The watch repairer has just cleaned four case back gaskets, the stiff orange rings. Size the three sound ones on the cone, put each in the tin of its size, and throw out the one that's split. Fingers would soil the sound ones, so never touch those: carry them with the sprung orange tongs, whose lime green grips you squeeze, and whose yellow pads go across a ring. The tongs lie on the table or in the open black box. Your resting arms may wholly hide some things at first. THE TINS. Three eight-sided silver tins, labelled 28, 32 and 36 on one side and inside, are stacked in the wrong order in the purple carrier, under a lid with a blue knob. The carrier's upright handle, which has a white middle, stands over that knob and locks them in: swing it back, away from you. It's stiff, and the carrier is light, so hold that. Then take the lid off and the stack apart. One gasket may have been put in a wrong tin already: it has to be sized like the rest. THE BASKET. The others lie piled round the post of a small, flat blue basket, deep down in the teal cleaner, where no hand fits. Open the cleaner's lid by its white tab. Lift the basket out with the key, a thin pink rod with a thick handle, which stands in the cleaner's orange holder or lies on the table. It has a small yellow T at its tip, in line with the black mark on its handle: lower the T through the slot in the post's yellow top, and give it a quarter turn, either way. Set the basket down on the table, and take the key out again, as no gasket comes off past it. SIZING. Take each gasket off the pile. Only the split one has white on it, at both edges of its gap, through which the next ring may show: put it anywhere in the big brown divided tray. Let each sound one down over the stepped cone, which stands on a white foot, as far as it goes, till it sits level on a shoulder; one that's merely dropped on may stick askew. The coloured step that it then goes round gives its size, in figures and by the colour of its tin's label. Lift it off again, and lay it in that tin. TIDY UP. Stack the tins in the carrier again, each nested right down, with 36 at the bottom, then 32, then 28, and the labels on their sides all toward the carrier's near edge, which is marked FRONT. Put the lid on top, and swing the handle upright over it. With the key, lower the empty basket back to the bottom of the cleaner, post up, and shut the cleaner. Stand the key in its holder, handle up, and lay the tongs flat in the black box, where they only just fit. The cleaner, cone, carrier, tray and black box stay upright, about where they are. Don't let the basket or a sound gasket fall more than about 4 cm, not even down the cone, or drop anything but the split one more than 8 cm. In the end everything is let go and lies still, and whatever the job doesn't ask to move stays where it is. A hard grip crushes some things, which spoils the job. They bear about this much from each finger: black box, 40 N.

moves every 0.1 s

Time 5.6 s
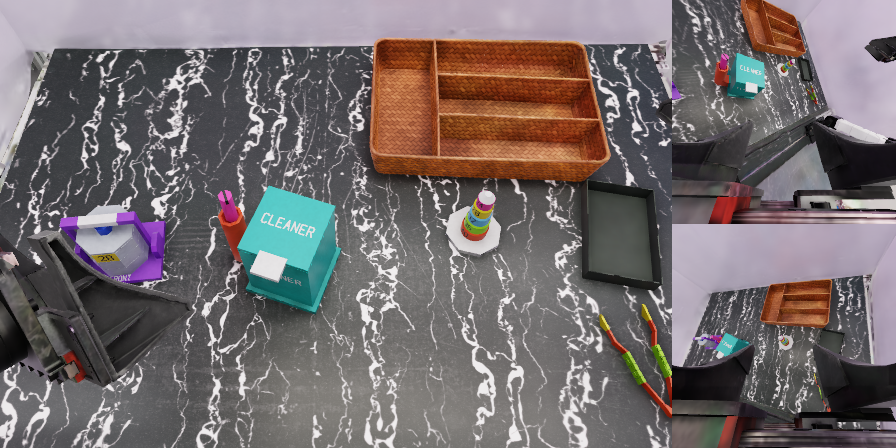C560 R578585333476535590595528514090 L465601298562537569573439468090

R491498500501499500460 L495502504502506503460
R482497501502499500460 L489503509504513506460
R460498506507501500460 L471521525511527517460
R441499512513504500460 L461536534518543525481
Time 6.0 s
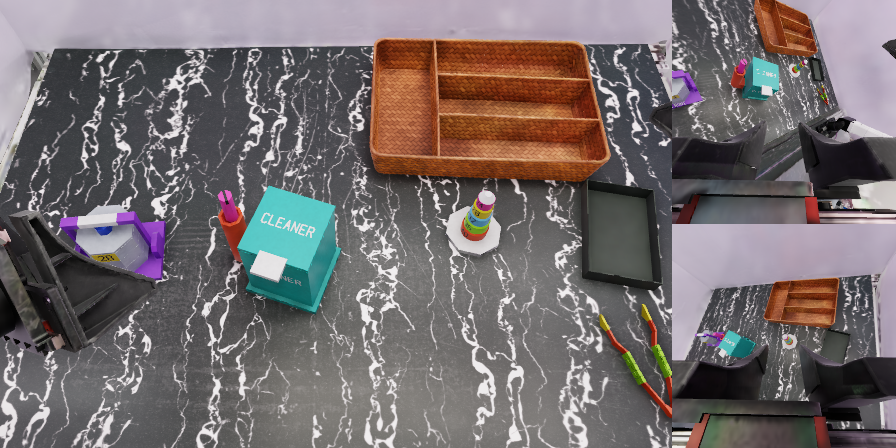C560 R569588333472536589594527519041 L456607306558544569578447468044

R426505512516502501460 L456545537521557529486
R424505513518503502474 L453548538525566531494
R425506515517502504495 L442550545528570532500
R423507516517501505500 L426558556529573534500
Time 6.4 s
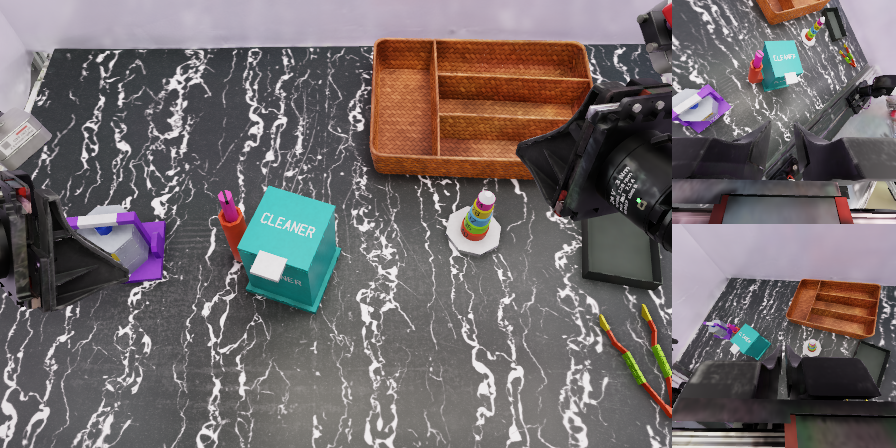C560 R540597332462530587592521533006 L447619315569556547571463440035

R419507516516500506500 L416567565526574535500
R416509515515498506500 L408574570523576536500
R414510512514497506500 L409573571521571533500
R414509510514496506500 L411573569518565532500
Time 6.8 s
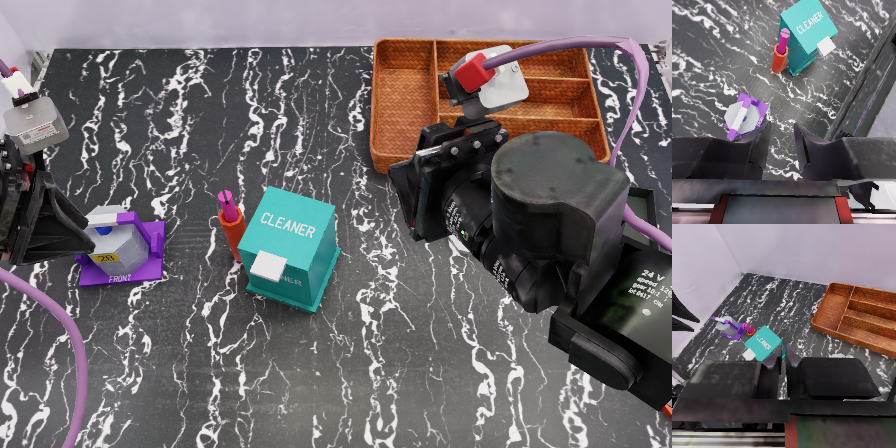C560 R512608334454525585589516544006 L431633331569567526547485413035

R414510508514495505500 L428561554514553525500
R413512506514494504500 L449545535510539517500
R412511505514493504500 L475520511506525509500
R410505505514492505500 L495493494504512503500
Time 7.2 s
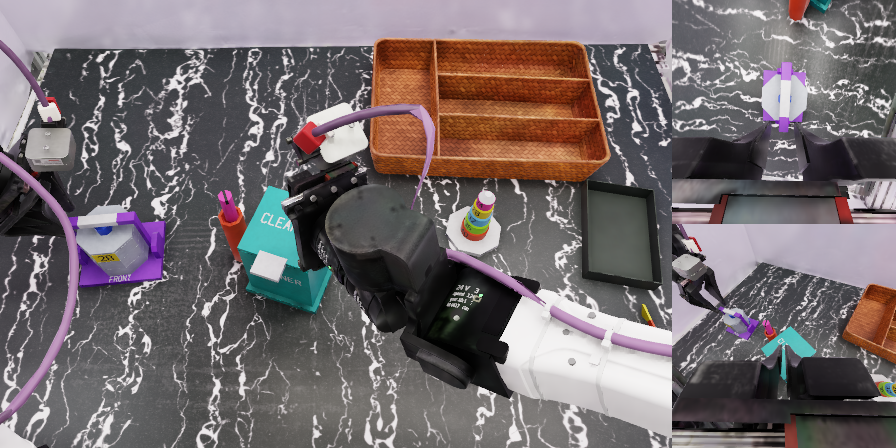C560 R485623334446524581584509553006 L415651345563577508515498401035

R409499505515492506500 L501480493503506501500
R409499505514492505500 L503481494501503499500
R408503503514491504500 L503481494
R408507502513491503500 L503482494
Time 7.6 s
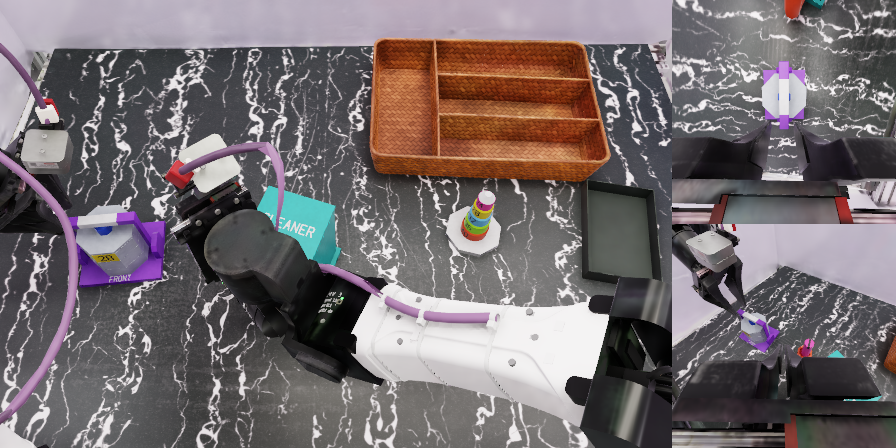C560 R457632336438518576578503563006 L414650345563578507511500401035

R411512501512491504500 L504485493
R413516500511491504500 L504489493
R434521499509493507500 L503492496
R454524498507495508500 L501494499
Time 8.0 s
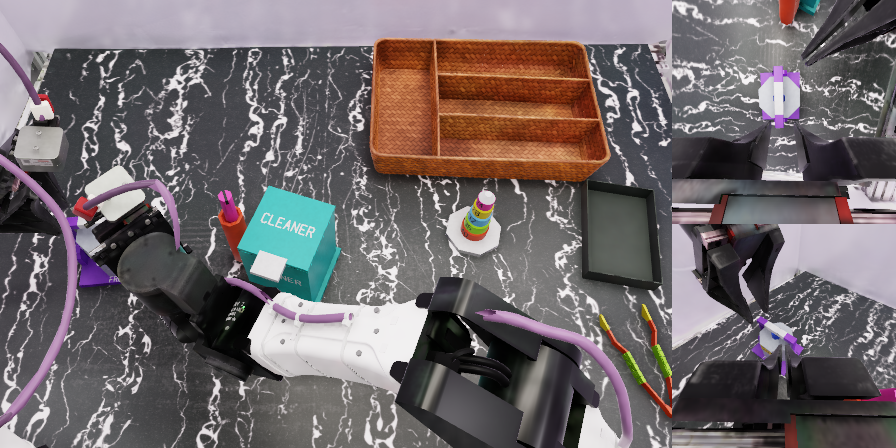C560 R433645338433513573573498568006 L415647343563577505510499400035

R477521496505497507500 L500498501
R487512497503498506500
R489494496503498507500 L501501502
R490483496503498507500 L501501502
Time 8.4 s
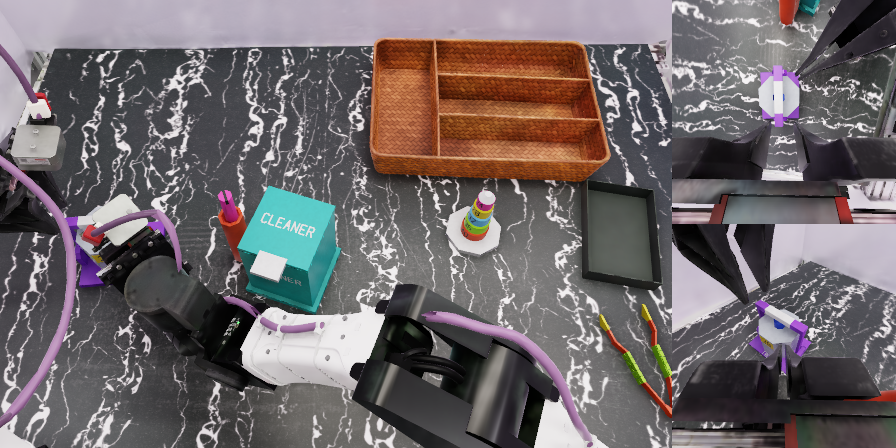C560 R431654338432513572573498569006 L415646342563577506510499401035

R491482496503498507500 L501501502
R491484495503498506500 L501501502
R492485495503498505500 L501501502
R492486495503498505500 L501501502
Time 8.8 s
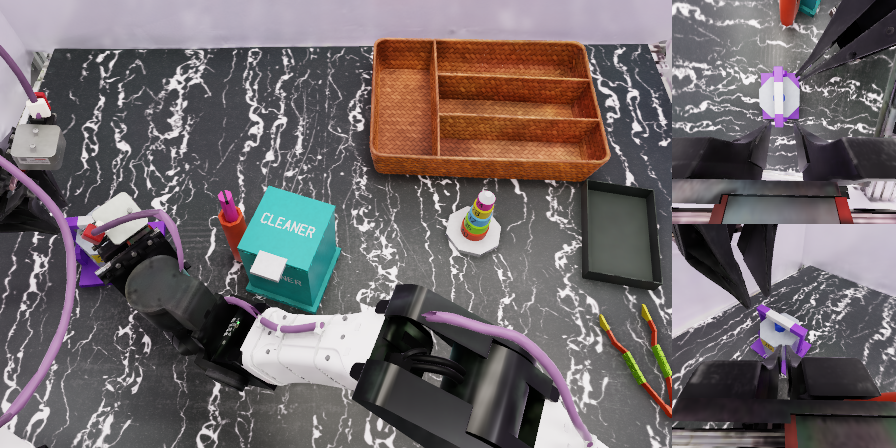C560 R431653338432511572573499569006 L415646343564577506510499401035

R493488495502498504500 L500501501
R494490496502499503500 L500502501
R496494497 L500502501
R498498499 L500502501
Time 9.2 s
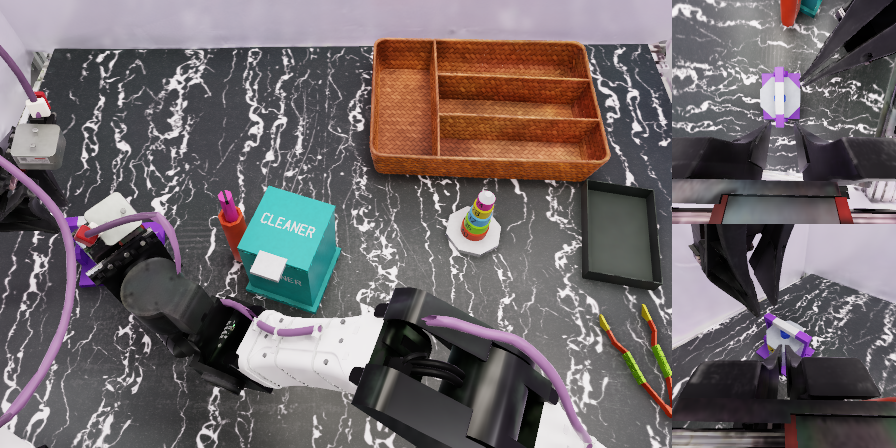C560 R429649337431506572572500570006 L415646343564577506510500401035

R500502501
R501504502
R501505502
R501504502
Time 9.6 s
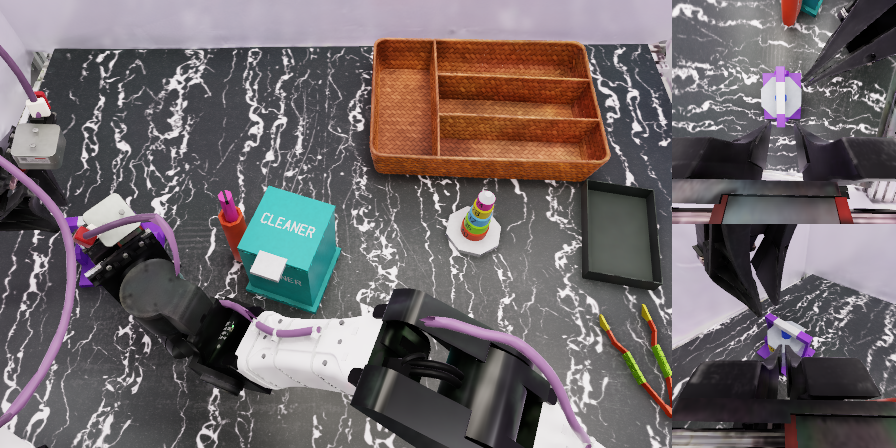C560 R429650336430506572572500570006 L415646343564577507510500401035

R501503501
R501501501
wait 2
R498503506 L501505502
R495505510 L501509504
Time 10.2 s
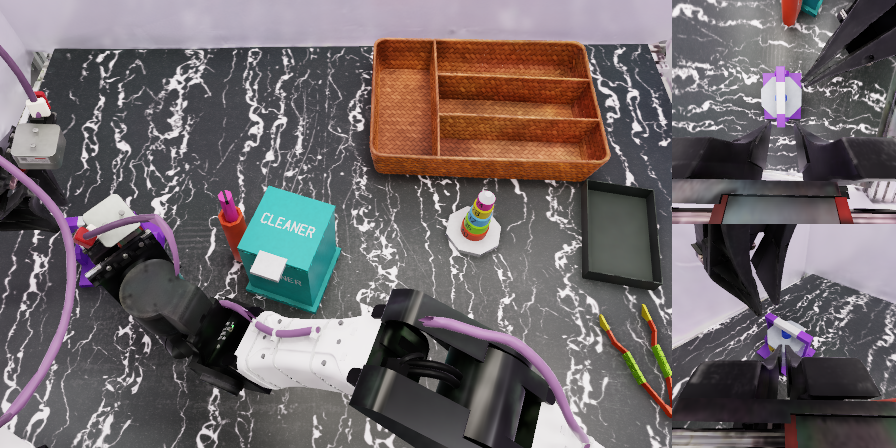C560 R428649337430506572572500570006 L415646343564577507510500401035

R492509514 L501513506500500500500
R492514516 L500517506
R495517513499501497500 L501519504
R499517511499501498500 L502519502
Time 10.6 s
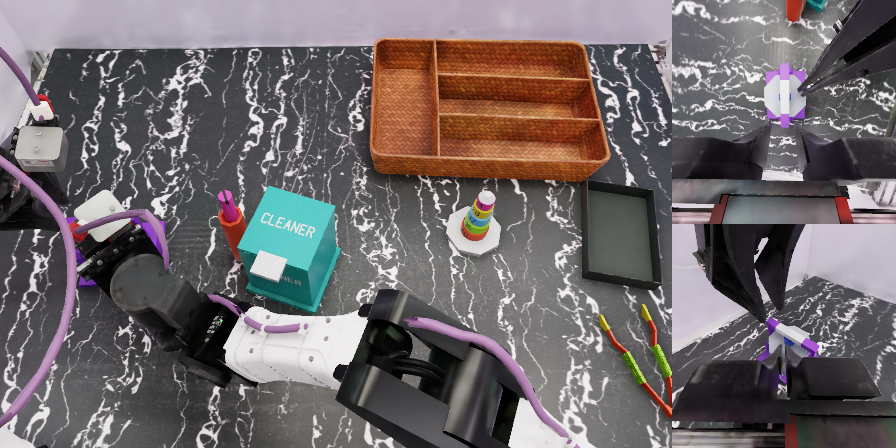C560 R425652339430505571572500570006 L414648345563577509510503401035

R502515508 L502519500
R502513506 L503519499497500499500
R501511506 L503515499497500499500
R501511506 L503512499497500499500
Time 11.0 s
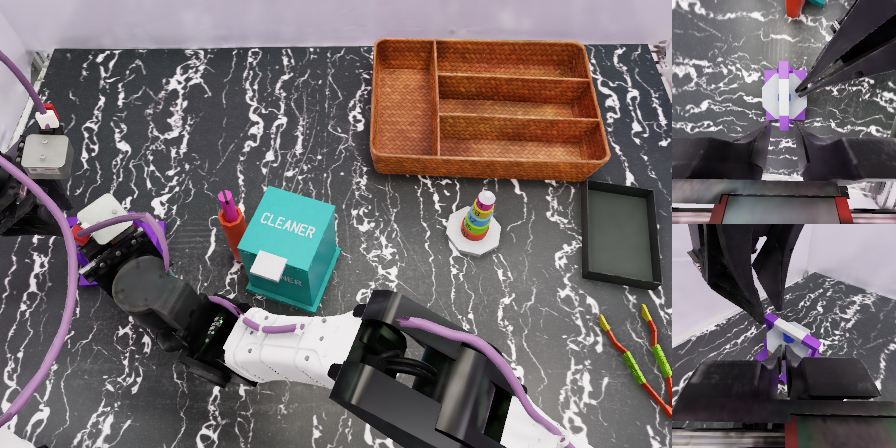C560 R424654340430506572572500570006 L414651345563577509510503401035

R502511506 L503509499497500499500
R503510505 L503509498497500499500
R504510505 L503509498496500499500
R504511505499501497500 L503508498496500499500
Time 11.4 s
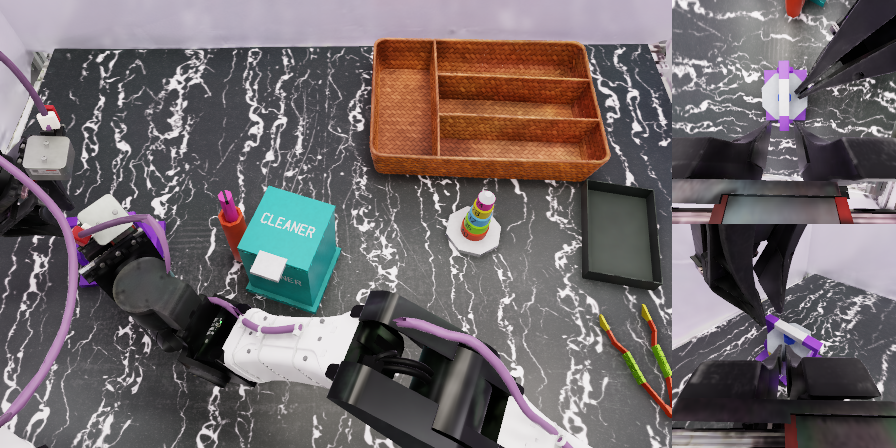C560 R424654340430505572572501570006 L415652345563577508510502401035

R504511505499501497500 L503507499497500499500
R504511505499501497500 L501505499
R504510505499501497500 L500502499
R504510504499501497500
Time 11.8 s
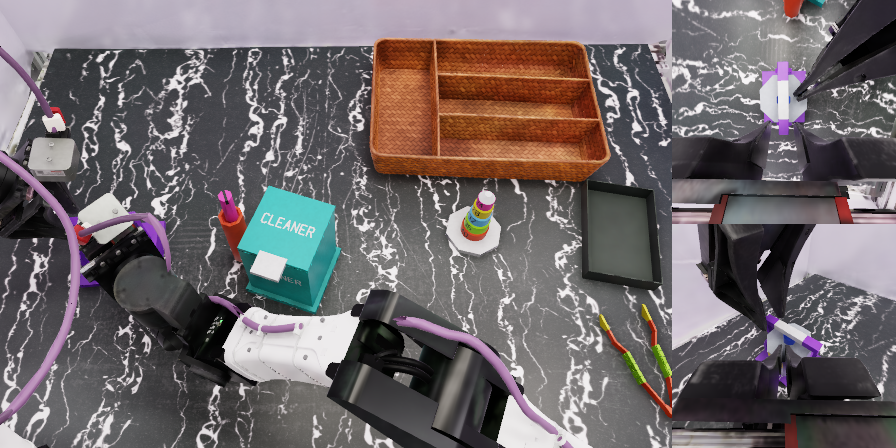C560 R424654340430504571571501570006 L415653345563577507510500401035

R504510503499501497500
R503510502499501497500
R503510501499501497500
R503509501499501497500
R502509501
R503509501
R502509501
R502509501
R502509501
R502509500
R502508500
R502508500
R502508500
R502508500
R502507500
R502507500
R502506500
R502506501
R502506500
R502506500
R502506500
R502506500
R502505500
R502505500
R501505500
R501505500
R501505500 L500502507500500500487
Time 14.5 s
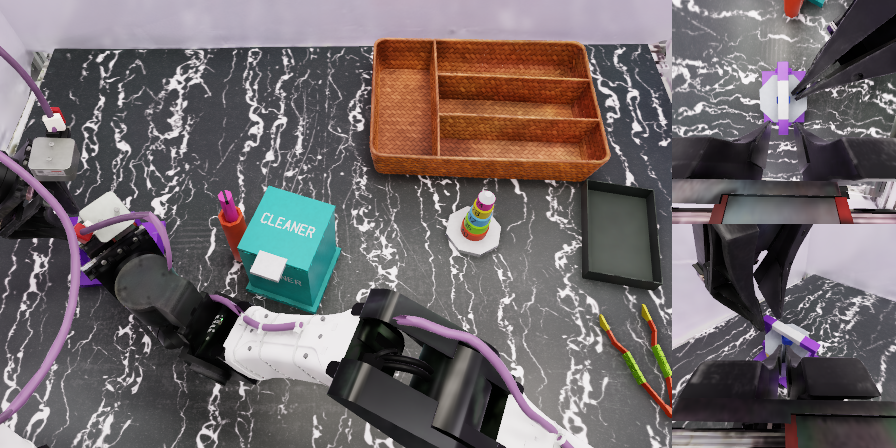C560 R424654341430504572572500570006 L415653344564577507510500401033

R501505500 L499503515499500500487
R501505500 L498503522500500500490
R501505500 L497499528
R501505499 L497496524504500501500
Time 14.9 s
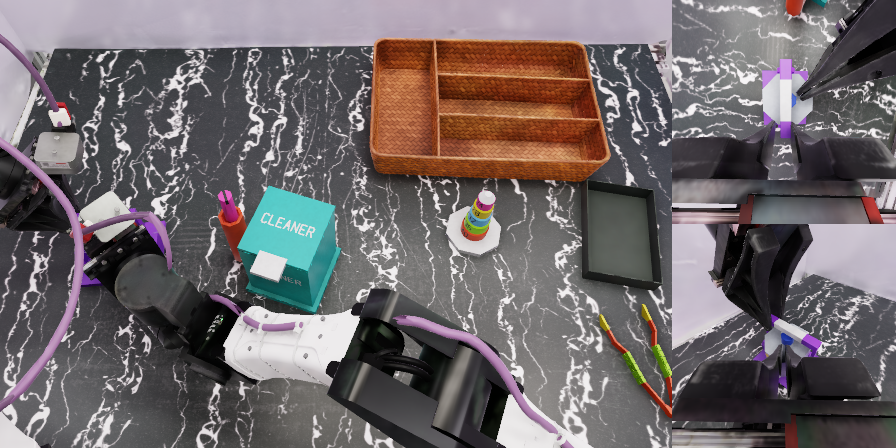C560 R424654341431504572572500569006 L415656347565576502511494401022

R500505499 L497494521506500502500
R500505499 L497494517507500502500
R500505499 L497494516507500502500
R500505499 L497494516507500502500
R500505499 L497494516507500502500
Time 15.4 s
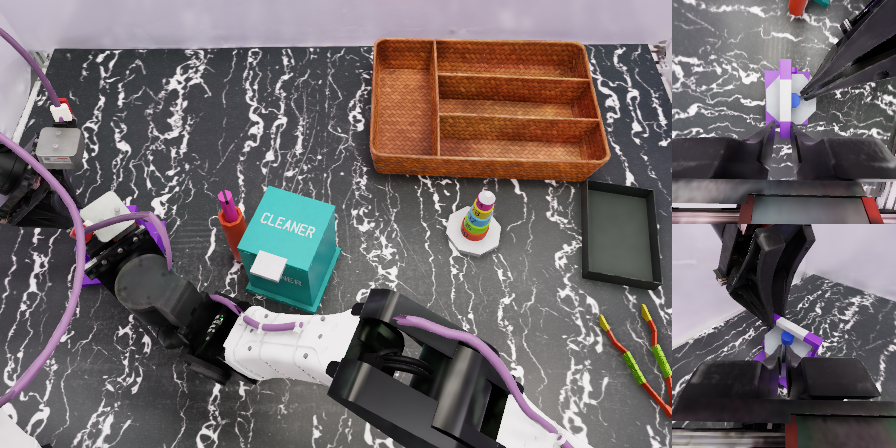C560 R424654341431504572572500569006 L415656348565576502511494401022

R500505499 L497494515507500502500
R500505499 L498494513506500502500
R500505498 L498496509505500501500
R499505498 L499497507504500501500
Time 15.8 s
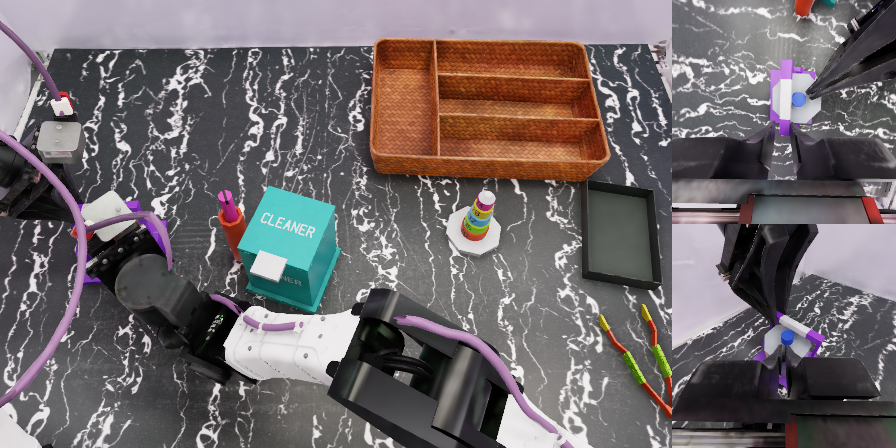C560 R425654341432504573573500569006 L415655350564577504511497401022

R499505498 L499498504
R499505498 L499498503
R499504498 L499498502
R499504498 L499498501
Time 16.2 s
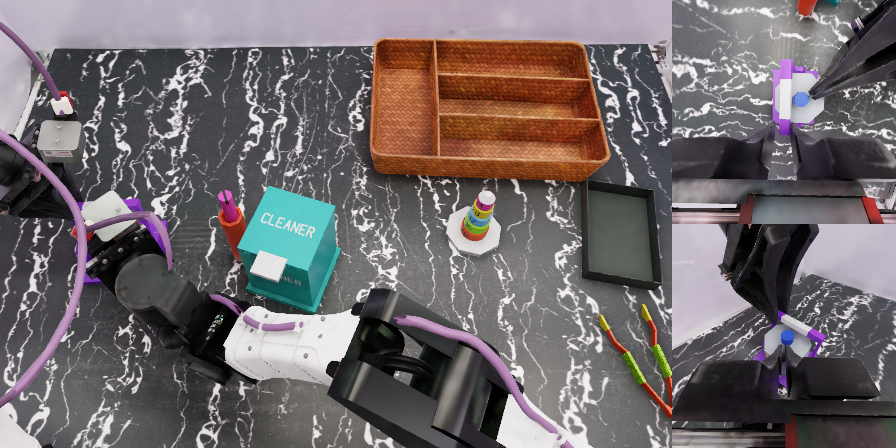C560 R425654341432504573573500569006 L415655351564577506511498401022

R499504498 L500498500
R499504498 L500498500
R499504498
R499504498
R499504498
R499505498
R499505498
R499504498
R499504498
R499506498 L500501506500502500500
R499508498 L500503513500504500500
R499508498 L499507520500504500500
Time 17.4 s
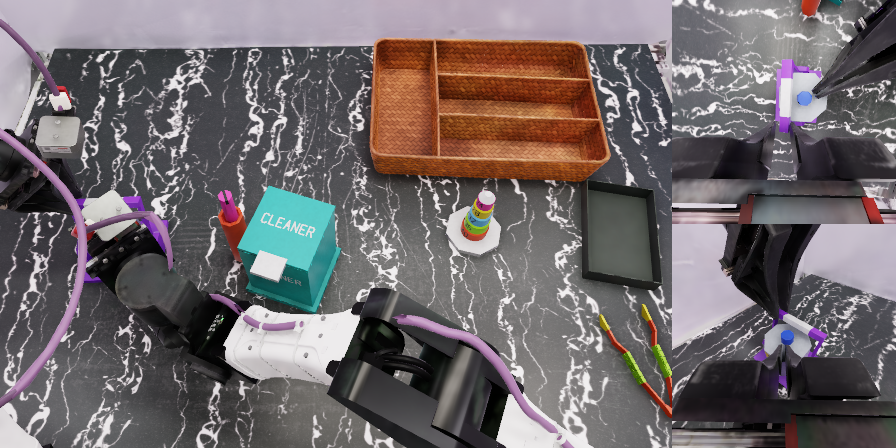C560 R425654342432504573573500568006 L414653354563577508510502401022

R499508497 L500516523497503499500
R498508495 L501527519494502498500
R497508495 L501532516493501498500
R498508495 L501532511493501498500
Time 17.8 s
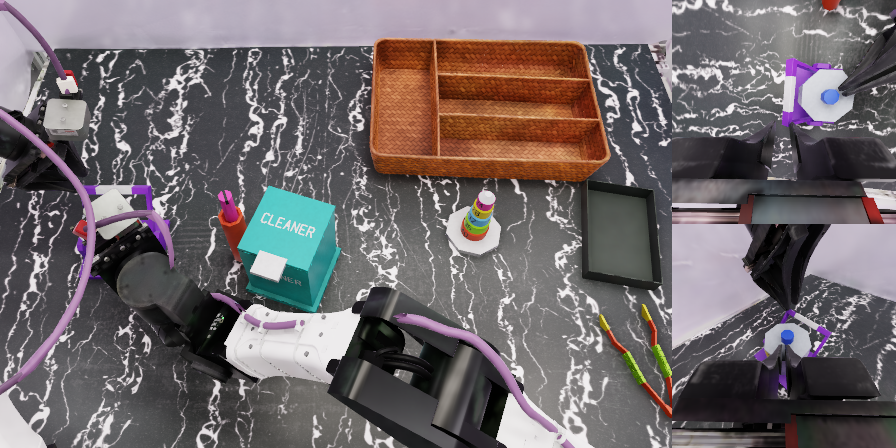C560 R425654342432504573573500568006 L414655363563577509508506400022

R498508495 L501531508493501498500
R498508495 L501527502493500498500
R498508495 L502524498493500499500
R497508495 L502520495492500499500
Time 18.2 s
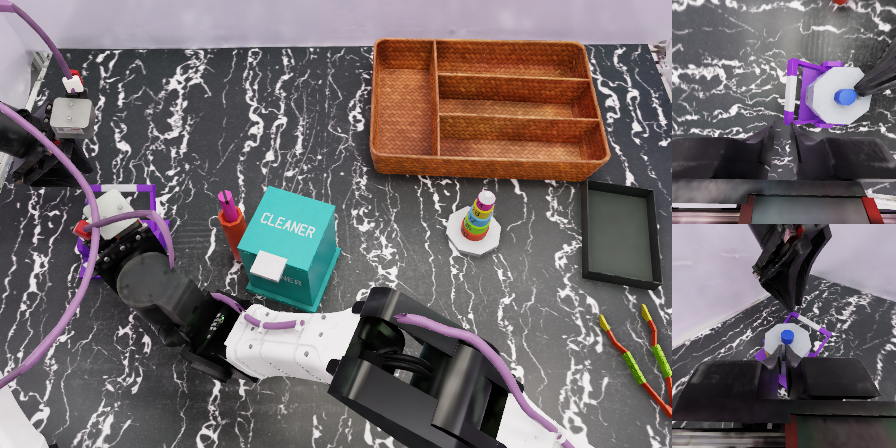C560 R425654342432504573573500568006 L413658366563577510507506400022

R497508495 L502519493492500499500
R497508495 L502519493492500499500
R498508495 L502519493492500499500
R497508495 L502518492492500499500
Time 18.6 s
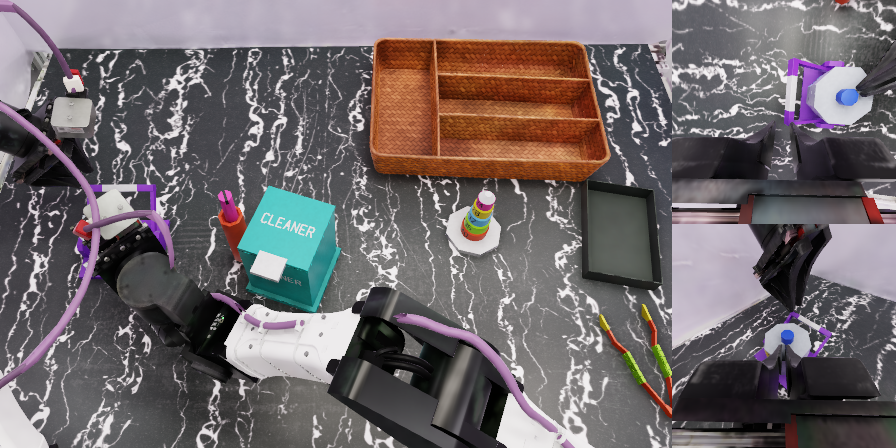C560 R425654342432504573573500568006 L413658366563577510508506400022

R498508495 L502518492492500499500
R498508495 L502517492493501499500
R498508495 L502517492493501499500
R498508495 L502517492493501499500
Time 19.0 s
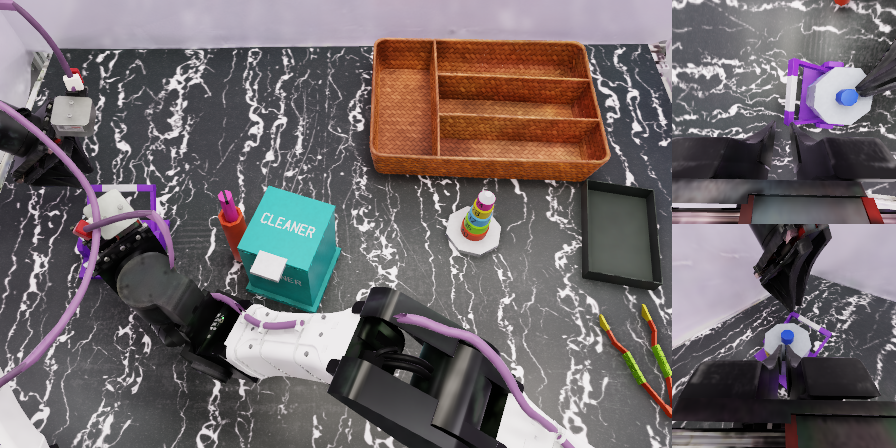C560 R425654342432504573573500568006 L413658366563577509508505400022

R498508495499497499500 L502517492493501499500
R498508495 L502517492494501499500
R497508495 L502517492494501499500
R497508495499498499500 L502517492494501500500
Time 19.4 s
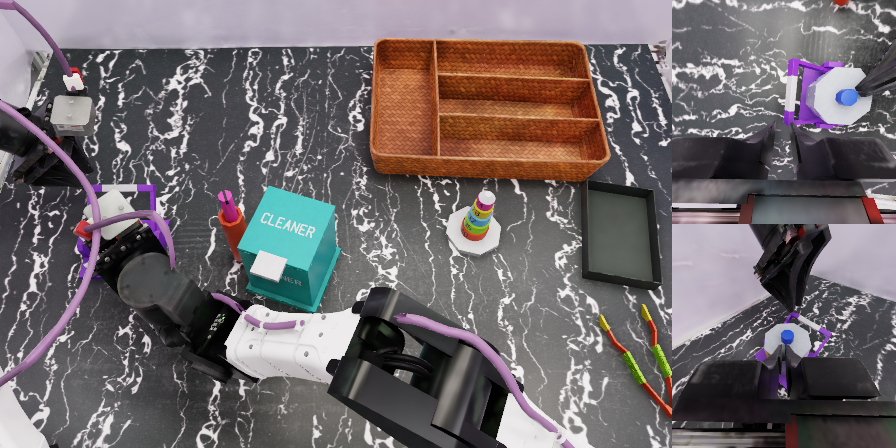C560 R425654342432504573573500568006 L413658366564577509508505400022

R497508495499497499500 L502517492494501500500
R497508495499497499500 L502517492494501500500
R497508495499497499500 L502510493494501499510
R497508495499497499500 L501503493494501499510
R497508495499497499500 L499492492492497504508
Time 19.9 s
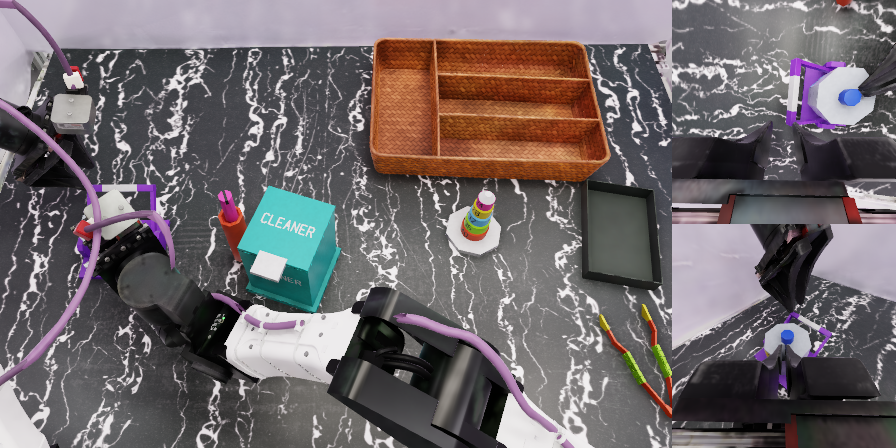C560 R425654342432504573573500568006 L413658367564576509508505400031

R497508495499498499500 L497482490490493509500
R497508495499497499500 L498476489492492512500
R497508495499497499500 L499471489495492514500
R497508495499497499500 L498475486496494511500
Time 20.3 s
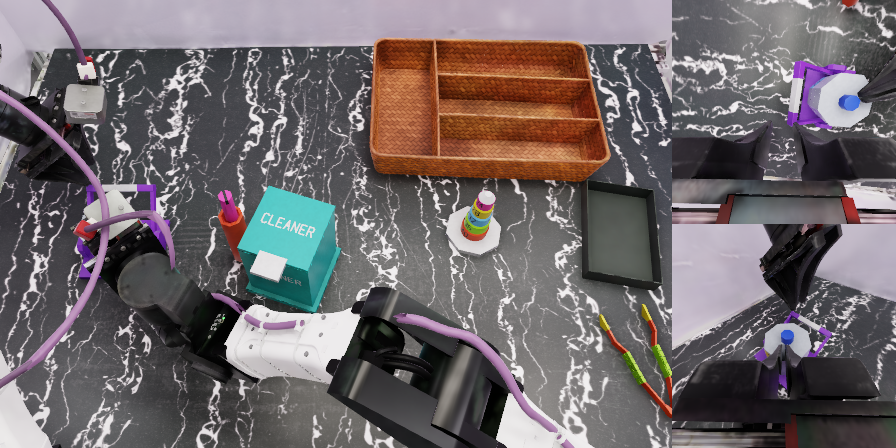C560 R425654342432504573573500568006 L414656368557581508513501401032

R497508495499498499500 L496476487498496509500
R497508495499497499500 L495482486498497505500
R497508495499497499500 L495489485496497504500
R497508495499497499500 L496491485496498503500
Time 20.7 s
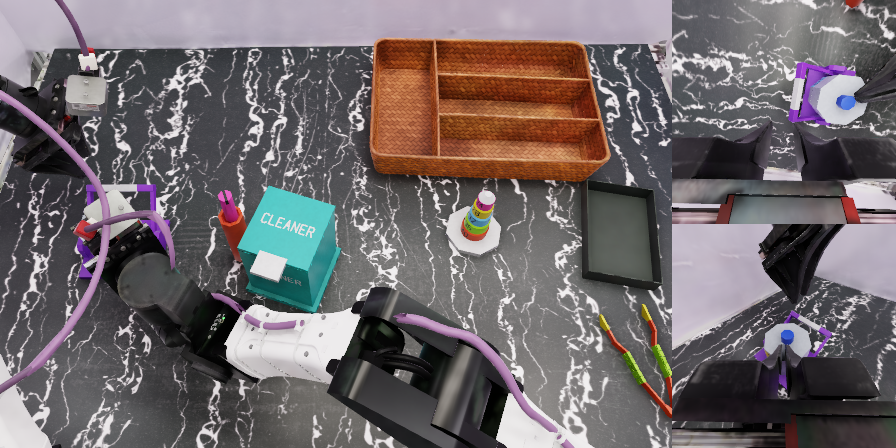C560 R425654342432504573573500568006 L414653368554584510515503401032

R497508495499497499500 L497491485496498503500
R497508495499497499500 L498491486497499502500
R497508495499497499500 L499491489
R497508495499498499500 L499494492
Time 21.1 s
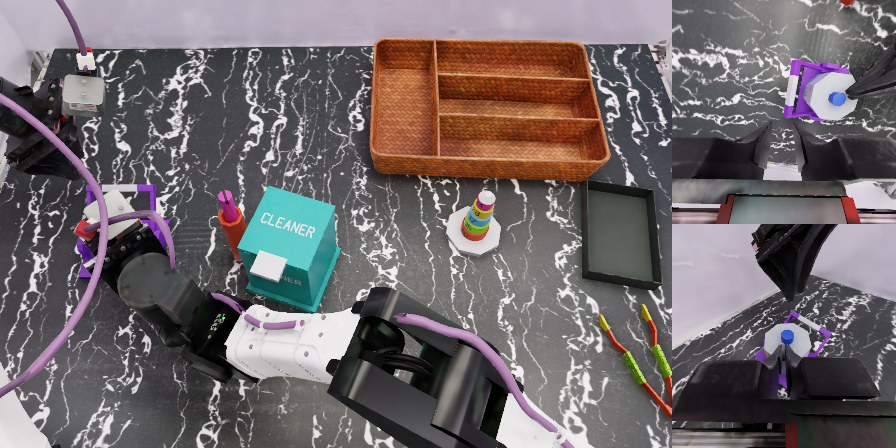C560 R425654342432504573573500568006 L413651366552585510516502401032

R497508495499497499500 L500499495
R497508495499497499500 L501503498
R497508495499497499500 L500503500
R497508495499497499500 L500503501
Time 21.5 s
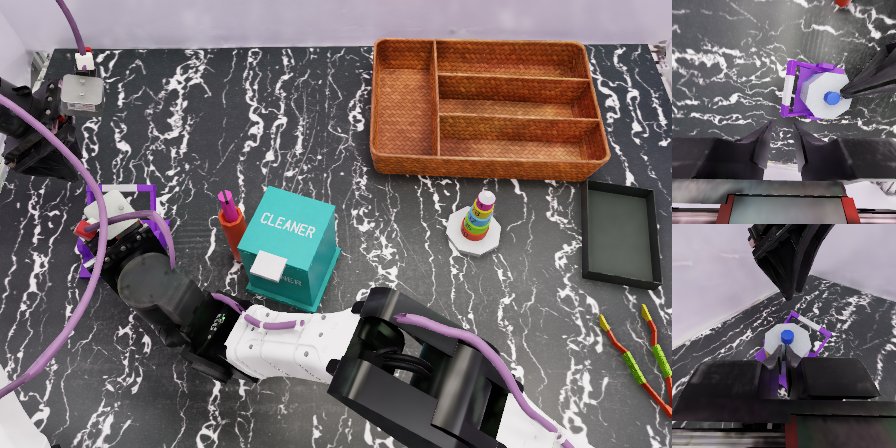C560 R425654342432504573573500568006 L413650364552585509516500401032

R497508495499498498500 L500503501
R497508495499497499500 L500503501
R497508495499497499500 L500503501
R497508495499498499500 L500503501
R497508495499497499500 L500503501
R497508495499497499500 L500503501
R497508495499497499500 L500503501
R498502496499497498500 L500502501500500500513
R499497496499497498500 L500502501500500500513
R501489497499497499500 L500502501500500500510
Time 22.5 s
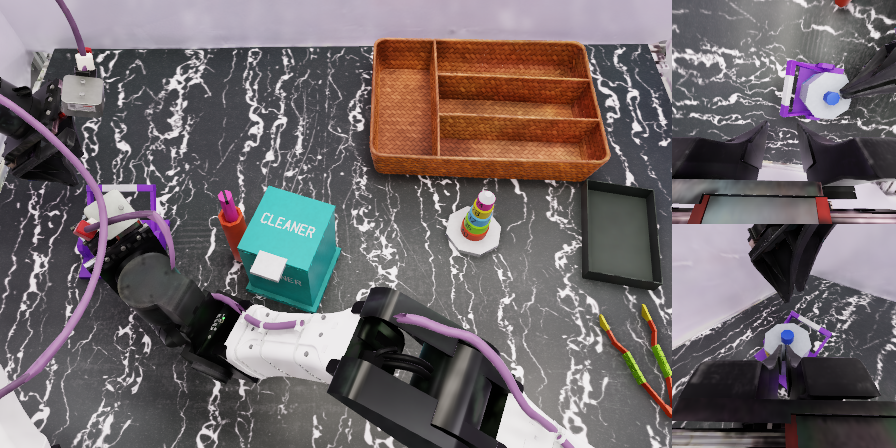C560 R425654342432504573573500568006 L413650364552585508516500401044

R503482497 L500502501
R511472486 L500502501
R518462476 L500501502
R518441477498498498500
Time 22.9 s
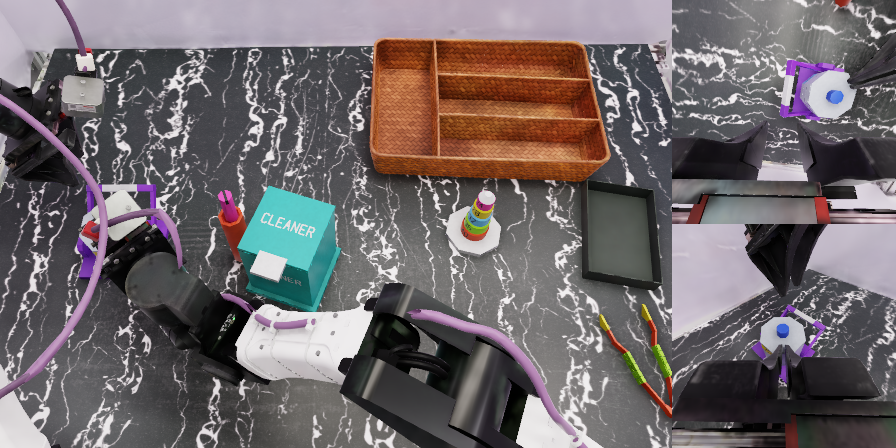C560 R430654340432510573573498568006 L413650364552585508516500401044

R511420481498498498500
R524401486498501505500 L503496498500494501500
R542382488499505513500 L506490494500487502500
R557372487501507523500 L515486483499467504500
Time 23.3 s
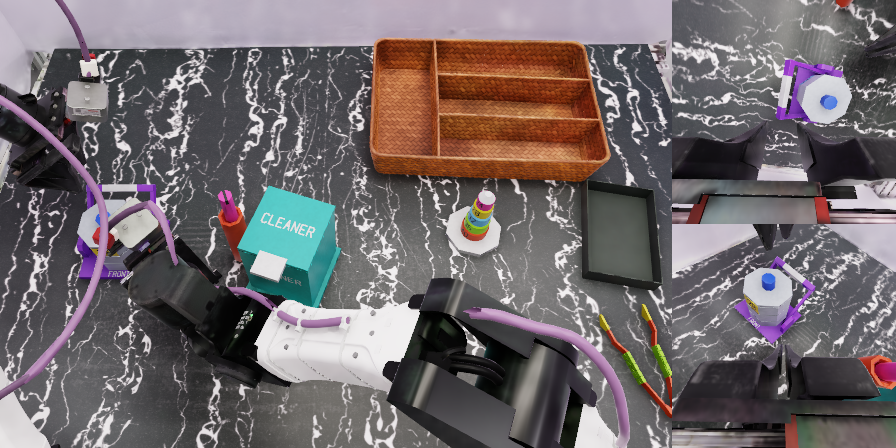C560 R445660334441537571573486567006 L414654362552585507522495403044

R561367489504509531500 L520473476501449508500
R565383491504509531500 L525467475504444511500
R567408492502509528500 L523467483507444512500
R567423491501509524500 L513485494507461508500
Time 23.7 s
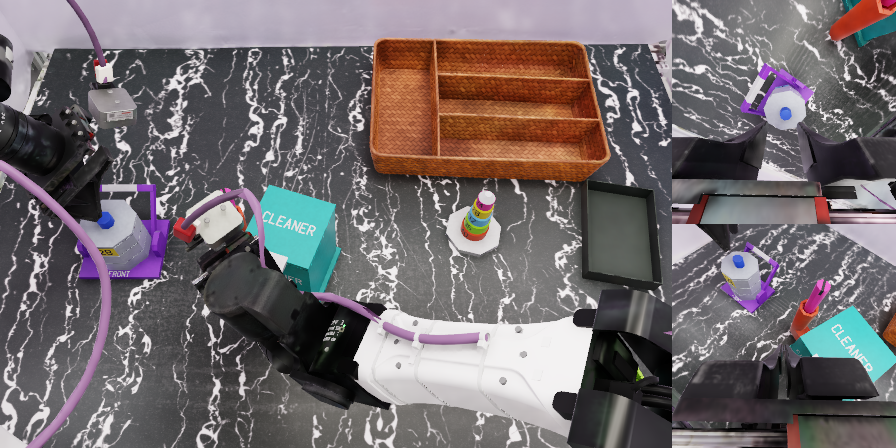C560 R470651326445542572577492563005 L424647348537590524561496421044

R573432497502511521500 L505504497503476505500
R580437504502514518500 L498508503502488503500
R580438506503515518500 L496504504502495503500
R570438499503512519500 L496497506503497503500
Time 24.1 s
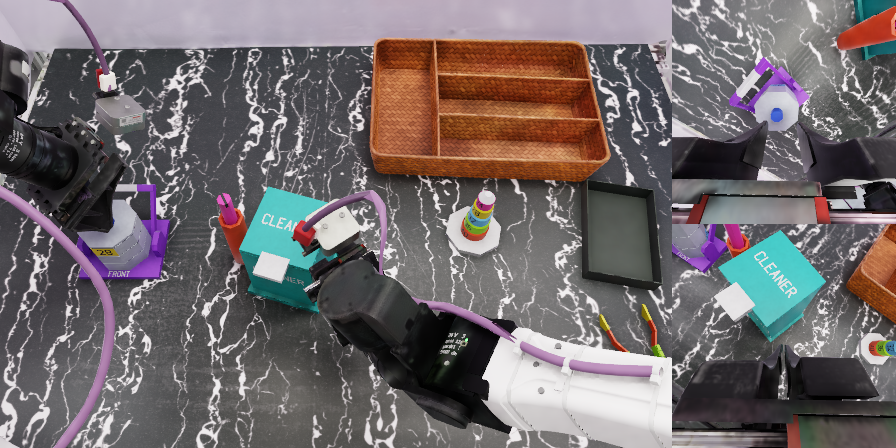C560 R504653323461554574585490552005 L425650346531591527571496430044

R563442493503509519500 L497495506504499502500
R560449490502507518500 L497495505503499502500
R559455489501505517500 L497495506503499502500
R558460489501503516500 L498495505503499502500
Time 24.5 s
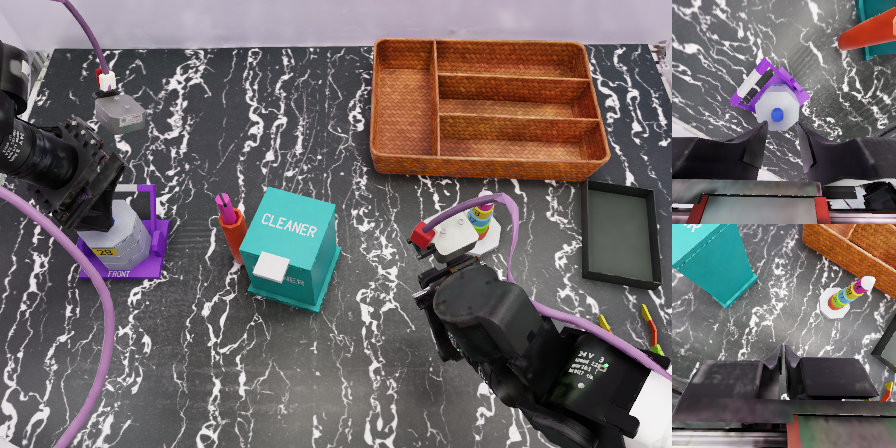C560 R533653317474562574591491540005 L425650347531591527571497430044

R555464488501500515500 L498495505503499502500
R551466488502497515500 L498495505503499502500
R548467489503493513500 L498495505503499502500
R545466493507490512500 L499496504
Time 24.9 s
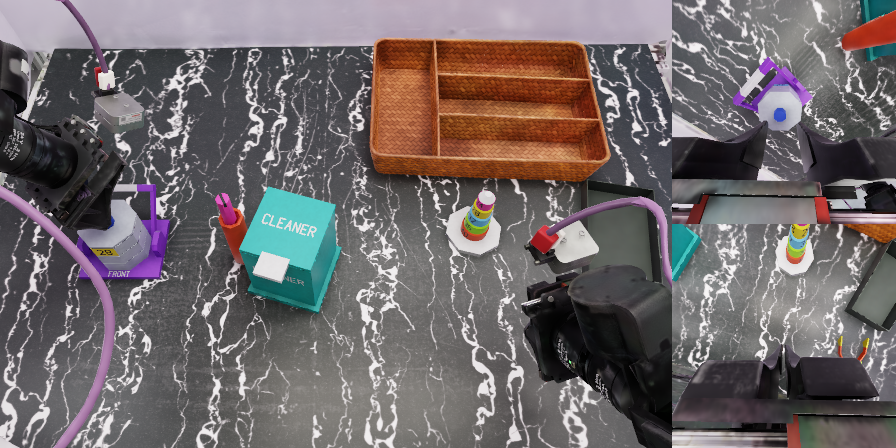C560 R560655309482572567596497529005 L424650347529591528572498431044

R543464497511486511500 L500496503
R549462506516486506500 L501496502
R557461515521485500500 L501496501
R561469522523488495500 L501496500
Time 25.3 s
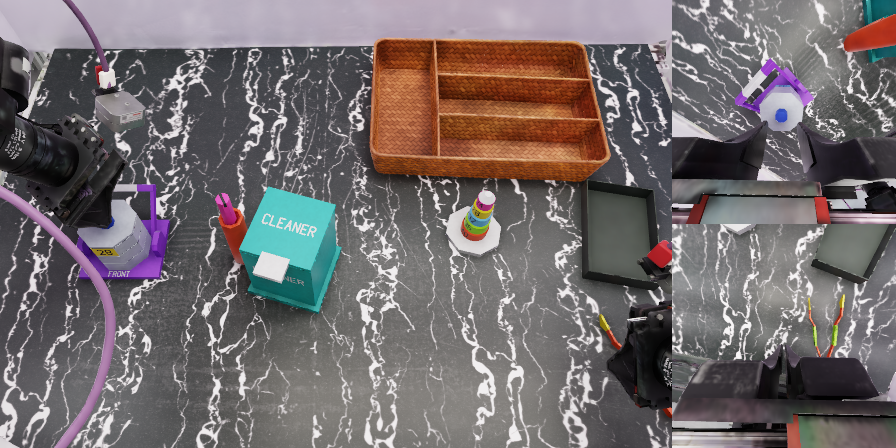C560 R583659301484579559599509515005 L424650348529591529572499431044

R566477529524491491500 L500496500
R551488539528491487500 L500498500
R540497546530492483500
R524498546529491483500
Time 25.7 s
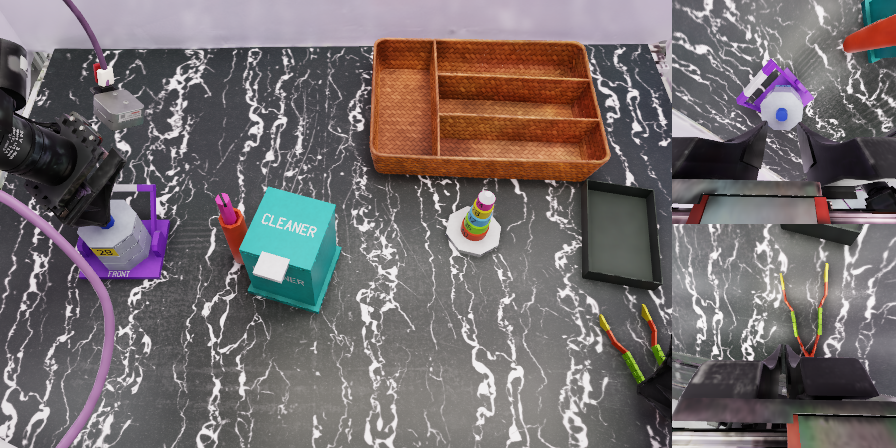C560 R592670296480581556598518510005 L424649348529591530572500431044

R519490543528493484500
R523474547528493484500
R524465548528493484500
R524461548528493485500
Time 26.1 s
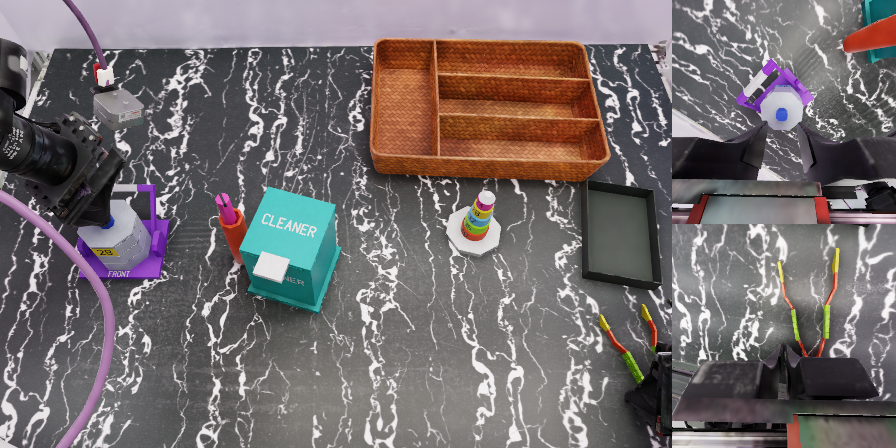C560 R592676296480580556598516511005 L424649348529591530572500431044

R523460547527493485500
R522460546527494485500
R522460546527494485500
R522462543525494486500
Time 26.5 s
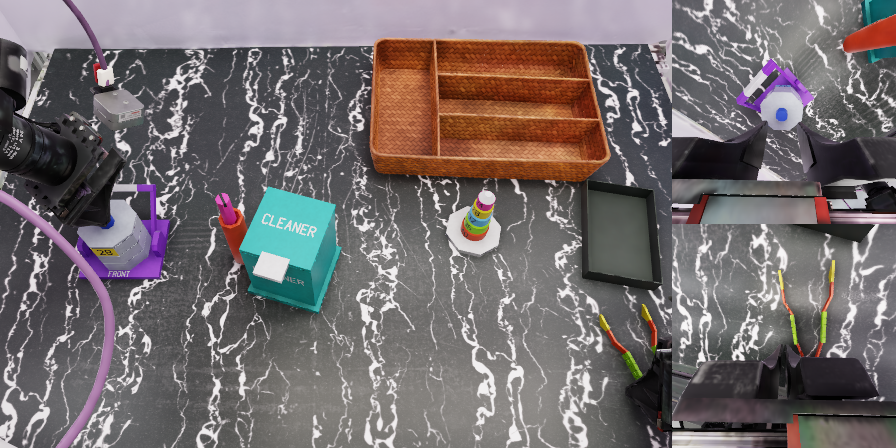C560 R593674299480577560598514514005 L424649348529591530572500431044

R521465539522495487500
R519472532518497489500
R515482523513498491500
R511490515509499493500
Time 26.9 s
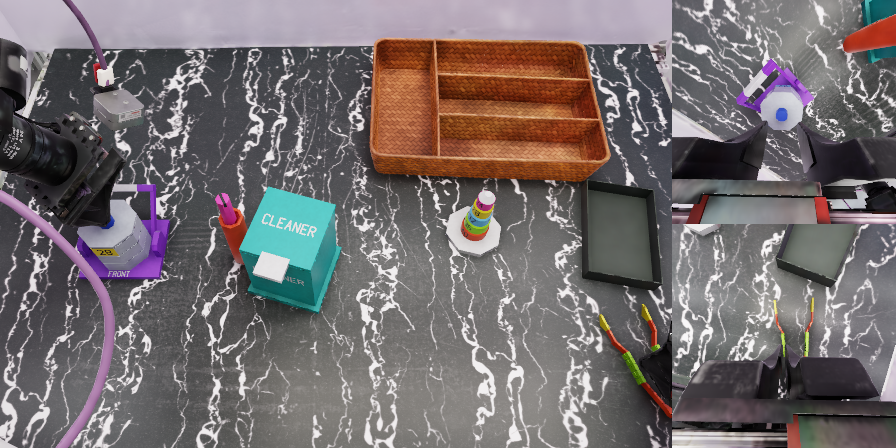C560 R596667305483570570598505519005 L424649348529591530572500431044

R509494511506500494500
R508497507503501496500
R506499504502501497500
R504501501
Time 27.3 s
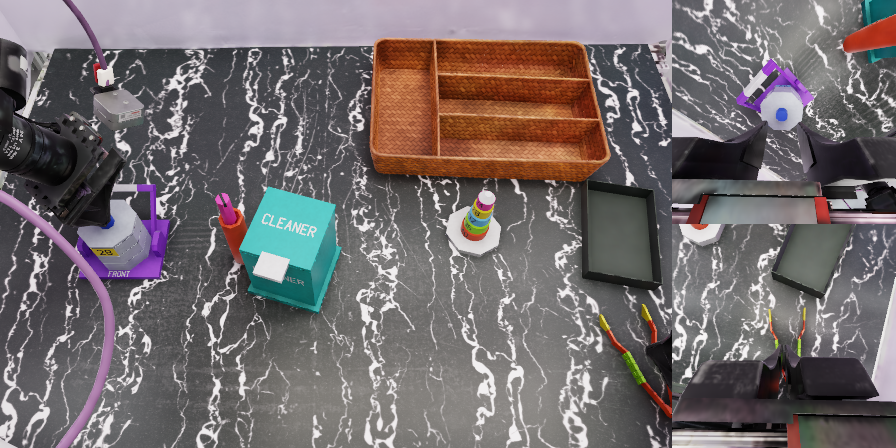C560 R597665308485567573598500520005 L424649348529591530572500431044

R502503499
R501504497
R500504496
R500504496
R500504496
R499504496
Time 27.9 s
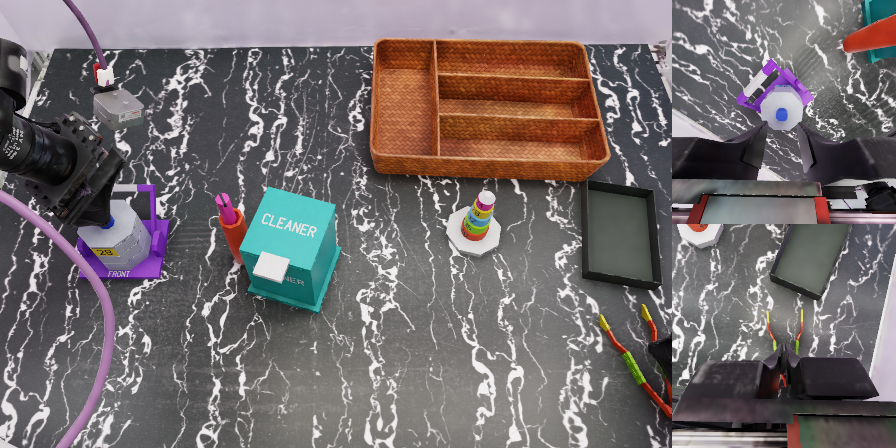C560 R598665309486566574598499520005 L424649348529591530572500431044

R499504496
R499504496
R499503497
R499501498
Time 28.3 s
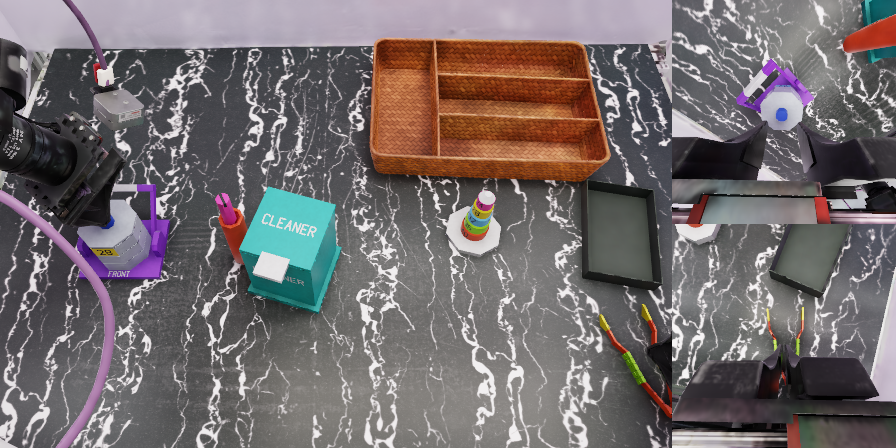C560 R598666308486567573598500519005 L424649348529591530572500431044

hold
hold
hold
hold
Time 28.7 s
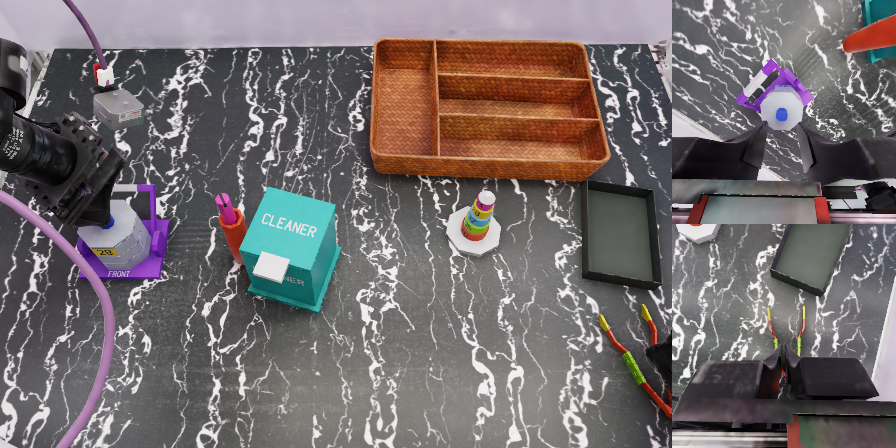C560 R598666308486567573598500519005 L424649348529591530572500431044

hold
R500500501500500500540 L501503502500502500500
R500500501500500500540 L500506504500503500500
R500500501500500500540 L500513506501503500500
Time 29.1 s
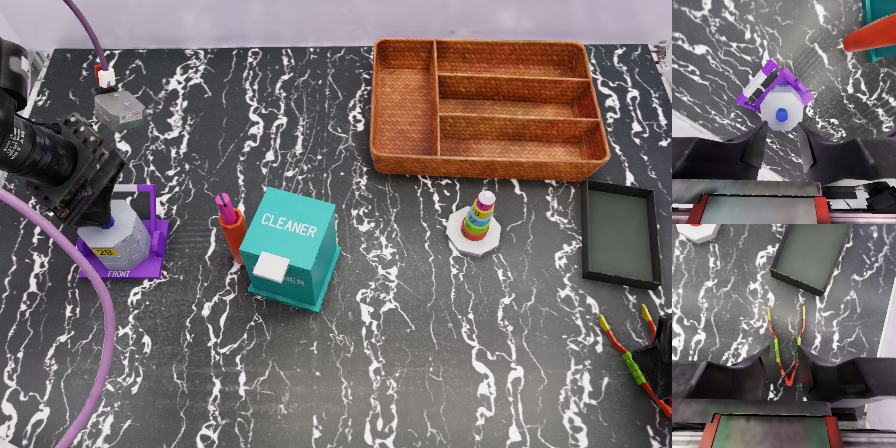C560 R598666308486567573598500519045 L424650348529591529572500430044

R501500501500500500515 L500517508503502500500
R501500501500500500510 L501519505502501499500
L502522498500501499500
L502519496
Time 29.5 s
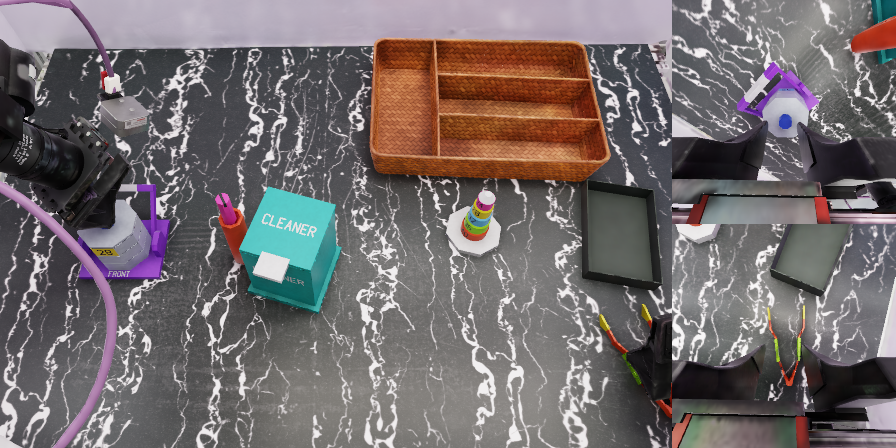C560 R598666308486567573598500519057 L424654350528591531571501430044

L502514496
R501498501 L502509498
R501498501 L502507498
R501498501 L503508496
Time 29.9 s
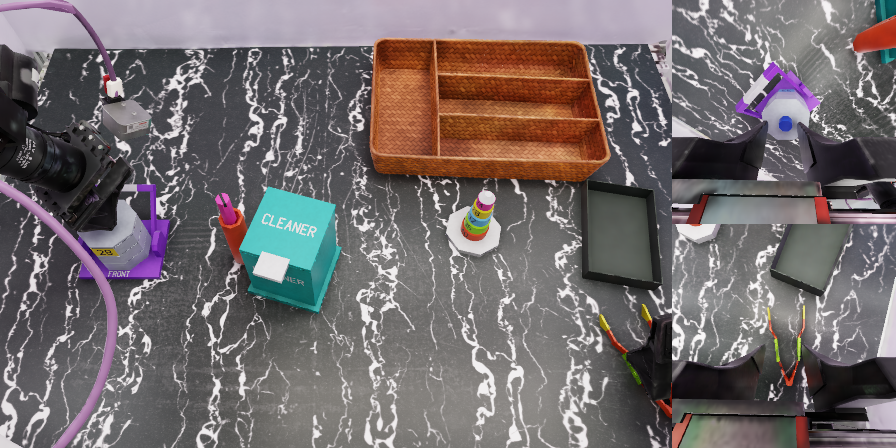C560 R598666308486567573598500519057 L424655350528591531571502429044

L503508496
L503507496
L502504498
hold
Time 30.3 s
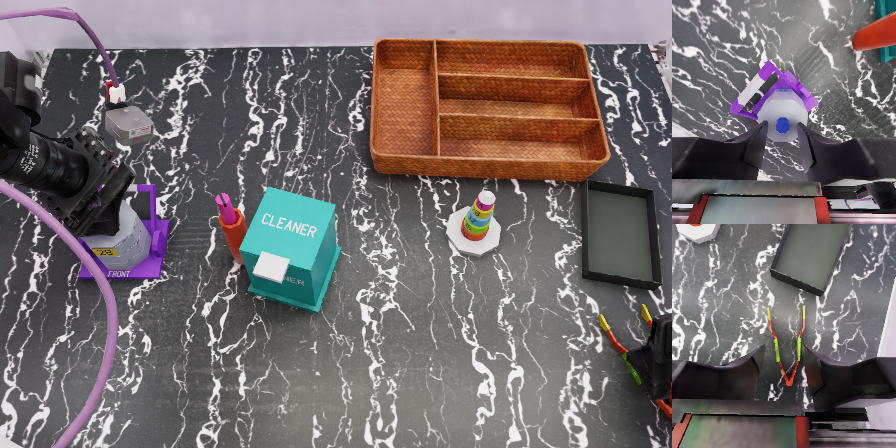C560 R598666308486567573598500519057 L424656349529591530570500429044

hold
hold
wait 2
L499501499499500500492
L500501499499500500492
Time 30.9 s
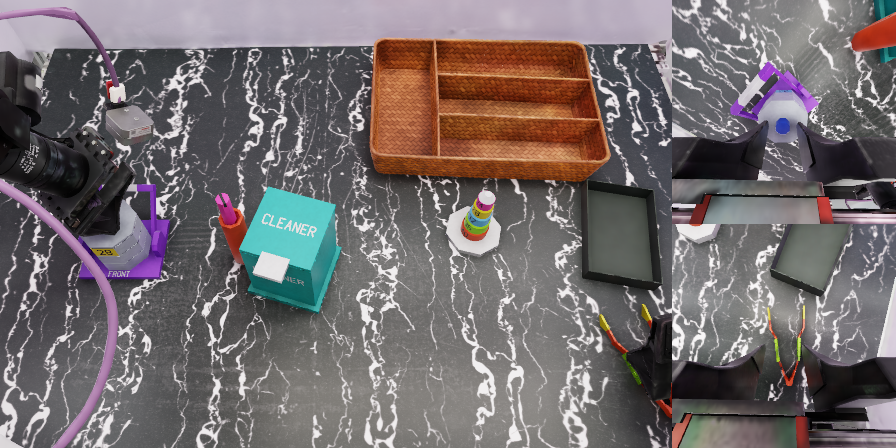C560 R598666308486567573598500519057 L424657349530591530570500429040

L500500499499500500484
L500499499500500500484
L499499499500500500484
L499499499500500500484
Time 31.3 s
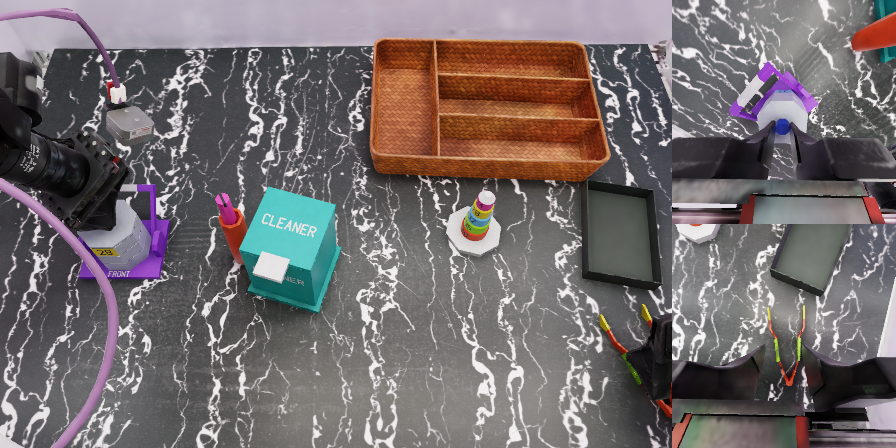C560 R598666308486567573598500519057 L424657349530591529570500429020

L500499499500500500489
L500499499500500500491
L500499499500500500492
L500499499500500500492
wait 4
L500495499
L500492498
L501486497499500500490
L501480495
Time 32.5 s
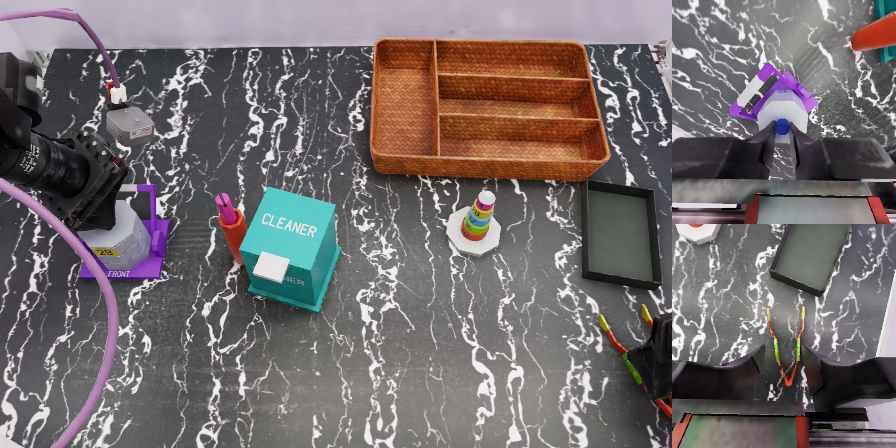C560 R598666308486567573598500519057 L424657348530591528570499428019

L494472479499494500490
L487466465502489500490
L478470442503483501490
L473481424503479501490
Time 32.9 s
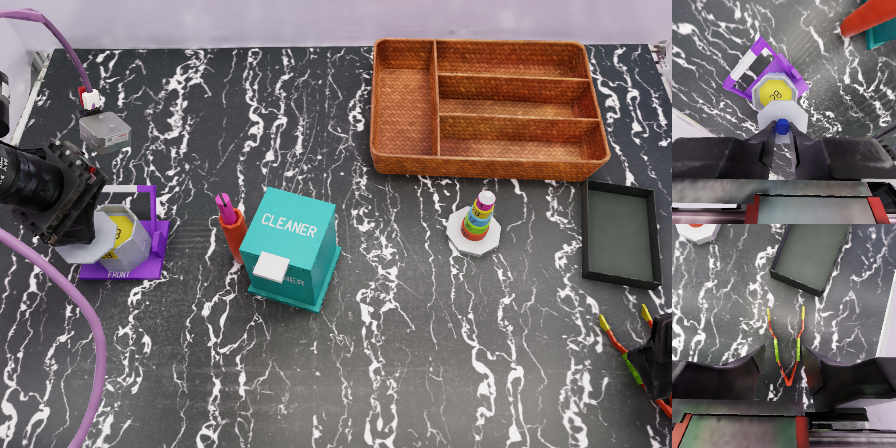C560 R598666308486567573598500519057 L421650337528591532576500435019

L473510431503481501490
L475533446504483502490
L483553475504489502490
L488560499505495502490
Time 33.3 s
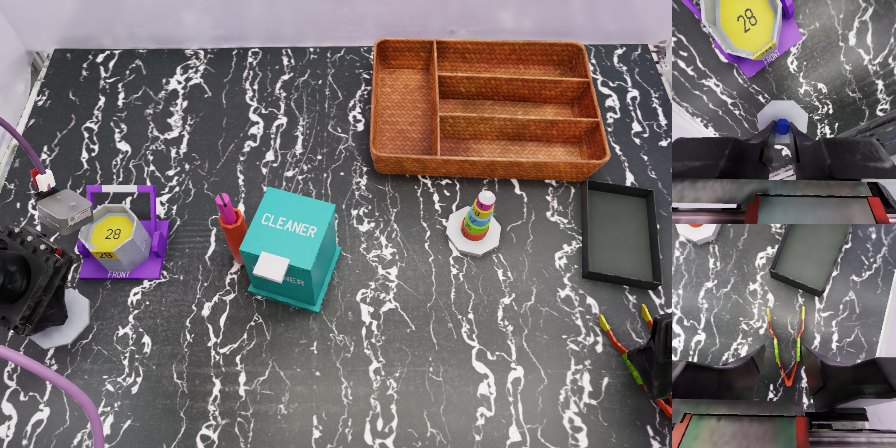C560 R598666308486567573598500519057 L416660315523591533585498448019

L492547513506498503490
L492536516506499503490
L494522513505499502490
L496516509503499502490
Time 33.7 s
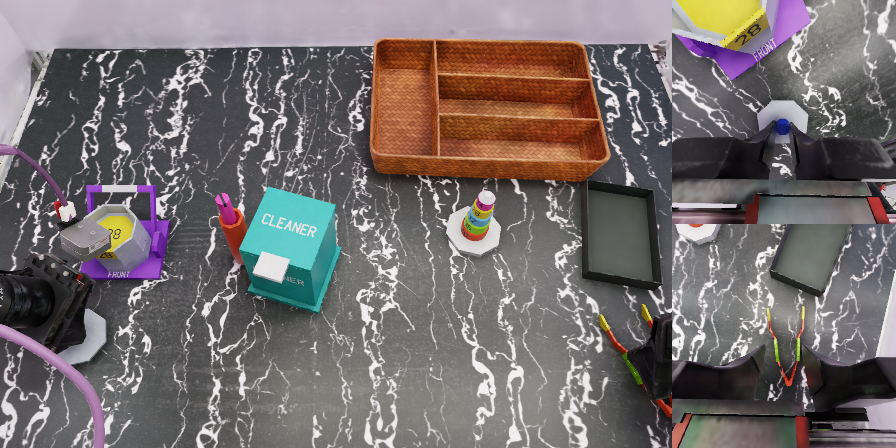C560 R598666308486567573598500519057 L415673315523591534585498448019

L496509508
L497505507
L496502506
L497502505
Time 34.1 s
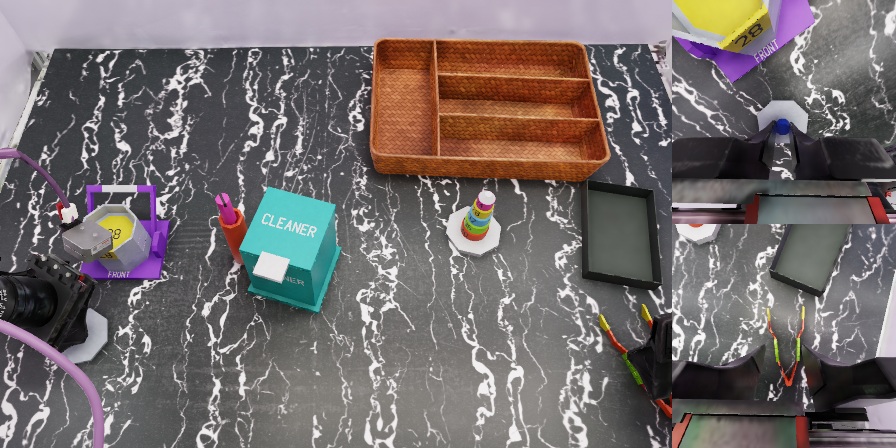C560 R598666308486567573598500519057 L415674316523591534585498448019

L497502504
L497502504
L497502504
L497501503
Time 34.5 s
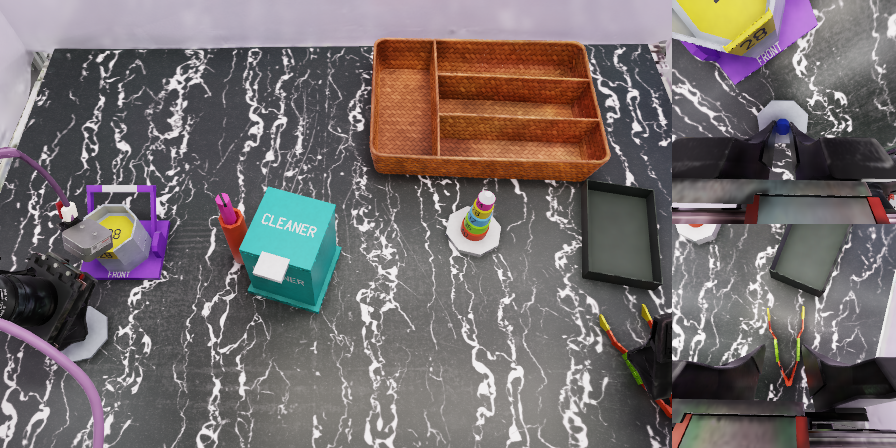C560 R598666308486567573598500519057 L415674317522591536586499448019

L498501501
L498501500
L498501500
L498501500
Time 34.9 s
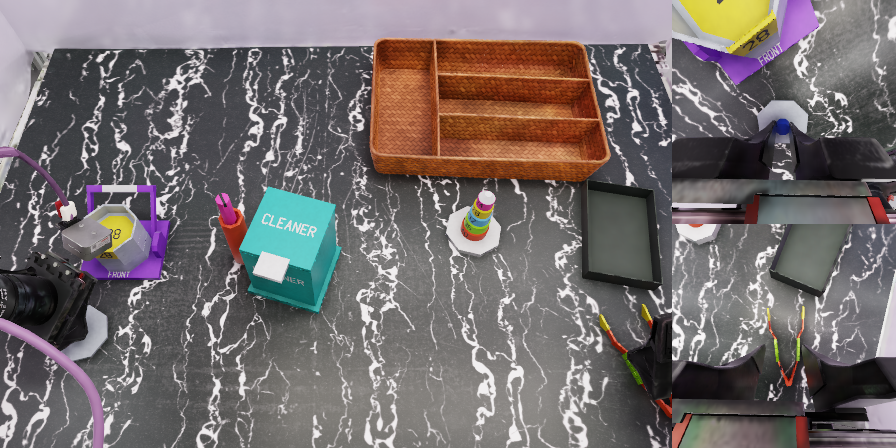C560 R598666308486567573598500519057 L415674317522591536586499449019

hold
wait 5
L499501500499500500540
L499501500499500500540
L498501500499500501540
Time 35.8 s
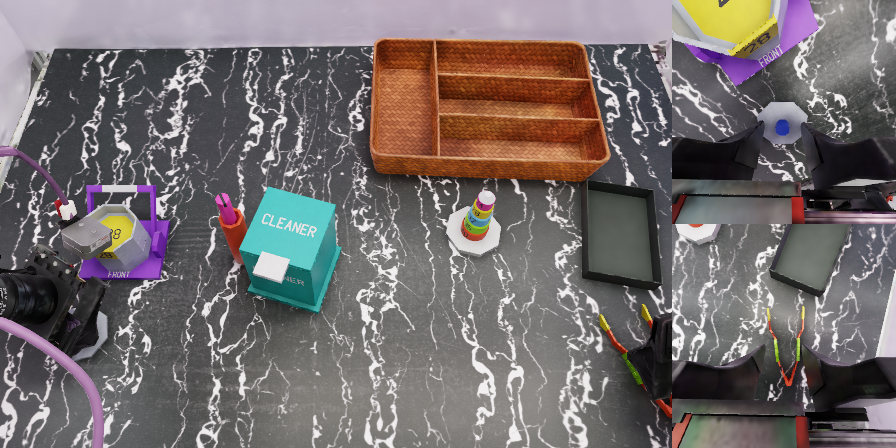C560 R598666308486567573598500519057 L415674317523590536586499449057

L498501499499500501536
L498501498499500501532
L499501497499500501520
hold
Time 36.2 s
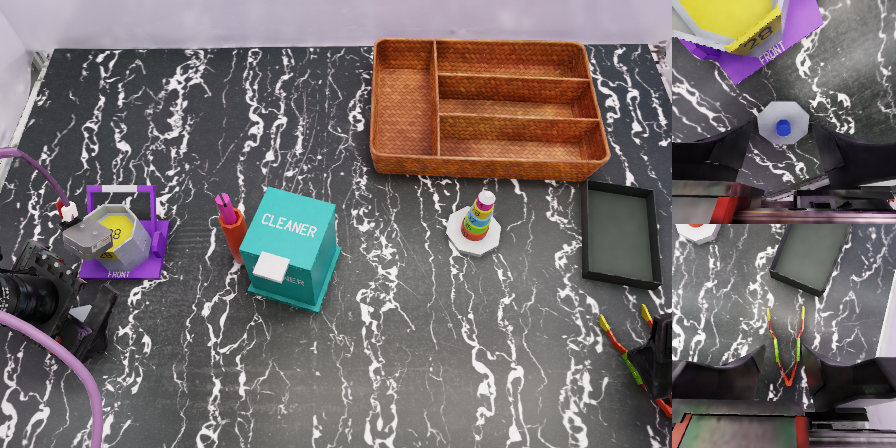C560 R598666308486567573598500519057 L414675317521591535586499449090

L501497500
L501497500
L501497500
L501497500
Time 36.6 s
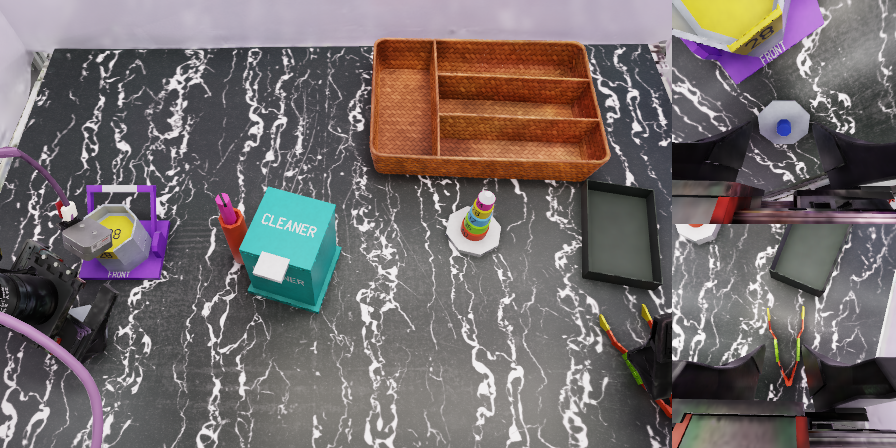C560 R598666308486567573598500519057 L414675317521591535586500449090

L501498499
L502489497
L503481495498501498500
L508459500495502498500
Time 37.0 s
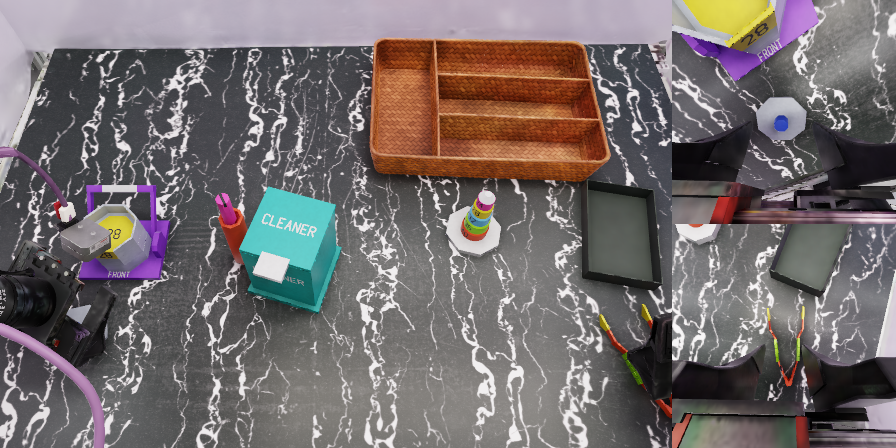C560 R598666308486567573598500519057 L415672315521591534586499449090

L511439508493504498500
L515439544496510500500
L521453569496515502500
L523477576494516502500
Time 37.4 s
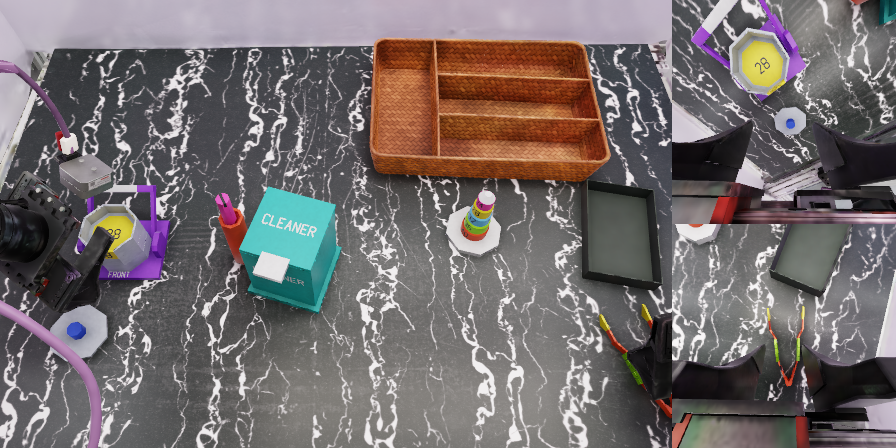C560 R598666308486567573598500519057 L419655331525592532579500438090

L520491575494515502500
L511496552498508502500
L505497535501505502500
L501499515
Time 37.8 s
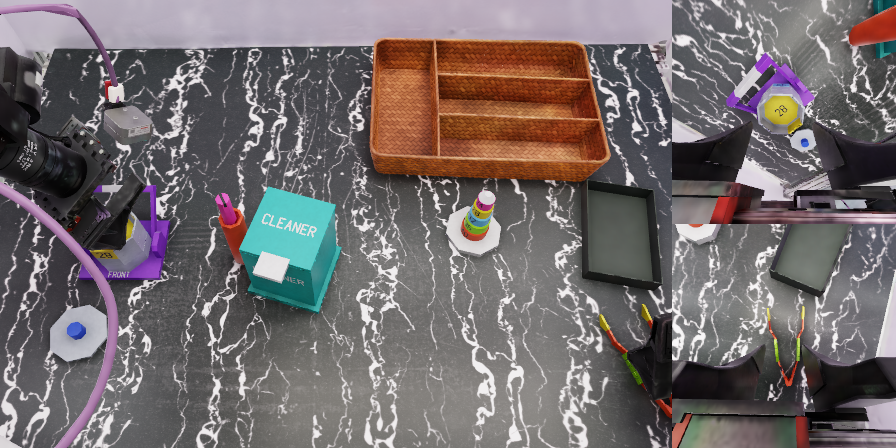C560 R598666308486567573598500519057 L424655346527593526572498431090

L499499510
L499498510
L499497510
L499497509
L499497509
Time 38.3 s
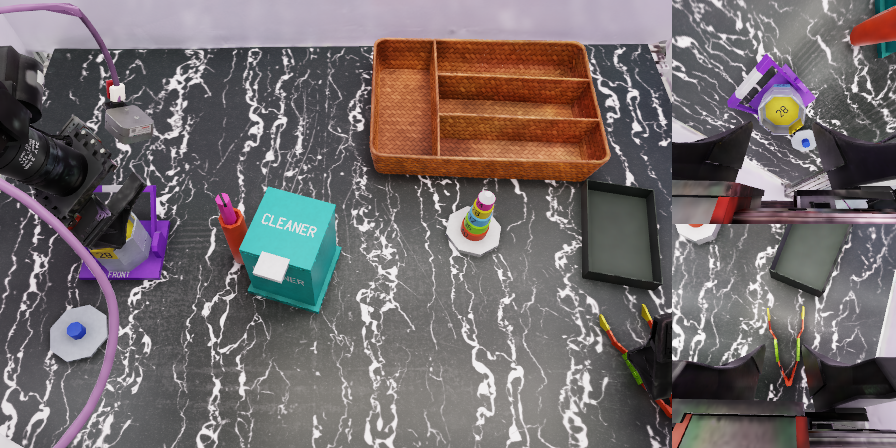C560 R598666308486567573598500519057 L424655347526593526572499431090

L500498508
L500499504
hold
hold
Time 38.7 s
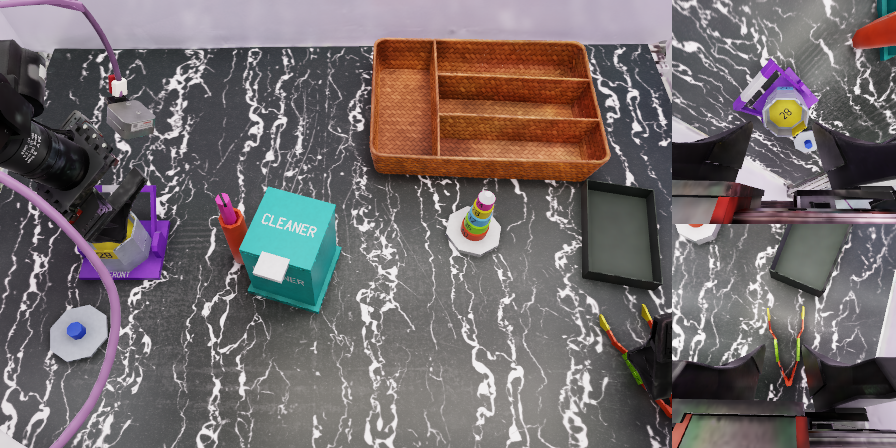C560 R598666308486567573598500519057 L424654349526593526571500430090

hold
L501502499
L502503497500502500500
L502508499501502500500
L502512500
L501517499
L501522498
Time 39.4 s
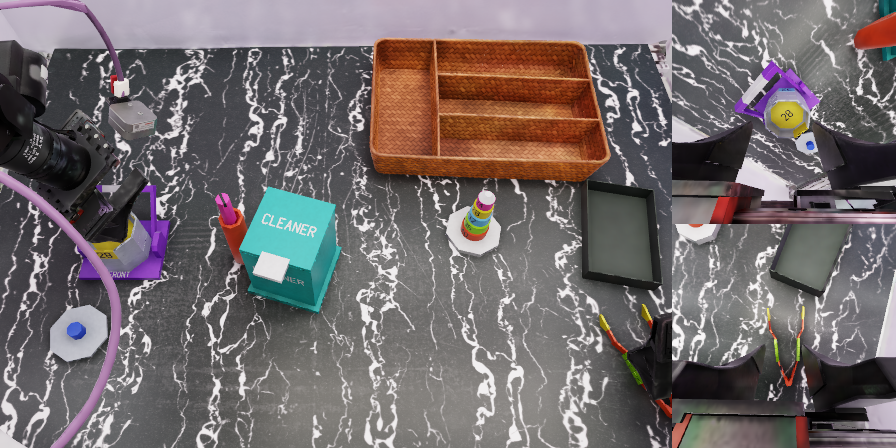C560 R598666308486567573598500519057 L424655349526593527570501429090

L501524495
L502523494
L502518494
L501513496
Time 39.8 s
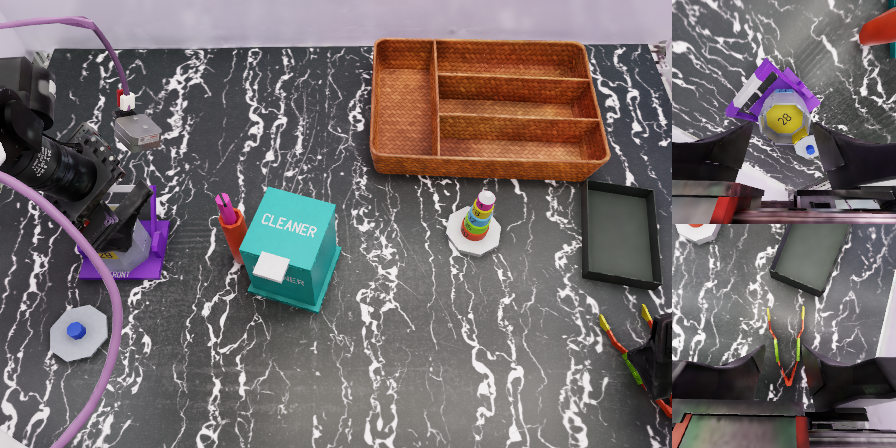C560 R598666308486567573598500519057 L424660348526593526570501429090

L501509497
L501508497
L501508496
L501508495
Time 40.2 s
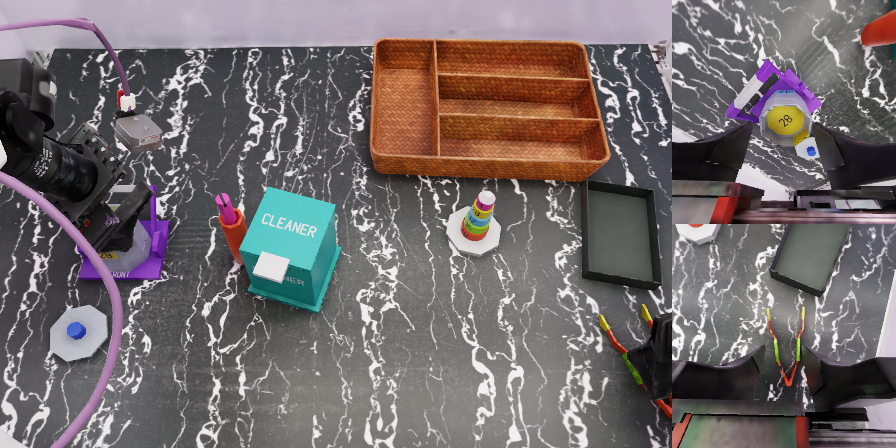C560 R598666308486567573598500519057 L424660348526593527570501429090

L501507496
L501503498
hold
hold
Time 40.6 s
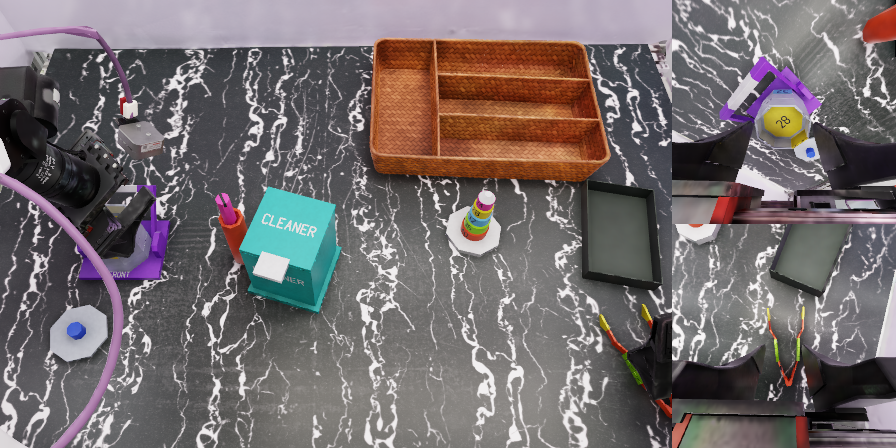C560 R598666308486567573598500519057 L424662348526593526570501429090

hold
hold
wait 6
L501499499499500500492
L501499500499500500492
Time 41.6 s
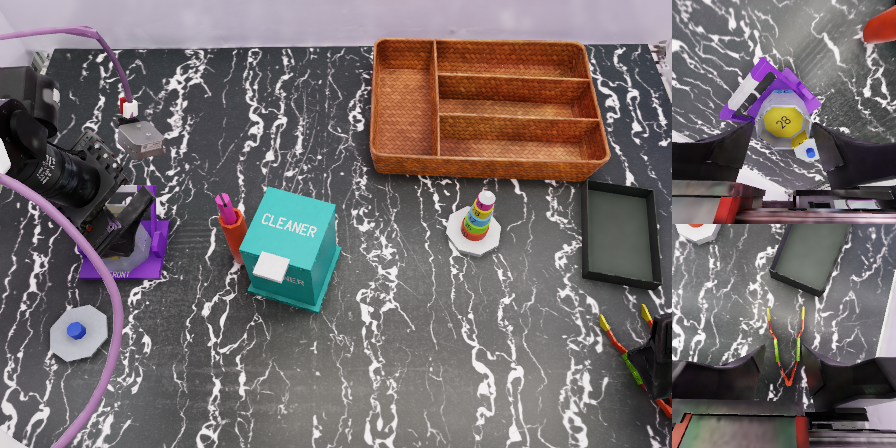C560 R598666308486567573598500519057 L424662348526593527570501429086

L501499500499500500484
L501499499499500500484
L501499500499500500484
L500499500500500500491
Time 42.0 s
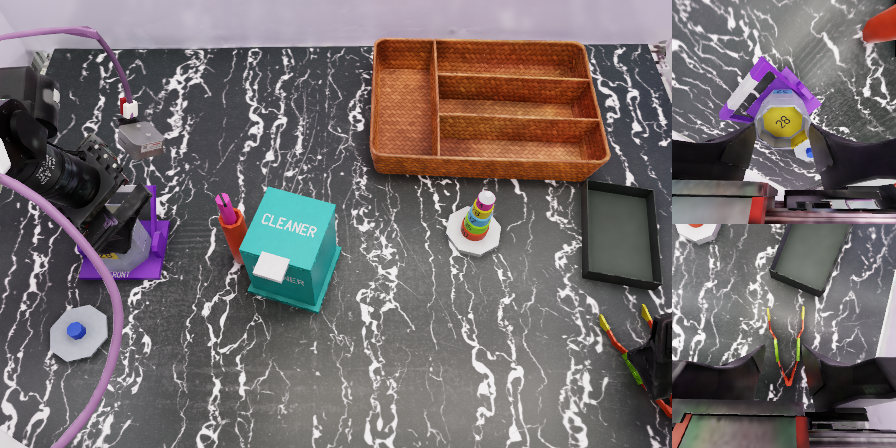C560 R598666308486567573598500519057 L424662348526593526570500429074

L501499500500500500492
L500499500500500500492
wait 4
L500495500
L501491500
L501485499499500500490
L500479499
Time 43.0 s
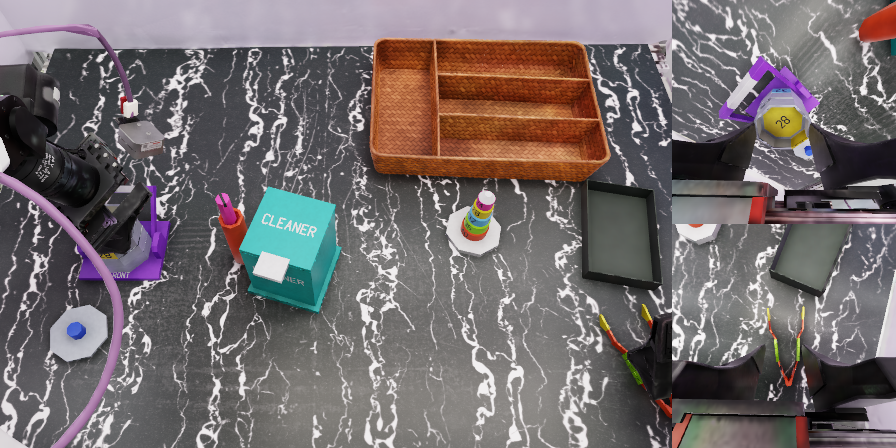C560 R598666308486567573598500519057 L424661347526593524570499429074

L515476486
L529476474502498500490
L549483456504498499490
L558494442503497499490
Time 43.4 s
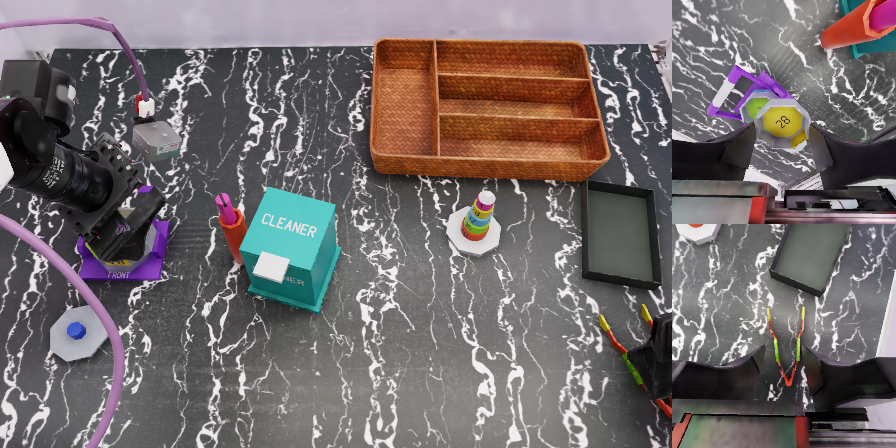C560 R598666308486567573598500519057 L435654338529593525567499426073

L559506436501496500490
L558512439500494500490
L557513443501492500490
L556514444501491500490
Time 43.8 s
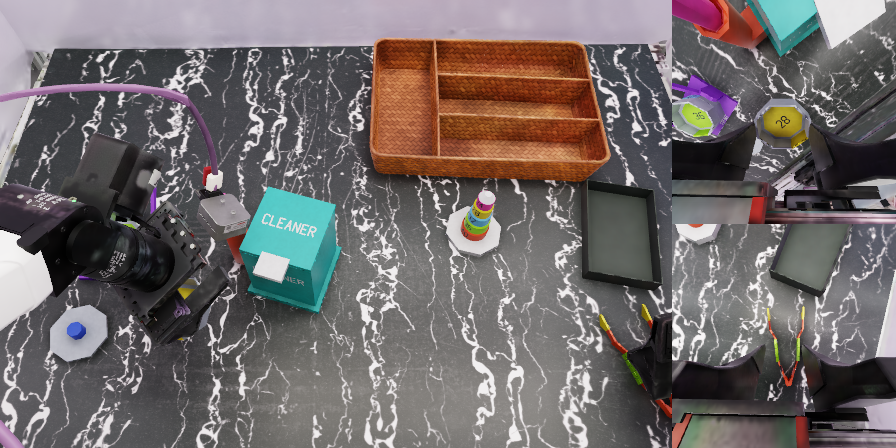C560 R598666308486567573598500519057 L456655314530593521562497422073

L557514446502491500490
L558515449504492499490
L551527464505494498490
L543538480507495496490
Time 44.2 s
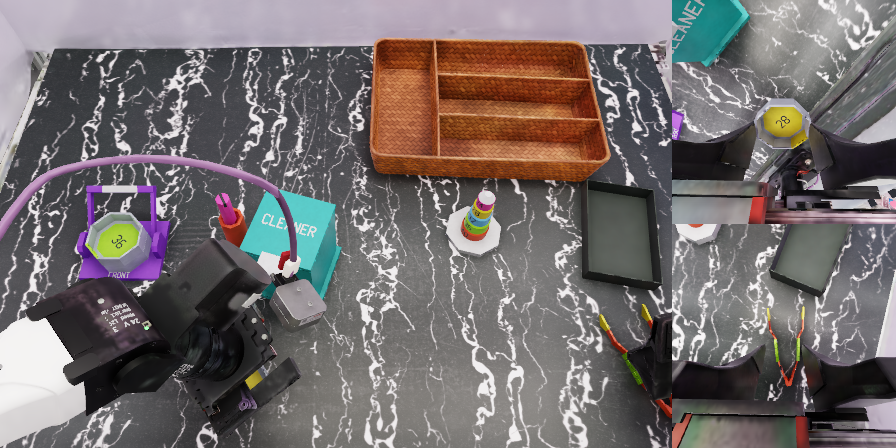C560 R598666308486567573598500519057 L474660293532593518556497417073

L523543498506494497490
L510542509506495499490
L503531512505495500490
L500523511505496500490
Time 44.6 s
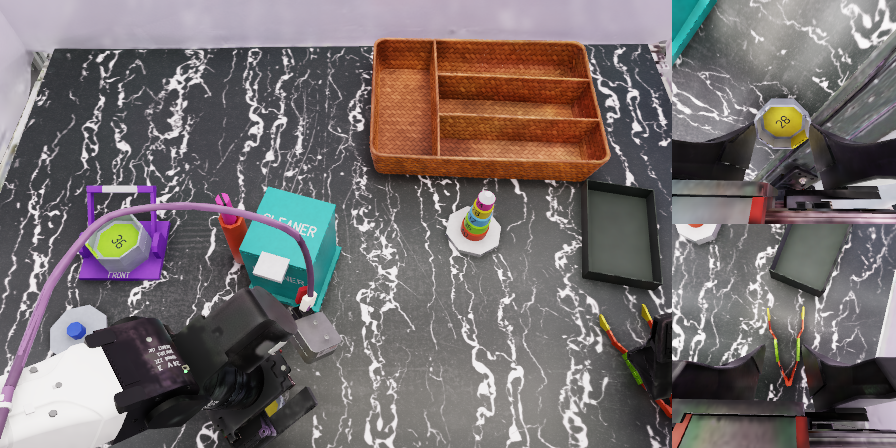C560 R598666308486567573598500519057 L476671290530594518557497418073

L500515511505496500490
L500511510504496500490
L500508510504496500490
L499507509504496500490
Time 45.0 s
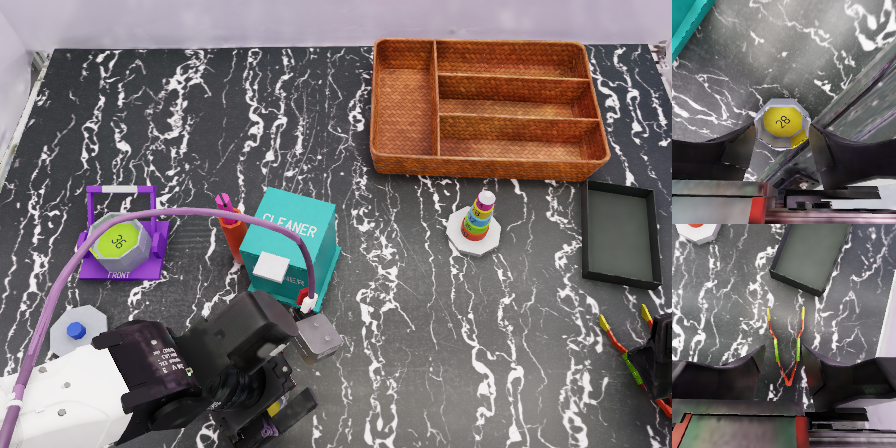C560 R598666308486567573598500519057 L477672291531593518557497418073

L499507509504496500490
L498507509504496501490
L499506507503497501490
L500504506502498500490
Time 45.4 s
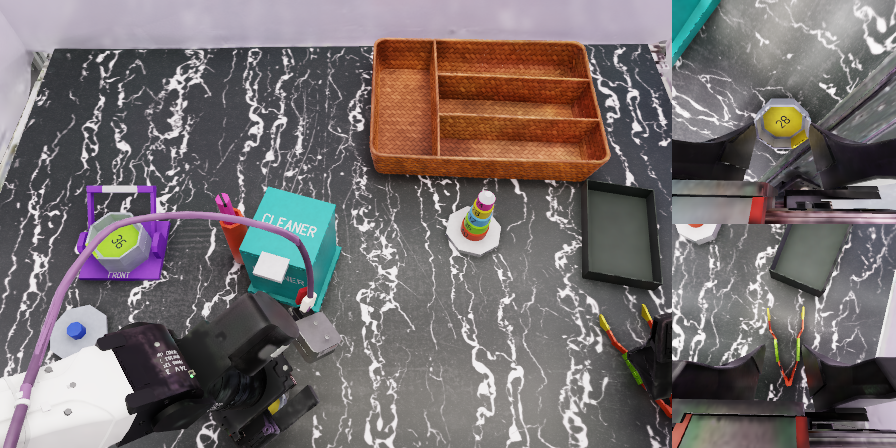C560 R598666308486567573598500519057 L476674292530593521559500419073

L500502504
hold
hold
hold
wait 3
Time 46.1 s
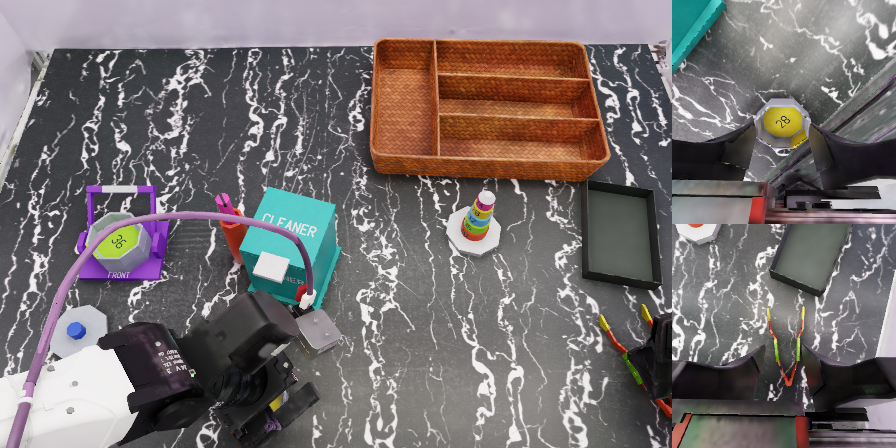C560 R598666308486567573598500519057 L477674293530593522560500420073

hold
L499501499500500501518
L499501499500500501518
L499500499500500501516
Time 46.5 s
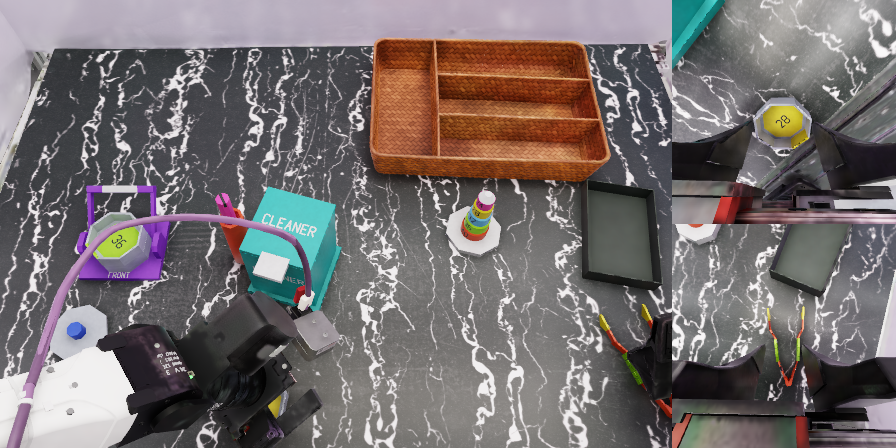C560 R598666308486567573598500519057 L476675293530593522560500420089

L501498500
L501498500
L501498500
L501498500
L502498500
L501498500
L500490499
L499481499499500501500
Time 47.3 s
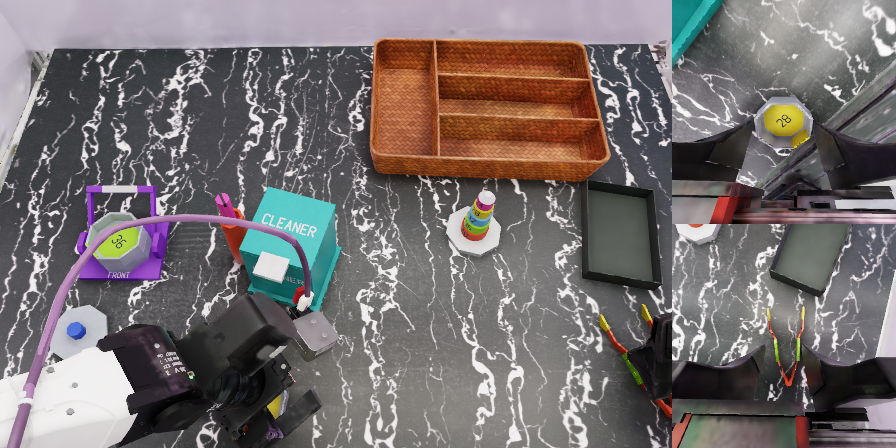C560 R598666308486567573598500519057 L475675293529593522560501420090

L494460495497500503500
L490441492496500504500
L479436512499504501500
L465444531500508499500
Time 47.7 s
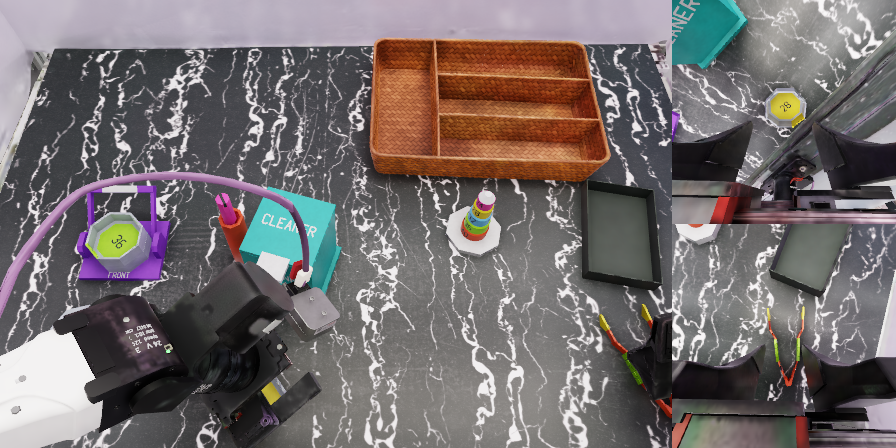C560 R598666308486567573598500519057 L474659296529593523561501420090

L448469549500506500500
L443488556500507500500
L445500555500507500500
L447505556499506499500
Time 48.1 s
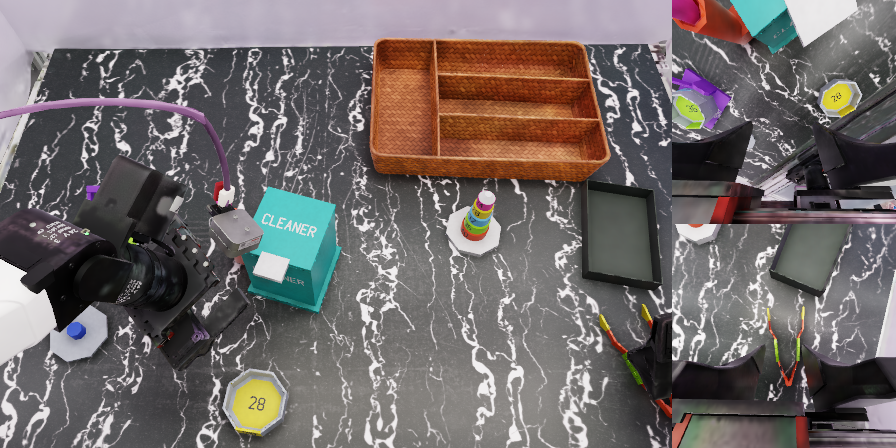C560 R598666308486567573598500519057 L454655314525594525566502425090

L449503559500505498500
L450500562502504497500
L451500561502503496500
L452500560502502496500
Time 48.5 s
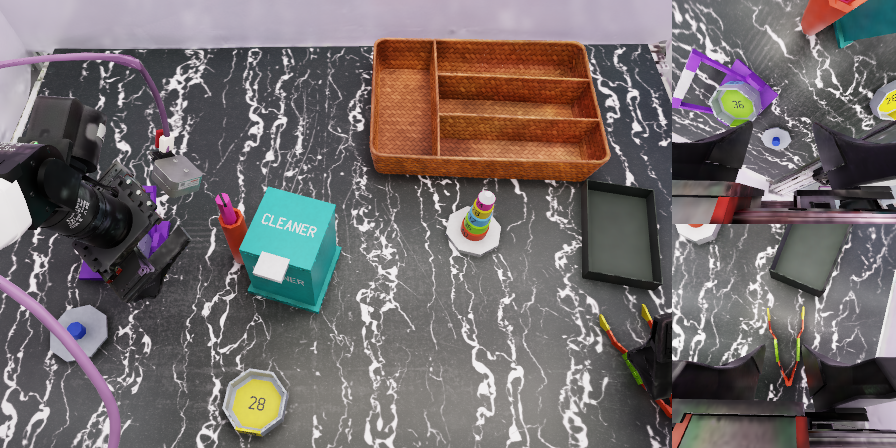C560 R598666308486567573598500519057 L435657333522594524570501429090

L459500554502501496500
L465500548502500496500
L481502530502501496500
L493504517501501495500
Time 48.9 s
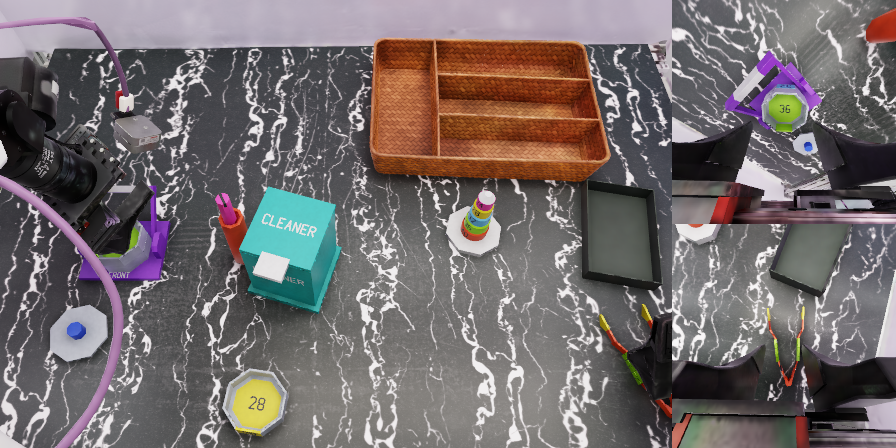C560 R598666308486567573598500519057 L422660347521594526573502432090

L503502506501503495500
L506499505502503495500
L506497506502503496500
L506497505502502496500
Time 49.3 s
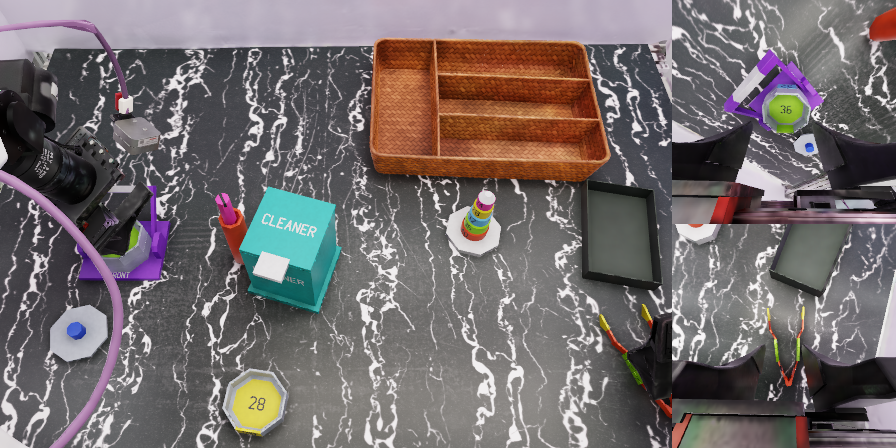C560 R598666308486567573598500519057 L422660347522594525573501432090

L506497505502502496500
L506497505502502496500
L505497505502502496500
L503497505502502497500
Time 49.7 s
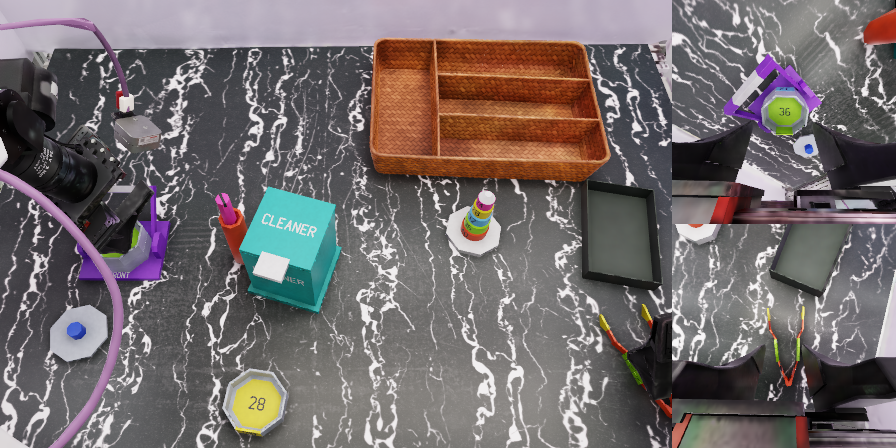C560 R598666308486567573598500519057 L424660348525593525572500431090

L502498503
hold
hold
hold
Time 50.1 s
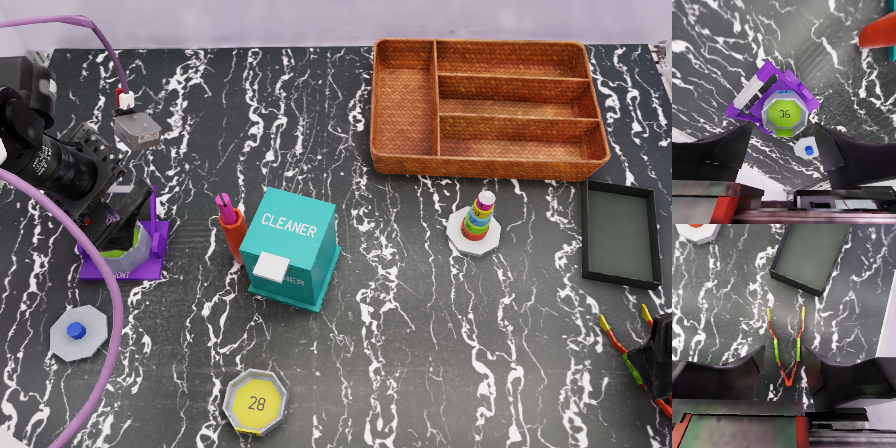C560 R598666308486567573598500519057 L424660349526593526571499430090

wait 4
L500502498
L502503497500502501500
L502507497
L503512497501503501500
L503517496
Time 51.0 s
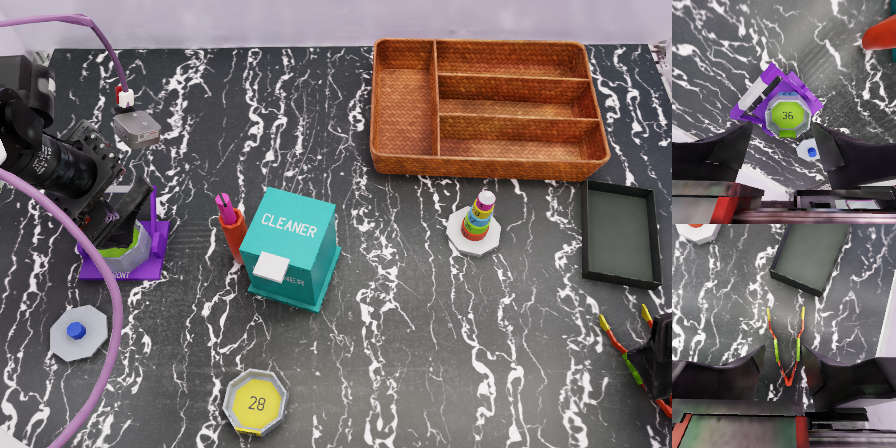C560 R598666308486567573598500519057 L424660350526592528571501429090

L503522494
L503521492498501500500
L503521491497501500500
L503518491496501500500
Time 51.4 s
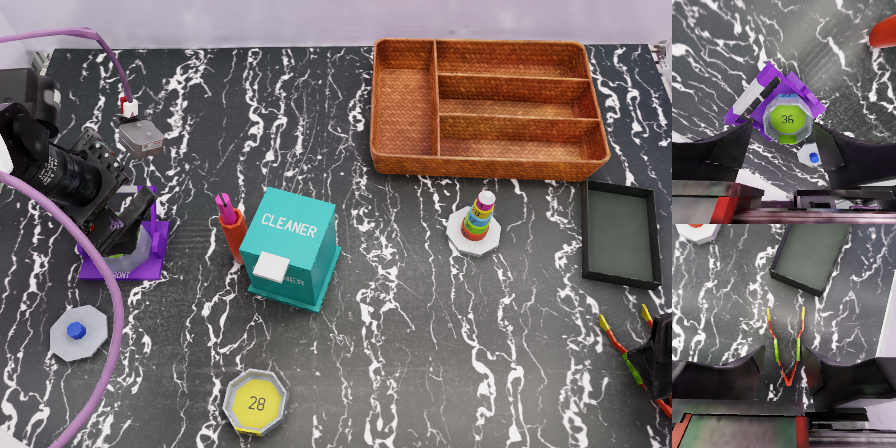C560 R598666308486567573598500519057 L424664350526592529570502429090

L503515491496501500500
L503512491497500500500
L503510491497500500500
L503510491497500500500
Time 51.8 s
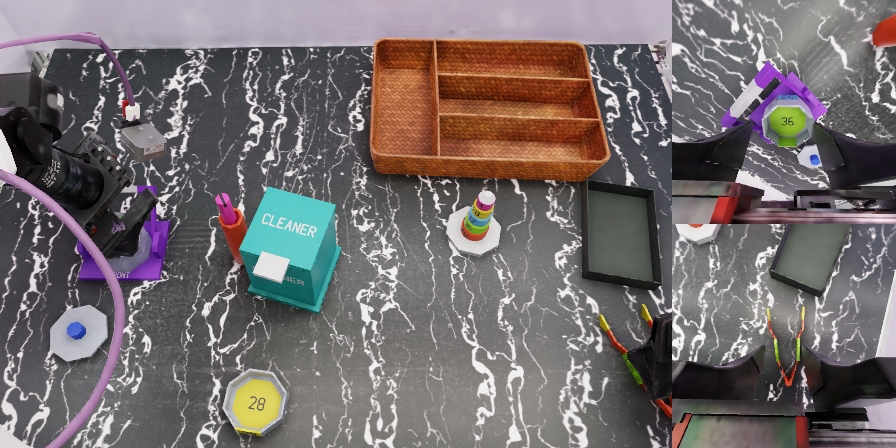C560 R598666308486567573598500519057 L424665350526592528570502429090

L503509491497501500500
L503507492497501500500
L502505494
L501502497
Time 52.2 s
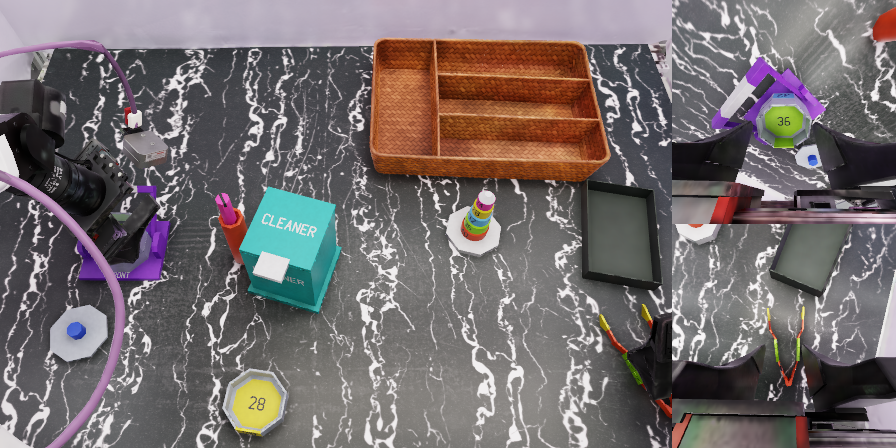C560 R598666308486567573598500519057 L424667348526593527570500429090

L501501498
hold
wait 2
L500500500500500500492
L500500500500500500492
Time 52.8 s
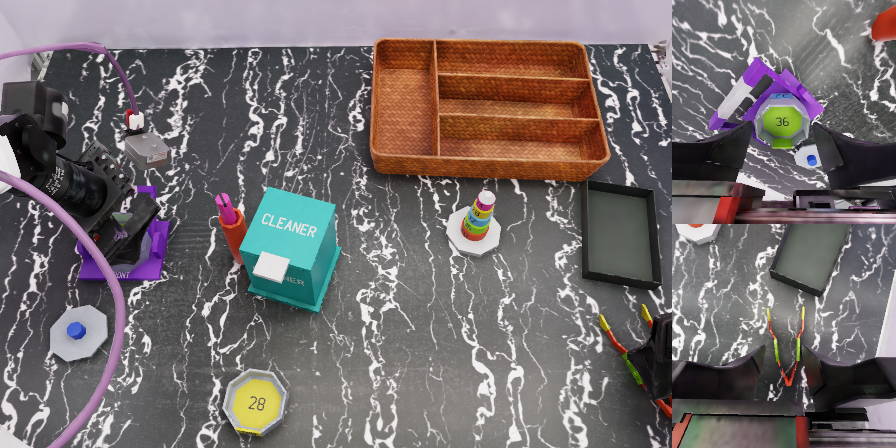C560 R598666308486567573598500519057 L424667347527593526570500429086

L500500500500500500484
L500500500500500500484
L500500500500500500484
L500500499500500500491
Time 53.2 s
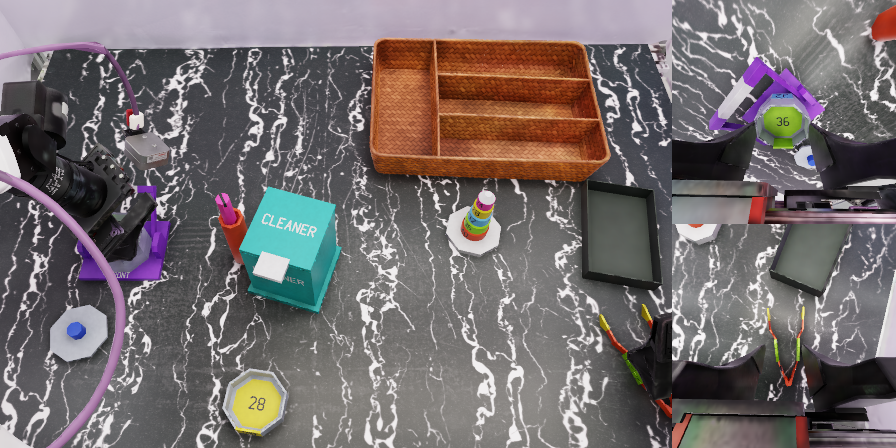C560 R598666308486567573598500519057 L424667347527593526570500428074

L500500500500500500492
L500500499500500500492
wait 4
L500496499
L500492499
L500486496498500500490
L500480494
L501457487494500499490
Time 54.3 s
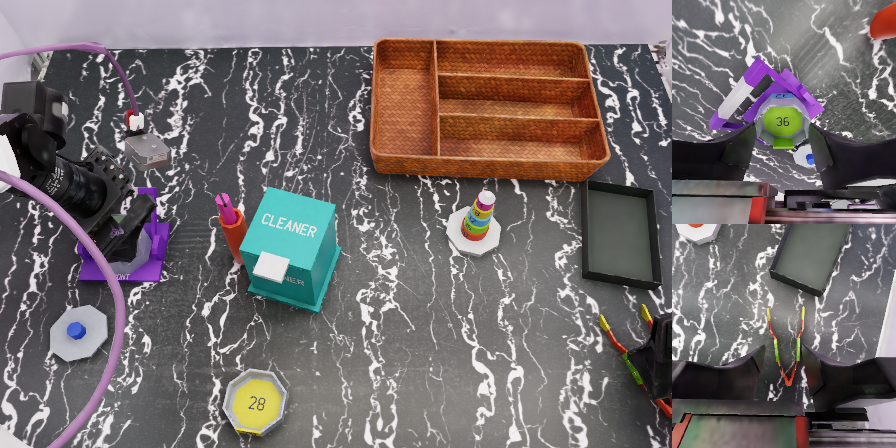C560 R598666308486567573598500519057 L425667346527593524570498428074

L502433481492499499490
L502408485495499499490
L503395488
L518398490501496500490
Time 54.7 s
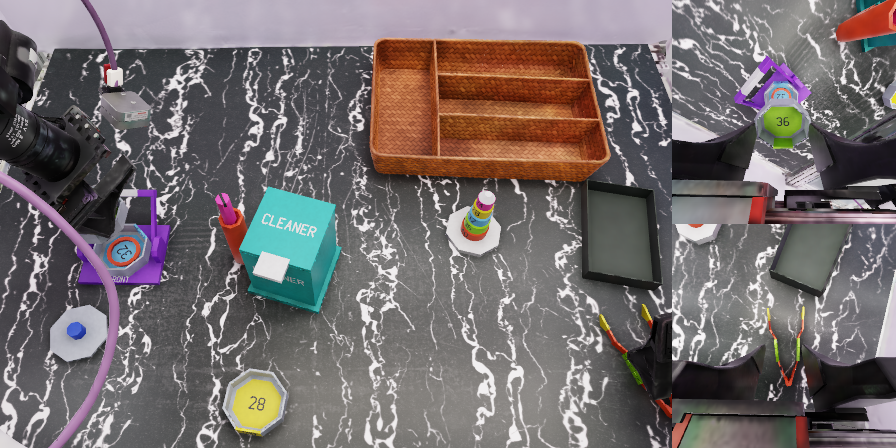C560 R598666308486567573598500519057 L425644346527594522570496428074

L534407491502493500490
L561437486502490499490
L577459484503487499490
L584482479502486499490
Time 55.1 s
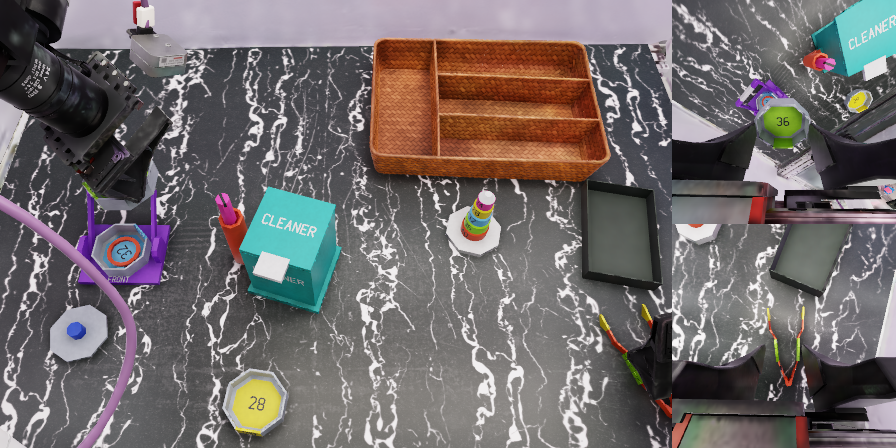C560 R598666308486567573598500519057 L445626344527593525570498429074

L584493479502486499490
L581501482503485499490
L580502485504485499490
L580501488505486499490
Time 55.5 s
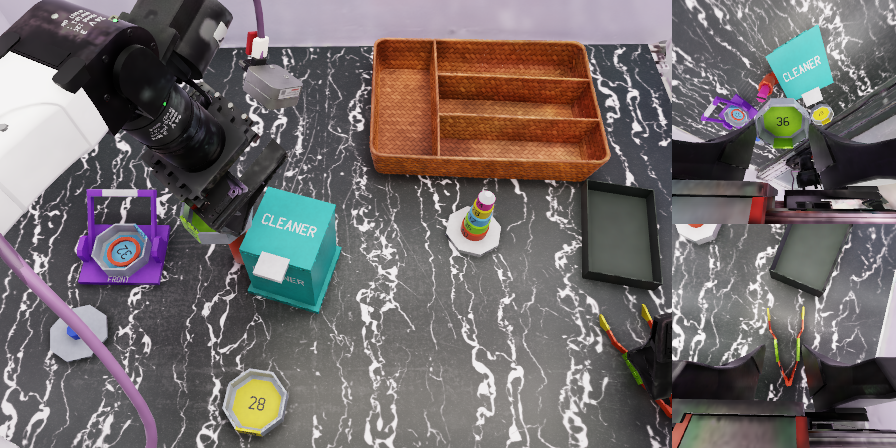C560 R598666308486567573598500519057 L473628333526594524572498430074

L581502489504486499490
L583506493503487499490
L587503497505487498490
L588503498507489496490
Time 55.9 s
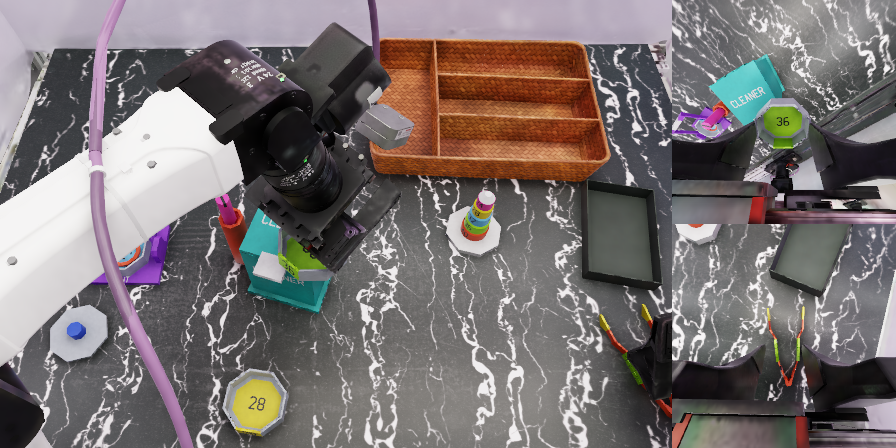C560 R598666308486567573598500519057 L499633325522595522573499432073

L587505498508490495490
L579522506510492491490
L572538516511493488490
L547551520510494489490
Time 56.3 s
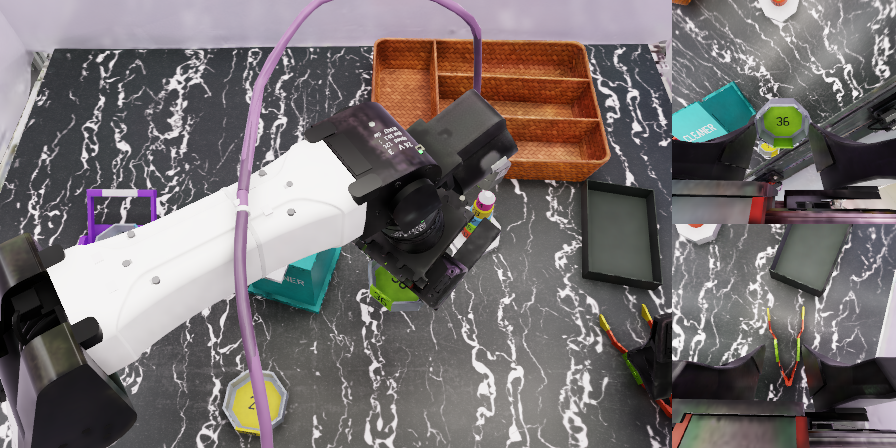C560 R598666308486567573598500519057 L522643321526593525573498432073

L528558522509495492490
L514561520507495495490
L510559518507496496490
L508547517506496496490
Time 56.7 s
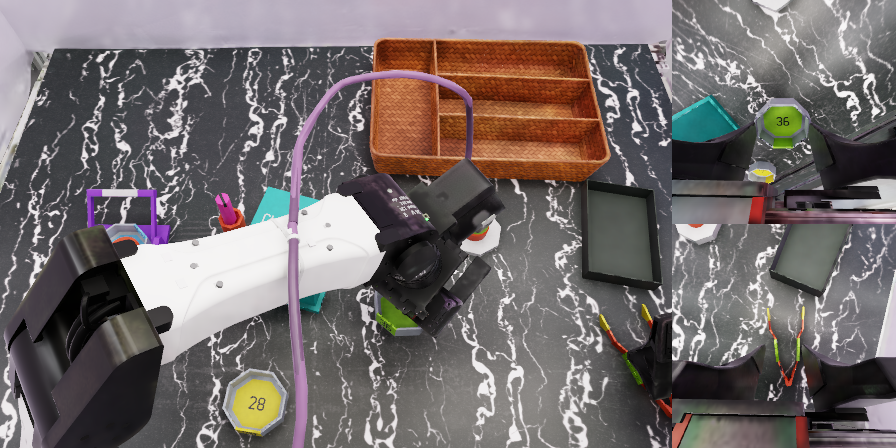C560 R598666308486567573598500519057 L523664321525594525574499432073

L506538515505496497490
L506523514505496497490
L504514513505496498490
L503506513505496498490
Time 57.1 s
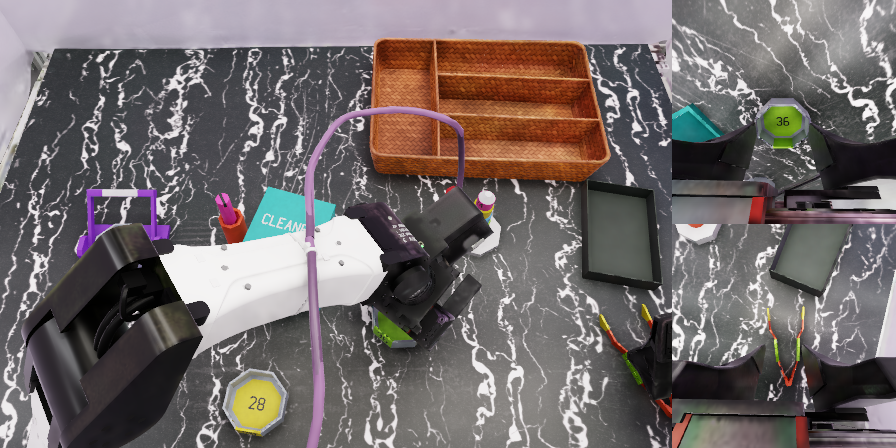C560 R598666308486567573598500519057 L522673320524594525574499432073

L503502513504496498490
L503501512504496498490
L503500512504496499490
L502500511504496499490
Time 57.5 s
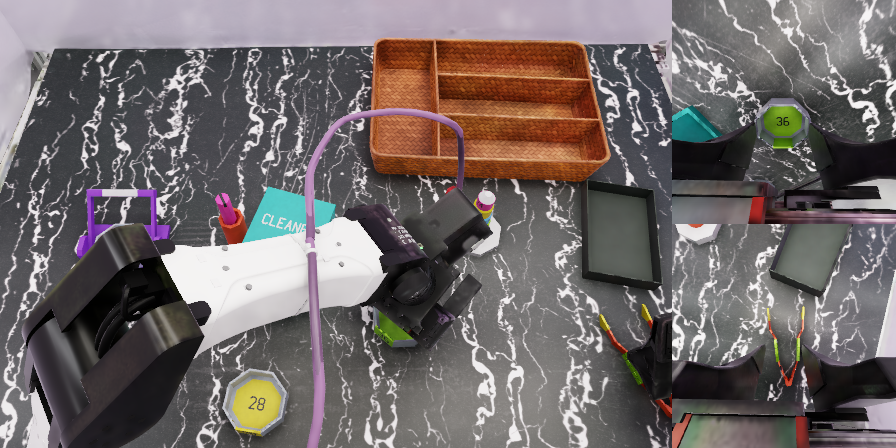C560 R598666308486567573598500519057 L523673321525593526574499433073

L501500511503496499490
L502500510503497499490
L501499509502497499490
L501499507
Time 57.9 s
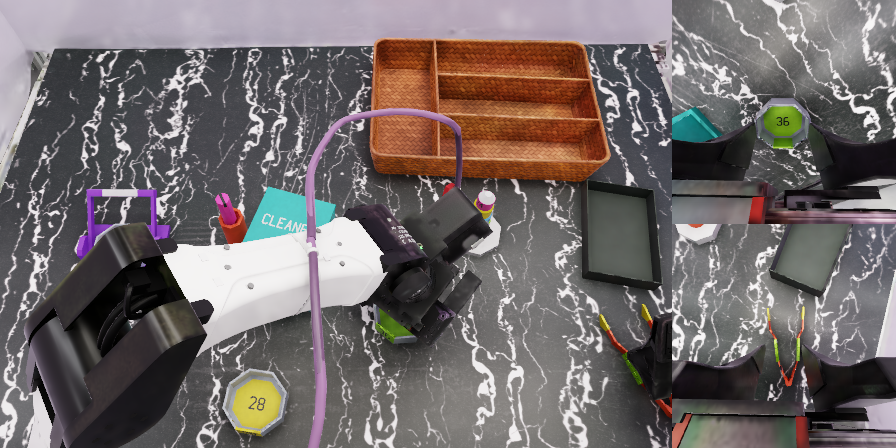C560 R598666308486567573598500519057 L523674322525593528575500434073

L500499505
L501499504
L501499504
L501499503
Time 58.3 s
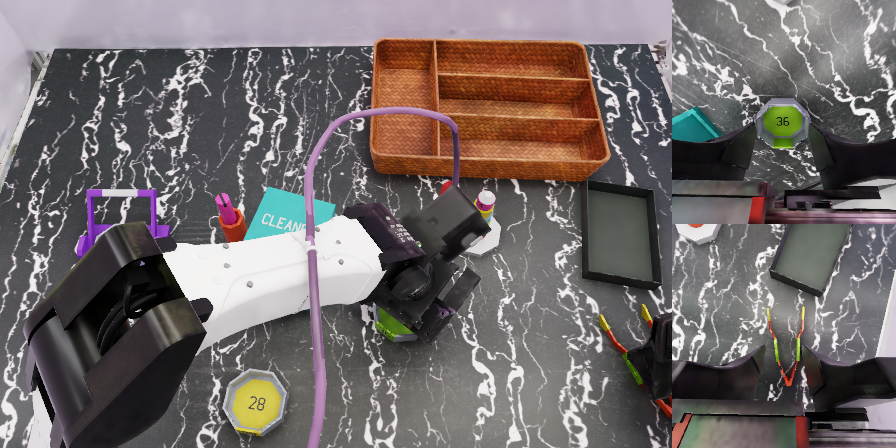C560 R598666308486567573598500519057 L523674323525593529576500435073

L501499502
hold
hold
hold
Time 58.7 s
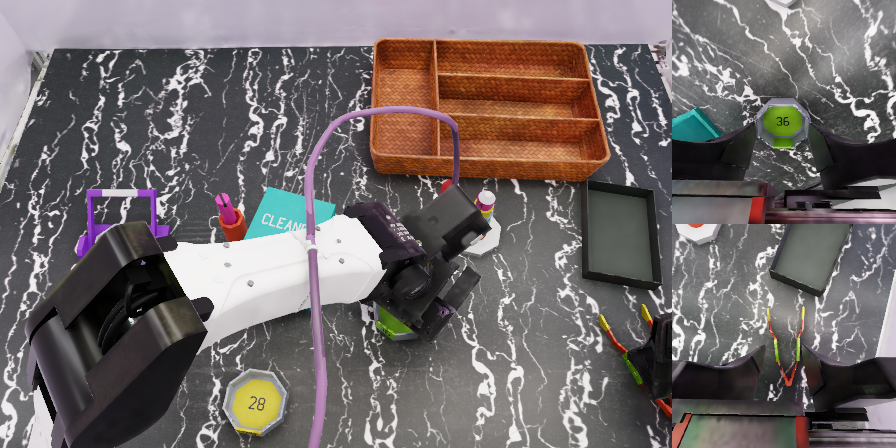C560 R598666308486567573598500519057 L523674323525592529576500435073

L501499500501501500518
L501500500501501500518
L501499500500501500516
L501498498
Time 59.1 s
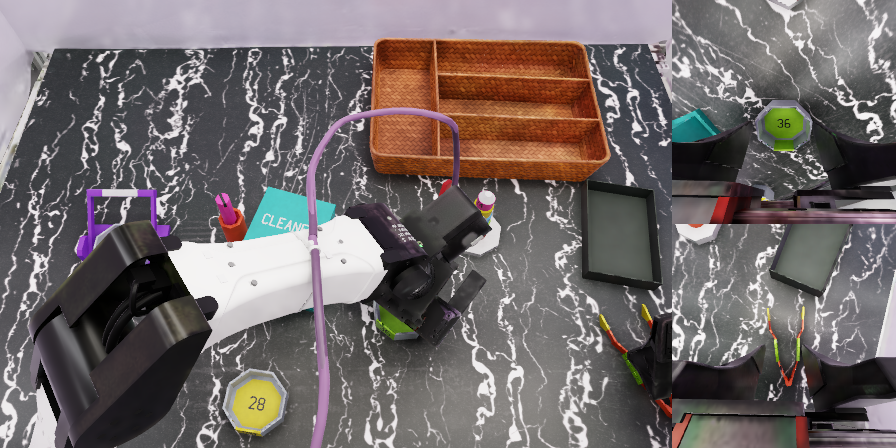C560 R598666308486567573598500519057 L523674324524592530577501436090

L501497497
L501497497
L501497497
L501497497
L501497497
L500487497
L499478496
L491454491497500504500
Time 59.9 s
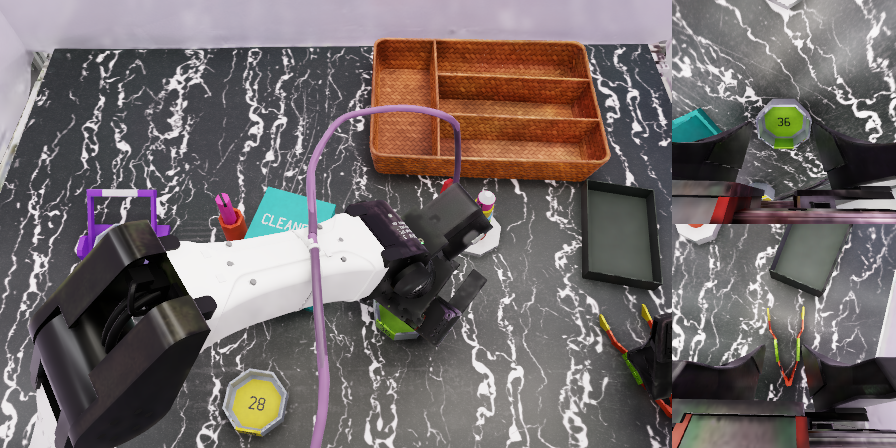C560 R598666308486567573598500519057 L523673324523593529576501435090

L482433485495500507500
L482409486496500506500
L480397488497500504500
L469399498500503500500
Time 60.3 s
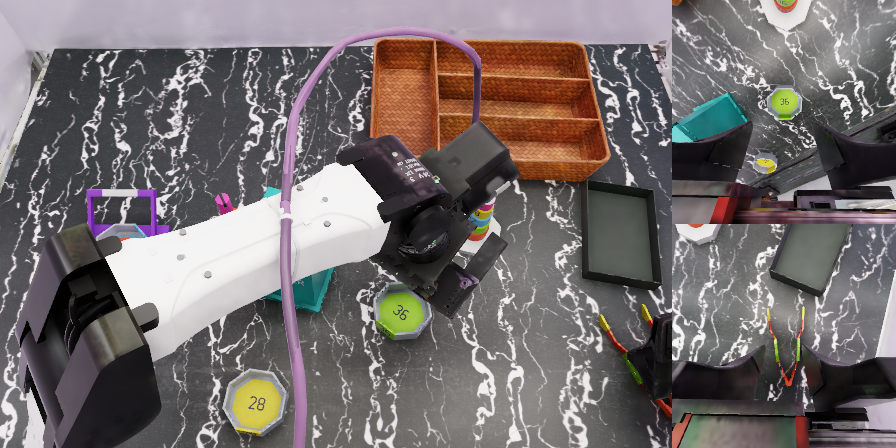C560 R598666308486567573598500519057 L524648325524593529576501435090

L456410507502505497500
L429441514503507498500
L415462522505507497500
L405484520504508498500
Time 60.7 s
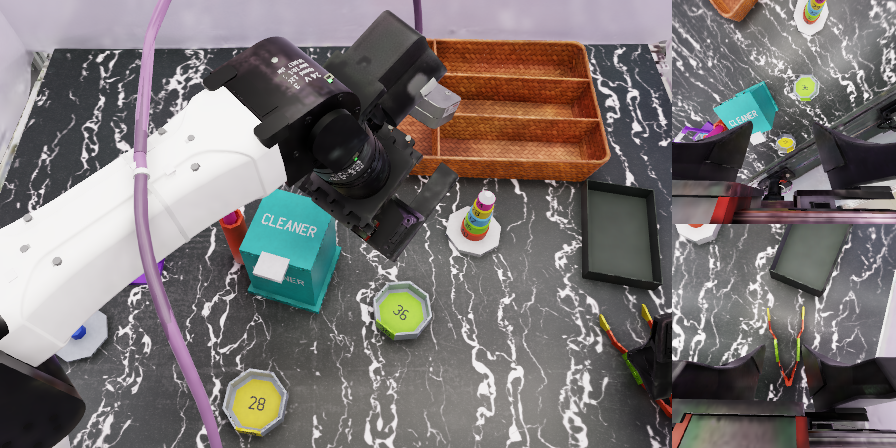C560 R598666308486567573598500519057 L504628332528590533575501434090

L406499518503510499500
L413506518503511498500
L416509518503512498500
L417509517503512497500
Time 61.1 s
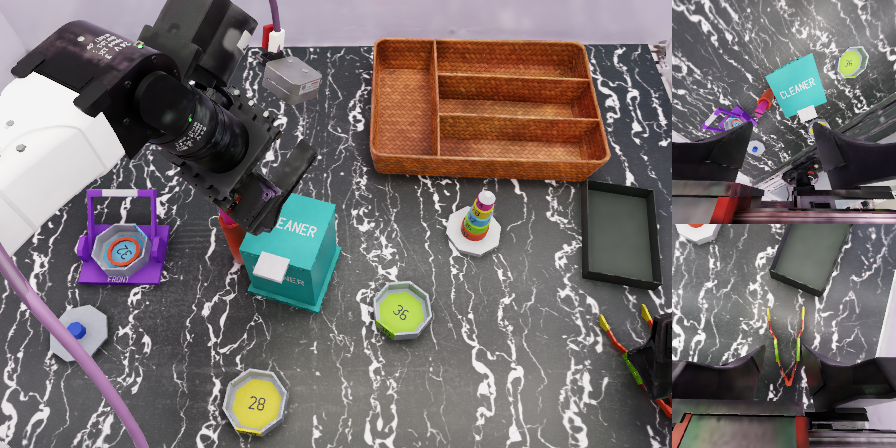C560 R598666308486567573598500519057 L472628339528590533574502433090

L418506517504513497500
L418505518505512496500
L419505519505512496500
L423518518504510496500
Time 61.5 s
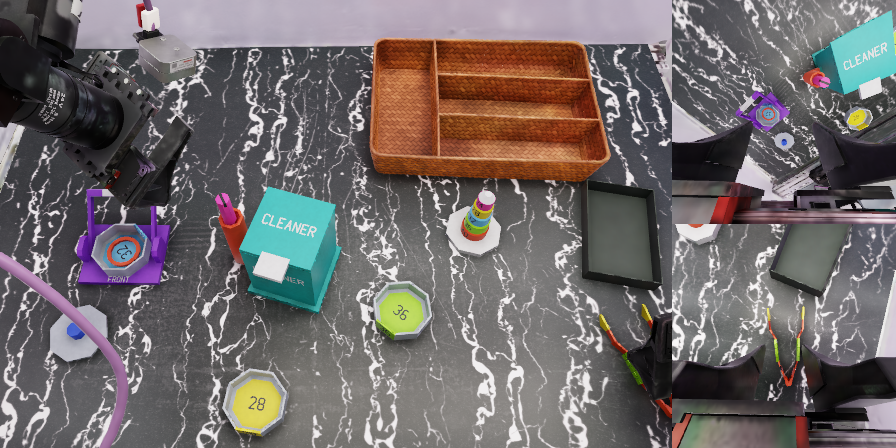C560 R598666308486567573598500519057 L442628347530587538573504432090

L428530517503508497500
L452553519503506497500
L472572522504504497500
L494580513502503497500
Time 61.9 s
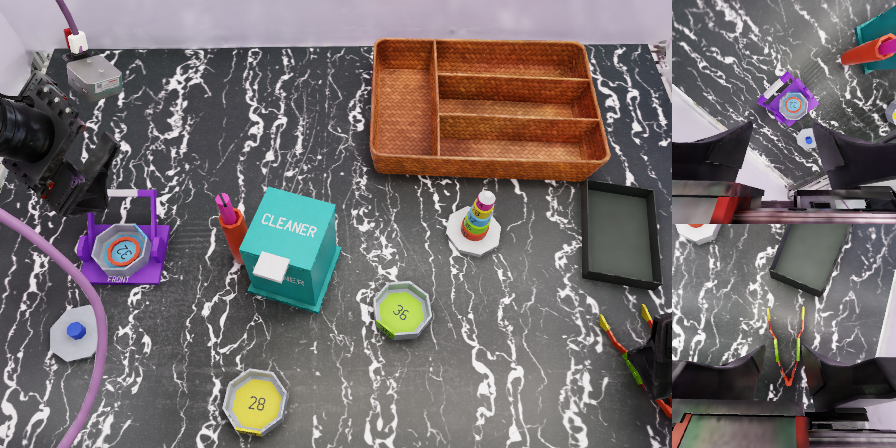C560 R598666308486567573598500519057 L423642351530587539573505432090

L506577508501503496500
L508558502500502496500
L508544496498502496500
L508526497498502496500
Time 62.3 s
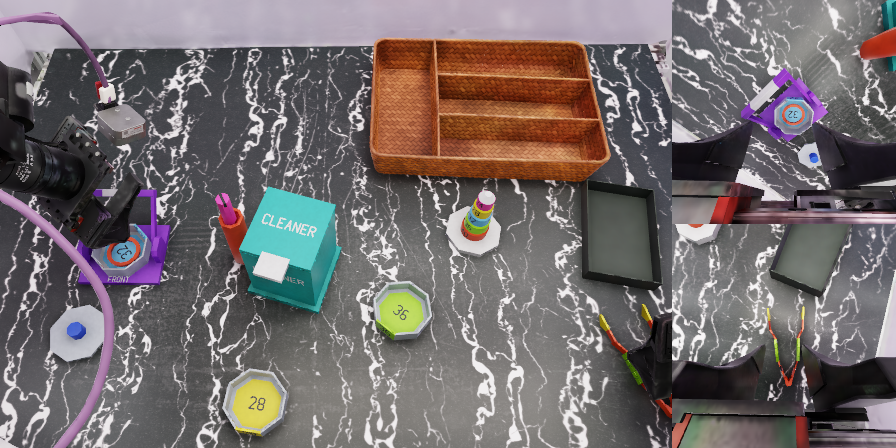C560 R598666308486567573598500519057 L423658351531588537573503432090

L508517497499502496500
L508513496498501496500
L509512494498501496500
L509513492497501496500
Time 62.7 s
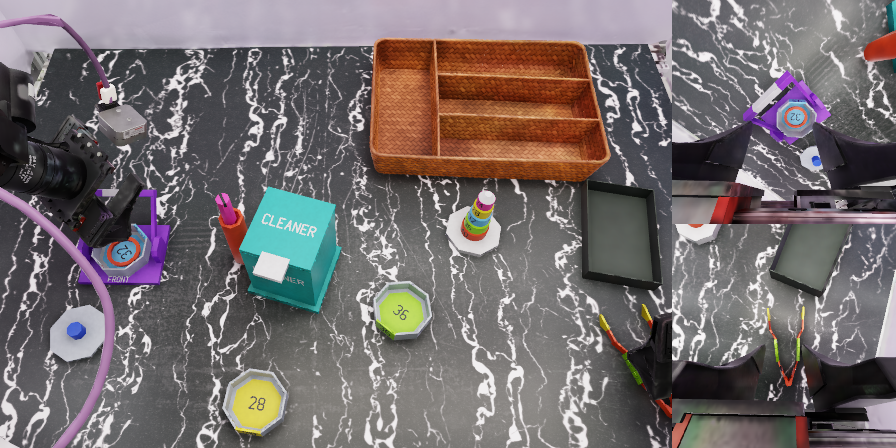C560 R598666308486567573598500519057 L423659352531587538573504432090

L509513492497502496500
L507511492497501496500
L505506496498501497500
L503503498
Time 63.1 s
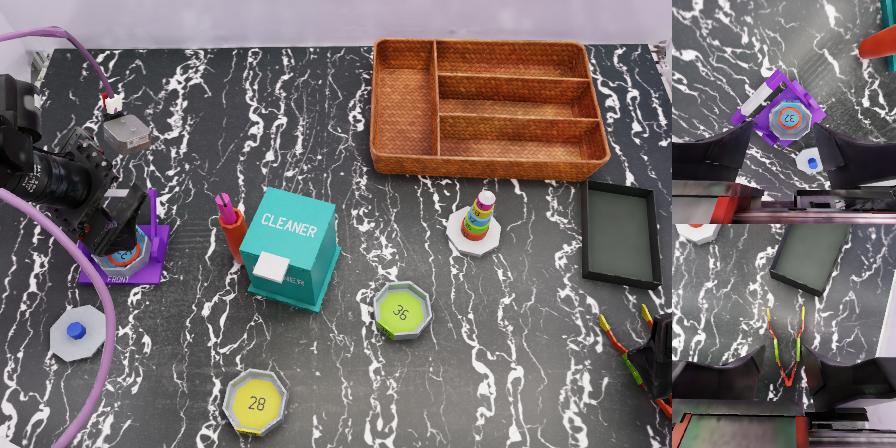C560 R598666308486567573598500519057 L424662350534587536572500431090

hold
hold
hold
hold
L502502496500501500492
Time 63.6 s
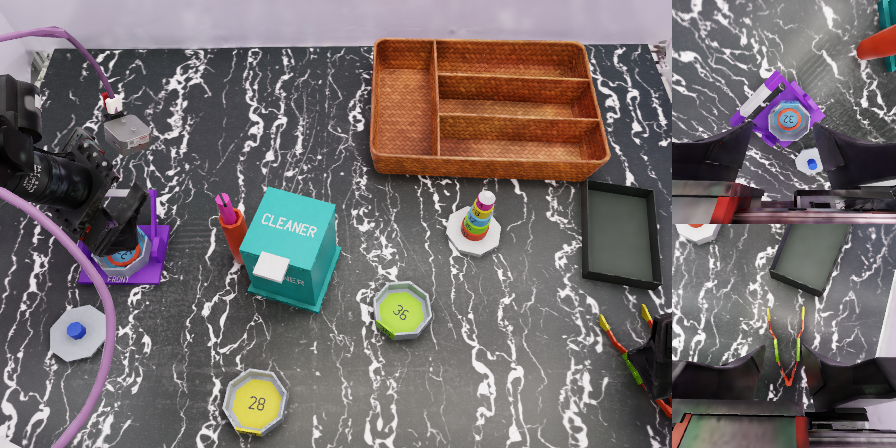C560 R598666308486567573598500519057 L425662350535587536572500431089

L504503493500503500492
L505507493501503501494
L505506496503504501500
L504506501504503501500
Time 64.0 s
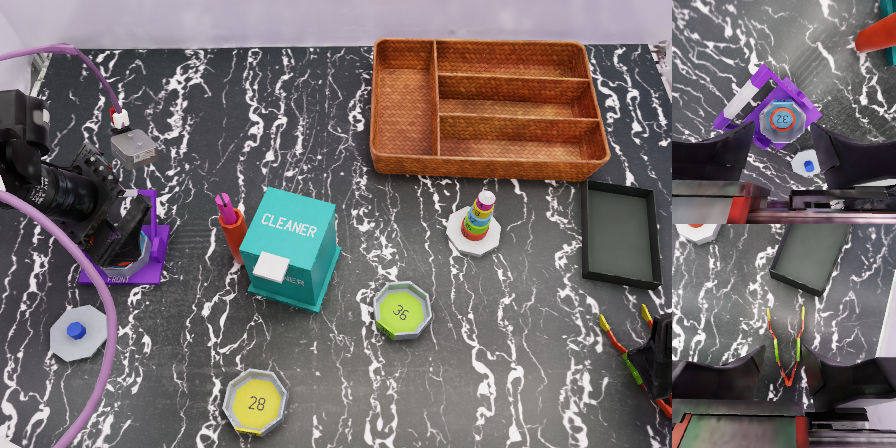C560 R598666308486567573598500519057 L426666347536588533571498429083

L502506505505502501500
L501506507505501501500
L501509506504501501500
L501511503502501501500
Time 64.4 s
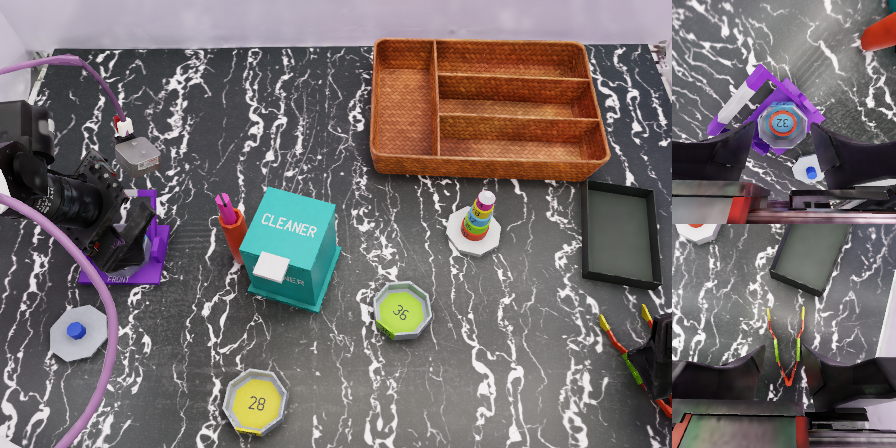C560 R598666308486567573598500519057 L426669347535587535570500429083

L501512500500501500500
L501509500
L501504500
hold
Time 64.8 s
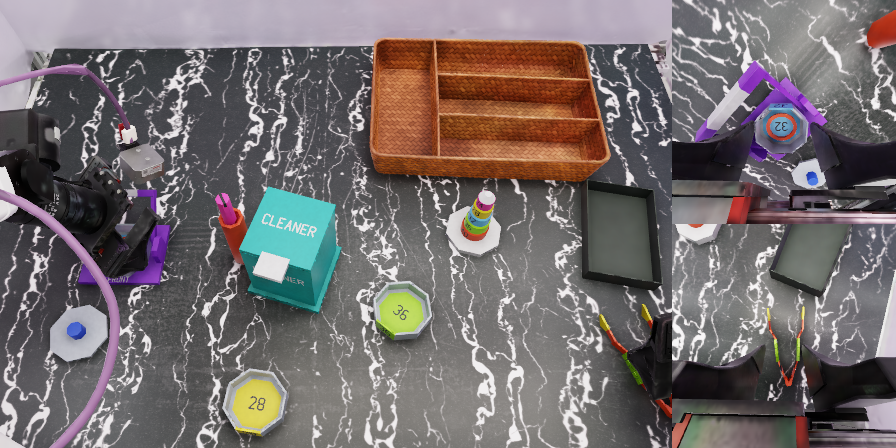C560 R598666308486567573598500519057 L426672347536587534570499429083

L501499502
hold
hold
L501499501501501501492
L501499501501501501492
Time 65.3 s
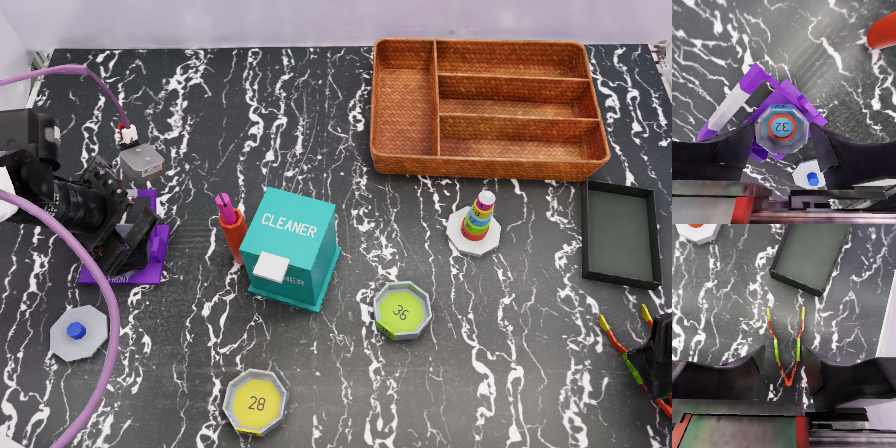C560 R598666308486567573598500519057 L426672347536587534570499429078

L500499500500500501484
L500499499500500500488
L500500498499500500491
L500500498499500500492
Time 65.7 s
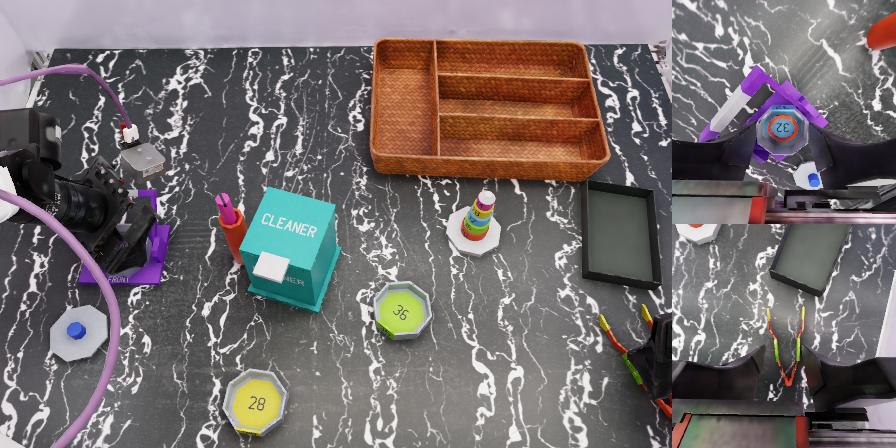C560 R598666308486567573598500519057 L427672348536587535570500428074

L500500498499500500492
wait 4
L500496498
L500492498
L500486496498500500490
L500480494
L501462490496500500490
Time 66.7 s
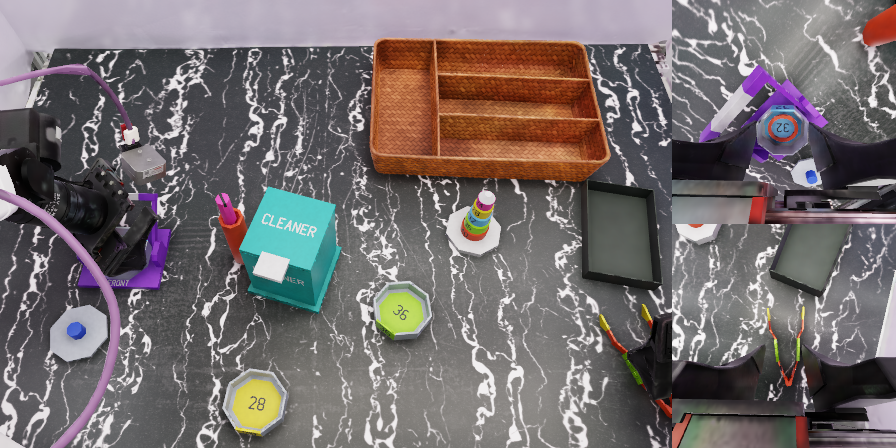C560 R598666308486567573598500519057 L427671345536588531569497428073

L502445488495499500490
L505421489498502500490
L509406488500506500490
L530416475503522500490
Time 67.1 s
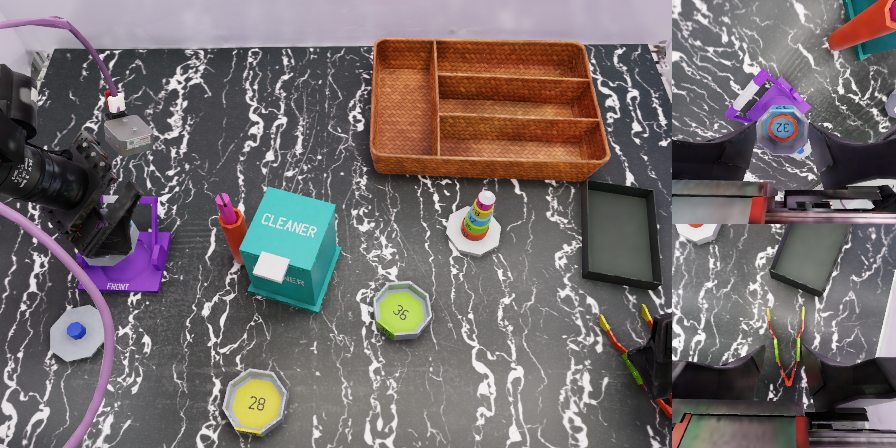C560 R598666308486567573598500519057 L429652344537588528567496426073

L550431463505536500490
L568458447503548500490
L574473441502553499490
L573480442503554498490
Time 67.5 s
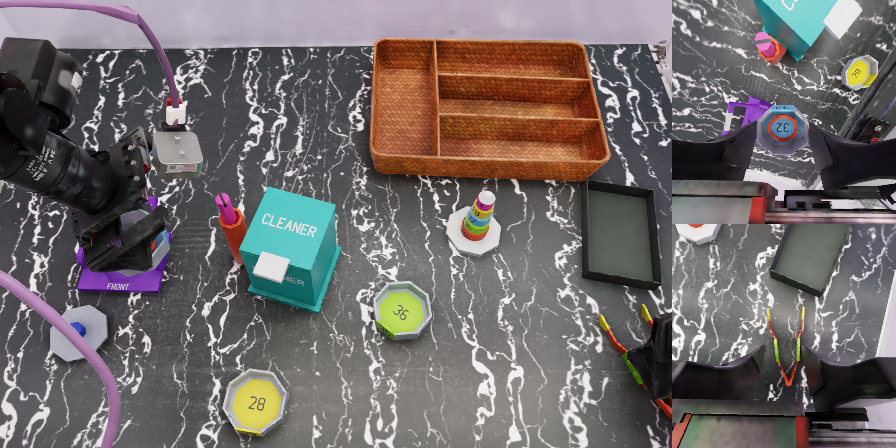C560 R598666308486567573598500519057 L448639330546588511527498404073

L571484441502553498490
L570486439501553498490
L569488438500553498490
L568487440500552498490
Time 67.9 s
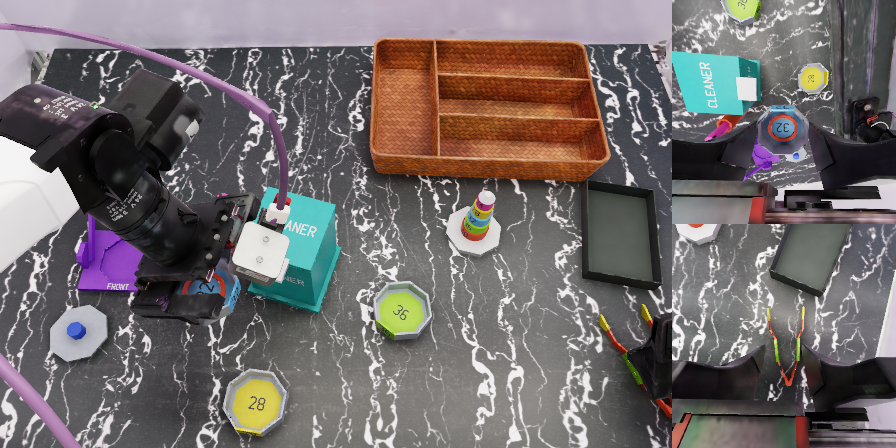C560 R598666308486567573598500519057 L471637311544588485470498404073

L569484444501551497490
L572488449501548496490
L573495451500546496490
L568520465502536494490
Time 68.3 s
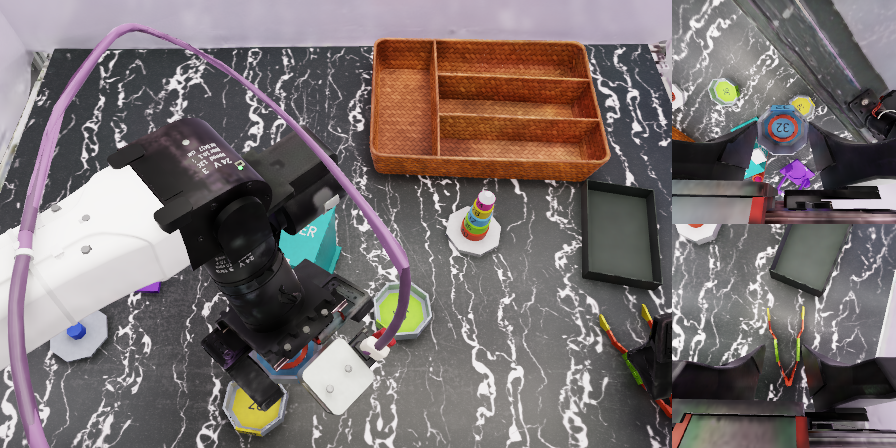C560 R598666308486567573598500519057 L494636293531588464426499433073

L563541479504527491490
L543557495504514491490
L528566505504505492490
L517567508502500494490
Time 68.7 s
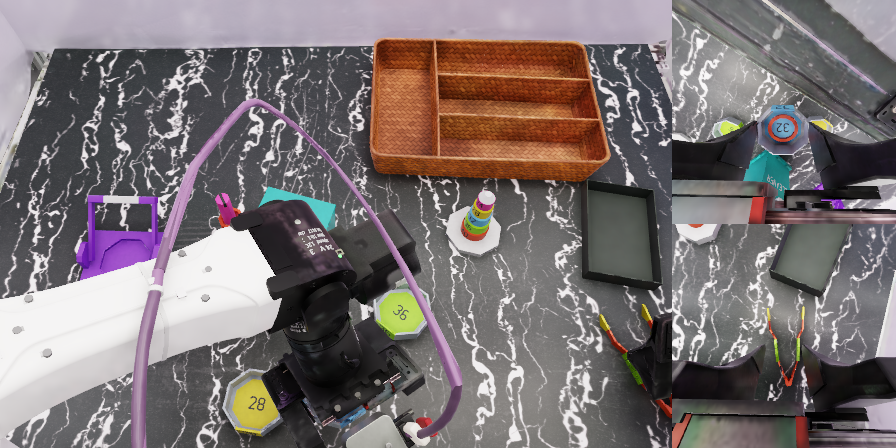C560 R598666308486567573598500519057 L503653287526588459415500447073

L513565508502499495490
L510553507501499496490
L507542505500499497490
L506527504500499497490
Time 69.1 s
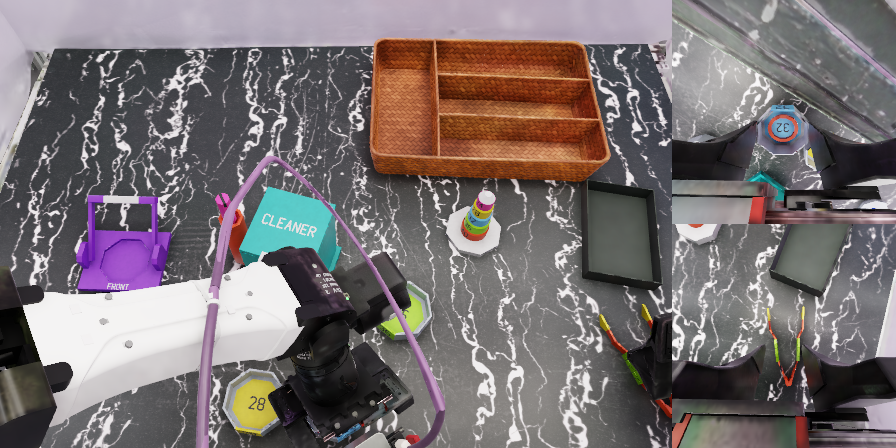C560 R598666308486567573598500519057 L502670286524588458415498447073

L503517503500499498490
L503510502
L502506502
L502504502
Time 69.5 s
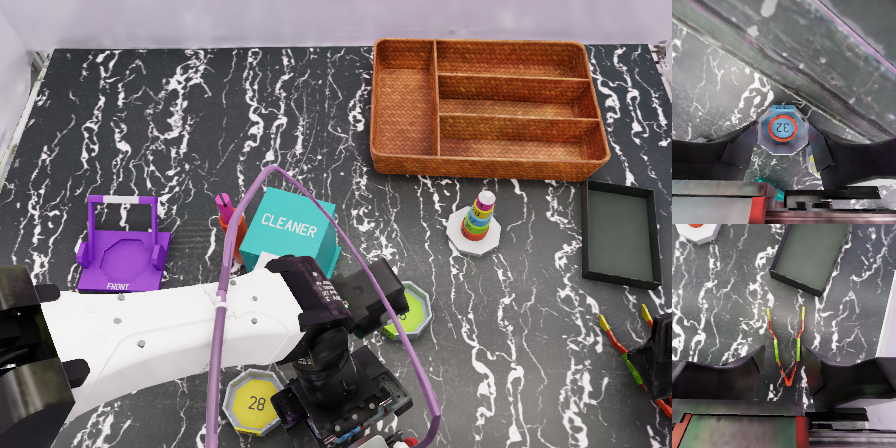C560 R598666308486567573598500519057 L502672286525588459415500447073

L502504502
L501504501
L501503501
hold
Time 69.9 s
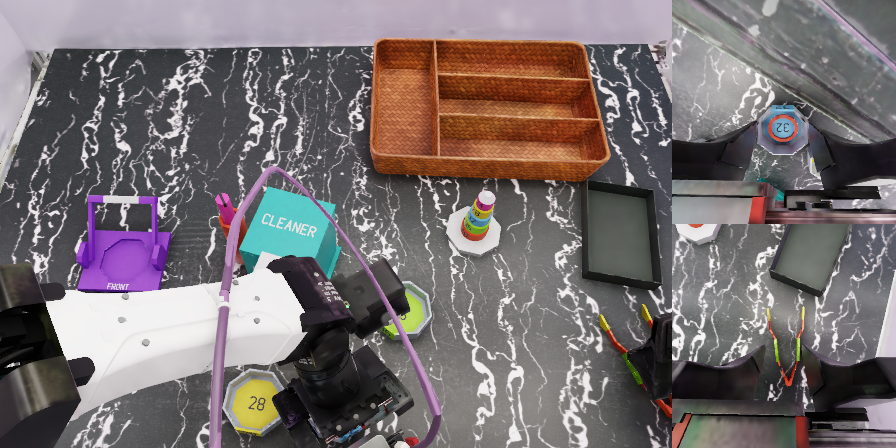C560 R598666308486567573598500519057 L503673286525588459415500447073

hold
hold
hold
hold
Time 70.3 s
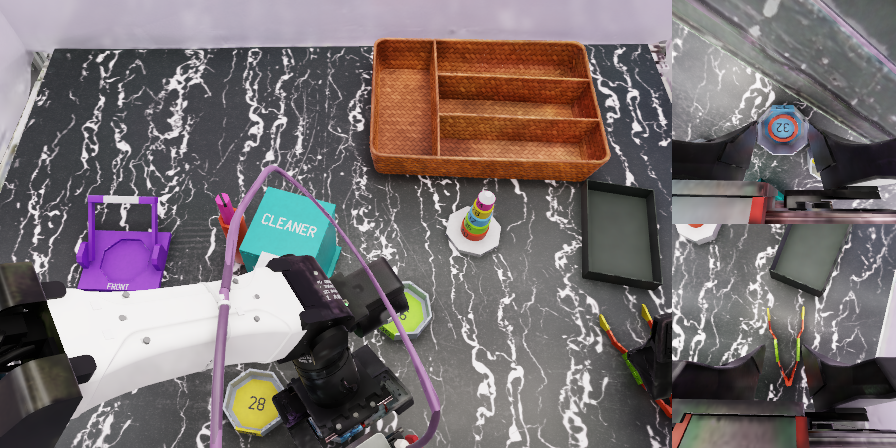C560 R598666308486567573598500519057 L503673286526587458415500447073

hold
hold
L500501500500500500518
L500501500500500500518
L500501500500500500516
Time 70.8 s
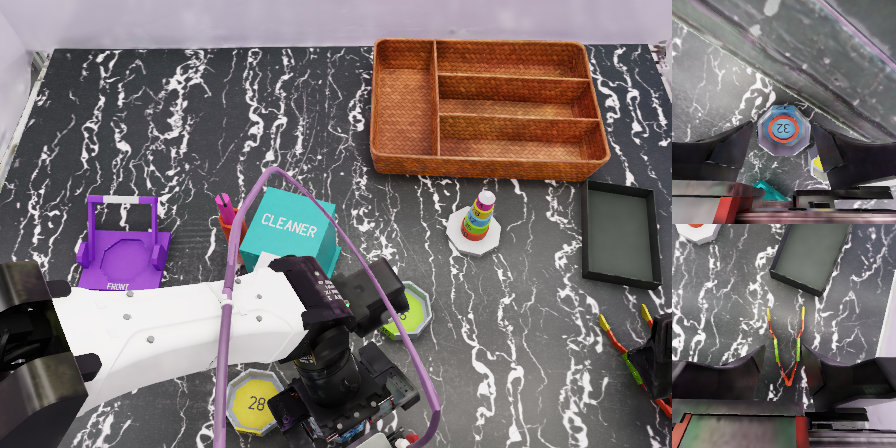C560 R598666308486567573598500519057 L503674287526587458415500447089

hold
L499497500
L499497500
L499497500
L500497500
L500498500
L499488500
L498478499500500501500
L496451498
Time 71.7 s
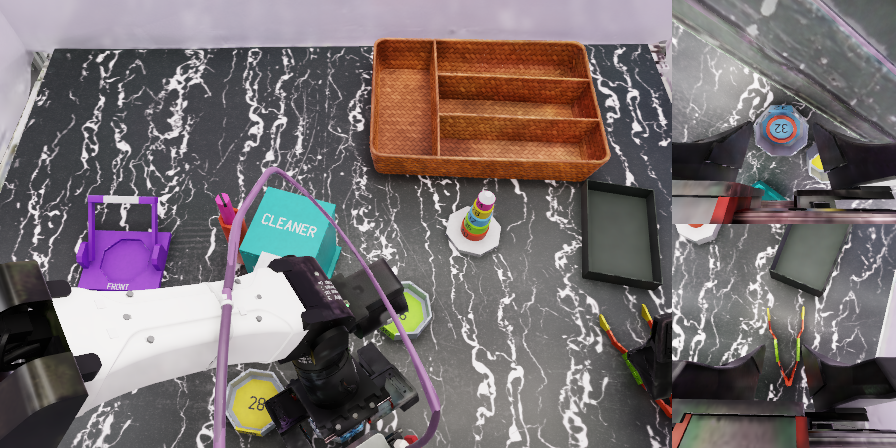C560 R598666308486567573598500519057 L502673286525587457416498447090

L497426498500500501500
L499412513501480491500
L495411524501461484500
L488432532499445476500
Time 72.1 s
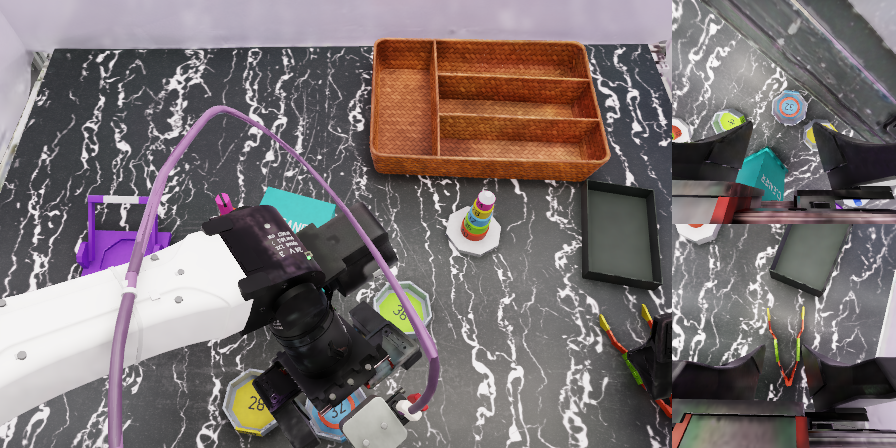C560 R598666308486567573598500519057 L502649291541585467427509432090

L491449537498440471500
L494469535498439469500
L498474539498439467500
L496476542500438466500
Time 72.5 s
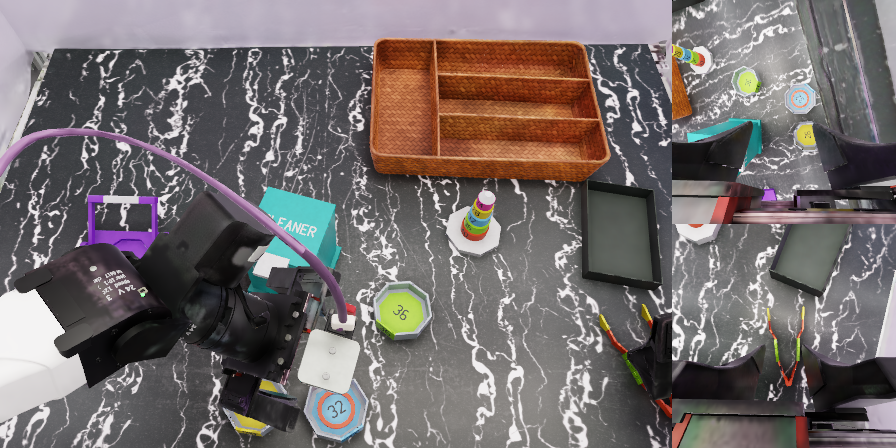C560 R598666308486567573598500519057 L494643298571571498479519404090

L492474547503436466500
L488473550505434466500
L484473551506432465500
L480473552507431464500
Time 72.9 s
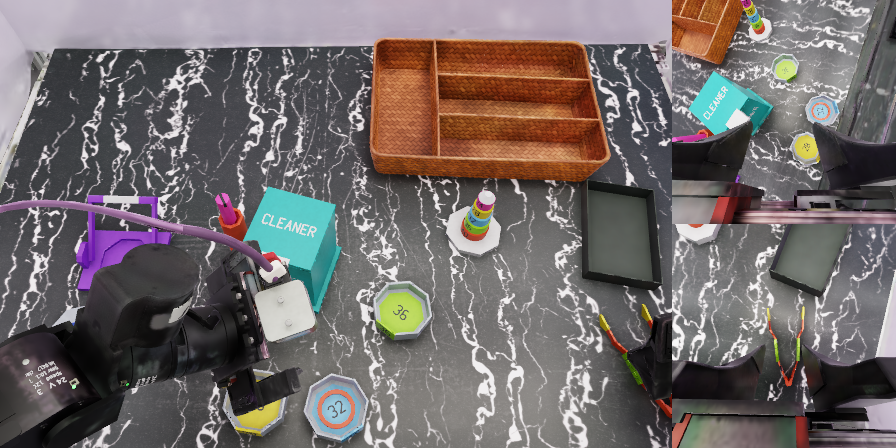C560 R598666308486567573598500519057 L488642306573553543539519410090

L476472550509431463500
L475473549509433462500
L473475547510435461500
L480492540510449467500
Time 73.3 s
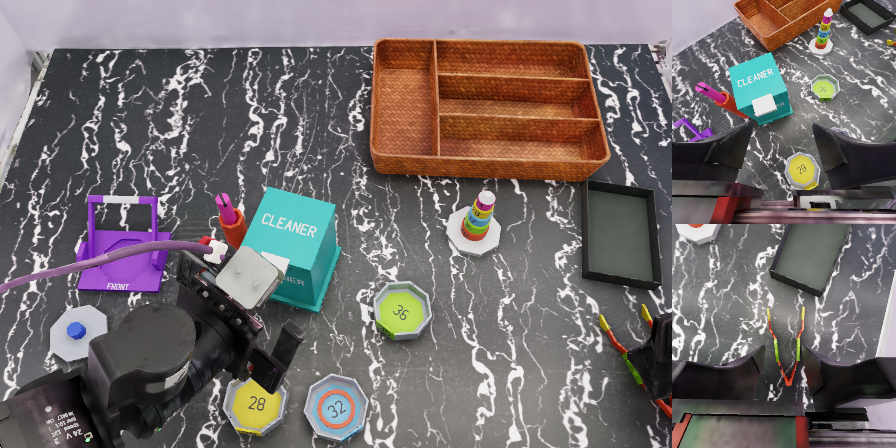C560 R598666308486567573598500519057 L482643315550535579582508444090

L487509532510462473500
L490520520507477485500
L493522510505487493500
L498500507506493493500
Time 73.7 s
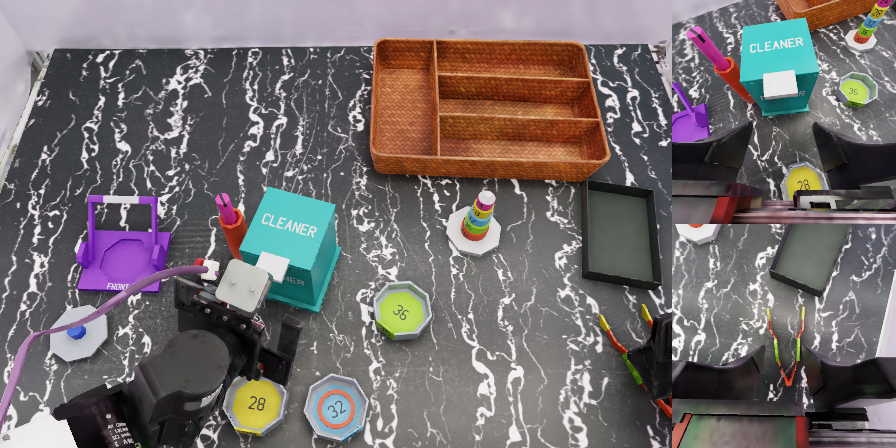C560 R598666308486567573598500519057 L478658318535536587592506461090

L503482508508494490500
L504480508507495491500
L502483507506495492500
L501485506505495493500
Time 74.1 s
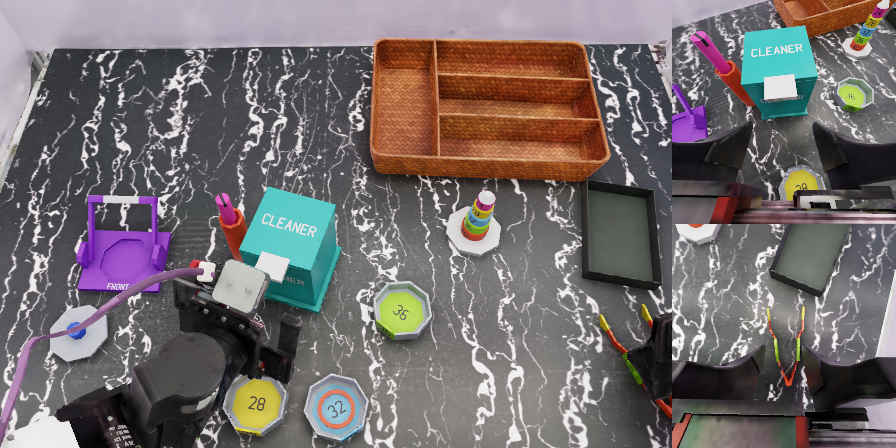C560 R598666308486567573598500519057 L479656319535532588592504461090

L501486506505495493500
L500488505504495494500
L500491504503496496500
L500495503502497498500
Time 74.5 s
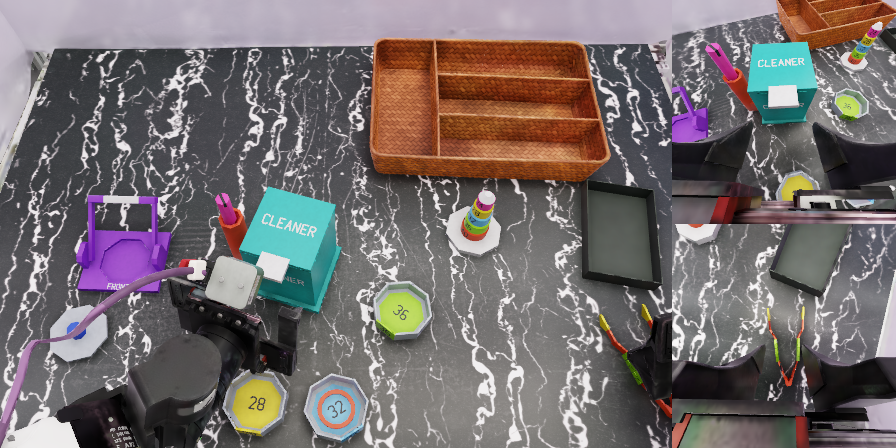C560 R598666308486567573598500519057 L479653320533527590594500465090

L500498501
hold
hold
hold
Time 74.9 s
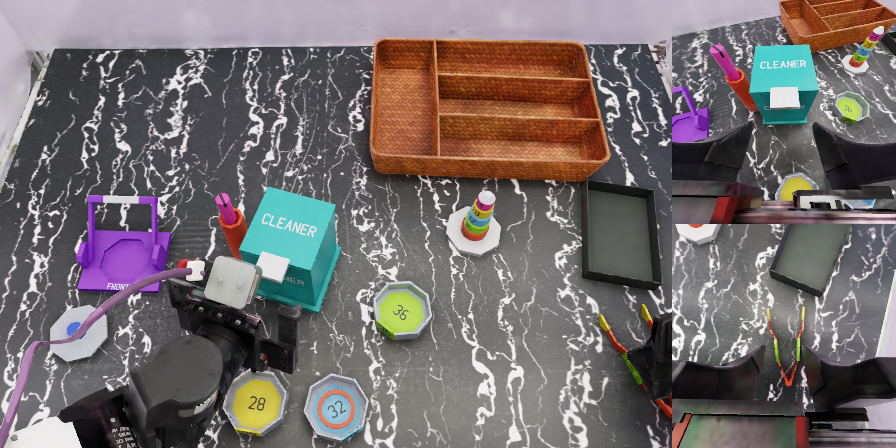C560 R598666308486567573598500519057 L479653320532526591594500467090

hold
L504504505500499500492
L507509511500498500492
L509507517500497500484
L509499522501498499484
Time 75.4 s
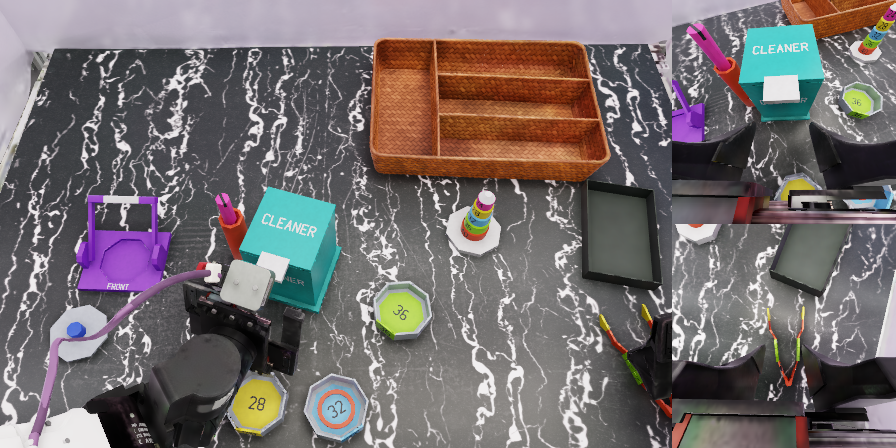C560 R598666308486567573598500519057 L479659321530531590594504467076

L507481519502498497484
L506473514502499497484
L504468506500501500484
L501466502498502503484
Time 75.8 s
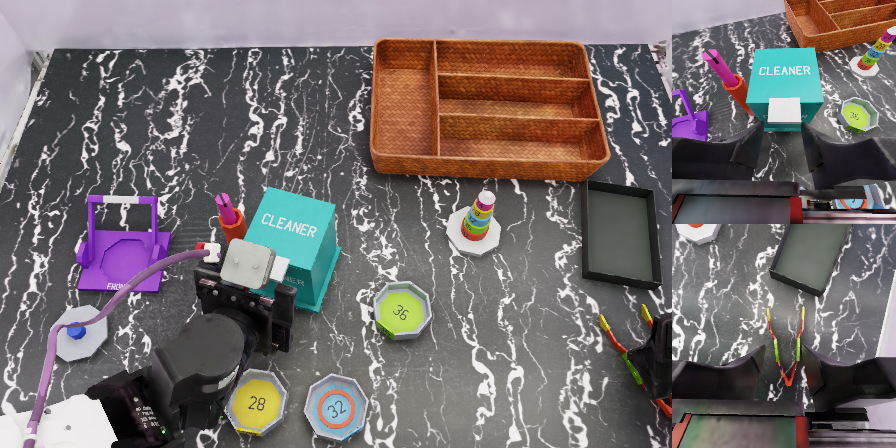C560 R598666308486567573598500519057 L480652325528528592595502470053

L503461506498502503484
L504460509498503503484
L505464514497503504484
L505465516497503504484
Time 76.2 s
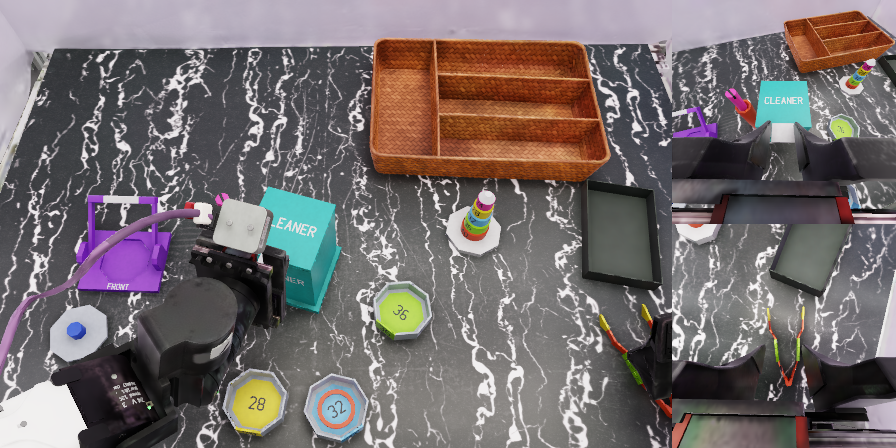C560 R598666308486567573598500519057 L482639329528527592596500471031

L508464520498504504484
L510464523499504503484
L511470528499504503487
L513475531499504503492
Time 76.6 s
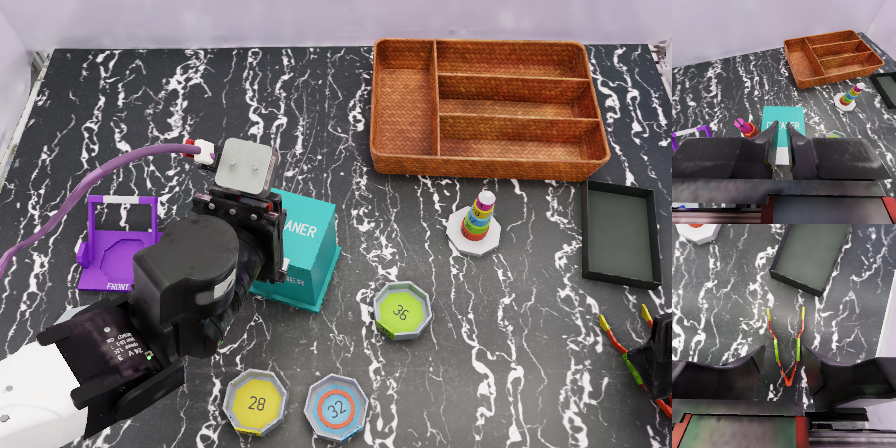C560 R598666308486567573598500519057 L485627337528525592596499471011

L513479534499504503500
L514480536499504503500
L515483538500504502500
L516487540500504501500
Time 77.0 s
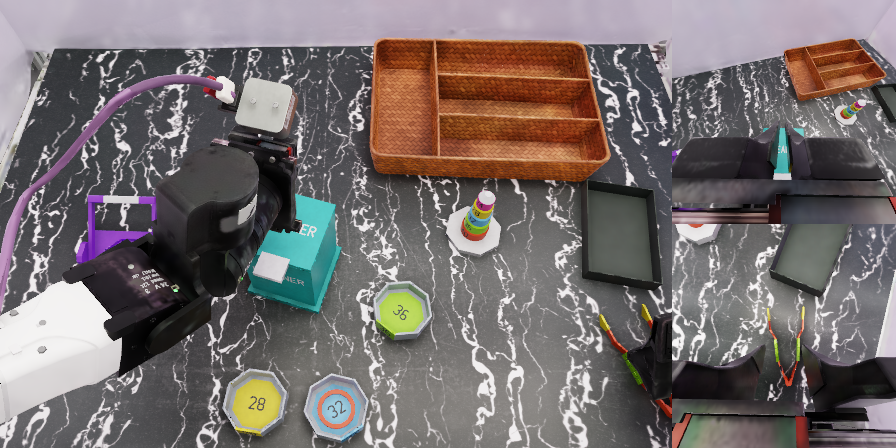C560 R598666308486567573598500519057 L488623348528527592596499471009

L515493539501504501500
L515495539501504500500
L512493532502503500500
L510490525503503499500
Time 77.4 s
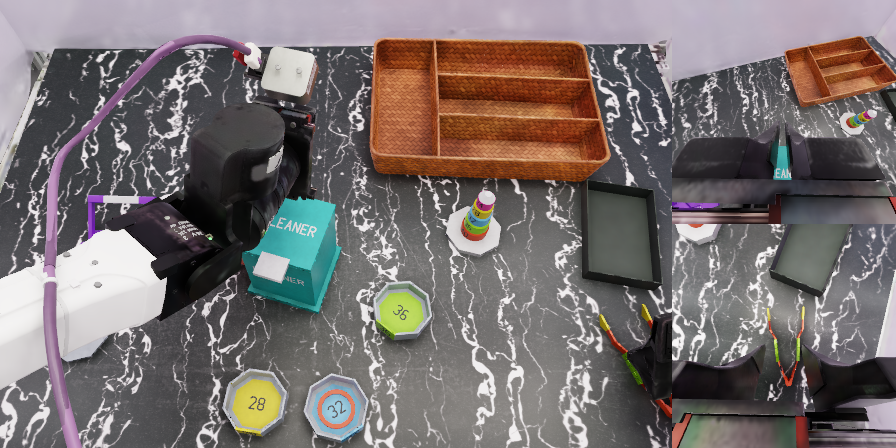C560 R598666308486567573598500519057 L492626358527530592596501471009

L507486515504503499500
L504485510504503498500
L503485508504502498500
L503485507504502498500
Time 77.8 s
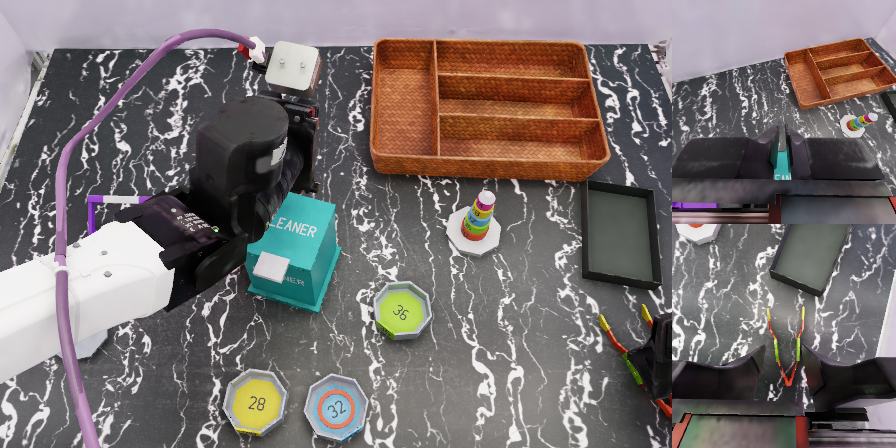C560 R598666308486567573598500519057 L492626360528529592596500471009

L503485507503502499500
L503486506503502499500
L503488506503502499500
L501495503
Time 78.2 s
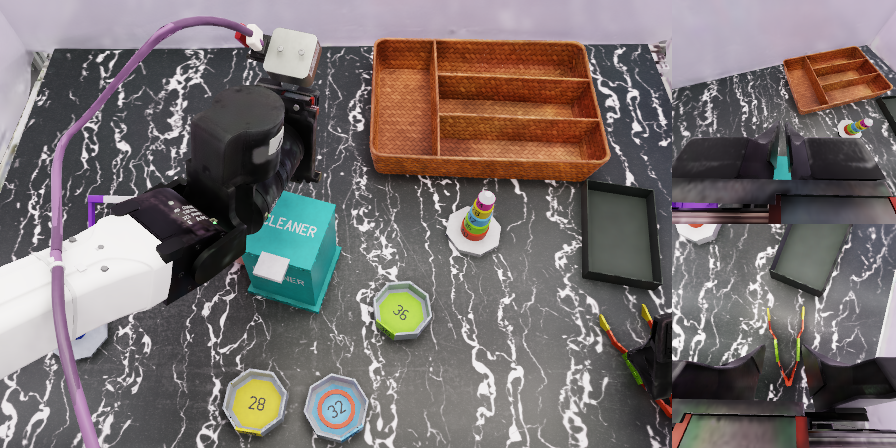C560 R598666308486567573598500519057 L493622361529526592595500470009

hold
hold
hold
hold
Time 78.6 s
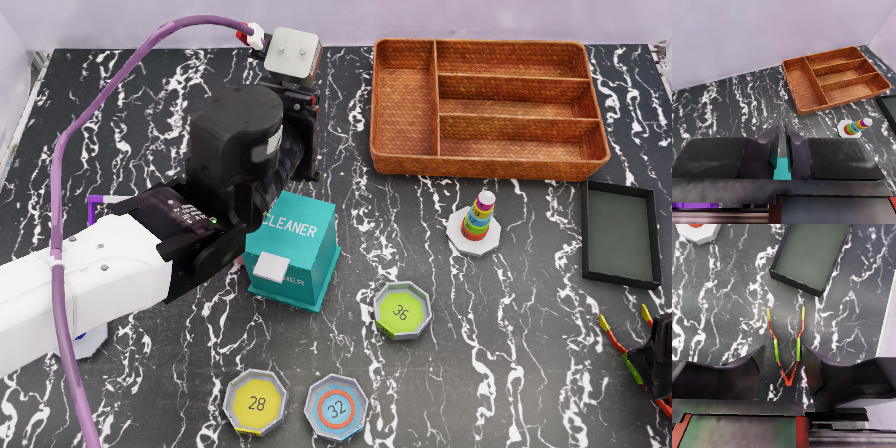C560 R598666308486567573598500519057 L493622362530526592595500469009

hold
L497501488500500500536
L494500476499500500536
L482508457492500503527
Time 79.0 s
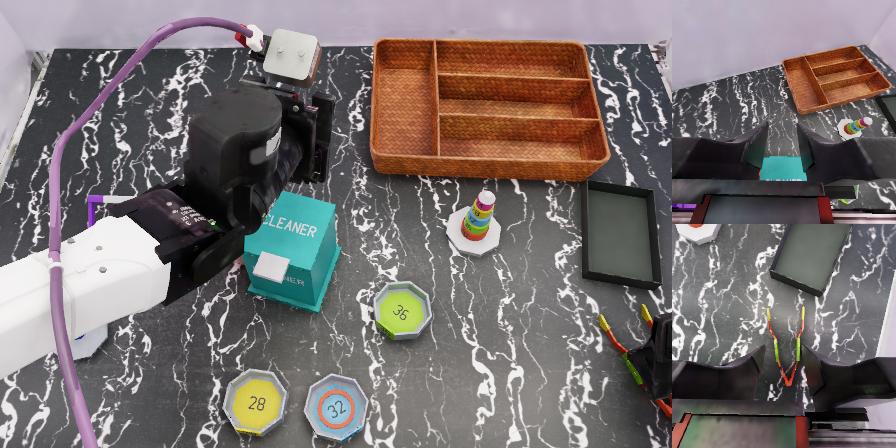C560 R598666308486567573598500519057 L493623360530526592595500469044

L469514441485499507500
L450527444466500512500
L436544453448501517500
L433554470442501520500
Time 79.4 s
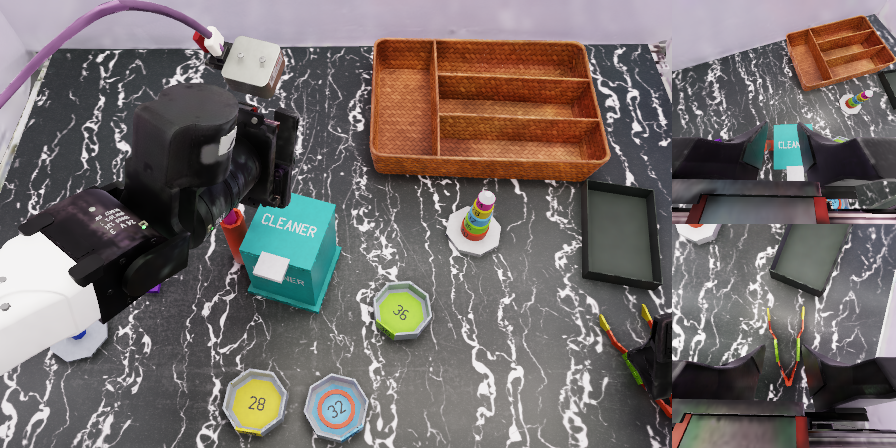C560 R598666308486567573598500519057 L480622351527547584595501469045

L437555477442501519500
L462552476457503513500
L481543478473503508500
L494527477486503504500
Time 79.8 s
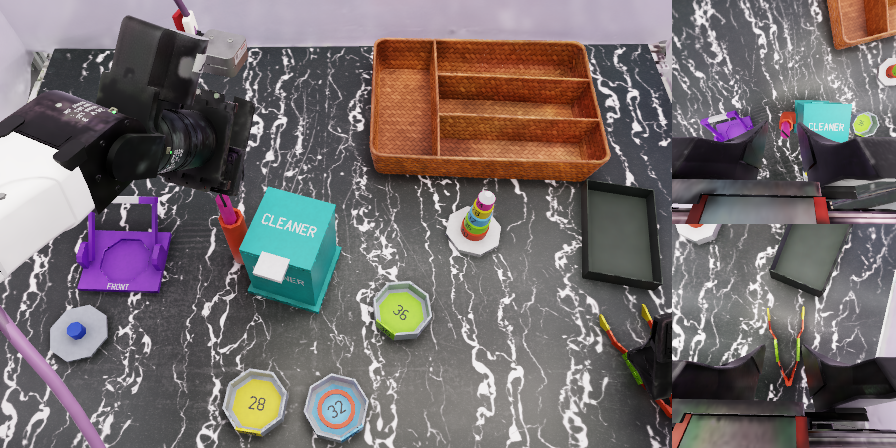C560 R598666308486567573598500519057 L467633351518575563596500471045

L499513483493503502500
L499511485494502502500
L498511485494501502500
L498511486494501502500
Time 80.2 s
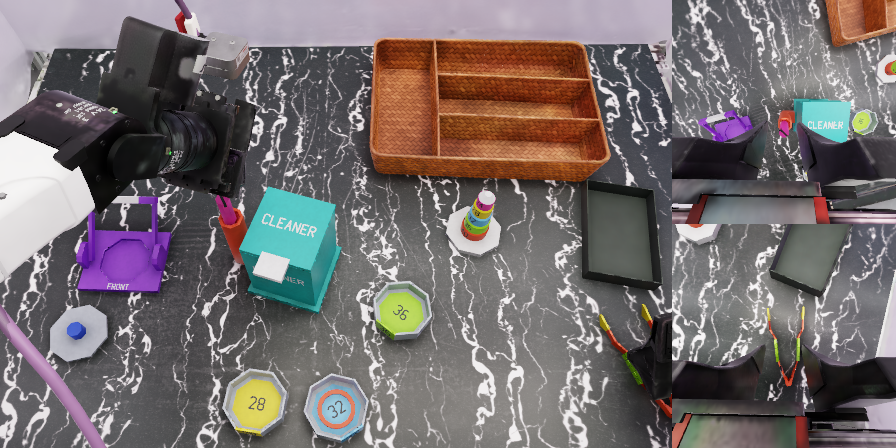C560 R598666308486567573598500519057 L467633351519576562596500470045

L498511486494501502500
L498510487495501502500
L499509489496501502500
L499505492
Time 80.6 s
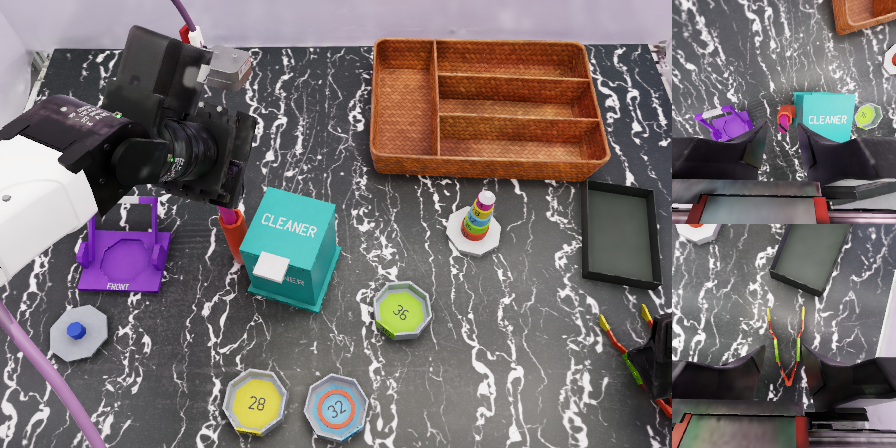C560 R598666308486567573598500519057 L467636348518579558595500470045

L500500496
L500497500
L500496501
L500496501
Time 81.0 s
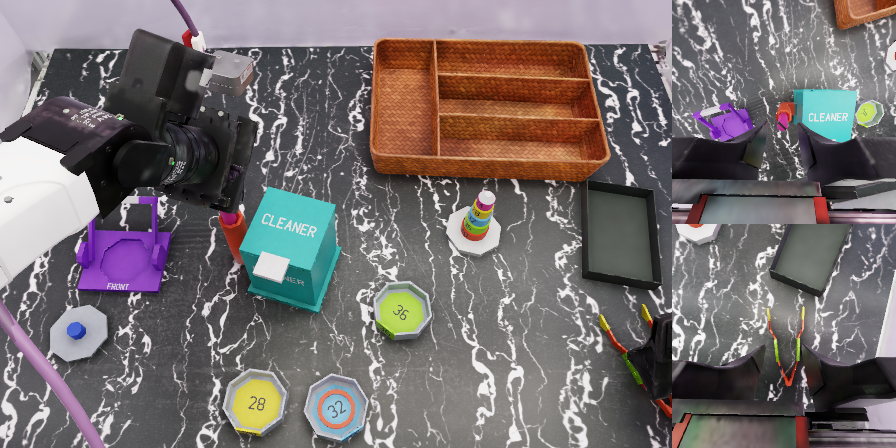C560 R598666308486567573598500519057 L467636347518580557595500469045

L500497501
L500498501
hold
hold
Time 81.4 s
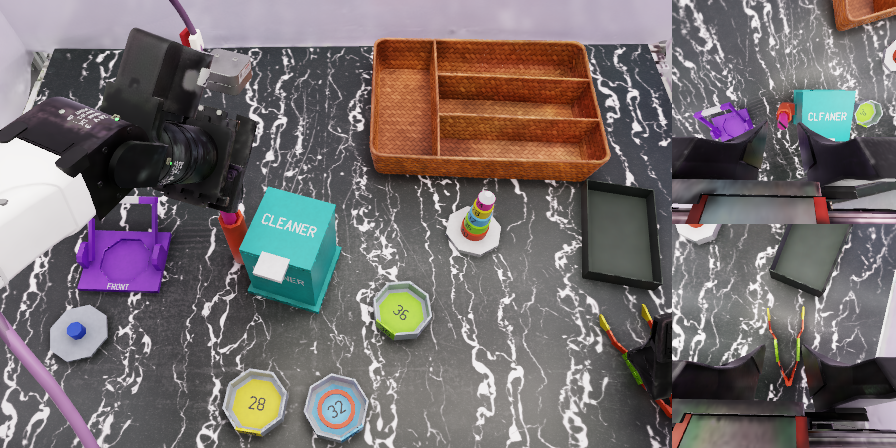C560 R598666308486567573598500519057 L467636347518579558595500469045

hold
hold
hold
L501499502
hold
L501499502
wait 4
L503490496503500499492
L505479491506499498492
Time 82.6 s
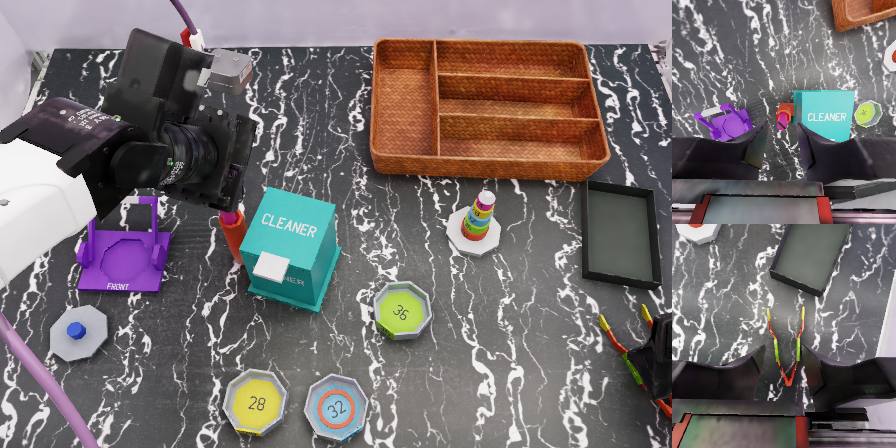C560 R598666308486567573598500519057 L468635347519579558595500469040

L519471470528497490484
L529466450548494482484
L533485435557491475484
L535488444561488469484
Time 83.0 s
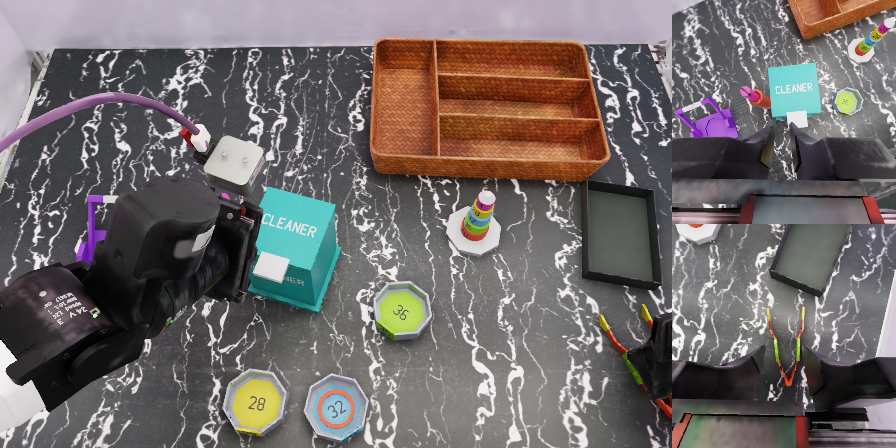C560 R598666308486567573598500519057 L477635324533552579592502460019

L523512479543487473488
L512536497526488481492
L497546503512489491500
L491537506505491497500
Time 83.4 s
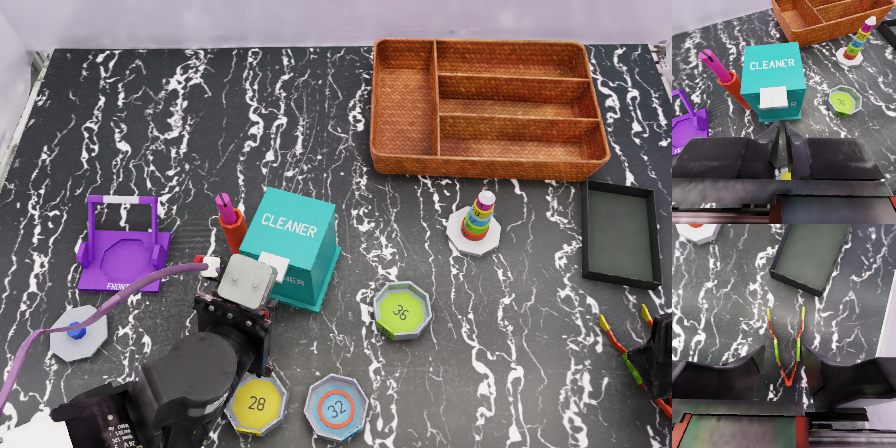C560 R598666308486567573598500519057 L481653318534532589593504463009

L496508508504493495500
L498491508505494493500
L497493506503495495500
L495498504502495498500
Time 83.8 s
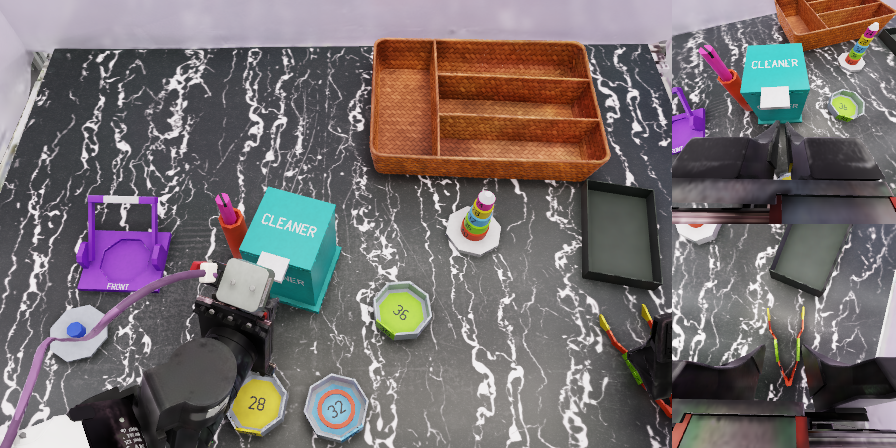C560 R598666308486567573598500519057 L481653319533527590594501466009

L495500503501496499500
L494502503500496500500
L495504502500497500500
L496505501
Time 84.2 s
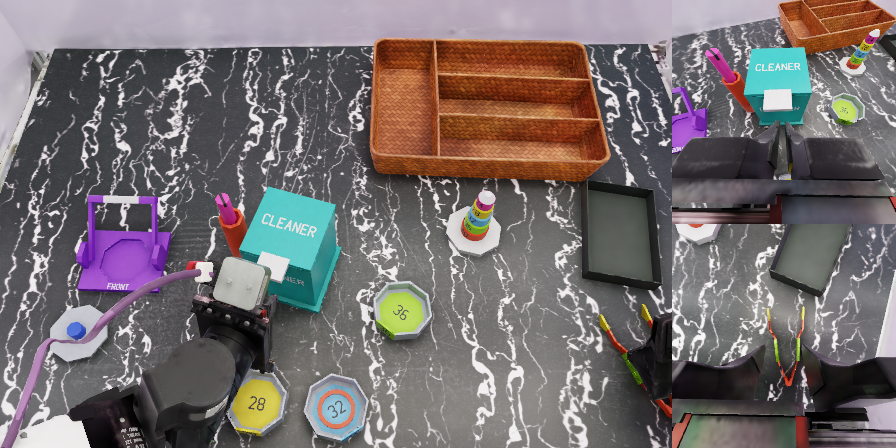C560 R598666308486567573598500519057 L481652320531526591595500468009

L497504500
hold
hold
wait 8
L502503507
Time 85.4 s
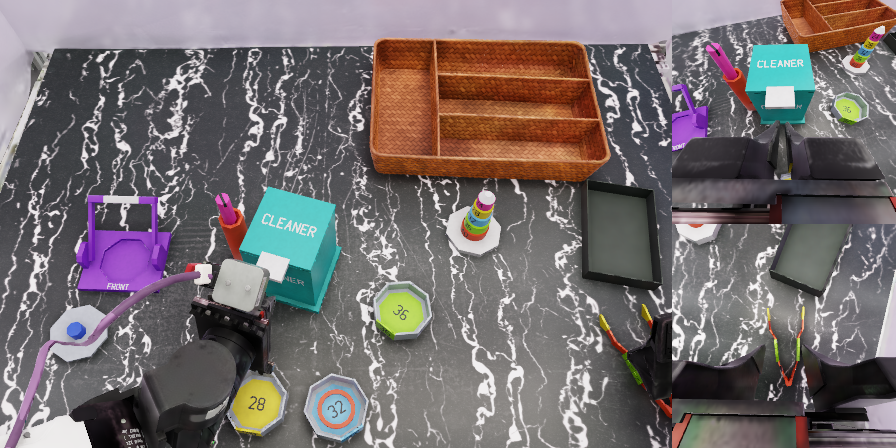C560 R598666308486567573598500519057 L480653320530526592595500469009

L502508513500499500500
L504508519
L507505520
L507492514500502501500
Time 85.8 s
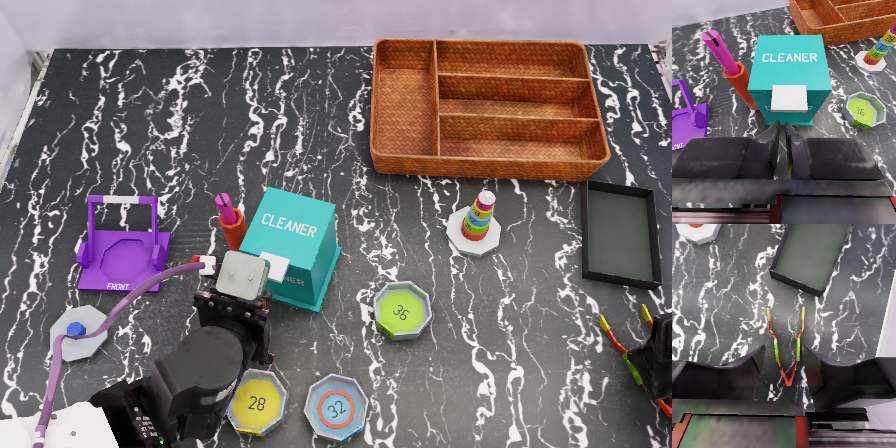C560 R598666308486567573598500519057 L478658324526529592596502472009

L507482508500503501500
L508470505499503502500
L505464503498503504500
L506460507498503504500
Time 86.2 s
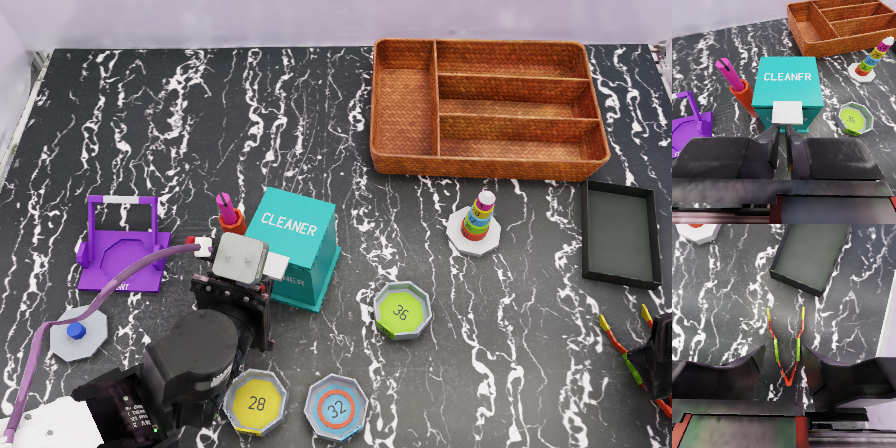C560 R598666308486567573598500519057 L479649325527528592596500472009

L507460511498503504500
L509459516498503503500
L511457520499503502500
L512457523500503501500
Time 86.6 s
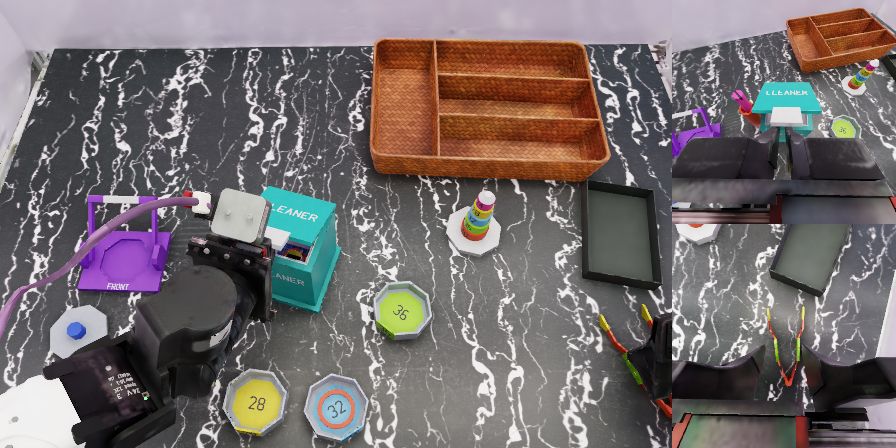C560 R598666308486567573598500519057 L481637330527528592596500472009

L513458526500504501500
L515464530500504502500
L516468533500504502500
L517474536500504502500
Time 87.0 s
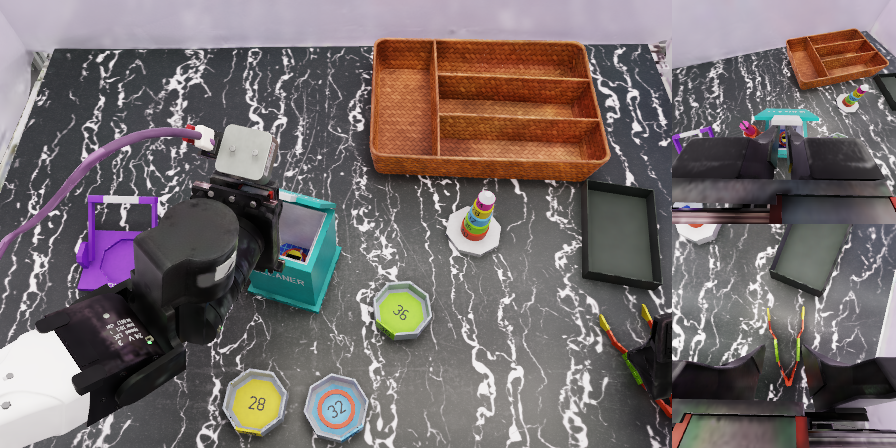C560 R598666308486567573598500519057 L484627339527527592596500472009

L518477538500504501500
L519481541501504501500
L519485543501504501500
L518490542502504500500
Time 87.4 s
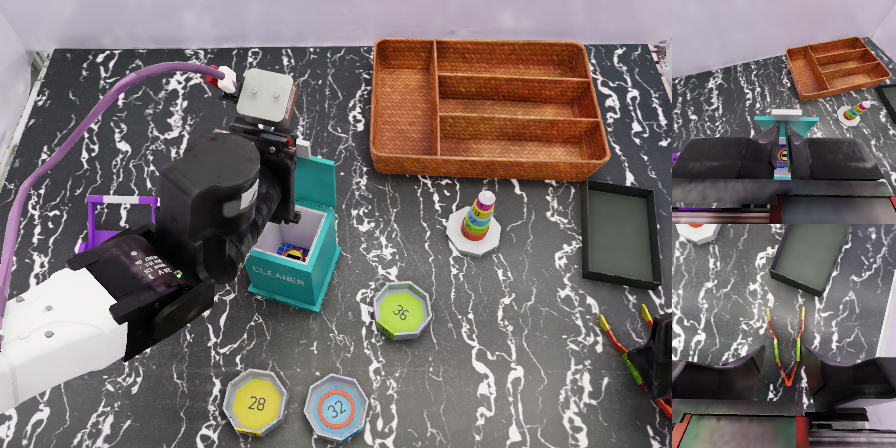C560 R598666308486567573598500519057 L488624351527528592596500472009

L518491542503503499500
L515492534503503499500
L513491527503502499500
L510488517503502499500
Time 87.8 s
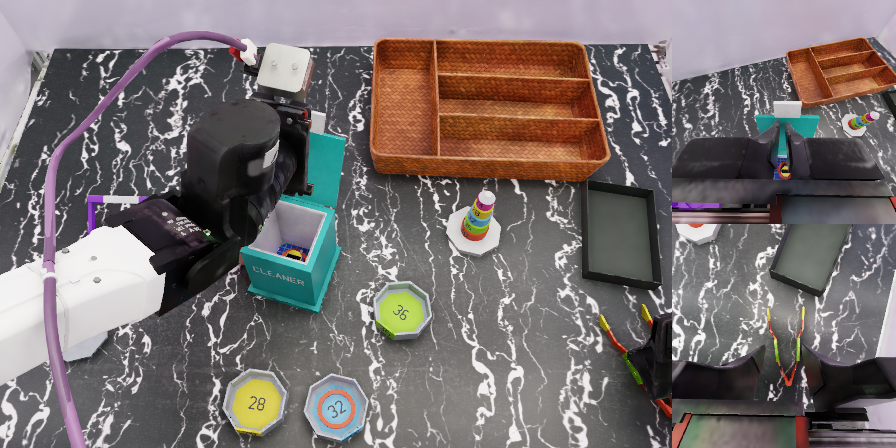C560 R598666308486567573598500519057 L490626359527530592596500472009

L508486511504502499500
L507486509504502499500
L506487508503503499500
L506488507503503499500
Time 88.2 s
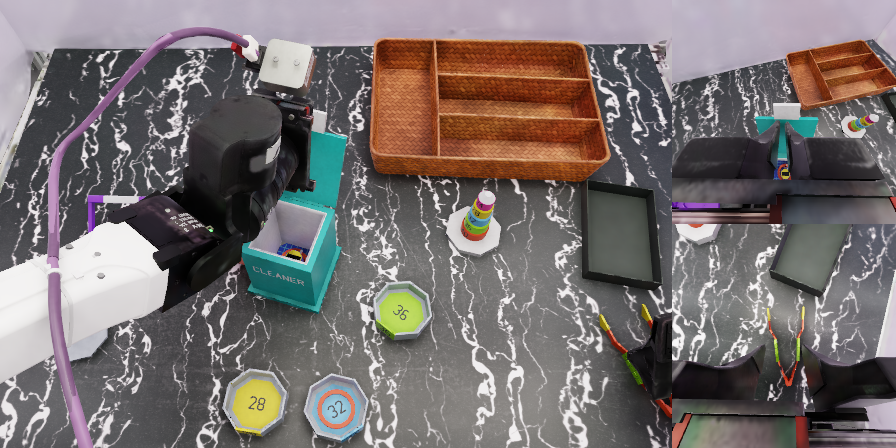C560 R598666308486567573598500519057 L491625360527529592596500472009

L506488507503503499500
L505490506503502499500
L504494504
L502498502
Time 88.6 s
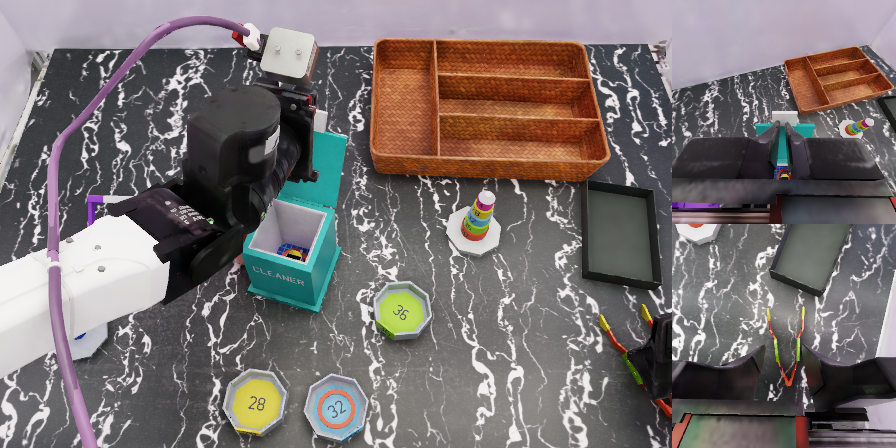C560 R598666308486567573598500519057 L492622362529526592595500470009

hold
hold
hold
hold
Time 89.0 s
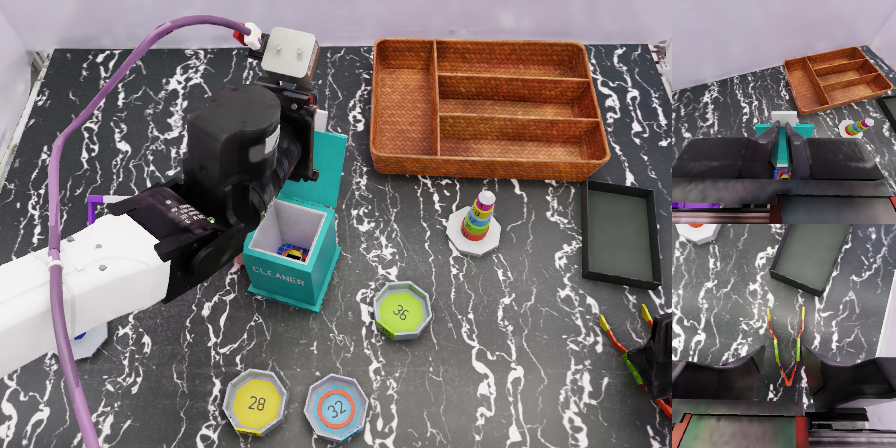C560 R598666308486567573598500519057 L492622362529526592595500470009

L497500488499499500537
L494500476499500500537
L482508457492500503527
L469516440484499507500
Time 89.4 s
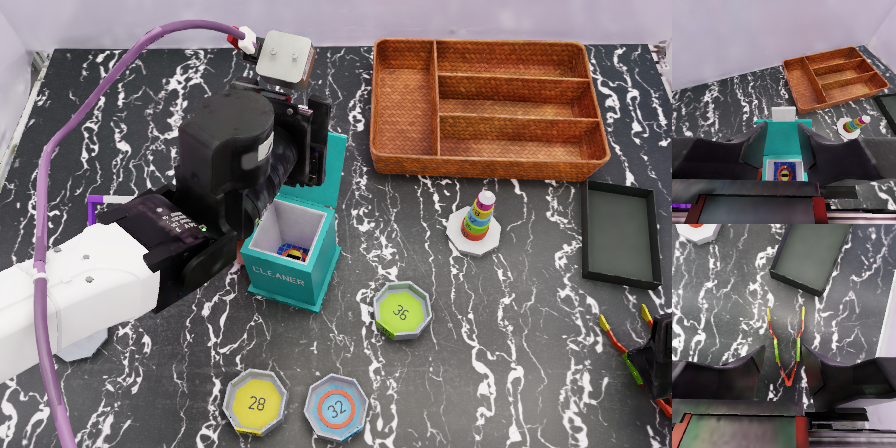C560 R598666308486567573598500519057 L491621357530526592595500469045

L450532442464500513500
L436548452447501518500
L433558469441501520500
L437560475442501519500
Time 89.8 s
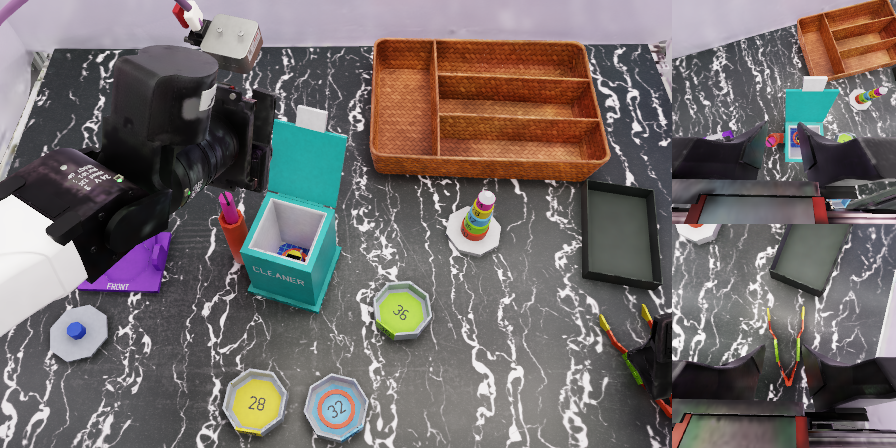C560 R598666308486567573598500519057 L474622353523556579596500472045

L461557474457503513500
L481547476472503508500
L494529477485503504500
L499515483492503502500
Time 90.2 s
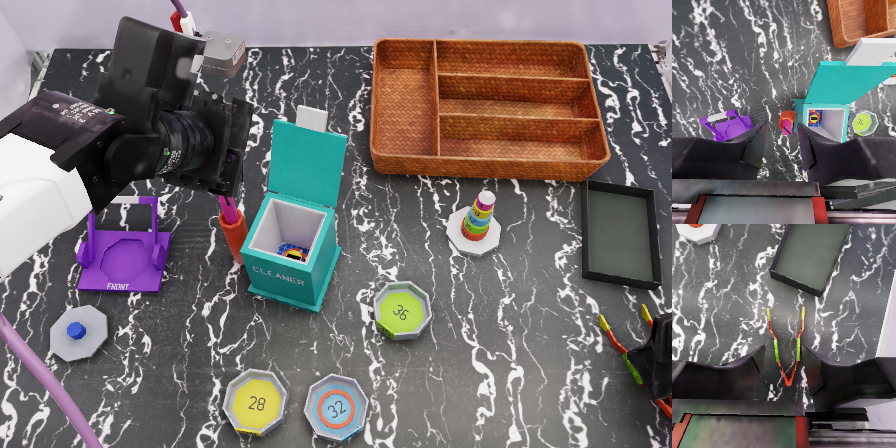C560 R598666308486567573598500519057 L467632351519575563596500472045

L498513486494502502500
L497513486494501503500
L497513486494501503500
L497513486494501503500
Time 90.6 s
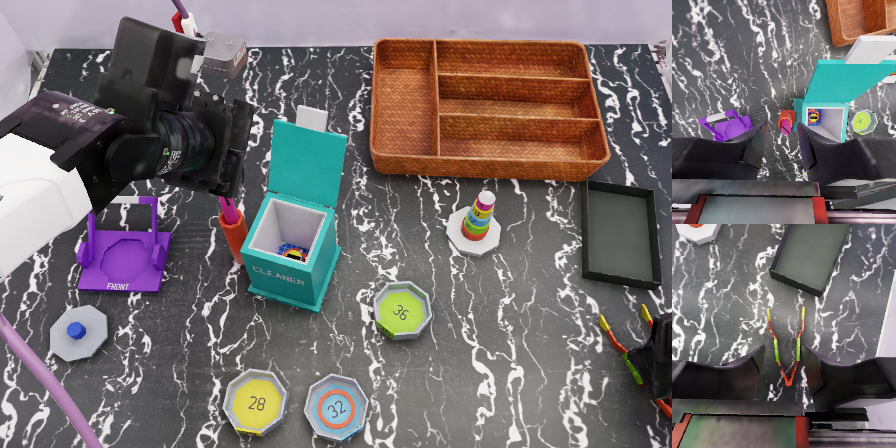C560 R598666308486567573598500519057 L467633350519576562596500471045

L497512487494501503500
L498511489495501502500
L499508491497500501500
L500504495
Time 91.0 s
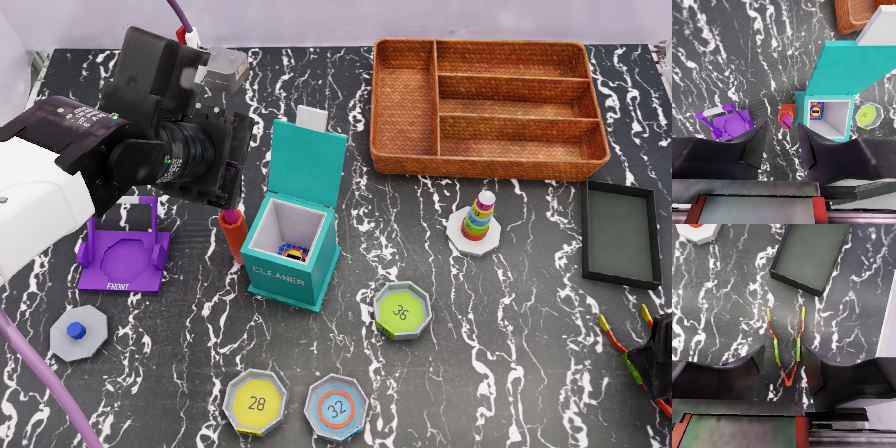C560 R598666308486567573598500519057 L466636347518579558596500470045

hold
L501496501
L500495502
L500495502
L500495502
L500495502
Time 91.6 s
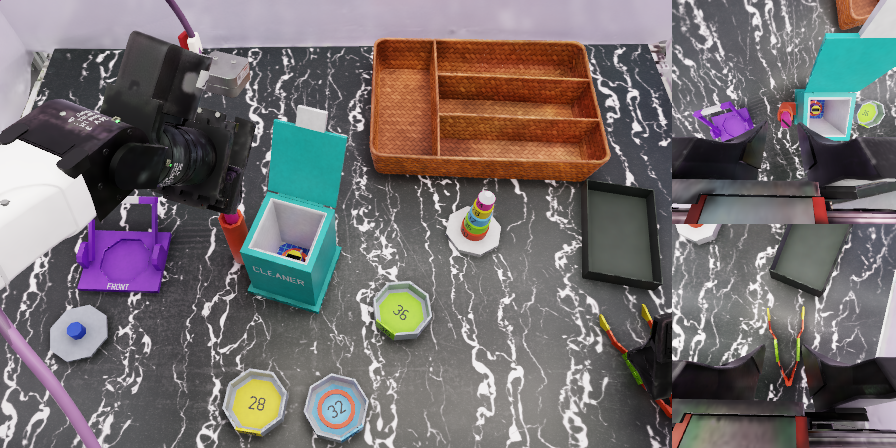C560 R598666308486567573598500519057 L466636347518580558595501470045

L501496502
L501498502
L501499502
L501499502
L503500501500500500500
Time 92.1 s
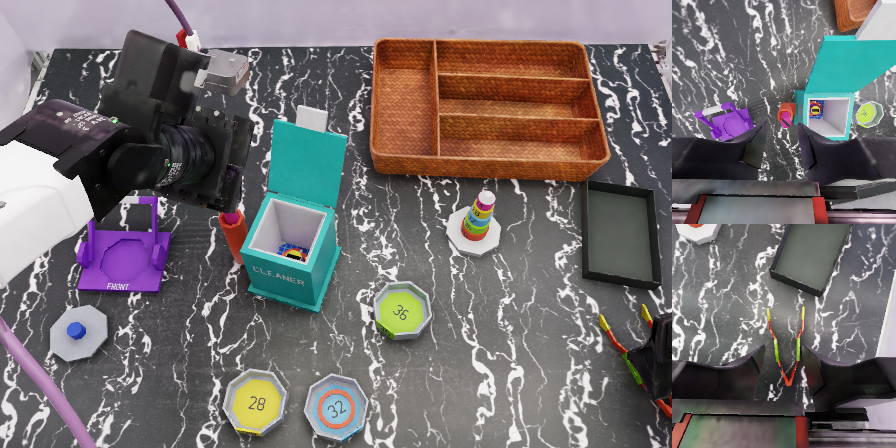C560 R598666308486567573598500519057 L466636347518579558595500470045

L505502500500501500500
L507507502501501499500
L508511504
L506518504501500499500
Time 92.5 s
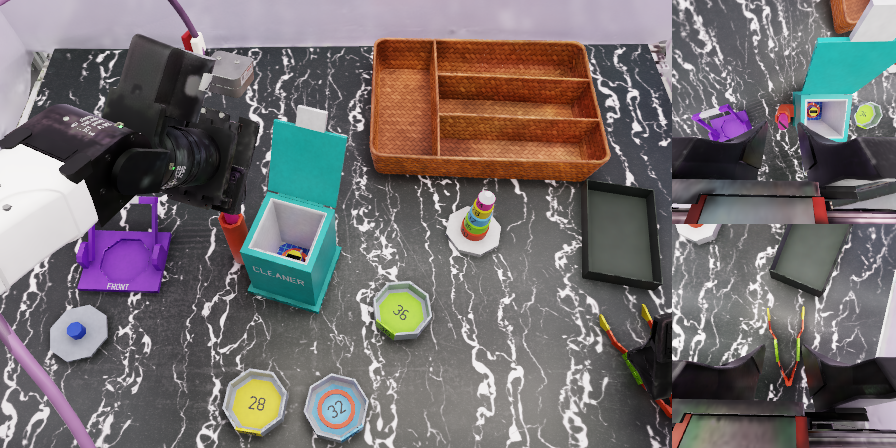C560 R598666308486567573598500519057 L468637347519578559595500469045

L504522503
L502525500
L500525498498500501500
L501518499
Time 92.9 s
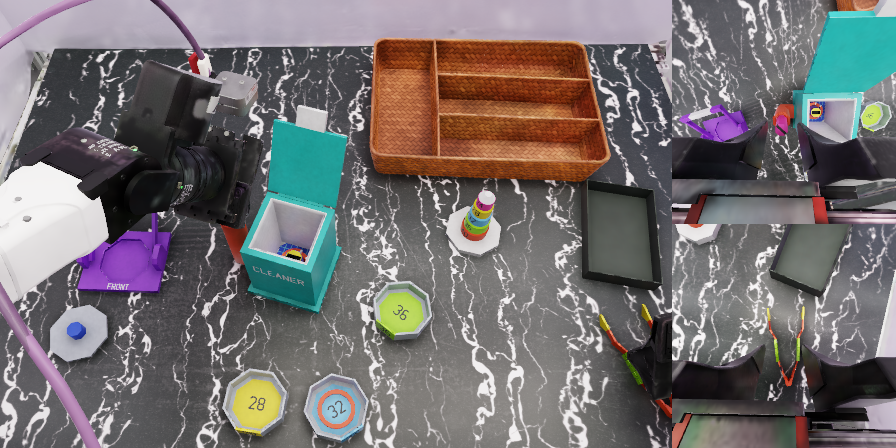C560 R598666308486567573598500519057 L468643346519579559595500469045

L502509501
L502506502
L501507501
L501507500
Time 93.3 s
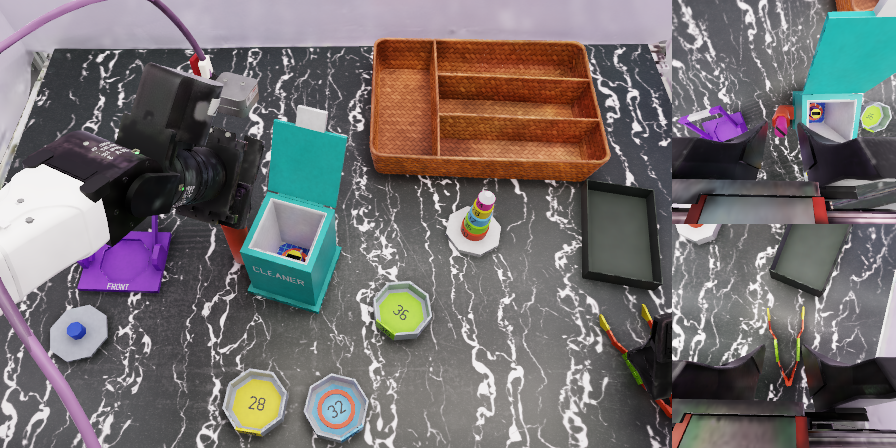C560 R598666308486567573598500519057 L468643347519578559595500469045

L500507500
L500508499
L500507500
L500507499
L500504500
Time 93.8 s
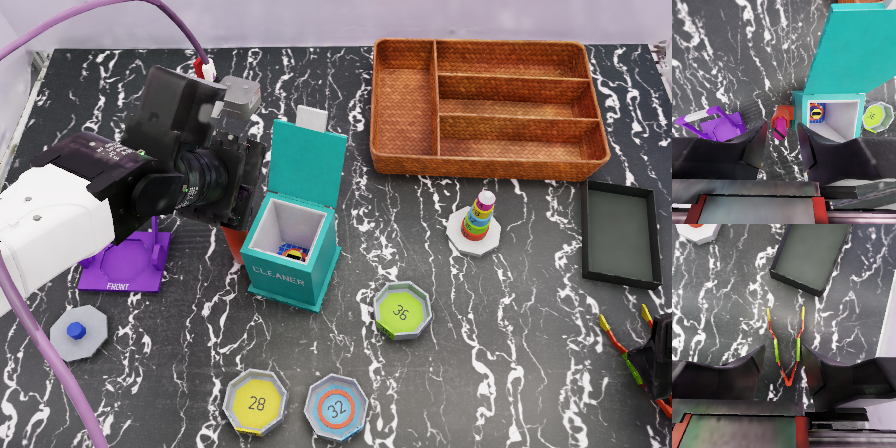C560 R598666308486567573598500519057 L468645347519579558595500469045

hold
hold
hold
L499499500500500500462
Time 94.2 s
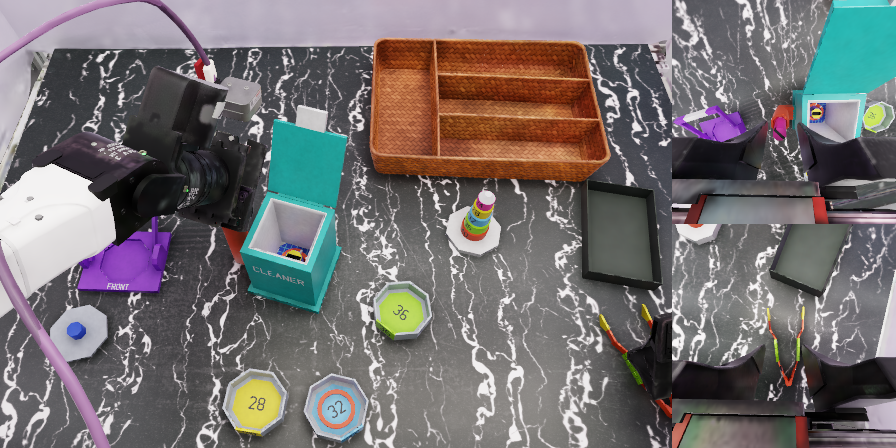C560 R598666308486567573598500519057 L468645347519579558595500469040

L499499500500500500462
L499499500500500500473
L502499499500501499492
L502499499500501499493
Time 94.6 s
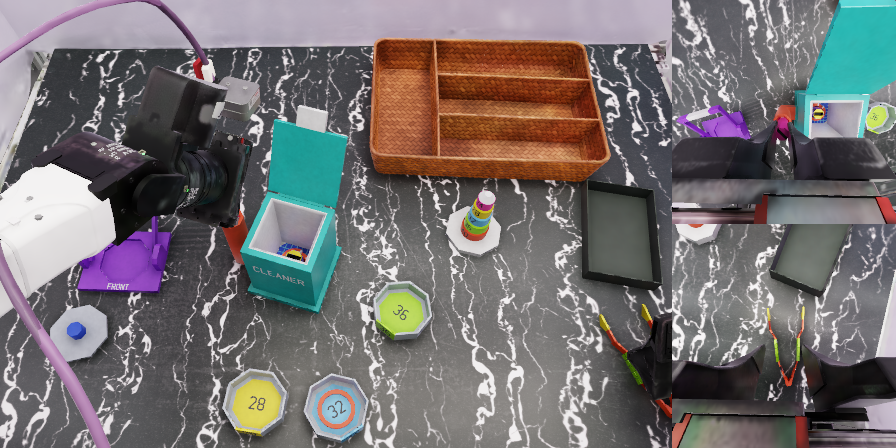C560 R598666308486567573598500519057 L467645347518579558595501470015

L502499499500500499493
L501499499
L501499499
L501499500
hold
L501493499
L500486498
L498475493497500501490
L496464488495501502490
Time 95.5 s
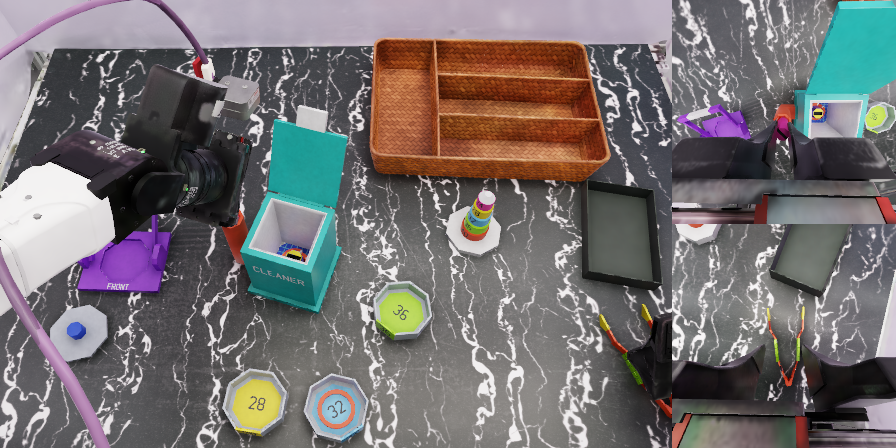C560 R598666308486567573598500519057 L467643347517580558595501470015

L496451488495501502490
L496448489496501501490
L496448488496500502490
L495450489496500502490
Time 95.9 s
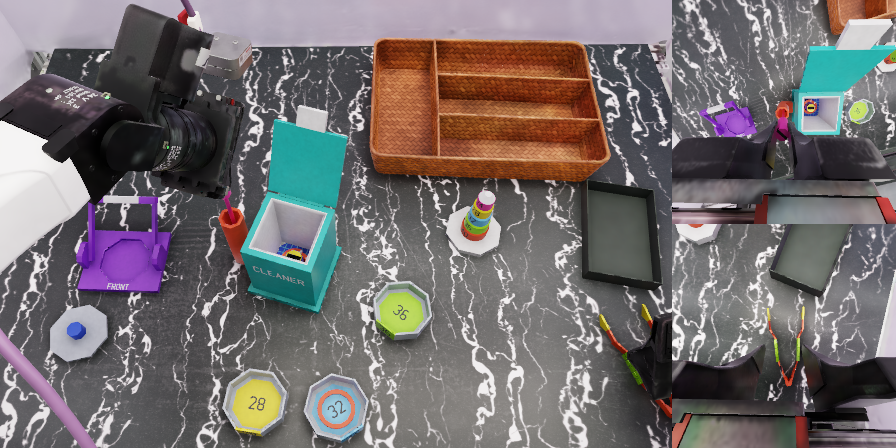C560 R598666308486567573598500519057 L468628346518580558595500469015

L497453489497495502490
L498458490497489501490
L509469488500468497490
L517476488504448493490
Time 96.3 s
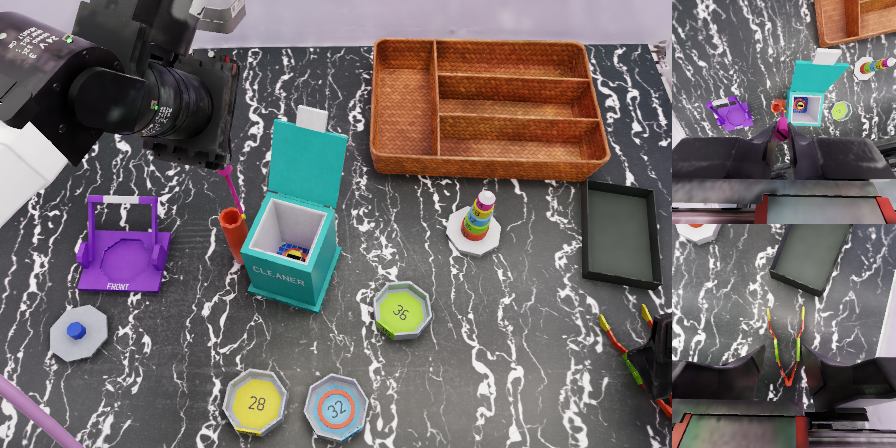C560 R598666308486567573598500519057 L472615344515579560598496480015

L519485483505435494490
L517490481505430495490
L509498490504441498490
L503506496504454500490
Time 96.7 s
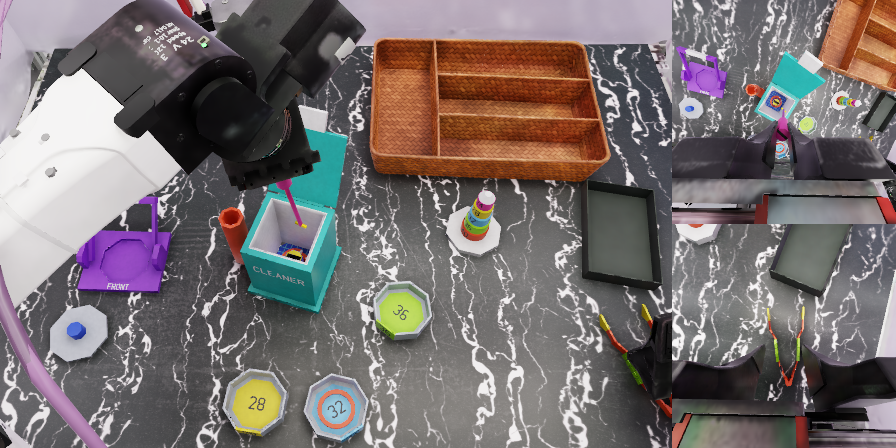C560 R598666308486567573598500519057 L487614338491579561595488529015

L494519504503472504490
L491526510502485507490
L489532513501493509490
L490541514499496510490
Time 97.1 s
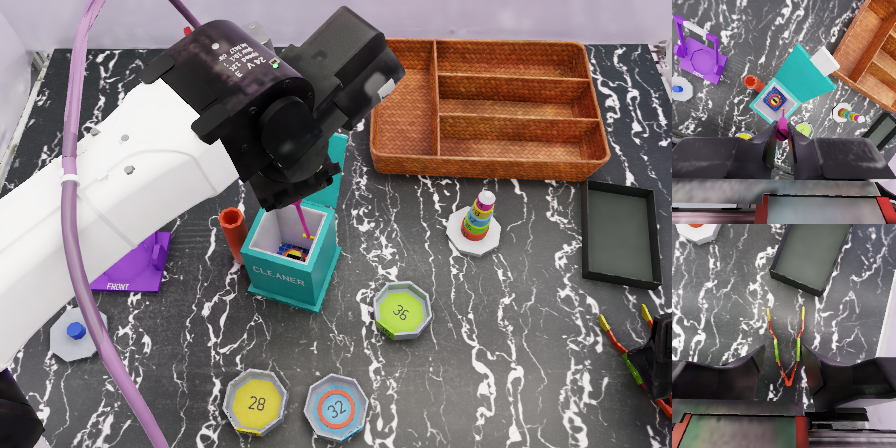C560 R598666308486567573598500519057 L488622338481580557590490543015

L492541512498497510490
L491536512499497509490
L489525509500497508490
L486517506500497507490
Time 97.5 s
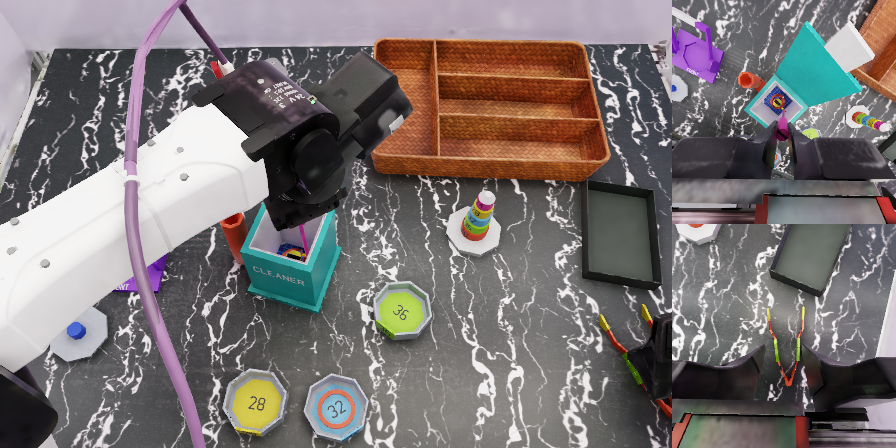C560 R598666308486567573598500519057 L488633338478581554590496544015

L486509506501498507490
L486505506501498506490
L487502506502498506490
L486501505501498506490
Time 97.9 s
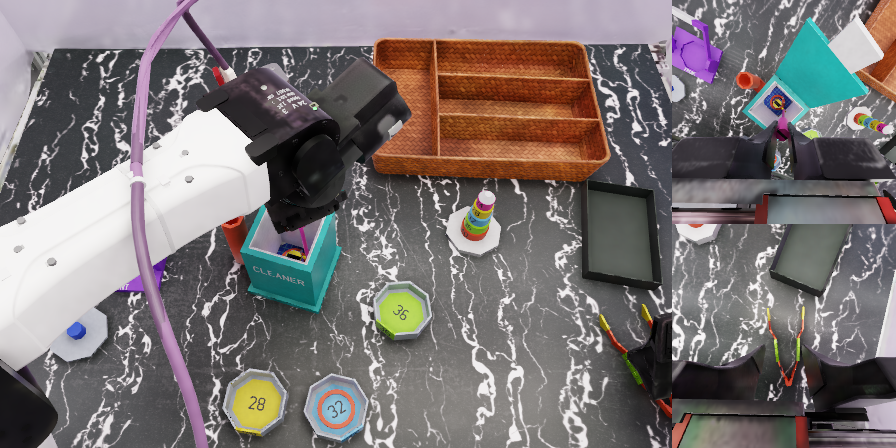C560 R598666308486567573598500519057 L488635339477581554590496544015

L486501504501498507490
L486500504501498507490
L486500504501498507490
L488501502501499506490
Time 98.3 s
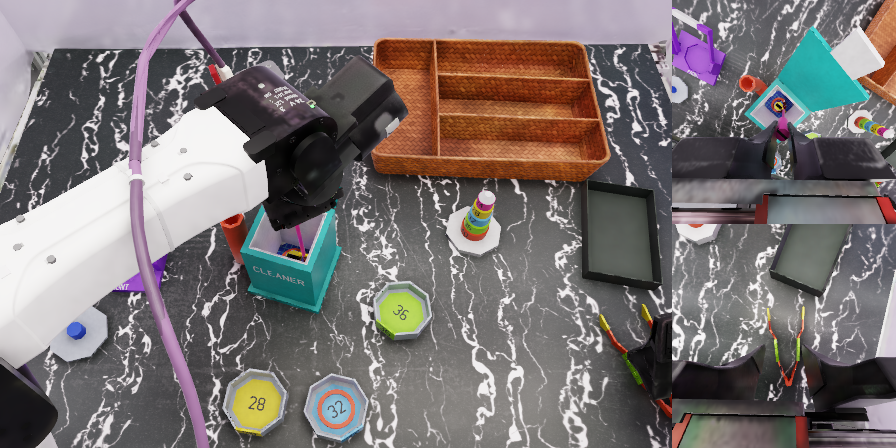C560 R598666308486567573598500519057 L486634340475580555589497545015

L491501501500500505490
L495501499500500503490
L498500499
hold
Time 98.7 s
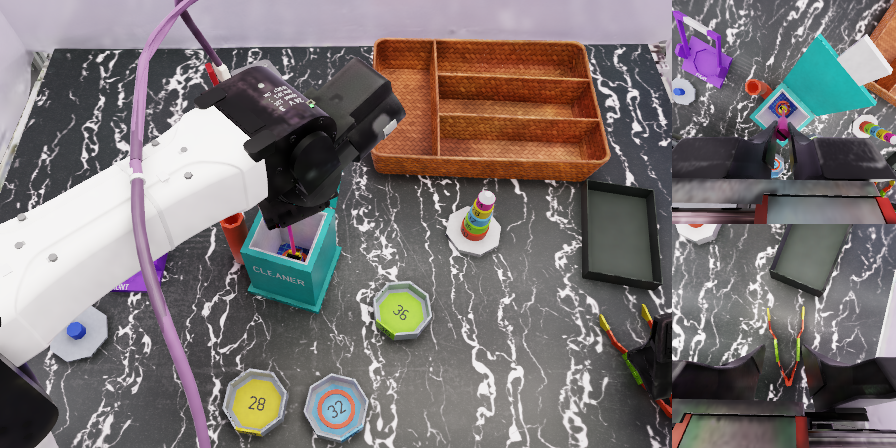C560 R598666308486567573598500519057 L485634340472579555589499546015

hold
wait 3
L501501499
L501502499
L501503499
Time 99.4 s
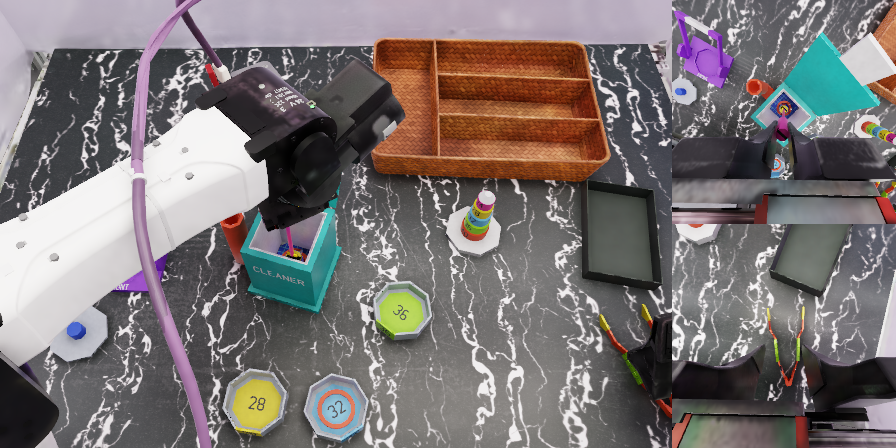C560 R598666308486567573598500519057 L484635340471579554589501546015

L502503499
L503502500
L503502501
L503502501
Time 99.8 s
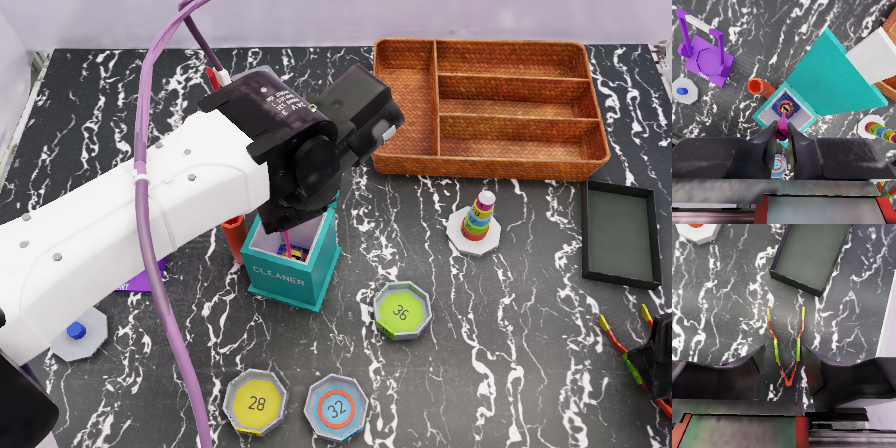C560 R598666308486567573598500519057 L484636339471579554589502546015

L503503501
L504503502
L504503502
L504504502
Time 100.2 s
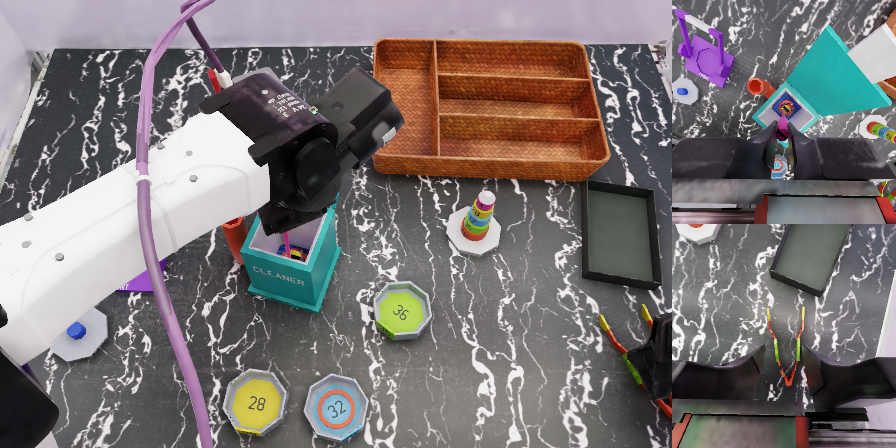C560 R598666308486567573598500519057 L484637339471579554589502546015

L504506502
L504506502
L504506502
L504506502
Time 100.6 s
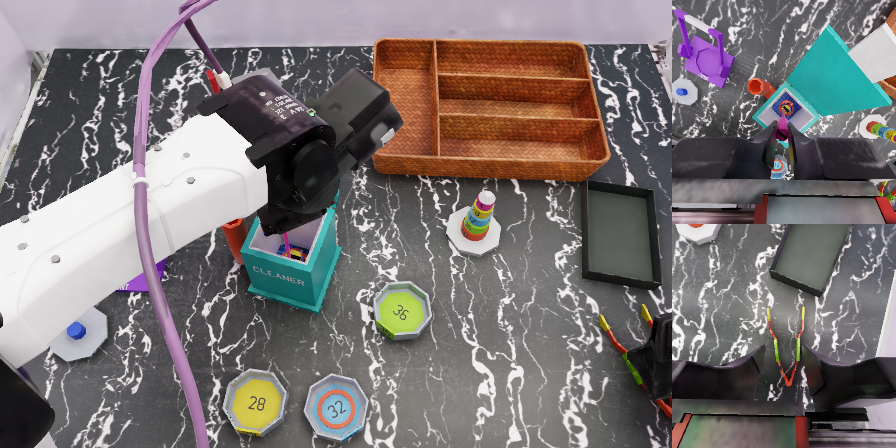C560 R598666308486567573598500519057 L484637339471579554589502545015

L504506502
L504506502
L504506502
L504506502
L504506502
L504506502
L504506502
L504506502
L504506502
L505506502
L504503502
L504500501
L503496501500500499490
L503493500
L503490501
L504487502
L505491502
L505495503502500497490
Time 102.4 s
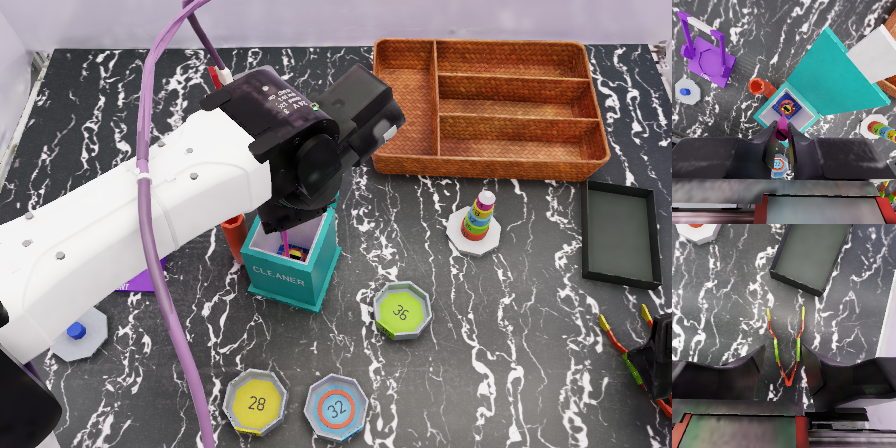C560 R598666308486567573598500519057 L483636339470579553589503545015

L504496502502500497490
L504496502502500497490
L504496502502500497490
L504496502502500497490
L504496502502500497490
L504496502502500497490
L504497501502500497490
L503497501
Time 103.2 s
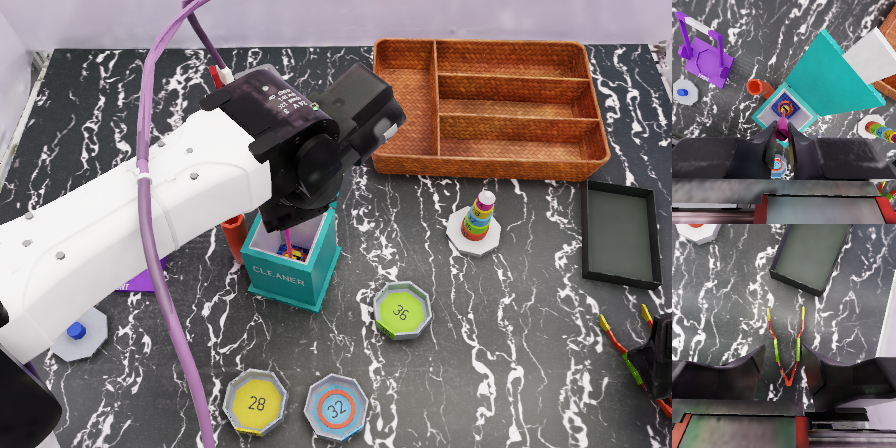C560 R598666308486567573598500519057 L484636340471579554589502545015

L502497500
L501497499
L500497499
L500497499
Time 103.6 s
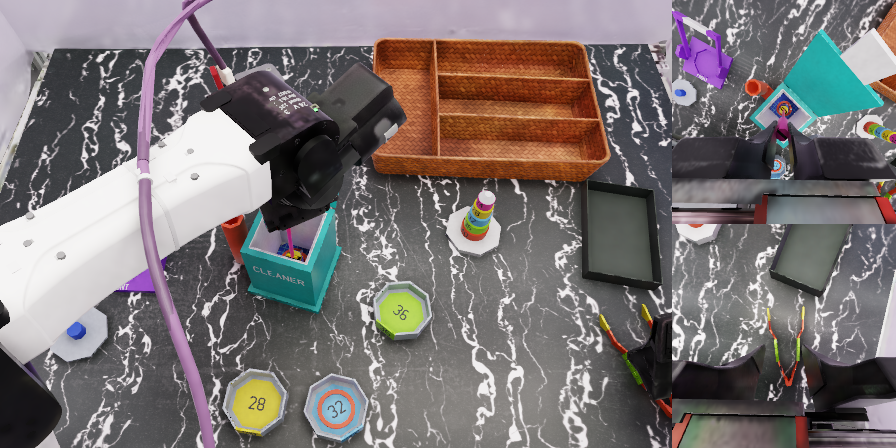C560 R598666308486567573598500519057 L484636340471579554589501545015

L500497499
L500497499
L500498499
hold
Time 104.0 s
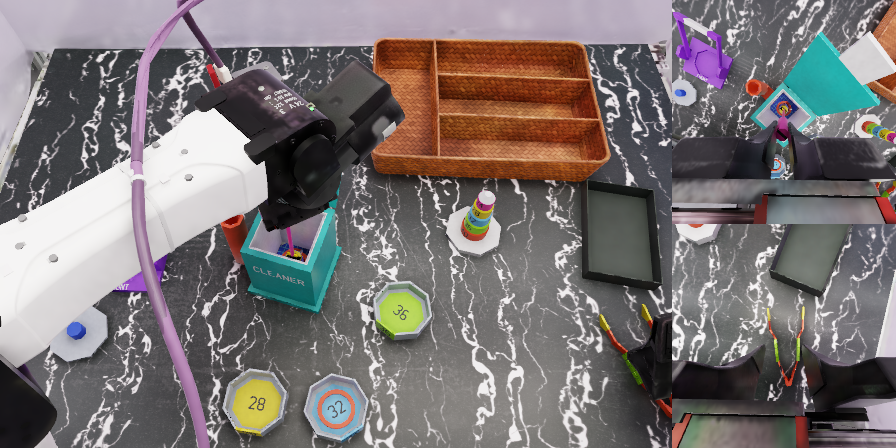C560 R598666308486567573598500519057 L484635340472579555589500545015

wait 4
L501502499
L501503498
L501504499
L501504500
L502503501
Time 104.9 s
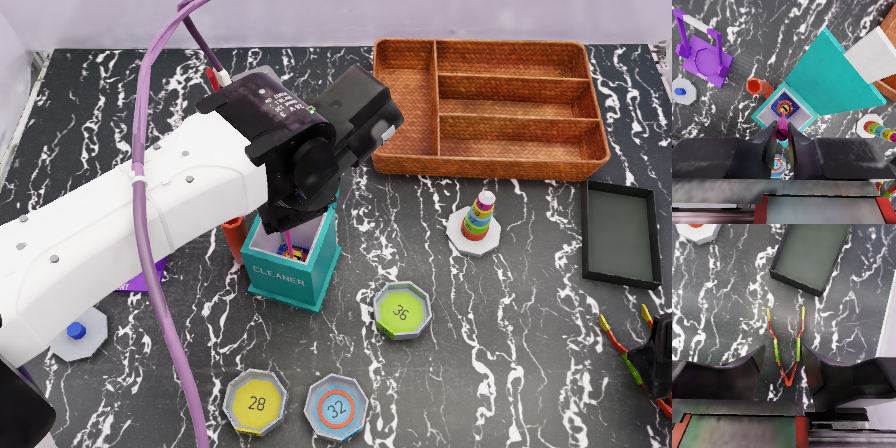C560 R598666308486567573598500519057 L484636339472579554589501546015

L502503501
L502504501
L502505501
L502505501
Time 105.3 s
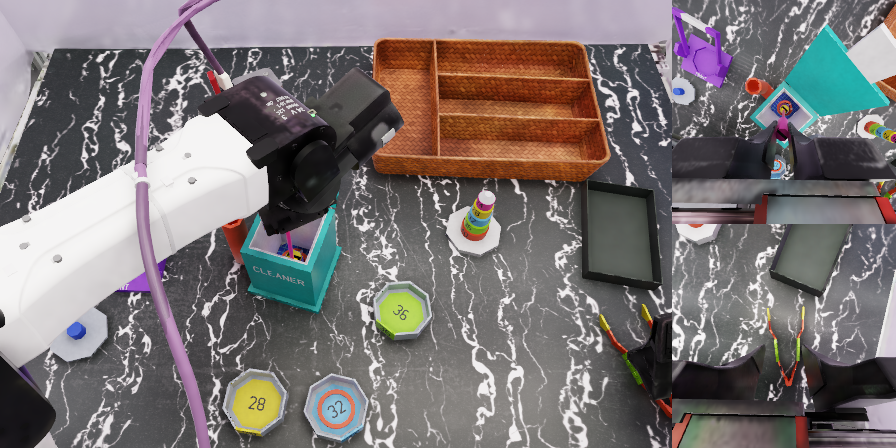C560 R598666308486567573598500519057 L484637339472579554589501546015

L501506501
L501506501
L502506502
L502506502
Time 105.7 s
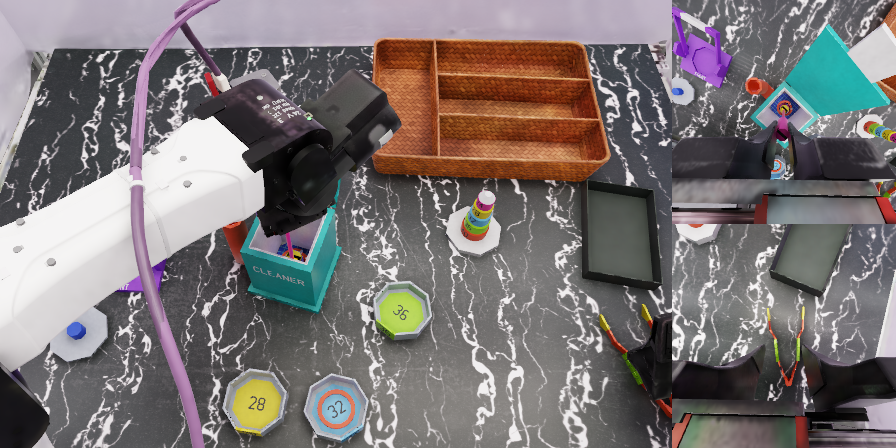C560 R598666308486567573598500519057 L484637339472579555589500545015

L502505502
L502506502
L502505502
L502505502
L502505502
L502505502
L502505502
L502505502
L502505502
L502505502
L502502501
L501498501
L501495500499499501490
L500492500
L501489501
L501487501
L501490500
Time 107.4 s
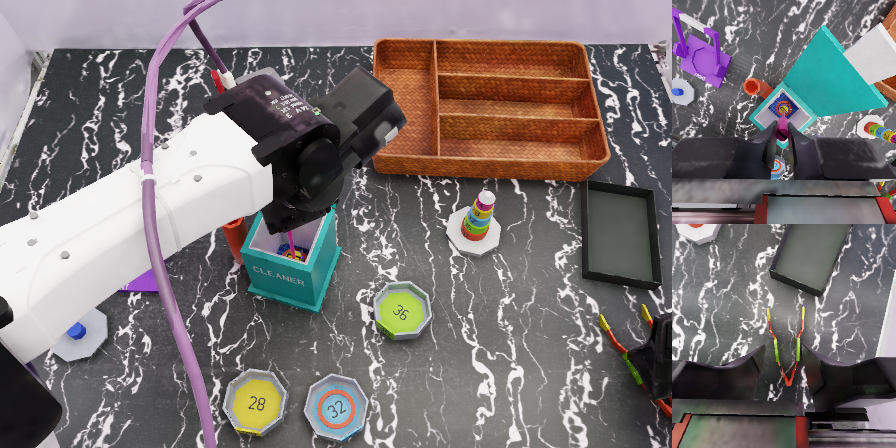C560 R598666308486567573598500519057 L485638340471579554589501546015

L499492499
L498488497
L498487497
L497487497
L497487497
L497487497
L498487497
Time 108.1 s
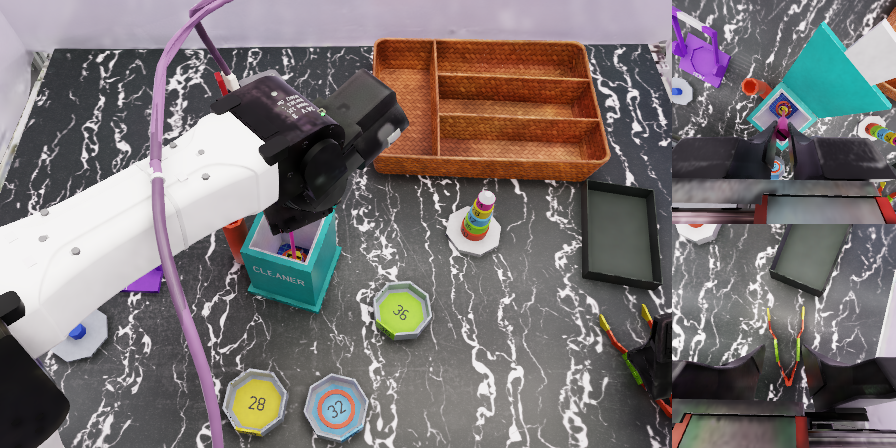C560 R598666308486567573598500519057 L485638340471579553589502546015

L498487497
L498488498
L498490498
L499493498
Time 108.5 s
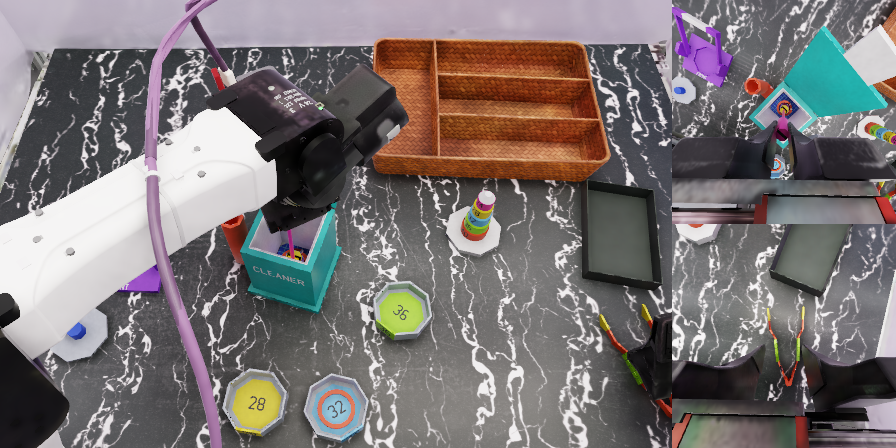C560 R598666308486567573598500519057 L484637340470580553589502546015

L499494499
L500495500
L501497501
hold
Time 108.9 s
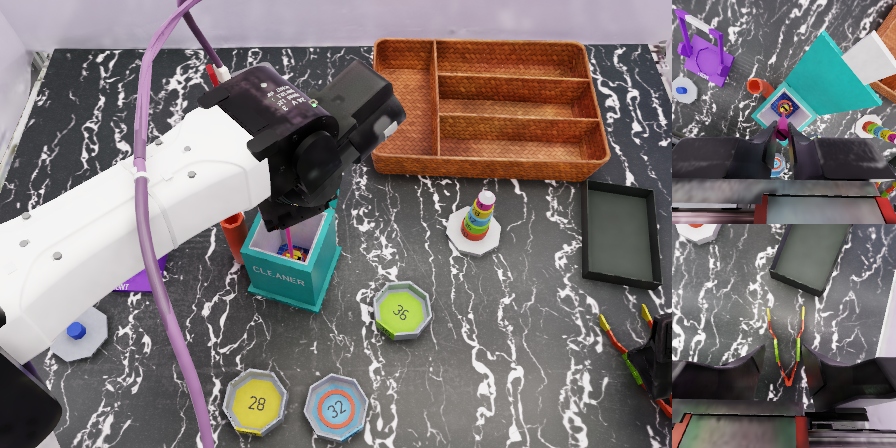C560 R598666308486567573598500519057 L484635340471579554589501546015

hold
L500502501
L500502500
L500502500
L500502501
L500502501
L500502501
L500502501
L500503501
L500504501500501500490
L500505502
L501506502
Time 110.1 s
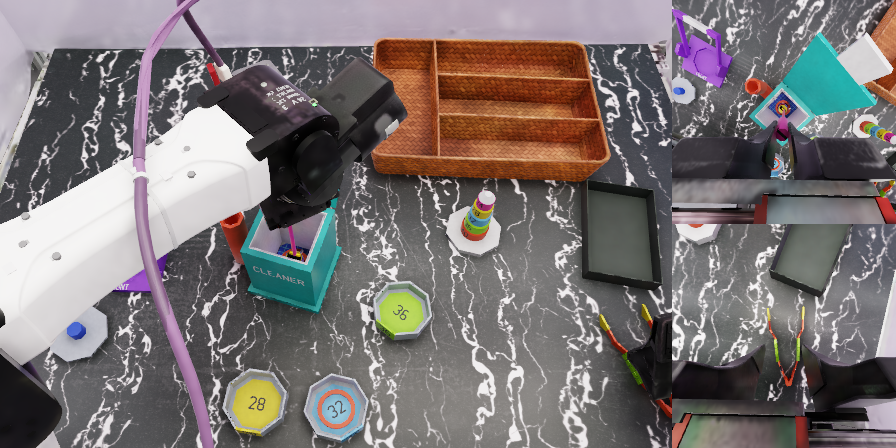C560 R598666308486567573598500519057 L485635340472579555589499546015

L499508500
L498509499500500501490
L497511499
L497510498
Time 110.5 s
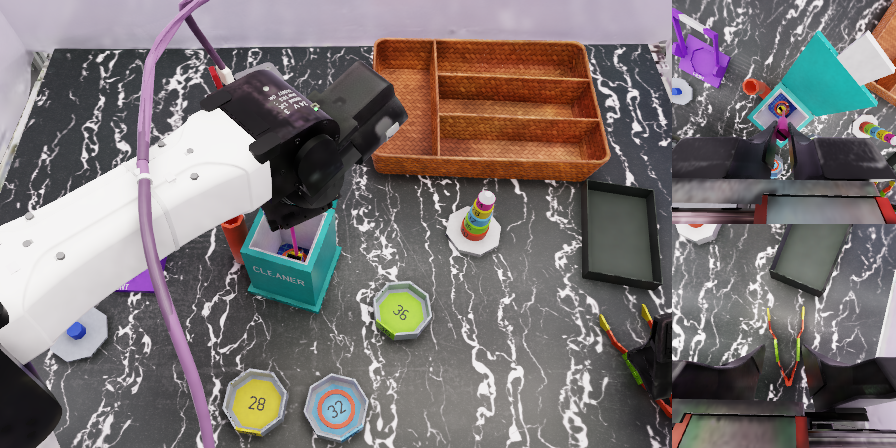C560 R598666308486567573598500519057 L485636340472579555589499546015

L497509499
L497509499
L497508498
L497507498
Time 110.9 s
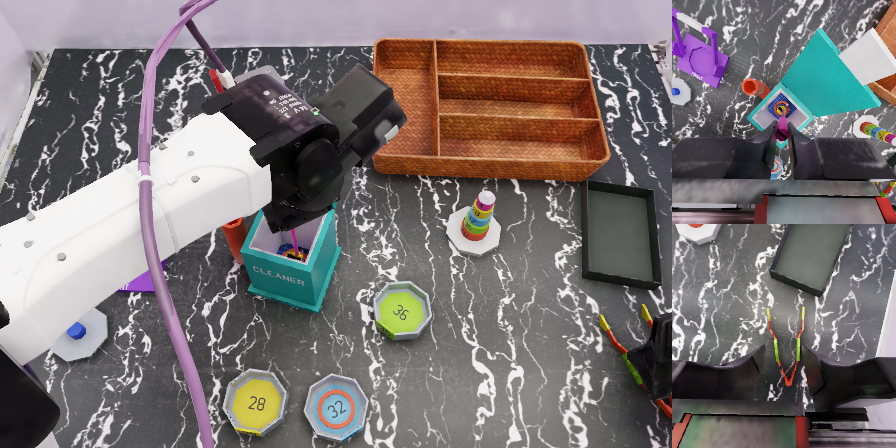C560 R598666308486567573598500519057 L485637340473579555589499546015

L497507499
L497507499
L497507499
L497507499
L497507499
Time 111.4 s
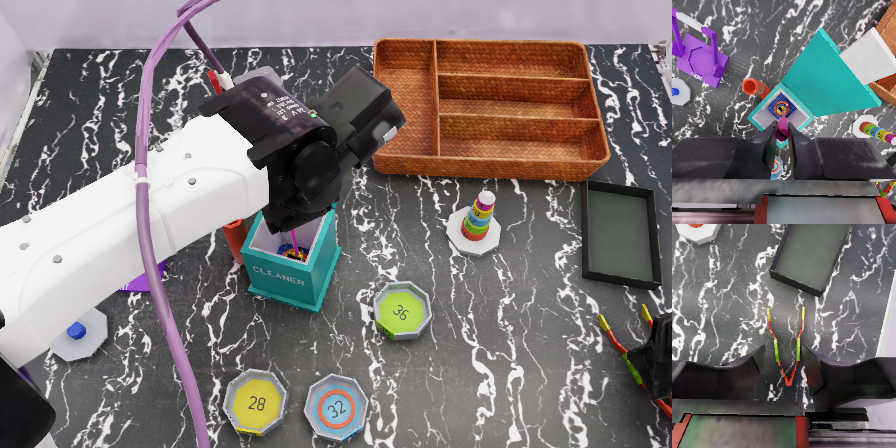C560 R598666308486567573598500519057 L485637340473579555589498546015

L498507499
L498507500
L498507500
L498507500
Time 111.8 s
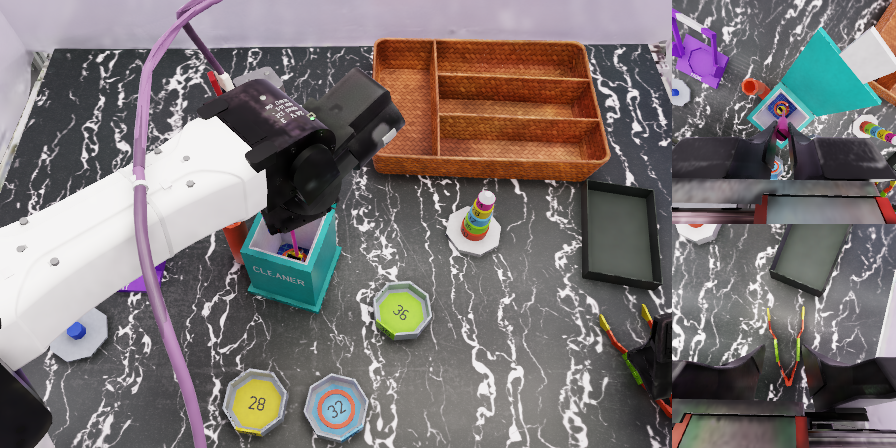C560 R598666308486567573598500519057 L485637340473578556589498546015

L498507500
L498507499
L498507500
L498507500
L498507500
L498503499497500502490
L498500499497500502490
L497497498497500502490
L497493497497500502490
L498491498497500502490
L499488500498500501490
L501491501
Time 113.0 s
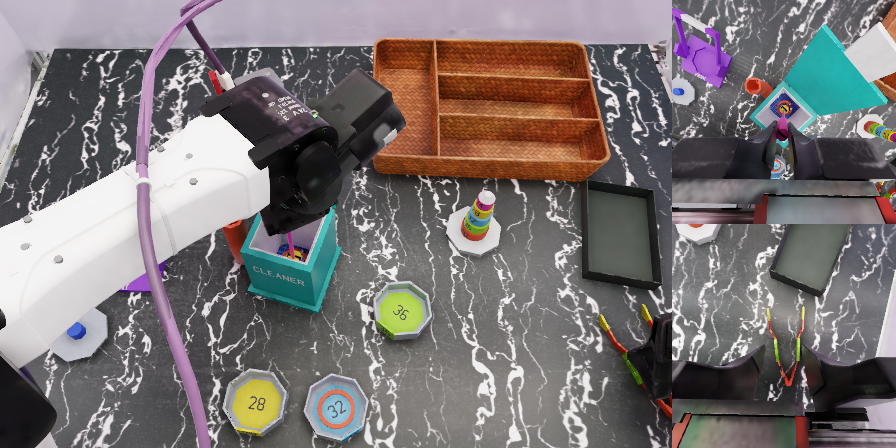C560 R598666308486567573598500519057 L484637339472579555589501545015

L501494501
L502495501
L501495501
L501495501
L501495502
L501495501
L501495501
L502495501
L502495501
L502495501
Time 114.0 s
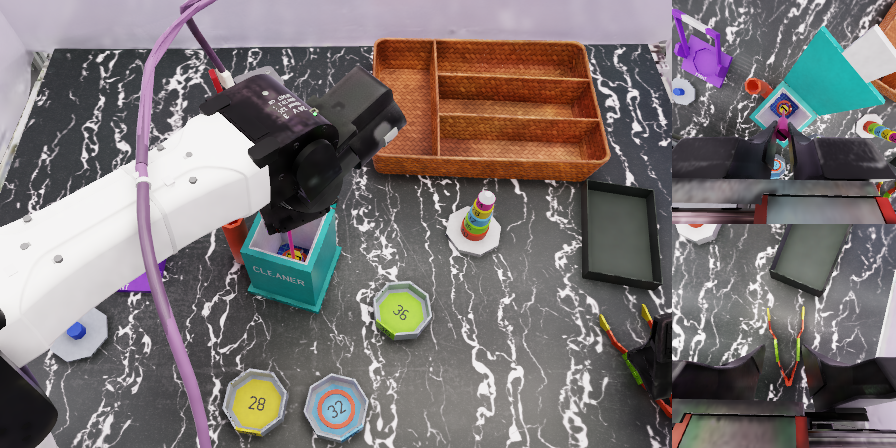C560 R598666308486567573598500519057 L485636340472579555589500545015

L501496501
hold
hold
hold
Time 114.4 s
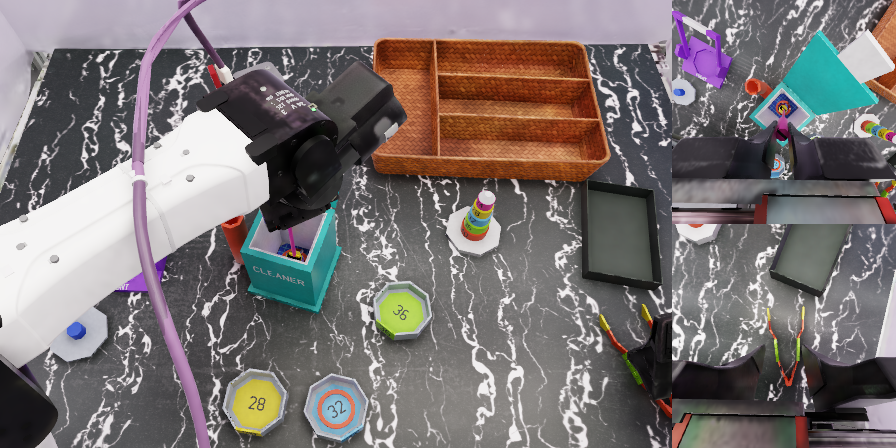C560 R598666308486567573598500519057 L485635340472579555589500545015

hold
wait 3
L500501501
L499501502
L499502502
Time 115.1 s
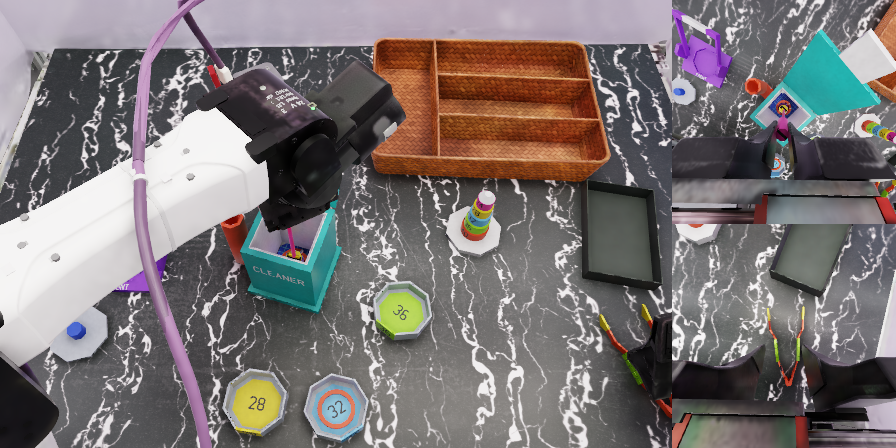C560 R598666308486567573598500519057 L485635340472579554589500545015

L500503502
L501504501
L502505501
L502506501
L502508501
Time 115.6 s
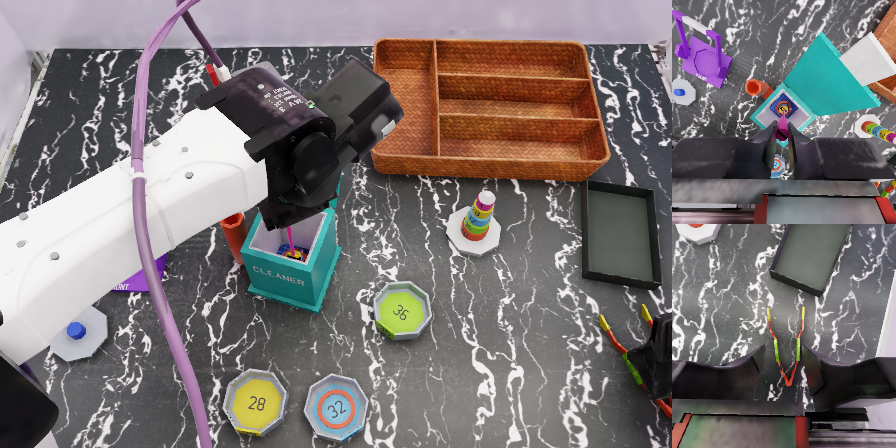C560 R598666308486567573598500519057 L484635340472579554589500545015

L501510500
L501512500
L500512499
L499511498
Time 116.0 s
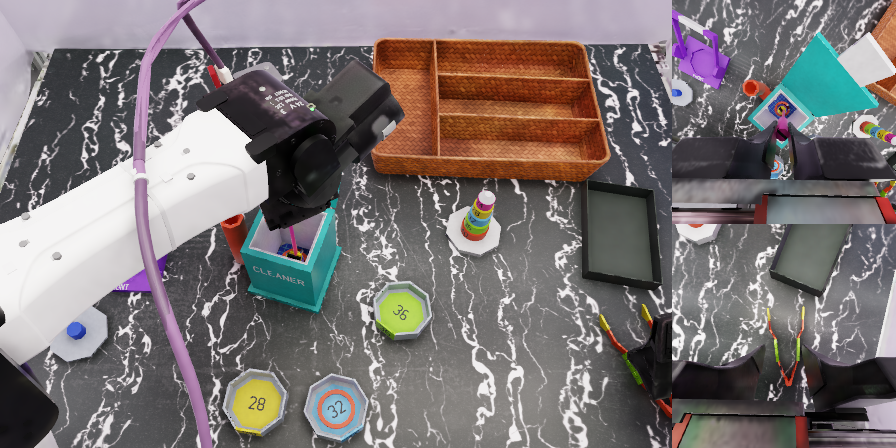C560 R598666308486567573598500519057 L485636341473579555589499545015

L499509498
L498509498
L498509498
L498509498
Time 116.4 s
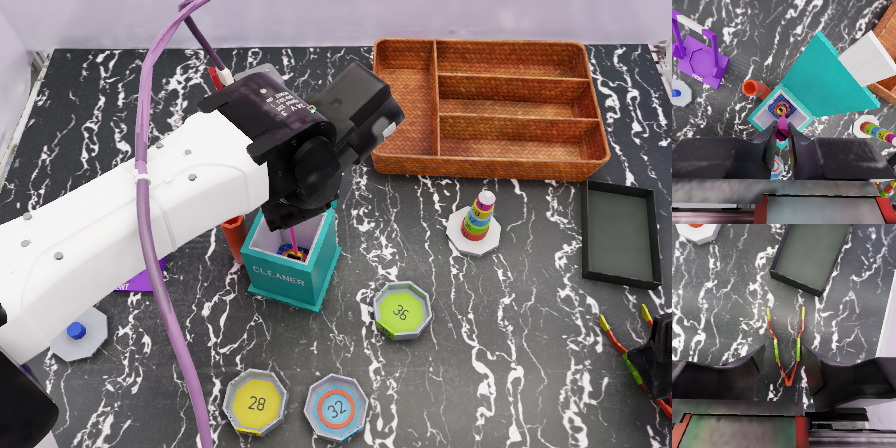C560 R598666308486567573598500519057 L485636341473579555589499545015

L499507498
L499506498
L499506498
L499506498
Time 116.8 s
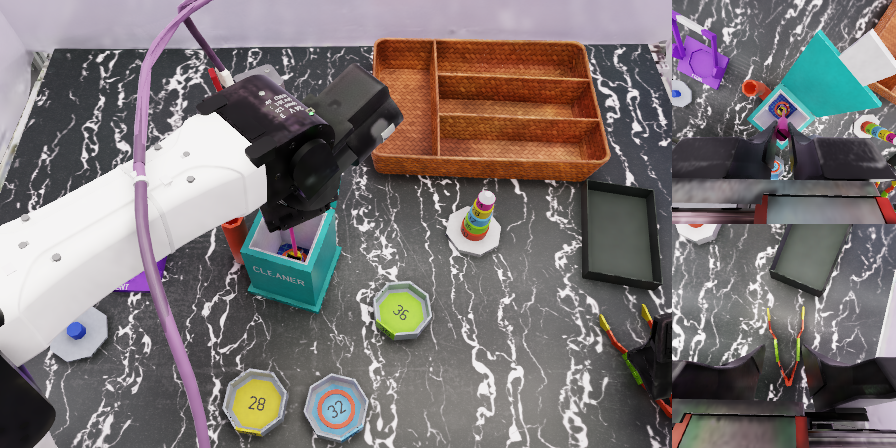C560 R598666308486567573598500519057 L485637341473579555589499545015

L499506498
L499506498
L499506498
L499506498
L499506498
L499506498
L499506498
L499503498
L499500498
L498496497498499502490
L497493496498499502490
L498490497
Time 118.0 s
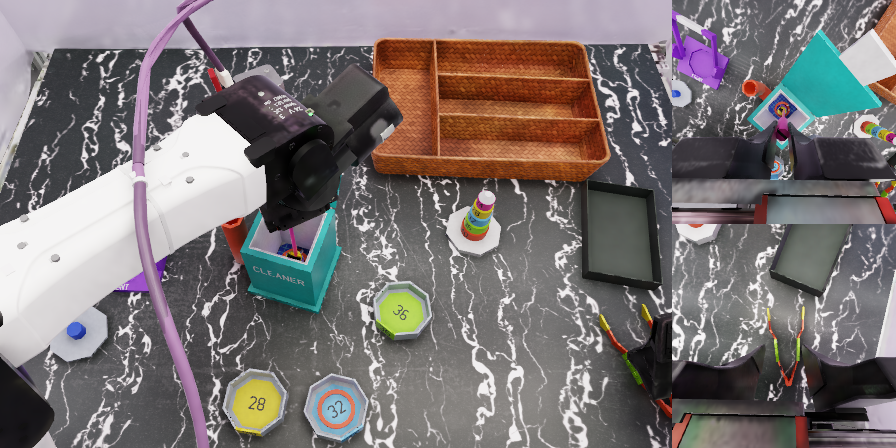C560 R598666308486567573598500519057 L485637340473579555589499545015

L500488499
L501490500
L502493501
L501494500
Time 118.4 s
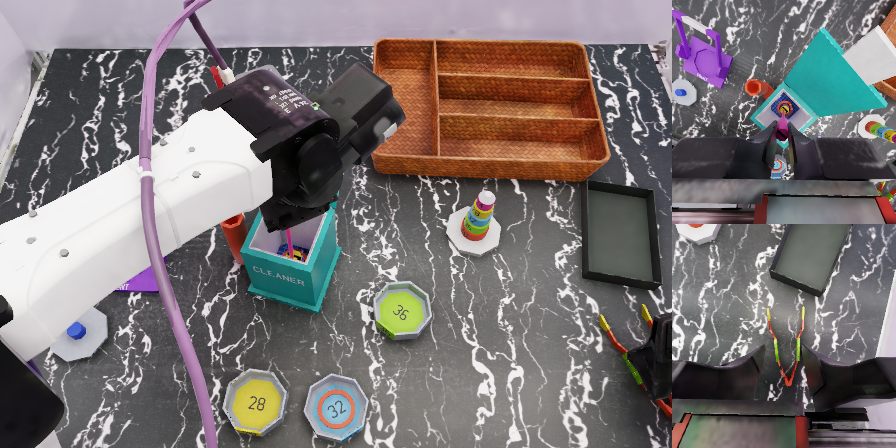C560 R598666308486567573598500519057 L484637340471580553589502545015

L501494500
L501494500
L501494500
L501494500
L501494500
L501494500
L501494500
L501494501
L502494501
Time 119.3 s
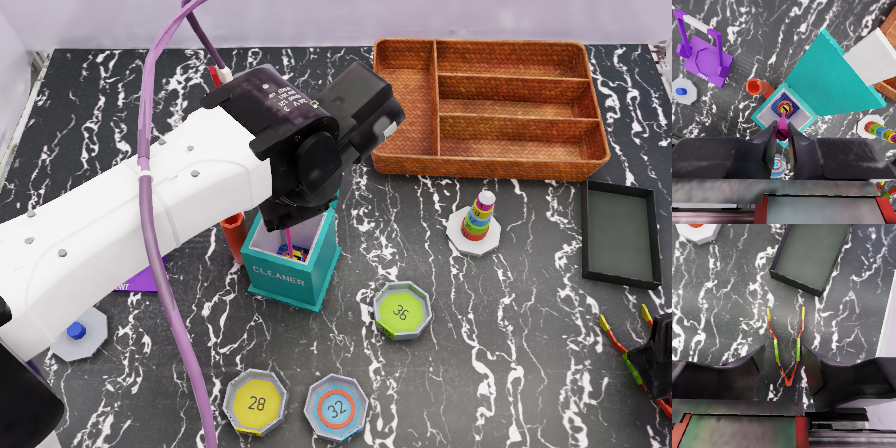C560 R598666308486567573598500519057 L484636340471580553589502546015

L501496501
L501498501
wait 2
L500501500501500500490
L501502499
L501503500
L501504500
L501505500
L501507500
L501508500
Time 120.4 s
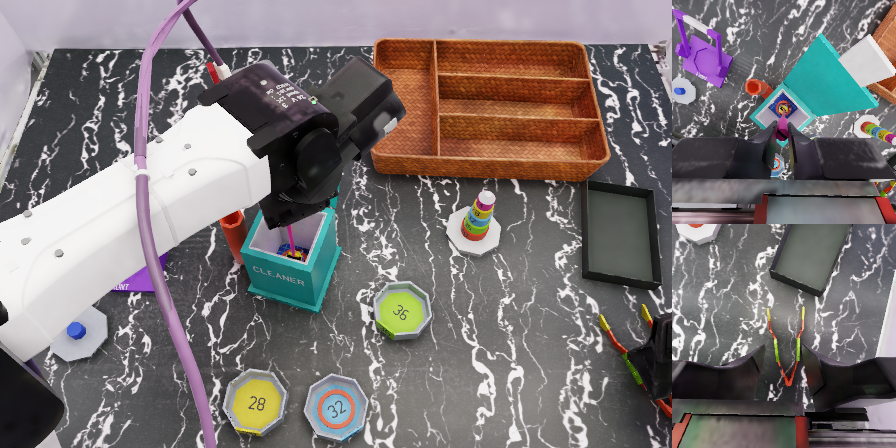C560 R598666308486567573598500519057 L485635340472579554589500546015

L500509500
L499511499
L499512499
L499510499
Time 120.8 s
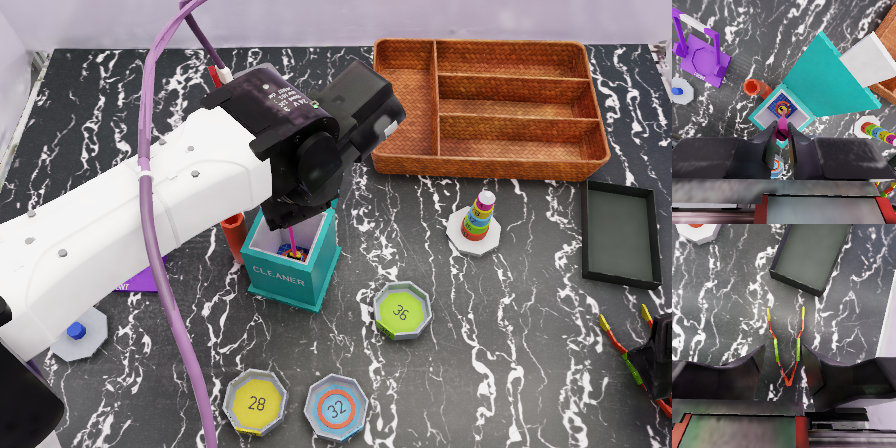C560 R598666308486567573598500519057 L485636341472579554589500546015

L499508499
L499507499
L498507498
L498507498
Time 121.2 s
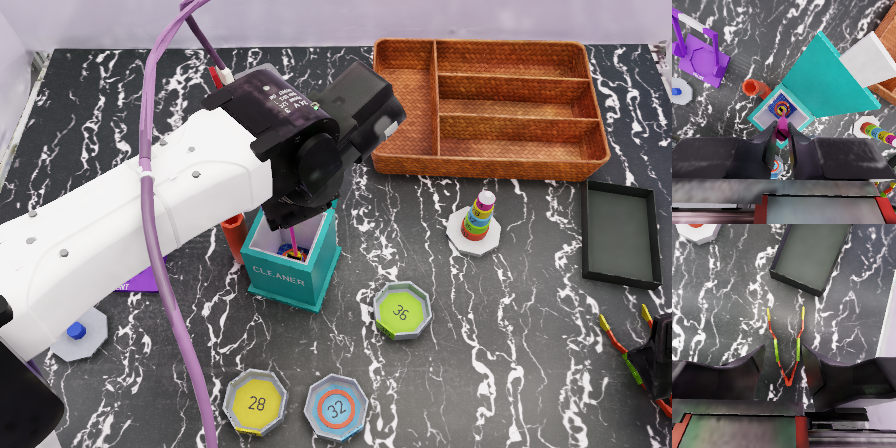C560 R598666308486567573598500519057 L485636341472579554589500546015

L498507498
L498506498
L498506499
L499506499
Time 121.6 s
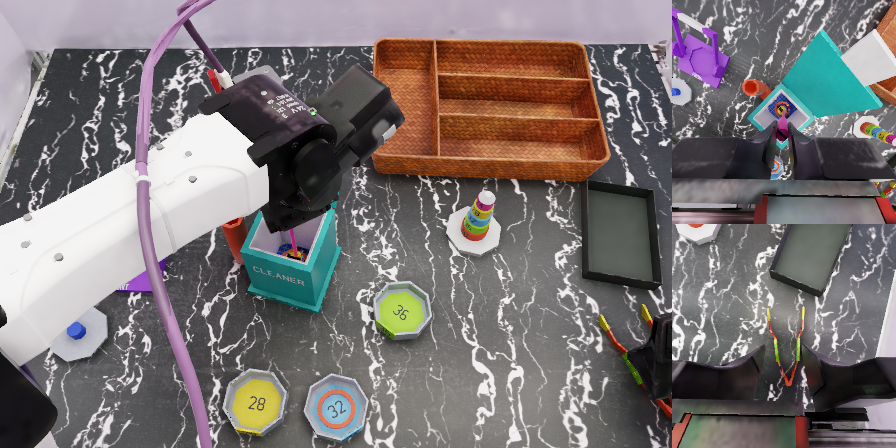C560 R598666308486567573598500519057 L485637340473579555589499546015

L499506499
L499506500
L499505500
L499506500
L499506500
L499506500
L499505500
L499502499
L498499499
L497496498
L497492498498500502490
L498490499
L499487500499500501490
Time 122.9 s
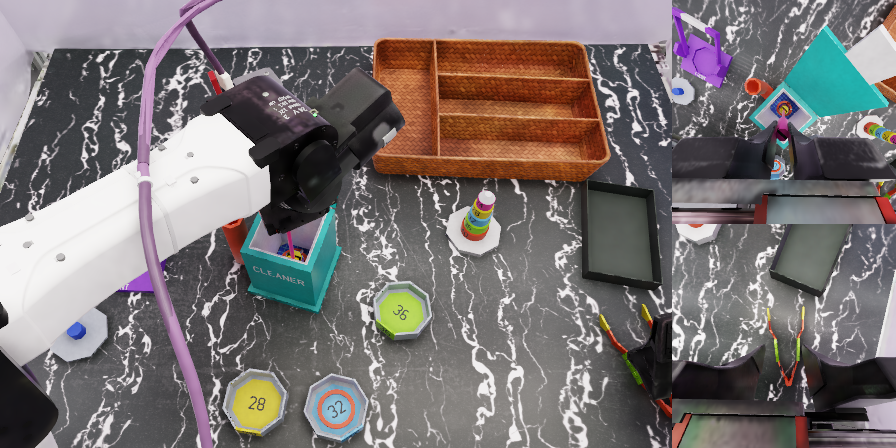C560 R598666308486567573598500519057 L484637340471579554589501546015

L501489502
L501492501
L501492501
L501492501
L501492501
L501492501
L501492502
L501492502
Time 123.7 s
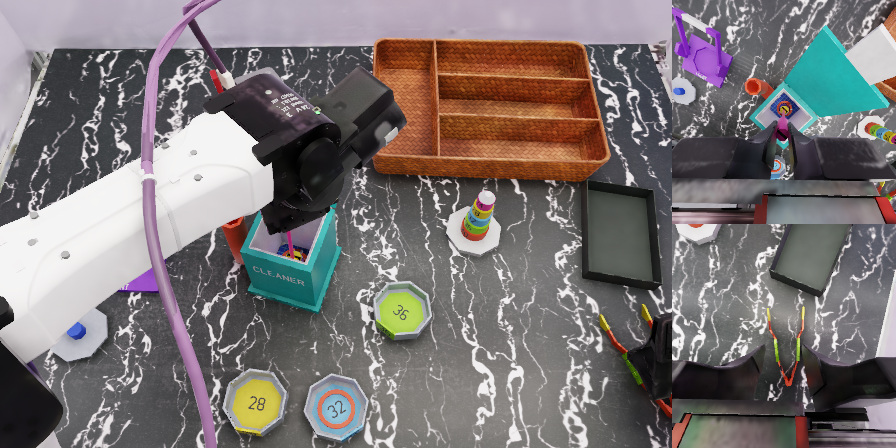C560 R598666308486567573598500519057 L484637340471579554589501546015

L501492501
L501493501
L500496501
L499498500
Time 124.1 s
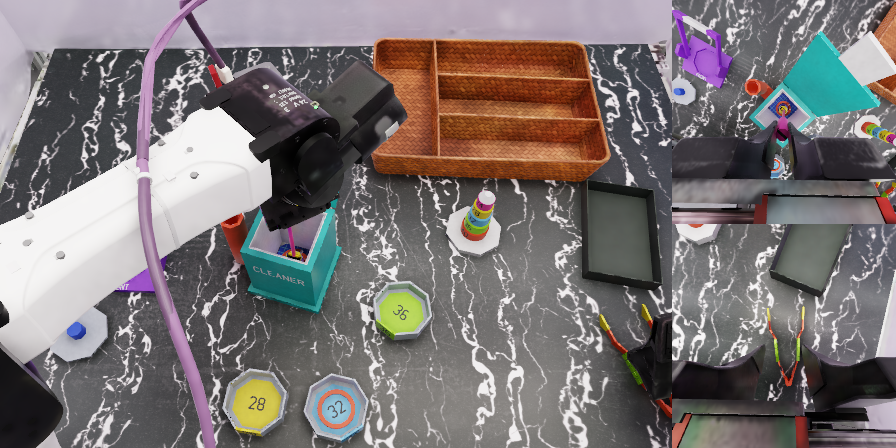C560 R598666308486567573598500519057 L485635340471579554589500546015

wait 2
L500499499
L500500498
L500501499
L500502499
L500503499
L500505499
L500506499
L500507499
L500509499
L499511499
L499510498
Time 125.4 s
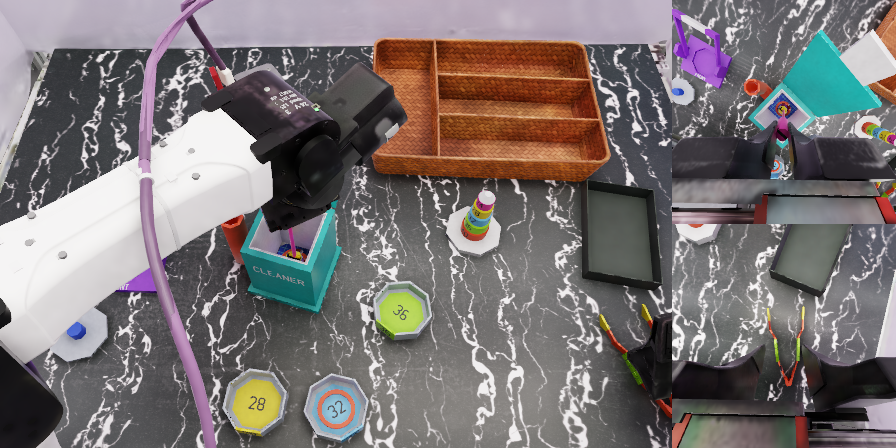C560 R598666308486567573598500519057 L485636340471579554589500546015

L499508498
L499506499
L499506499
L499506498
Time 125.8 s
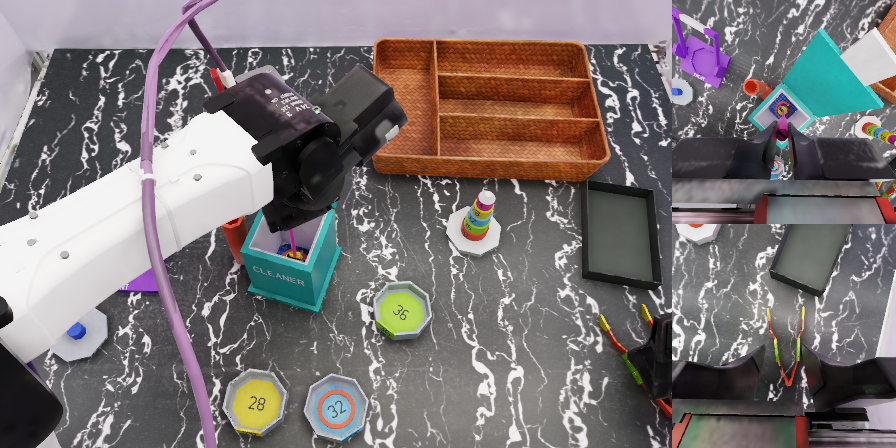C560 R598666308486567573598500519057 L485637340472579555589500546015

L499506498
L499505498
L499505499
L500505499
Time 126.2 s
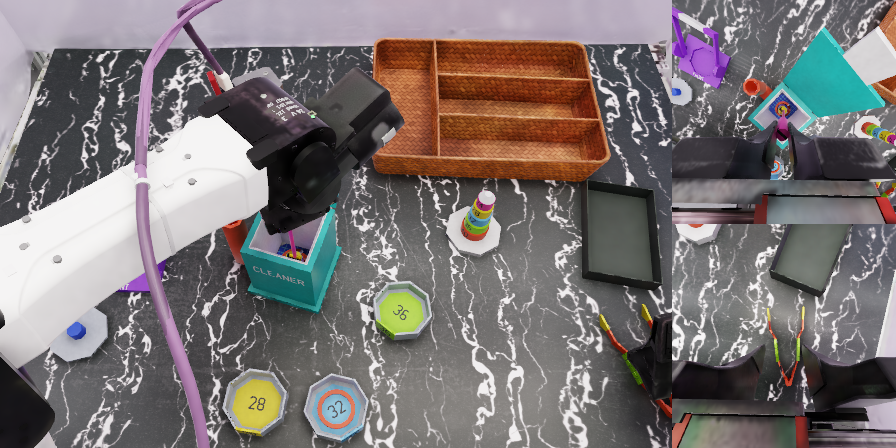C560 R598666308486567573598500519057 L485637340472579555589499546015

L500505499
L500505499
L500505500
L500504500
L500504500
L500504499
L500504500
L500504500
L500501499
L499498499
L499494498498500501490
L498491498
L499488498
L500486500
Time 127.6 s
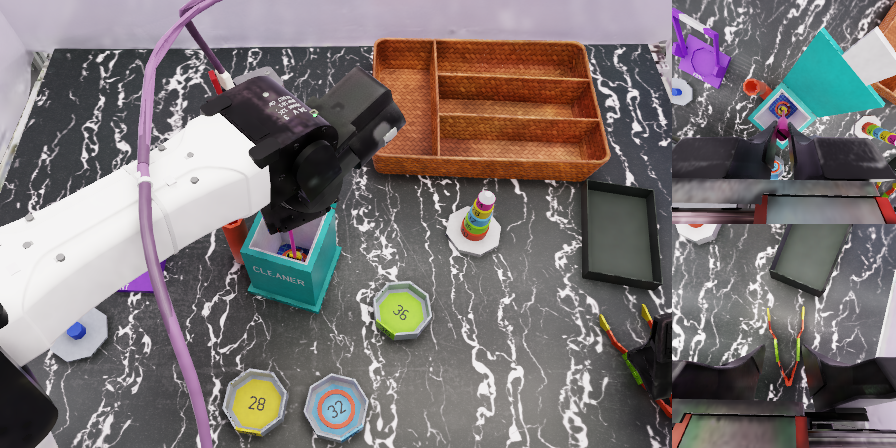C560 R598666308486567573598500519057 L485637340472579555589500546015

L500489500
L500492499
L499492499
L499492499
L498492498
L498492498
L498492498
L499492498
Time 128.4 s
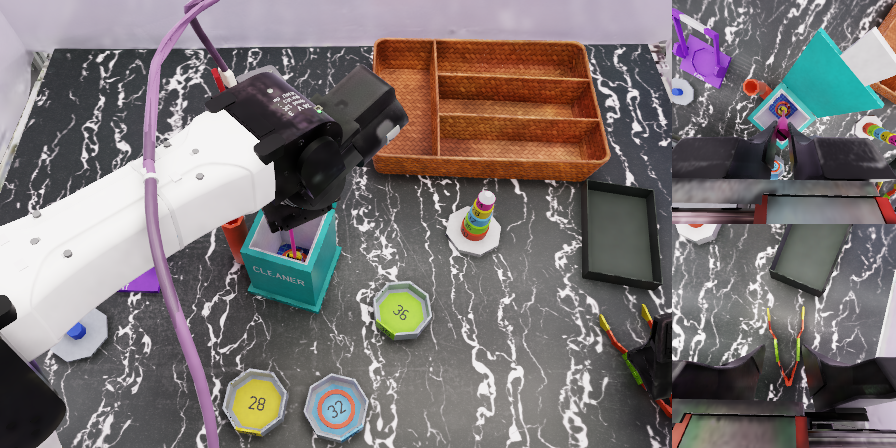C560 R598666308486567573598500519057 L485637340471579554589501546015

L500492499
L501492500
L502493501
L503494502502500497490
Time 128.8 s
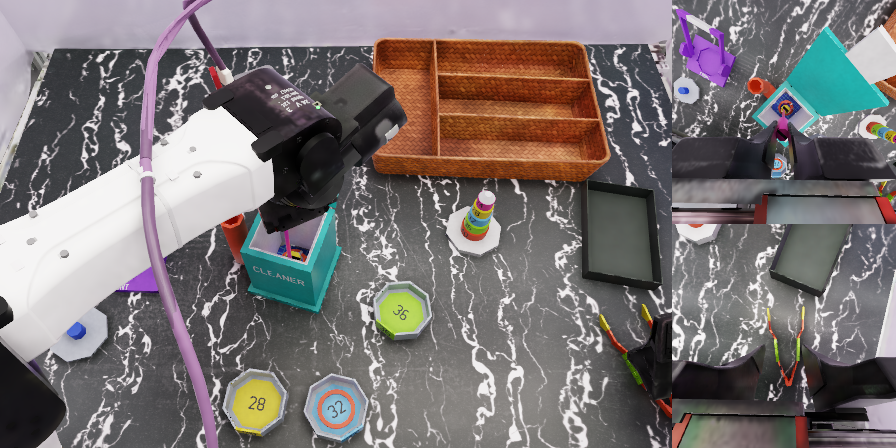C560 R598666308486567573598500519057 L484636339470579553589503546015

L503496502502501498490
L503496502502500498490
L502496502502500498490
L502496502502500498490
L502496502
L502496502
L501496501
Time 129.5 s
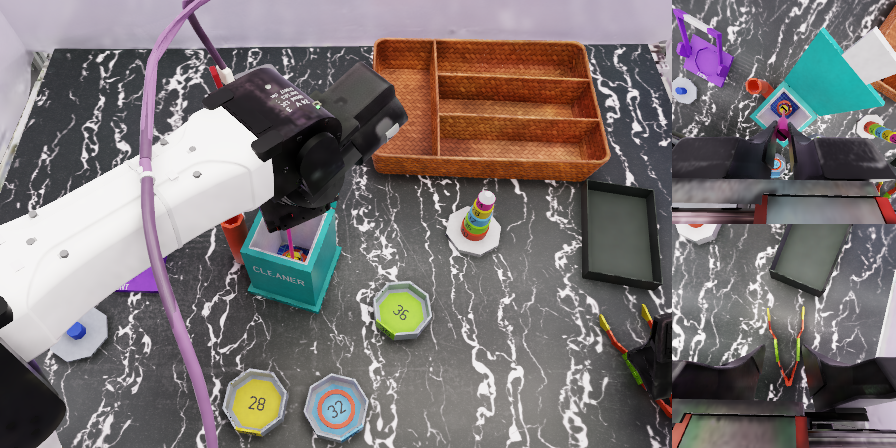C560 R598666308486567573598500519057 L485636340471579553589502546015

L500497501
L500497500
hold
hold
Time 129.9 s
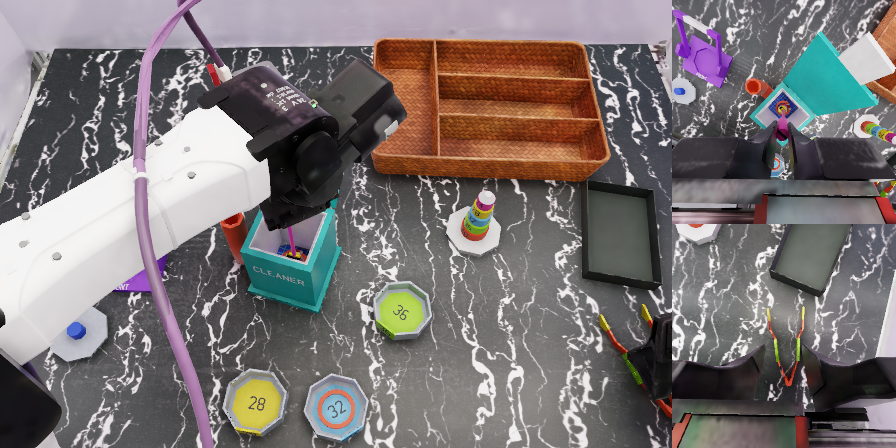C560 R598666308486567573598500519057 L485635340472579554589500546015

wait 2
L499502500
L499503499
L499504500
L500505499
L499506499
L499507498
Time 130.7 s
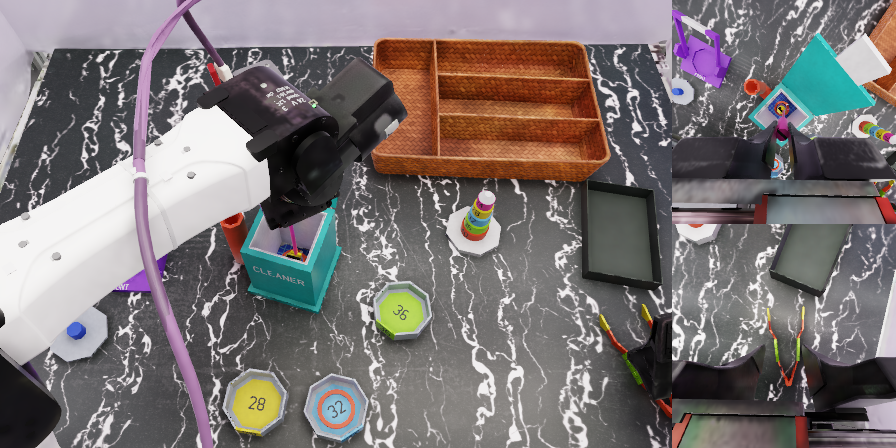C560 R598666308486567573598500519057 L485635340472579555589499546015

L498508498
L497509497
L496509497
L496509496
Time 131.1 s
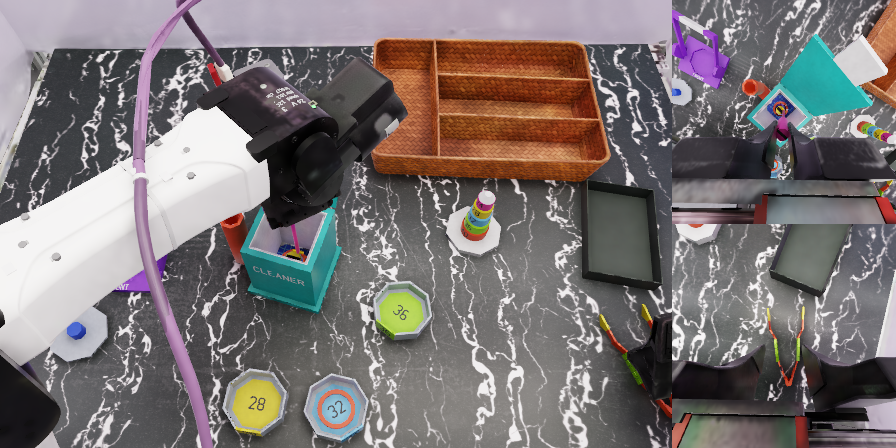C560 R598666308486567573598500519057 L486635341473579555589498546015

L496509496
L496509496
L496509496
L497508496
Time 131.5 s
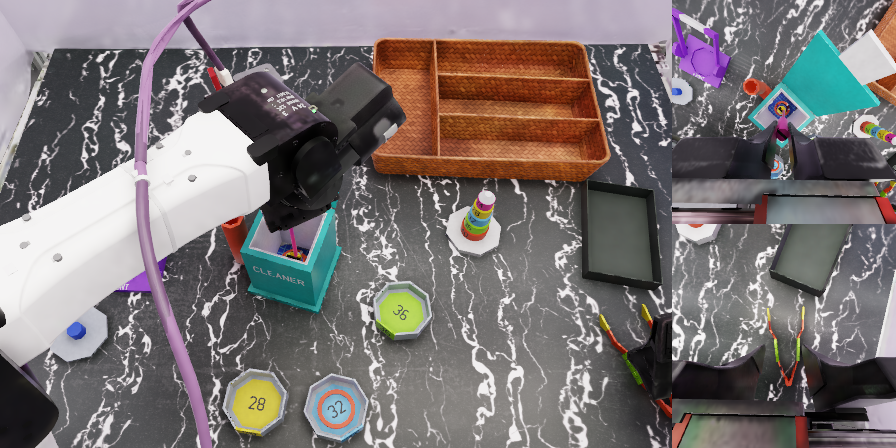C560 R598666308486567573598500519057 L485636340472579555589499546015

L498504498
L499502499
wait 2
L499501500
L498501501
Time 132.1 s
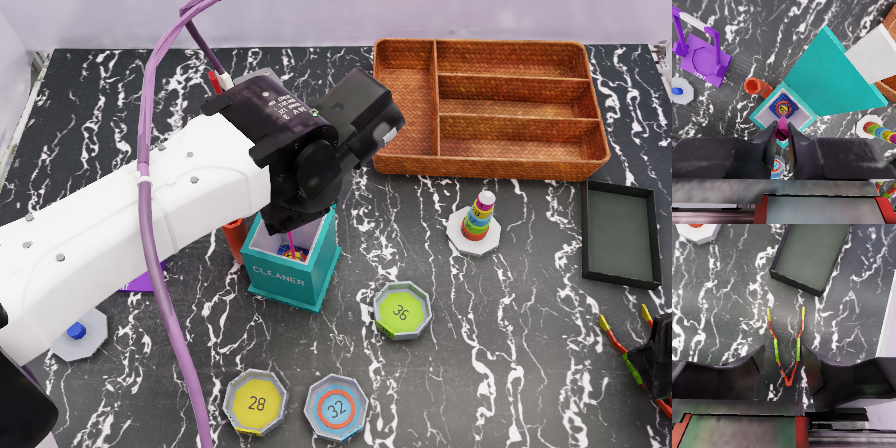C560 R598666308486567573598500519057 L484637340472579554589500546015

L498502501
L500503501
L500505501
L500506500
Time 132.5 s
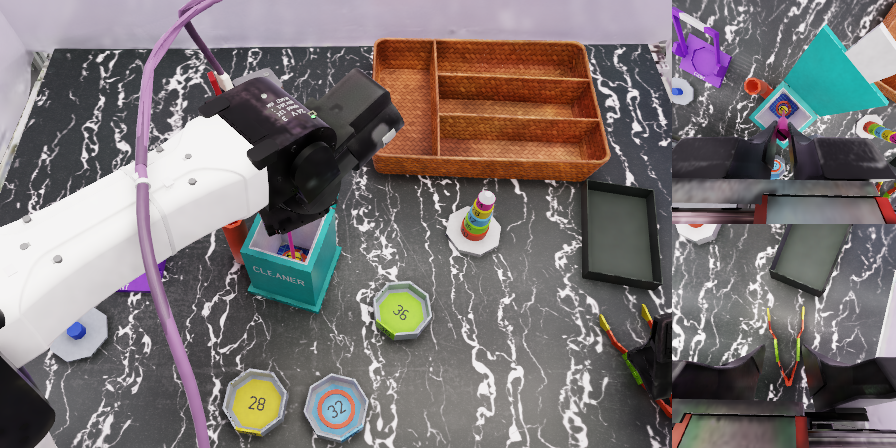C560 R598666308486567573598500519057 L484637340472579554589500546015

L500506500
L500503500
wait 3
L500502501
L500504502
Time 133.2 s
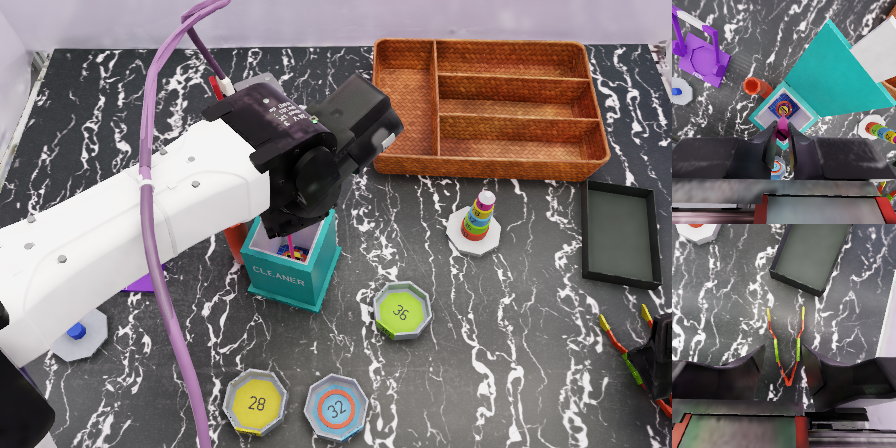C560 R598666308486567573598500519057 L484639340472579554589500546015

L504502505501511500490
L508499508502523500490
L511496509502537501490
L513492510503547501490
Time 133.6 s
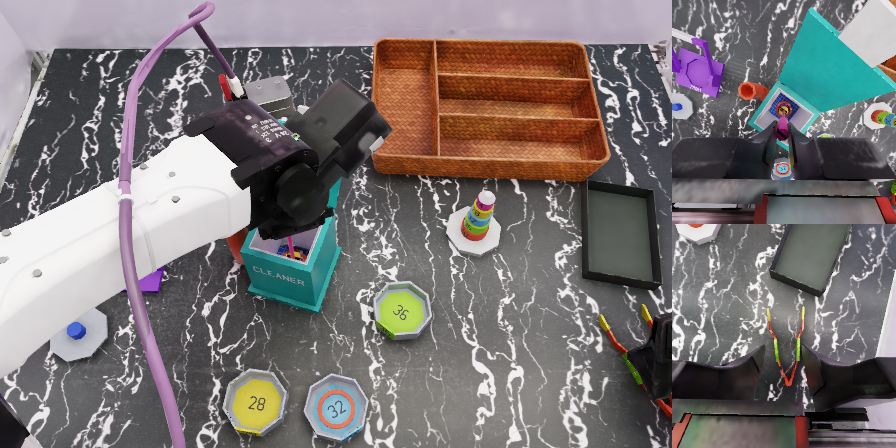C560 R598666308486567573598500519057 L485639340482579559596501528015

L513494508502551502490
L514496506502552502490
L514498504502551501490
L514500502502551501490
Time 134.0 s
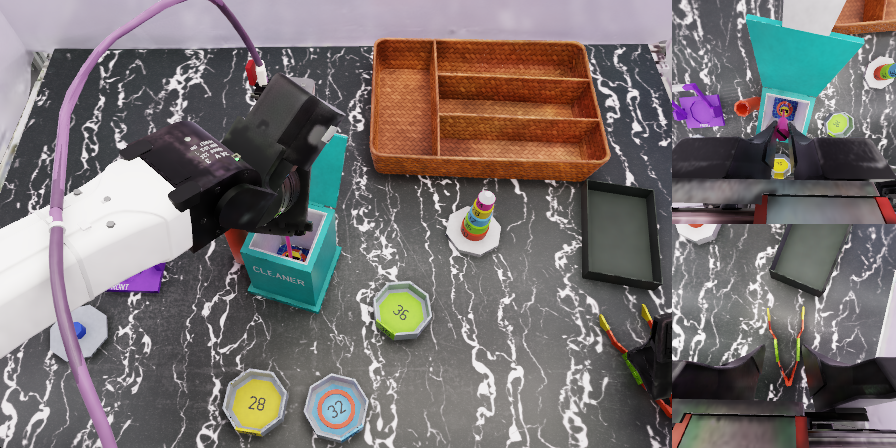C560 R598666308486567573598500519057 L485639340509579561599502484015

L514501499501551500490
L514501497501552500490
L514501496501552500490
L513501495501552499490
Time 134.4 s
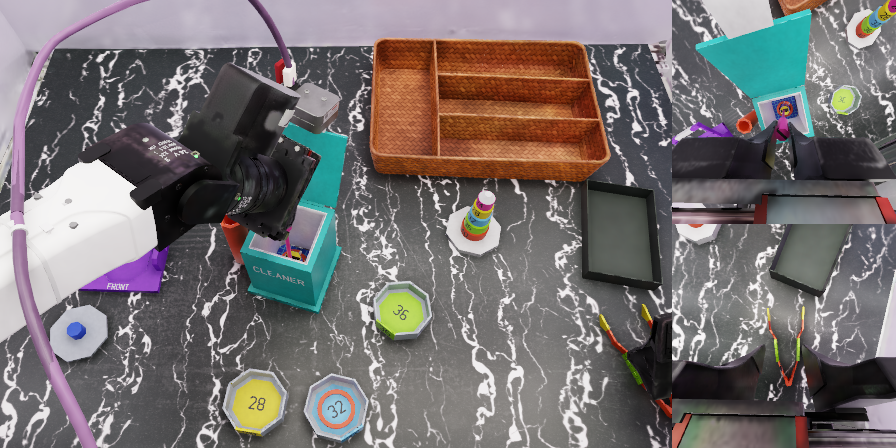C560 R598666308486567573598500519057 L486639340533580551582502443015

L511502493501550499490
L509503492500548499490
L508503493499539499490
L507503496498531499490
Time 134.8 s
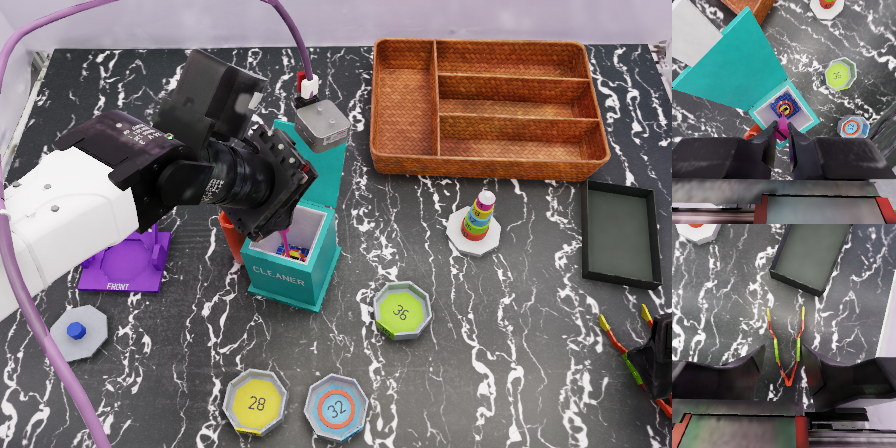C560 R598666308486567573598500519057 L486639339550579536555503417015

L506499498496518499490
L506496500496509499490
L505491499495504499490
L504487498495502499490
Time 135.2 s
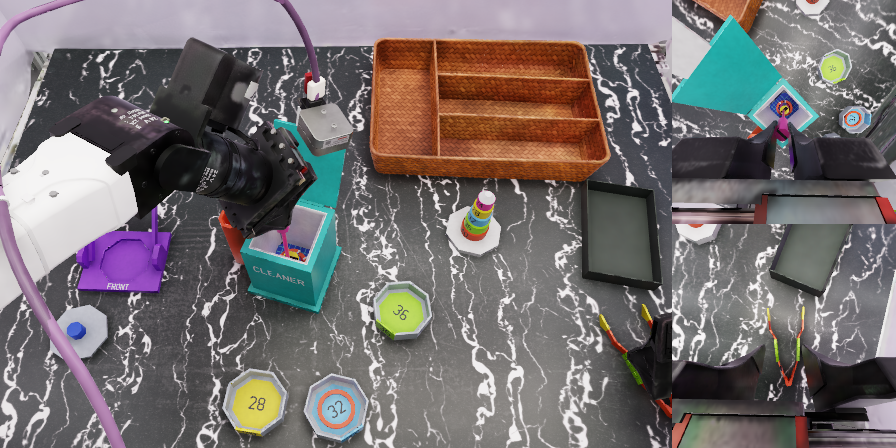C560 R598666308486567573598500519057 L486638338552580530547502412015

L503479497495502500490
L503473497495502500490
L504468498495502499490
L504468498495502499490
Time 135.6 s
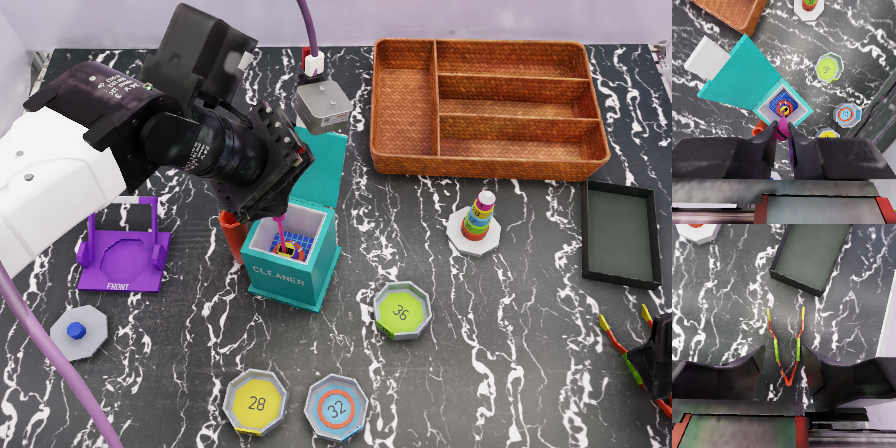C560 R598666308486567573598500519057 L486629338552580529547502412015

L504470497495502500490
L504471497495502500490
L504470497495502500490
L504470497495502500490
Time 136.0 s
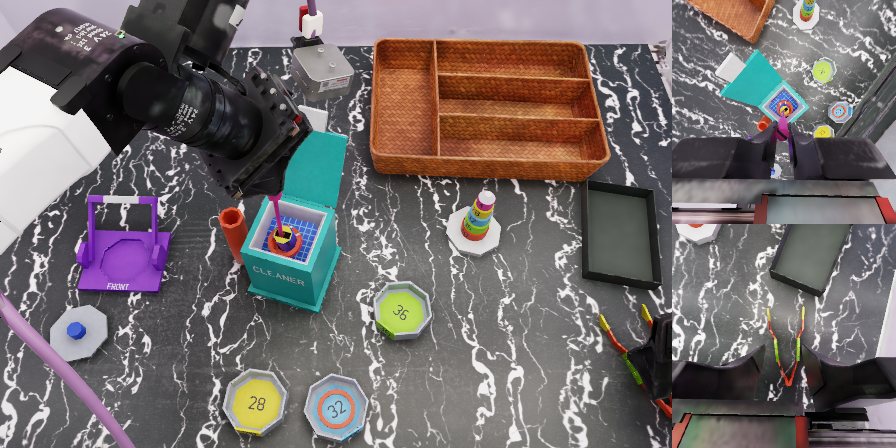C560 R598666308486567573598500519057 L486618338552581529547502412015

L504470497495502500490
L504471497495502499490
L506473500497502498490
L508475504499502497490
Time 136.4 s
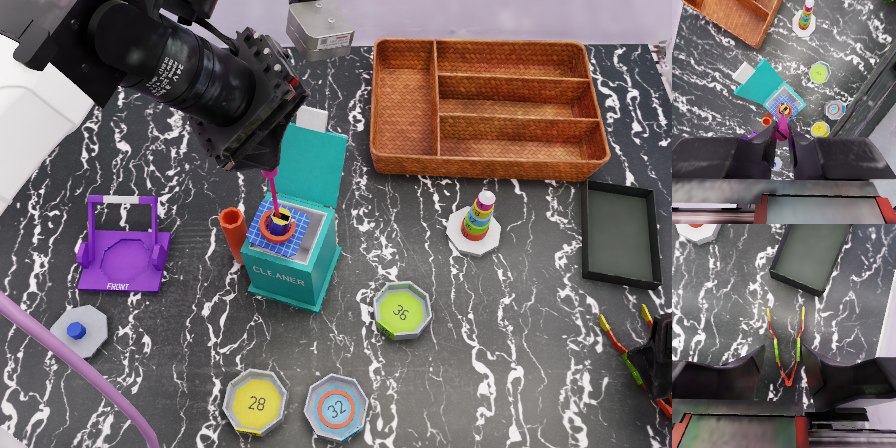C560 R598666308486567573598500519057 L486608338552580529547502412015

L509484504499502497490
L509493503499502498490
L508500501498502498490
L508501502498502498490
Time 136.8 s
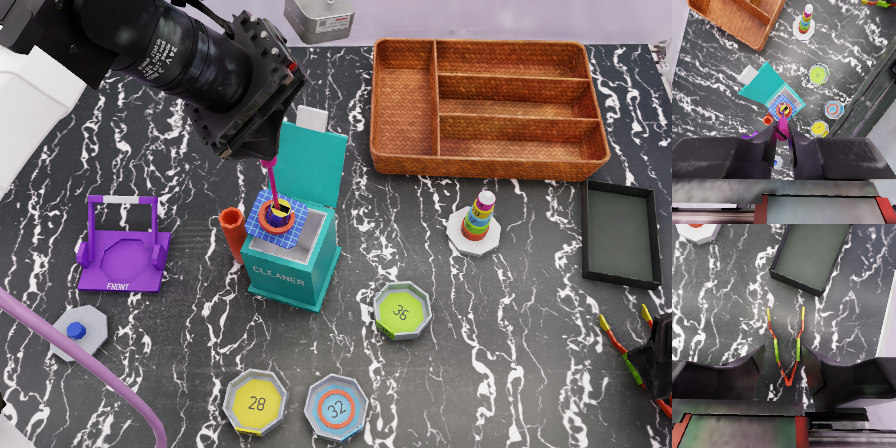C560 R598666308486567573598500519057 L486605339552580530547502412015

L508500504499502498490
L508500504499502498490
L508500504499502498490
L506499502
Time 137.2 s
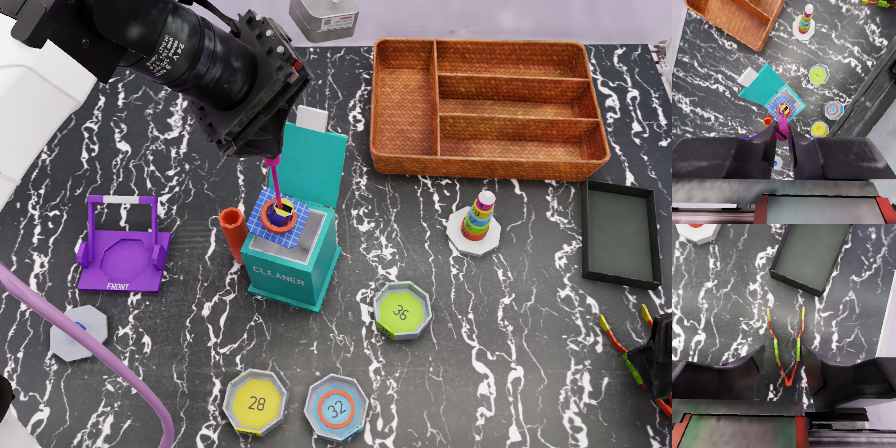C560 R598666308486567573598500519057 L487606340552580528547501412015

L505498500
L503497499
L501497499
hold
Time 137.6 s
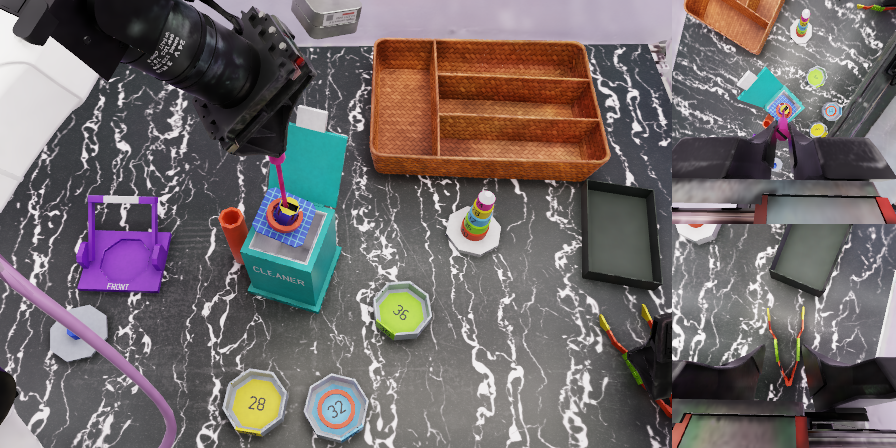C560 R598666308486567573598500519057 L488605340554580528546500411015

hold
hold
hold
hold
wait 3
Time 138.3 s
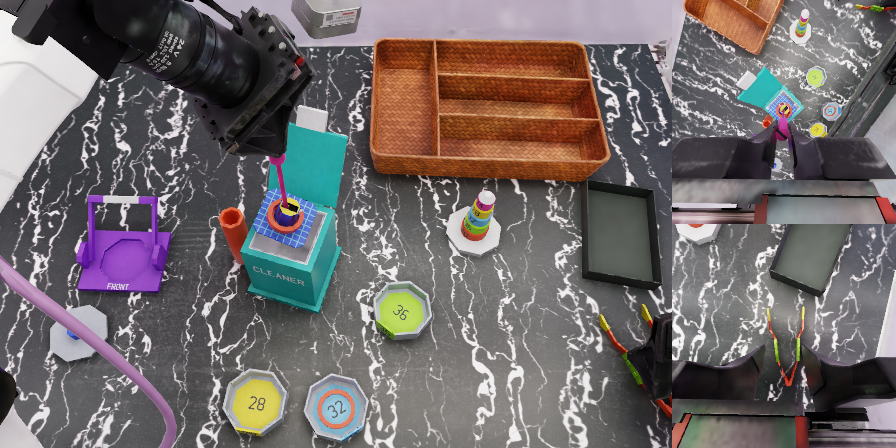C560 R598666308486567573598500519057 L488605339554580527546500411015

hold
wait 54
L506495494500496499490
L511489489499493499490
L525487478499480497490
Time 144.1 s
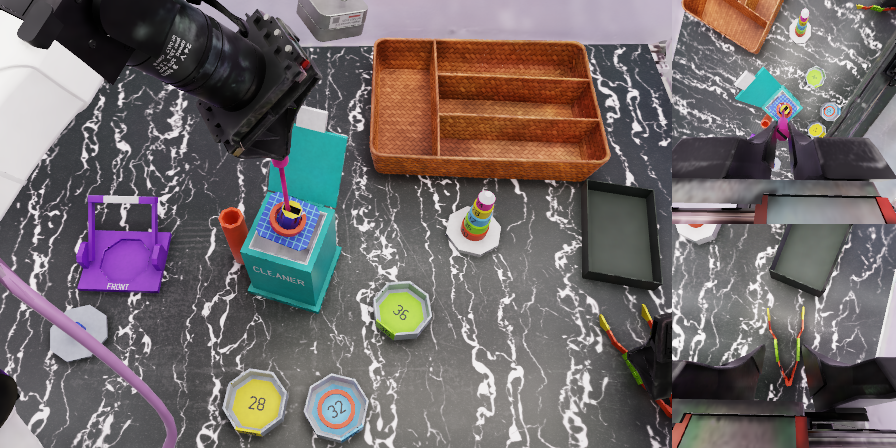C560 R598666308486567573598500519057 L490605338553580528548500412015

L535485470500469495490
L539488462501464495490
L537492459502463495490
L534496463502463495490
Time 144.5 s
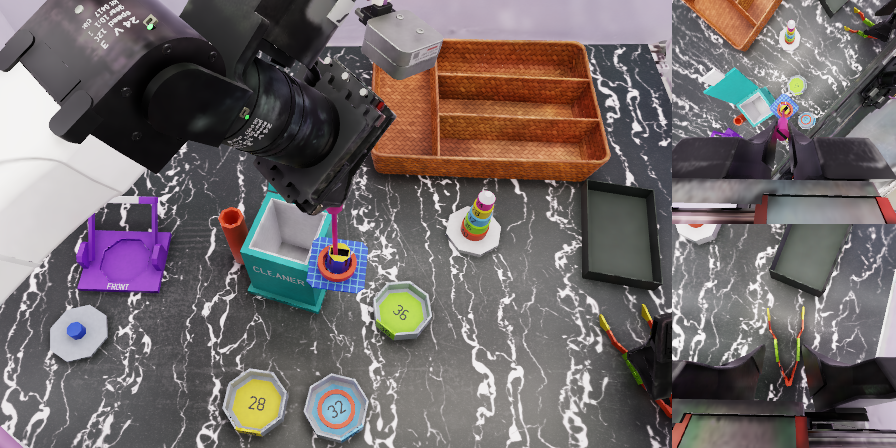C560 R598666308486567573598500519057 L504603322546580538565498424015

L534501467502463495490
L534504468501464496490
L534507467501465497490
L539512470501468497490
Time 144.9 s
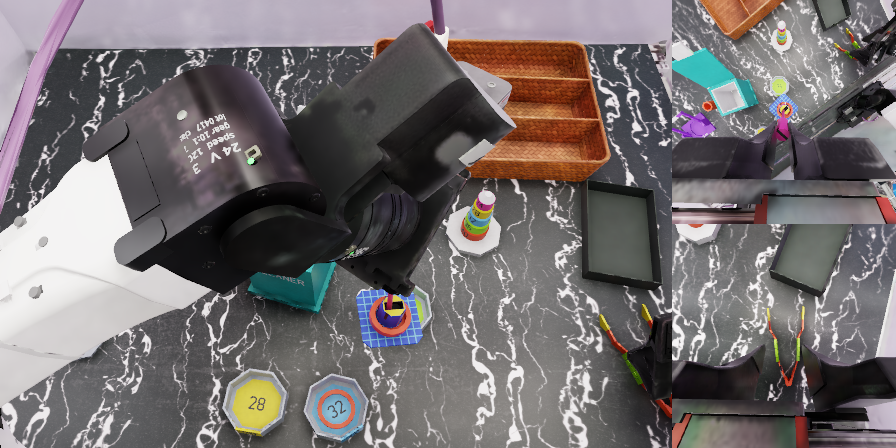C560 R598666308486567573598500519057 L517604307538579548581496441015

L541514471502470496490
L536525478503476496490
L531534485503481496490
L519546497504487497490
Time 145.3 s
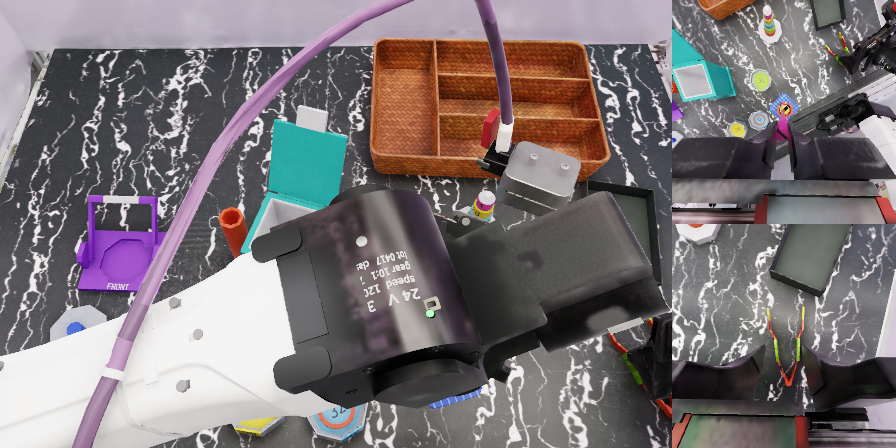C560 R598666308486567573598500519057 L529612296532579552589495454015

L515555506504492497490
L508557510504494498490
L505546511505496496490
L503527510506496494490
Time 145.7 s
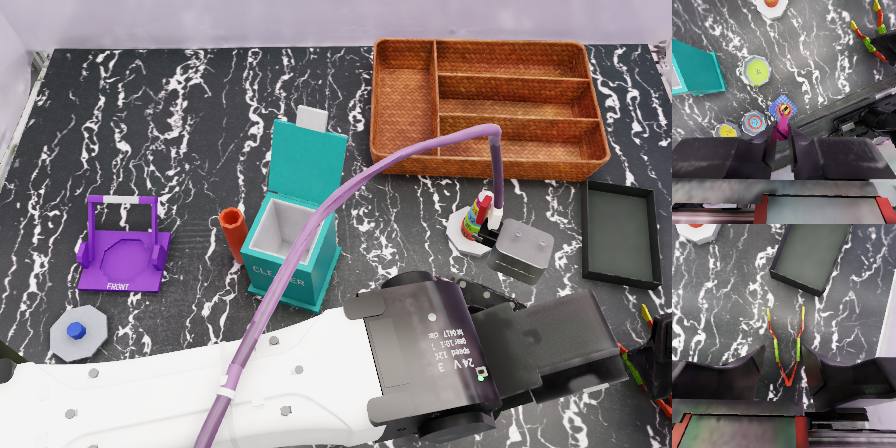C560 R598666308486567573598500519057 L529635295524582551590501456015

L501518510506496494490
L500508510505496495490
L498505509505496496490
L496502509505496497490
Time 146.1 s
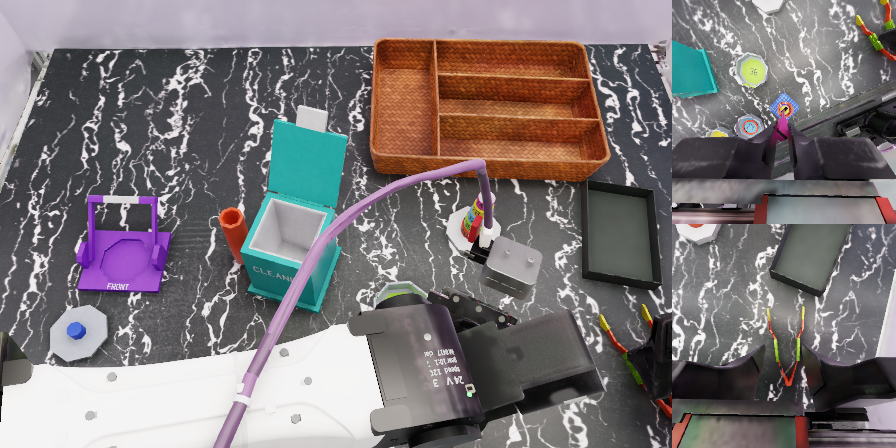C560 R598666308486567573598500519057 L530642295526582552590500456015

L494502508505496498490
L493499508504496499490
L493497508504496499490
L493497508504496499490
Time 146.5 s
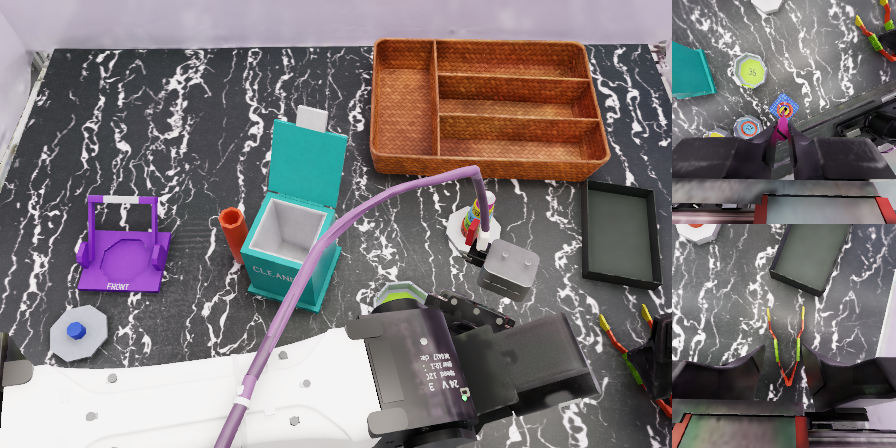C560 R598666308486567573598500519057 L530642295527581552590499456015

L493497508504496500490
L492497508504496500490
L492497508504496500490
L492497507504496500490
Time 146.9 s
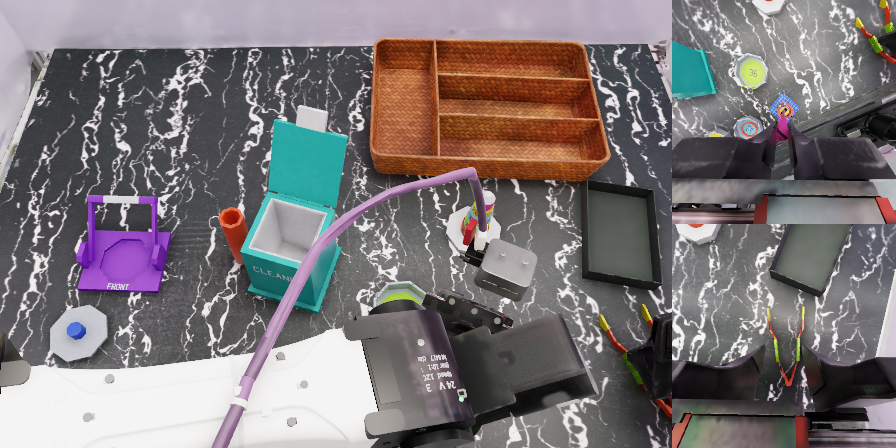C560 R598666308486567573598500519057 L529642296526581553590499457015

L494497506503497500490
L497498505502498500490
L499499503
hold
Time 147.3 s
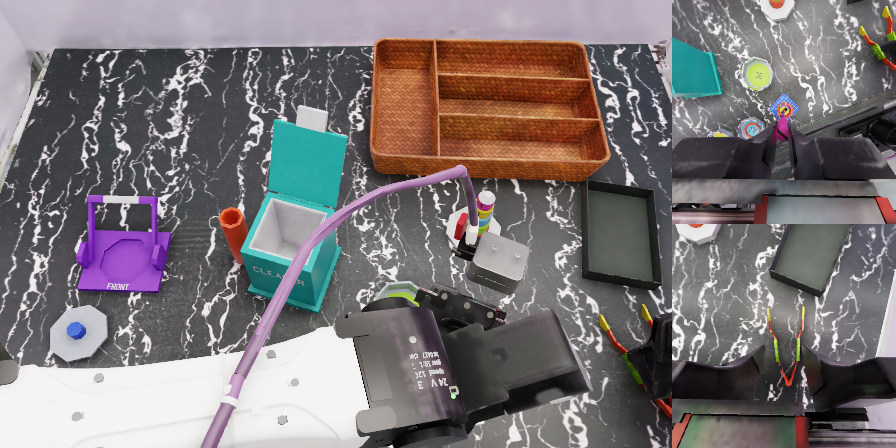C560 R598666308486567573598500519057 L528641297525579556591500459015

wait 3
L501501499500503500490
L502502500500506500490
L507500499501522500490
L512496497502537500490
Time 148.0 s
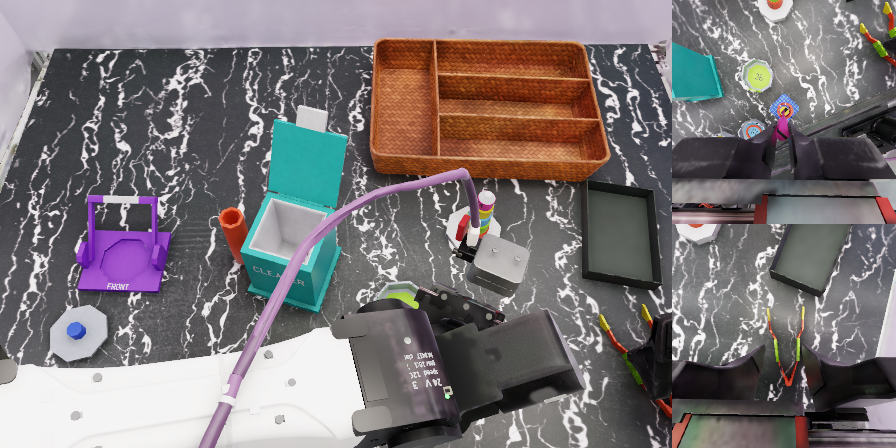C560 R598666308486567573598500519057 L528642298528579555588501453015

L513495495501545500490
L513495492501547500490
L513498490500546500490
L512500488500546499490
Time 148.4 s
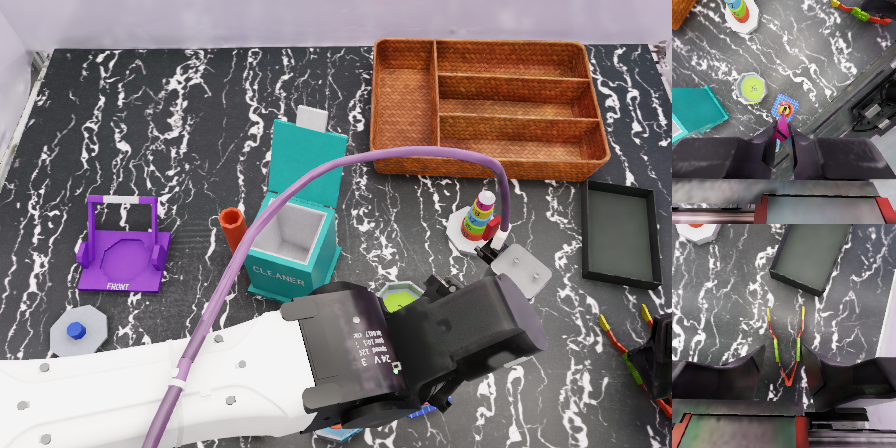C560 R598666308486567573598500519057 L528642298544579542566503425015

L511500487499546499490
L509500486499546499490
L509499485499546498490
L508499484499546498490
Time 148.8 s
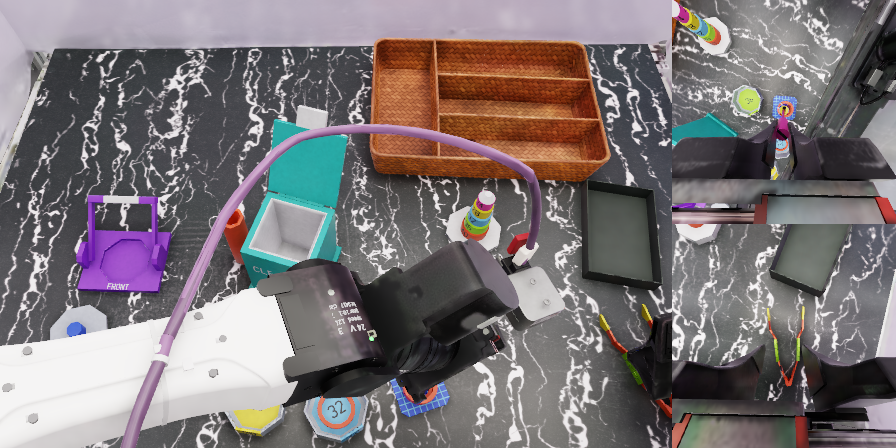C560 R598666308486567573598500519057 L528642298555580524535504406015

L507499484498546498490
L506499484498545498490
L504500483497545498490
L503500483497545499490
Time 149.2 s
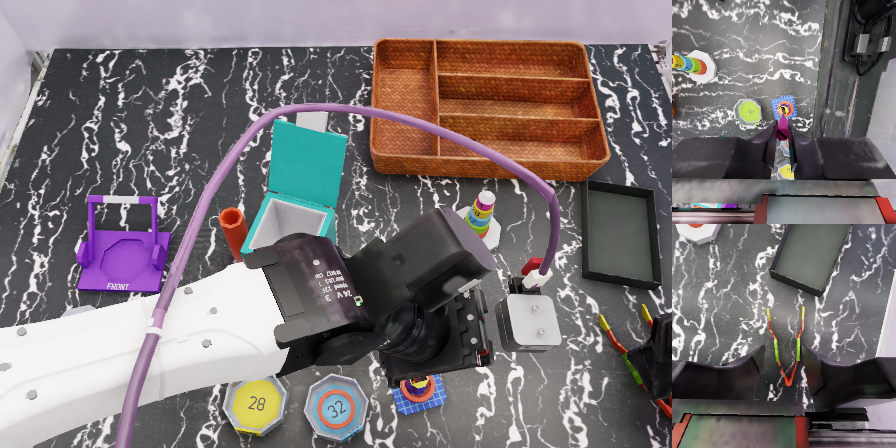C560 R598666308486567573598500519057 L528642297560580504500504400015

L505501484496544500490
L506502484495542500490
L508501487495532499490
L508499490494522498490
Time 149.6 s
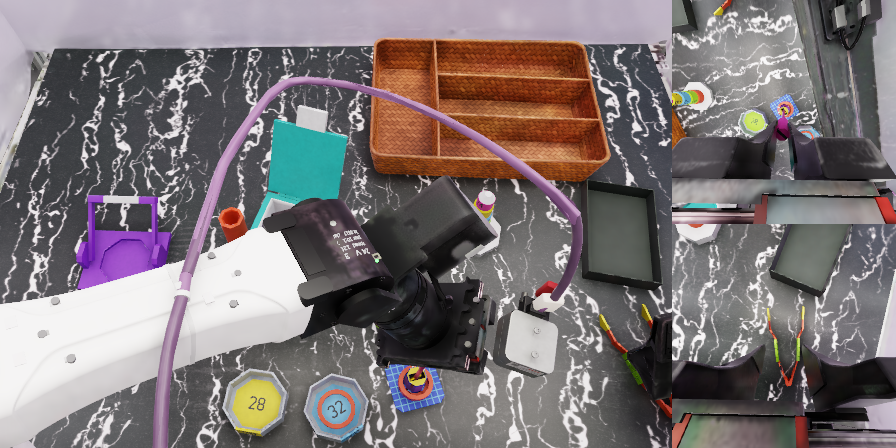C560 R598666308486567573598500519057 L528643297556581486470504405015

L508498490494514498490
L508498490494510498490
L508498490494508498490
L508499490494507498490
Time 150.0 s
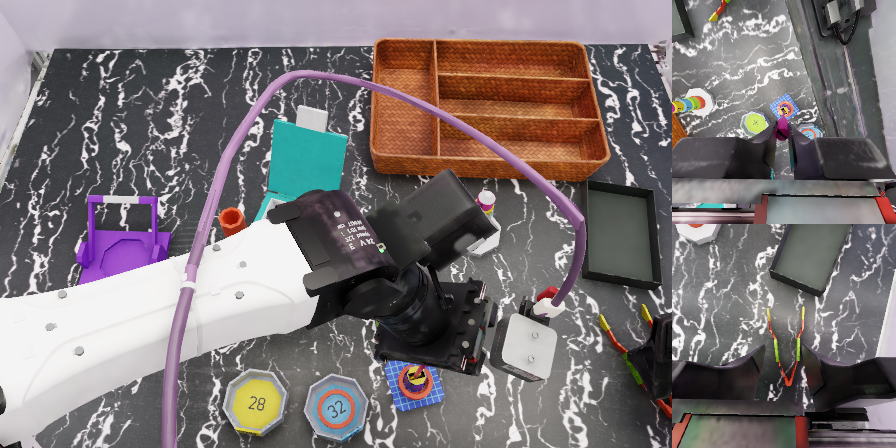C560 R598666308486567573598500519057 L528642297555582483465505406015

L508499490494506498490
L509499490494506498490
L508499490494505498490
L505499491495504498490
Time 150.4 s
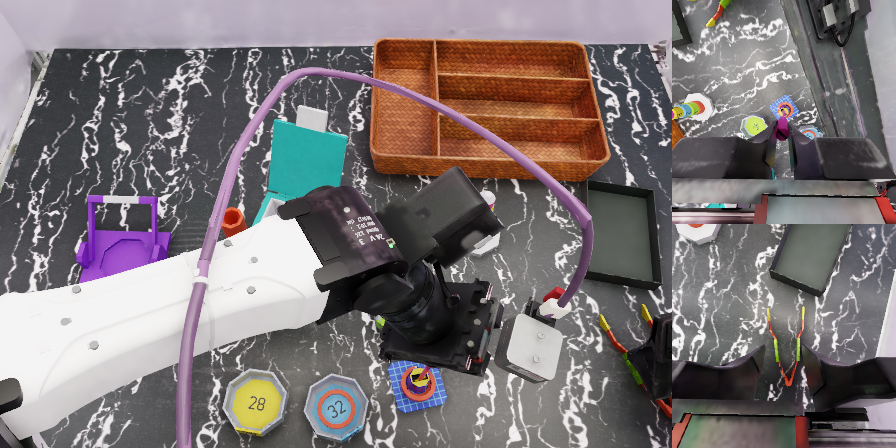C560 R598666308486567573598500519057 L529642296555581480462503407015

L503498492496503498490
L502498494497502498490
L501499496
hold
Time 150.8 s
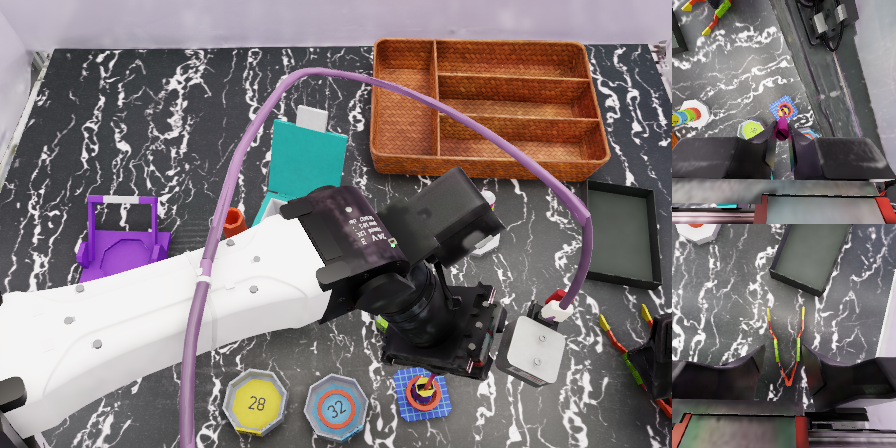C560 R598666308486567573598500519057 L530642294556579476460500408015

hold
hold
hold
L497500500501506501490
L495500499501513501490
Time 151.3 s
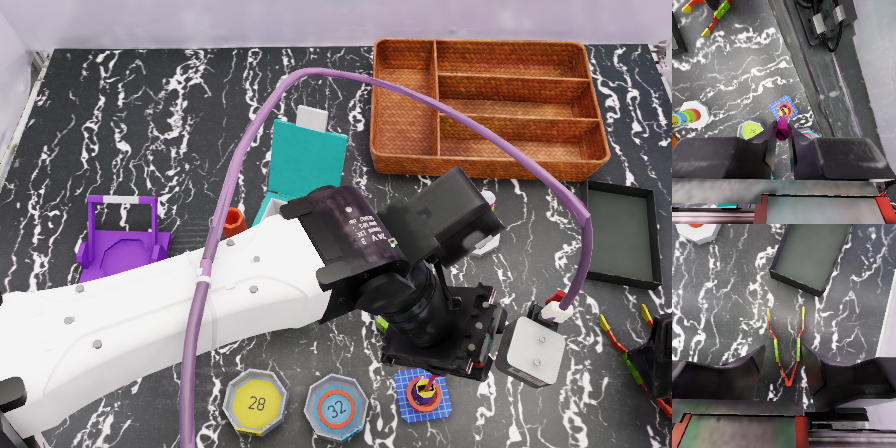C560 R598666308486567573598500519057 L530642294556579475458500409015

L494501497501521501490
L493503496500525501490
L493502498500518502490
L495498499499510502490
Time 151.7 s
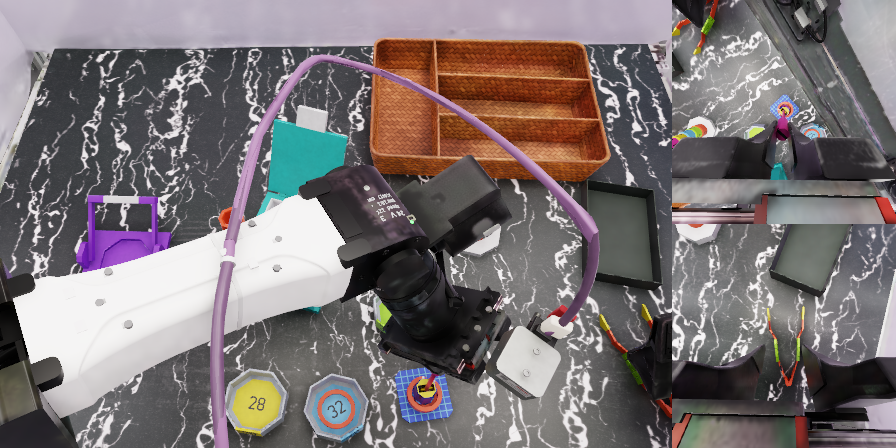C560 R598666308486567573598500519057 L530642294550579465442501418015

L495494499499504502490
L496492500
L496493500
L496495500
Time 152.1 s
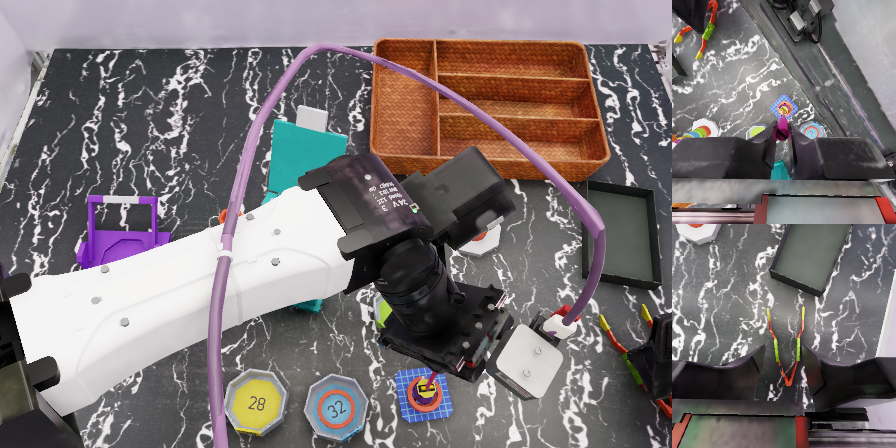C560 R598666308486567573598500519057 L529639293549579464440501420015

L497495501499499501490
L498495502
L498498502
L498498502
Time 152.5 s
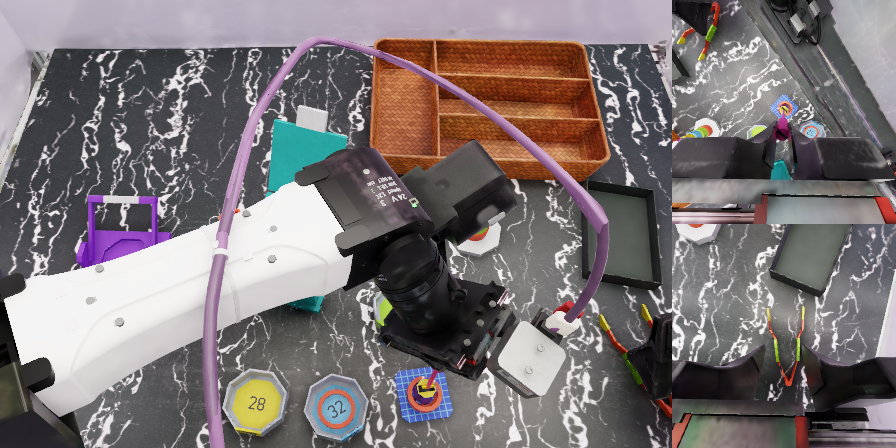C560 R598666308486567573598500519057 L530637294550579464440501420015

L498500502
L498501501
L498500501
L498501501
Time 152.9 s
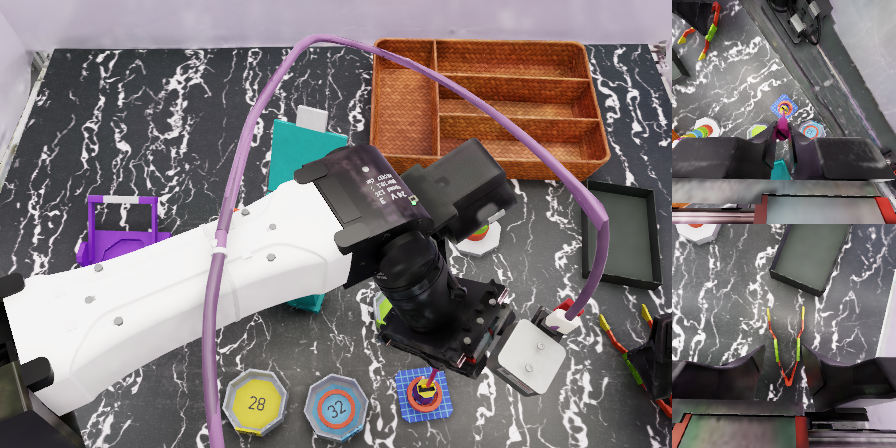C560 R598666308486567573598500519057 L529637294550579464440501420015

L499501501
hold
hold
hold
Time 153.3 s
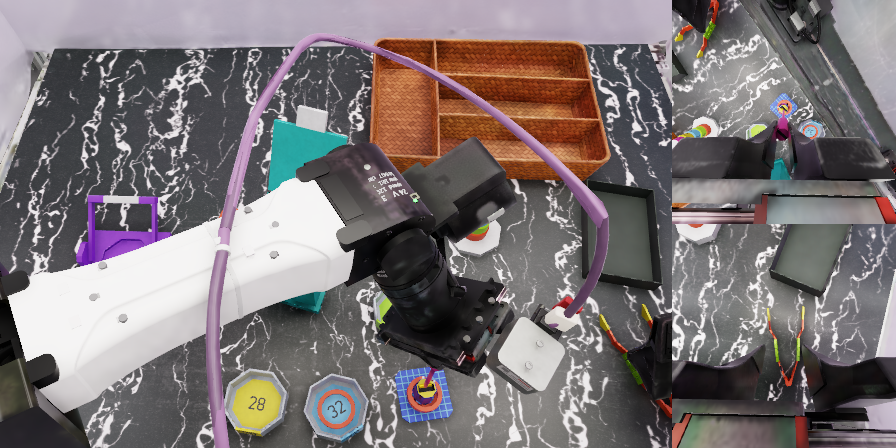C560 R598666308486567573598500519057 L529637294549579464441500419015

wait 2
R503506502500497499500 L499492499
R506512505501495499500 L498484499
R508517507502495498500 L492463495499500502490
R507519508504496497500 L485446491497500505490
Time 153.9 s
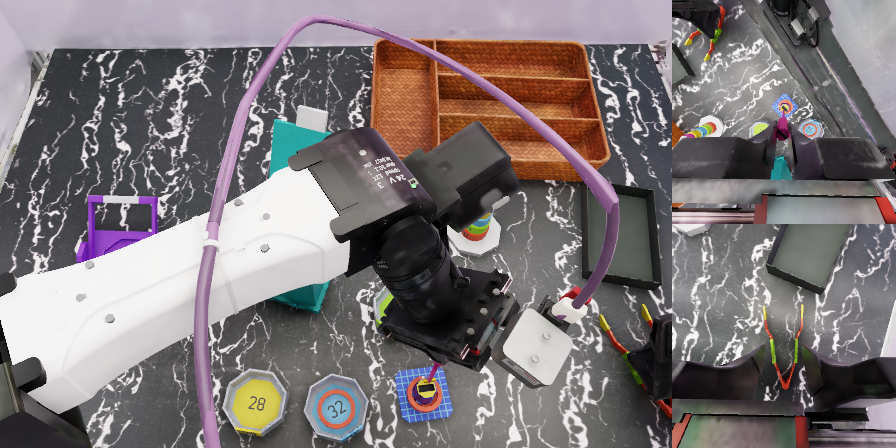C560 R599670308484569571598502521057 L530630294550579465441502419015

R503517506504496497500 L472437505498494502490
R500513505505497497500 L458439517499487500490
R499507504503497499500 L436460533499479501490
R497505501502498500500 L424470542501474500490
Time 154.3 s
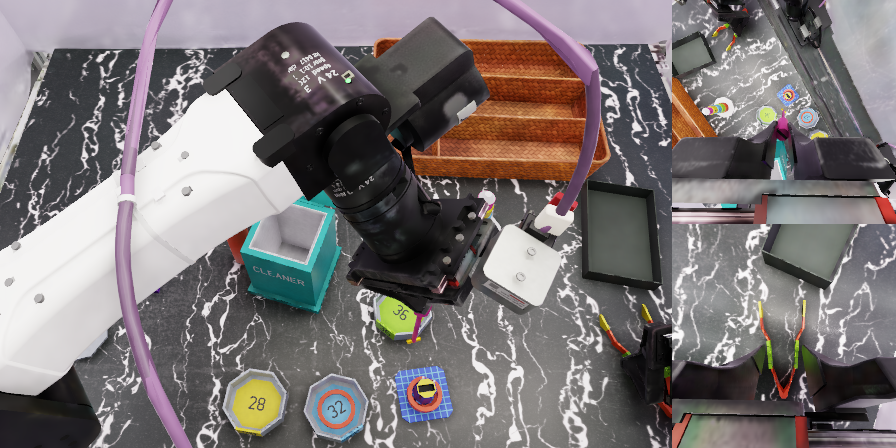C560 R599675308484569571598501522057 L520614303556578471452502412015

R497501501502498500500 L418475542503473499490
R497500501502498500500 L416484538502473499490
R497501501 L418492538501474501490
R497501501 L420500538499474502490
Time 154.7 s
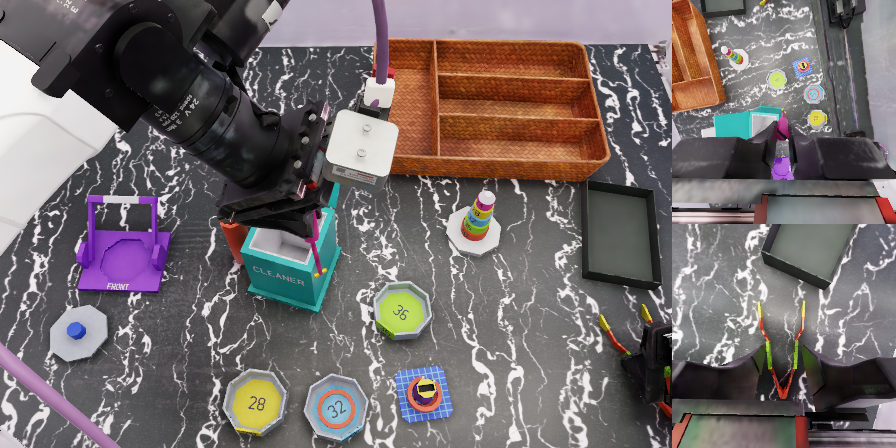C560 R600675308484569571598500522057 L494607319564577493482506402015

R497501501 L423500540500475501490
R496501500 L424499540500476501490
R497501500 L426504539501477500490
R498501500 L429510539502478500490
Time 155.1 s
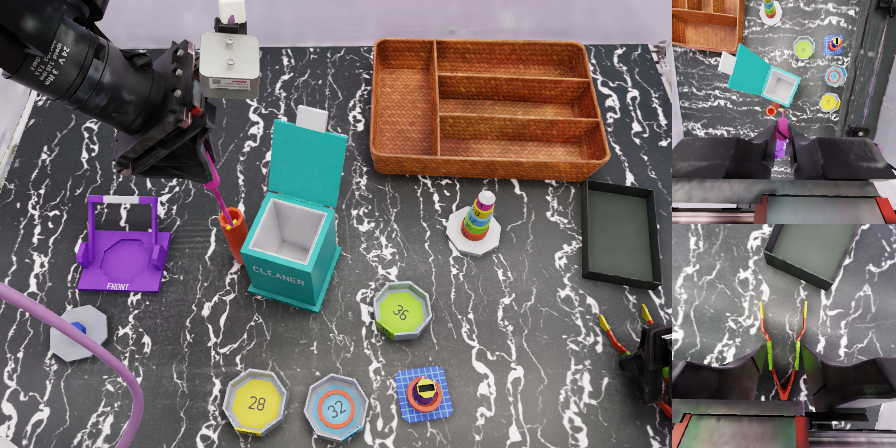C560 R599675308483568571597500523057 L469607334562577512512505401015

L450531534503484500490
L470551529504490500490
L490564516501497501490
L500560508502501501490
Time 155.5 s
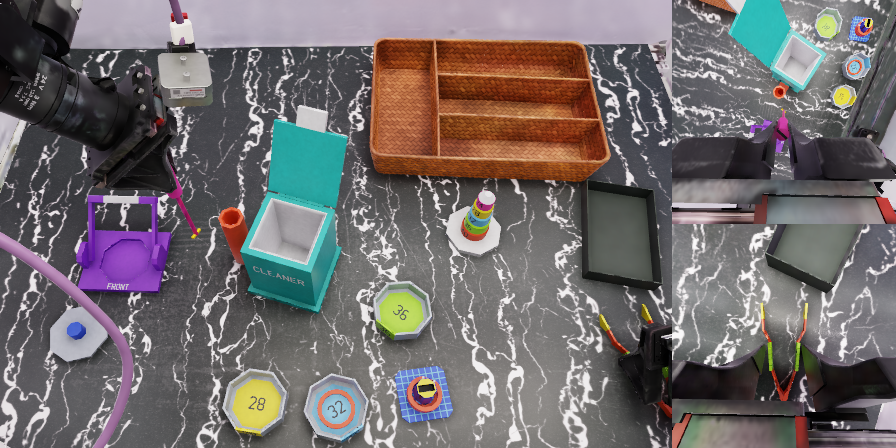C560 R599675309483567572597500524057 L458624340560579514525498403015

L502541503503502501490
L501529498502502501490
L501512498504501501490
L500505498504501501490
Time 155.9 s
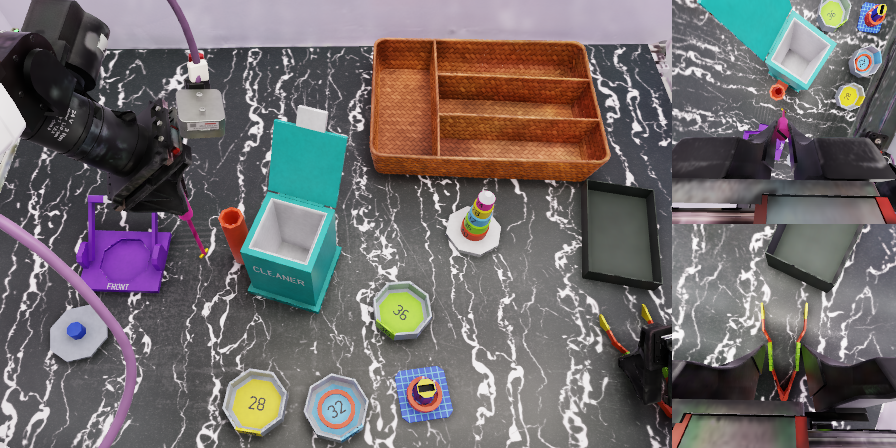C560 R599675309482567572597500524057 L458634340559579512525496403015

L500501498504501501490
L500499498504501501490
L500500497503501501490
L500500496
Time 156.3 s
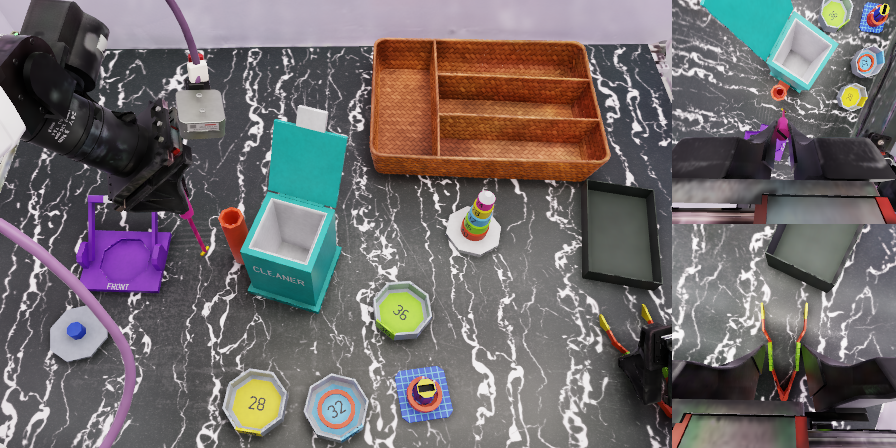C560 R599675309482567572597500524057 L458634340560579513525498403015

L500500496
L500501498
hold
L500503500
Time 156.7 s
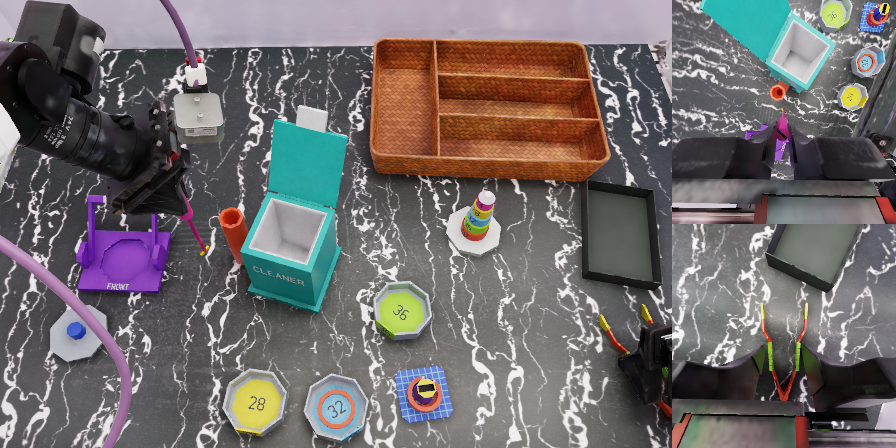C560 R599675309482567572597500524057 L458633339560579515524500403015

L499503500
L499502500
L499502500
L499502500
R500500500500500500478
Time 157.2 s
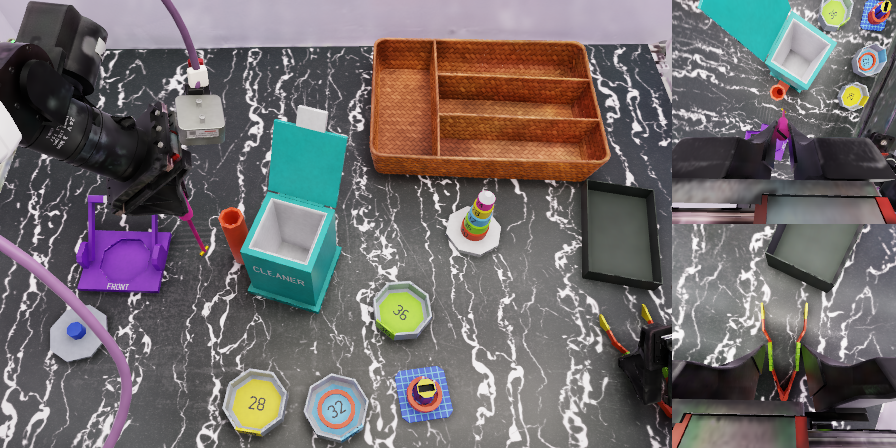C560 R599675309482567572597500524055 L458633339559579515524500403015

R500500499500500500478
R500500500500500500483
hold
hold
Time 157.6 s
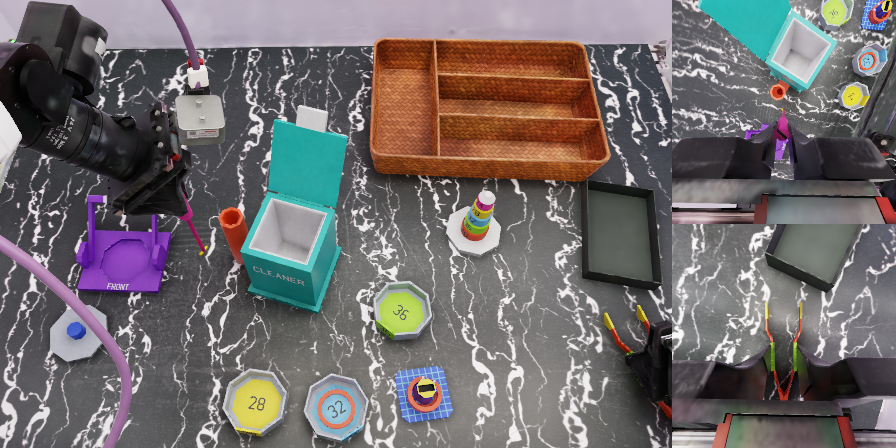C560 R599675309483567572597500524037 L458633339559579515524501403015

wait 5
R499492499
R498485498499500501500
R488466490495498502500
R480447486492496503500
R464446486491485491500
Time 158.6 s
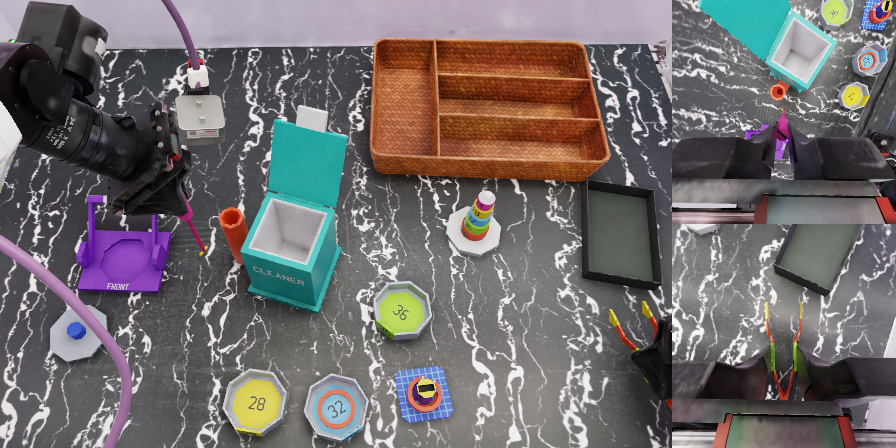C560 R597665308481568571597500526037 L458633339559579515524500403015

R447460484488475481500
R431483480486468477500
R433493480486469475500
R441494485489470474500
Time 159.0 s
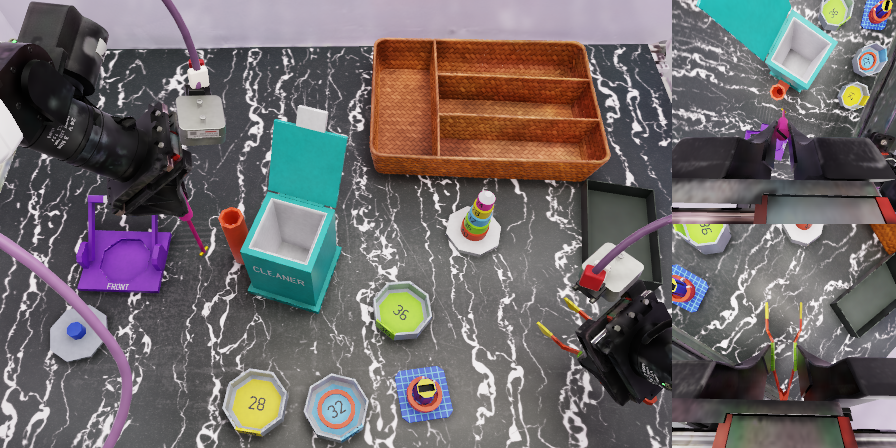C560 R571657304467578553573486567037 L458634339559579515524500403015

R444491491492469473500
R445490494494468473500
R444489495495466474500
R443489495496464474500
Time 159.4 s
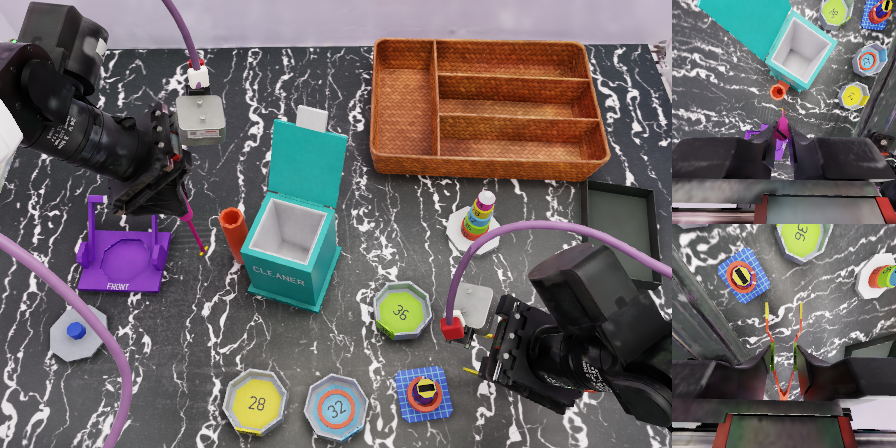C560 R550657299469591526531483594037 L458634339559579515524500403015

R442487495496461475500
R441486494496459475500
R441485492496456475500
R438486491496455475500
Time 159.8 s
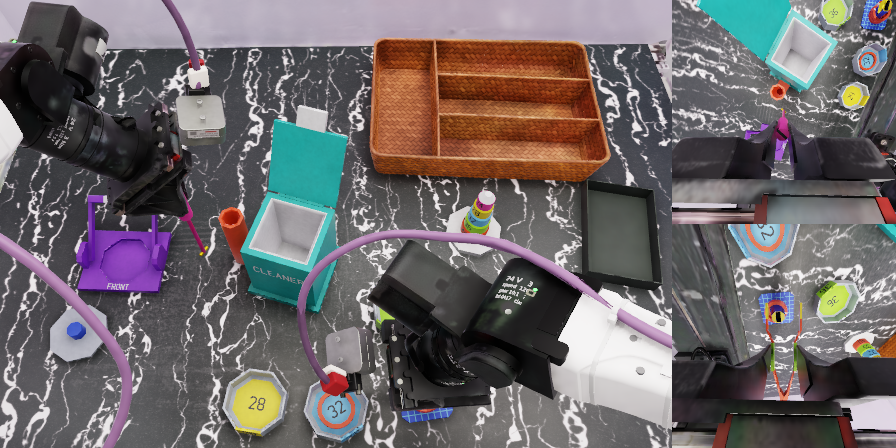C560 R528656296483598507485490598037 L458634339559579515524500403015

R436486491495455476500
R441494495497464481500
R449502498500472487500
R476509499501485491500
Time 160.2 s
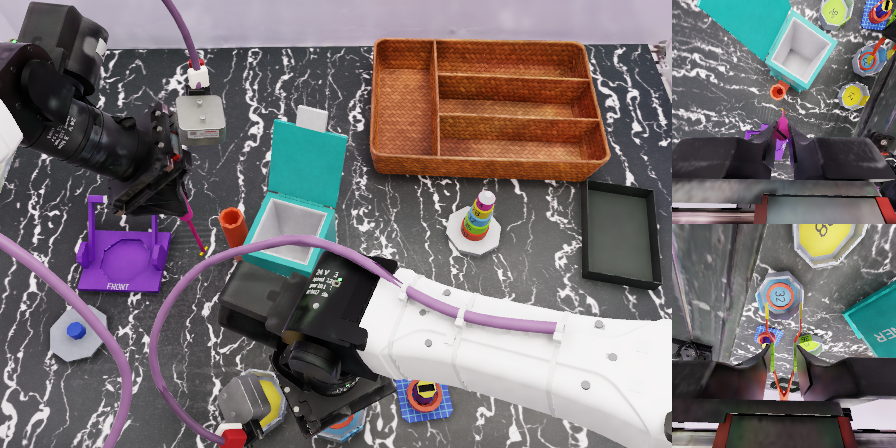C560 R505657294496600499451499587037 L458634339559579515524500403015

R495510500502493494500
R504504502503497496500
R504499503504499498500
R505498503503499497500
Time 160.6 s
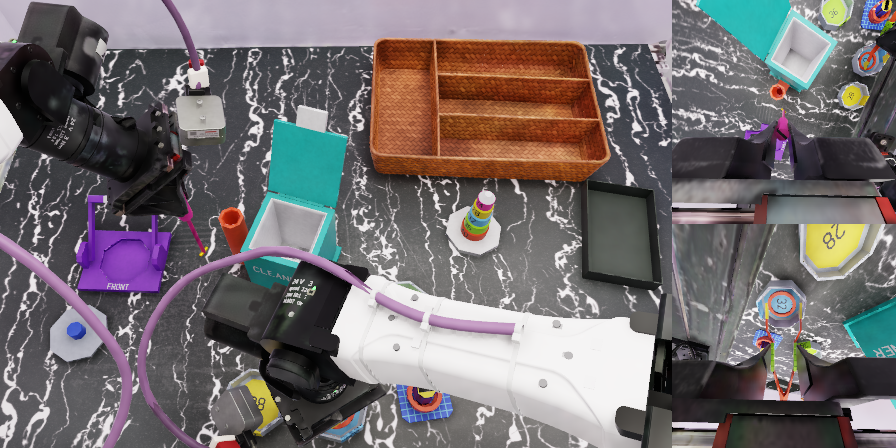C560 R505659294499600497448502586037 L458634339559579515524500403015

R504497503503499498500
R504497503503499498500
R504497503503499498500
R504497502503499498500
R503497501502499498500
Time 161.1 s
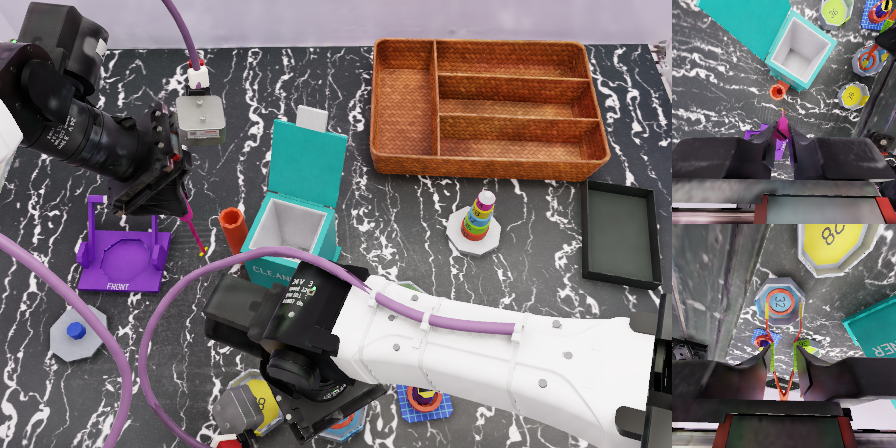C560 R505659295500600499448500585037 L458634339559579514524500403015

R502498500
R501498499
R501498499
R501498499
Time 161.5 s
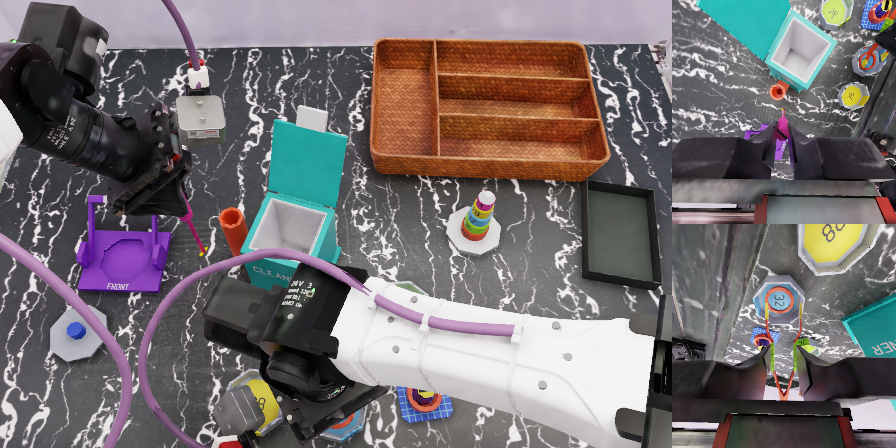C560 R505659295501600501447500585037 L458634339559579514524500403015

hold
hold
R499498500
R498499500
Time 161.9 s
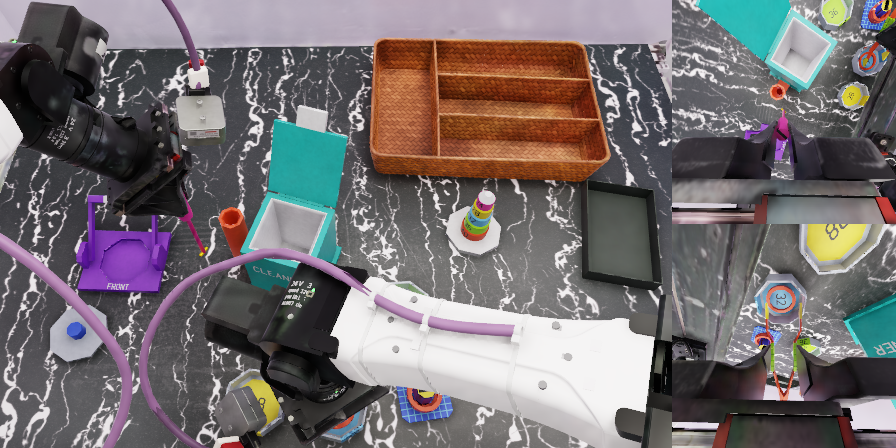C560 R506659295501600500447501585037 L458634339559579514524500403015

R498499500
R498499500
R498501499
R499503497
R498506497501500502500
R498509498
R501511498
R501510499
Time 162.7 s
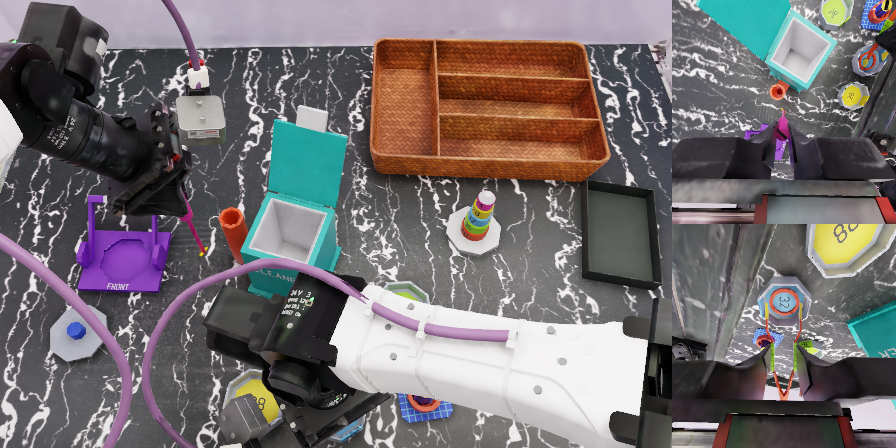C560 R506661294502600500446501584037 L458634339559579514524500403015

R500507500
R499504500
R498501501
hold
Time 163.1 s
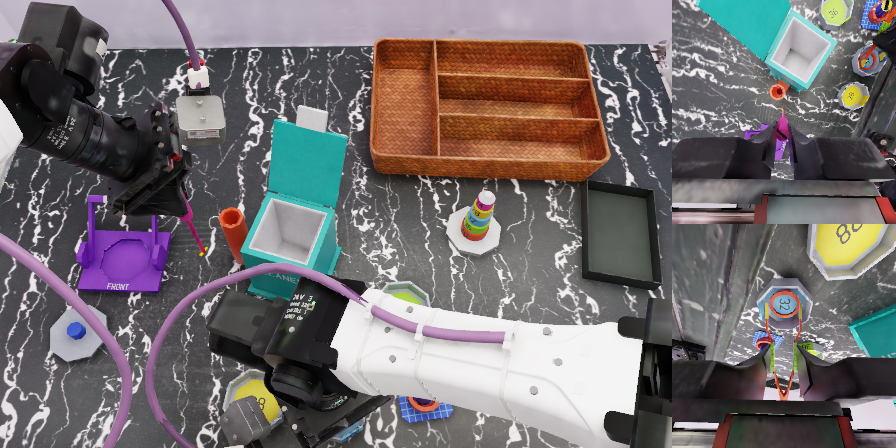C560 R506662294502600500446501584037 L458634339559579514524500403015

hold
hold
hold
hold
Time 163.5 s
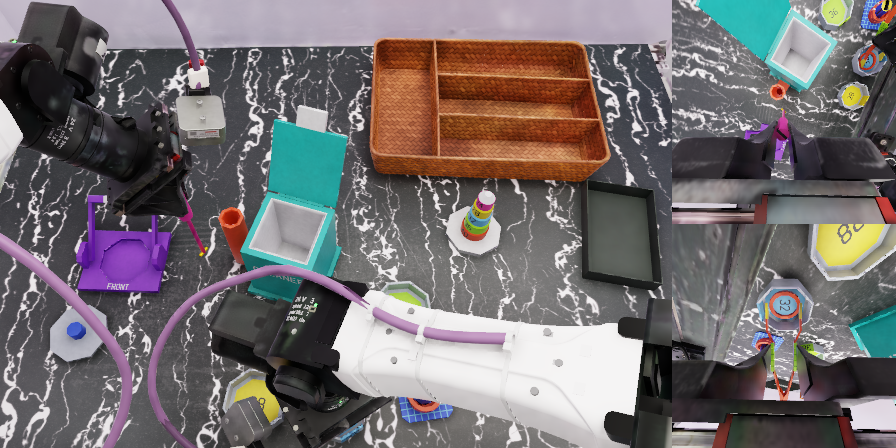C560 R506663293501600500446500584037 L458634339559579514524500403015

R499498501
hold
hold
hold
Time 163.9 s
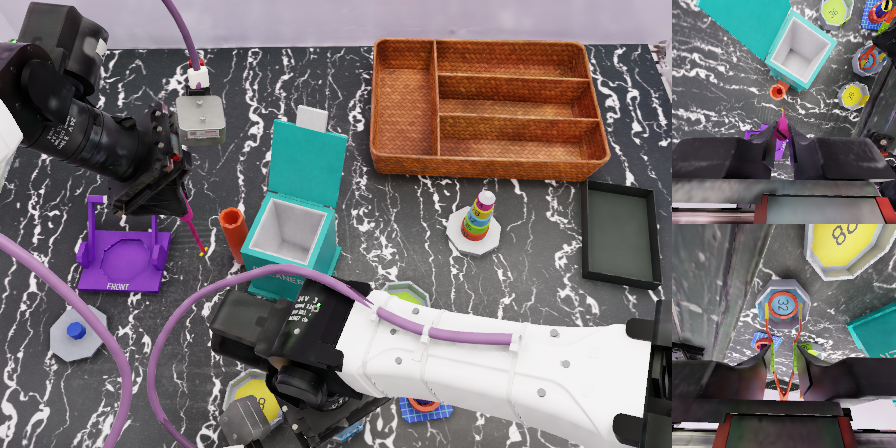C560 R506662294500600501447499585037 L458634339559579514524500403015

hold
R501501500499501499505
R501500500499500499505
hold
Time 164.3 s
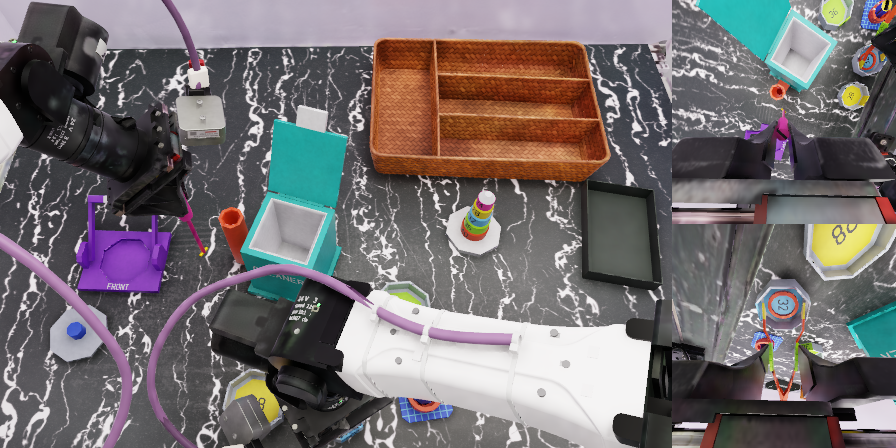C560 R506662294500600501447499585042 L458634339559579514524500403015

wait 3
R499502501
R498504501
R498506502
R497508502
R498509502
R500511501
R500511501
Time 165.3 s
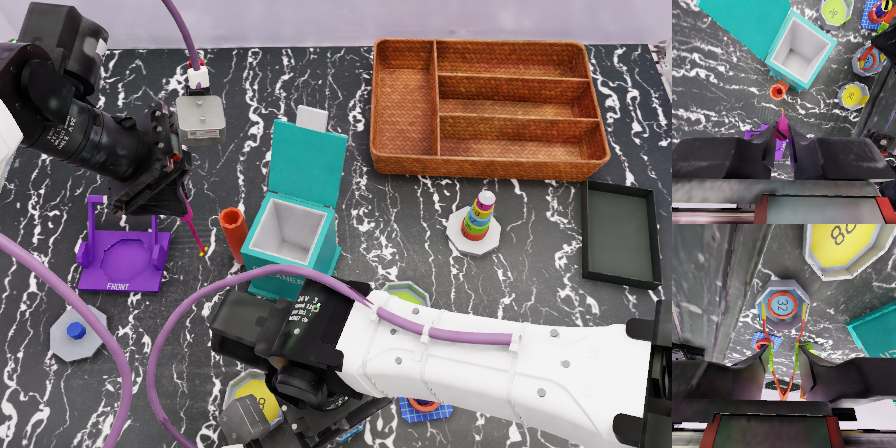C560 R506662294500600501447499585042 L458634339559579514524500403015

R501511500
R502510500
R502510500
R502510500
R502510500
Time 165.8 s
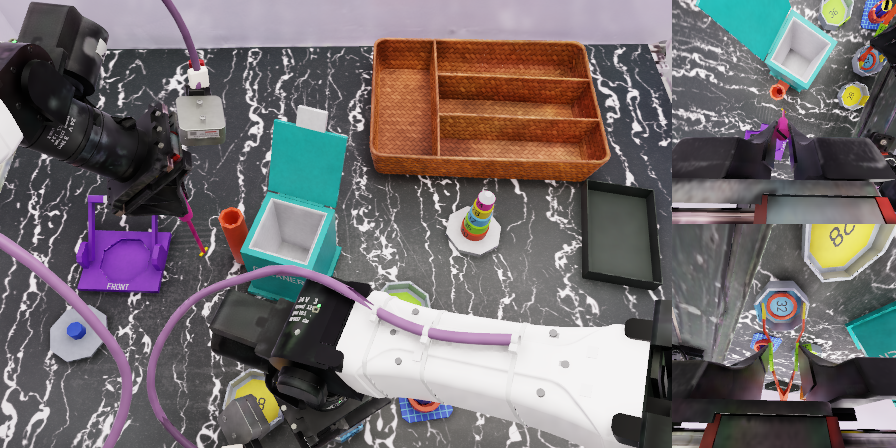C560 R506663294499600501447498585042 L458634339559579514524500403015

R502509500
R501507500
R500504500
hold
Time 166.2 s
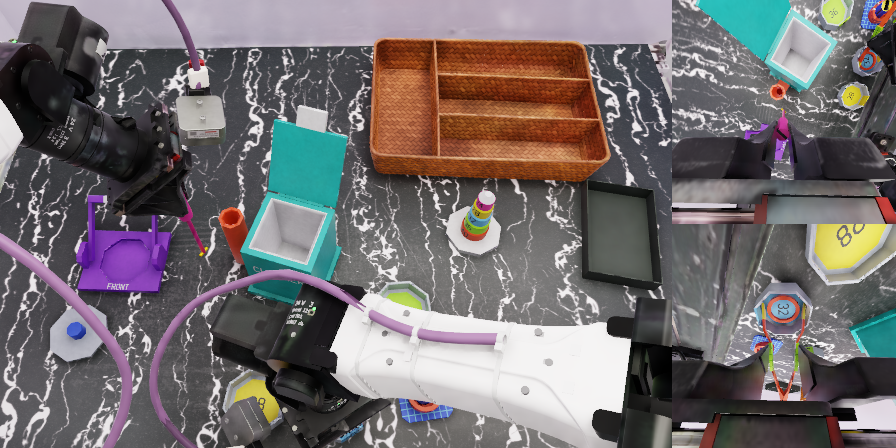C560 R506665294501600501447500585042 L458634339559579514524500403015

hold
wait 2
R501499500500500500493
R501499500500500500493
R501499500500500500494
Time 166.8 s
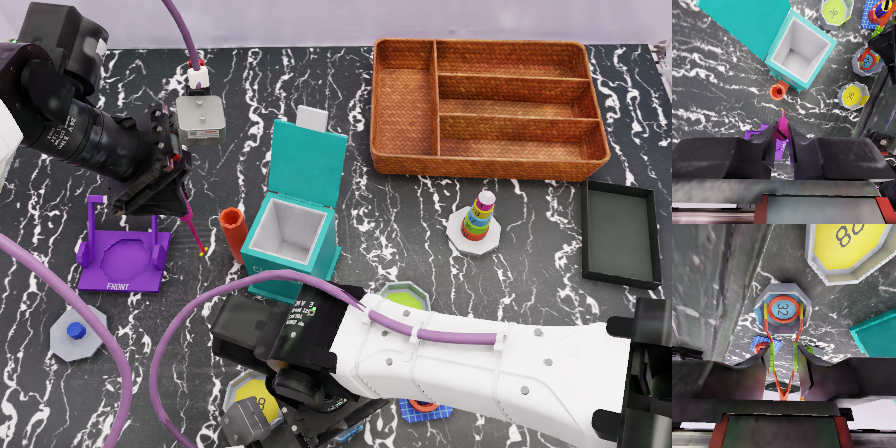C560 R506665294501600501447500585038 L458634339559579514524500403015

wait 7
R501494500
R501488499
R503481498500500499500
R505474498500500498500
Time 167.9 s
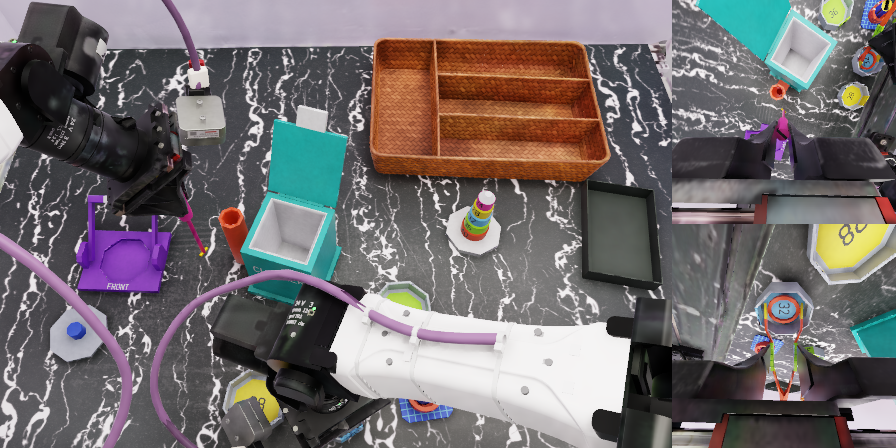C560 R507665293502600500447501585038 L458634339559579514524500403015

R512458508
R516444519500501501500
R528444539501502505500
R539450555501504507500
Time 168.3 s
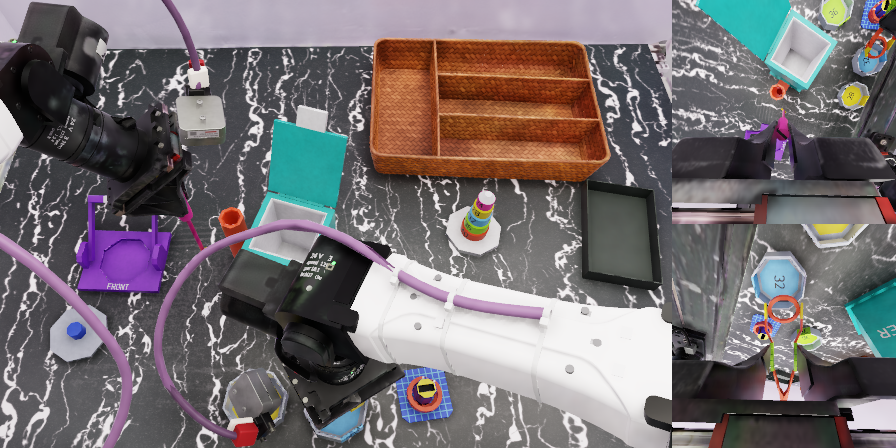C560 R512654300502600500449501586038 L458634339559579514524500403015

R549462561501505506500
R550471560501504505500
R547474557500504505500
R544474556500504506500
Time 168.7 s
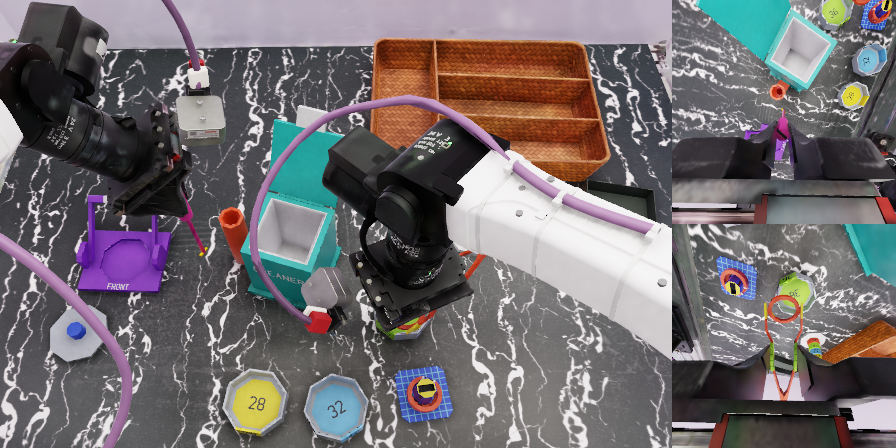C560 R530647320499600501460499591038 L458634339559579514524500403015

R543471556501504507500
R544474556500505507500
R545480554498505505500
R544485553496505504500
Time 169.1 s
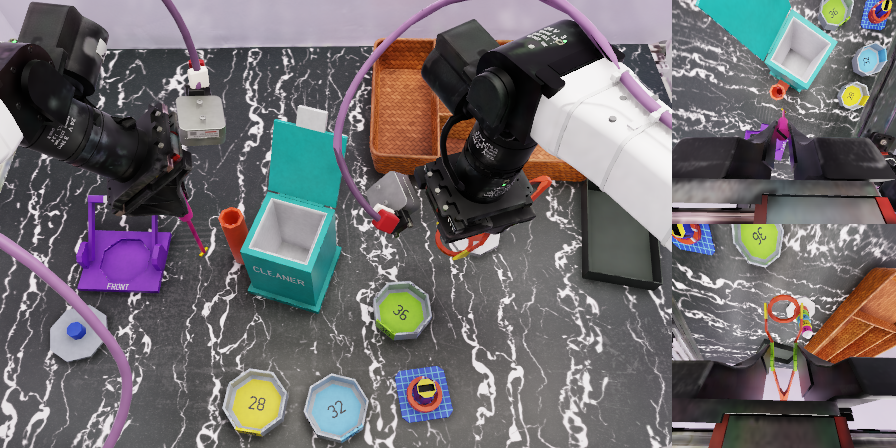C560 R546639340493600504470494595038 L458634339559579514524500403015

R540491550495505504500
R536493547495506504500
R521501531494504503500
R507508517494502502500
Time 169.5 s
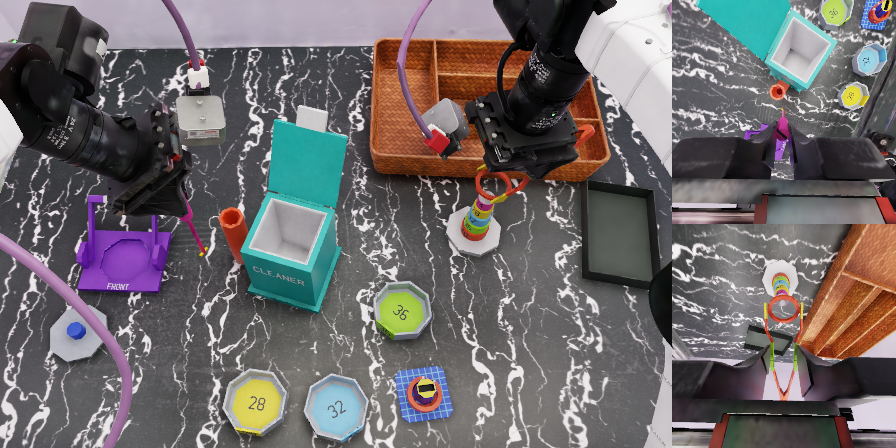C560 R559638356492600503479495598038 L458634339559579514524500403015

R498509502494500501500
R492504497495498502500
R492499498498499502500
R491497500499499503500
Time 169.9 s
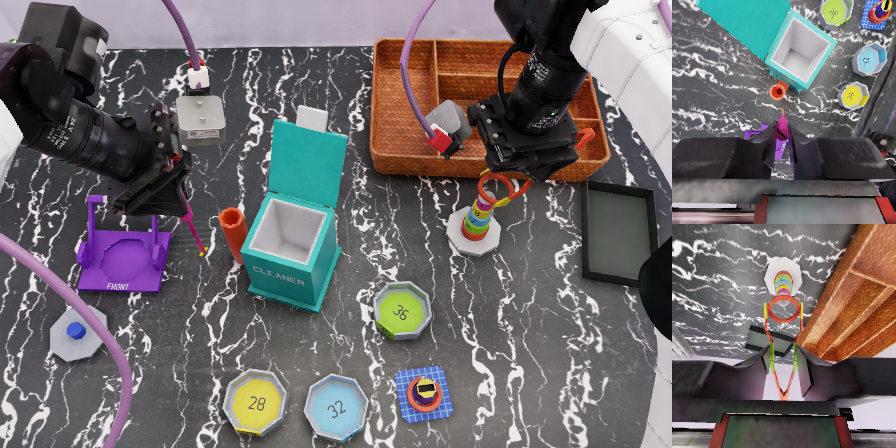C560 R560640356492600499479499598038 L458634339559579514524500403015

R492498499
R492498499
R493499500
R494500500
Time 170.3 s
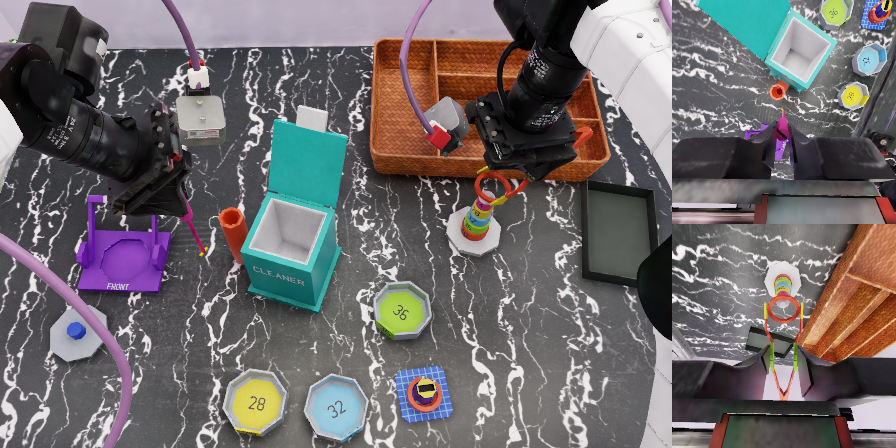C560 R558639356490600499479499598038 L458634339559579514524500403015

R496501500
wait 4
R502501501
R503503501502500500500
R503507502
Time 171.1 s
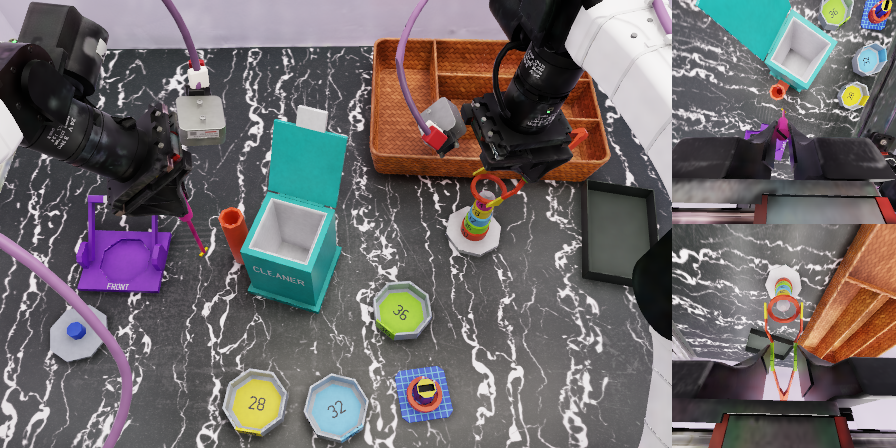C560 R557640355490599497478501598038 L458634339559579514524500403015

R503511504503500500500
R502510504504500500500
R502509505505500501500
R502507505505500501500
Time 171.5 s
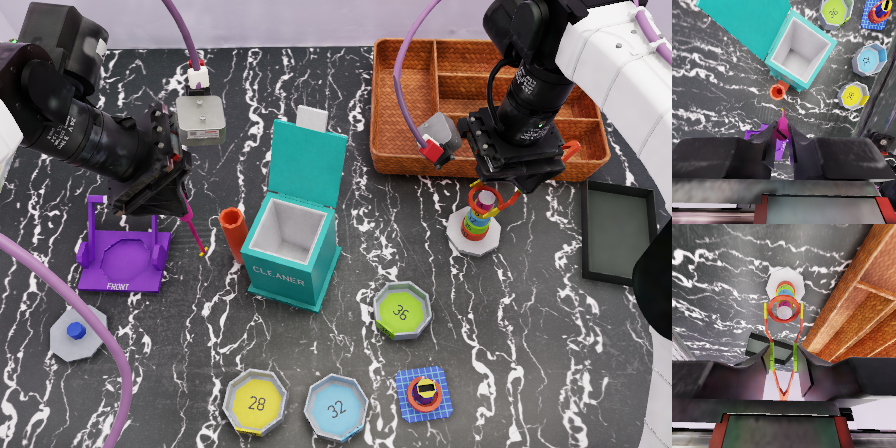C560 R558646355491599495478502598038 L458634339559579514524500403015

R502504505505500501500
R502502504506500501500
R502502504506500501500
R503503502505500501500
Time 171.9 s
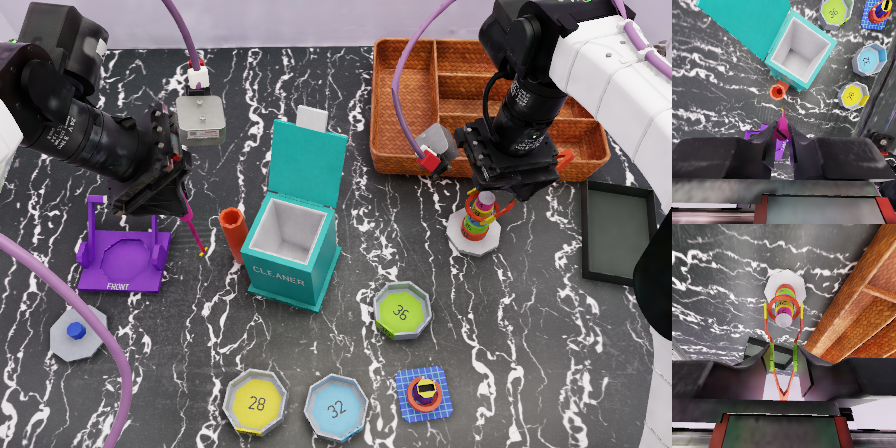C560 R558651355491599495478503598038 L458634339559579514524500403015

R502501504506500501500
R502500504506500501500
R502500503506500501500
R503498503505500501500
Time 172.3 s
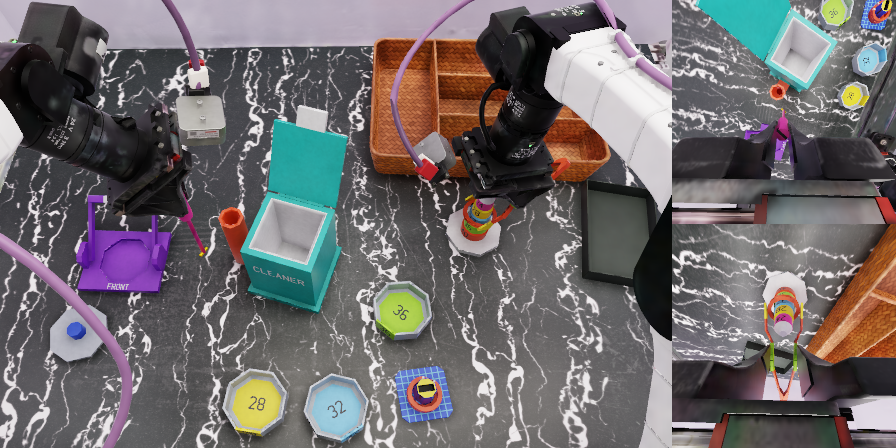C560 R558655355491599495478503598038 L458634339559579514524500403015

R503498502505500501500
R502497503506500501500
R503499502505500501500
R503499502505500501500
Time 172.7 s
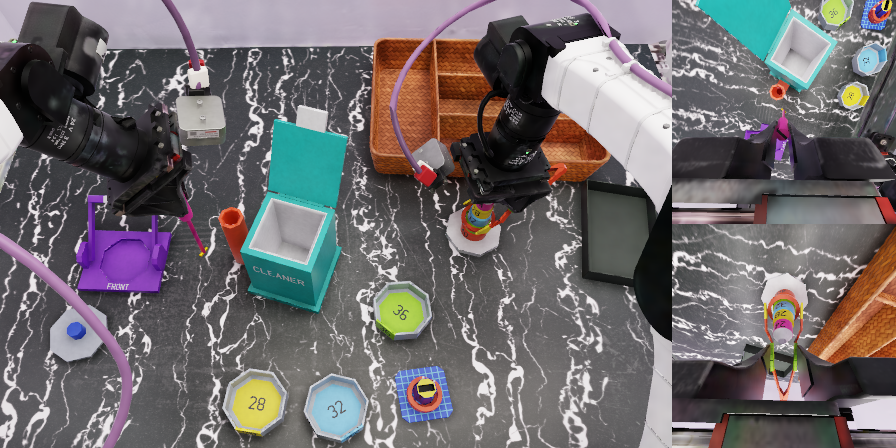C560 R558658355491599495478503598038 L458634339559579514524500403015

R503497502505500501500
R503497500504500500500
R503496499504500500500
R504495499503500500500
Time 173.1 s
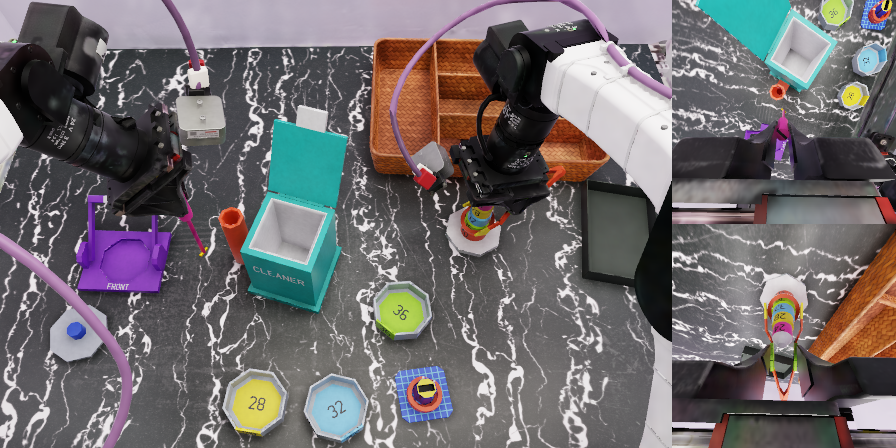C560 R558659355490599496478502598038 L458634339559579514524500403015

R504495499503500500500
R503495499
R503495499
R503495499
R503495499
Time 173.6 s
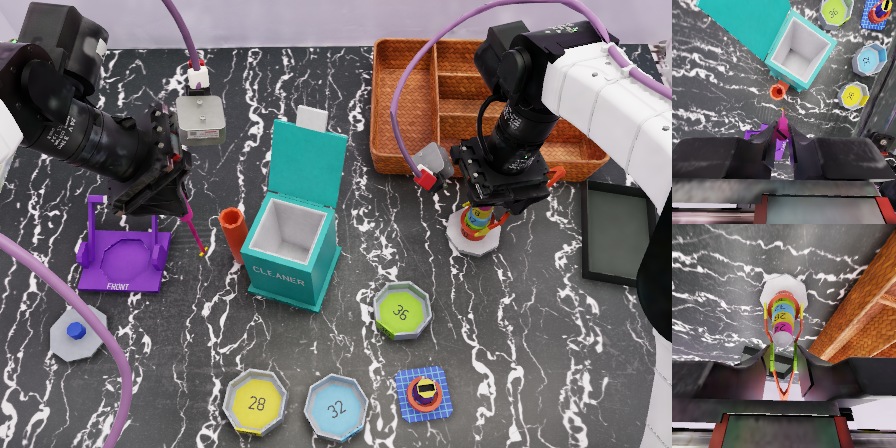C560 R558659355490599497478501598038 L458634339559579514524500403015

R503495499
R503495500
R503495500
R503496500
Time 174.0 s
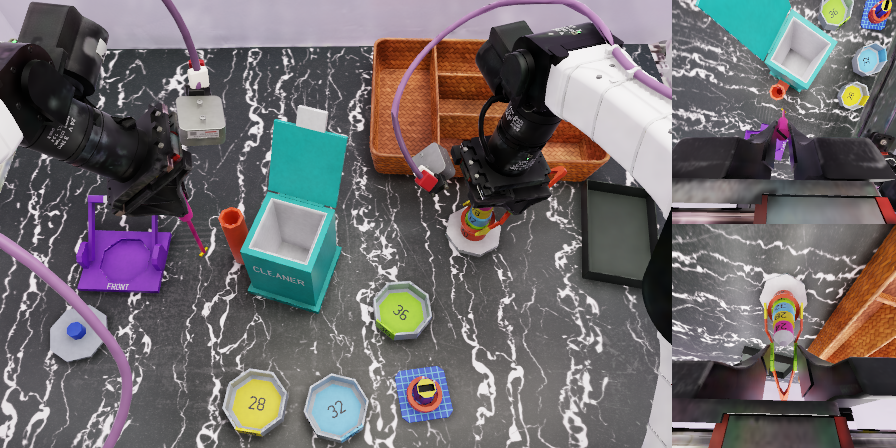C560 R558658355490599498478499598038 L458634339559579514524500403015

R503497500
R502498500
R502499499
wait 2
R501500500
hold
R501500500
R502500500
R502500501
R502500500
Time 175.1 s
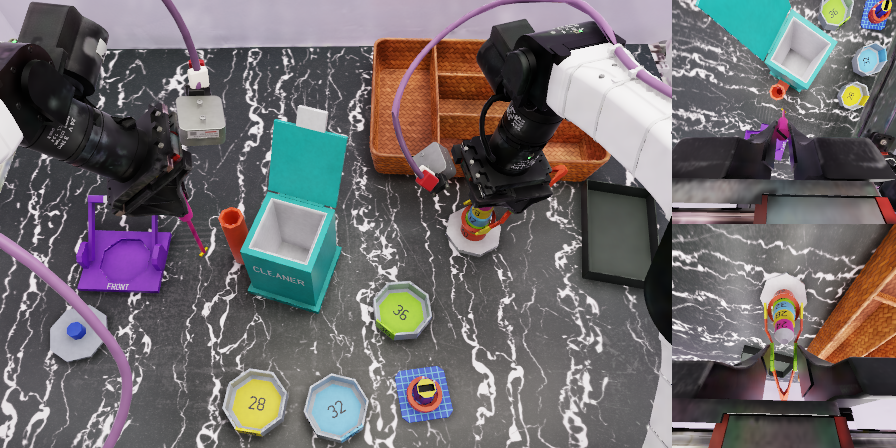C560 R558658355490599499477499597038 L458634339559579514524500403015

R502501501
R502502501
R501503501
R500504501
R500505500
R499506500
R499506500
R499506500
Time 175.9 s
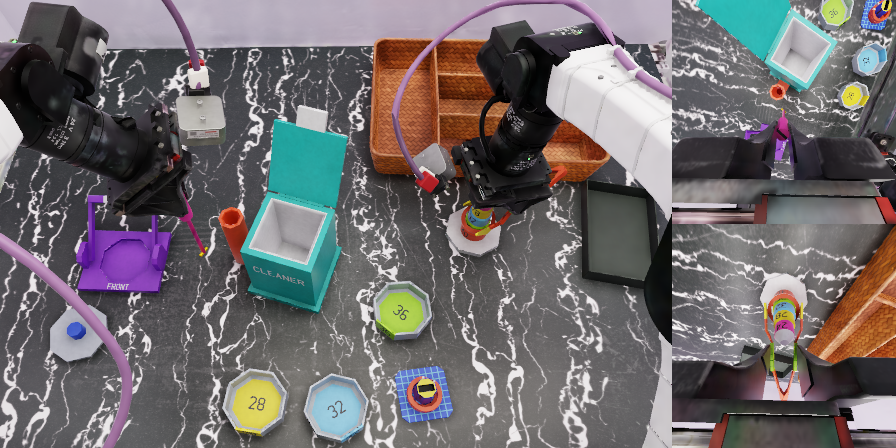C560 R558658355490599498477499597038 L458634339559579514524500403015

R499505500
R499505500
R499504500
R499504500
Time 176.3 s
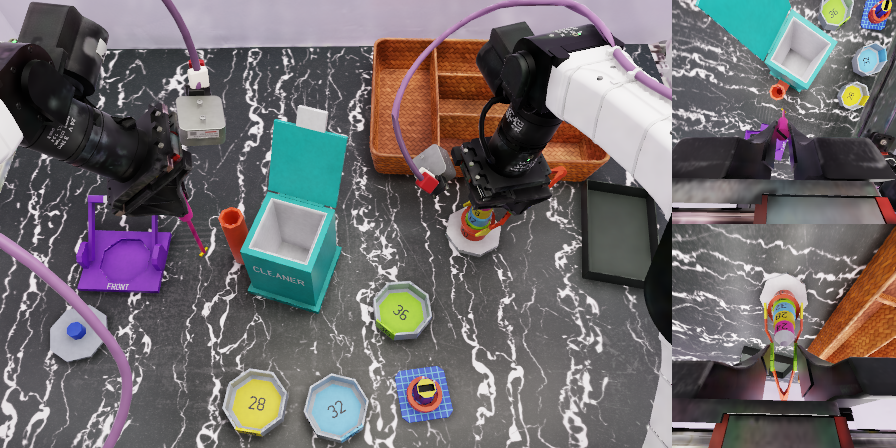C560 R558658355490599499477499597038 L458634339559579514524500403015

R499504500
R499503500
R500502500
hold
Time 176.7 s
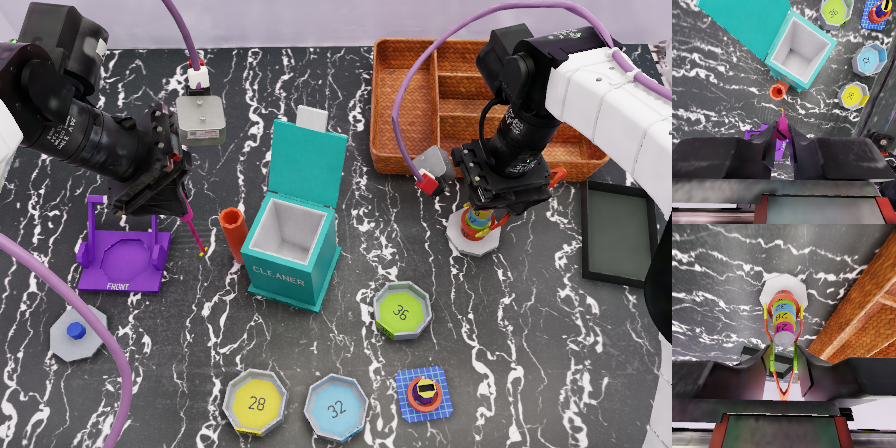C560 R558659355490600499477499597038 L458634339559579514524500403015

hold
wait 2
R500501500500501500504
hold
hold
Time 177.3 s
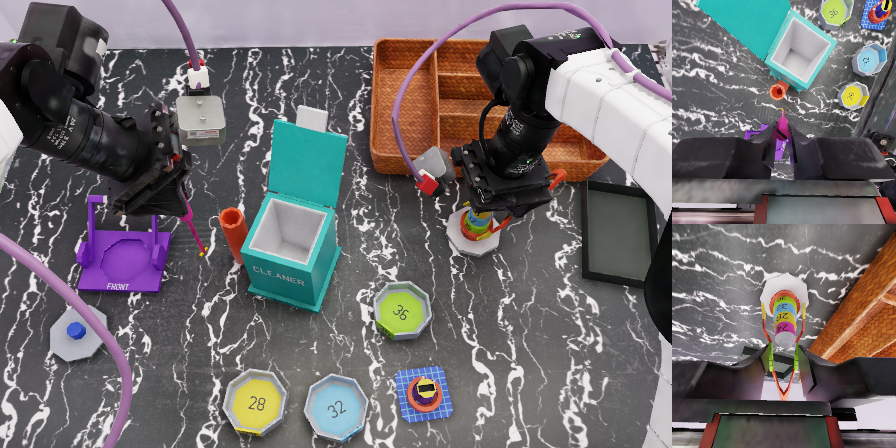C560 R558659355490600498478499597043 L458634339559579514524500403015

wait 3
R500501502
R501502502
R501504502
R502506502
R502507502
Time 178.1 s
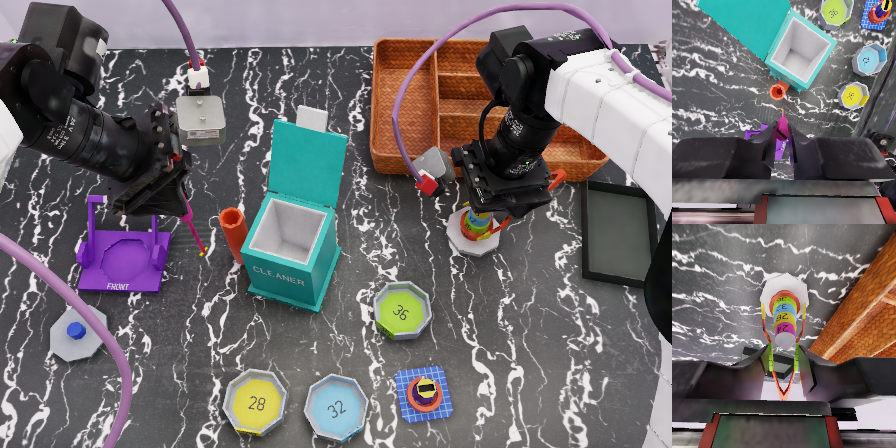C560 R558660355490600498478499598043 L458634339559579514524500403015

R503508502
R503508502
R503509502
R503509501
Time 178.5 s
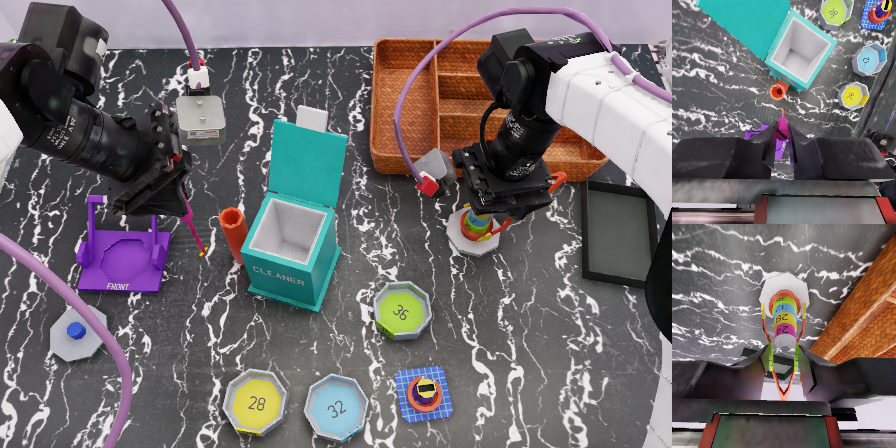C560 R559661355490600499478499598043 L458634339559579514524500403015

R503509501
R503508501
R502506501
R501504502
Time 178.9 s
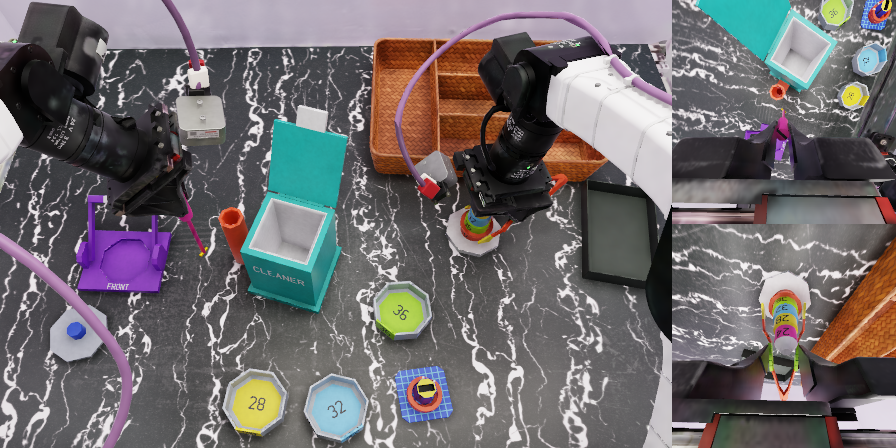C560 R559662355490600499479499598043 L458634339559579514524500403015

R501504501
R501504501
R501504501
R501504501
R501504500
R501504500
R500504499
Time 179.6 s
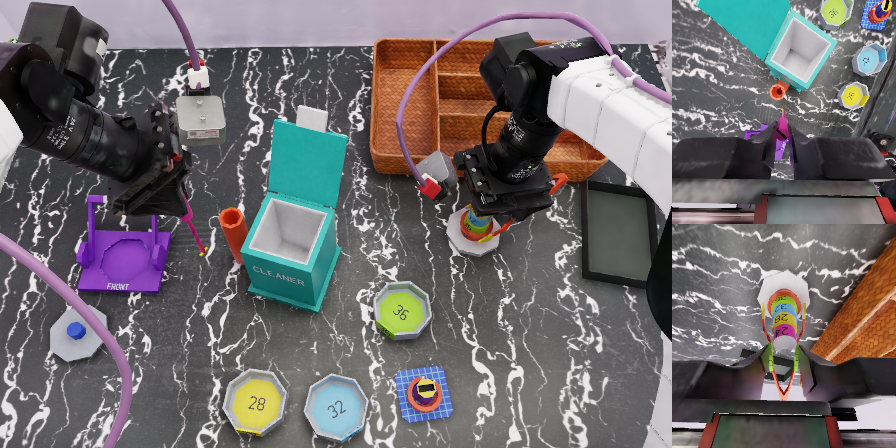C560 R559662355490600499478499598043 L458634339559579514524500403015

R500503500
R500503499
R500502499
hold
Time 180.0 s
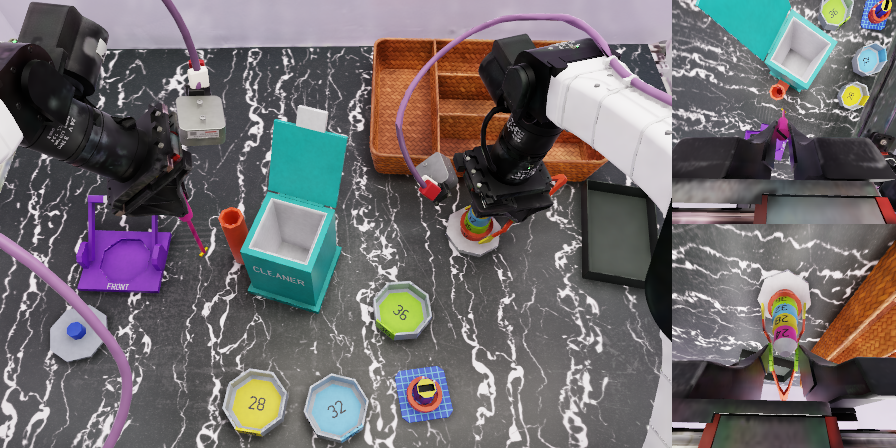C560 R559663355490600498478499598043 L458634339559579514524500403015

hold
hold
R500500500500500500493
R500500500500500500493
R500500500500500500494
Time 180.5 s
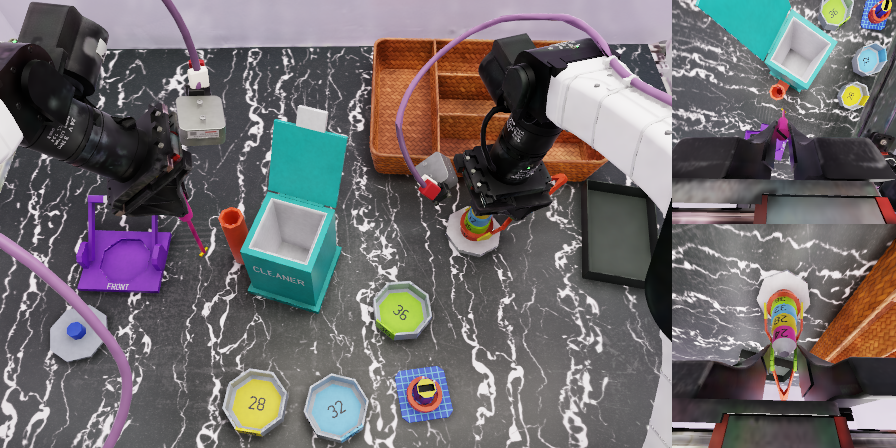C560 R559663355490600499478499598038 L458634339559579514524500403015

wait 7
R500496499
R500493499
R500489498499500500500
R500485497
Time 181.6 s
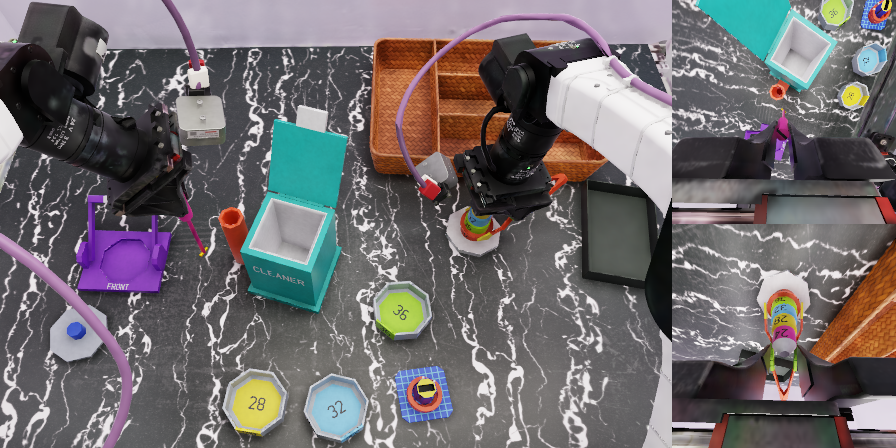C560 R559662355490600499478499598038 L458634339559579514524500403015

R501479496498500500500
R501475495
R501469494
R502465494
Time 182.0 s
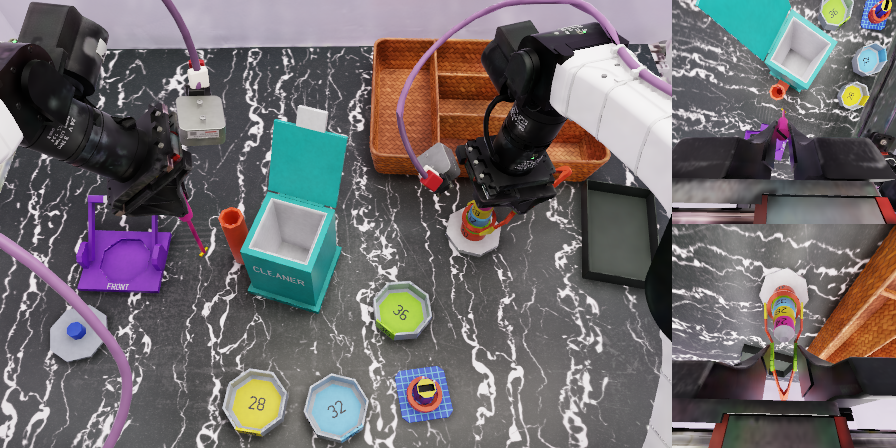C560 R559658355490600498478500598038 L458634339559579514524500403015

R502461493500500500500
R502459493501500500500
R501451494503500501500
R501441497506500502500
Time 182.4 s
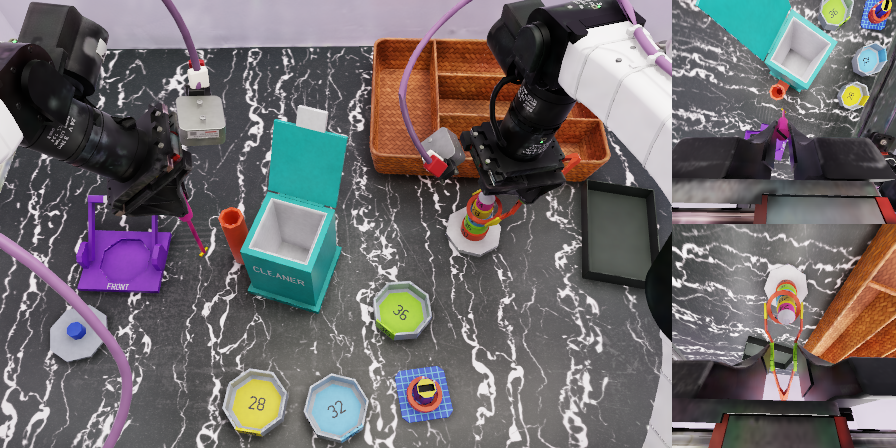C560 R559649355490600498478500598038 L458634339559579514524500403015

R481447488509488501500
R462460476511477500500
R447488462509469498500
R434507458508465498500
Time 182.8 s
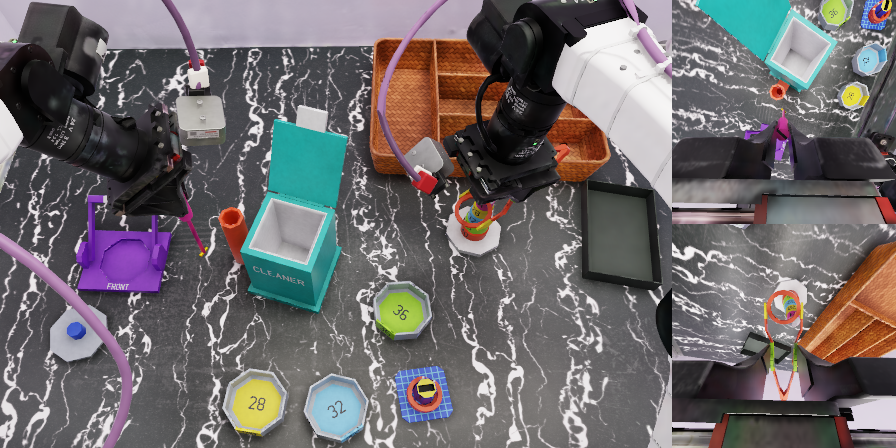C560 R550643347492600499460497591038 L458634339559579514524500403015

R436521460507466498500
R441528465506468498500
R448527468506472498500
R452522470506474500500
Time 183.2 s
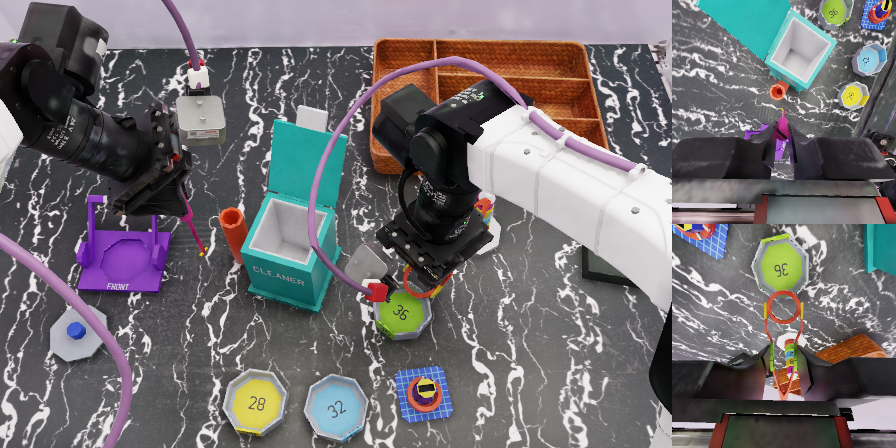C560 R533656332497600494432502573038 L458634339559579514524500403015

R466512479505482501500
R479506486504489501500
R489496497504495502500
R494493500504498502500
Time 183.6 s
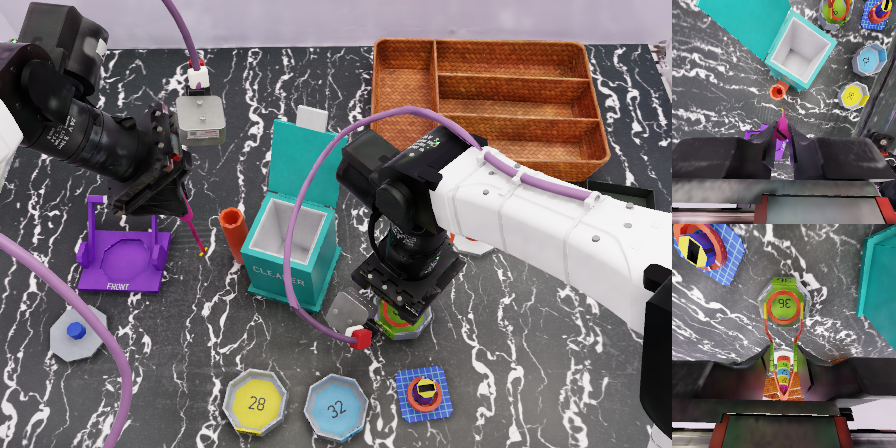C560 R527661327499600494424503565038 L458634339559579514524500403015

R495491501504498502500
R496491500504498502500
R496491499503498501500
R496490499503498501500
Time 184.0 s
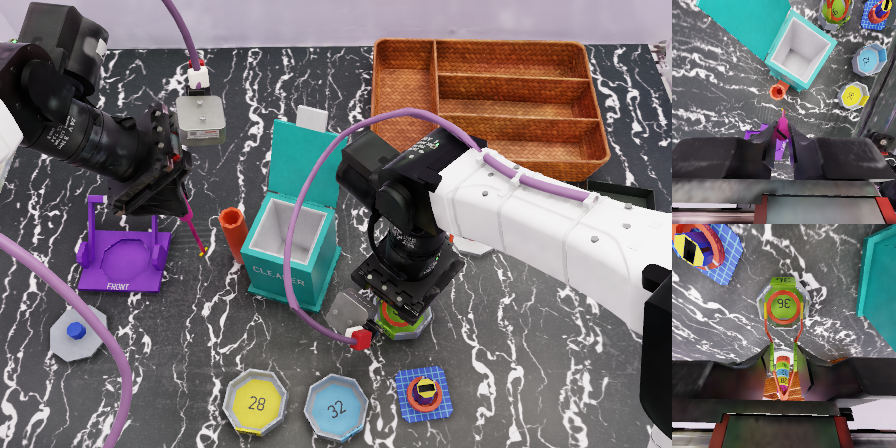C560 R527662328499600495424502565038 L458634339559579514524500403015

R496490500503499502500
R497490500503499502500
R499492501
R499496501
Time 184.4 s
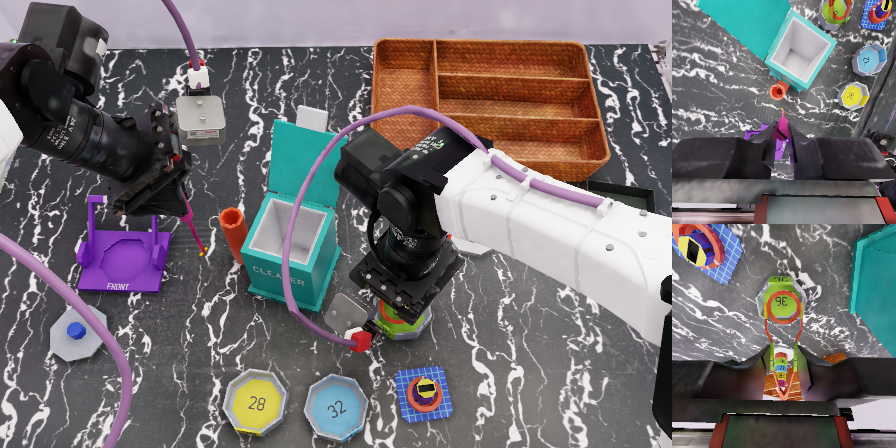C560 R526659328497600498423499564038 L458634339559579514524500403015

hold
R500503500
R500503500
R500503500
R500503500
R500503500
R500503500
R500503499
R500503499
R500503499
R503504500
R506506500
R506508501
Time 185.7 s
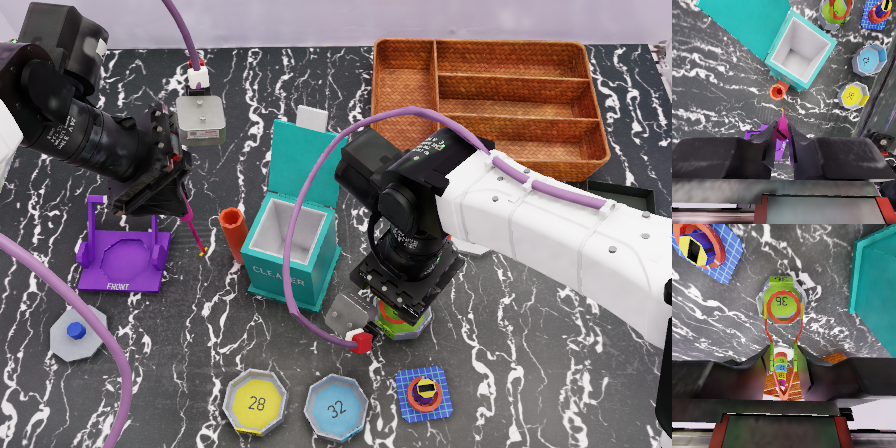C560 R526659327497600498423499563038 L458634339559579514524500403015

R505509501
R503507503
R503508503
R503510504
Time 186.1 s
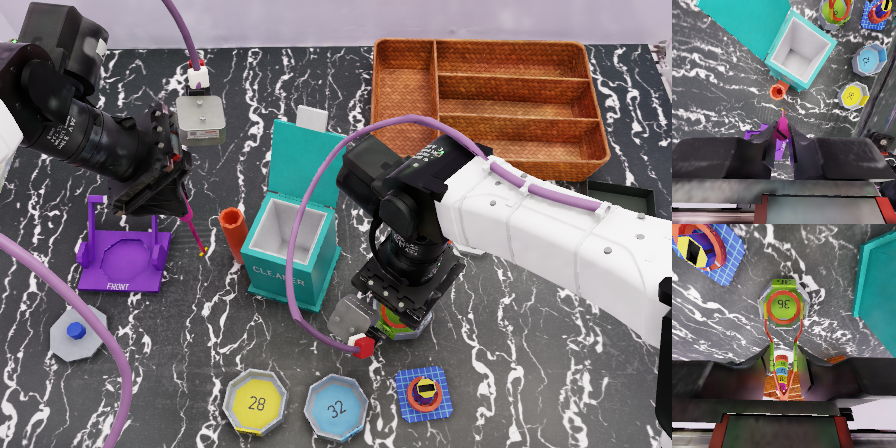C560 R526661327498600498422499563038 L458634339559579514524500403015

R502512504500502501500
R503513503
R504514501499502500500
R504510501
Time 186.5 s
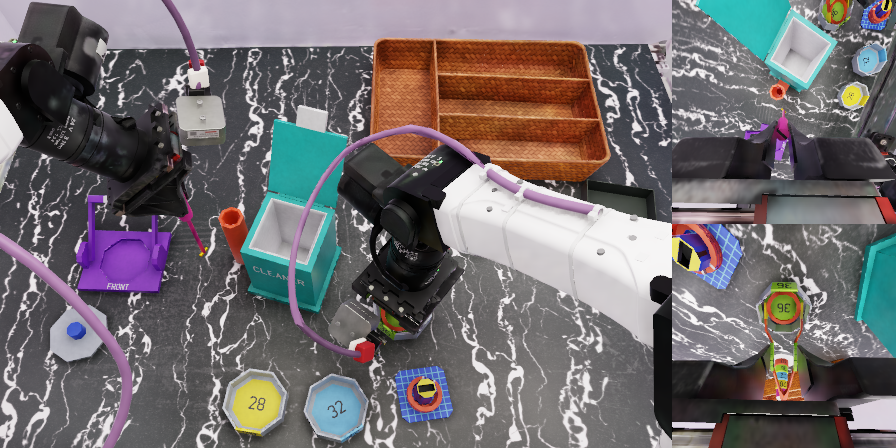C560 R527664327497600498422499563038 L458634339559579514524500403015

R503507502
R503504503
R503503502
R504503502
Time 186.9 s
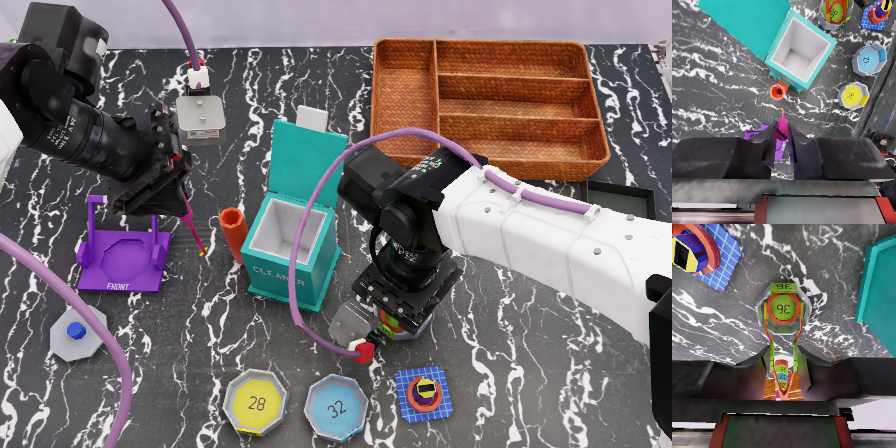C560 R526665327497600498422499563038 L458634339559579514524500403015

R503503501
R503503501
R503502501
R502501501
hold
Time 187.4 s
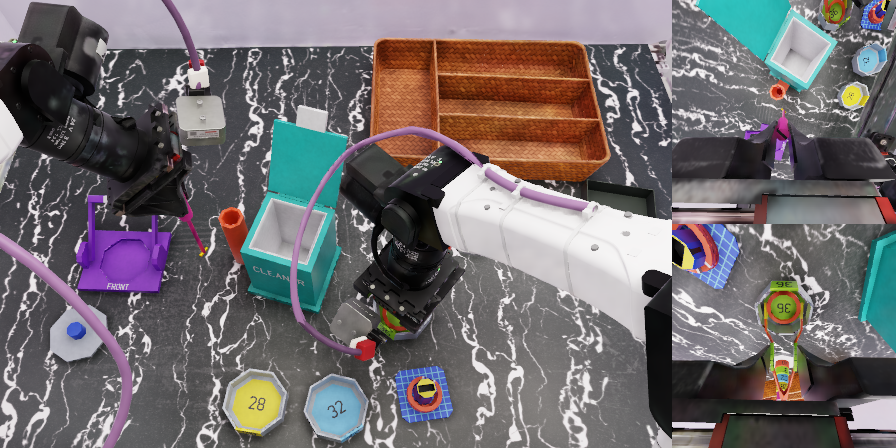C560 R527665327498600498423499564038 L458634339559579514524500403015

hold
hold
hold
R500500500500500500504
hold
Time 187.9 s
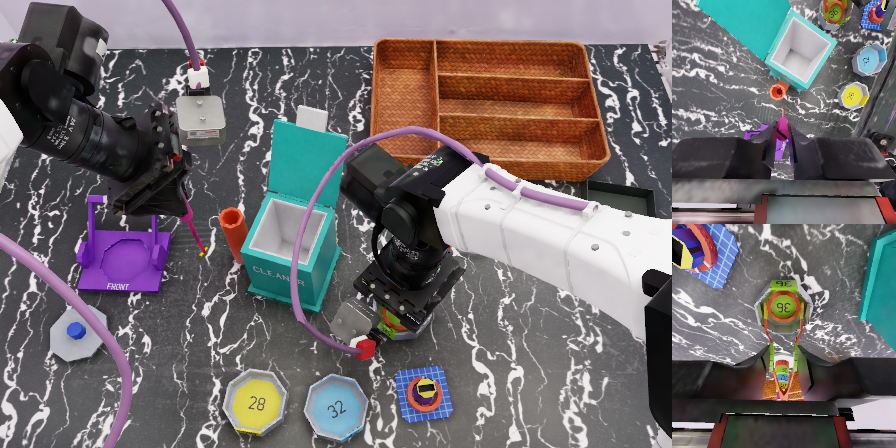C560 R527665328497600498423499564041 L458634339559579514524500403015

hold
hold
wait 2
R501492499
R502483498500500499500
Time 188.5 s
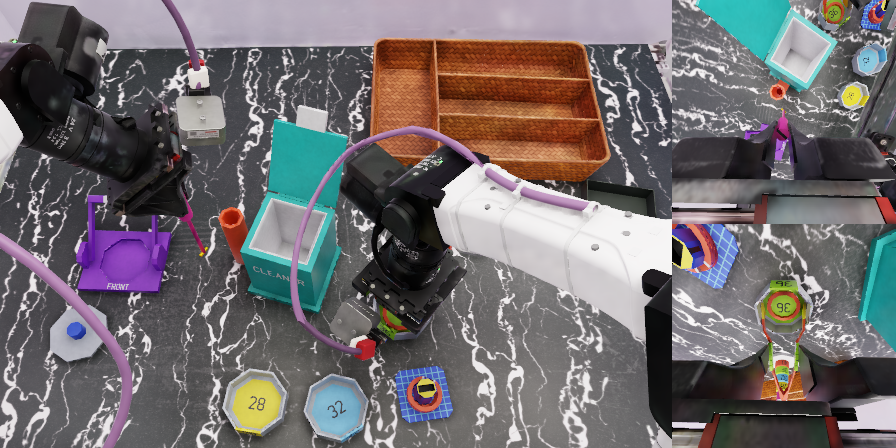C560 R527665327498600498423500564043 L458634339559579514524500403015

R504461490499499498500
R505439484
R504445461501499502500
R505458437503499505500
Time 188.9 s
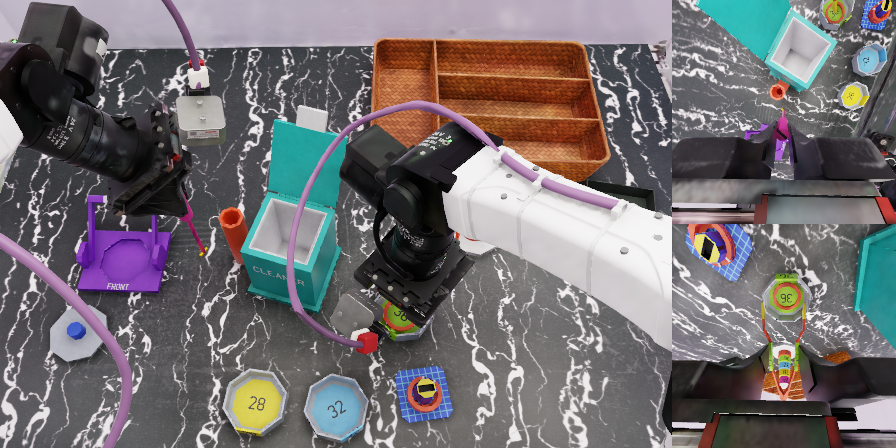C560 R528656324498600498423500564043 L458634339559579514524500403015

R509483423502497504500
R510501426500495503500
R507513456499498502500
R504518479499499501500
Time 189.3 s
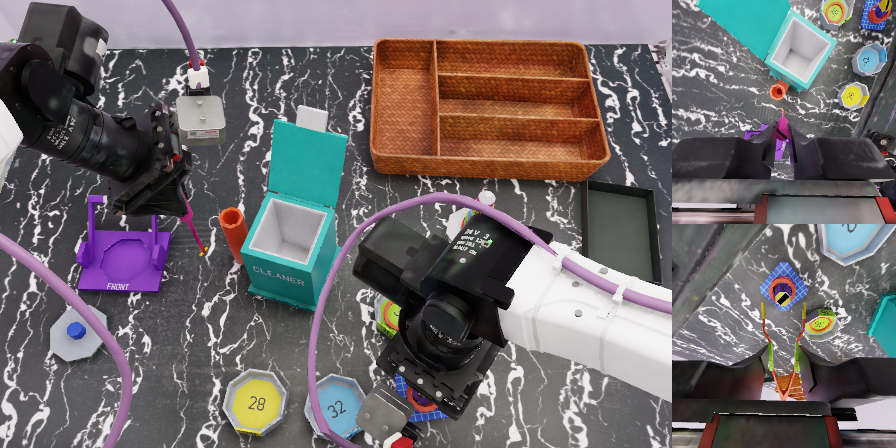C560 R533656302500600496419503558043 L458634339559579514524500403015

R497510495
R494503500501500503500
R493498500501500503500
R495498499
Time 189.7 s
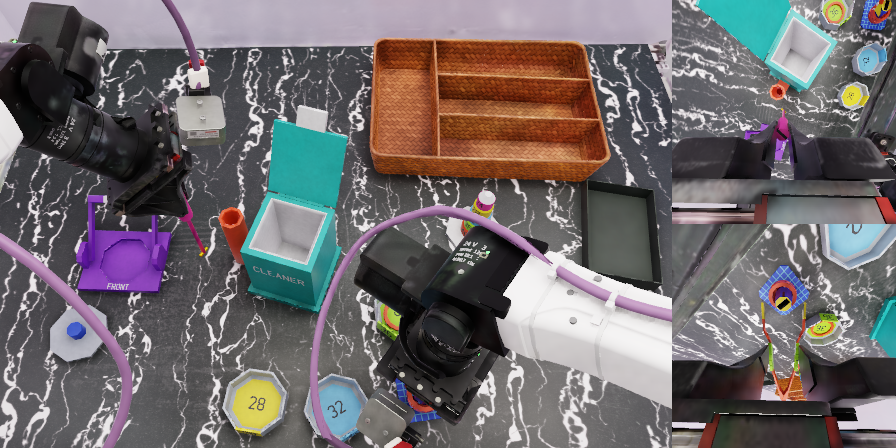C560 R533658302499600497419501559043 L458634339559579514524500403015

R496498498
R496498498
R496498498
R496498498
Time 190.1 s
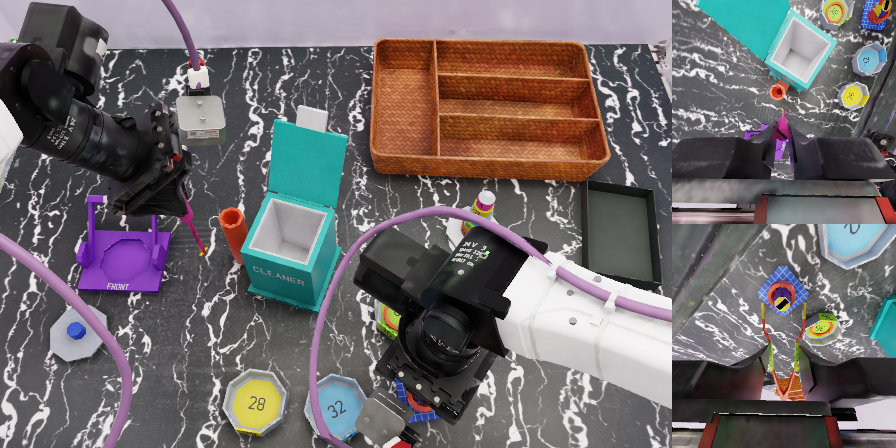C560 R532658302499600497419501559043 L458634339559579514524500403015

R497498498
R498498499
R498498500
R499498500
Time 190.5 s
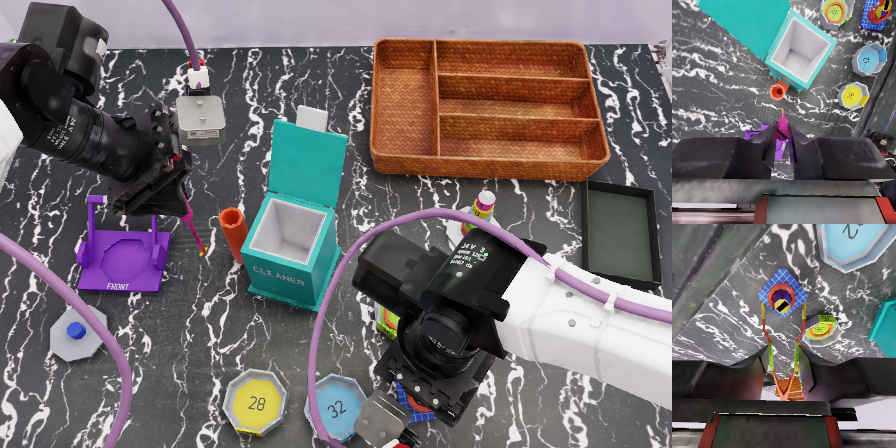C560 R532658302498600497419501559043 L458634339559579514524500403015

R499498500
R499498501
R499498501
R499498501
R499498501
R499498501
R499498501
R499498501
R500502500
R501506499501500501500
R500512500
R501518499501500501500
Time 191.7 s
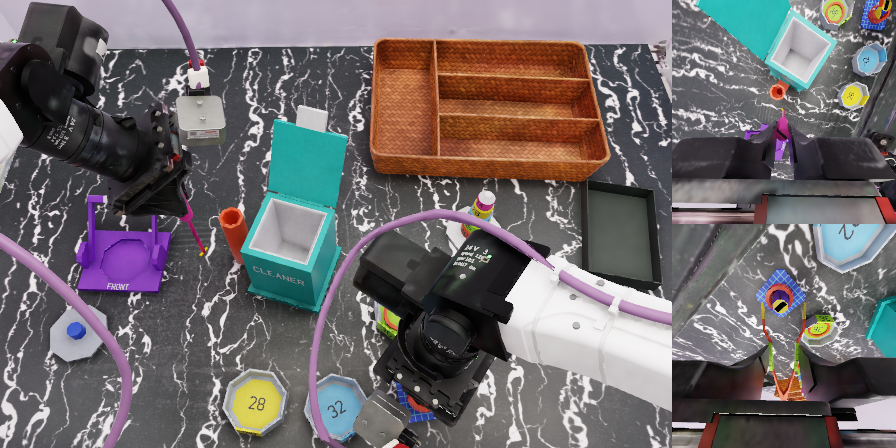C560 R532659302497600498419499559043 L458634339559579514524500403015

R503519498
R504518497
R504514498499500499500
R505513497
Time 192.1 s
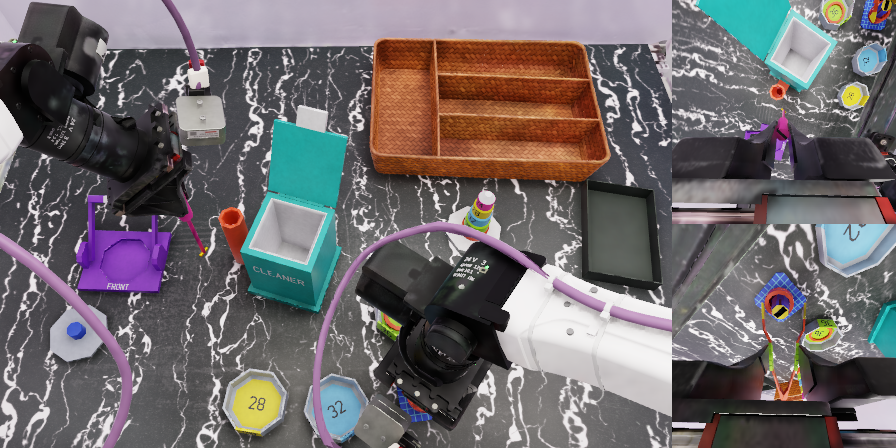C560 R532662302496600498419498559043 L458634339559579514524500403015

R505511497498500498500
R506510496498500497500
R505509496498500497500
R506509496498500497500
R506509496498500497500
R506509496498500497500
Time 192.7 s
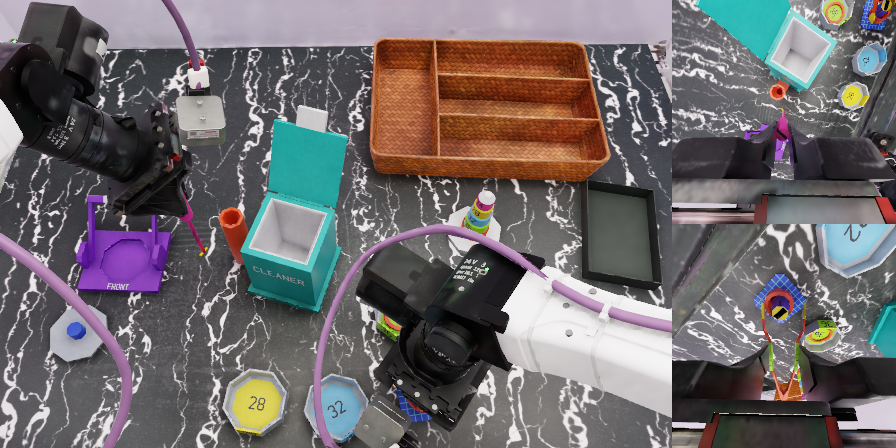C560 R532663302496600498419498559043 L458634339559579514524500403015

R505508497498500497500
R504507498
R502505499
R502504499
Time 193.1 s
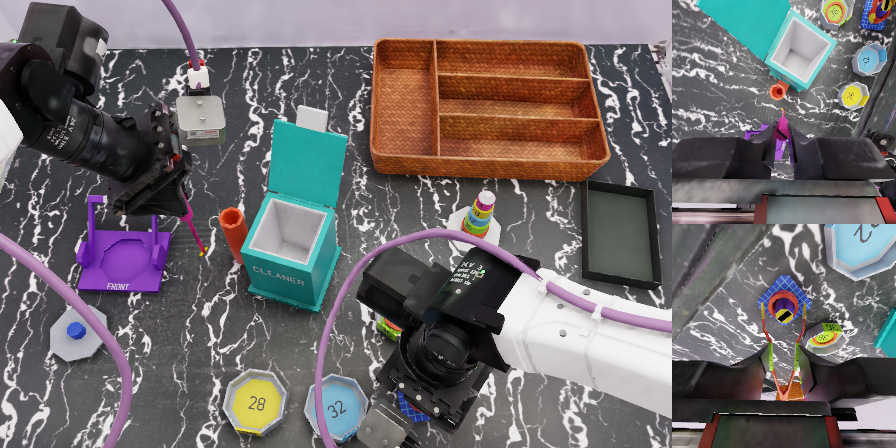C560 R533664301498600497419500559043 L458634339559579514524500403015

hold
hold
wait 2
R500500500500500500491
R500500500500500500491
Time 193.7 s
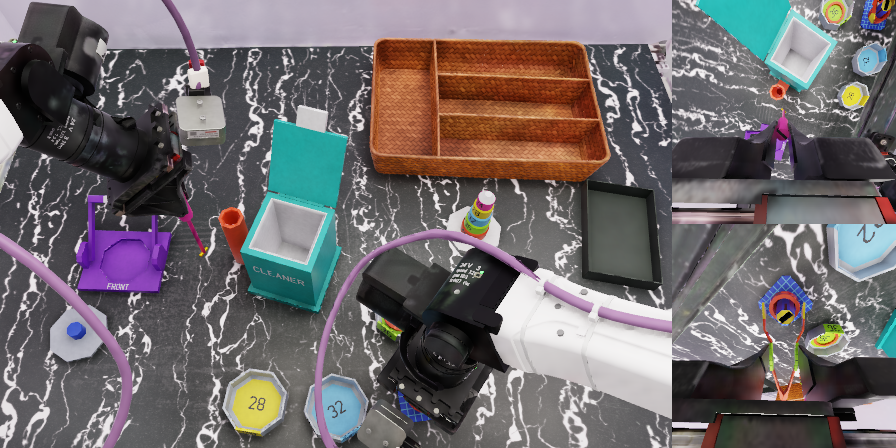C560 R533665301498600497419500559039 L458634339559579514524500403015

R500500500500500500492
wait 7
R501497502
R501494504
R503489503499500499500
R503484503
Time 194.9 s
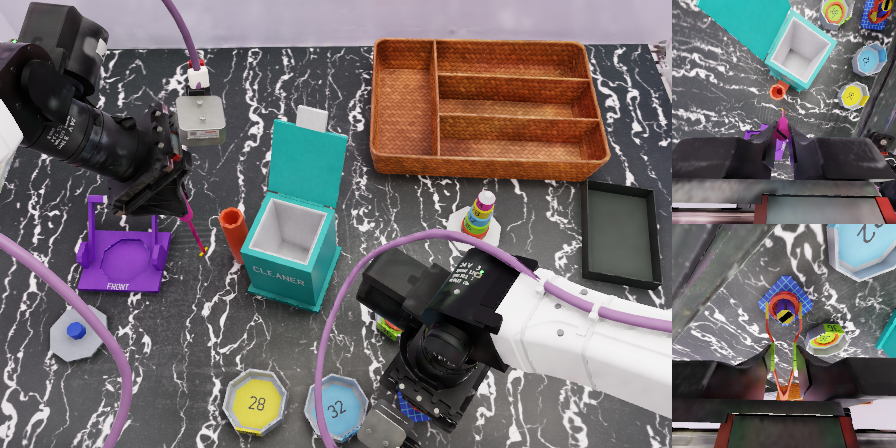C560 R533664301498600496419501559036 L458634339559579514524500403015

R503479502
R503476502
R508463507499503499500
R514450513498505499500
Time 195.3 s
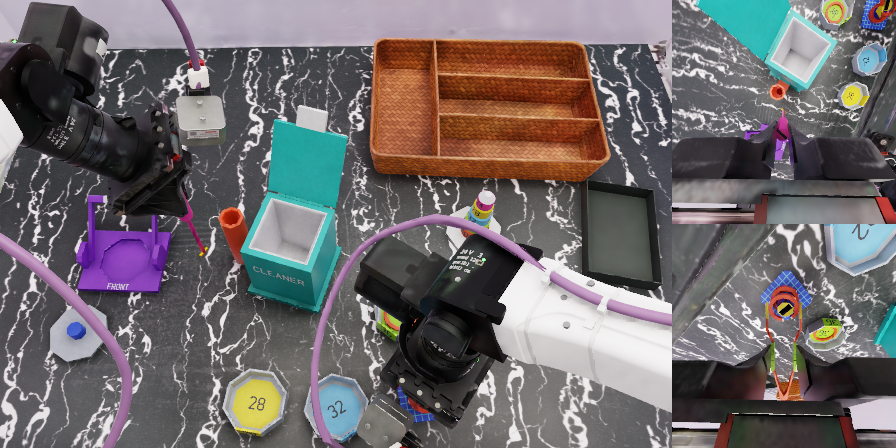C560 R533659302499600495420502560036 L458634339559579514524500403015

R521449534498513502500
R529456549498519504500
R536469558497523504500
R537478560496524503500
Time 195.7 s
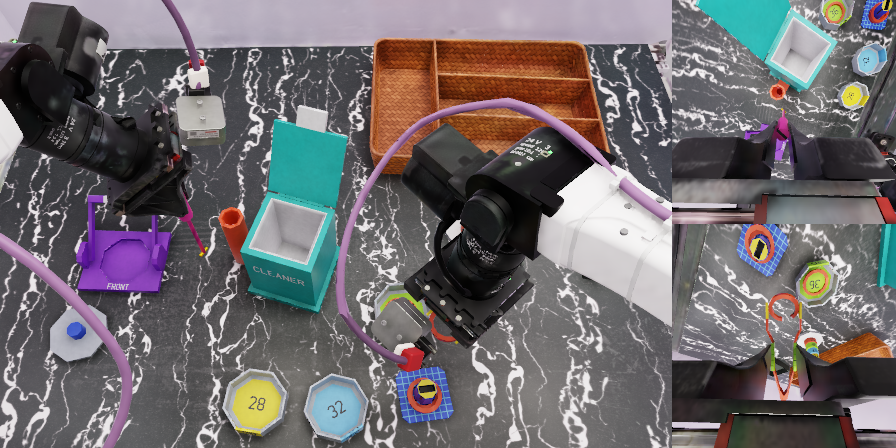C560 R541646319494600497436498577036 L458634339559579514524500403015

R534481558495524503500
R532479557496524504500
R532477556496525504500
R533477554495526504500
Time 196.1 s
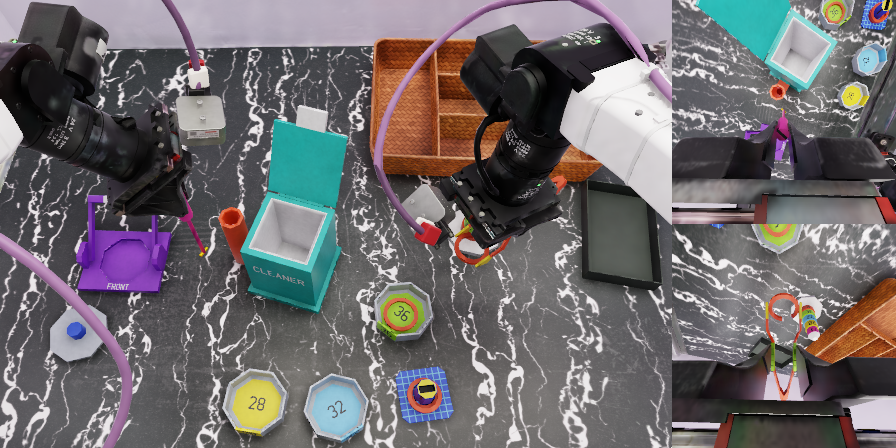C560 R552642340490599498458498591036 L458634339559579514524500403015

R530482552496525504500
R527486549497522504500
R517496529497514503500
R508502513497507502500
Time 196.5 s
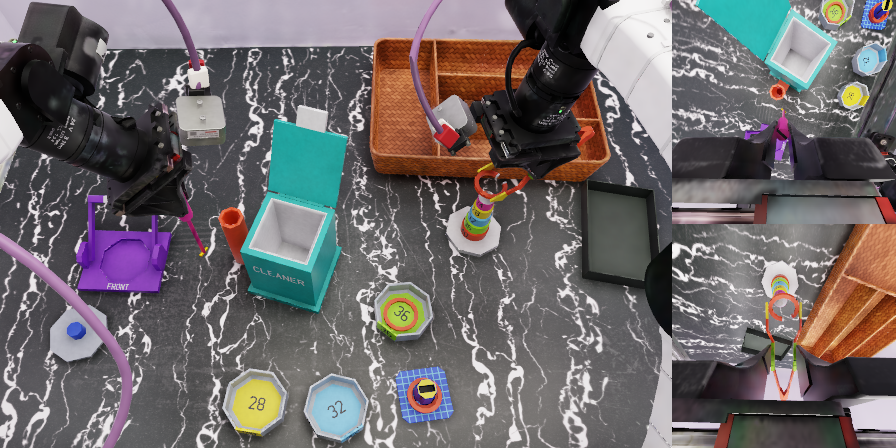C560 R560640357487599500478497597036 L458634339559579514524500403015

R502502498497503501500
R499498495
R499497496
R499497496
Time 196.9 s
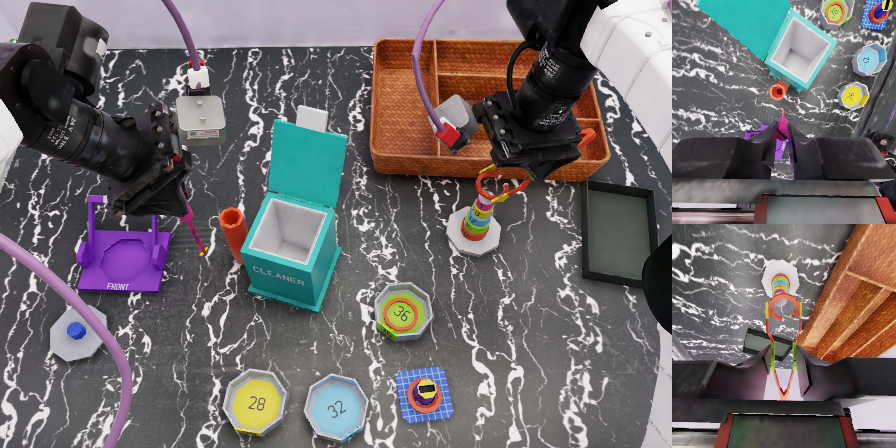C560 R560641357487599499479499598036 L458634339559579514524500403015

R499497496
R499497496
R499497497
R499497498
R500497499
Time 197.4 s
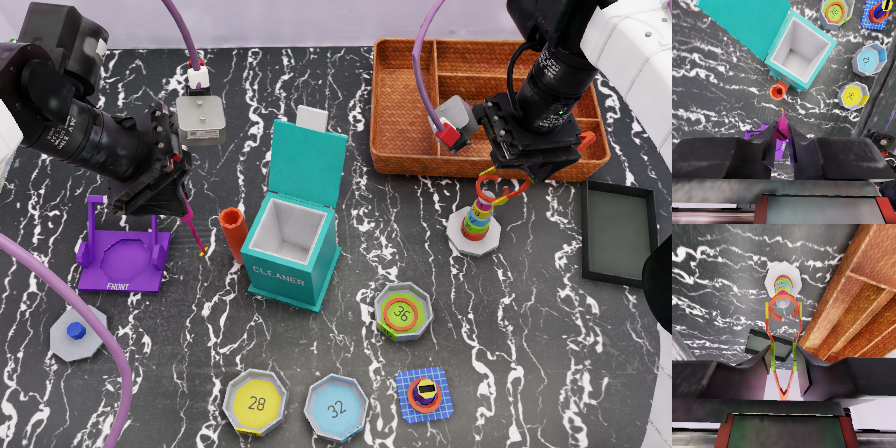C560 R560641356486599497479500598036 L458634339559579514524500403015

R500497500
R500497501
R500497502
R500497502
R500497502
R500498501
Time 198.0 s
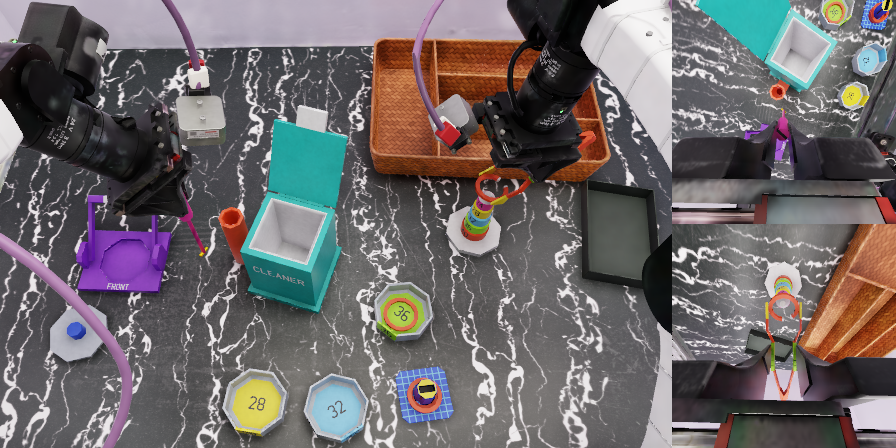C560 R560641356486599497480500598036 L458634339559579514524500403015

hold
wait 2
R500491503504504502500
R499483505507508503500
R495482514509529507500
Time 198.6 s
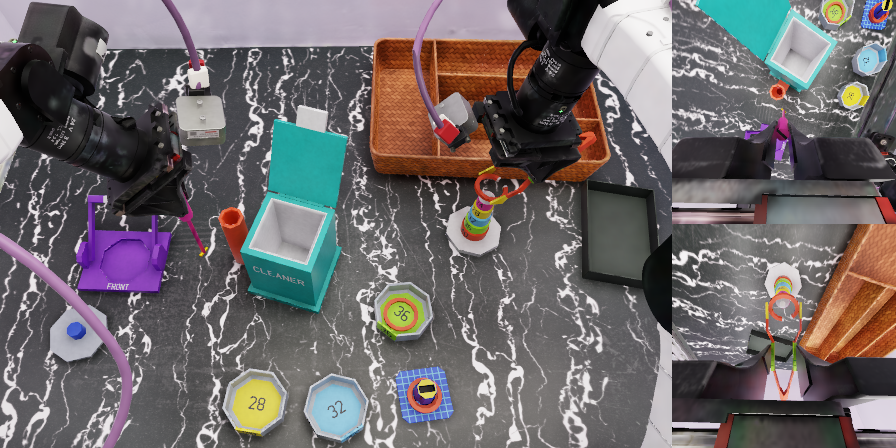C560 R560640356486599498484500599036 L458634339559579514524500403015

R492481522511548511500
R491483529512558513500
R491486531512559514500
R492488532511558514500
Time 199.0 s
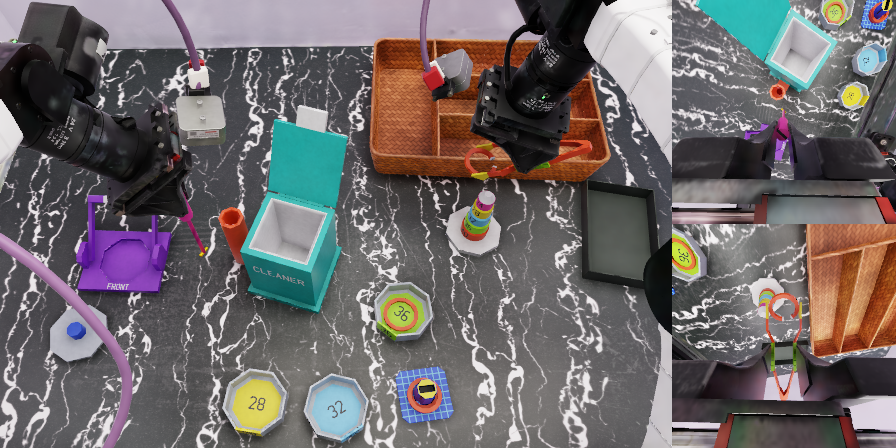C560 R557639361481597512530494595036 L458634339559579514524500403015

R493489532511557514500
R496491533510557513500
R498494534510557512500
R499497534509557511500
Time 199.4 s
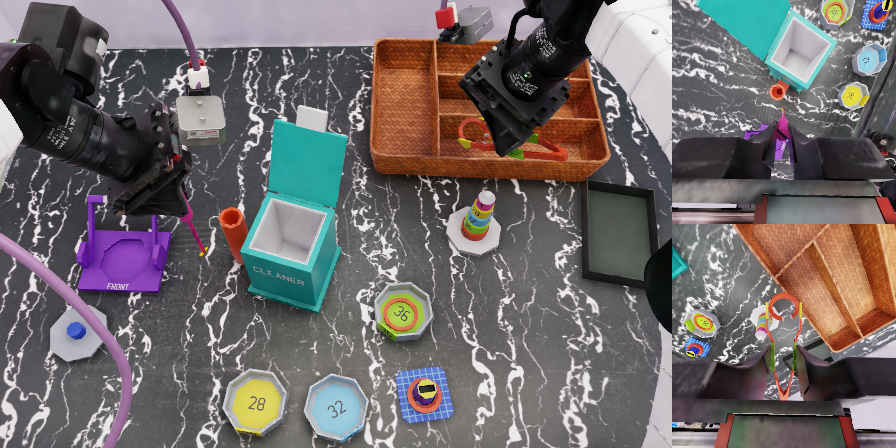C560 R554638367480594527573496568036 L458634339559579514524500403015

R500500536510556510500
R500508537510551509500
R500515540511545508500
R502530533509529505500
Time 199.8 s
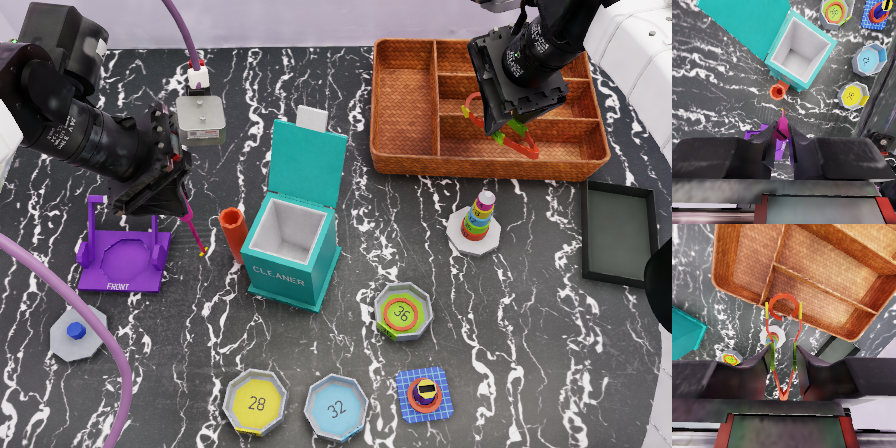C560 R553638373487591540596500530036 L458634339559579514524500403015

R502541525507514501500
R504544515503505498500
R505536509502502497500
R504519512504502497500
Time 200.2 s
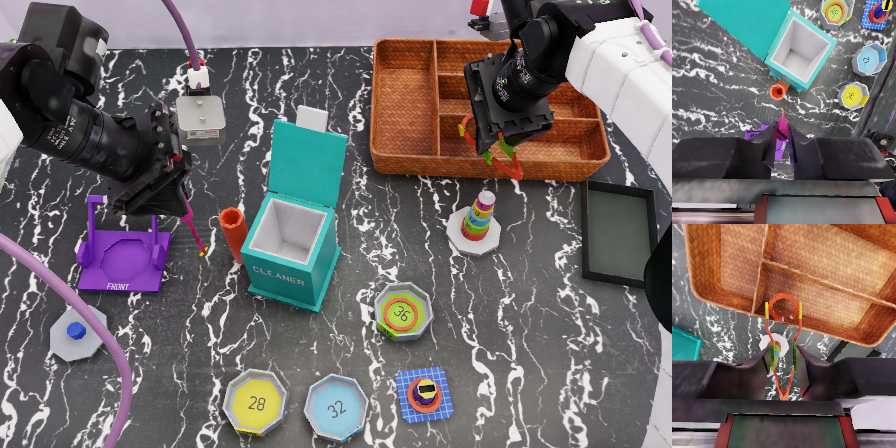C560 R553650373489592538597502523036 L458634339559579514524500403015

R504512512505502497500
R504506512505502497500
R505506512504502497500
R505506510504502497500
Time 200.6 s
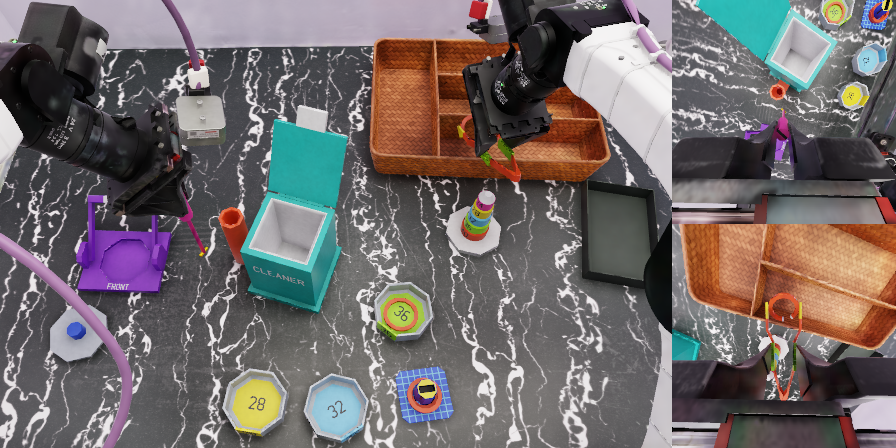C560 R553651374489592539597501523036 L458634339559579514524500403015

R505506510504502497500
R504506509503502498500
R503505506
R502503504
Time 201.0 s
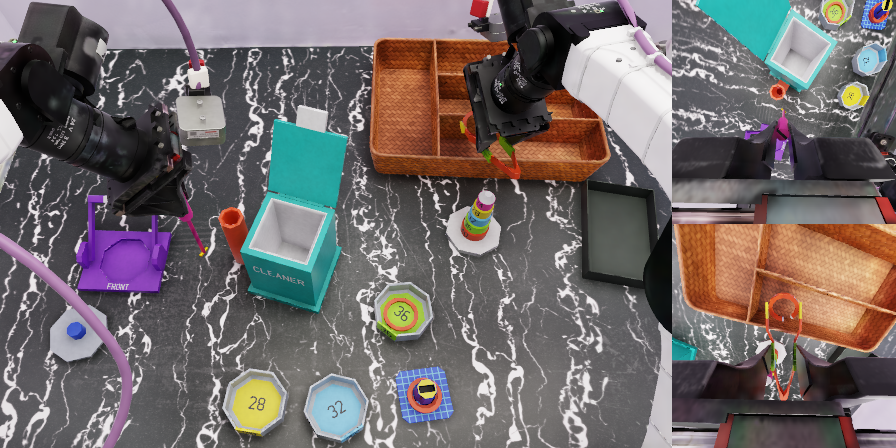C560 R554651376492590542598499522036 L458634339559579514524500403015

R501503501
R501503499
R501502499
R500501498
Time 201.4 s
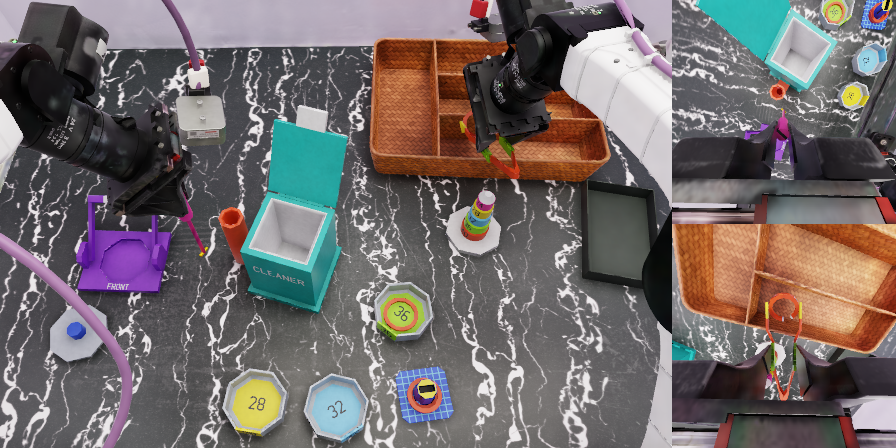C560 R554652377492590542598498521036 L458634339559579514524500403015

R500501499
hold
hold
R500500499500499500506
R500500499500499500506
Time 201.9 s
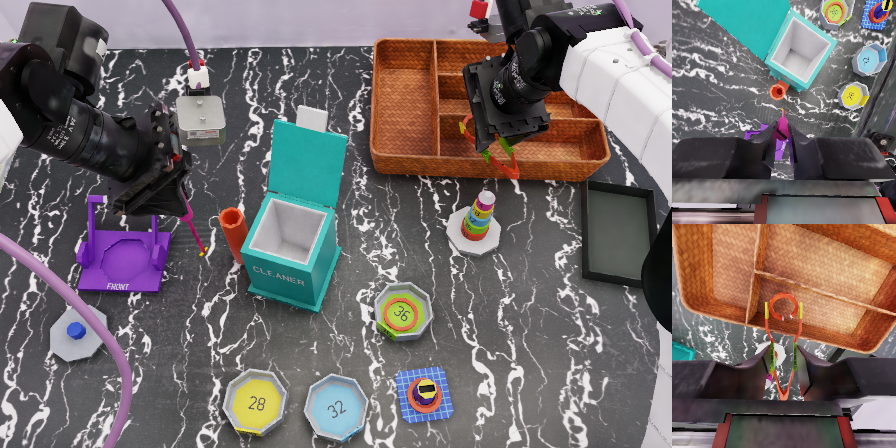C560 R554652377492590542598498521040 L458634339559579514524500403015

R500500499500499500505
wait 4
R500498500
R500486498500500500500
R500474497499500500500
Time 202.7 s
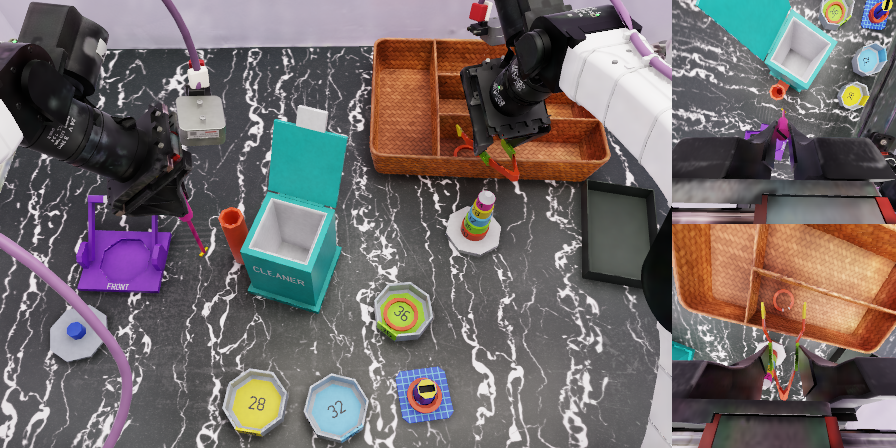C560 R554652376493591541598498521043 L458634339559579514524500403015

R499450485496503500500
R498429476494506500500
R487441454493517503500
R476464433491528505500
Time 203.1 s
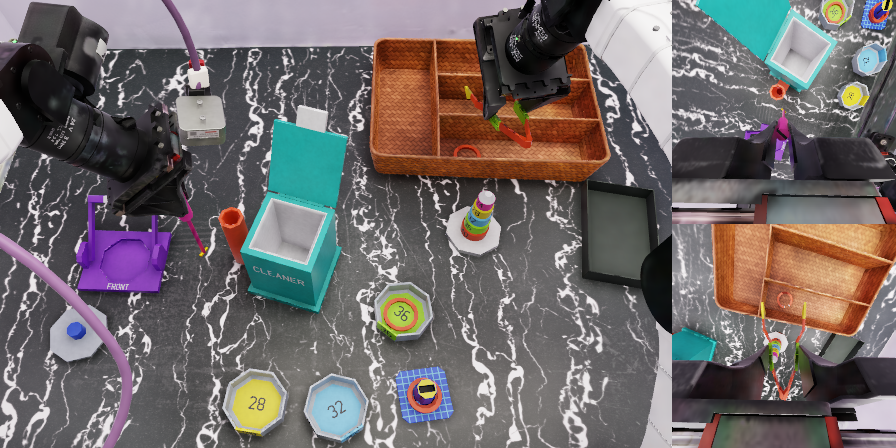C560 R553634373493590543599501515043 L458634339559579514524500403015

R469499410485532505500
R466505404486533506500
R469503407489534505500
R473502411490535505500
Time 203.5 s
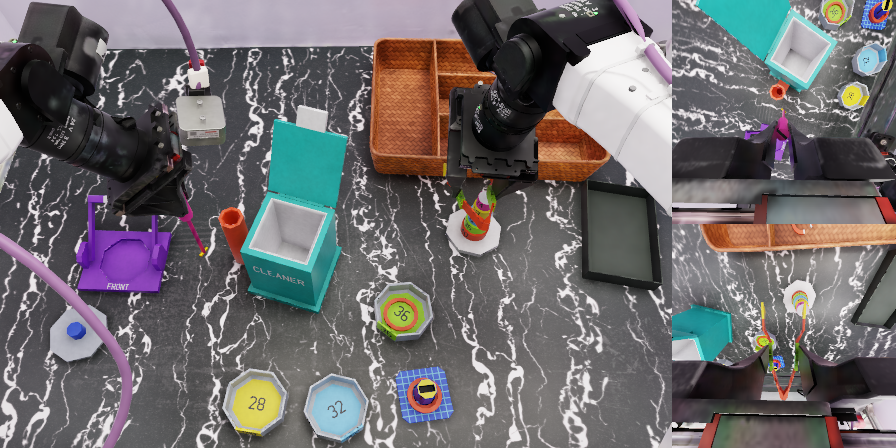C560 R541639344498596527599505489043 L458634339559579514524500403015

R474504413490536504500
R474508412488536503500
R474510412488536503500
R474510413487536503500
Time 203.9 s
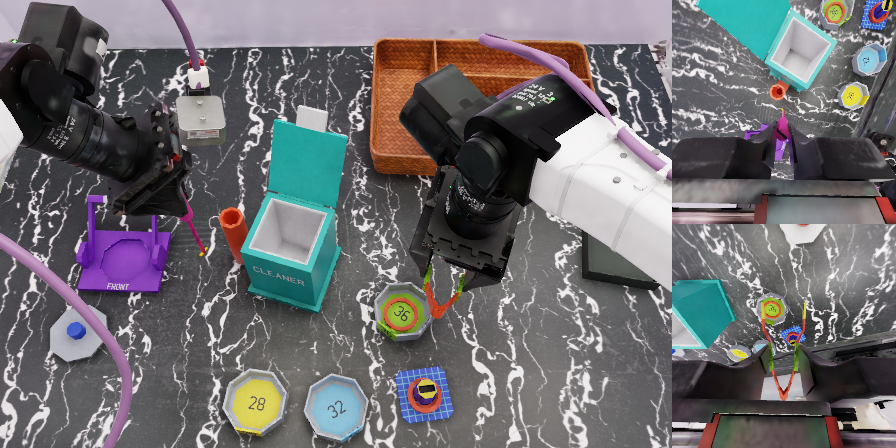C560 R531643318502599516593504462043 L458634339559579514524500403015

R475511413487533503500
R475512413487530503500
R479523433490521503500
R483532454494513504500
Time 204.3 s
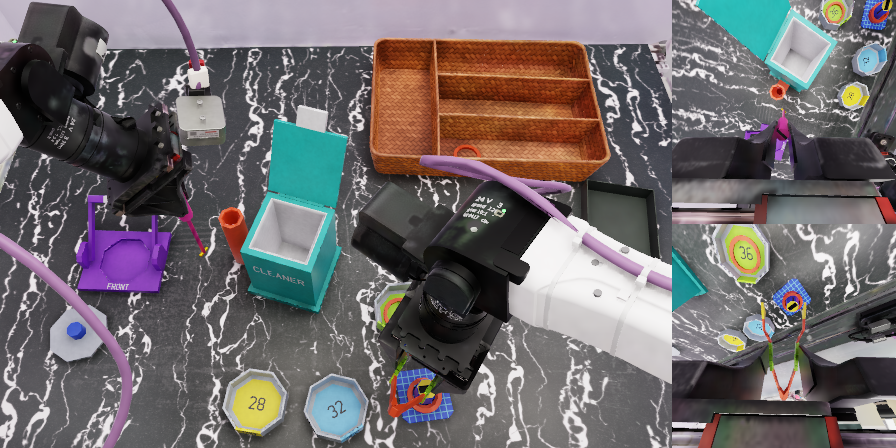C560 R523650293503600505584500445043 L458634339559579514524500403015

R494532477496508501500
R501526489498504500500
R500511495
R500504496
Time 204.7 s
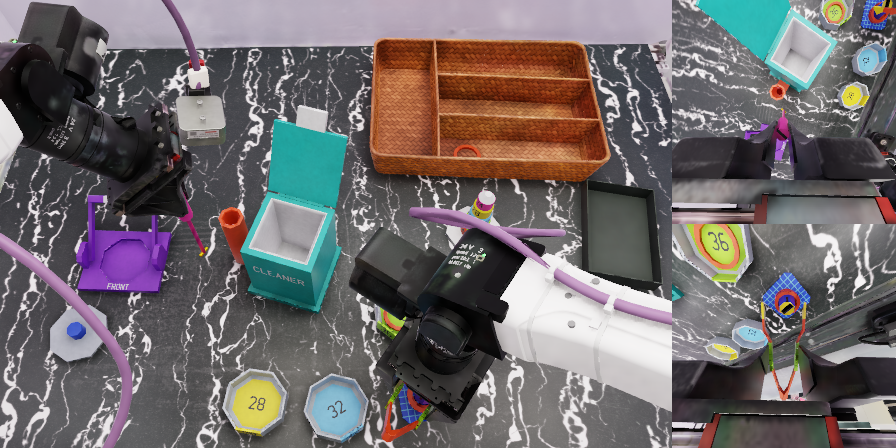C560 R523658290502600503581500441043 L458634339559579514524500403015

R500499496
R501498495
R502498494
R503498494
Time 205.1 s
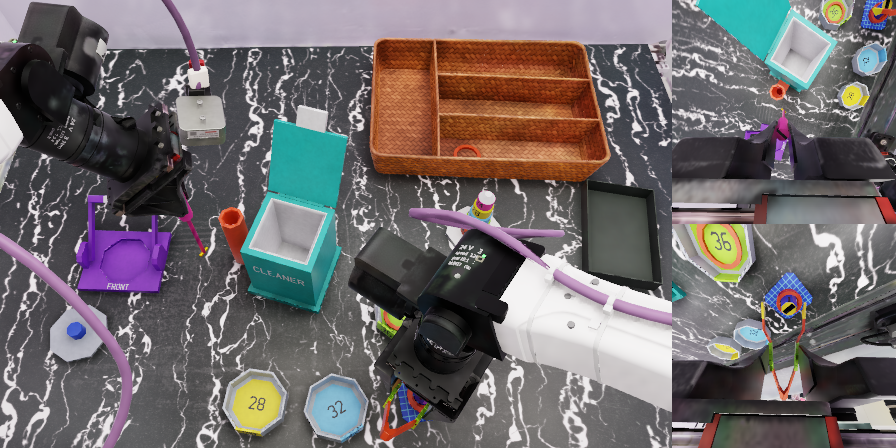C560 R522658290502600503581501441043 L458634339559579514524500403015

R503498494
R503498495
R503499496
R503499497
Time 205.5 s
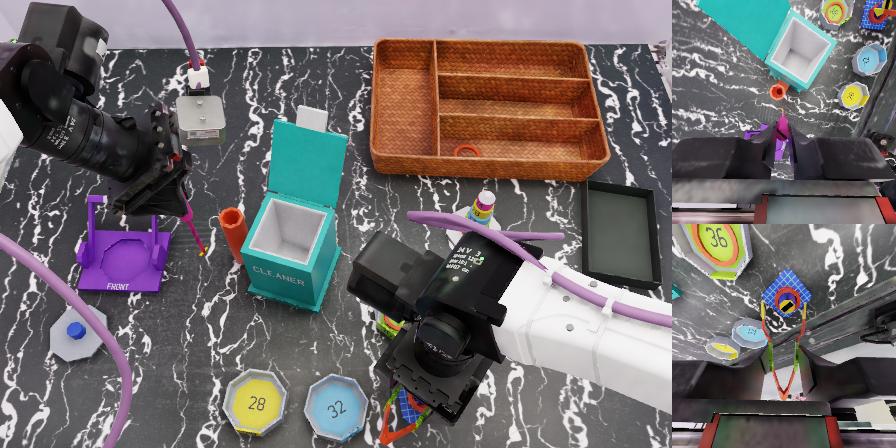C560 R522658289502600502581500441043 L458634339559579514524500403015

R502499498
hold
hold
hold
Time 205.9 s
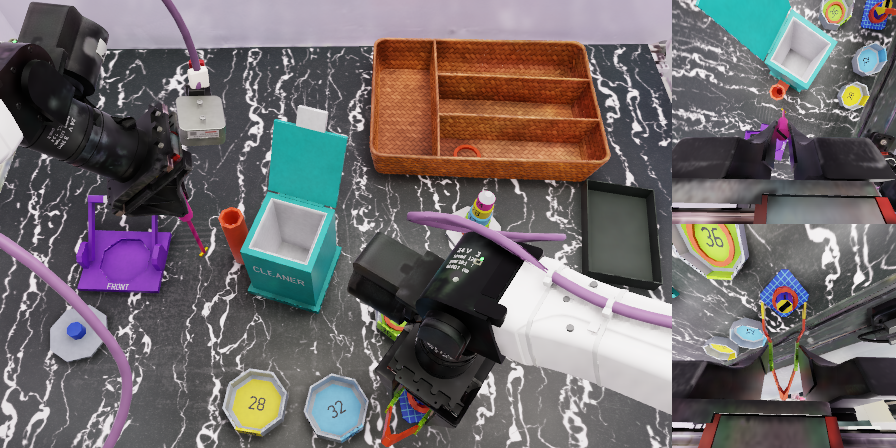C560 R523658289503600502581499441043 L458634339559579514524500403015

hold
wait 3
R499503498
R498505495
R497510497501500501500
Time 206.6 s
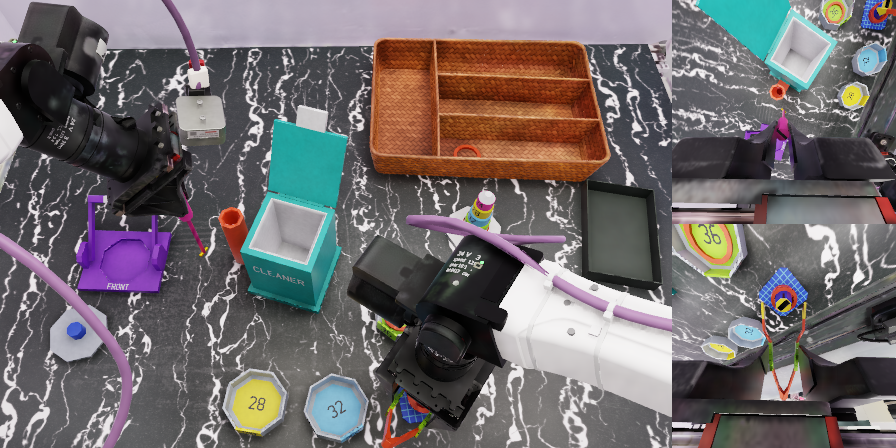C560 R523658288503600502581498441043 L458634339559579514524500403015

R495515500
R495516503502501502500
R494516504
R495514504
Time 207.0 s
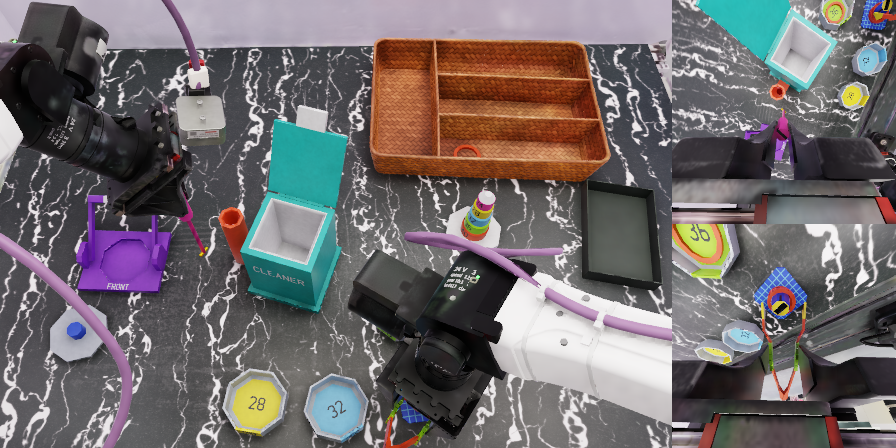C560 R523662287503600502581499441043 L458634339559579514524500403015

R496512504
R497511503500500500500
R498511503
R499509502
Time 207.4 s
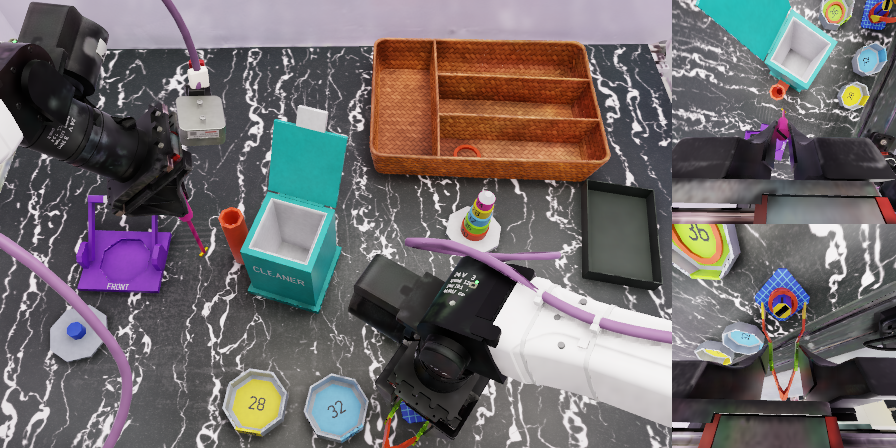C560 R523663287502600503581500441043 L458634339559579514524500403015

R499509502
R499508502
R499508502
R499508502
R499507502
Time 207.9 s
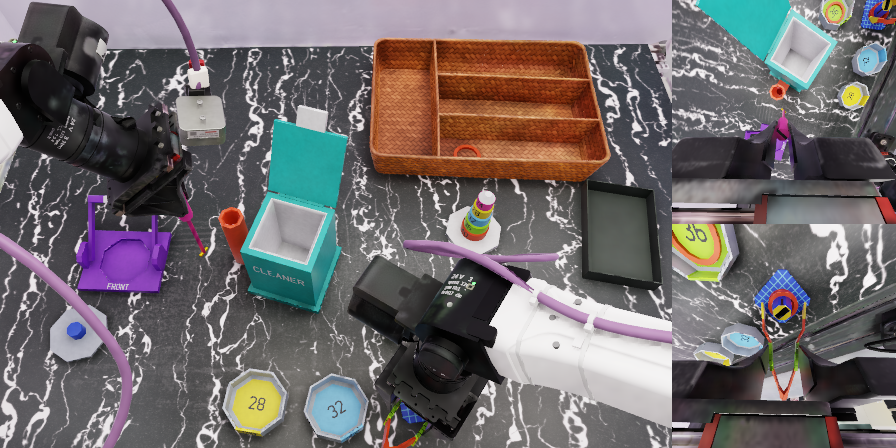C560 R523665287502600502581499441043 L458634339559579514524500403015

R499505502
R500502501
hold
hold
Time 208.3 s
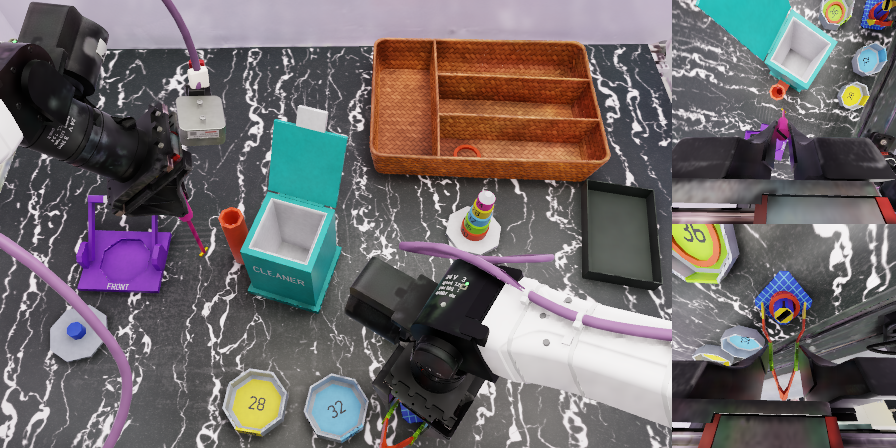C560 R522666287503600502581499441043 L458634339559579514524500403015

hold
R501499501500500500491
R501499501500500500491
R501499500500500500492
hold
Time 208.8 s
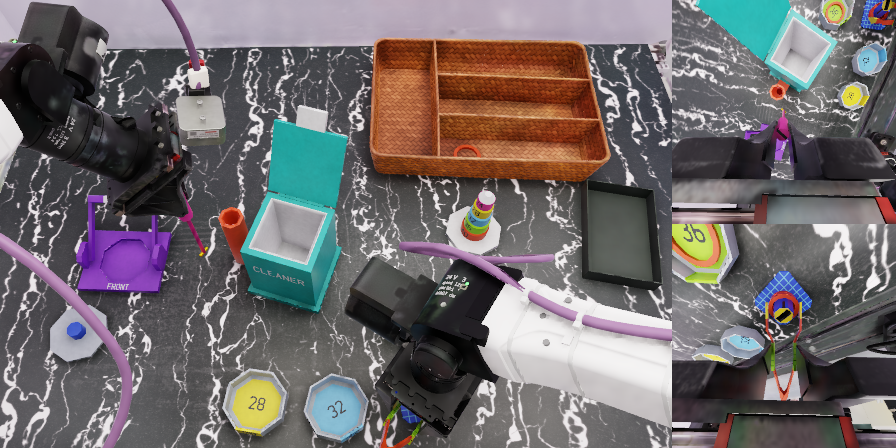C560 R522666287503600502581499441036 L458634339559579514524500403015

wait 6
R501496500
R502492501
R504486500499500499500
R505481499
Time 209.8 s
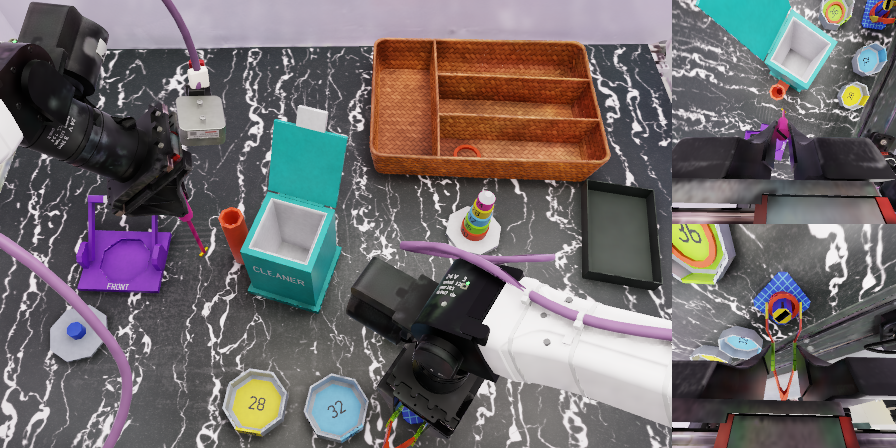C560 R524665287504600501581497441036 L458634339559579514524500403015

R503476500
R500473500500500500500
R504461506500502499500
R508451512500503498500
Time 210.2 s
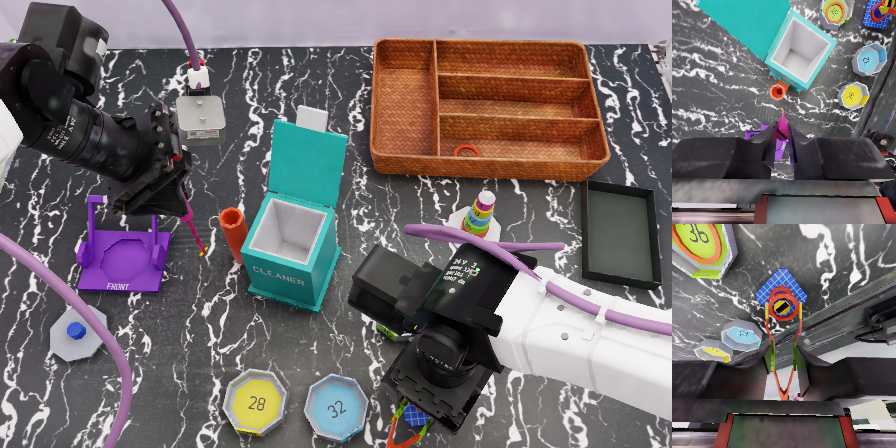C560 R524658288505600500580496441036 L458634339559579514524500403015

R515452537502509498500
R521458558504513498500
R526469572505517497500
R527479576505518495500
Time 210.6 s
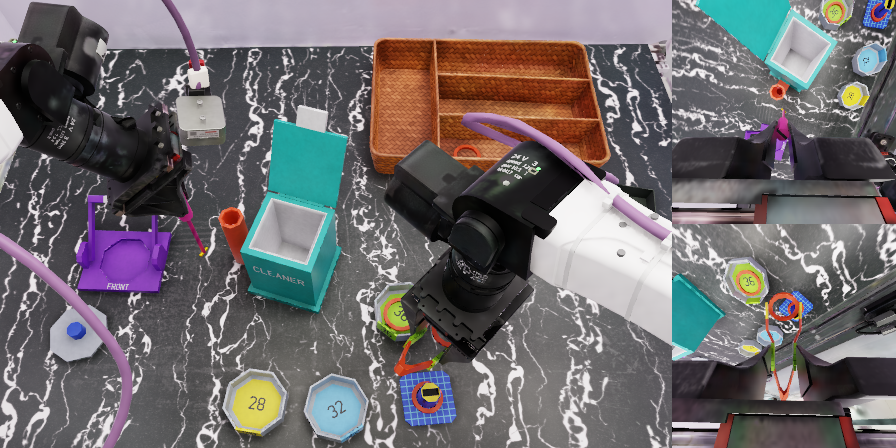C560 R529645305503600504569501428036 L458634339559579514524500403015

R526485575504518494500
R526485574504518494500
R526483574504519494500
R528483574503519494500
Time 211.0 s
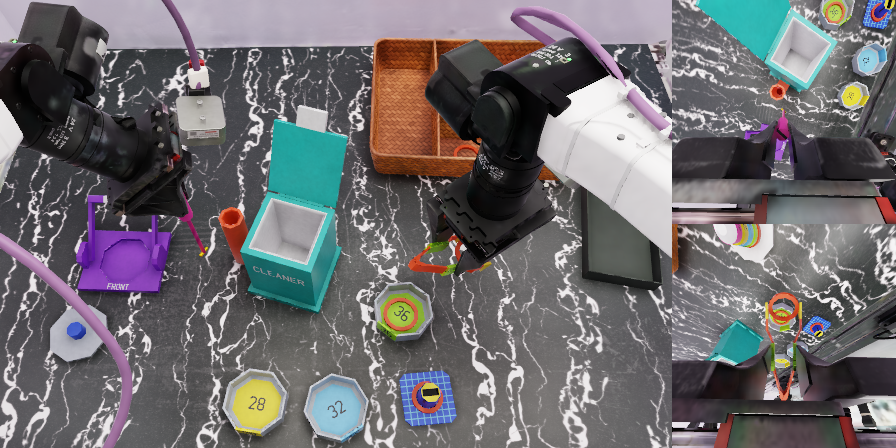C560 R536640329506600506553502415036 L458634339559579514524500403015

R526487568502518494500
R524491564501517494500
R515502543499512494500
R508509525497507494500
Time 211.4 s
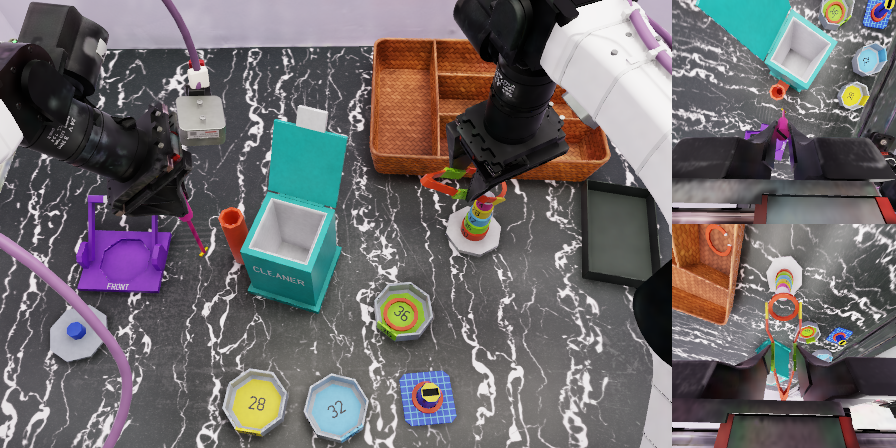C560 R541638349509599507540503408036 L458634339559579514524500403015

R505510507497503495500
R503505502498502496500
R502500503501502497500
R502499504501502497500
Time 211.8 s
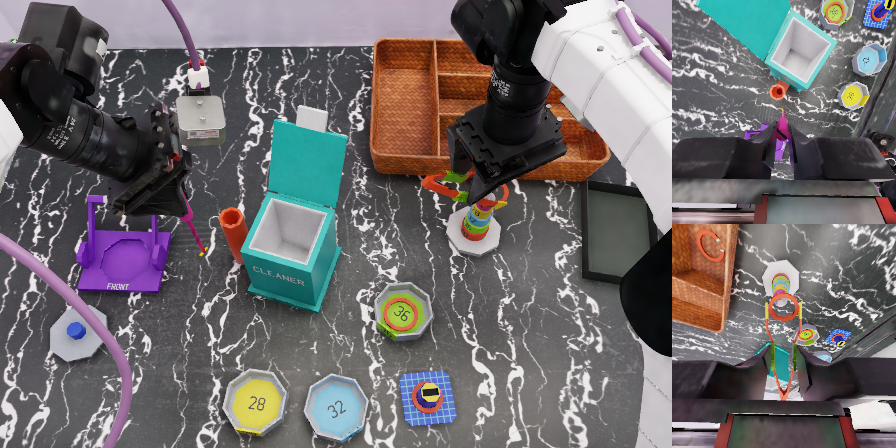C560 R542640349510599503539499408036 L458634339559579514524500403015

R501499505502502497500
R501499505502502497500
R501501505501501497500
R501502503
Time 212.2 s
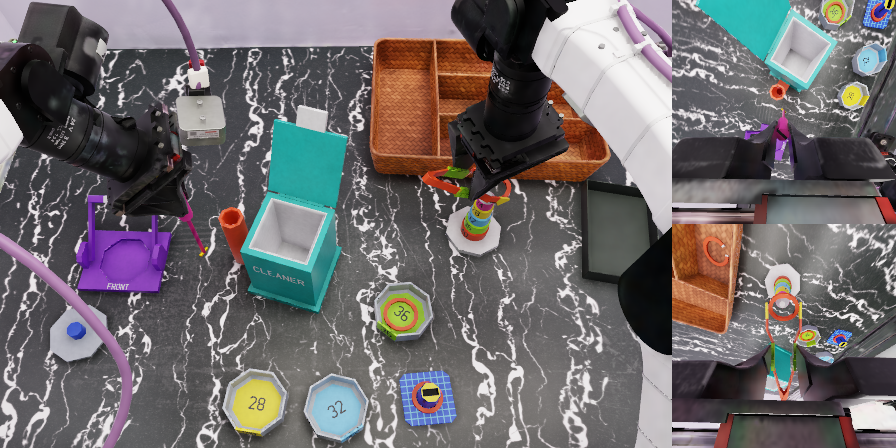C560 R542639350512599504538500407036 L458634339559579514524500403015

R500503501
hold
R499500498
R499499498
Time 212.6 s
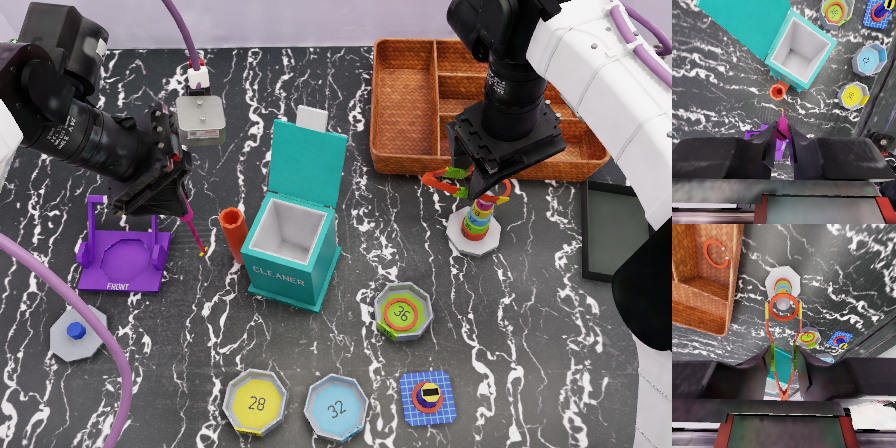C560 R542640350514599504538499407036 L458634339559579514524500403015

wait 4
R498501500
R497503500501500501500
R495506501
R494508502
R493508505503500502500
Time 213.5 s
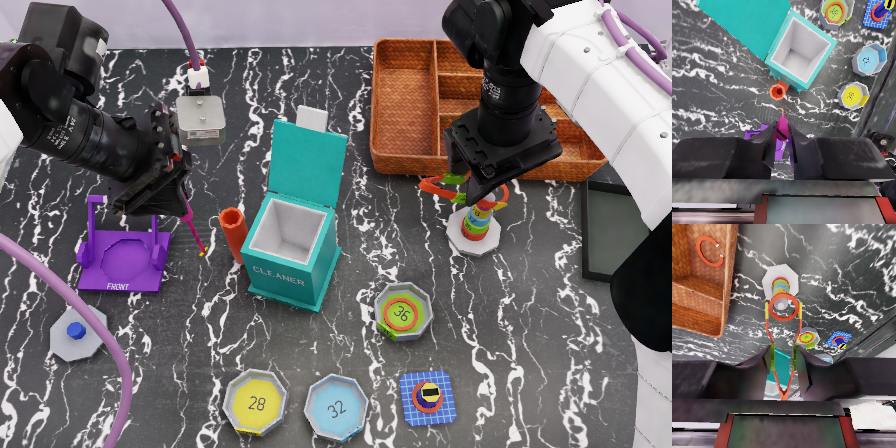C560 R542642349514599503538497408036 L458634339559579514524500403015

R494509506504500502500
R496511505504500502500
R496509506504500502500
R496506507505500503500
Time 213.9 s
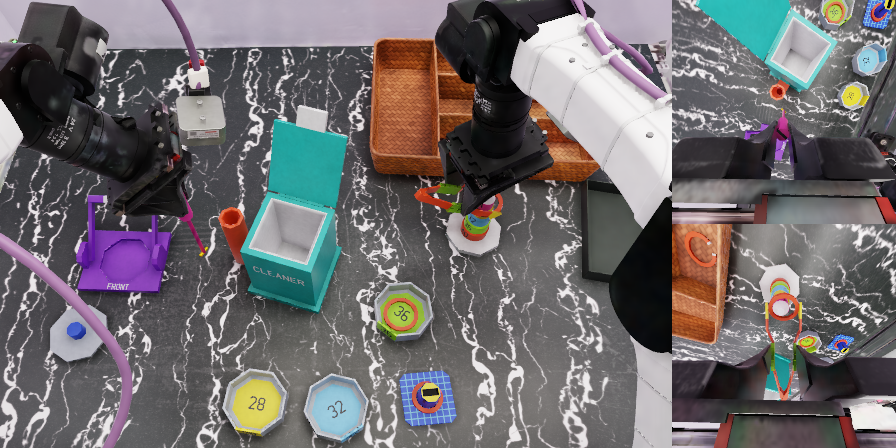C560 R541647349515599502538496408036 L458634339559579514524500403015

R496503506505500503500
R497503505505500503500
R497502504505500503500
R497500504505500503500
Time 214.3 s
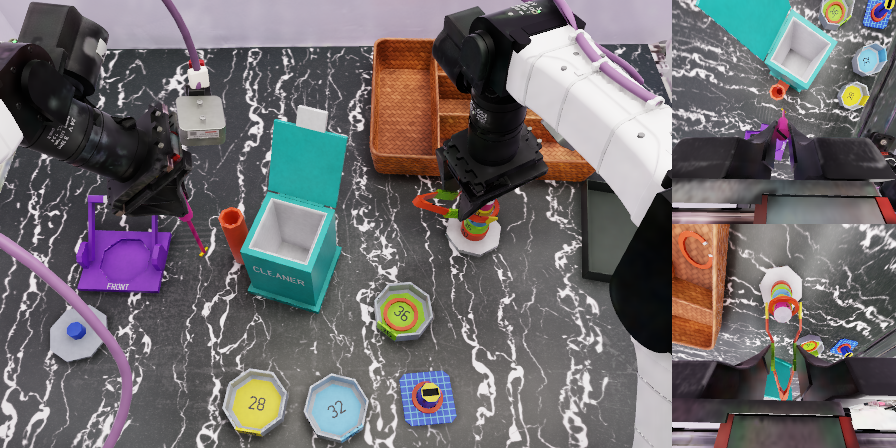C560 R541652350515599502538496408036 L458634339559579514524500403015

R497499504505500503500
R497498503504500503500
R497500502503500503500
R497501502503500503500
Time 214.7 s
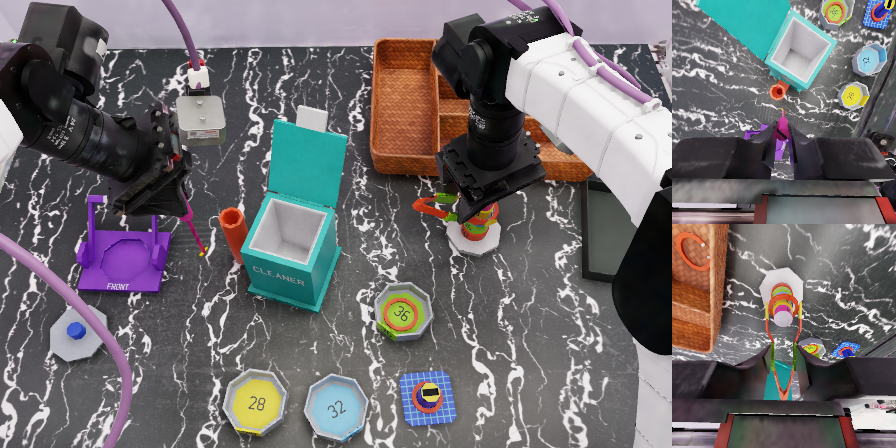C560 R541654350515599502538496408036 L458634339559579514524500403015

R496501502503500503500
R497500501503500503500
R497498500502500502500
R497496500502500502500
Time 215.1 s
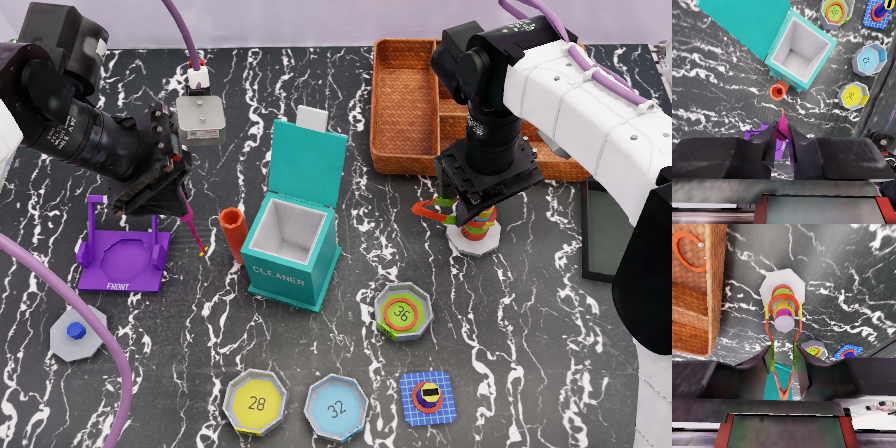C560 R541656350515599503538497408036 L458634339559579514524500403015

R498494499502500502500
R498494499502500502500
R498494499502500502500
R498494499502500502500
R498494499502500502500
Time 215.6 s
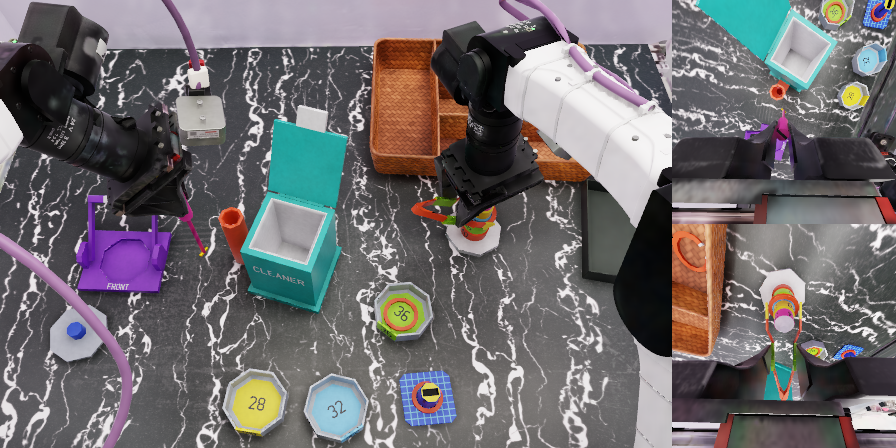C560 R541656350515599503539497408036 L458634339559579514524500403015

R498494499
R498495500
R497497500
R498499500
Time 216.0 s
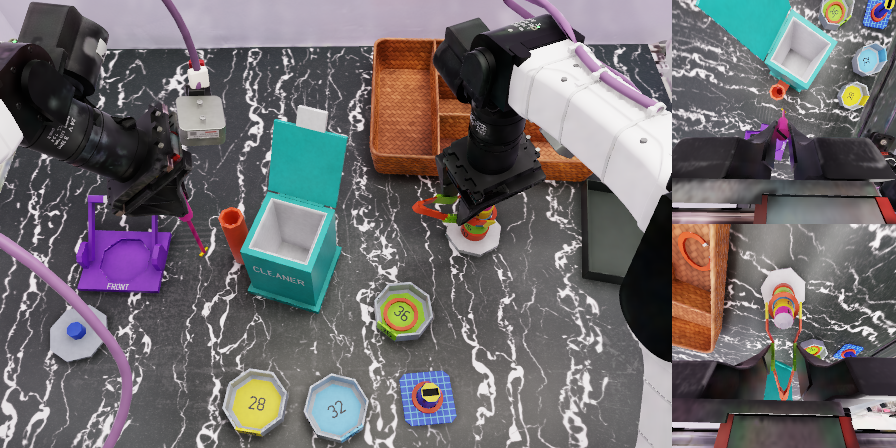C560 R541654350514599505538499408036 L458634339559579514524500403015

R498500500
R498500500
R498500500
R498500500
R498500500
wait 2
R500501500
R501502501
R501502501
R501502500
R499502500
R498502499
R498502500
R498502499
R499502500
R499502500
R500503501
R501503501
R501504501
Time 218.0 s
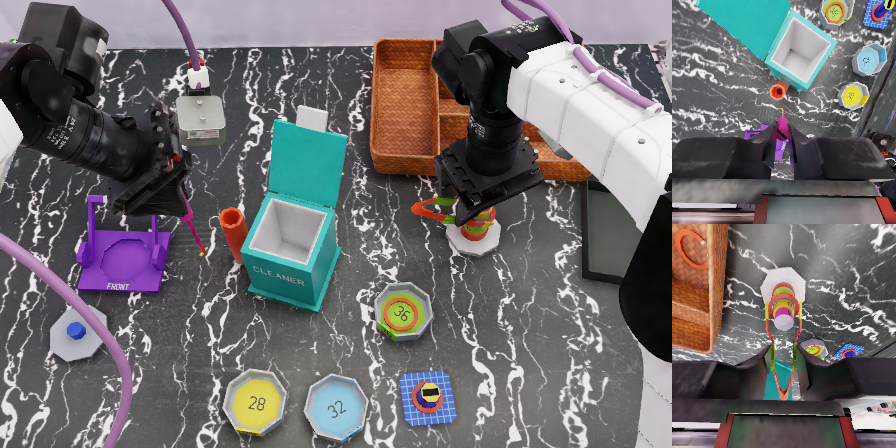C560 R541655350514599505538499408036 L458634339559579514524500403015

R502504501
R502504501
R503504501
R502503501
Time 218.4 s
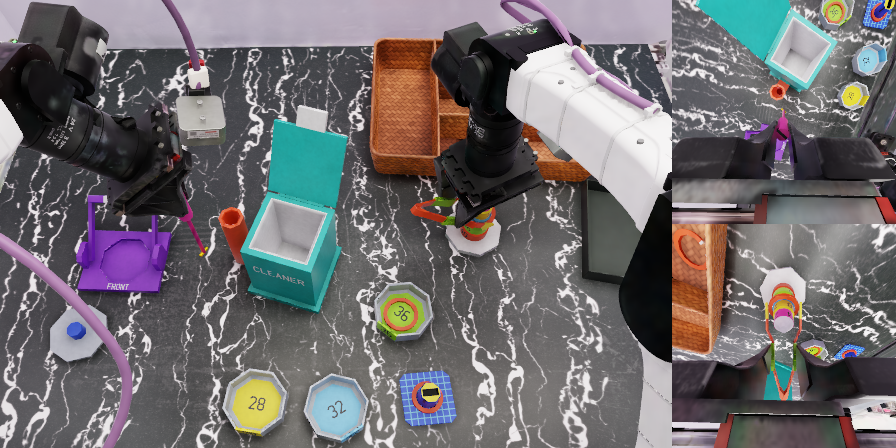C560 R541656350514599505538499408036 L458634339559579514524500403015

R502502501
R502502501
R502502500
R502502500
R502501500
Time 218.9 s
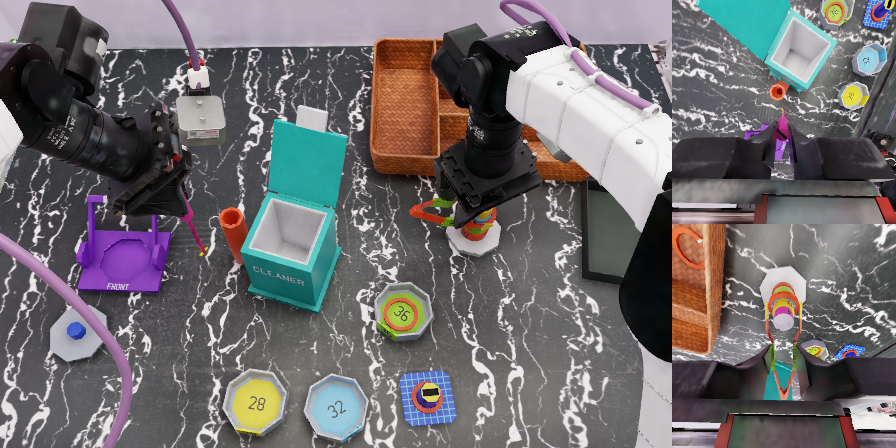C560 R541656350513599505538499408036 L458634339559579514524500403015

R502500501
R503500501
R502500501
R502500501
R502500501
R502500501
R502500501
hold
R501500501500500500505
R501500500500500500505
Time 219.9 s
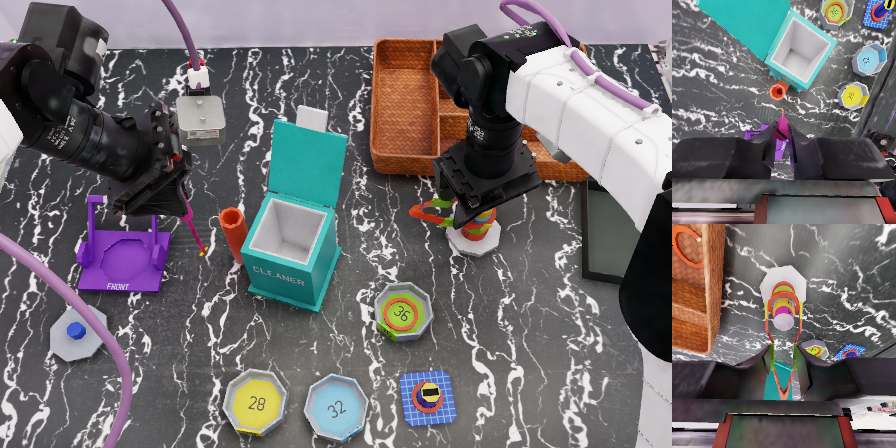C560 R540656350513599505538499408039 L458634339559579514524500403015

hold
hold
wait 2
R501502501
R502504501
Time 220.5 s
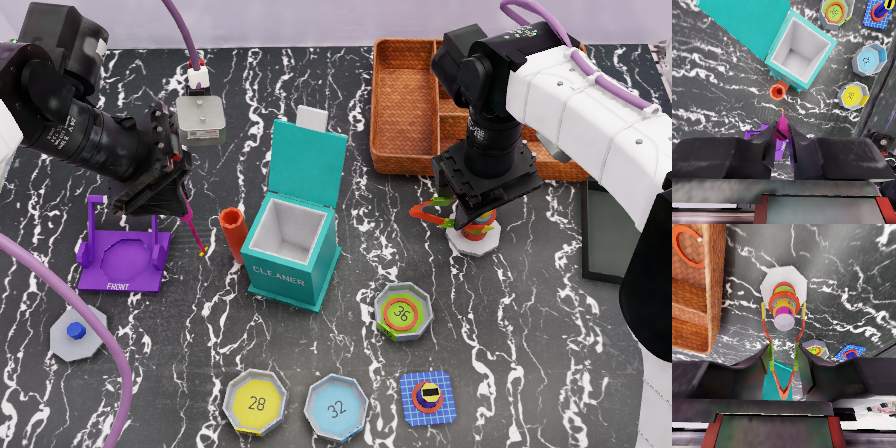C560 R541656350513599505539499408042 L458634339559579514524500403015

R502506502
R502508502
R502507502
R502508500
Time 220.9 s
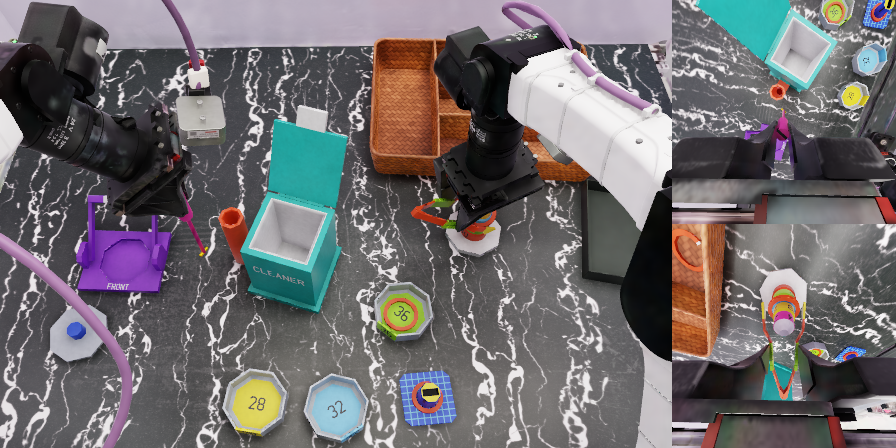C560 R541658350513599505538499408042 L458634339559579514524500403015

R501507500
R501505500
hold
hold
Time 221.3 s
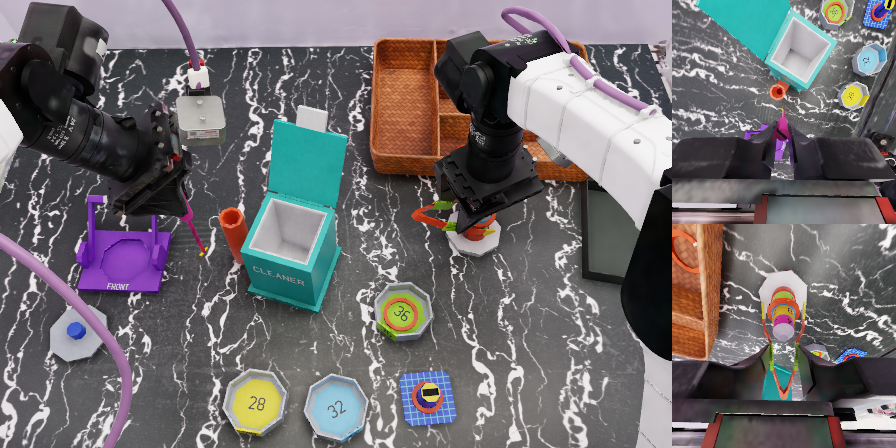C560 R542659350513599505539499408042 L458634339559579514524500403015

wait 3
R501497499
R502493499
R503488498499500499500
R505484497
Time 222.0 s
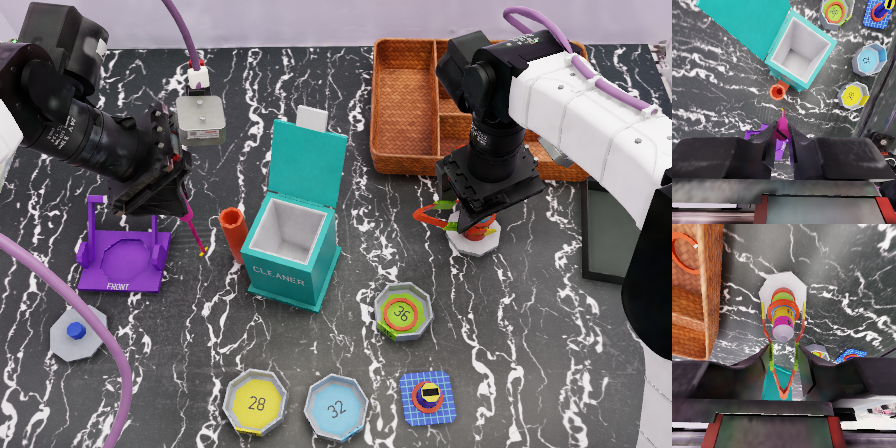C560 R542658350513599504538499408042 L458634339559579514524500403015

R504481500
R502480503501500500500
R501483503
R501489501
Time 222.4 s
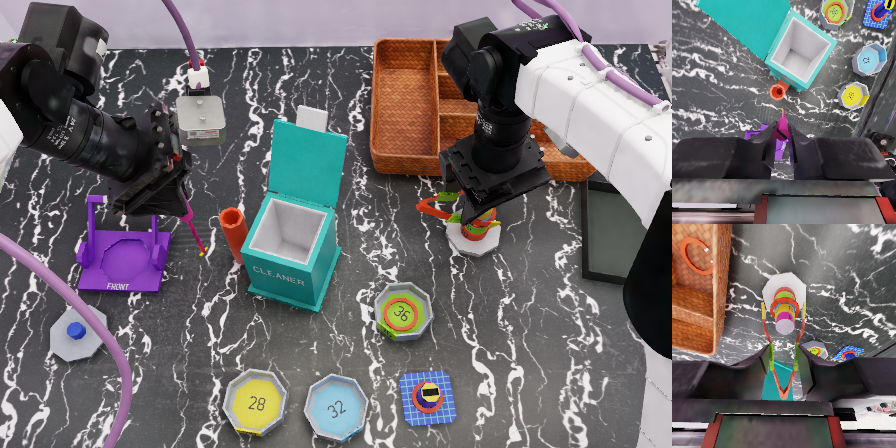C560 R543655351513599505538500408042 L458634339559579514524500403015

R501493499
R501493499
R500493500
R500493500
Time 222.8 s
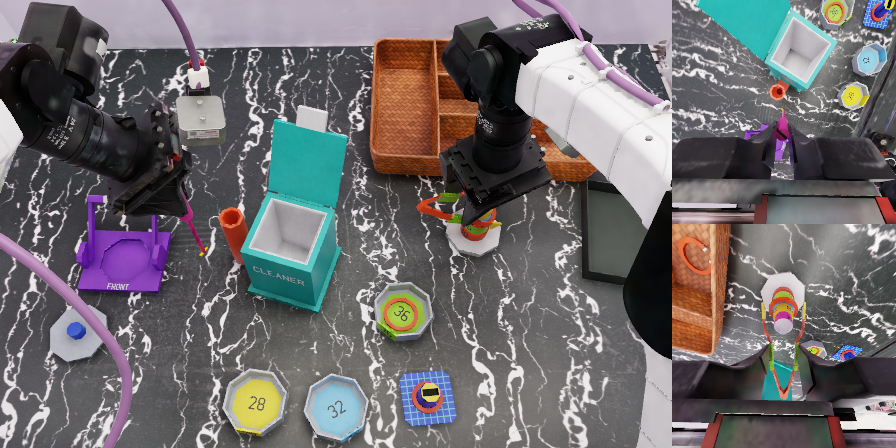C560 R543654350513599504538499408042 L458634339559579514524500403015

R500494500
R500496500
R500498500
hold
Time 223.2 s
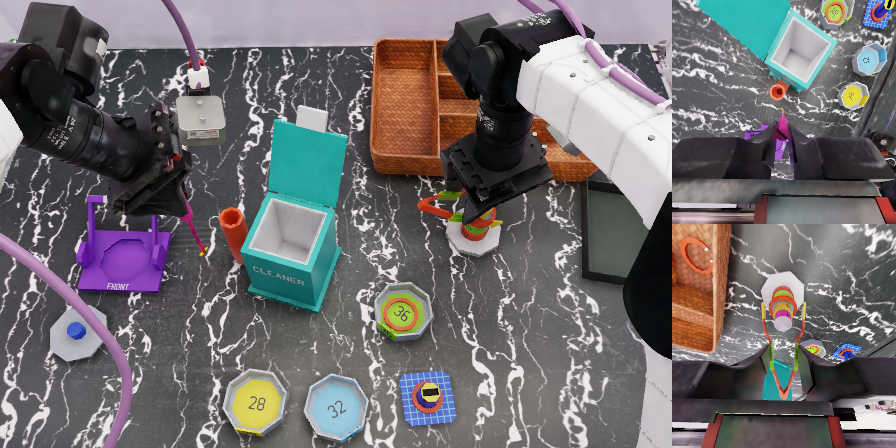C560 R543653350513599504538499408042 L458634339559579514524500403015

hold
hold
hold
hold
R500500500500500500489
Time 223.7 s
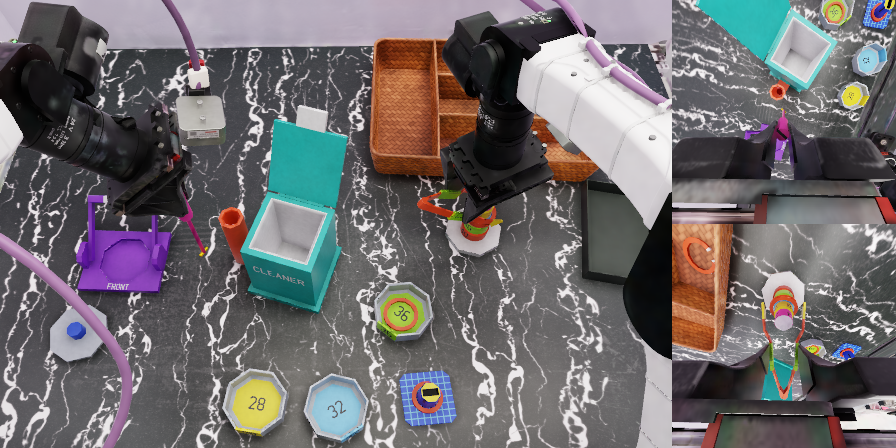C560 R543653351513599504538499408041 L458634339559579514524500403015

R500500500500500500489
R500500500500500500491
hold
hold
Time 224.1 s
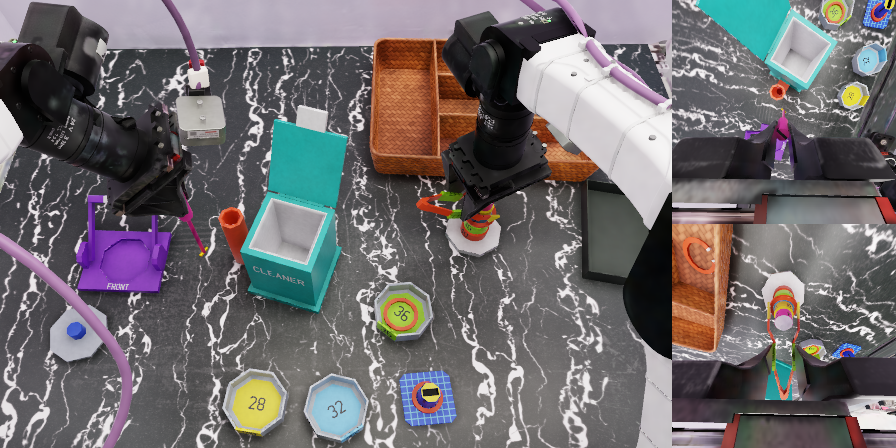C560 R543653351513599505538499408033 L458634339559579514524500403015

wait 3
R500502501
R500504501
R500506501
R500508502
R500509501
R500511500
R501511499
R501510499
R501508500
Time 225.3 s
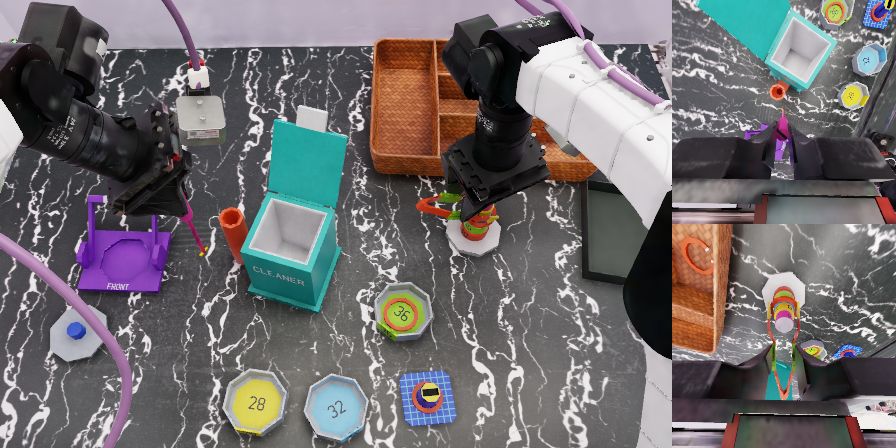C560 R543654351513599505538499408033 L458634339559579514524500403015

R501507499
R501507499
R501507499
R501506499
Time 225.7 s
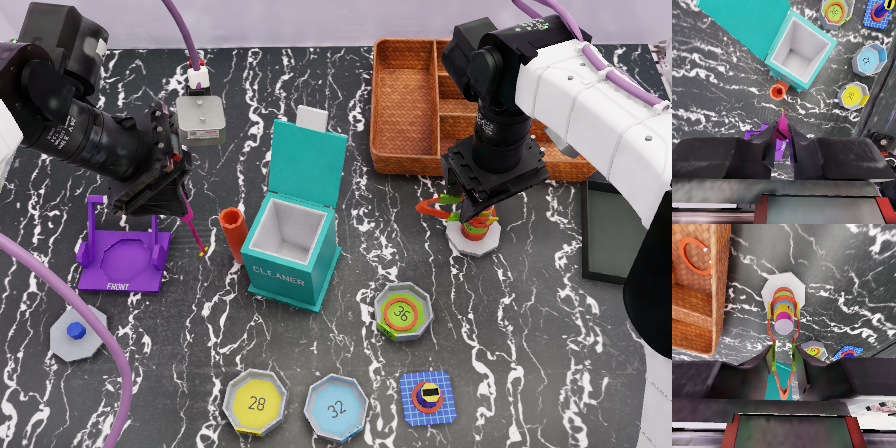C560 R543655351513599505538499408033 L458634339559579514524500403015

R500504500
R500502500
hold
hold
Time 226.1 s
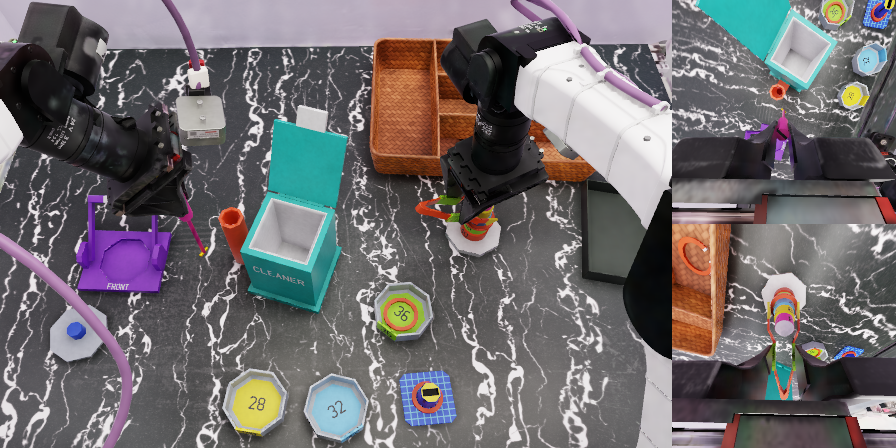C560 R543656351513599505538500408033 L458634339559579514524500403015

R501500500500500500508
R500501500500500500508
R500500500500500500506
R500500499
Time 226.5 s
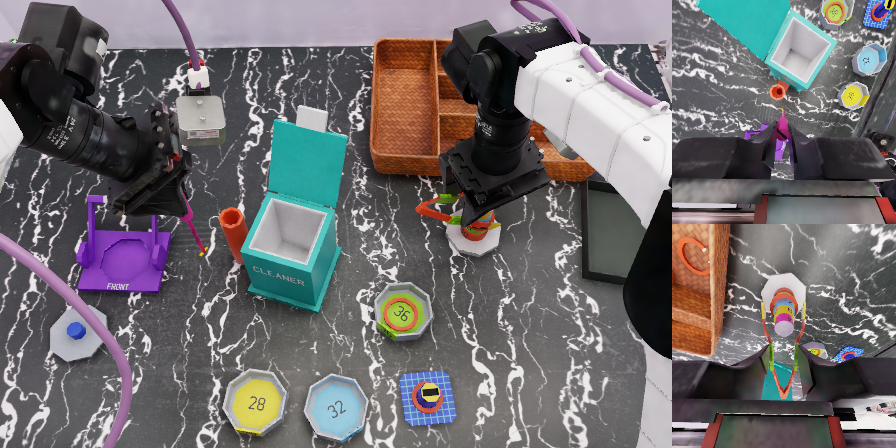C560 R543656351513599505538499408041 L458634339559579514524500403015

hold
hold
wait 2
R499501500
R497503500
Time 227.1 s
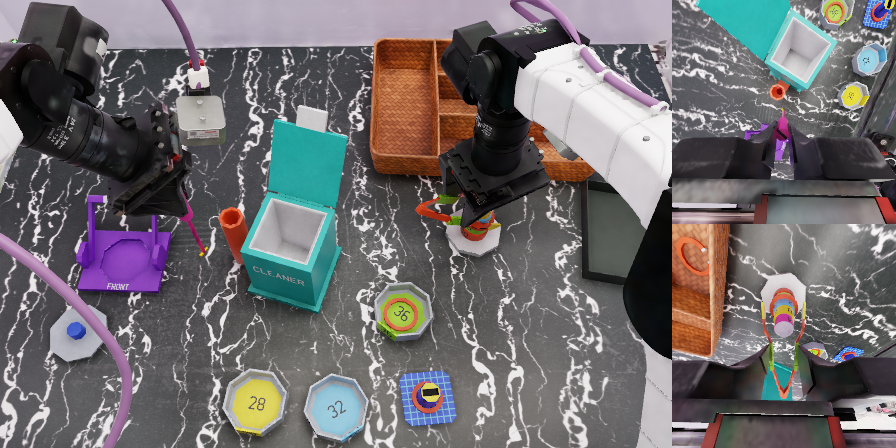C560 R543656351513599505538499408041 L458634339559579514524500403015

R496504500
R494505500
R495506499
R495507497
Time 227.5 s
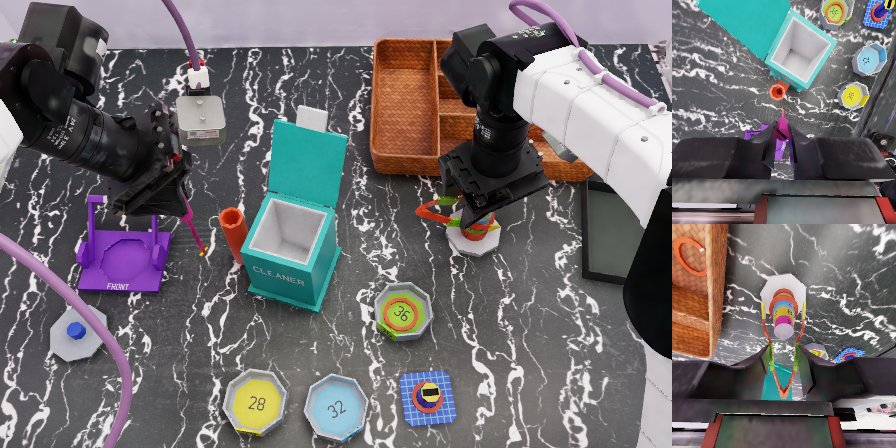C560 R543657351513599505538499408041 L458634339559579514524500403015

R495506497
R495503498
R494499500
R494499500
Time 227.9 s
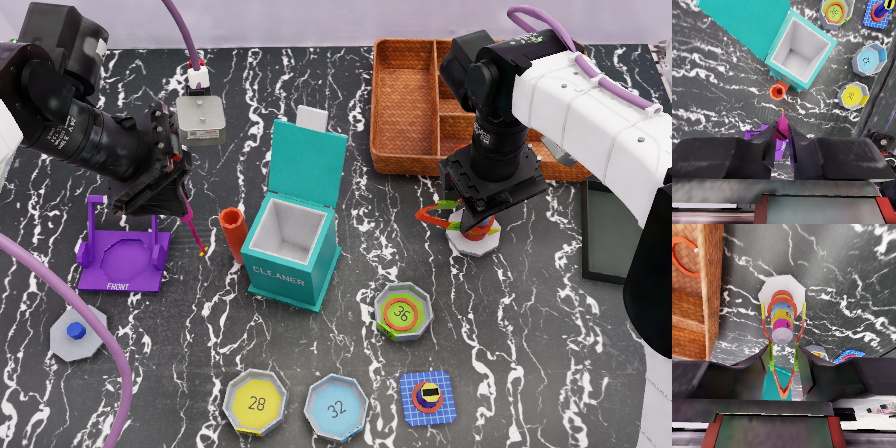C560 R543659350513599504538499408041 L458634339559579514524500403015

R494499499
R494499499
R495499499
R497499499
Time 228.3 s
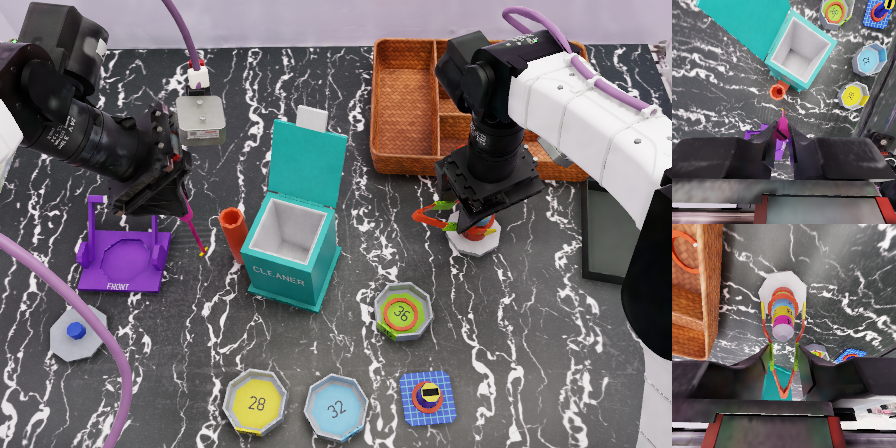C560 R542659350513599504539499408042 L458634339559579514524500403015

hold
hold
hold
R500499500500500500492
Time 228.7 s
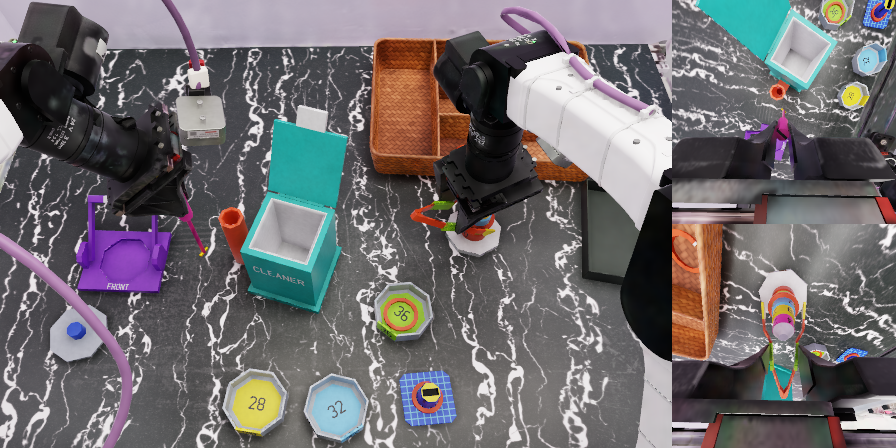C560 R541659350513599505538499408041 L458634339559579514524500403015

R500499500500500500492
R500499500500500500493
hold
hold
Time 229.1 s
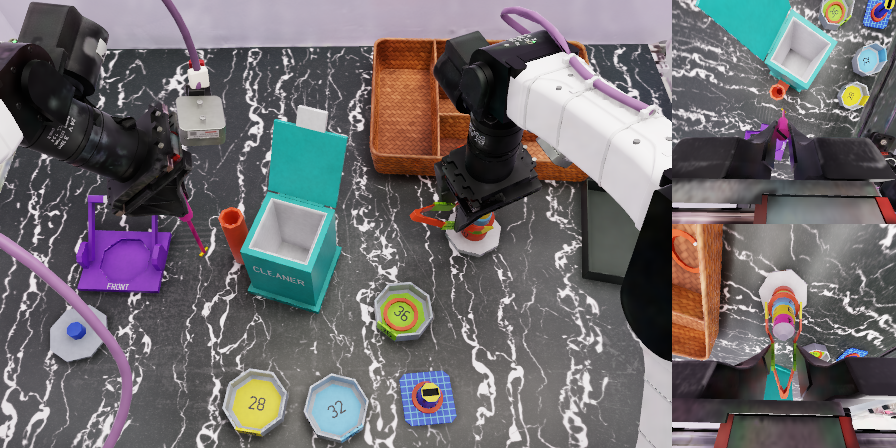C560 R541659350513599505538499408036 L458634339559579514524500403015

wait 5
R501496499
R501492499
R501489498499500499500
R502486497
R502482497
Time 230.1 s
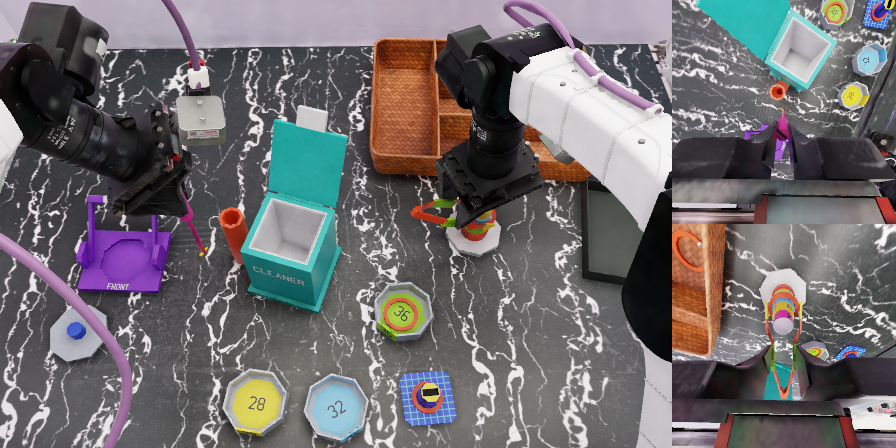C560 R541656350513599505538499408036 L458634339559579514524500403015

R502482497
R502476498501500500500
R501471498504500501500
R502463496505500501500
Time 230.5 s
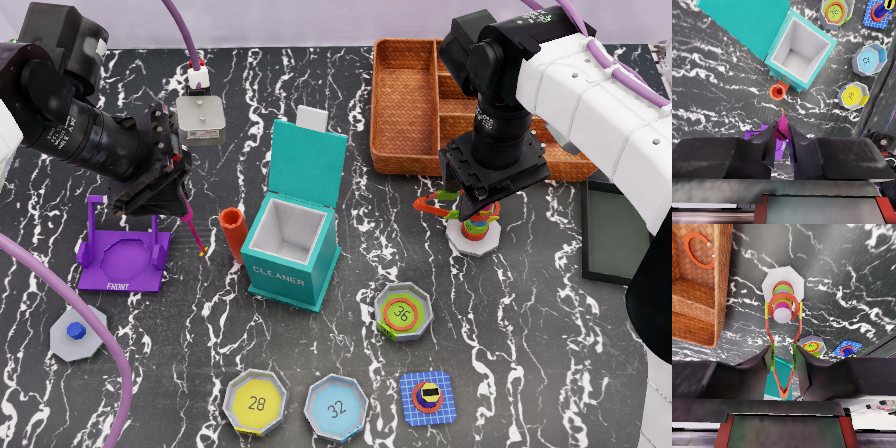C560 R542650349512599506538501408036 L458634339559579514524500403015

R503457494506500502500
R491455483505493503500
R480458470503485503500
R465479454500477503500
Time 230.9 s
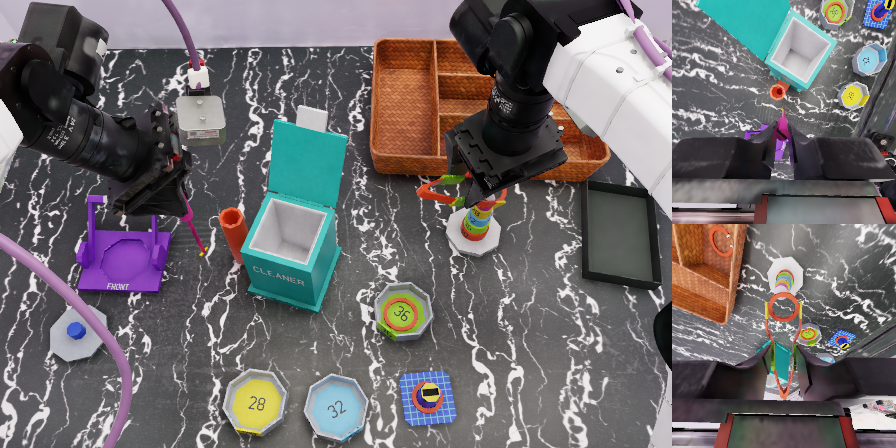C560 R539636345509599514543509410036 L458634339559579514524500403015

R455498444498471503500
R453517436494469502500
R454528435492469502500
R454531439492470502500
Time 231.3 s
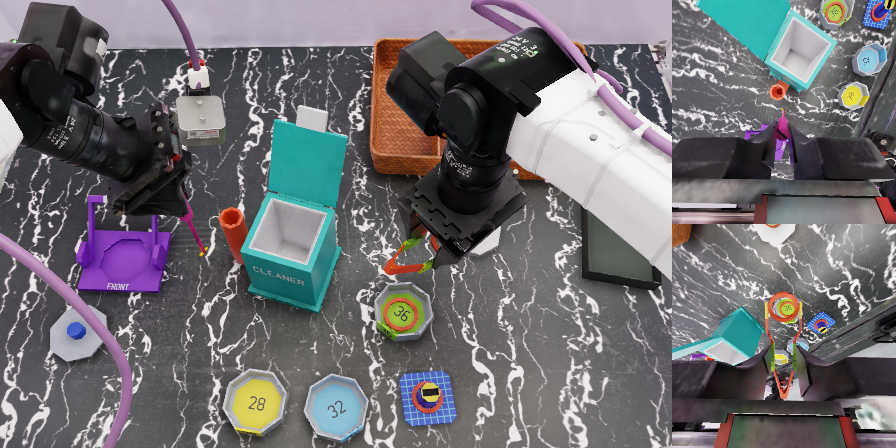C560 R526638324505599510567504426036 L458634339559579514524500403015

R454530440492470503500
R453528439493470504500
R453526437493470504500
R454526436493471504500
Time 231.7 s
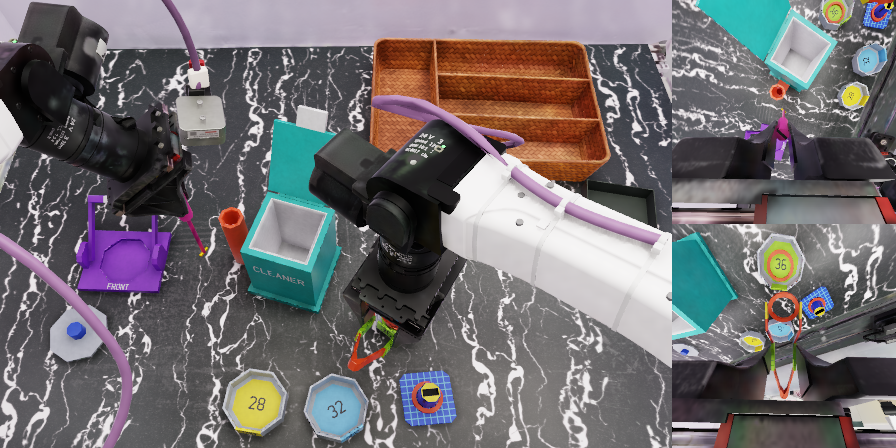C560 R513646304503600504586500450036 L458634339559579514524500403015

R454527436493471504500
R458529443493475503500
R462533449493477502500
R476536468494485499500
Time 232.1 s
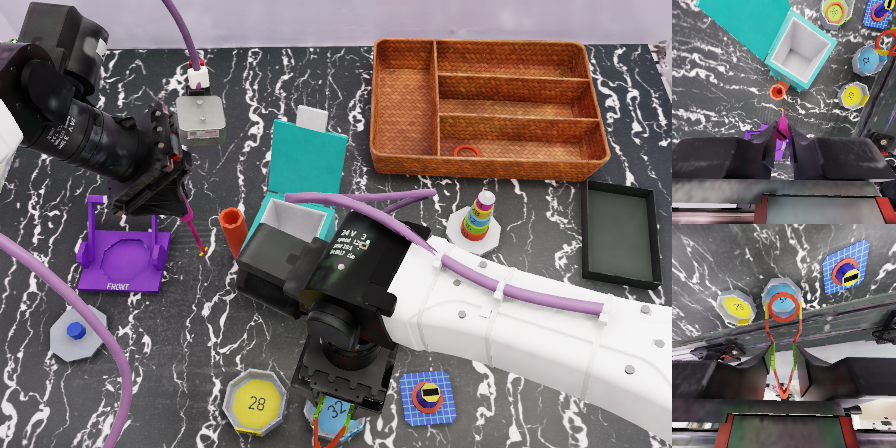C560 R500650286497600501596503473036 L458634339559579514524500403015

R490539483494492496500
R498531494495497496500
R500523499496498497500
R498517500497498498500
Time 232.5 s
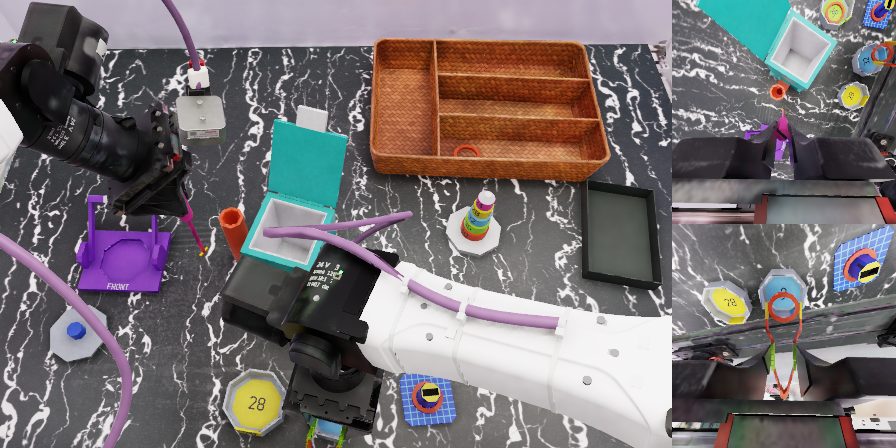C560 R499655283499600500597501477036 L458634339559579514524500403015

R499516500497498498500
R500516499496499497500
R500516499496499497500
R501515499497499497500
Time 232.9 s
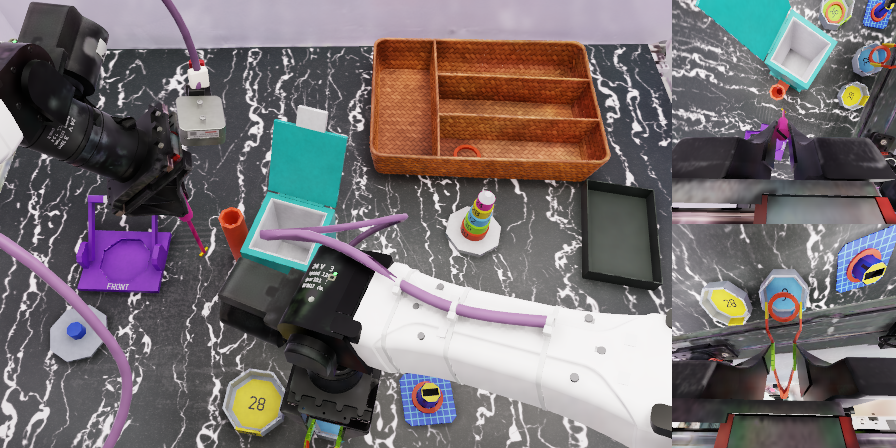C560 R499657283500600498597500478036 L458634339559579514524500403015

R501511499498499498500
R500504500
hold
hold
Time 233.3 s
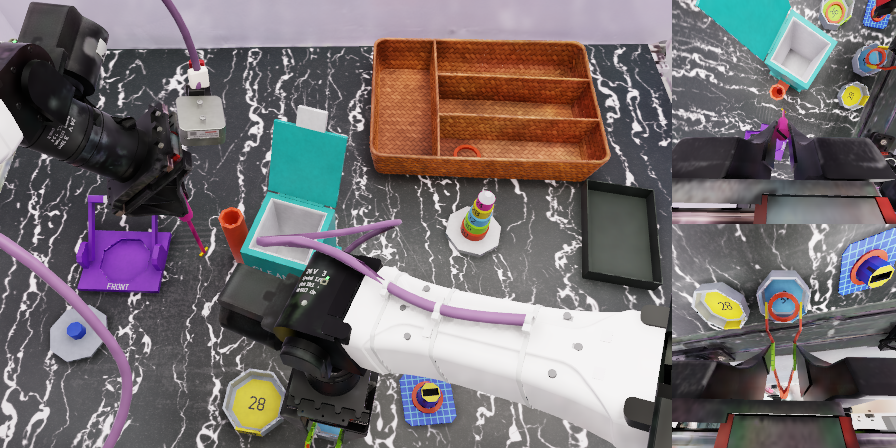C560 R499659283501600497598499479036 L458634339559579514524500403015

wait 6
R500501501
R499504502
R498507502
R497511502500500501500
R498513502
R500515501
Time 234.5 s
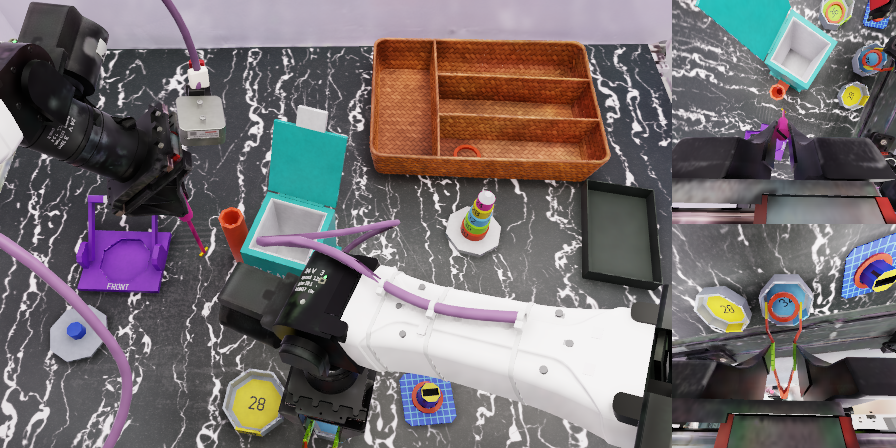C560 R498661283500600497598500478036 L458634339559579514524500403015

R503515499
R504515497
R504512497
R503508498
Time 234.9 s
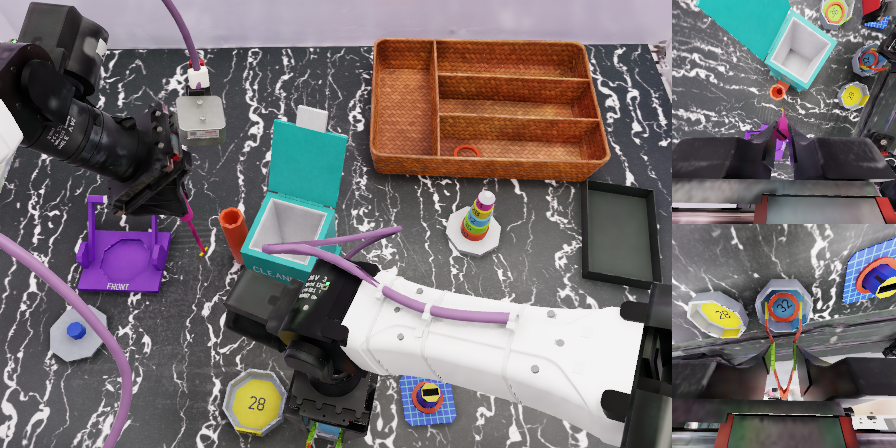C560 R499664283500600497598499478036 L458634339559579514524500403015

R501505498
R501504498
R502504498
R503504498
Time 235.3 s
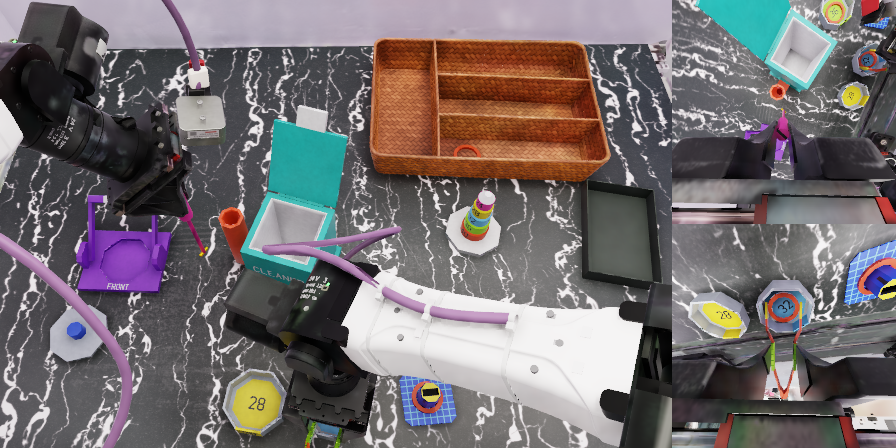C560 R498664283500600497598500478036 L458634339559579514524500403015

R503504498
R502503498
hold
hold
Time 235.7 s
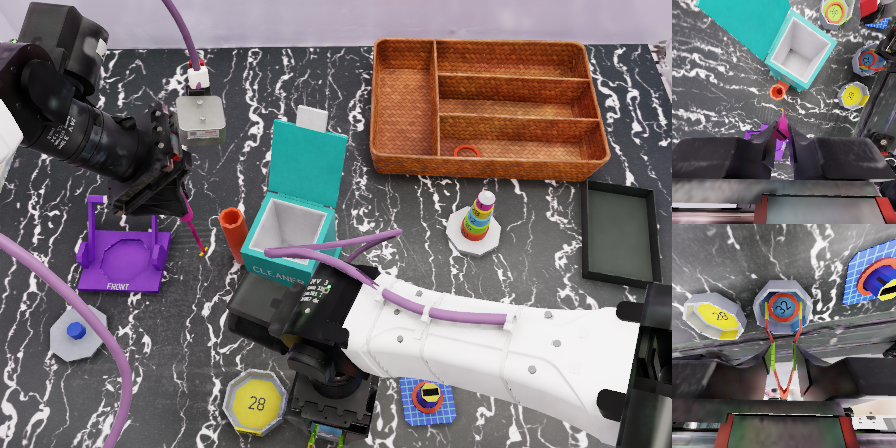C560 R499665283500600497598499478036 L458634339559579514524500403015

hold
hold
hold
hold
hold
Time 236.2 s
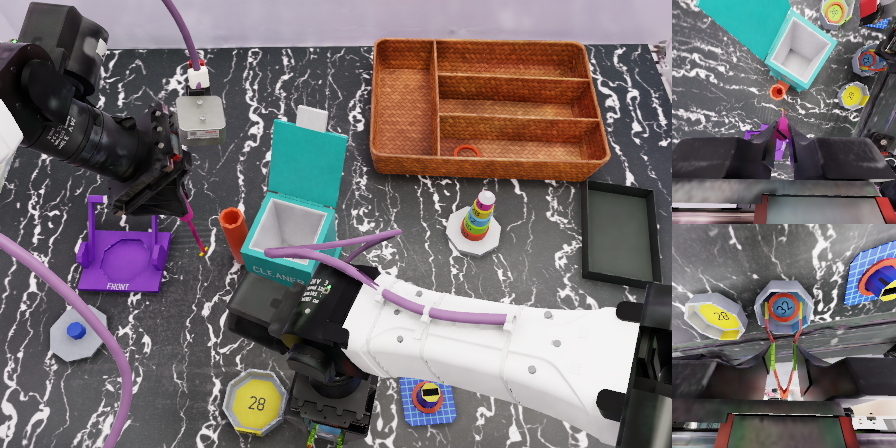C560 R499665283500600497598500478036 L458634339559579514524500403015

R500500500500500499506
R500500500500500499506
R500500500500500499505
hold
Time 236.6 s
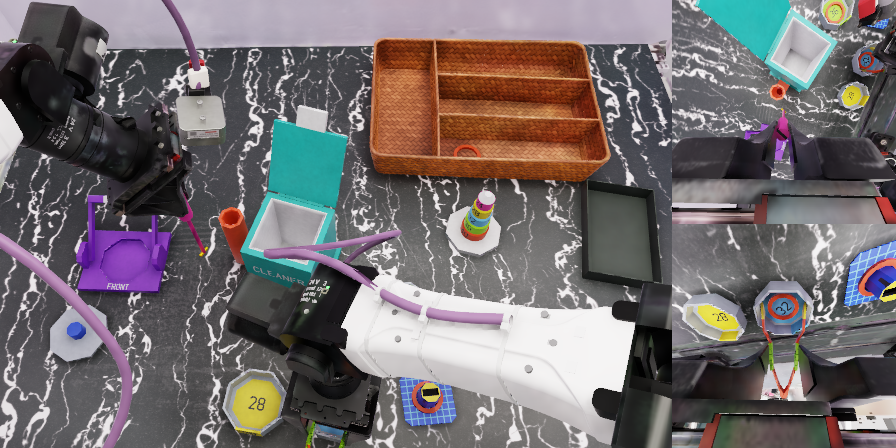C560 R499666283500600496598499478043 L458634339559579514524500403015

R500498501
R500498501
R501489500
R502481500
R507460500500503499500
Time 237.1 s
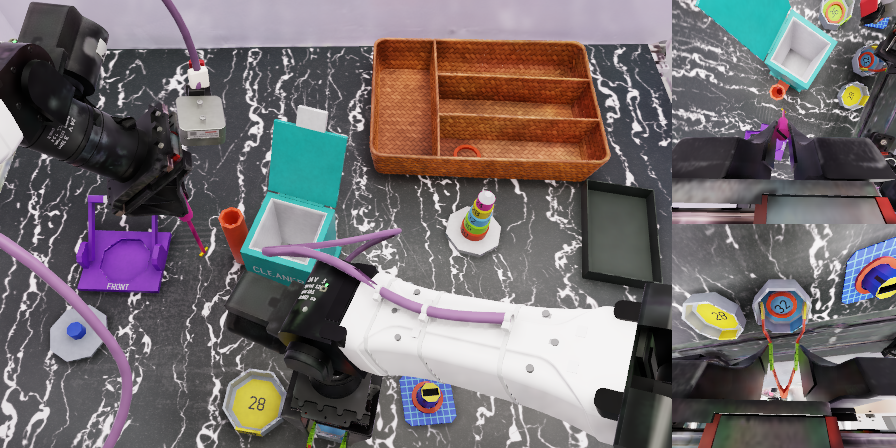C560 R499664283501600496598498478043 L458634339559579514524500403015

R512441501500506499500
R534449510501521502500
R555462519503535505500
R570487519502538504500
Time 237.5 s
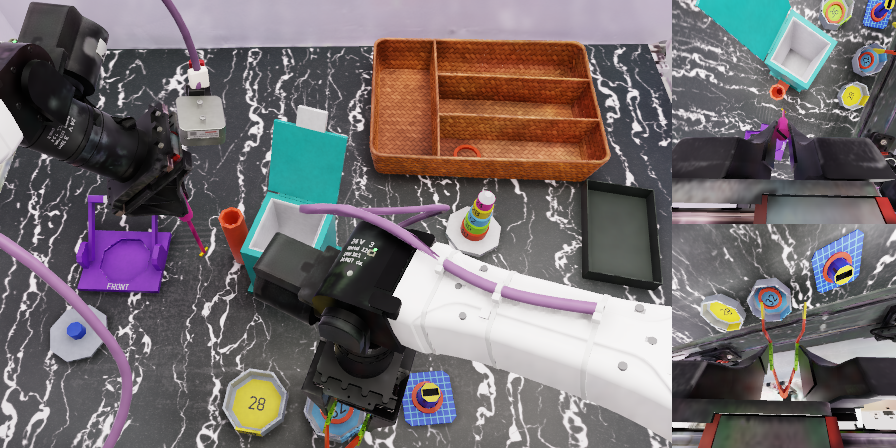C560 R509653286500600497592499462043 L458634339559579514524500403015

R566505515502535502500
R537517506501520501500
R516523499500509500500
R501514501501503501500
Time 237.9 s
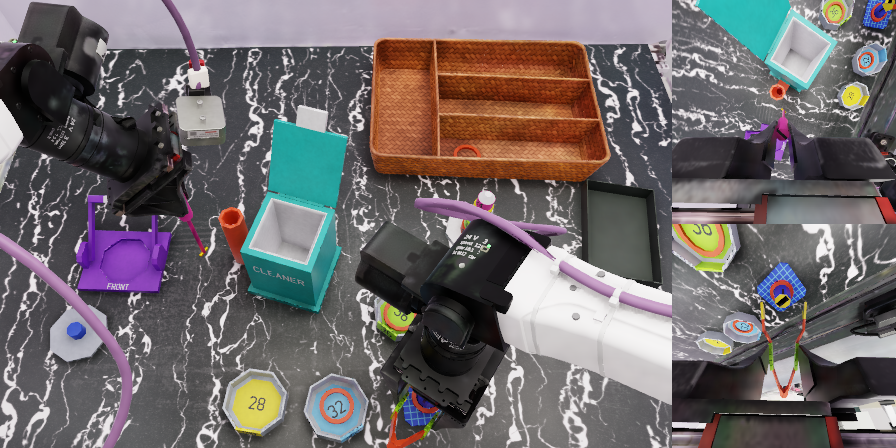C560 R524657287502600495582496443043 L458634339559579514524500403015

R496507503502502502500
R496503503502502502500
R497502501
R498502501
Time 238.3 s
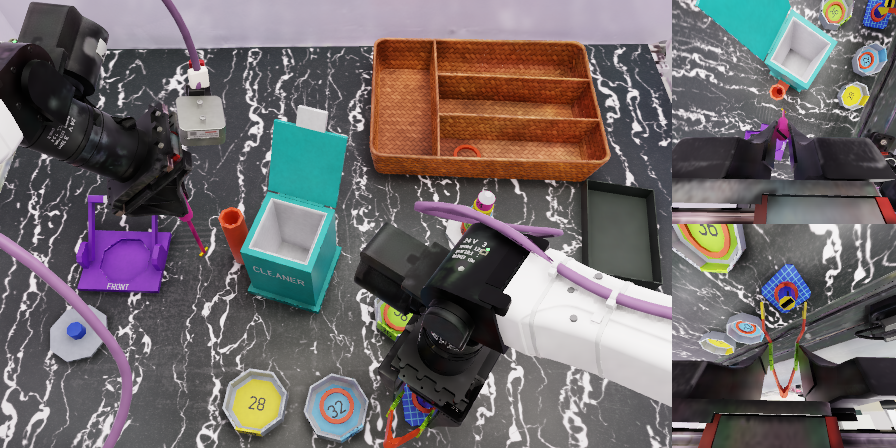C560 R523657288500600496582498443043 L458634339559579514524500403015

R499502500
R500502500
hold
hold
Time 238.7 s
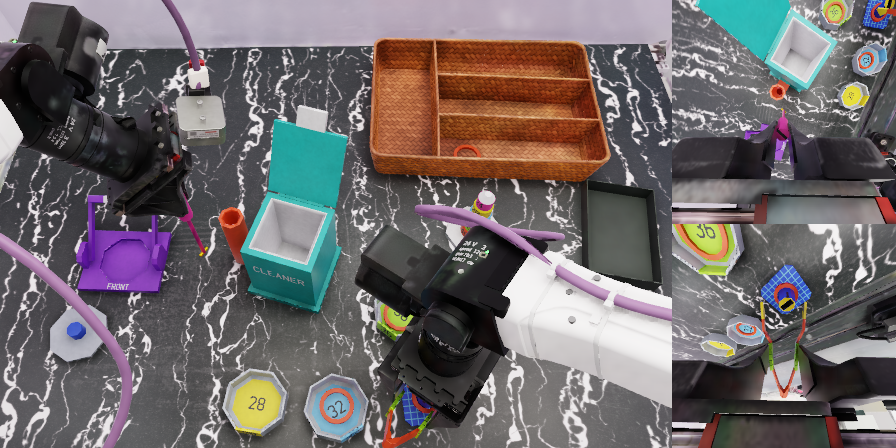C560 R523658288500600496581498442043 L458634339559579514524500403015

hold
hold
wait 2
R502502498
R503505496
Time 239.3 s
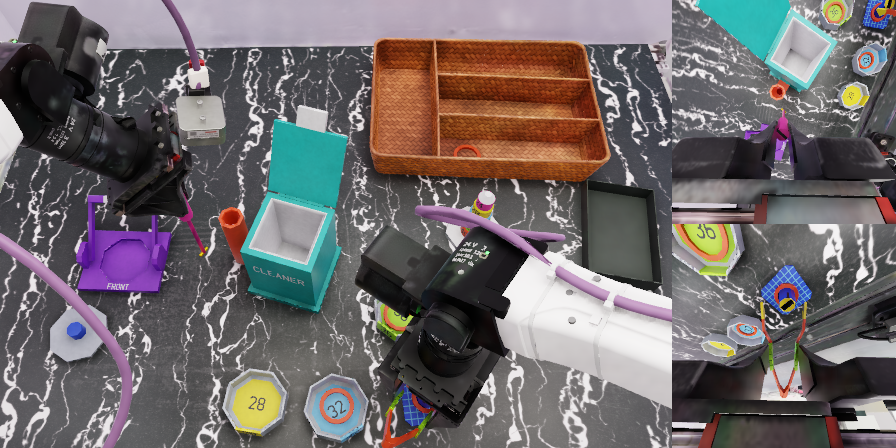C560 R523659288500600496581498441043 L458634339559579514524500403015

R501510498501499501500
R497513501502499502500
R496514503502499502500
R496515502
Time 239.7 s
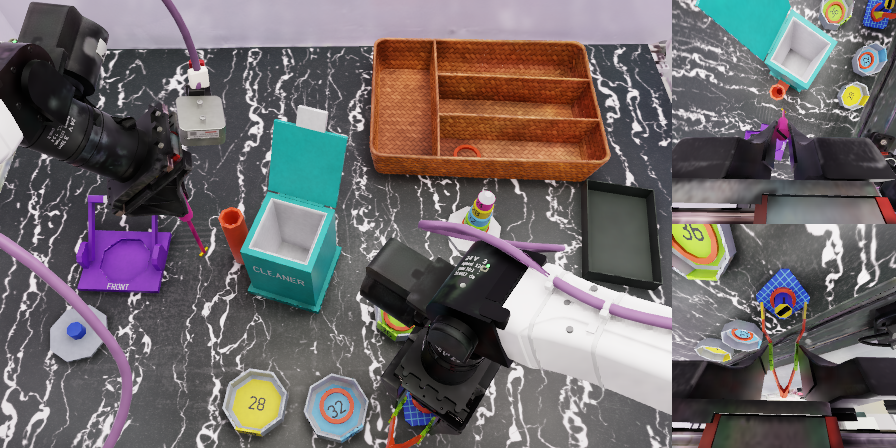C560 R524662287499600497581499441043 L458634339559579514524500403015

R497513501
R498511501
R499509501500500500500
R500508500
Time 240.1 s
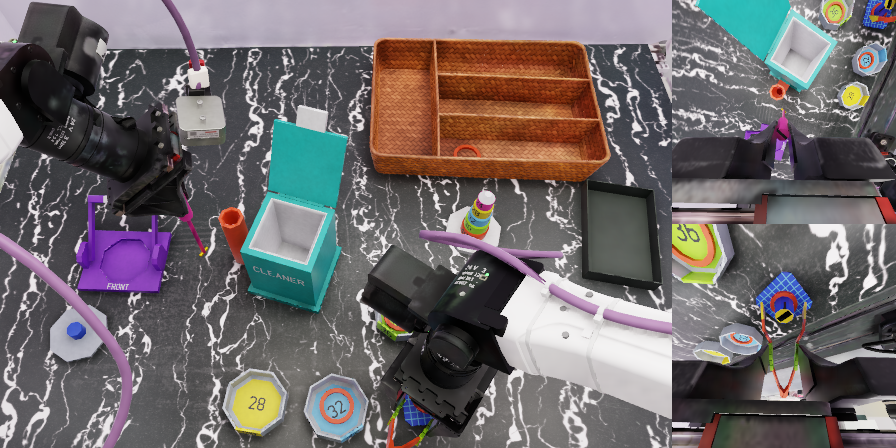C560 R524665287498600498581500442043 L458634339559579514524500403015

R500507500
R500506500
R499504500
R500504500
R500504500
R500503499
R500503499
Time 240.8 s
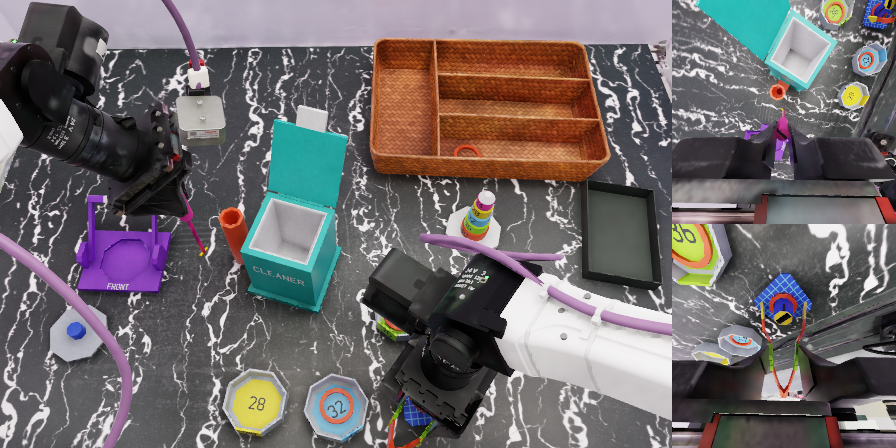C560 R524666287498600498581500441043 L458634339559579514524500403015

R500503499
R500502500
hold
hold
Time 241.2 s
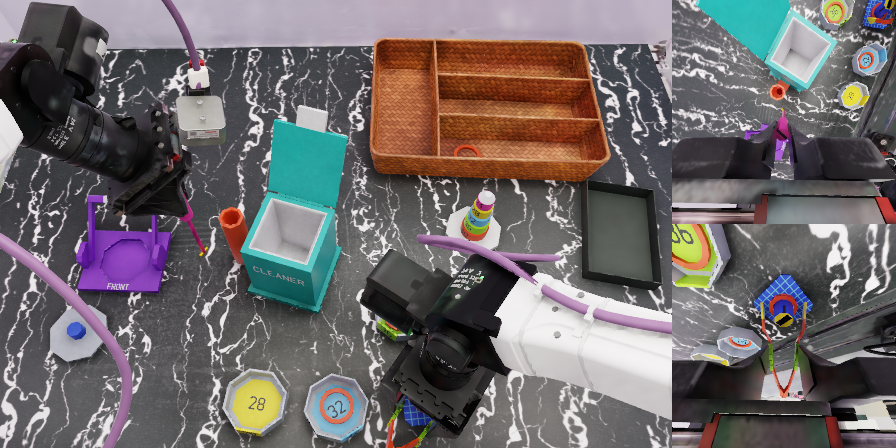C560 R524666287499600497581499441043 L458634339559579514524500403015

hold
hold
R500499500500499499488
R500500500500499499488
R500499500500499499491
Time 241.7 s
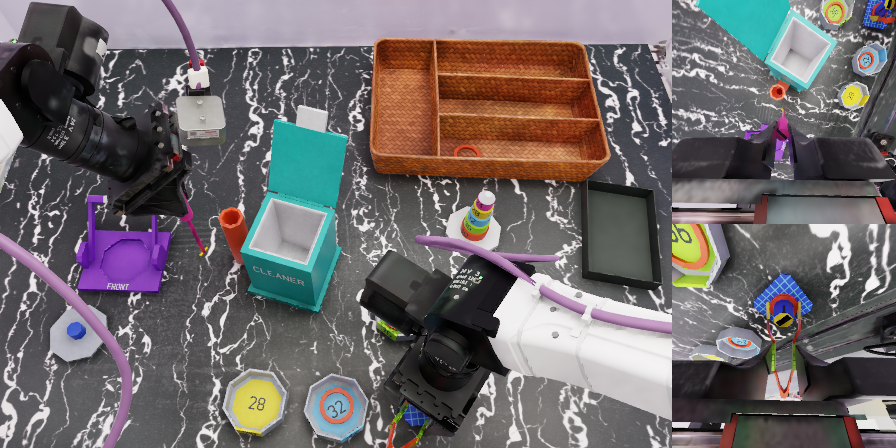C560 R524667287499600497581499442034 L458634339559579514524500403015

hold
hold
hold
hold
hold
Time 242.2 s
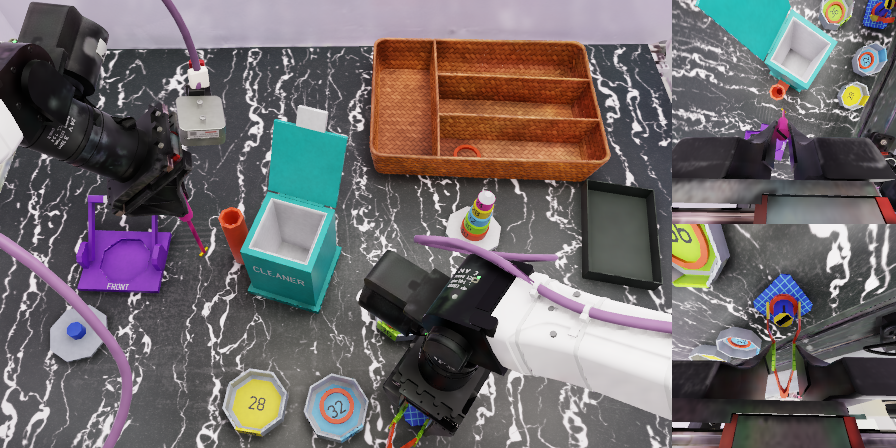C560 R524667287500600497581498442034 L458634339559579514524500403015

hold
hold
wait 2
R500496500
R500492499
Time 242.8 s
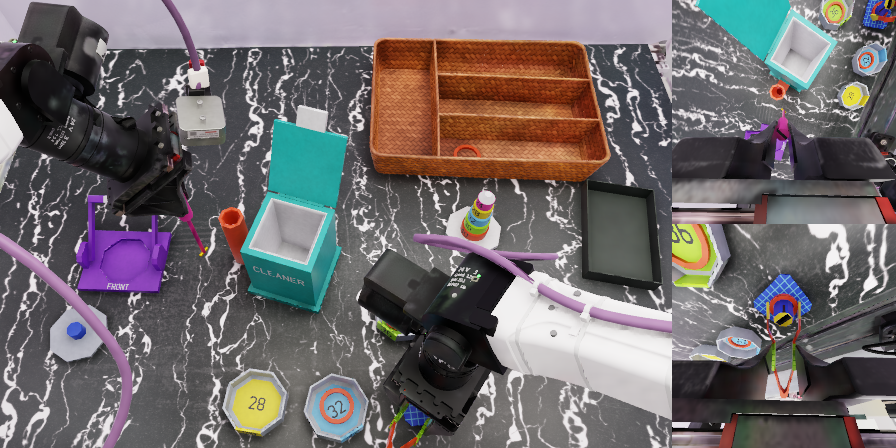C560 R524666287500600497581498442034 L458634339559579514524500403015

R502487498499500500500
R504483497498500499500
R505480497
R504478497
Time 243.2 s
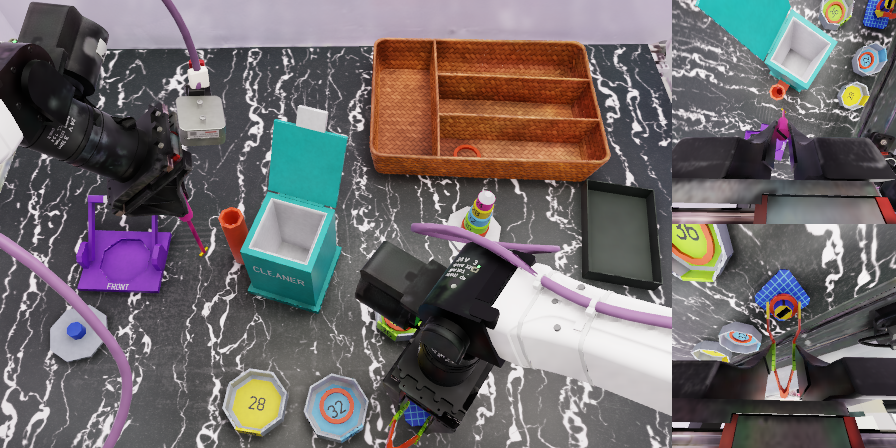C560 R524663287502600496581496442034 L458634339559579514524500403015

R507471500499501499500
R511463503
R517461529502507499500
R524463554504513498500
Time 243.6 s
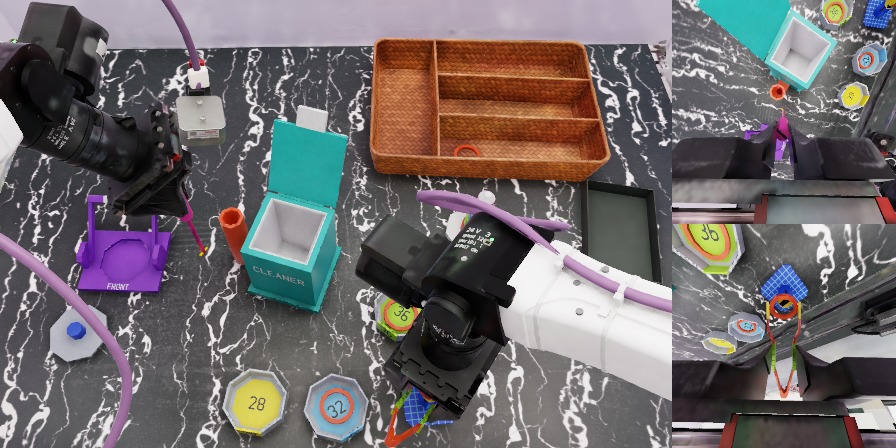C560 R524653291501600497580497440034 L458634339559579514524500403015

R530469573505519497500
R531477577504520496500
R530483573502519495500
R528484570501519495500
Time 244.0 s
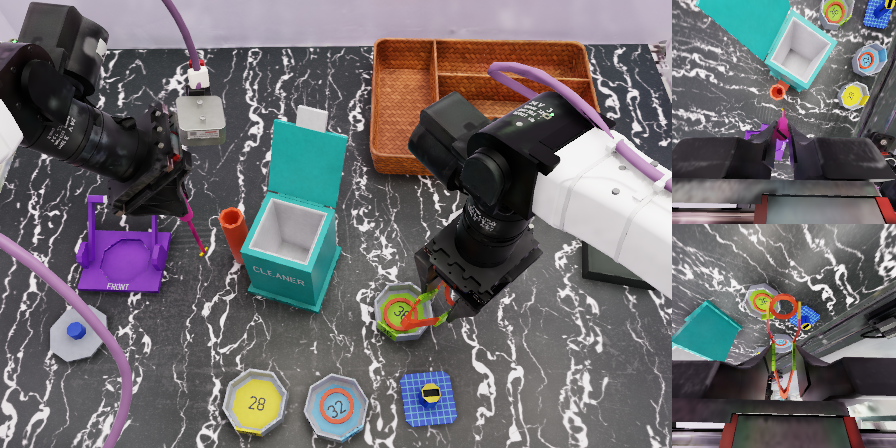C560 R532644316502600502564500423034 L458634339559579514524500403015

R527482571502520496500
R528481570502521496500
R526485567502520497500
R524488565502519497500
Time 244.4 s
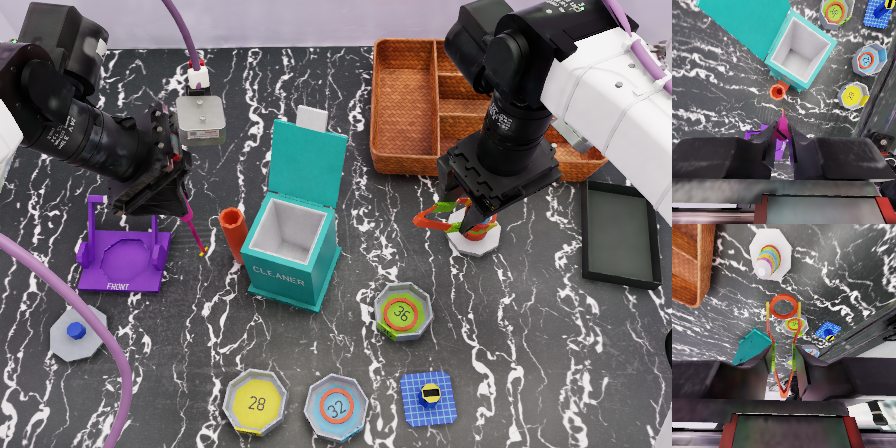C560 R538638341505600506548503412034 L458634339559579514524500403015

R516500544500513498500
R510509524499508498500
R507511504497505498500
R505506499498503499500
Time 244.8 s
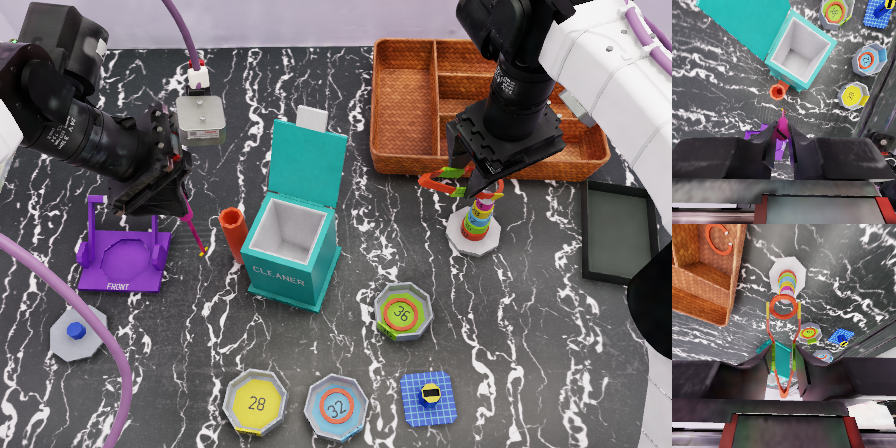C560 R541639350506600506542503409034 L458634339559579514524500403015

R504505500499503499500
R504505500499503499500
R504505500499503499500
R504505500499503499500
R504504500
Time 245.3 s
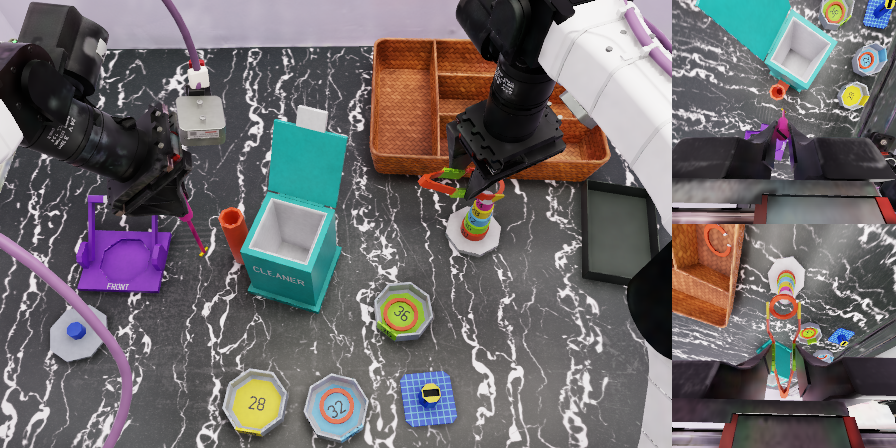C560 R541639350507600506541503409034 L458634339559579514524500403015

R503504500
R503502501
R501501501
R501500501
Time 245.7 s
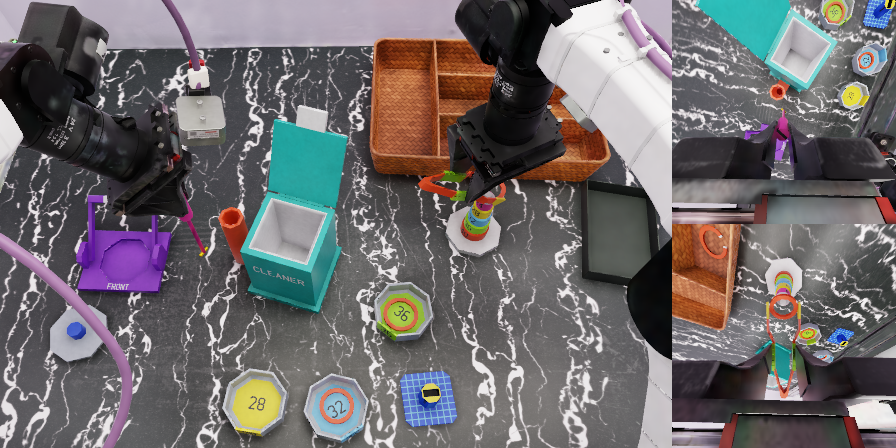C560 R541640349508600505539501408034 L458634339559579514524500403015

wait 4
R500502501499500500500
R500504501498499500500
R500507502497499499500
R499510503
R498509504
R497506505501499501500
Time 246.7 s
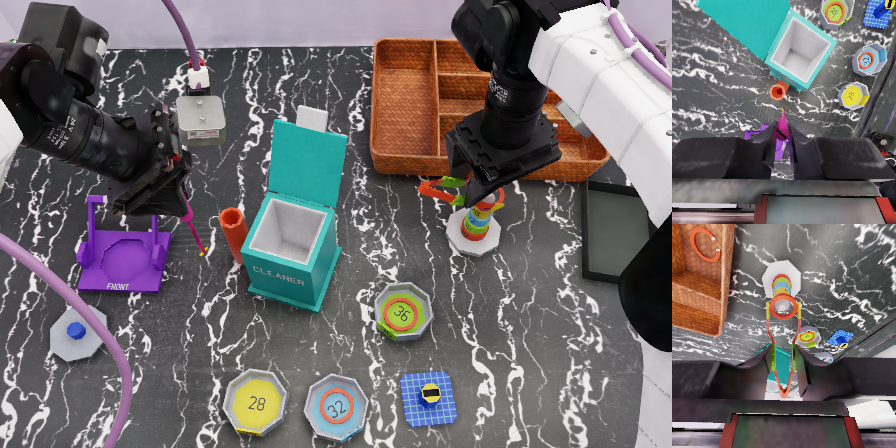C560 R542644350509600502539498408034 L458634339559579514524500403015

R498506504
R498509503
R498509502
R498507502
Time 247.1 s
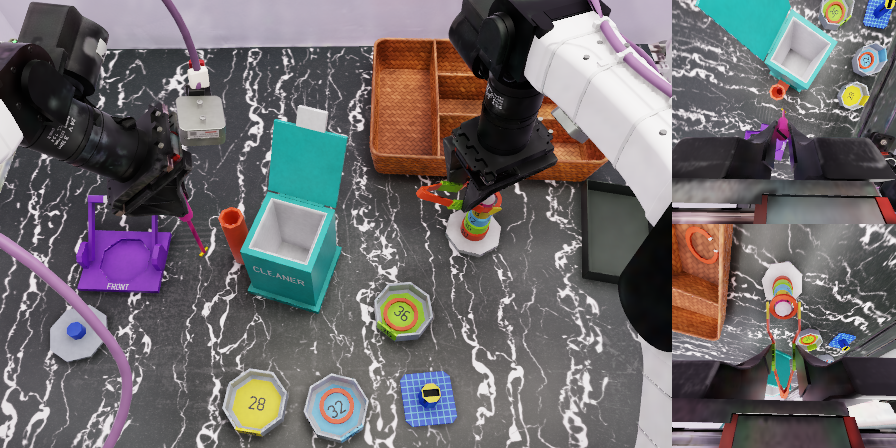C560 R542647350509600501539498408034 L458634339559579514524500403015

R498505502
R498505501
R499502500
R499500500501499501500
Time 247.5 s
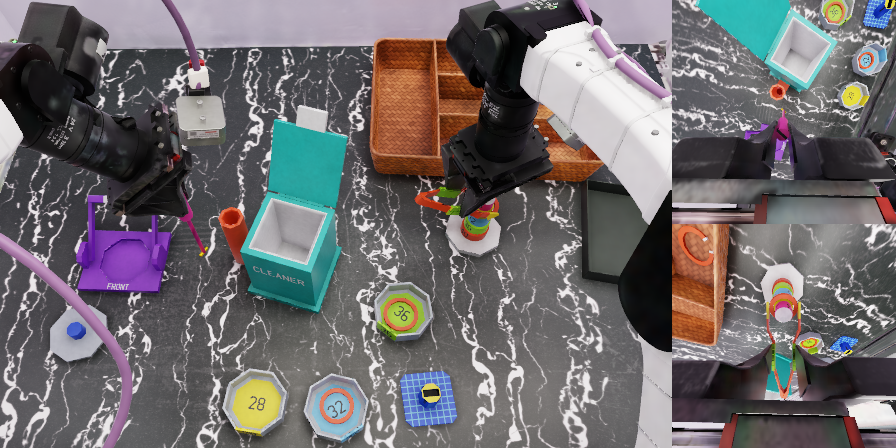C560 R542651350509600501539497408034 L458634339559579514524500403015

R499497499
R499494499
R499494499
R499494499
R499494499
R499494499
R499494499
R499494499
R499494499
R499494499
R499494499
R499494499
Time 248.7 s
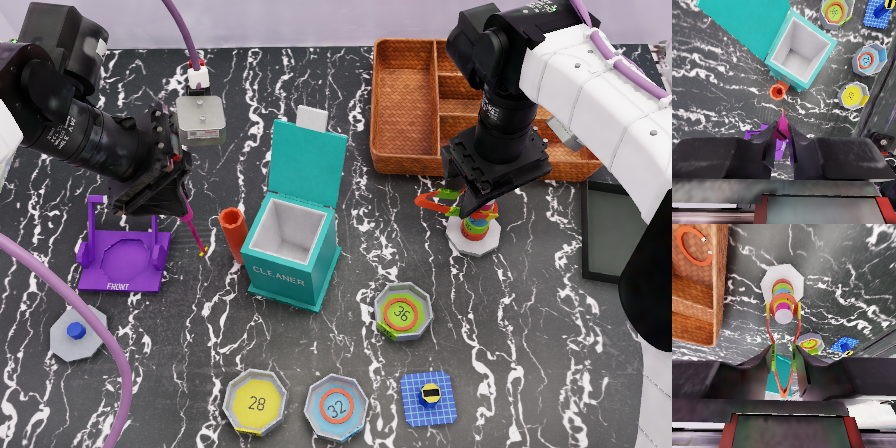C560 R542651350509600501539497408034 L458634339559579514524500403015

R499495499
R499496500
R499498500
hold
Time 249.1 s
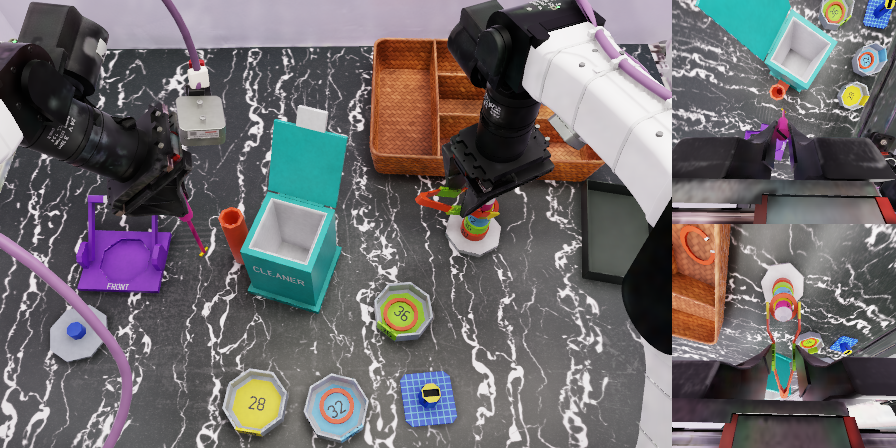C560 R542650350509600502540498408034 L458634339559579514524500403015

hold
R499501501
R500503501
R499503501
R499503501
R498503500
R496503500
R496503499
R497503500
R497504500
R497504501
R498505501
R499505501
R499506501
R500507502
R500507501
R500508501
R499508501
R499508501
R499508500
R499508500
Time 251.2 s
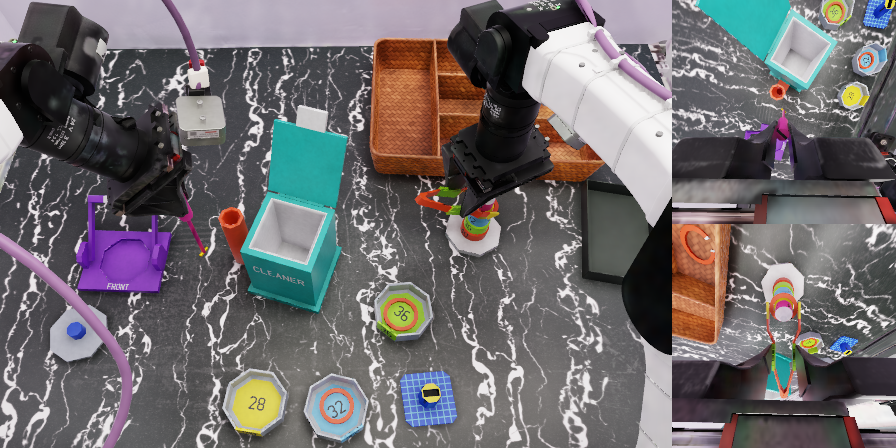C560 R542650350508600502540498408034 L458634339559579514524500403015

R500507500
R500504501
hold
hold
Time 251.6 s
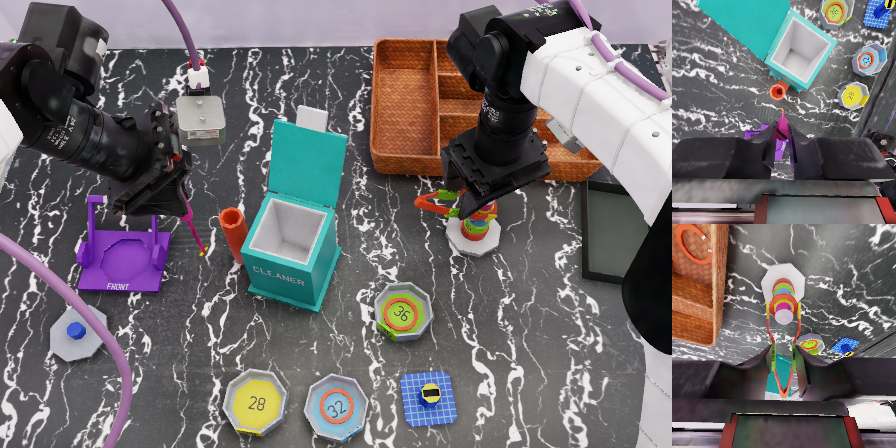C560 R541651350508600502540498408034 L458634339559579514524500403015

hold
hold
R500500500500500500506
R500500500500500500506
R500500500500500500505
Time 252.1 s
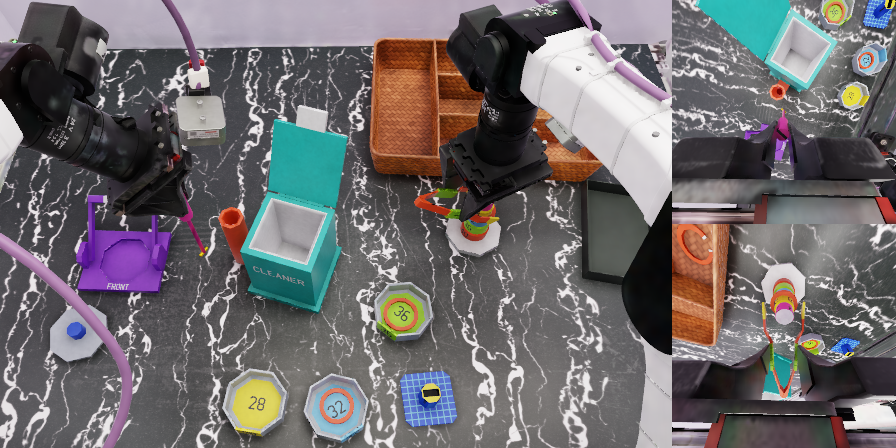C560 R541651350508600502540499408040 L458634339559579514524500403015

hold
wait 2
R500502500
R500504500
R500506501
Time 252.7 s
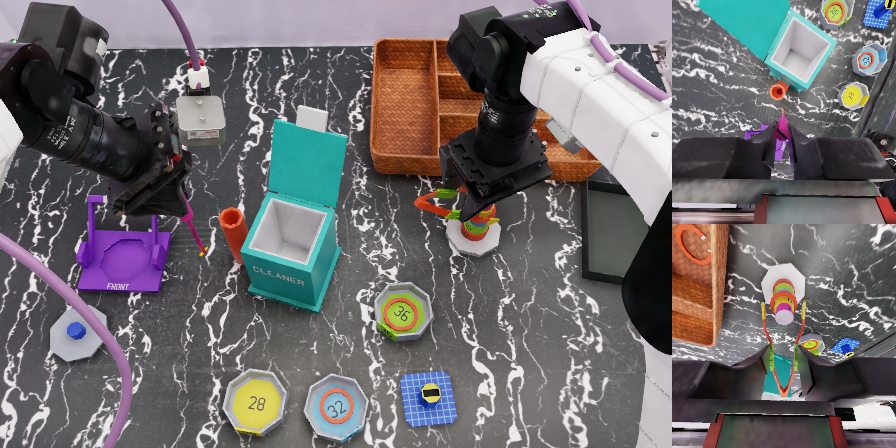C560 R541652350508600502540498408041 L458634339559579514524500403015

R499507502
R499507501
R500508500
R501507499
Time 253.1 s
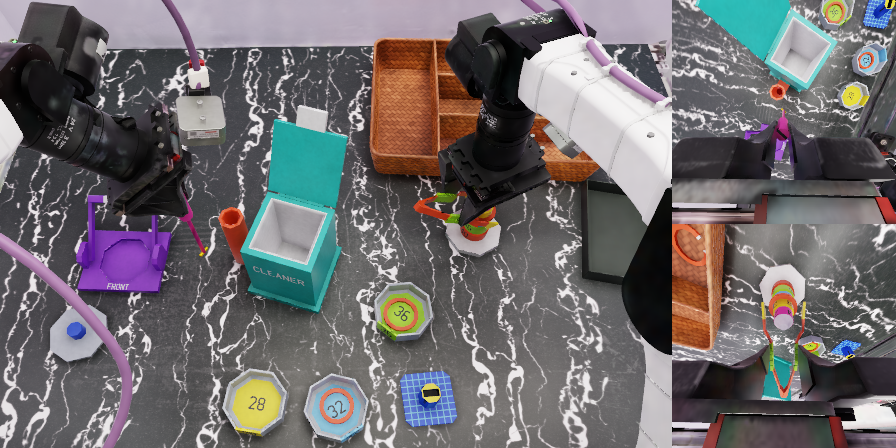C560 R542654350508600501540498408041 L458634339559579514524500403015

R500503501
R499499502
R499498502
R500498501
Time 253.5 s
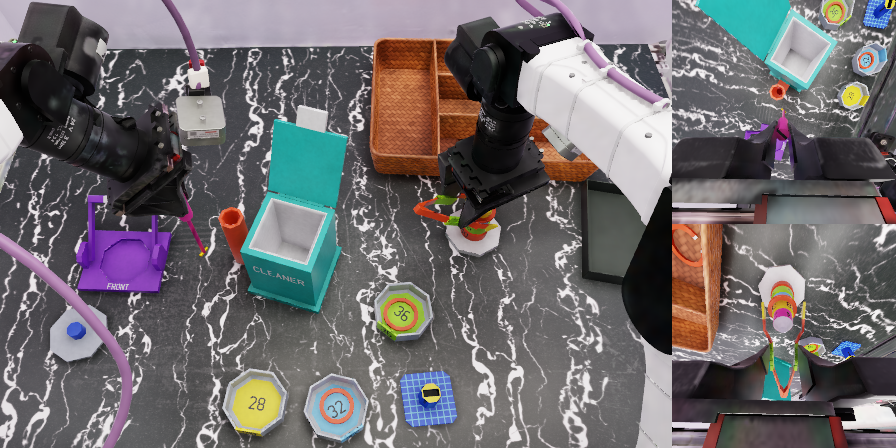C560 R542655350508600501540498408041 L458634339559579514524500403015

R500498501
R500498501
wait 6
R500499501501500500490
R500499500500500500490
R500500500500500500492
hold
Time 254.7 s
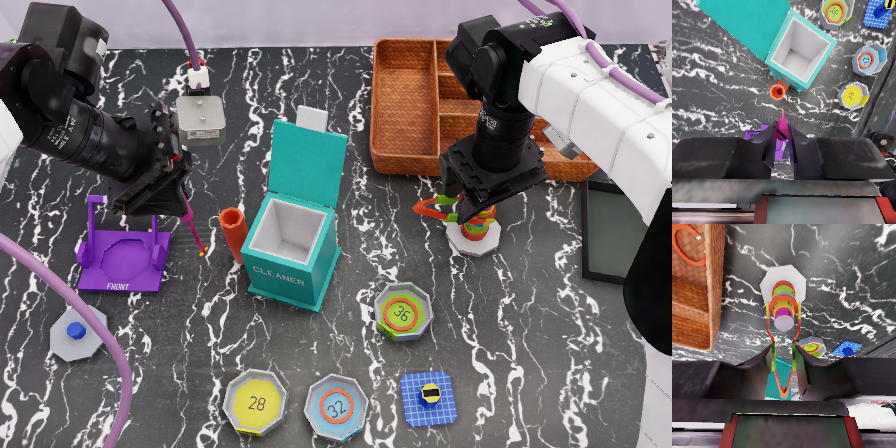C560 R541654350508600502540499408034 L458634339559579514524500403015

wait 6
R500497499 L493493501500498500490
R501493499 L486486502499495500490
R501489497499500499500 L469481505499490500490
R501485496 L454476509499485500490
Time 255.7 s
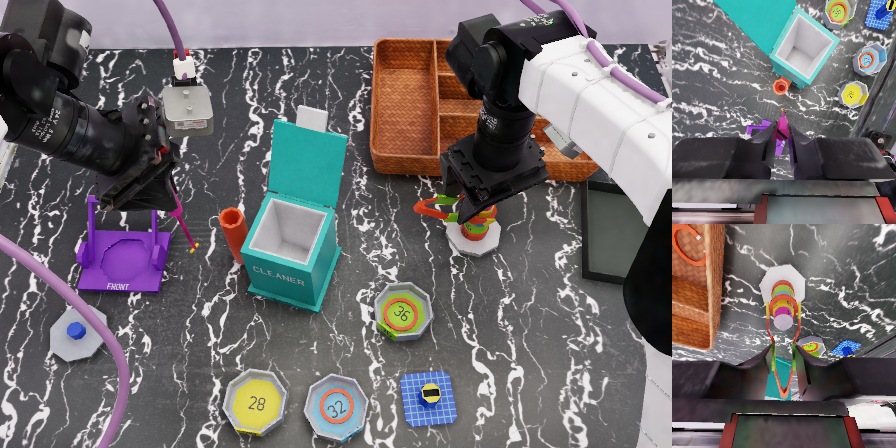C560 R542653350508600502540498408034 L453631341558579518529500404015

R501481497 L457481509499486500490
R502479497 L469487507499490500490
R502466498504500501500 L487494503499496500490
R501456498509500503500 L497499501
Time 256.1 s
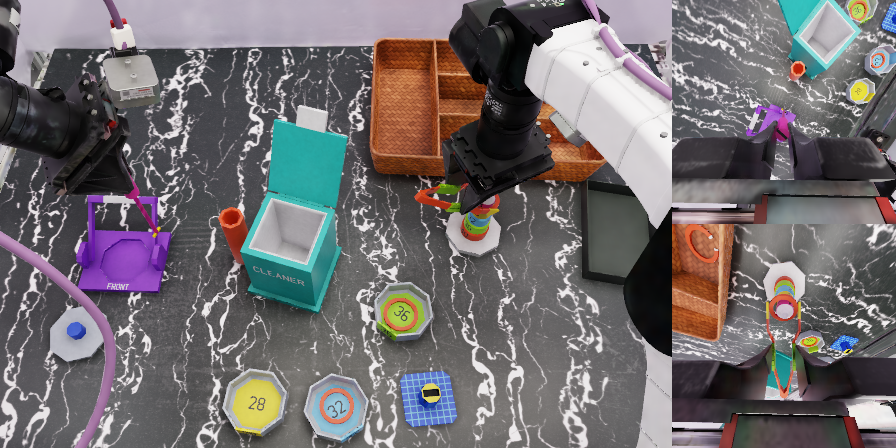C560 R541647350507600504540500408034 L443626343556579525540501408015

R494453487507481502500
R487452477504462502500
R479466476501449500500
R472484473499441498500
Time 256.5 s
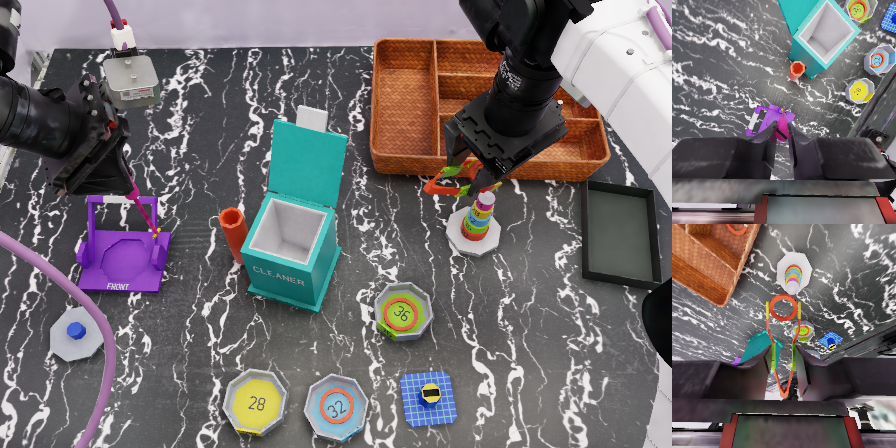C560 R538633347502599513564509423034 L443626343556579524540500408015

R471498472497440497500 L500499502
R472504475497441497500 L500499502
R473505479497442497500
R473507481498443497500
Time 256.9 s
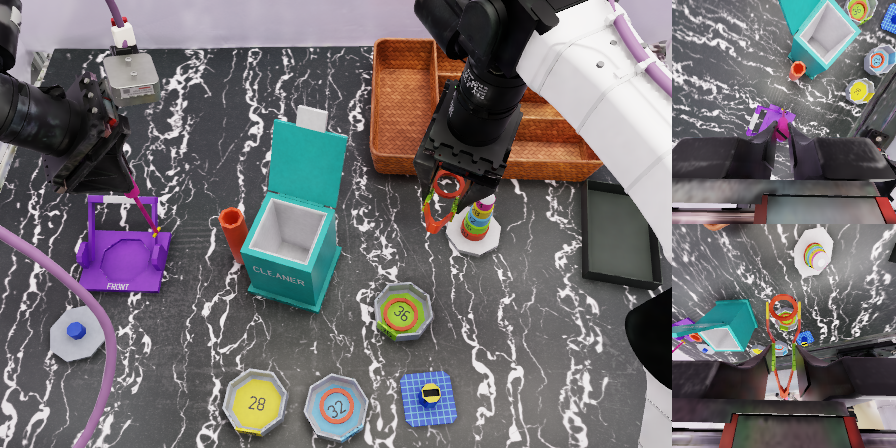C560 R530630339497599512594507467034 L443626343556579524540500408015

R471511481498443496500
R471514480497443495500
R470514481498443495500
R470513482499443495500
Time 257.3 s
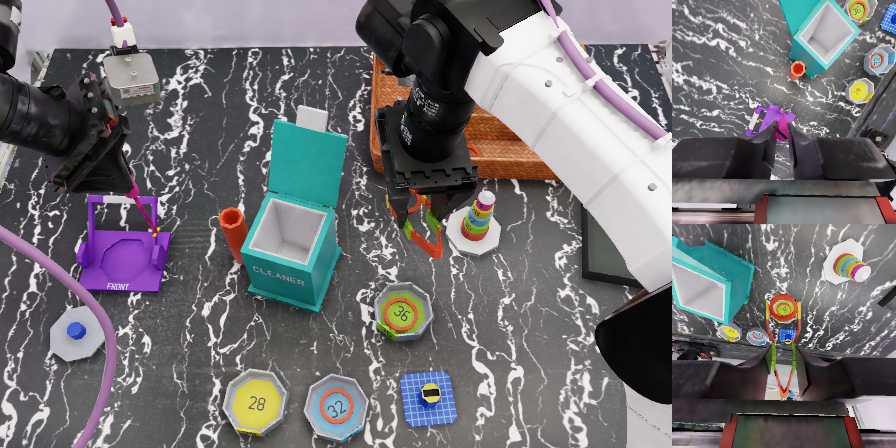C560 R522631333493599510598505519034 L443626343556580524540500408015

R471513481500443495500
R470512482500444495500
R470512483501444495500
R469512484502444495500
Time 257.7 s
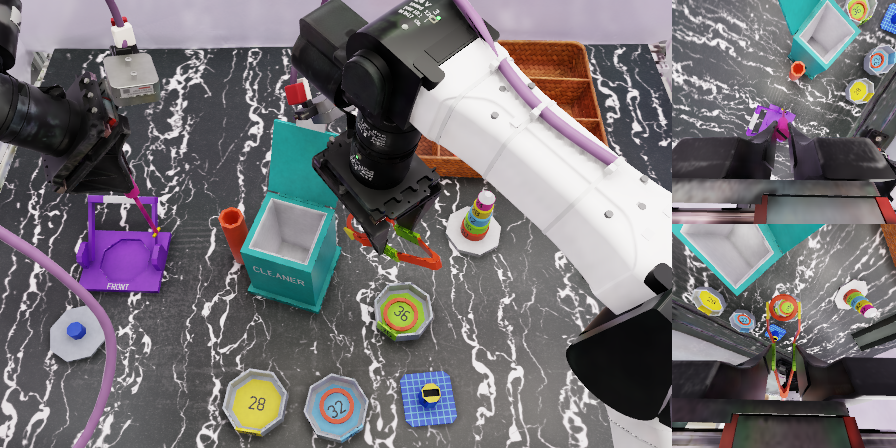C560 R513631326492599508575501566034 L443626343556579524540500408015

R470513484502444494500
R470513484503443494500
R469513484503443494500
R469513484503444494500
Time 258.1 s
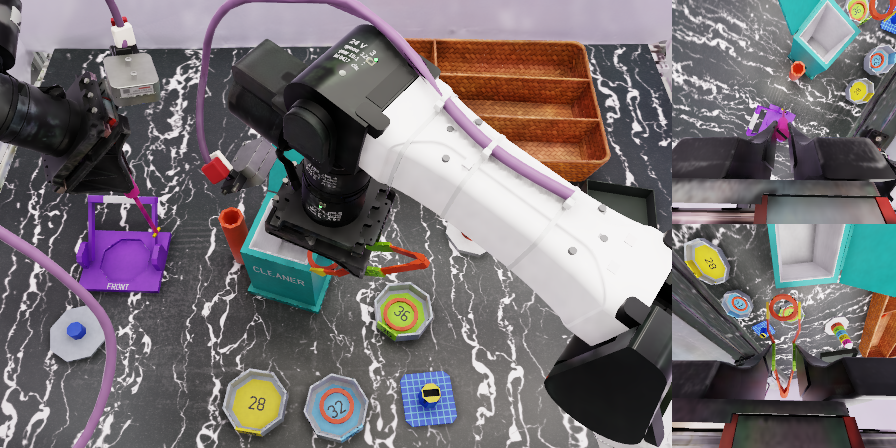C560 R505632320491599507531496595034 L443626343556579524540500408015

R468513484504444494500
R467513484504444493500
R467513483505444493500
R466513484505444493500
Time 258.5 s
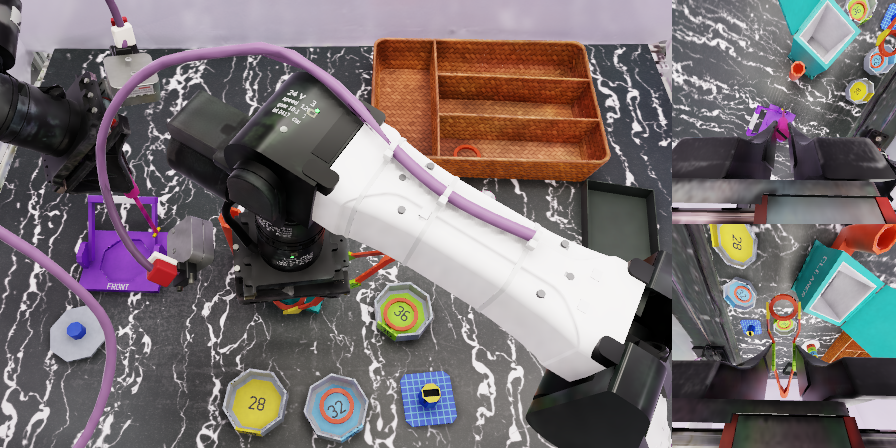C560 R496632313490599506480492598034 L443626343556579524540500408015

R467513484506444493500
R467513485507444493500
R467513485507443493500
R466514484508443493500
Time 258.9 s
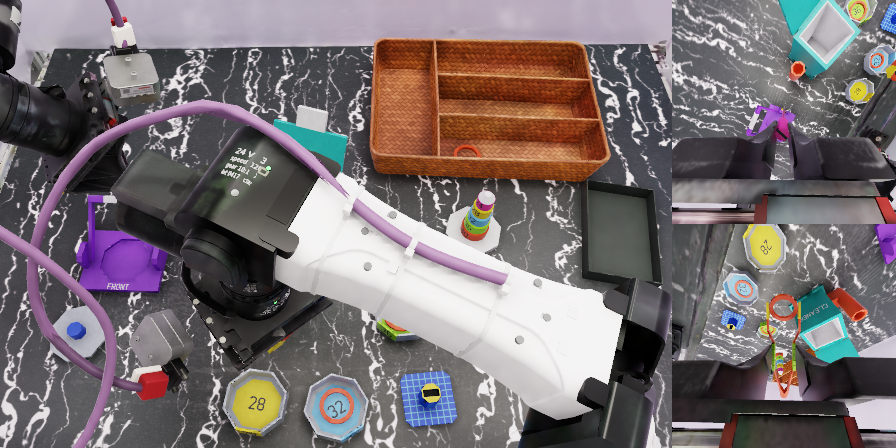C560 R488632307491599506433489574034 L443626343556579524540500408015

R464518484508443493500
R462522484508444493500
R460537485507449494500
R458551485507454494500
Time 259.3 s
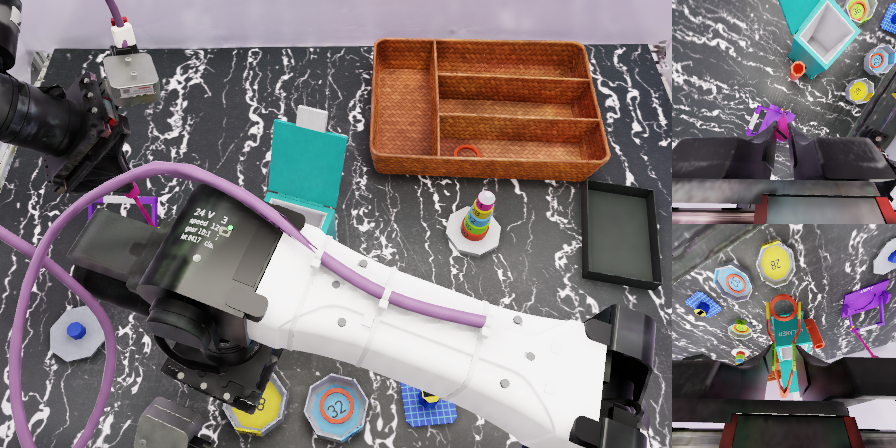C560 R480635301490599507406489532034 L443626343556579524540500408015

R469568491504470493500
R479575496501485494500
R490566499500494493500
R497555500499498493500
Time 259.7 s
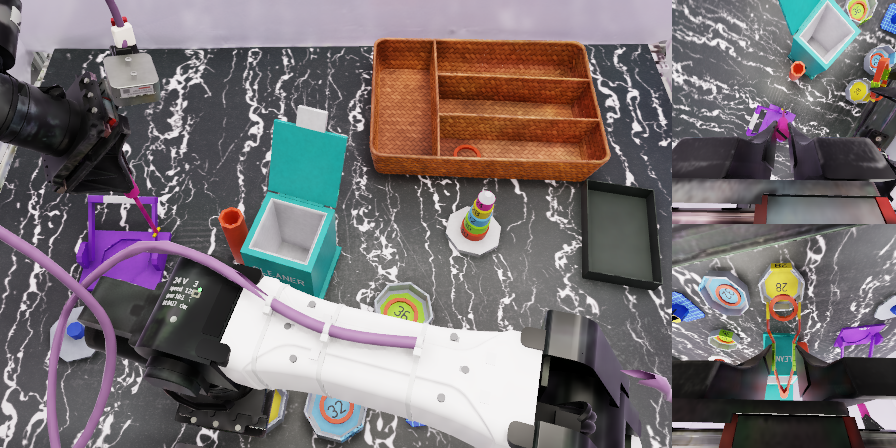C560 R477652299496600505401496515034 L443626343556579524540500408015

R496535501500499495500
R496524500500499497500
R496518500
R498518500500499497500
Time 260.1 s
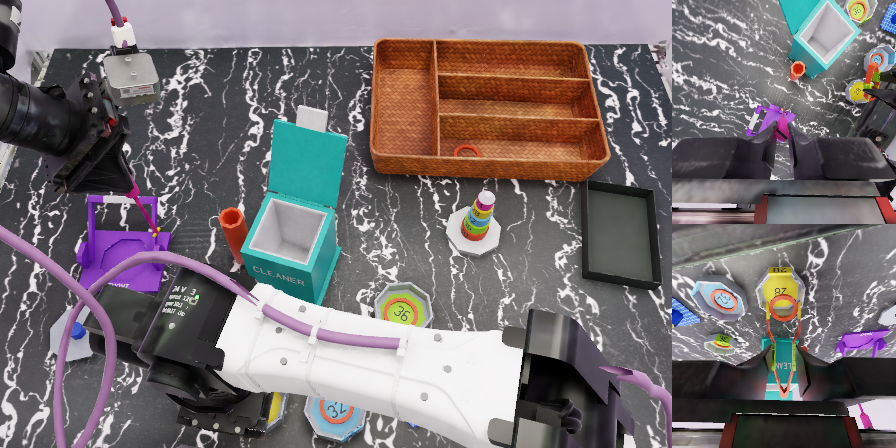C560 R476655299496600505401496515034 L443626343556579524540500408015

R499518500500499496500
R499518500500499496500
R500517499500499496500
R500512499500499497500
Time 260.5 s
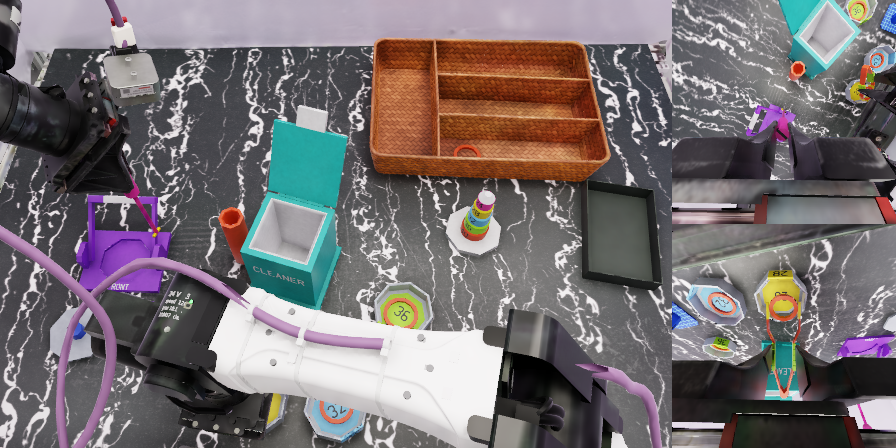C560 R476659299499600505401499515034 L443626343556579524540500408015

R500505499
hold
R500498499
R500498499
R500498499
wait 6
R500502501
R501505501
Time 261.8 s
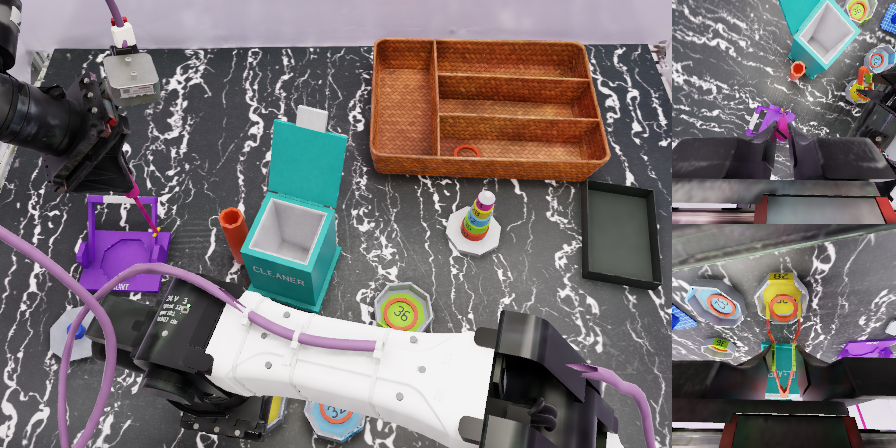C560 R476660299500600505401499514034 L443626343556579524540500408015

R500510501501500502500
R499513502
R499511502
R498506502501500502500
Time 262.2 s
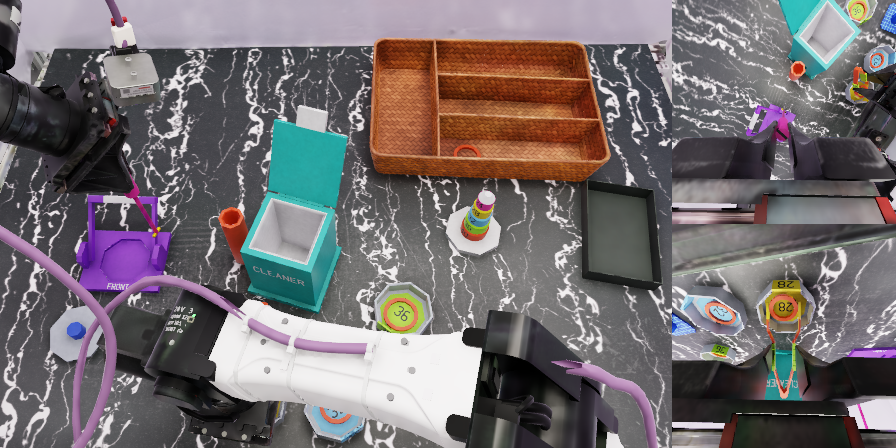C560 R477665299501600505401500514034 L443626343556579524540500408015

R498502501
R498498501
R499497501
R500497501
R500497501
R500497501
R500497500
R500498500
R500498500
R500498500
R500498500
R500498500
R500497500
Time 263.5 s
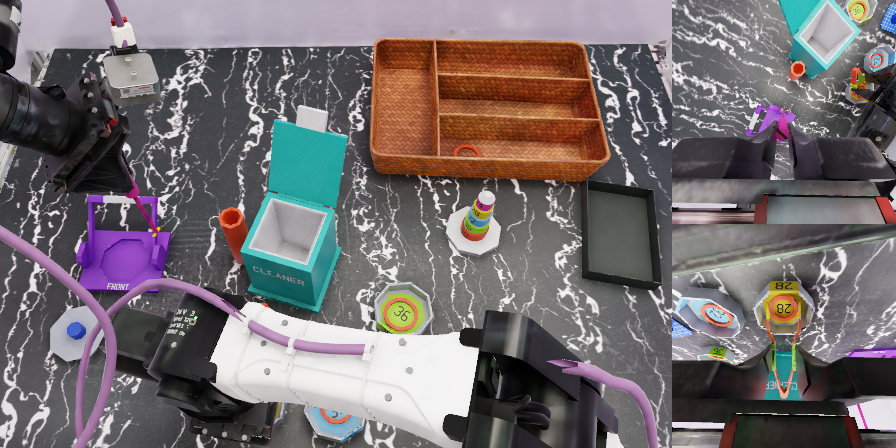C560 R477666299501600505401500514034 L443626343556579524540500408015

R500497500500500501508
R500498500500500501508
R500498500500500501506
R499497500
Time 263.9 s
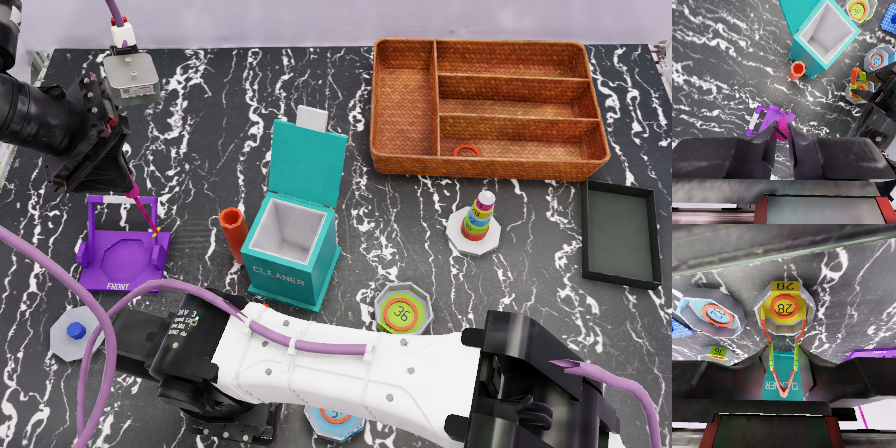C560 R477666299501600505401500514042 L443626343556579524540500408015

R499497500
hold
R501491500
R502484500499500499500
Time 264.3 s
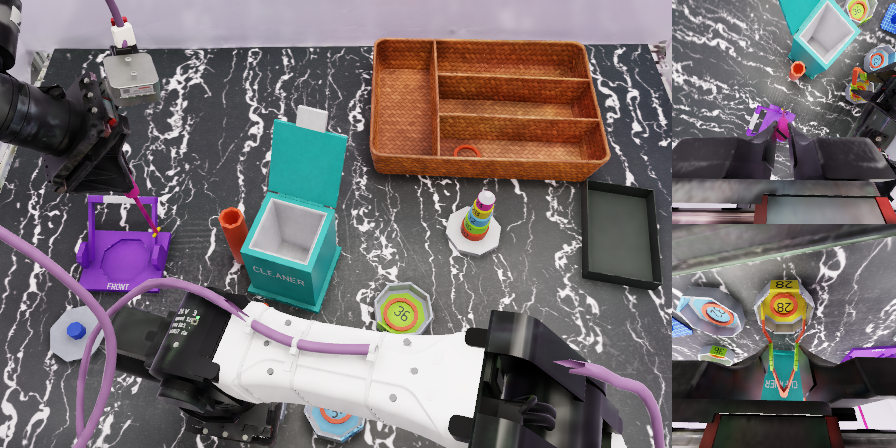C560 R477665299500600506401499514042 L443626343556579524540500408015

R508463501498504499500
R513443503497509500500
R533446513493531506500
R554457523488553511500
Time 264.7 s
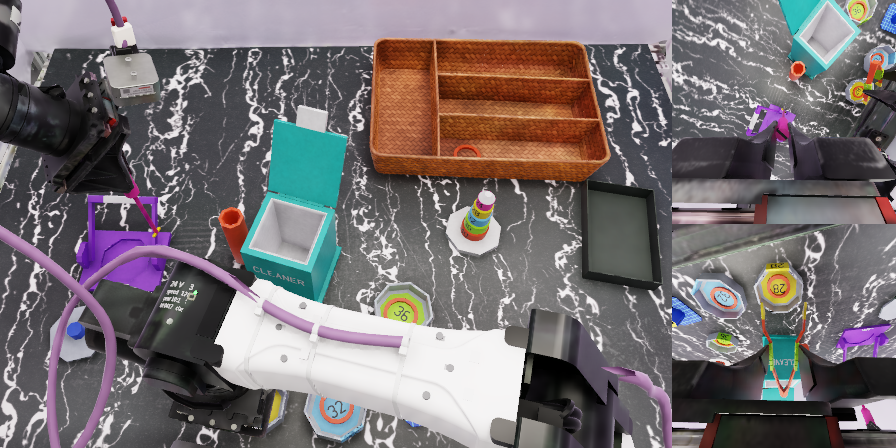C560 R478651300495600505403494523042 L443626343556579524540500408015

R574478532484565511500
R576494536482568512500
R570505534483565513500
R565511531484563514500
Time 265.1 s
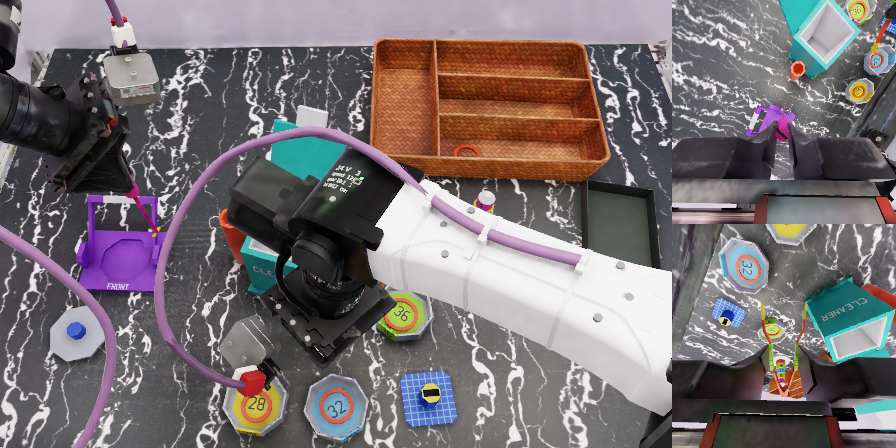C560 R506646313487599499437492578042 L443626343556579524540500408015

R563509533487562516500
R562505536491562518500
R562503539495562520500
R561502539498561521500
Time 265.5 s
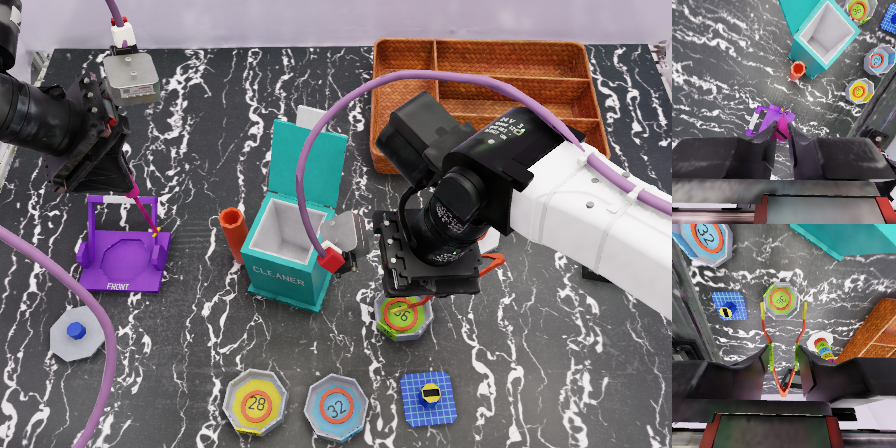C560 R531647323476597506495493600042 L443626343556579524540500408015

R561503540500560521500
R561503542502560521500
R563502544505560521500
R565502546507561520500
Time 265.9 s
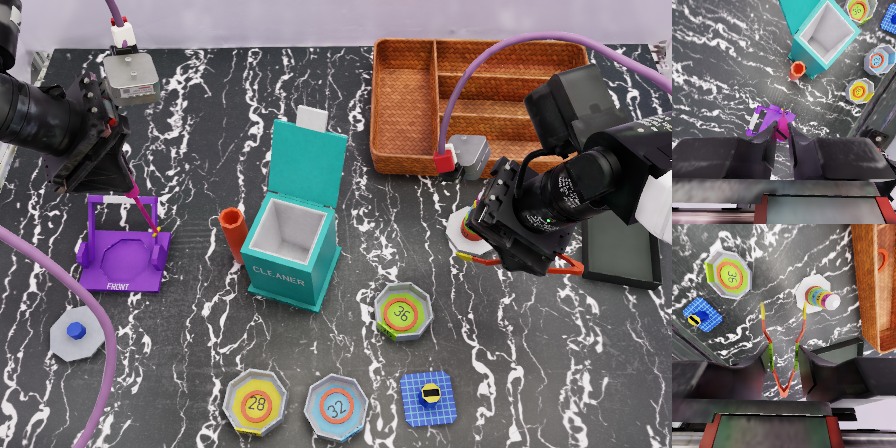C560 R555647333472592527555492583042 L443626343556579524540500408015

R567500548511561518500
R570498551515562516500
R573498552517563514500
R577497552519564511500
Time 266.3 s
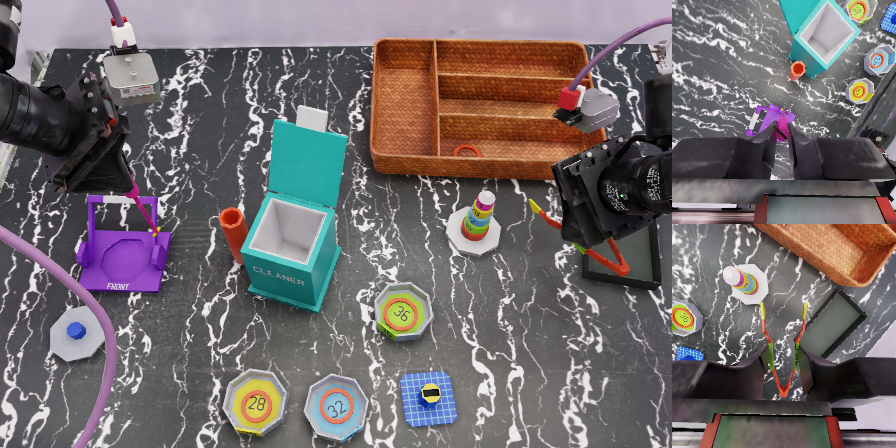C560 R578648342485585550593495537042 L443626343556579524540500408015

R579501554521562509500
R581507555523560507500
R560531544517542505500
R541553533511526503500
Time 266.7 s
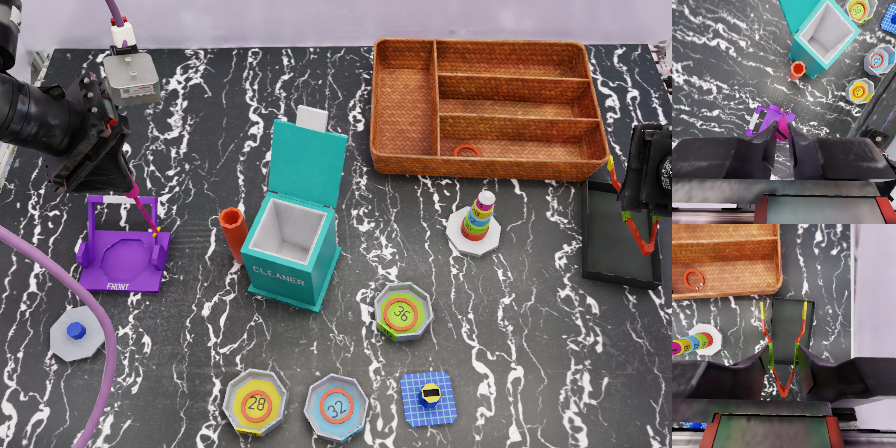C560 R599651352512576564599497486042 L443626343556579524540500408015

R519557516503513502500
R507547508500506502500
R506523510502504501500
R506510513504503500500
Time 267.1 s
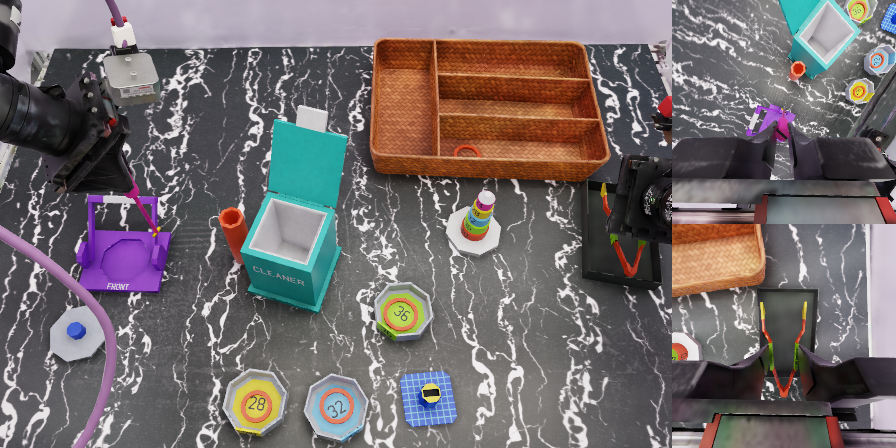C560 R600664352514578561598498481042 L443626343556579524540500408015

R506506512504503500500
R505508510502503500500
R505509508501503501500
R505510507501503501500
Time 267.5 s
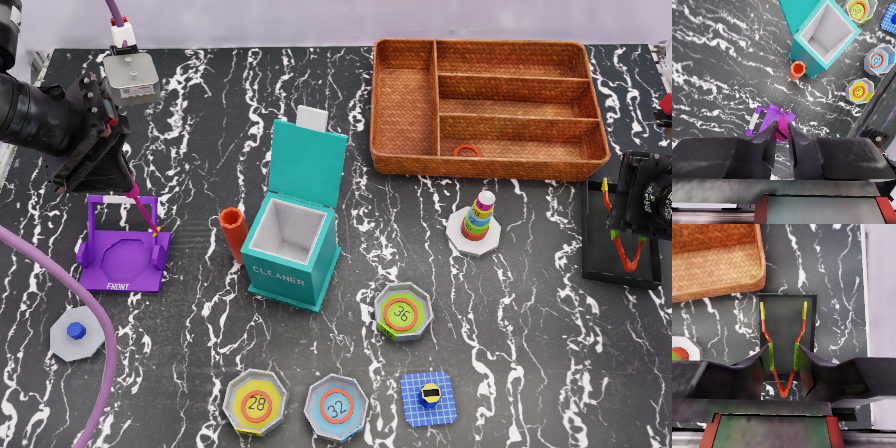C560 R601664353514576563598498481042 L443626343556579524540500408015

R505509506501503501500
R503504505
R502500503
R502499501
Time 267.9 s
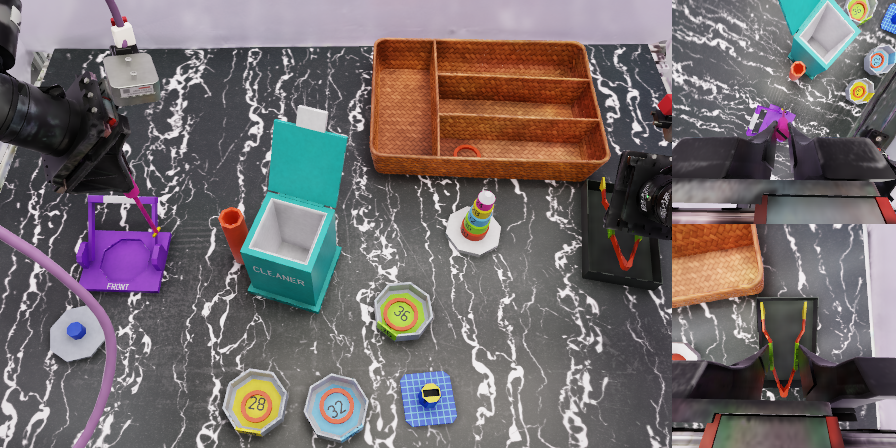C560 R601666355515576564598498479042 L443626343556579524540500408015

hold
R501501498
R500501498
R500501498
R500501498
hold
R502504501499499500500
R504507504499498501500
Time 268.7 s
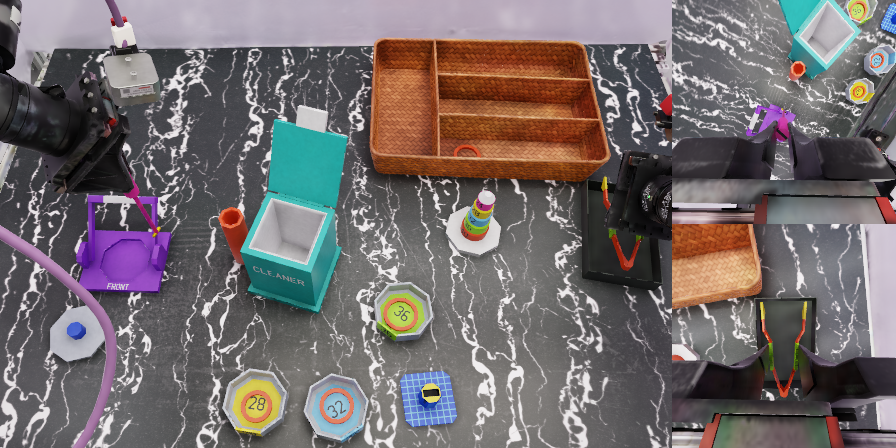C560 R602666355515576563598499478042 L443626343556579524540500408015

R505512506500497500500
R504514508502497500500
R500513509503496500500
R497513507503496500500
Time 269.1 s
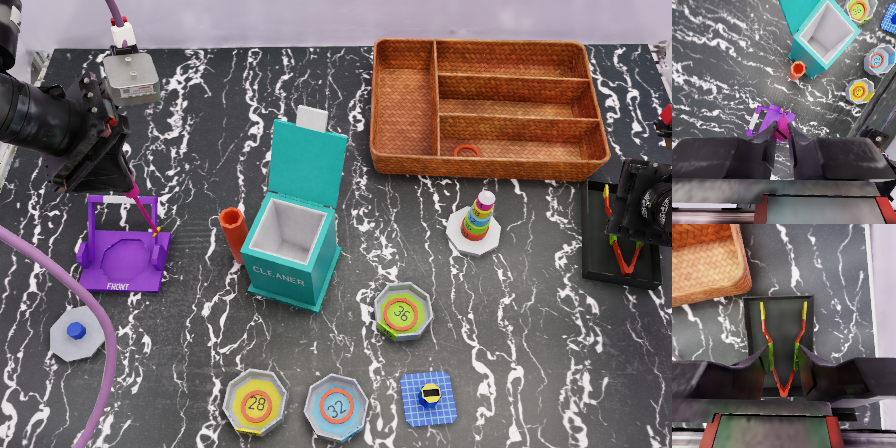C560 R604671355516577562597498477042 L443626343556579524540500408015

R496512504502496500500
R496510502501496500500
R496505503501497500500
R496501504501497500500
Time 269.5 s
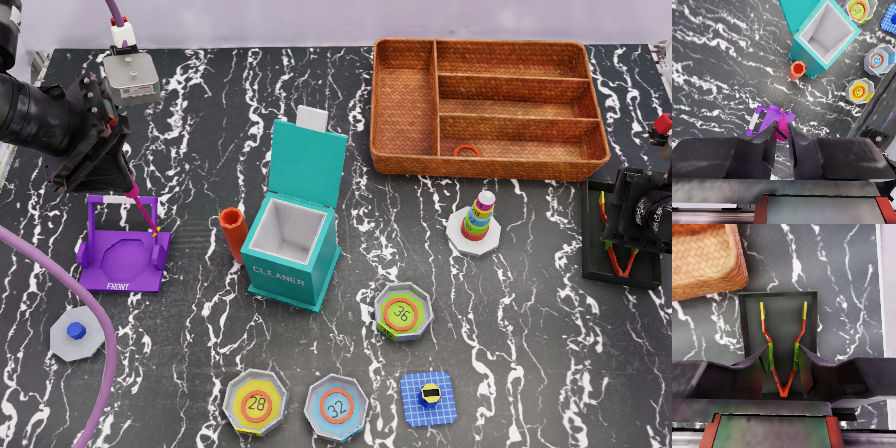C560 R604675354516577562597498477042 L443626343556579524540500408015

R496500504501497500500
R496500504501496501500
R496500504501496501500
R496500503501496501500
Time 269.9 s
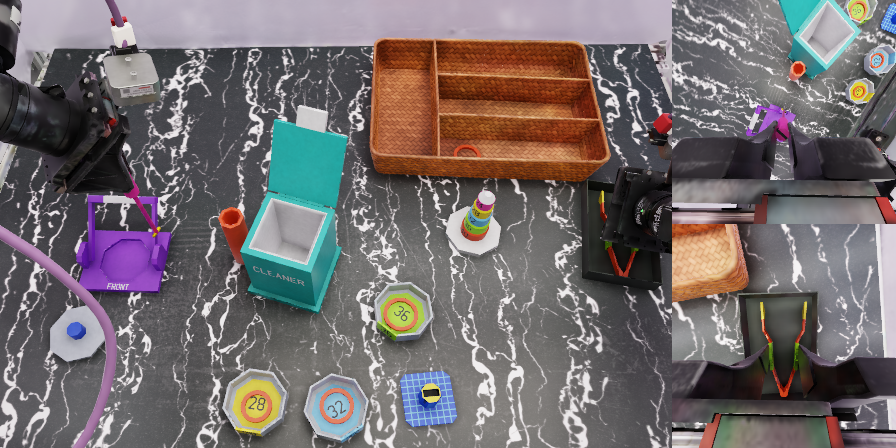C560 R604675355516577562597498477042 L443626343556579524540500408015

R496500503501497500500
R497499502
R498500502
hold
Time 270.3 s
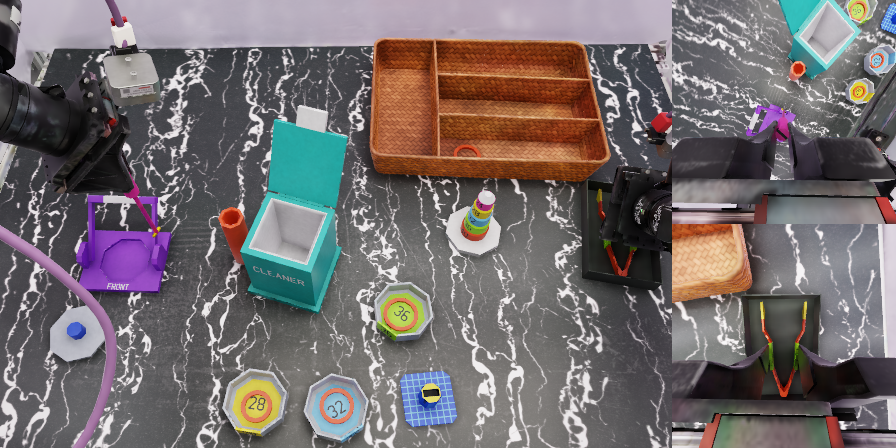C560 R603674355515576563598499479042 L443626343556579524540500408015

hold
hold
hold
R500500500500500500513 L500488498
R500500500500500500513 L500477496498500500490
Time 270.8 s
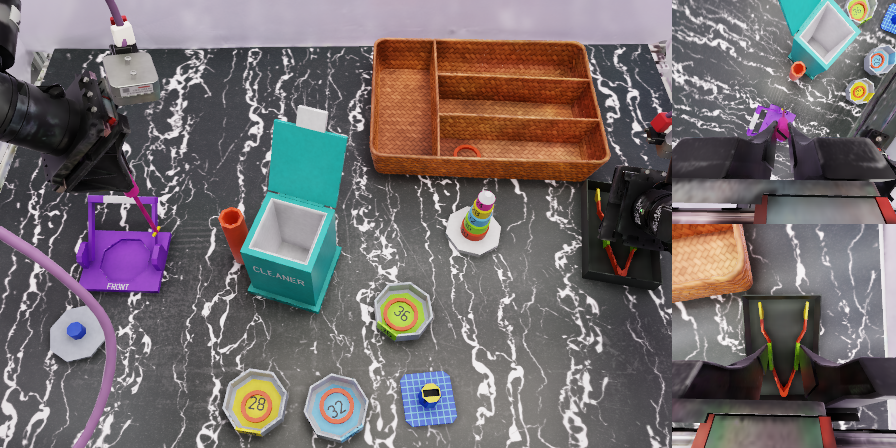C560 R603675355514576563598499479050 L443625344556579525540501408015

R500500499499500500510 L518461484497506500490
L535454470494512500490
R500491498 L561470456494520500490
R500483497 L577487448495526500490
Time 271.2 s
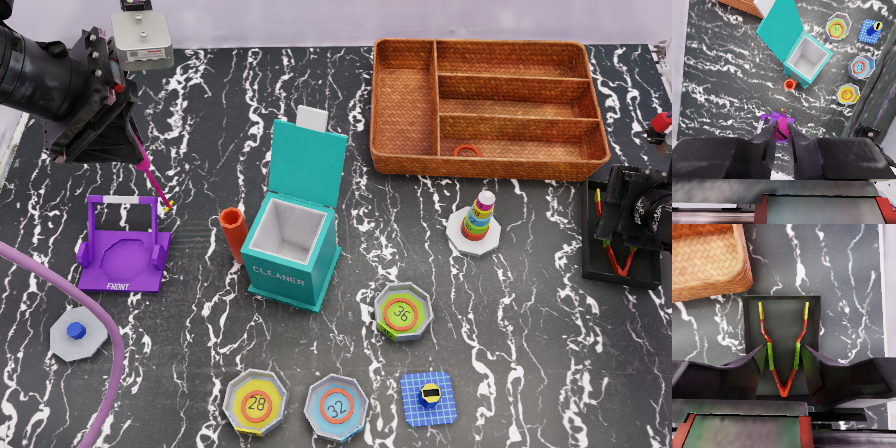C560 R603675355514576563598499480055 L455611340559578520527505404015

R499470494497500501500 L581506443494528501490
R499456493497500501500 L579510442495527501490
R500449499500500500500 L576510444497527502490
R501451503503500500500 L575510448498527502490
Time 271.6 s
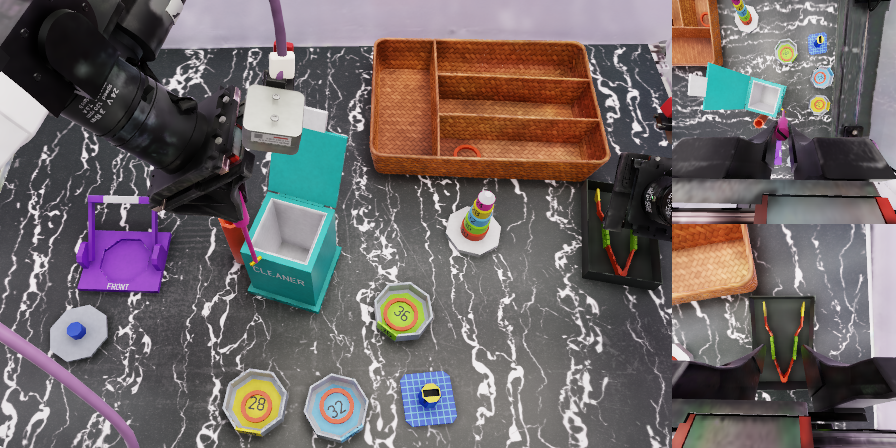C560 R603666355514577562598499480055 L483612322562579497493502400015

R500467502 L574511450498527502490
R500482500501500500500 L574514452498527503490
R499488499 L576515455498527503490
R500487500 L577513457499528502490
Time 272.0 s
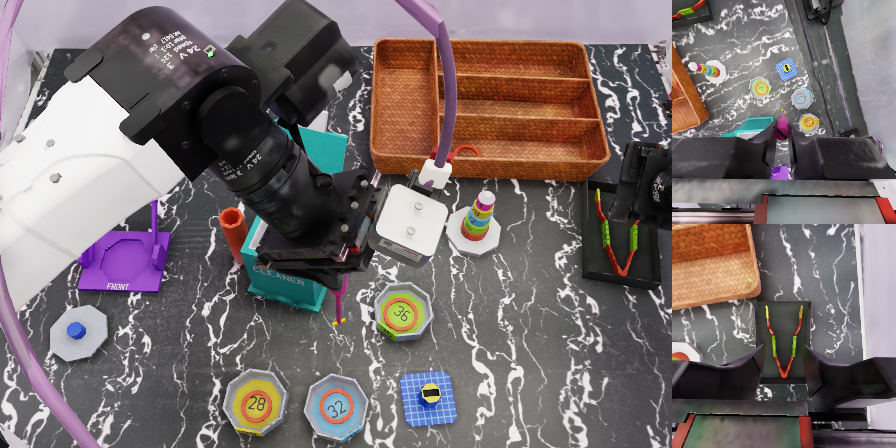C560 R603663355514577562598499480055 L507616305556579476461499408015

R501487500 L577514459501527500490
R501487500 L574517460502526500490
R501487501 L558532473503519498490
R500488503 L544543488504512495490
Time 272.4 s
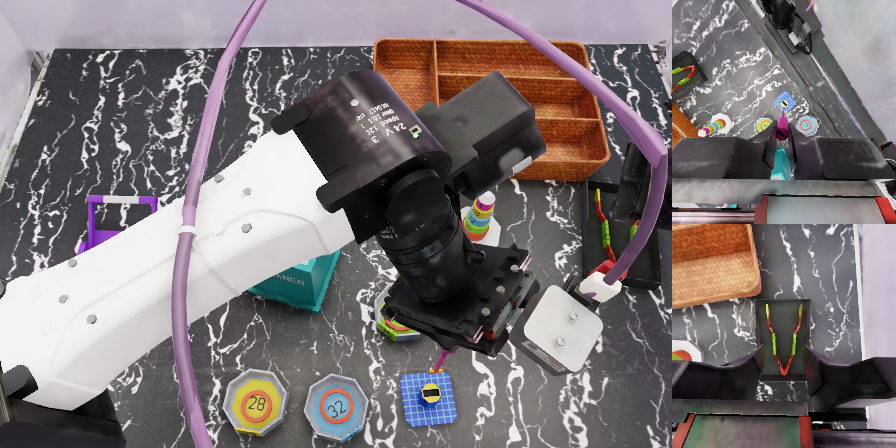C560 R603661355514577562598499480055 L531622292549579463438501421015

R501491503 L518546498502505497490
R500497502 L505542504501501498490
L499525501501501498490
R500502499 L496513500501501498490
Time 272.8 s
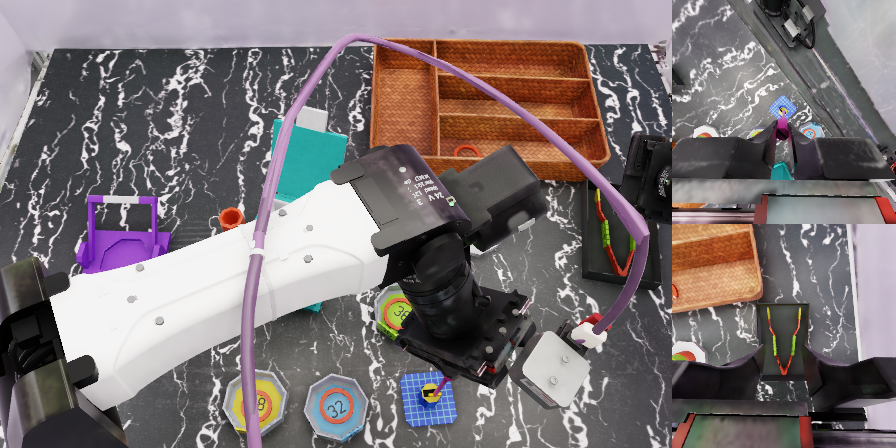C560 R603659355514576563598499480055 L532638291545580461437497423015

L496500500502501497490
L496495500502500497490
L495493500
L494494499
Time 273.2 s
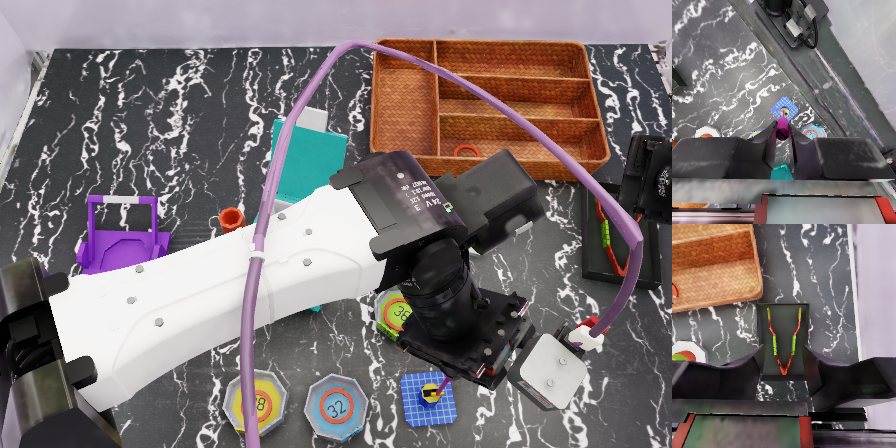C560 R603659355514576563598499480055 L533638292546580461436499423015

L494495499
L494496499
L494496499
L496497500
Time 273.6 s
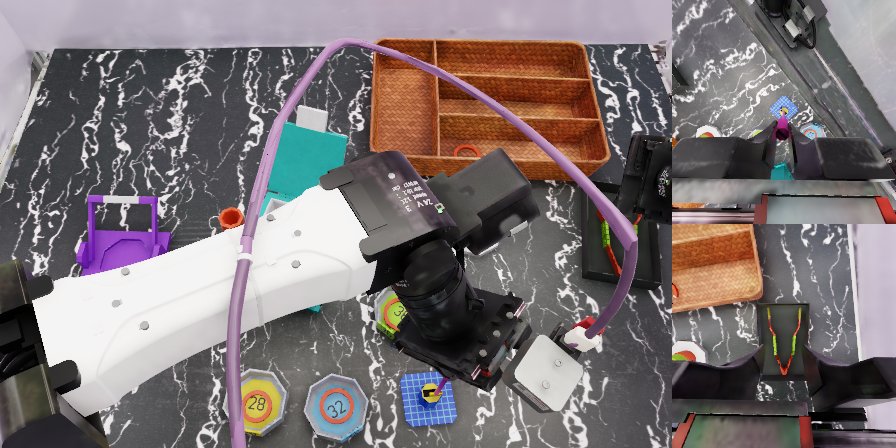C560 R603659355514576563598499480055 L532637291547580462437500423015

L498499500
hold
L500503500
L500503500
L500502500
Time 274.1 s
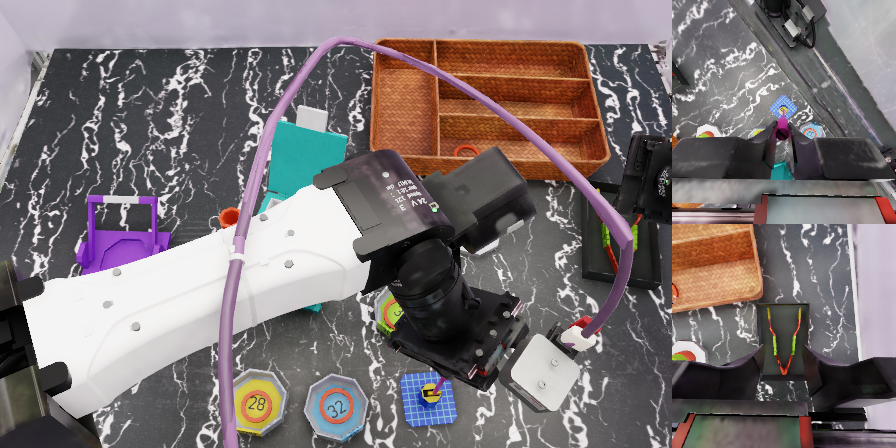C560 R603659355514576563598499480055 L531637291547580462437501423015

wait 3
L500502501
L500503502
L499503503
L499504504
L499505504
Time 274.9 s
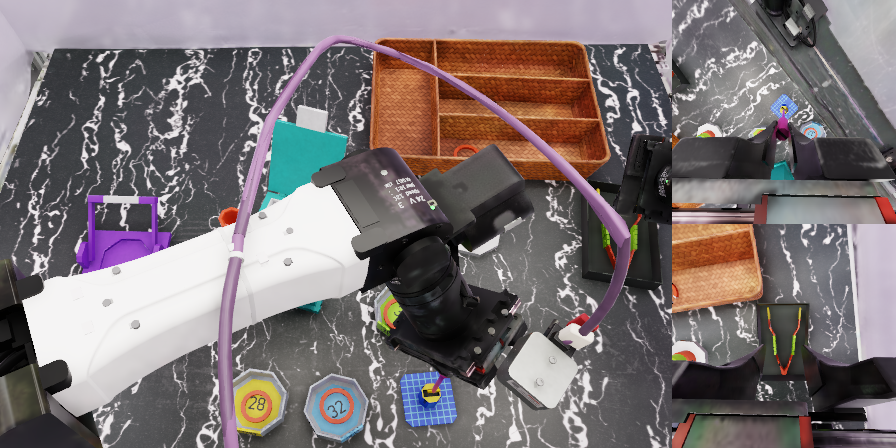C560 R603659355514576563598499480055 L531637292547580462437501423015

L499506503
L500507501
L500507500
L501507500
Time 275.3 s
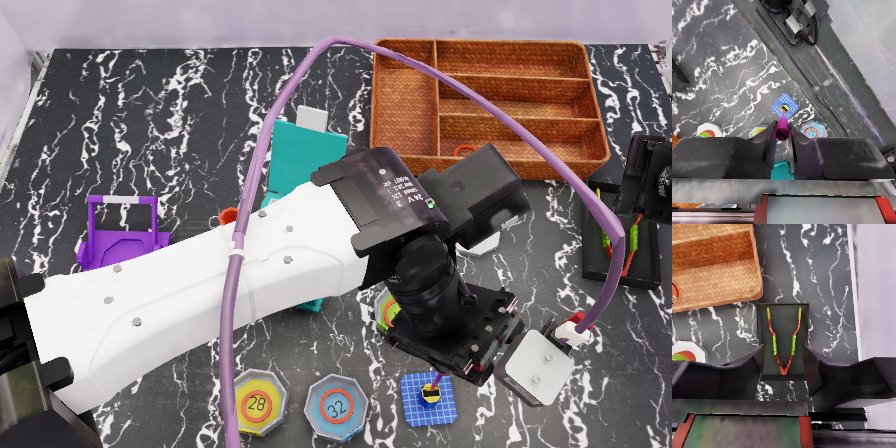C560 R603659355514576563598499480055 L531638293547580462437501423015

L501506500
L500506500
L500507500
L500506500
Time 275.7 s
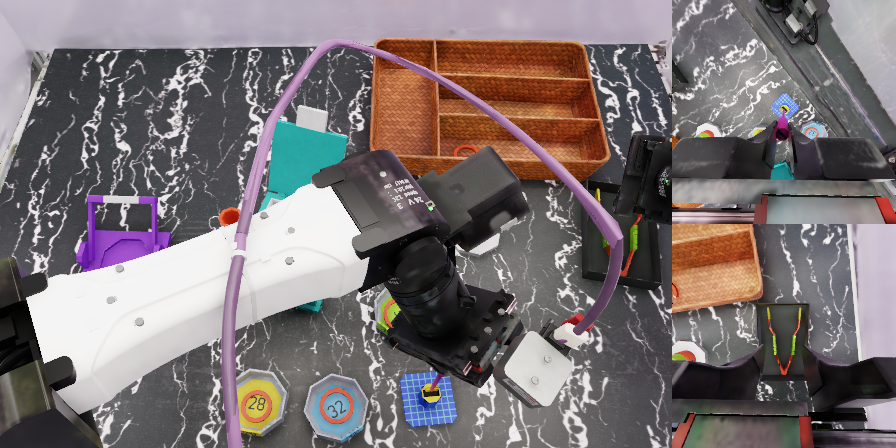C560 R603659355514576563598499480055 L531638293547580462437501423015

L500505500
L500504500
L500503500
L500503500
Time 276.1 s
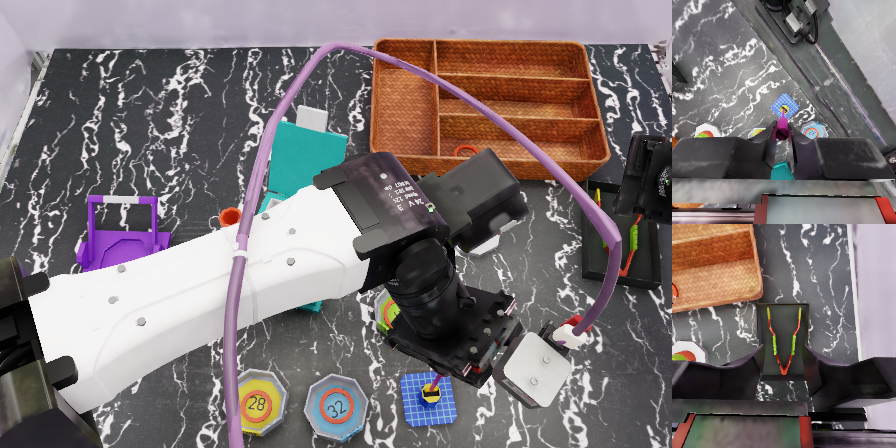C560 R603659355514576563598499480055 L531639293547580462437501423015

L500502500
L500502500
L500502499
L500502499
L500502499
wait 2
L501501499
L501501498
L502501497
L502501496
L502501496
L502501496
L502500496
L501500497
L501500497
L501500497
L502500497
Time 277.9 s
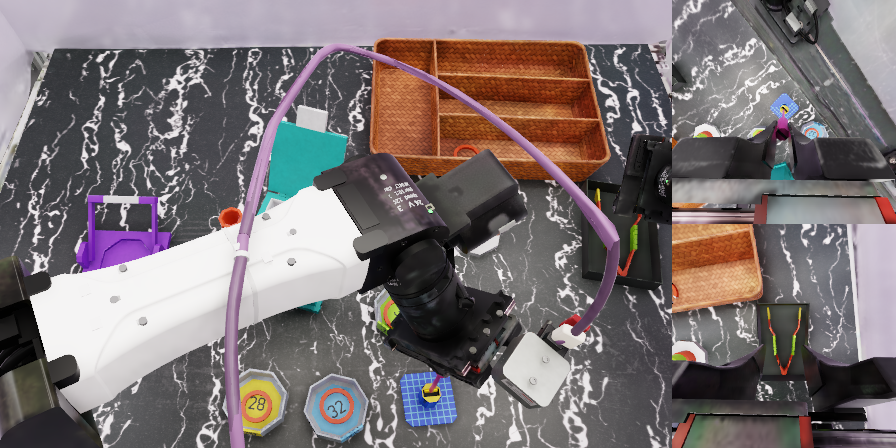C560 R603659355514576563598499480055 L531639293547580462437501423015

L501500497
L501500497
L500500498
L500498500
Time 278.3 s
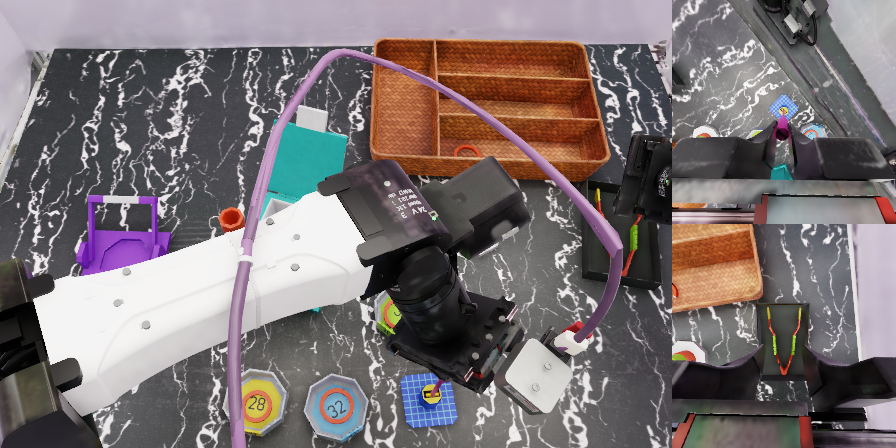C560 R603659355514576563598499480055 L531640291547580462436500423015

L499497501
L499498501
L499498501
L499498501
L500499501
L500501502
L500503502
L501504503
L502505503500498499490
L502506504500495499490
L506503507499480499490
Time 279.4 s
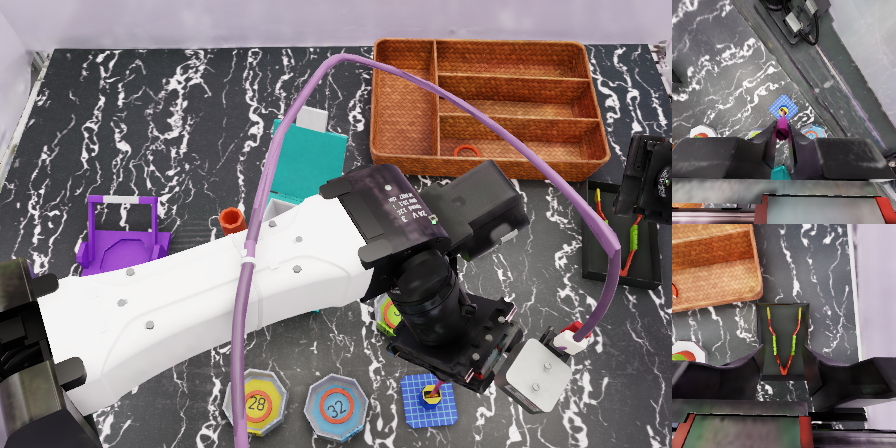C560 R603659355514576563598499480055 L531642292547580462439499421015

L510497511499466498490
L509493512499459497490
L508493511500457497490
L507494511500458497490
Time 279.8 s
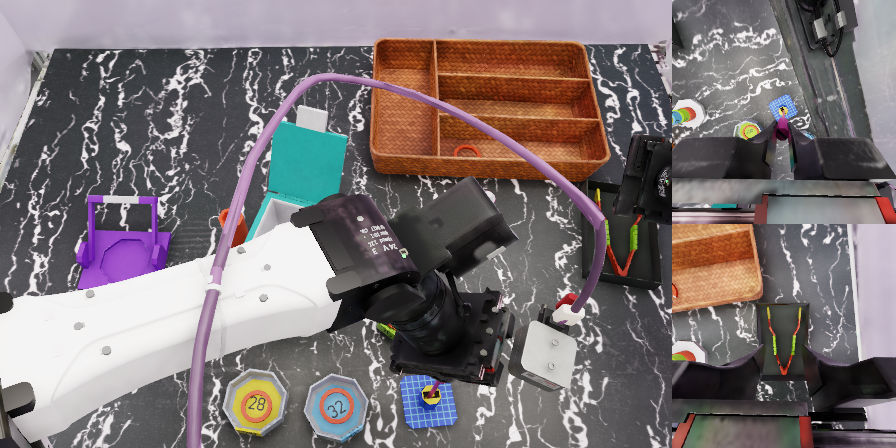C560 R603659355514576563598499480055 L531642293556580479468498405015

L505494511501458497490
L504495511501458498490
L503496511501458498490
L502496512501458498490
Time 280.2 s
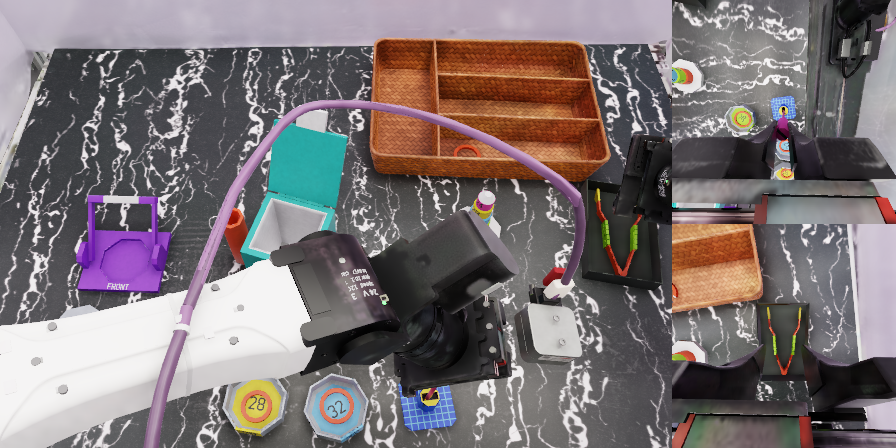C560 R603659355514576563598499480055 L531642293559581501504498400015

L500497512501457497490
L499497512501457497490
L497497512502457497490
L497498511502457498490
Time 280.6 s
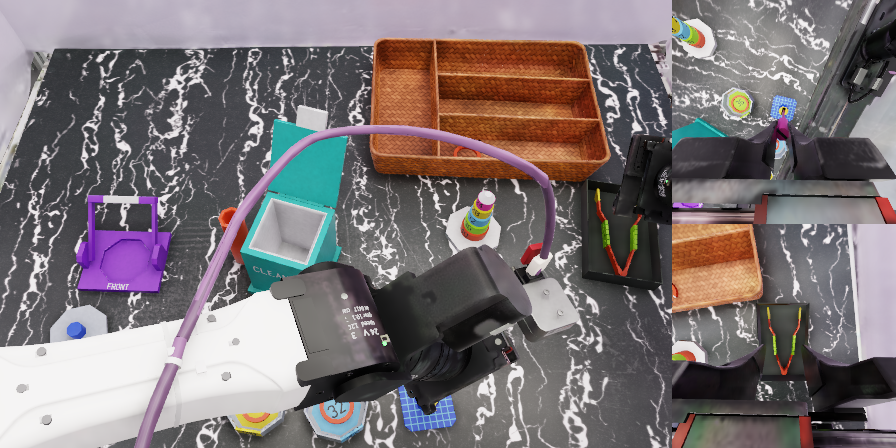C560 R603659355514576563598499480055 L531642294555581522540498408015

L495499511502458498490
L494499510501458499490
L493500510501459499490
L495500509502463500490
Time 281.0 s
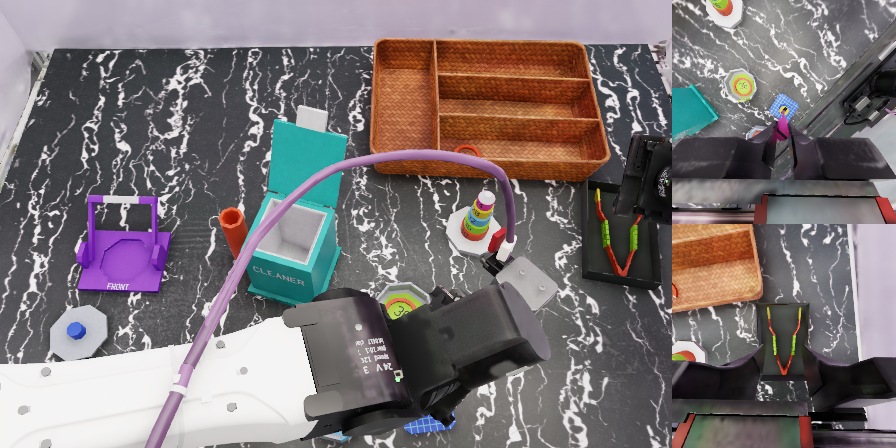C560 R603659355514576563598499480055 L529642294544581540569498428015

L498499508502468501490
L500497508503479502490
L501494507503488502490
L500490507503494502490
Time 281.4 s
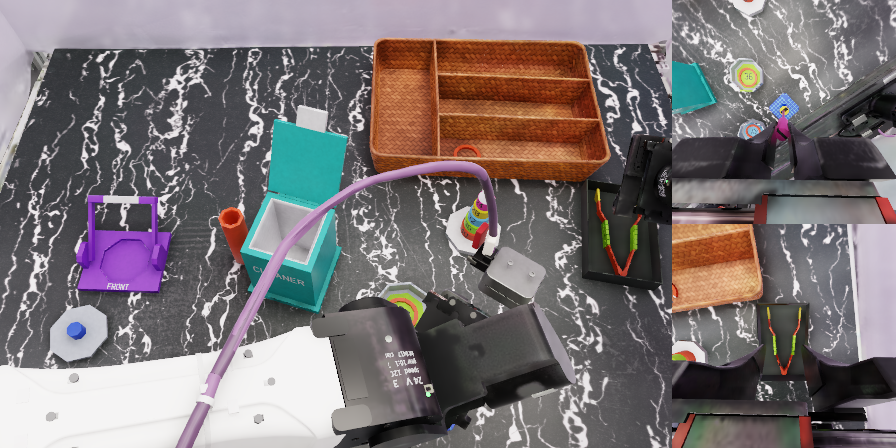C560 R603659355514576563598499480055 L529642294535581547581499442015

L501486506503497502490
L504482507504498501490
L505479507504498500490
L505484507504498499490
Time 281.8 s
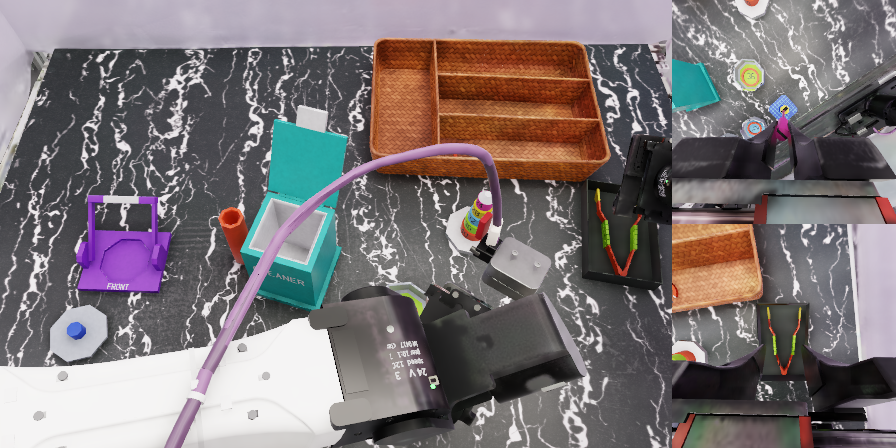C560 R603659355514576563598499480055 L529638294534581547582498442015

L505488507504498499490
L504494507504498500490
L504495507504498500490
L504494507504498500490
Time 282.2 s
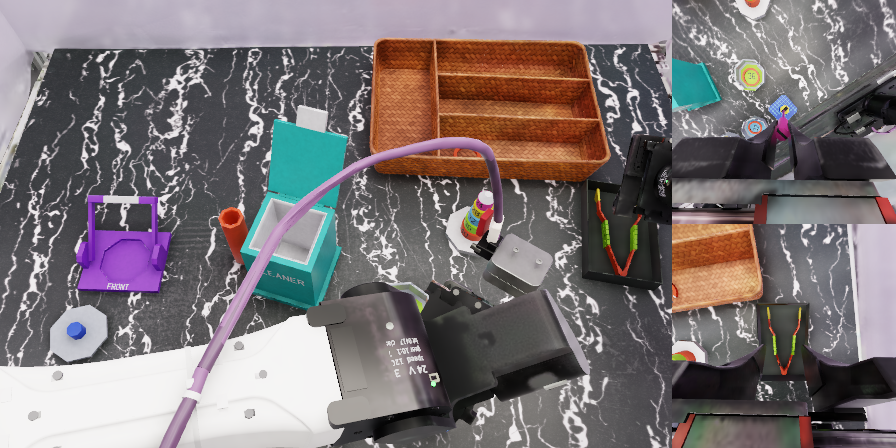C560 R603659355514576563598499480055 L529637294534582547582499443015

L505494507504498499490
L505494507504499499490
L503497505503499500490
L502499503
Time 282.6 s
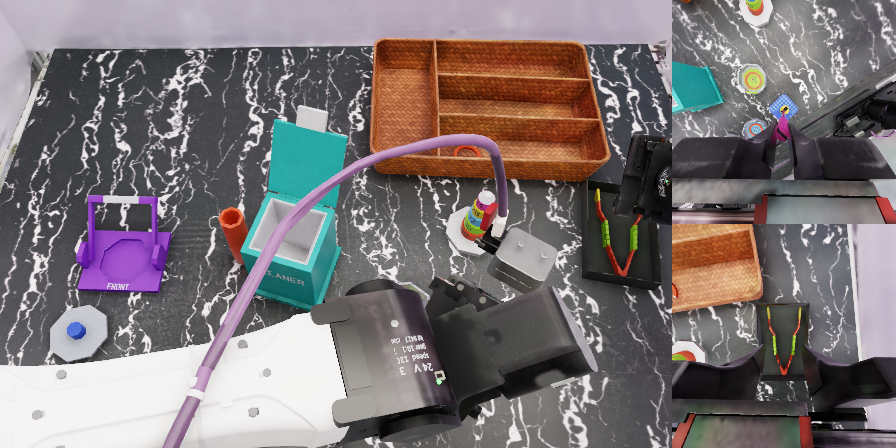C560 R603659355514576563598499480055 L530636296534580549583500444015

L502499501
hold
hold
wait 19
L498489500
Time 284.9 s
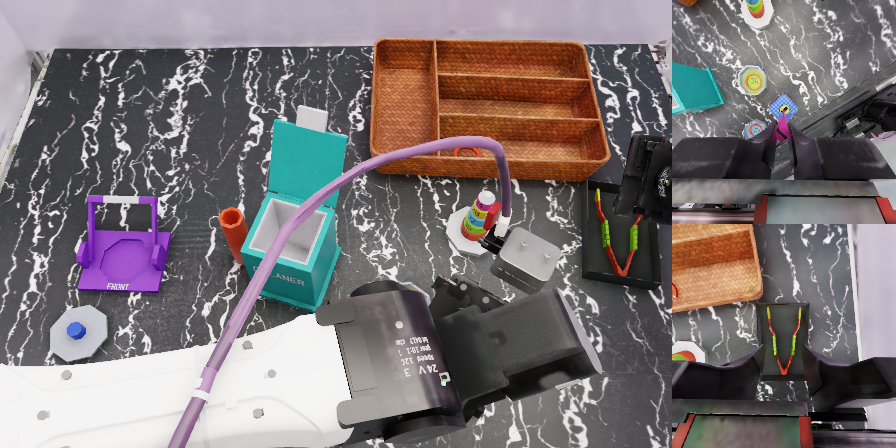C560 R603659355514576563598499480055 L530636296534580550583501444015

L497479499500500501490
L489462497499500505490
L481453495498500510490
L478447501498503509490
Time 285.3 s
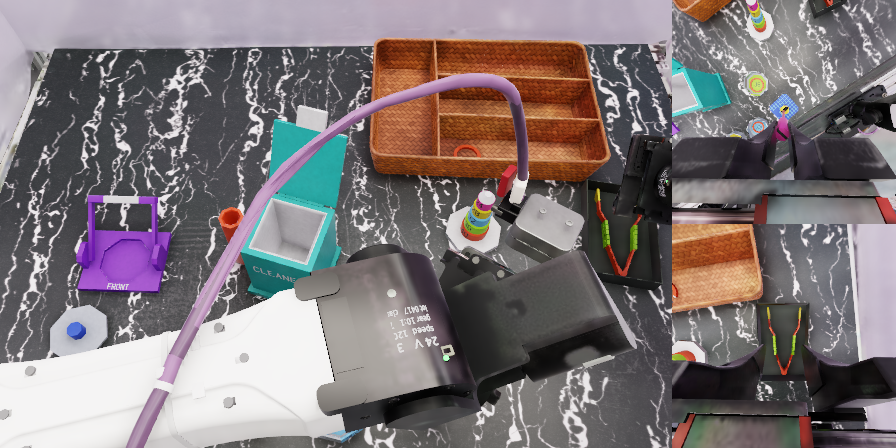C560 R603659355514576563598499480055 L531621296535579551583499444015

L476448507498506508490
L468458520499513507490
L464465531500518505490
L457482541501522505490
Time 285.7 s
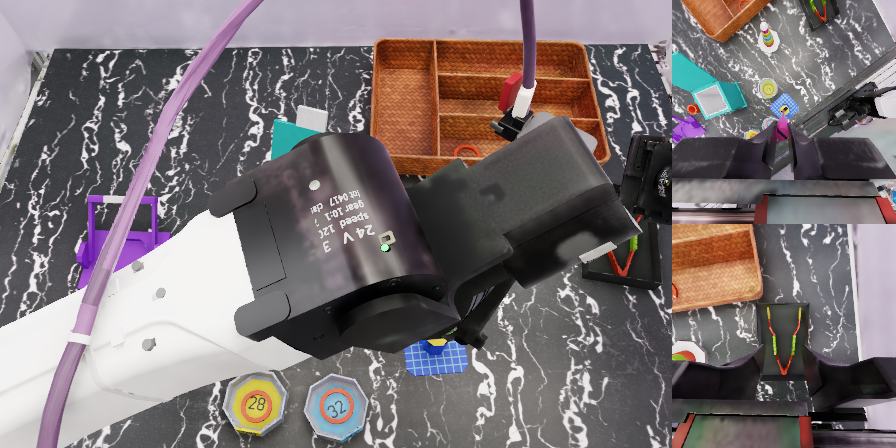C560 R603659355514576563598499480055 L525606304538579548578501437015

L455485542501524502490
L452485538501526499490
L454488536501526498490
L458493536501526498490
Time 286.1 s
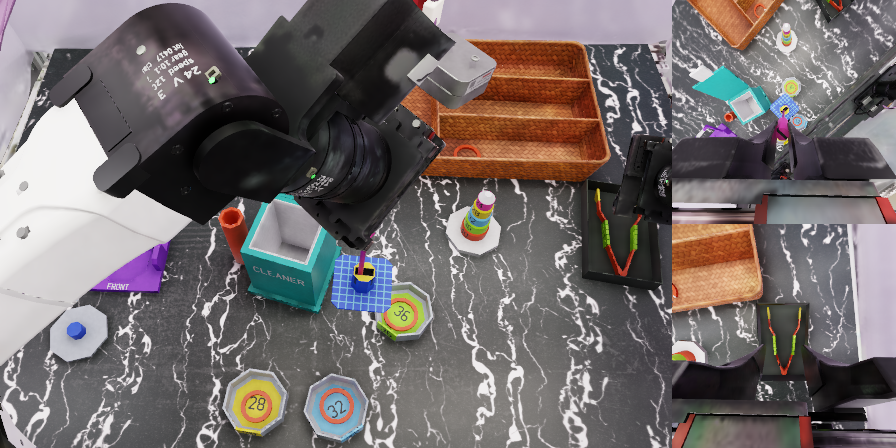C560 R603659355514576563598499480055 L508602319543580542567503426015

L461498537500526498490
L462501539500525498490
L462500539500523498490
L470506534501518497490
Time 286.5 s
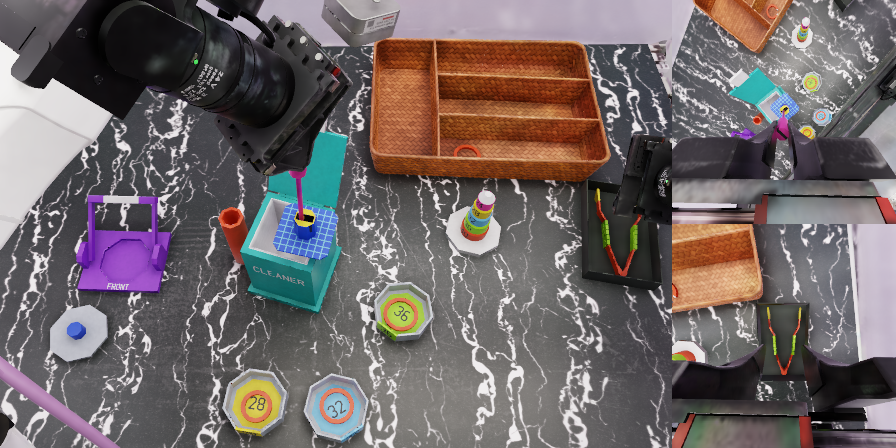C560 R603659355514576563598499480055 L492601335548580536556504417015

L480512529501514497490
L492521513498509497490
L501525502496506498490
L506519497496504497490
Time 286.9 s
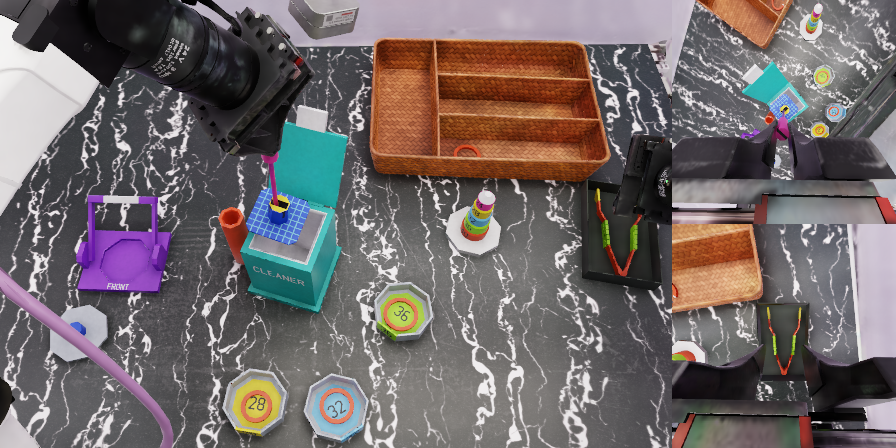C560 R603659355514576563598499480055 L486607340548582532552503415015

L506508497499503496490
L507498498501503494490
L506496498501503494490
L505496496501503495490
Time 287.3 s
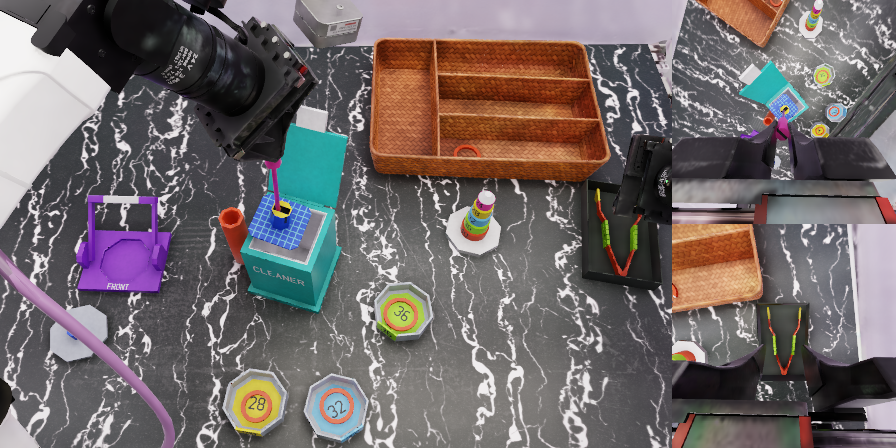C560 R603659355514576563598499480055 L487609341549582531551502414015

L505496495500503495490
L504496495500503496490
L503496497500502497490
L502499499
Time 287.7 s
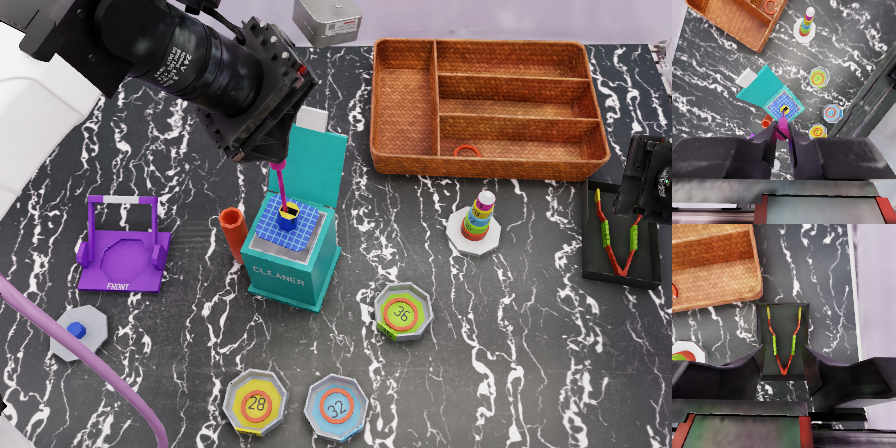C560 R603659355514576563598499480055 L488607339553580530549500413015

hold
L500503500
L499502501
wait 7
L498503501500498500490
L497505502500497500490
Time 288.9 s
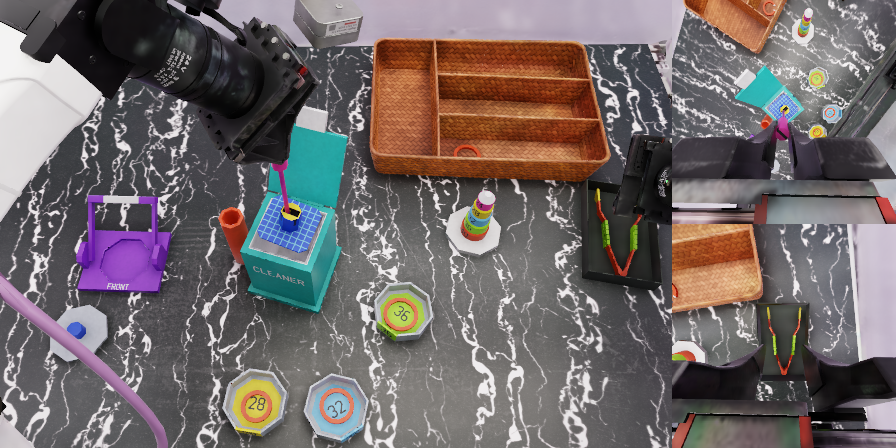C560 R603659355514576563598499480055 L489608339553580529549500413015

L497508503501497500490
L498508505502496499490
L498507504503497498490
L499505504504497498490
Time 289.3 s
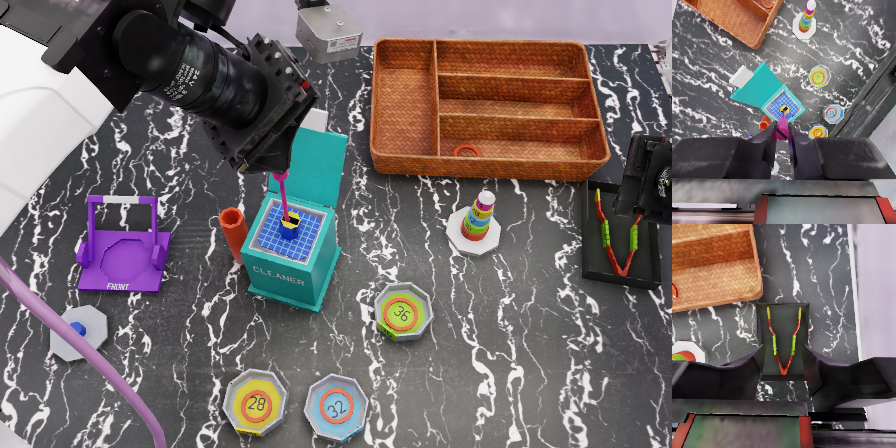C560 R603659355514576563598499480055 L488613340552580529549499413015

L499506504504497498490
L500507504504497498490
L501513506504497498490
L502518508505497497490
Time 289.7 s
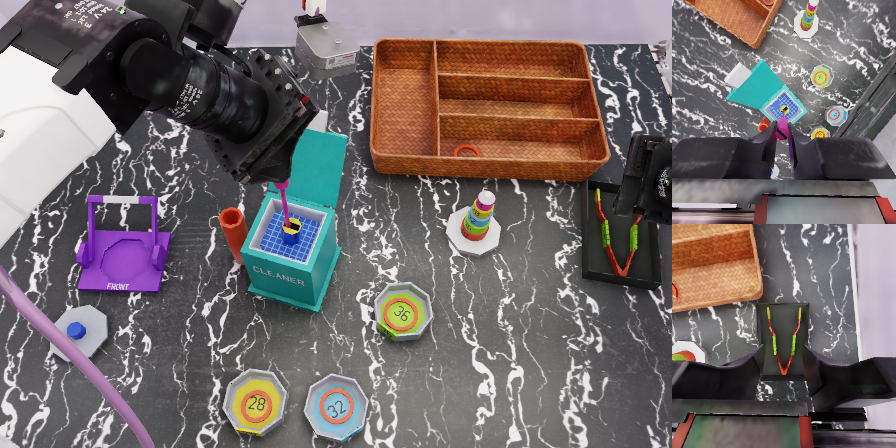C560 R603659355514576563598499480055 L488617340552580530549500413015

L502523508505497498490
L502525508505497498490
L502525508505497498490
L502525507505498498490
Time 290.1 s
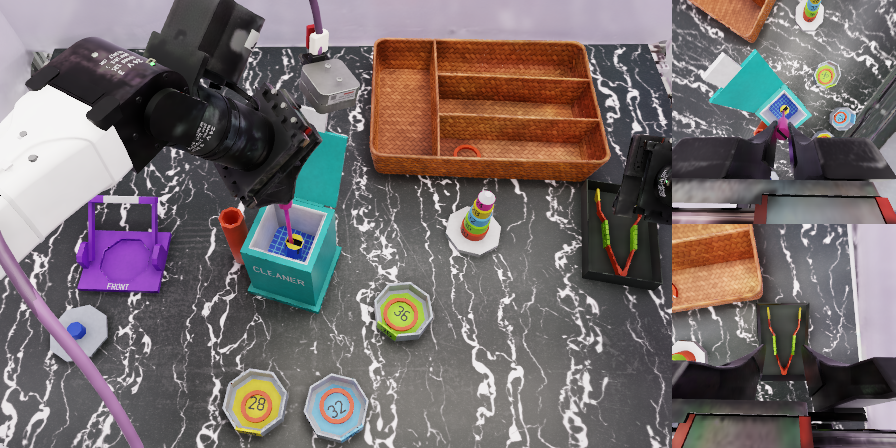C560 R603659355514576563598499480055 L488628340552580529550500413015

L501524505504498498490
L500523504503498498490
L500517504503498498490
L499511503503498499490
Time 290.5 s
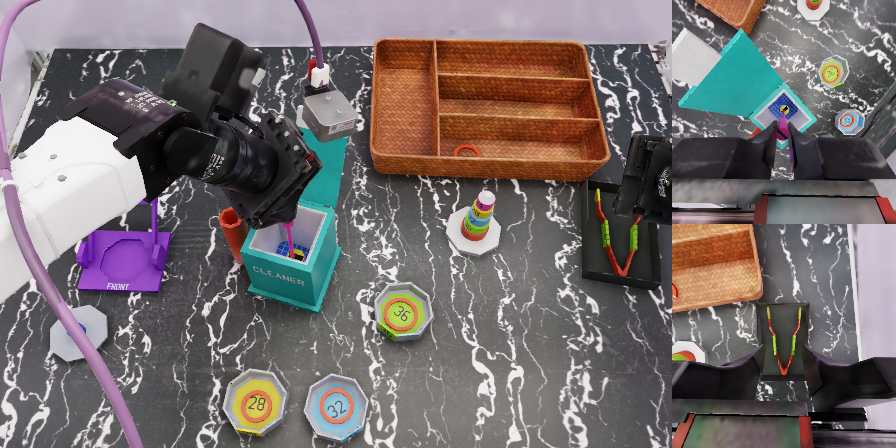C560 R603659355514576563598499480055 L488637339552580529550499413015

L499507502502498499490
L499505500
L498503500
hold
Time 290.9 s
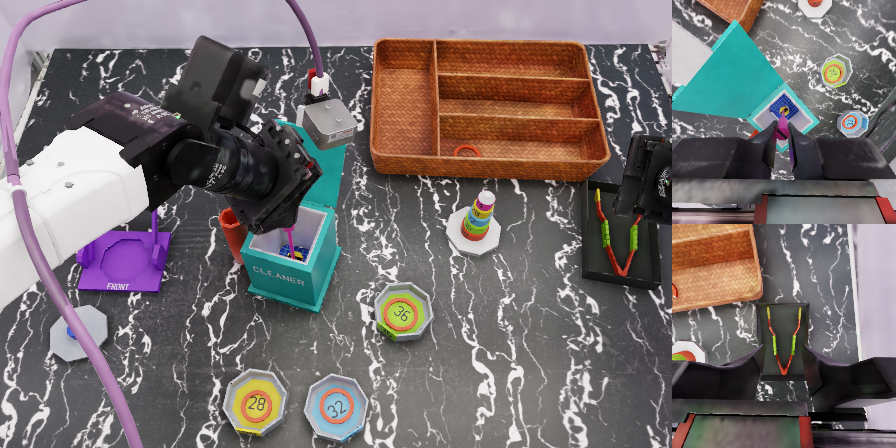C560 R603659355514576563598499480055 L488640340552580530550500413015

hold
L498499500
L498499499
L498499500
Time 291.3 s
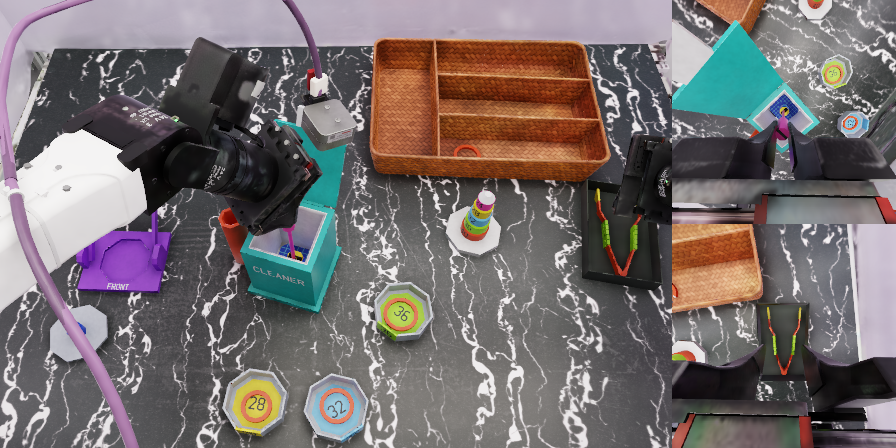C560 R603659355514576563598499480055 L488639339553579531550500413015

hold
hold
hold
hold
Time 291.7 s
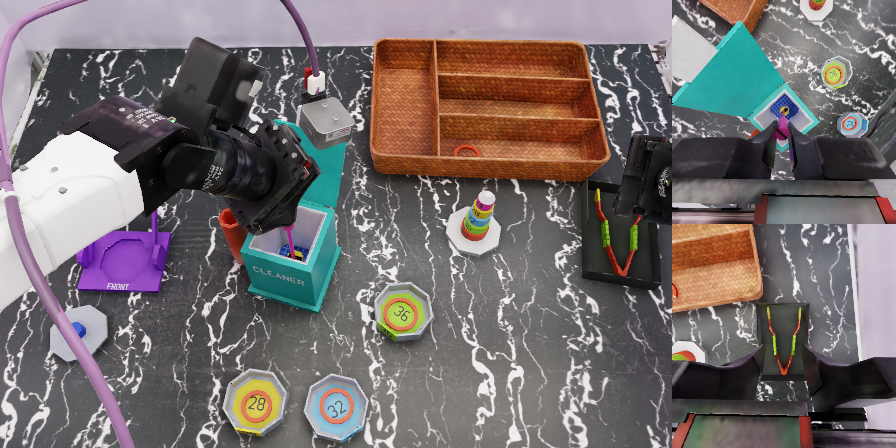C560 R603659355514576563598499480055 L487639340552579532551500414015

hold
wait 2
L503501498
L505502497
L503501500499485500490
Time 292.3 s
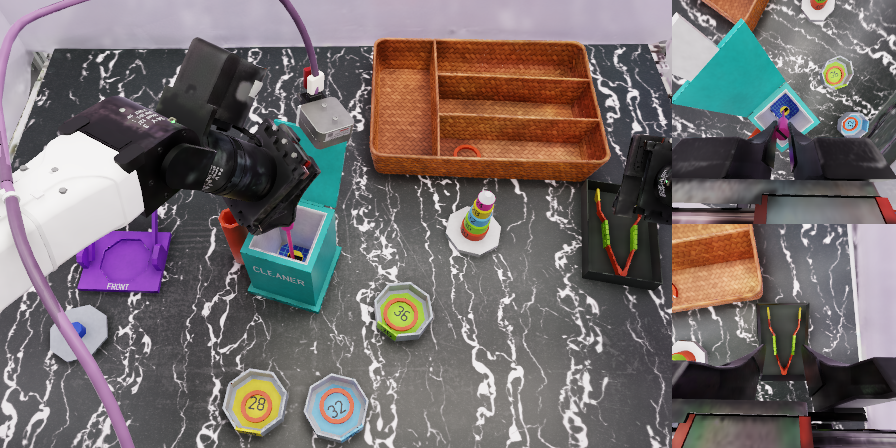C560 R603659355514576563598499480055 L487639340552579532553500415015

L500500504499470499490
L497499505499457498490
L494498505499450498490
L493499504500448498490
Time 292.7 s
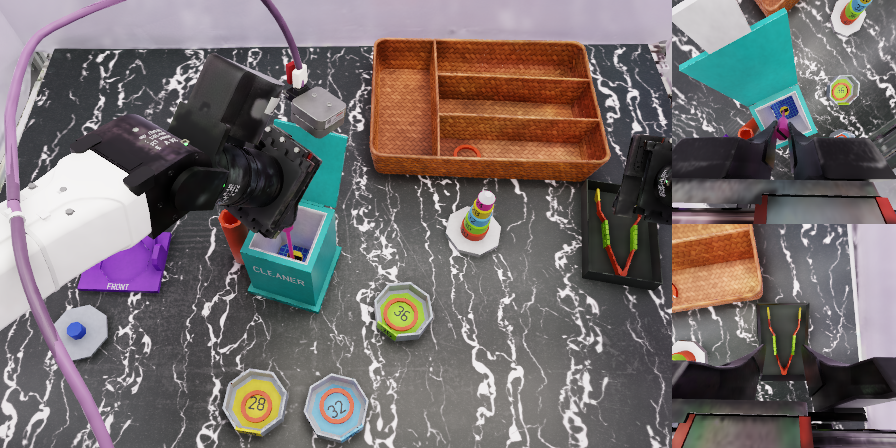C560 R603659355514576563598499480055 L487640340538580547579500438015

L493499504500448498490
L492500501501448498490
L490501500500448499490
L488503498499448500490
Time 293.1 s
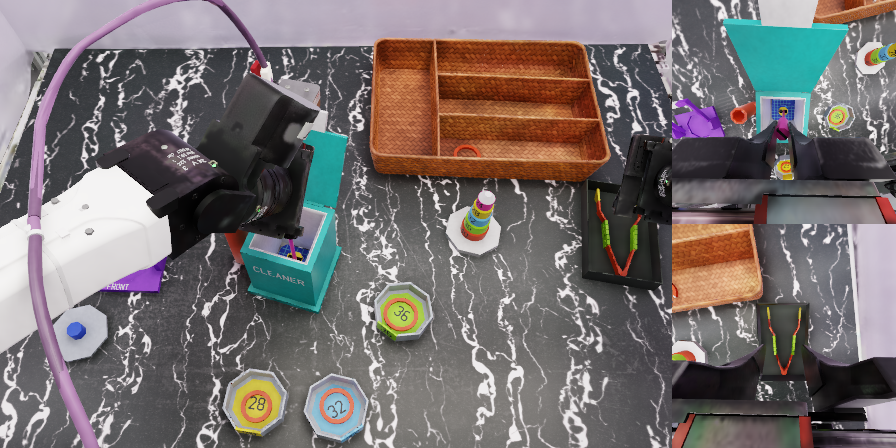C560 R603659355514576563598499480055 L486640340515579560598497479015

L488503498499449501490
L488503497498450503490
L487502495498452504490
L491502495498459504490
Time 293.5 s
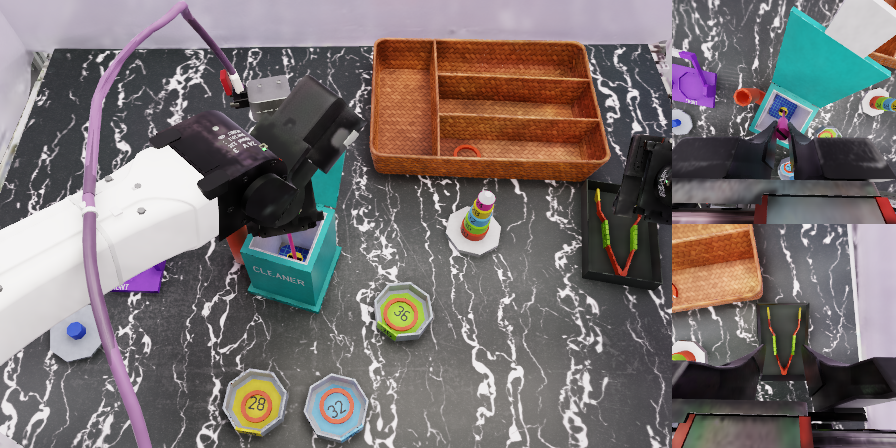C560 R603659355514576563598499480055 L484640340488580559597497524015

L493500496498466504490
L496498496499480504490
L499495498499490504490
L499493497499497504490
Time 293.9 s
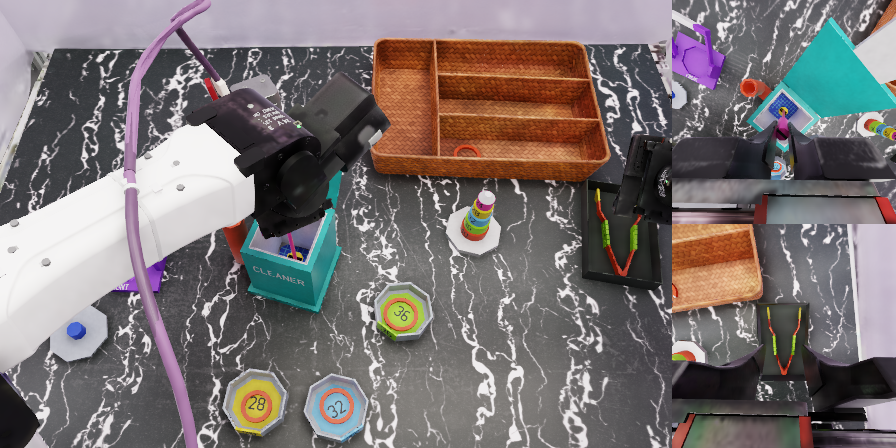C560 R603659355514576563598499480055 L484639340476580555590497543015

L500490498499500505490
L500491498499500505490
L500492498499500505490
L501493499500500505490
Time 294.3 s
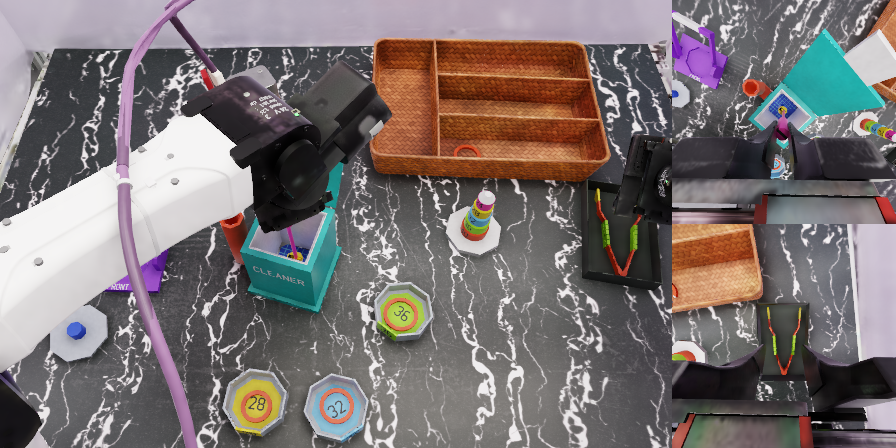C560 R603659355514576563598499480055 L484636340476580555590497544015

L502493499500501505490
L501495499499501505490
L499498499499501505490
L498500498499501506490
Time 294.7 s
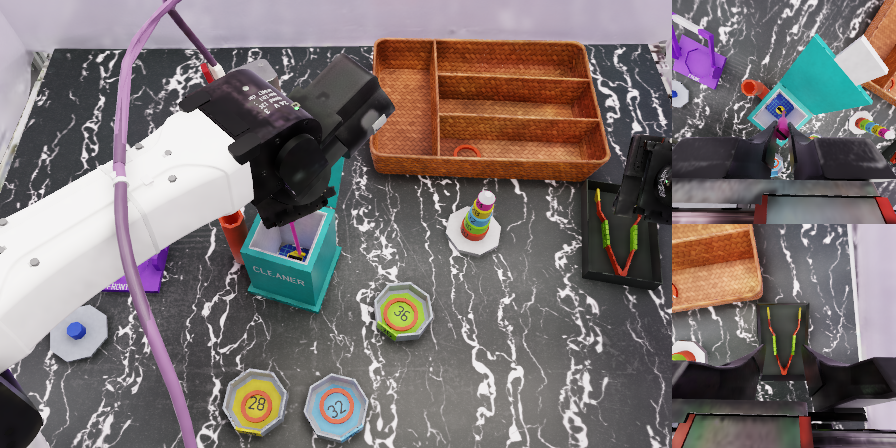C560 R603659355514576563598499480055 L485635341477580556590495544015

L498501498499501506490
L498501498499501506490
L498501498499500506490
L498501498499500505490
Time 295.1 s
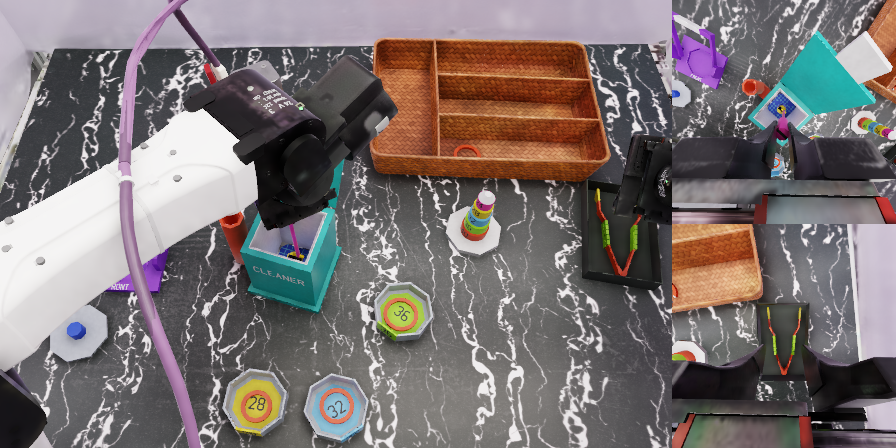C560 R603659355514576563598499480055 L485635340476580555590498543015

L498500499499500504490
L497499500
L498498501
hold
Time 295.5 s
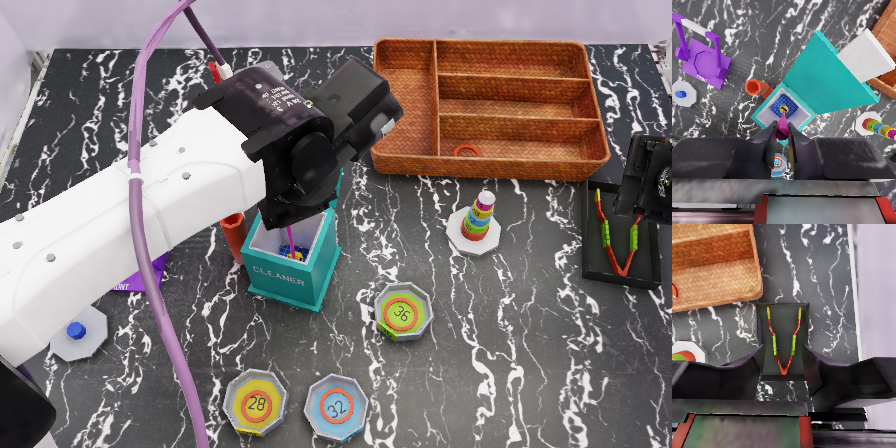C560 R603659355514576563598499480055 L485635340473580554590501543015

hold
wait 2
L499489499501500499490
L497478497
L493464492
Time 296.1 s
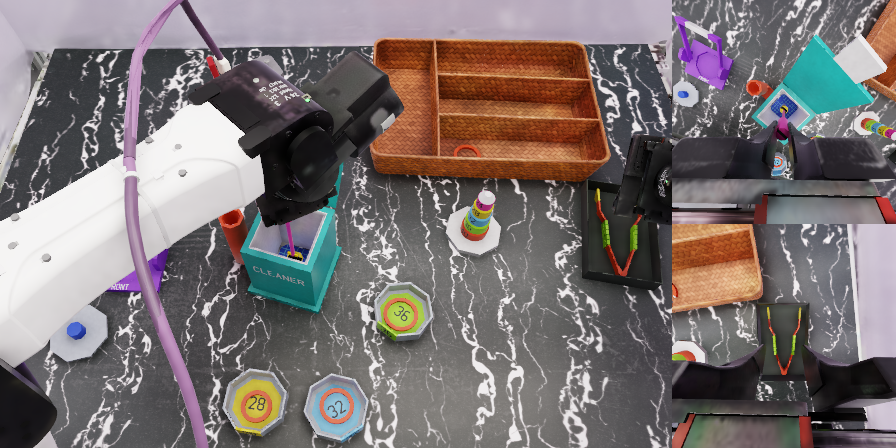C560 R603659355514576563598499480055 L485632340474579555590500543015

L489455488501500501490
L491449490502500499490
L495445493505500497490
L481452508503519501490
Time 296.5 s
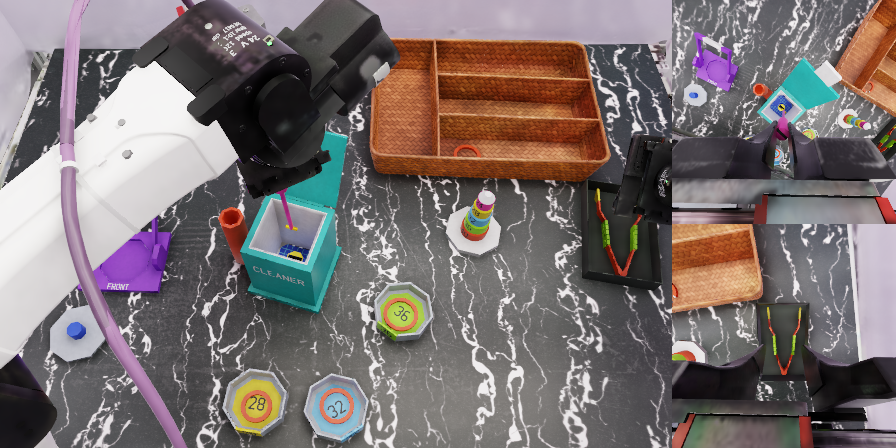C560 R603659355514576563598499480055 L484615340478577560590493543015

L464463520500538507490
L450488525498541509490
L445499528499536505490
L469512513499524500490
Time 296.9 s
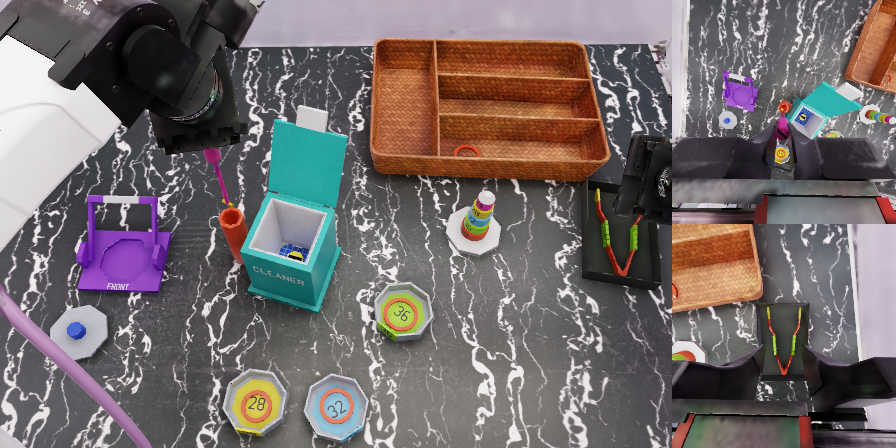C560 R603659355514576563598499480055 L465612347484578560598503521015

L493521502498514498490
L510518499499509496490
L512511499500506496490
L511501500502505495490
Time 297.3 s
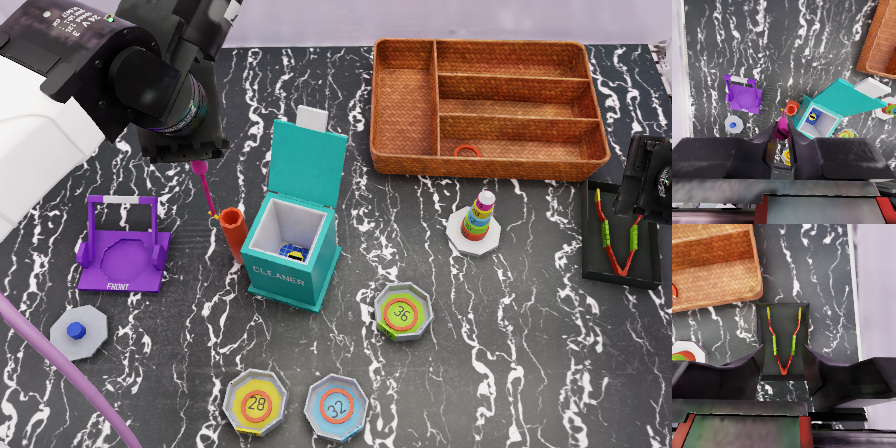C560 R603659355514576563598499480055 L463618347486580558599505516015

L511497500503505495490
L510498499502505495490
L509498498502505495490
L507498498502504496490
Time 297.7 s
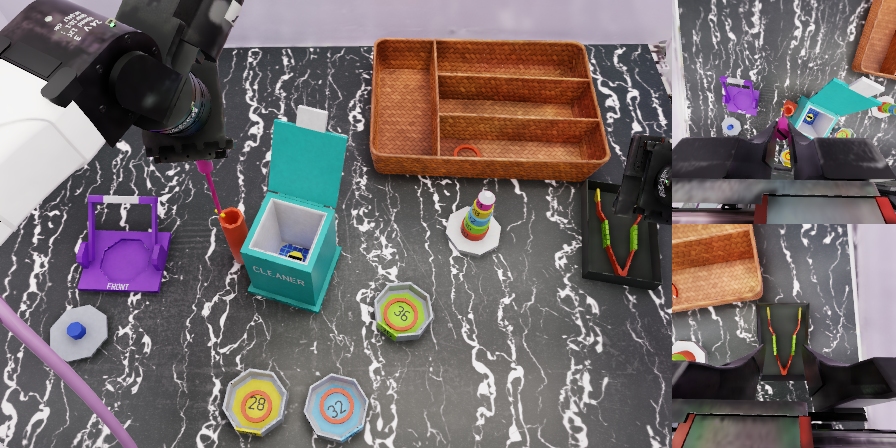C560 R603659355514576563598499480055 L464618347490580559599503514015

L505497499501503497490
L504497500
L502499501
hold
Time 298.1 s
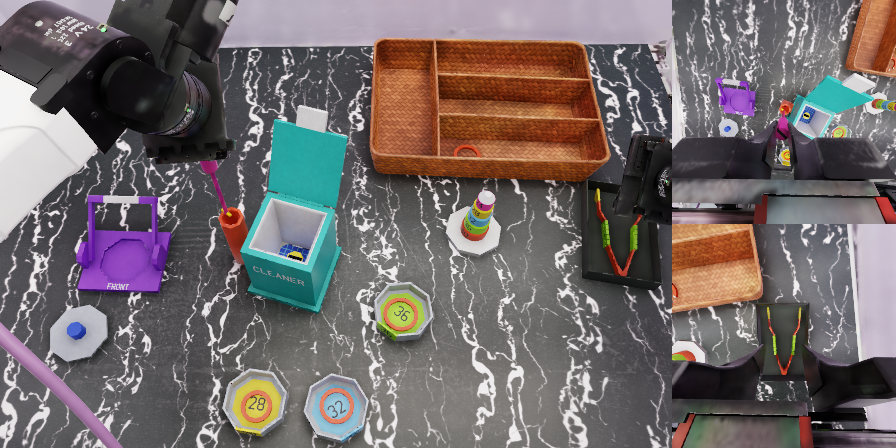C560 R603659355514576563598499480055 L465617347493579560599500511015

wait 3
L500502501
L501504501
L503506502501499500490
L504508502
L503510502
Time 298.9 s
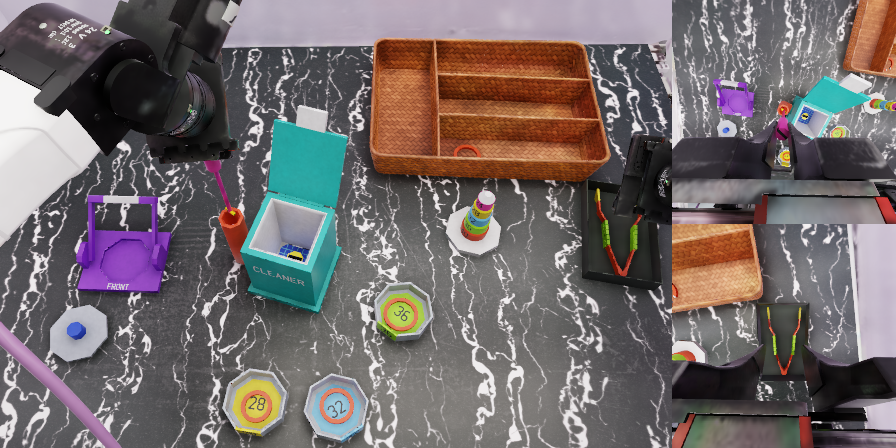C560 R603659355514576563598499480055 L467617347494579561599500510015

L501511501
L499511501
L499510501
L499512501
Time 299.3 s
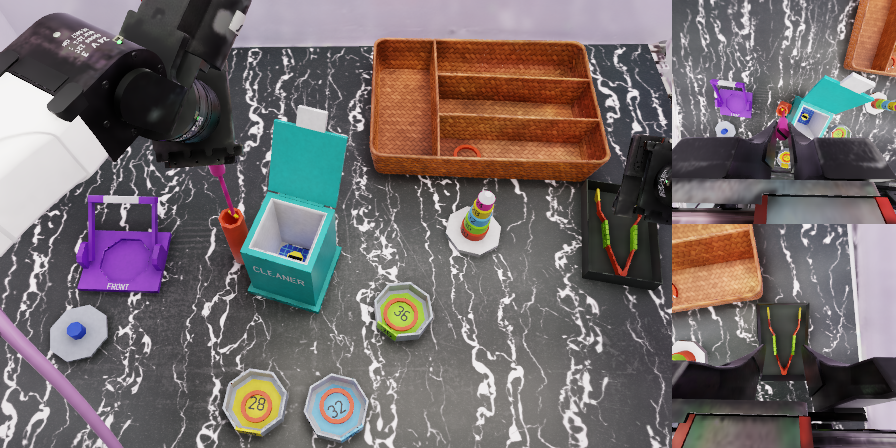C560 R603659355514576563598499480055 L467620347494579561599500510015

L499512501501499500490
L498513499
L497514497499499500490
L498513498
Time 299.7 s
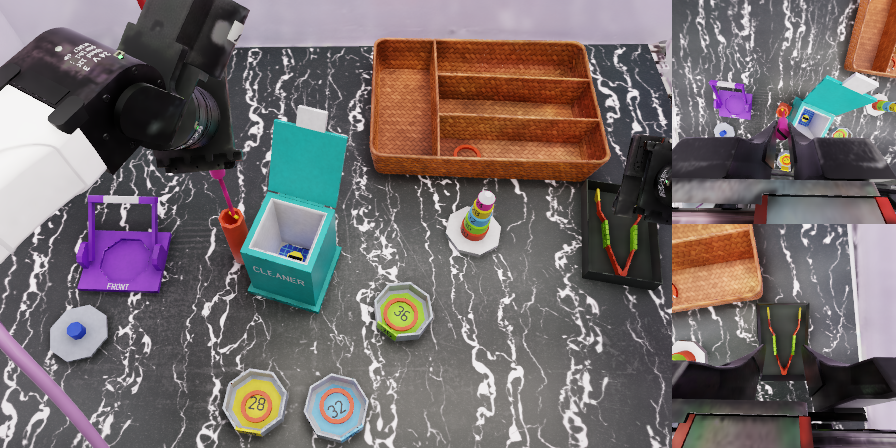C560 R603659355514576563598499480055 L467621347494578562599499510015

L499513498
L499513499497499501490
L499513499497499501490
L499513499497499501490
L499513498497499501490
L499513499
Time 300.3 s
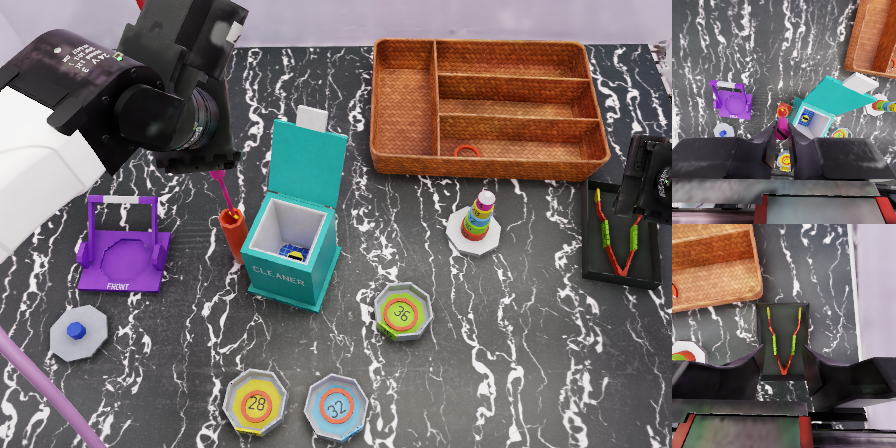C560 R603659355514576563598499480055 L467621347494578563599499510015

L499512499497499501490
L499513499497499501490
L499512499497499501490
L499512499497499501490
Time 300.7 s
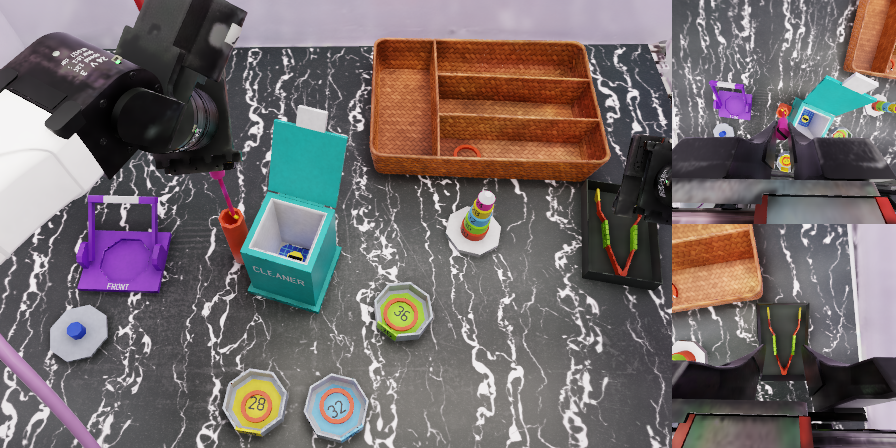C560 R603659355514576563598499480055 L466621347494577563599499510015

L499512499496499501490
L500512499496499501490
L499509498496499501490
L499505498496499502490
L498500496495499502490
L498496495495499502490
L498491496496499502490
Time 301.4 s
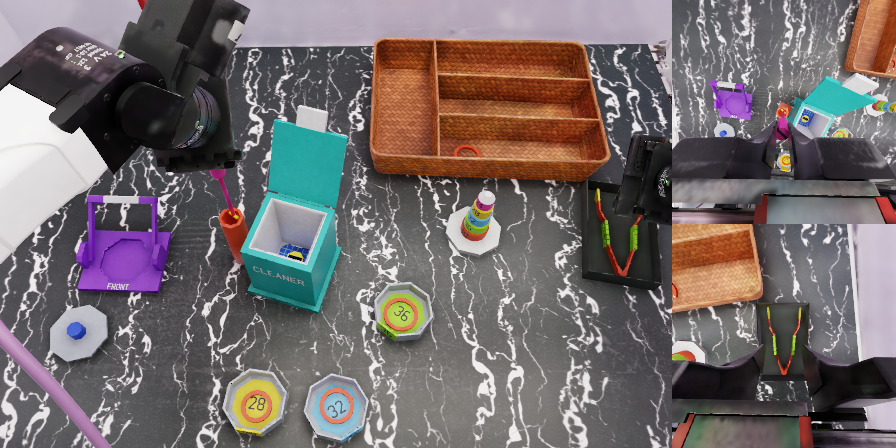C560 R603659355514576563598499480055 L467621348494578562599500510015

L498485497497499501490
L498488496
L499488498
L499487498
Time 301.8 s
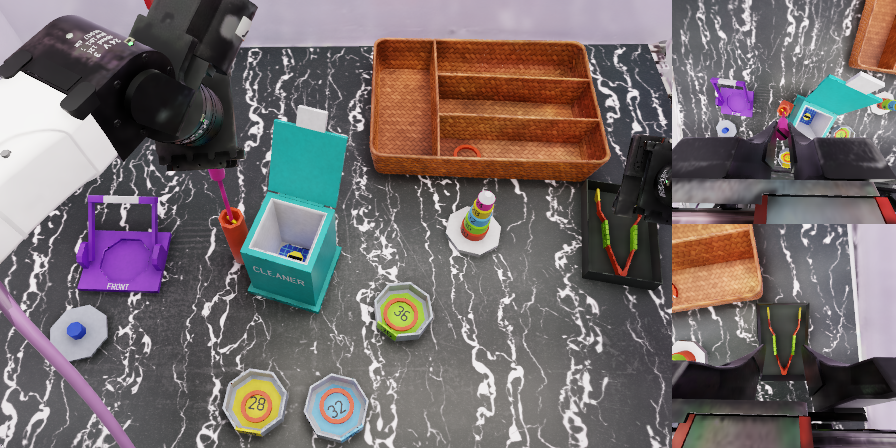C560 R603659355514576563598499480055 L467621347492580559599502511015

L499487498
L499487498
L499487498
L499487498
L499487498
L499489498
L500492499
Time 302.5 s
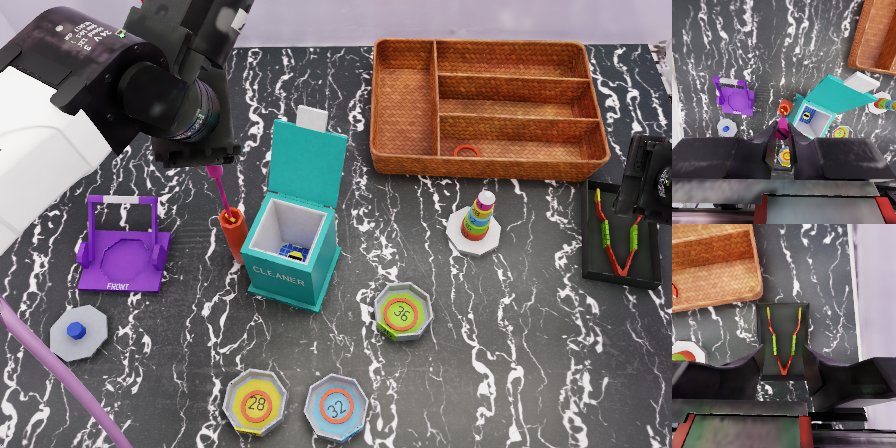C560 R603659355514576563598499480055 L466619347492580559599501511015

L500495500
L500496501
L501496501
L500497501
L500497501
L500497501
L500497501
L501497501
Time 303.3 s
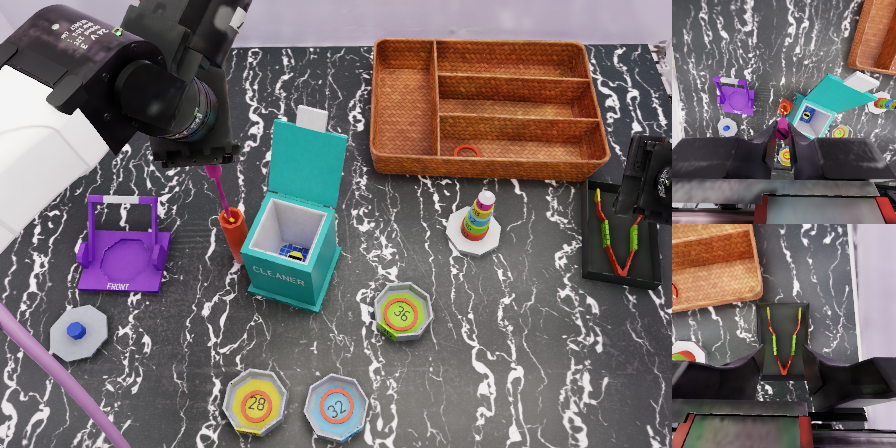C560 R603659355514576563598499480055 L466619346492580559599501511015

L501498501
L501499502
hold
hold
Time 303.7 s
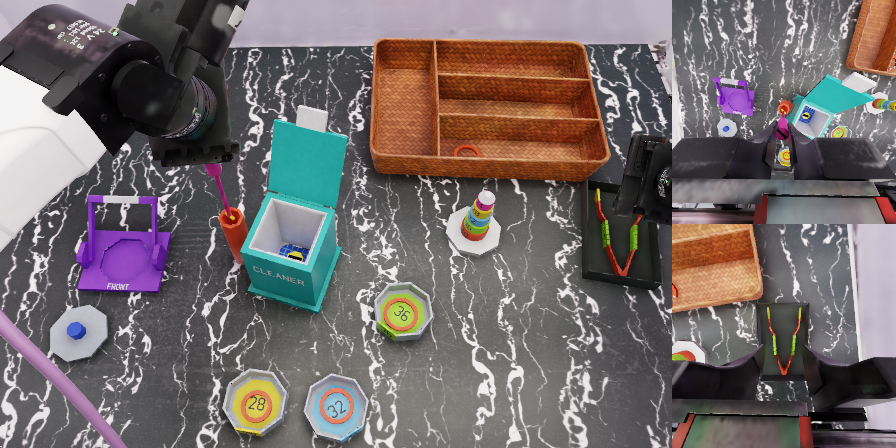C560 R603659355514576563598499480055 L466618347493580560599501511015

hold
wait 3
L498503500
L497505500
L497506501501500500490
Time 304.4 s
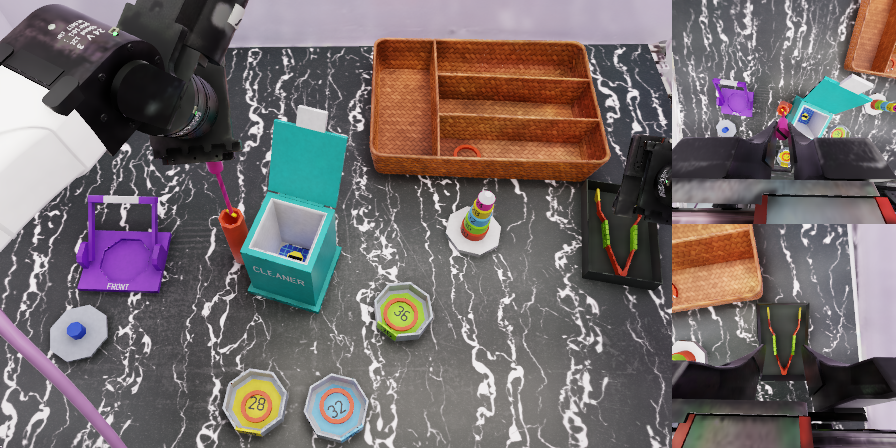C560 R603659355514576563598499480055 L467618347493579561599500511015

L497508500
L497511499
L498513498
L498516499
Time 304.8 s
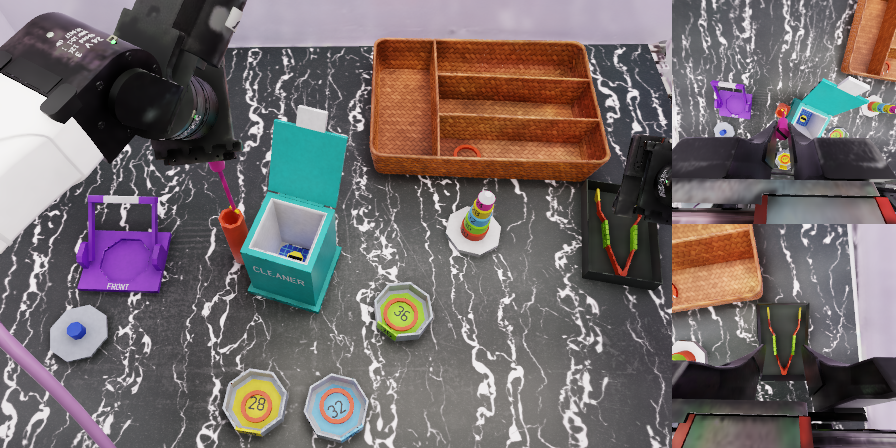C560 R603659355514576563598499480055 L467618348494578563599498511015

L498518498
L496518497
L496518496497500502490
L496516496497500502490
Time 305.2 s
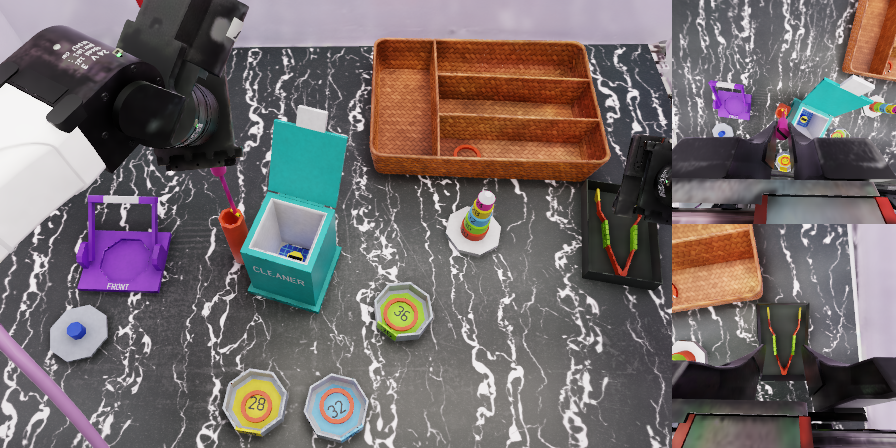C560 R603659355514576563598499480055 L467620348494577563599498511015

L496516496496500502490
L497516497496500502490
L496516497496500502490
L496516497496500502490
L496516497496500502490
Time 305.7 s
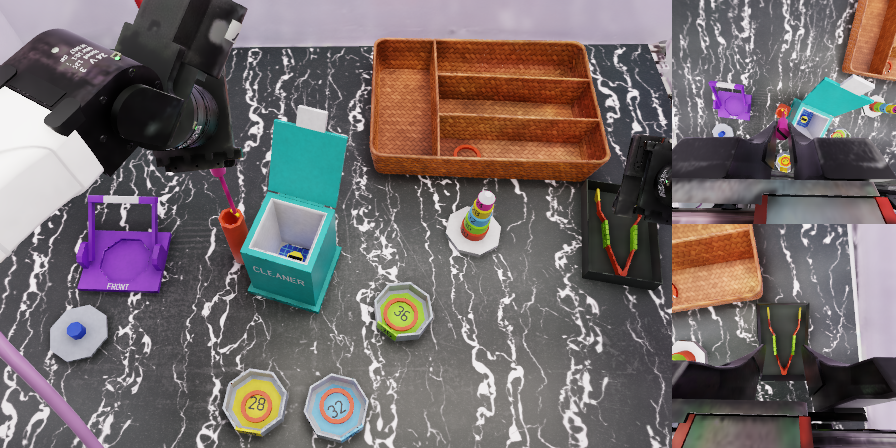C560 R603659355514576563598499480055 L467620347494577563599498511015

L497516497496500502490
L498513498496500502490
L499513498496500502490
L499513499496500502490
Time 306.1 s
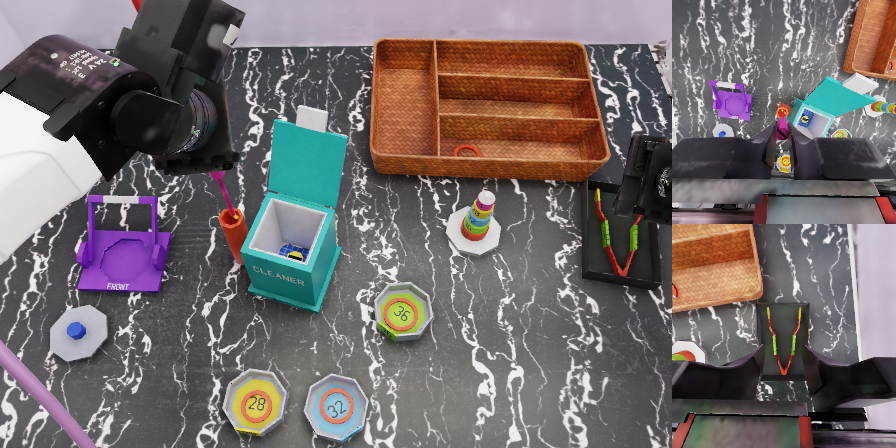C560 R603659355514576563598499480055 L466621347495577564599498511015

L499513499496500502490
L499512498496500502490
L499512498496500502490
L499512498496500502490
L499513498496500502490
L499512498496499502490
L499513498496499502490
L498509498495499502490
L498505497495499502490
L497501496494499502490
L497497494494499503490
L497491495495500502490
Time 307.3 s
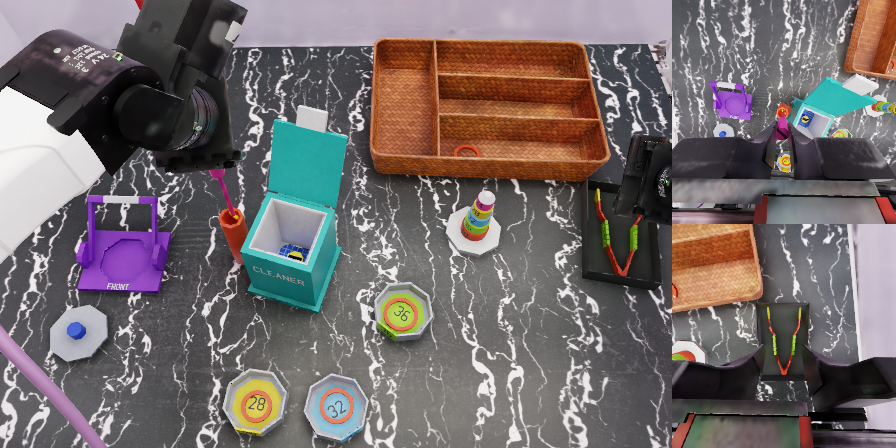C560 R603659355514576563598499480055 L466621347494578562599499510015

L498485496496500502490
L499485498
L500485499501500499490
L500489498
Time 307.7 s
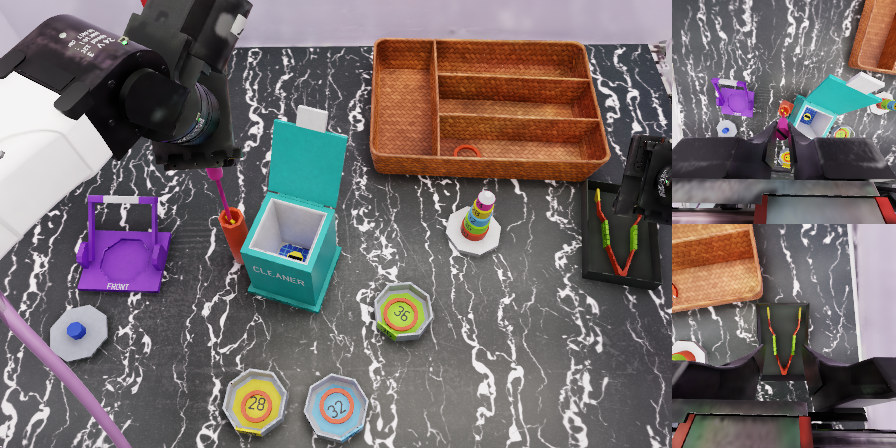C560 R603659355514576563598499480055 L466621347493580560599501511015

L500489498
L500489498
L500489498
L500489498
L500489498
L500489498
L500490498
L500490498
L500491499
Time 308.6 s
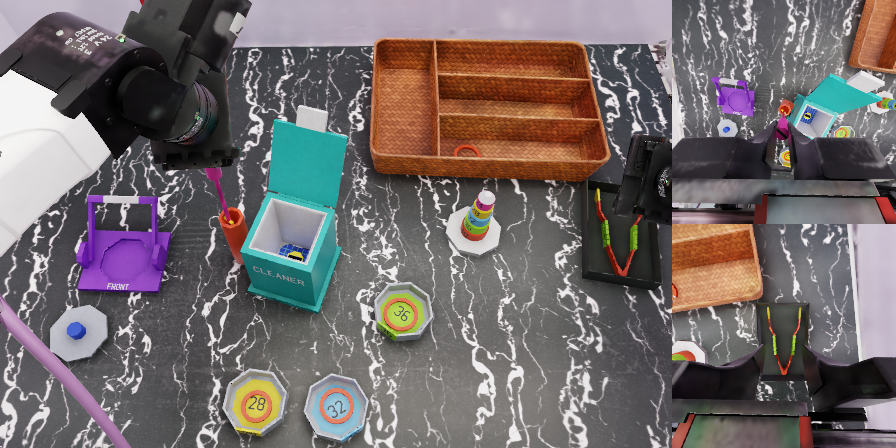C560 R603659355514576563598499480055 L466620347492580559599502510015

L500492500
L500493501
L500496501
L501499501
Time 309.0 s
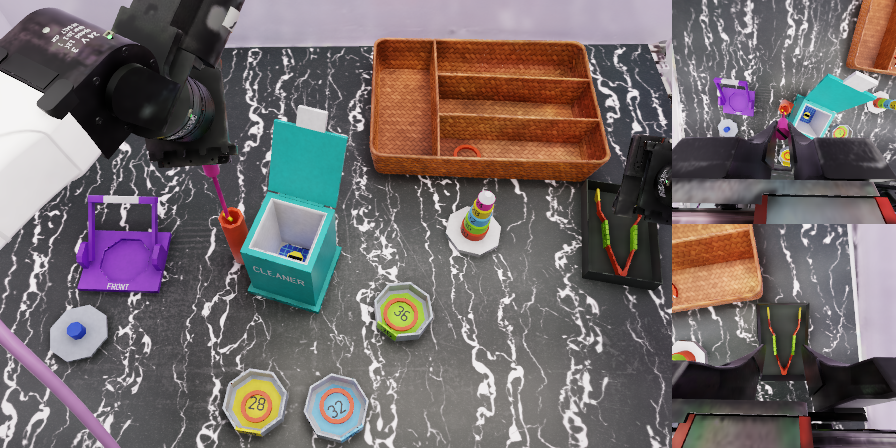C560 R603659355514576563598499480055 L466618346493579560599501510015

L501500502
L501501502
L500501502
L500501502
L501501502
hold
L501501502
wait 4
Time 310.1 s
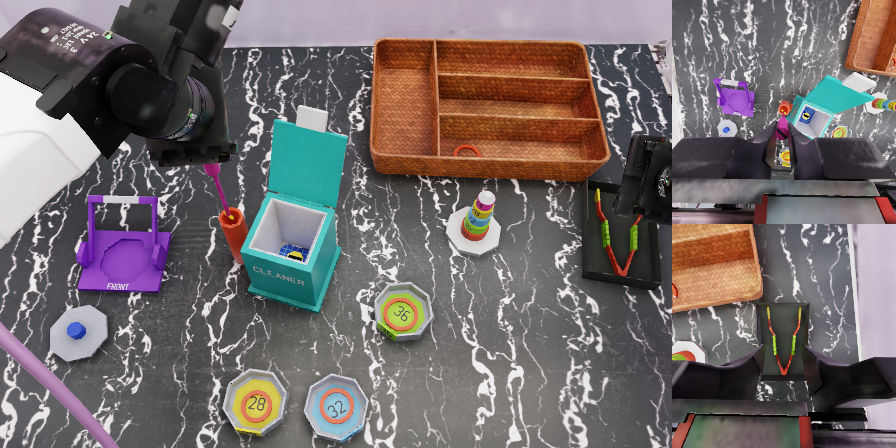C560 R603659355514576563598499480055 L466618347494579561599500511015

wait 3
L500504501
L500505501
L500507502
L500509501
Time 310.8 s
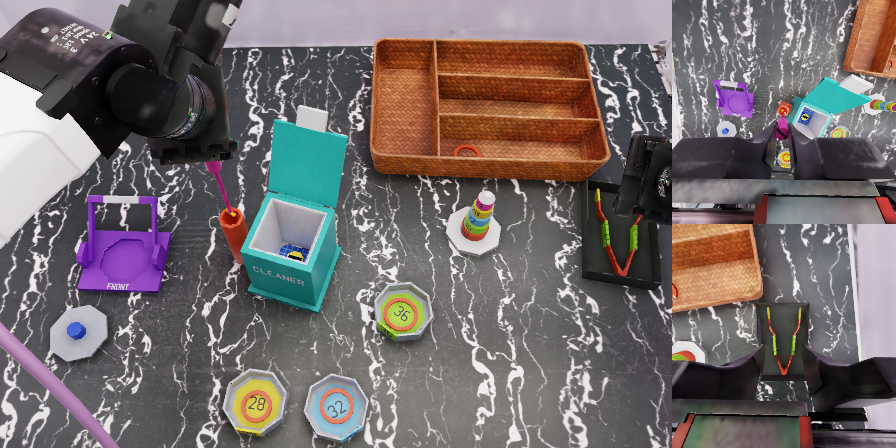C560 R603659355514576563598499480055 L466618347494578562599499511015

L500511500
L499514499
L499517498498500501490
L498519498
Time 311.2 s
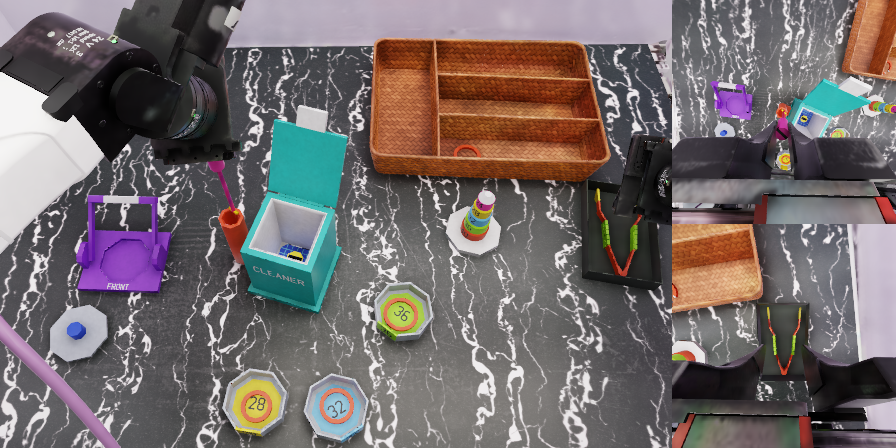C560 R603659355514576563598499480055 L467619348494578562599499511015

L498519497
L497517496498500501490
L497514496
L498514496
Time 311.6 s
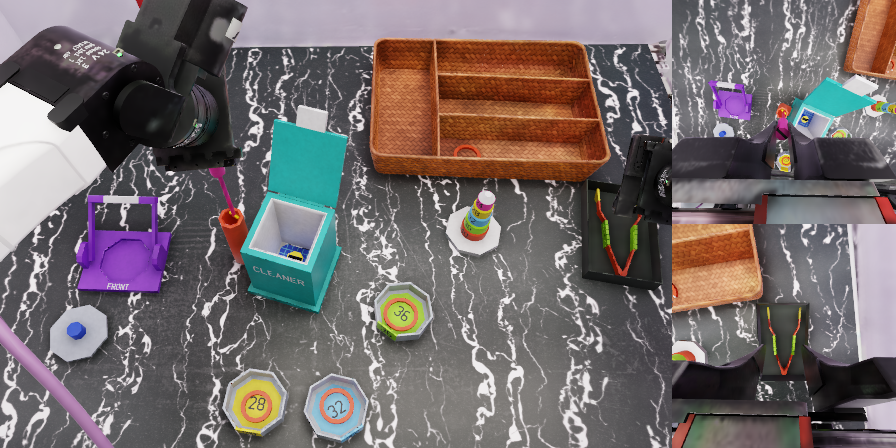C560 R603659355514576563598499480055 L466621348494578563599499511015

L498513497497500502490
L498514497497500502490
L498513497497500502490
L498513497497500502490
L498513497497500502490
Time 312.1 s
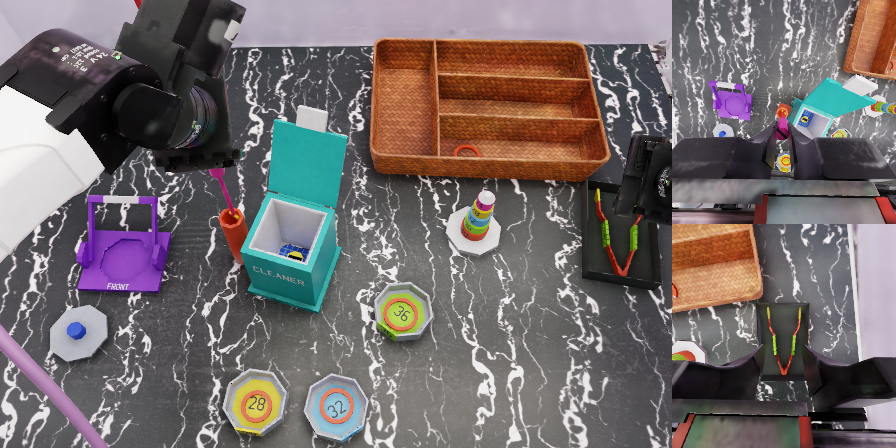C560 R603659355514576563598499480055 L466621348495577563599498511015

L498513497497500502490
L498513497496500502490
L499513498496500502490
L499513498496500502490
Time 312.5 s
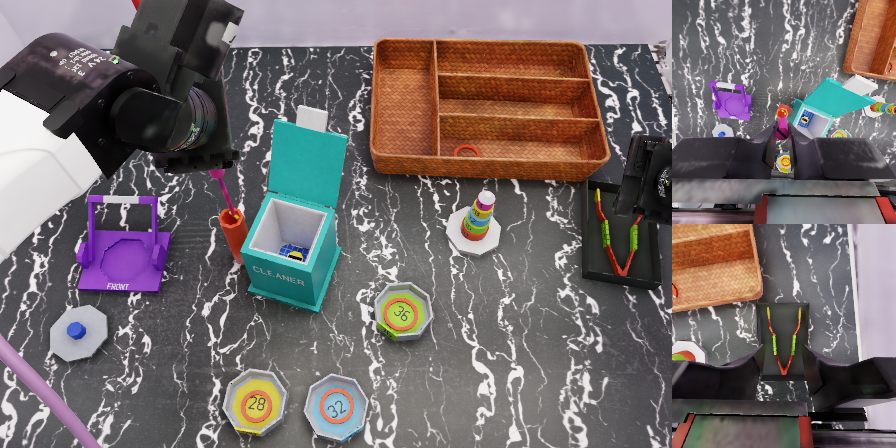C560 R603659355514576563598499480055 L466621348495577564599498511015

L499513498496500502490
L499513498496500502490
L499513497496500502490
L499509497495500502490
L498505496495500503490
L498501495494500503490
L497497493493500503490
L497492494494500503490
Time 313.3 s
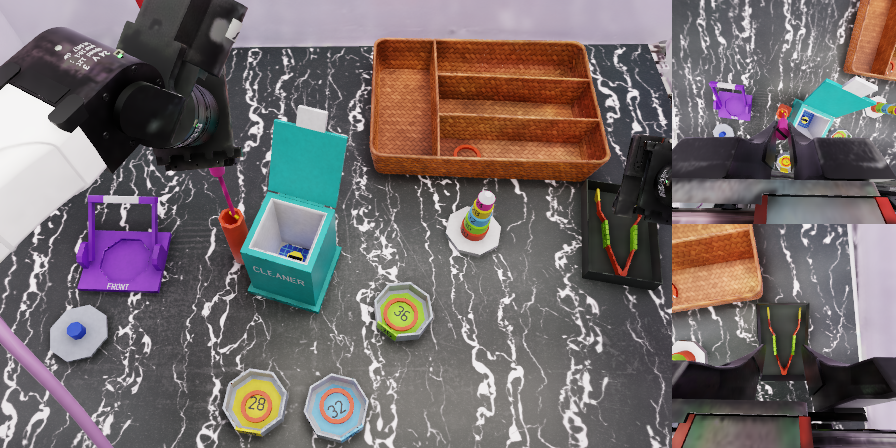C560 R603659355514576563598499480055 L466621348494578562599499511015

L498486494496500502490
L498487495
L499488498
L498492497
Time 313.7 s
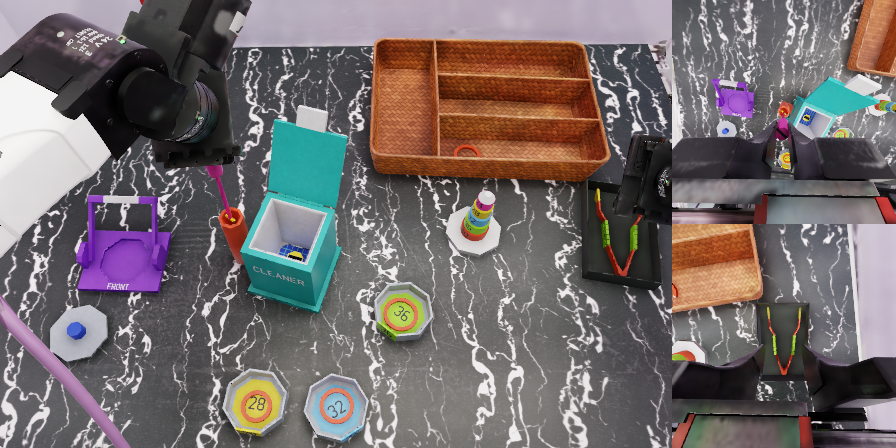C560 R603659355514576563598499480055 L466620348493579560599501511015

L499492497
L499492497
L499492497
L499492497
L499492497
L499492498
L500492499
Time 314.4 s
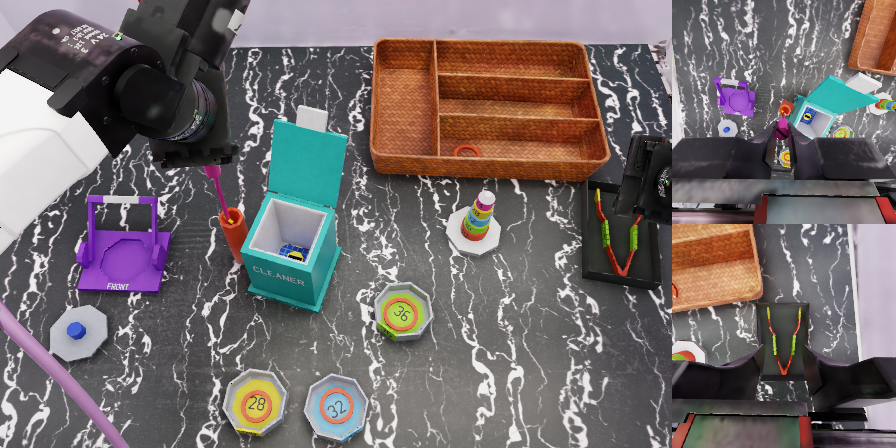C560 R603659355514576563598499480055 L466619347492580560599501511015

L500495500
L500498500
hold
hold
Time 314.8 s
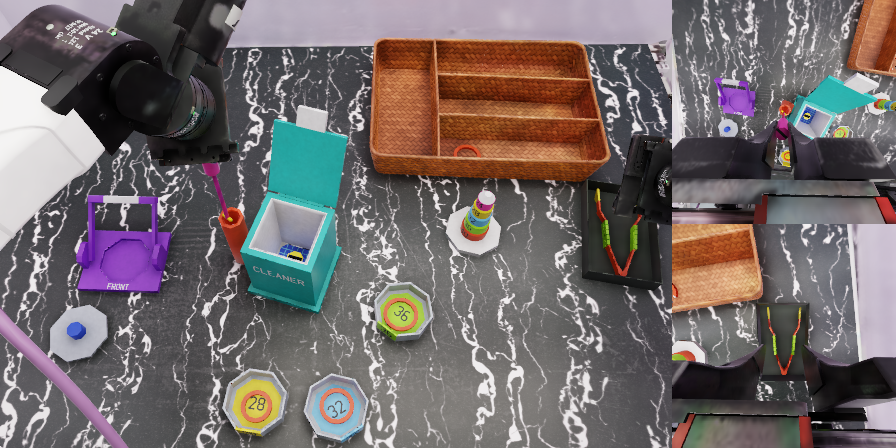C560 R603659355514576563598499480055 L466618347492580560599501511015

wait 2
L502501503
L503502504
L503504506501500499490
L503505507
L503507506
L503508506
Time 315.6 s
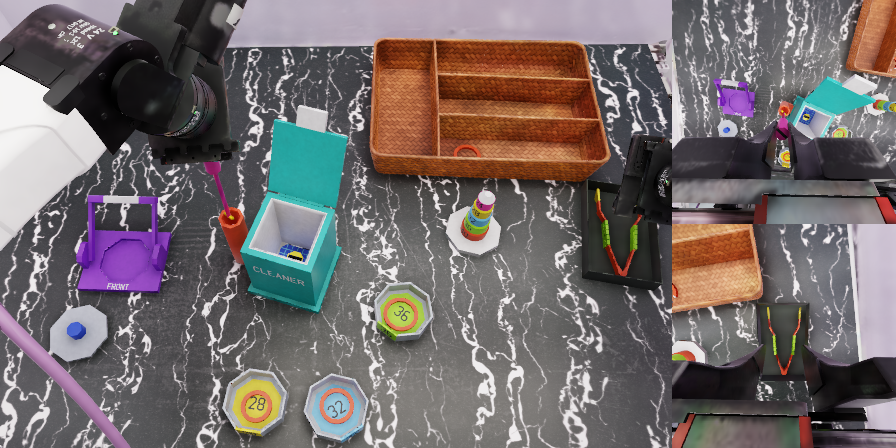C560 R603659355514576563598499480055 L466618348493579561599501511015

L503512505501500499490
L502515504
L501520502
L500520500
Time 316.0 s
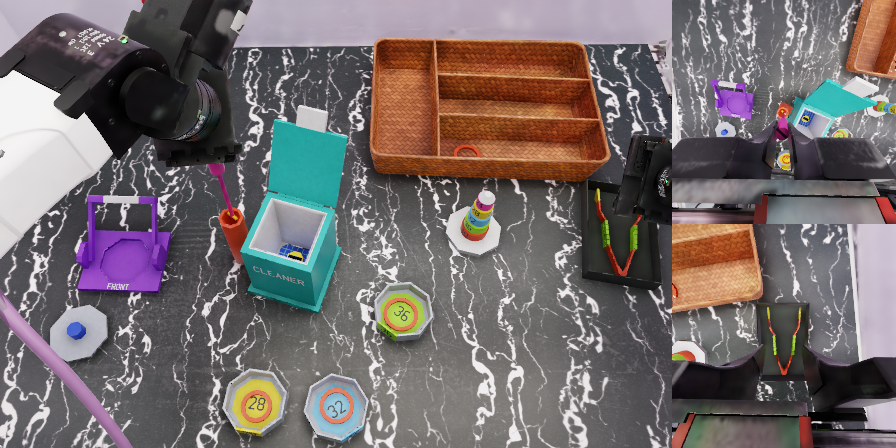C560 R603659355514576563598499480055 L467621348493579561599501511015

L499515500
L499509500
L500503500
hold
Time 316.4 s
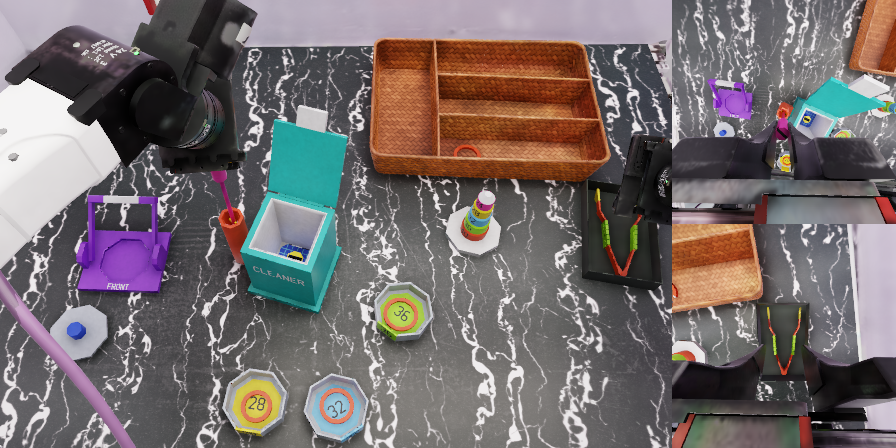C560 R603659355514576563598499480055 L467624348492580560599501511015

L499502500
L499502500
hold
hold
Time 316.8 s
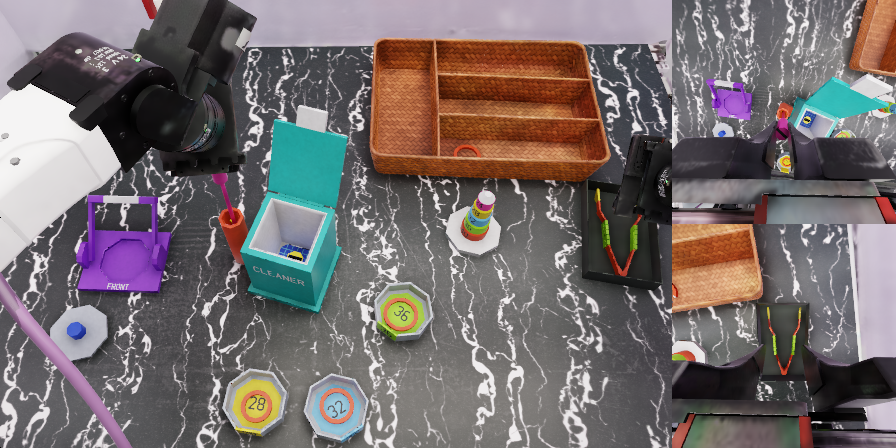C560 R603659355514576563598499480055 L466624348493579561599501511015

L499498500
hold
hold
hold
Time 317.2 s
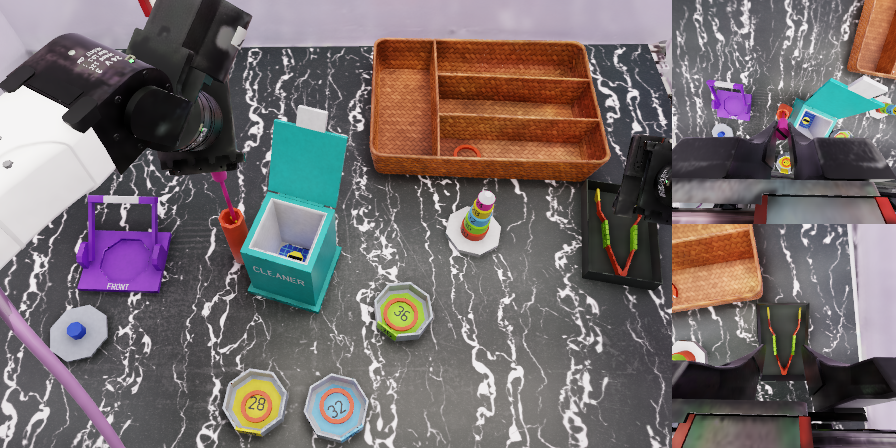C560 R603659355514576563598499480055 L466624349493579562599499511015

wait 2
L501509500
L501517500
L503526503501500499490
L506528507504500498490
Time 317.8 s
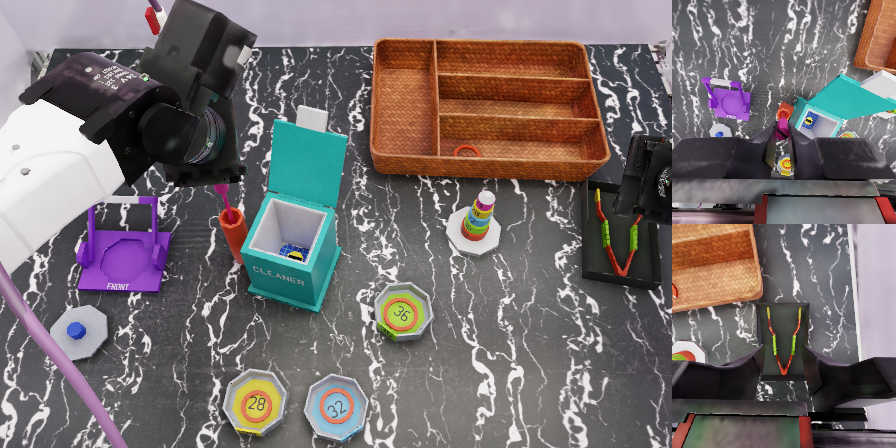C560 R603659355514576563598499480055 L466630348493580560599501511015

L506529507505500498490
L505530506504500498490
L504525504503500499490
L503520503
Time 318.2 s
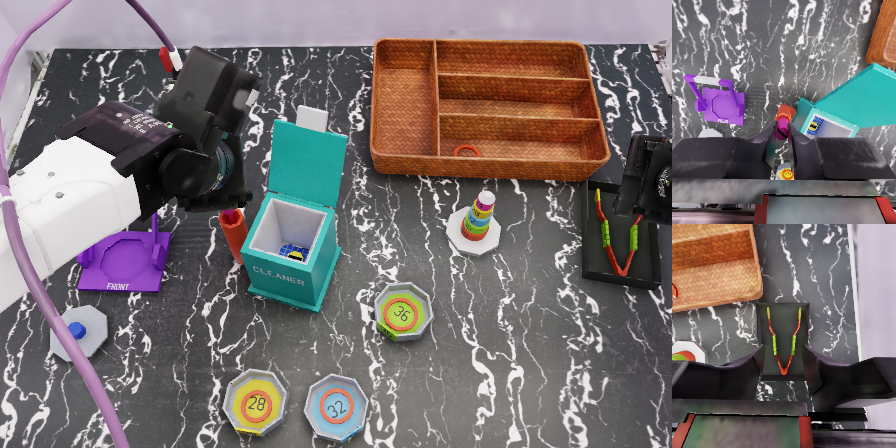C560 R603659355514576563598499480055 L466641348493579560599501511015

L503513501501500499490
L502510499500500500490
L502504499
L502503499
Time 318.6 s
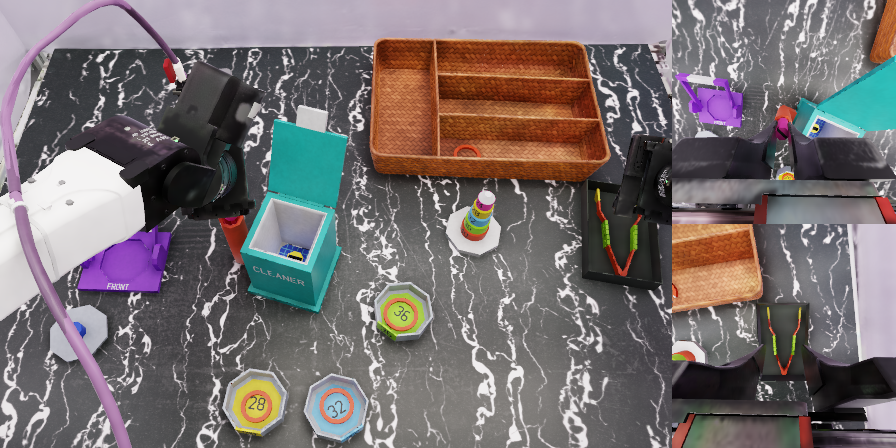C560 R603659355514576563598499480055 L466644348493579560599500511015

L501502499
L502501499
L501501499
L502501499
hold
L500501500500500500540
L500501500500500500540
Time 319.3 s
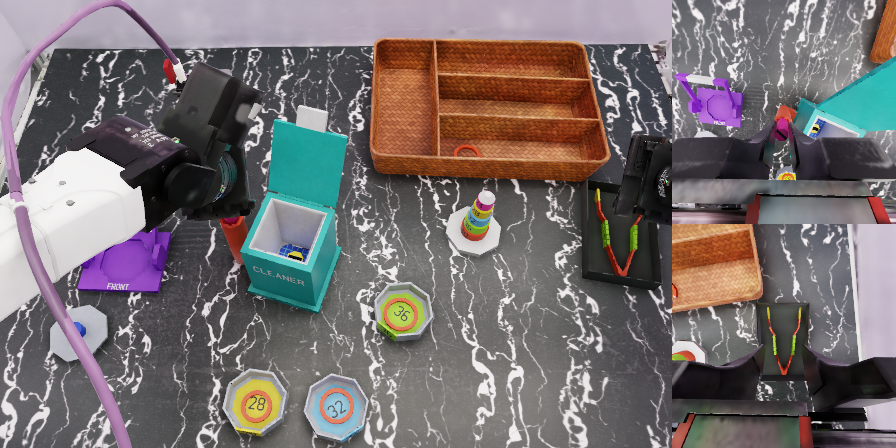C560 R603659355514576563598499480055 L466644348493579560599500511035

L500501500500500500540
L500501500500500500511
L500500500500500500507
hold
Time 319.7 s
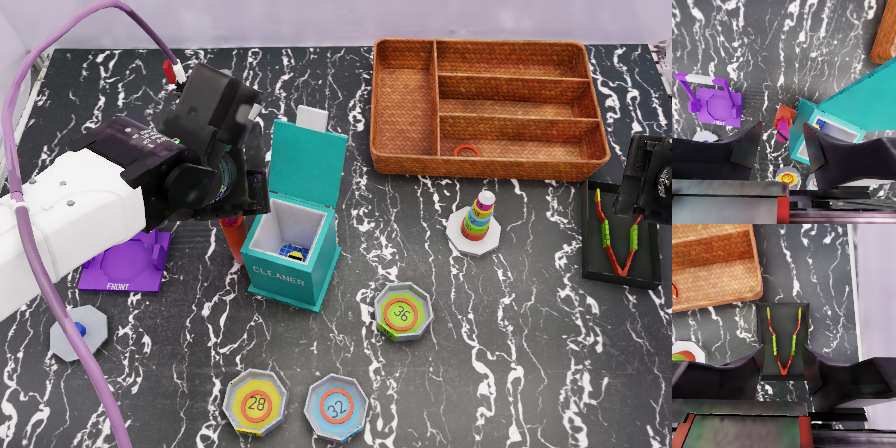C560 R603659355514576563598499480055 L466644348493579560599500512062

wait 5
L500491497
L500481494499501501500
L507464496501504501500
L515447500503508501500
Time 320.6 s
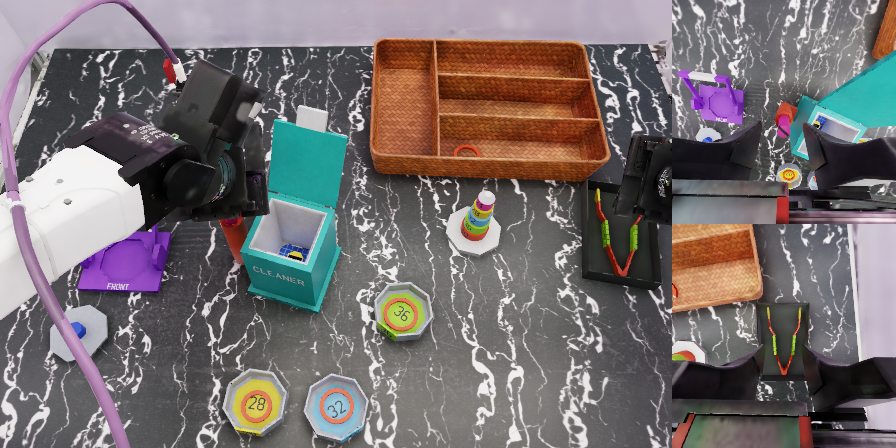C560 R603659355514576563598499480055 L467641347493580560599501510062

L541435518512521500500
L561435531517533501500
L565449532516535502500
L564461534514533502500
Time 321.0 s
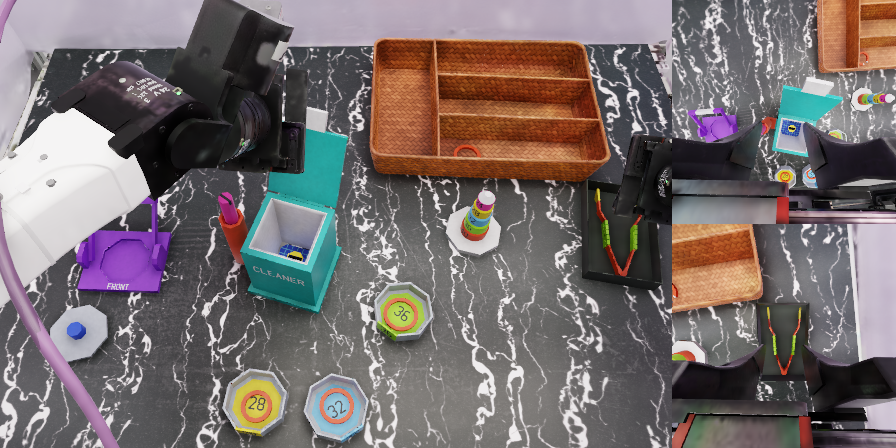C560 R603659355514576563598499480055 L482623354511570571599498486062

L546475527510522501500
L532480520508514500500
L520484512506508499500
L514487509504505499500
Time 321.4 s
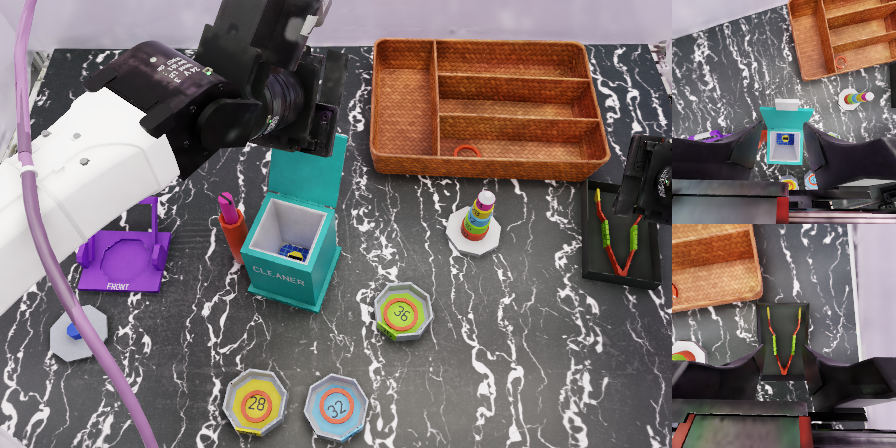C560 R603659355514576563598499480055 L490619358520566572596500473062

L511490508503504499500
L509492508503503499500
L508494507502503500500
L508494507502503500500
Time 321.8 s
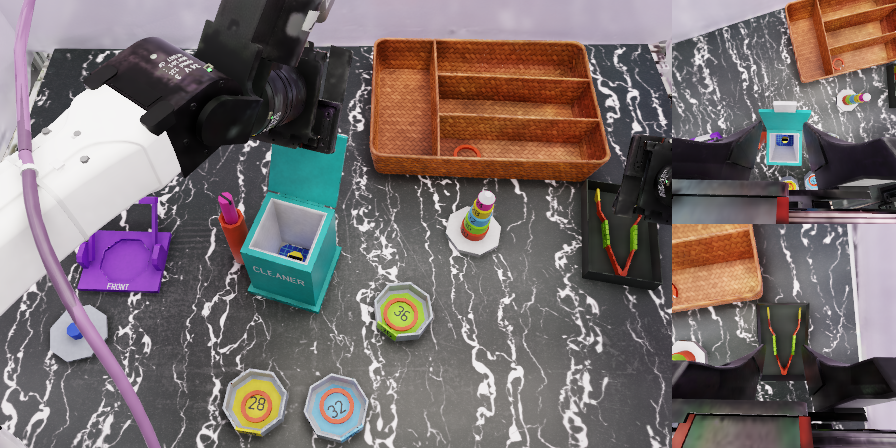C560 R603659355514576563598499480055 L491618359521566572596500472062

L507494506502503499500
L504496503
L502498501
L501498501
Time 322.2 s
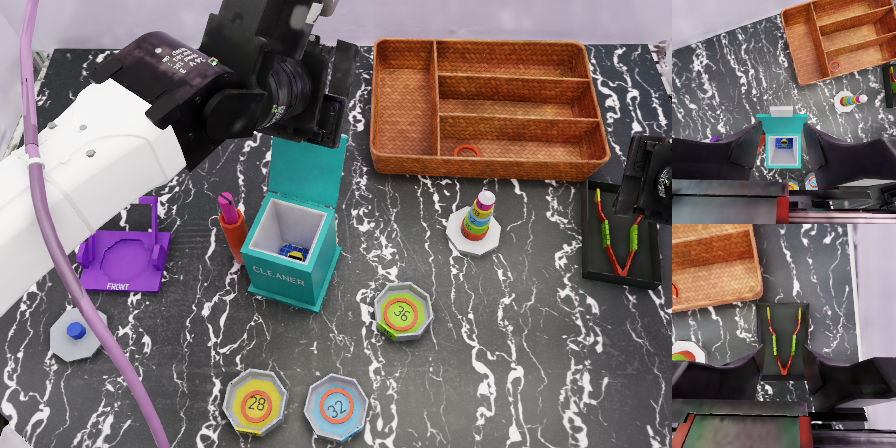C560 R603659355514576563598499480055 L493617360523565573595500469062

hold
hold
hold
L499504505500499500488
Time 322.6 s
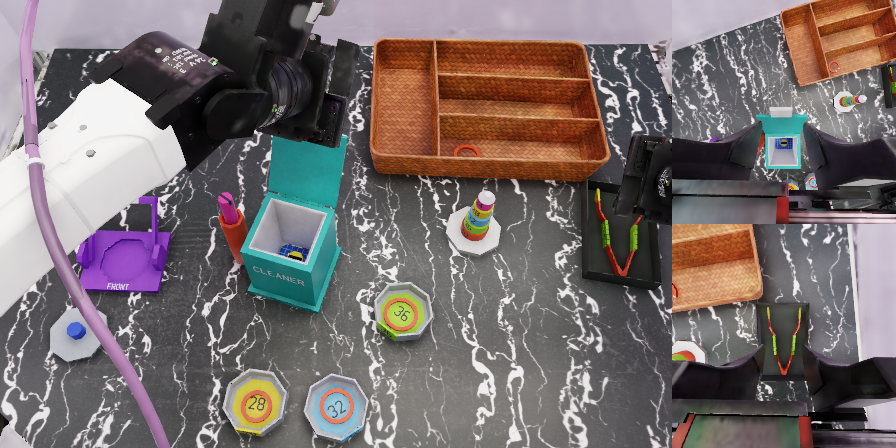C560 R603659355514576563598499480055 L493617360524564573595500469061

L499508511500499500488
L501512516501499500491
L503517520
L501516518
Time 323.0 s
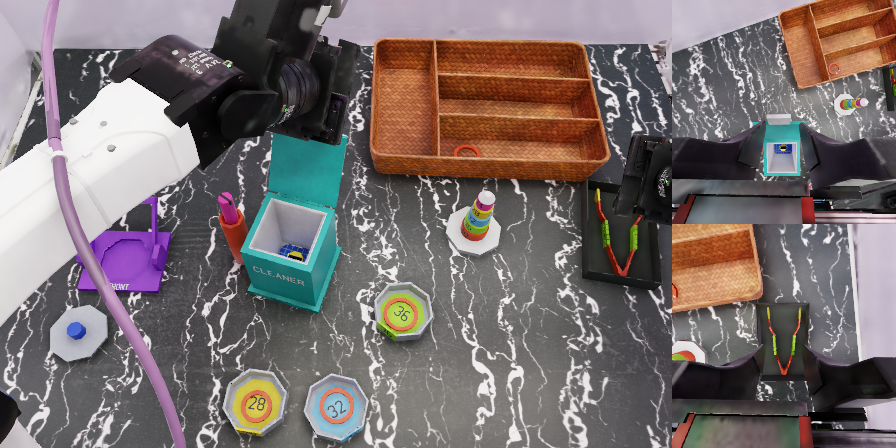C560 R603659355514576563598499480055 L495621363524564573595500469050

L499513515
L497507510
L497503506
L496503504
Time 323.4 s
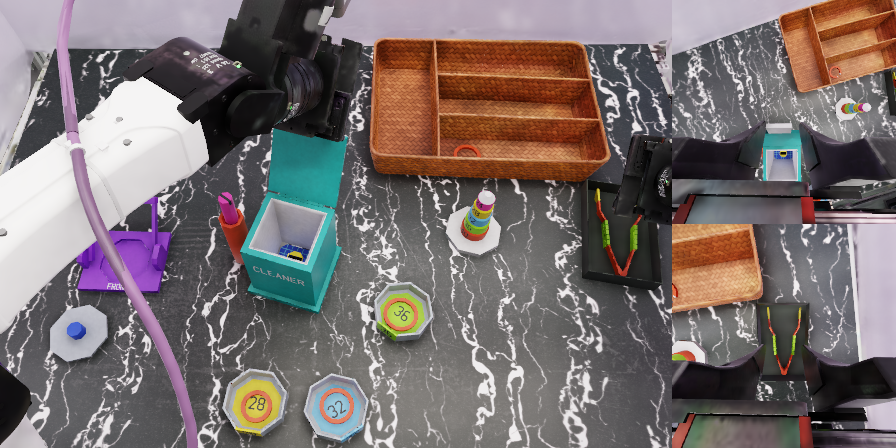C560 R603659355514576563598499480055 L496622365524563574595500469050

L495505503
L495505502
L495505502
L496505502
L497505501
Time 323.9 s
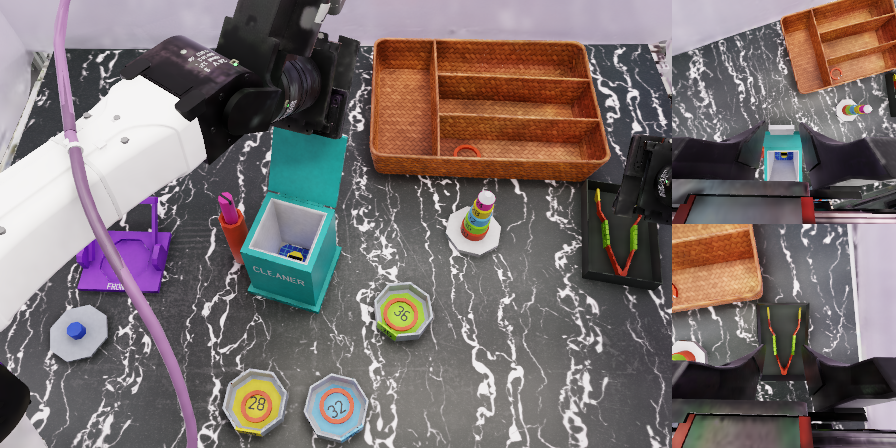C560 R603659355514576563598499480055 L495622366524563574595500469050

L499505499
L499504499
L499503499
L499503499
L499503499
L499503498
L499503499
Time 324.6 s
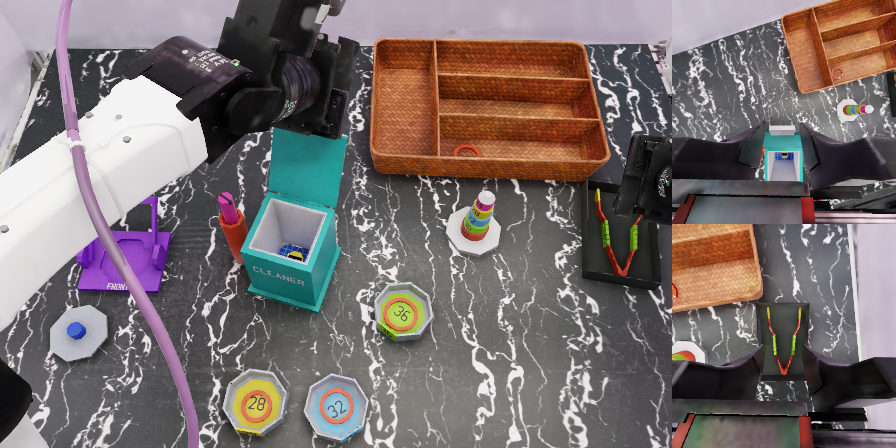C560 R603659355514576563598499480055 L495623366524563574595500469050

L499503499
hold
hold
hold
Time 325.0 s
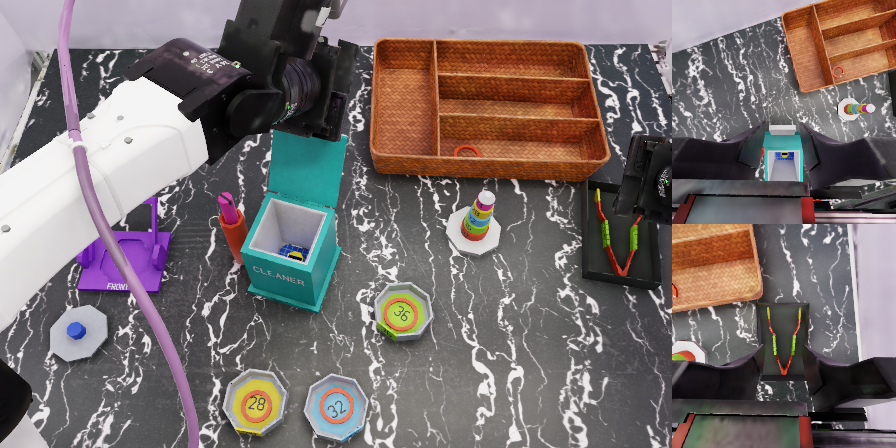C560 R603659355514576563598499480055 L494623366523564573595500469050

hold
hold
L500499500499500500495
L500499500499500500495
L500499500499500500494
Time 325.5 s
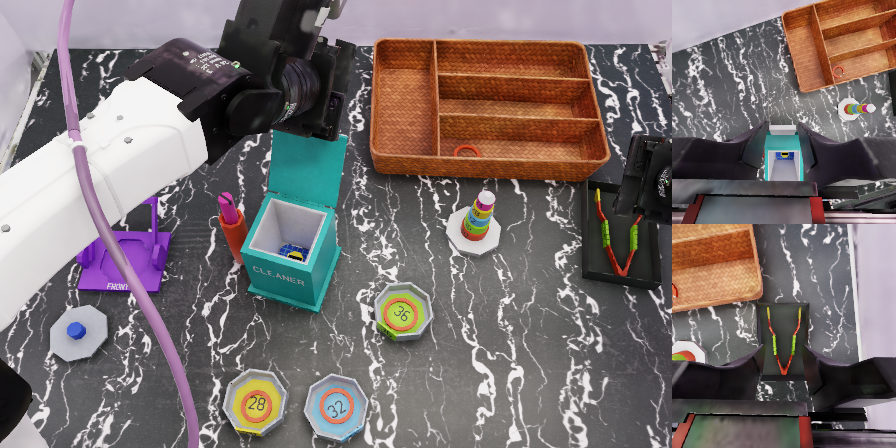C560 R603659355514576563598499480055 L494623366523564573595500470046

L500499499499500500494
L501499499500500500495
L501498499500500500494
L501498500500500500494
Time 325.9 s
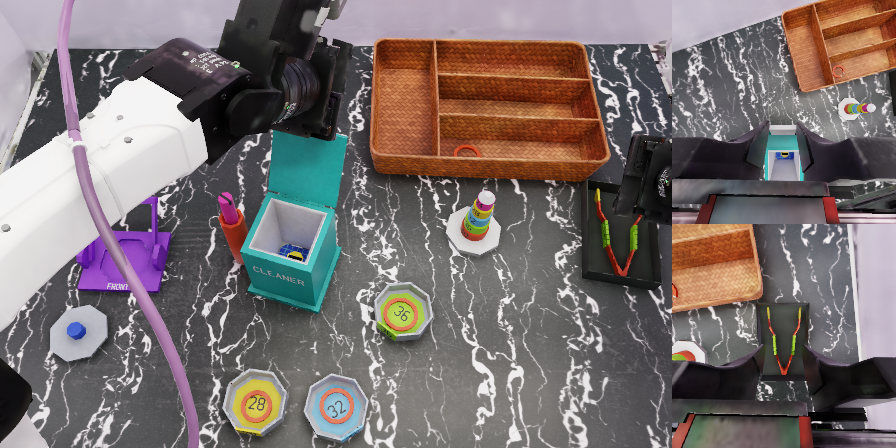C560 R603659355514576563598499480055 L494623366523564573595500469039

L501498500500500500494
L501498500500500500494
L500497500500500500494
L500497500500500500495
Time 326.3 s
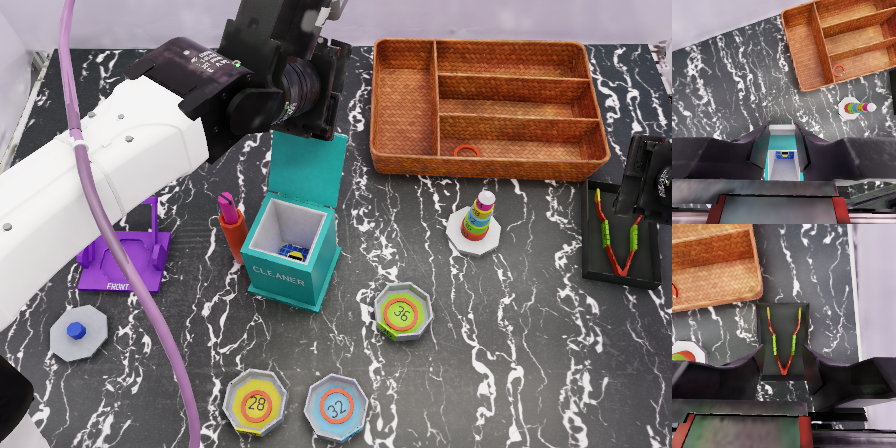C560 R603659355514576563598499480055 L494624366523565572595500469036

L500497500501500500495
L500497500501500500507
L500497500
L500497500
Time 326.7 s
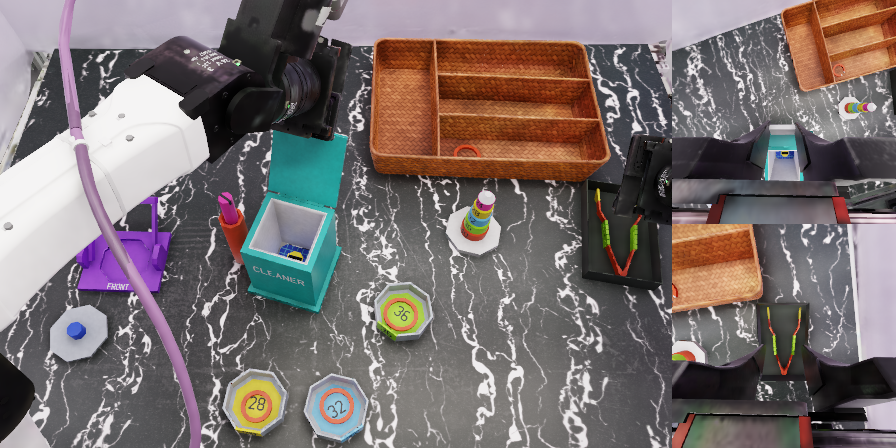C560 R603659355514576563598499480055 L494624366523565572595500469036

L500497500
L500497500
L500497501
L499498501
L499498501
L500498501
L500498500
L500498500
L499498501
L499498501
L497493491
L496489480
L491485467501499499500
L485482454
L483487447
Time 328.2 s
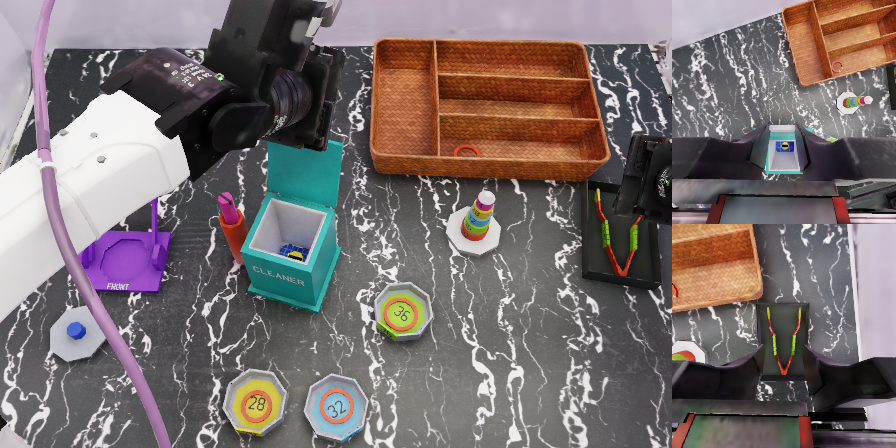C560 R603659355514576563598499480055 L492620359523564573595500469036

L483494446500498499500
L485504450
L486511453
L487520456500498498500
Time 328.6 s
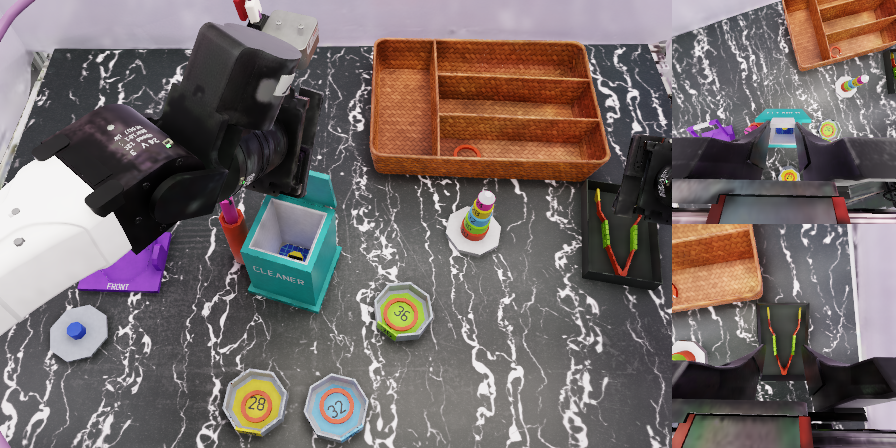C560 R603659355514576563598499480055 L487619344523563574595500470036

L489526459
L491534463
L493540467
L495547473498499498500
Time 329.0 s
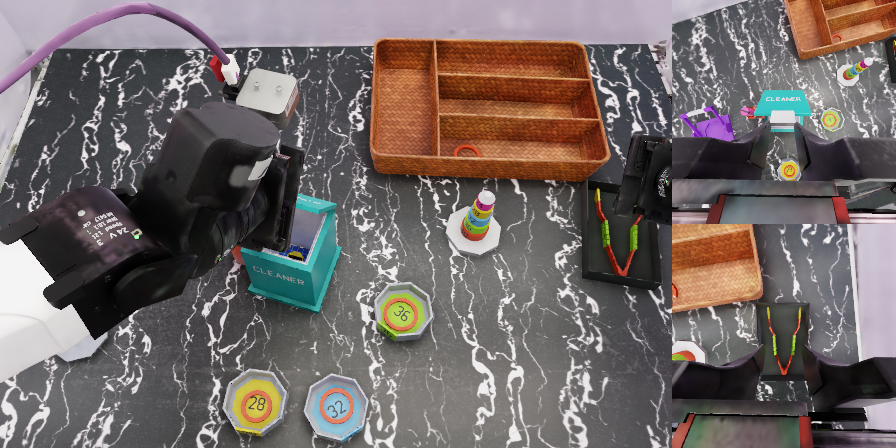C560 R603659355514576563598499480055 L484624333524560577595500470036

L497555475497500499500
L498559480495500500500
L499561484494500502500
L500557489494500502500
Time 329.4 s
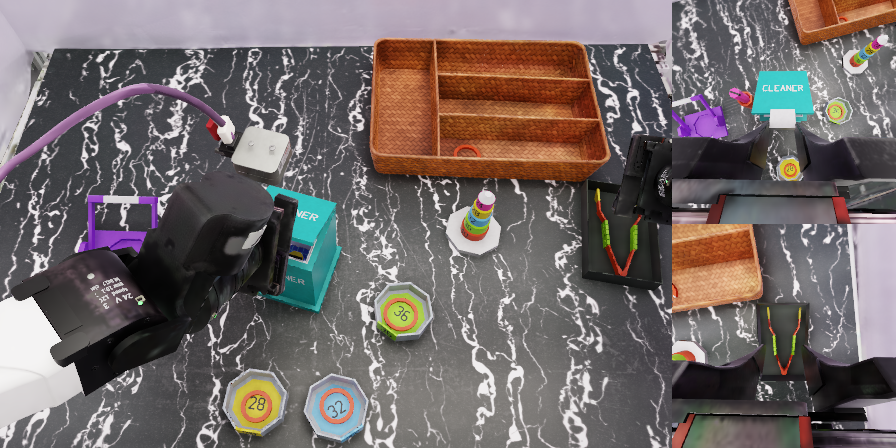C560 R603659355514576563598499480055 L482636328524560576595500470036

L501550493495500501500
L501543495495500501500
L500539496495500501500
L500531496496500501500
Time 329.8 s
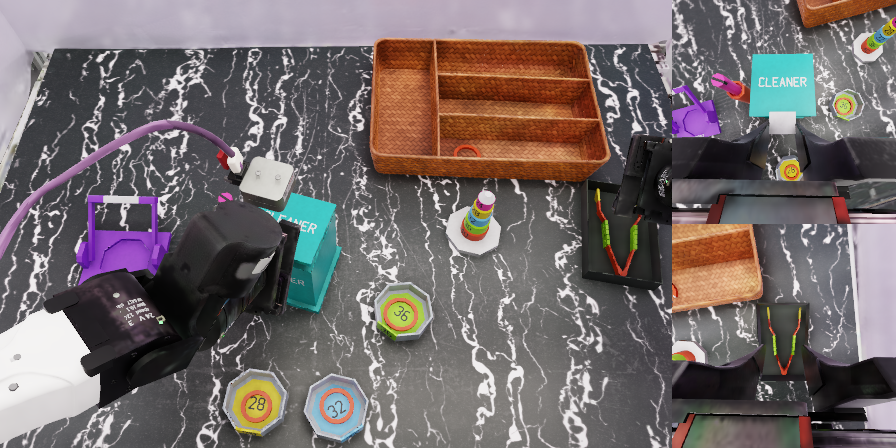C560 R603659355514576563598499480055 L481645326523562575595500470036

L500524496496500501500
L501519496497500501500
L500518497497500501500
L500518497497500501500
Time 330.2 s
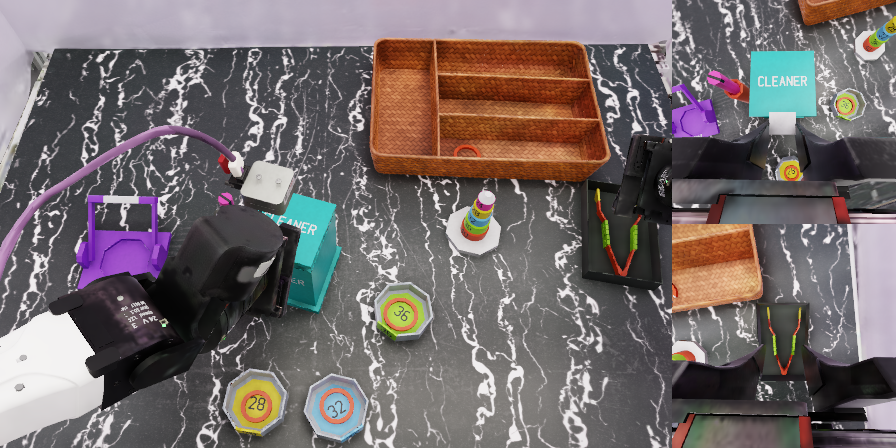C560 R603659355514576563598499480055 L481646326523562575595500470036

L500518497497500501500
L500516497497500501500
L500511497
L500507497
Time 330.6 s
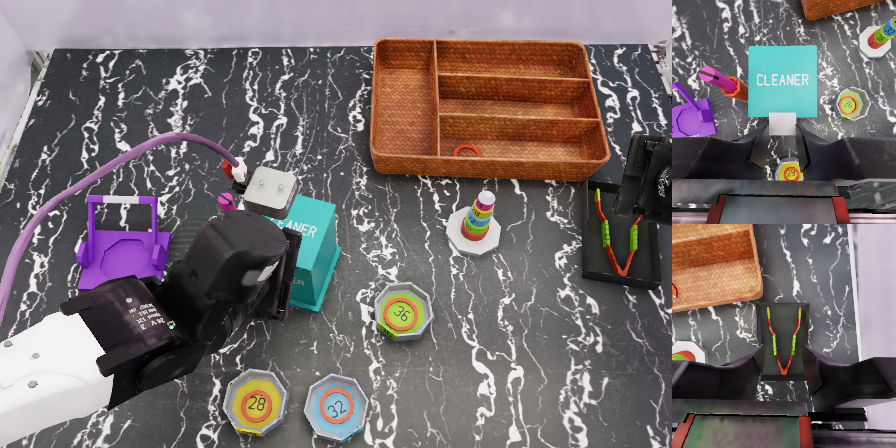C560 R603659355514576563598499480055 L481648326523563574595501470036

L500507497
L500507497
L500507497
L500507497
L500507497
L500507497
L500507497
L500507497
L500507497
L500507497498501500540
L500507497498501500540
L499505497498501500540
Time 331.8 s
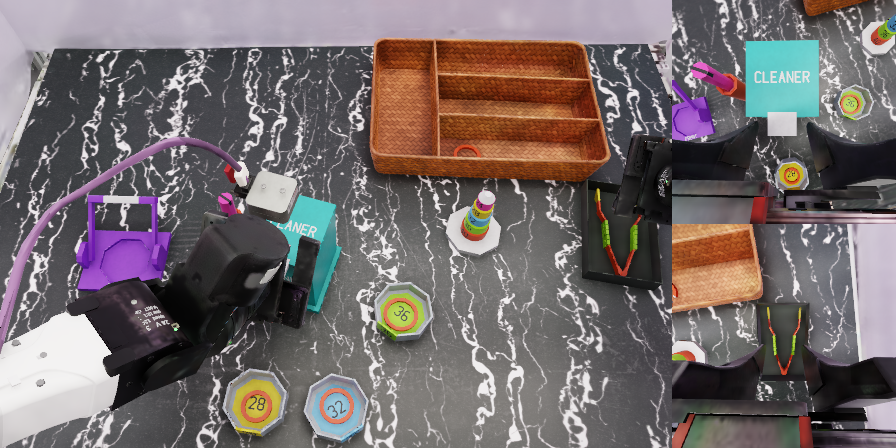C560 R603659355514576563598499480055 L481651326523564573595501470075

L500499498499500500518
L500497499500500500513
L500497499500500500506
L499497499
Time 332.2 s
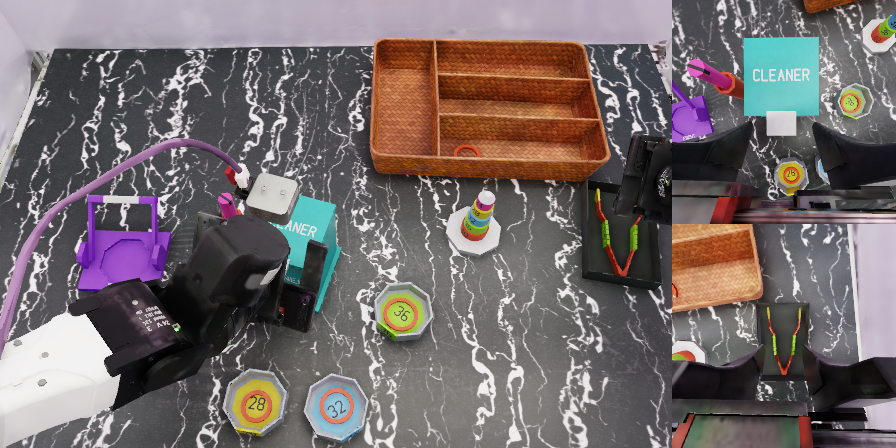C560 R603659355514576563598499480055 L482651325523565573595500470090

L499497500
L499497500
L499497500
L500496500
L500487500
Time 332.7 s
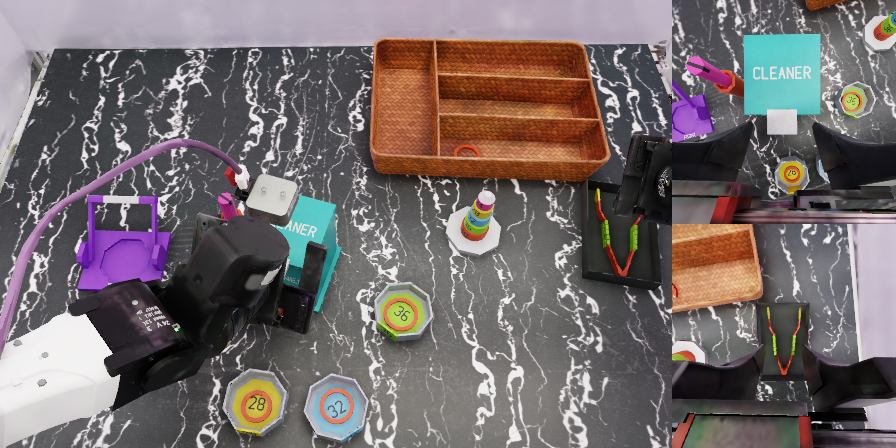C560 R603659355514576563598499480055 L481652325522565572595501470090

L499478499500500500500
L502462497498504502500
L506449495497508504500
L533463492494531509500
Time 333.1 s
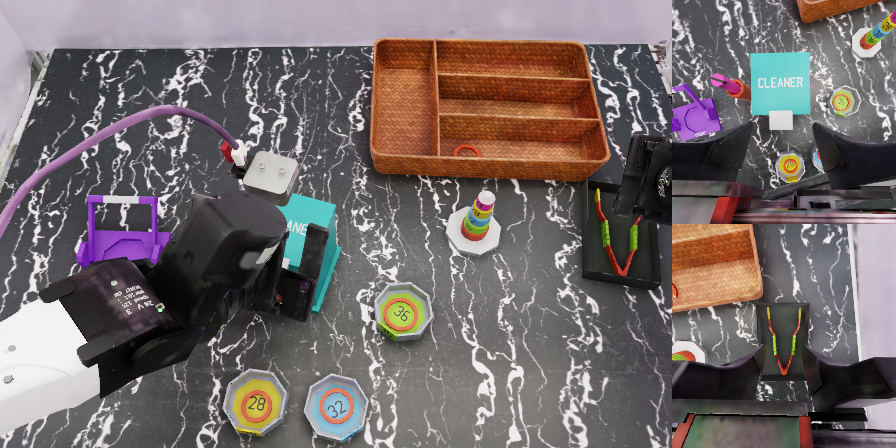C560 R603659355514576563598499480055 L483640325525565571594500467090

L557484488492552514500
L570512485489564518500
L573529483487567520500
L568530481487566518500
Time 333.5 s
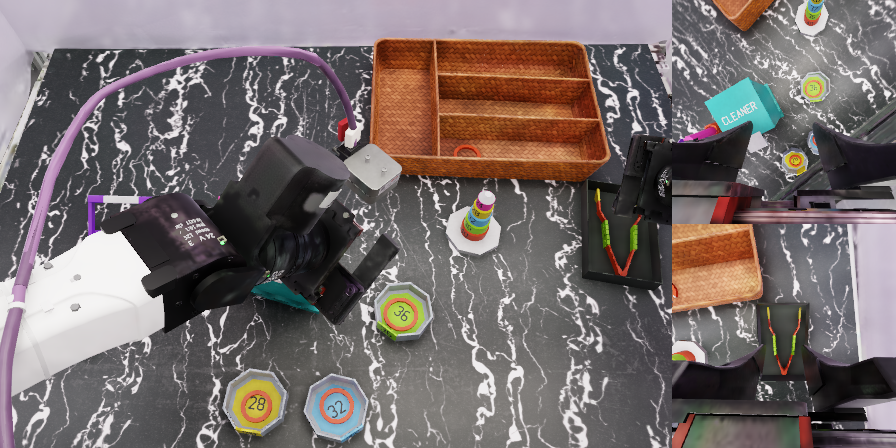C560 R603659355514576563598499480055 L502640324545577545566506425090

L566524481488564516500
L569526488491559511500
L572533493493553508500
L552546497495535504500
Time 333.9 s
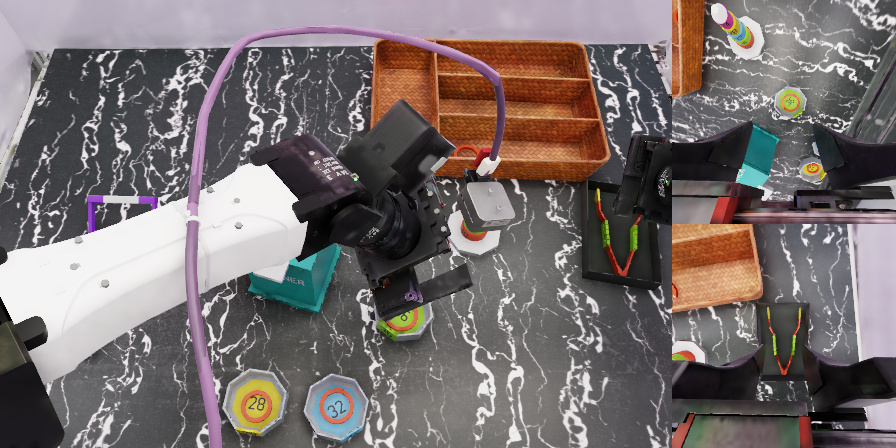C560 R603659355514576563598499480055 L524647324551585514520504402090

L532552499498519501500
L508545494497509501500
L501534494498505500500
L502524495498504500500
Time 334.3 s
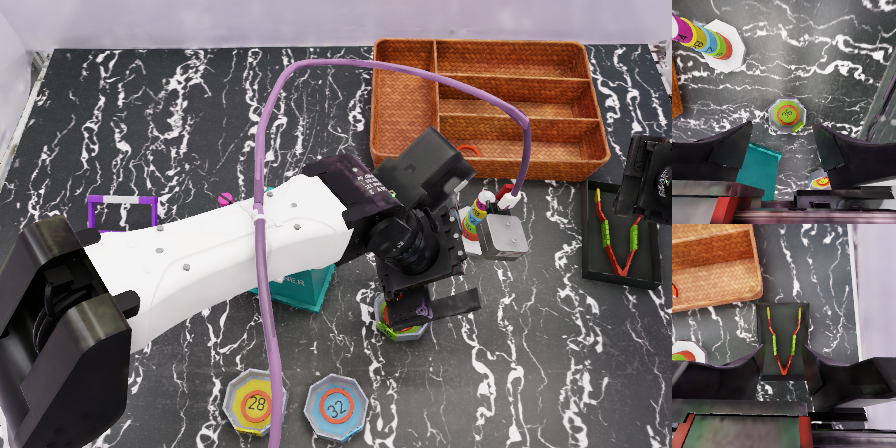C560 R603659355514576563598499480055 L527658324549587507511502401090

L502519495498503500500
L503516495498503500500
L502515495498503500500
L501515495497503501500
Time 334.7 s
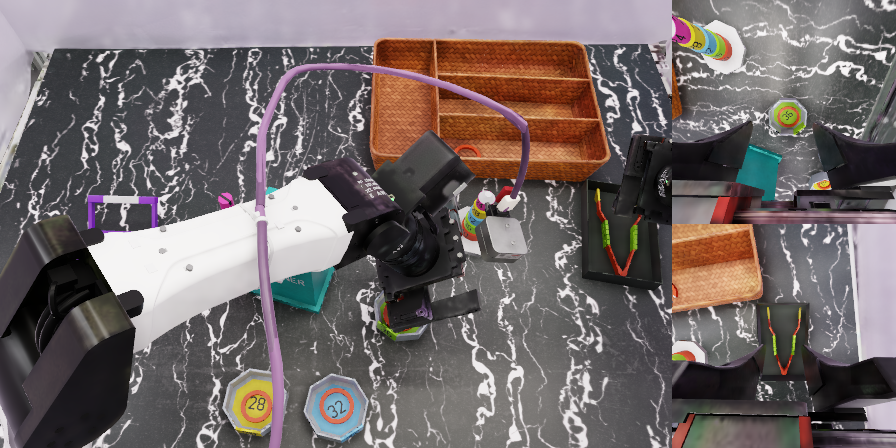C560 R603659355514576563598499480055 L527659324550586508511503401090

L501515494497503501500
L501514495497503501500
L500510495498502501500
L501504497
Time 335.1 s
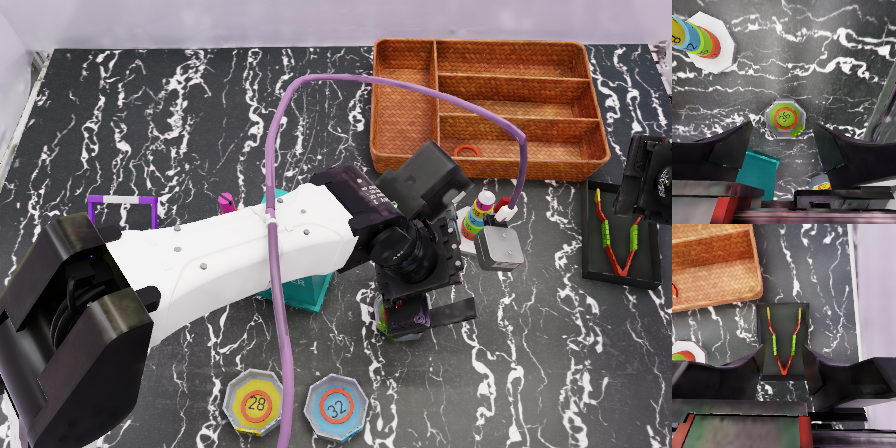C560 R603659355514576563598499480055 L527663323549587505509500400090

L501499499
L502497500
L501498500
L501498500
L501498501
L500498501
L500498501
L500498501
L500498501
L500498501
L500504501500499499500
L500509500501498499500
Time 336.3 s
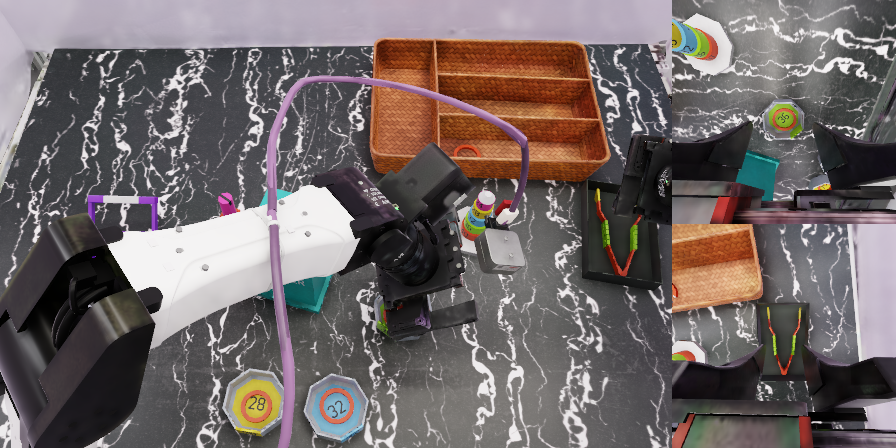C560 R603659355514576563598499480055 L527663322549587504508500400090

L500514501
L500519501501498499500
L501519502
L501521502
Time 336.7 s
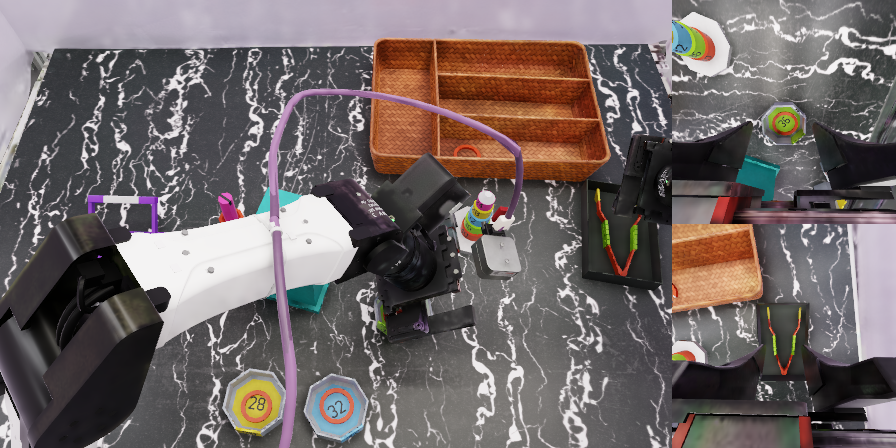C560 R603659355514576563598499480055 L528666322551586505508501400090

L498523500499498501500
L496524498498498502500
L496519498498498502500
L496513498498498502500
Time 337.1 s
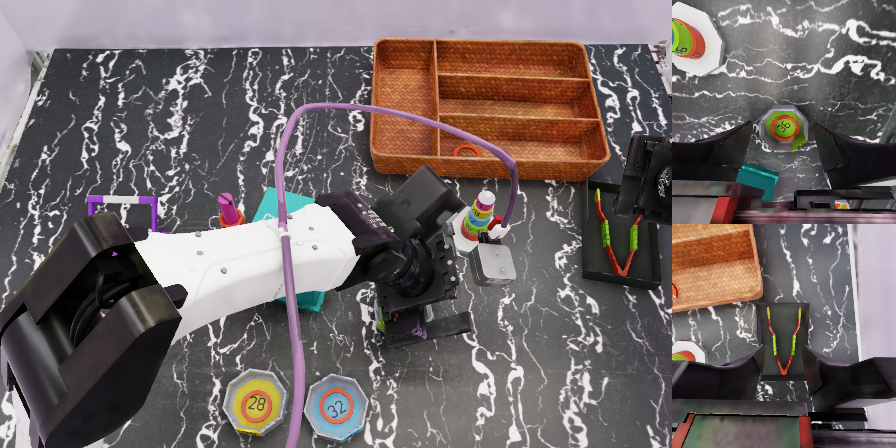C560 R603659355514576563598499480055 L527671322551586505508501400090

L497509499
L497507499
L497507499
L497507499
L497507499
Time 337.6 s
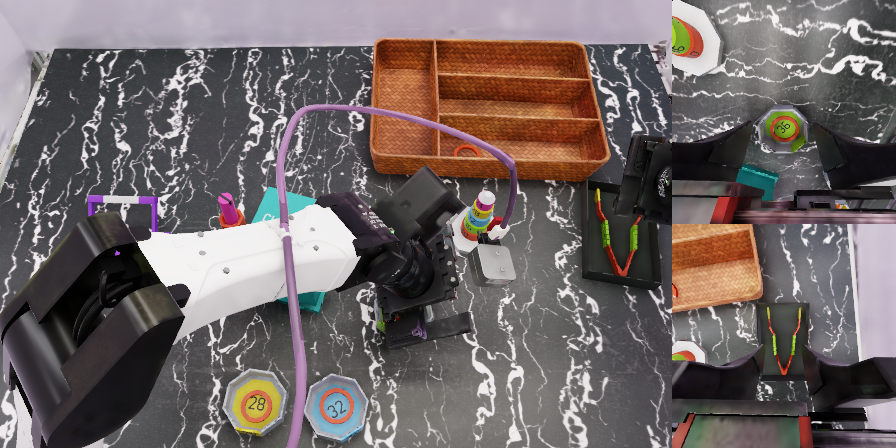C560 R603659355514576563598499480055 L527672322550586505509500400090

L497506499
L497504500
L498501500
hold
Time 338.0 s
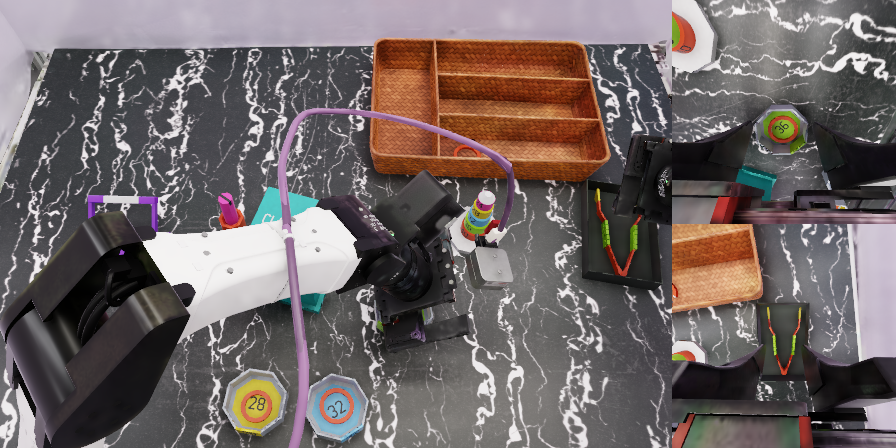C560 R603659355514576563598499480055 L527673322549587504510499400090

hold
L499499501501500500492
L500499501501500500492
L500499501501500500484
L500498502501500500484
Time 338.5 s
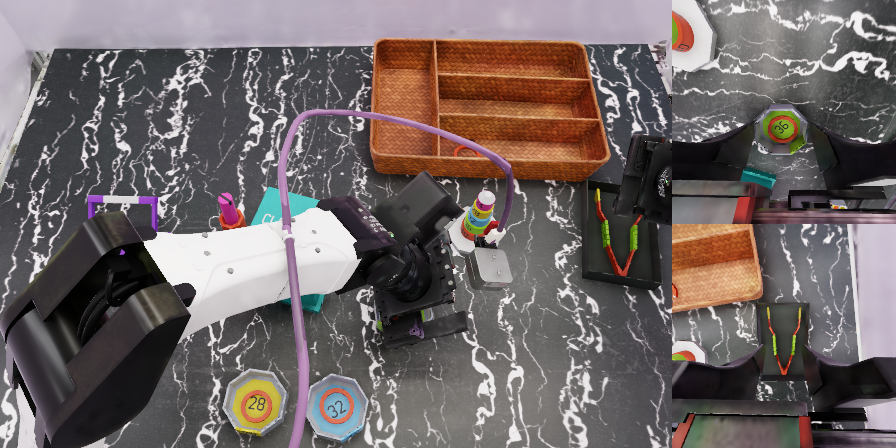C560 R603659355514576563598499480055 L527673322549587504510499401077

L500498502501500500484
L500498501501500500491
L500498501501500500492
L500498501501500500492
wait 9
L500491500
L499483499
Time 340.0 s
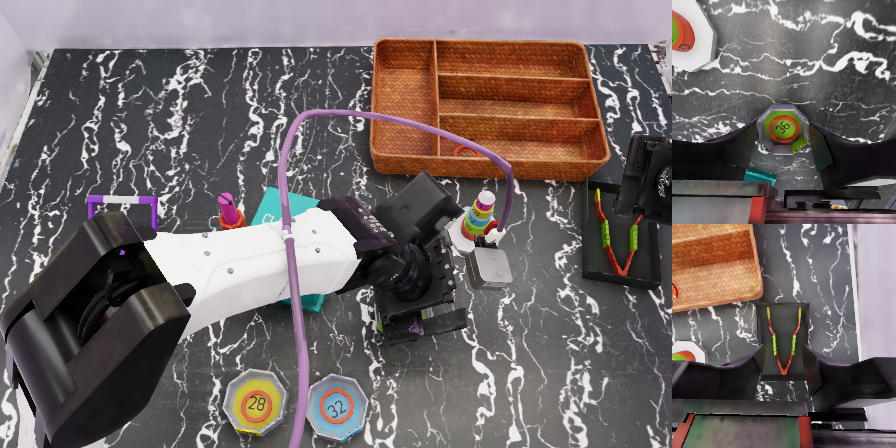C560 R603659355514576563598499480055 L526673322549587505510500401074

L495468496498500502490
L491454492497500504490
L491429490496501503490
L490409489496501503490
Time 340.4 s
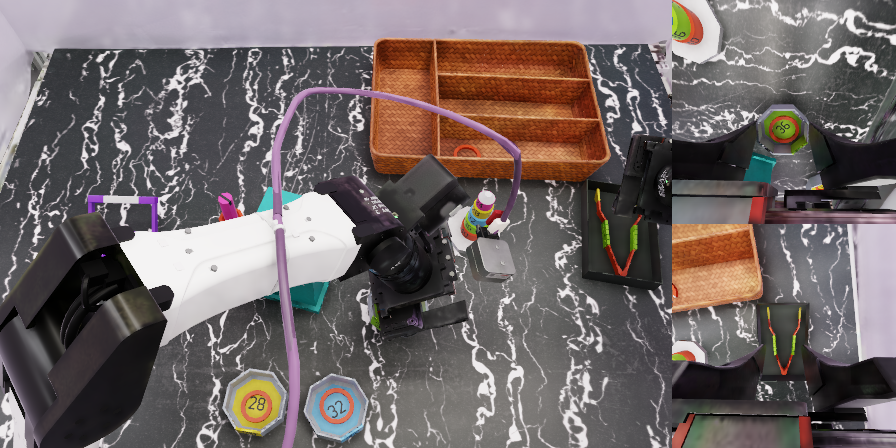C560 R603659355514576563598499480055 L524664321545589504511499401073

L481400496498498500490
L471400502499496498490
L445424508500491498490
L427444516500488497490
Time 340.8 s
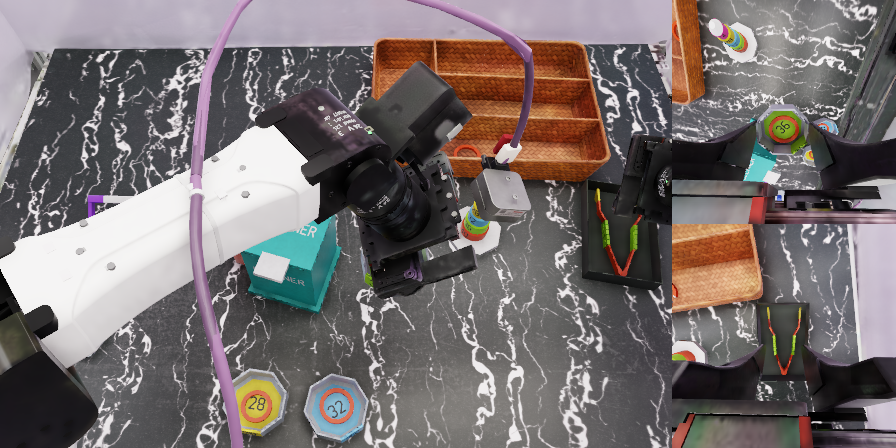C560 R603659355514576563598499480055 L518636325549587510516502401073

L412466517499485498490
L407482514498486499490
L410492509496487500490
L413496507494489500490
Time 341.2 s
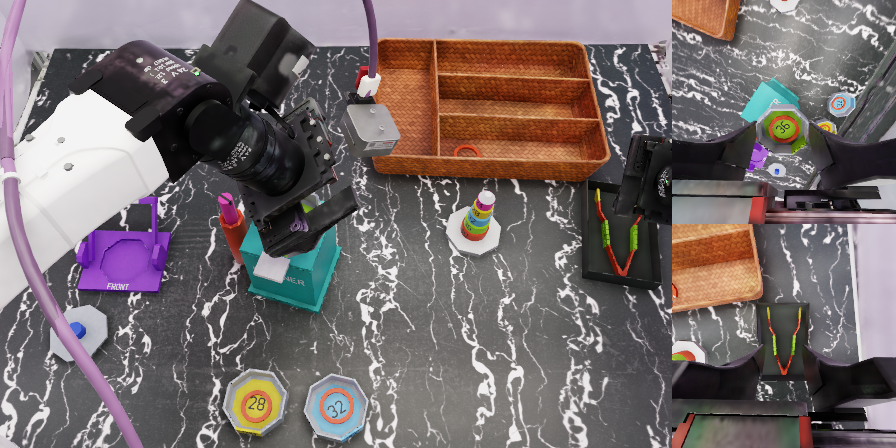C560 R603659355514576563598499480055 L488628333545587521536504407073

L416496506494490499490
L416495505494490498490
L417494503495490498490
L419493503496491497490
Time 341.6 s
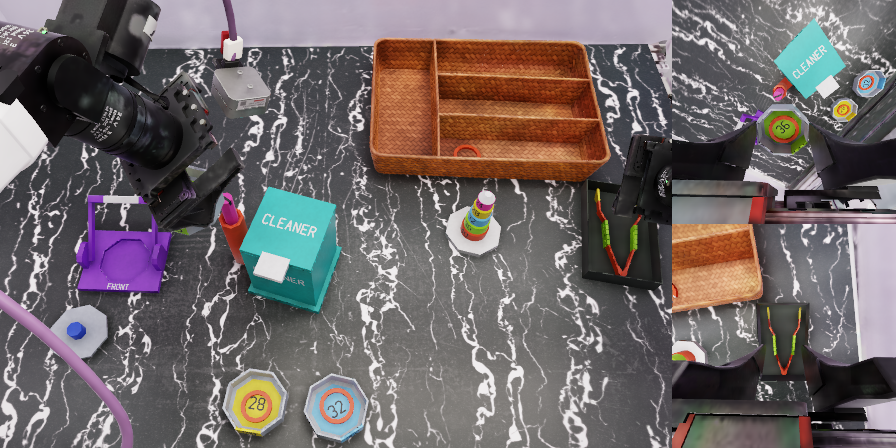C560 R603659355514576563598499480055 L459627339539588528552504415073

L421494507497490496490
L423495511499490496490
L433511518503491495490
L443529527506492496490
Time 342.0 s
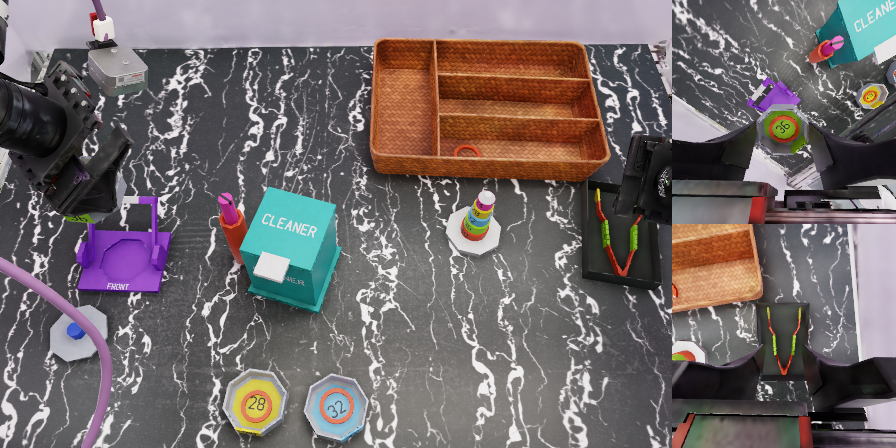C560 R603659355514576563598499480055 L432627343533588535566505425073

L469552525505496495490
L488568522504500495490
L502572516503502495490
L507568514504503495490
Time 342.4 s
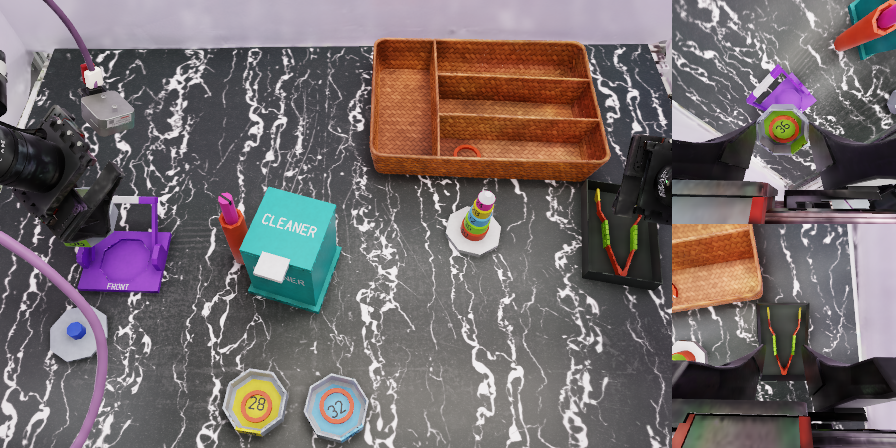C560 R603659355514576563598499480055 L424647345531588535570504429073

L507558511503502495490
L507551508502502494490
L508537505500502494490
L509528501499502494490
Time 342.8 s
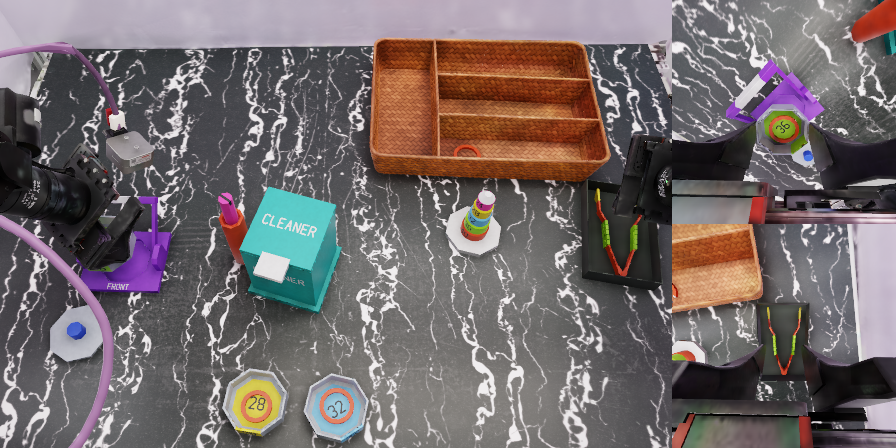C560 R603659355514576563598499480055 L425662344531588535570503428073

L509516501499502494490
L508509500499502494490
L508506500499502494490
L509506499499502494490
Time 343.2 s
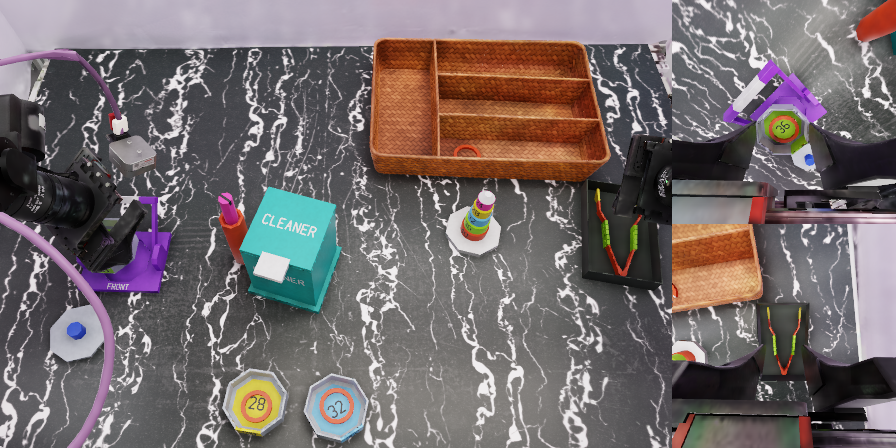C560 R603659355514576563598499480055 L425664345531588535570504428073

L509506499498502494490
L509506498498502494490
L508506498498502494490
L506504498499501496490
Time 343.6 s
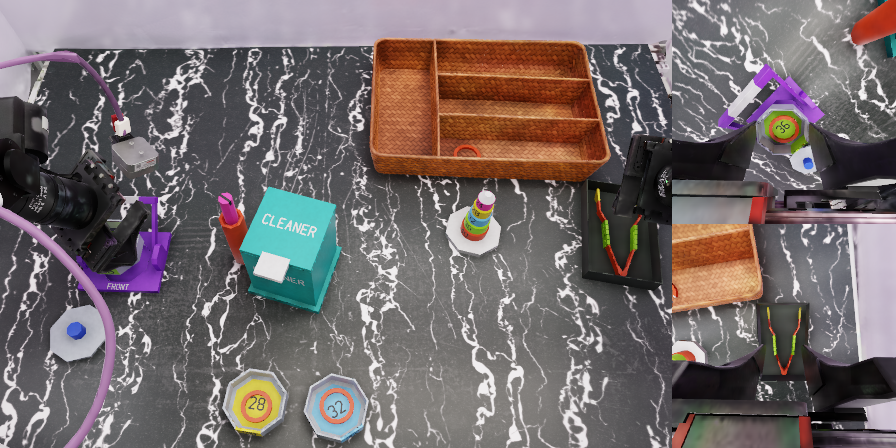C560 R603659355514576563598499480055 L426665345535587534569501428073

L504501498
L502500499
hold
hold
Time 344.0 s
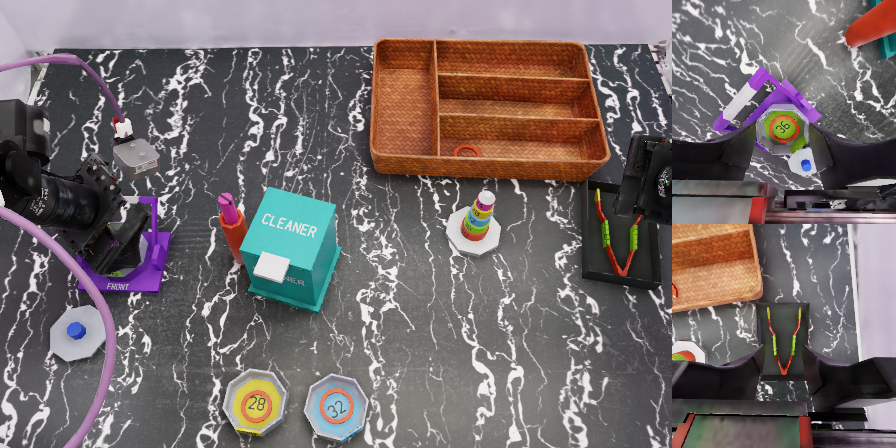C560 R603659355514576563598499480055 L427666344537587533568499427073

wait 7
L499501501
L499502501
L499504502
L499506502
L499509501
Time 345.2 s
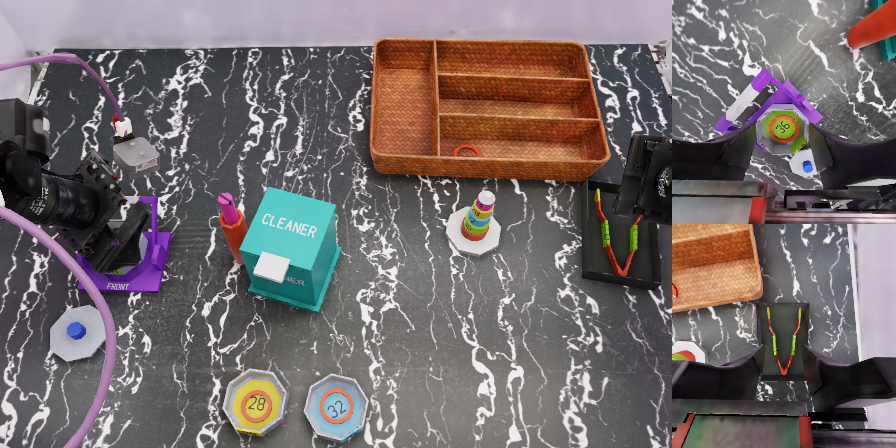C560 R603659355514576563598499480055 L427666345537586535568500427073

L499511500
L499513499
L499514499
L499513499
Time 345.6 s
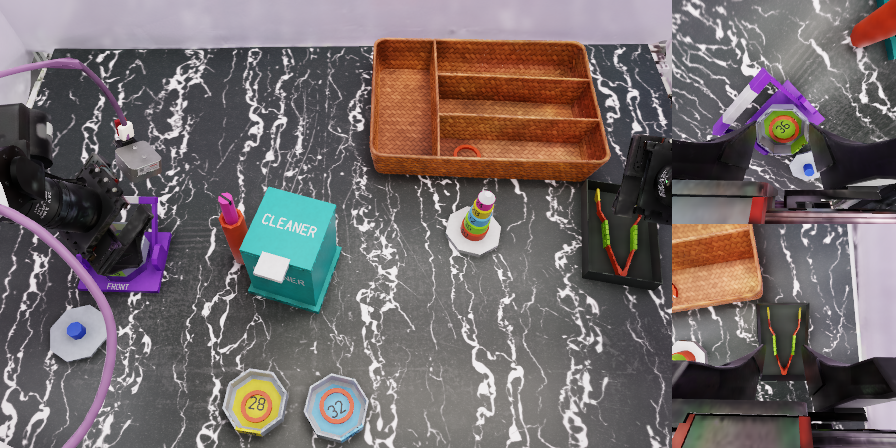C560 R603659355514576563598499480055 L427668345537586535568500427073

L499513499
L499511499
L499510499
L499509499
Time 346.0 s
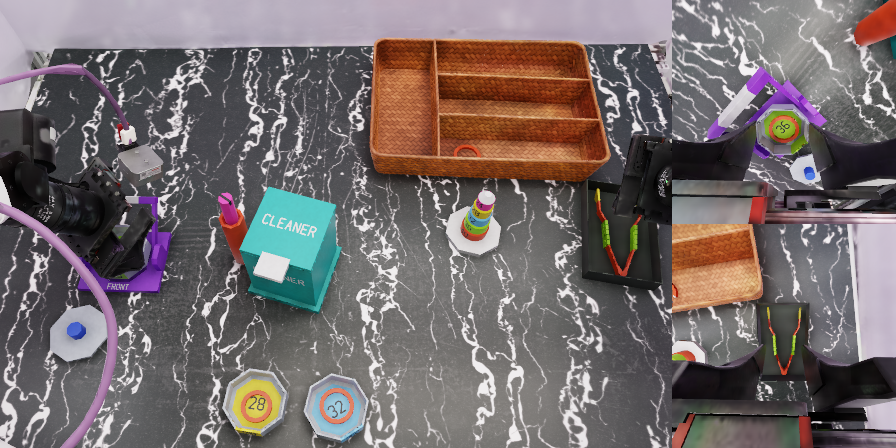C560 R603659355514576563598499480055 L427669345537586535568500427073

L499509499
L500509498
L500509498
L500508498
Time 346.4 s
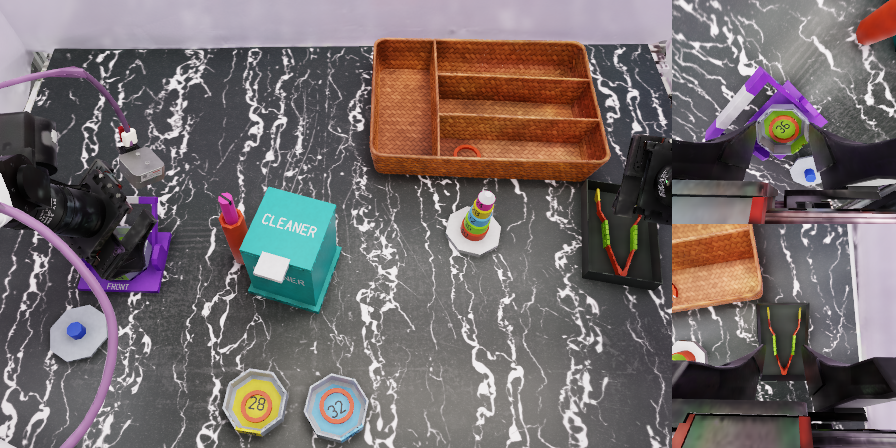C560 R603659355514576563598499480055 L427670345537586535568501427073

L499507498
L499506498
L499506498
L499506498
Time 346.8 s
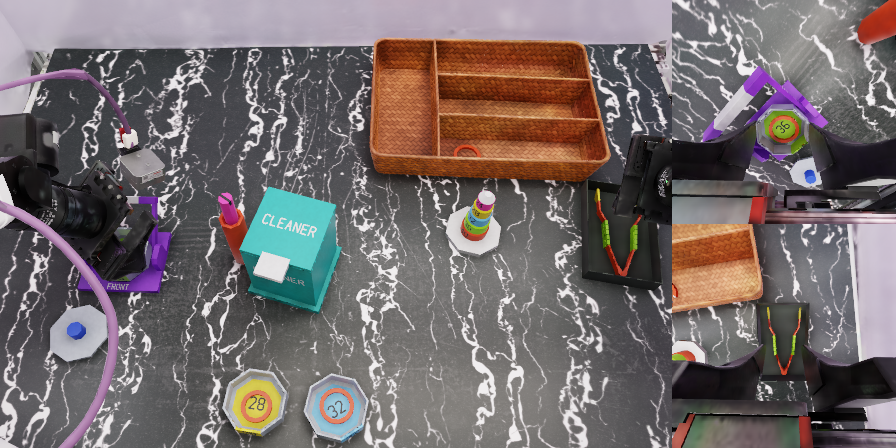C560 R603659355514576563598499480055 L427671345537586535568500427073

L499504498
L499503498
L500503498
L500503498
L499503498
L499502499
hold
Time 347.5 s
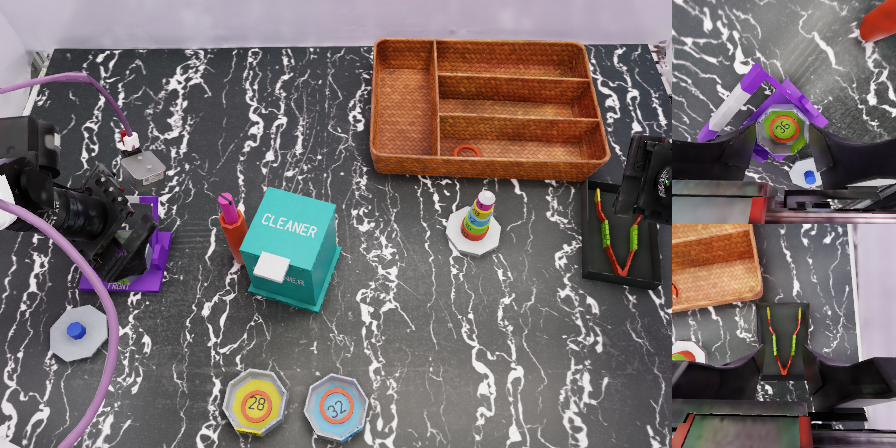C560 R603659355514576563598499480055 L427672345537587534569500427073

hold
L499499503
L497499505
L496500508
L496500511
L495500513
L494499514
L494499511
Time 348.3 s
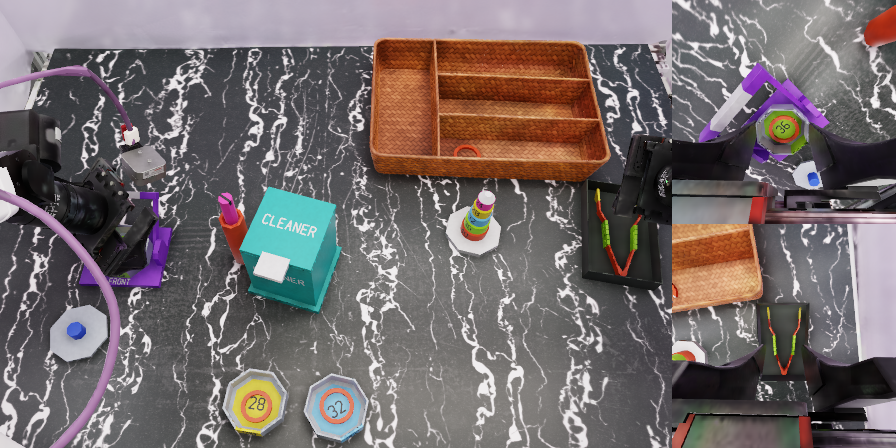C560 R603659355514576563598499480055 L427672347537587534569499427073

L495499508
L496500506
L496500505
L496499505
L496500505
L496499505
L496499505
L496500505
L496500505
L496499505
L496499505
L496500505
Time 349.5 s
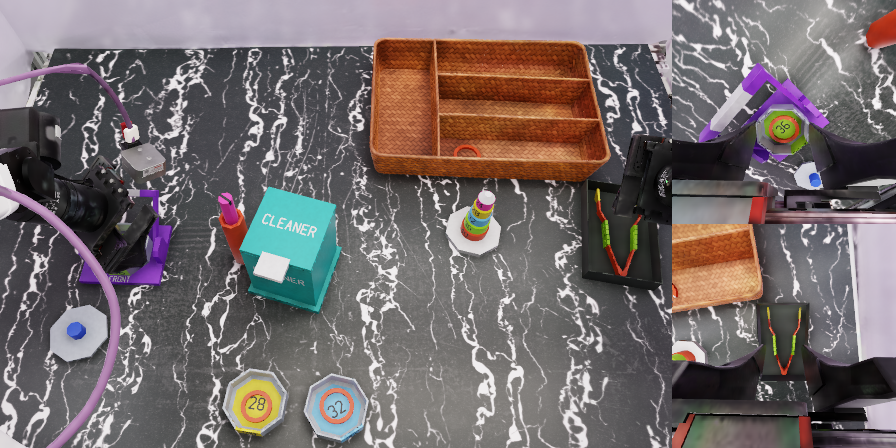C560 R603659355514576563598499480055 L427672348537587534569499427073

L496500505500500501514
L496499505500500501509
L496499505500500501508
L496495506
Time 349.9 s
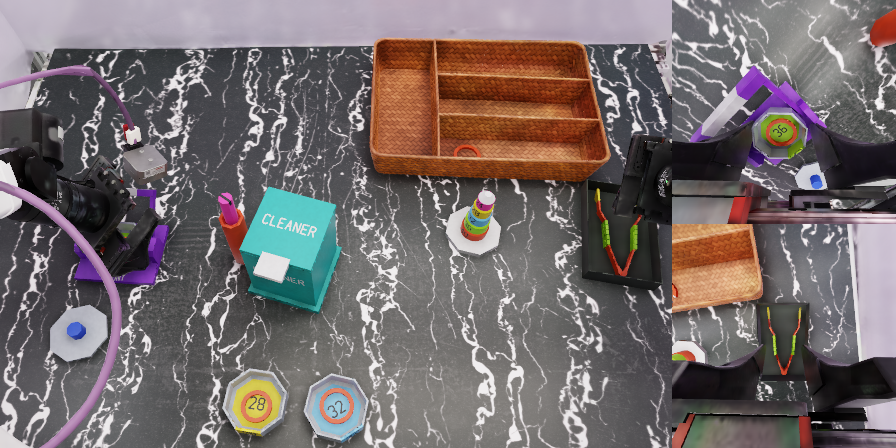C560 R603659355514576563598499480055 L426674348537587532568498427082

L496494504
L497494503
L498495503
L499495502
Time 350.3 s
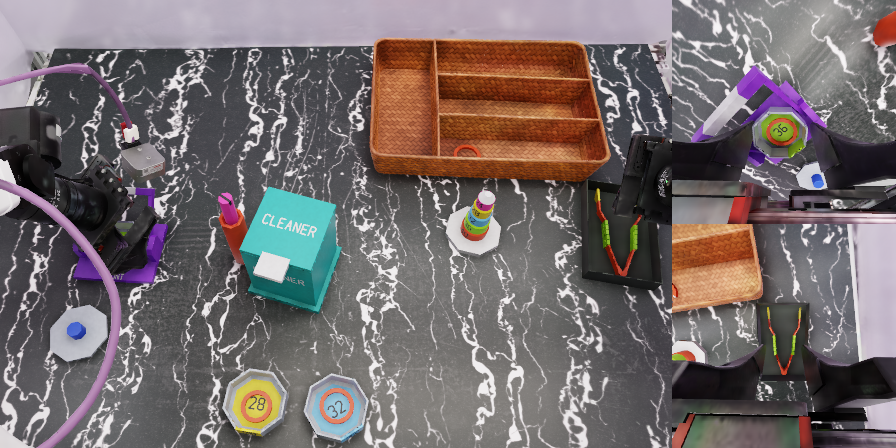C560 R603659355514576563598499480055 L426673348536587533569498427082

L499496502
L500488501
L500480499
L502464495499500499500
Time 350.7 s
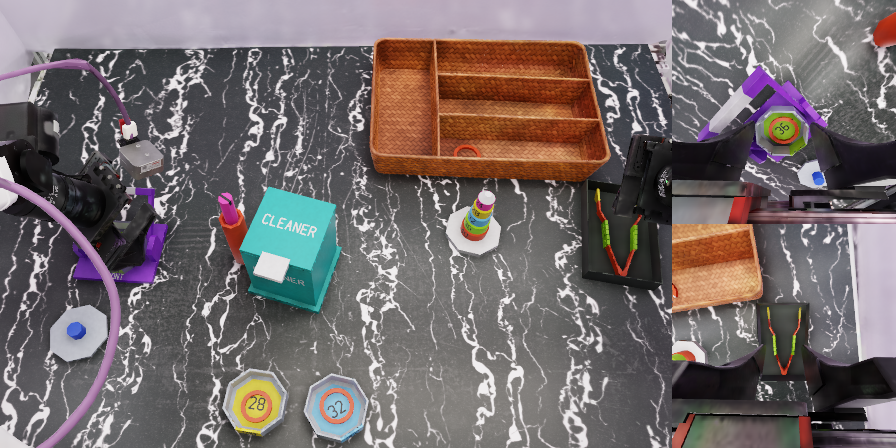C560 R603659355514576563598499480055 L425671349536588532569499427082

L503451490497500499500
L520438481497486498500
L535433472496472497500
L556447455494458496500
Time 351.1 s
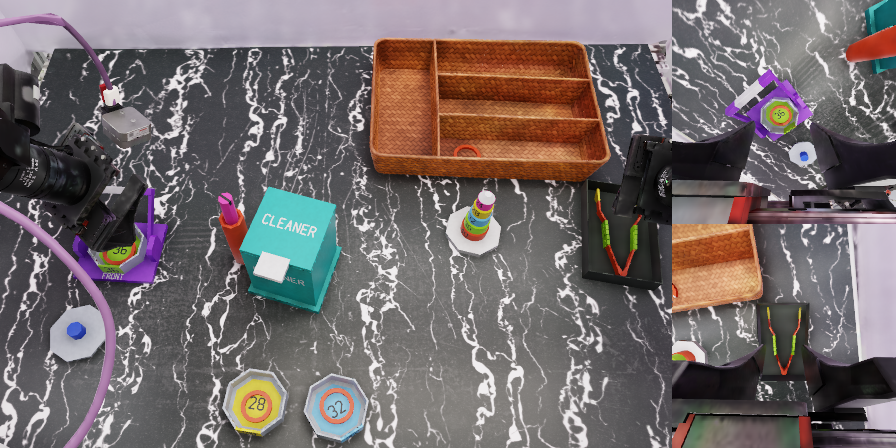C560 R603659355514576563598499480055 L429653347531587538577500436082

L569463446493449494500
L570485437491444494500
L564498434489441495500
L560499436490440496500
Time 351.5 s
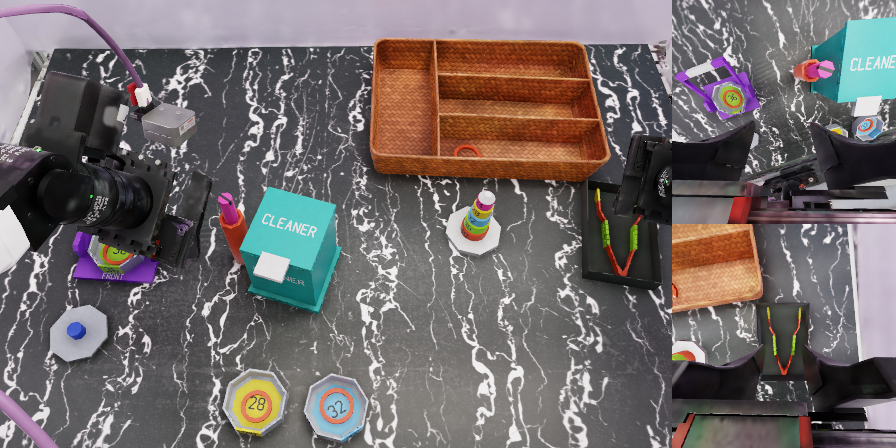C560 R603659355514576563598499480055 L453643331518588544595496469082

L558498435491440497500
L557496433492440498500
L557491433494440500500
L563483438497441500500
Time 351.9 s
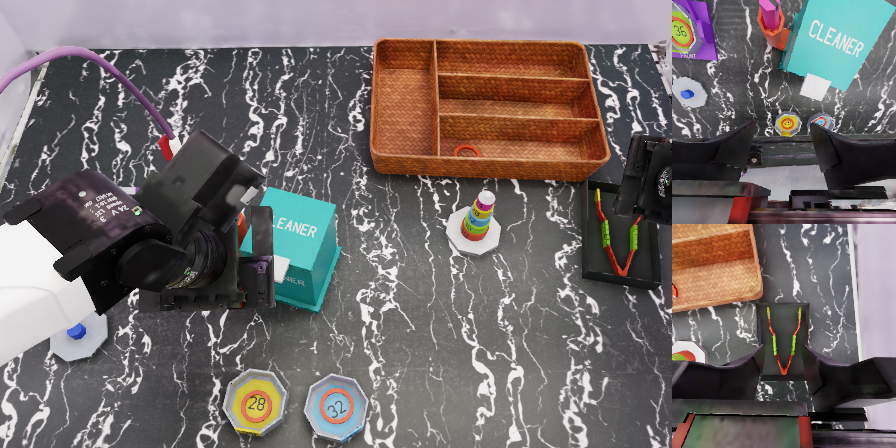C560 R603659355514576563598499480055 L472641313503592540600493507082

L568483440497442501500
L572499441497448501500
L574513443498453501500
L559539459499467500500
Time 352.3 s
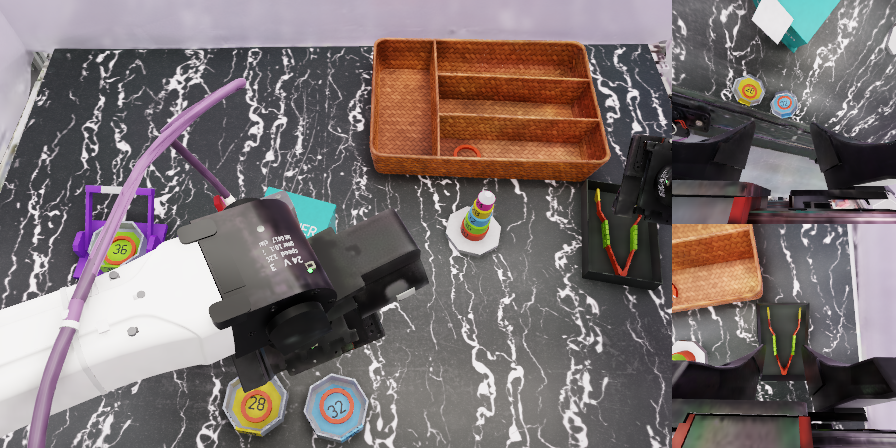C560 R603659355514576563598499480055 L497640296492594534591493540082

L539560478501480500500
L508566496502488502500
L495565504502493503500
L491552502501496505500
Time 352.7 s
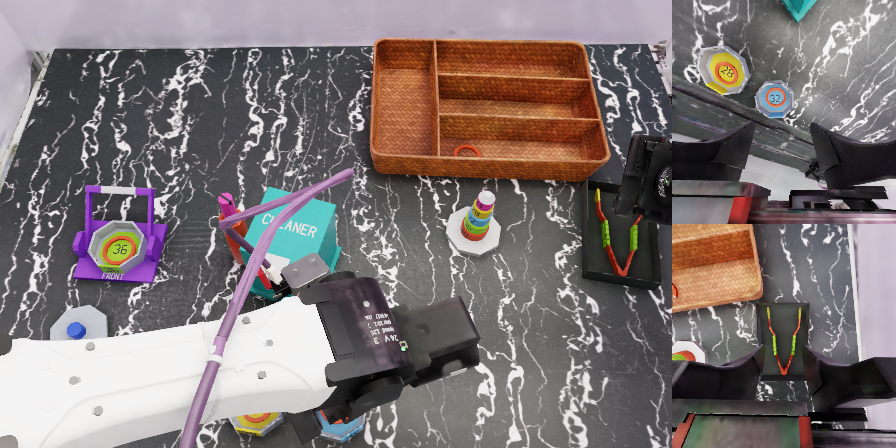C560 R603659355514576563598499480055 L503658292486594531587496550082

L487541500501497506500
L489524500502497505500
L489515500502498504500
L490510500502498504500
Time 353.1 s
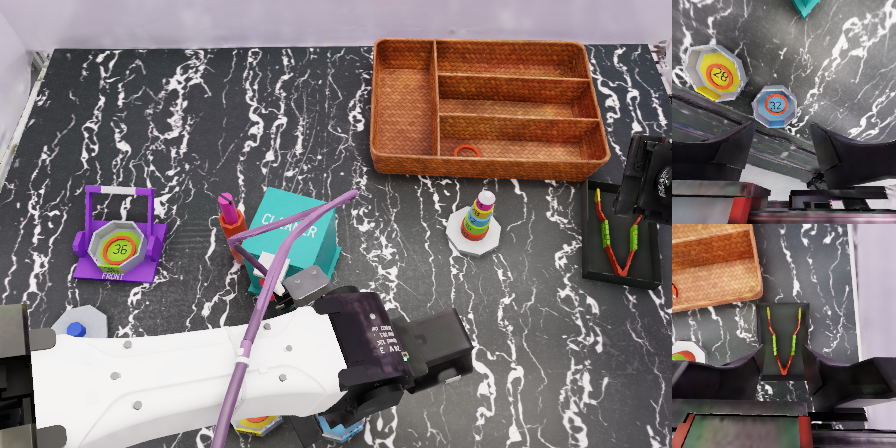C560 R603659355514576563598499480055 L503663292485594531586497551082

L488510499502498504500
L487510499501498505500
L487510499501498505500
L488508499501499505500
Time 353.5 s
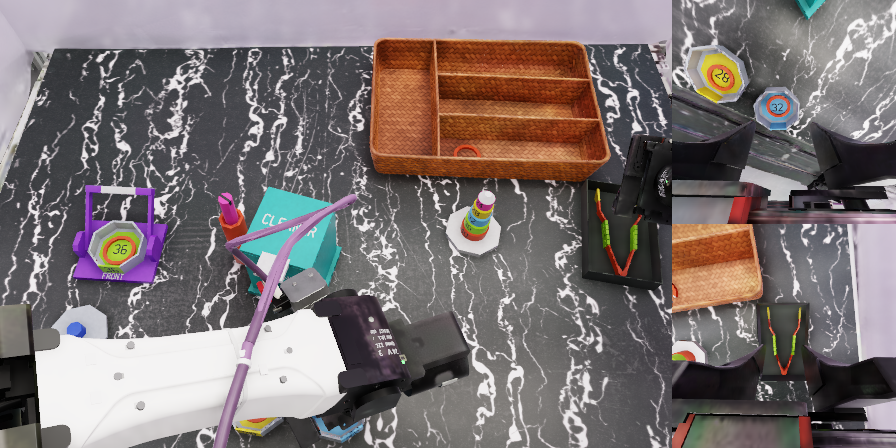C560 R603659355514576563598499480055 L501665292483594531586498551082

L492505500501499504500
L495503500
L497501500
L498500499
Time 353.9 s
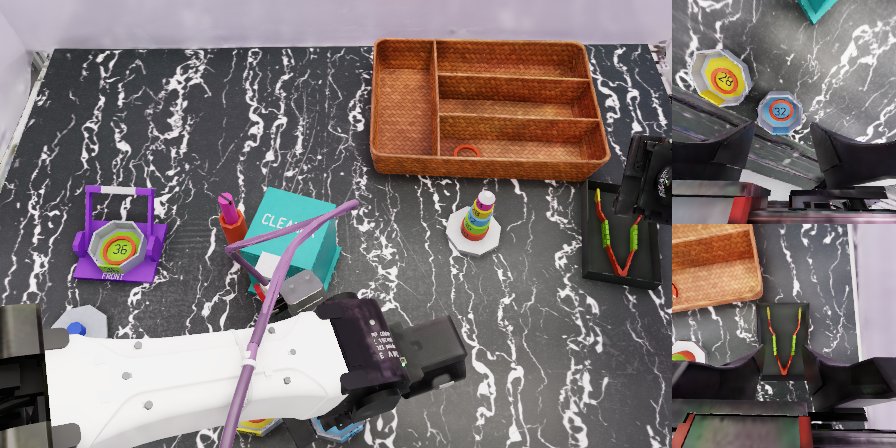C560 R603659355514576563598499480055 L500666292481593532585499552082

L498499498
L498499498
L499499499
L499500499
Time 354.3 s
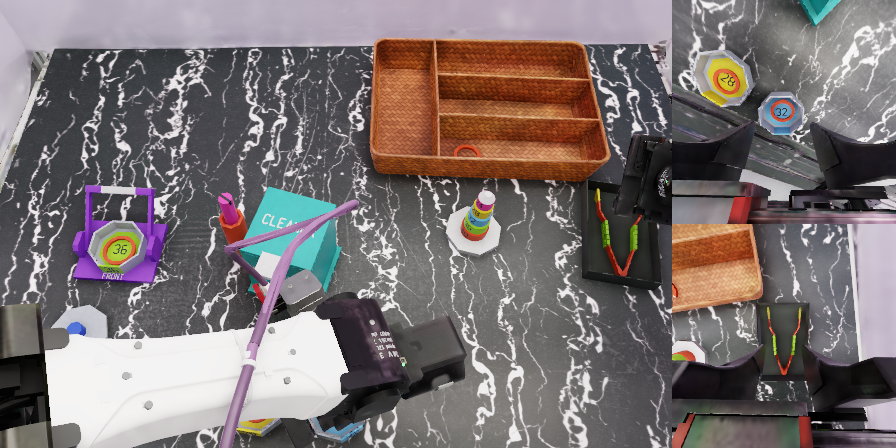C560 R603659355514576563598499480055 L500666292480593532585500552082

hold
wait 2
L500502500500500499508
L499504500500499499508
L500508501500499498507
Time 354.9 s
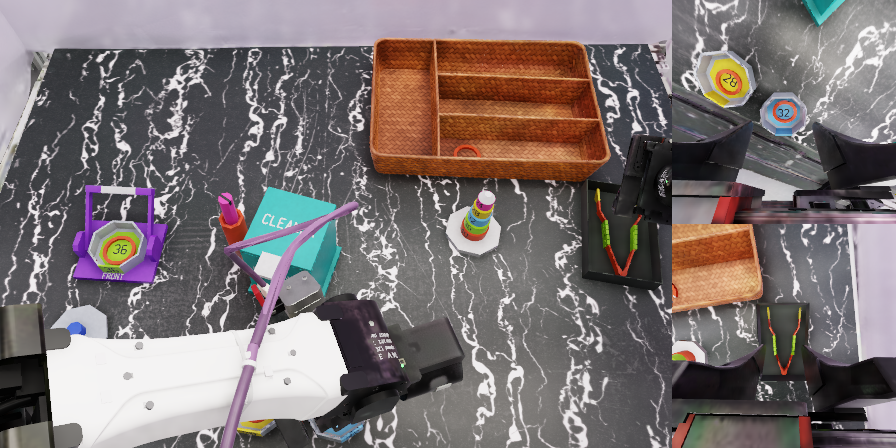C560 R603659355514576563598499480055 L498667292479593532585502552090

L503510501501499497500
L507511502501499496500
L508511503501499496500
L508511503501499497500
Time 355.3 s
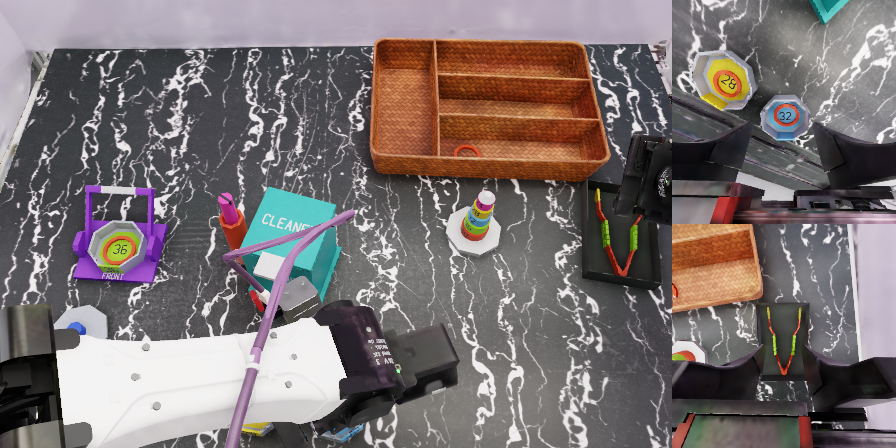C560 R603659355514576563598499480055 L498669292479593532585501553090

L506513502
L504512501
L503512501
L504508501
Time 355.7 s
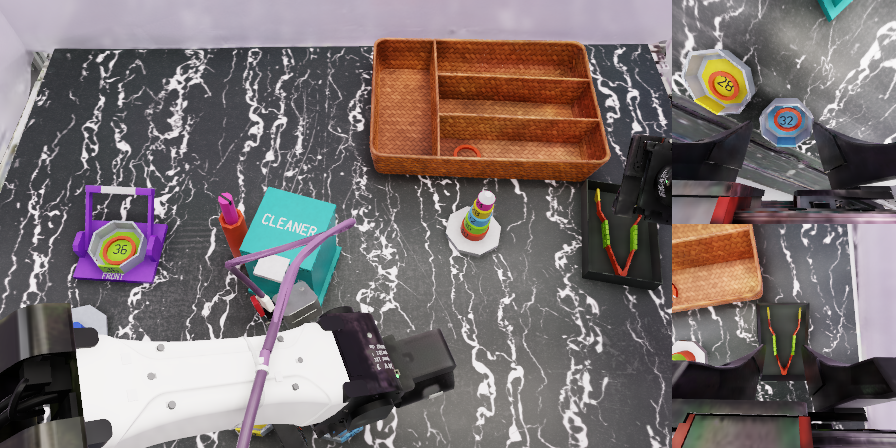C560 R603659355514576563598499480055 L498673291478592531585502553090

L505505502
L506502502
L506502502
L505502502
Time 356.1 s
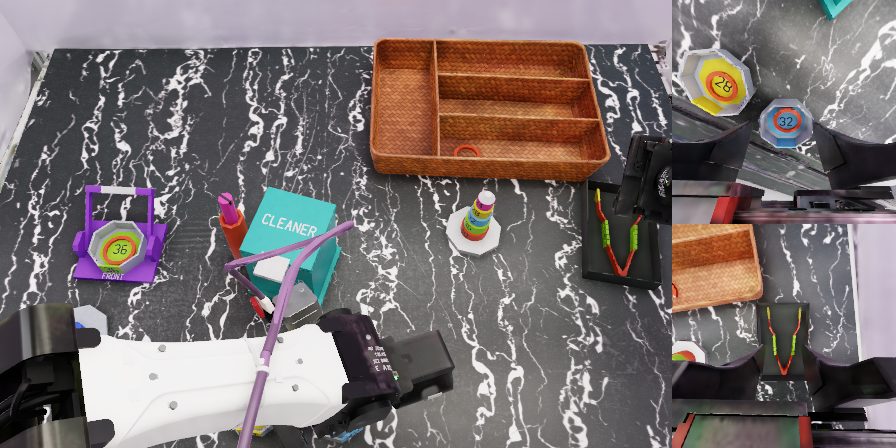C560 R603659355514576563598499480055 L498673292479593532585501553090

L505502501
L504501501
L502501501
hold
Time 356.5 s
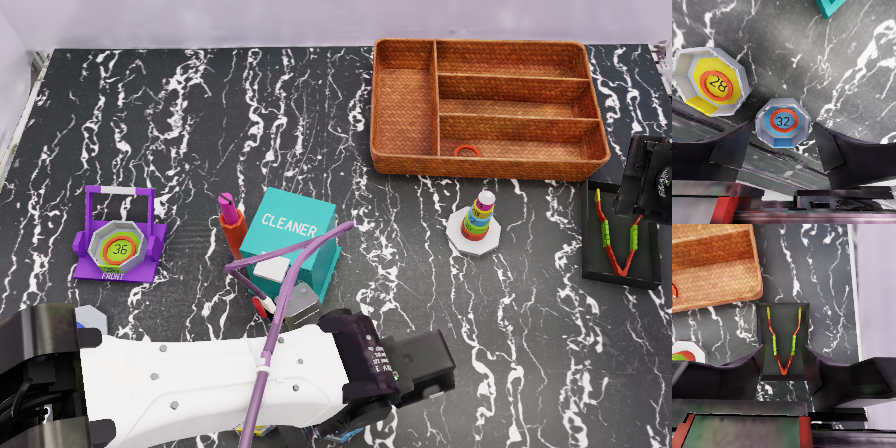C560 R603659355514576563598499480055 L499674292481593532585499553090

hold
hold
L500500500499500501492
L500500500499500501492
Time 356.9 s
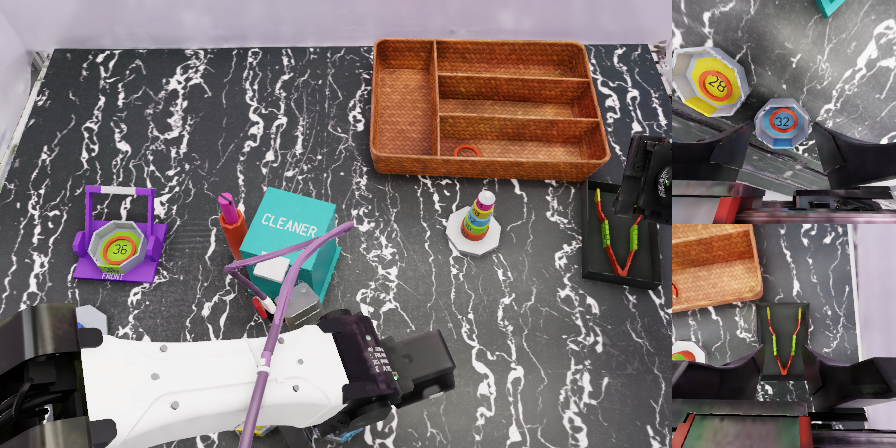C560 R603659355514576563598499480055 L499674292481593532585499553086

L500500500499500501484
L500498500500500500484
L501497500500500500484
L501497500500500500491
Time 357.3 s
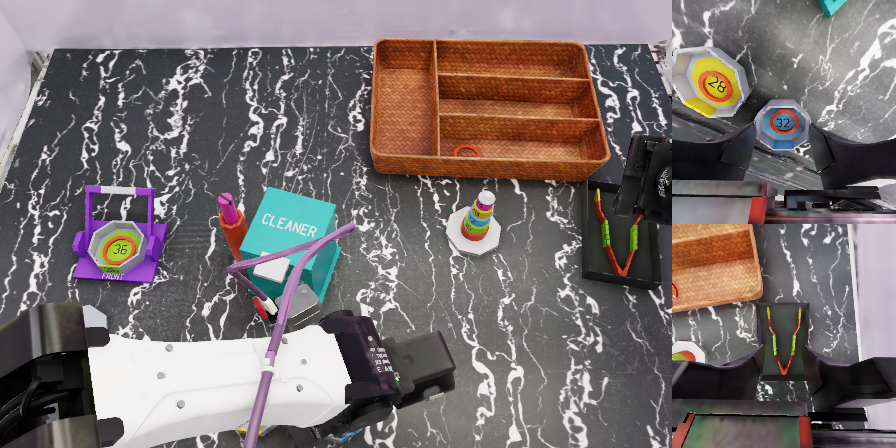C560 R603659355514576563598499480055 L499674292480593532585500553074

L501497500500500500492
L501497500500500500492
L501497500
L501497500
L502497500
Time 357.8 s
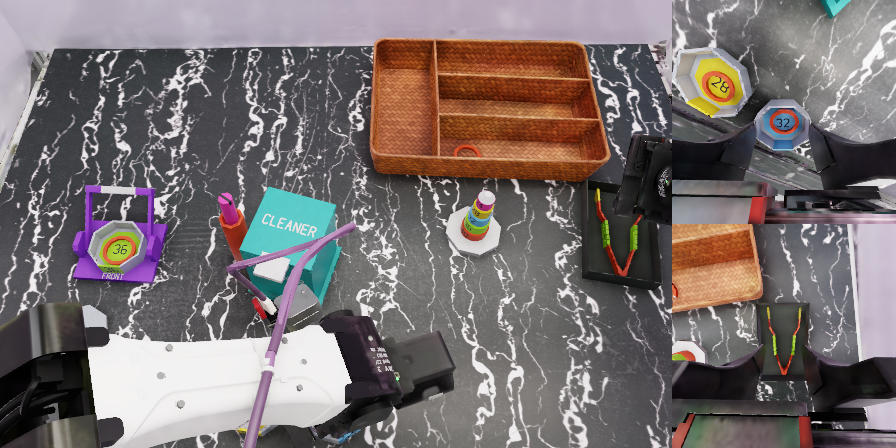C560 R603659355514576563598499480055 L498674292479593532585501553074

L503497501
L503498501
L503499501
hold
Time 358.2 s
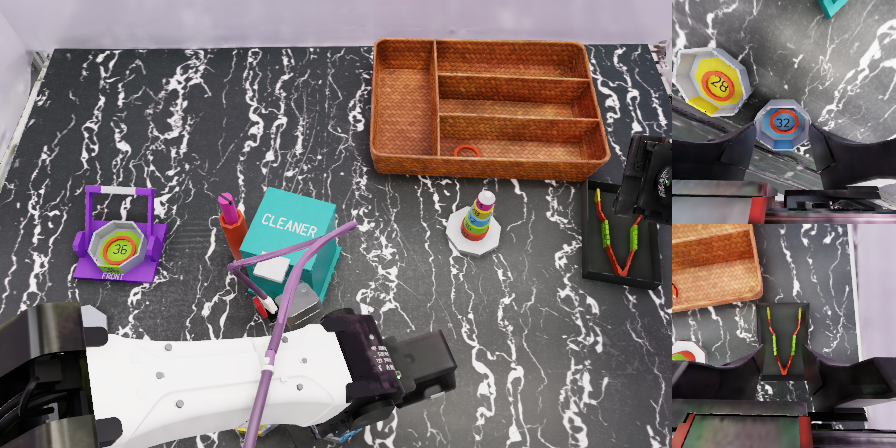C560 R603659355514576563598499480055 L499674292479593532585501553074

hold
L500491500
L499482499
L489457496498500504490
L480433492497501508490
L479412497498503505490
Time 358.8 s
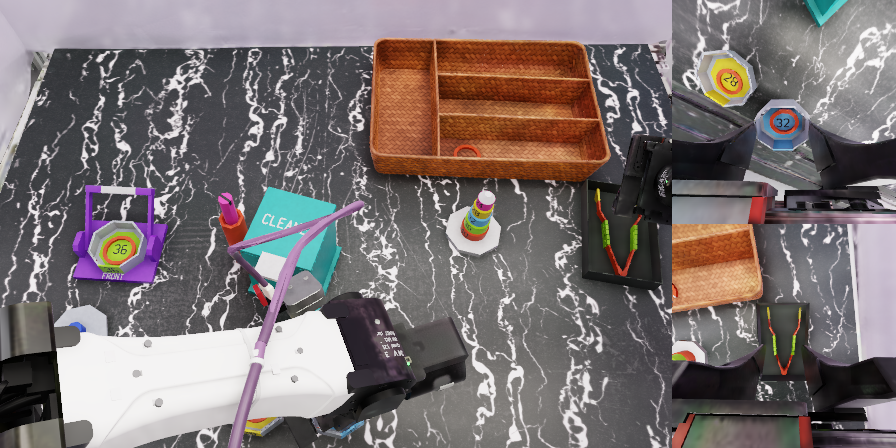C560 R603659355514576563598499480055 L499663292478592531585502553074

L478403503499505502490
L458421521499516502490
L440441537499526504490
L423471551500531506490
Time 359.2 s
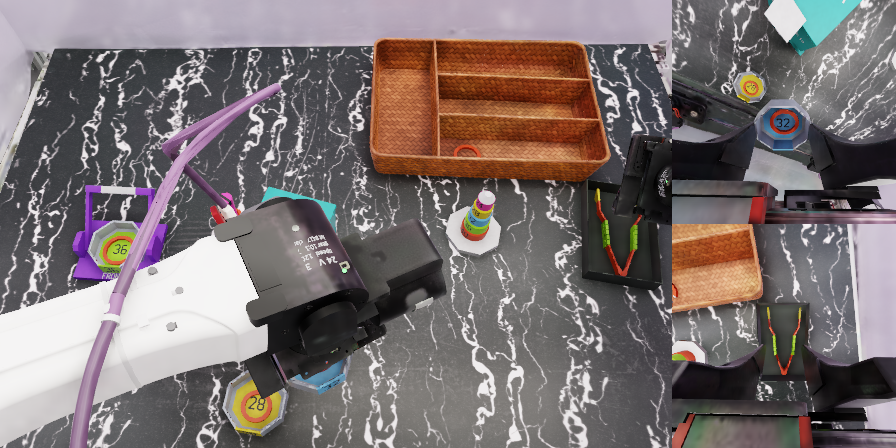C560 R603659355514576563598499480055 L491638301485593534589497546073

L420489557502534506490
L421504555501535506490
L427509555500536504490
L431509555500535502490
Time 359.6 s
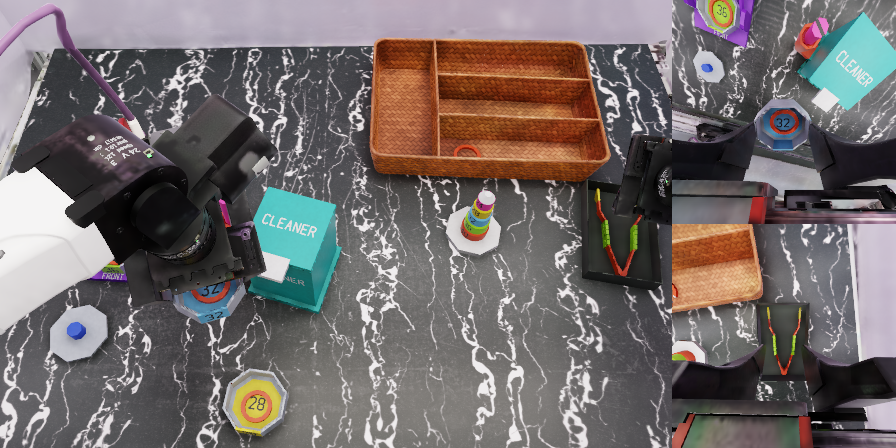C560 R603659355514576563598499480055 L462636318486593535596503529073

L433508555501535500490
L435507556502534499490
L435506558504534498490
L438515562505530499490
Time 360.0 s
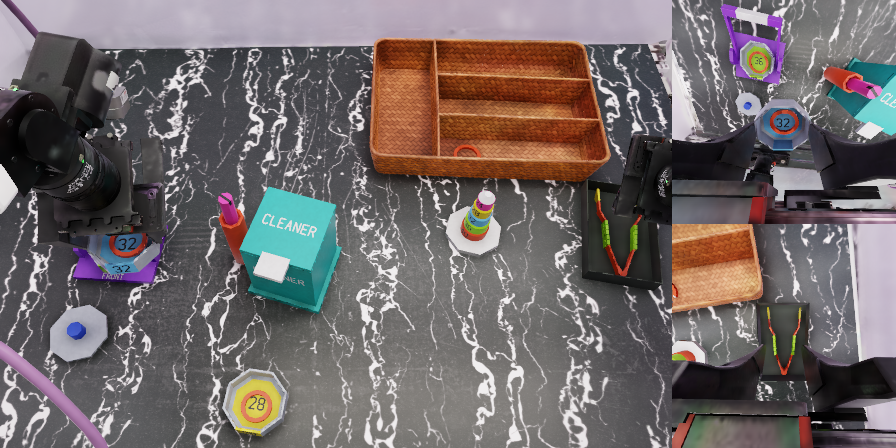C560 R603659355514576563598499480055 L437638332493594533599504511073

L440520569507526498490
L461535562511518498490
L479548553514512498490
L497553533512508498490
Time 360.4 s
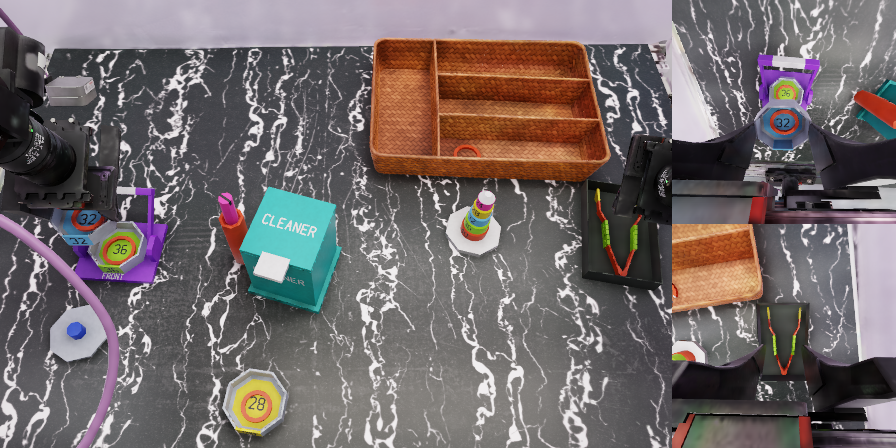C560 R603659355514576563598499480055 L421649345496593535600503502073

L507557518507506497490
L507545510504504497490
L506534506502504497490
L506519506503504497490
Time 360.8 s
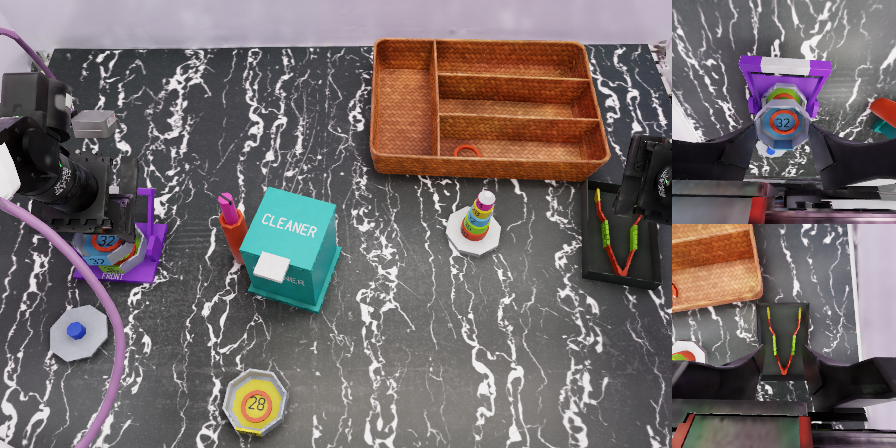C560 R603659355514576563598499480055 L421662345497594534600503500073

L506511507504504497490
L506508506504504498490
L506509505503504498490
L506508504503504498490
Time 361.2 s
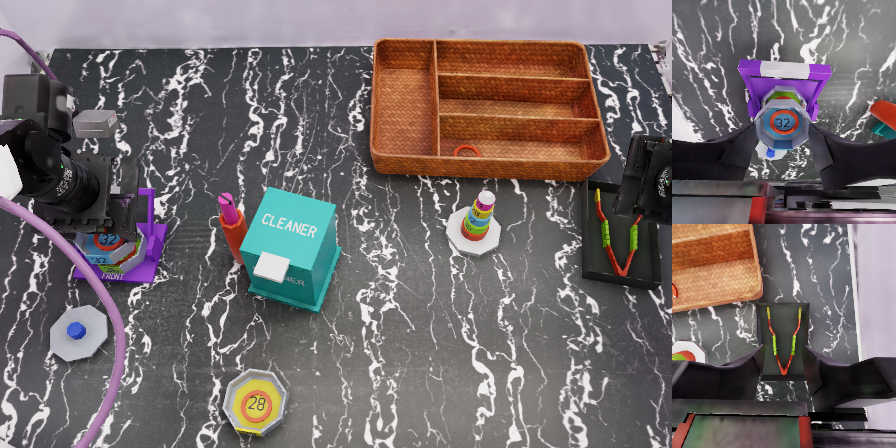C560 R603659355514576563598499480055 L422663346498594535600502500073

L506508504502503498490
L505507503502503498490
L504504504502502498490
L503502503
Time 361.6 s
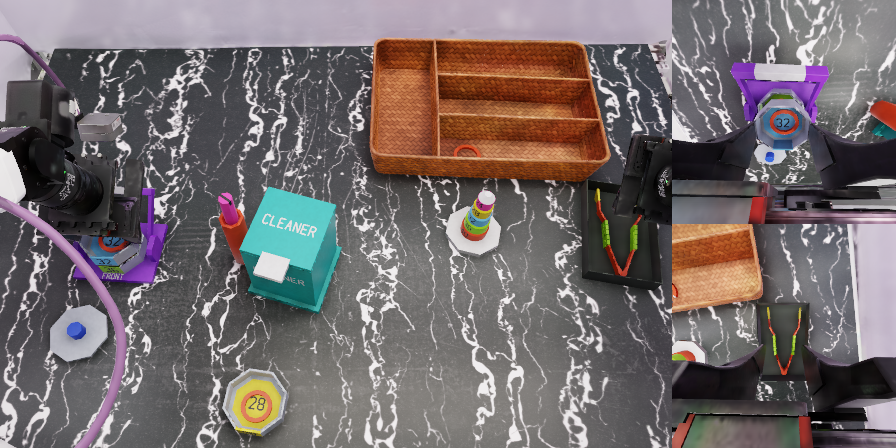C560 R603659355514576563598499480055 L422664347500593537600501498073

L502501502
hold
hold
hold
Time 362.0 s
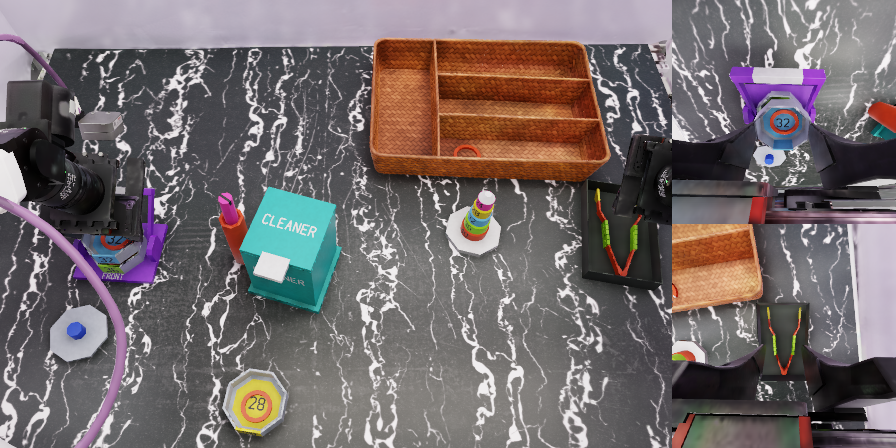C560 R603659355514576563598499480055 L423665347501593538600500497073

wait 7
L497501500499502500490
L495503502500504501490
L495503502500504500490
L496501503
L497498503
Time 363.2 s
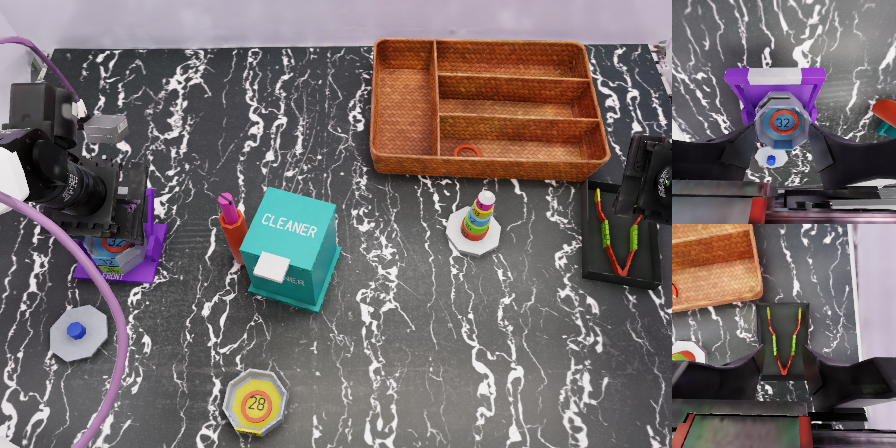C560 R603659355514576563598499480055 L423666347502593536600500493073

L497498503
L497497503
L496497503
L497497503
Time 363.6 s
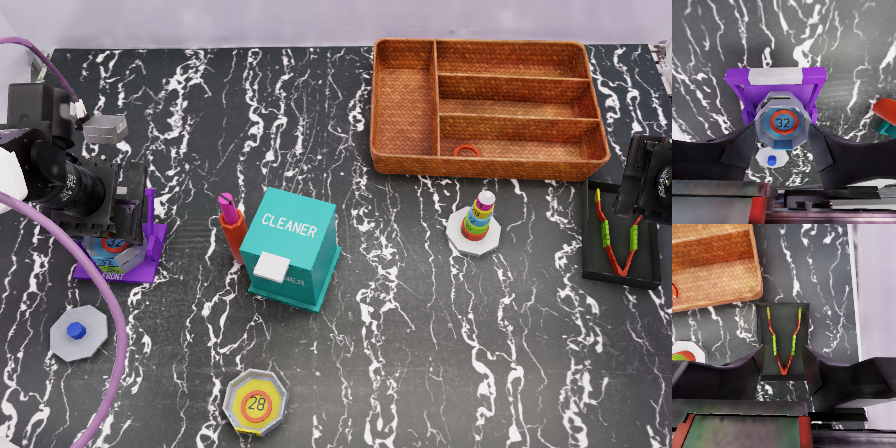C560 R603659355514576563598499480055 L422666347502593536600500493073

L498497503
L499498503
L500498503
L500498503
L500498503
L500498503
L500498503
L500498502
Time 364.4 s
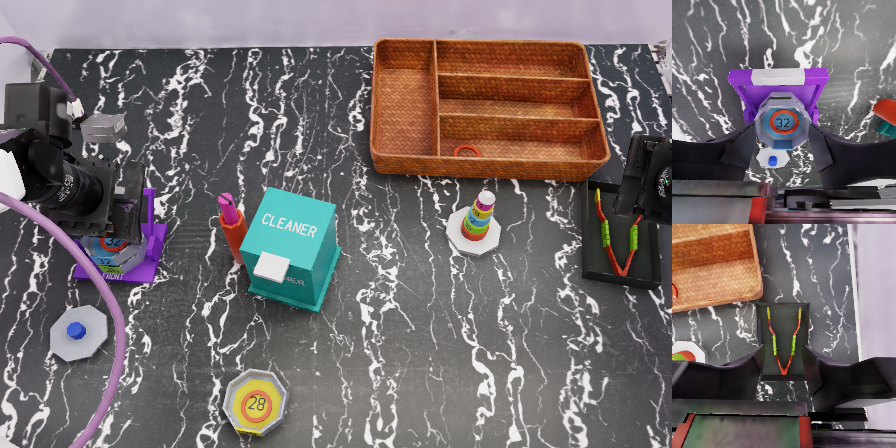C560 R603659355514576563598499480055 L422666348503593537600500493073

L500498502
L500498502
L500498502
L500498502
L500498502
L500498502
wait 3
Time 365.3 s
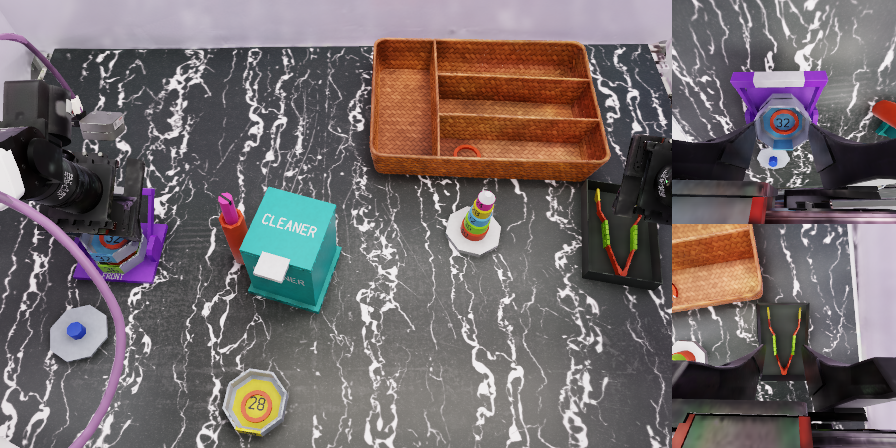C560 R603659355514576563598499480055 L422665348503593538600500493073

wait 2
L499501499
L498502499499499501490
L498503499
L498504499
L498505499
L498506499
L498506500
L498507499
L498507498
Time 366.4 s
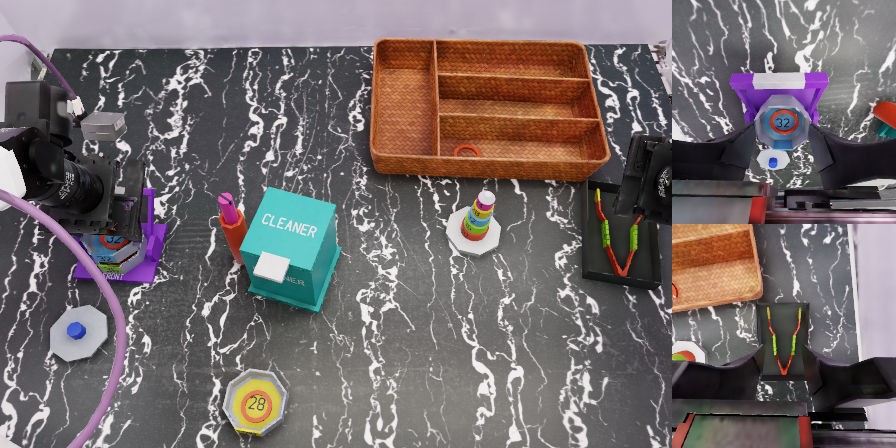C560 R603659355514576563598499480055 L422666349503593538600500493073

L498507497
L498507497
L498507496
L498508495
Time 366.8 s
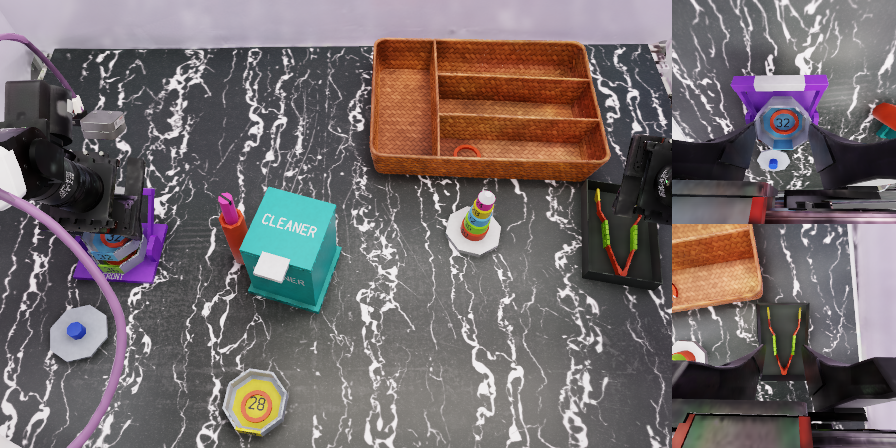C560 R603659355514576563598499480055 L422666349503592539600500493073

L498508495
L499508495
L499507494
L499506494
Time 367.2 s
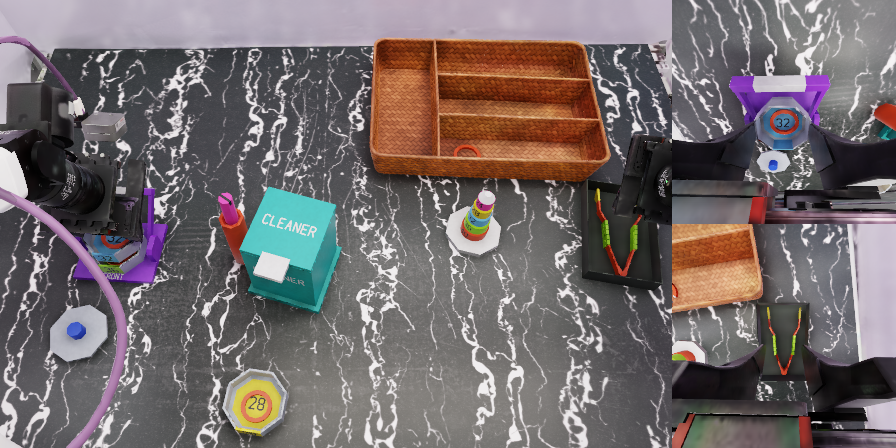C560 R603659355514576563598499480055 L422667349502592538600500493073

L499504495
L499504495
L499504496
L499503496
L499503496
L499503496
L499503496
L499503496
L499503496
L499503496
L499503495
L498503494
L498503494
L497503493
L497503493
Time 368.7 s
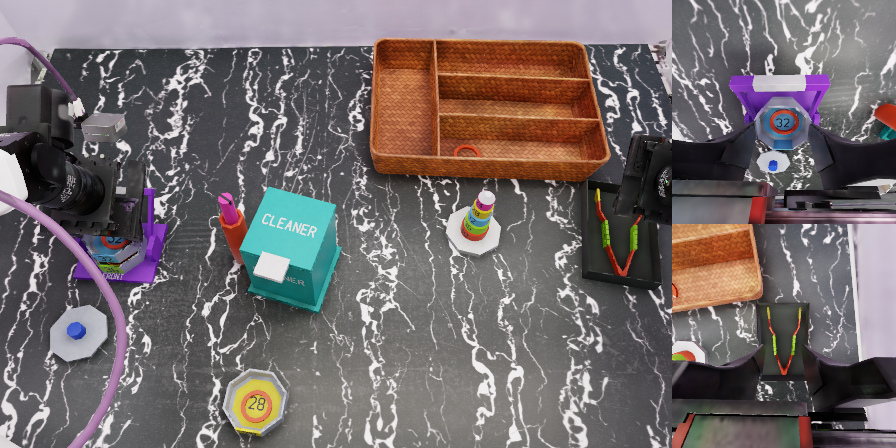C560 R603659355514576563598499480055 L422667349502592539600500493073

L497503493
L497503493
L498503493
L498503494
L497502494
L498502494
L498502494
L498502494
L498502494
L498502494
L498502494
L498502495
L498502496
L498502496
L498502496
L498502496
L498502496
L498502496
L498502496
L498502496
L498502496
L498502495
L498502495
L498502494
L499503494
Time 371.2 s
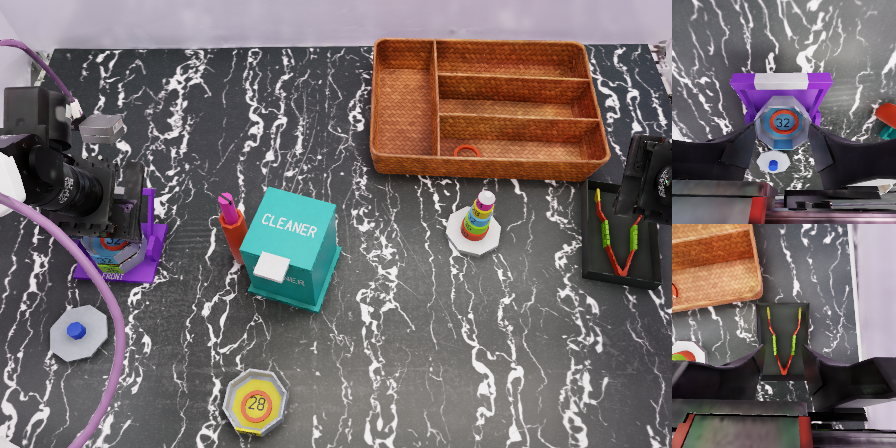C560 R603659355514576563598499480055 L421667348503592539600500494073

L499502494
L499502495
hold
hold
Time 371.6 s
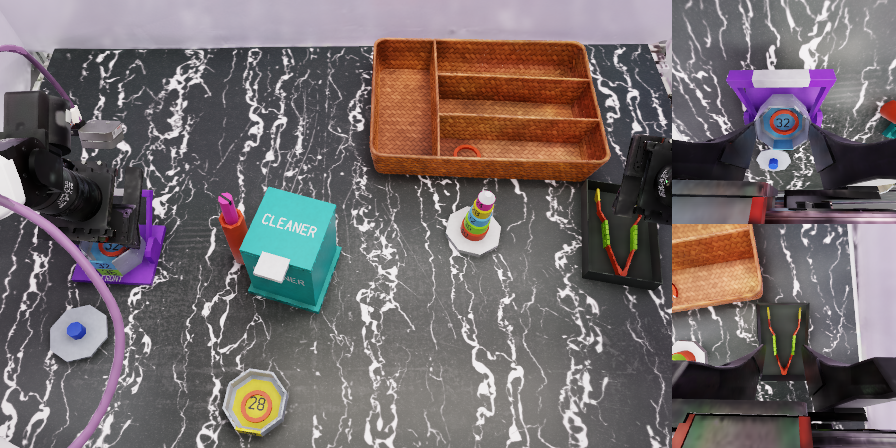C560 R603659355514576563598499480055 L421668347502593537600500494073

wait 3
L501498501
L501498501
L501498501
L501498501
L501498501
L501498501
L501498501501500500518
L501498501501500499518
L501498502501500499516
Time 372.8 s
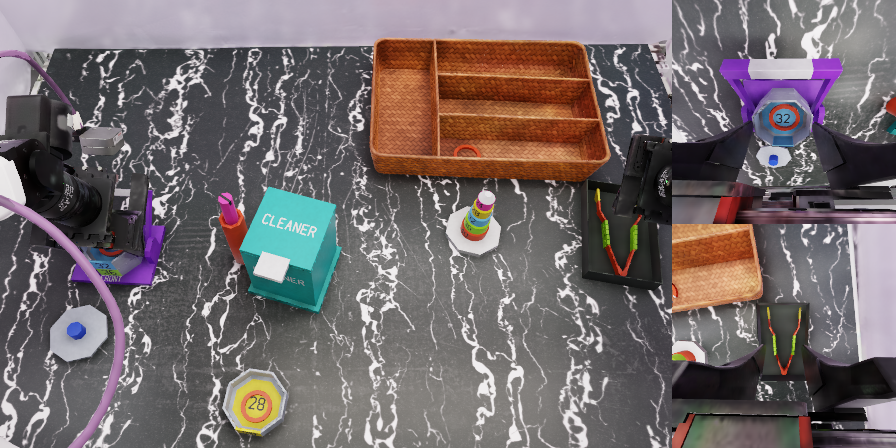C560 R603659355514576563598499480055 L421669344501594534600501495089

L502495509504500499500
L502495510504500499500
L502495510504500499500
L502495510504500499500
L502495510504500499500
L502487508504501499500
L501479507503500499500
L505459500502500499500
L510439493500500499500
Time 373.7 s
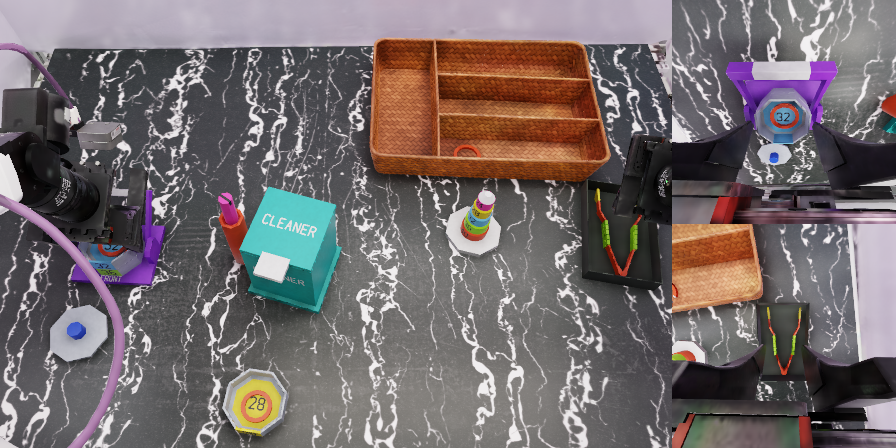C560 R603659355514576563598499480055 L421664345501594535600501495090

L530442476502498499500
L548456460502496499500
L563484441499496498500
L565505431496495498500
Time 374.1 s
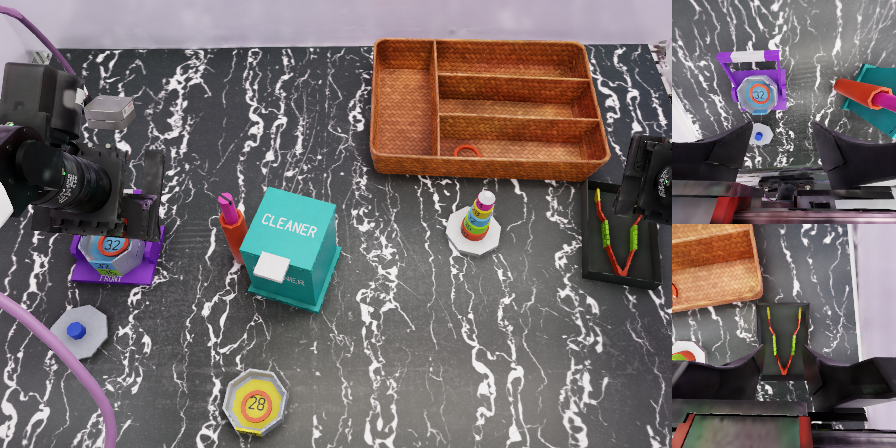C560 R603659355514576563598499480055 L436649337504590543600500491090

L560518427493493499500
L557519429494492500500
L556516433495491500500
L554515434497490500500
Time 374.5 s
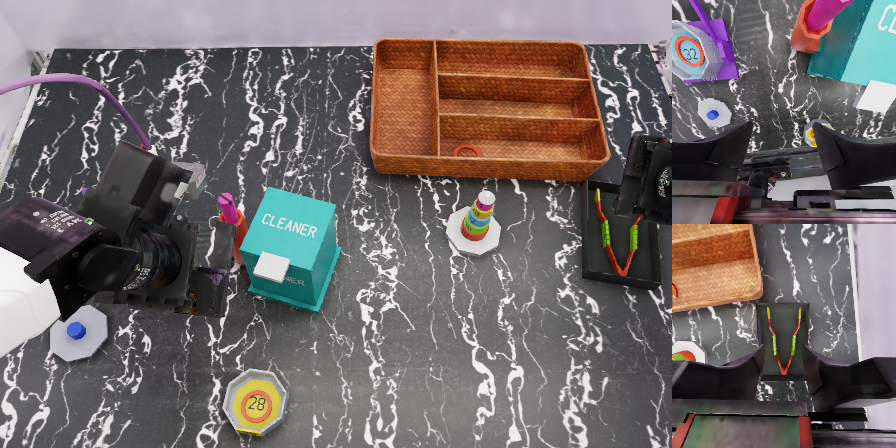C560 R603659355514576563598499480055 L458652316507592539599497487090

L552516437497491501500
L551519439497493501500
L539527454498495502500
L528536468499496502500
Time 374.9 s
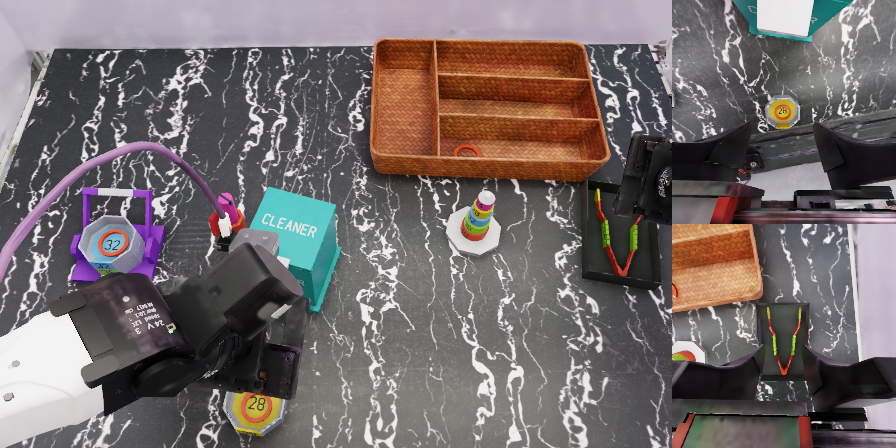C560 R603659355514576563598499480055 L477656297512592537598495482090

L507540484499496505500
L495535494500497506500
L493521500501497505500
L494513502502498504500
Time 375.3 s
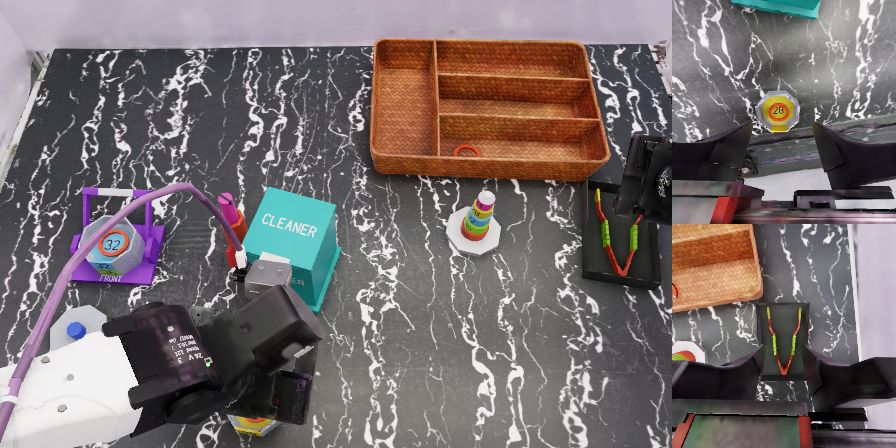C560 R603659355514576563598499480055 L478664294509593536599497483090

L494509502501498504500
L493508501501498504500
L492508500500498504500
L492509499500498505500
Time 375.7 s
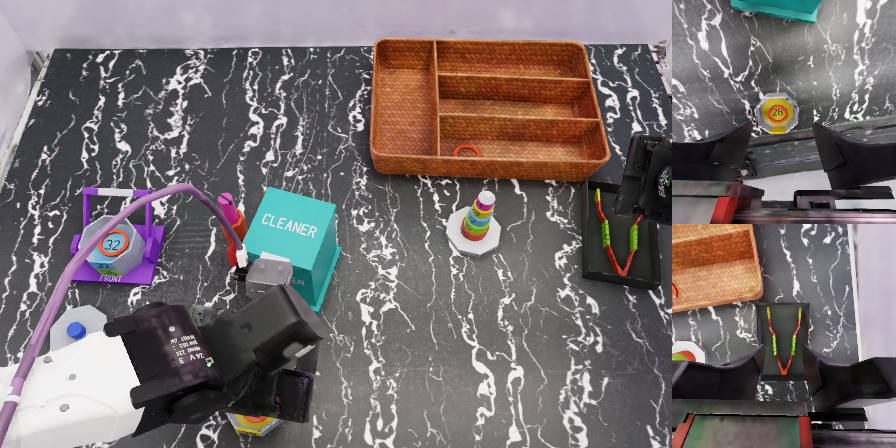C560 R603659355514576563598499480055 L478664294509593536599497484090

L493508499500498504500
L494506499500499503500
L497502499
hold
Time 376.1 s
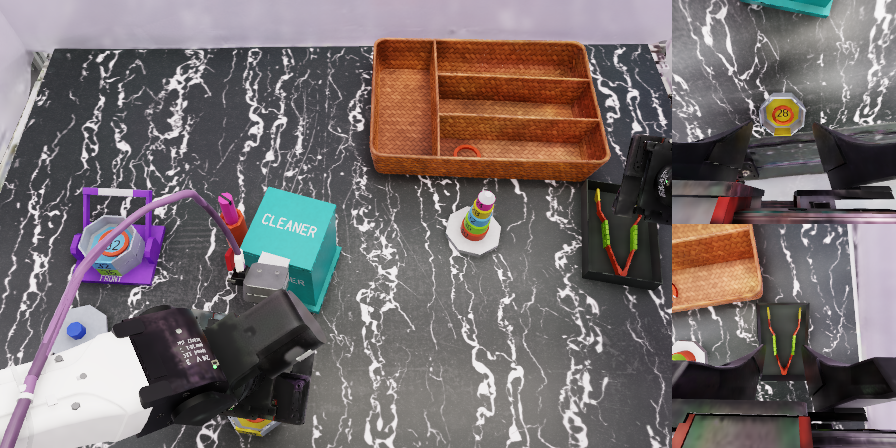C560 R603659355514576563598499480055 L476666294505593536599501485090

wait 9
L501504500
L500510501501499499500
L502515502
L503519502501499498500
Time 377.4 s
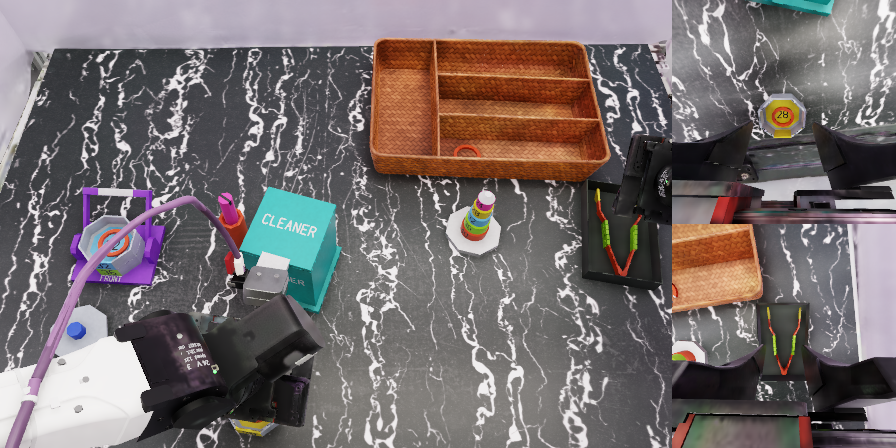C560 R603659355514576563598499480055 L476668294506593537599500485090

L502519502501500499500
L499520500500500501500
L498515499
L499510500
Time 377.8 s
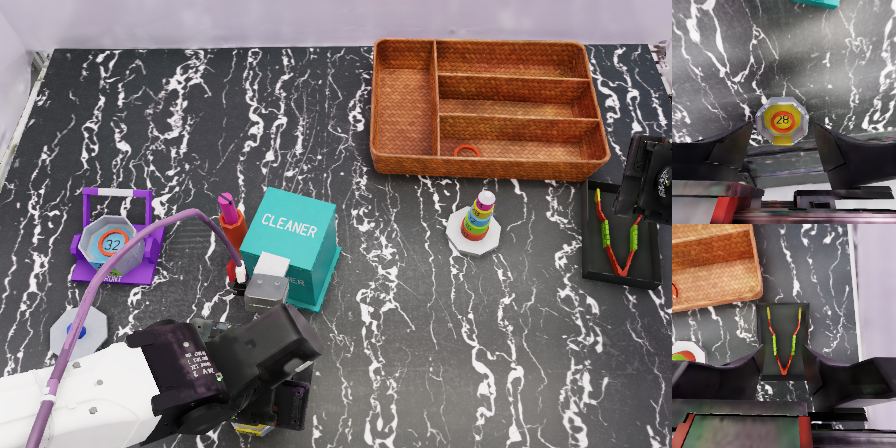C560 R603659355514576563598499480055 L476672294506593537599500485090

L500506501
L499505501
L498505500
L498505500
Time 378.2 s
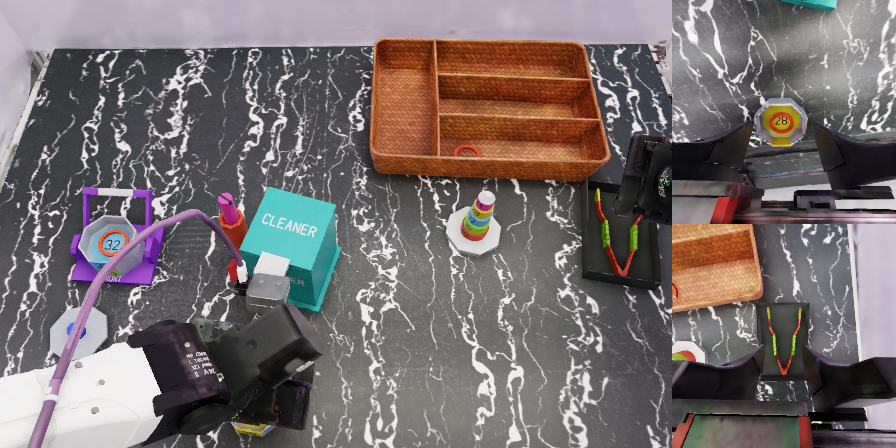C560 R603659355514576563598499480055 L476672294506593537599499485090

L498505500
L498504500
L498502500
hold
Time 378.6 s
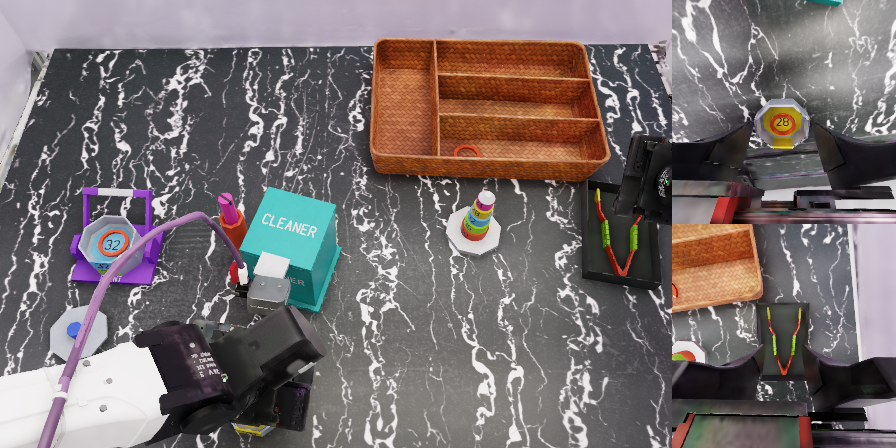C560 R603659355514576563598499480055 L476674294505593537599501485090

hold
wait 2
L500499500500500500492
L500499500500500500492
L500499500500500500484
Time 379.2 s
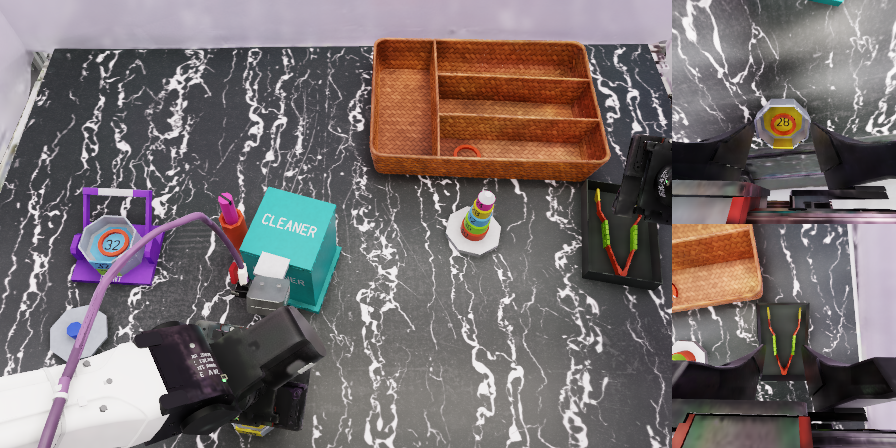C560 R603659355514576563598499480055 L475674294505593537599501485082

L501499500500500500484
L500499500500500500484
L500499500500500500491
L500499500500500500492
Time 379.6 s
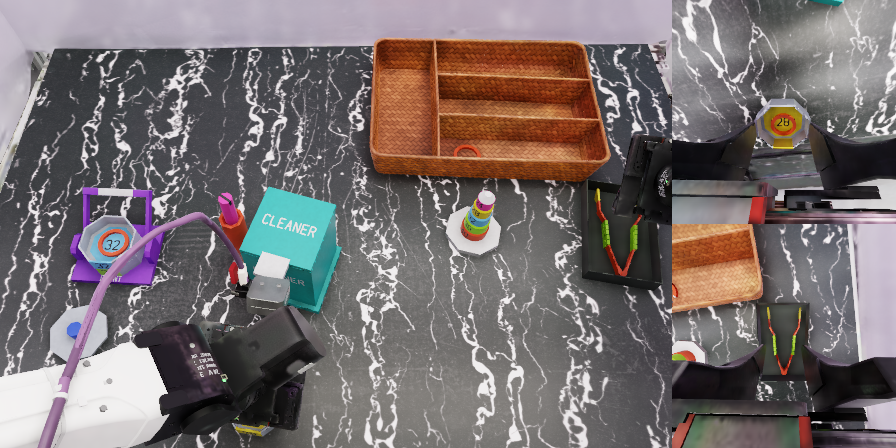C560 R603659355514576563598499480055 L475674294505593537599501485074

L500499500500500500492
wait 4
L499492500
L499484499
L491466502499501502490
L487448506498502502490
L472449529500506501490
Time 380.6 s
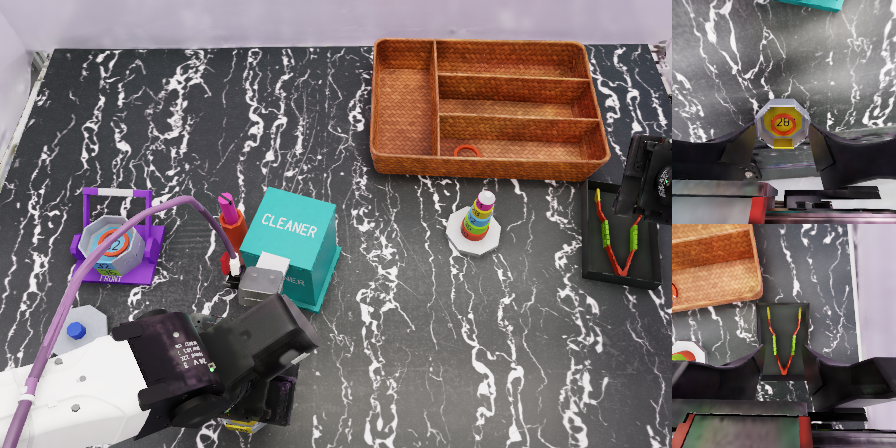C560 R603659355514576563598499480055 L473665295504593537599502485073

L455460547500510500490
L439479556499509502490
L439488558498510501490
L446488558499510499490
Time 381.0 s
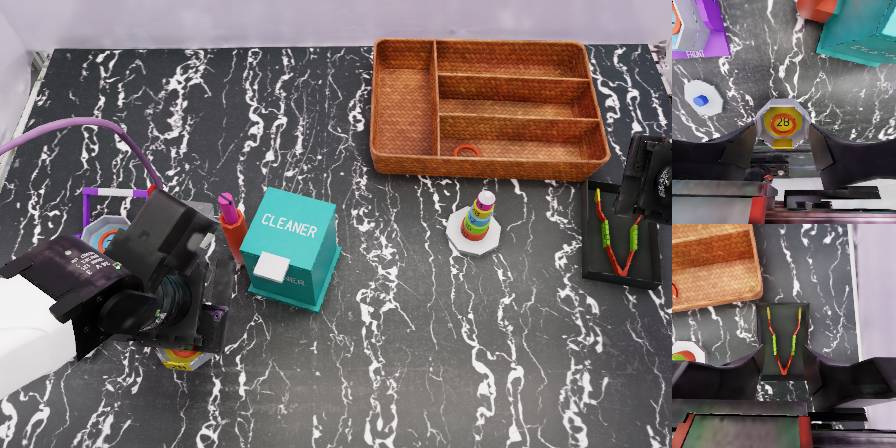C560 R603659355514576563598499480055 L452659312499593536599505491073

L450488562501509497490
L450488565502508496490
L450488568503507495490
L452487568505505495490
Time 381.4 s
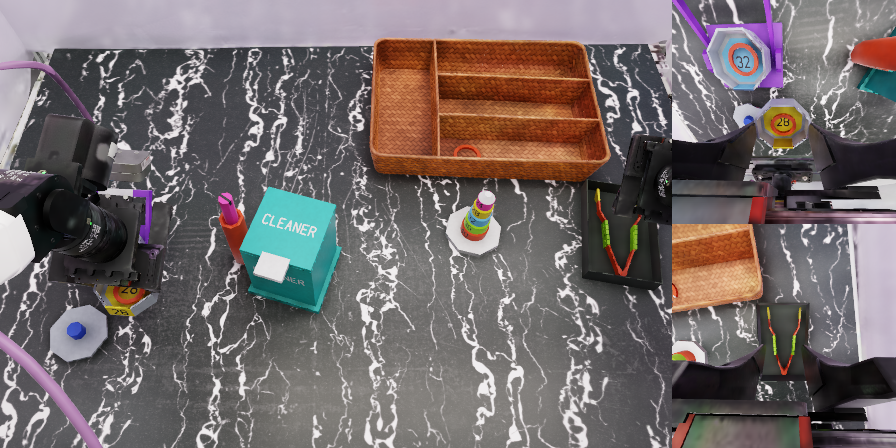C560 R603659355514576563598499480055 L432657328497595532600505495073

L454487568506504496490
L468492556507503496490
L479497547508503496490
L493504529506503496490
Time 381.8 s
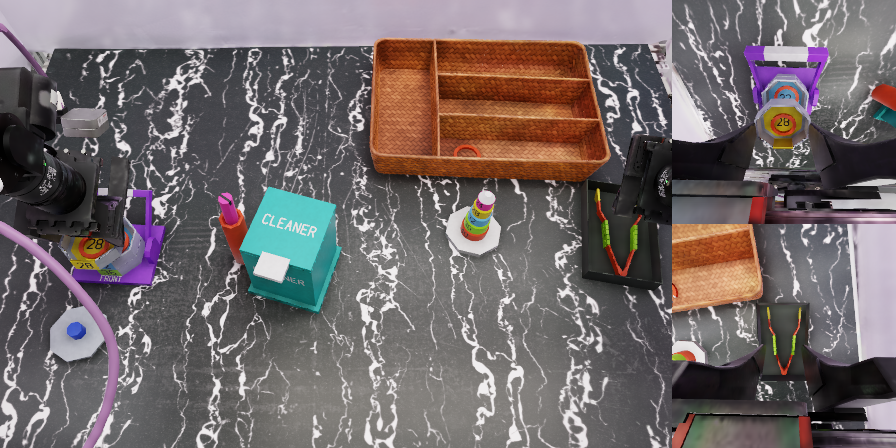C560 R603659355514576563598499480055 L420657342497594533600504497073

L501507518505503496490
L504503516505503496490
L504501514505503496490
L505501511504503496490
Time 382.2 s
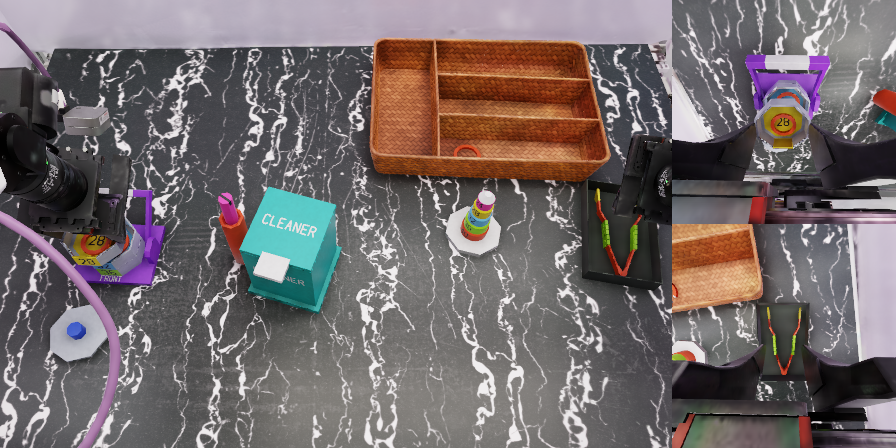C560 R603659355514576563598499480055 L420658344497594535600504497073

L505501510503502496490
L505501509503502496490
L505501509503502496490
L504501508503502496490
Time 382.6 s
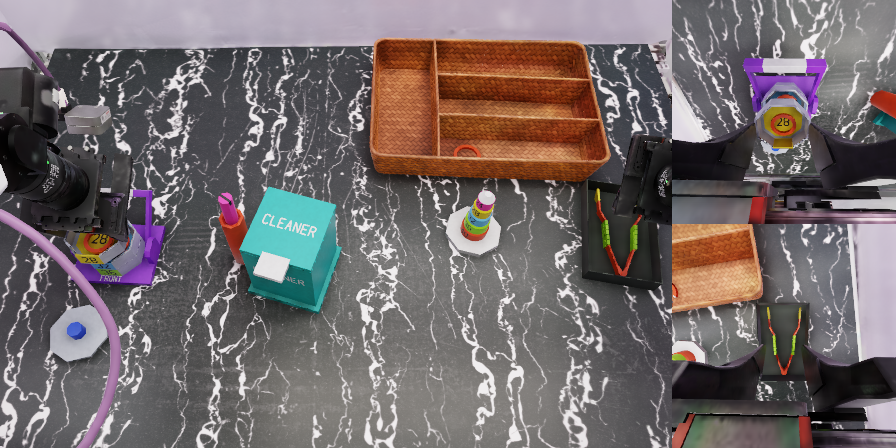C560 R603659355514576563598499480055 L420659345499593536600503496073

L502500506502502497490
L501499504
L500499502
hold
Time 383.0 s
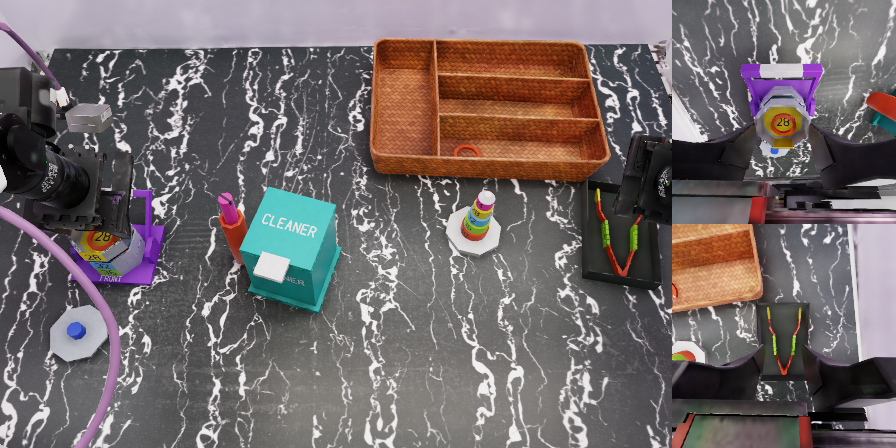C560 R603659355514576563598499480055 L421659346502593537600500494073

L500498501
L500498501
L499498501
L499498501
L499498501
L499498501
L499498501
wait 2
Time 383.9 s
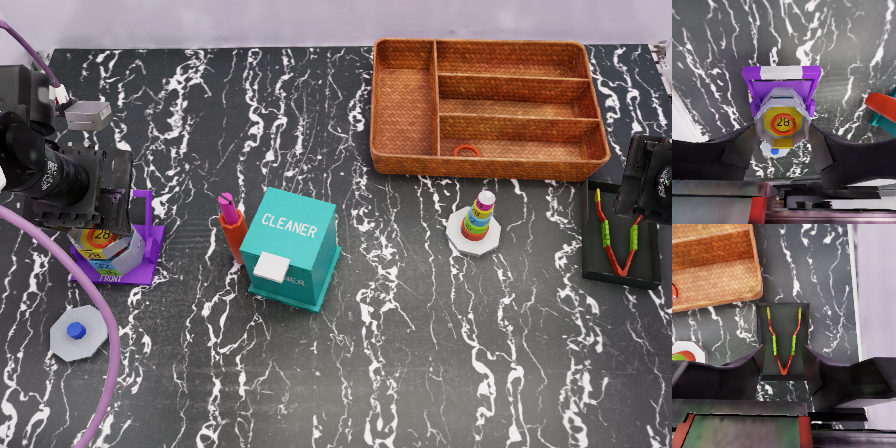C560 R603659355514576563598499480055 L421659346502593537600500494074

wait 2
L500502500
L500503502500500501490
L499505502
L499505503
L500505503
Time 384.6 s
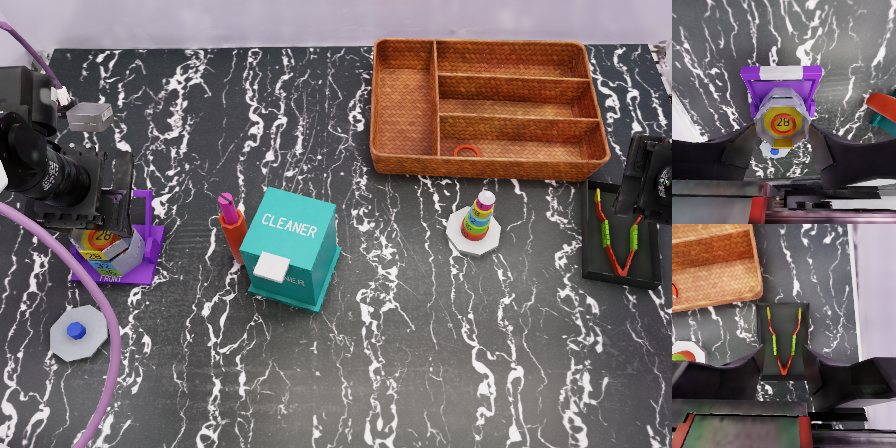C560 R603659355514576563598499480055 L421659346502593537600500494074

L500505503
L500505502
L500506502
L500507500
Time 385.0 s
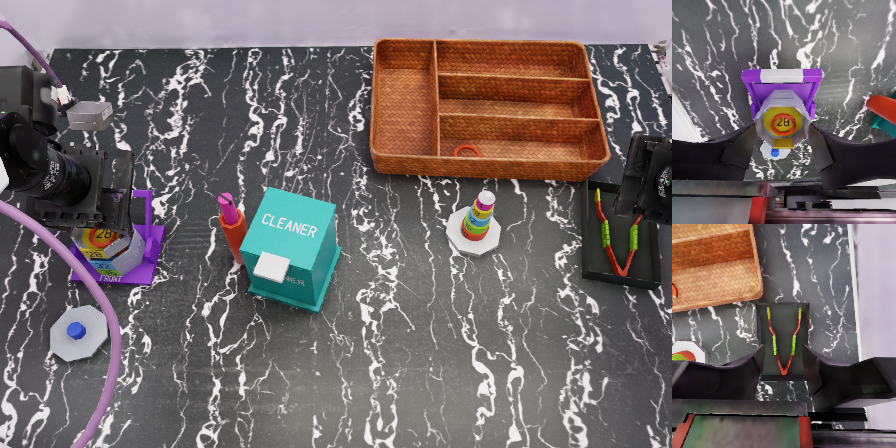C560 R603659355514576563598499480055 L421660347502593538600500494074

L501509499
L501508498
L501509497
L501509496
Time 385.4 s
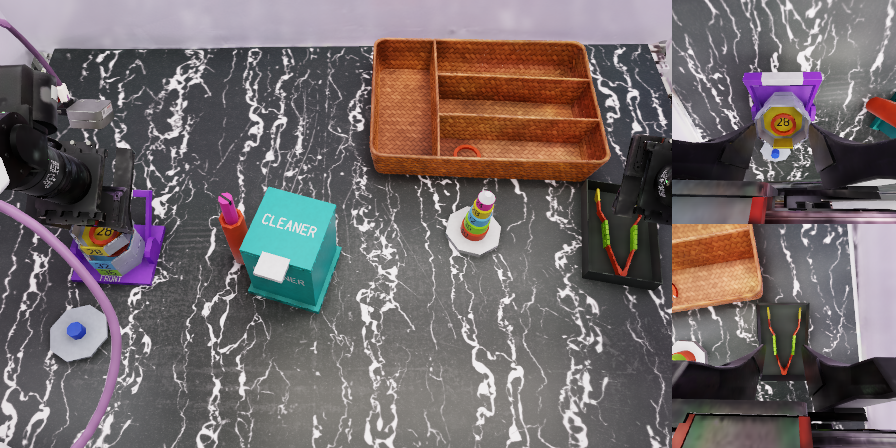C560 R603659355514576563598499480055 L421659348502592539600500494074

L501509495
L501509495
L501509495
L501509494
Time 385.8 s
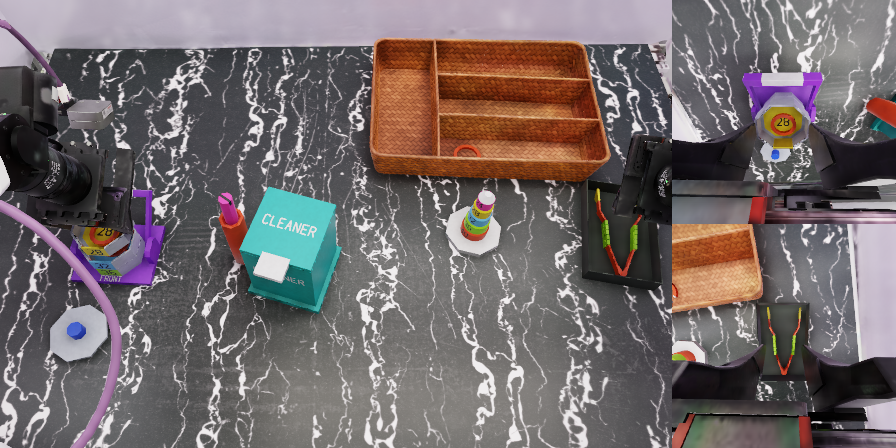C560 R603659355514576563598499480055 L421660348502592539600500494074

L501507495
L500504497
L500503497
L499503497
L499503497
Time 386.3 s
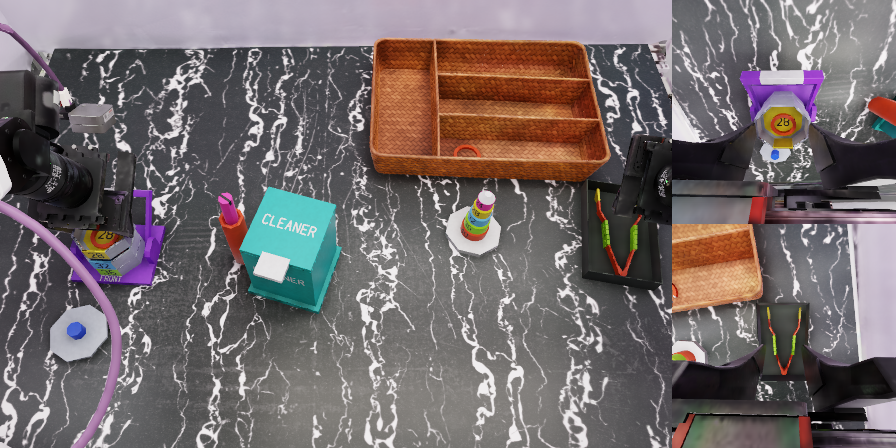C560 R603659355514576563598499480055 L421661348502592538600500494074

L499503498
L500503498
L500503498
L500503498
L499503498
L499503497
L499503497
L500503497
L501503496
L500503496
L500503496
L500503496
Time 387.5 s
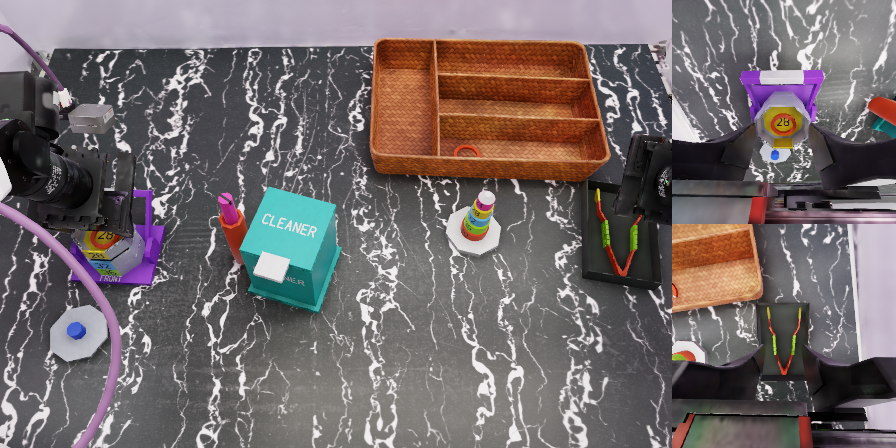C560 R603659355514576563598499480055 L421661347502592539600501494074

L500503496
L500503496
L500503496
L500503496
L500503496
L500503496
L500503496
L500503496
L500503496
L500503496
L500503496
L500503496
L500503496
L500503496
L500503496
L500503496
L500503496
L500503496
L500503496
L500503496
L500503496
L500503496
L500503496
L500503496
L500503496
L500501496
L500499496497500501490
L500496497
L500494497
L500494497
L500494498
L500494498
L500494498
L500494498
L500494498
L500494499
L501492502
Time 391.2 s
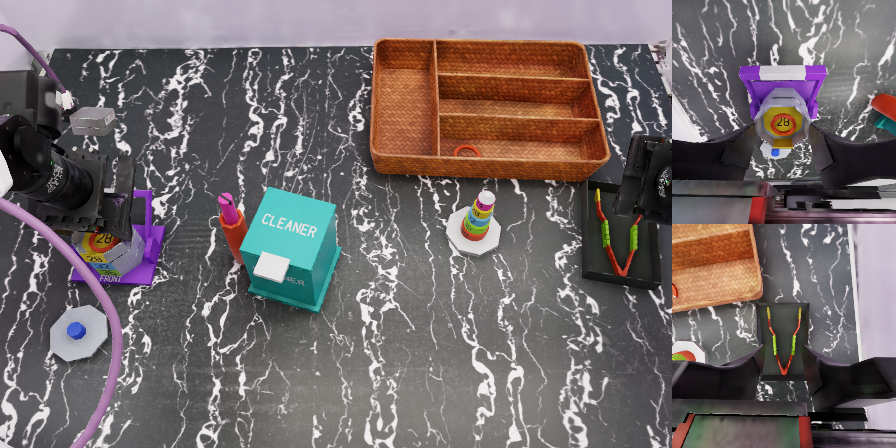C560 R603659355514576563598499480055 L420661346501594535600501494074

L501494502
L501495504503500500490
L501495505503500500490
L501495505504500500490
L501495505504500500490
L500496505503500500490
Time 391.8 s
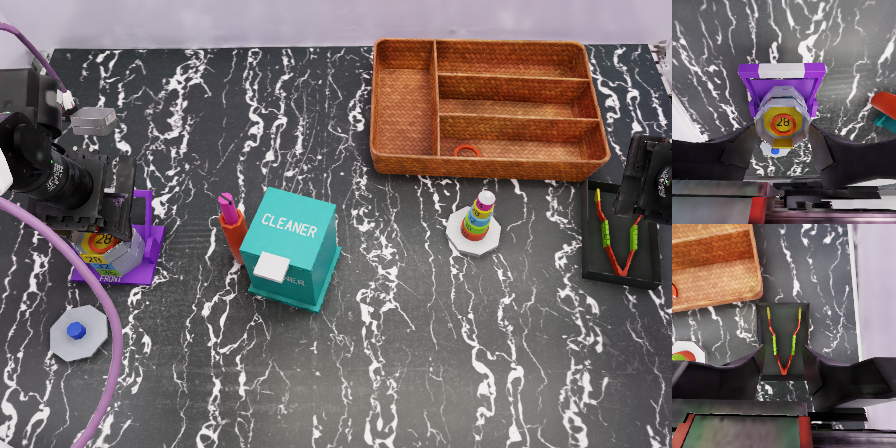C560 R603659355514576563598499480055 L421661346501594534600502494074

L500496504503500499490
L500496503
L500496503
L500497502
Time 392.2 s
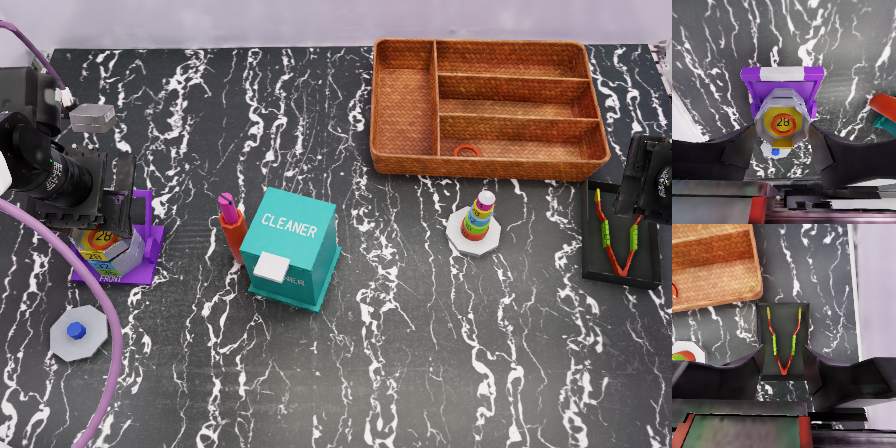C560 R603659355514576563598499480055 L421660347500593536600502494074

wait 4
L501501498
L501502496
L501502495
L501503494
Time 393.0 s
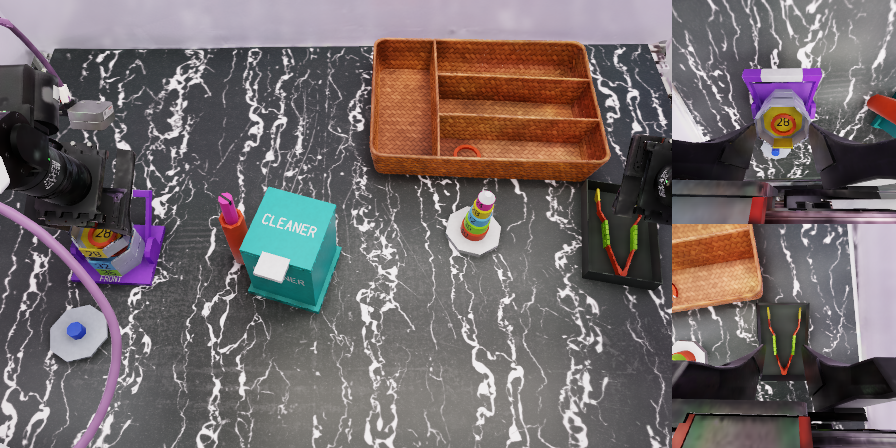C560 R603659355514576563598499480055 L421659347501592538600502494074

L501507493
L501510493
L501513492
L501514491
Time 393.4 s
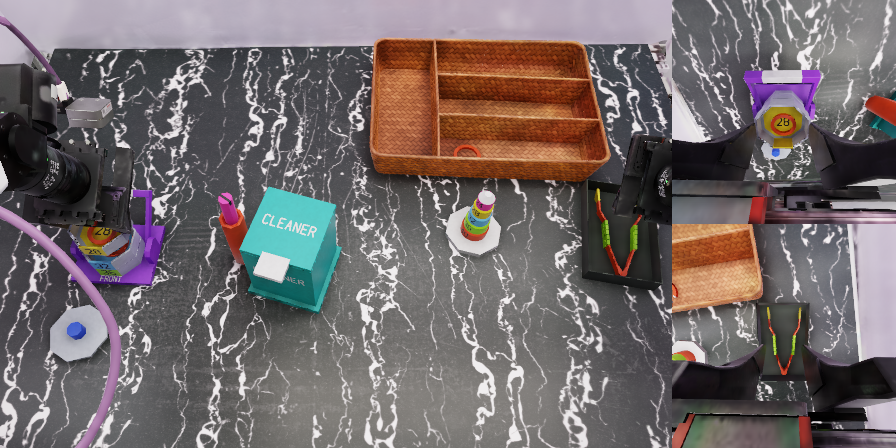C560 R603659355514576563598499480055 L421658348501592539600502494074

L501515491
L501515491
L501515491
L501514491497500500490
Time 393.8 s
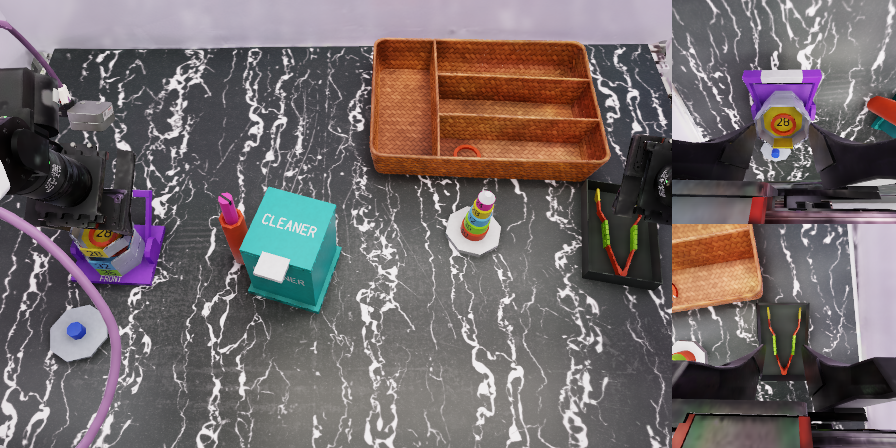C560 R603659355514576563598499480055 L421659347501592540600502494074

L501513491497500500490
L501512491497500500490
L500511492497500500490
L500511492497500500490
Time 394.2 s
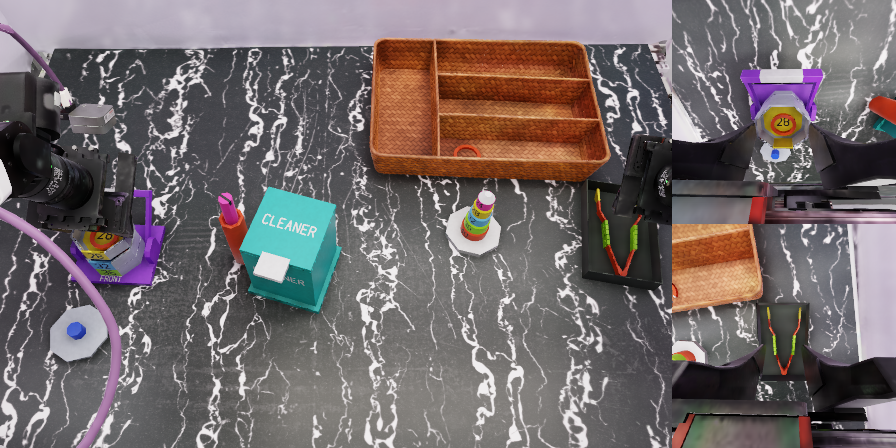C560 R603659355514576563598499480055 L421661347501592539600502494074

L500509492497500500490
L500506495
L500504495
L500504496
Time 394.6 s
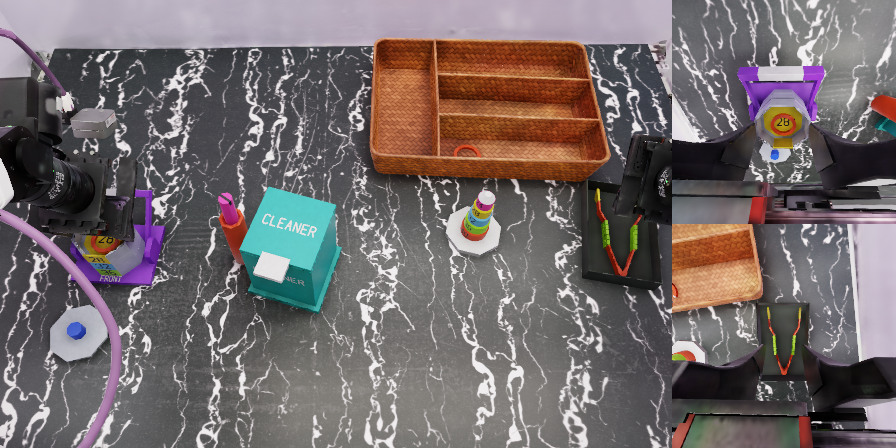C560 R603659355514576563598499480055 L421662346501592539600502494074

L500504496
L500504496
L500504496
L500504496
L500504496
L500504496
L500504496
L500503496
R499490499499500500460 L500503496498500500518
R499480498499500500460 L501503496498500500518
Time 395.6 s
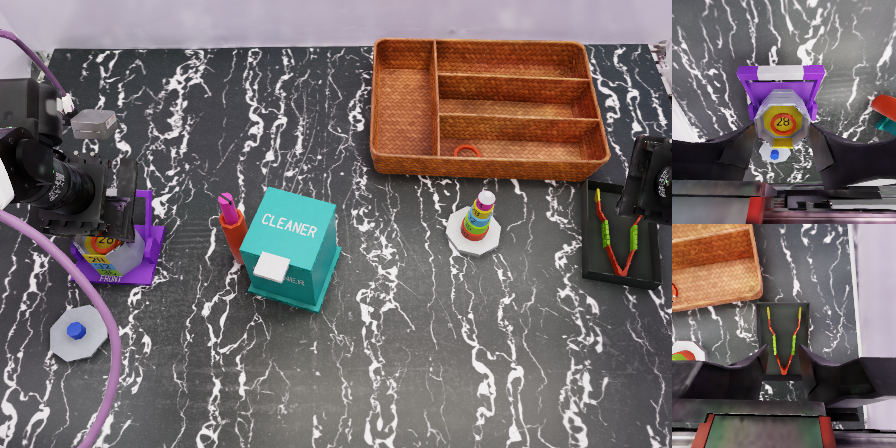C560 R603659355514577563598499480032 L421663345501593538600501494082

R478462496503499501462 L500503497498500500516
R458446495508497502490 L500497505
R432446493515494503494 L499487508
R417453493518493504500 L499479508502500500500
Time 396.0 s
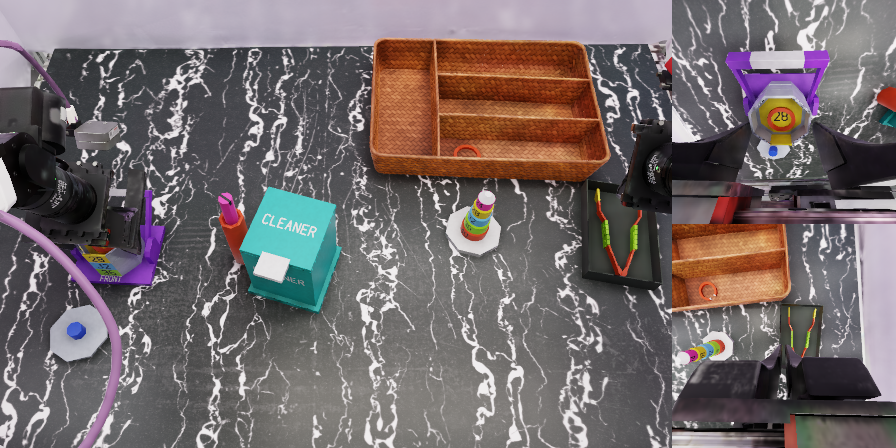C560 R590646355508571570599502487006 L421664342501594534600501494090

R414472488517493504500 L498459502501502500500
R417488485515494504500 L498439499502504500500
R419491486515495504500 L494449480508523500500
R421485489518495504500 L490465459513542500500
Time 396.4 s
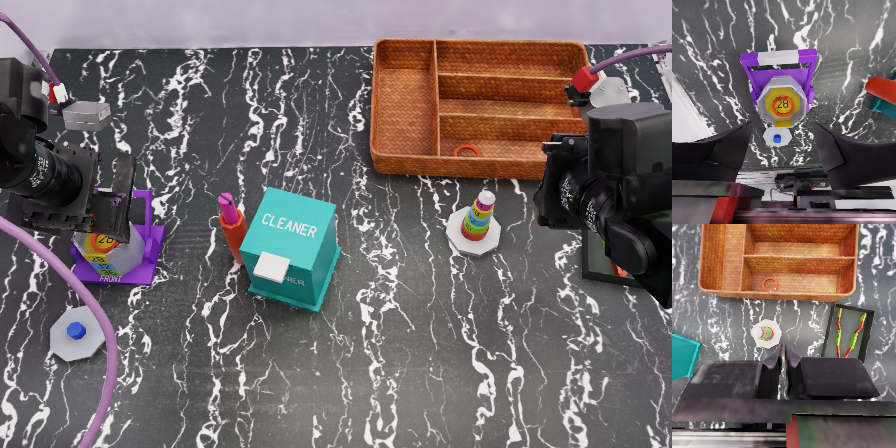C560 R560643349494562578600505503005 L420653341504594535599501485090

R420479491520495505500 L486494438512546499500
R421476492521495505500 L487517431509545499500
R420476492521495506500 L493533452506532499500
R420477492521494506500 L497539471505521499500
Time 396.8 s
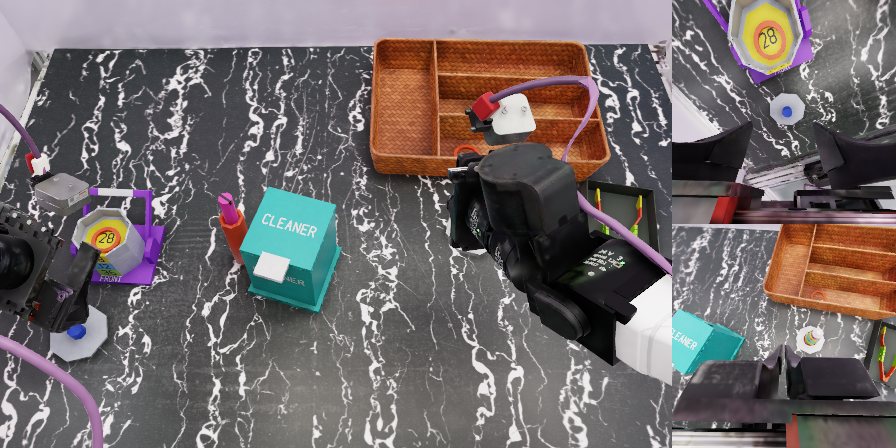C560 R532637344479547586598507520005 L414659318517593534589500455090

R419483492519494506500 L501530491505512498500
R418485492518494505500 L502521503506505498500
R417481492519494506500 L500507510507502499500
R414472493520493507500 L501502510506501498500
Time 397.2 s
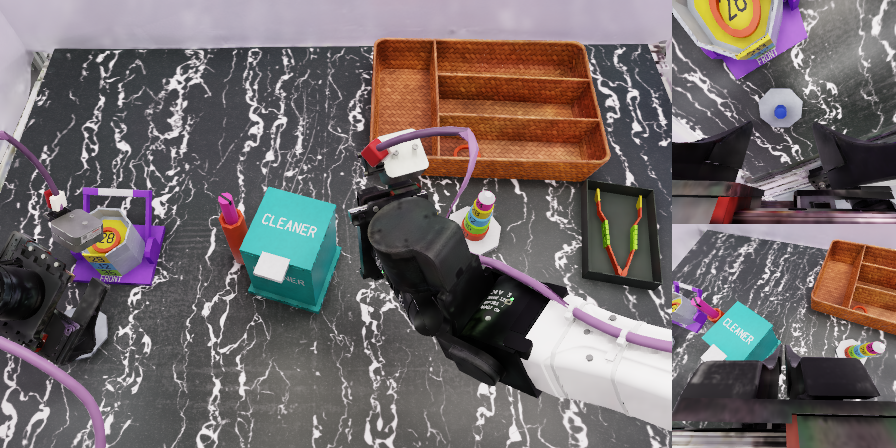C560 R505639338467537587594505534005 L414667315519593533587499450090

R413467493521492508500 L502499508504501498500
R413467492521491507500 L502498507504501498500
R414470491520491506500 L502499506503501498500
R415474489519491505500 L502498506503501498500
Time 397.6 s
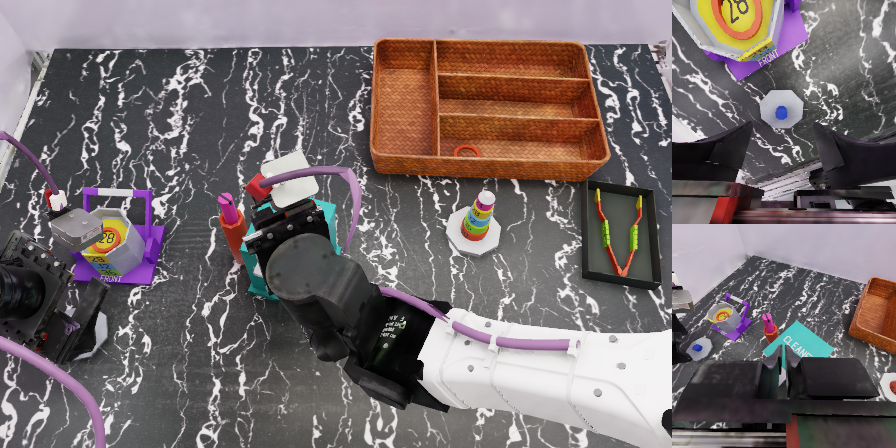C560 R477634334453521586588502547005 L414667315519592533586500450090

R424477490516493505500 L502498506503501498500
R434479490514494506500 L502498506503501498500
R457488494510497505500 L502498506503501498500
R476496498506499504500 L501499505503500499500
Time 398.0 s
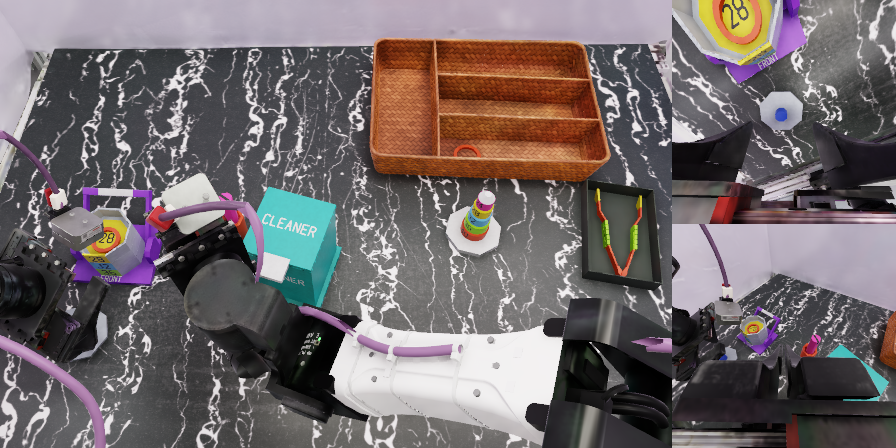C560 R458632331445511583583499555005 L415667316521592534586499449090

R490498500504501503500 L501499504
R496496501502502502500 L500499502
R497494501502502502500
R497494501502502502500
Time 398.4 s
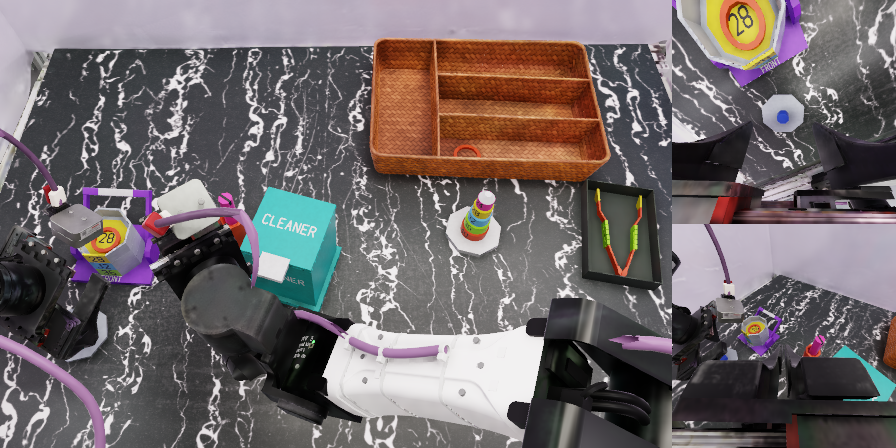C560 R457633331445510583583499556005 L415666317521591536586500449090

R497494501502502502500
R497494500502502502500
R497495500
R498497499
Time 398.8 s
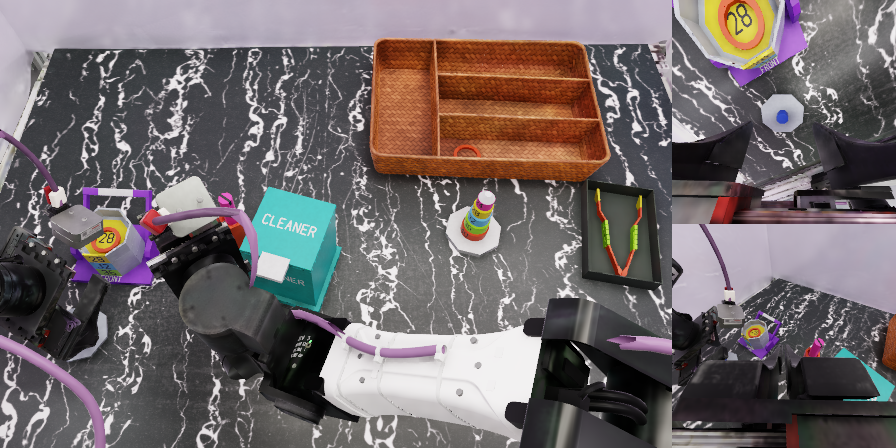C560 R456631332446507584584500554005 L415666317521591536586500449090

R498500499
hold
hold
hold
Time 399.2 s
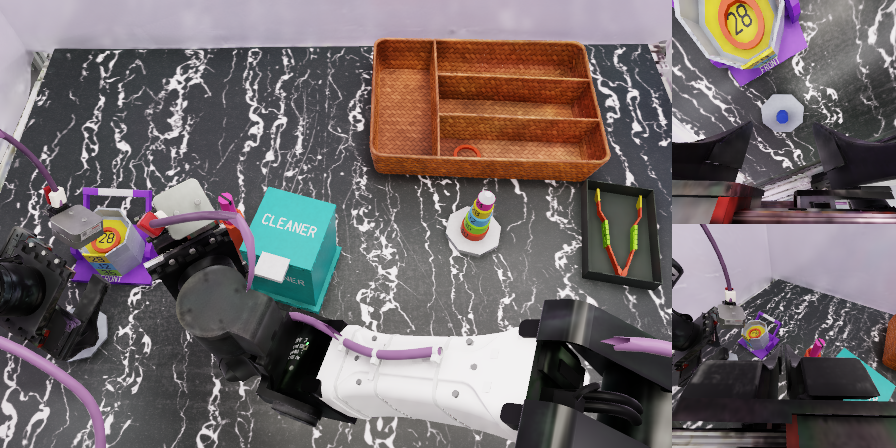C560 R456632331446507584584500554005 L415666317521591536586500449090

hold
hold
hold
L499506500500500500492
L498512500500499500492
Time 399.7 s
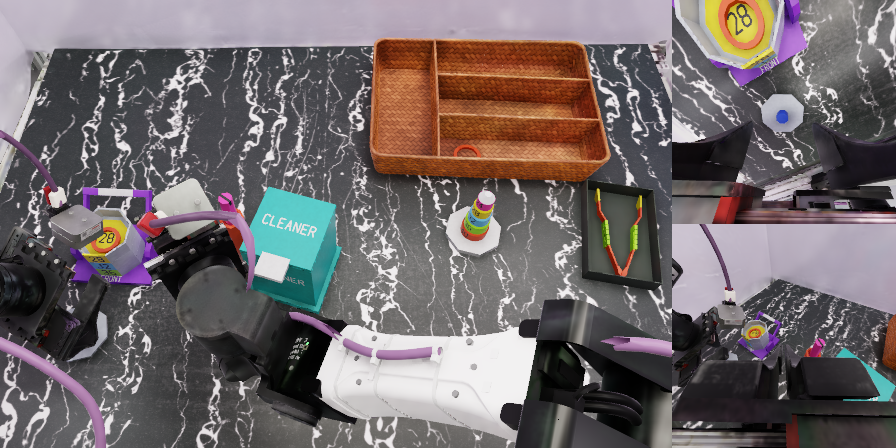C560 R456632331446507584584499554005 L415667316521591536586500449086

L498516502501500500484
L496517506502500501484
L497518505501500500484
L498518502499500500484
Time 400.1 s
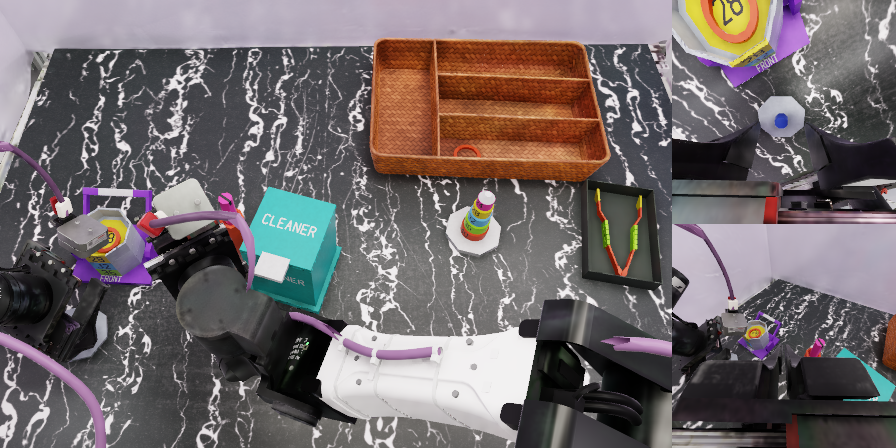C560 R456632331446507584584499554005 L415671316521591536586500449065

L499513501499500500484
L499507502500500500484
L498504503500500500489
L498503503500500500494
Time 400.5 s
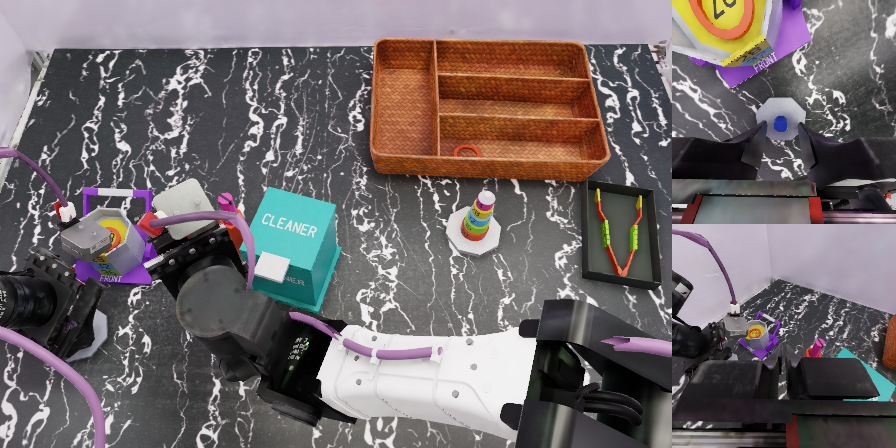C560 R456632331446507584584499554005 L415673316521591536586500449046

L499503502
L499503501
L499503501
hold
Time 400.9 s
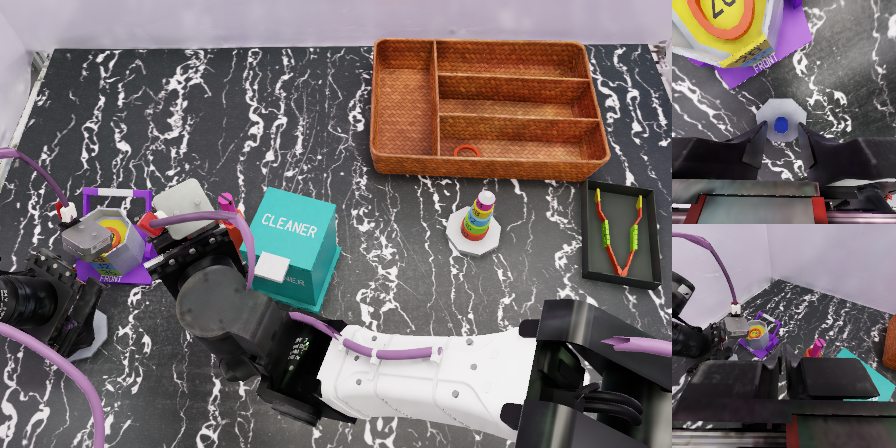C560 R456632331446507584584499554005 L415674316521591536586500449045

hold
hold
hold
L500500500500500500492
L500500500500500500492
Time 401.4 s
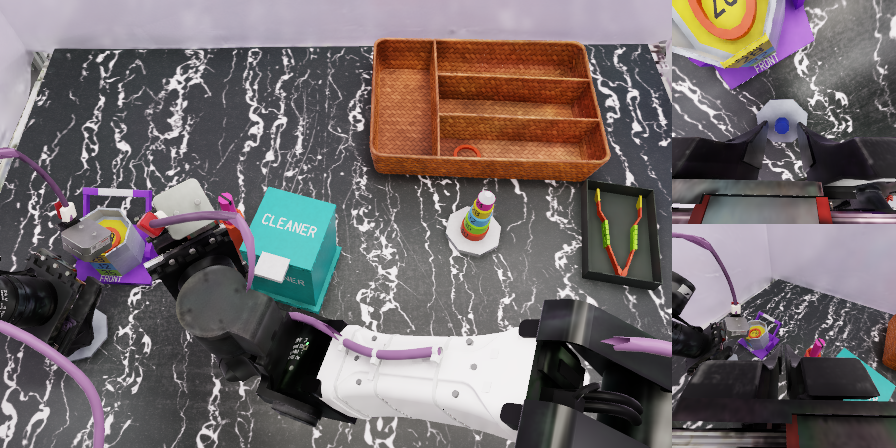C560 R456632331446507584584499554005 L415674316521591536586500449041

L500500500500500500484
L500500500500500500484
L500500500500500500484
L500500500500500500484
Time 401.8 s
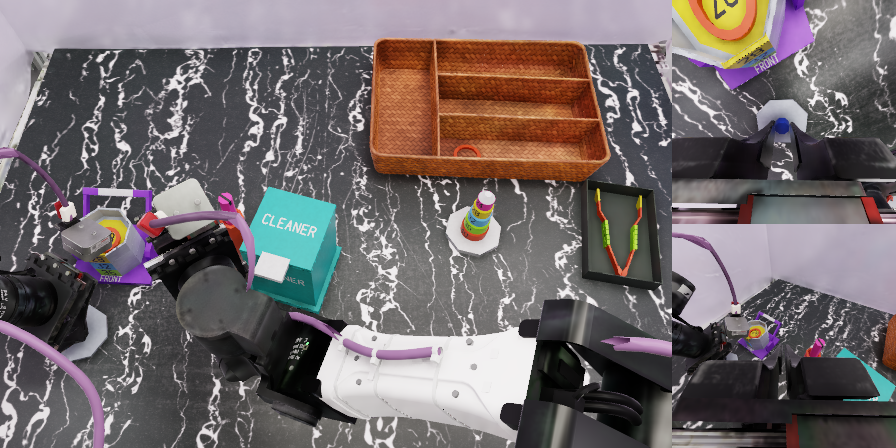C560 R456632331446507584584499554005 L415674317521591536586500449021

L500500500500500500488
L500500499500500500491
L500500499500500500492
L500500499500500500492
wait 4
L501492498
L501485497499500500490
L505466489495500498490
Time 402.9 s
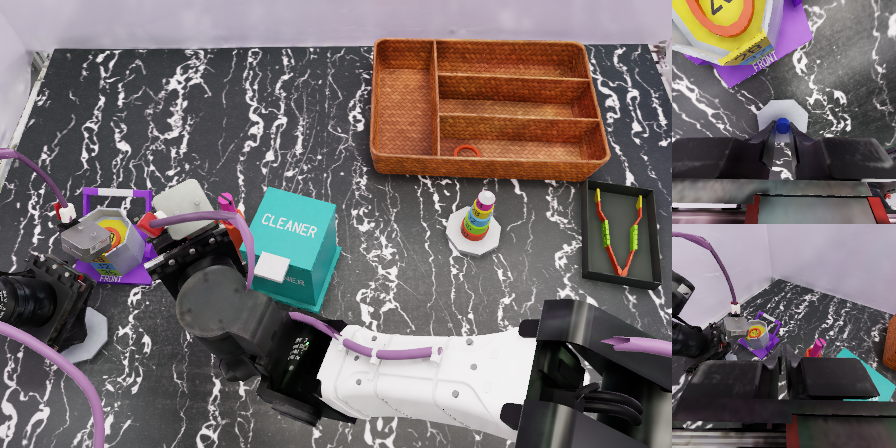C560 R456632331446507584584499554005 L415674315522591534586498450019

L507448483492500497490
L506426500496503499490
L506415513499506500490
L513434541501515500490
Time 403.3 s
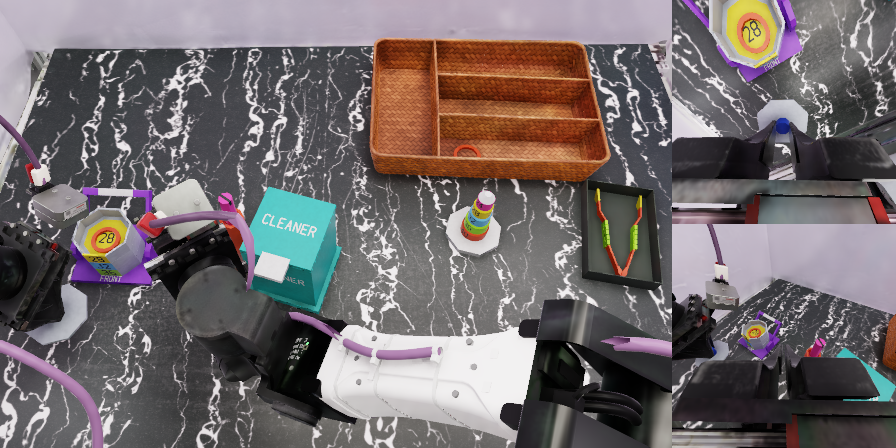C560 R456632331446507584584499554005 L415653319522591535585499448019

L520457563501523501490
L524485572499526500490
L524498573499525500490
L515503556503517500490
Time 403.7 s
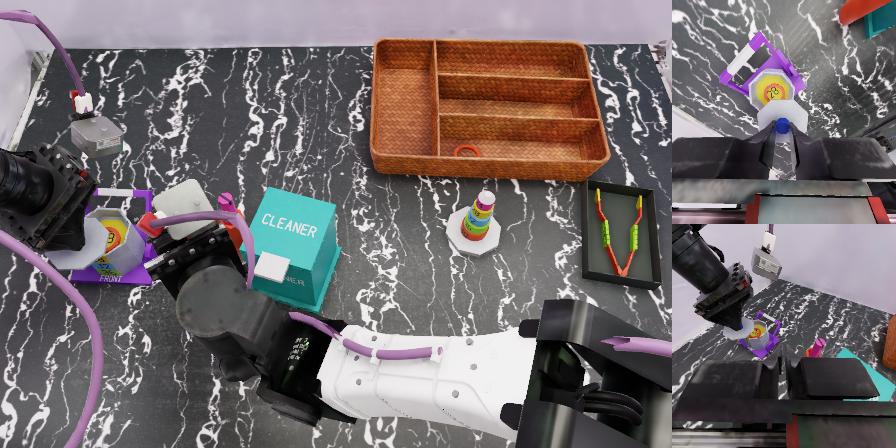C560 R456632331446507584584499554005 L420650340529592526572497430019

L510505541507511500490
L507508518505506500490
L506508509503503499490
L507507504502503499490
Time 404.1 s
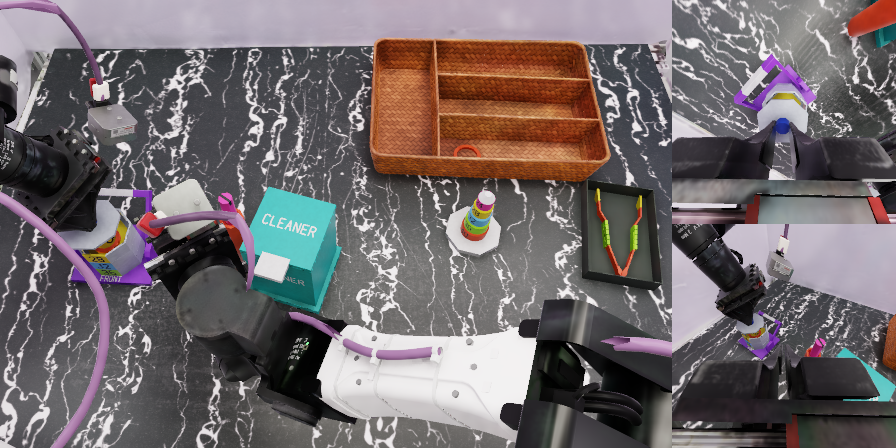C560 R456632331446507584584499554005 L421652345529592527569500427019

L507506502501503499490
L507502503501503499490
L507500504501503499490
L507500504501502499490
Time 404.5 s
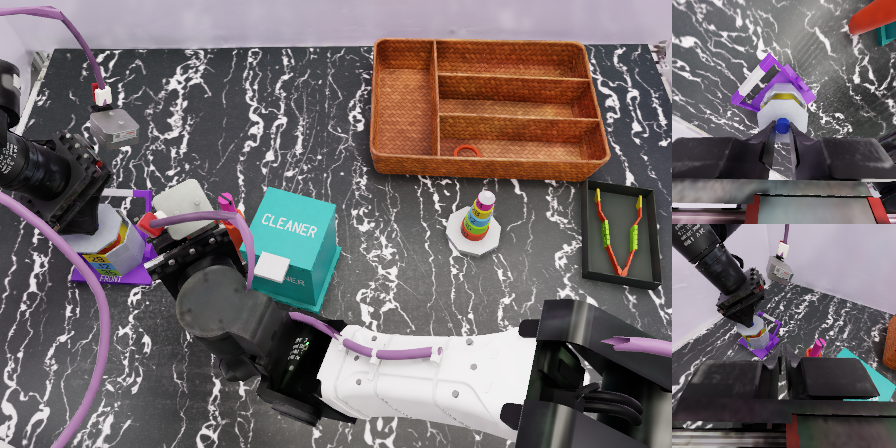C560 R456632331446507584584499554005 L421653345530592527568499427019

L507500504501502499490
L506499504
L504499503
L501499502
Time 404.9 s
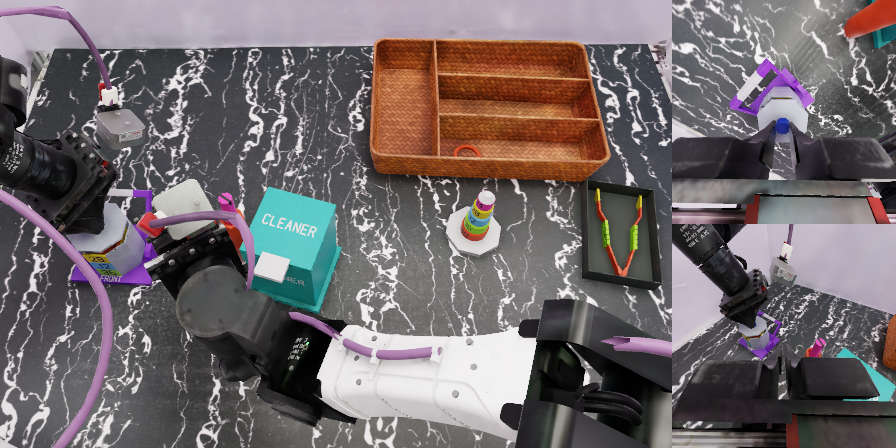C560 R456632331446507584584499554005 L423654346531591527567499426019

L500499502
L500498502
L499498502
L499498501
L499498501
L499498501
L499498501
L499498501
L499498501
L499500501
L499501502
L499503502
L498504503501500500490
L498505502
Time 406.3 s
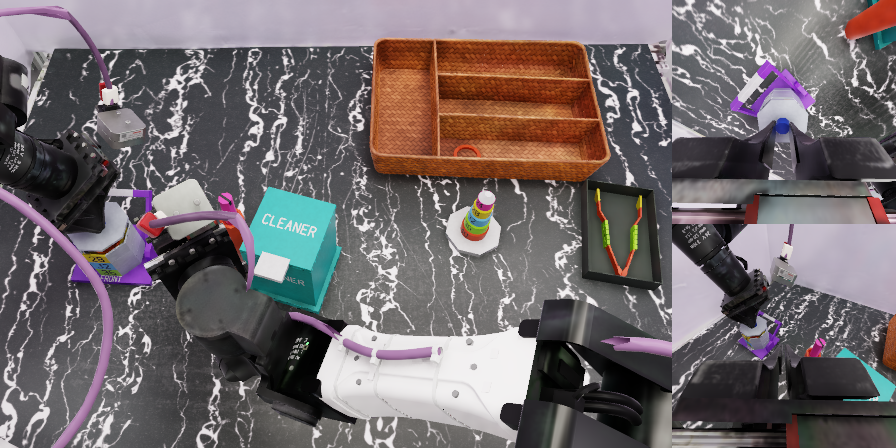C560 R456632331446507584584499554005 L423654346531591527567499426019

L499506501
L500506499
L500507498
L500509496
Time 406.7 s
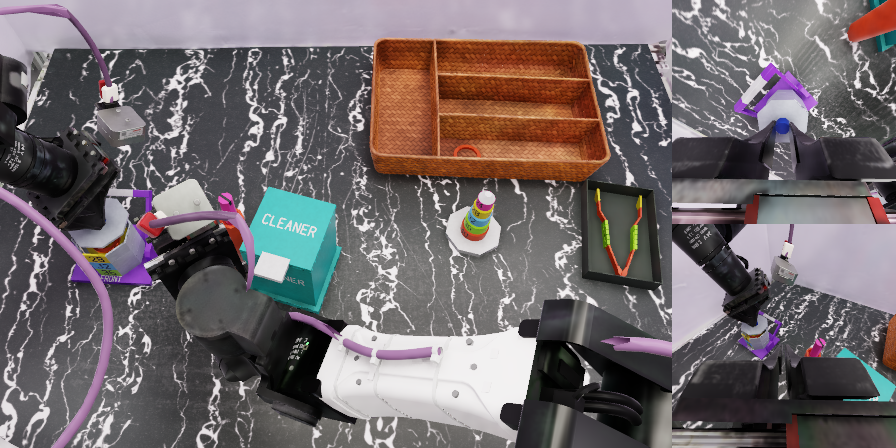C560 R456632331446507584584499554005 L423654347531591529567501426019

L500510495
L501511494
L501512492
L501512491
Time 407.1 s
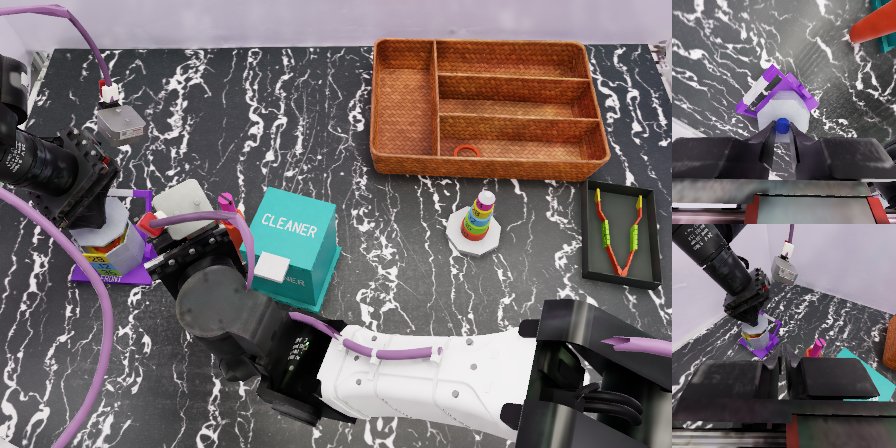C560 R456632331446507584584499554005 L423654348531590530567502426019

L500511491
L501509492
L501509493
L501509492
L501509492
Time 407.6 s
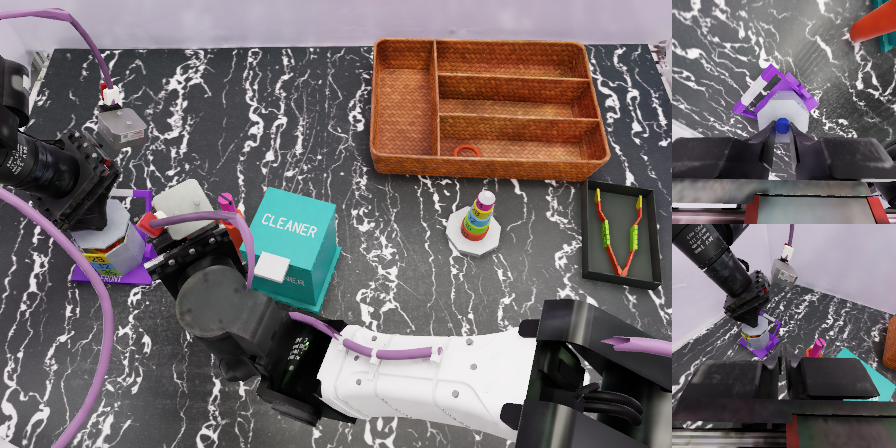C560 R456632331446507584584499554005 L423655347531591529567501426019

L501507493
L500504496
L500503496
L500503496
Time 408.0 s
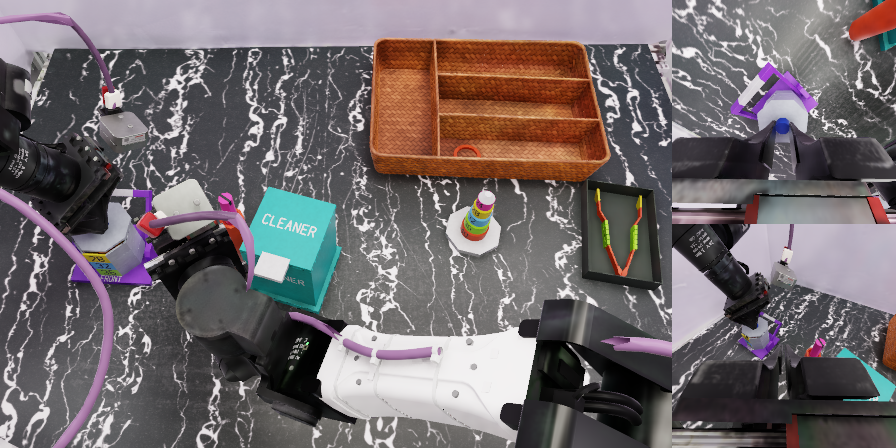C560 R456632331446507584584499554005 L423656347531591529567501426019

L500503496
L500503496
L500503496
L500503496
L500503496
L500503496
L500503496
L500502496
L499501495
L498500495
L498499495
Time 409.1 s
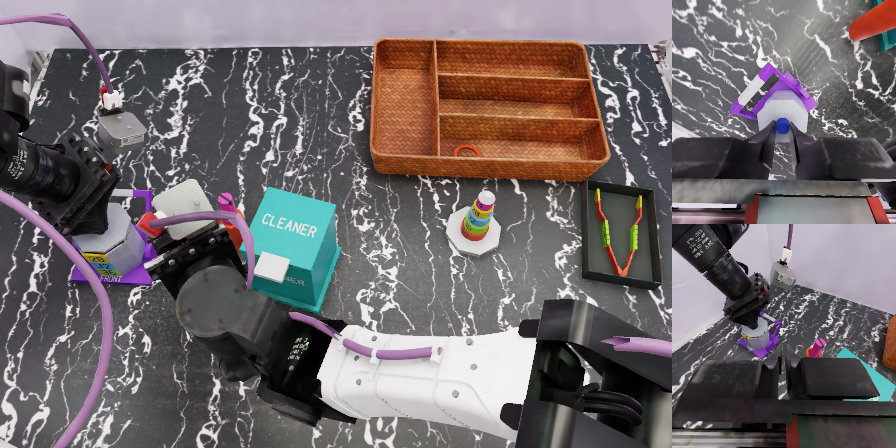C560 R456632331446507584584499554005 L423656347532590529567501425019

L498499495
L498499495
L498501496
L498502497
L498503497
L498504497
L498504496
L499504496497499501490
L499504496497499501490
L499504496497499501490
L498504495497499501490
L498504496497499501490
L498504497
L498503497
L498503497
L498503497
L499503498
L499503498
L499503498
L499503498
L499503498
L499503498
L499503498
L499502497
L499501496
L498500495
L498499495
L499499494
L498498494
L499499495
L499500495
L499501495
L499502495
L499503495
L499504495
L499504495
L499504495
L499504495
L499504495
L499504495
L499504495
L499504495
L499504495
L499504495
L499504495
L499504495
L499504495
L499504495
L499501495
L499499495
L500497495
L500495496
L500495496
L499495496
L499495496
L499494496
L499495496
L499495496
L499495496
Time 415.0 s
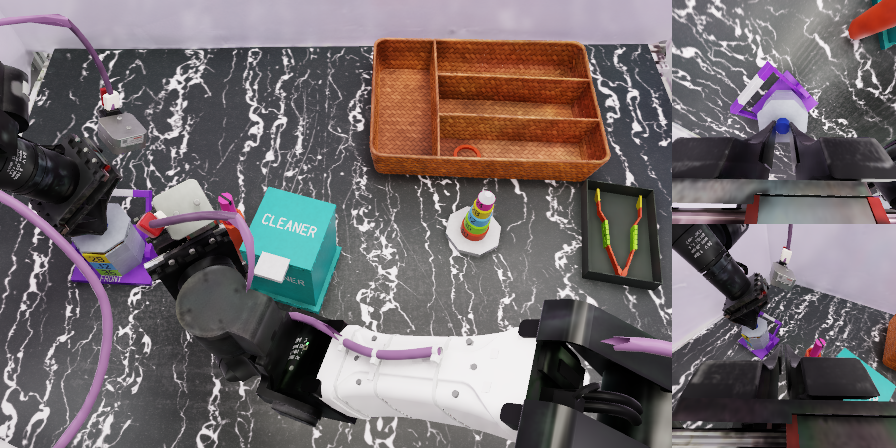C560 R456632331446507584584499554005 L422656346531591528567500425019

L500495497
L501492504
L501492505
L501492506503500500490
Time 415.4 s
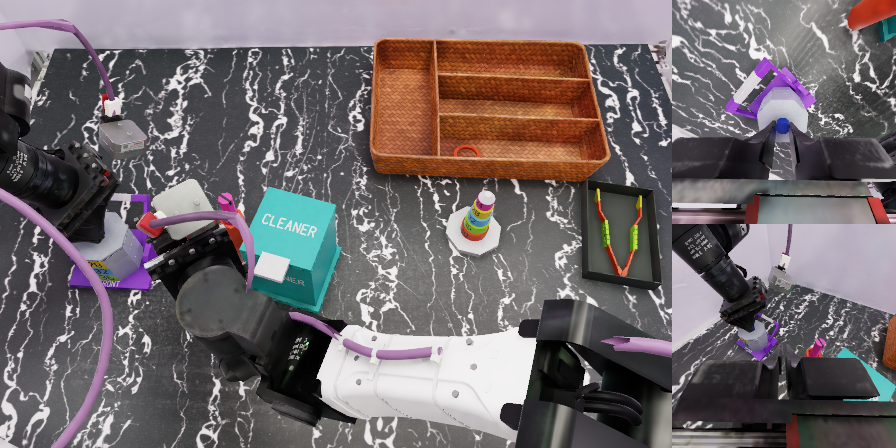C560 R456632331446507584584499554005 L422657344530592524567498426019

L501492508504500500490
L501493509505501500490
L500493510505501500490
L500494510505501500490
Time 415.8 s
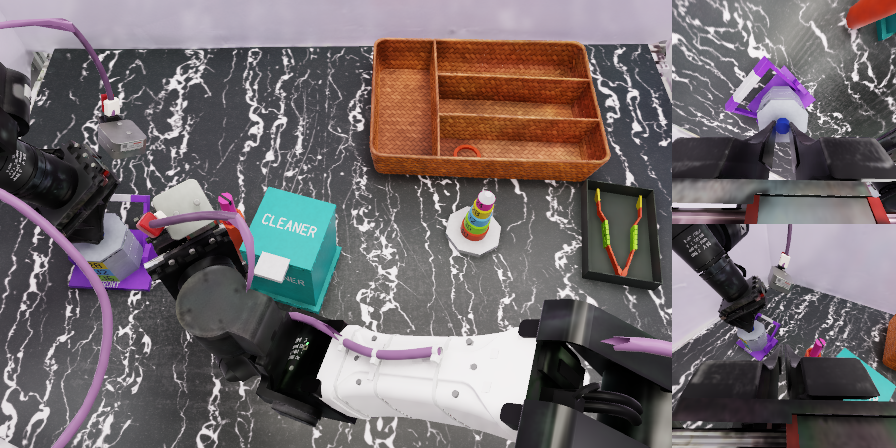C560 R456632331446507584584499554005 L422656343530592524567497426019

L500494508505501500490
L500495508505501500490
L500496507504501500490
L500496507504501500490
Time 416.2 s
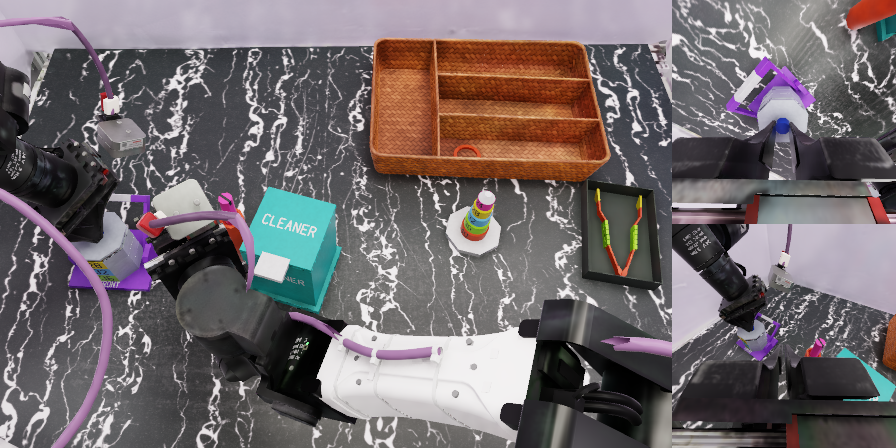C560 R456632331446507584584499554005 L422656344530592524567497426019

L500496506504501500490
L501496506504501500490
L501496504
L501497502
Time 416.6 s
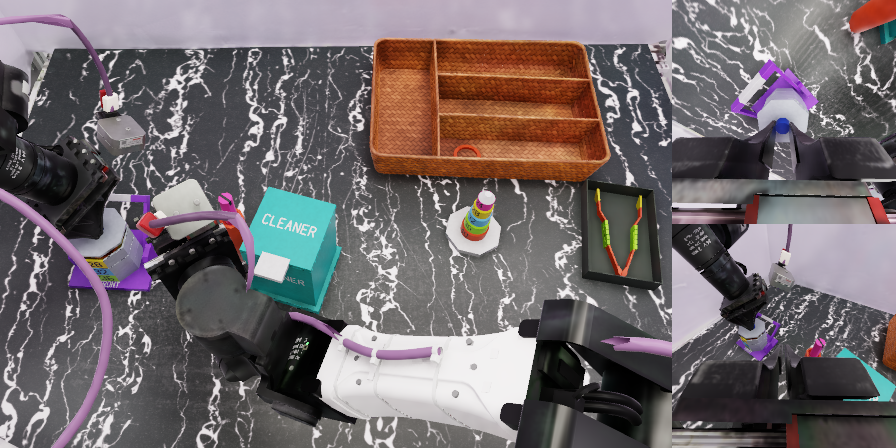C560 R456632331446507584584499554005 L422656345529592526567499426019

L501497501
L502498500
L502500499
L501501498
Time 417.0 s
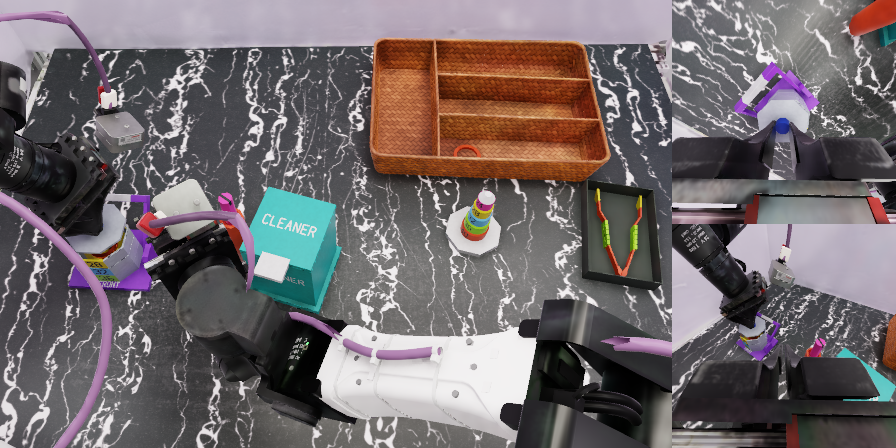C560 R456632331446507584584499554005 L422655346530591528567501426019

L501501498
L501501498
L501501496
L501501495
L501501493
L501502491
L502504489497500499490
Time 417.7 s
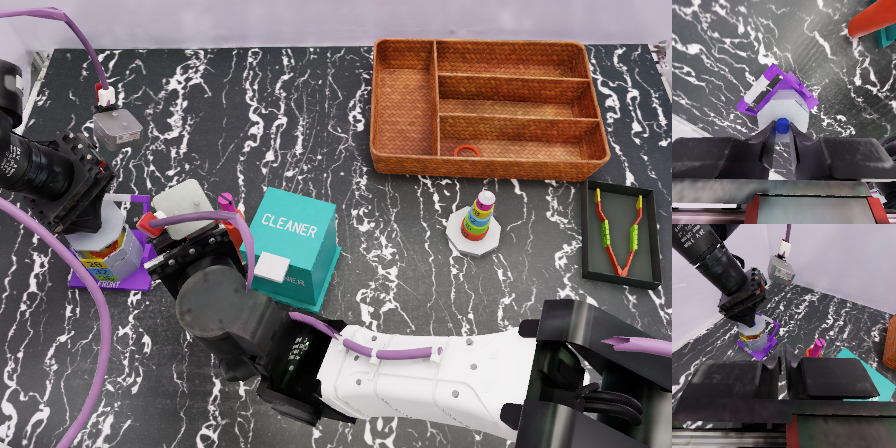C560 R456632331446507584584499554005 L422653346530591530567502426019

L502506487496500499490
L502510487496500499490
L501512487495500499490
L501513488496500500490
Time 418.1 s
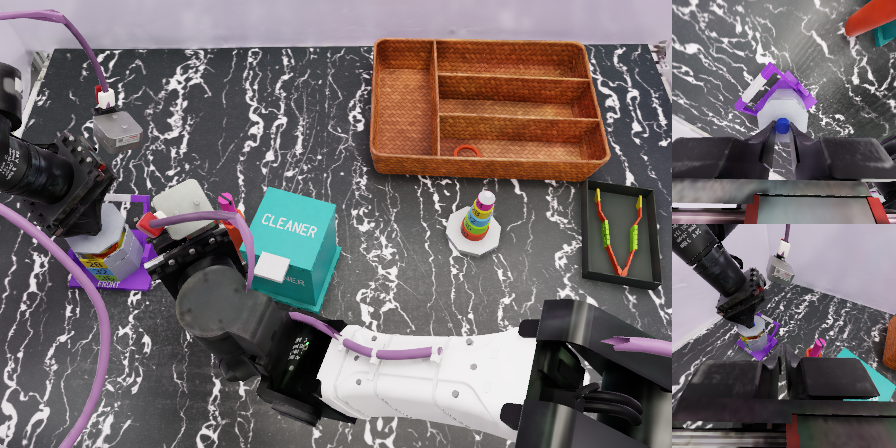C560 R456632331446507584584499554005 L422653345530591530567502426019

L500512491496499500490
L501513491496499500490
L500512492497499500490
L500512492497499500490
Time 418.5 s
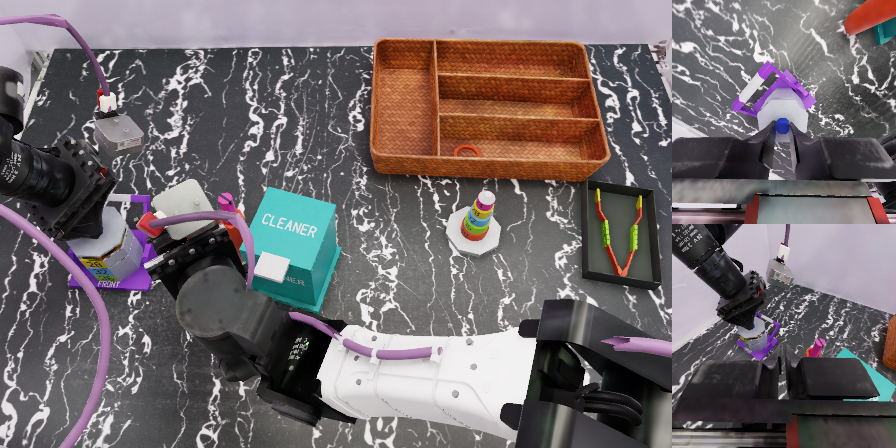C560 R456632331446507584584499554005 L422654344530591529567501425019

L500512492497500500490
L500510493497500500490
L500509493
L500509493497499500490
L500509493497499500490
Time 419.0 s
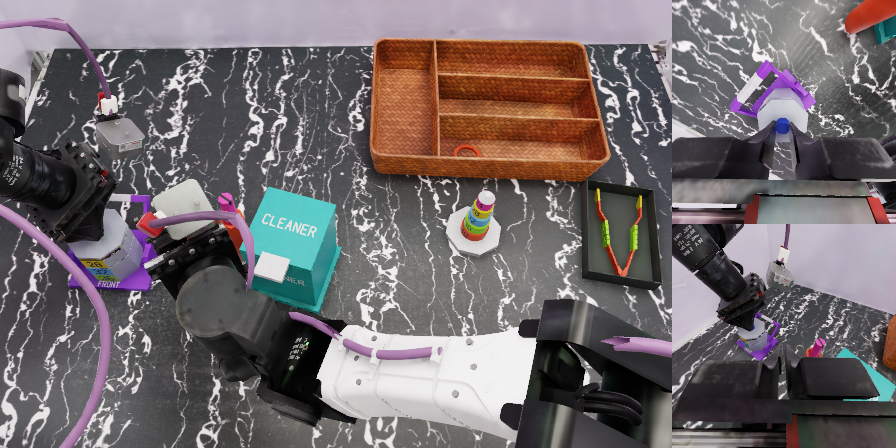C560 R456632331446507584584499554005 L422655344530591529567501425019

L500509493497499500490
L500507494
L499505496
L499505496
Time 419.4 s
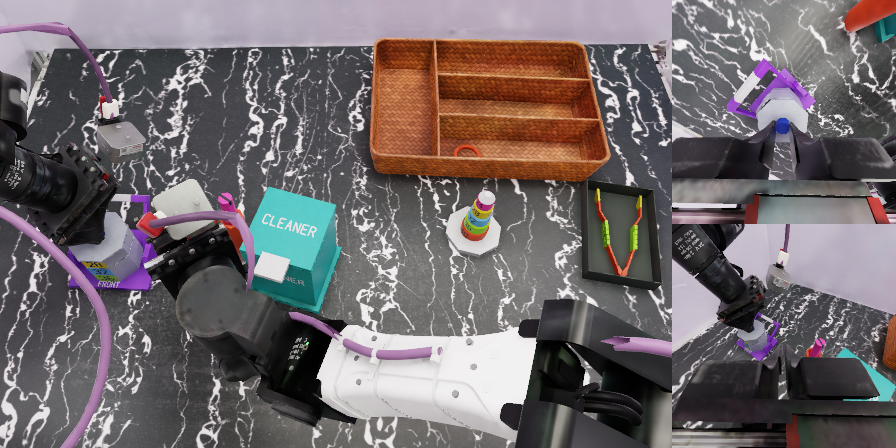C560 R456632331446507584584499554005 L423656343530591528567501425019

L499505496
L500505496
L500505496
L500505496
L499505496
L499505496
L500504496
L500504496
L500504497
L499503498
L499503499
L498502500
L498502500
L498501501
L498500503
L498499504
L498500505
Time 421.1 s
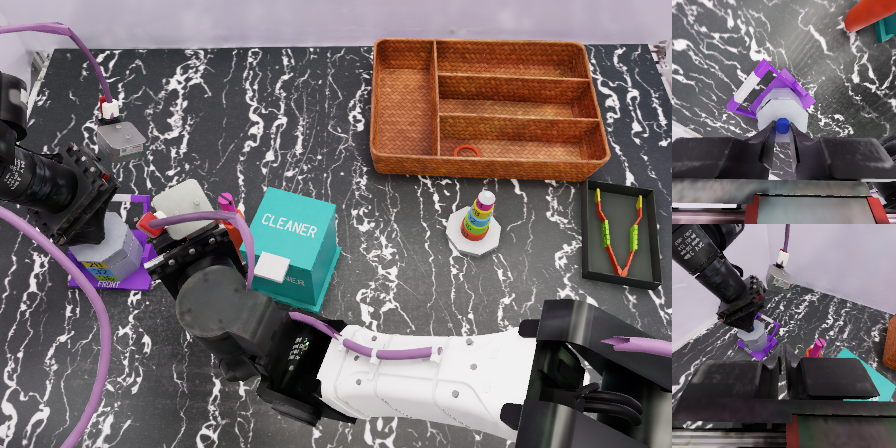C560 R456632331446507584584499554005 L423656343530591528567501425019

L498500505
L498501505
L498502505
L498503504
L498504504
L498504504
L498505504
L498504504
L498504504
L498504504
L498504504
L498504504
L498504504
L499504504
L499504504
L498504504
L498504504
L498504504
L498503504
L498502504
L497501504
L497500504
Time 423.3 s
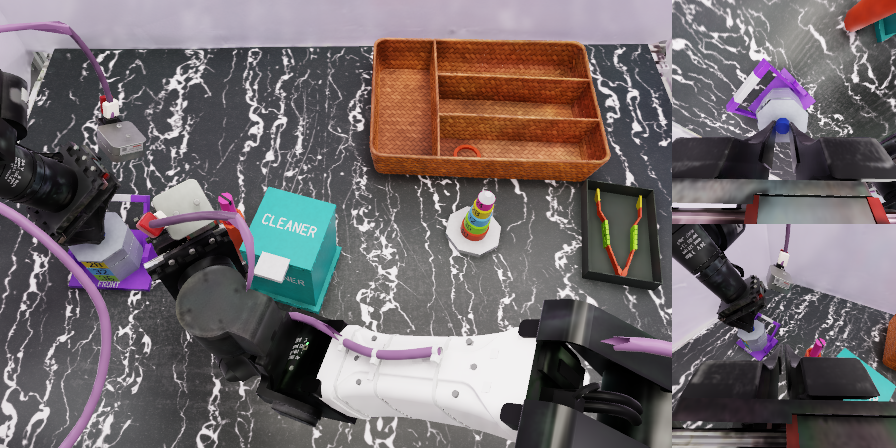C560 R456632331446507584584499554005 L422656343530591527567500425019

L497500505
L497500505
L497501505
L497502505501500501490
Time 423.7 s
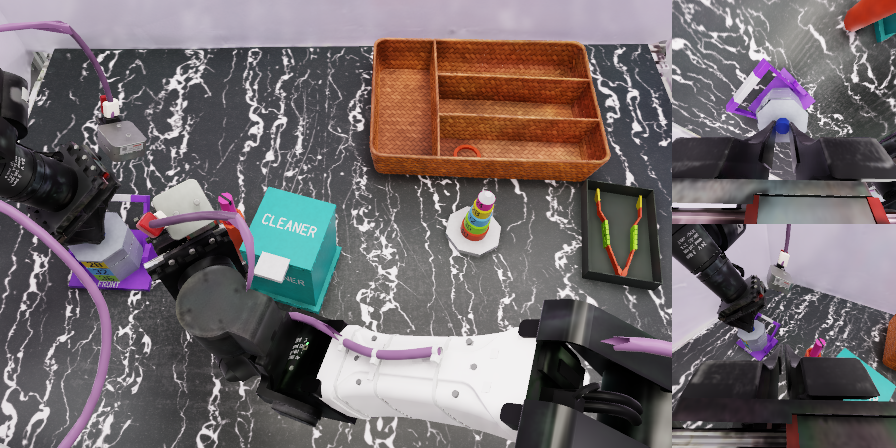C560 R456632331446507584584499554005 L422656343531591527567500425019

L497503505
L497504504
L497504504
L497504504
L497504504
L497504504
L497504504
L497504504
L497504504
L497504504
L497504504
L497504504
L497504504
L497504504
L497504504
L498502504
L498499503
L498496503
L499494504
L499494504
L499494504
L498494504
L498494504
L498494504
L498494504
L498494504
L498494504
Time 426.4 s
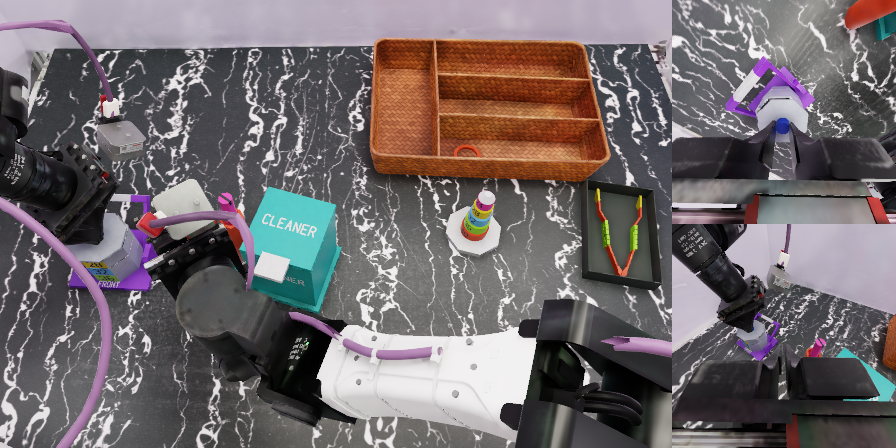C560 R456632331446507584584499554005 L422656343530592526567499426019

L499495504
L500496504
L500497503
L500497502
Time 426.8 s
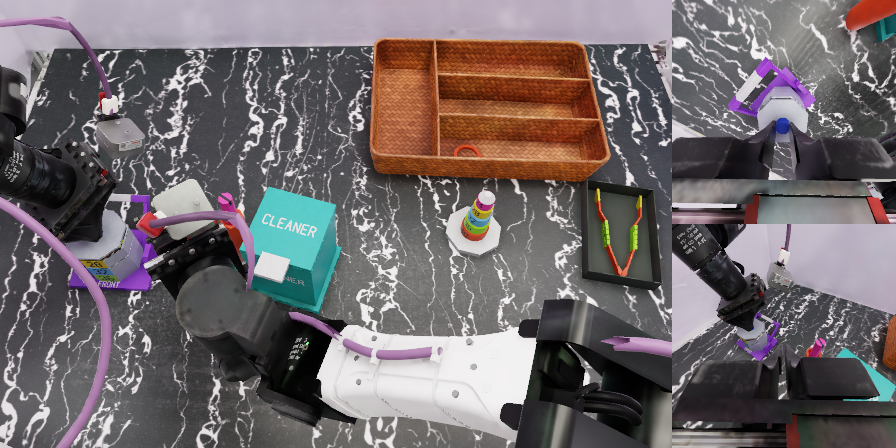C560 R456632331446507584584499554005 L422655344530592526567500426019

L500497502
L501498501
L500498501
L500498501
L500498501
L501498501
L501498501
L500498501
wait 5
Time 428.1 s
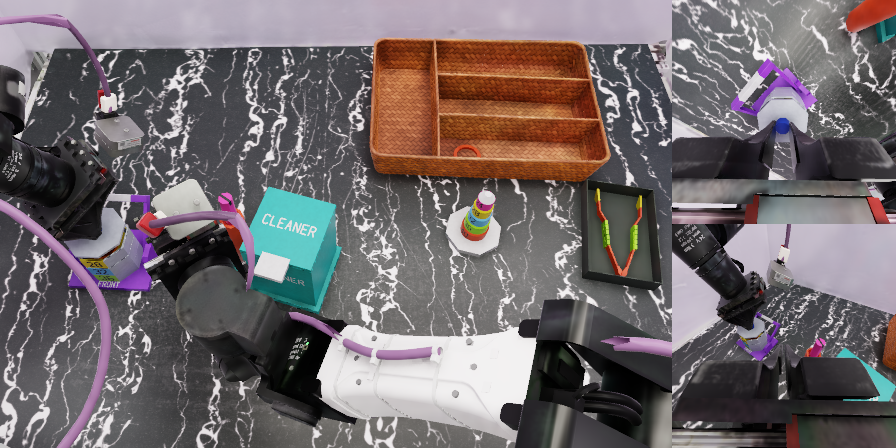C560 R456632331446507584584499554005 L422654344529592528567501426019

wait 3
L501503499
L501504499499500499490
L501505499
L501506499
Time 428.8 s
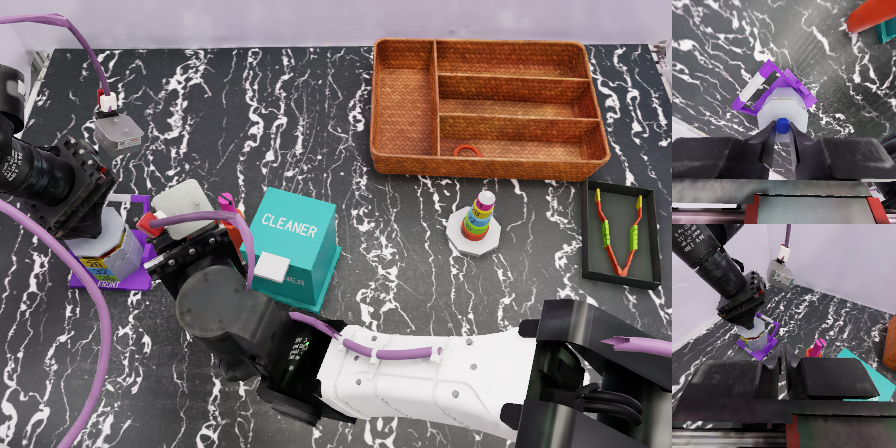C560 R456632331446507584584499554005 L422654344529591528567501426019

L501507498
L501508498
L501509497
L501511496
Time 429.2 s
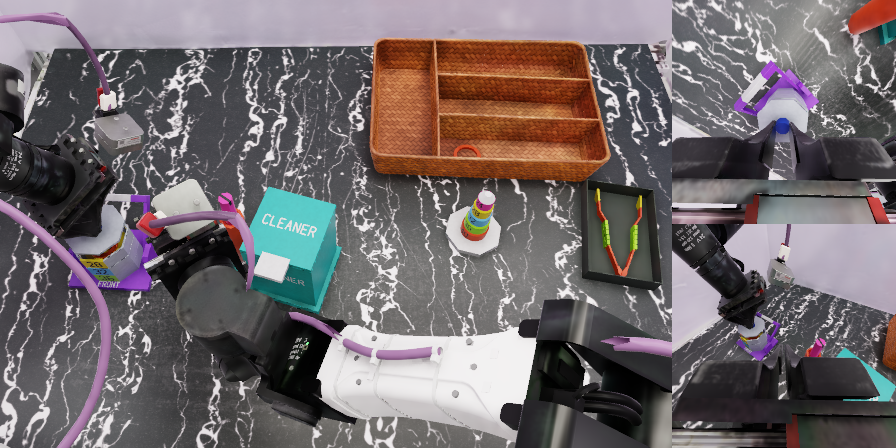C560 R456632331446507584584499554005 L422654345529591529567502426019

L502512494
L502513493497500499490
L502513492497500498490
L502511492497500498490
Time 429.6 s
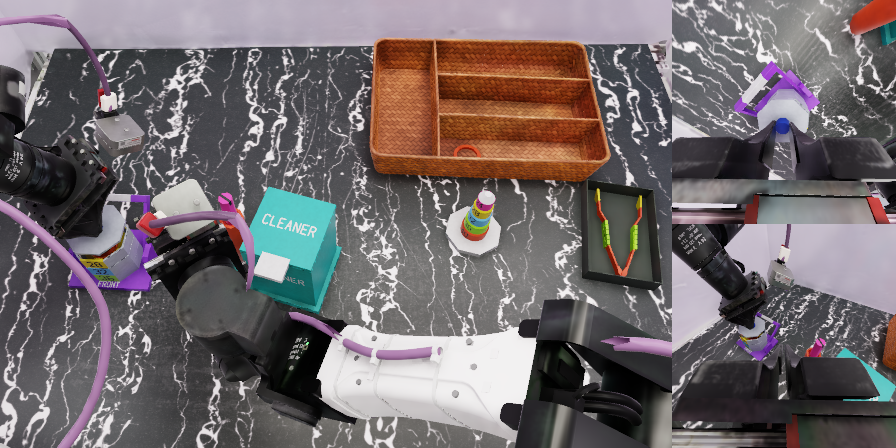C560 R456632331446507584584499554005 L422655345529591530567503426019

L502510493497500498490
L502509493497500498490
L502510493497500499490
L502509493497500499490
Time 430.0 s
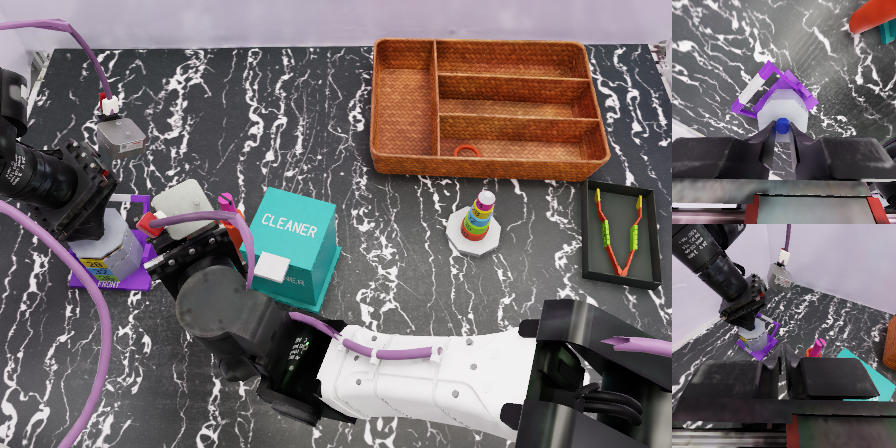C560 R456632331446507584584499554005 L422656344530591528567501426019

L501506495
L500502498
hold
hold
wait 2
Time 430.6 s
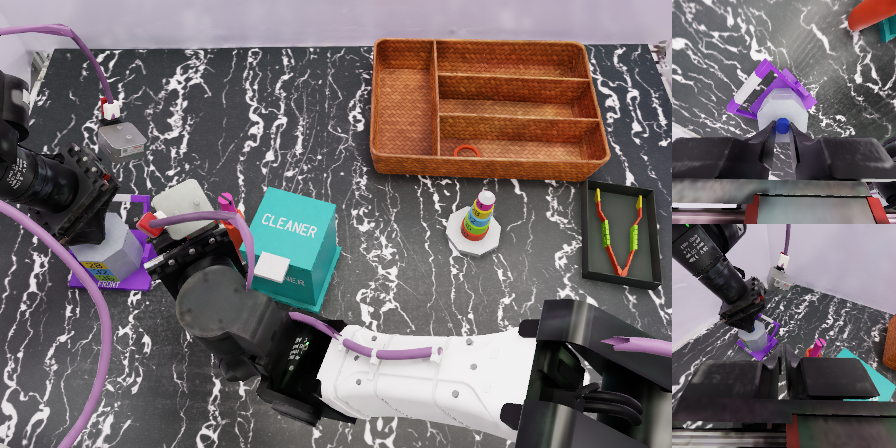C560 R456632331446507584584499554005 L422657344530591528567501426019

L500501499499500500526
L500501499499500500526
L500501499499500500523
hold
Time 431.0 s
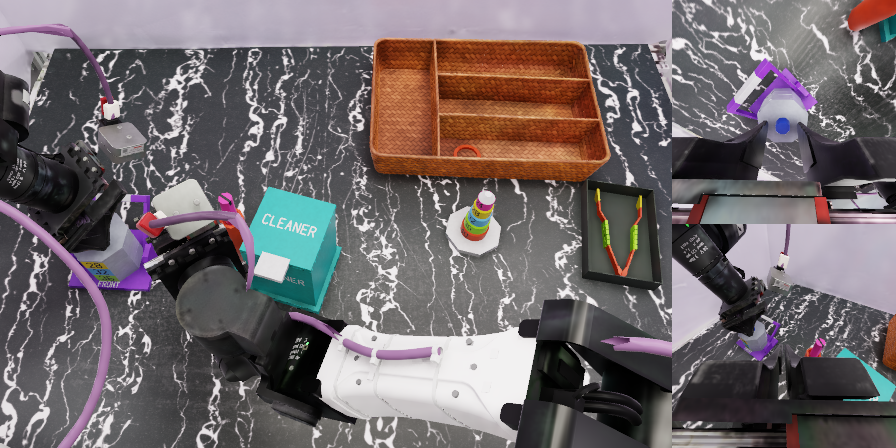C560 R456632331446507584584499554005 L422657344530591528567501426044

hold
hold
hold
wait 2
L500491499
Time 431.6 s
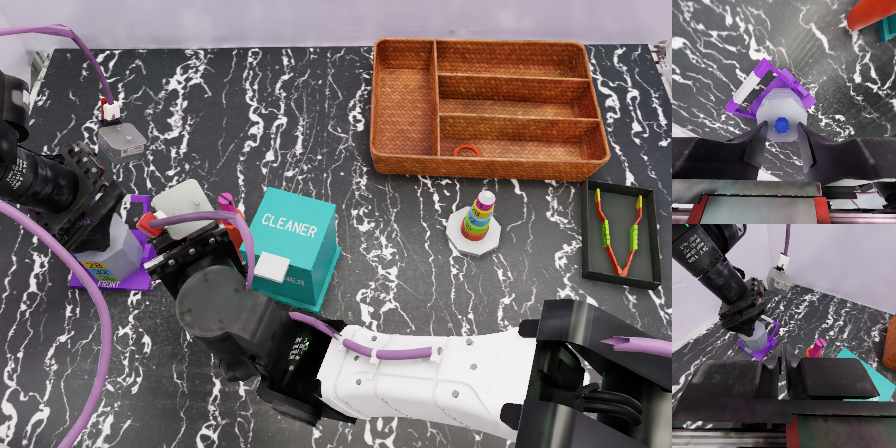C560 R456632331446507584584499554005 L422657343530591527567500426044

L500481498499500500500
R491502500500499500500 L501463496497510496500
R481504501500498500500 L501445496497520492500
R454524502500495499500 L492459521506537487500
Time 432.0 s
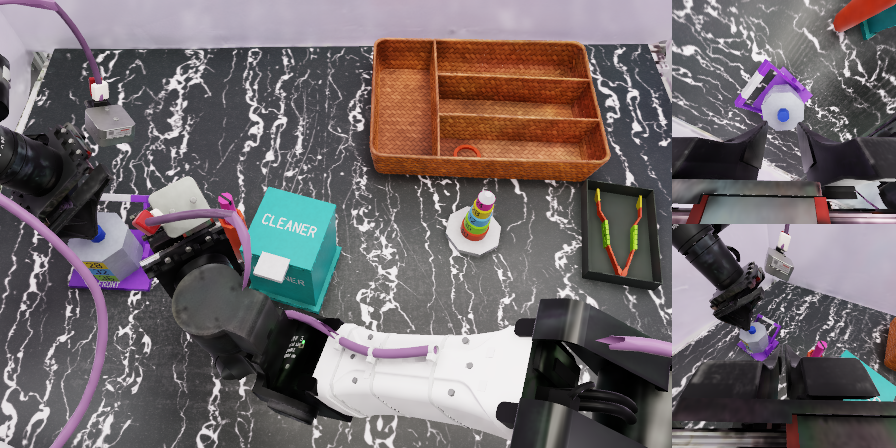C560 R454631332446506584584500554005 L421646345535590524561498420044

R431547503499492498500 L486487538511551483500
R424560501499491496500 L485521542511553482500
R430562499499491495500 L487538539510551482500
R450537498500494497500 L497531521507533488500
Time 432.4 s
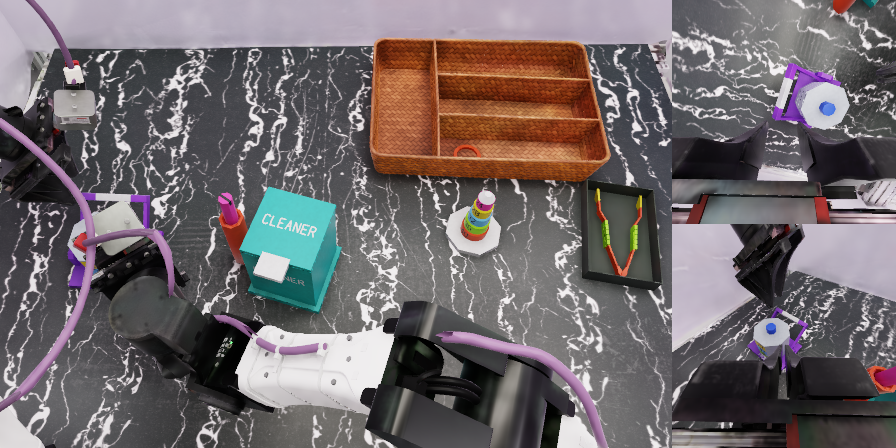C560 R433649334441509580580499560005 L412654359556582511523497403044

R464510500501496501500 L504516509505517493500
R480496499501498502500 L508499499503507497500
R489494498 L508492498502503498500
R495502497 L507492498502502498500
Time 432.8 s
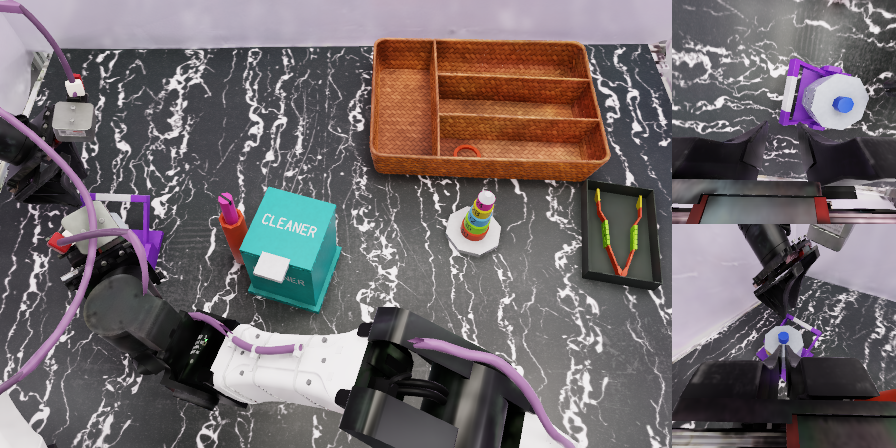C560 R426648335439506579580501561005 L412658361559580507514499401044

R496508496 L507493498
R497508496 L506493498
R497508496 L507493497
R497507497 L505493497
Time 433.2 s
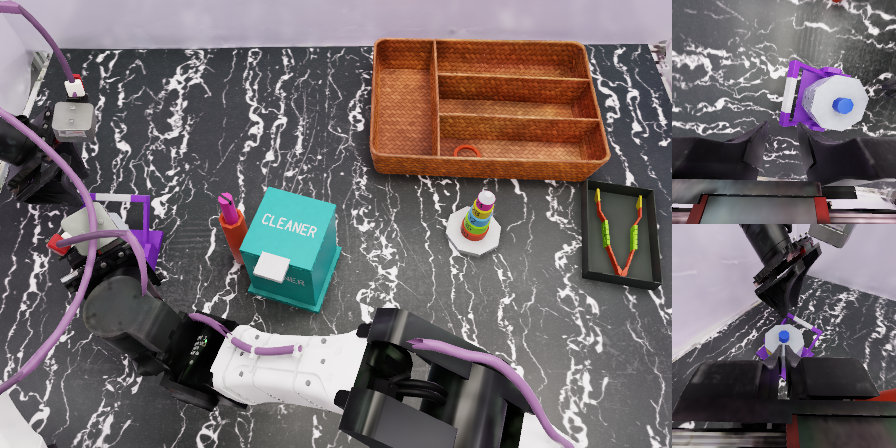C560 R426648335439507579579501561005 L413658361560579507513499401044

R497505498 L504493497
R498502499 L503492499
L502494499
R500498501 L502497499
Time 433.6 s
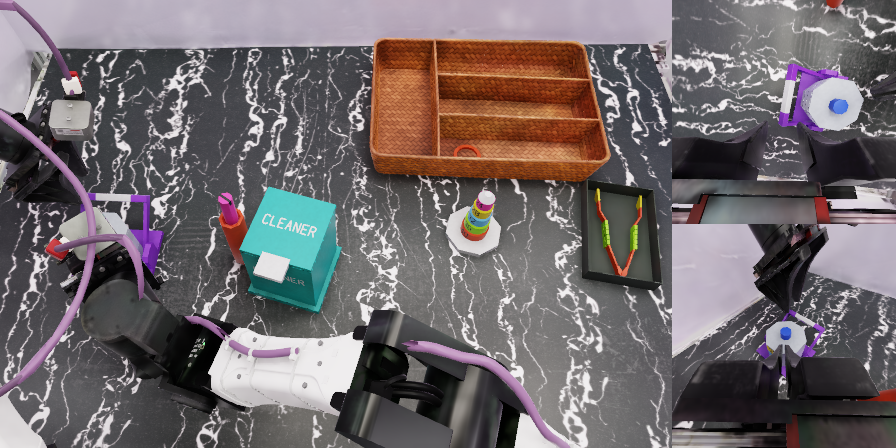C560 R426650334439508579579500561005 L413656361561579509513501401044

R500498501
R500498500 L501502499
R500498500 L500502500
L500502500
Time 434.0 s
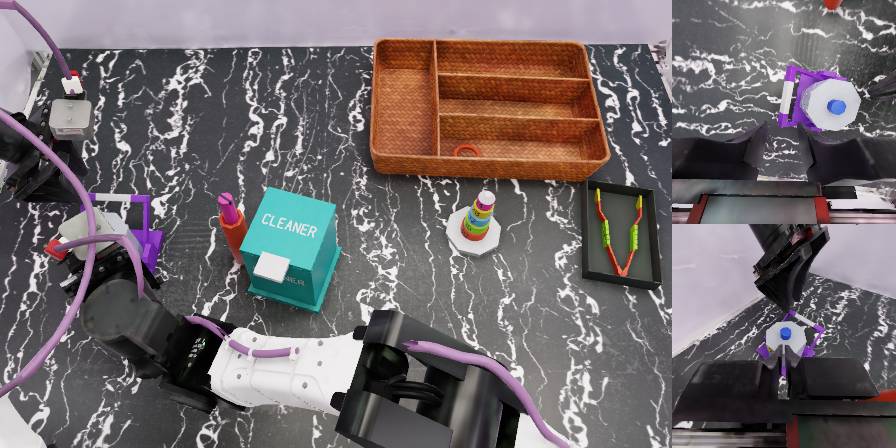C560 R426650334439508579579499561005 L414656360561579508513500401044

L500502500
L499502501
L499502501
L499502501
L499502501
R497501505 L500506502500500500493
R495504510 L502510503500500500493
R492509513 L502515504500500501494
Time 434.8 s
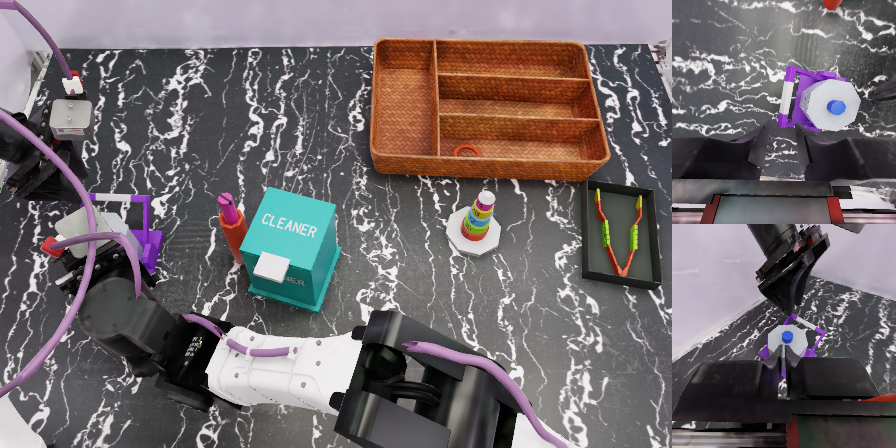C560 R424649335439506579579501562005 L414656360561579508512500401038

R493517514 L501519505
R498521513 L500519505
R501520510 L498519504
R504517510 L498519503
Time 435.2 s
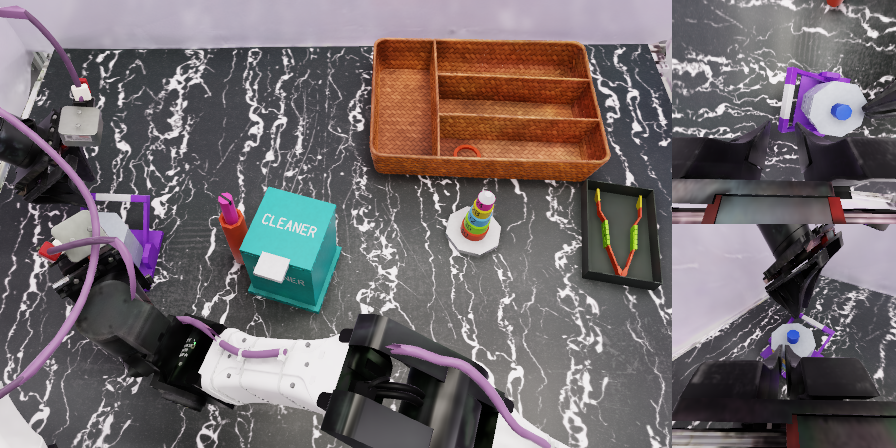C560 R421653335438506578578500563005 L415659361561579508512501401038

R504514511 L498519501
R503514510 L498514502
R503514511 L498512501499499500500
R504511510 L498509502
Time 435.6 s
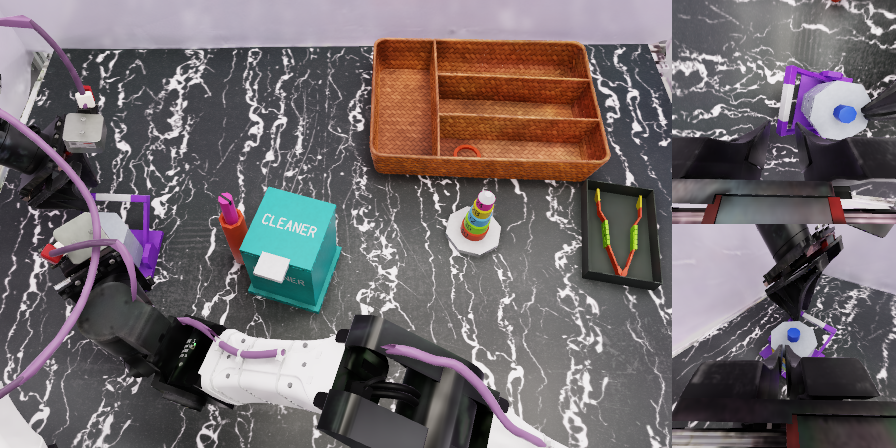C560 R421654336438506578578500563005 L415661360561579508512501401038

R505512510 L498508502
R506511509 L498508502
R506511509 L498508502
R506512509 L498508501
R506512509 L498507501
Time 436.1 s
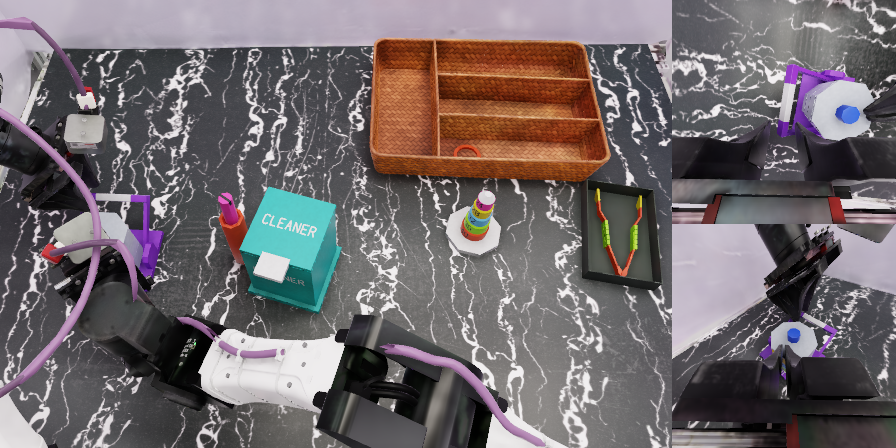C560 R421654336437506578578501563005 L415662361561579508512501401038

R505511509 L498504500
R505511507 L499502500
R504511503
R503511501499500497500
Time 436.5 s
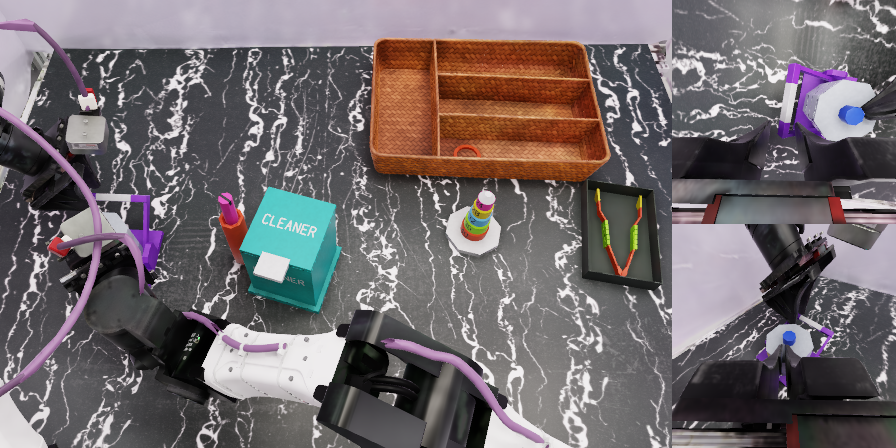C560 R421654338438505578578502562005 L415663361561579508512500401038

R502511500499500497500
R502511499499500497500
R502510499499500497500
R502510499499500497500
R502510499
R502510499
R502510499
R502509500
R502509499499500497500
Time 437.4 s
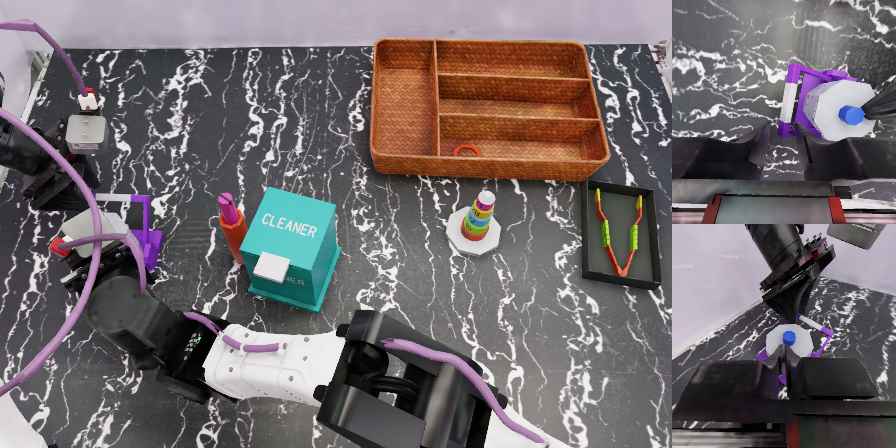C560 R421654338438504578578502562005 L415663361561579508512500401038

R502509500499500497500
R502509499499500497500
R501509499499500497500
R501509500499500497500
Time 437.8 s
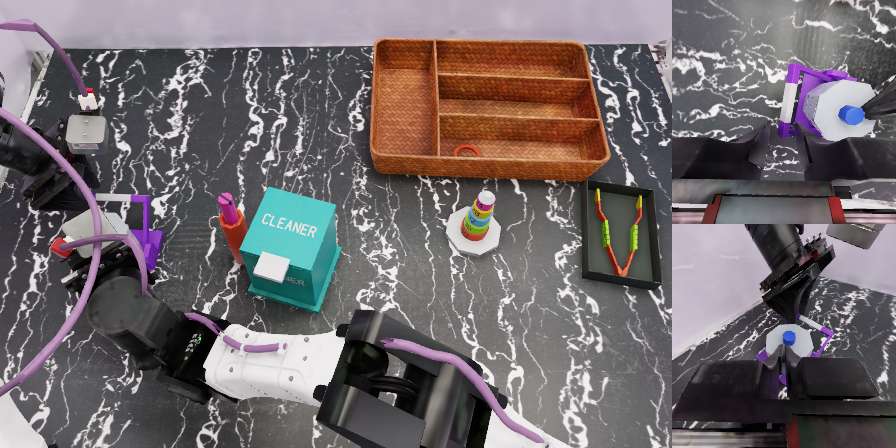C560 R422654338438504578578502562005 L415663361561579508512500401038

R501507500499500497500
R501507500
R501507500
R501507500
R501507500
R501506500
R501506500
R501506500
R501506500
R501506500
R501506500
R501506500 L497498495500500500492
R502506501 L495495490500499500492
R502507502 L496490486500499500489
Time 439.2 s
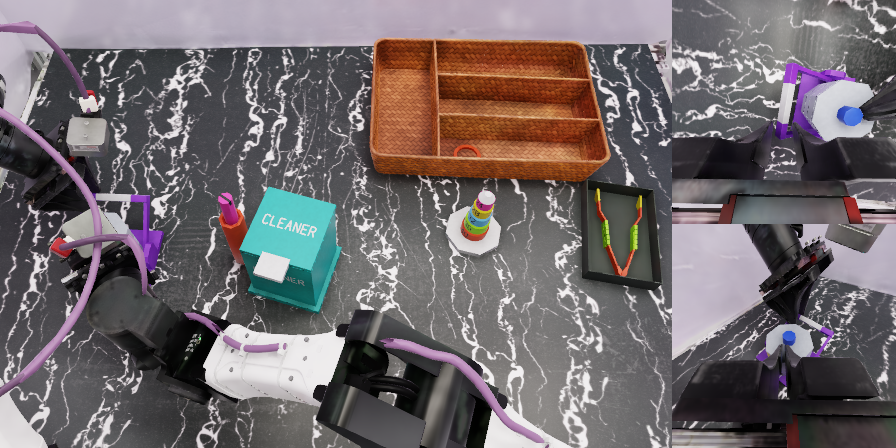C560 R422654338438504578578502562005 L415664360561579506512498401030

R503506503 L496483484501500500494
R503507504 L496476486502500501495
R504507504 L496474483
R504507504 L496477484
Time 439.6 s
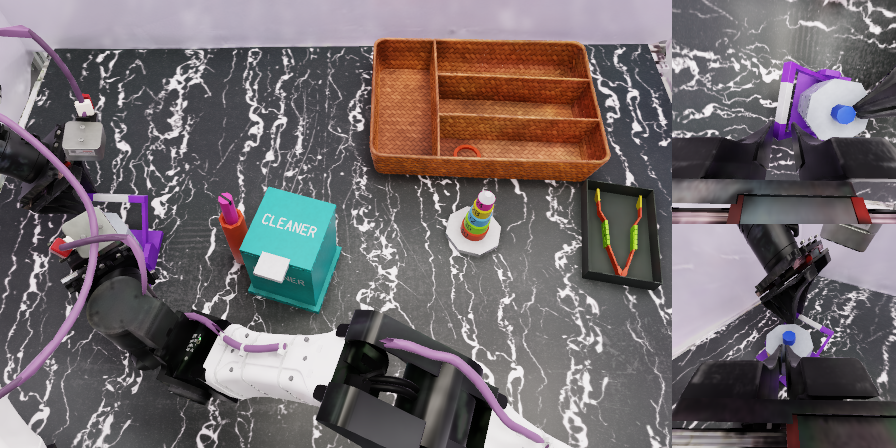C560 R422654338437504578578502563005 L415663358562578508512500401026

R504507504 L497479486
R504507504 L497482487
R504507504 L497483488
R504507504 L497483488
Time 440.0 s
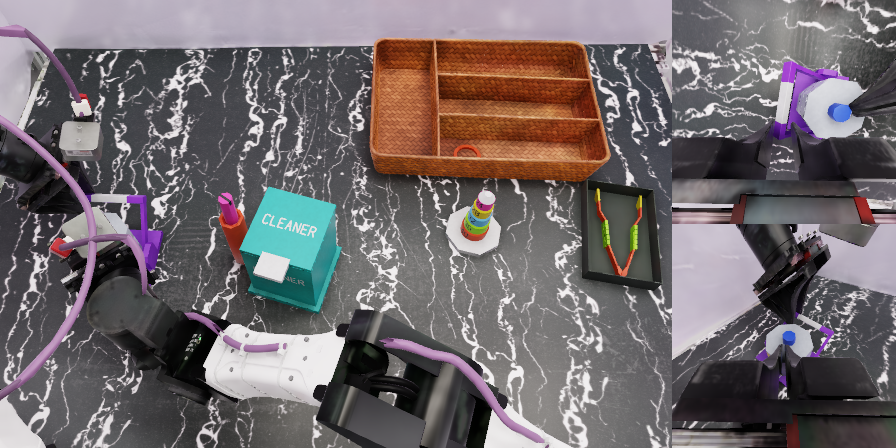C560 R421654338437504578578502563005 L415662358562578508512500401025

R504507504 L497483488
R504507504 L498484489
R504507504 L499489492
R504507504 L501496495
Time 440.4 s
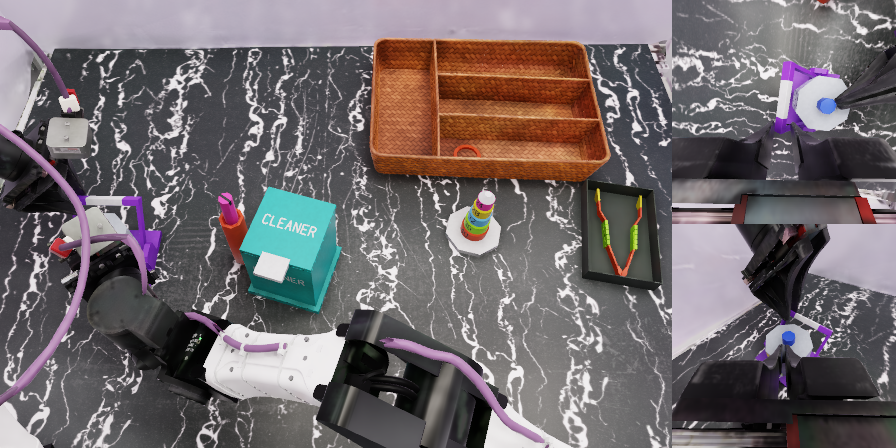C560 R421654338437504578578502563005 L413657355561579509513501401025

R504507504 L502502498
R504507504 L502504499
R504507504 L502504499
R504507504 L502504499
R504507504 L502504499
R504507504 L502504499
R504507504 L502504499
R504507504 L501504499
R504507504 L501504499
R504507504 L500504499
R505507505 L500502495499498500500
R505507505 L500499491499497500500
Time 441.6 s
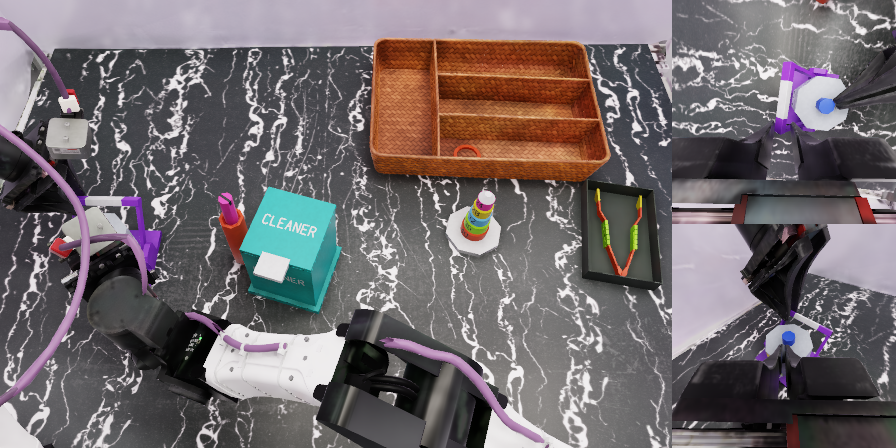C560 R421654338437504578578502563005 L413658355561579509513501401025

R505507505 L500495486499497500500
R505507506 L500488483499496500500
R505507506 L500485479498497500500
R506507506 L500485477498498499500
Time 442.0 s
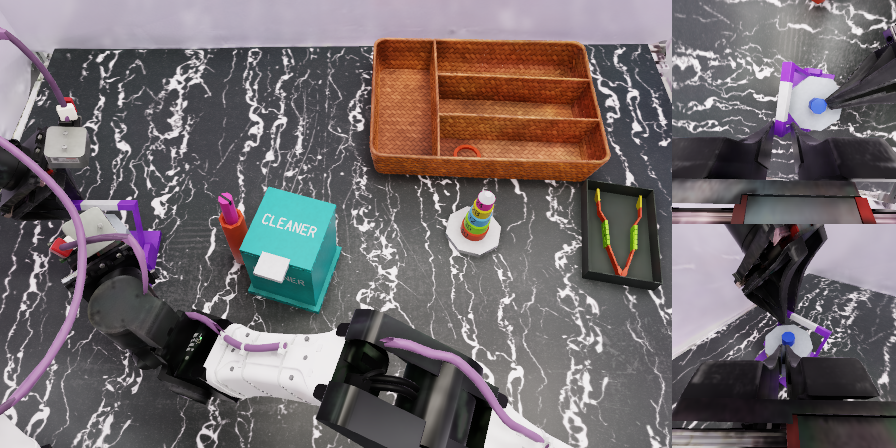C560 R421654338437504577577502563005 L414657352560579511514503401025

R506507506 L500487477
R506507507 L500489477
R506507507499502497500 L499490476
R506507507499502497500 L499491477
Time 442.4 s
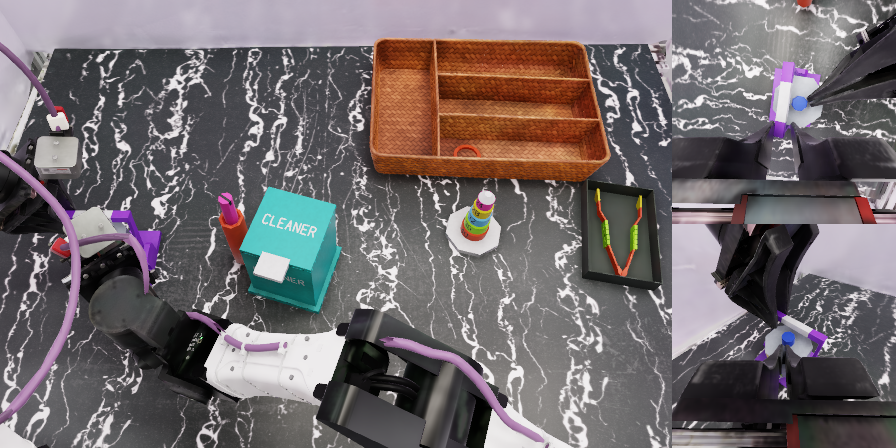C560 R421654338436503577577502563005 L414655345561579509515500401025

R506507507499502497500 L499491480
R506507507499502497500 L499492484500499501500
R506507507499502497500 L498492492
R506507507499502497500 L498492497
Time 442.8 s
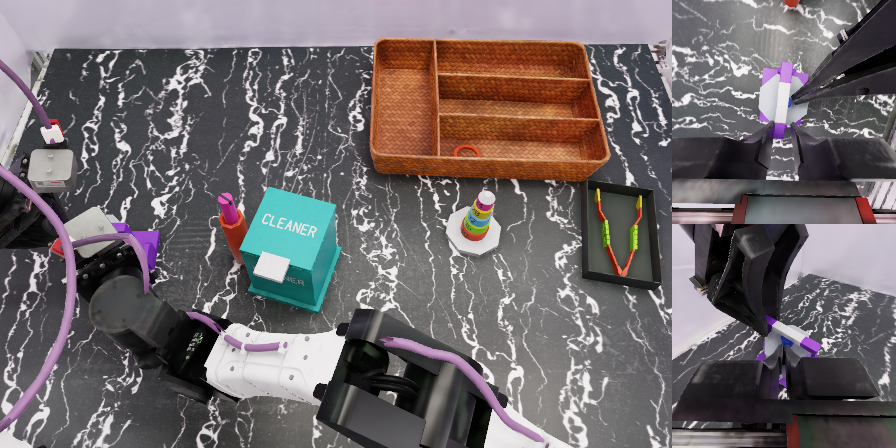C560 R421654338436503577577502564005 L414655341561579508516498401025

R506507507499502497500 L498492499
R507507507499502497500 L498492499
R507507507499502497500 L498492499
R506507507499502497500 L498492499
R507507507499502497500 L499492500
R507507507499502497500 L499493501
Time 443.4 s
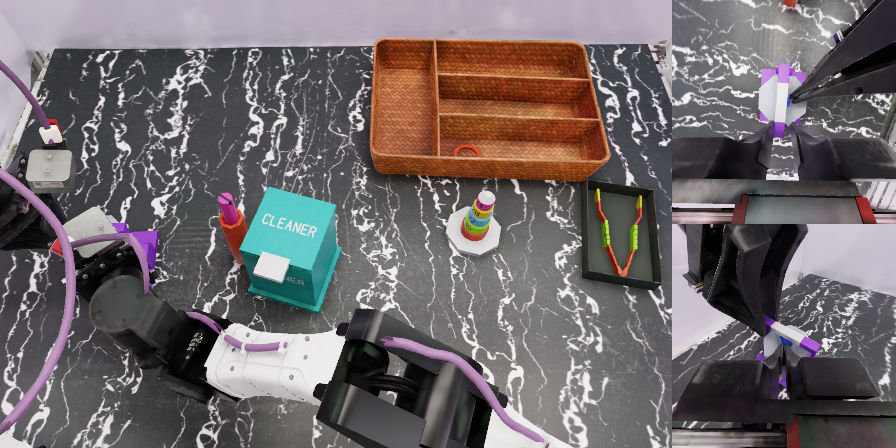C560 R421654338436503577577502564005 L414654340561579508516498401025

R507507507499502497500 L499496502
R507507507499502497500 L499499503
R507507507499502497500 L499500504
R507507507499502497500 L498500504
R507507507499502497500 L498500504
R507507507499502497500 L498500504
R507507507499502497500 L499500504
R507507507499502497500 L499500504
R507507507499502497500 L499500504
R507507507499502497500 L499500503
R507507507499502497500 L499500503
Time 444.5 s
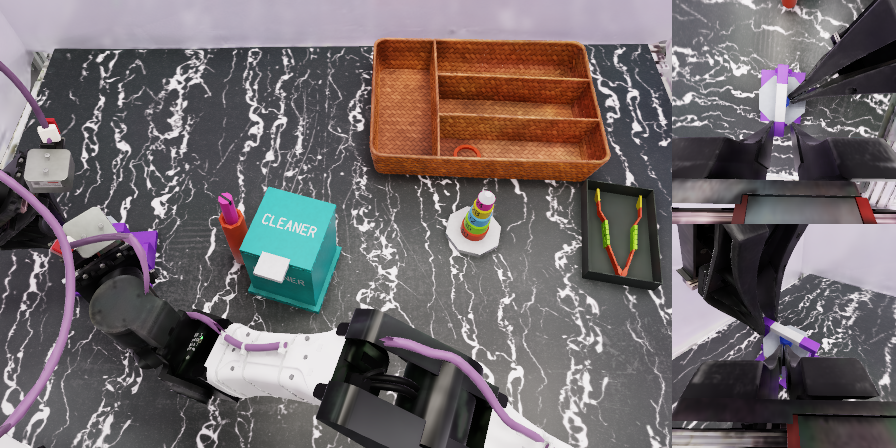C560 R421654338436503577577502564005 L414653340561579509516499401025

R505506504499502497500 L499499505501500500515
R504506501499502497500 L499497506501500500515
R503505499499502497500 L499487504500501499512
R502505497499502497500 L500479501499501499500
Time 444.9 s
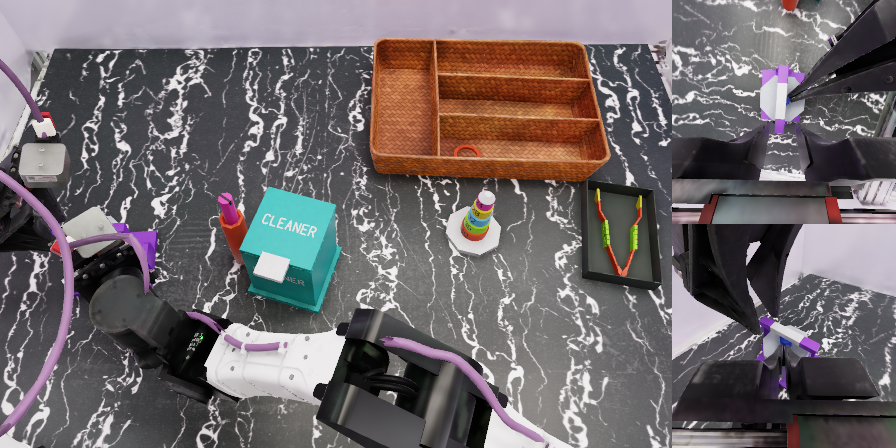C560 R421654338436503577577502564005 L413650340561579509516498401039

R501504495499502497500 L499479502500501499500
R500504494499502497500 L499483503501501500500
R501497493499502498500 L500493504
R502490493499502498500 L500499506
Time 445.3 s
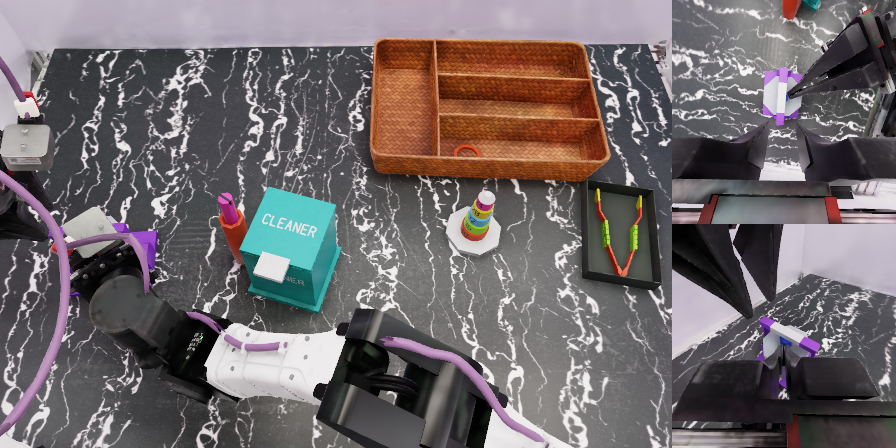C560 R421654338436504577577502564005 L413643339561579509517498402039

R507484489499503498500 L499503507502502500500
R512477484499503499500 L499504507503502500500
R515477479499503499500 L499505507503502501500
R514477476 L499506508503502501500
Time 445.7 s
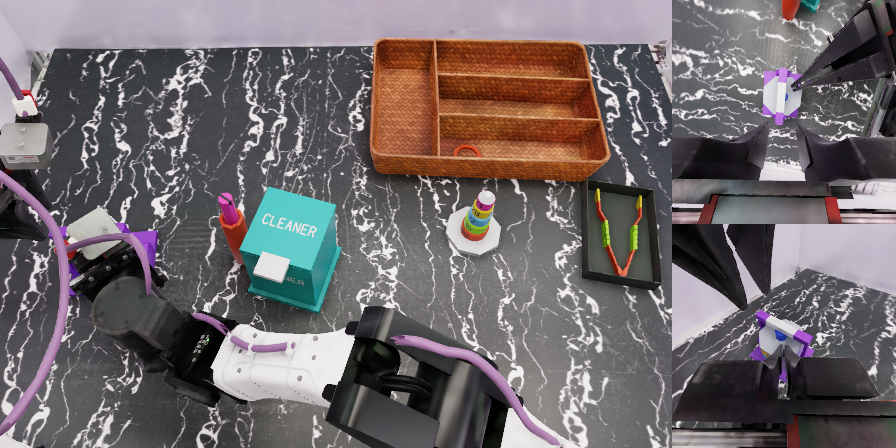C560 R425654336438508578578499563005 L413643339561579509517497402039

R507476479501501503500 L500506508503502501500
R501476483501501504500 L500506508503502501500
R496476487501500505500 L500505507503502500500
R494472489502500507500 L499505505
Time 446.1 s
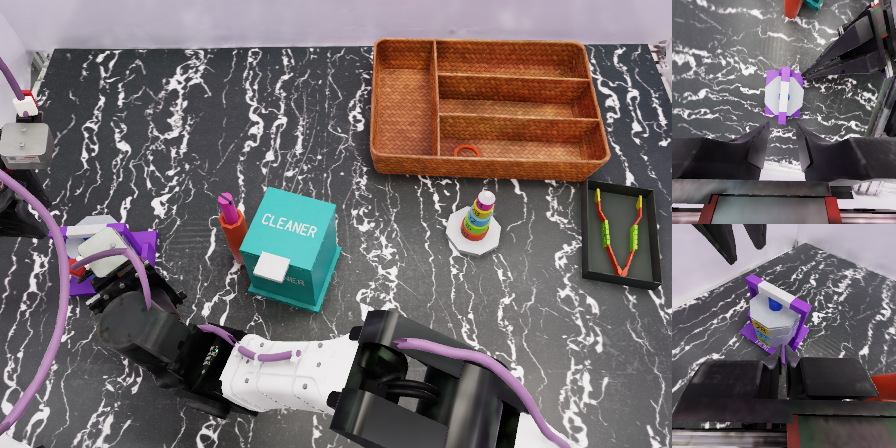C560 R431665333441522578578490562005 L412644341560579510517499401039

R485445492505500517500 L500503503
R480429494507500523500 L501502501
R479426495507500524500
R481427498507500524500
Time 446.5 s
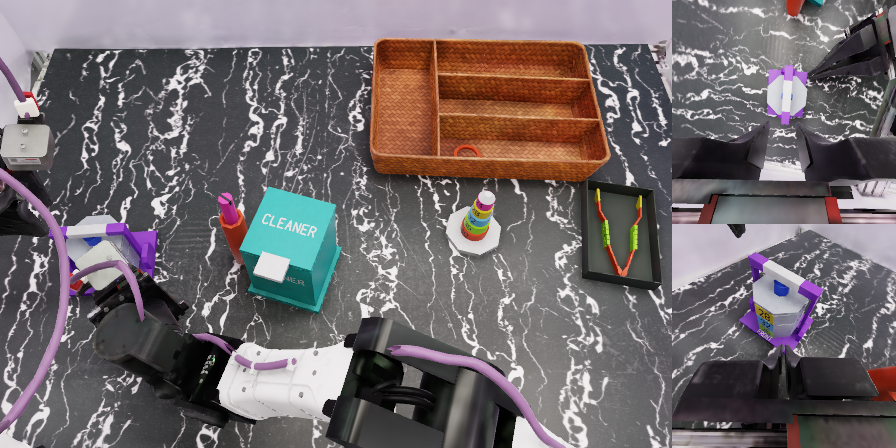C560 R430666330441524577577488563005 L412644341560579510516501401039

R484430502507500523500 L502500498
R489439506506501521500 L502500498
R493451506505501517500 L502500498
R495467505503501513500 L502500498
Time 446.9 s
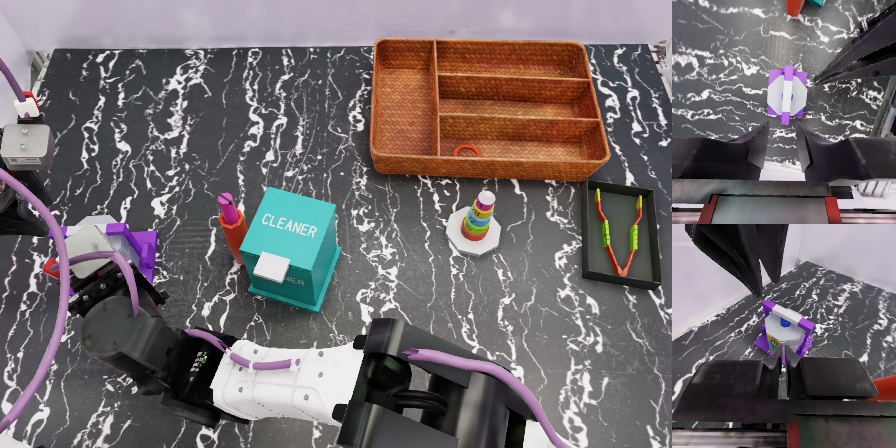C560 R427652330439512578578496562005 L412644342560579510516501401039

R498485503502500508500 L502500498
R499498503501500504500 L502500498
R500503502
R501507502
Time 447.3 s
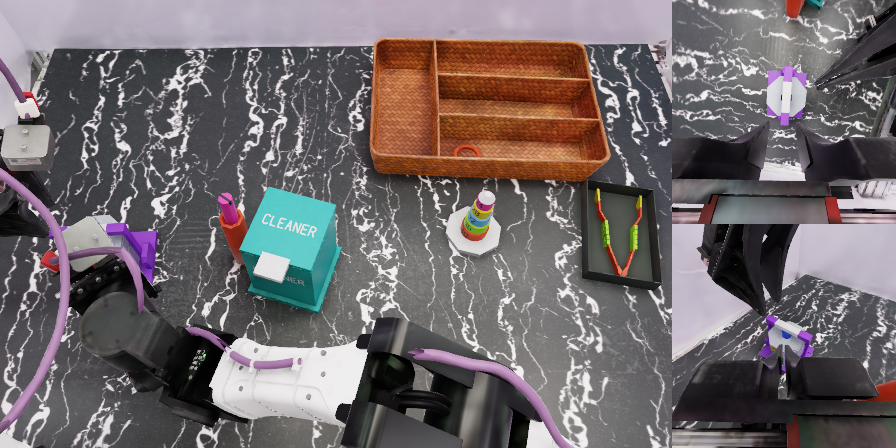C560 R426647331438506578579500562005 L412645341561579510516500401039

R501510501
R501511500
R500511499
R500511499
R500511499
R500511499
R500511499
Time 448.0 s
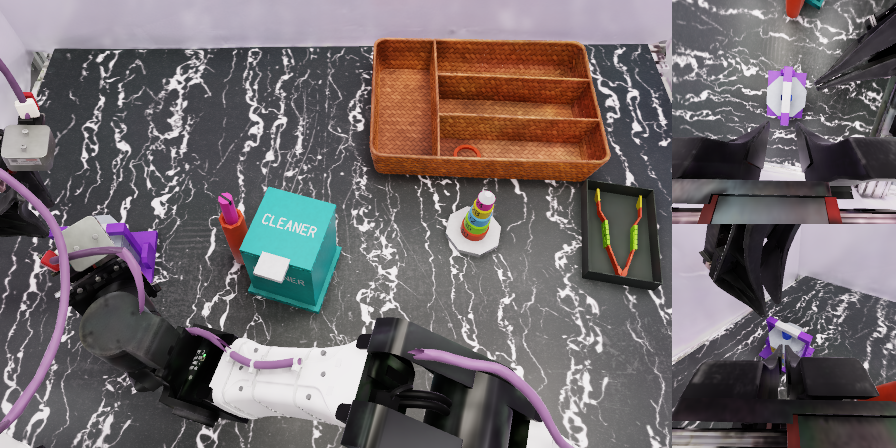C560 R426647331438505578579500562005 L412645341561579510516500401039

R505506494499499498540 L500491498498496505540
R510500489499500498540 L499482497496492510540
R517492481499500499540 L498476496495489513540
R520471476500501502540 L495471496496488516514
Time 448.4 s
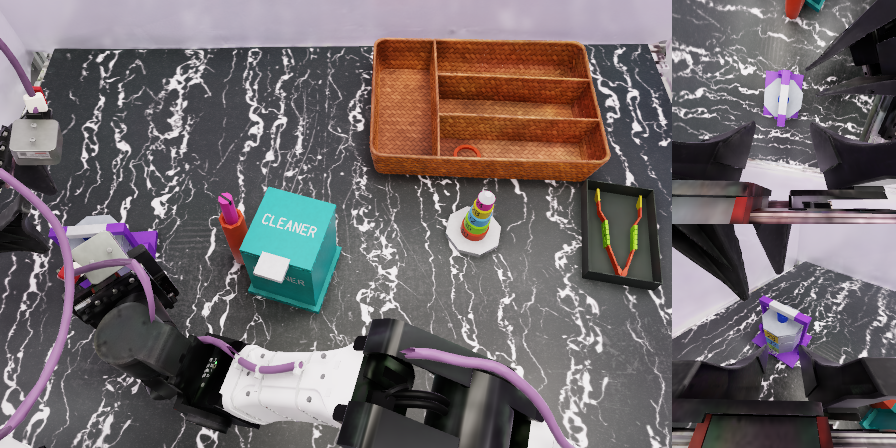C560 R430656329439512578578496562054 L414642340558581509521496402085

R515455475501500506540 L492475499499491514509
R509447476502500508529 L490481503502495510500
R504456484502500508508 L491488503502497508500
R504473492502501505500 L492491504502499506500
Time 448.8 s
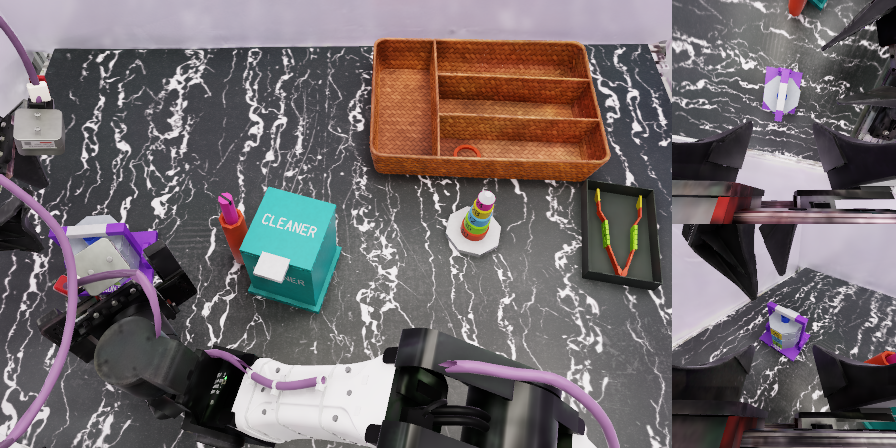C560 R433647323437510577578498563089 L414639339553584511525496403090

R503484496501501503500 L492491505502499506500
R502486497501501503500 L492491505503499506500
R501484497501501503500 L492491505503499506500
R501484497501501503500 L493493504502499505500
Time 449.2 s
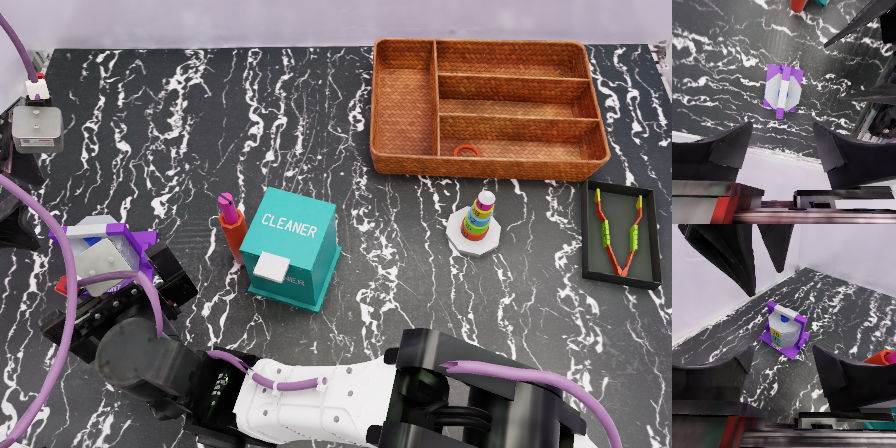C560 R433647323438510578578498563089 L413638340551586511526497403090

R501484497501501503500 L495494503502500504500
R501484497501501503500 L498496503502500503500
R500487497501500503500 L500498501
R500492498
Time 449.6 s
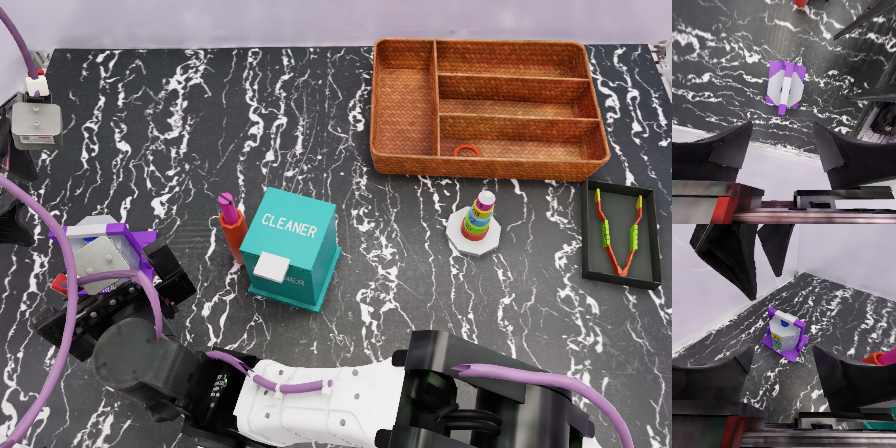C560 R433642322438507578578499562089 L412637340548587512526499403090

hold
R500504501 L499502501
R500505501 L499503501
R500504501 L500503501
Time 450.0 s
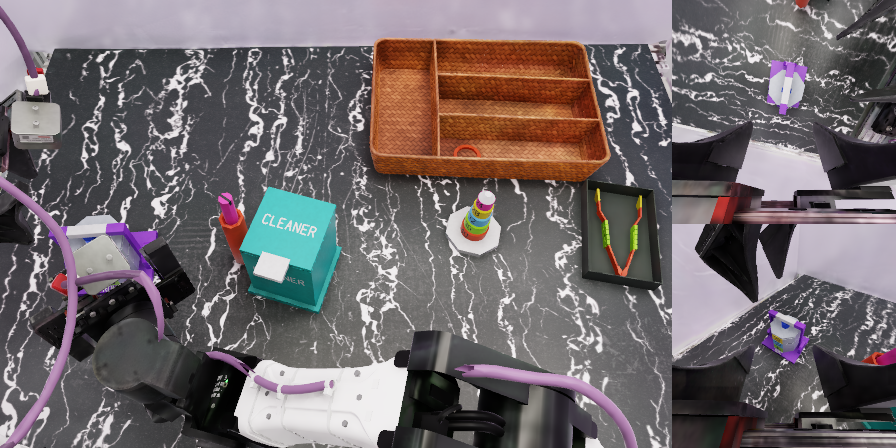C560 R433642322438506578578500562089 L412636341547587513526501403090

R499504501 L500503500
R500504501 L500502500
R500504501 L500502499
R500504501 L501502499
R500504501 L501502499
R500504501 L501502499
R500504501 L501502499
R499504500 L501502499
R499503500 L501502499
R499503500 L501502499
R500504500 L501502499
R499503500 L501502499
R500503501 L501502499
R499503500
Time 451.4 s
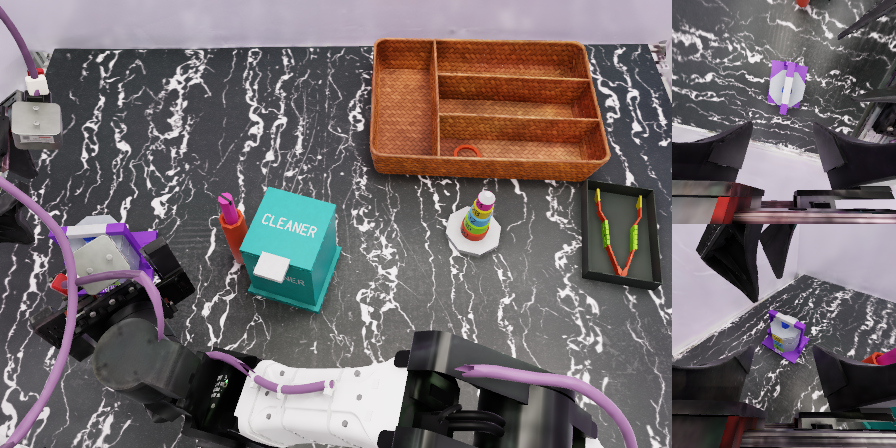C560 R433642322438506578578500562089 L412636341547587513526501403090

R499503500
R499503500
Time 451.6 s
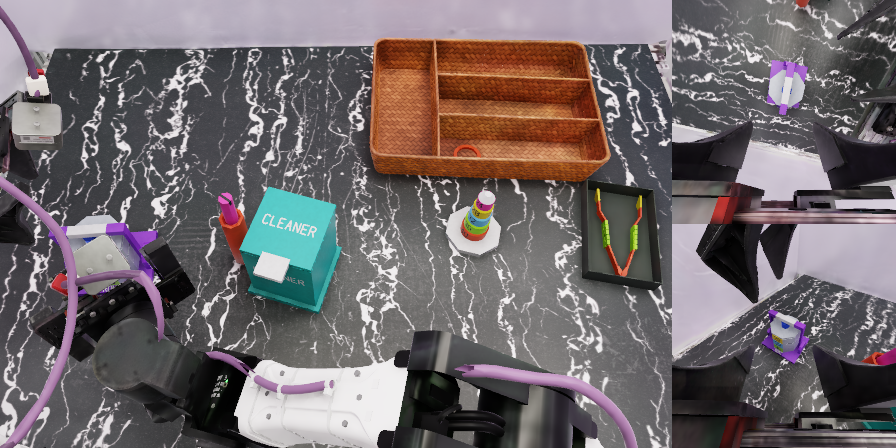C560 R433642322438506578578500562089 L412637341547587513526500403090

done
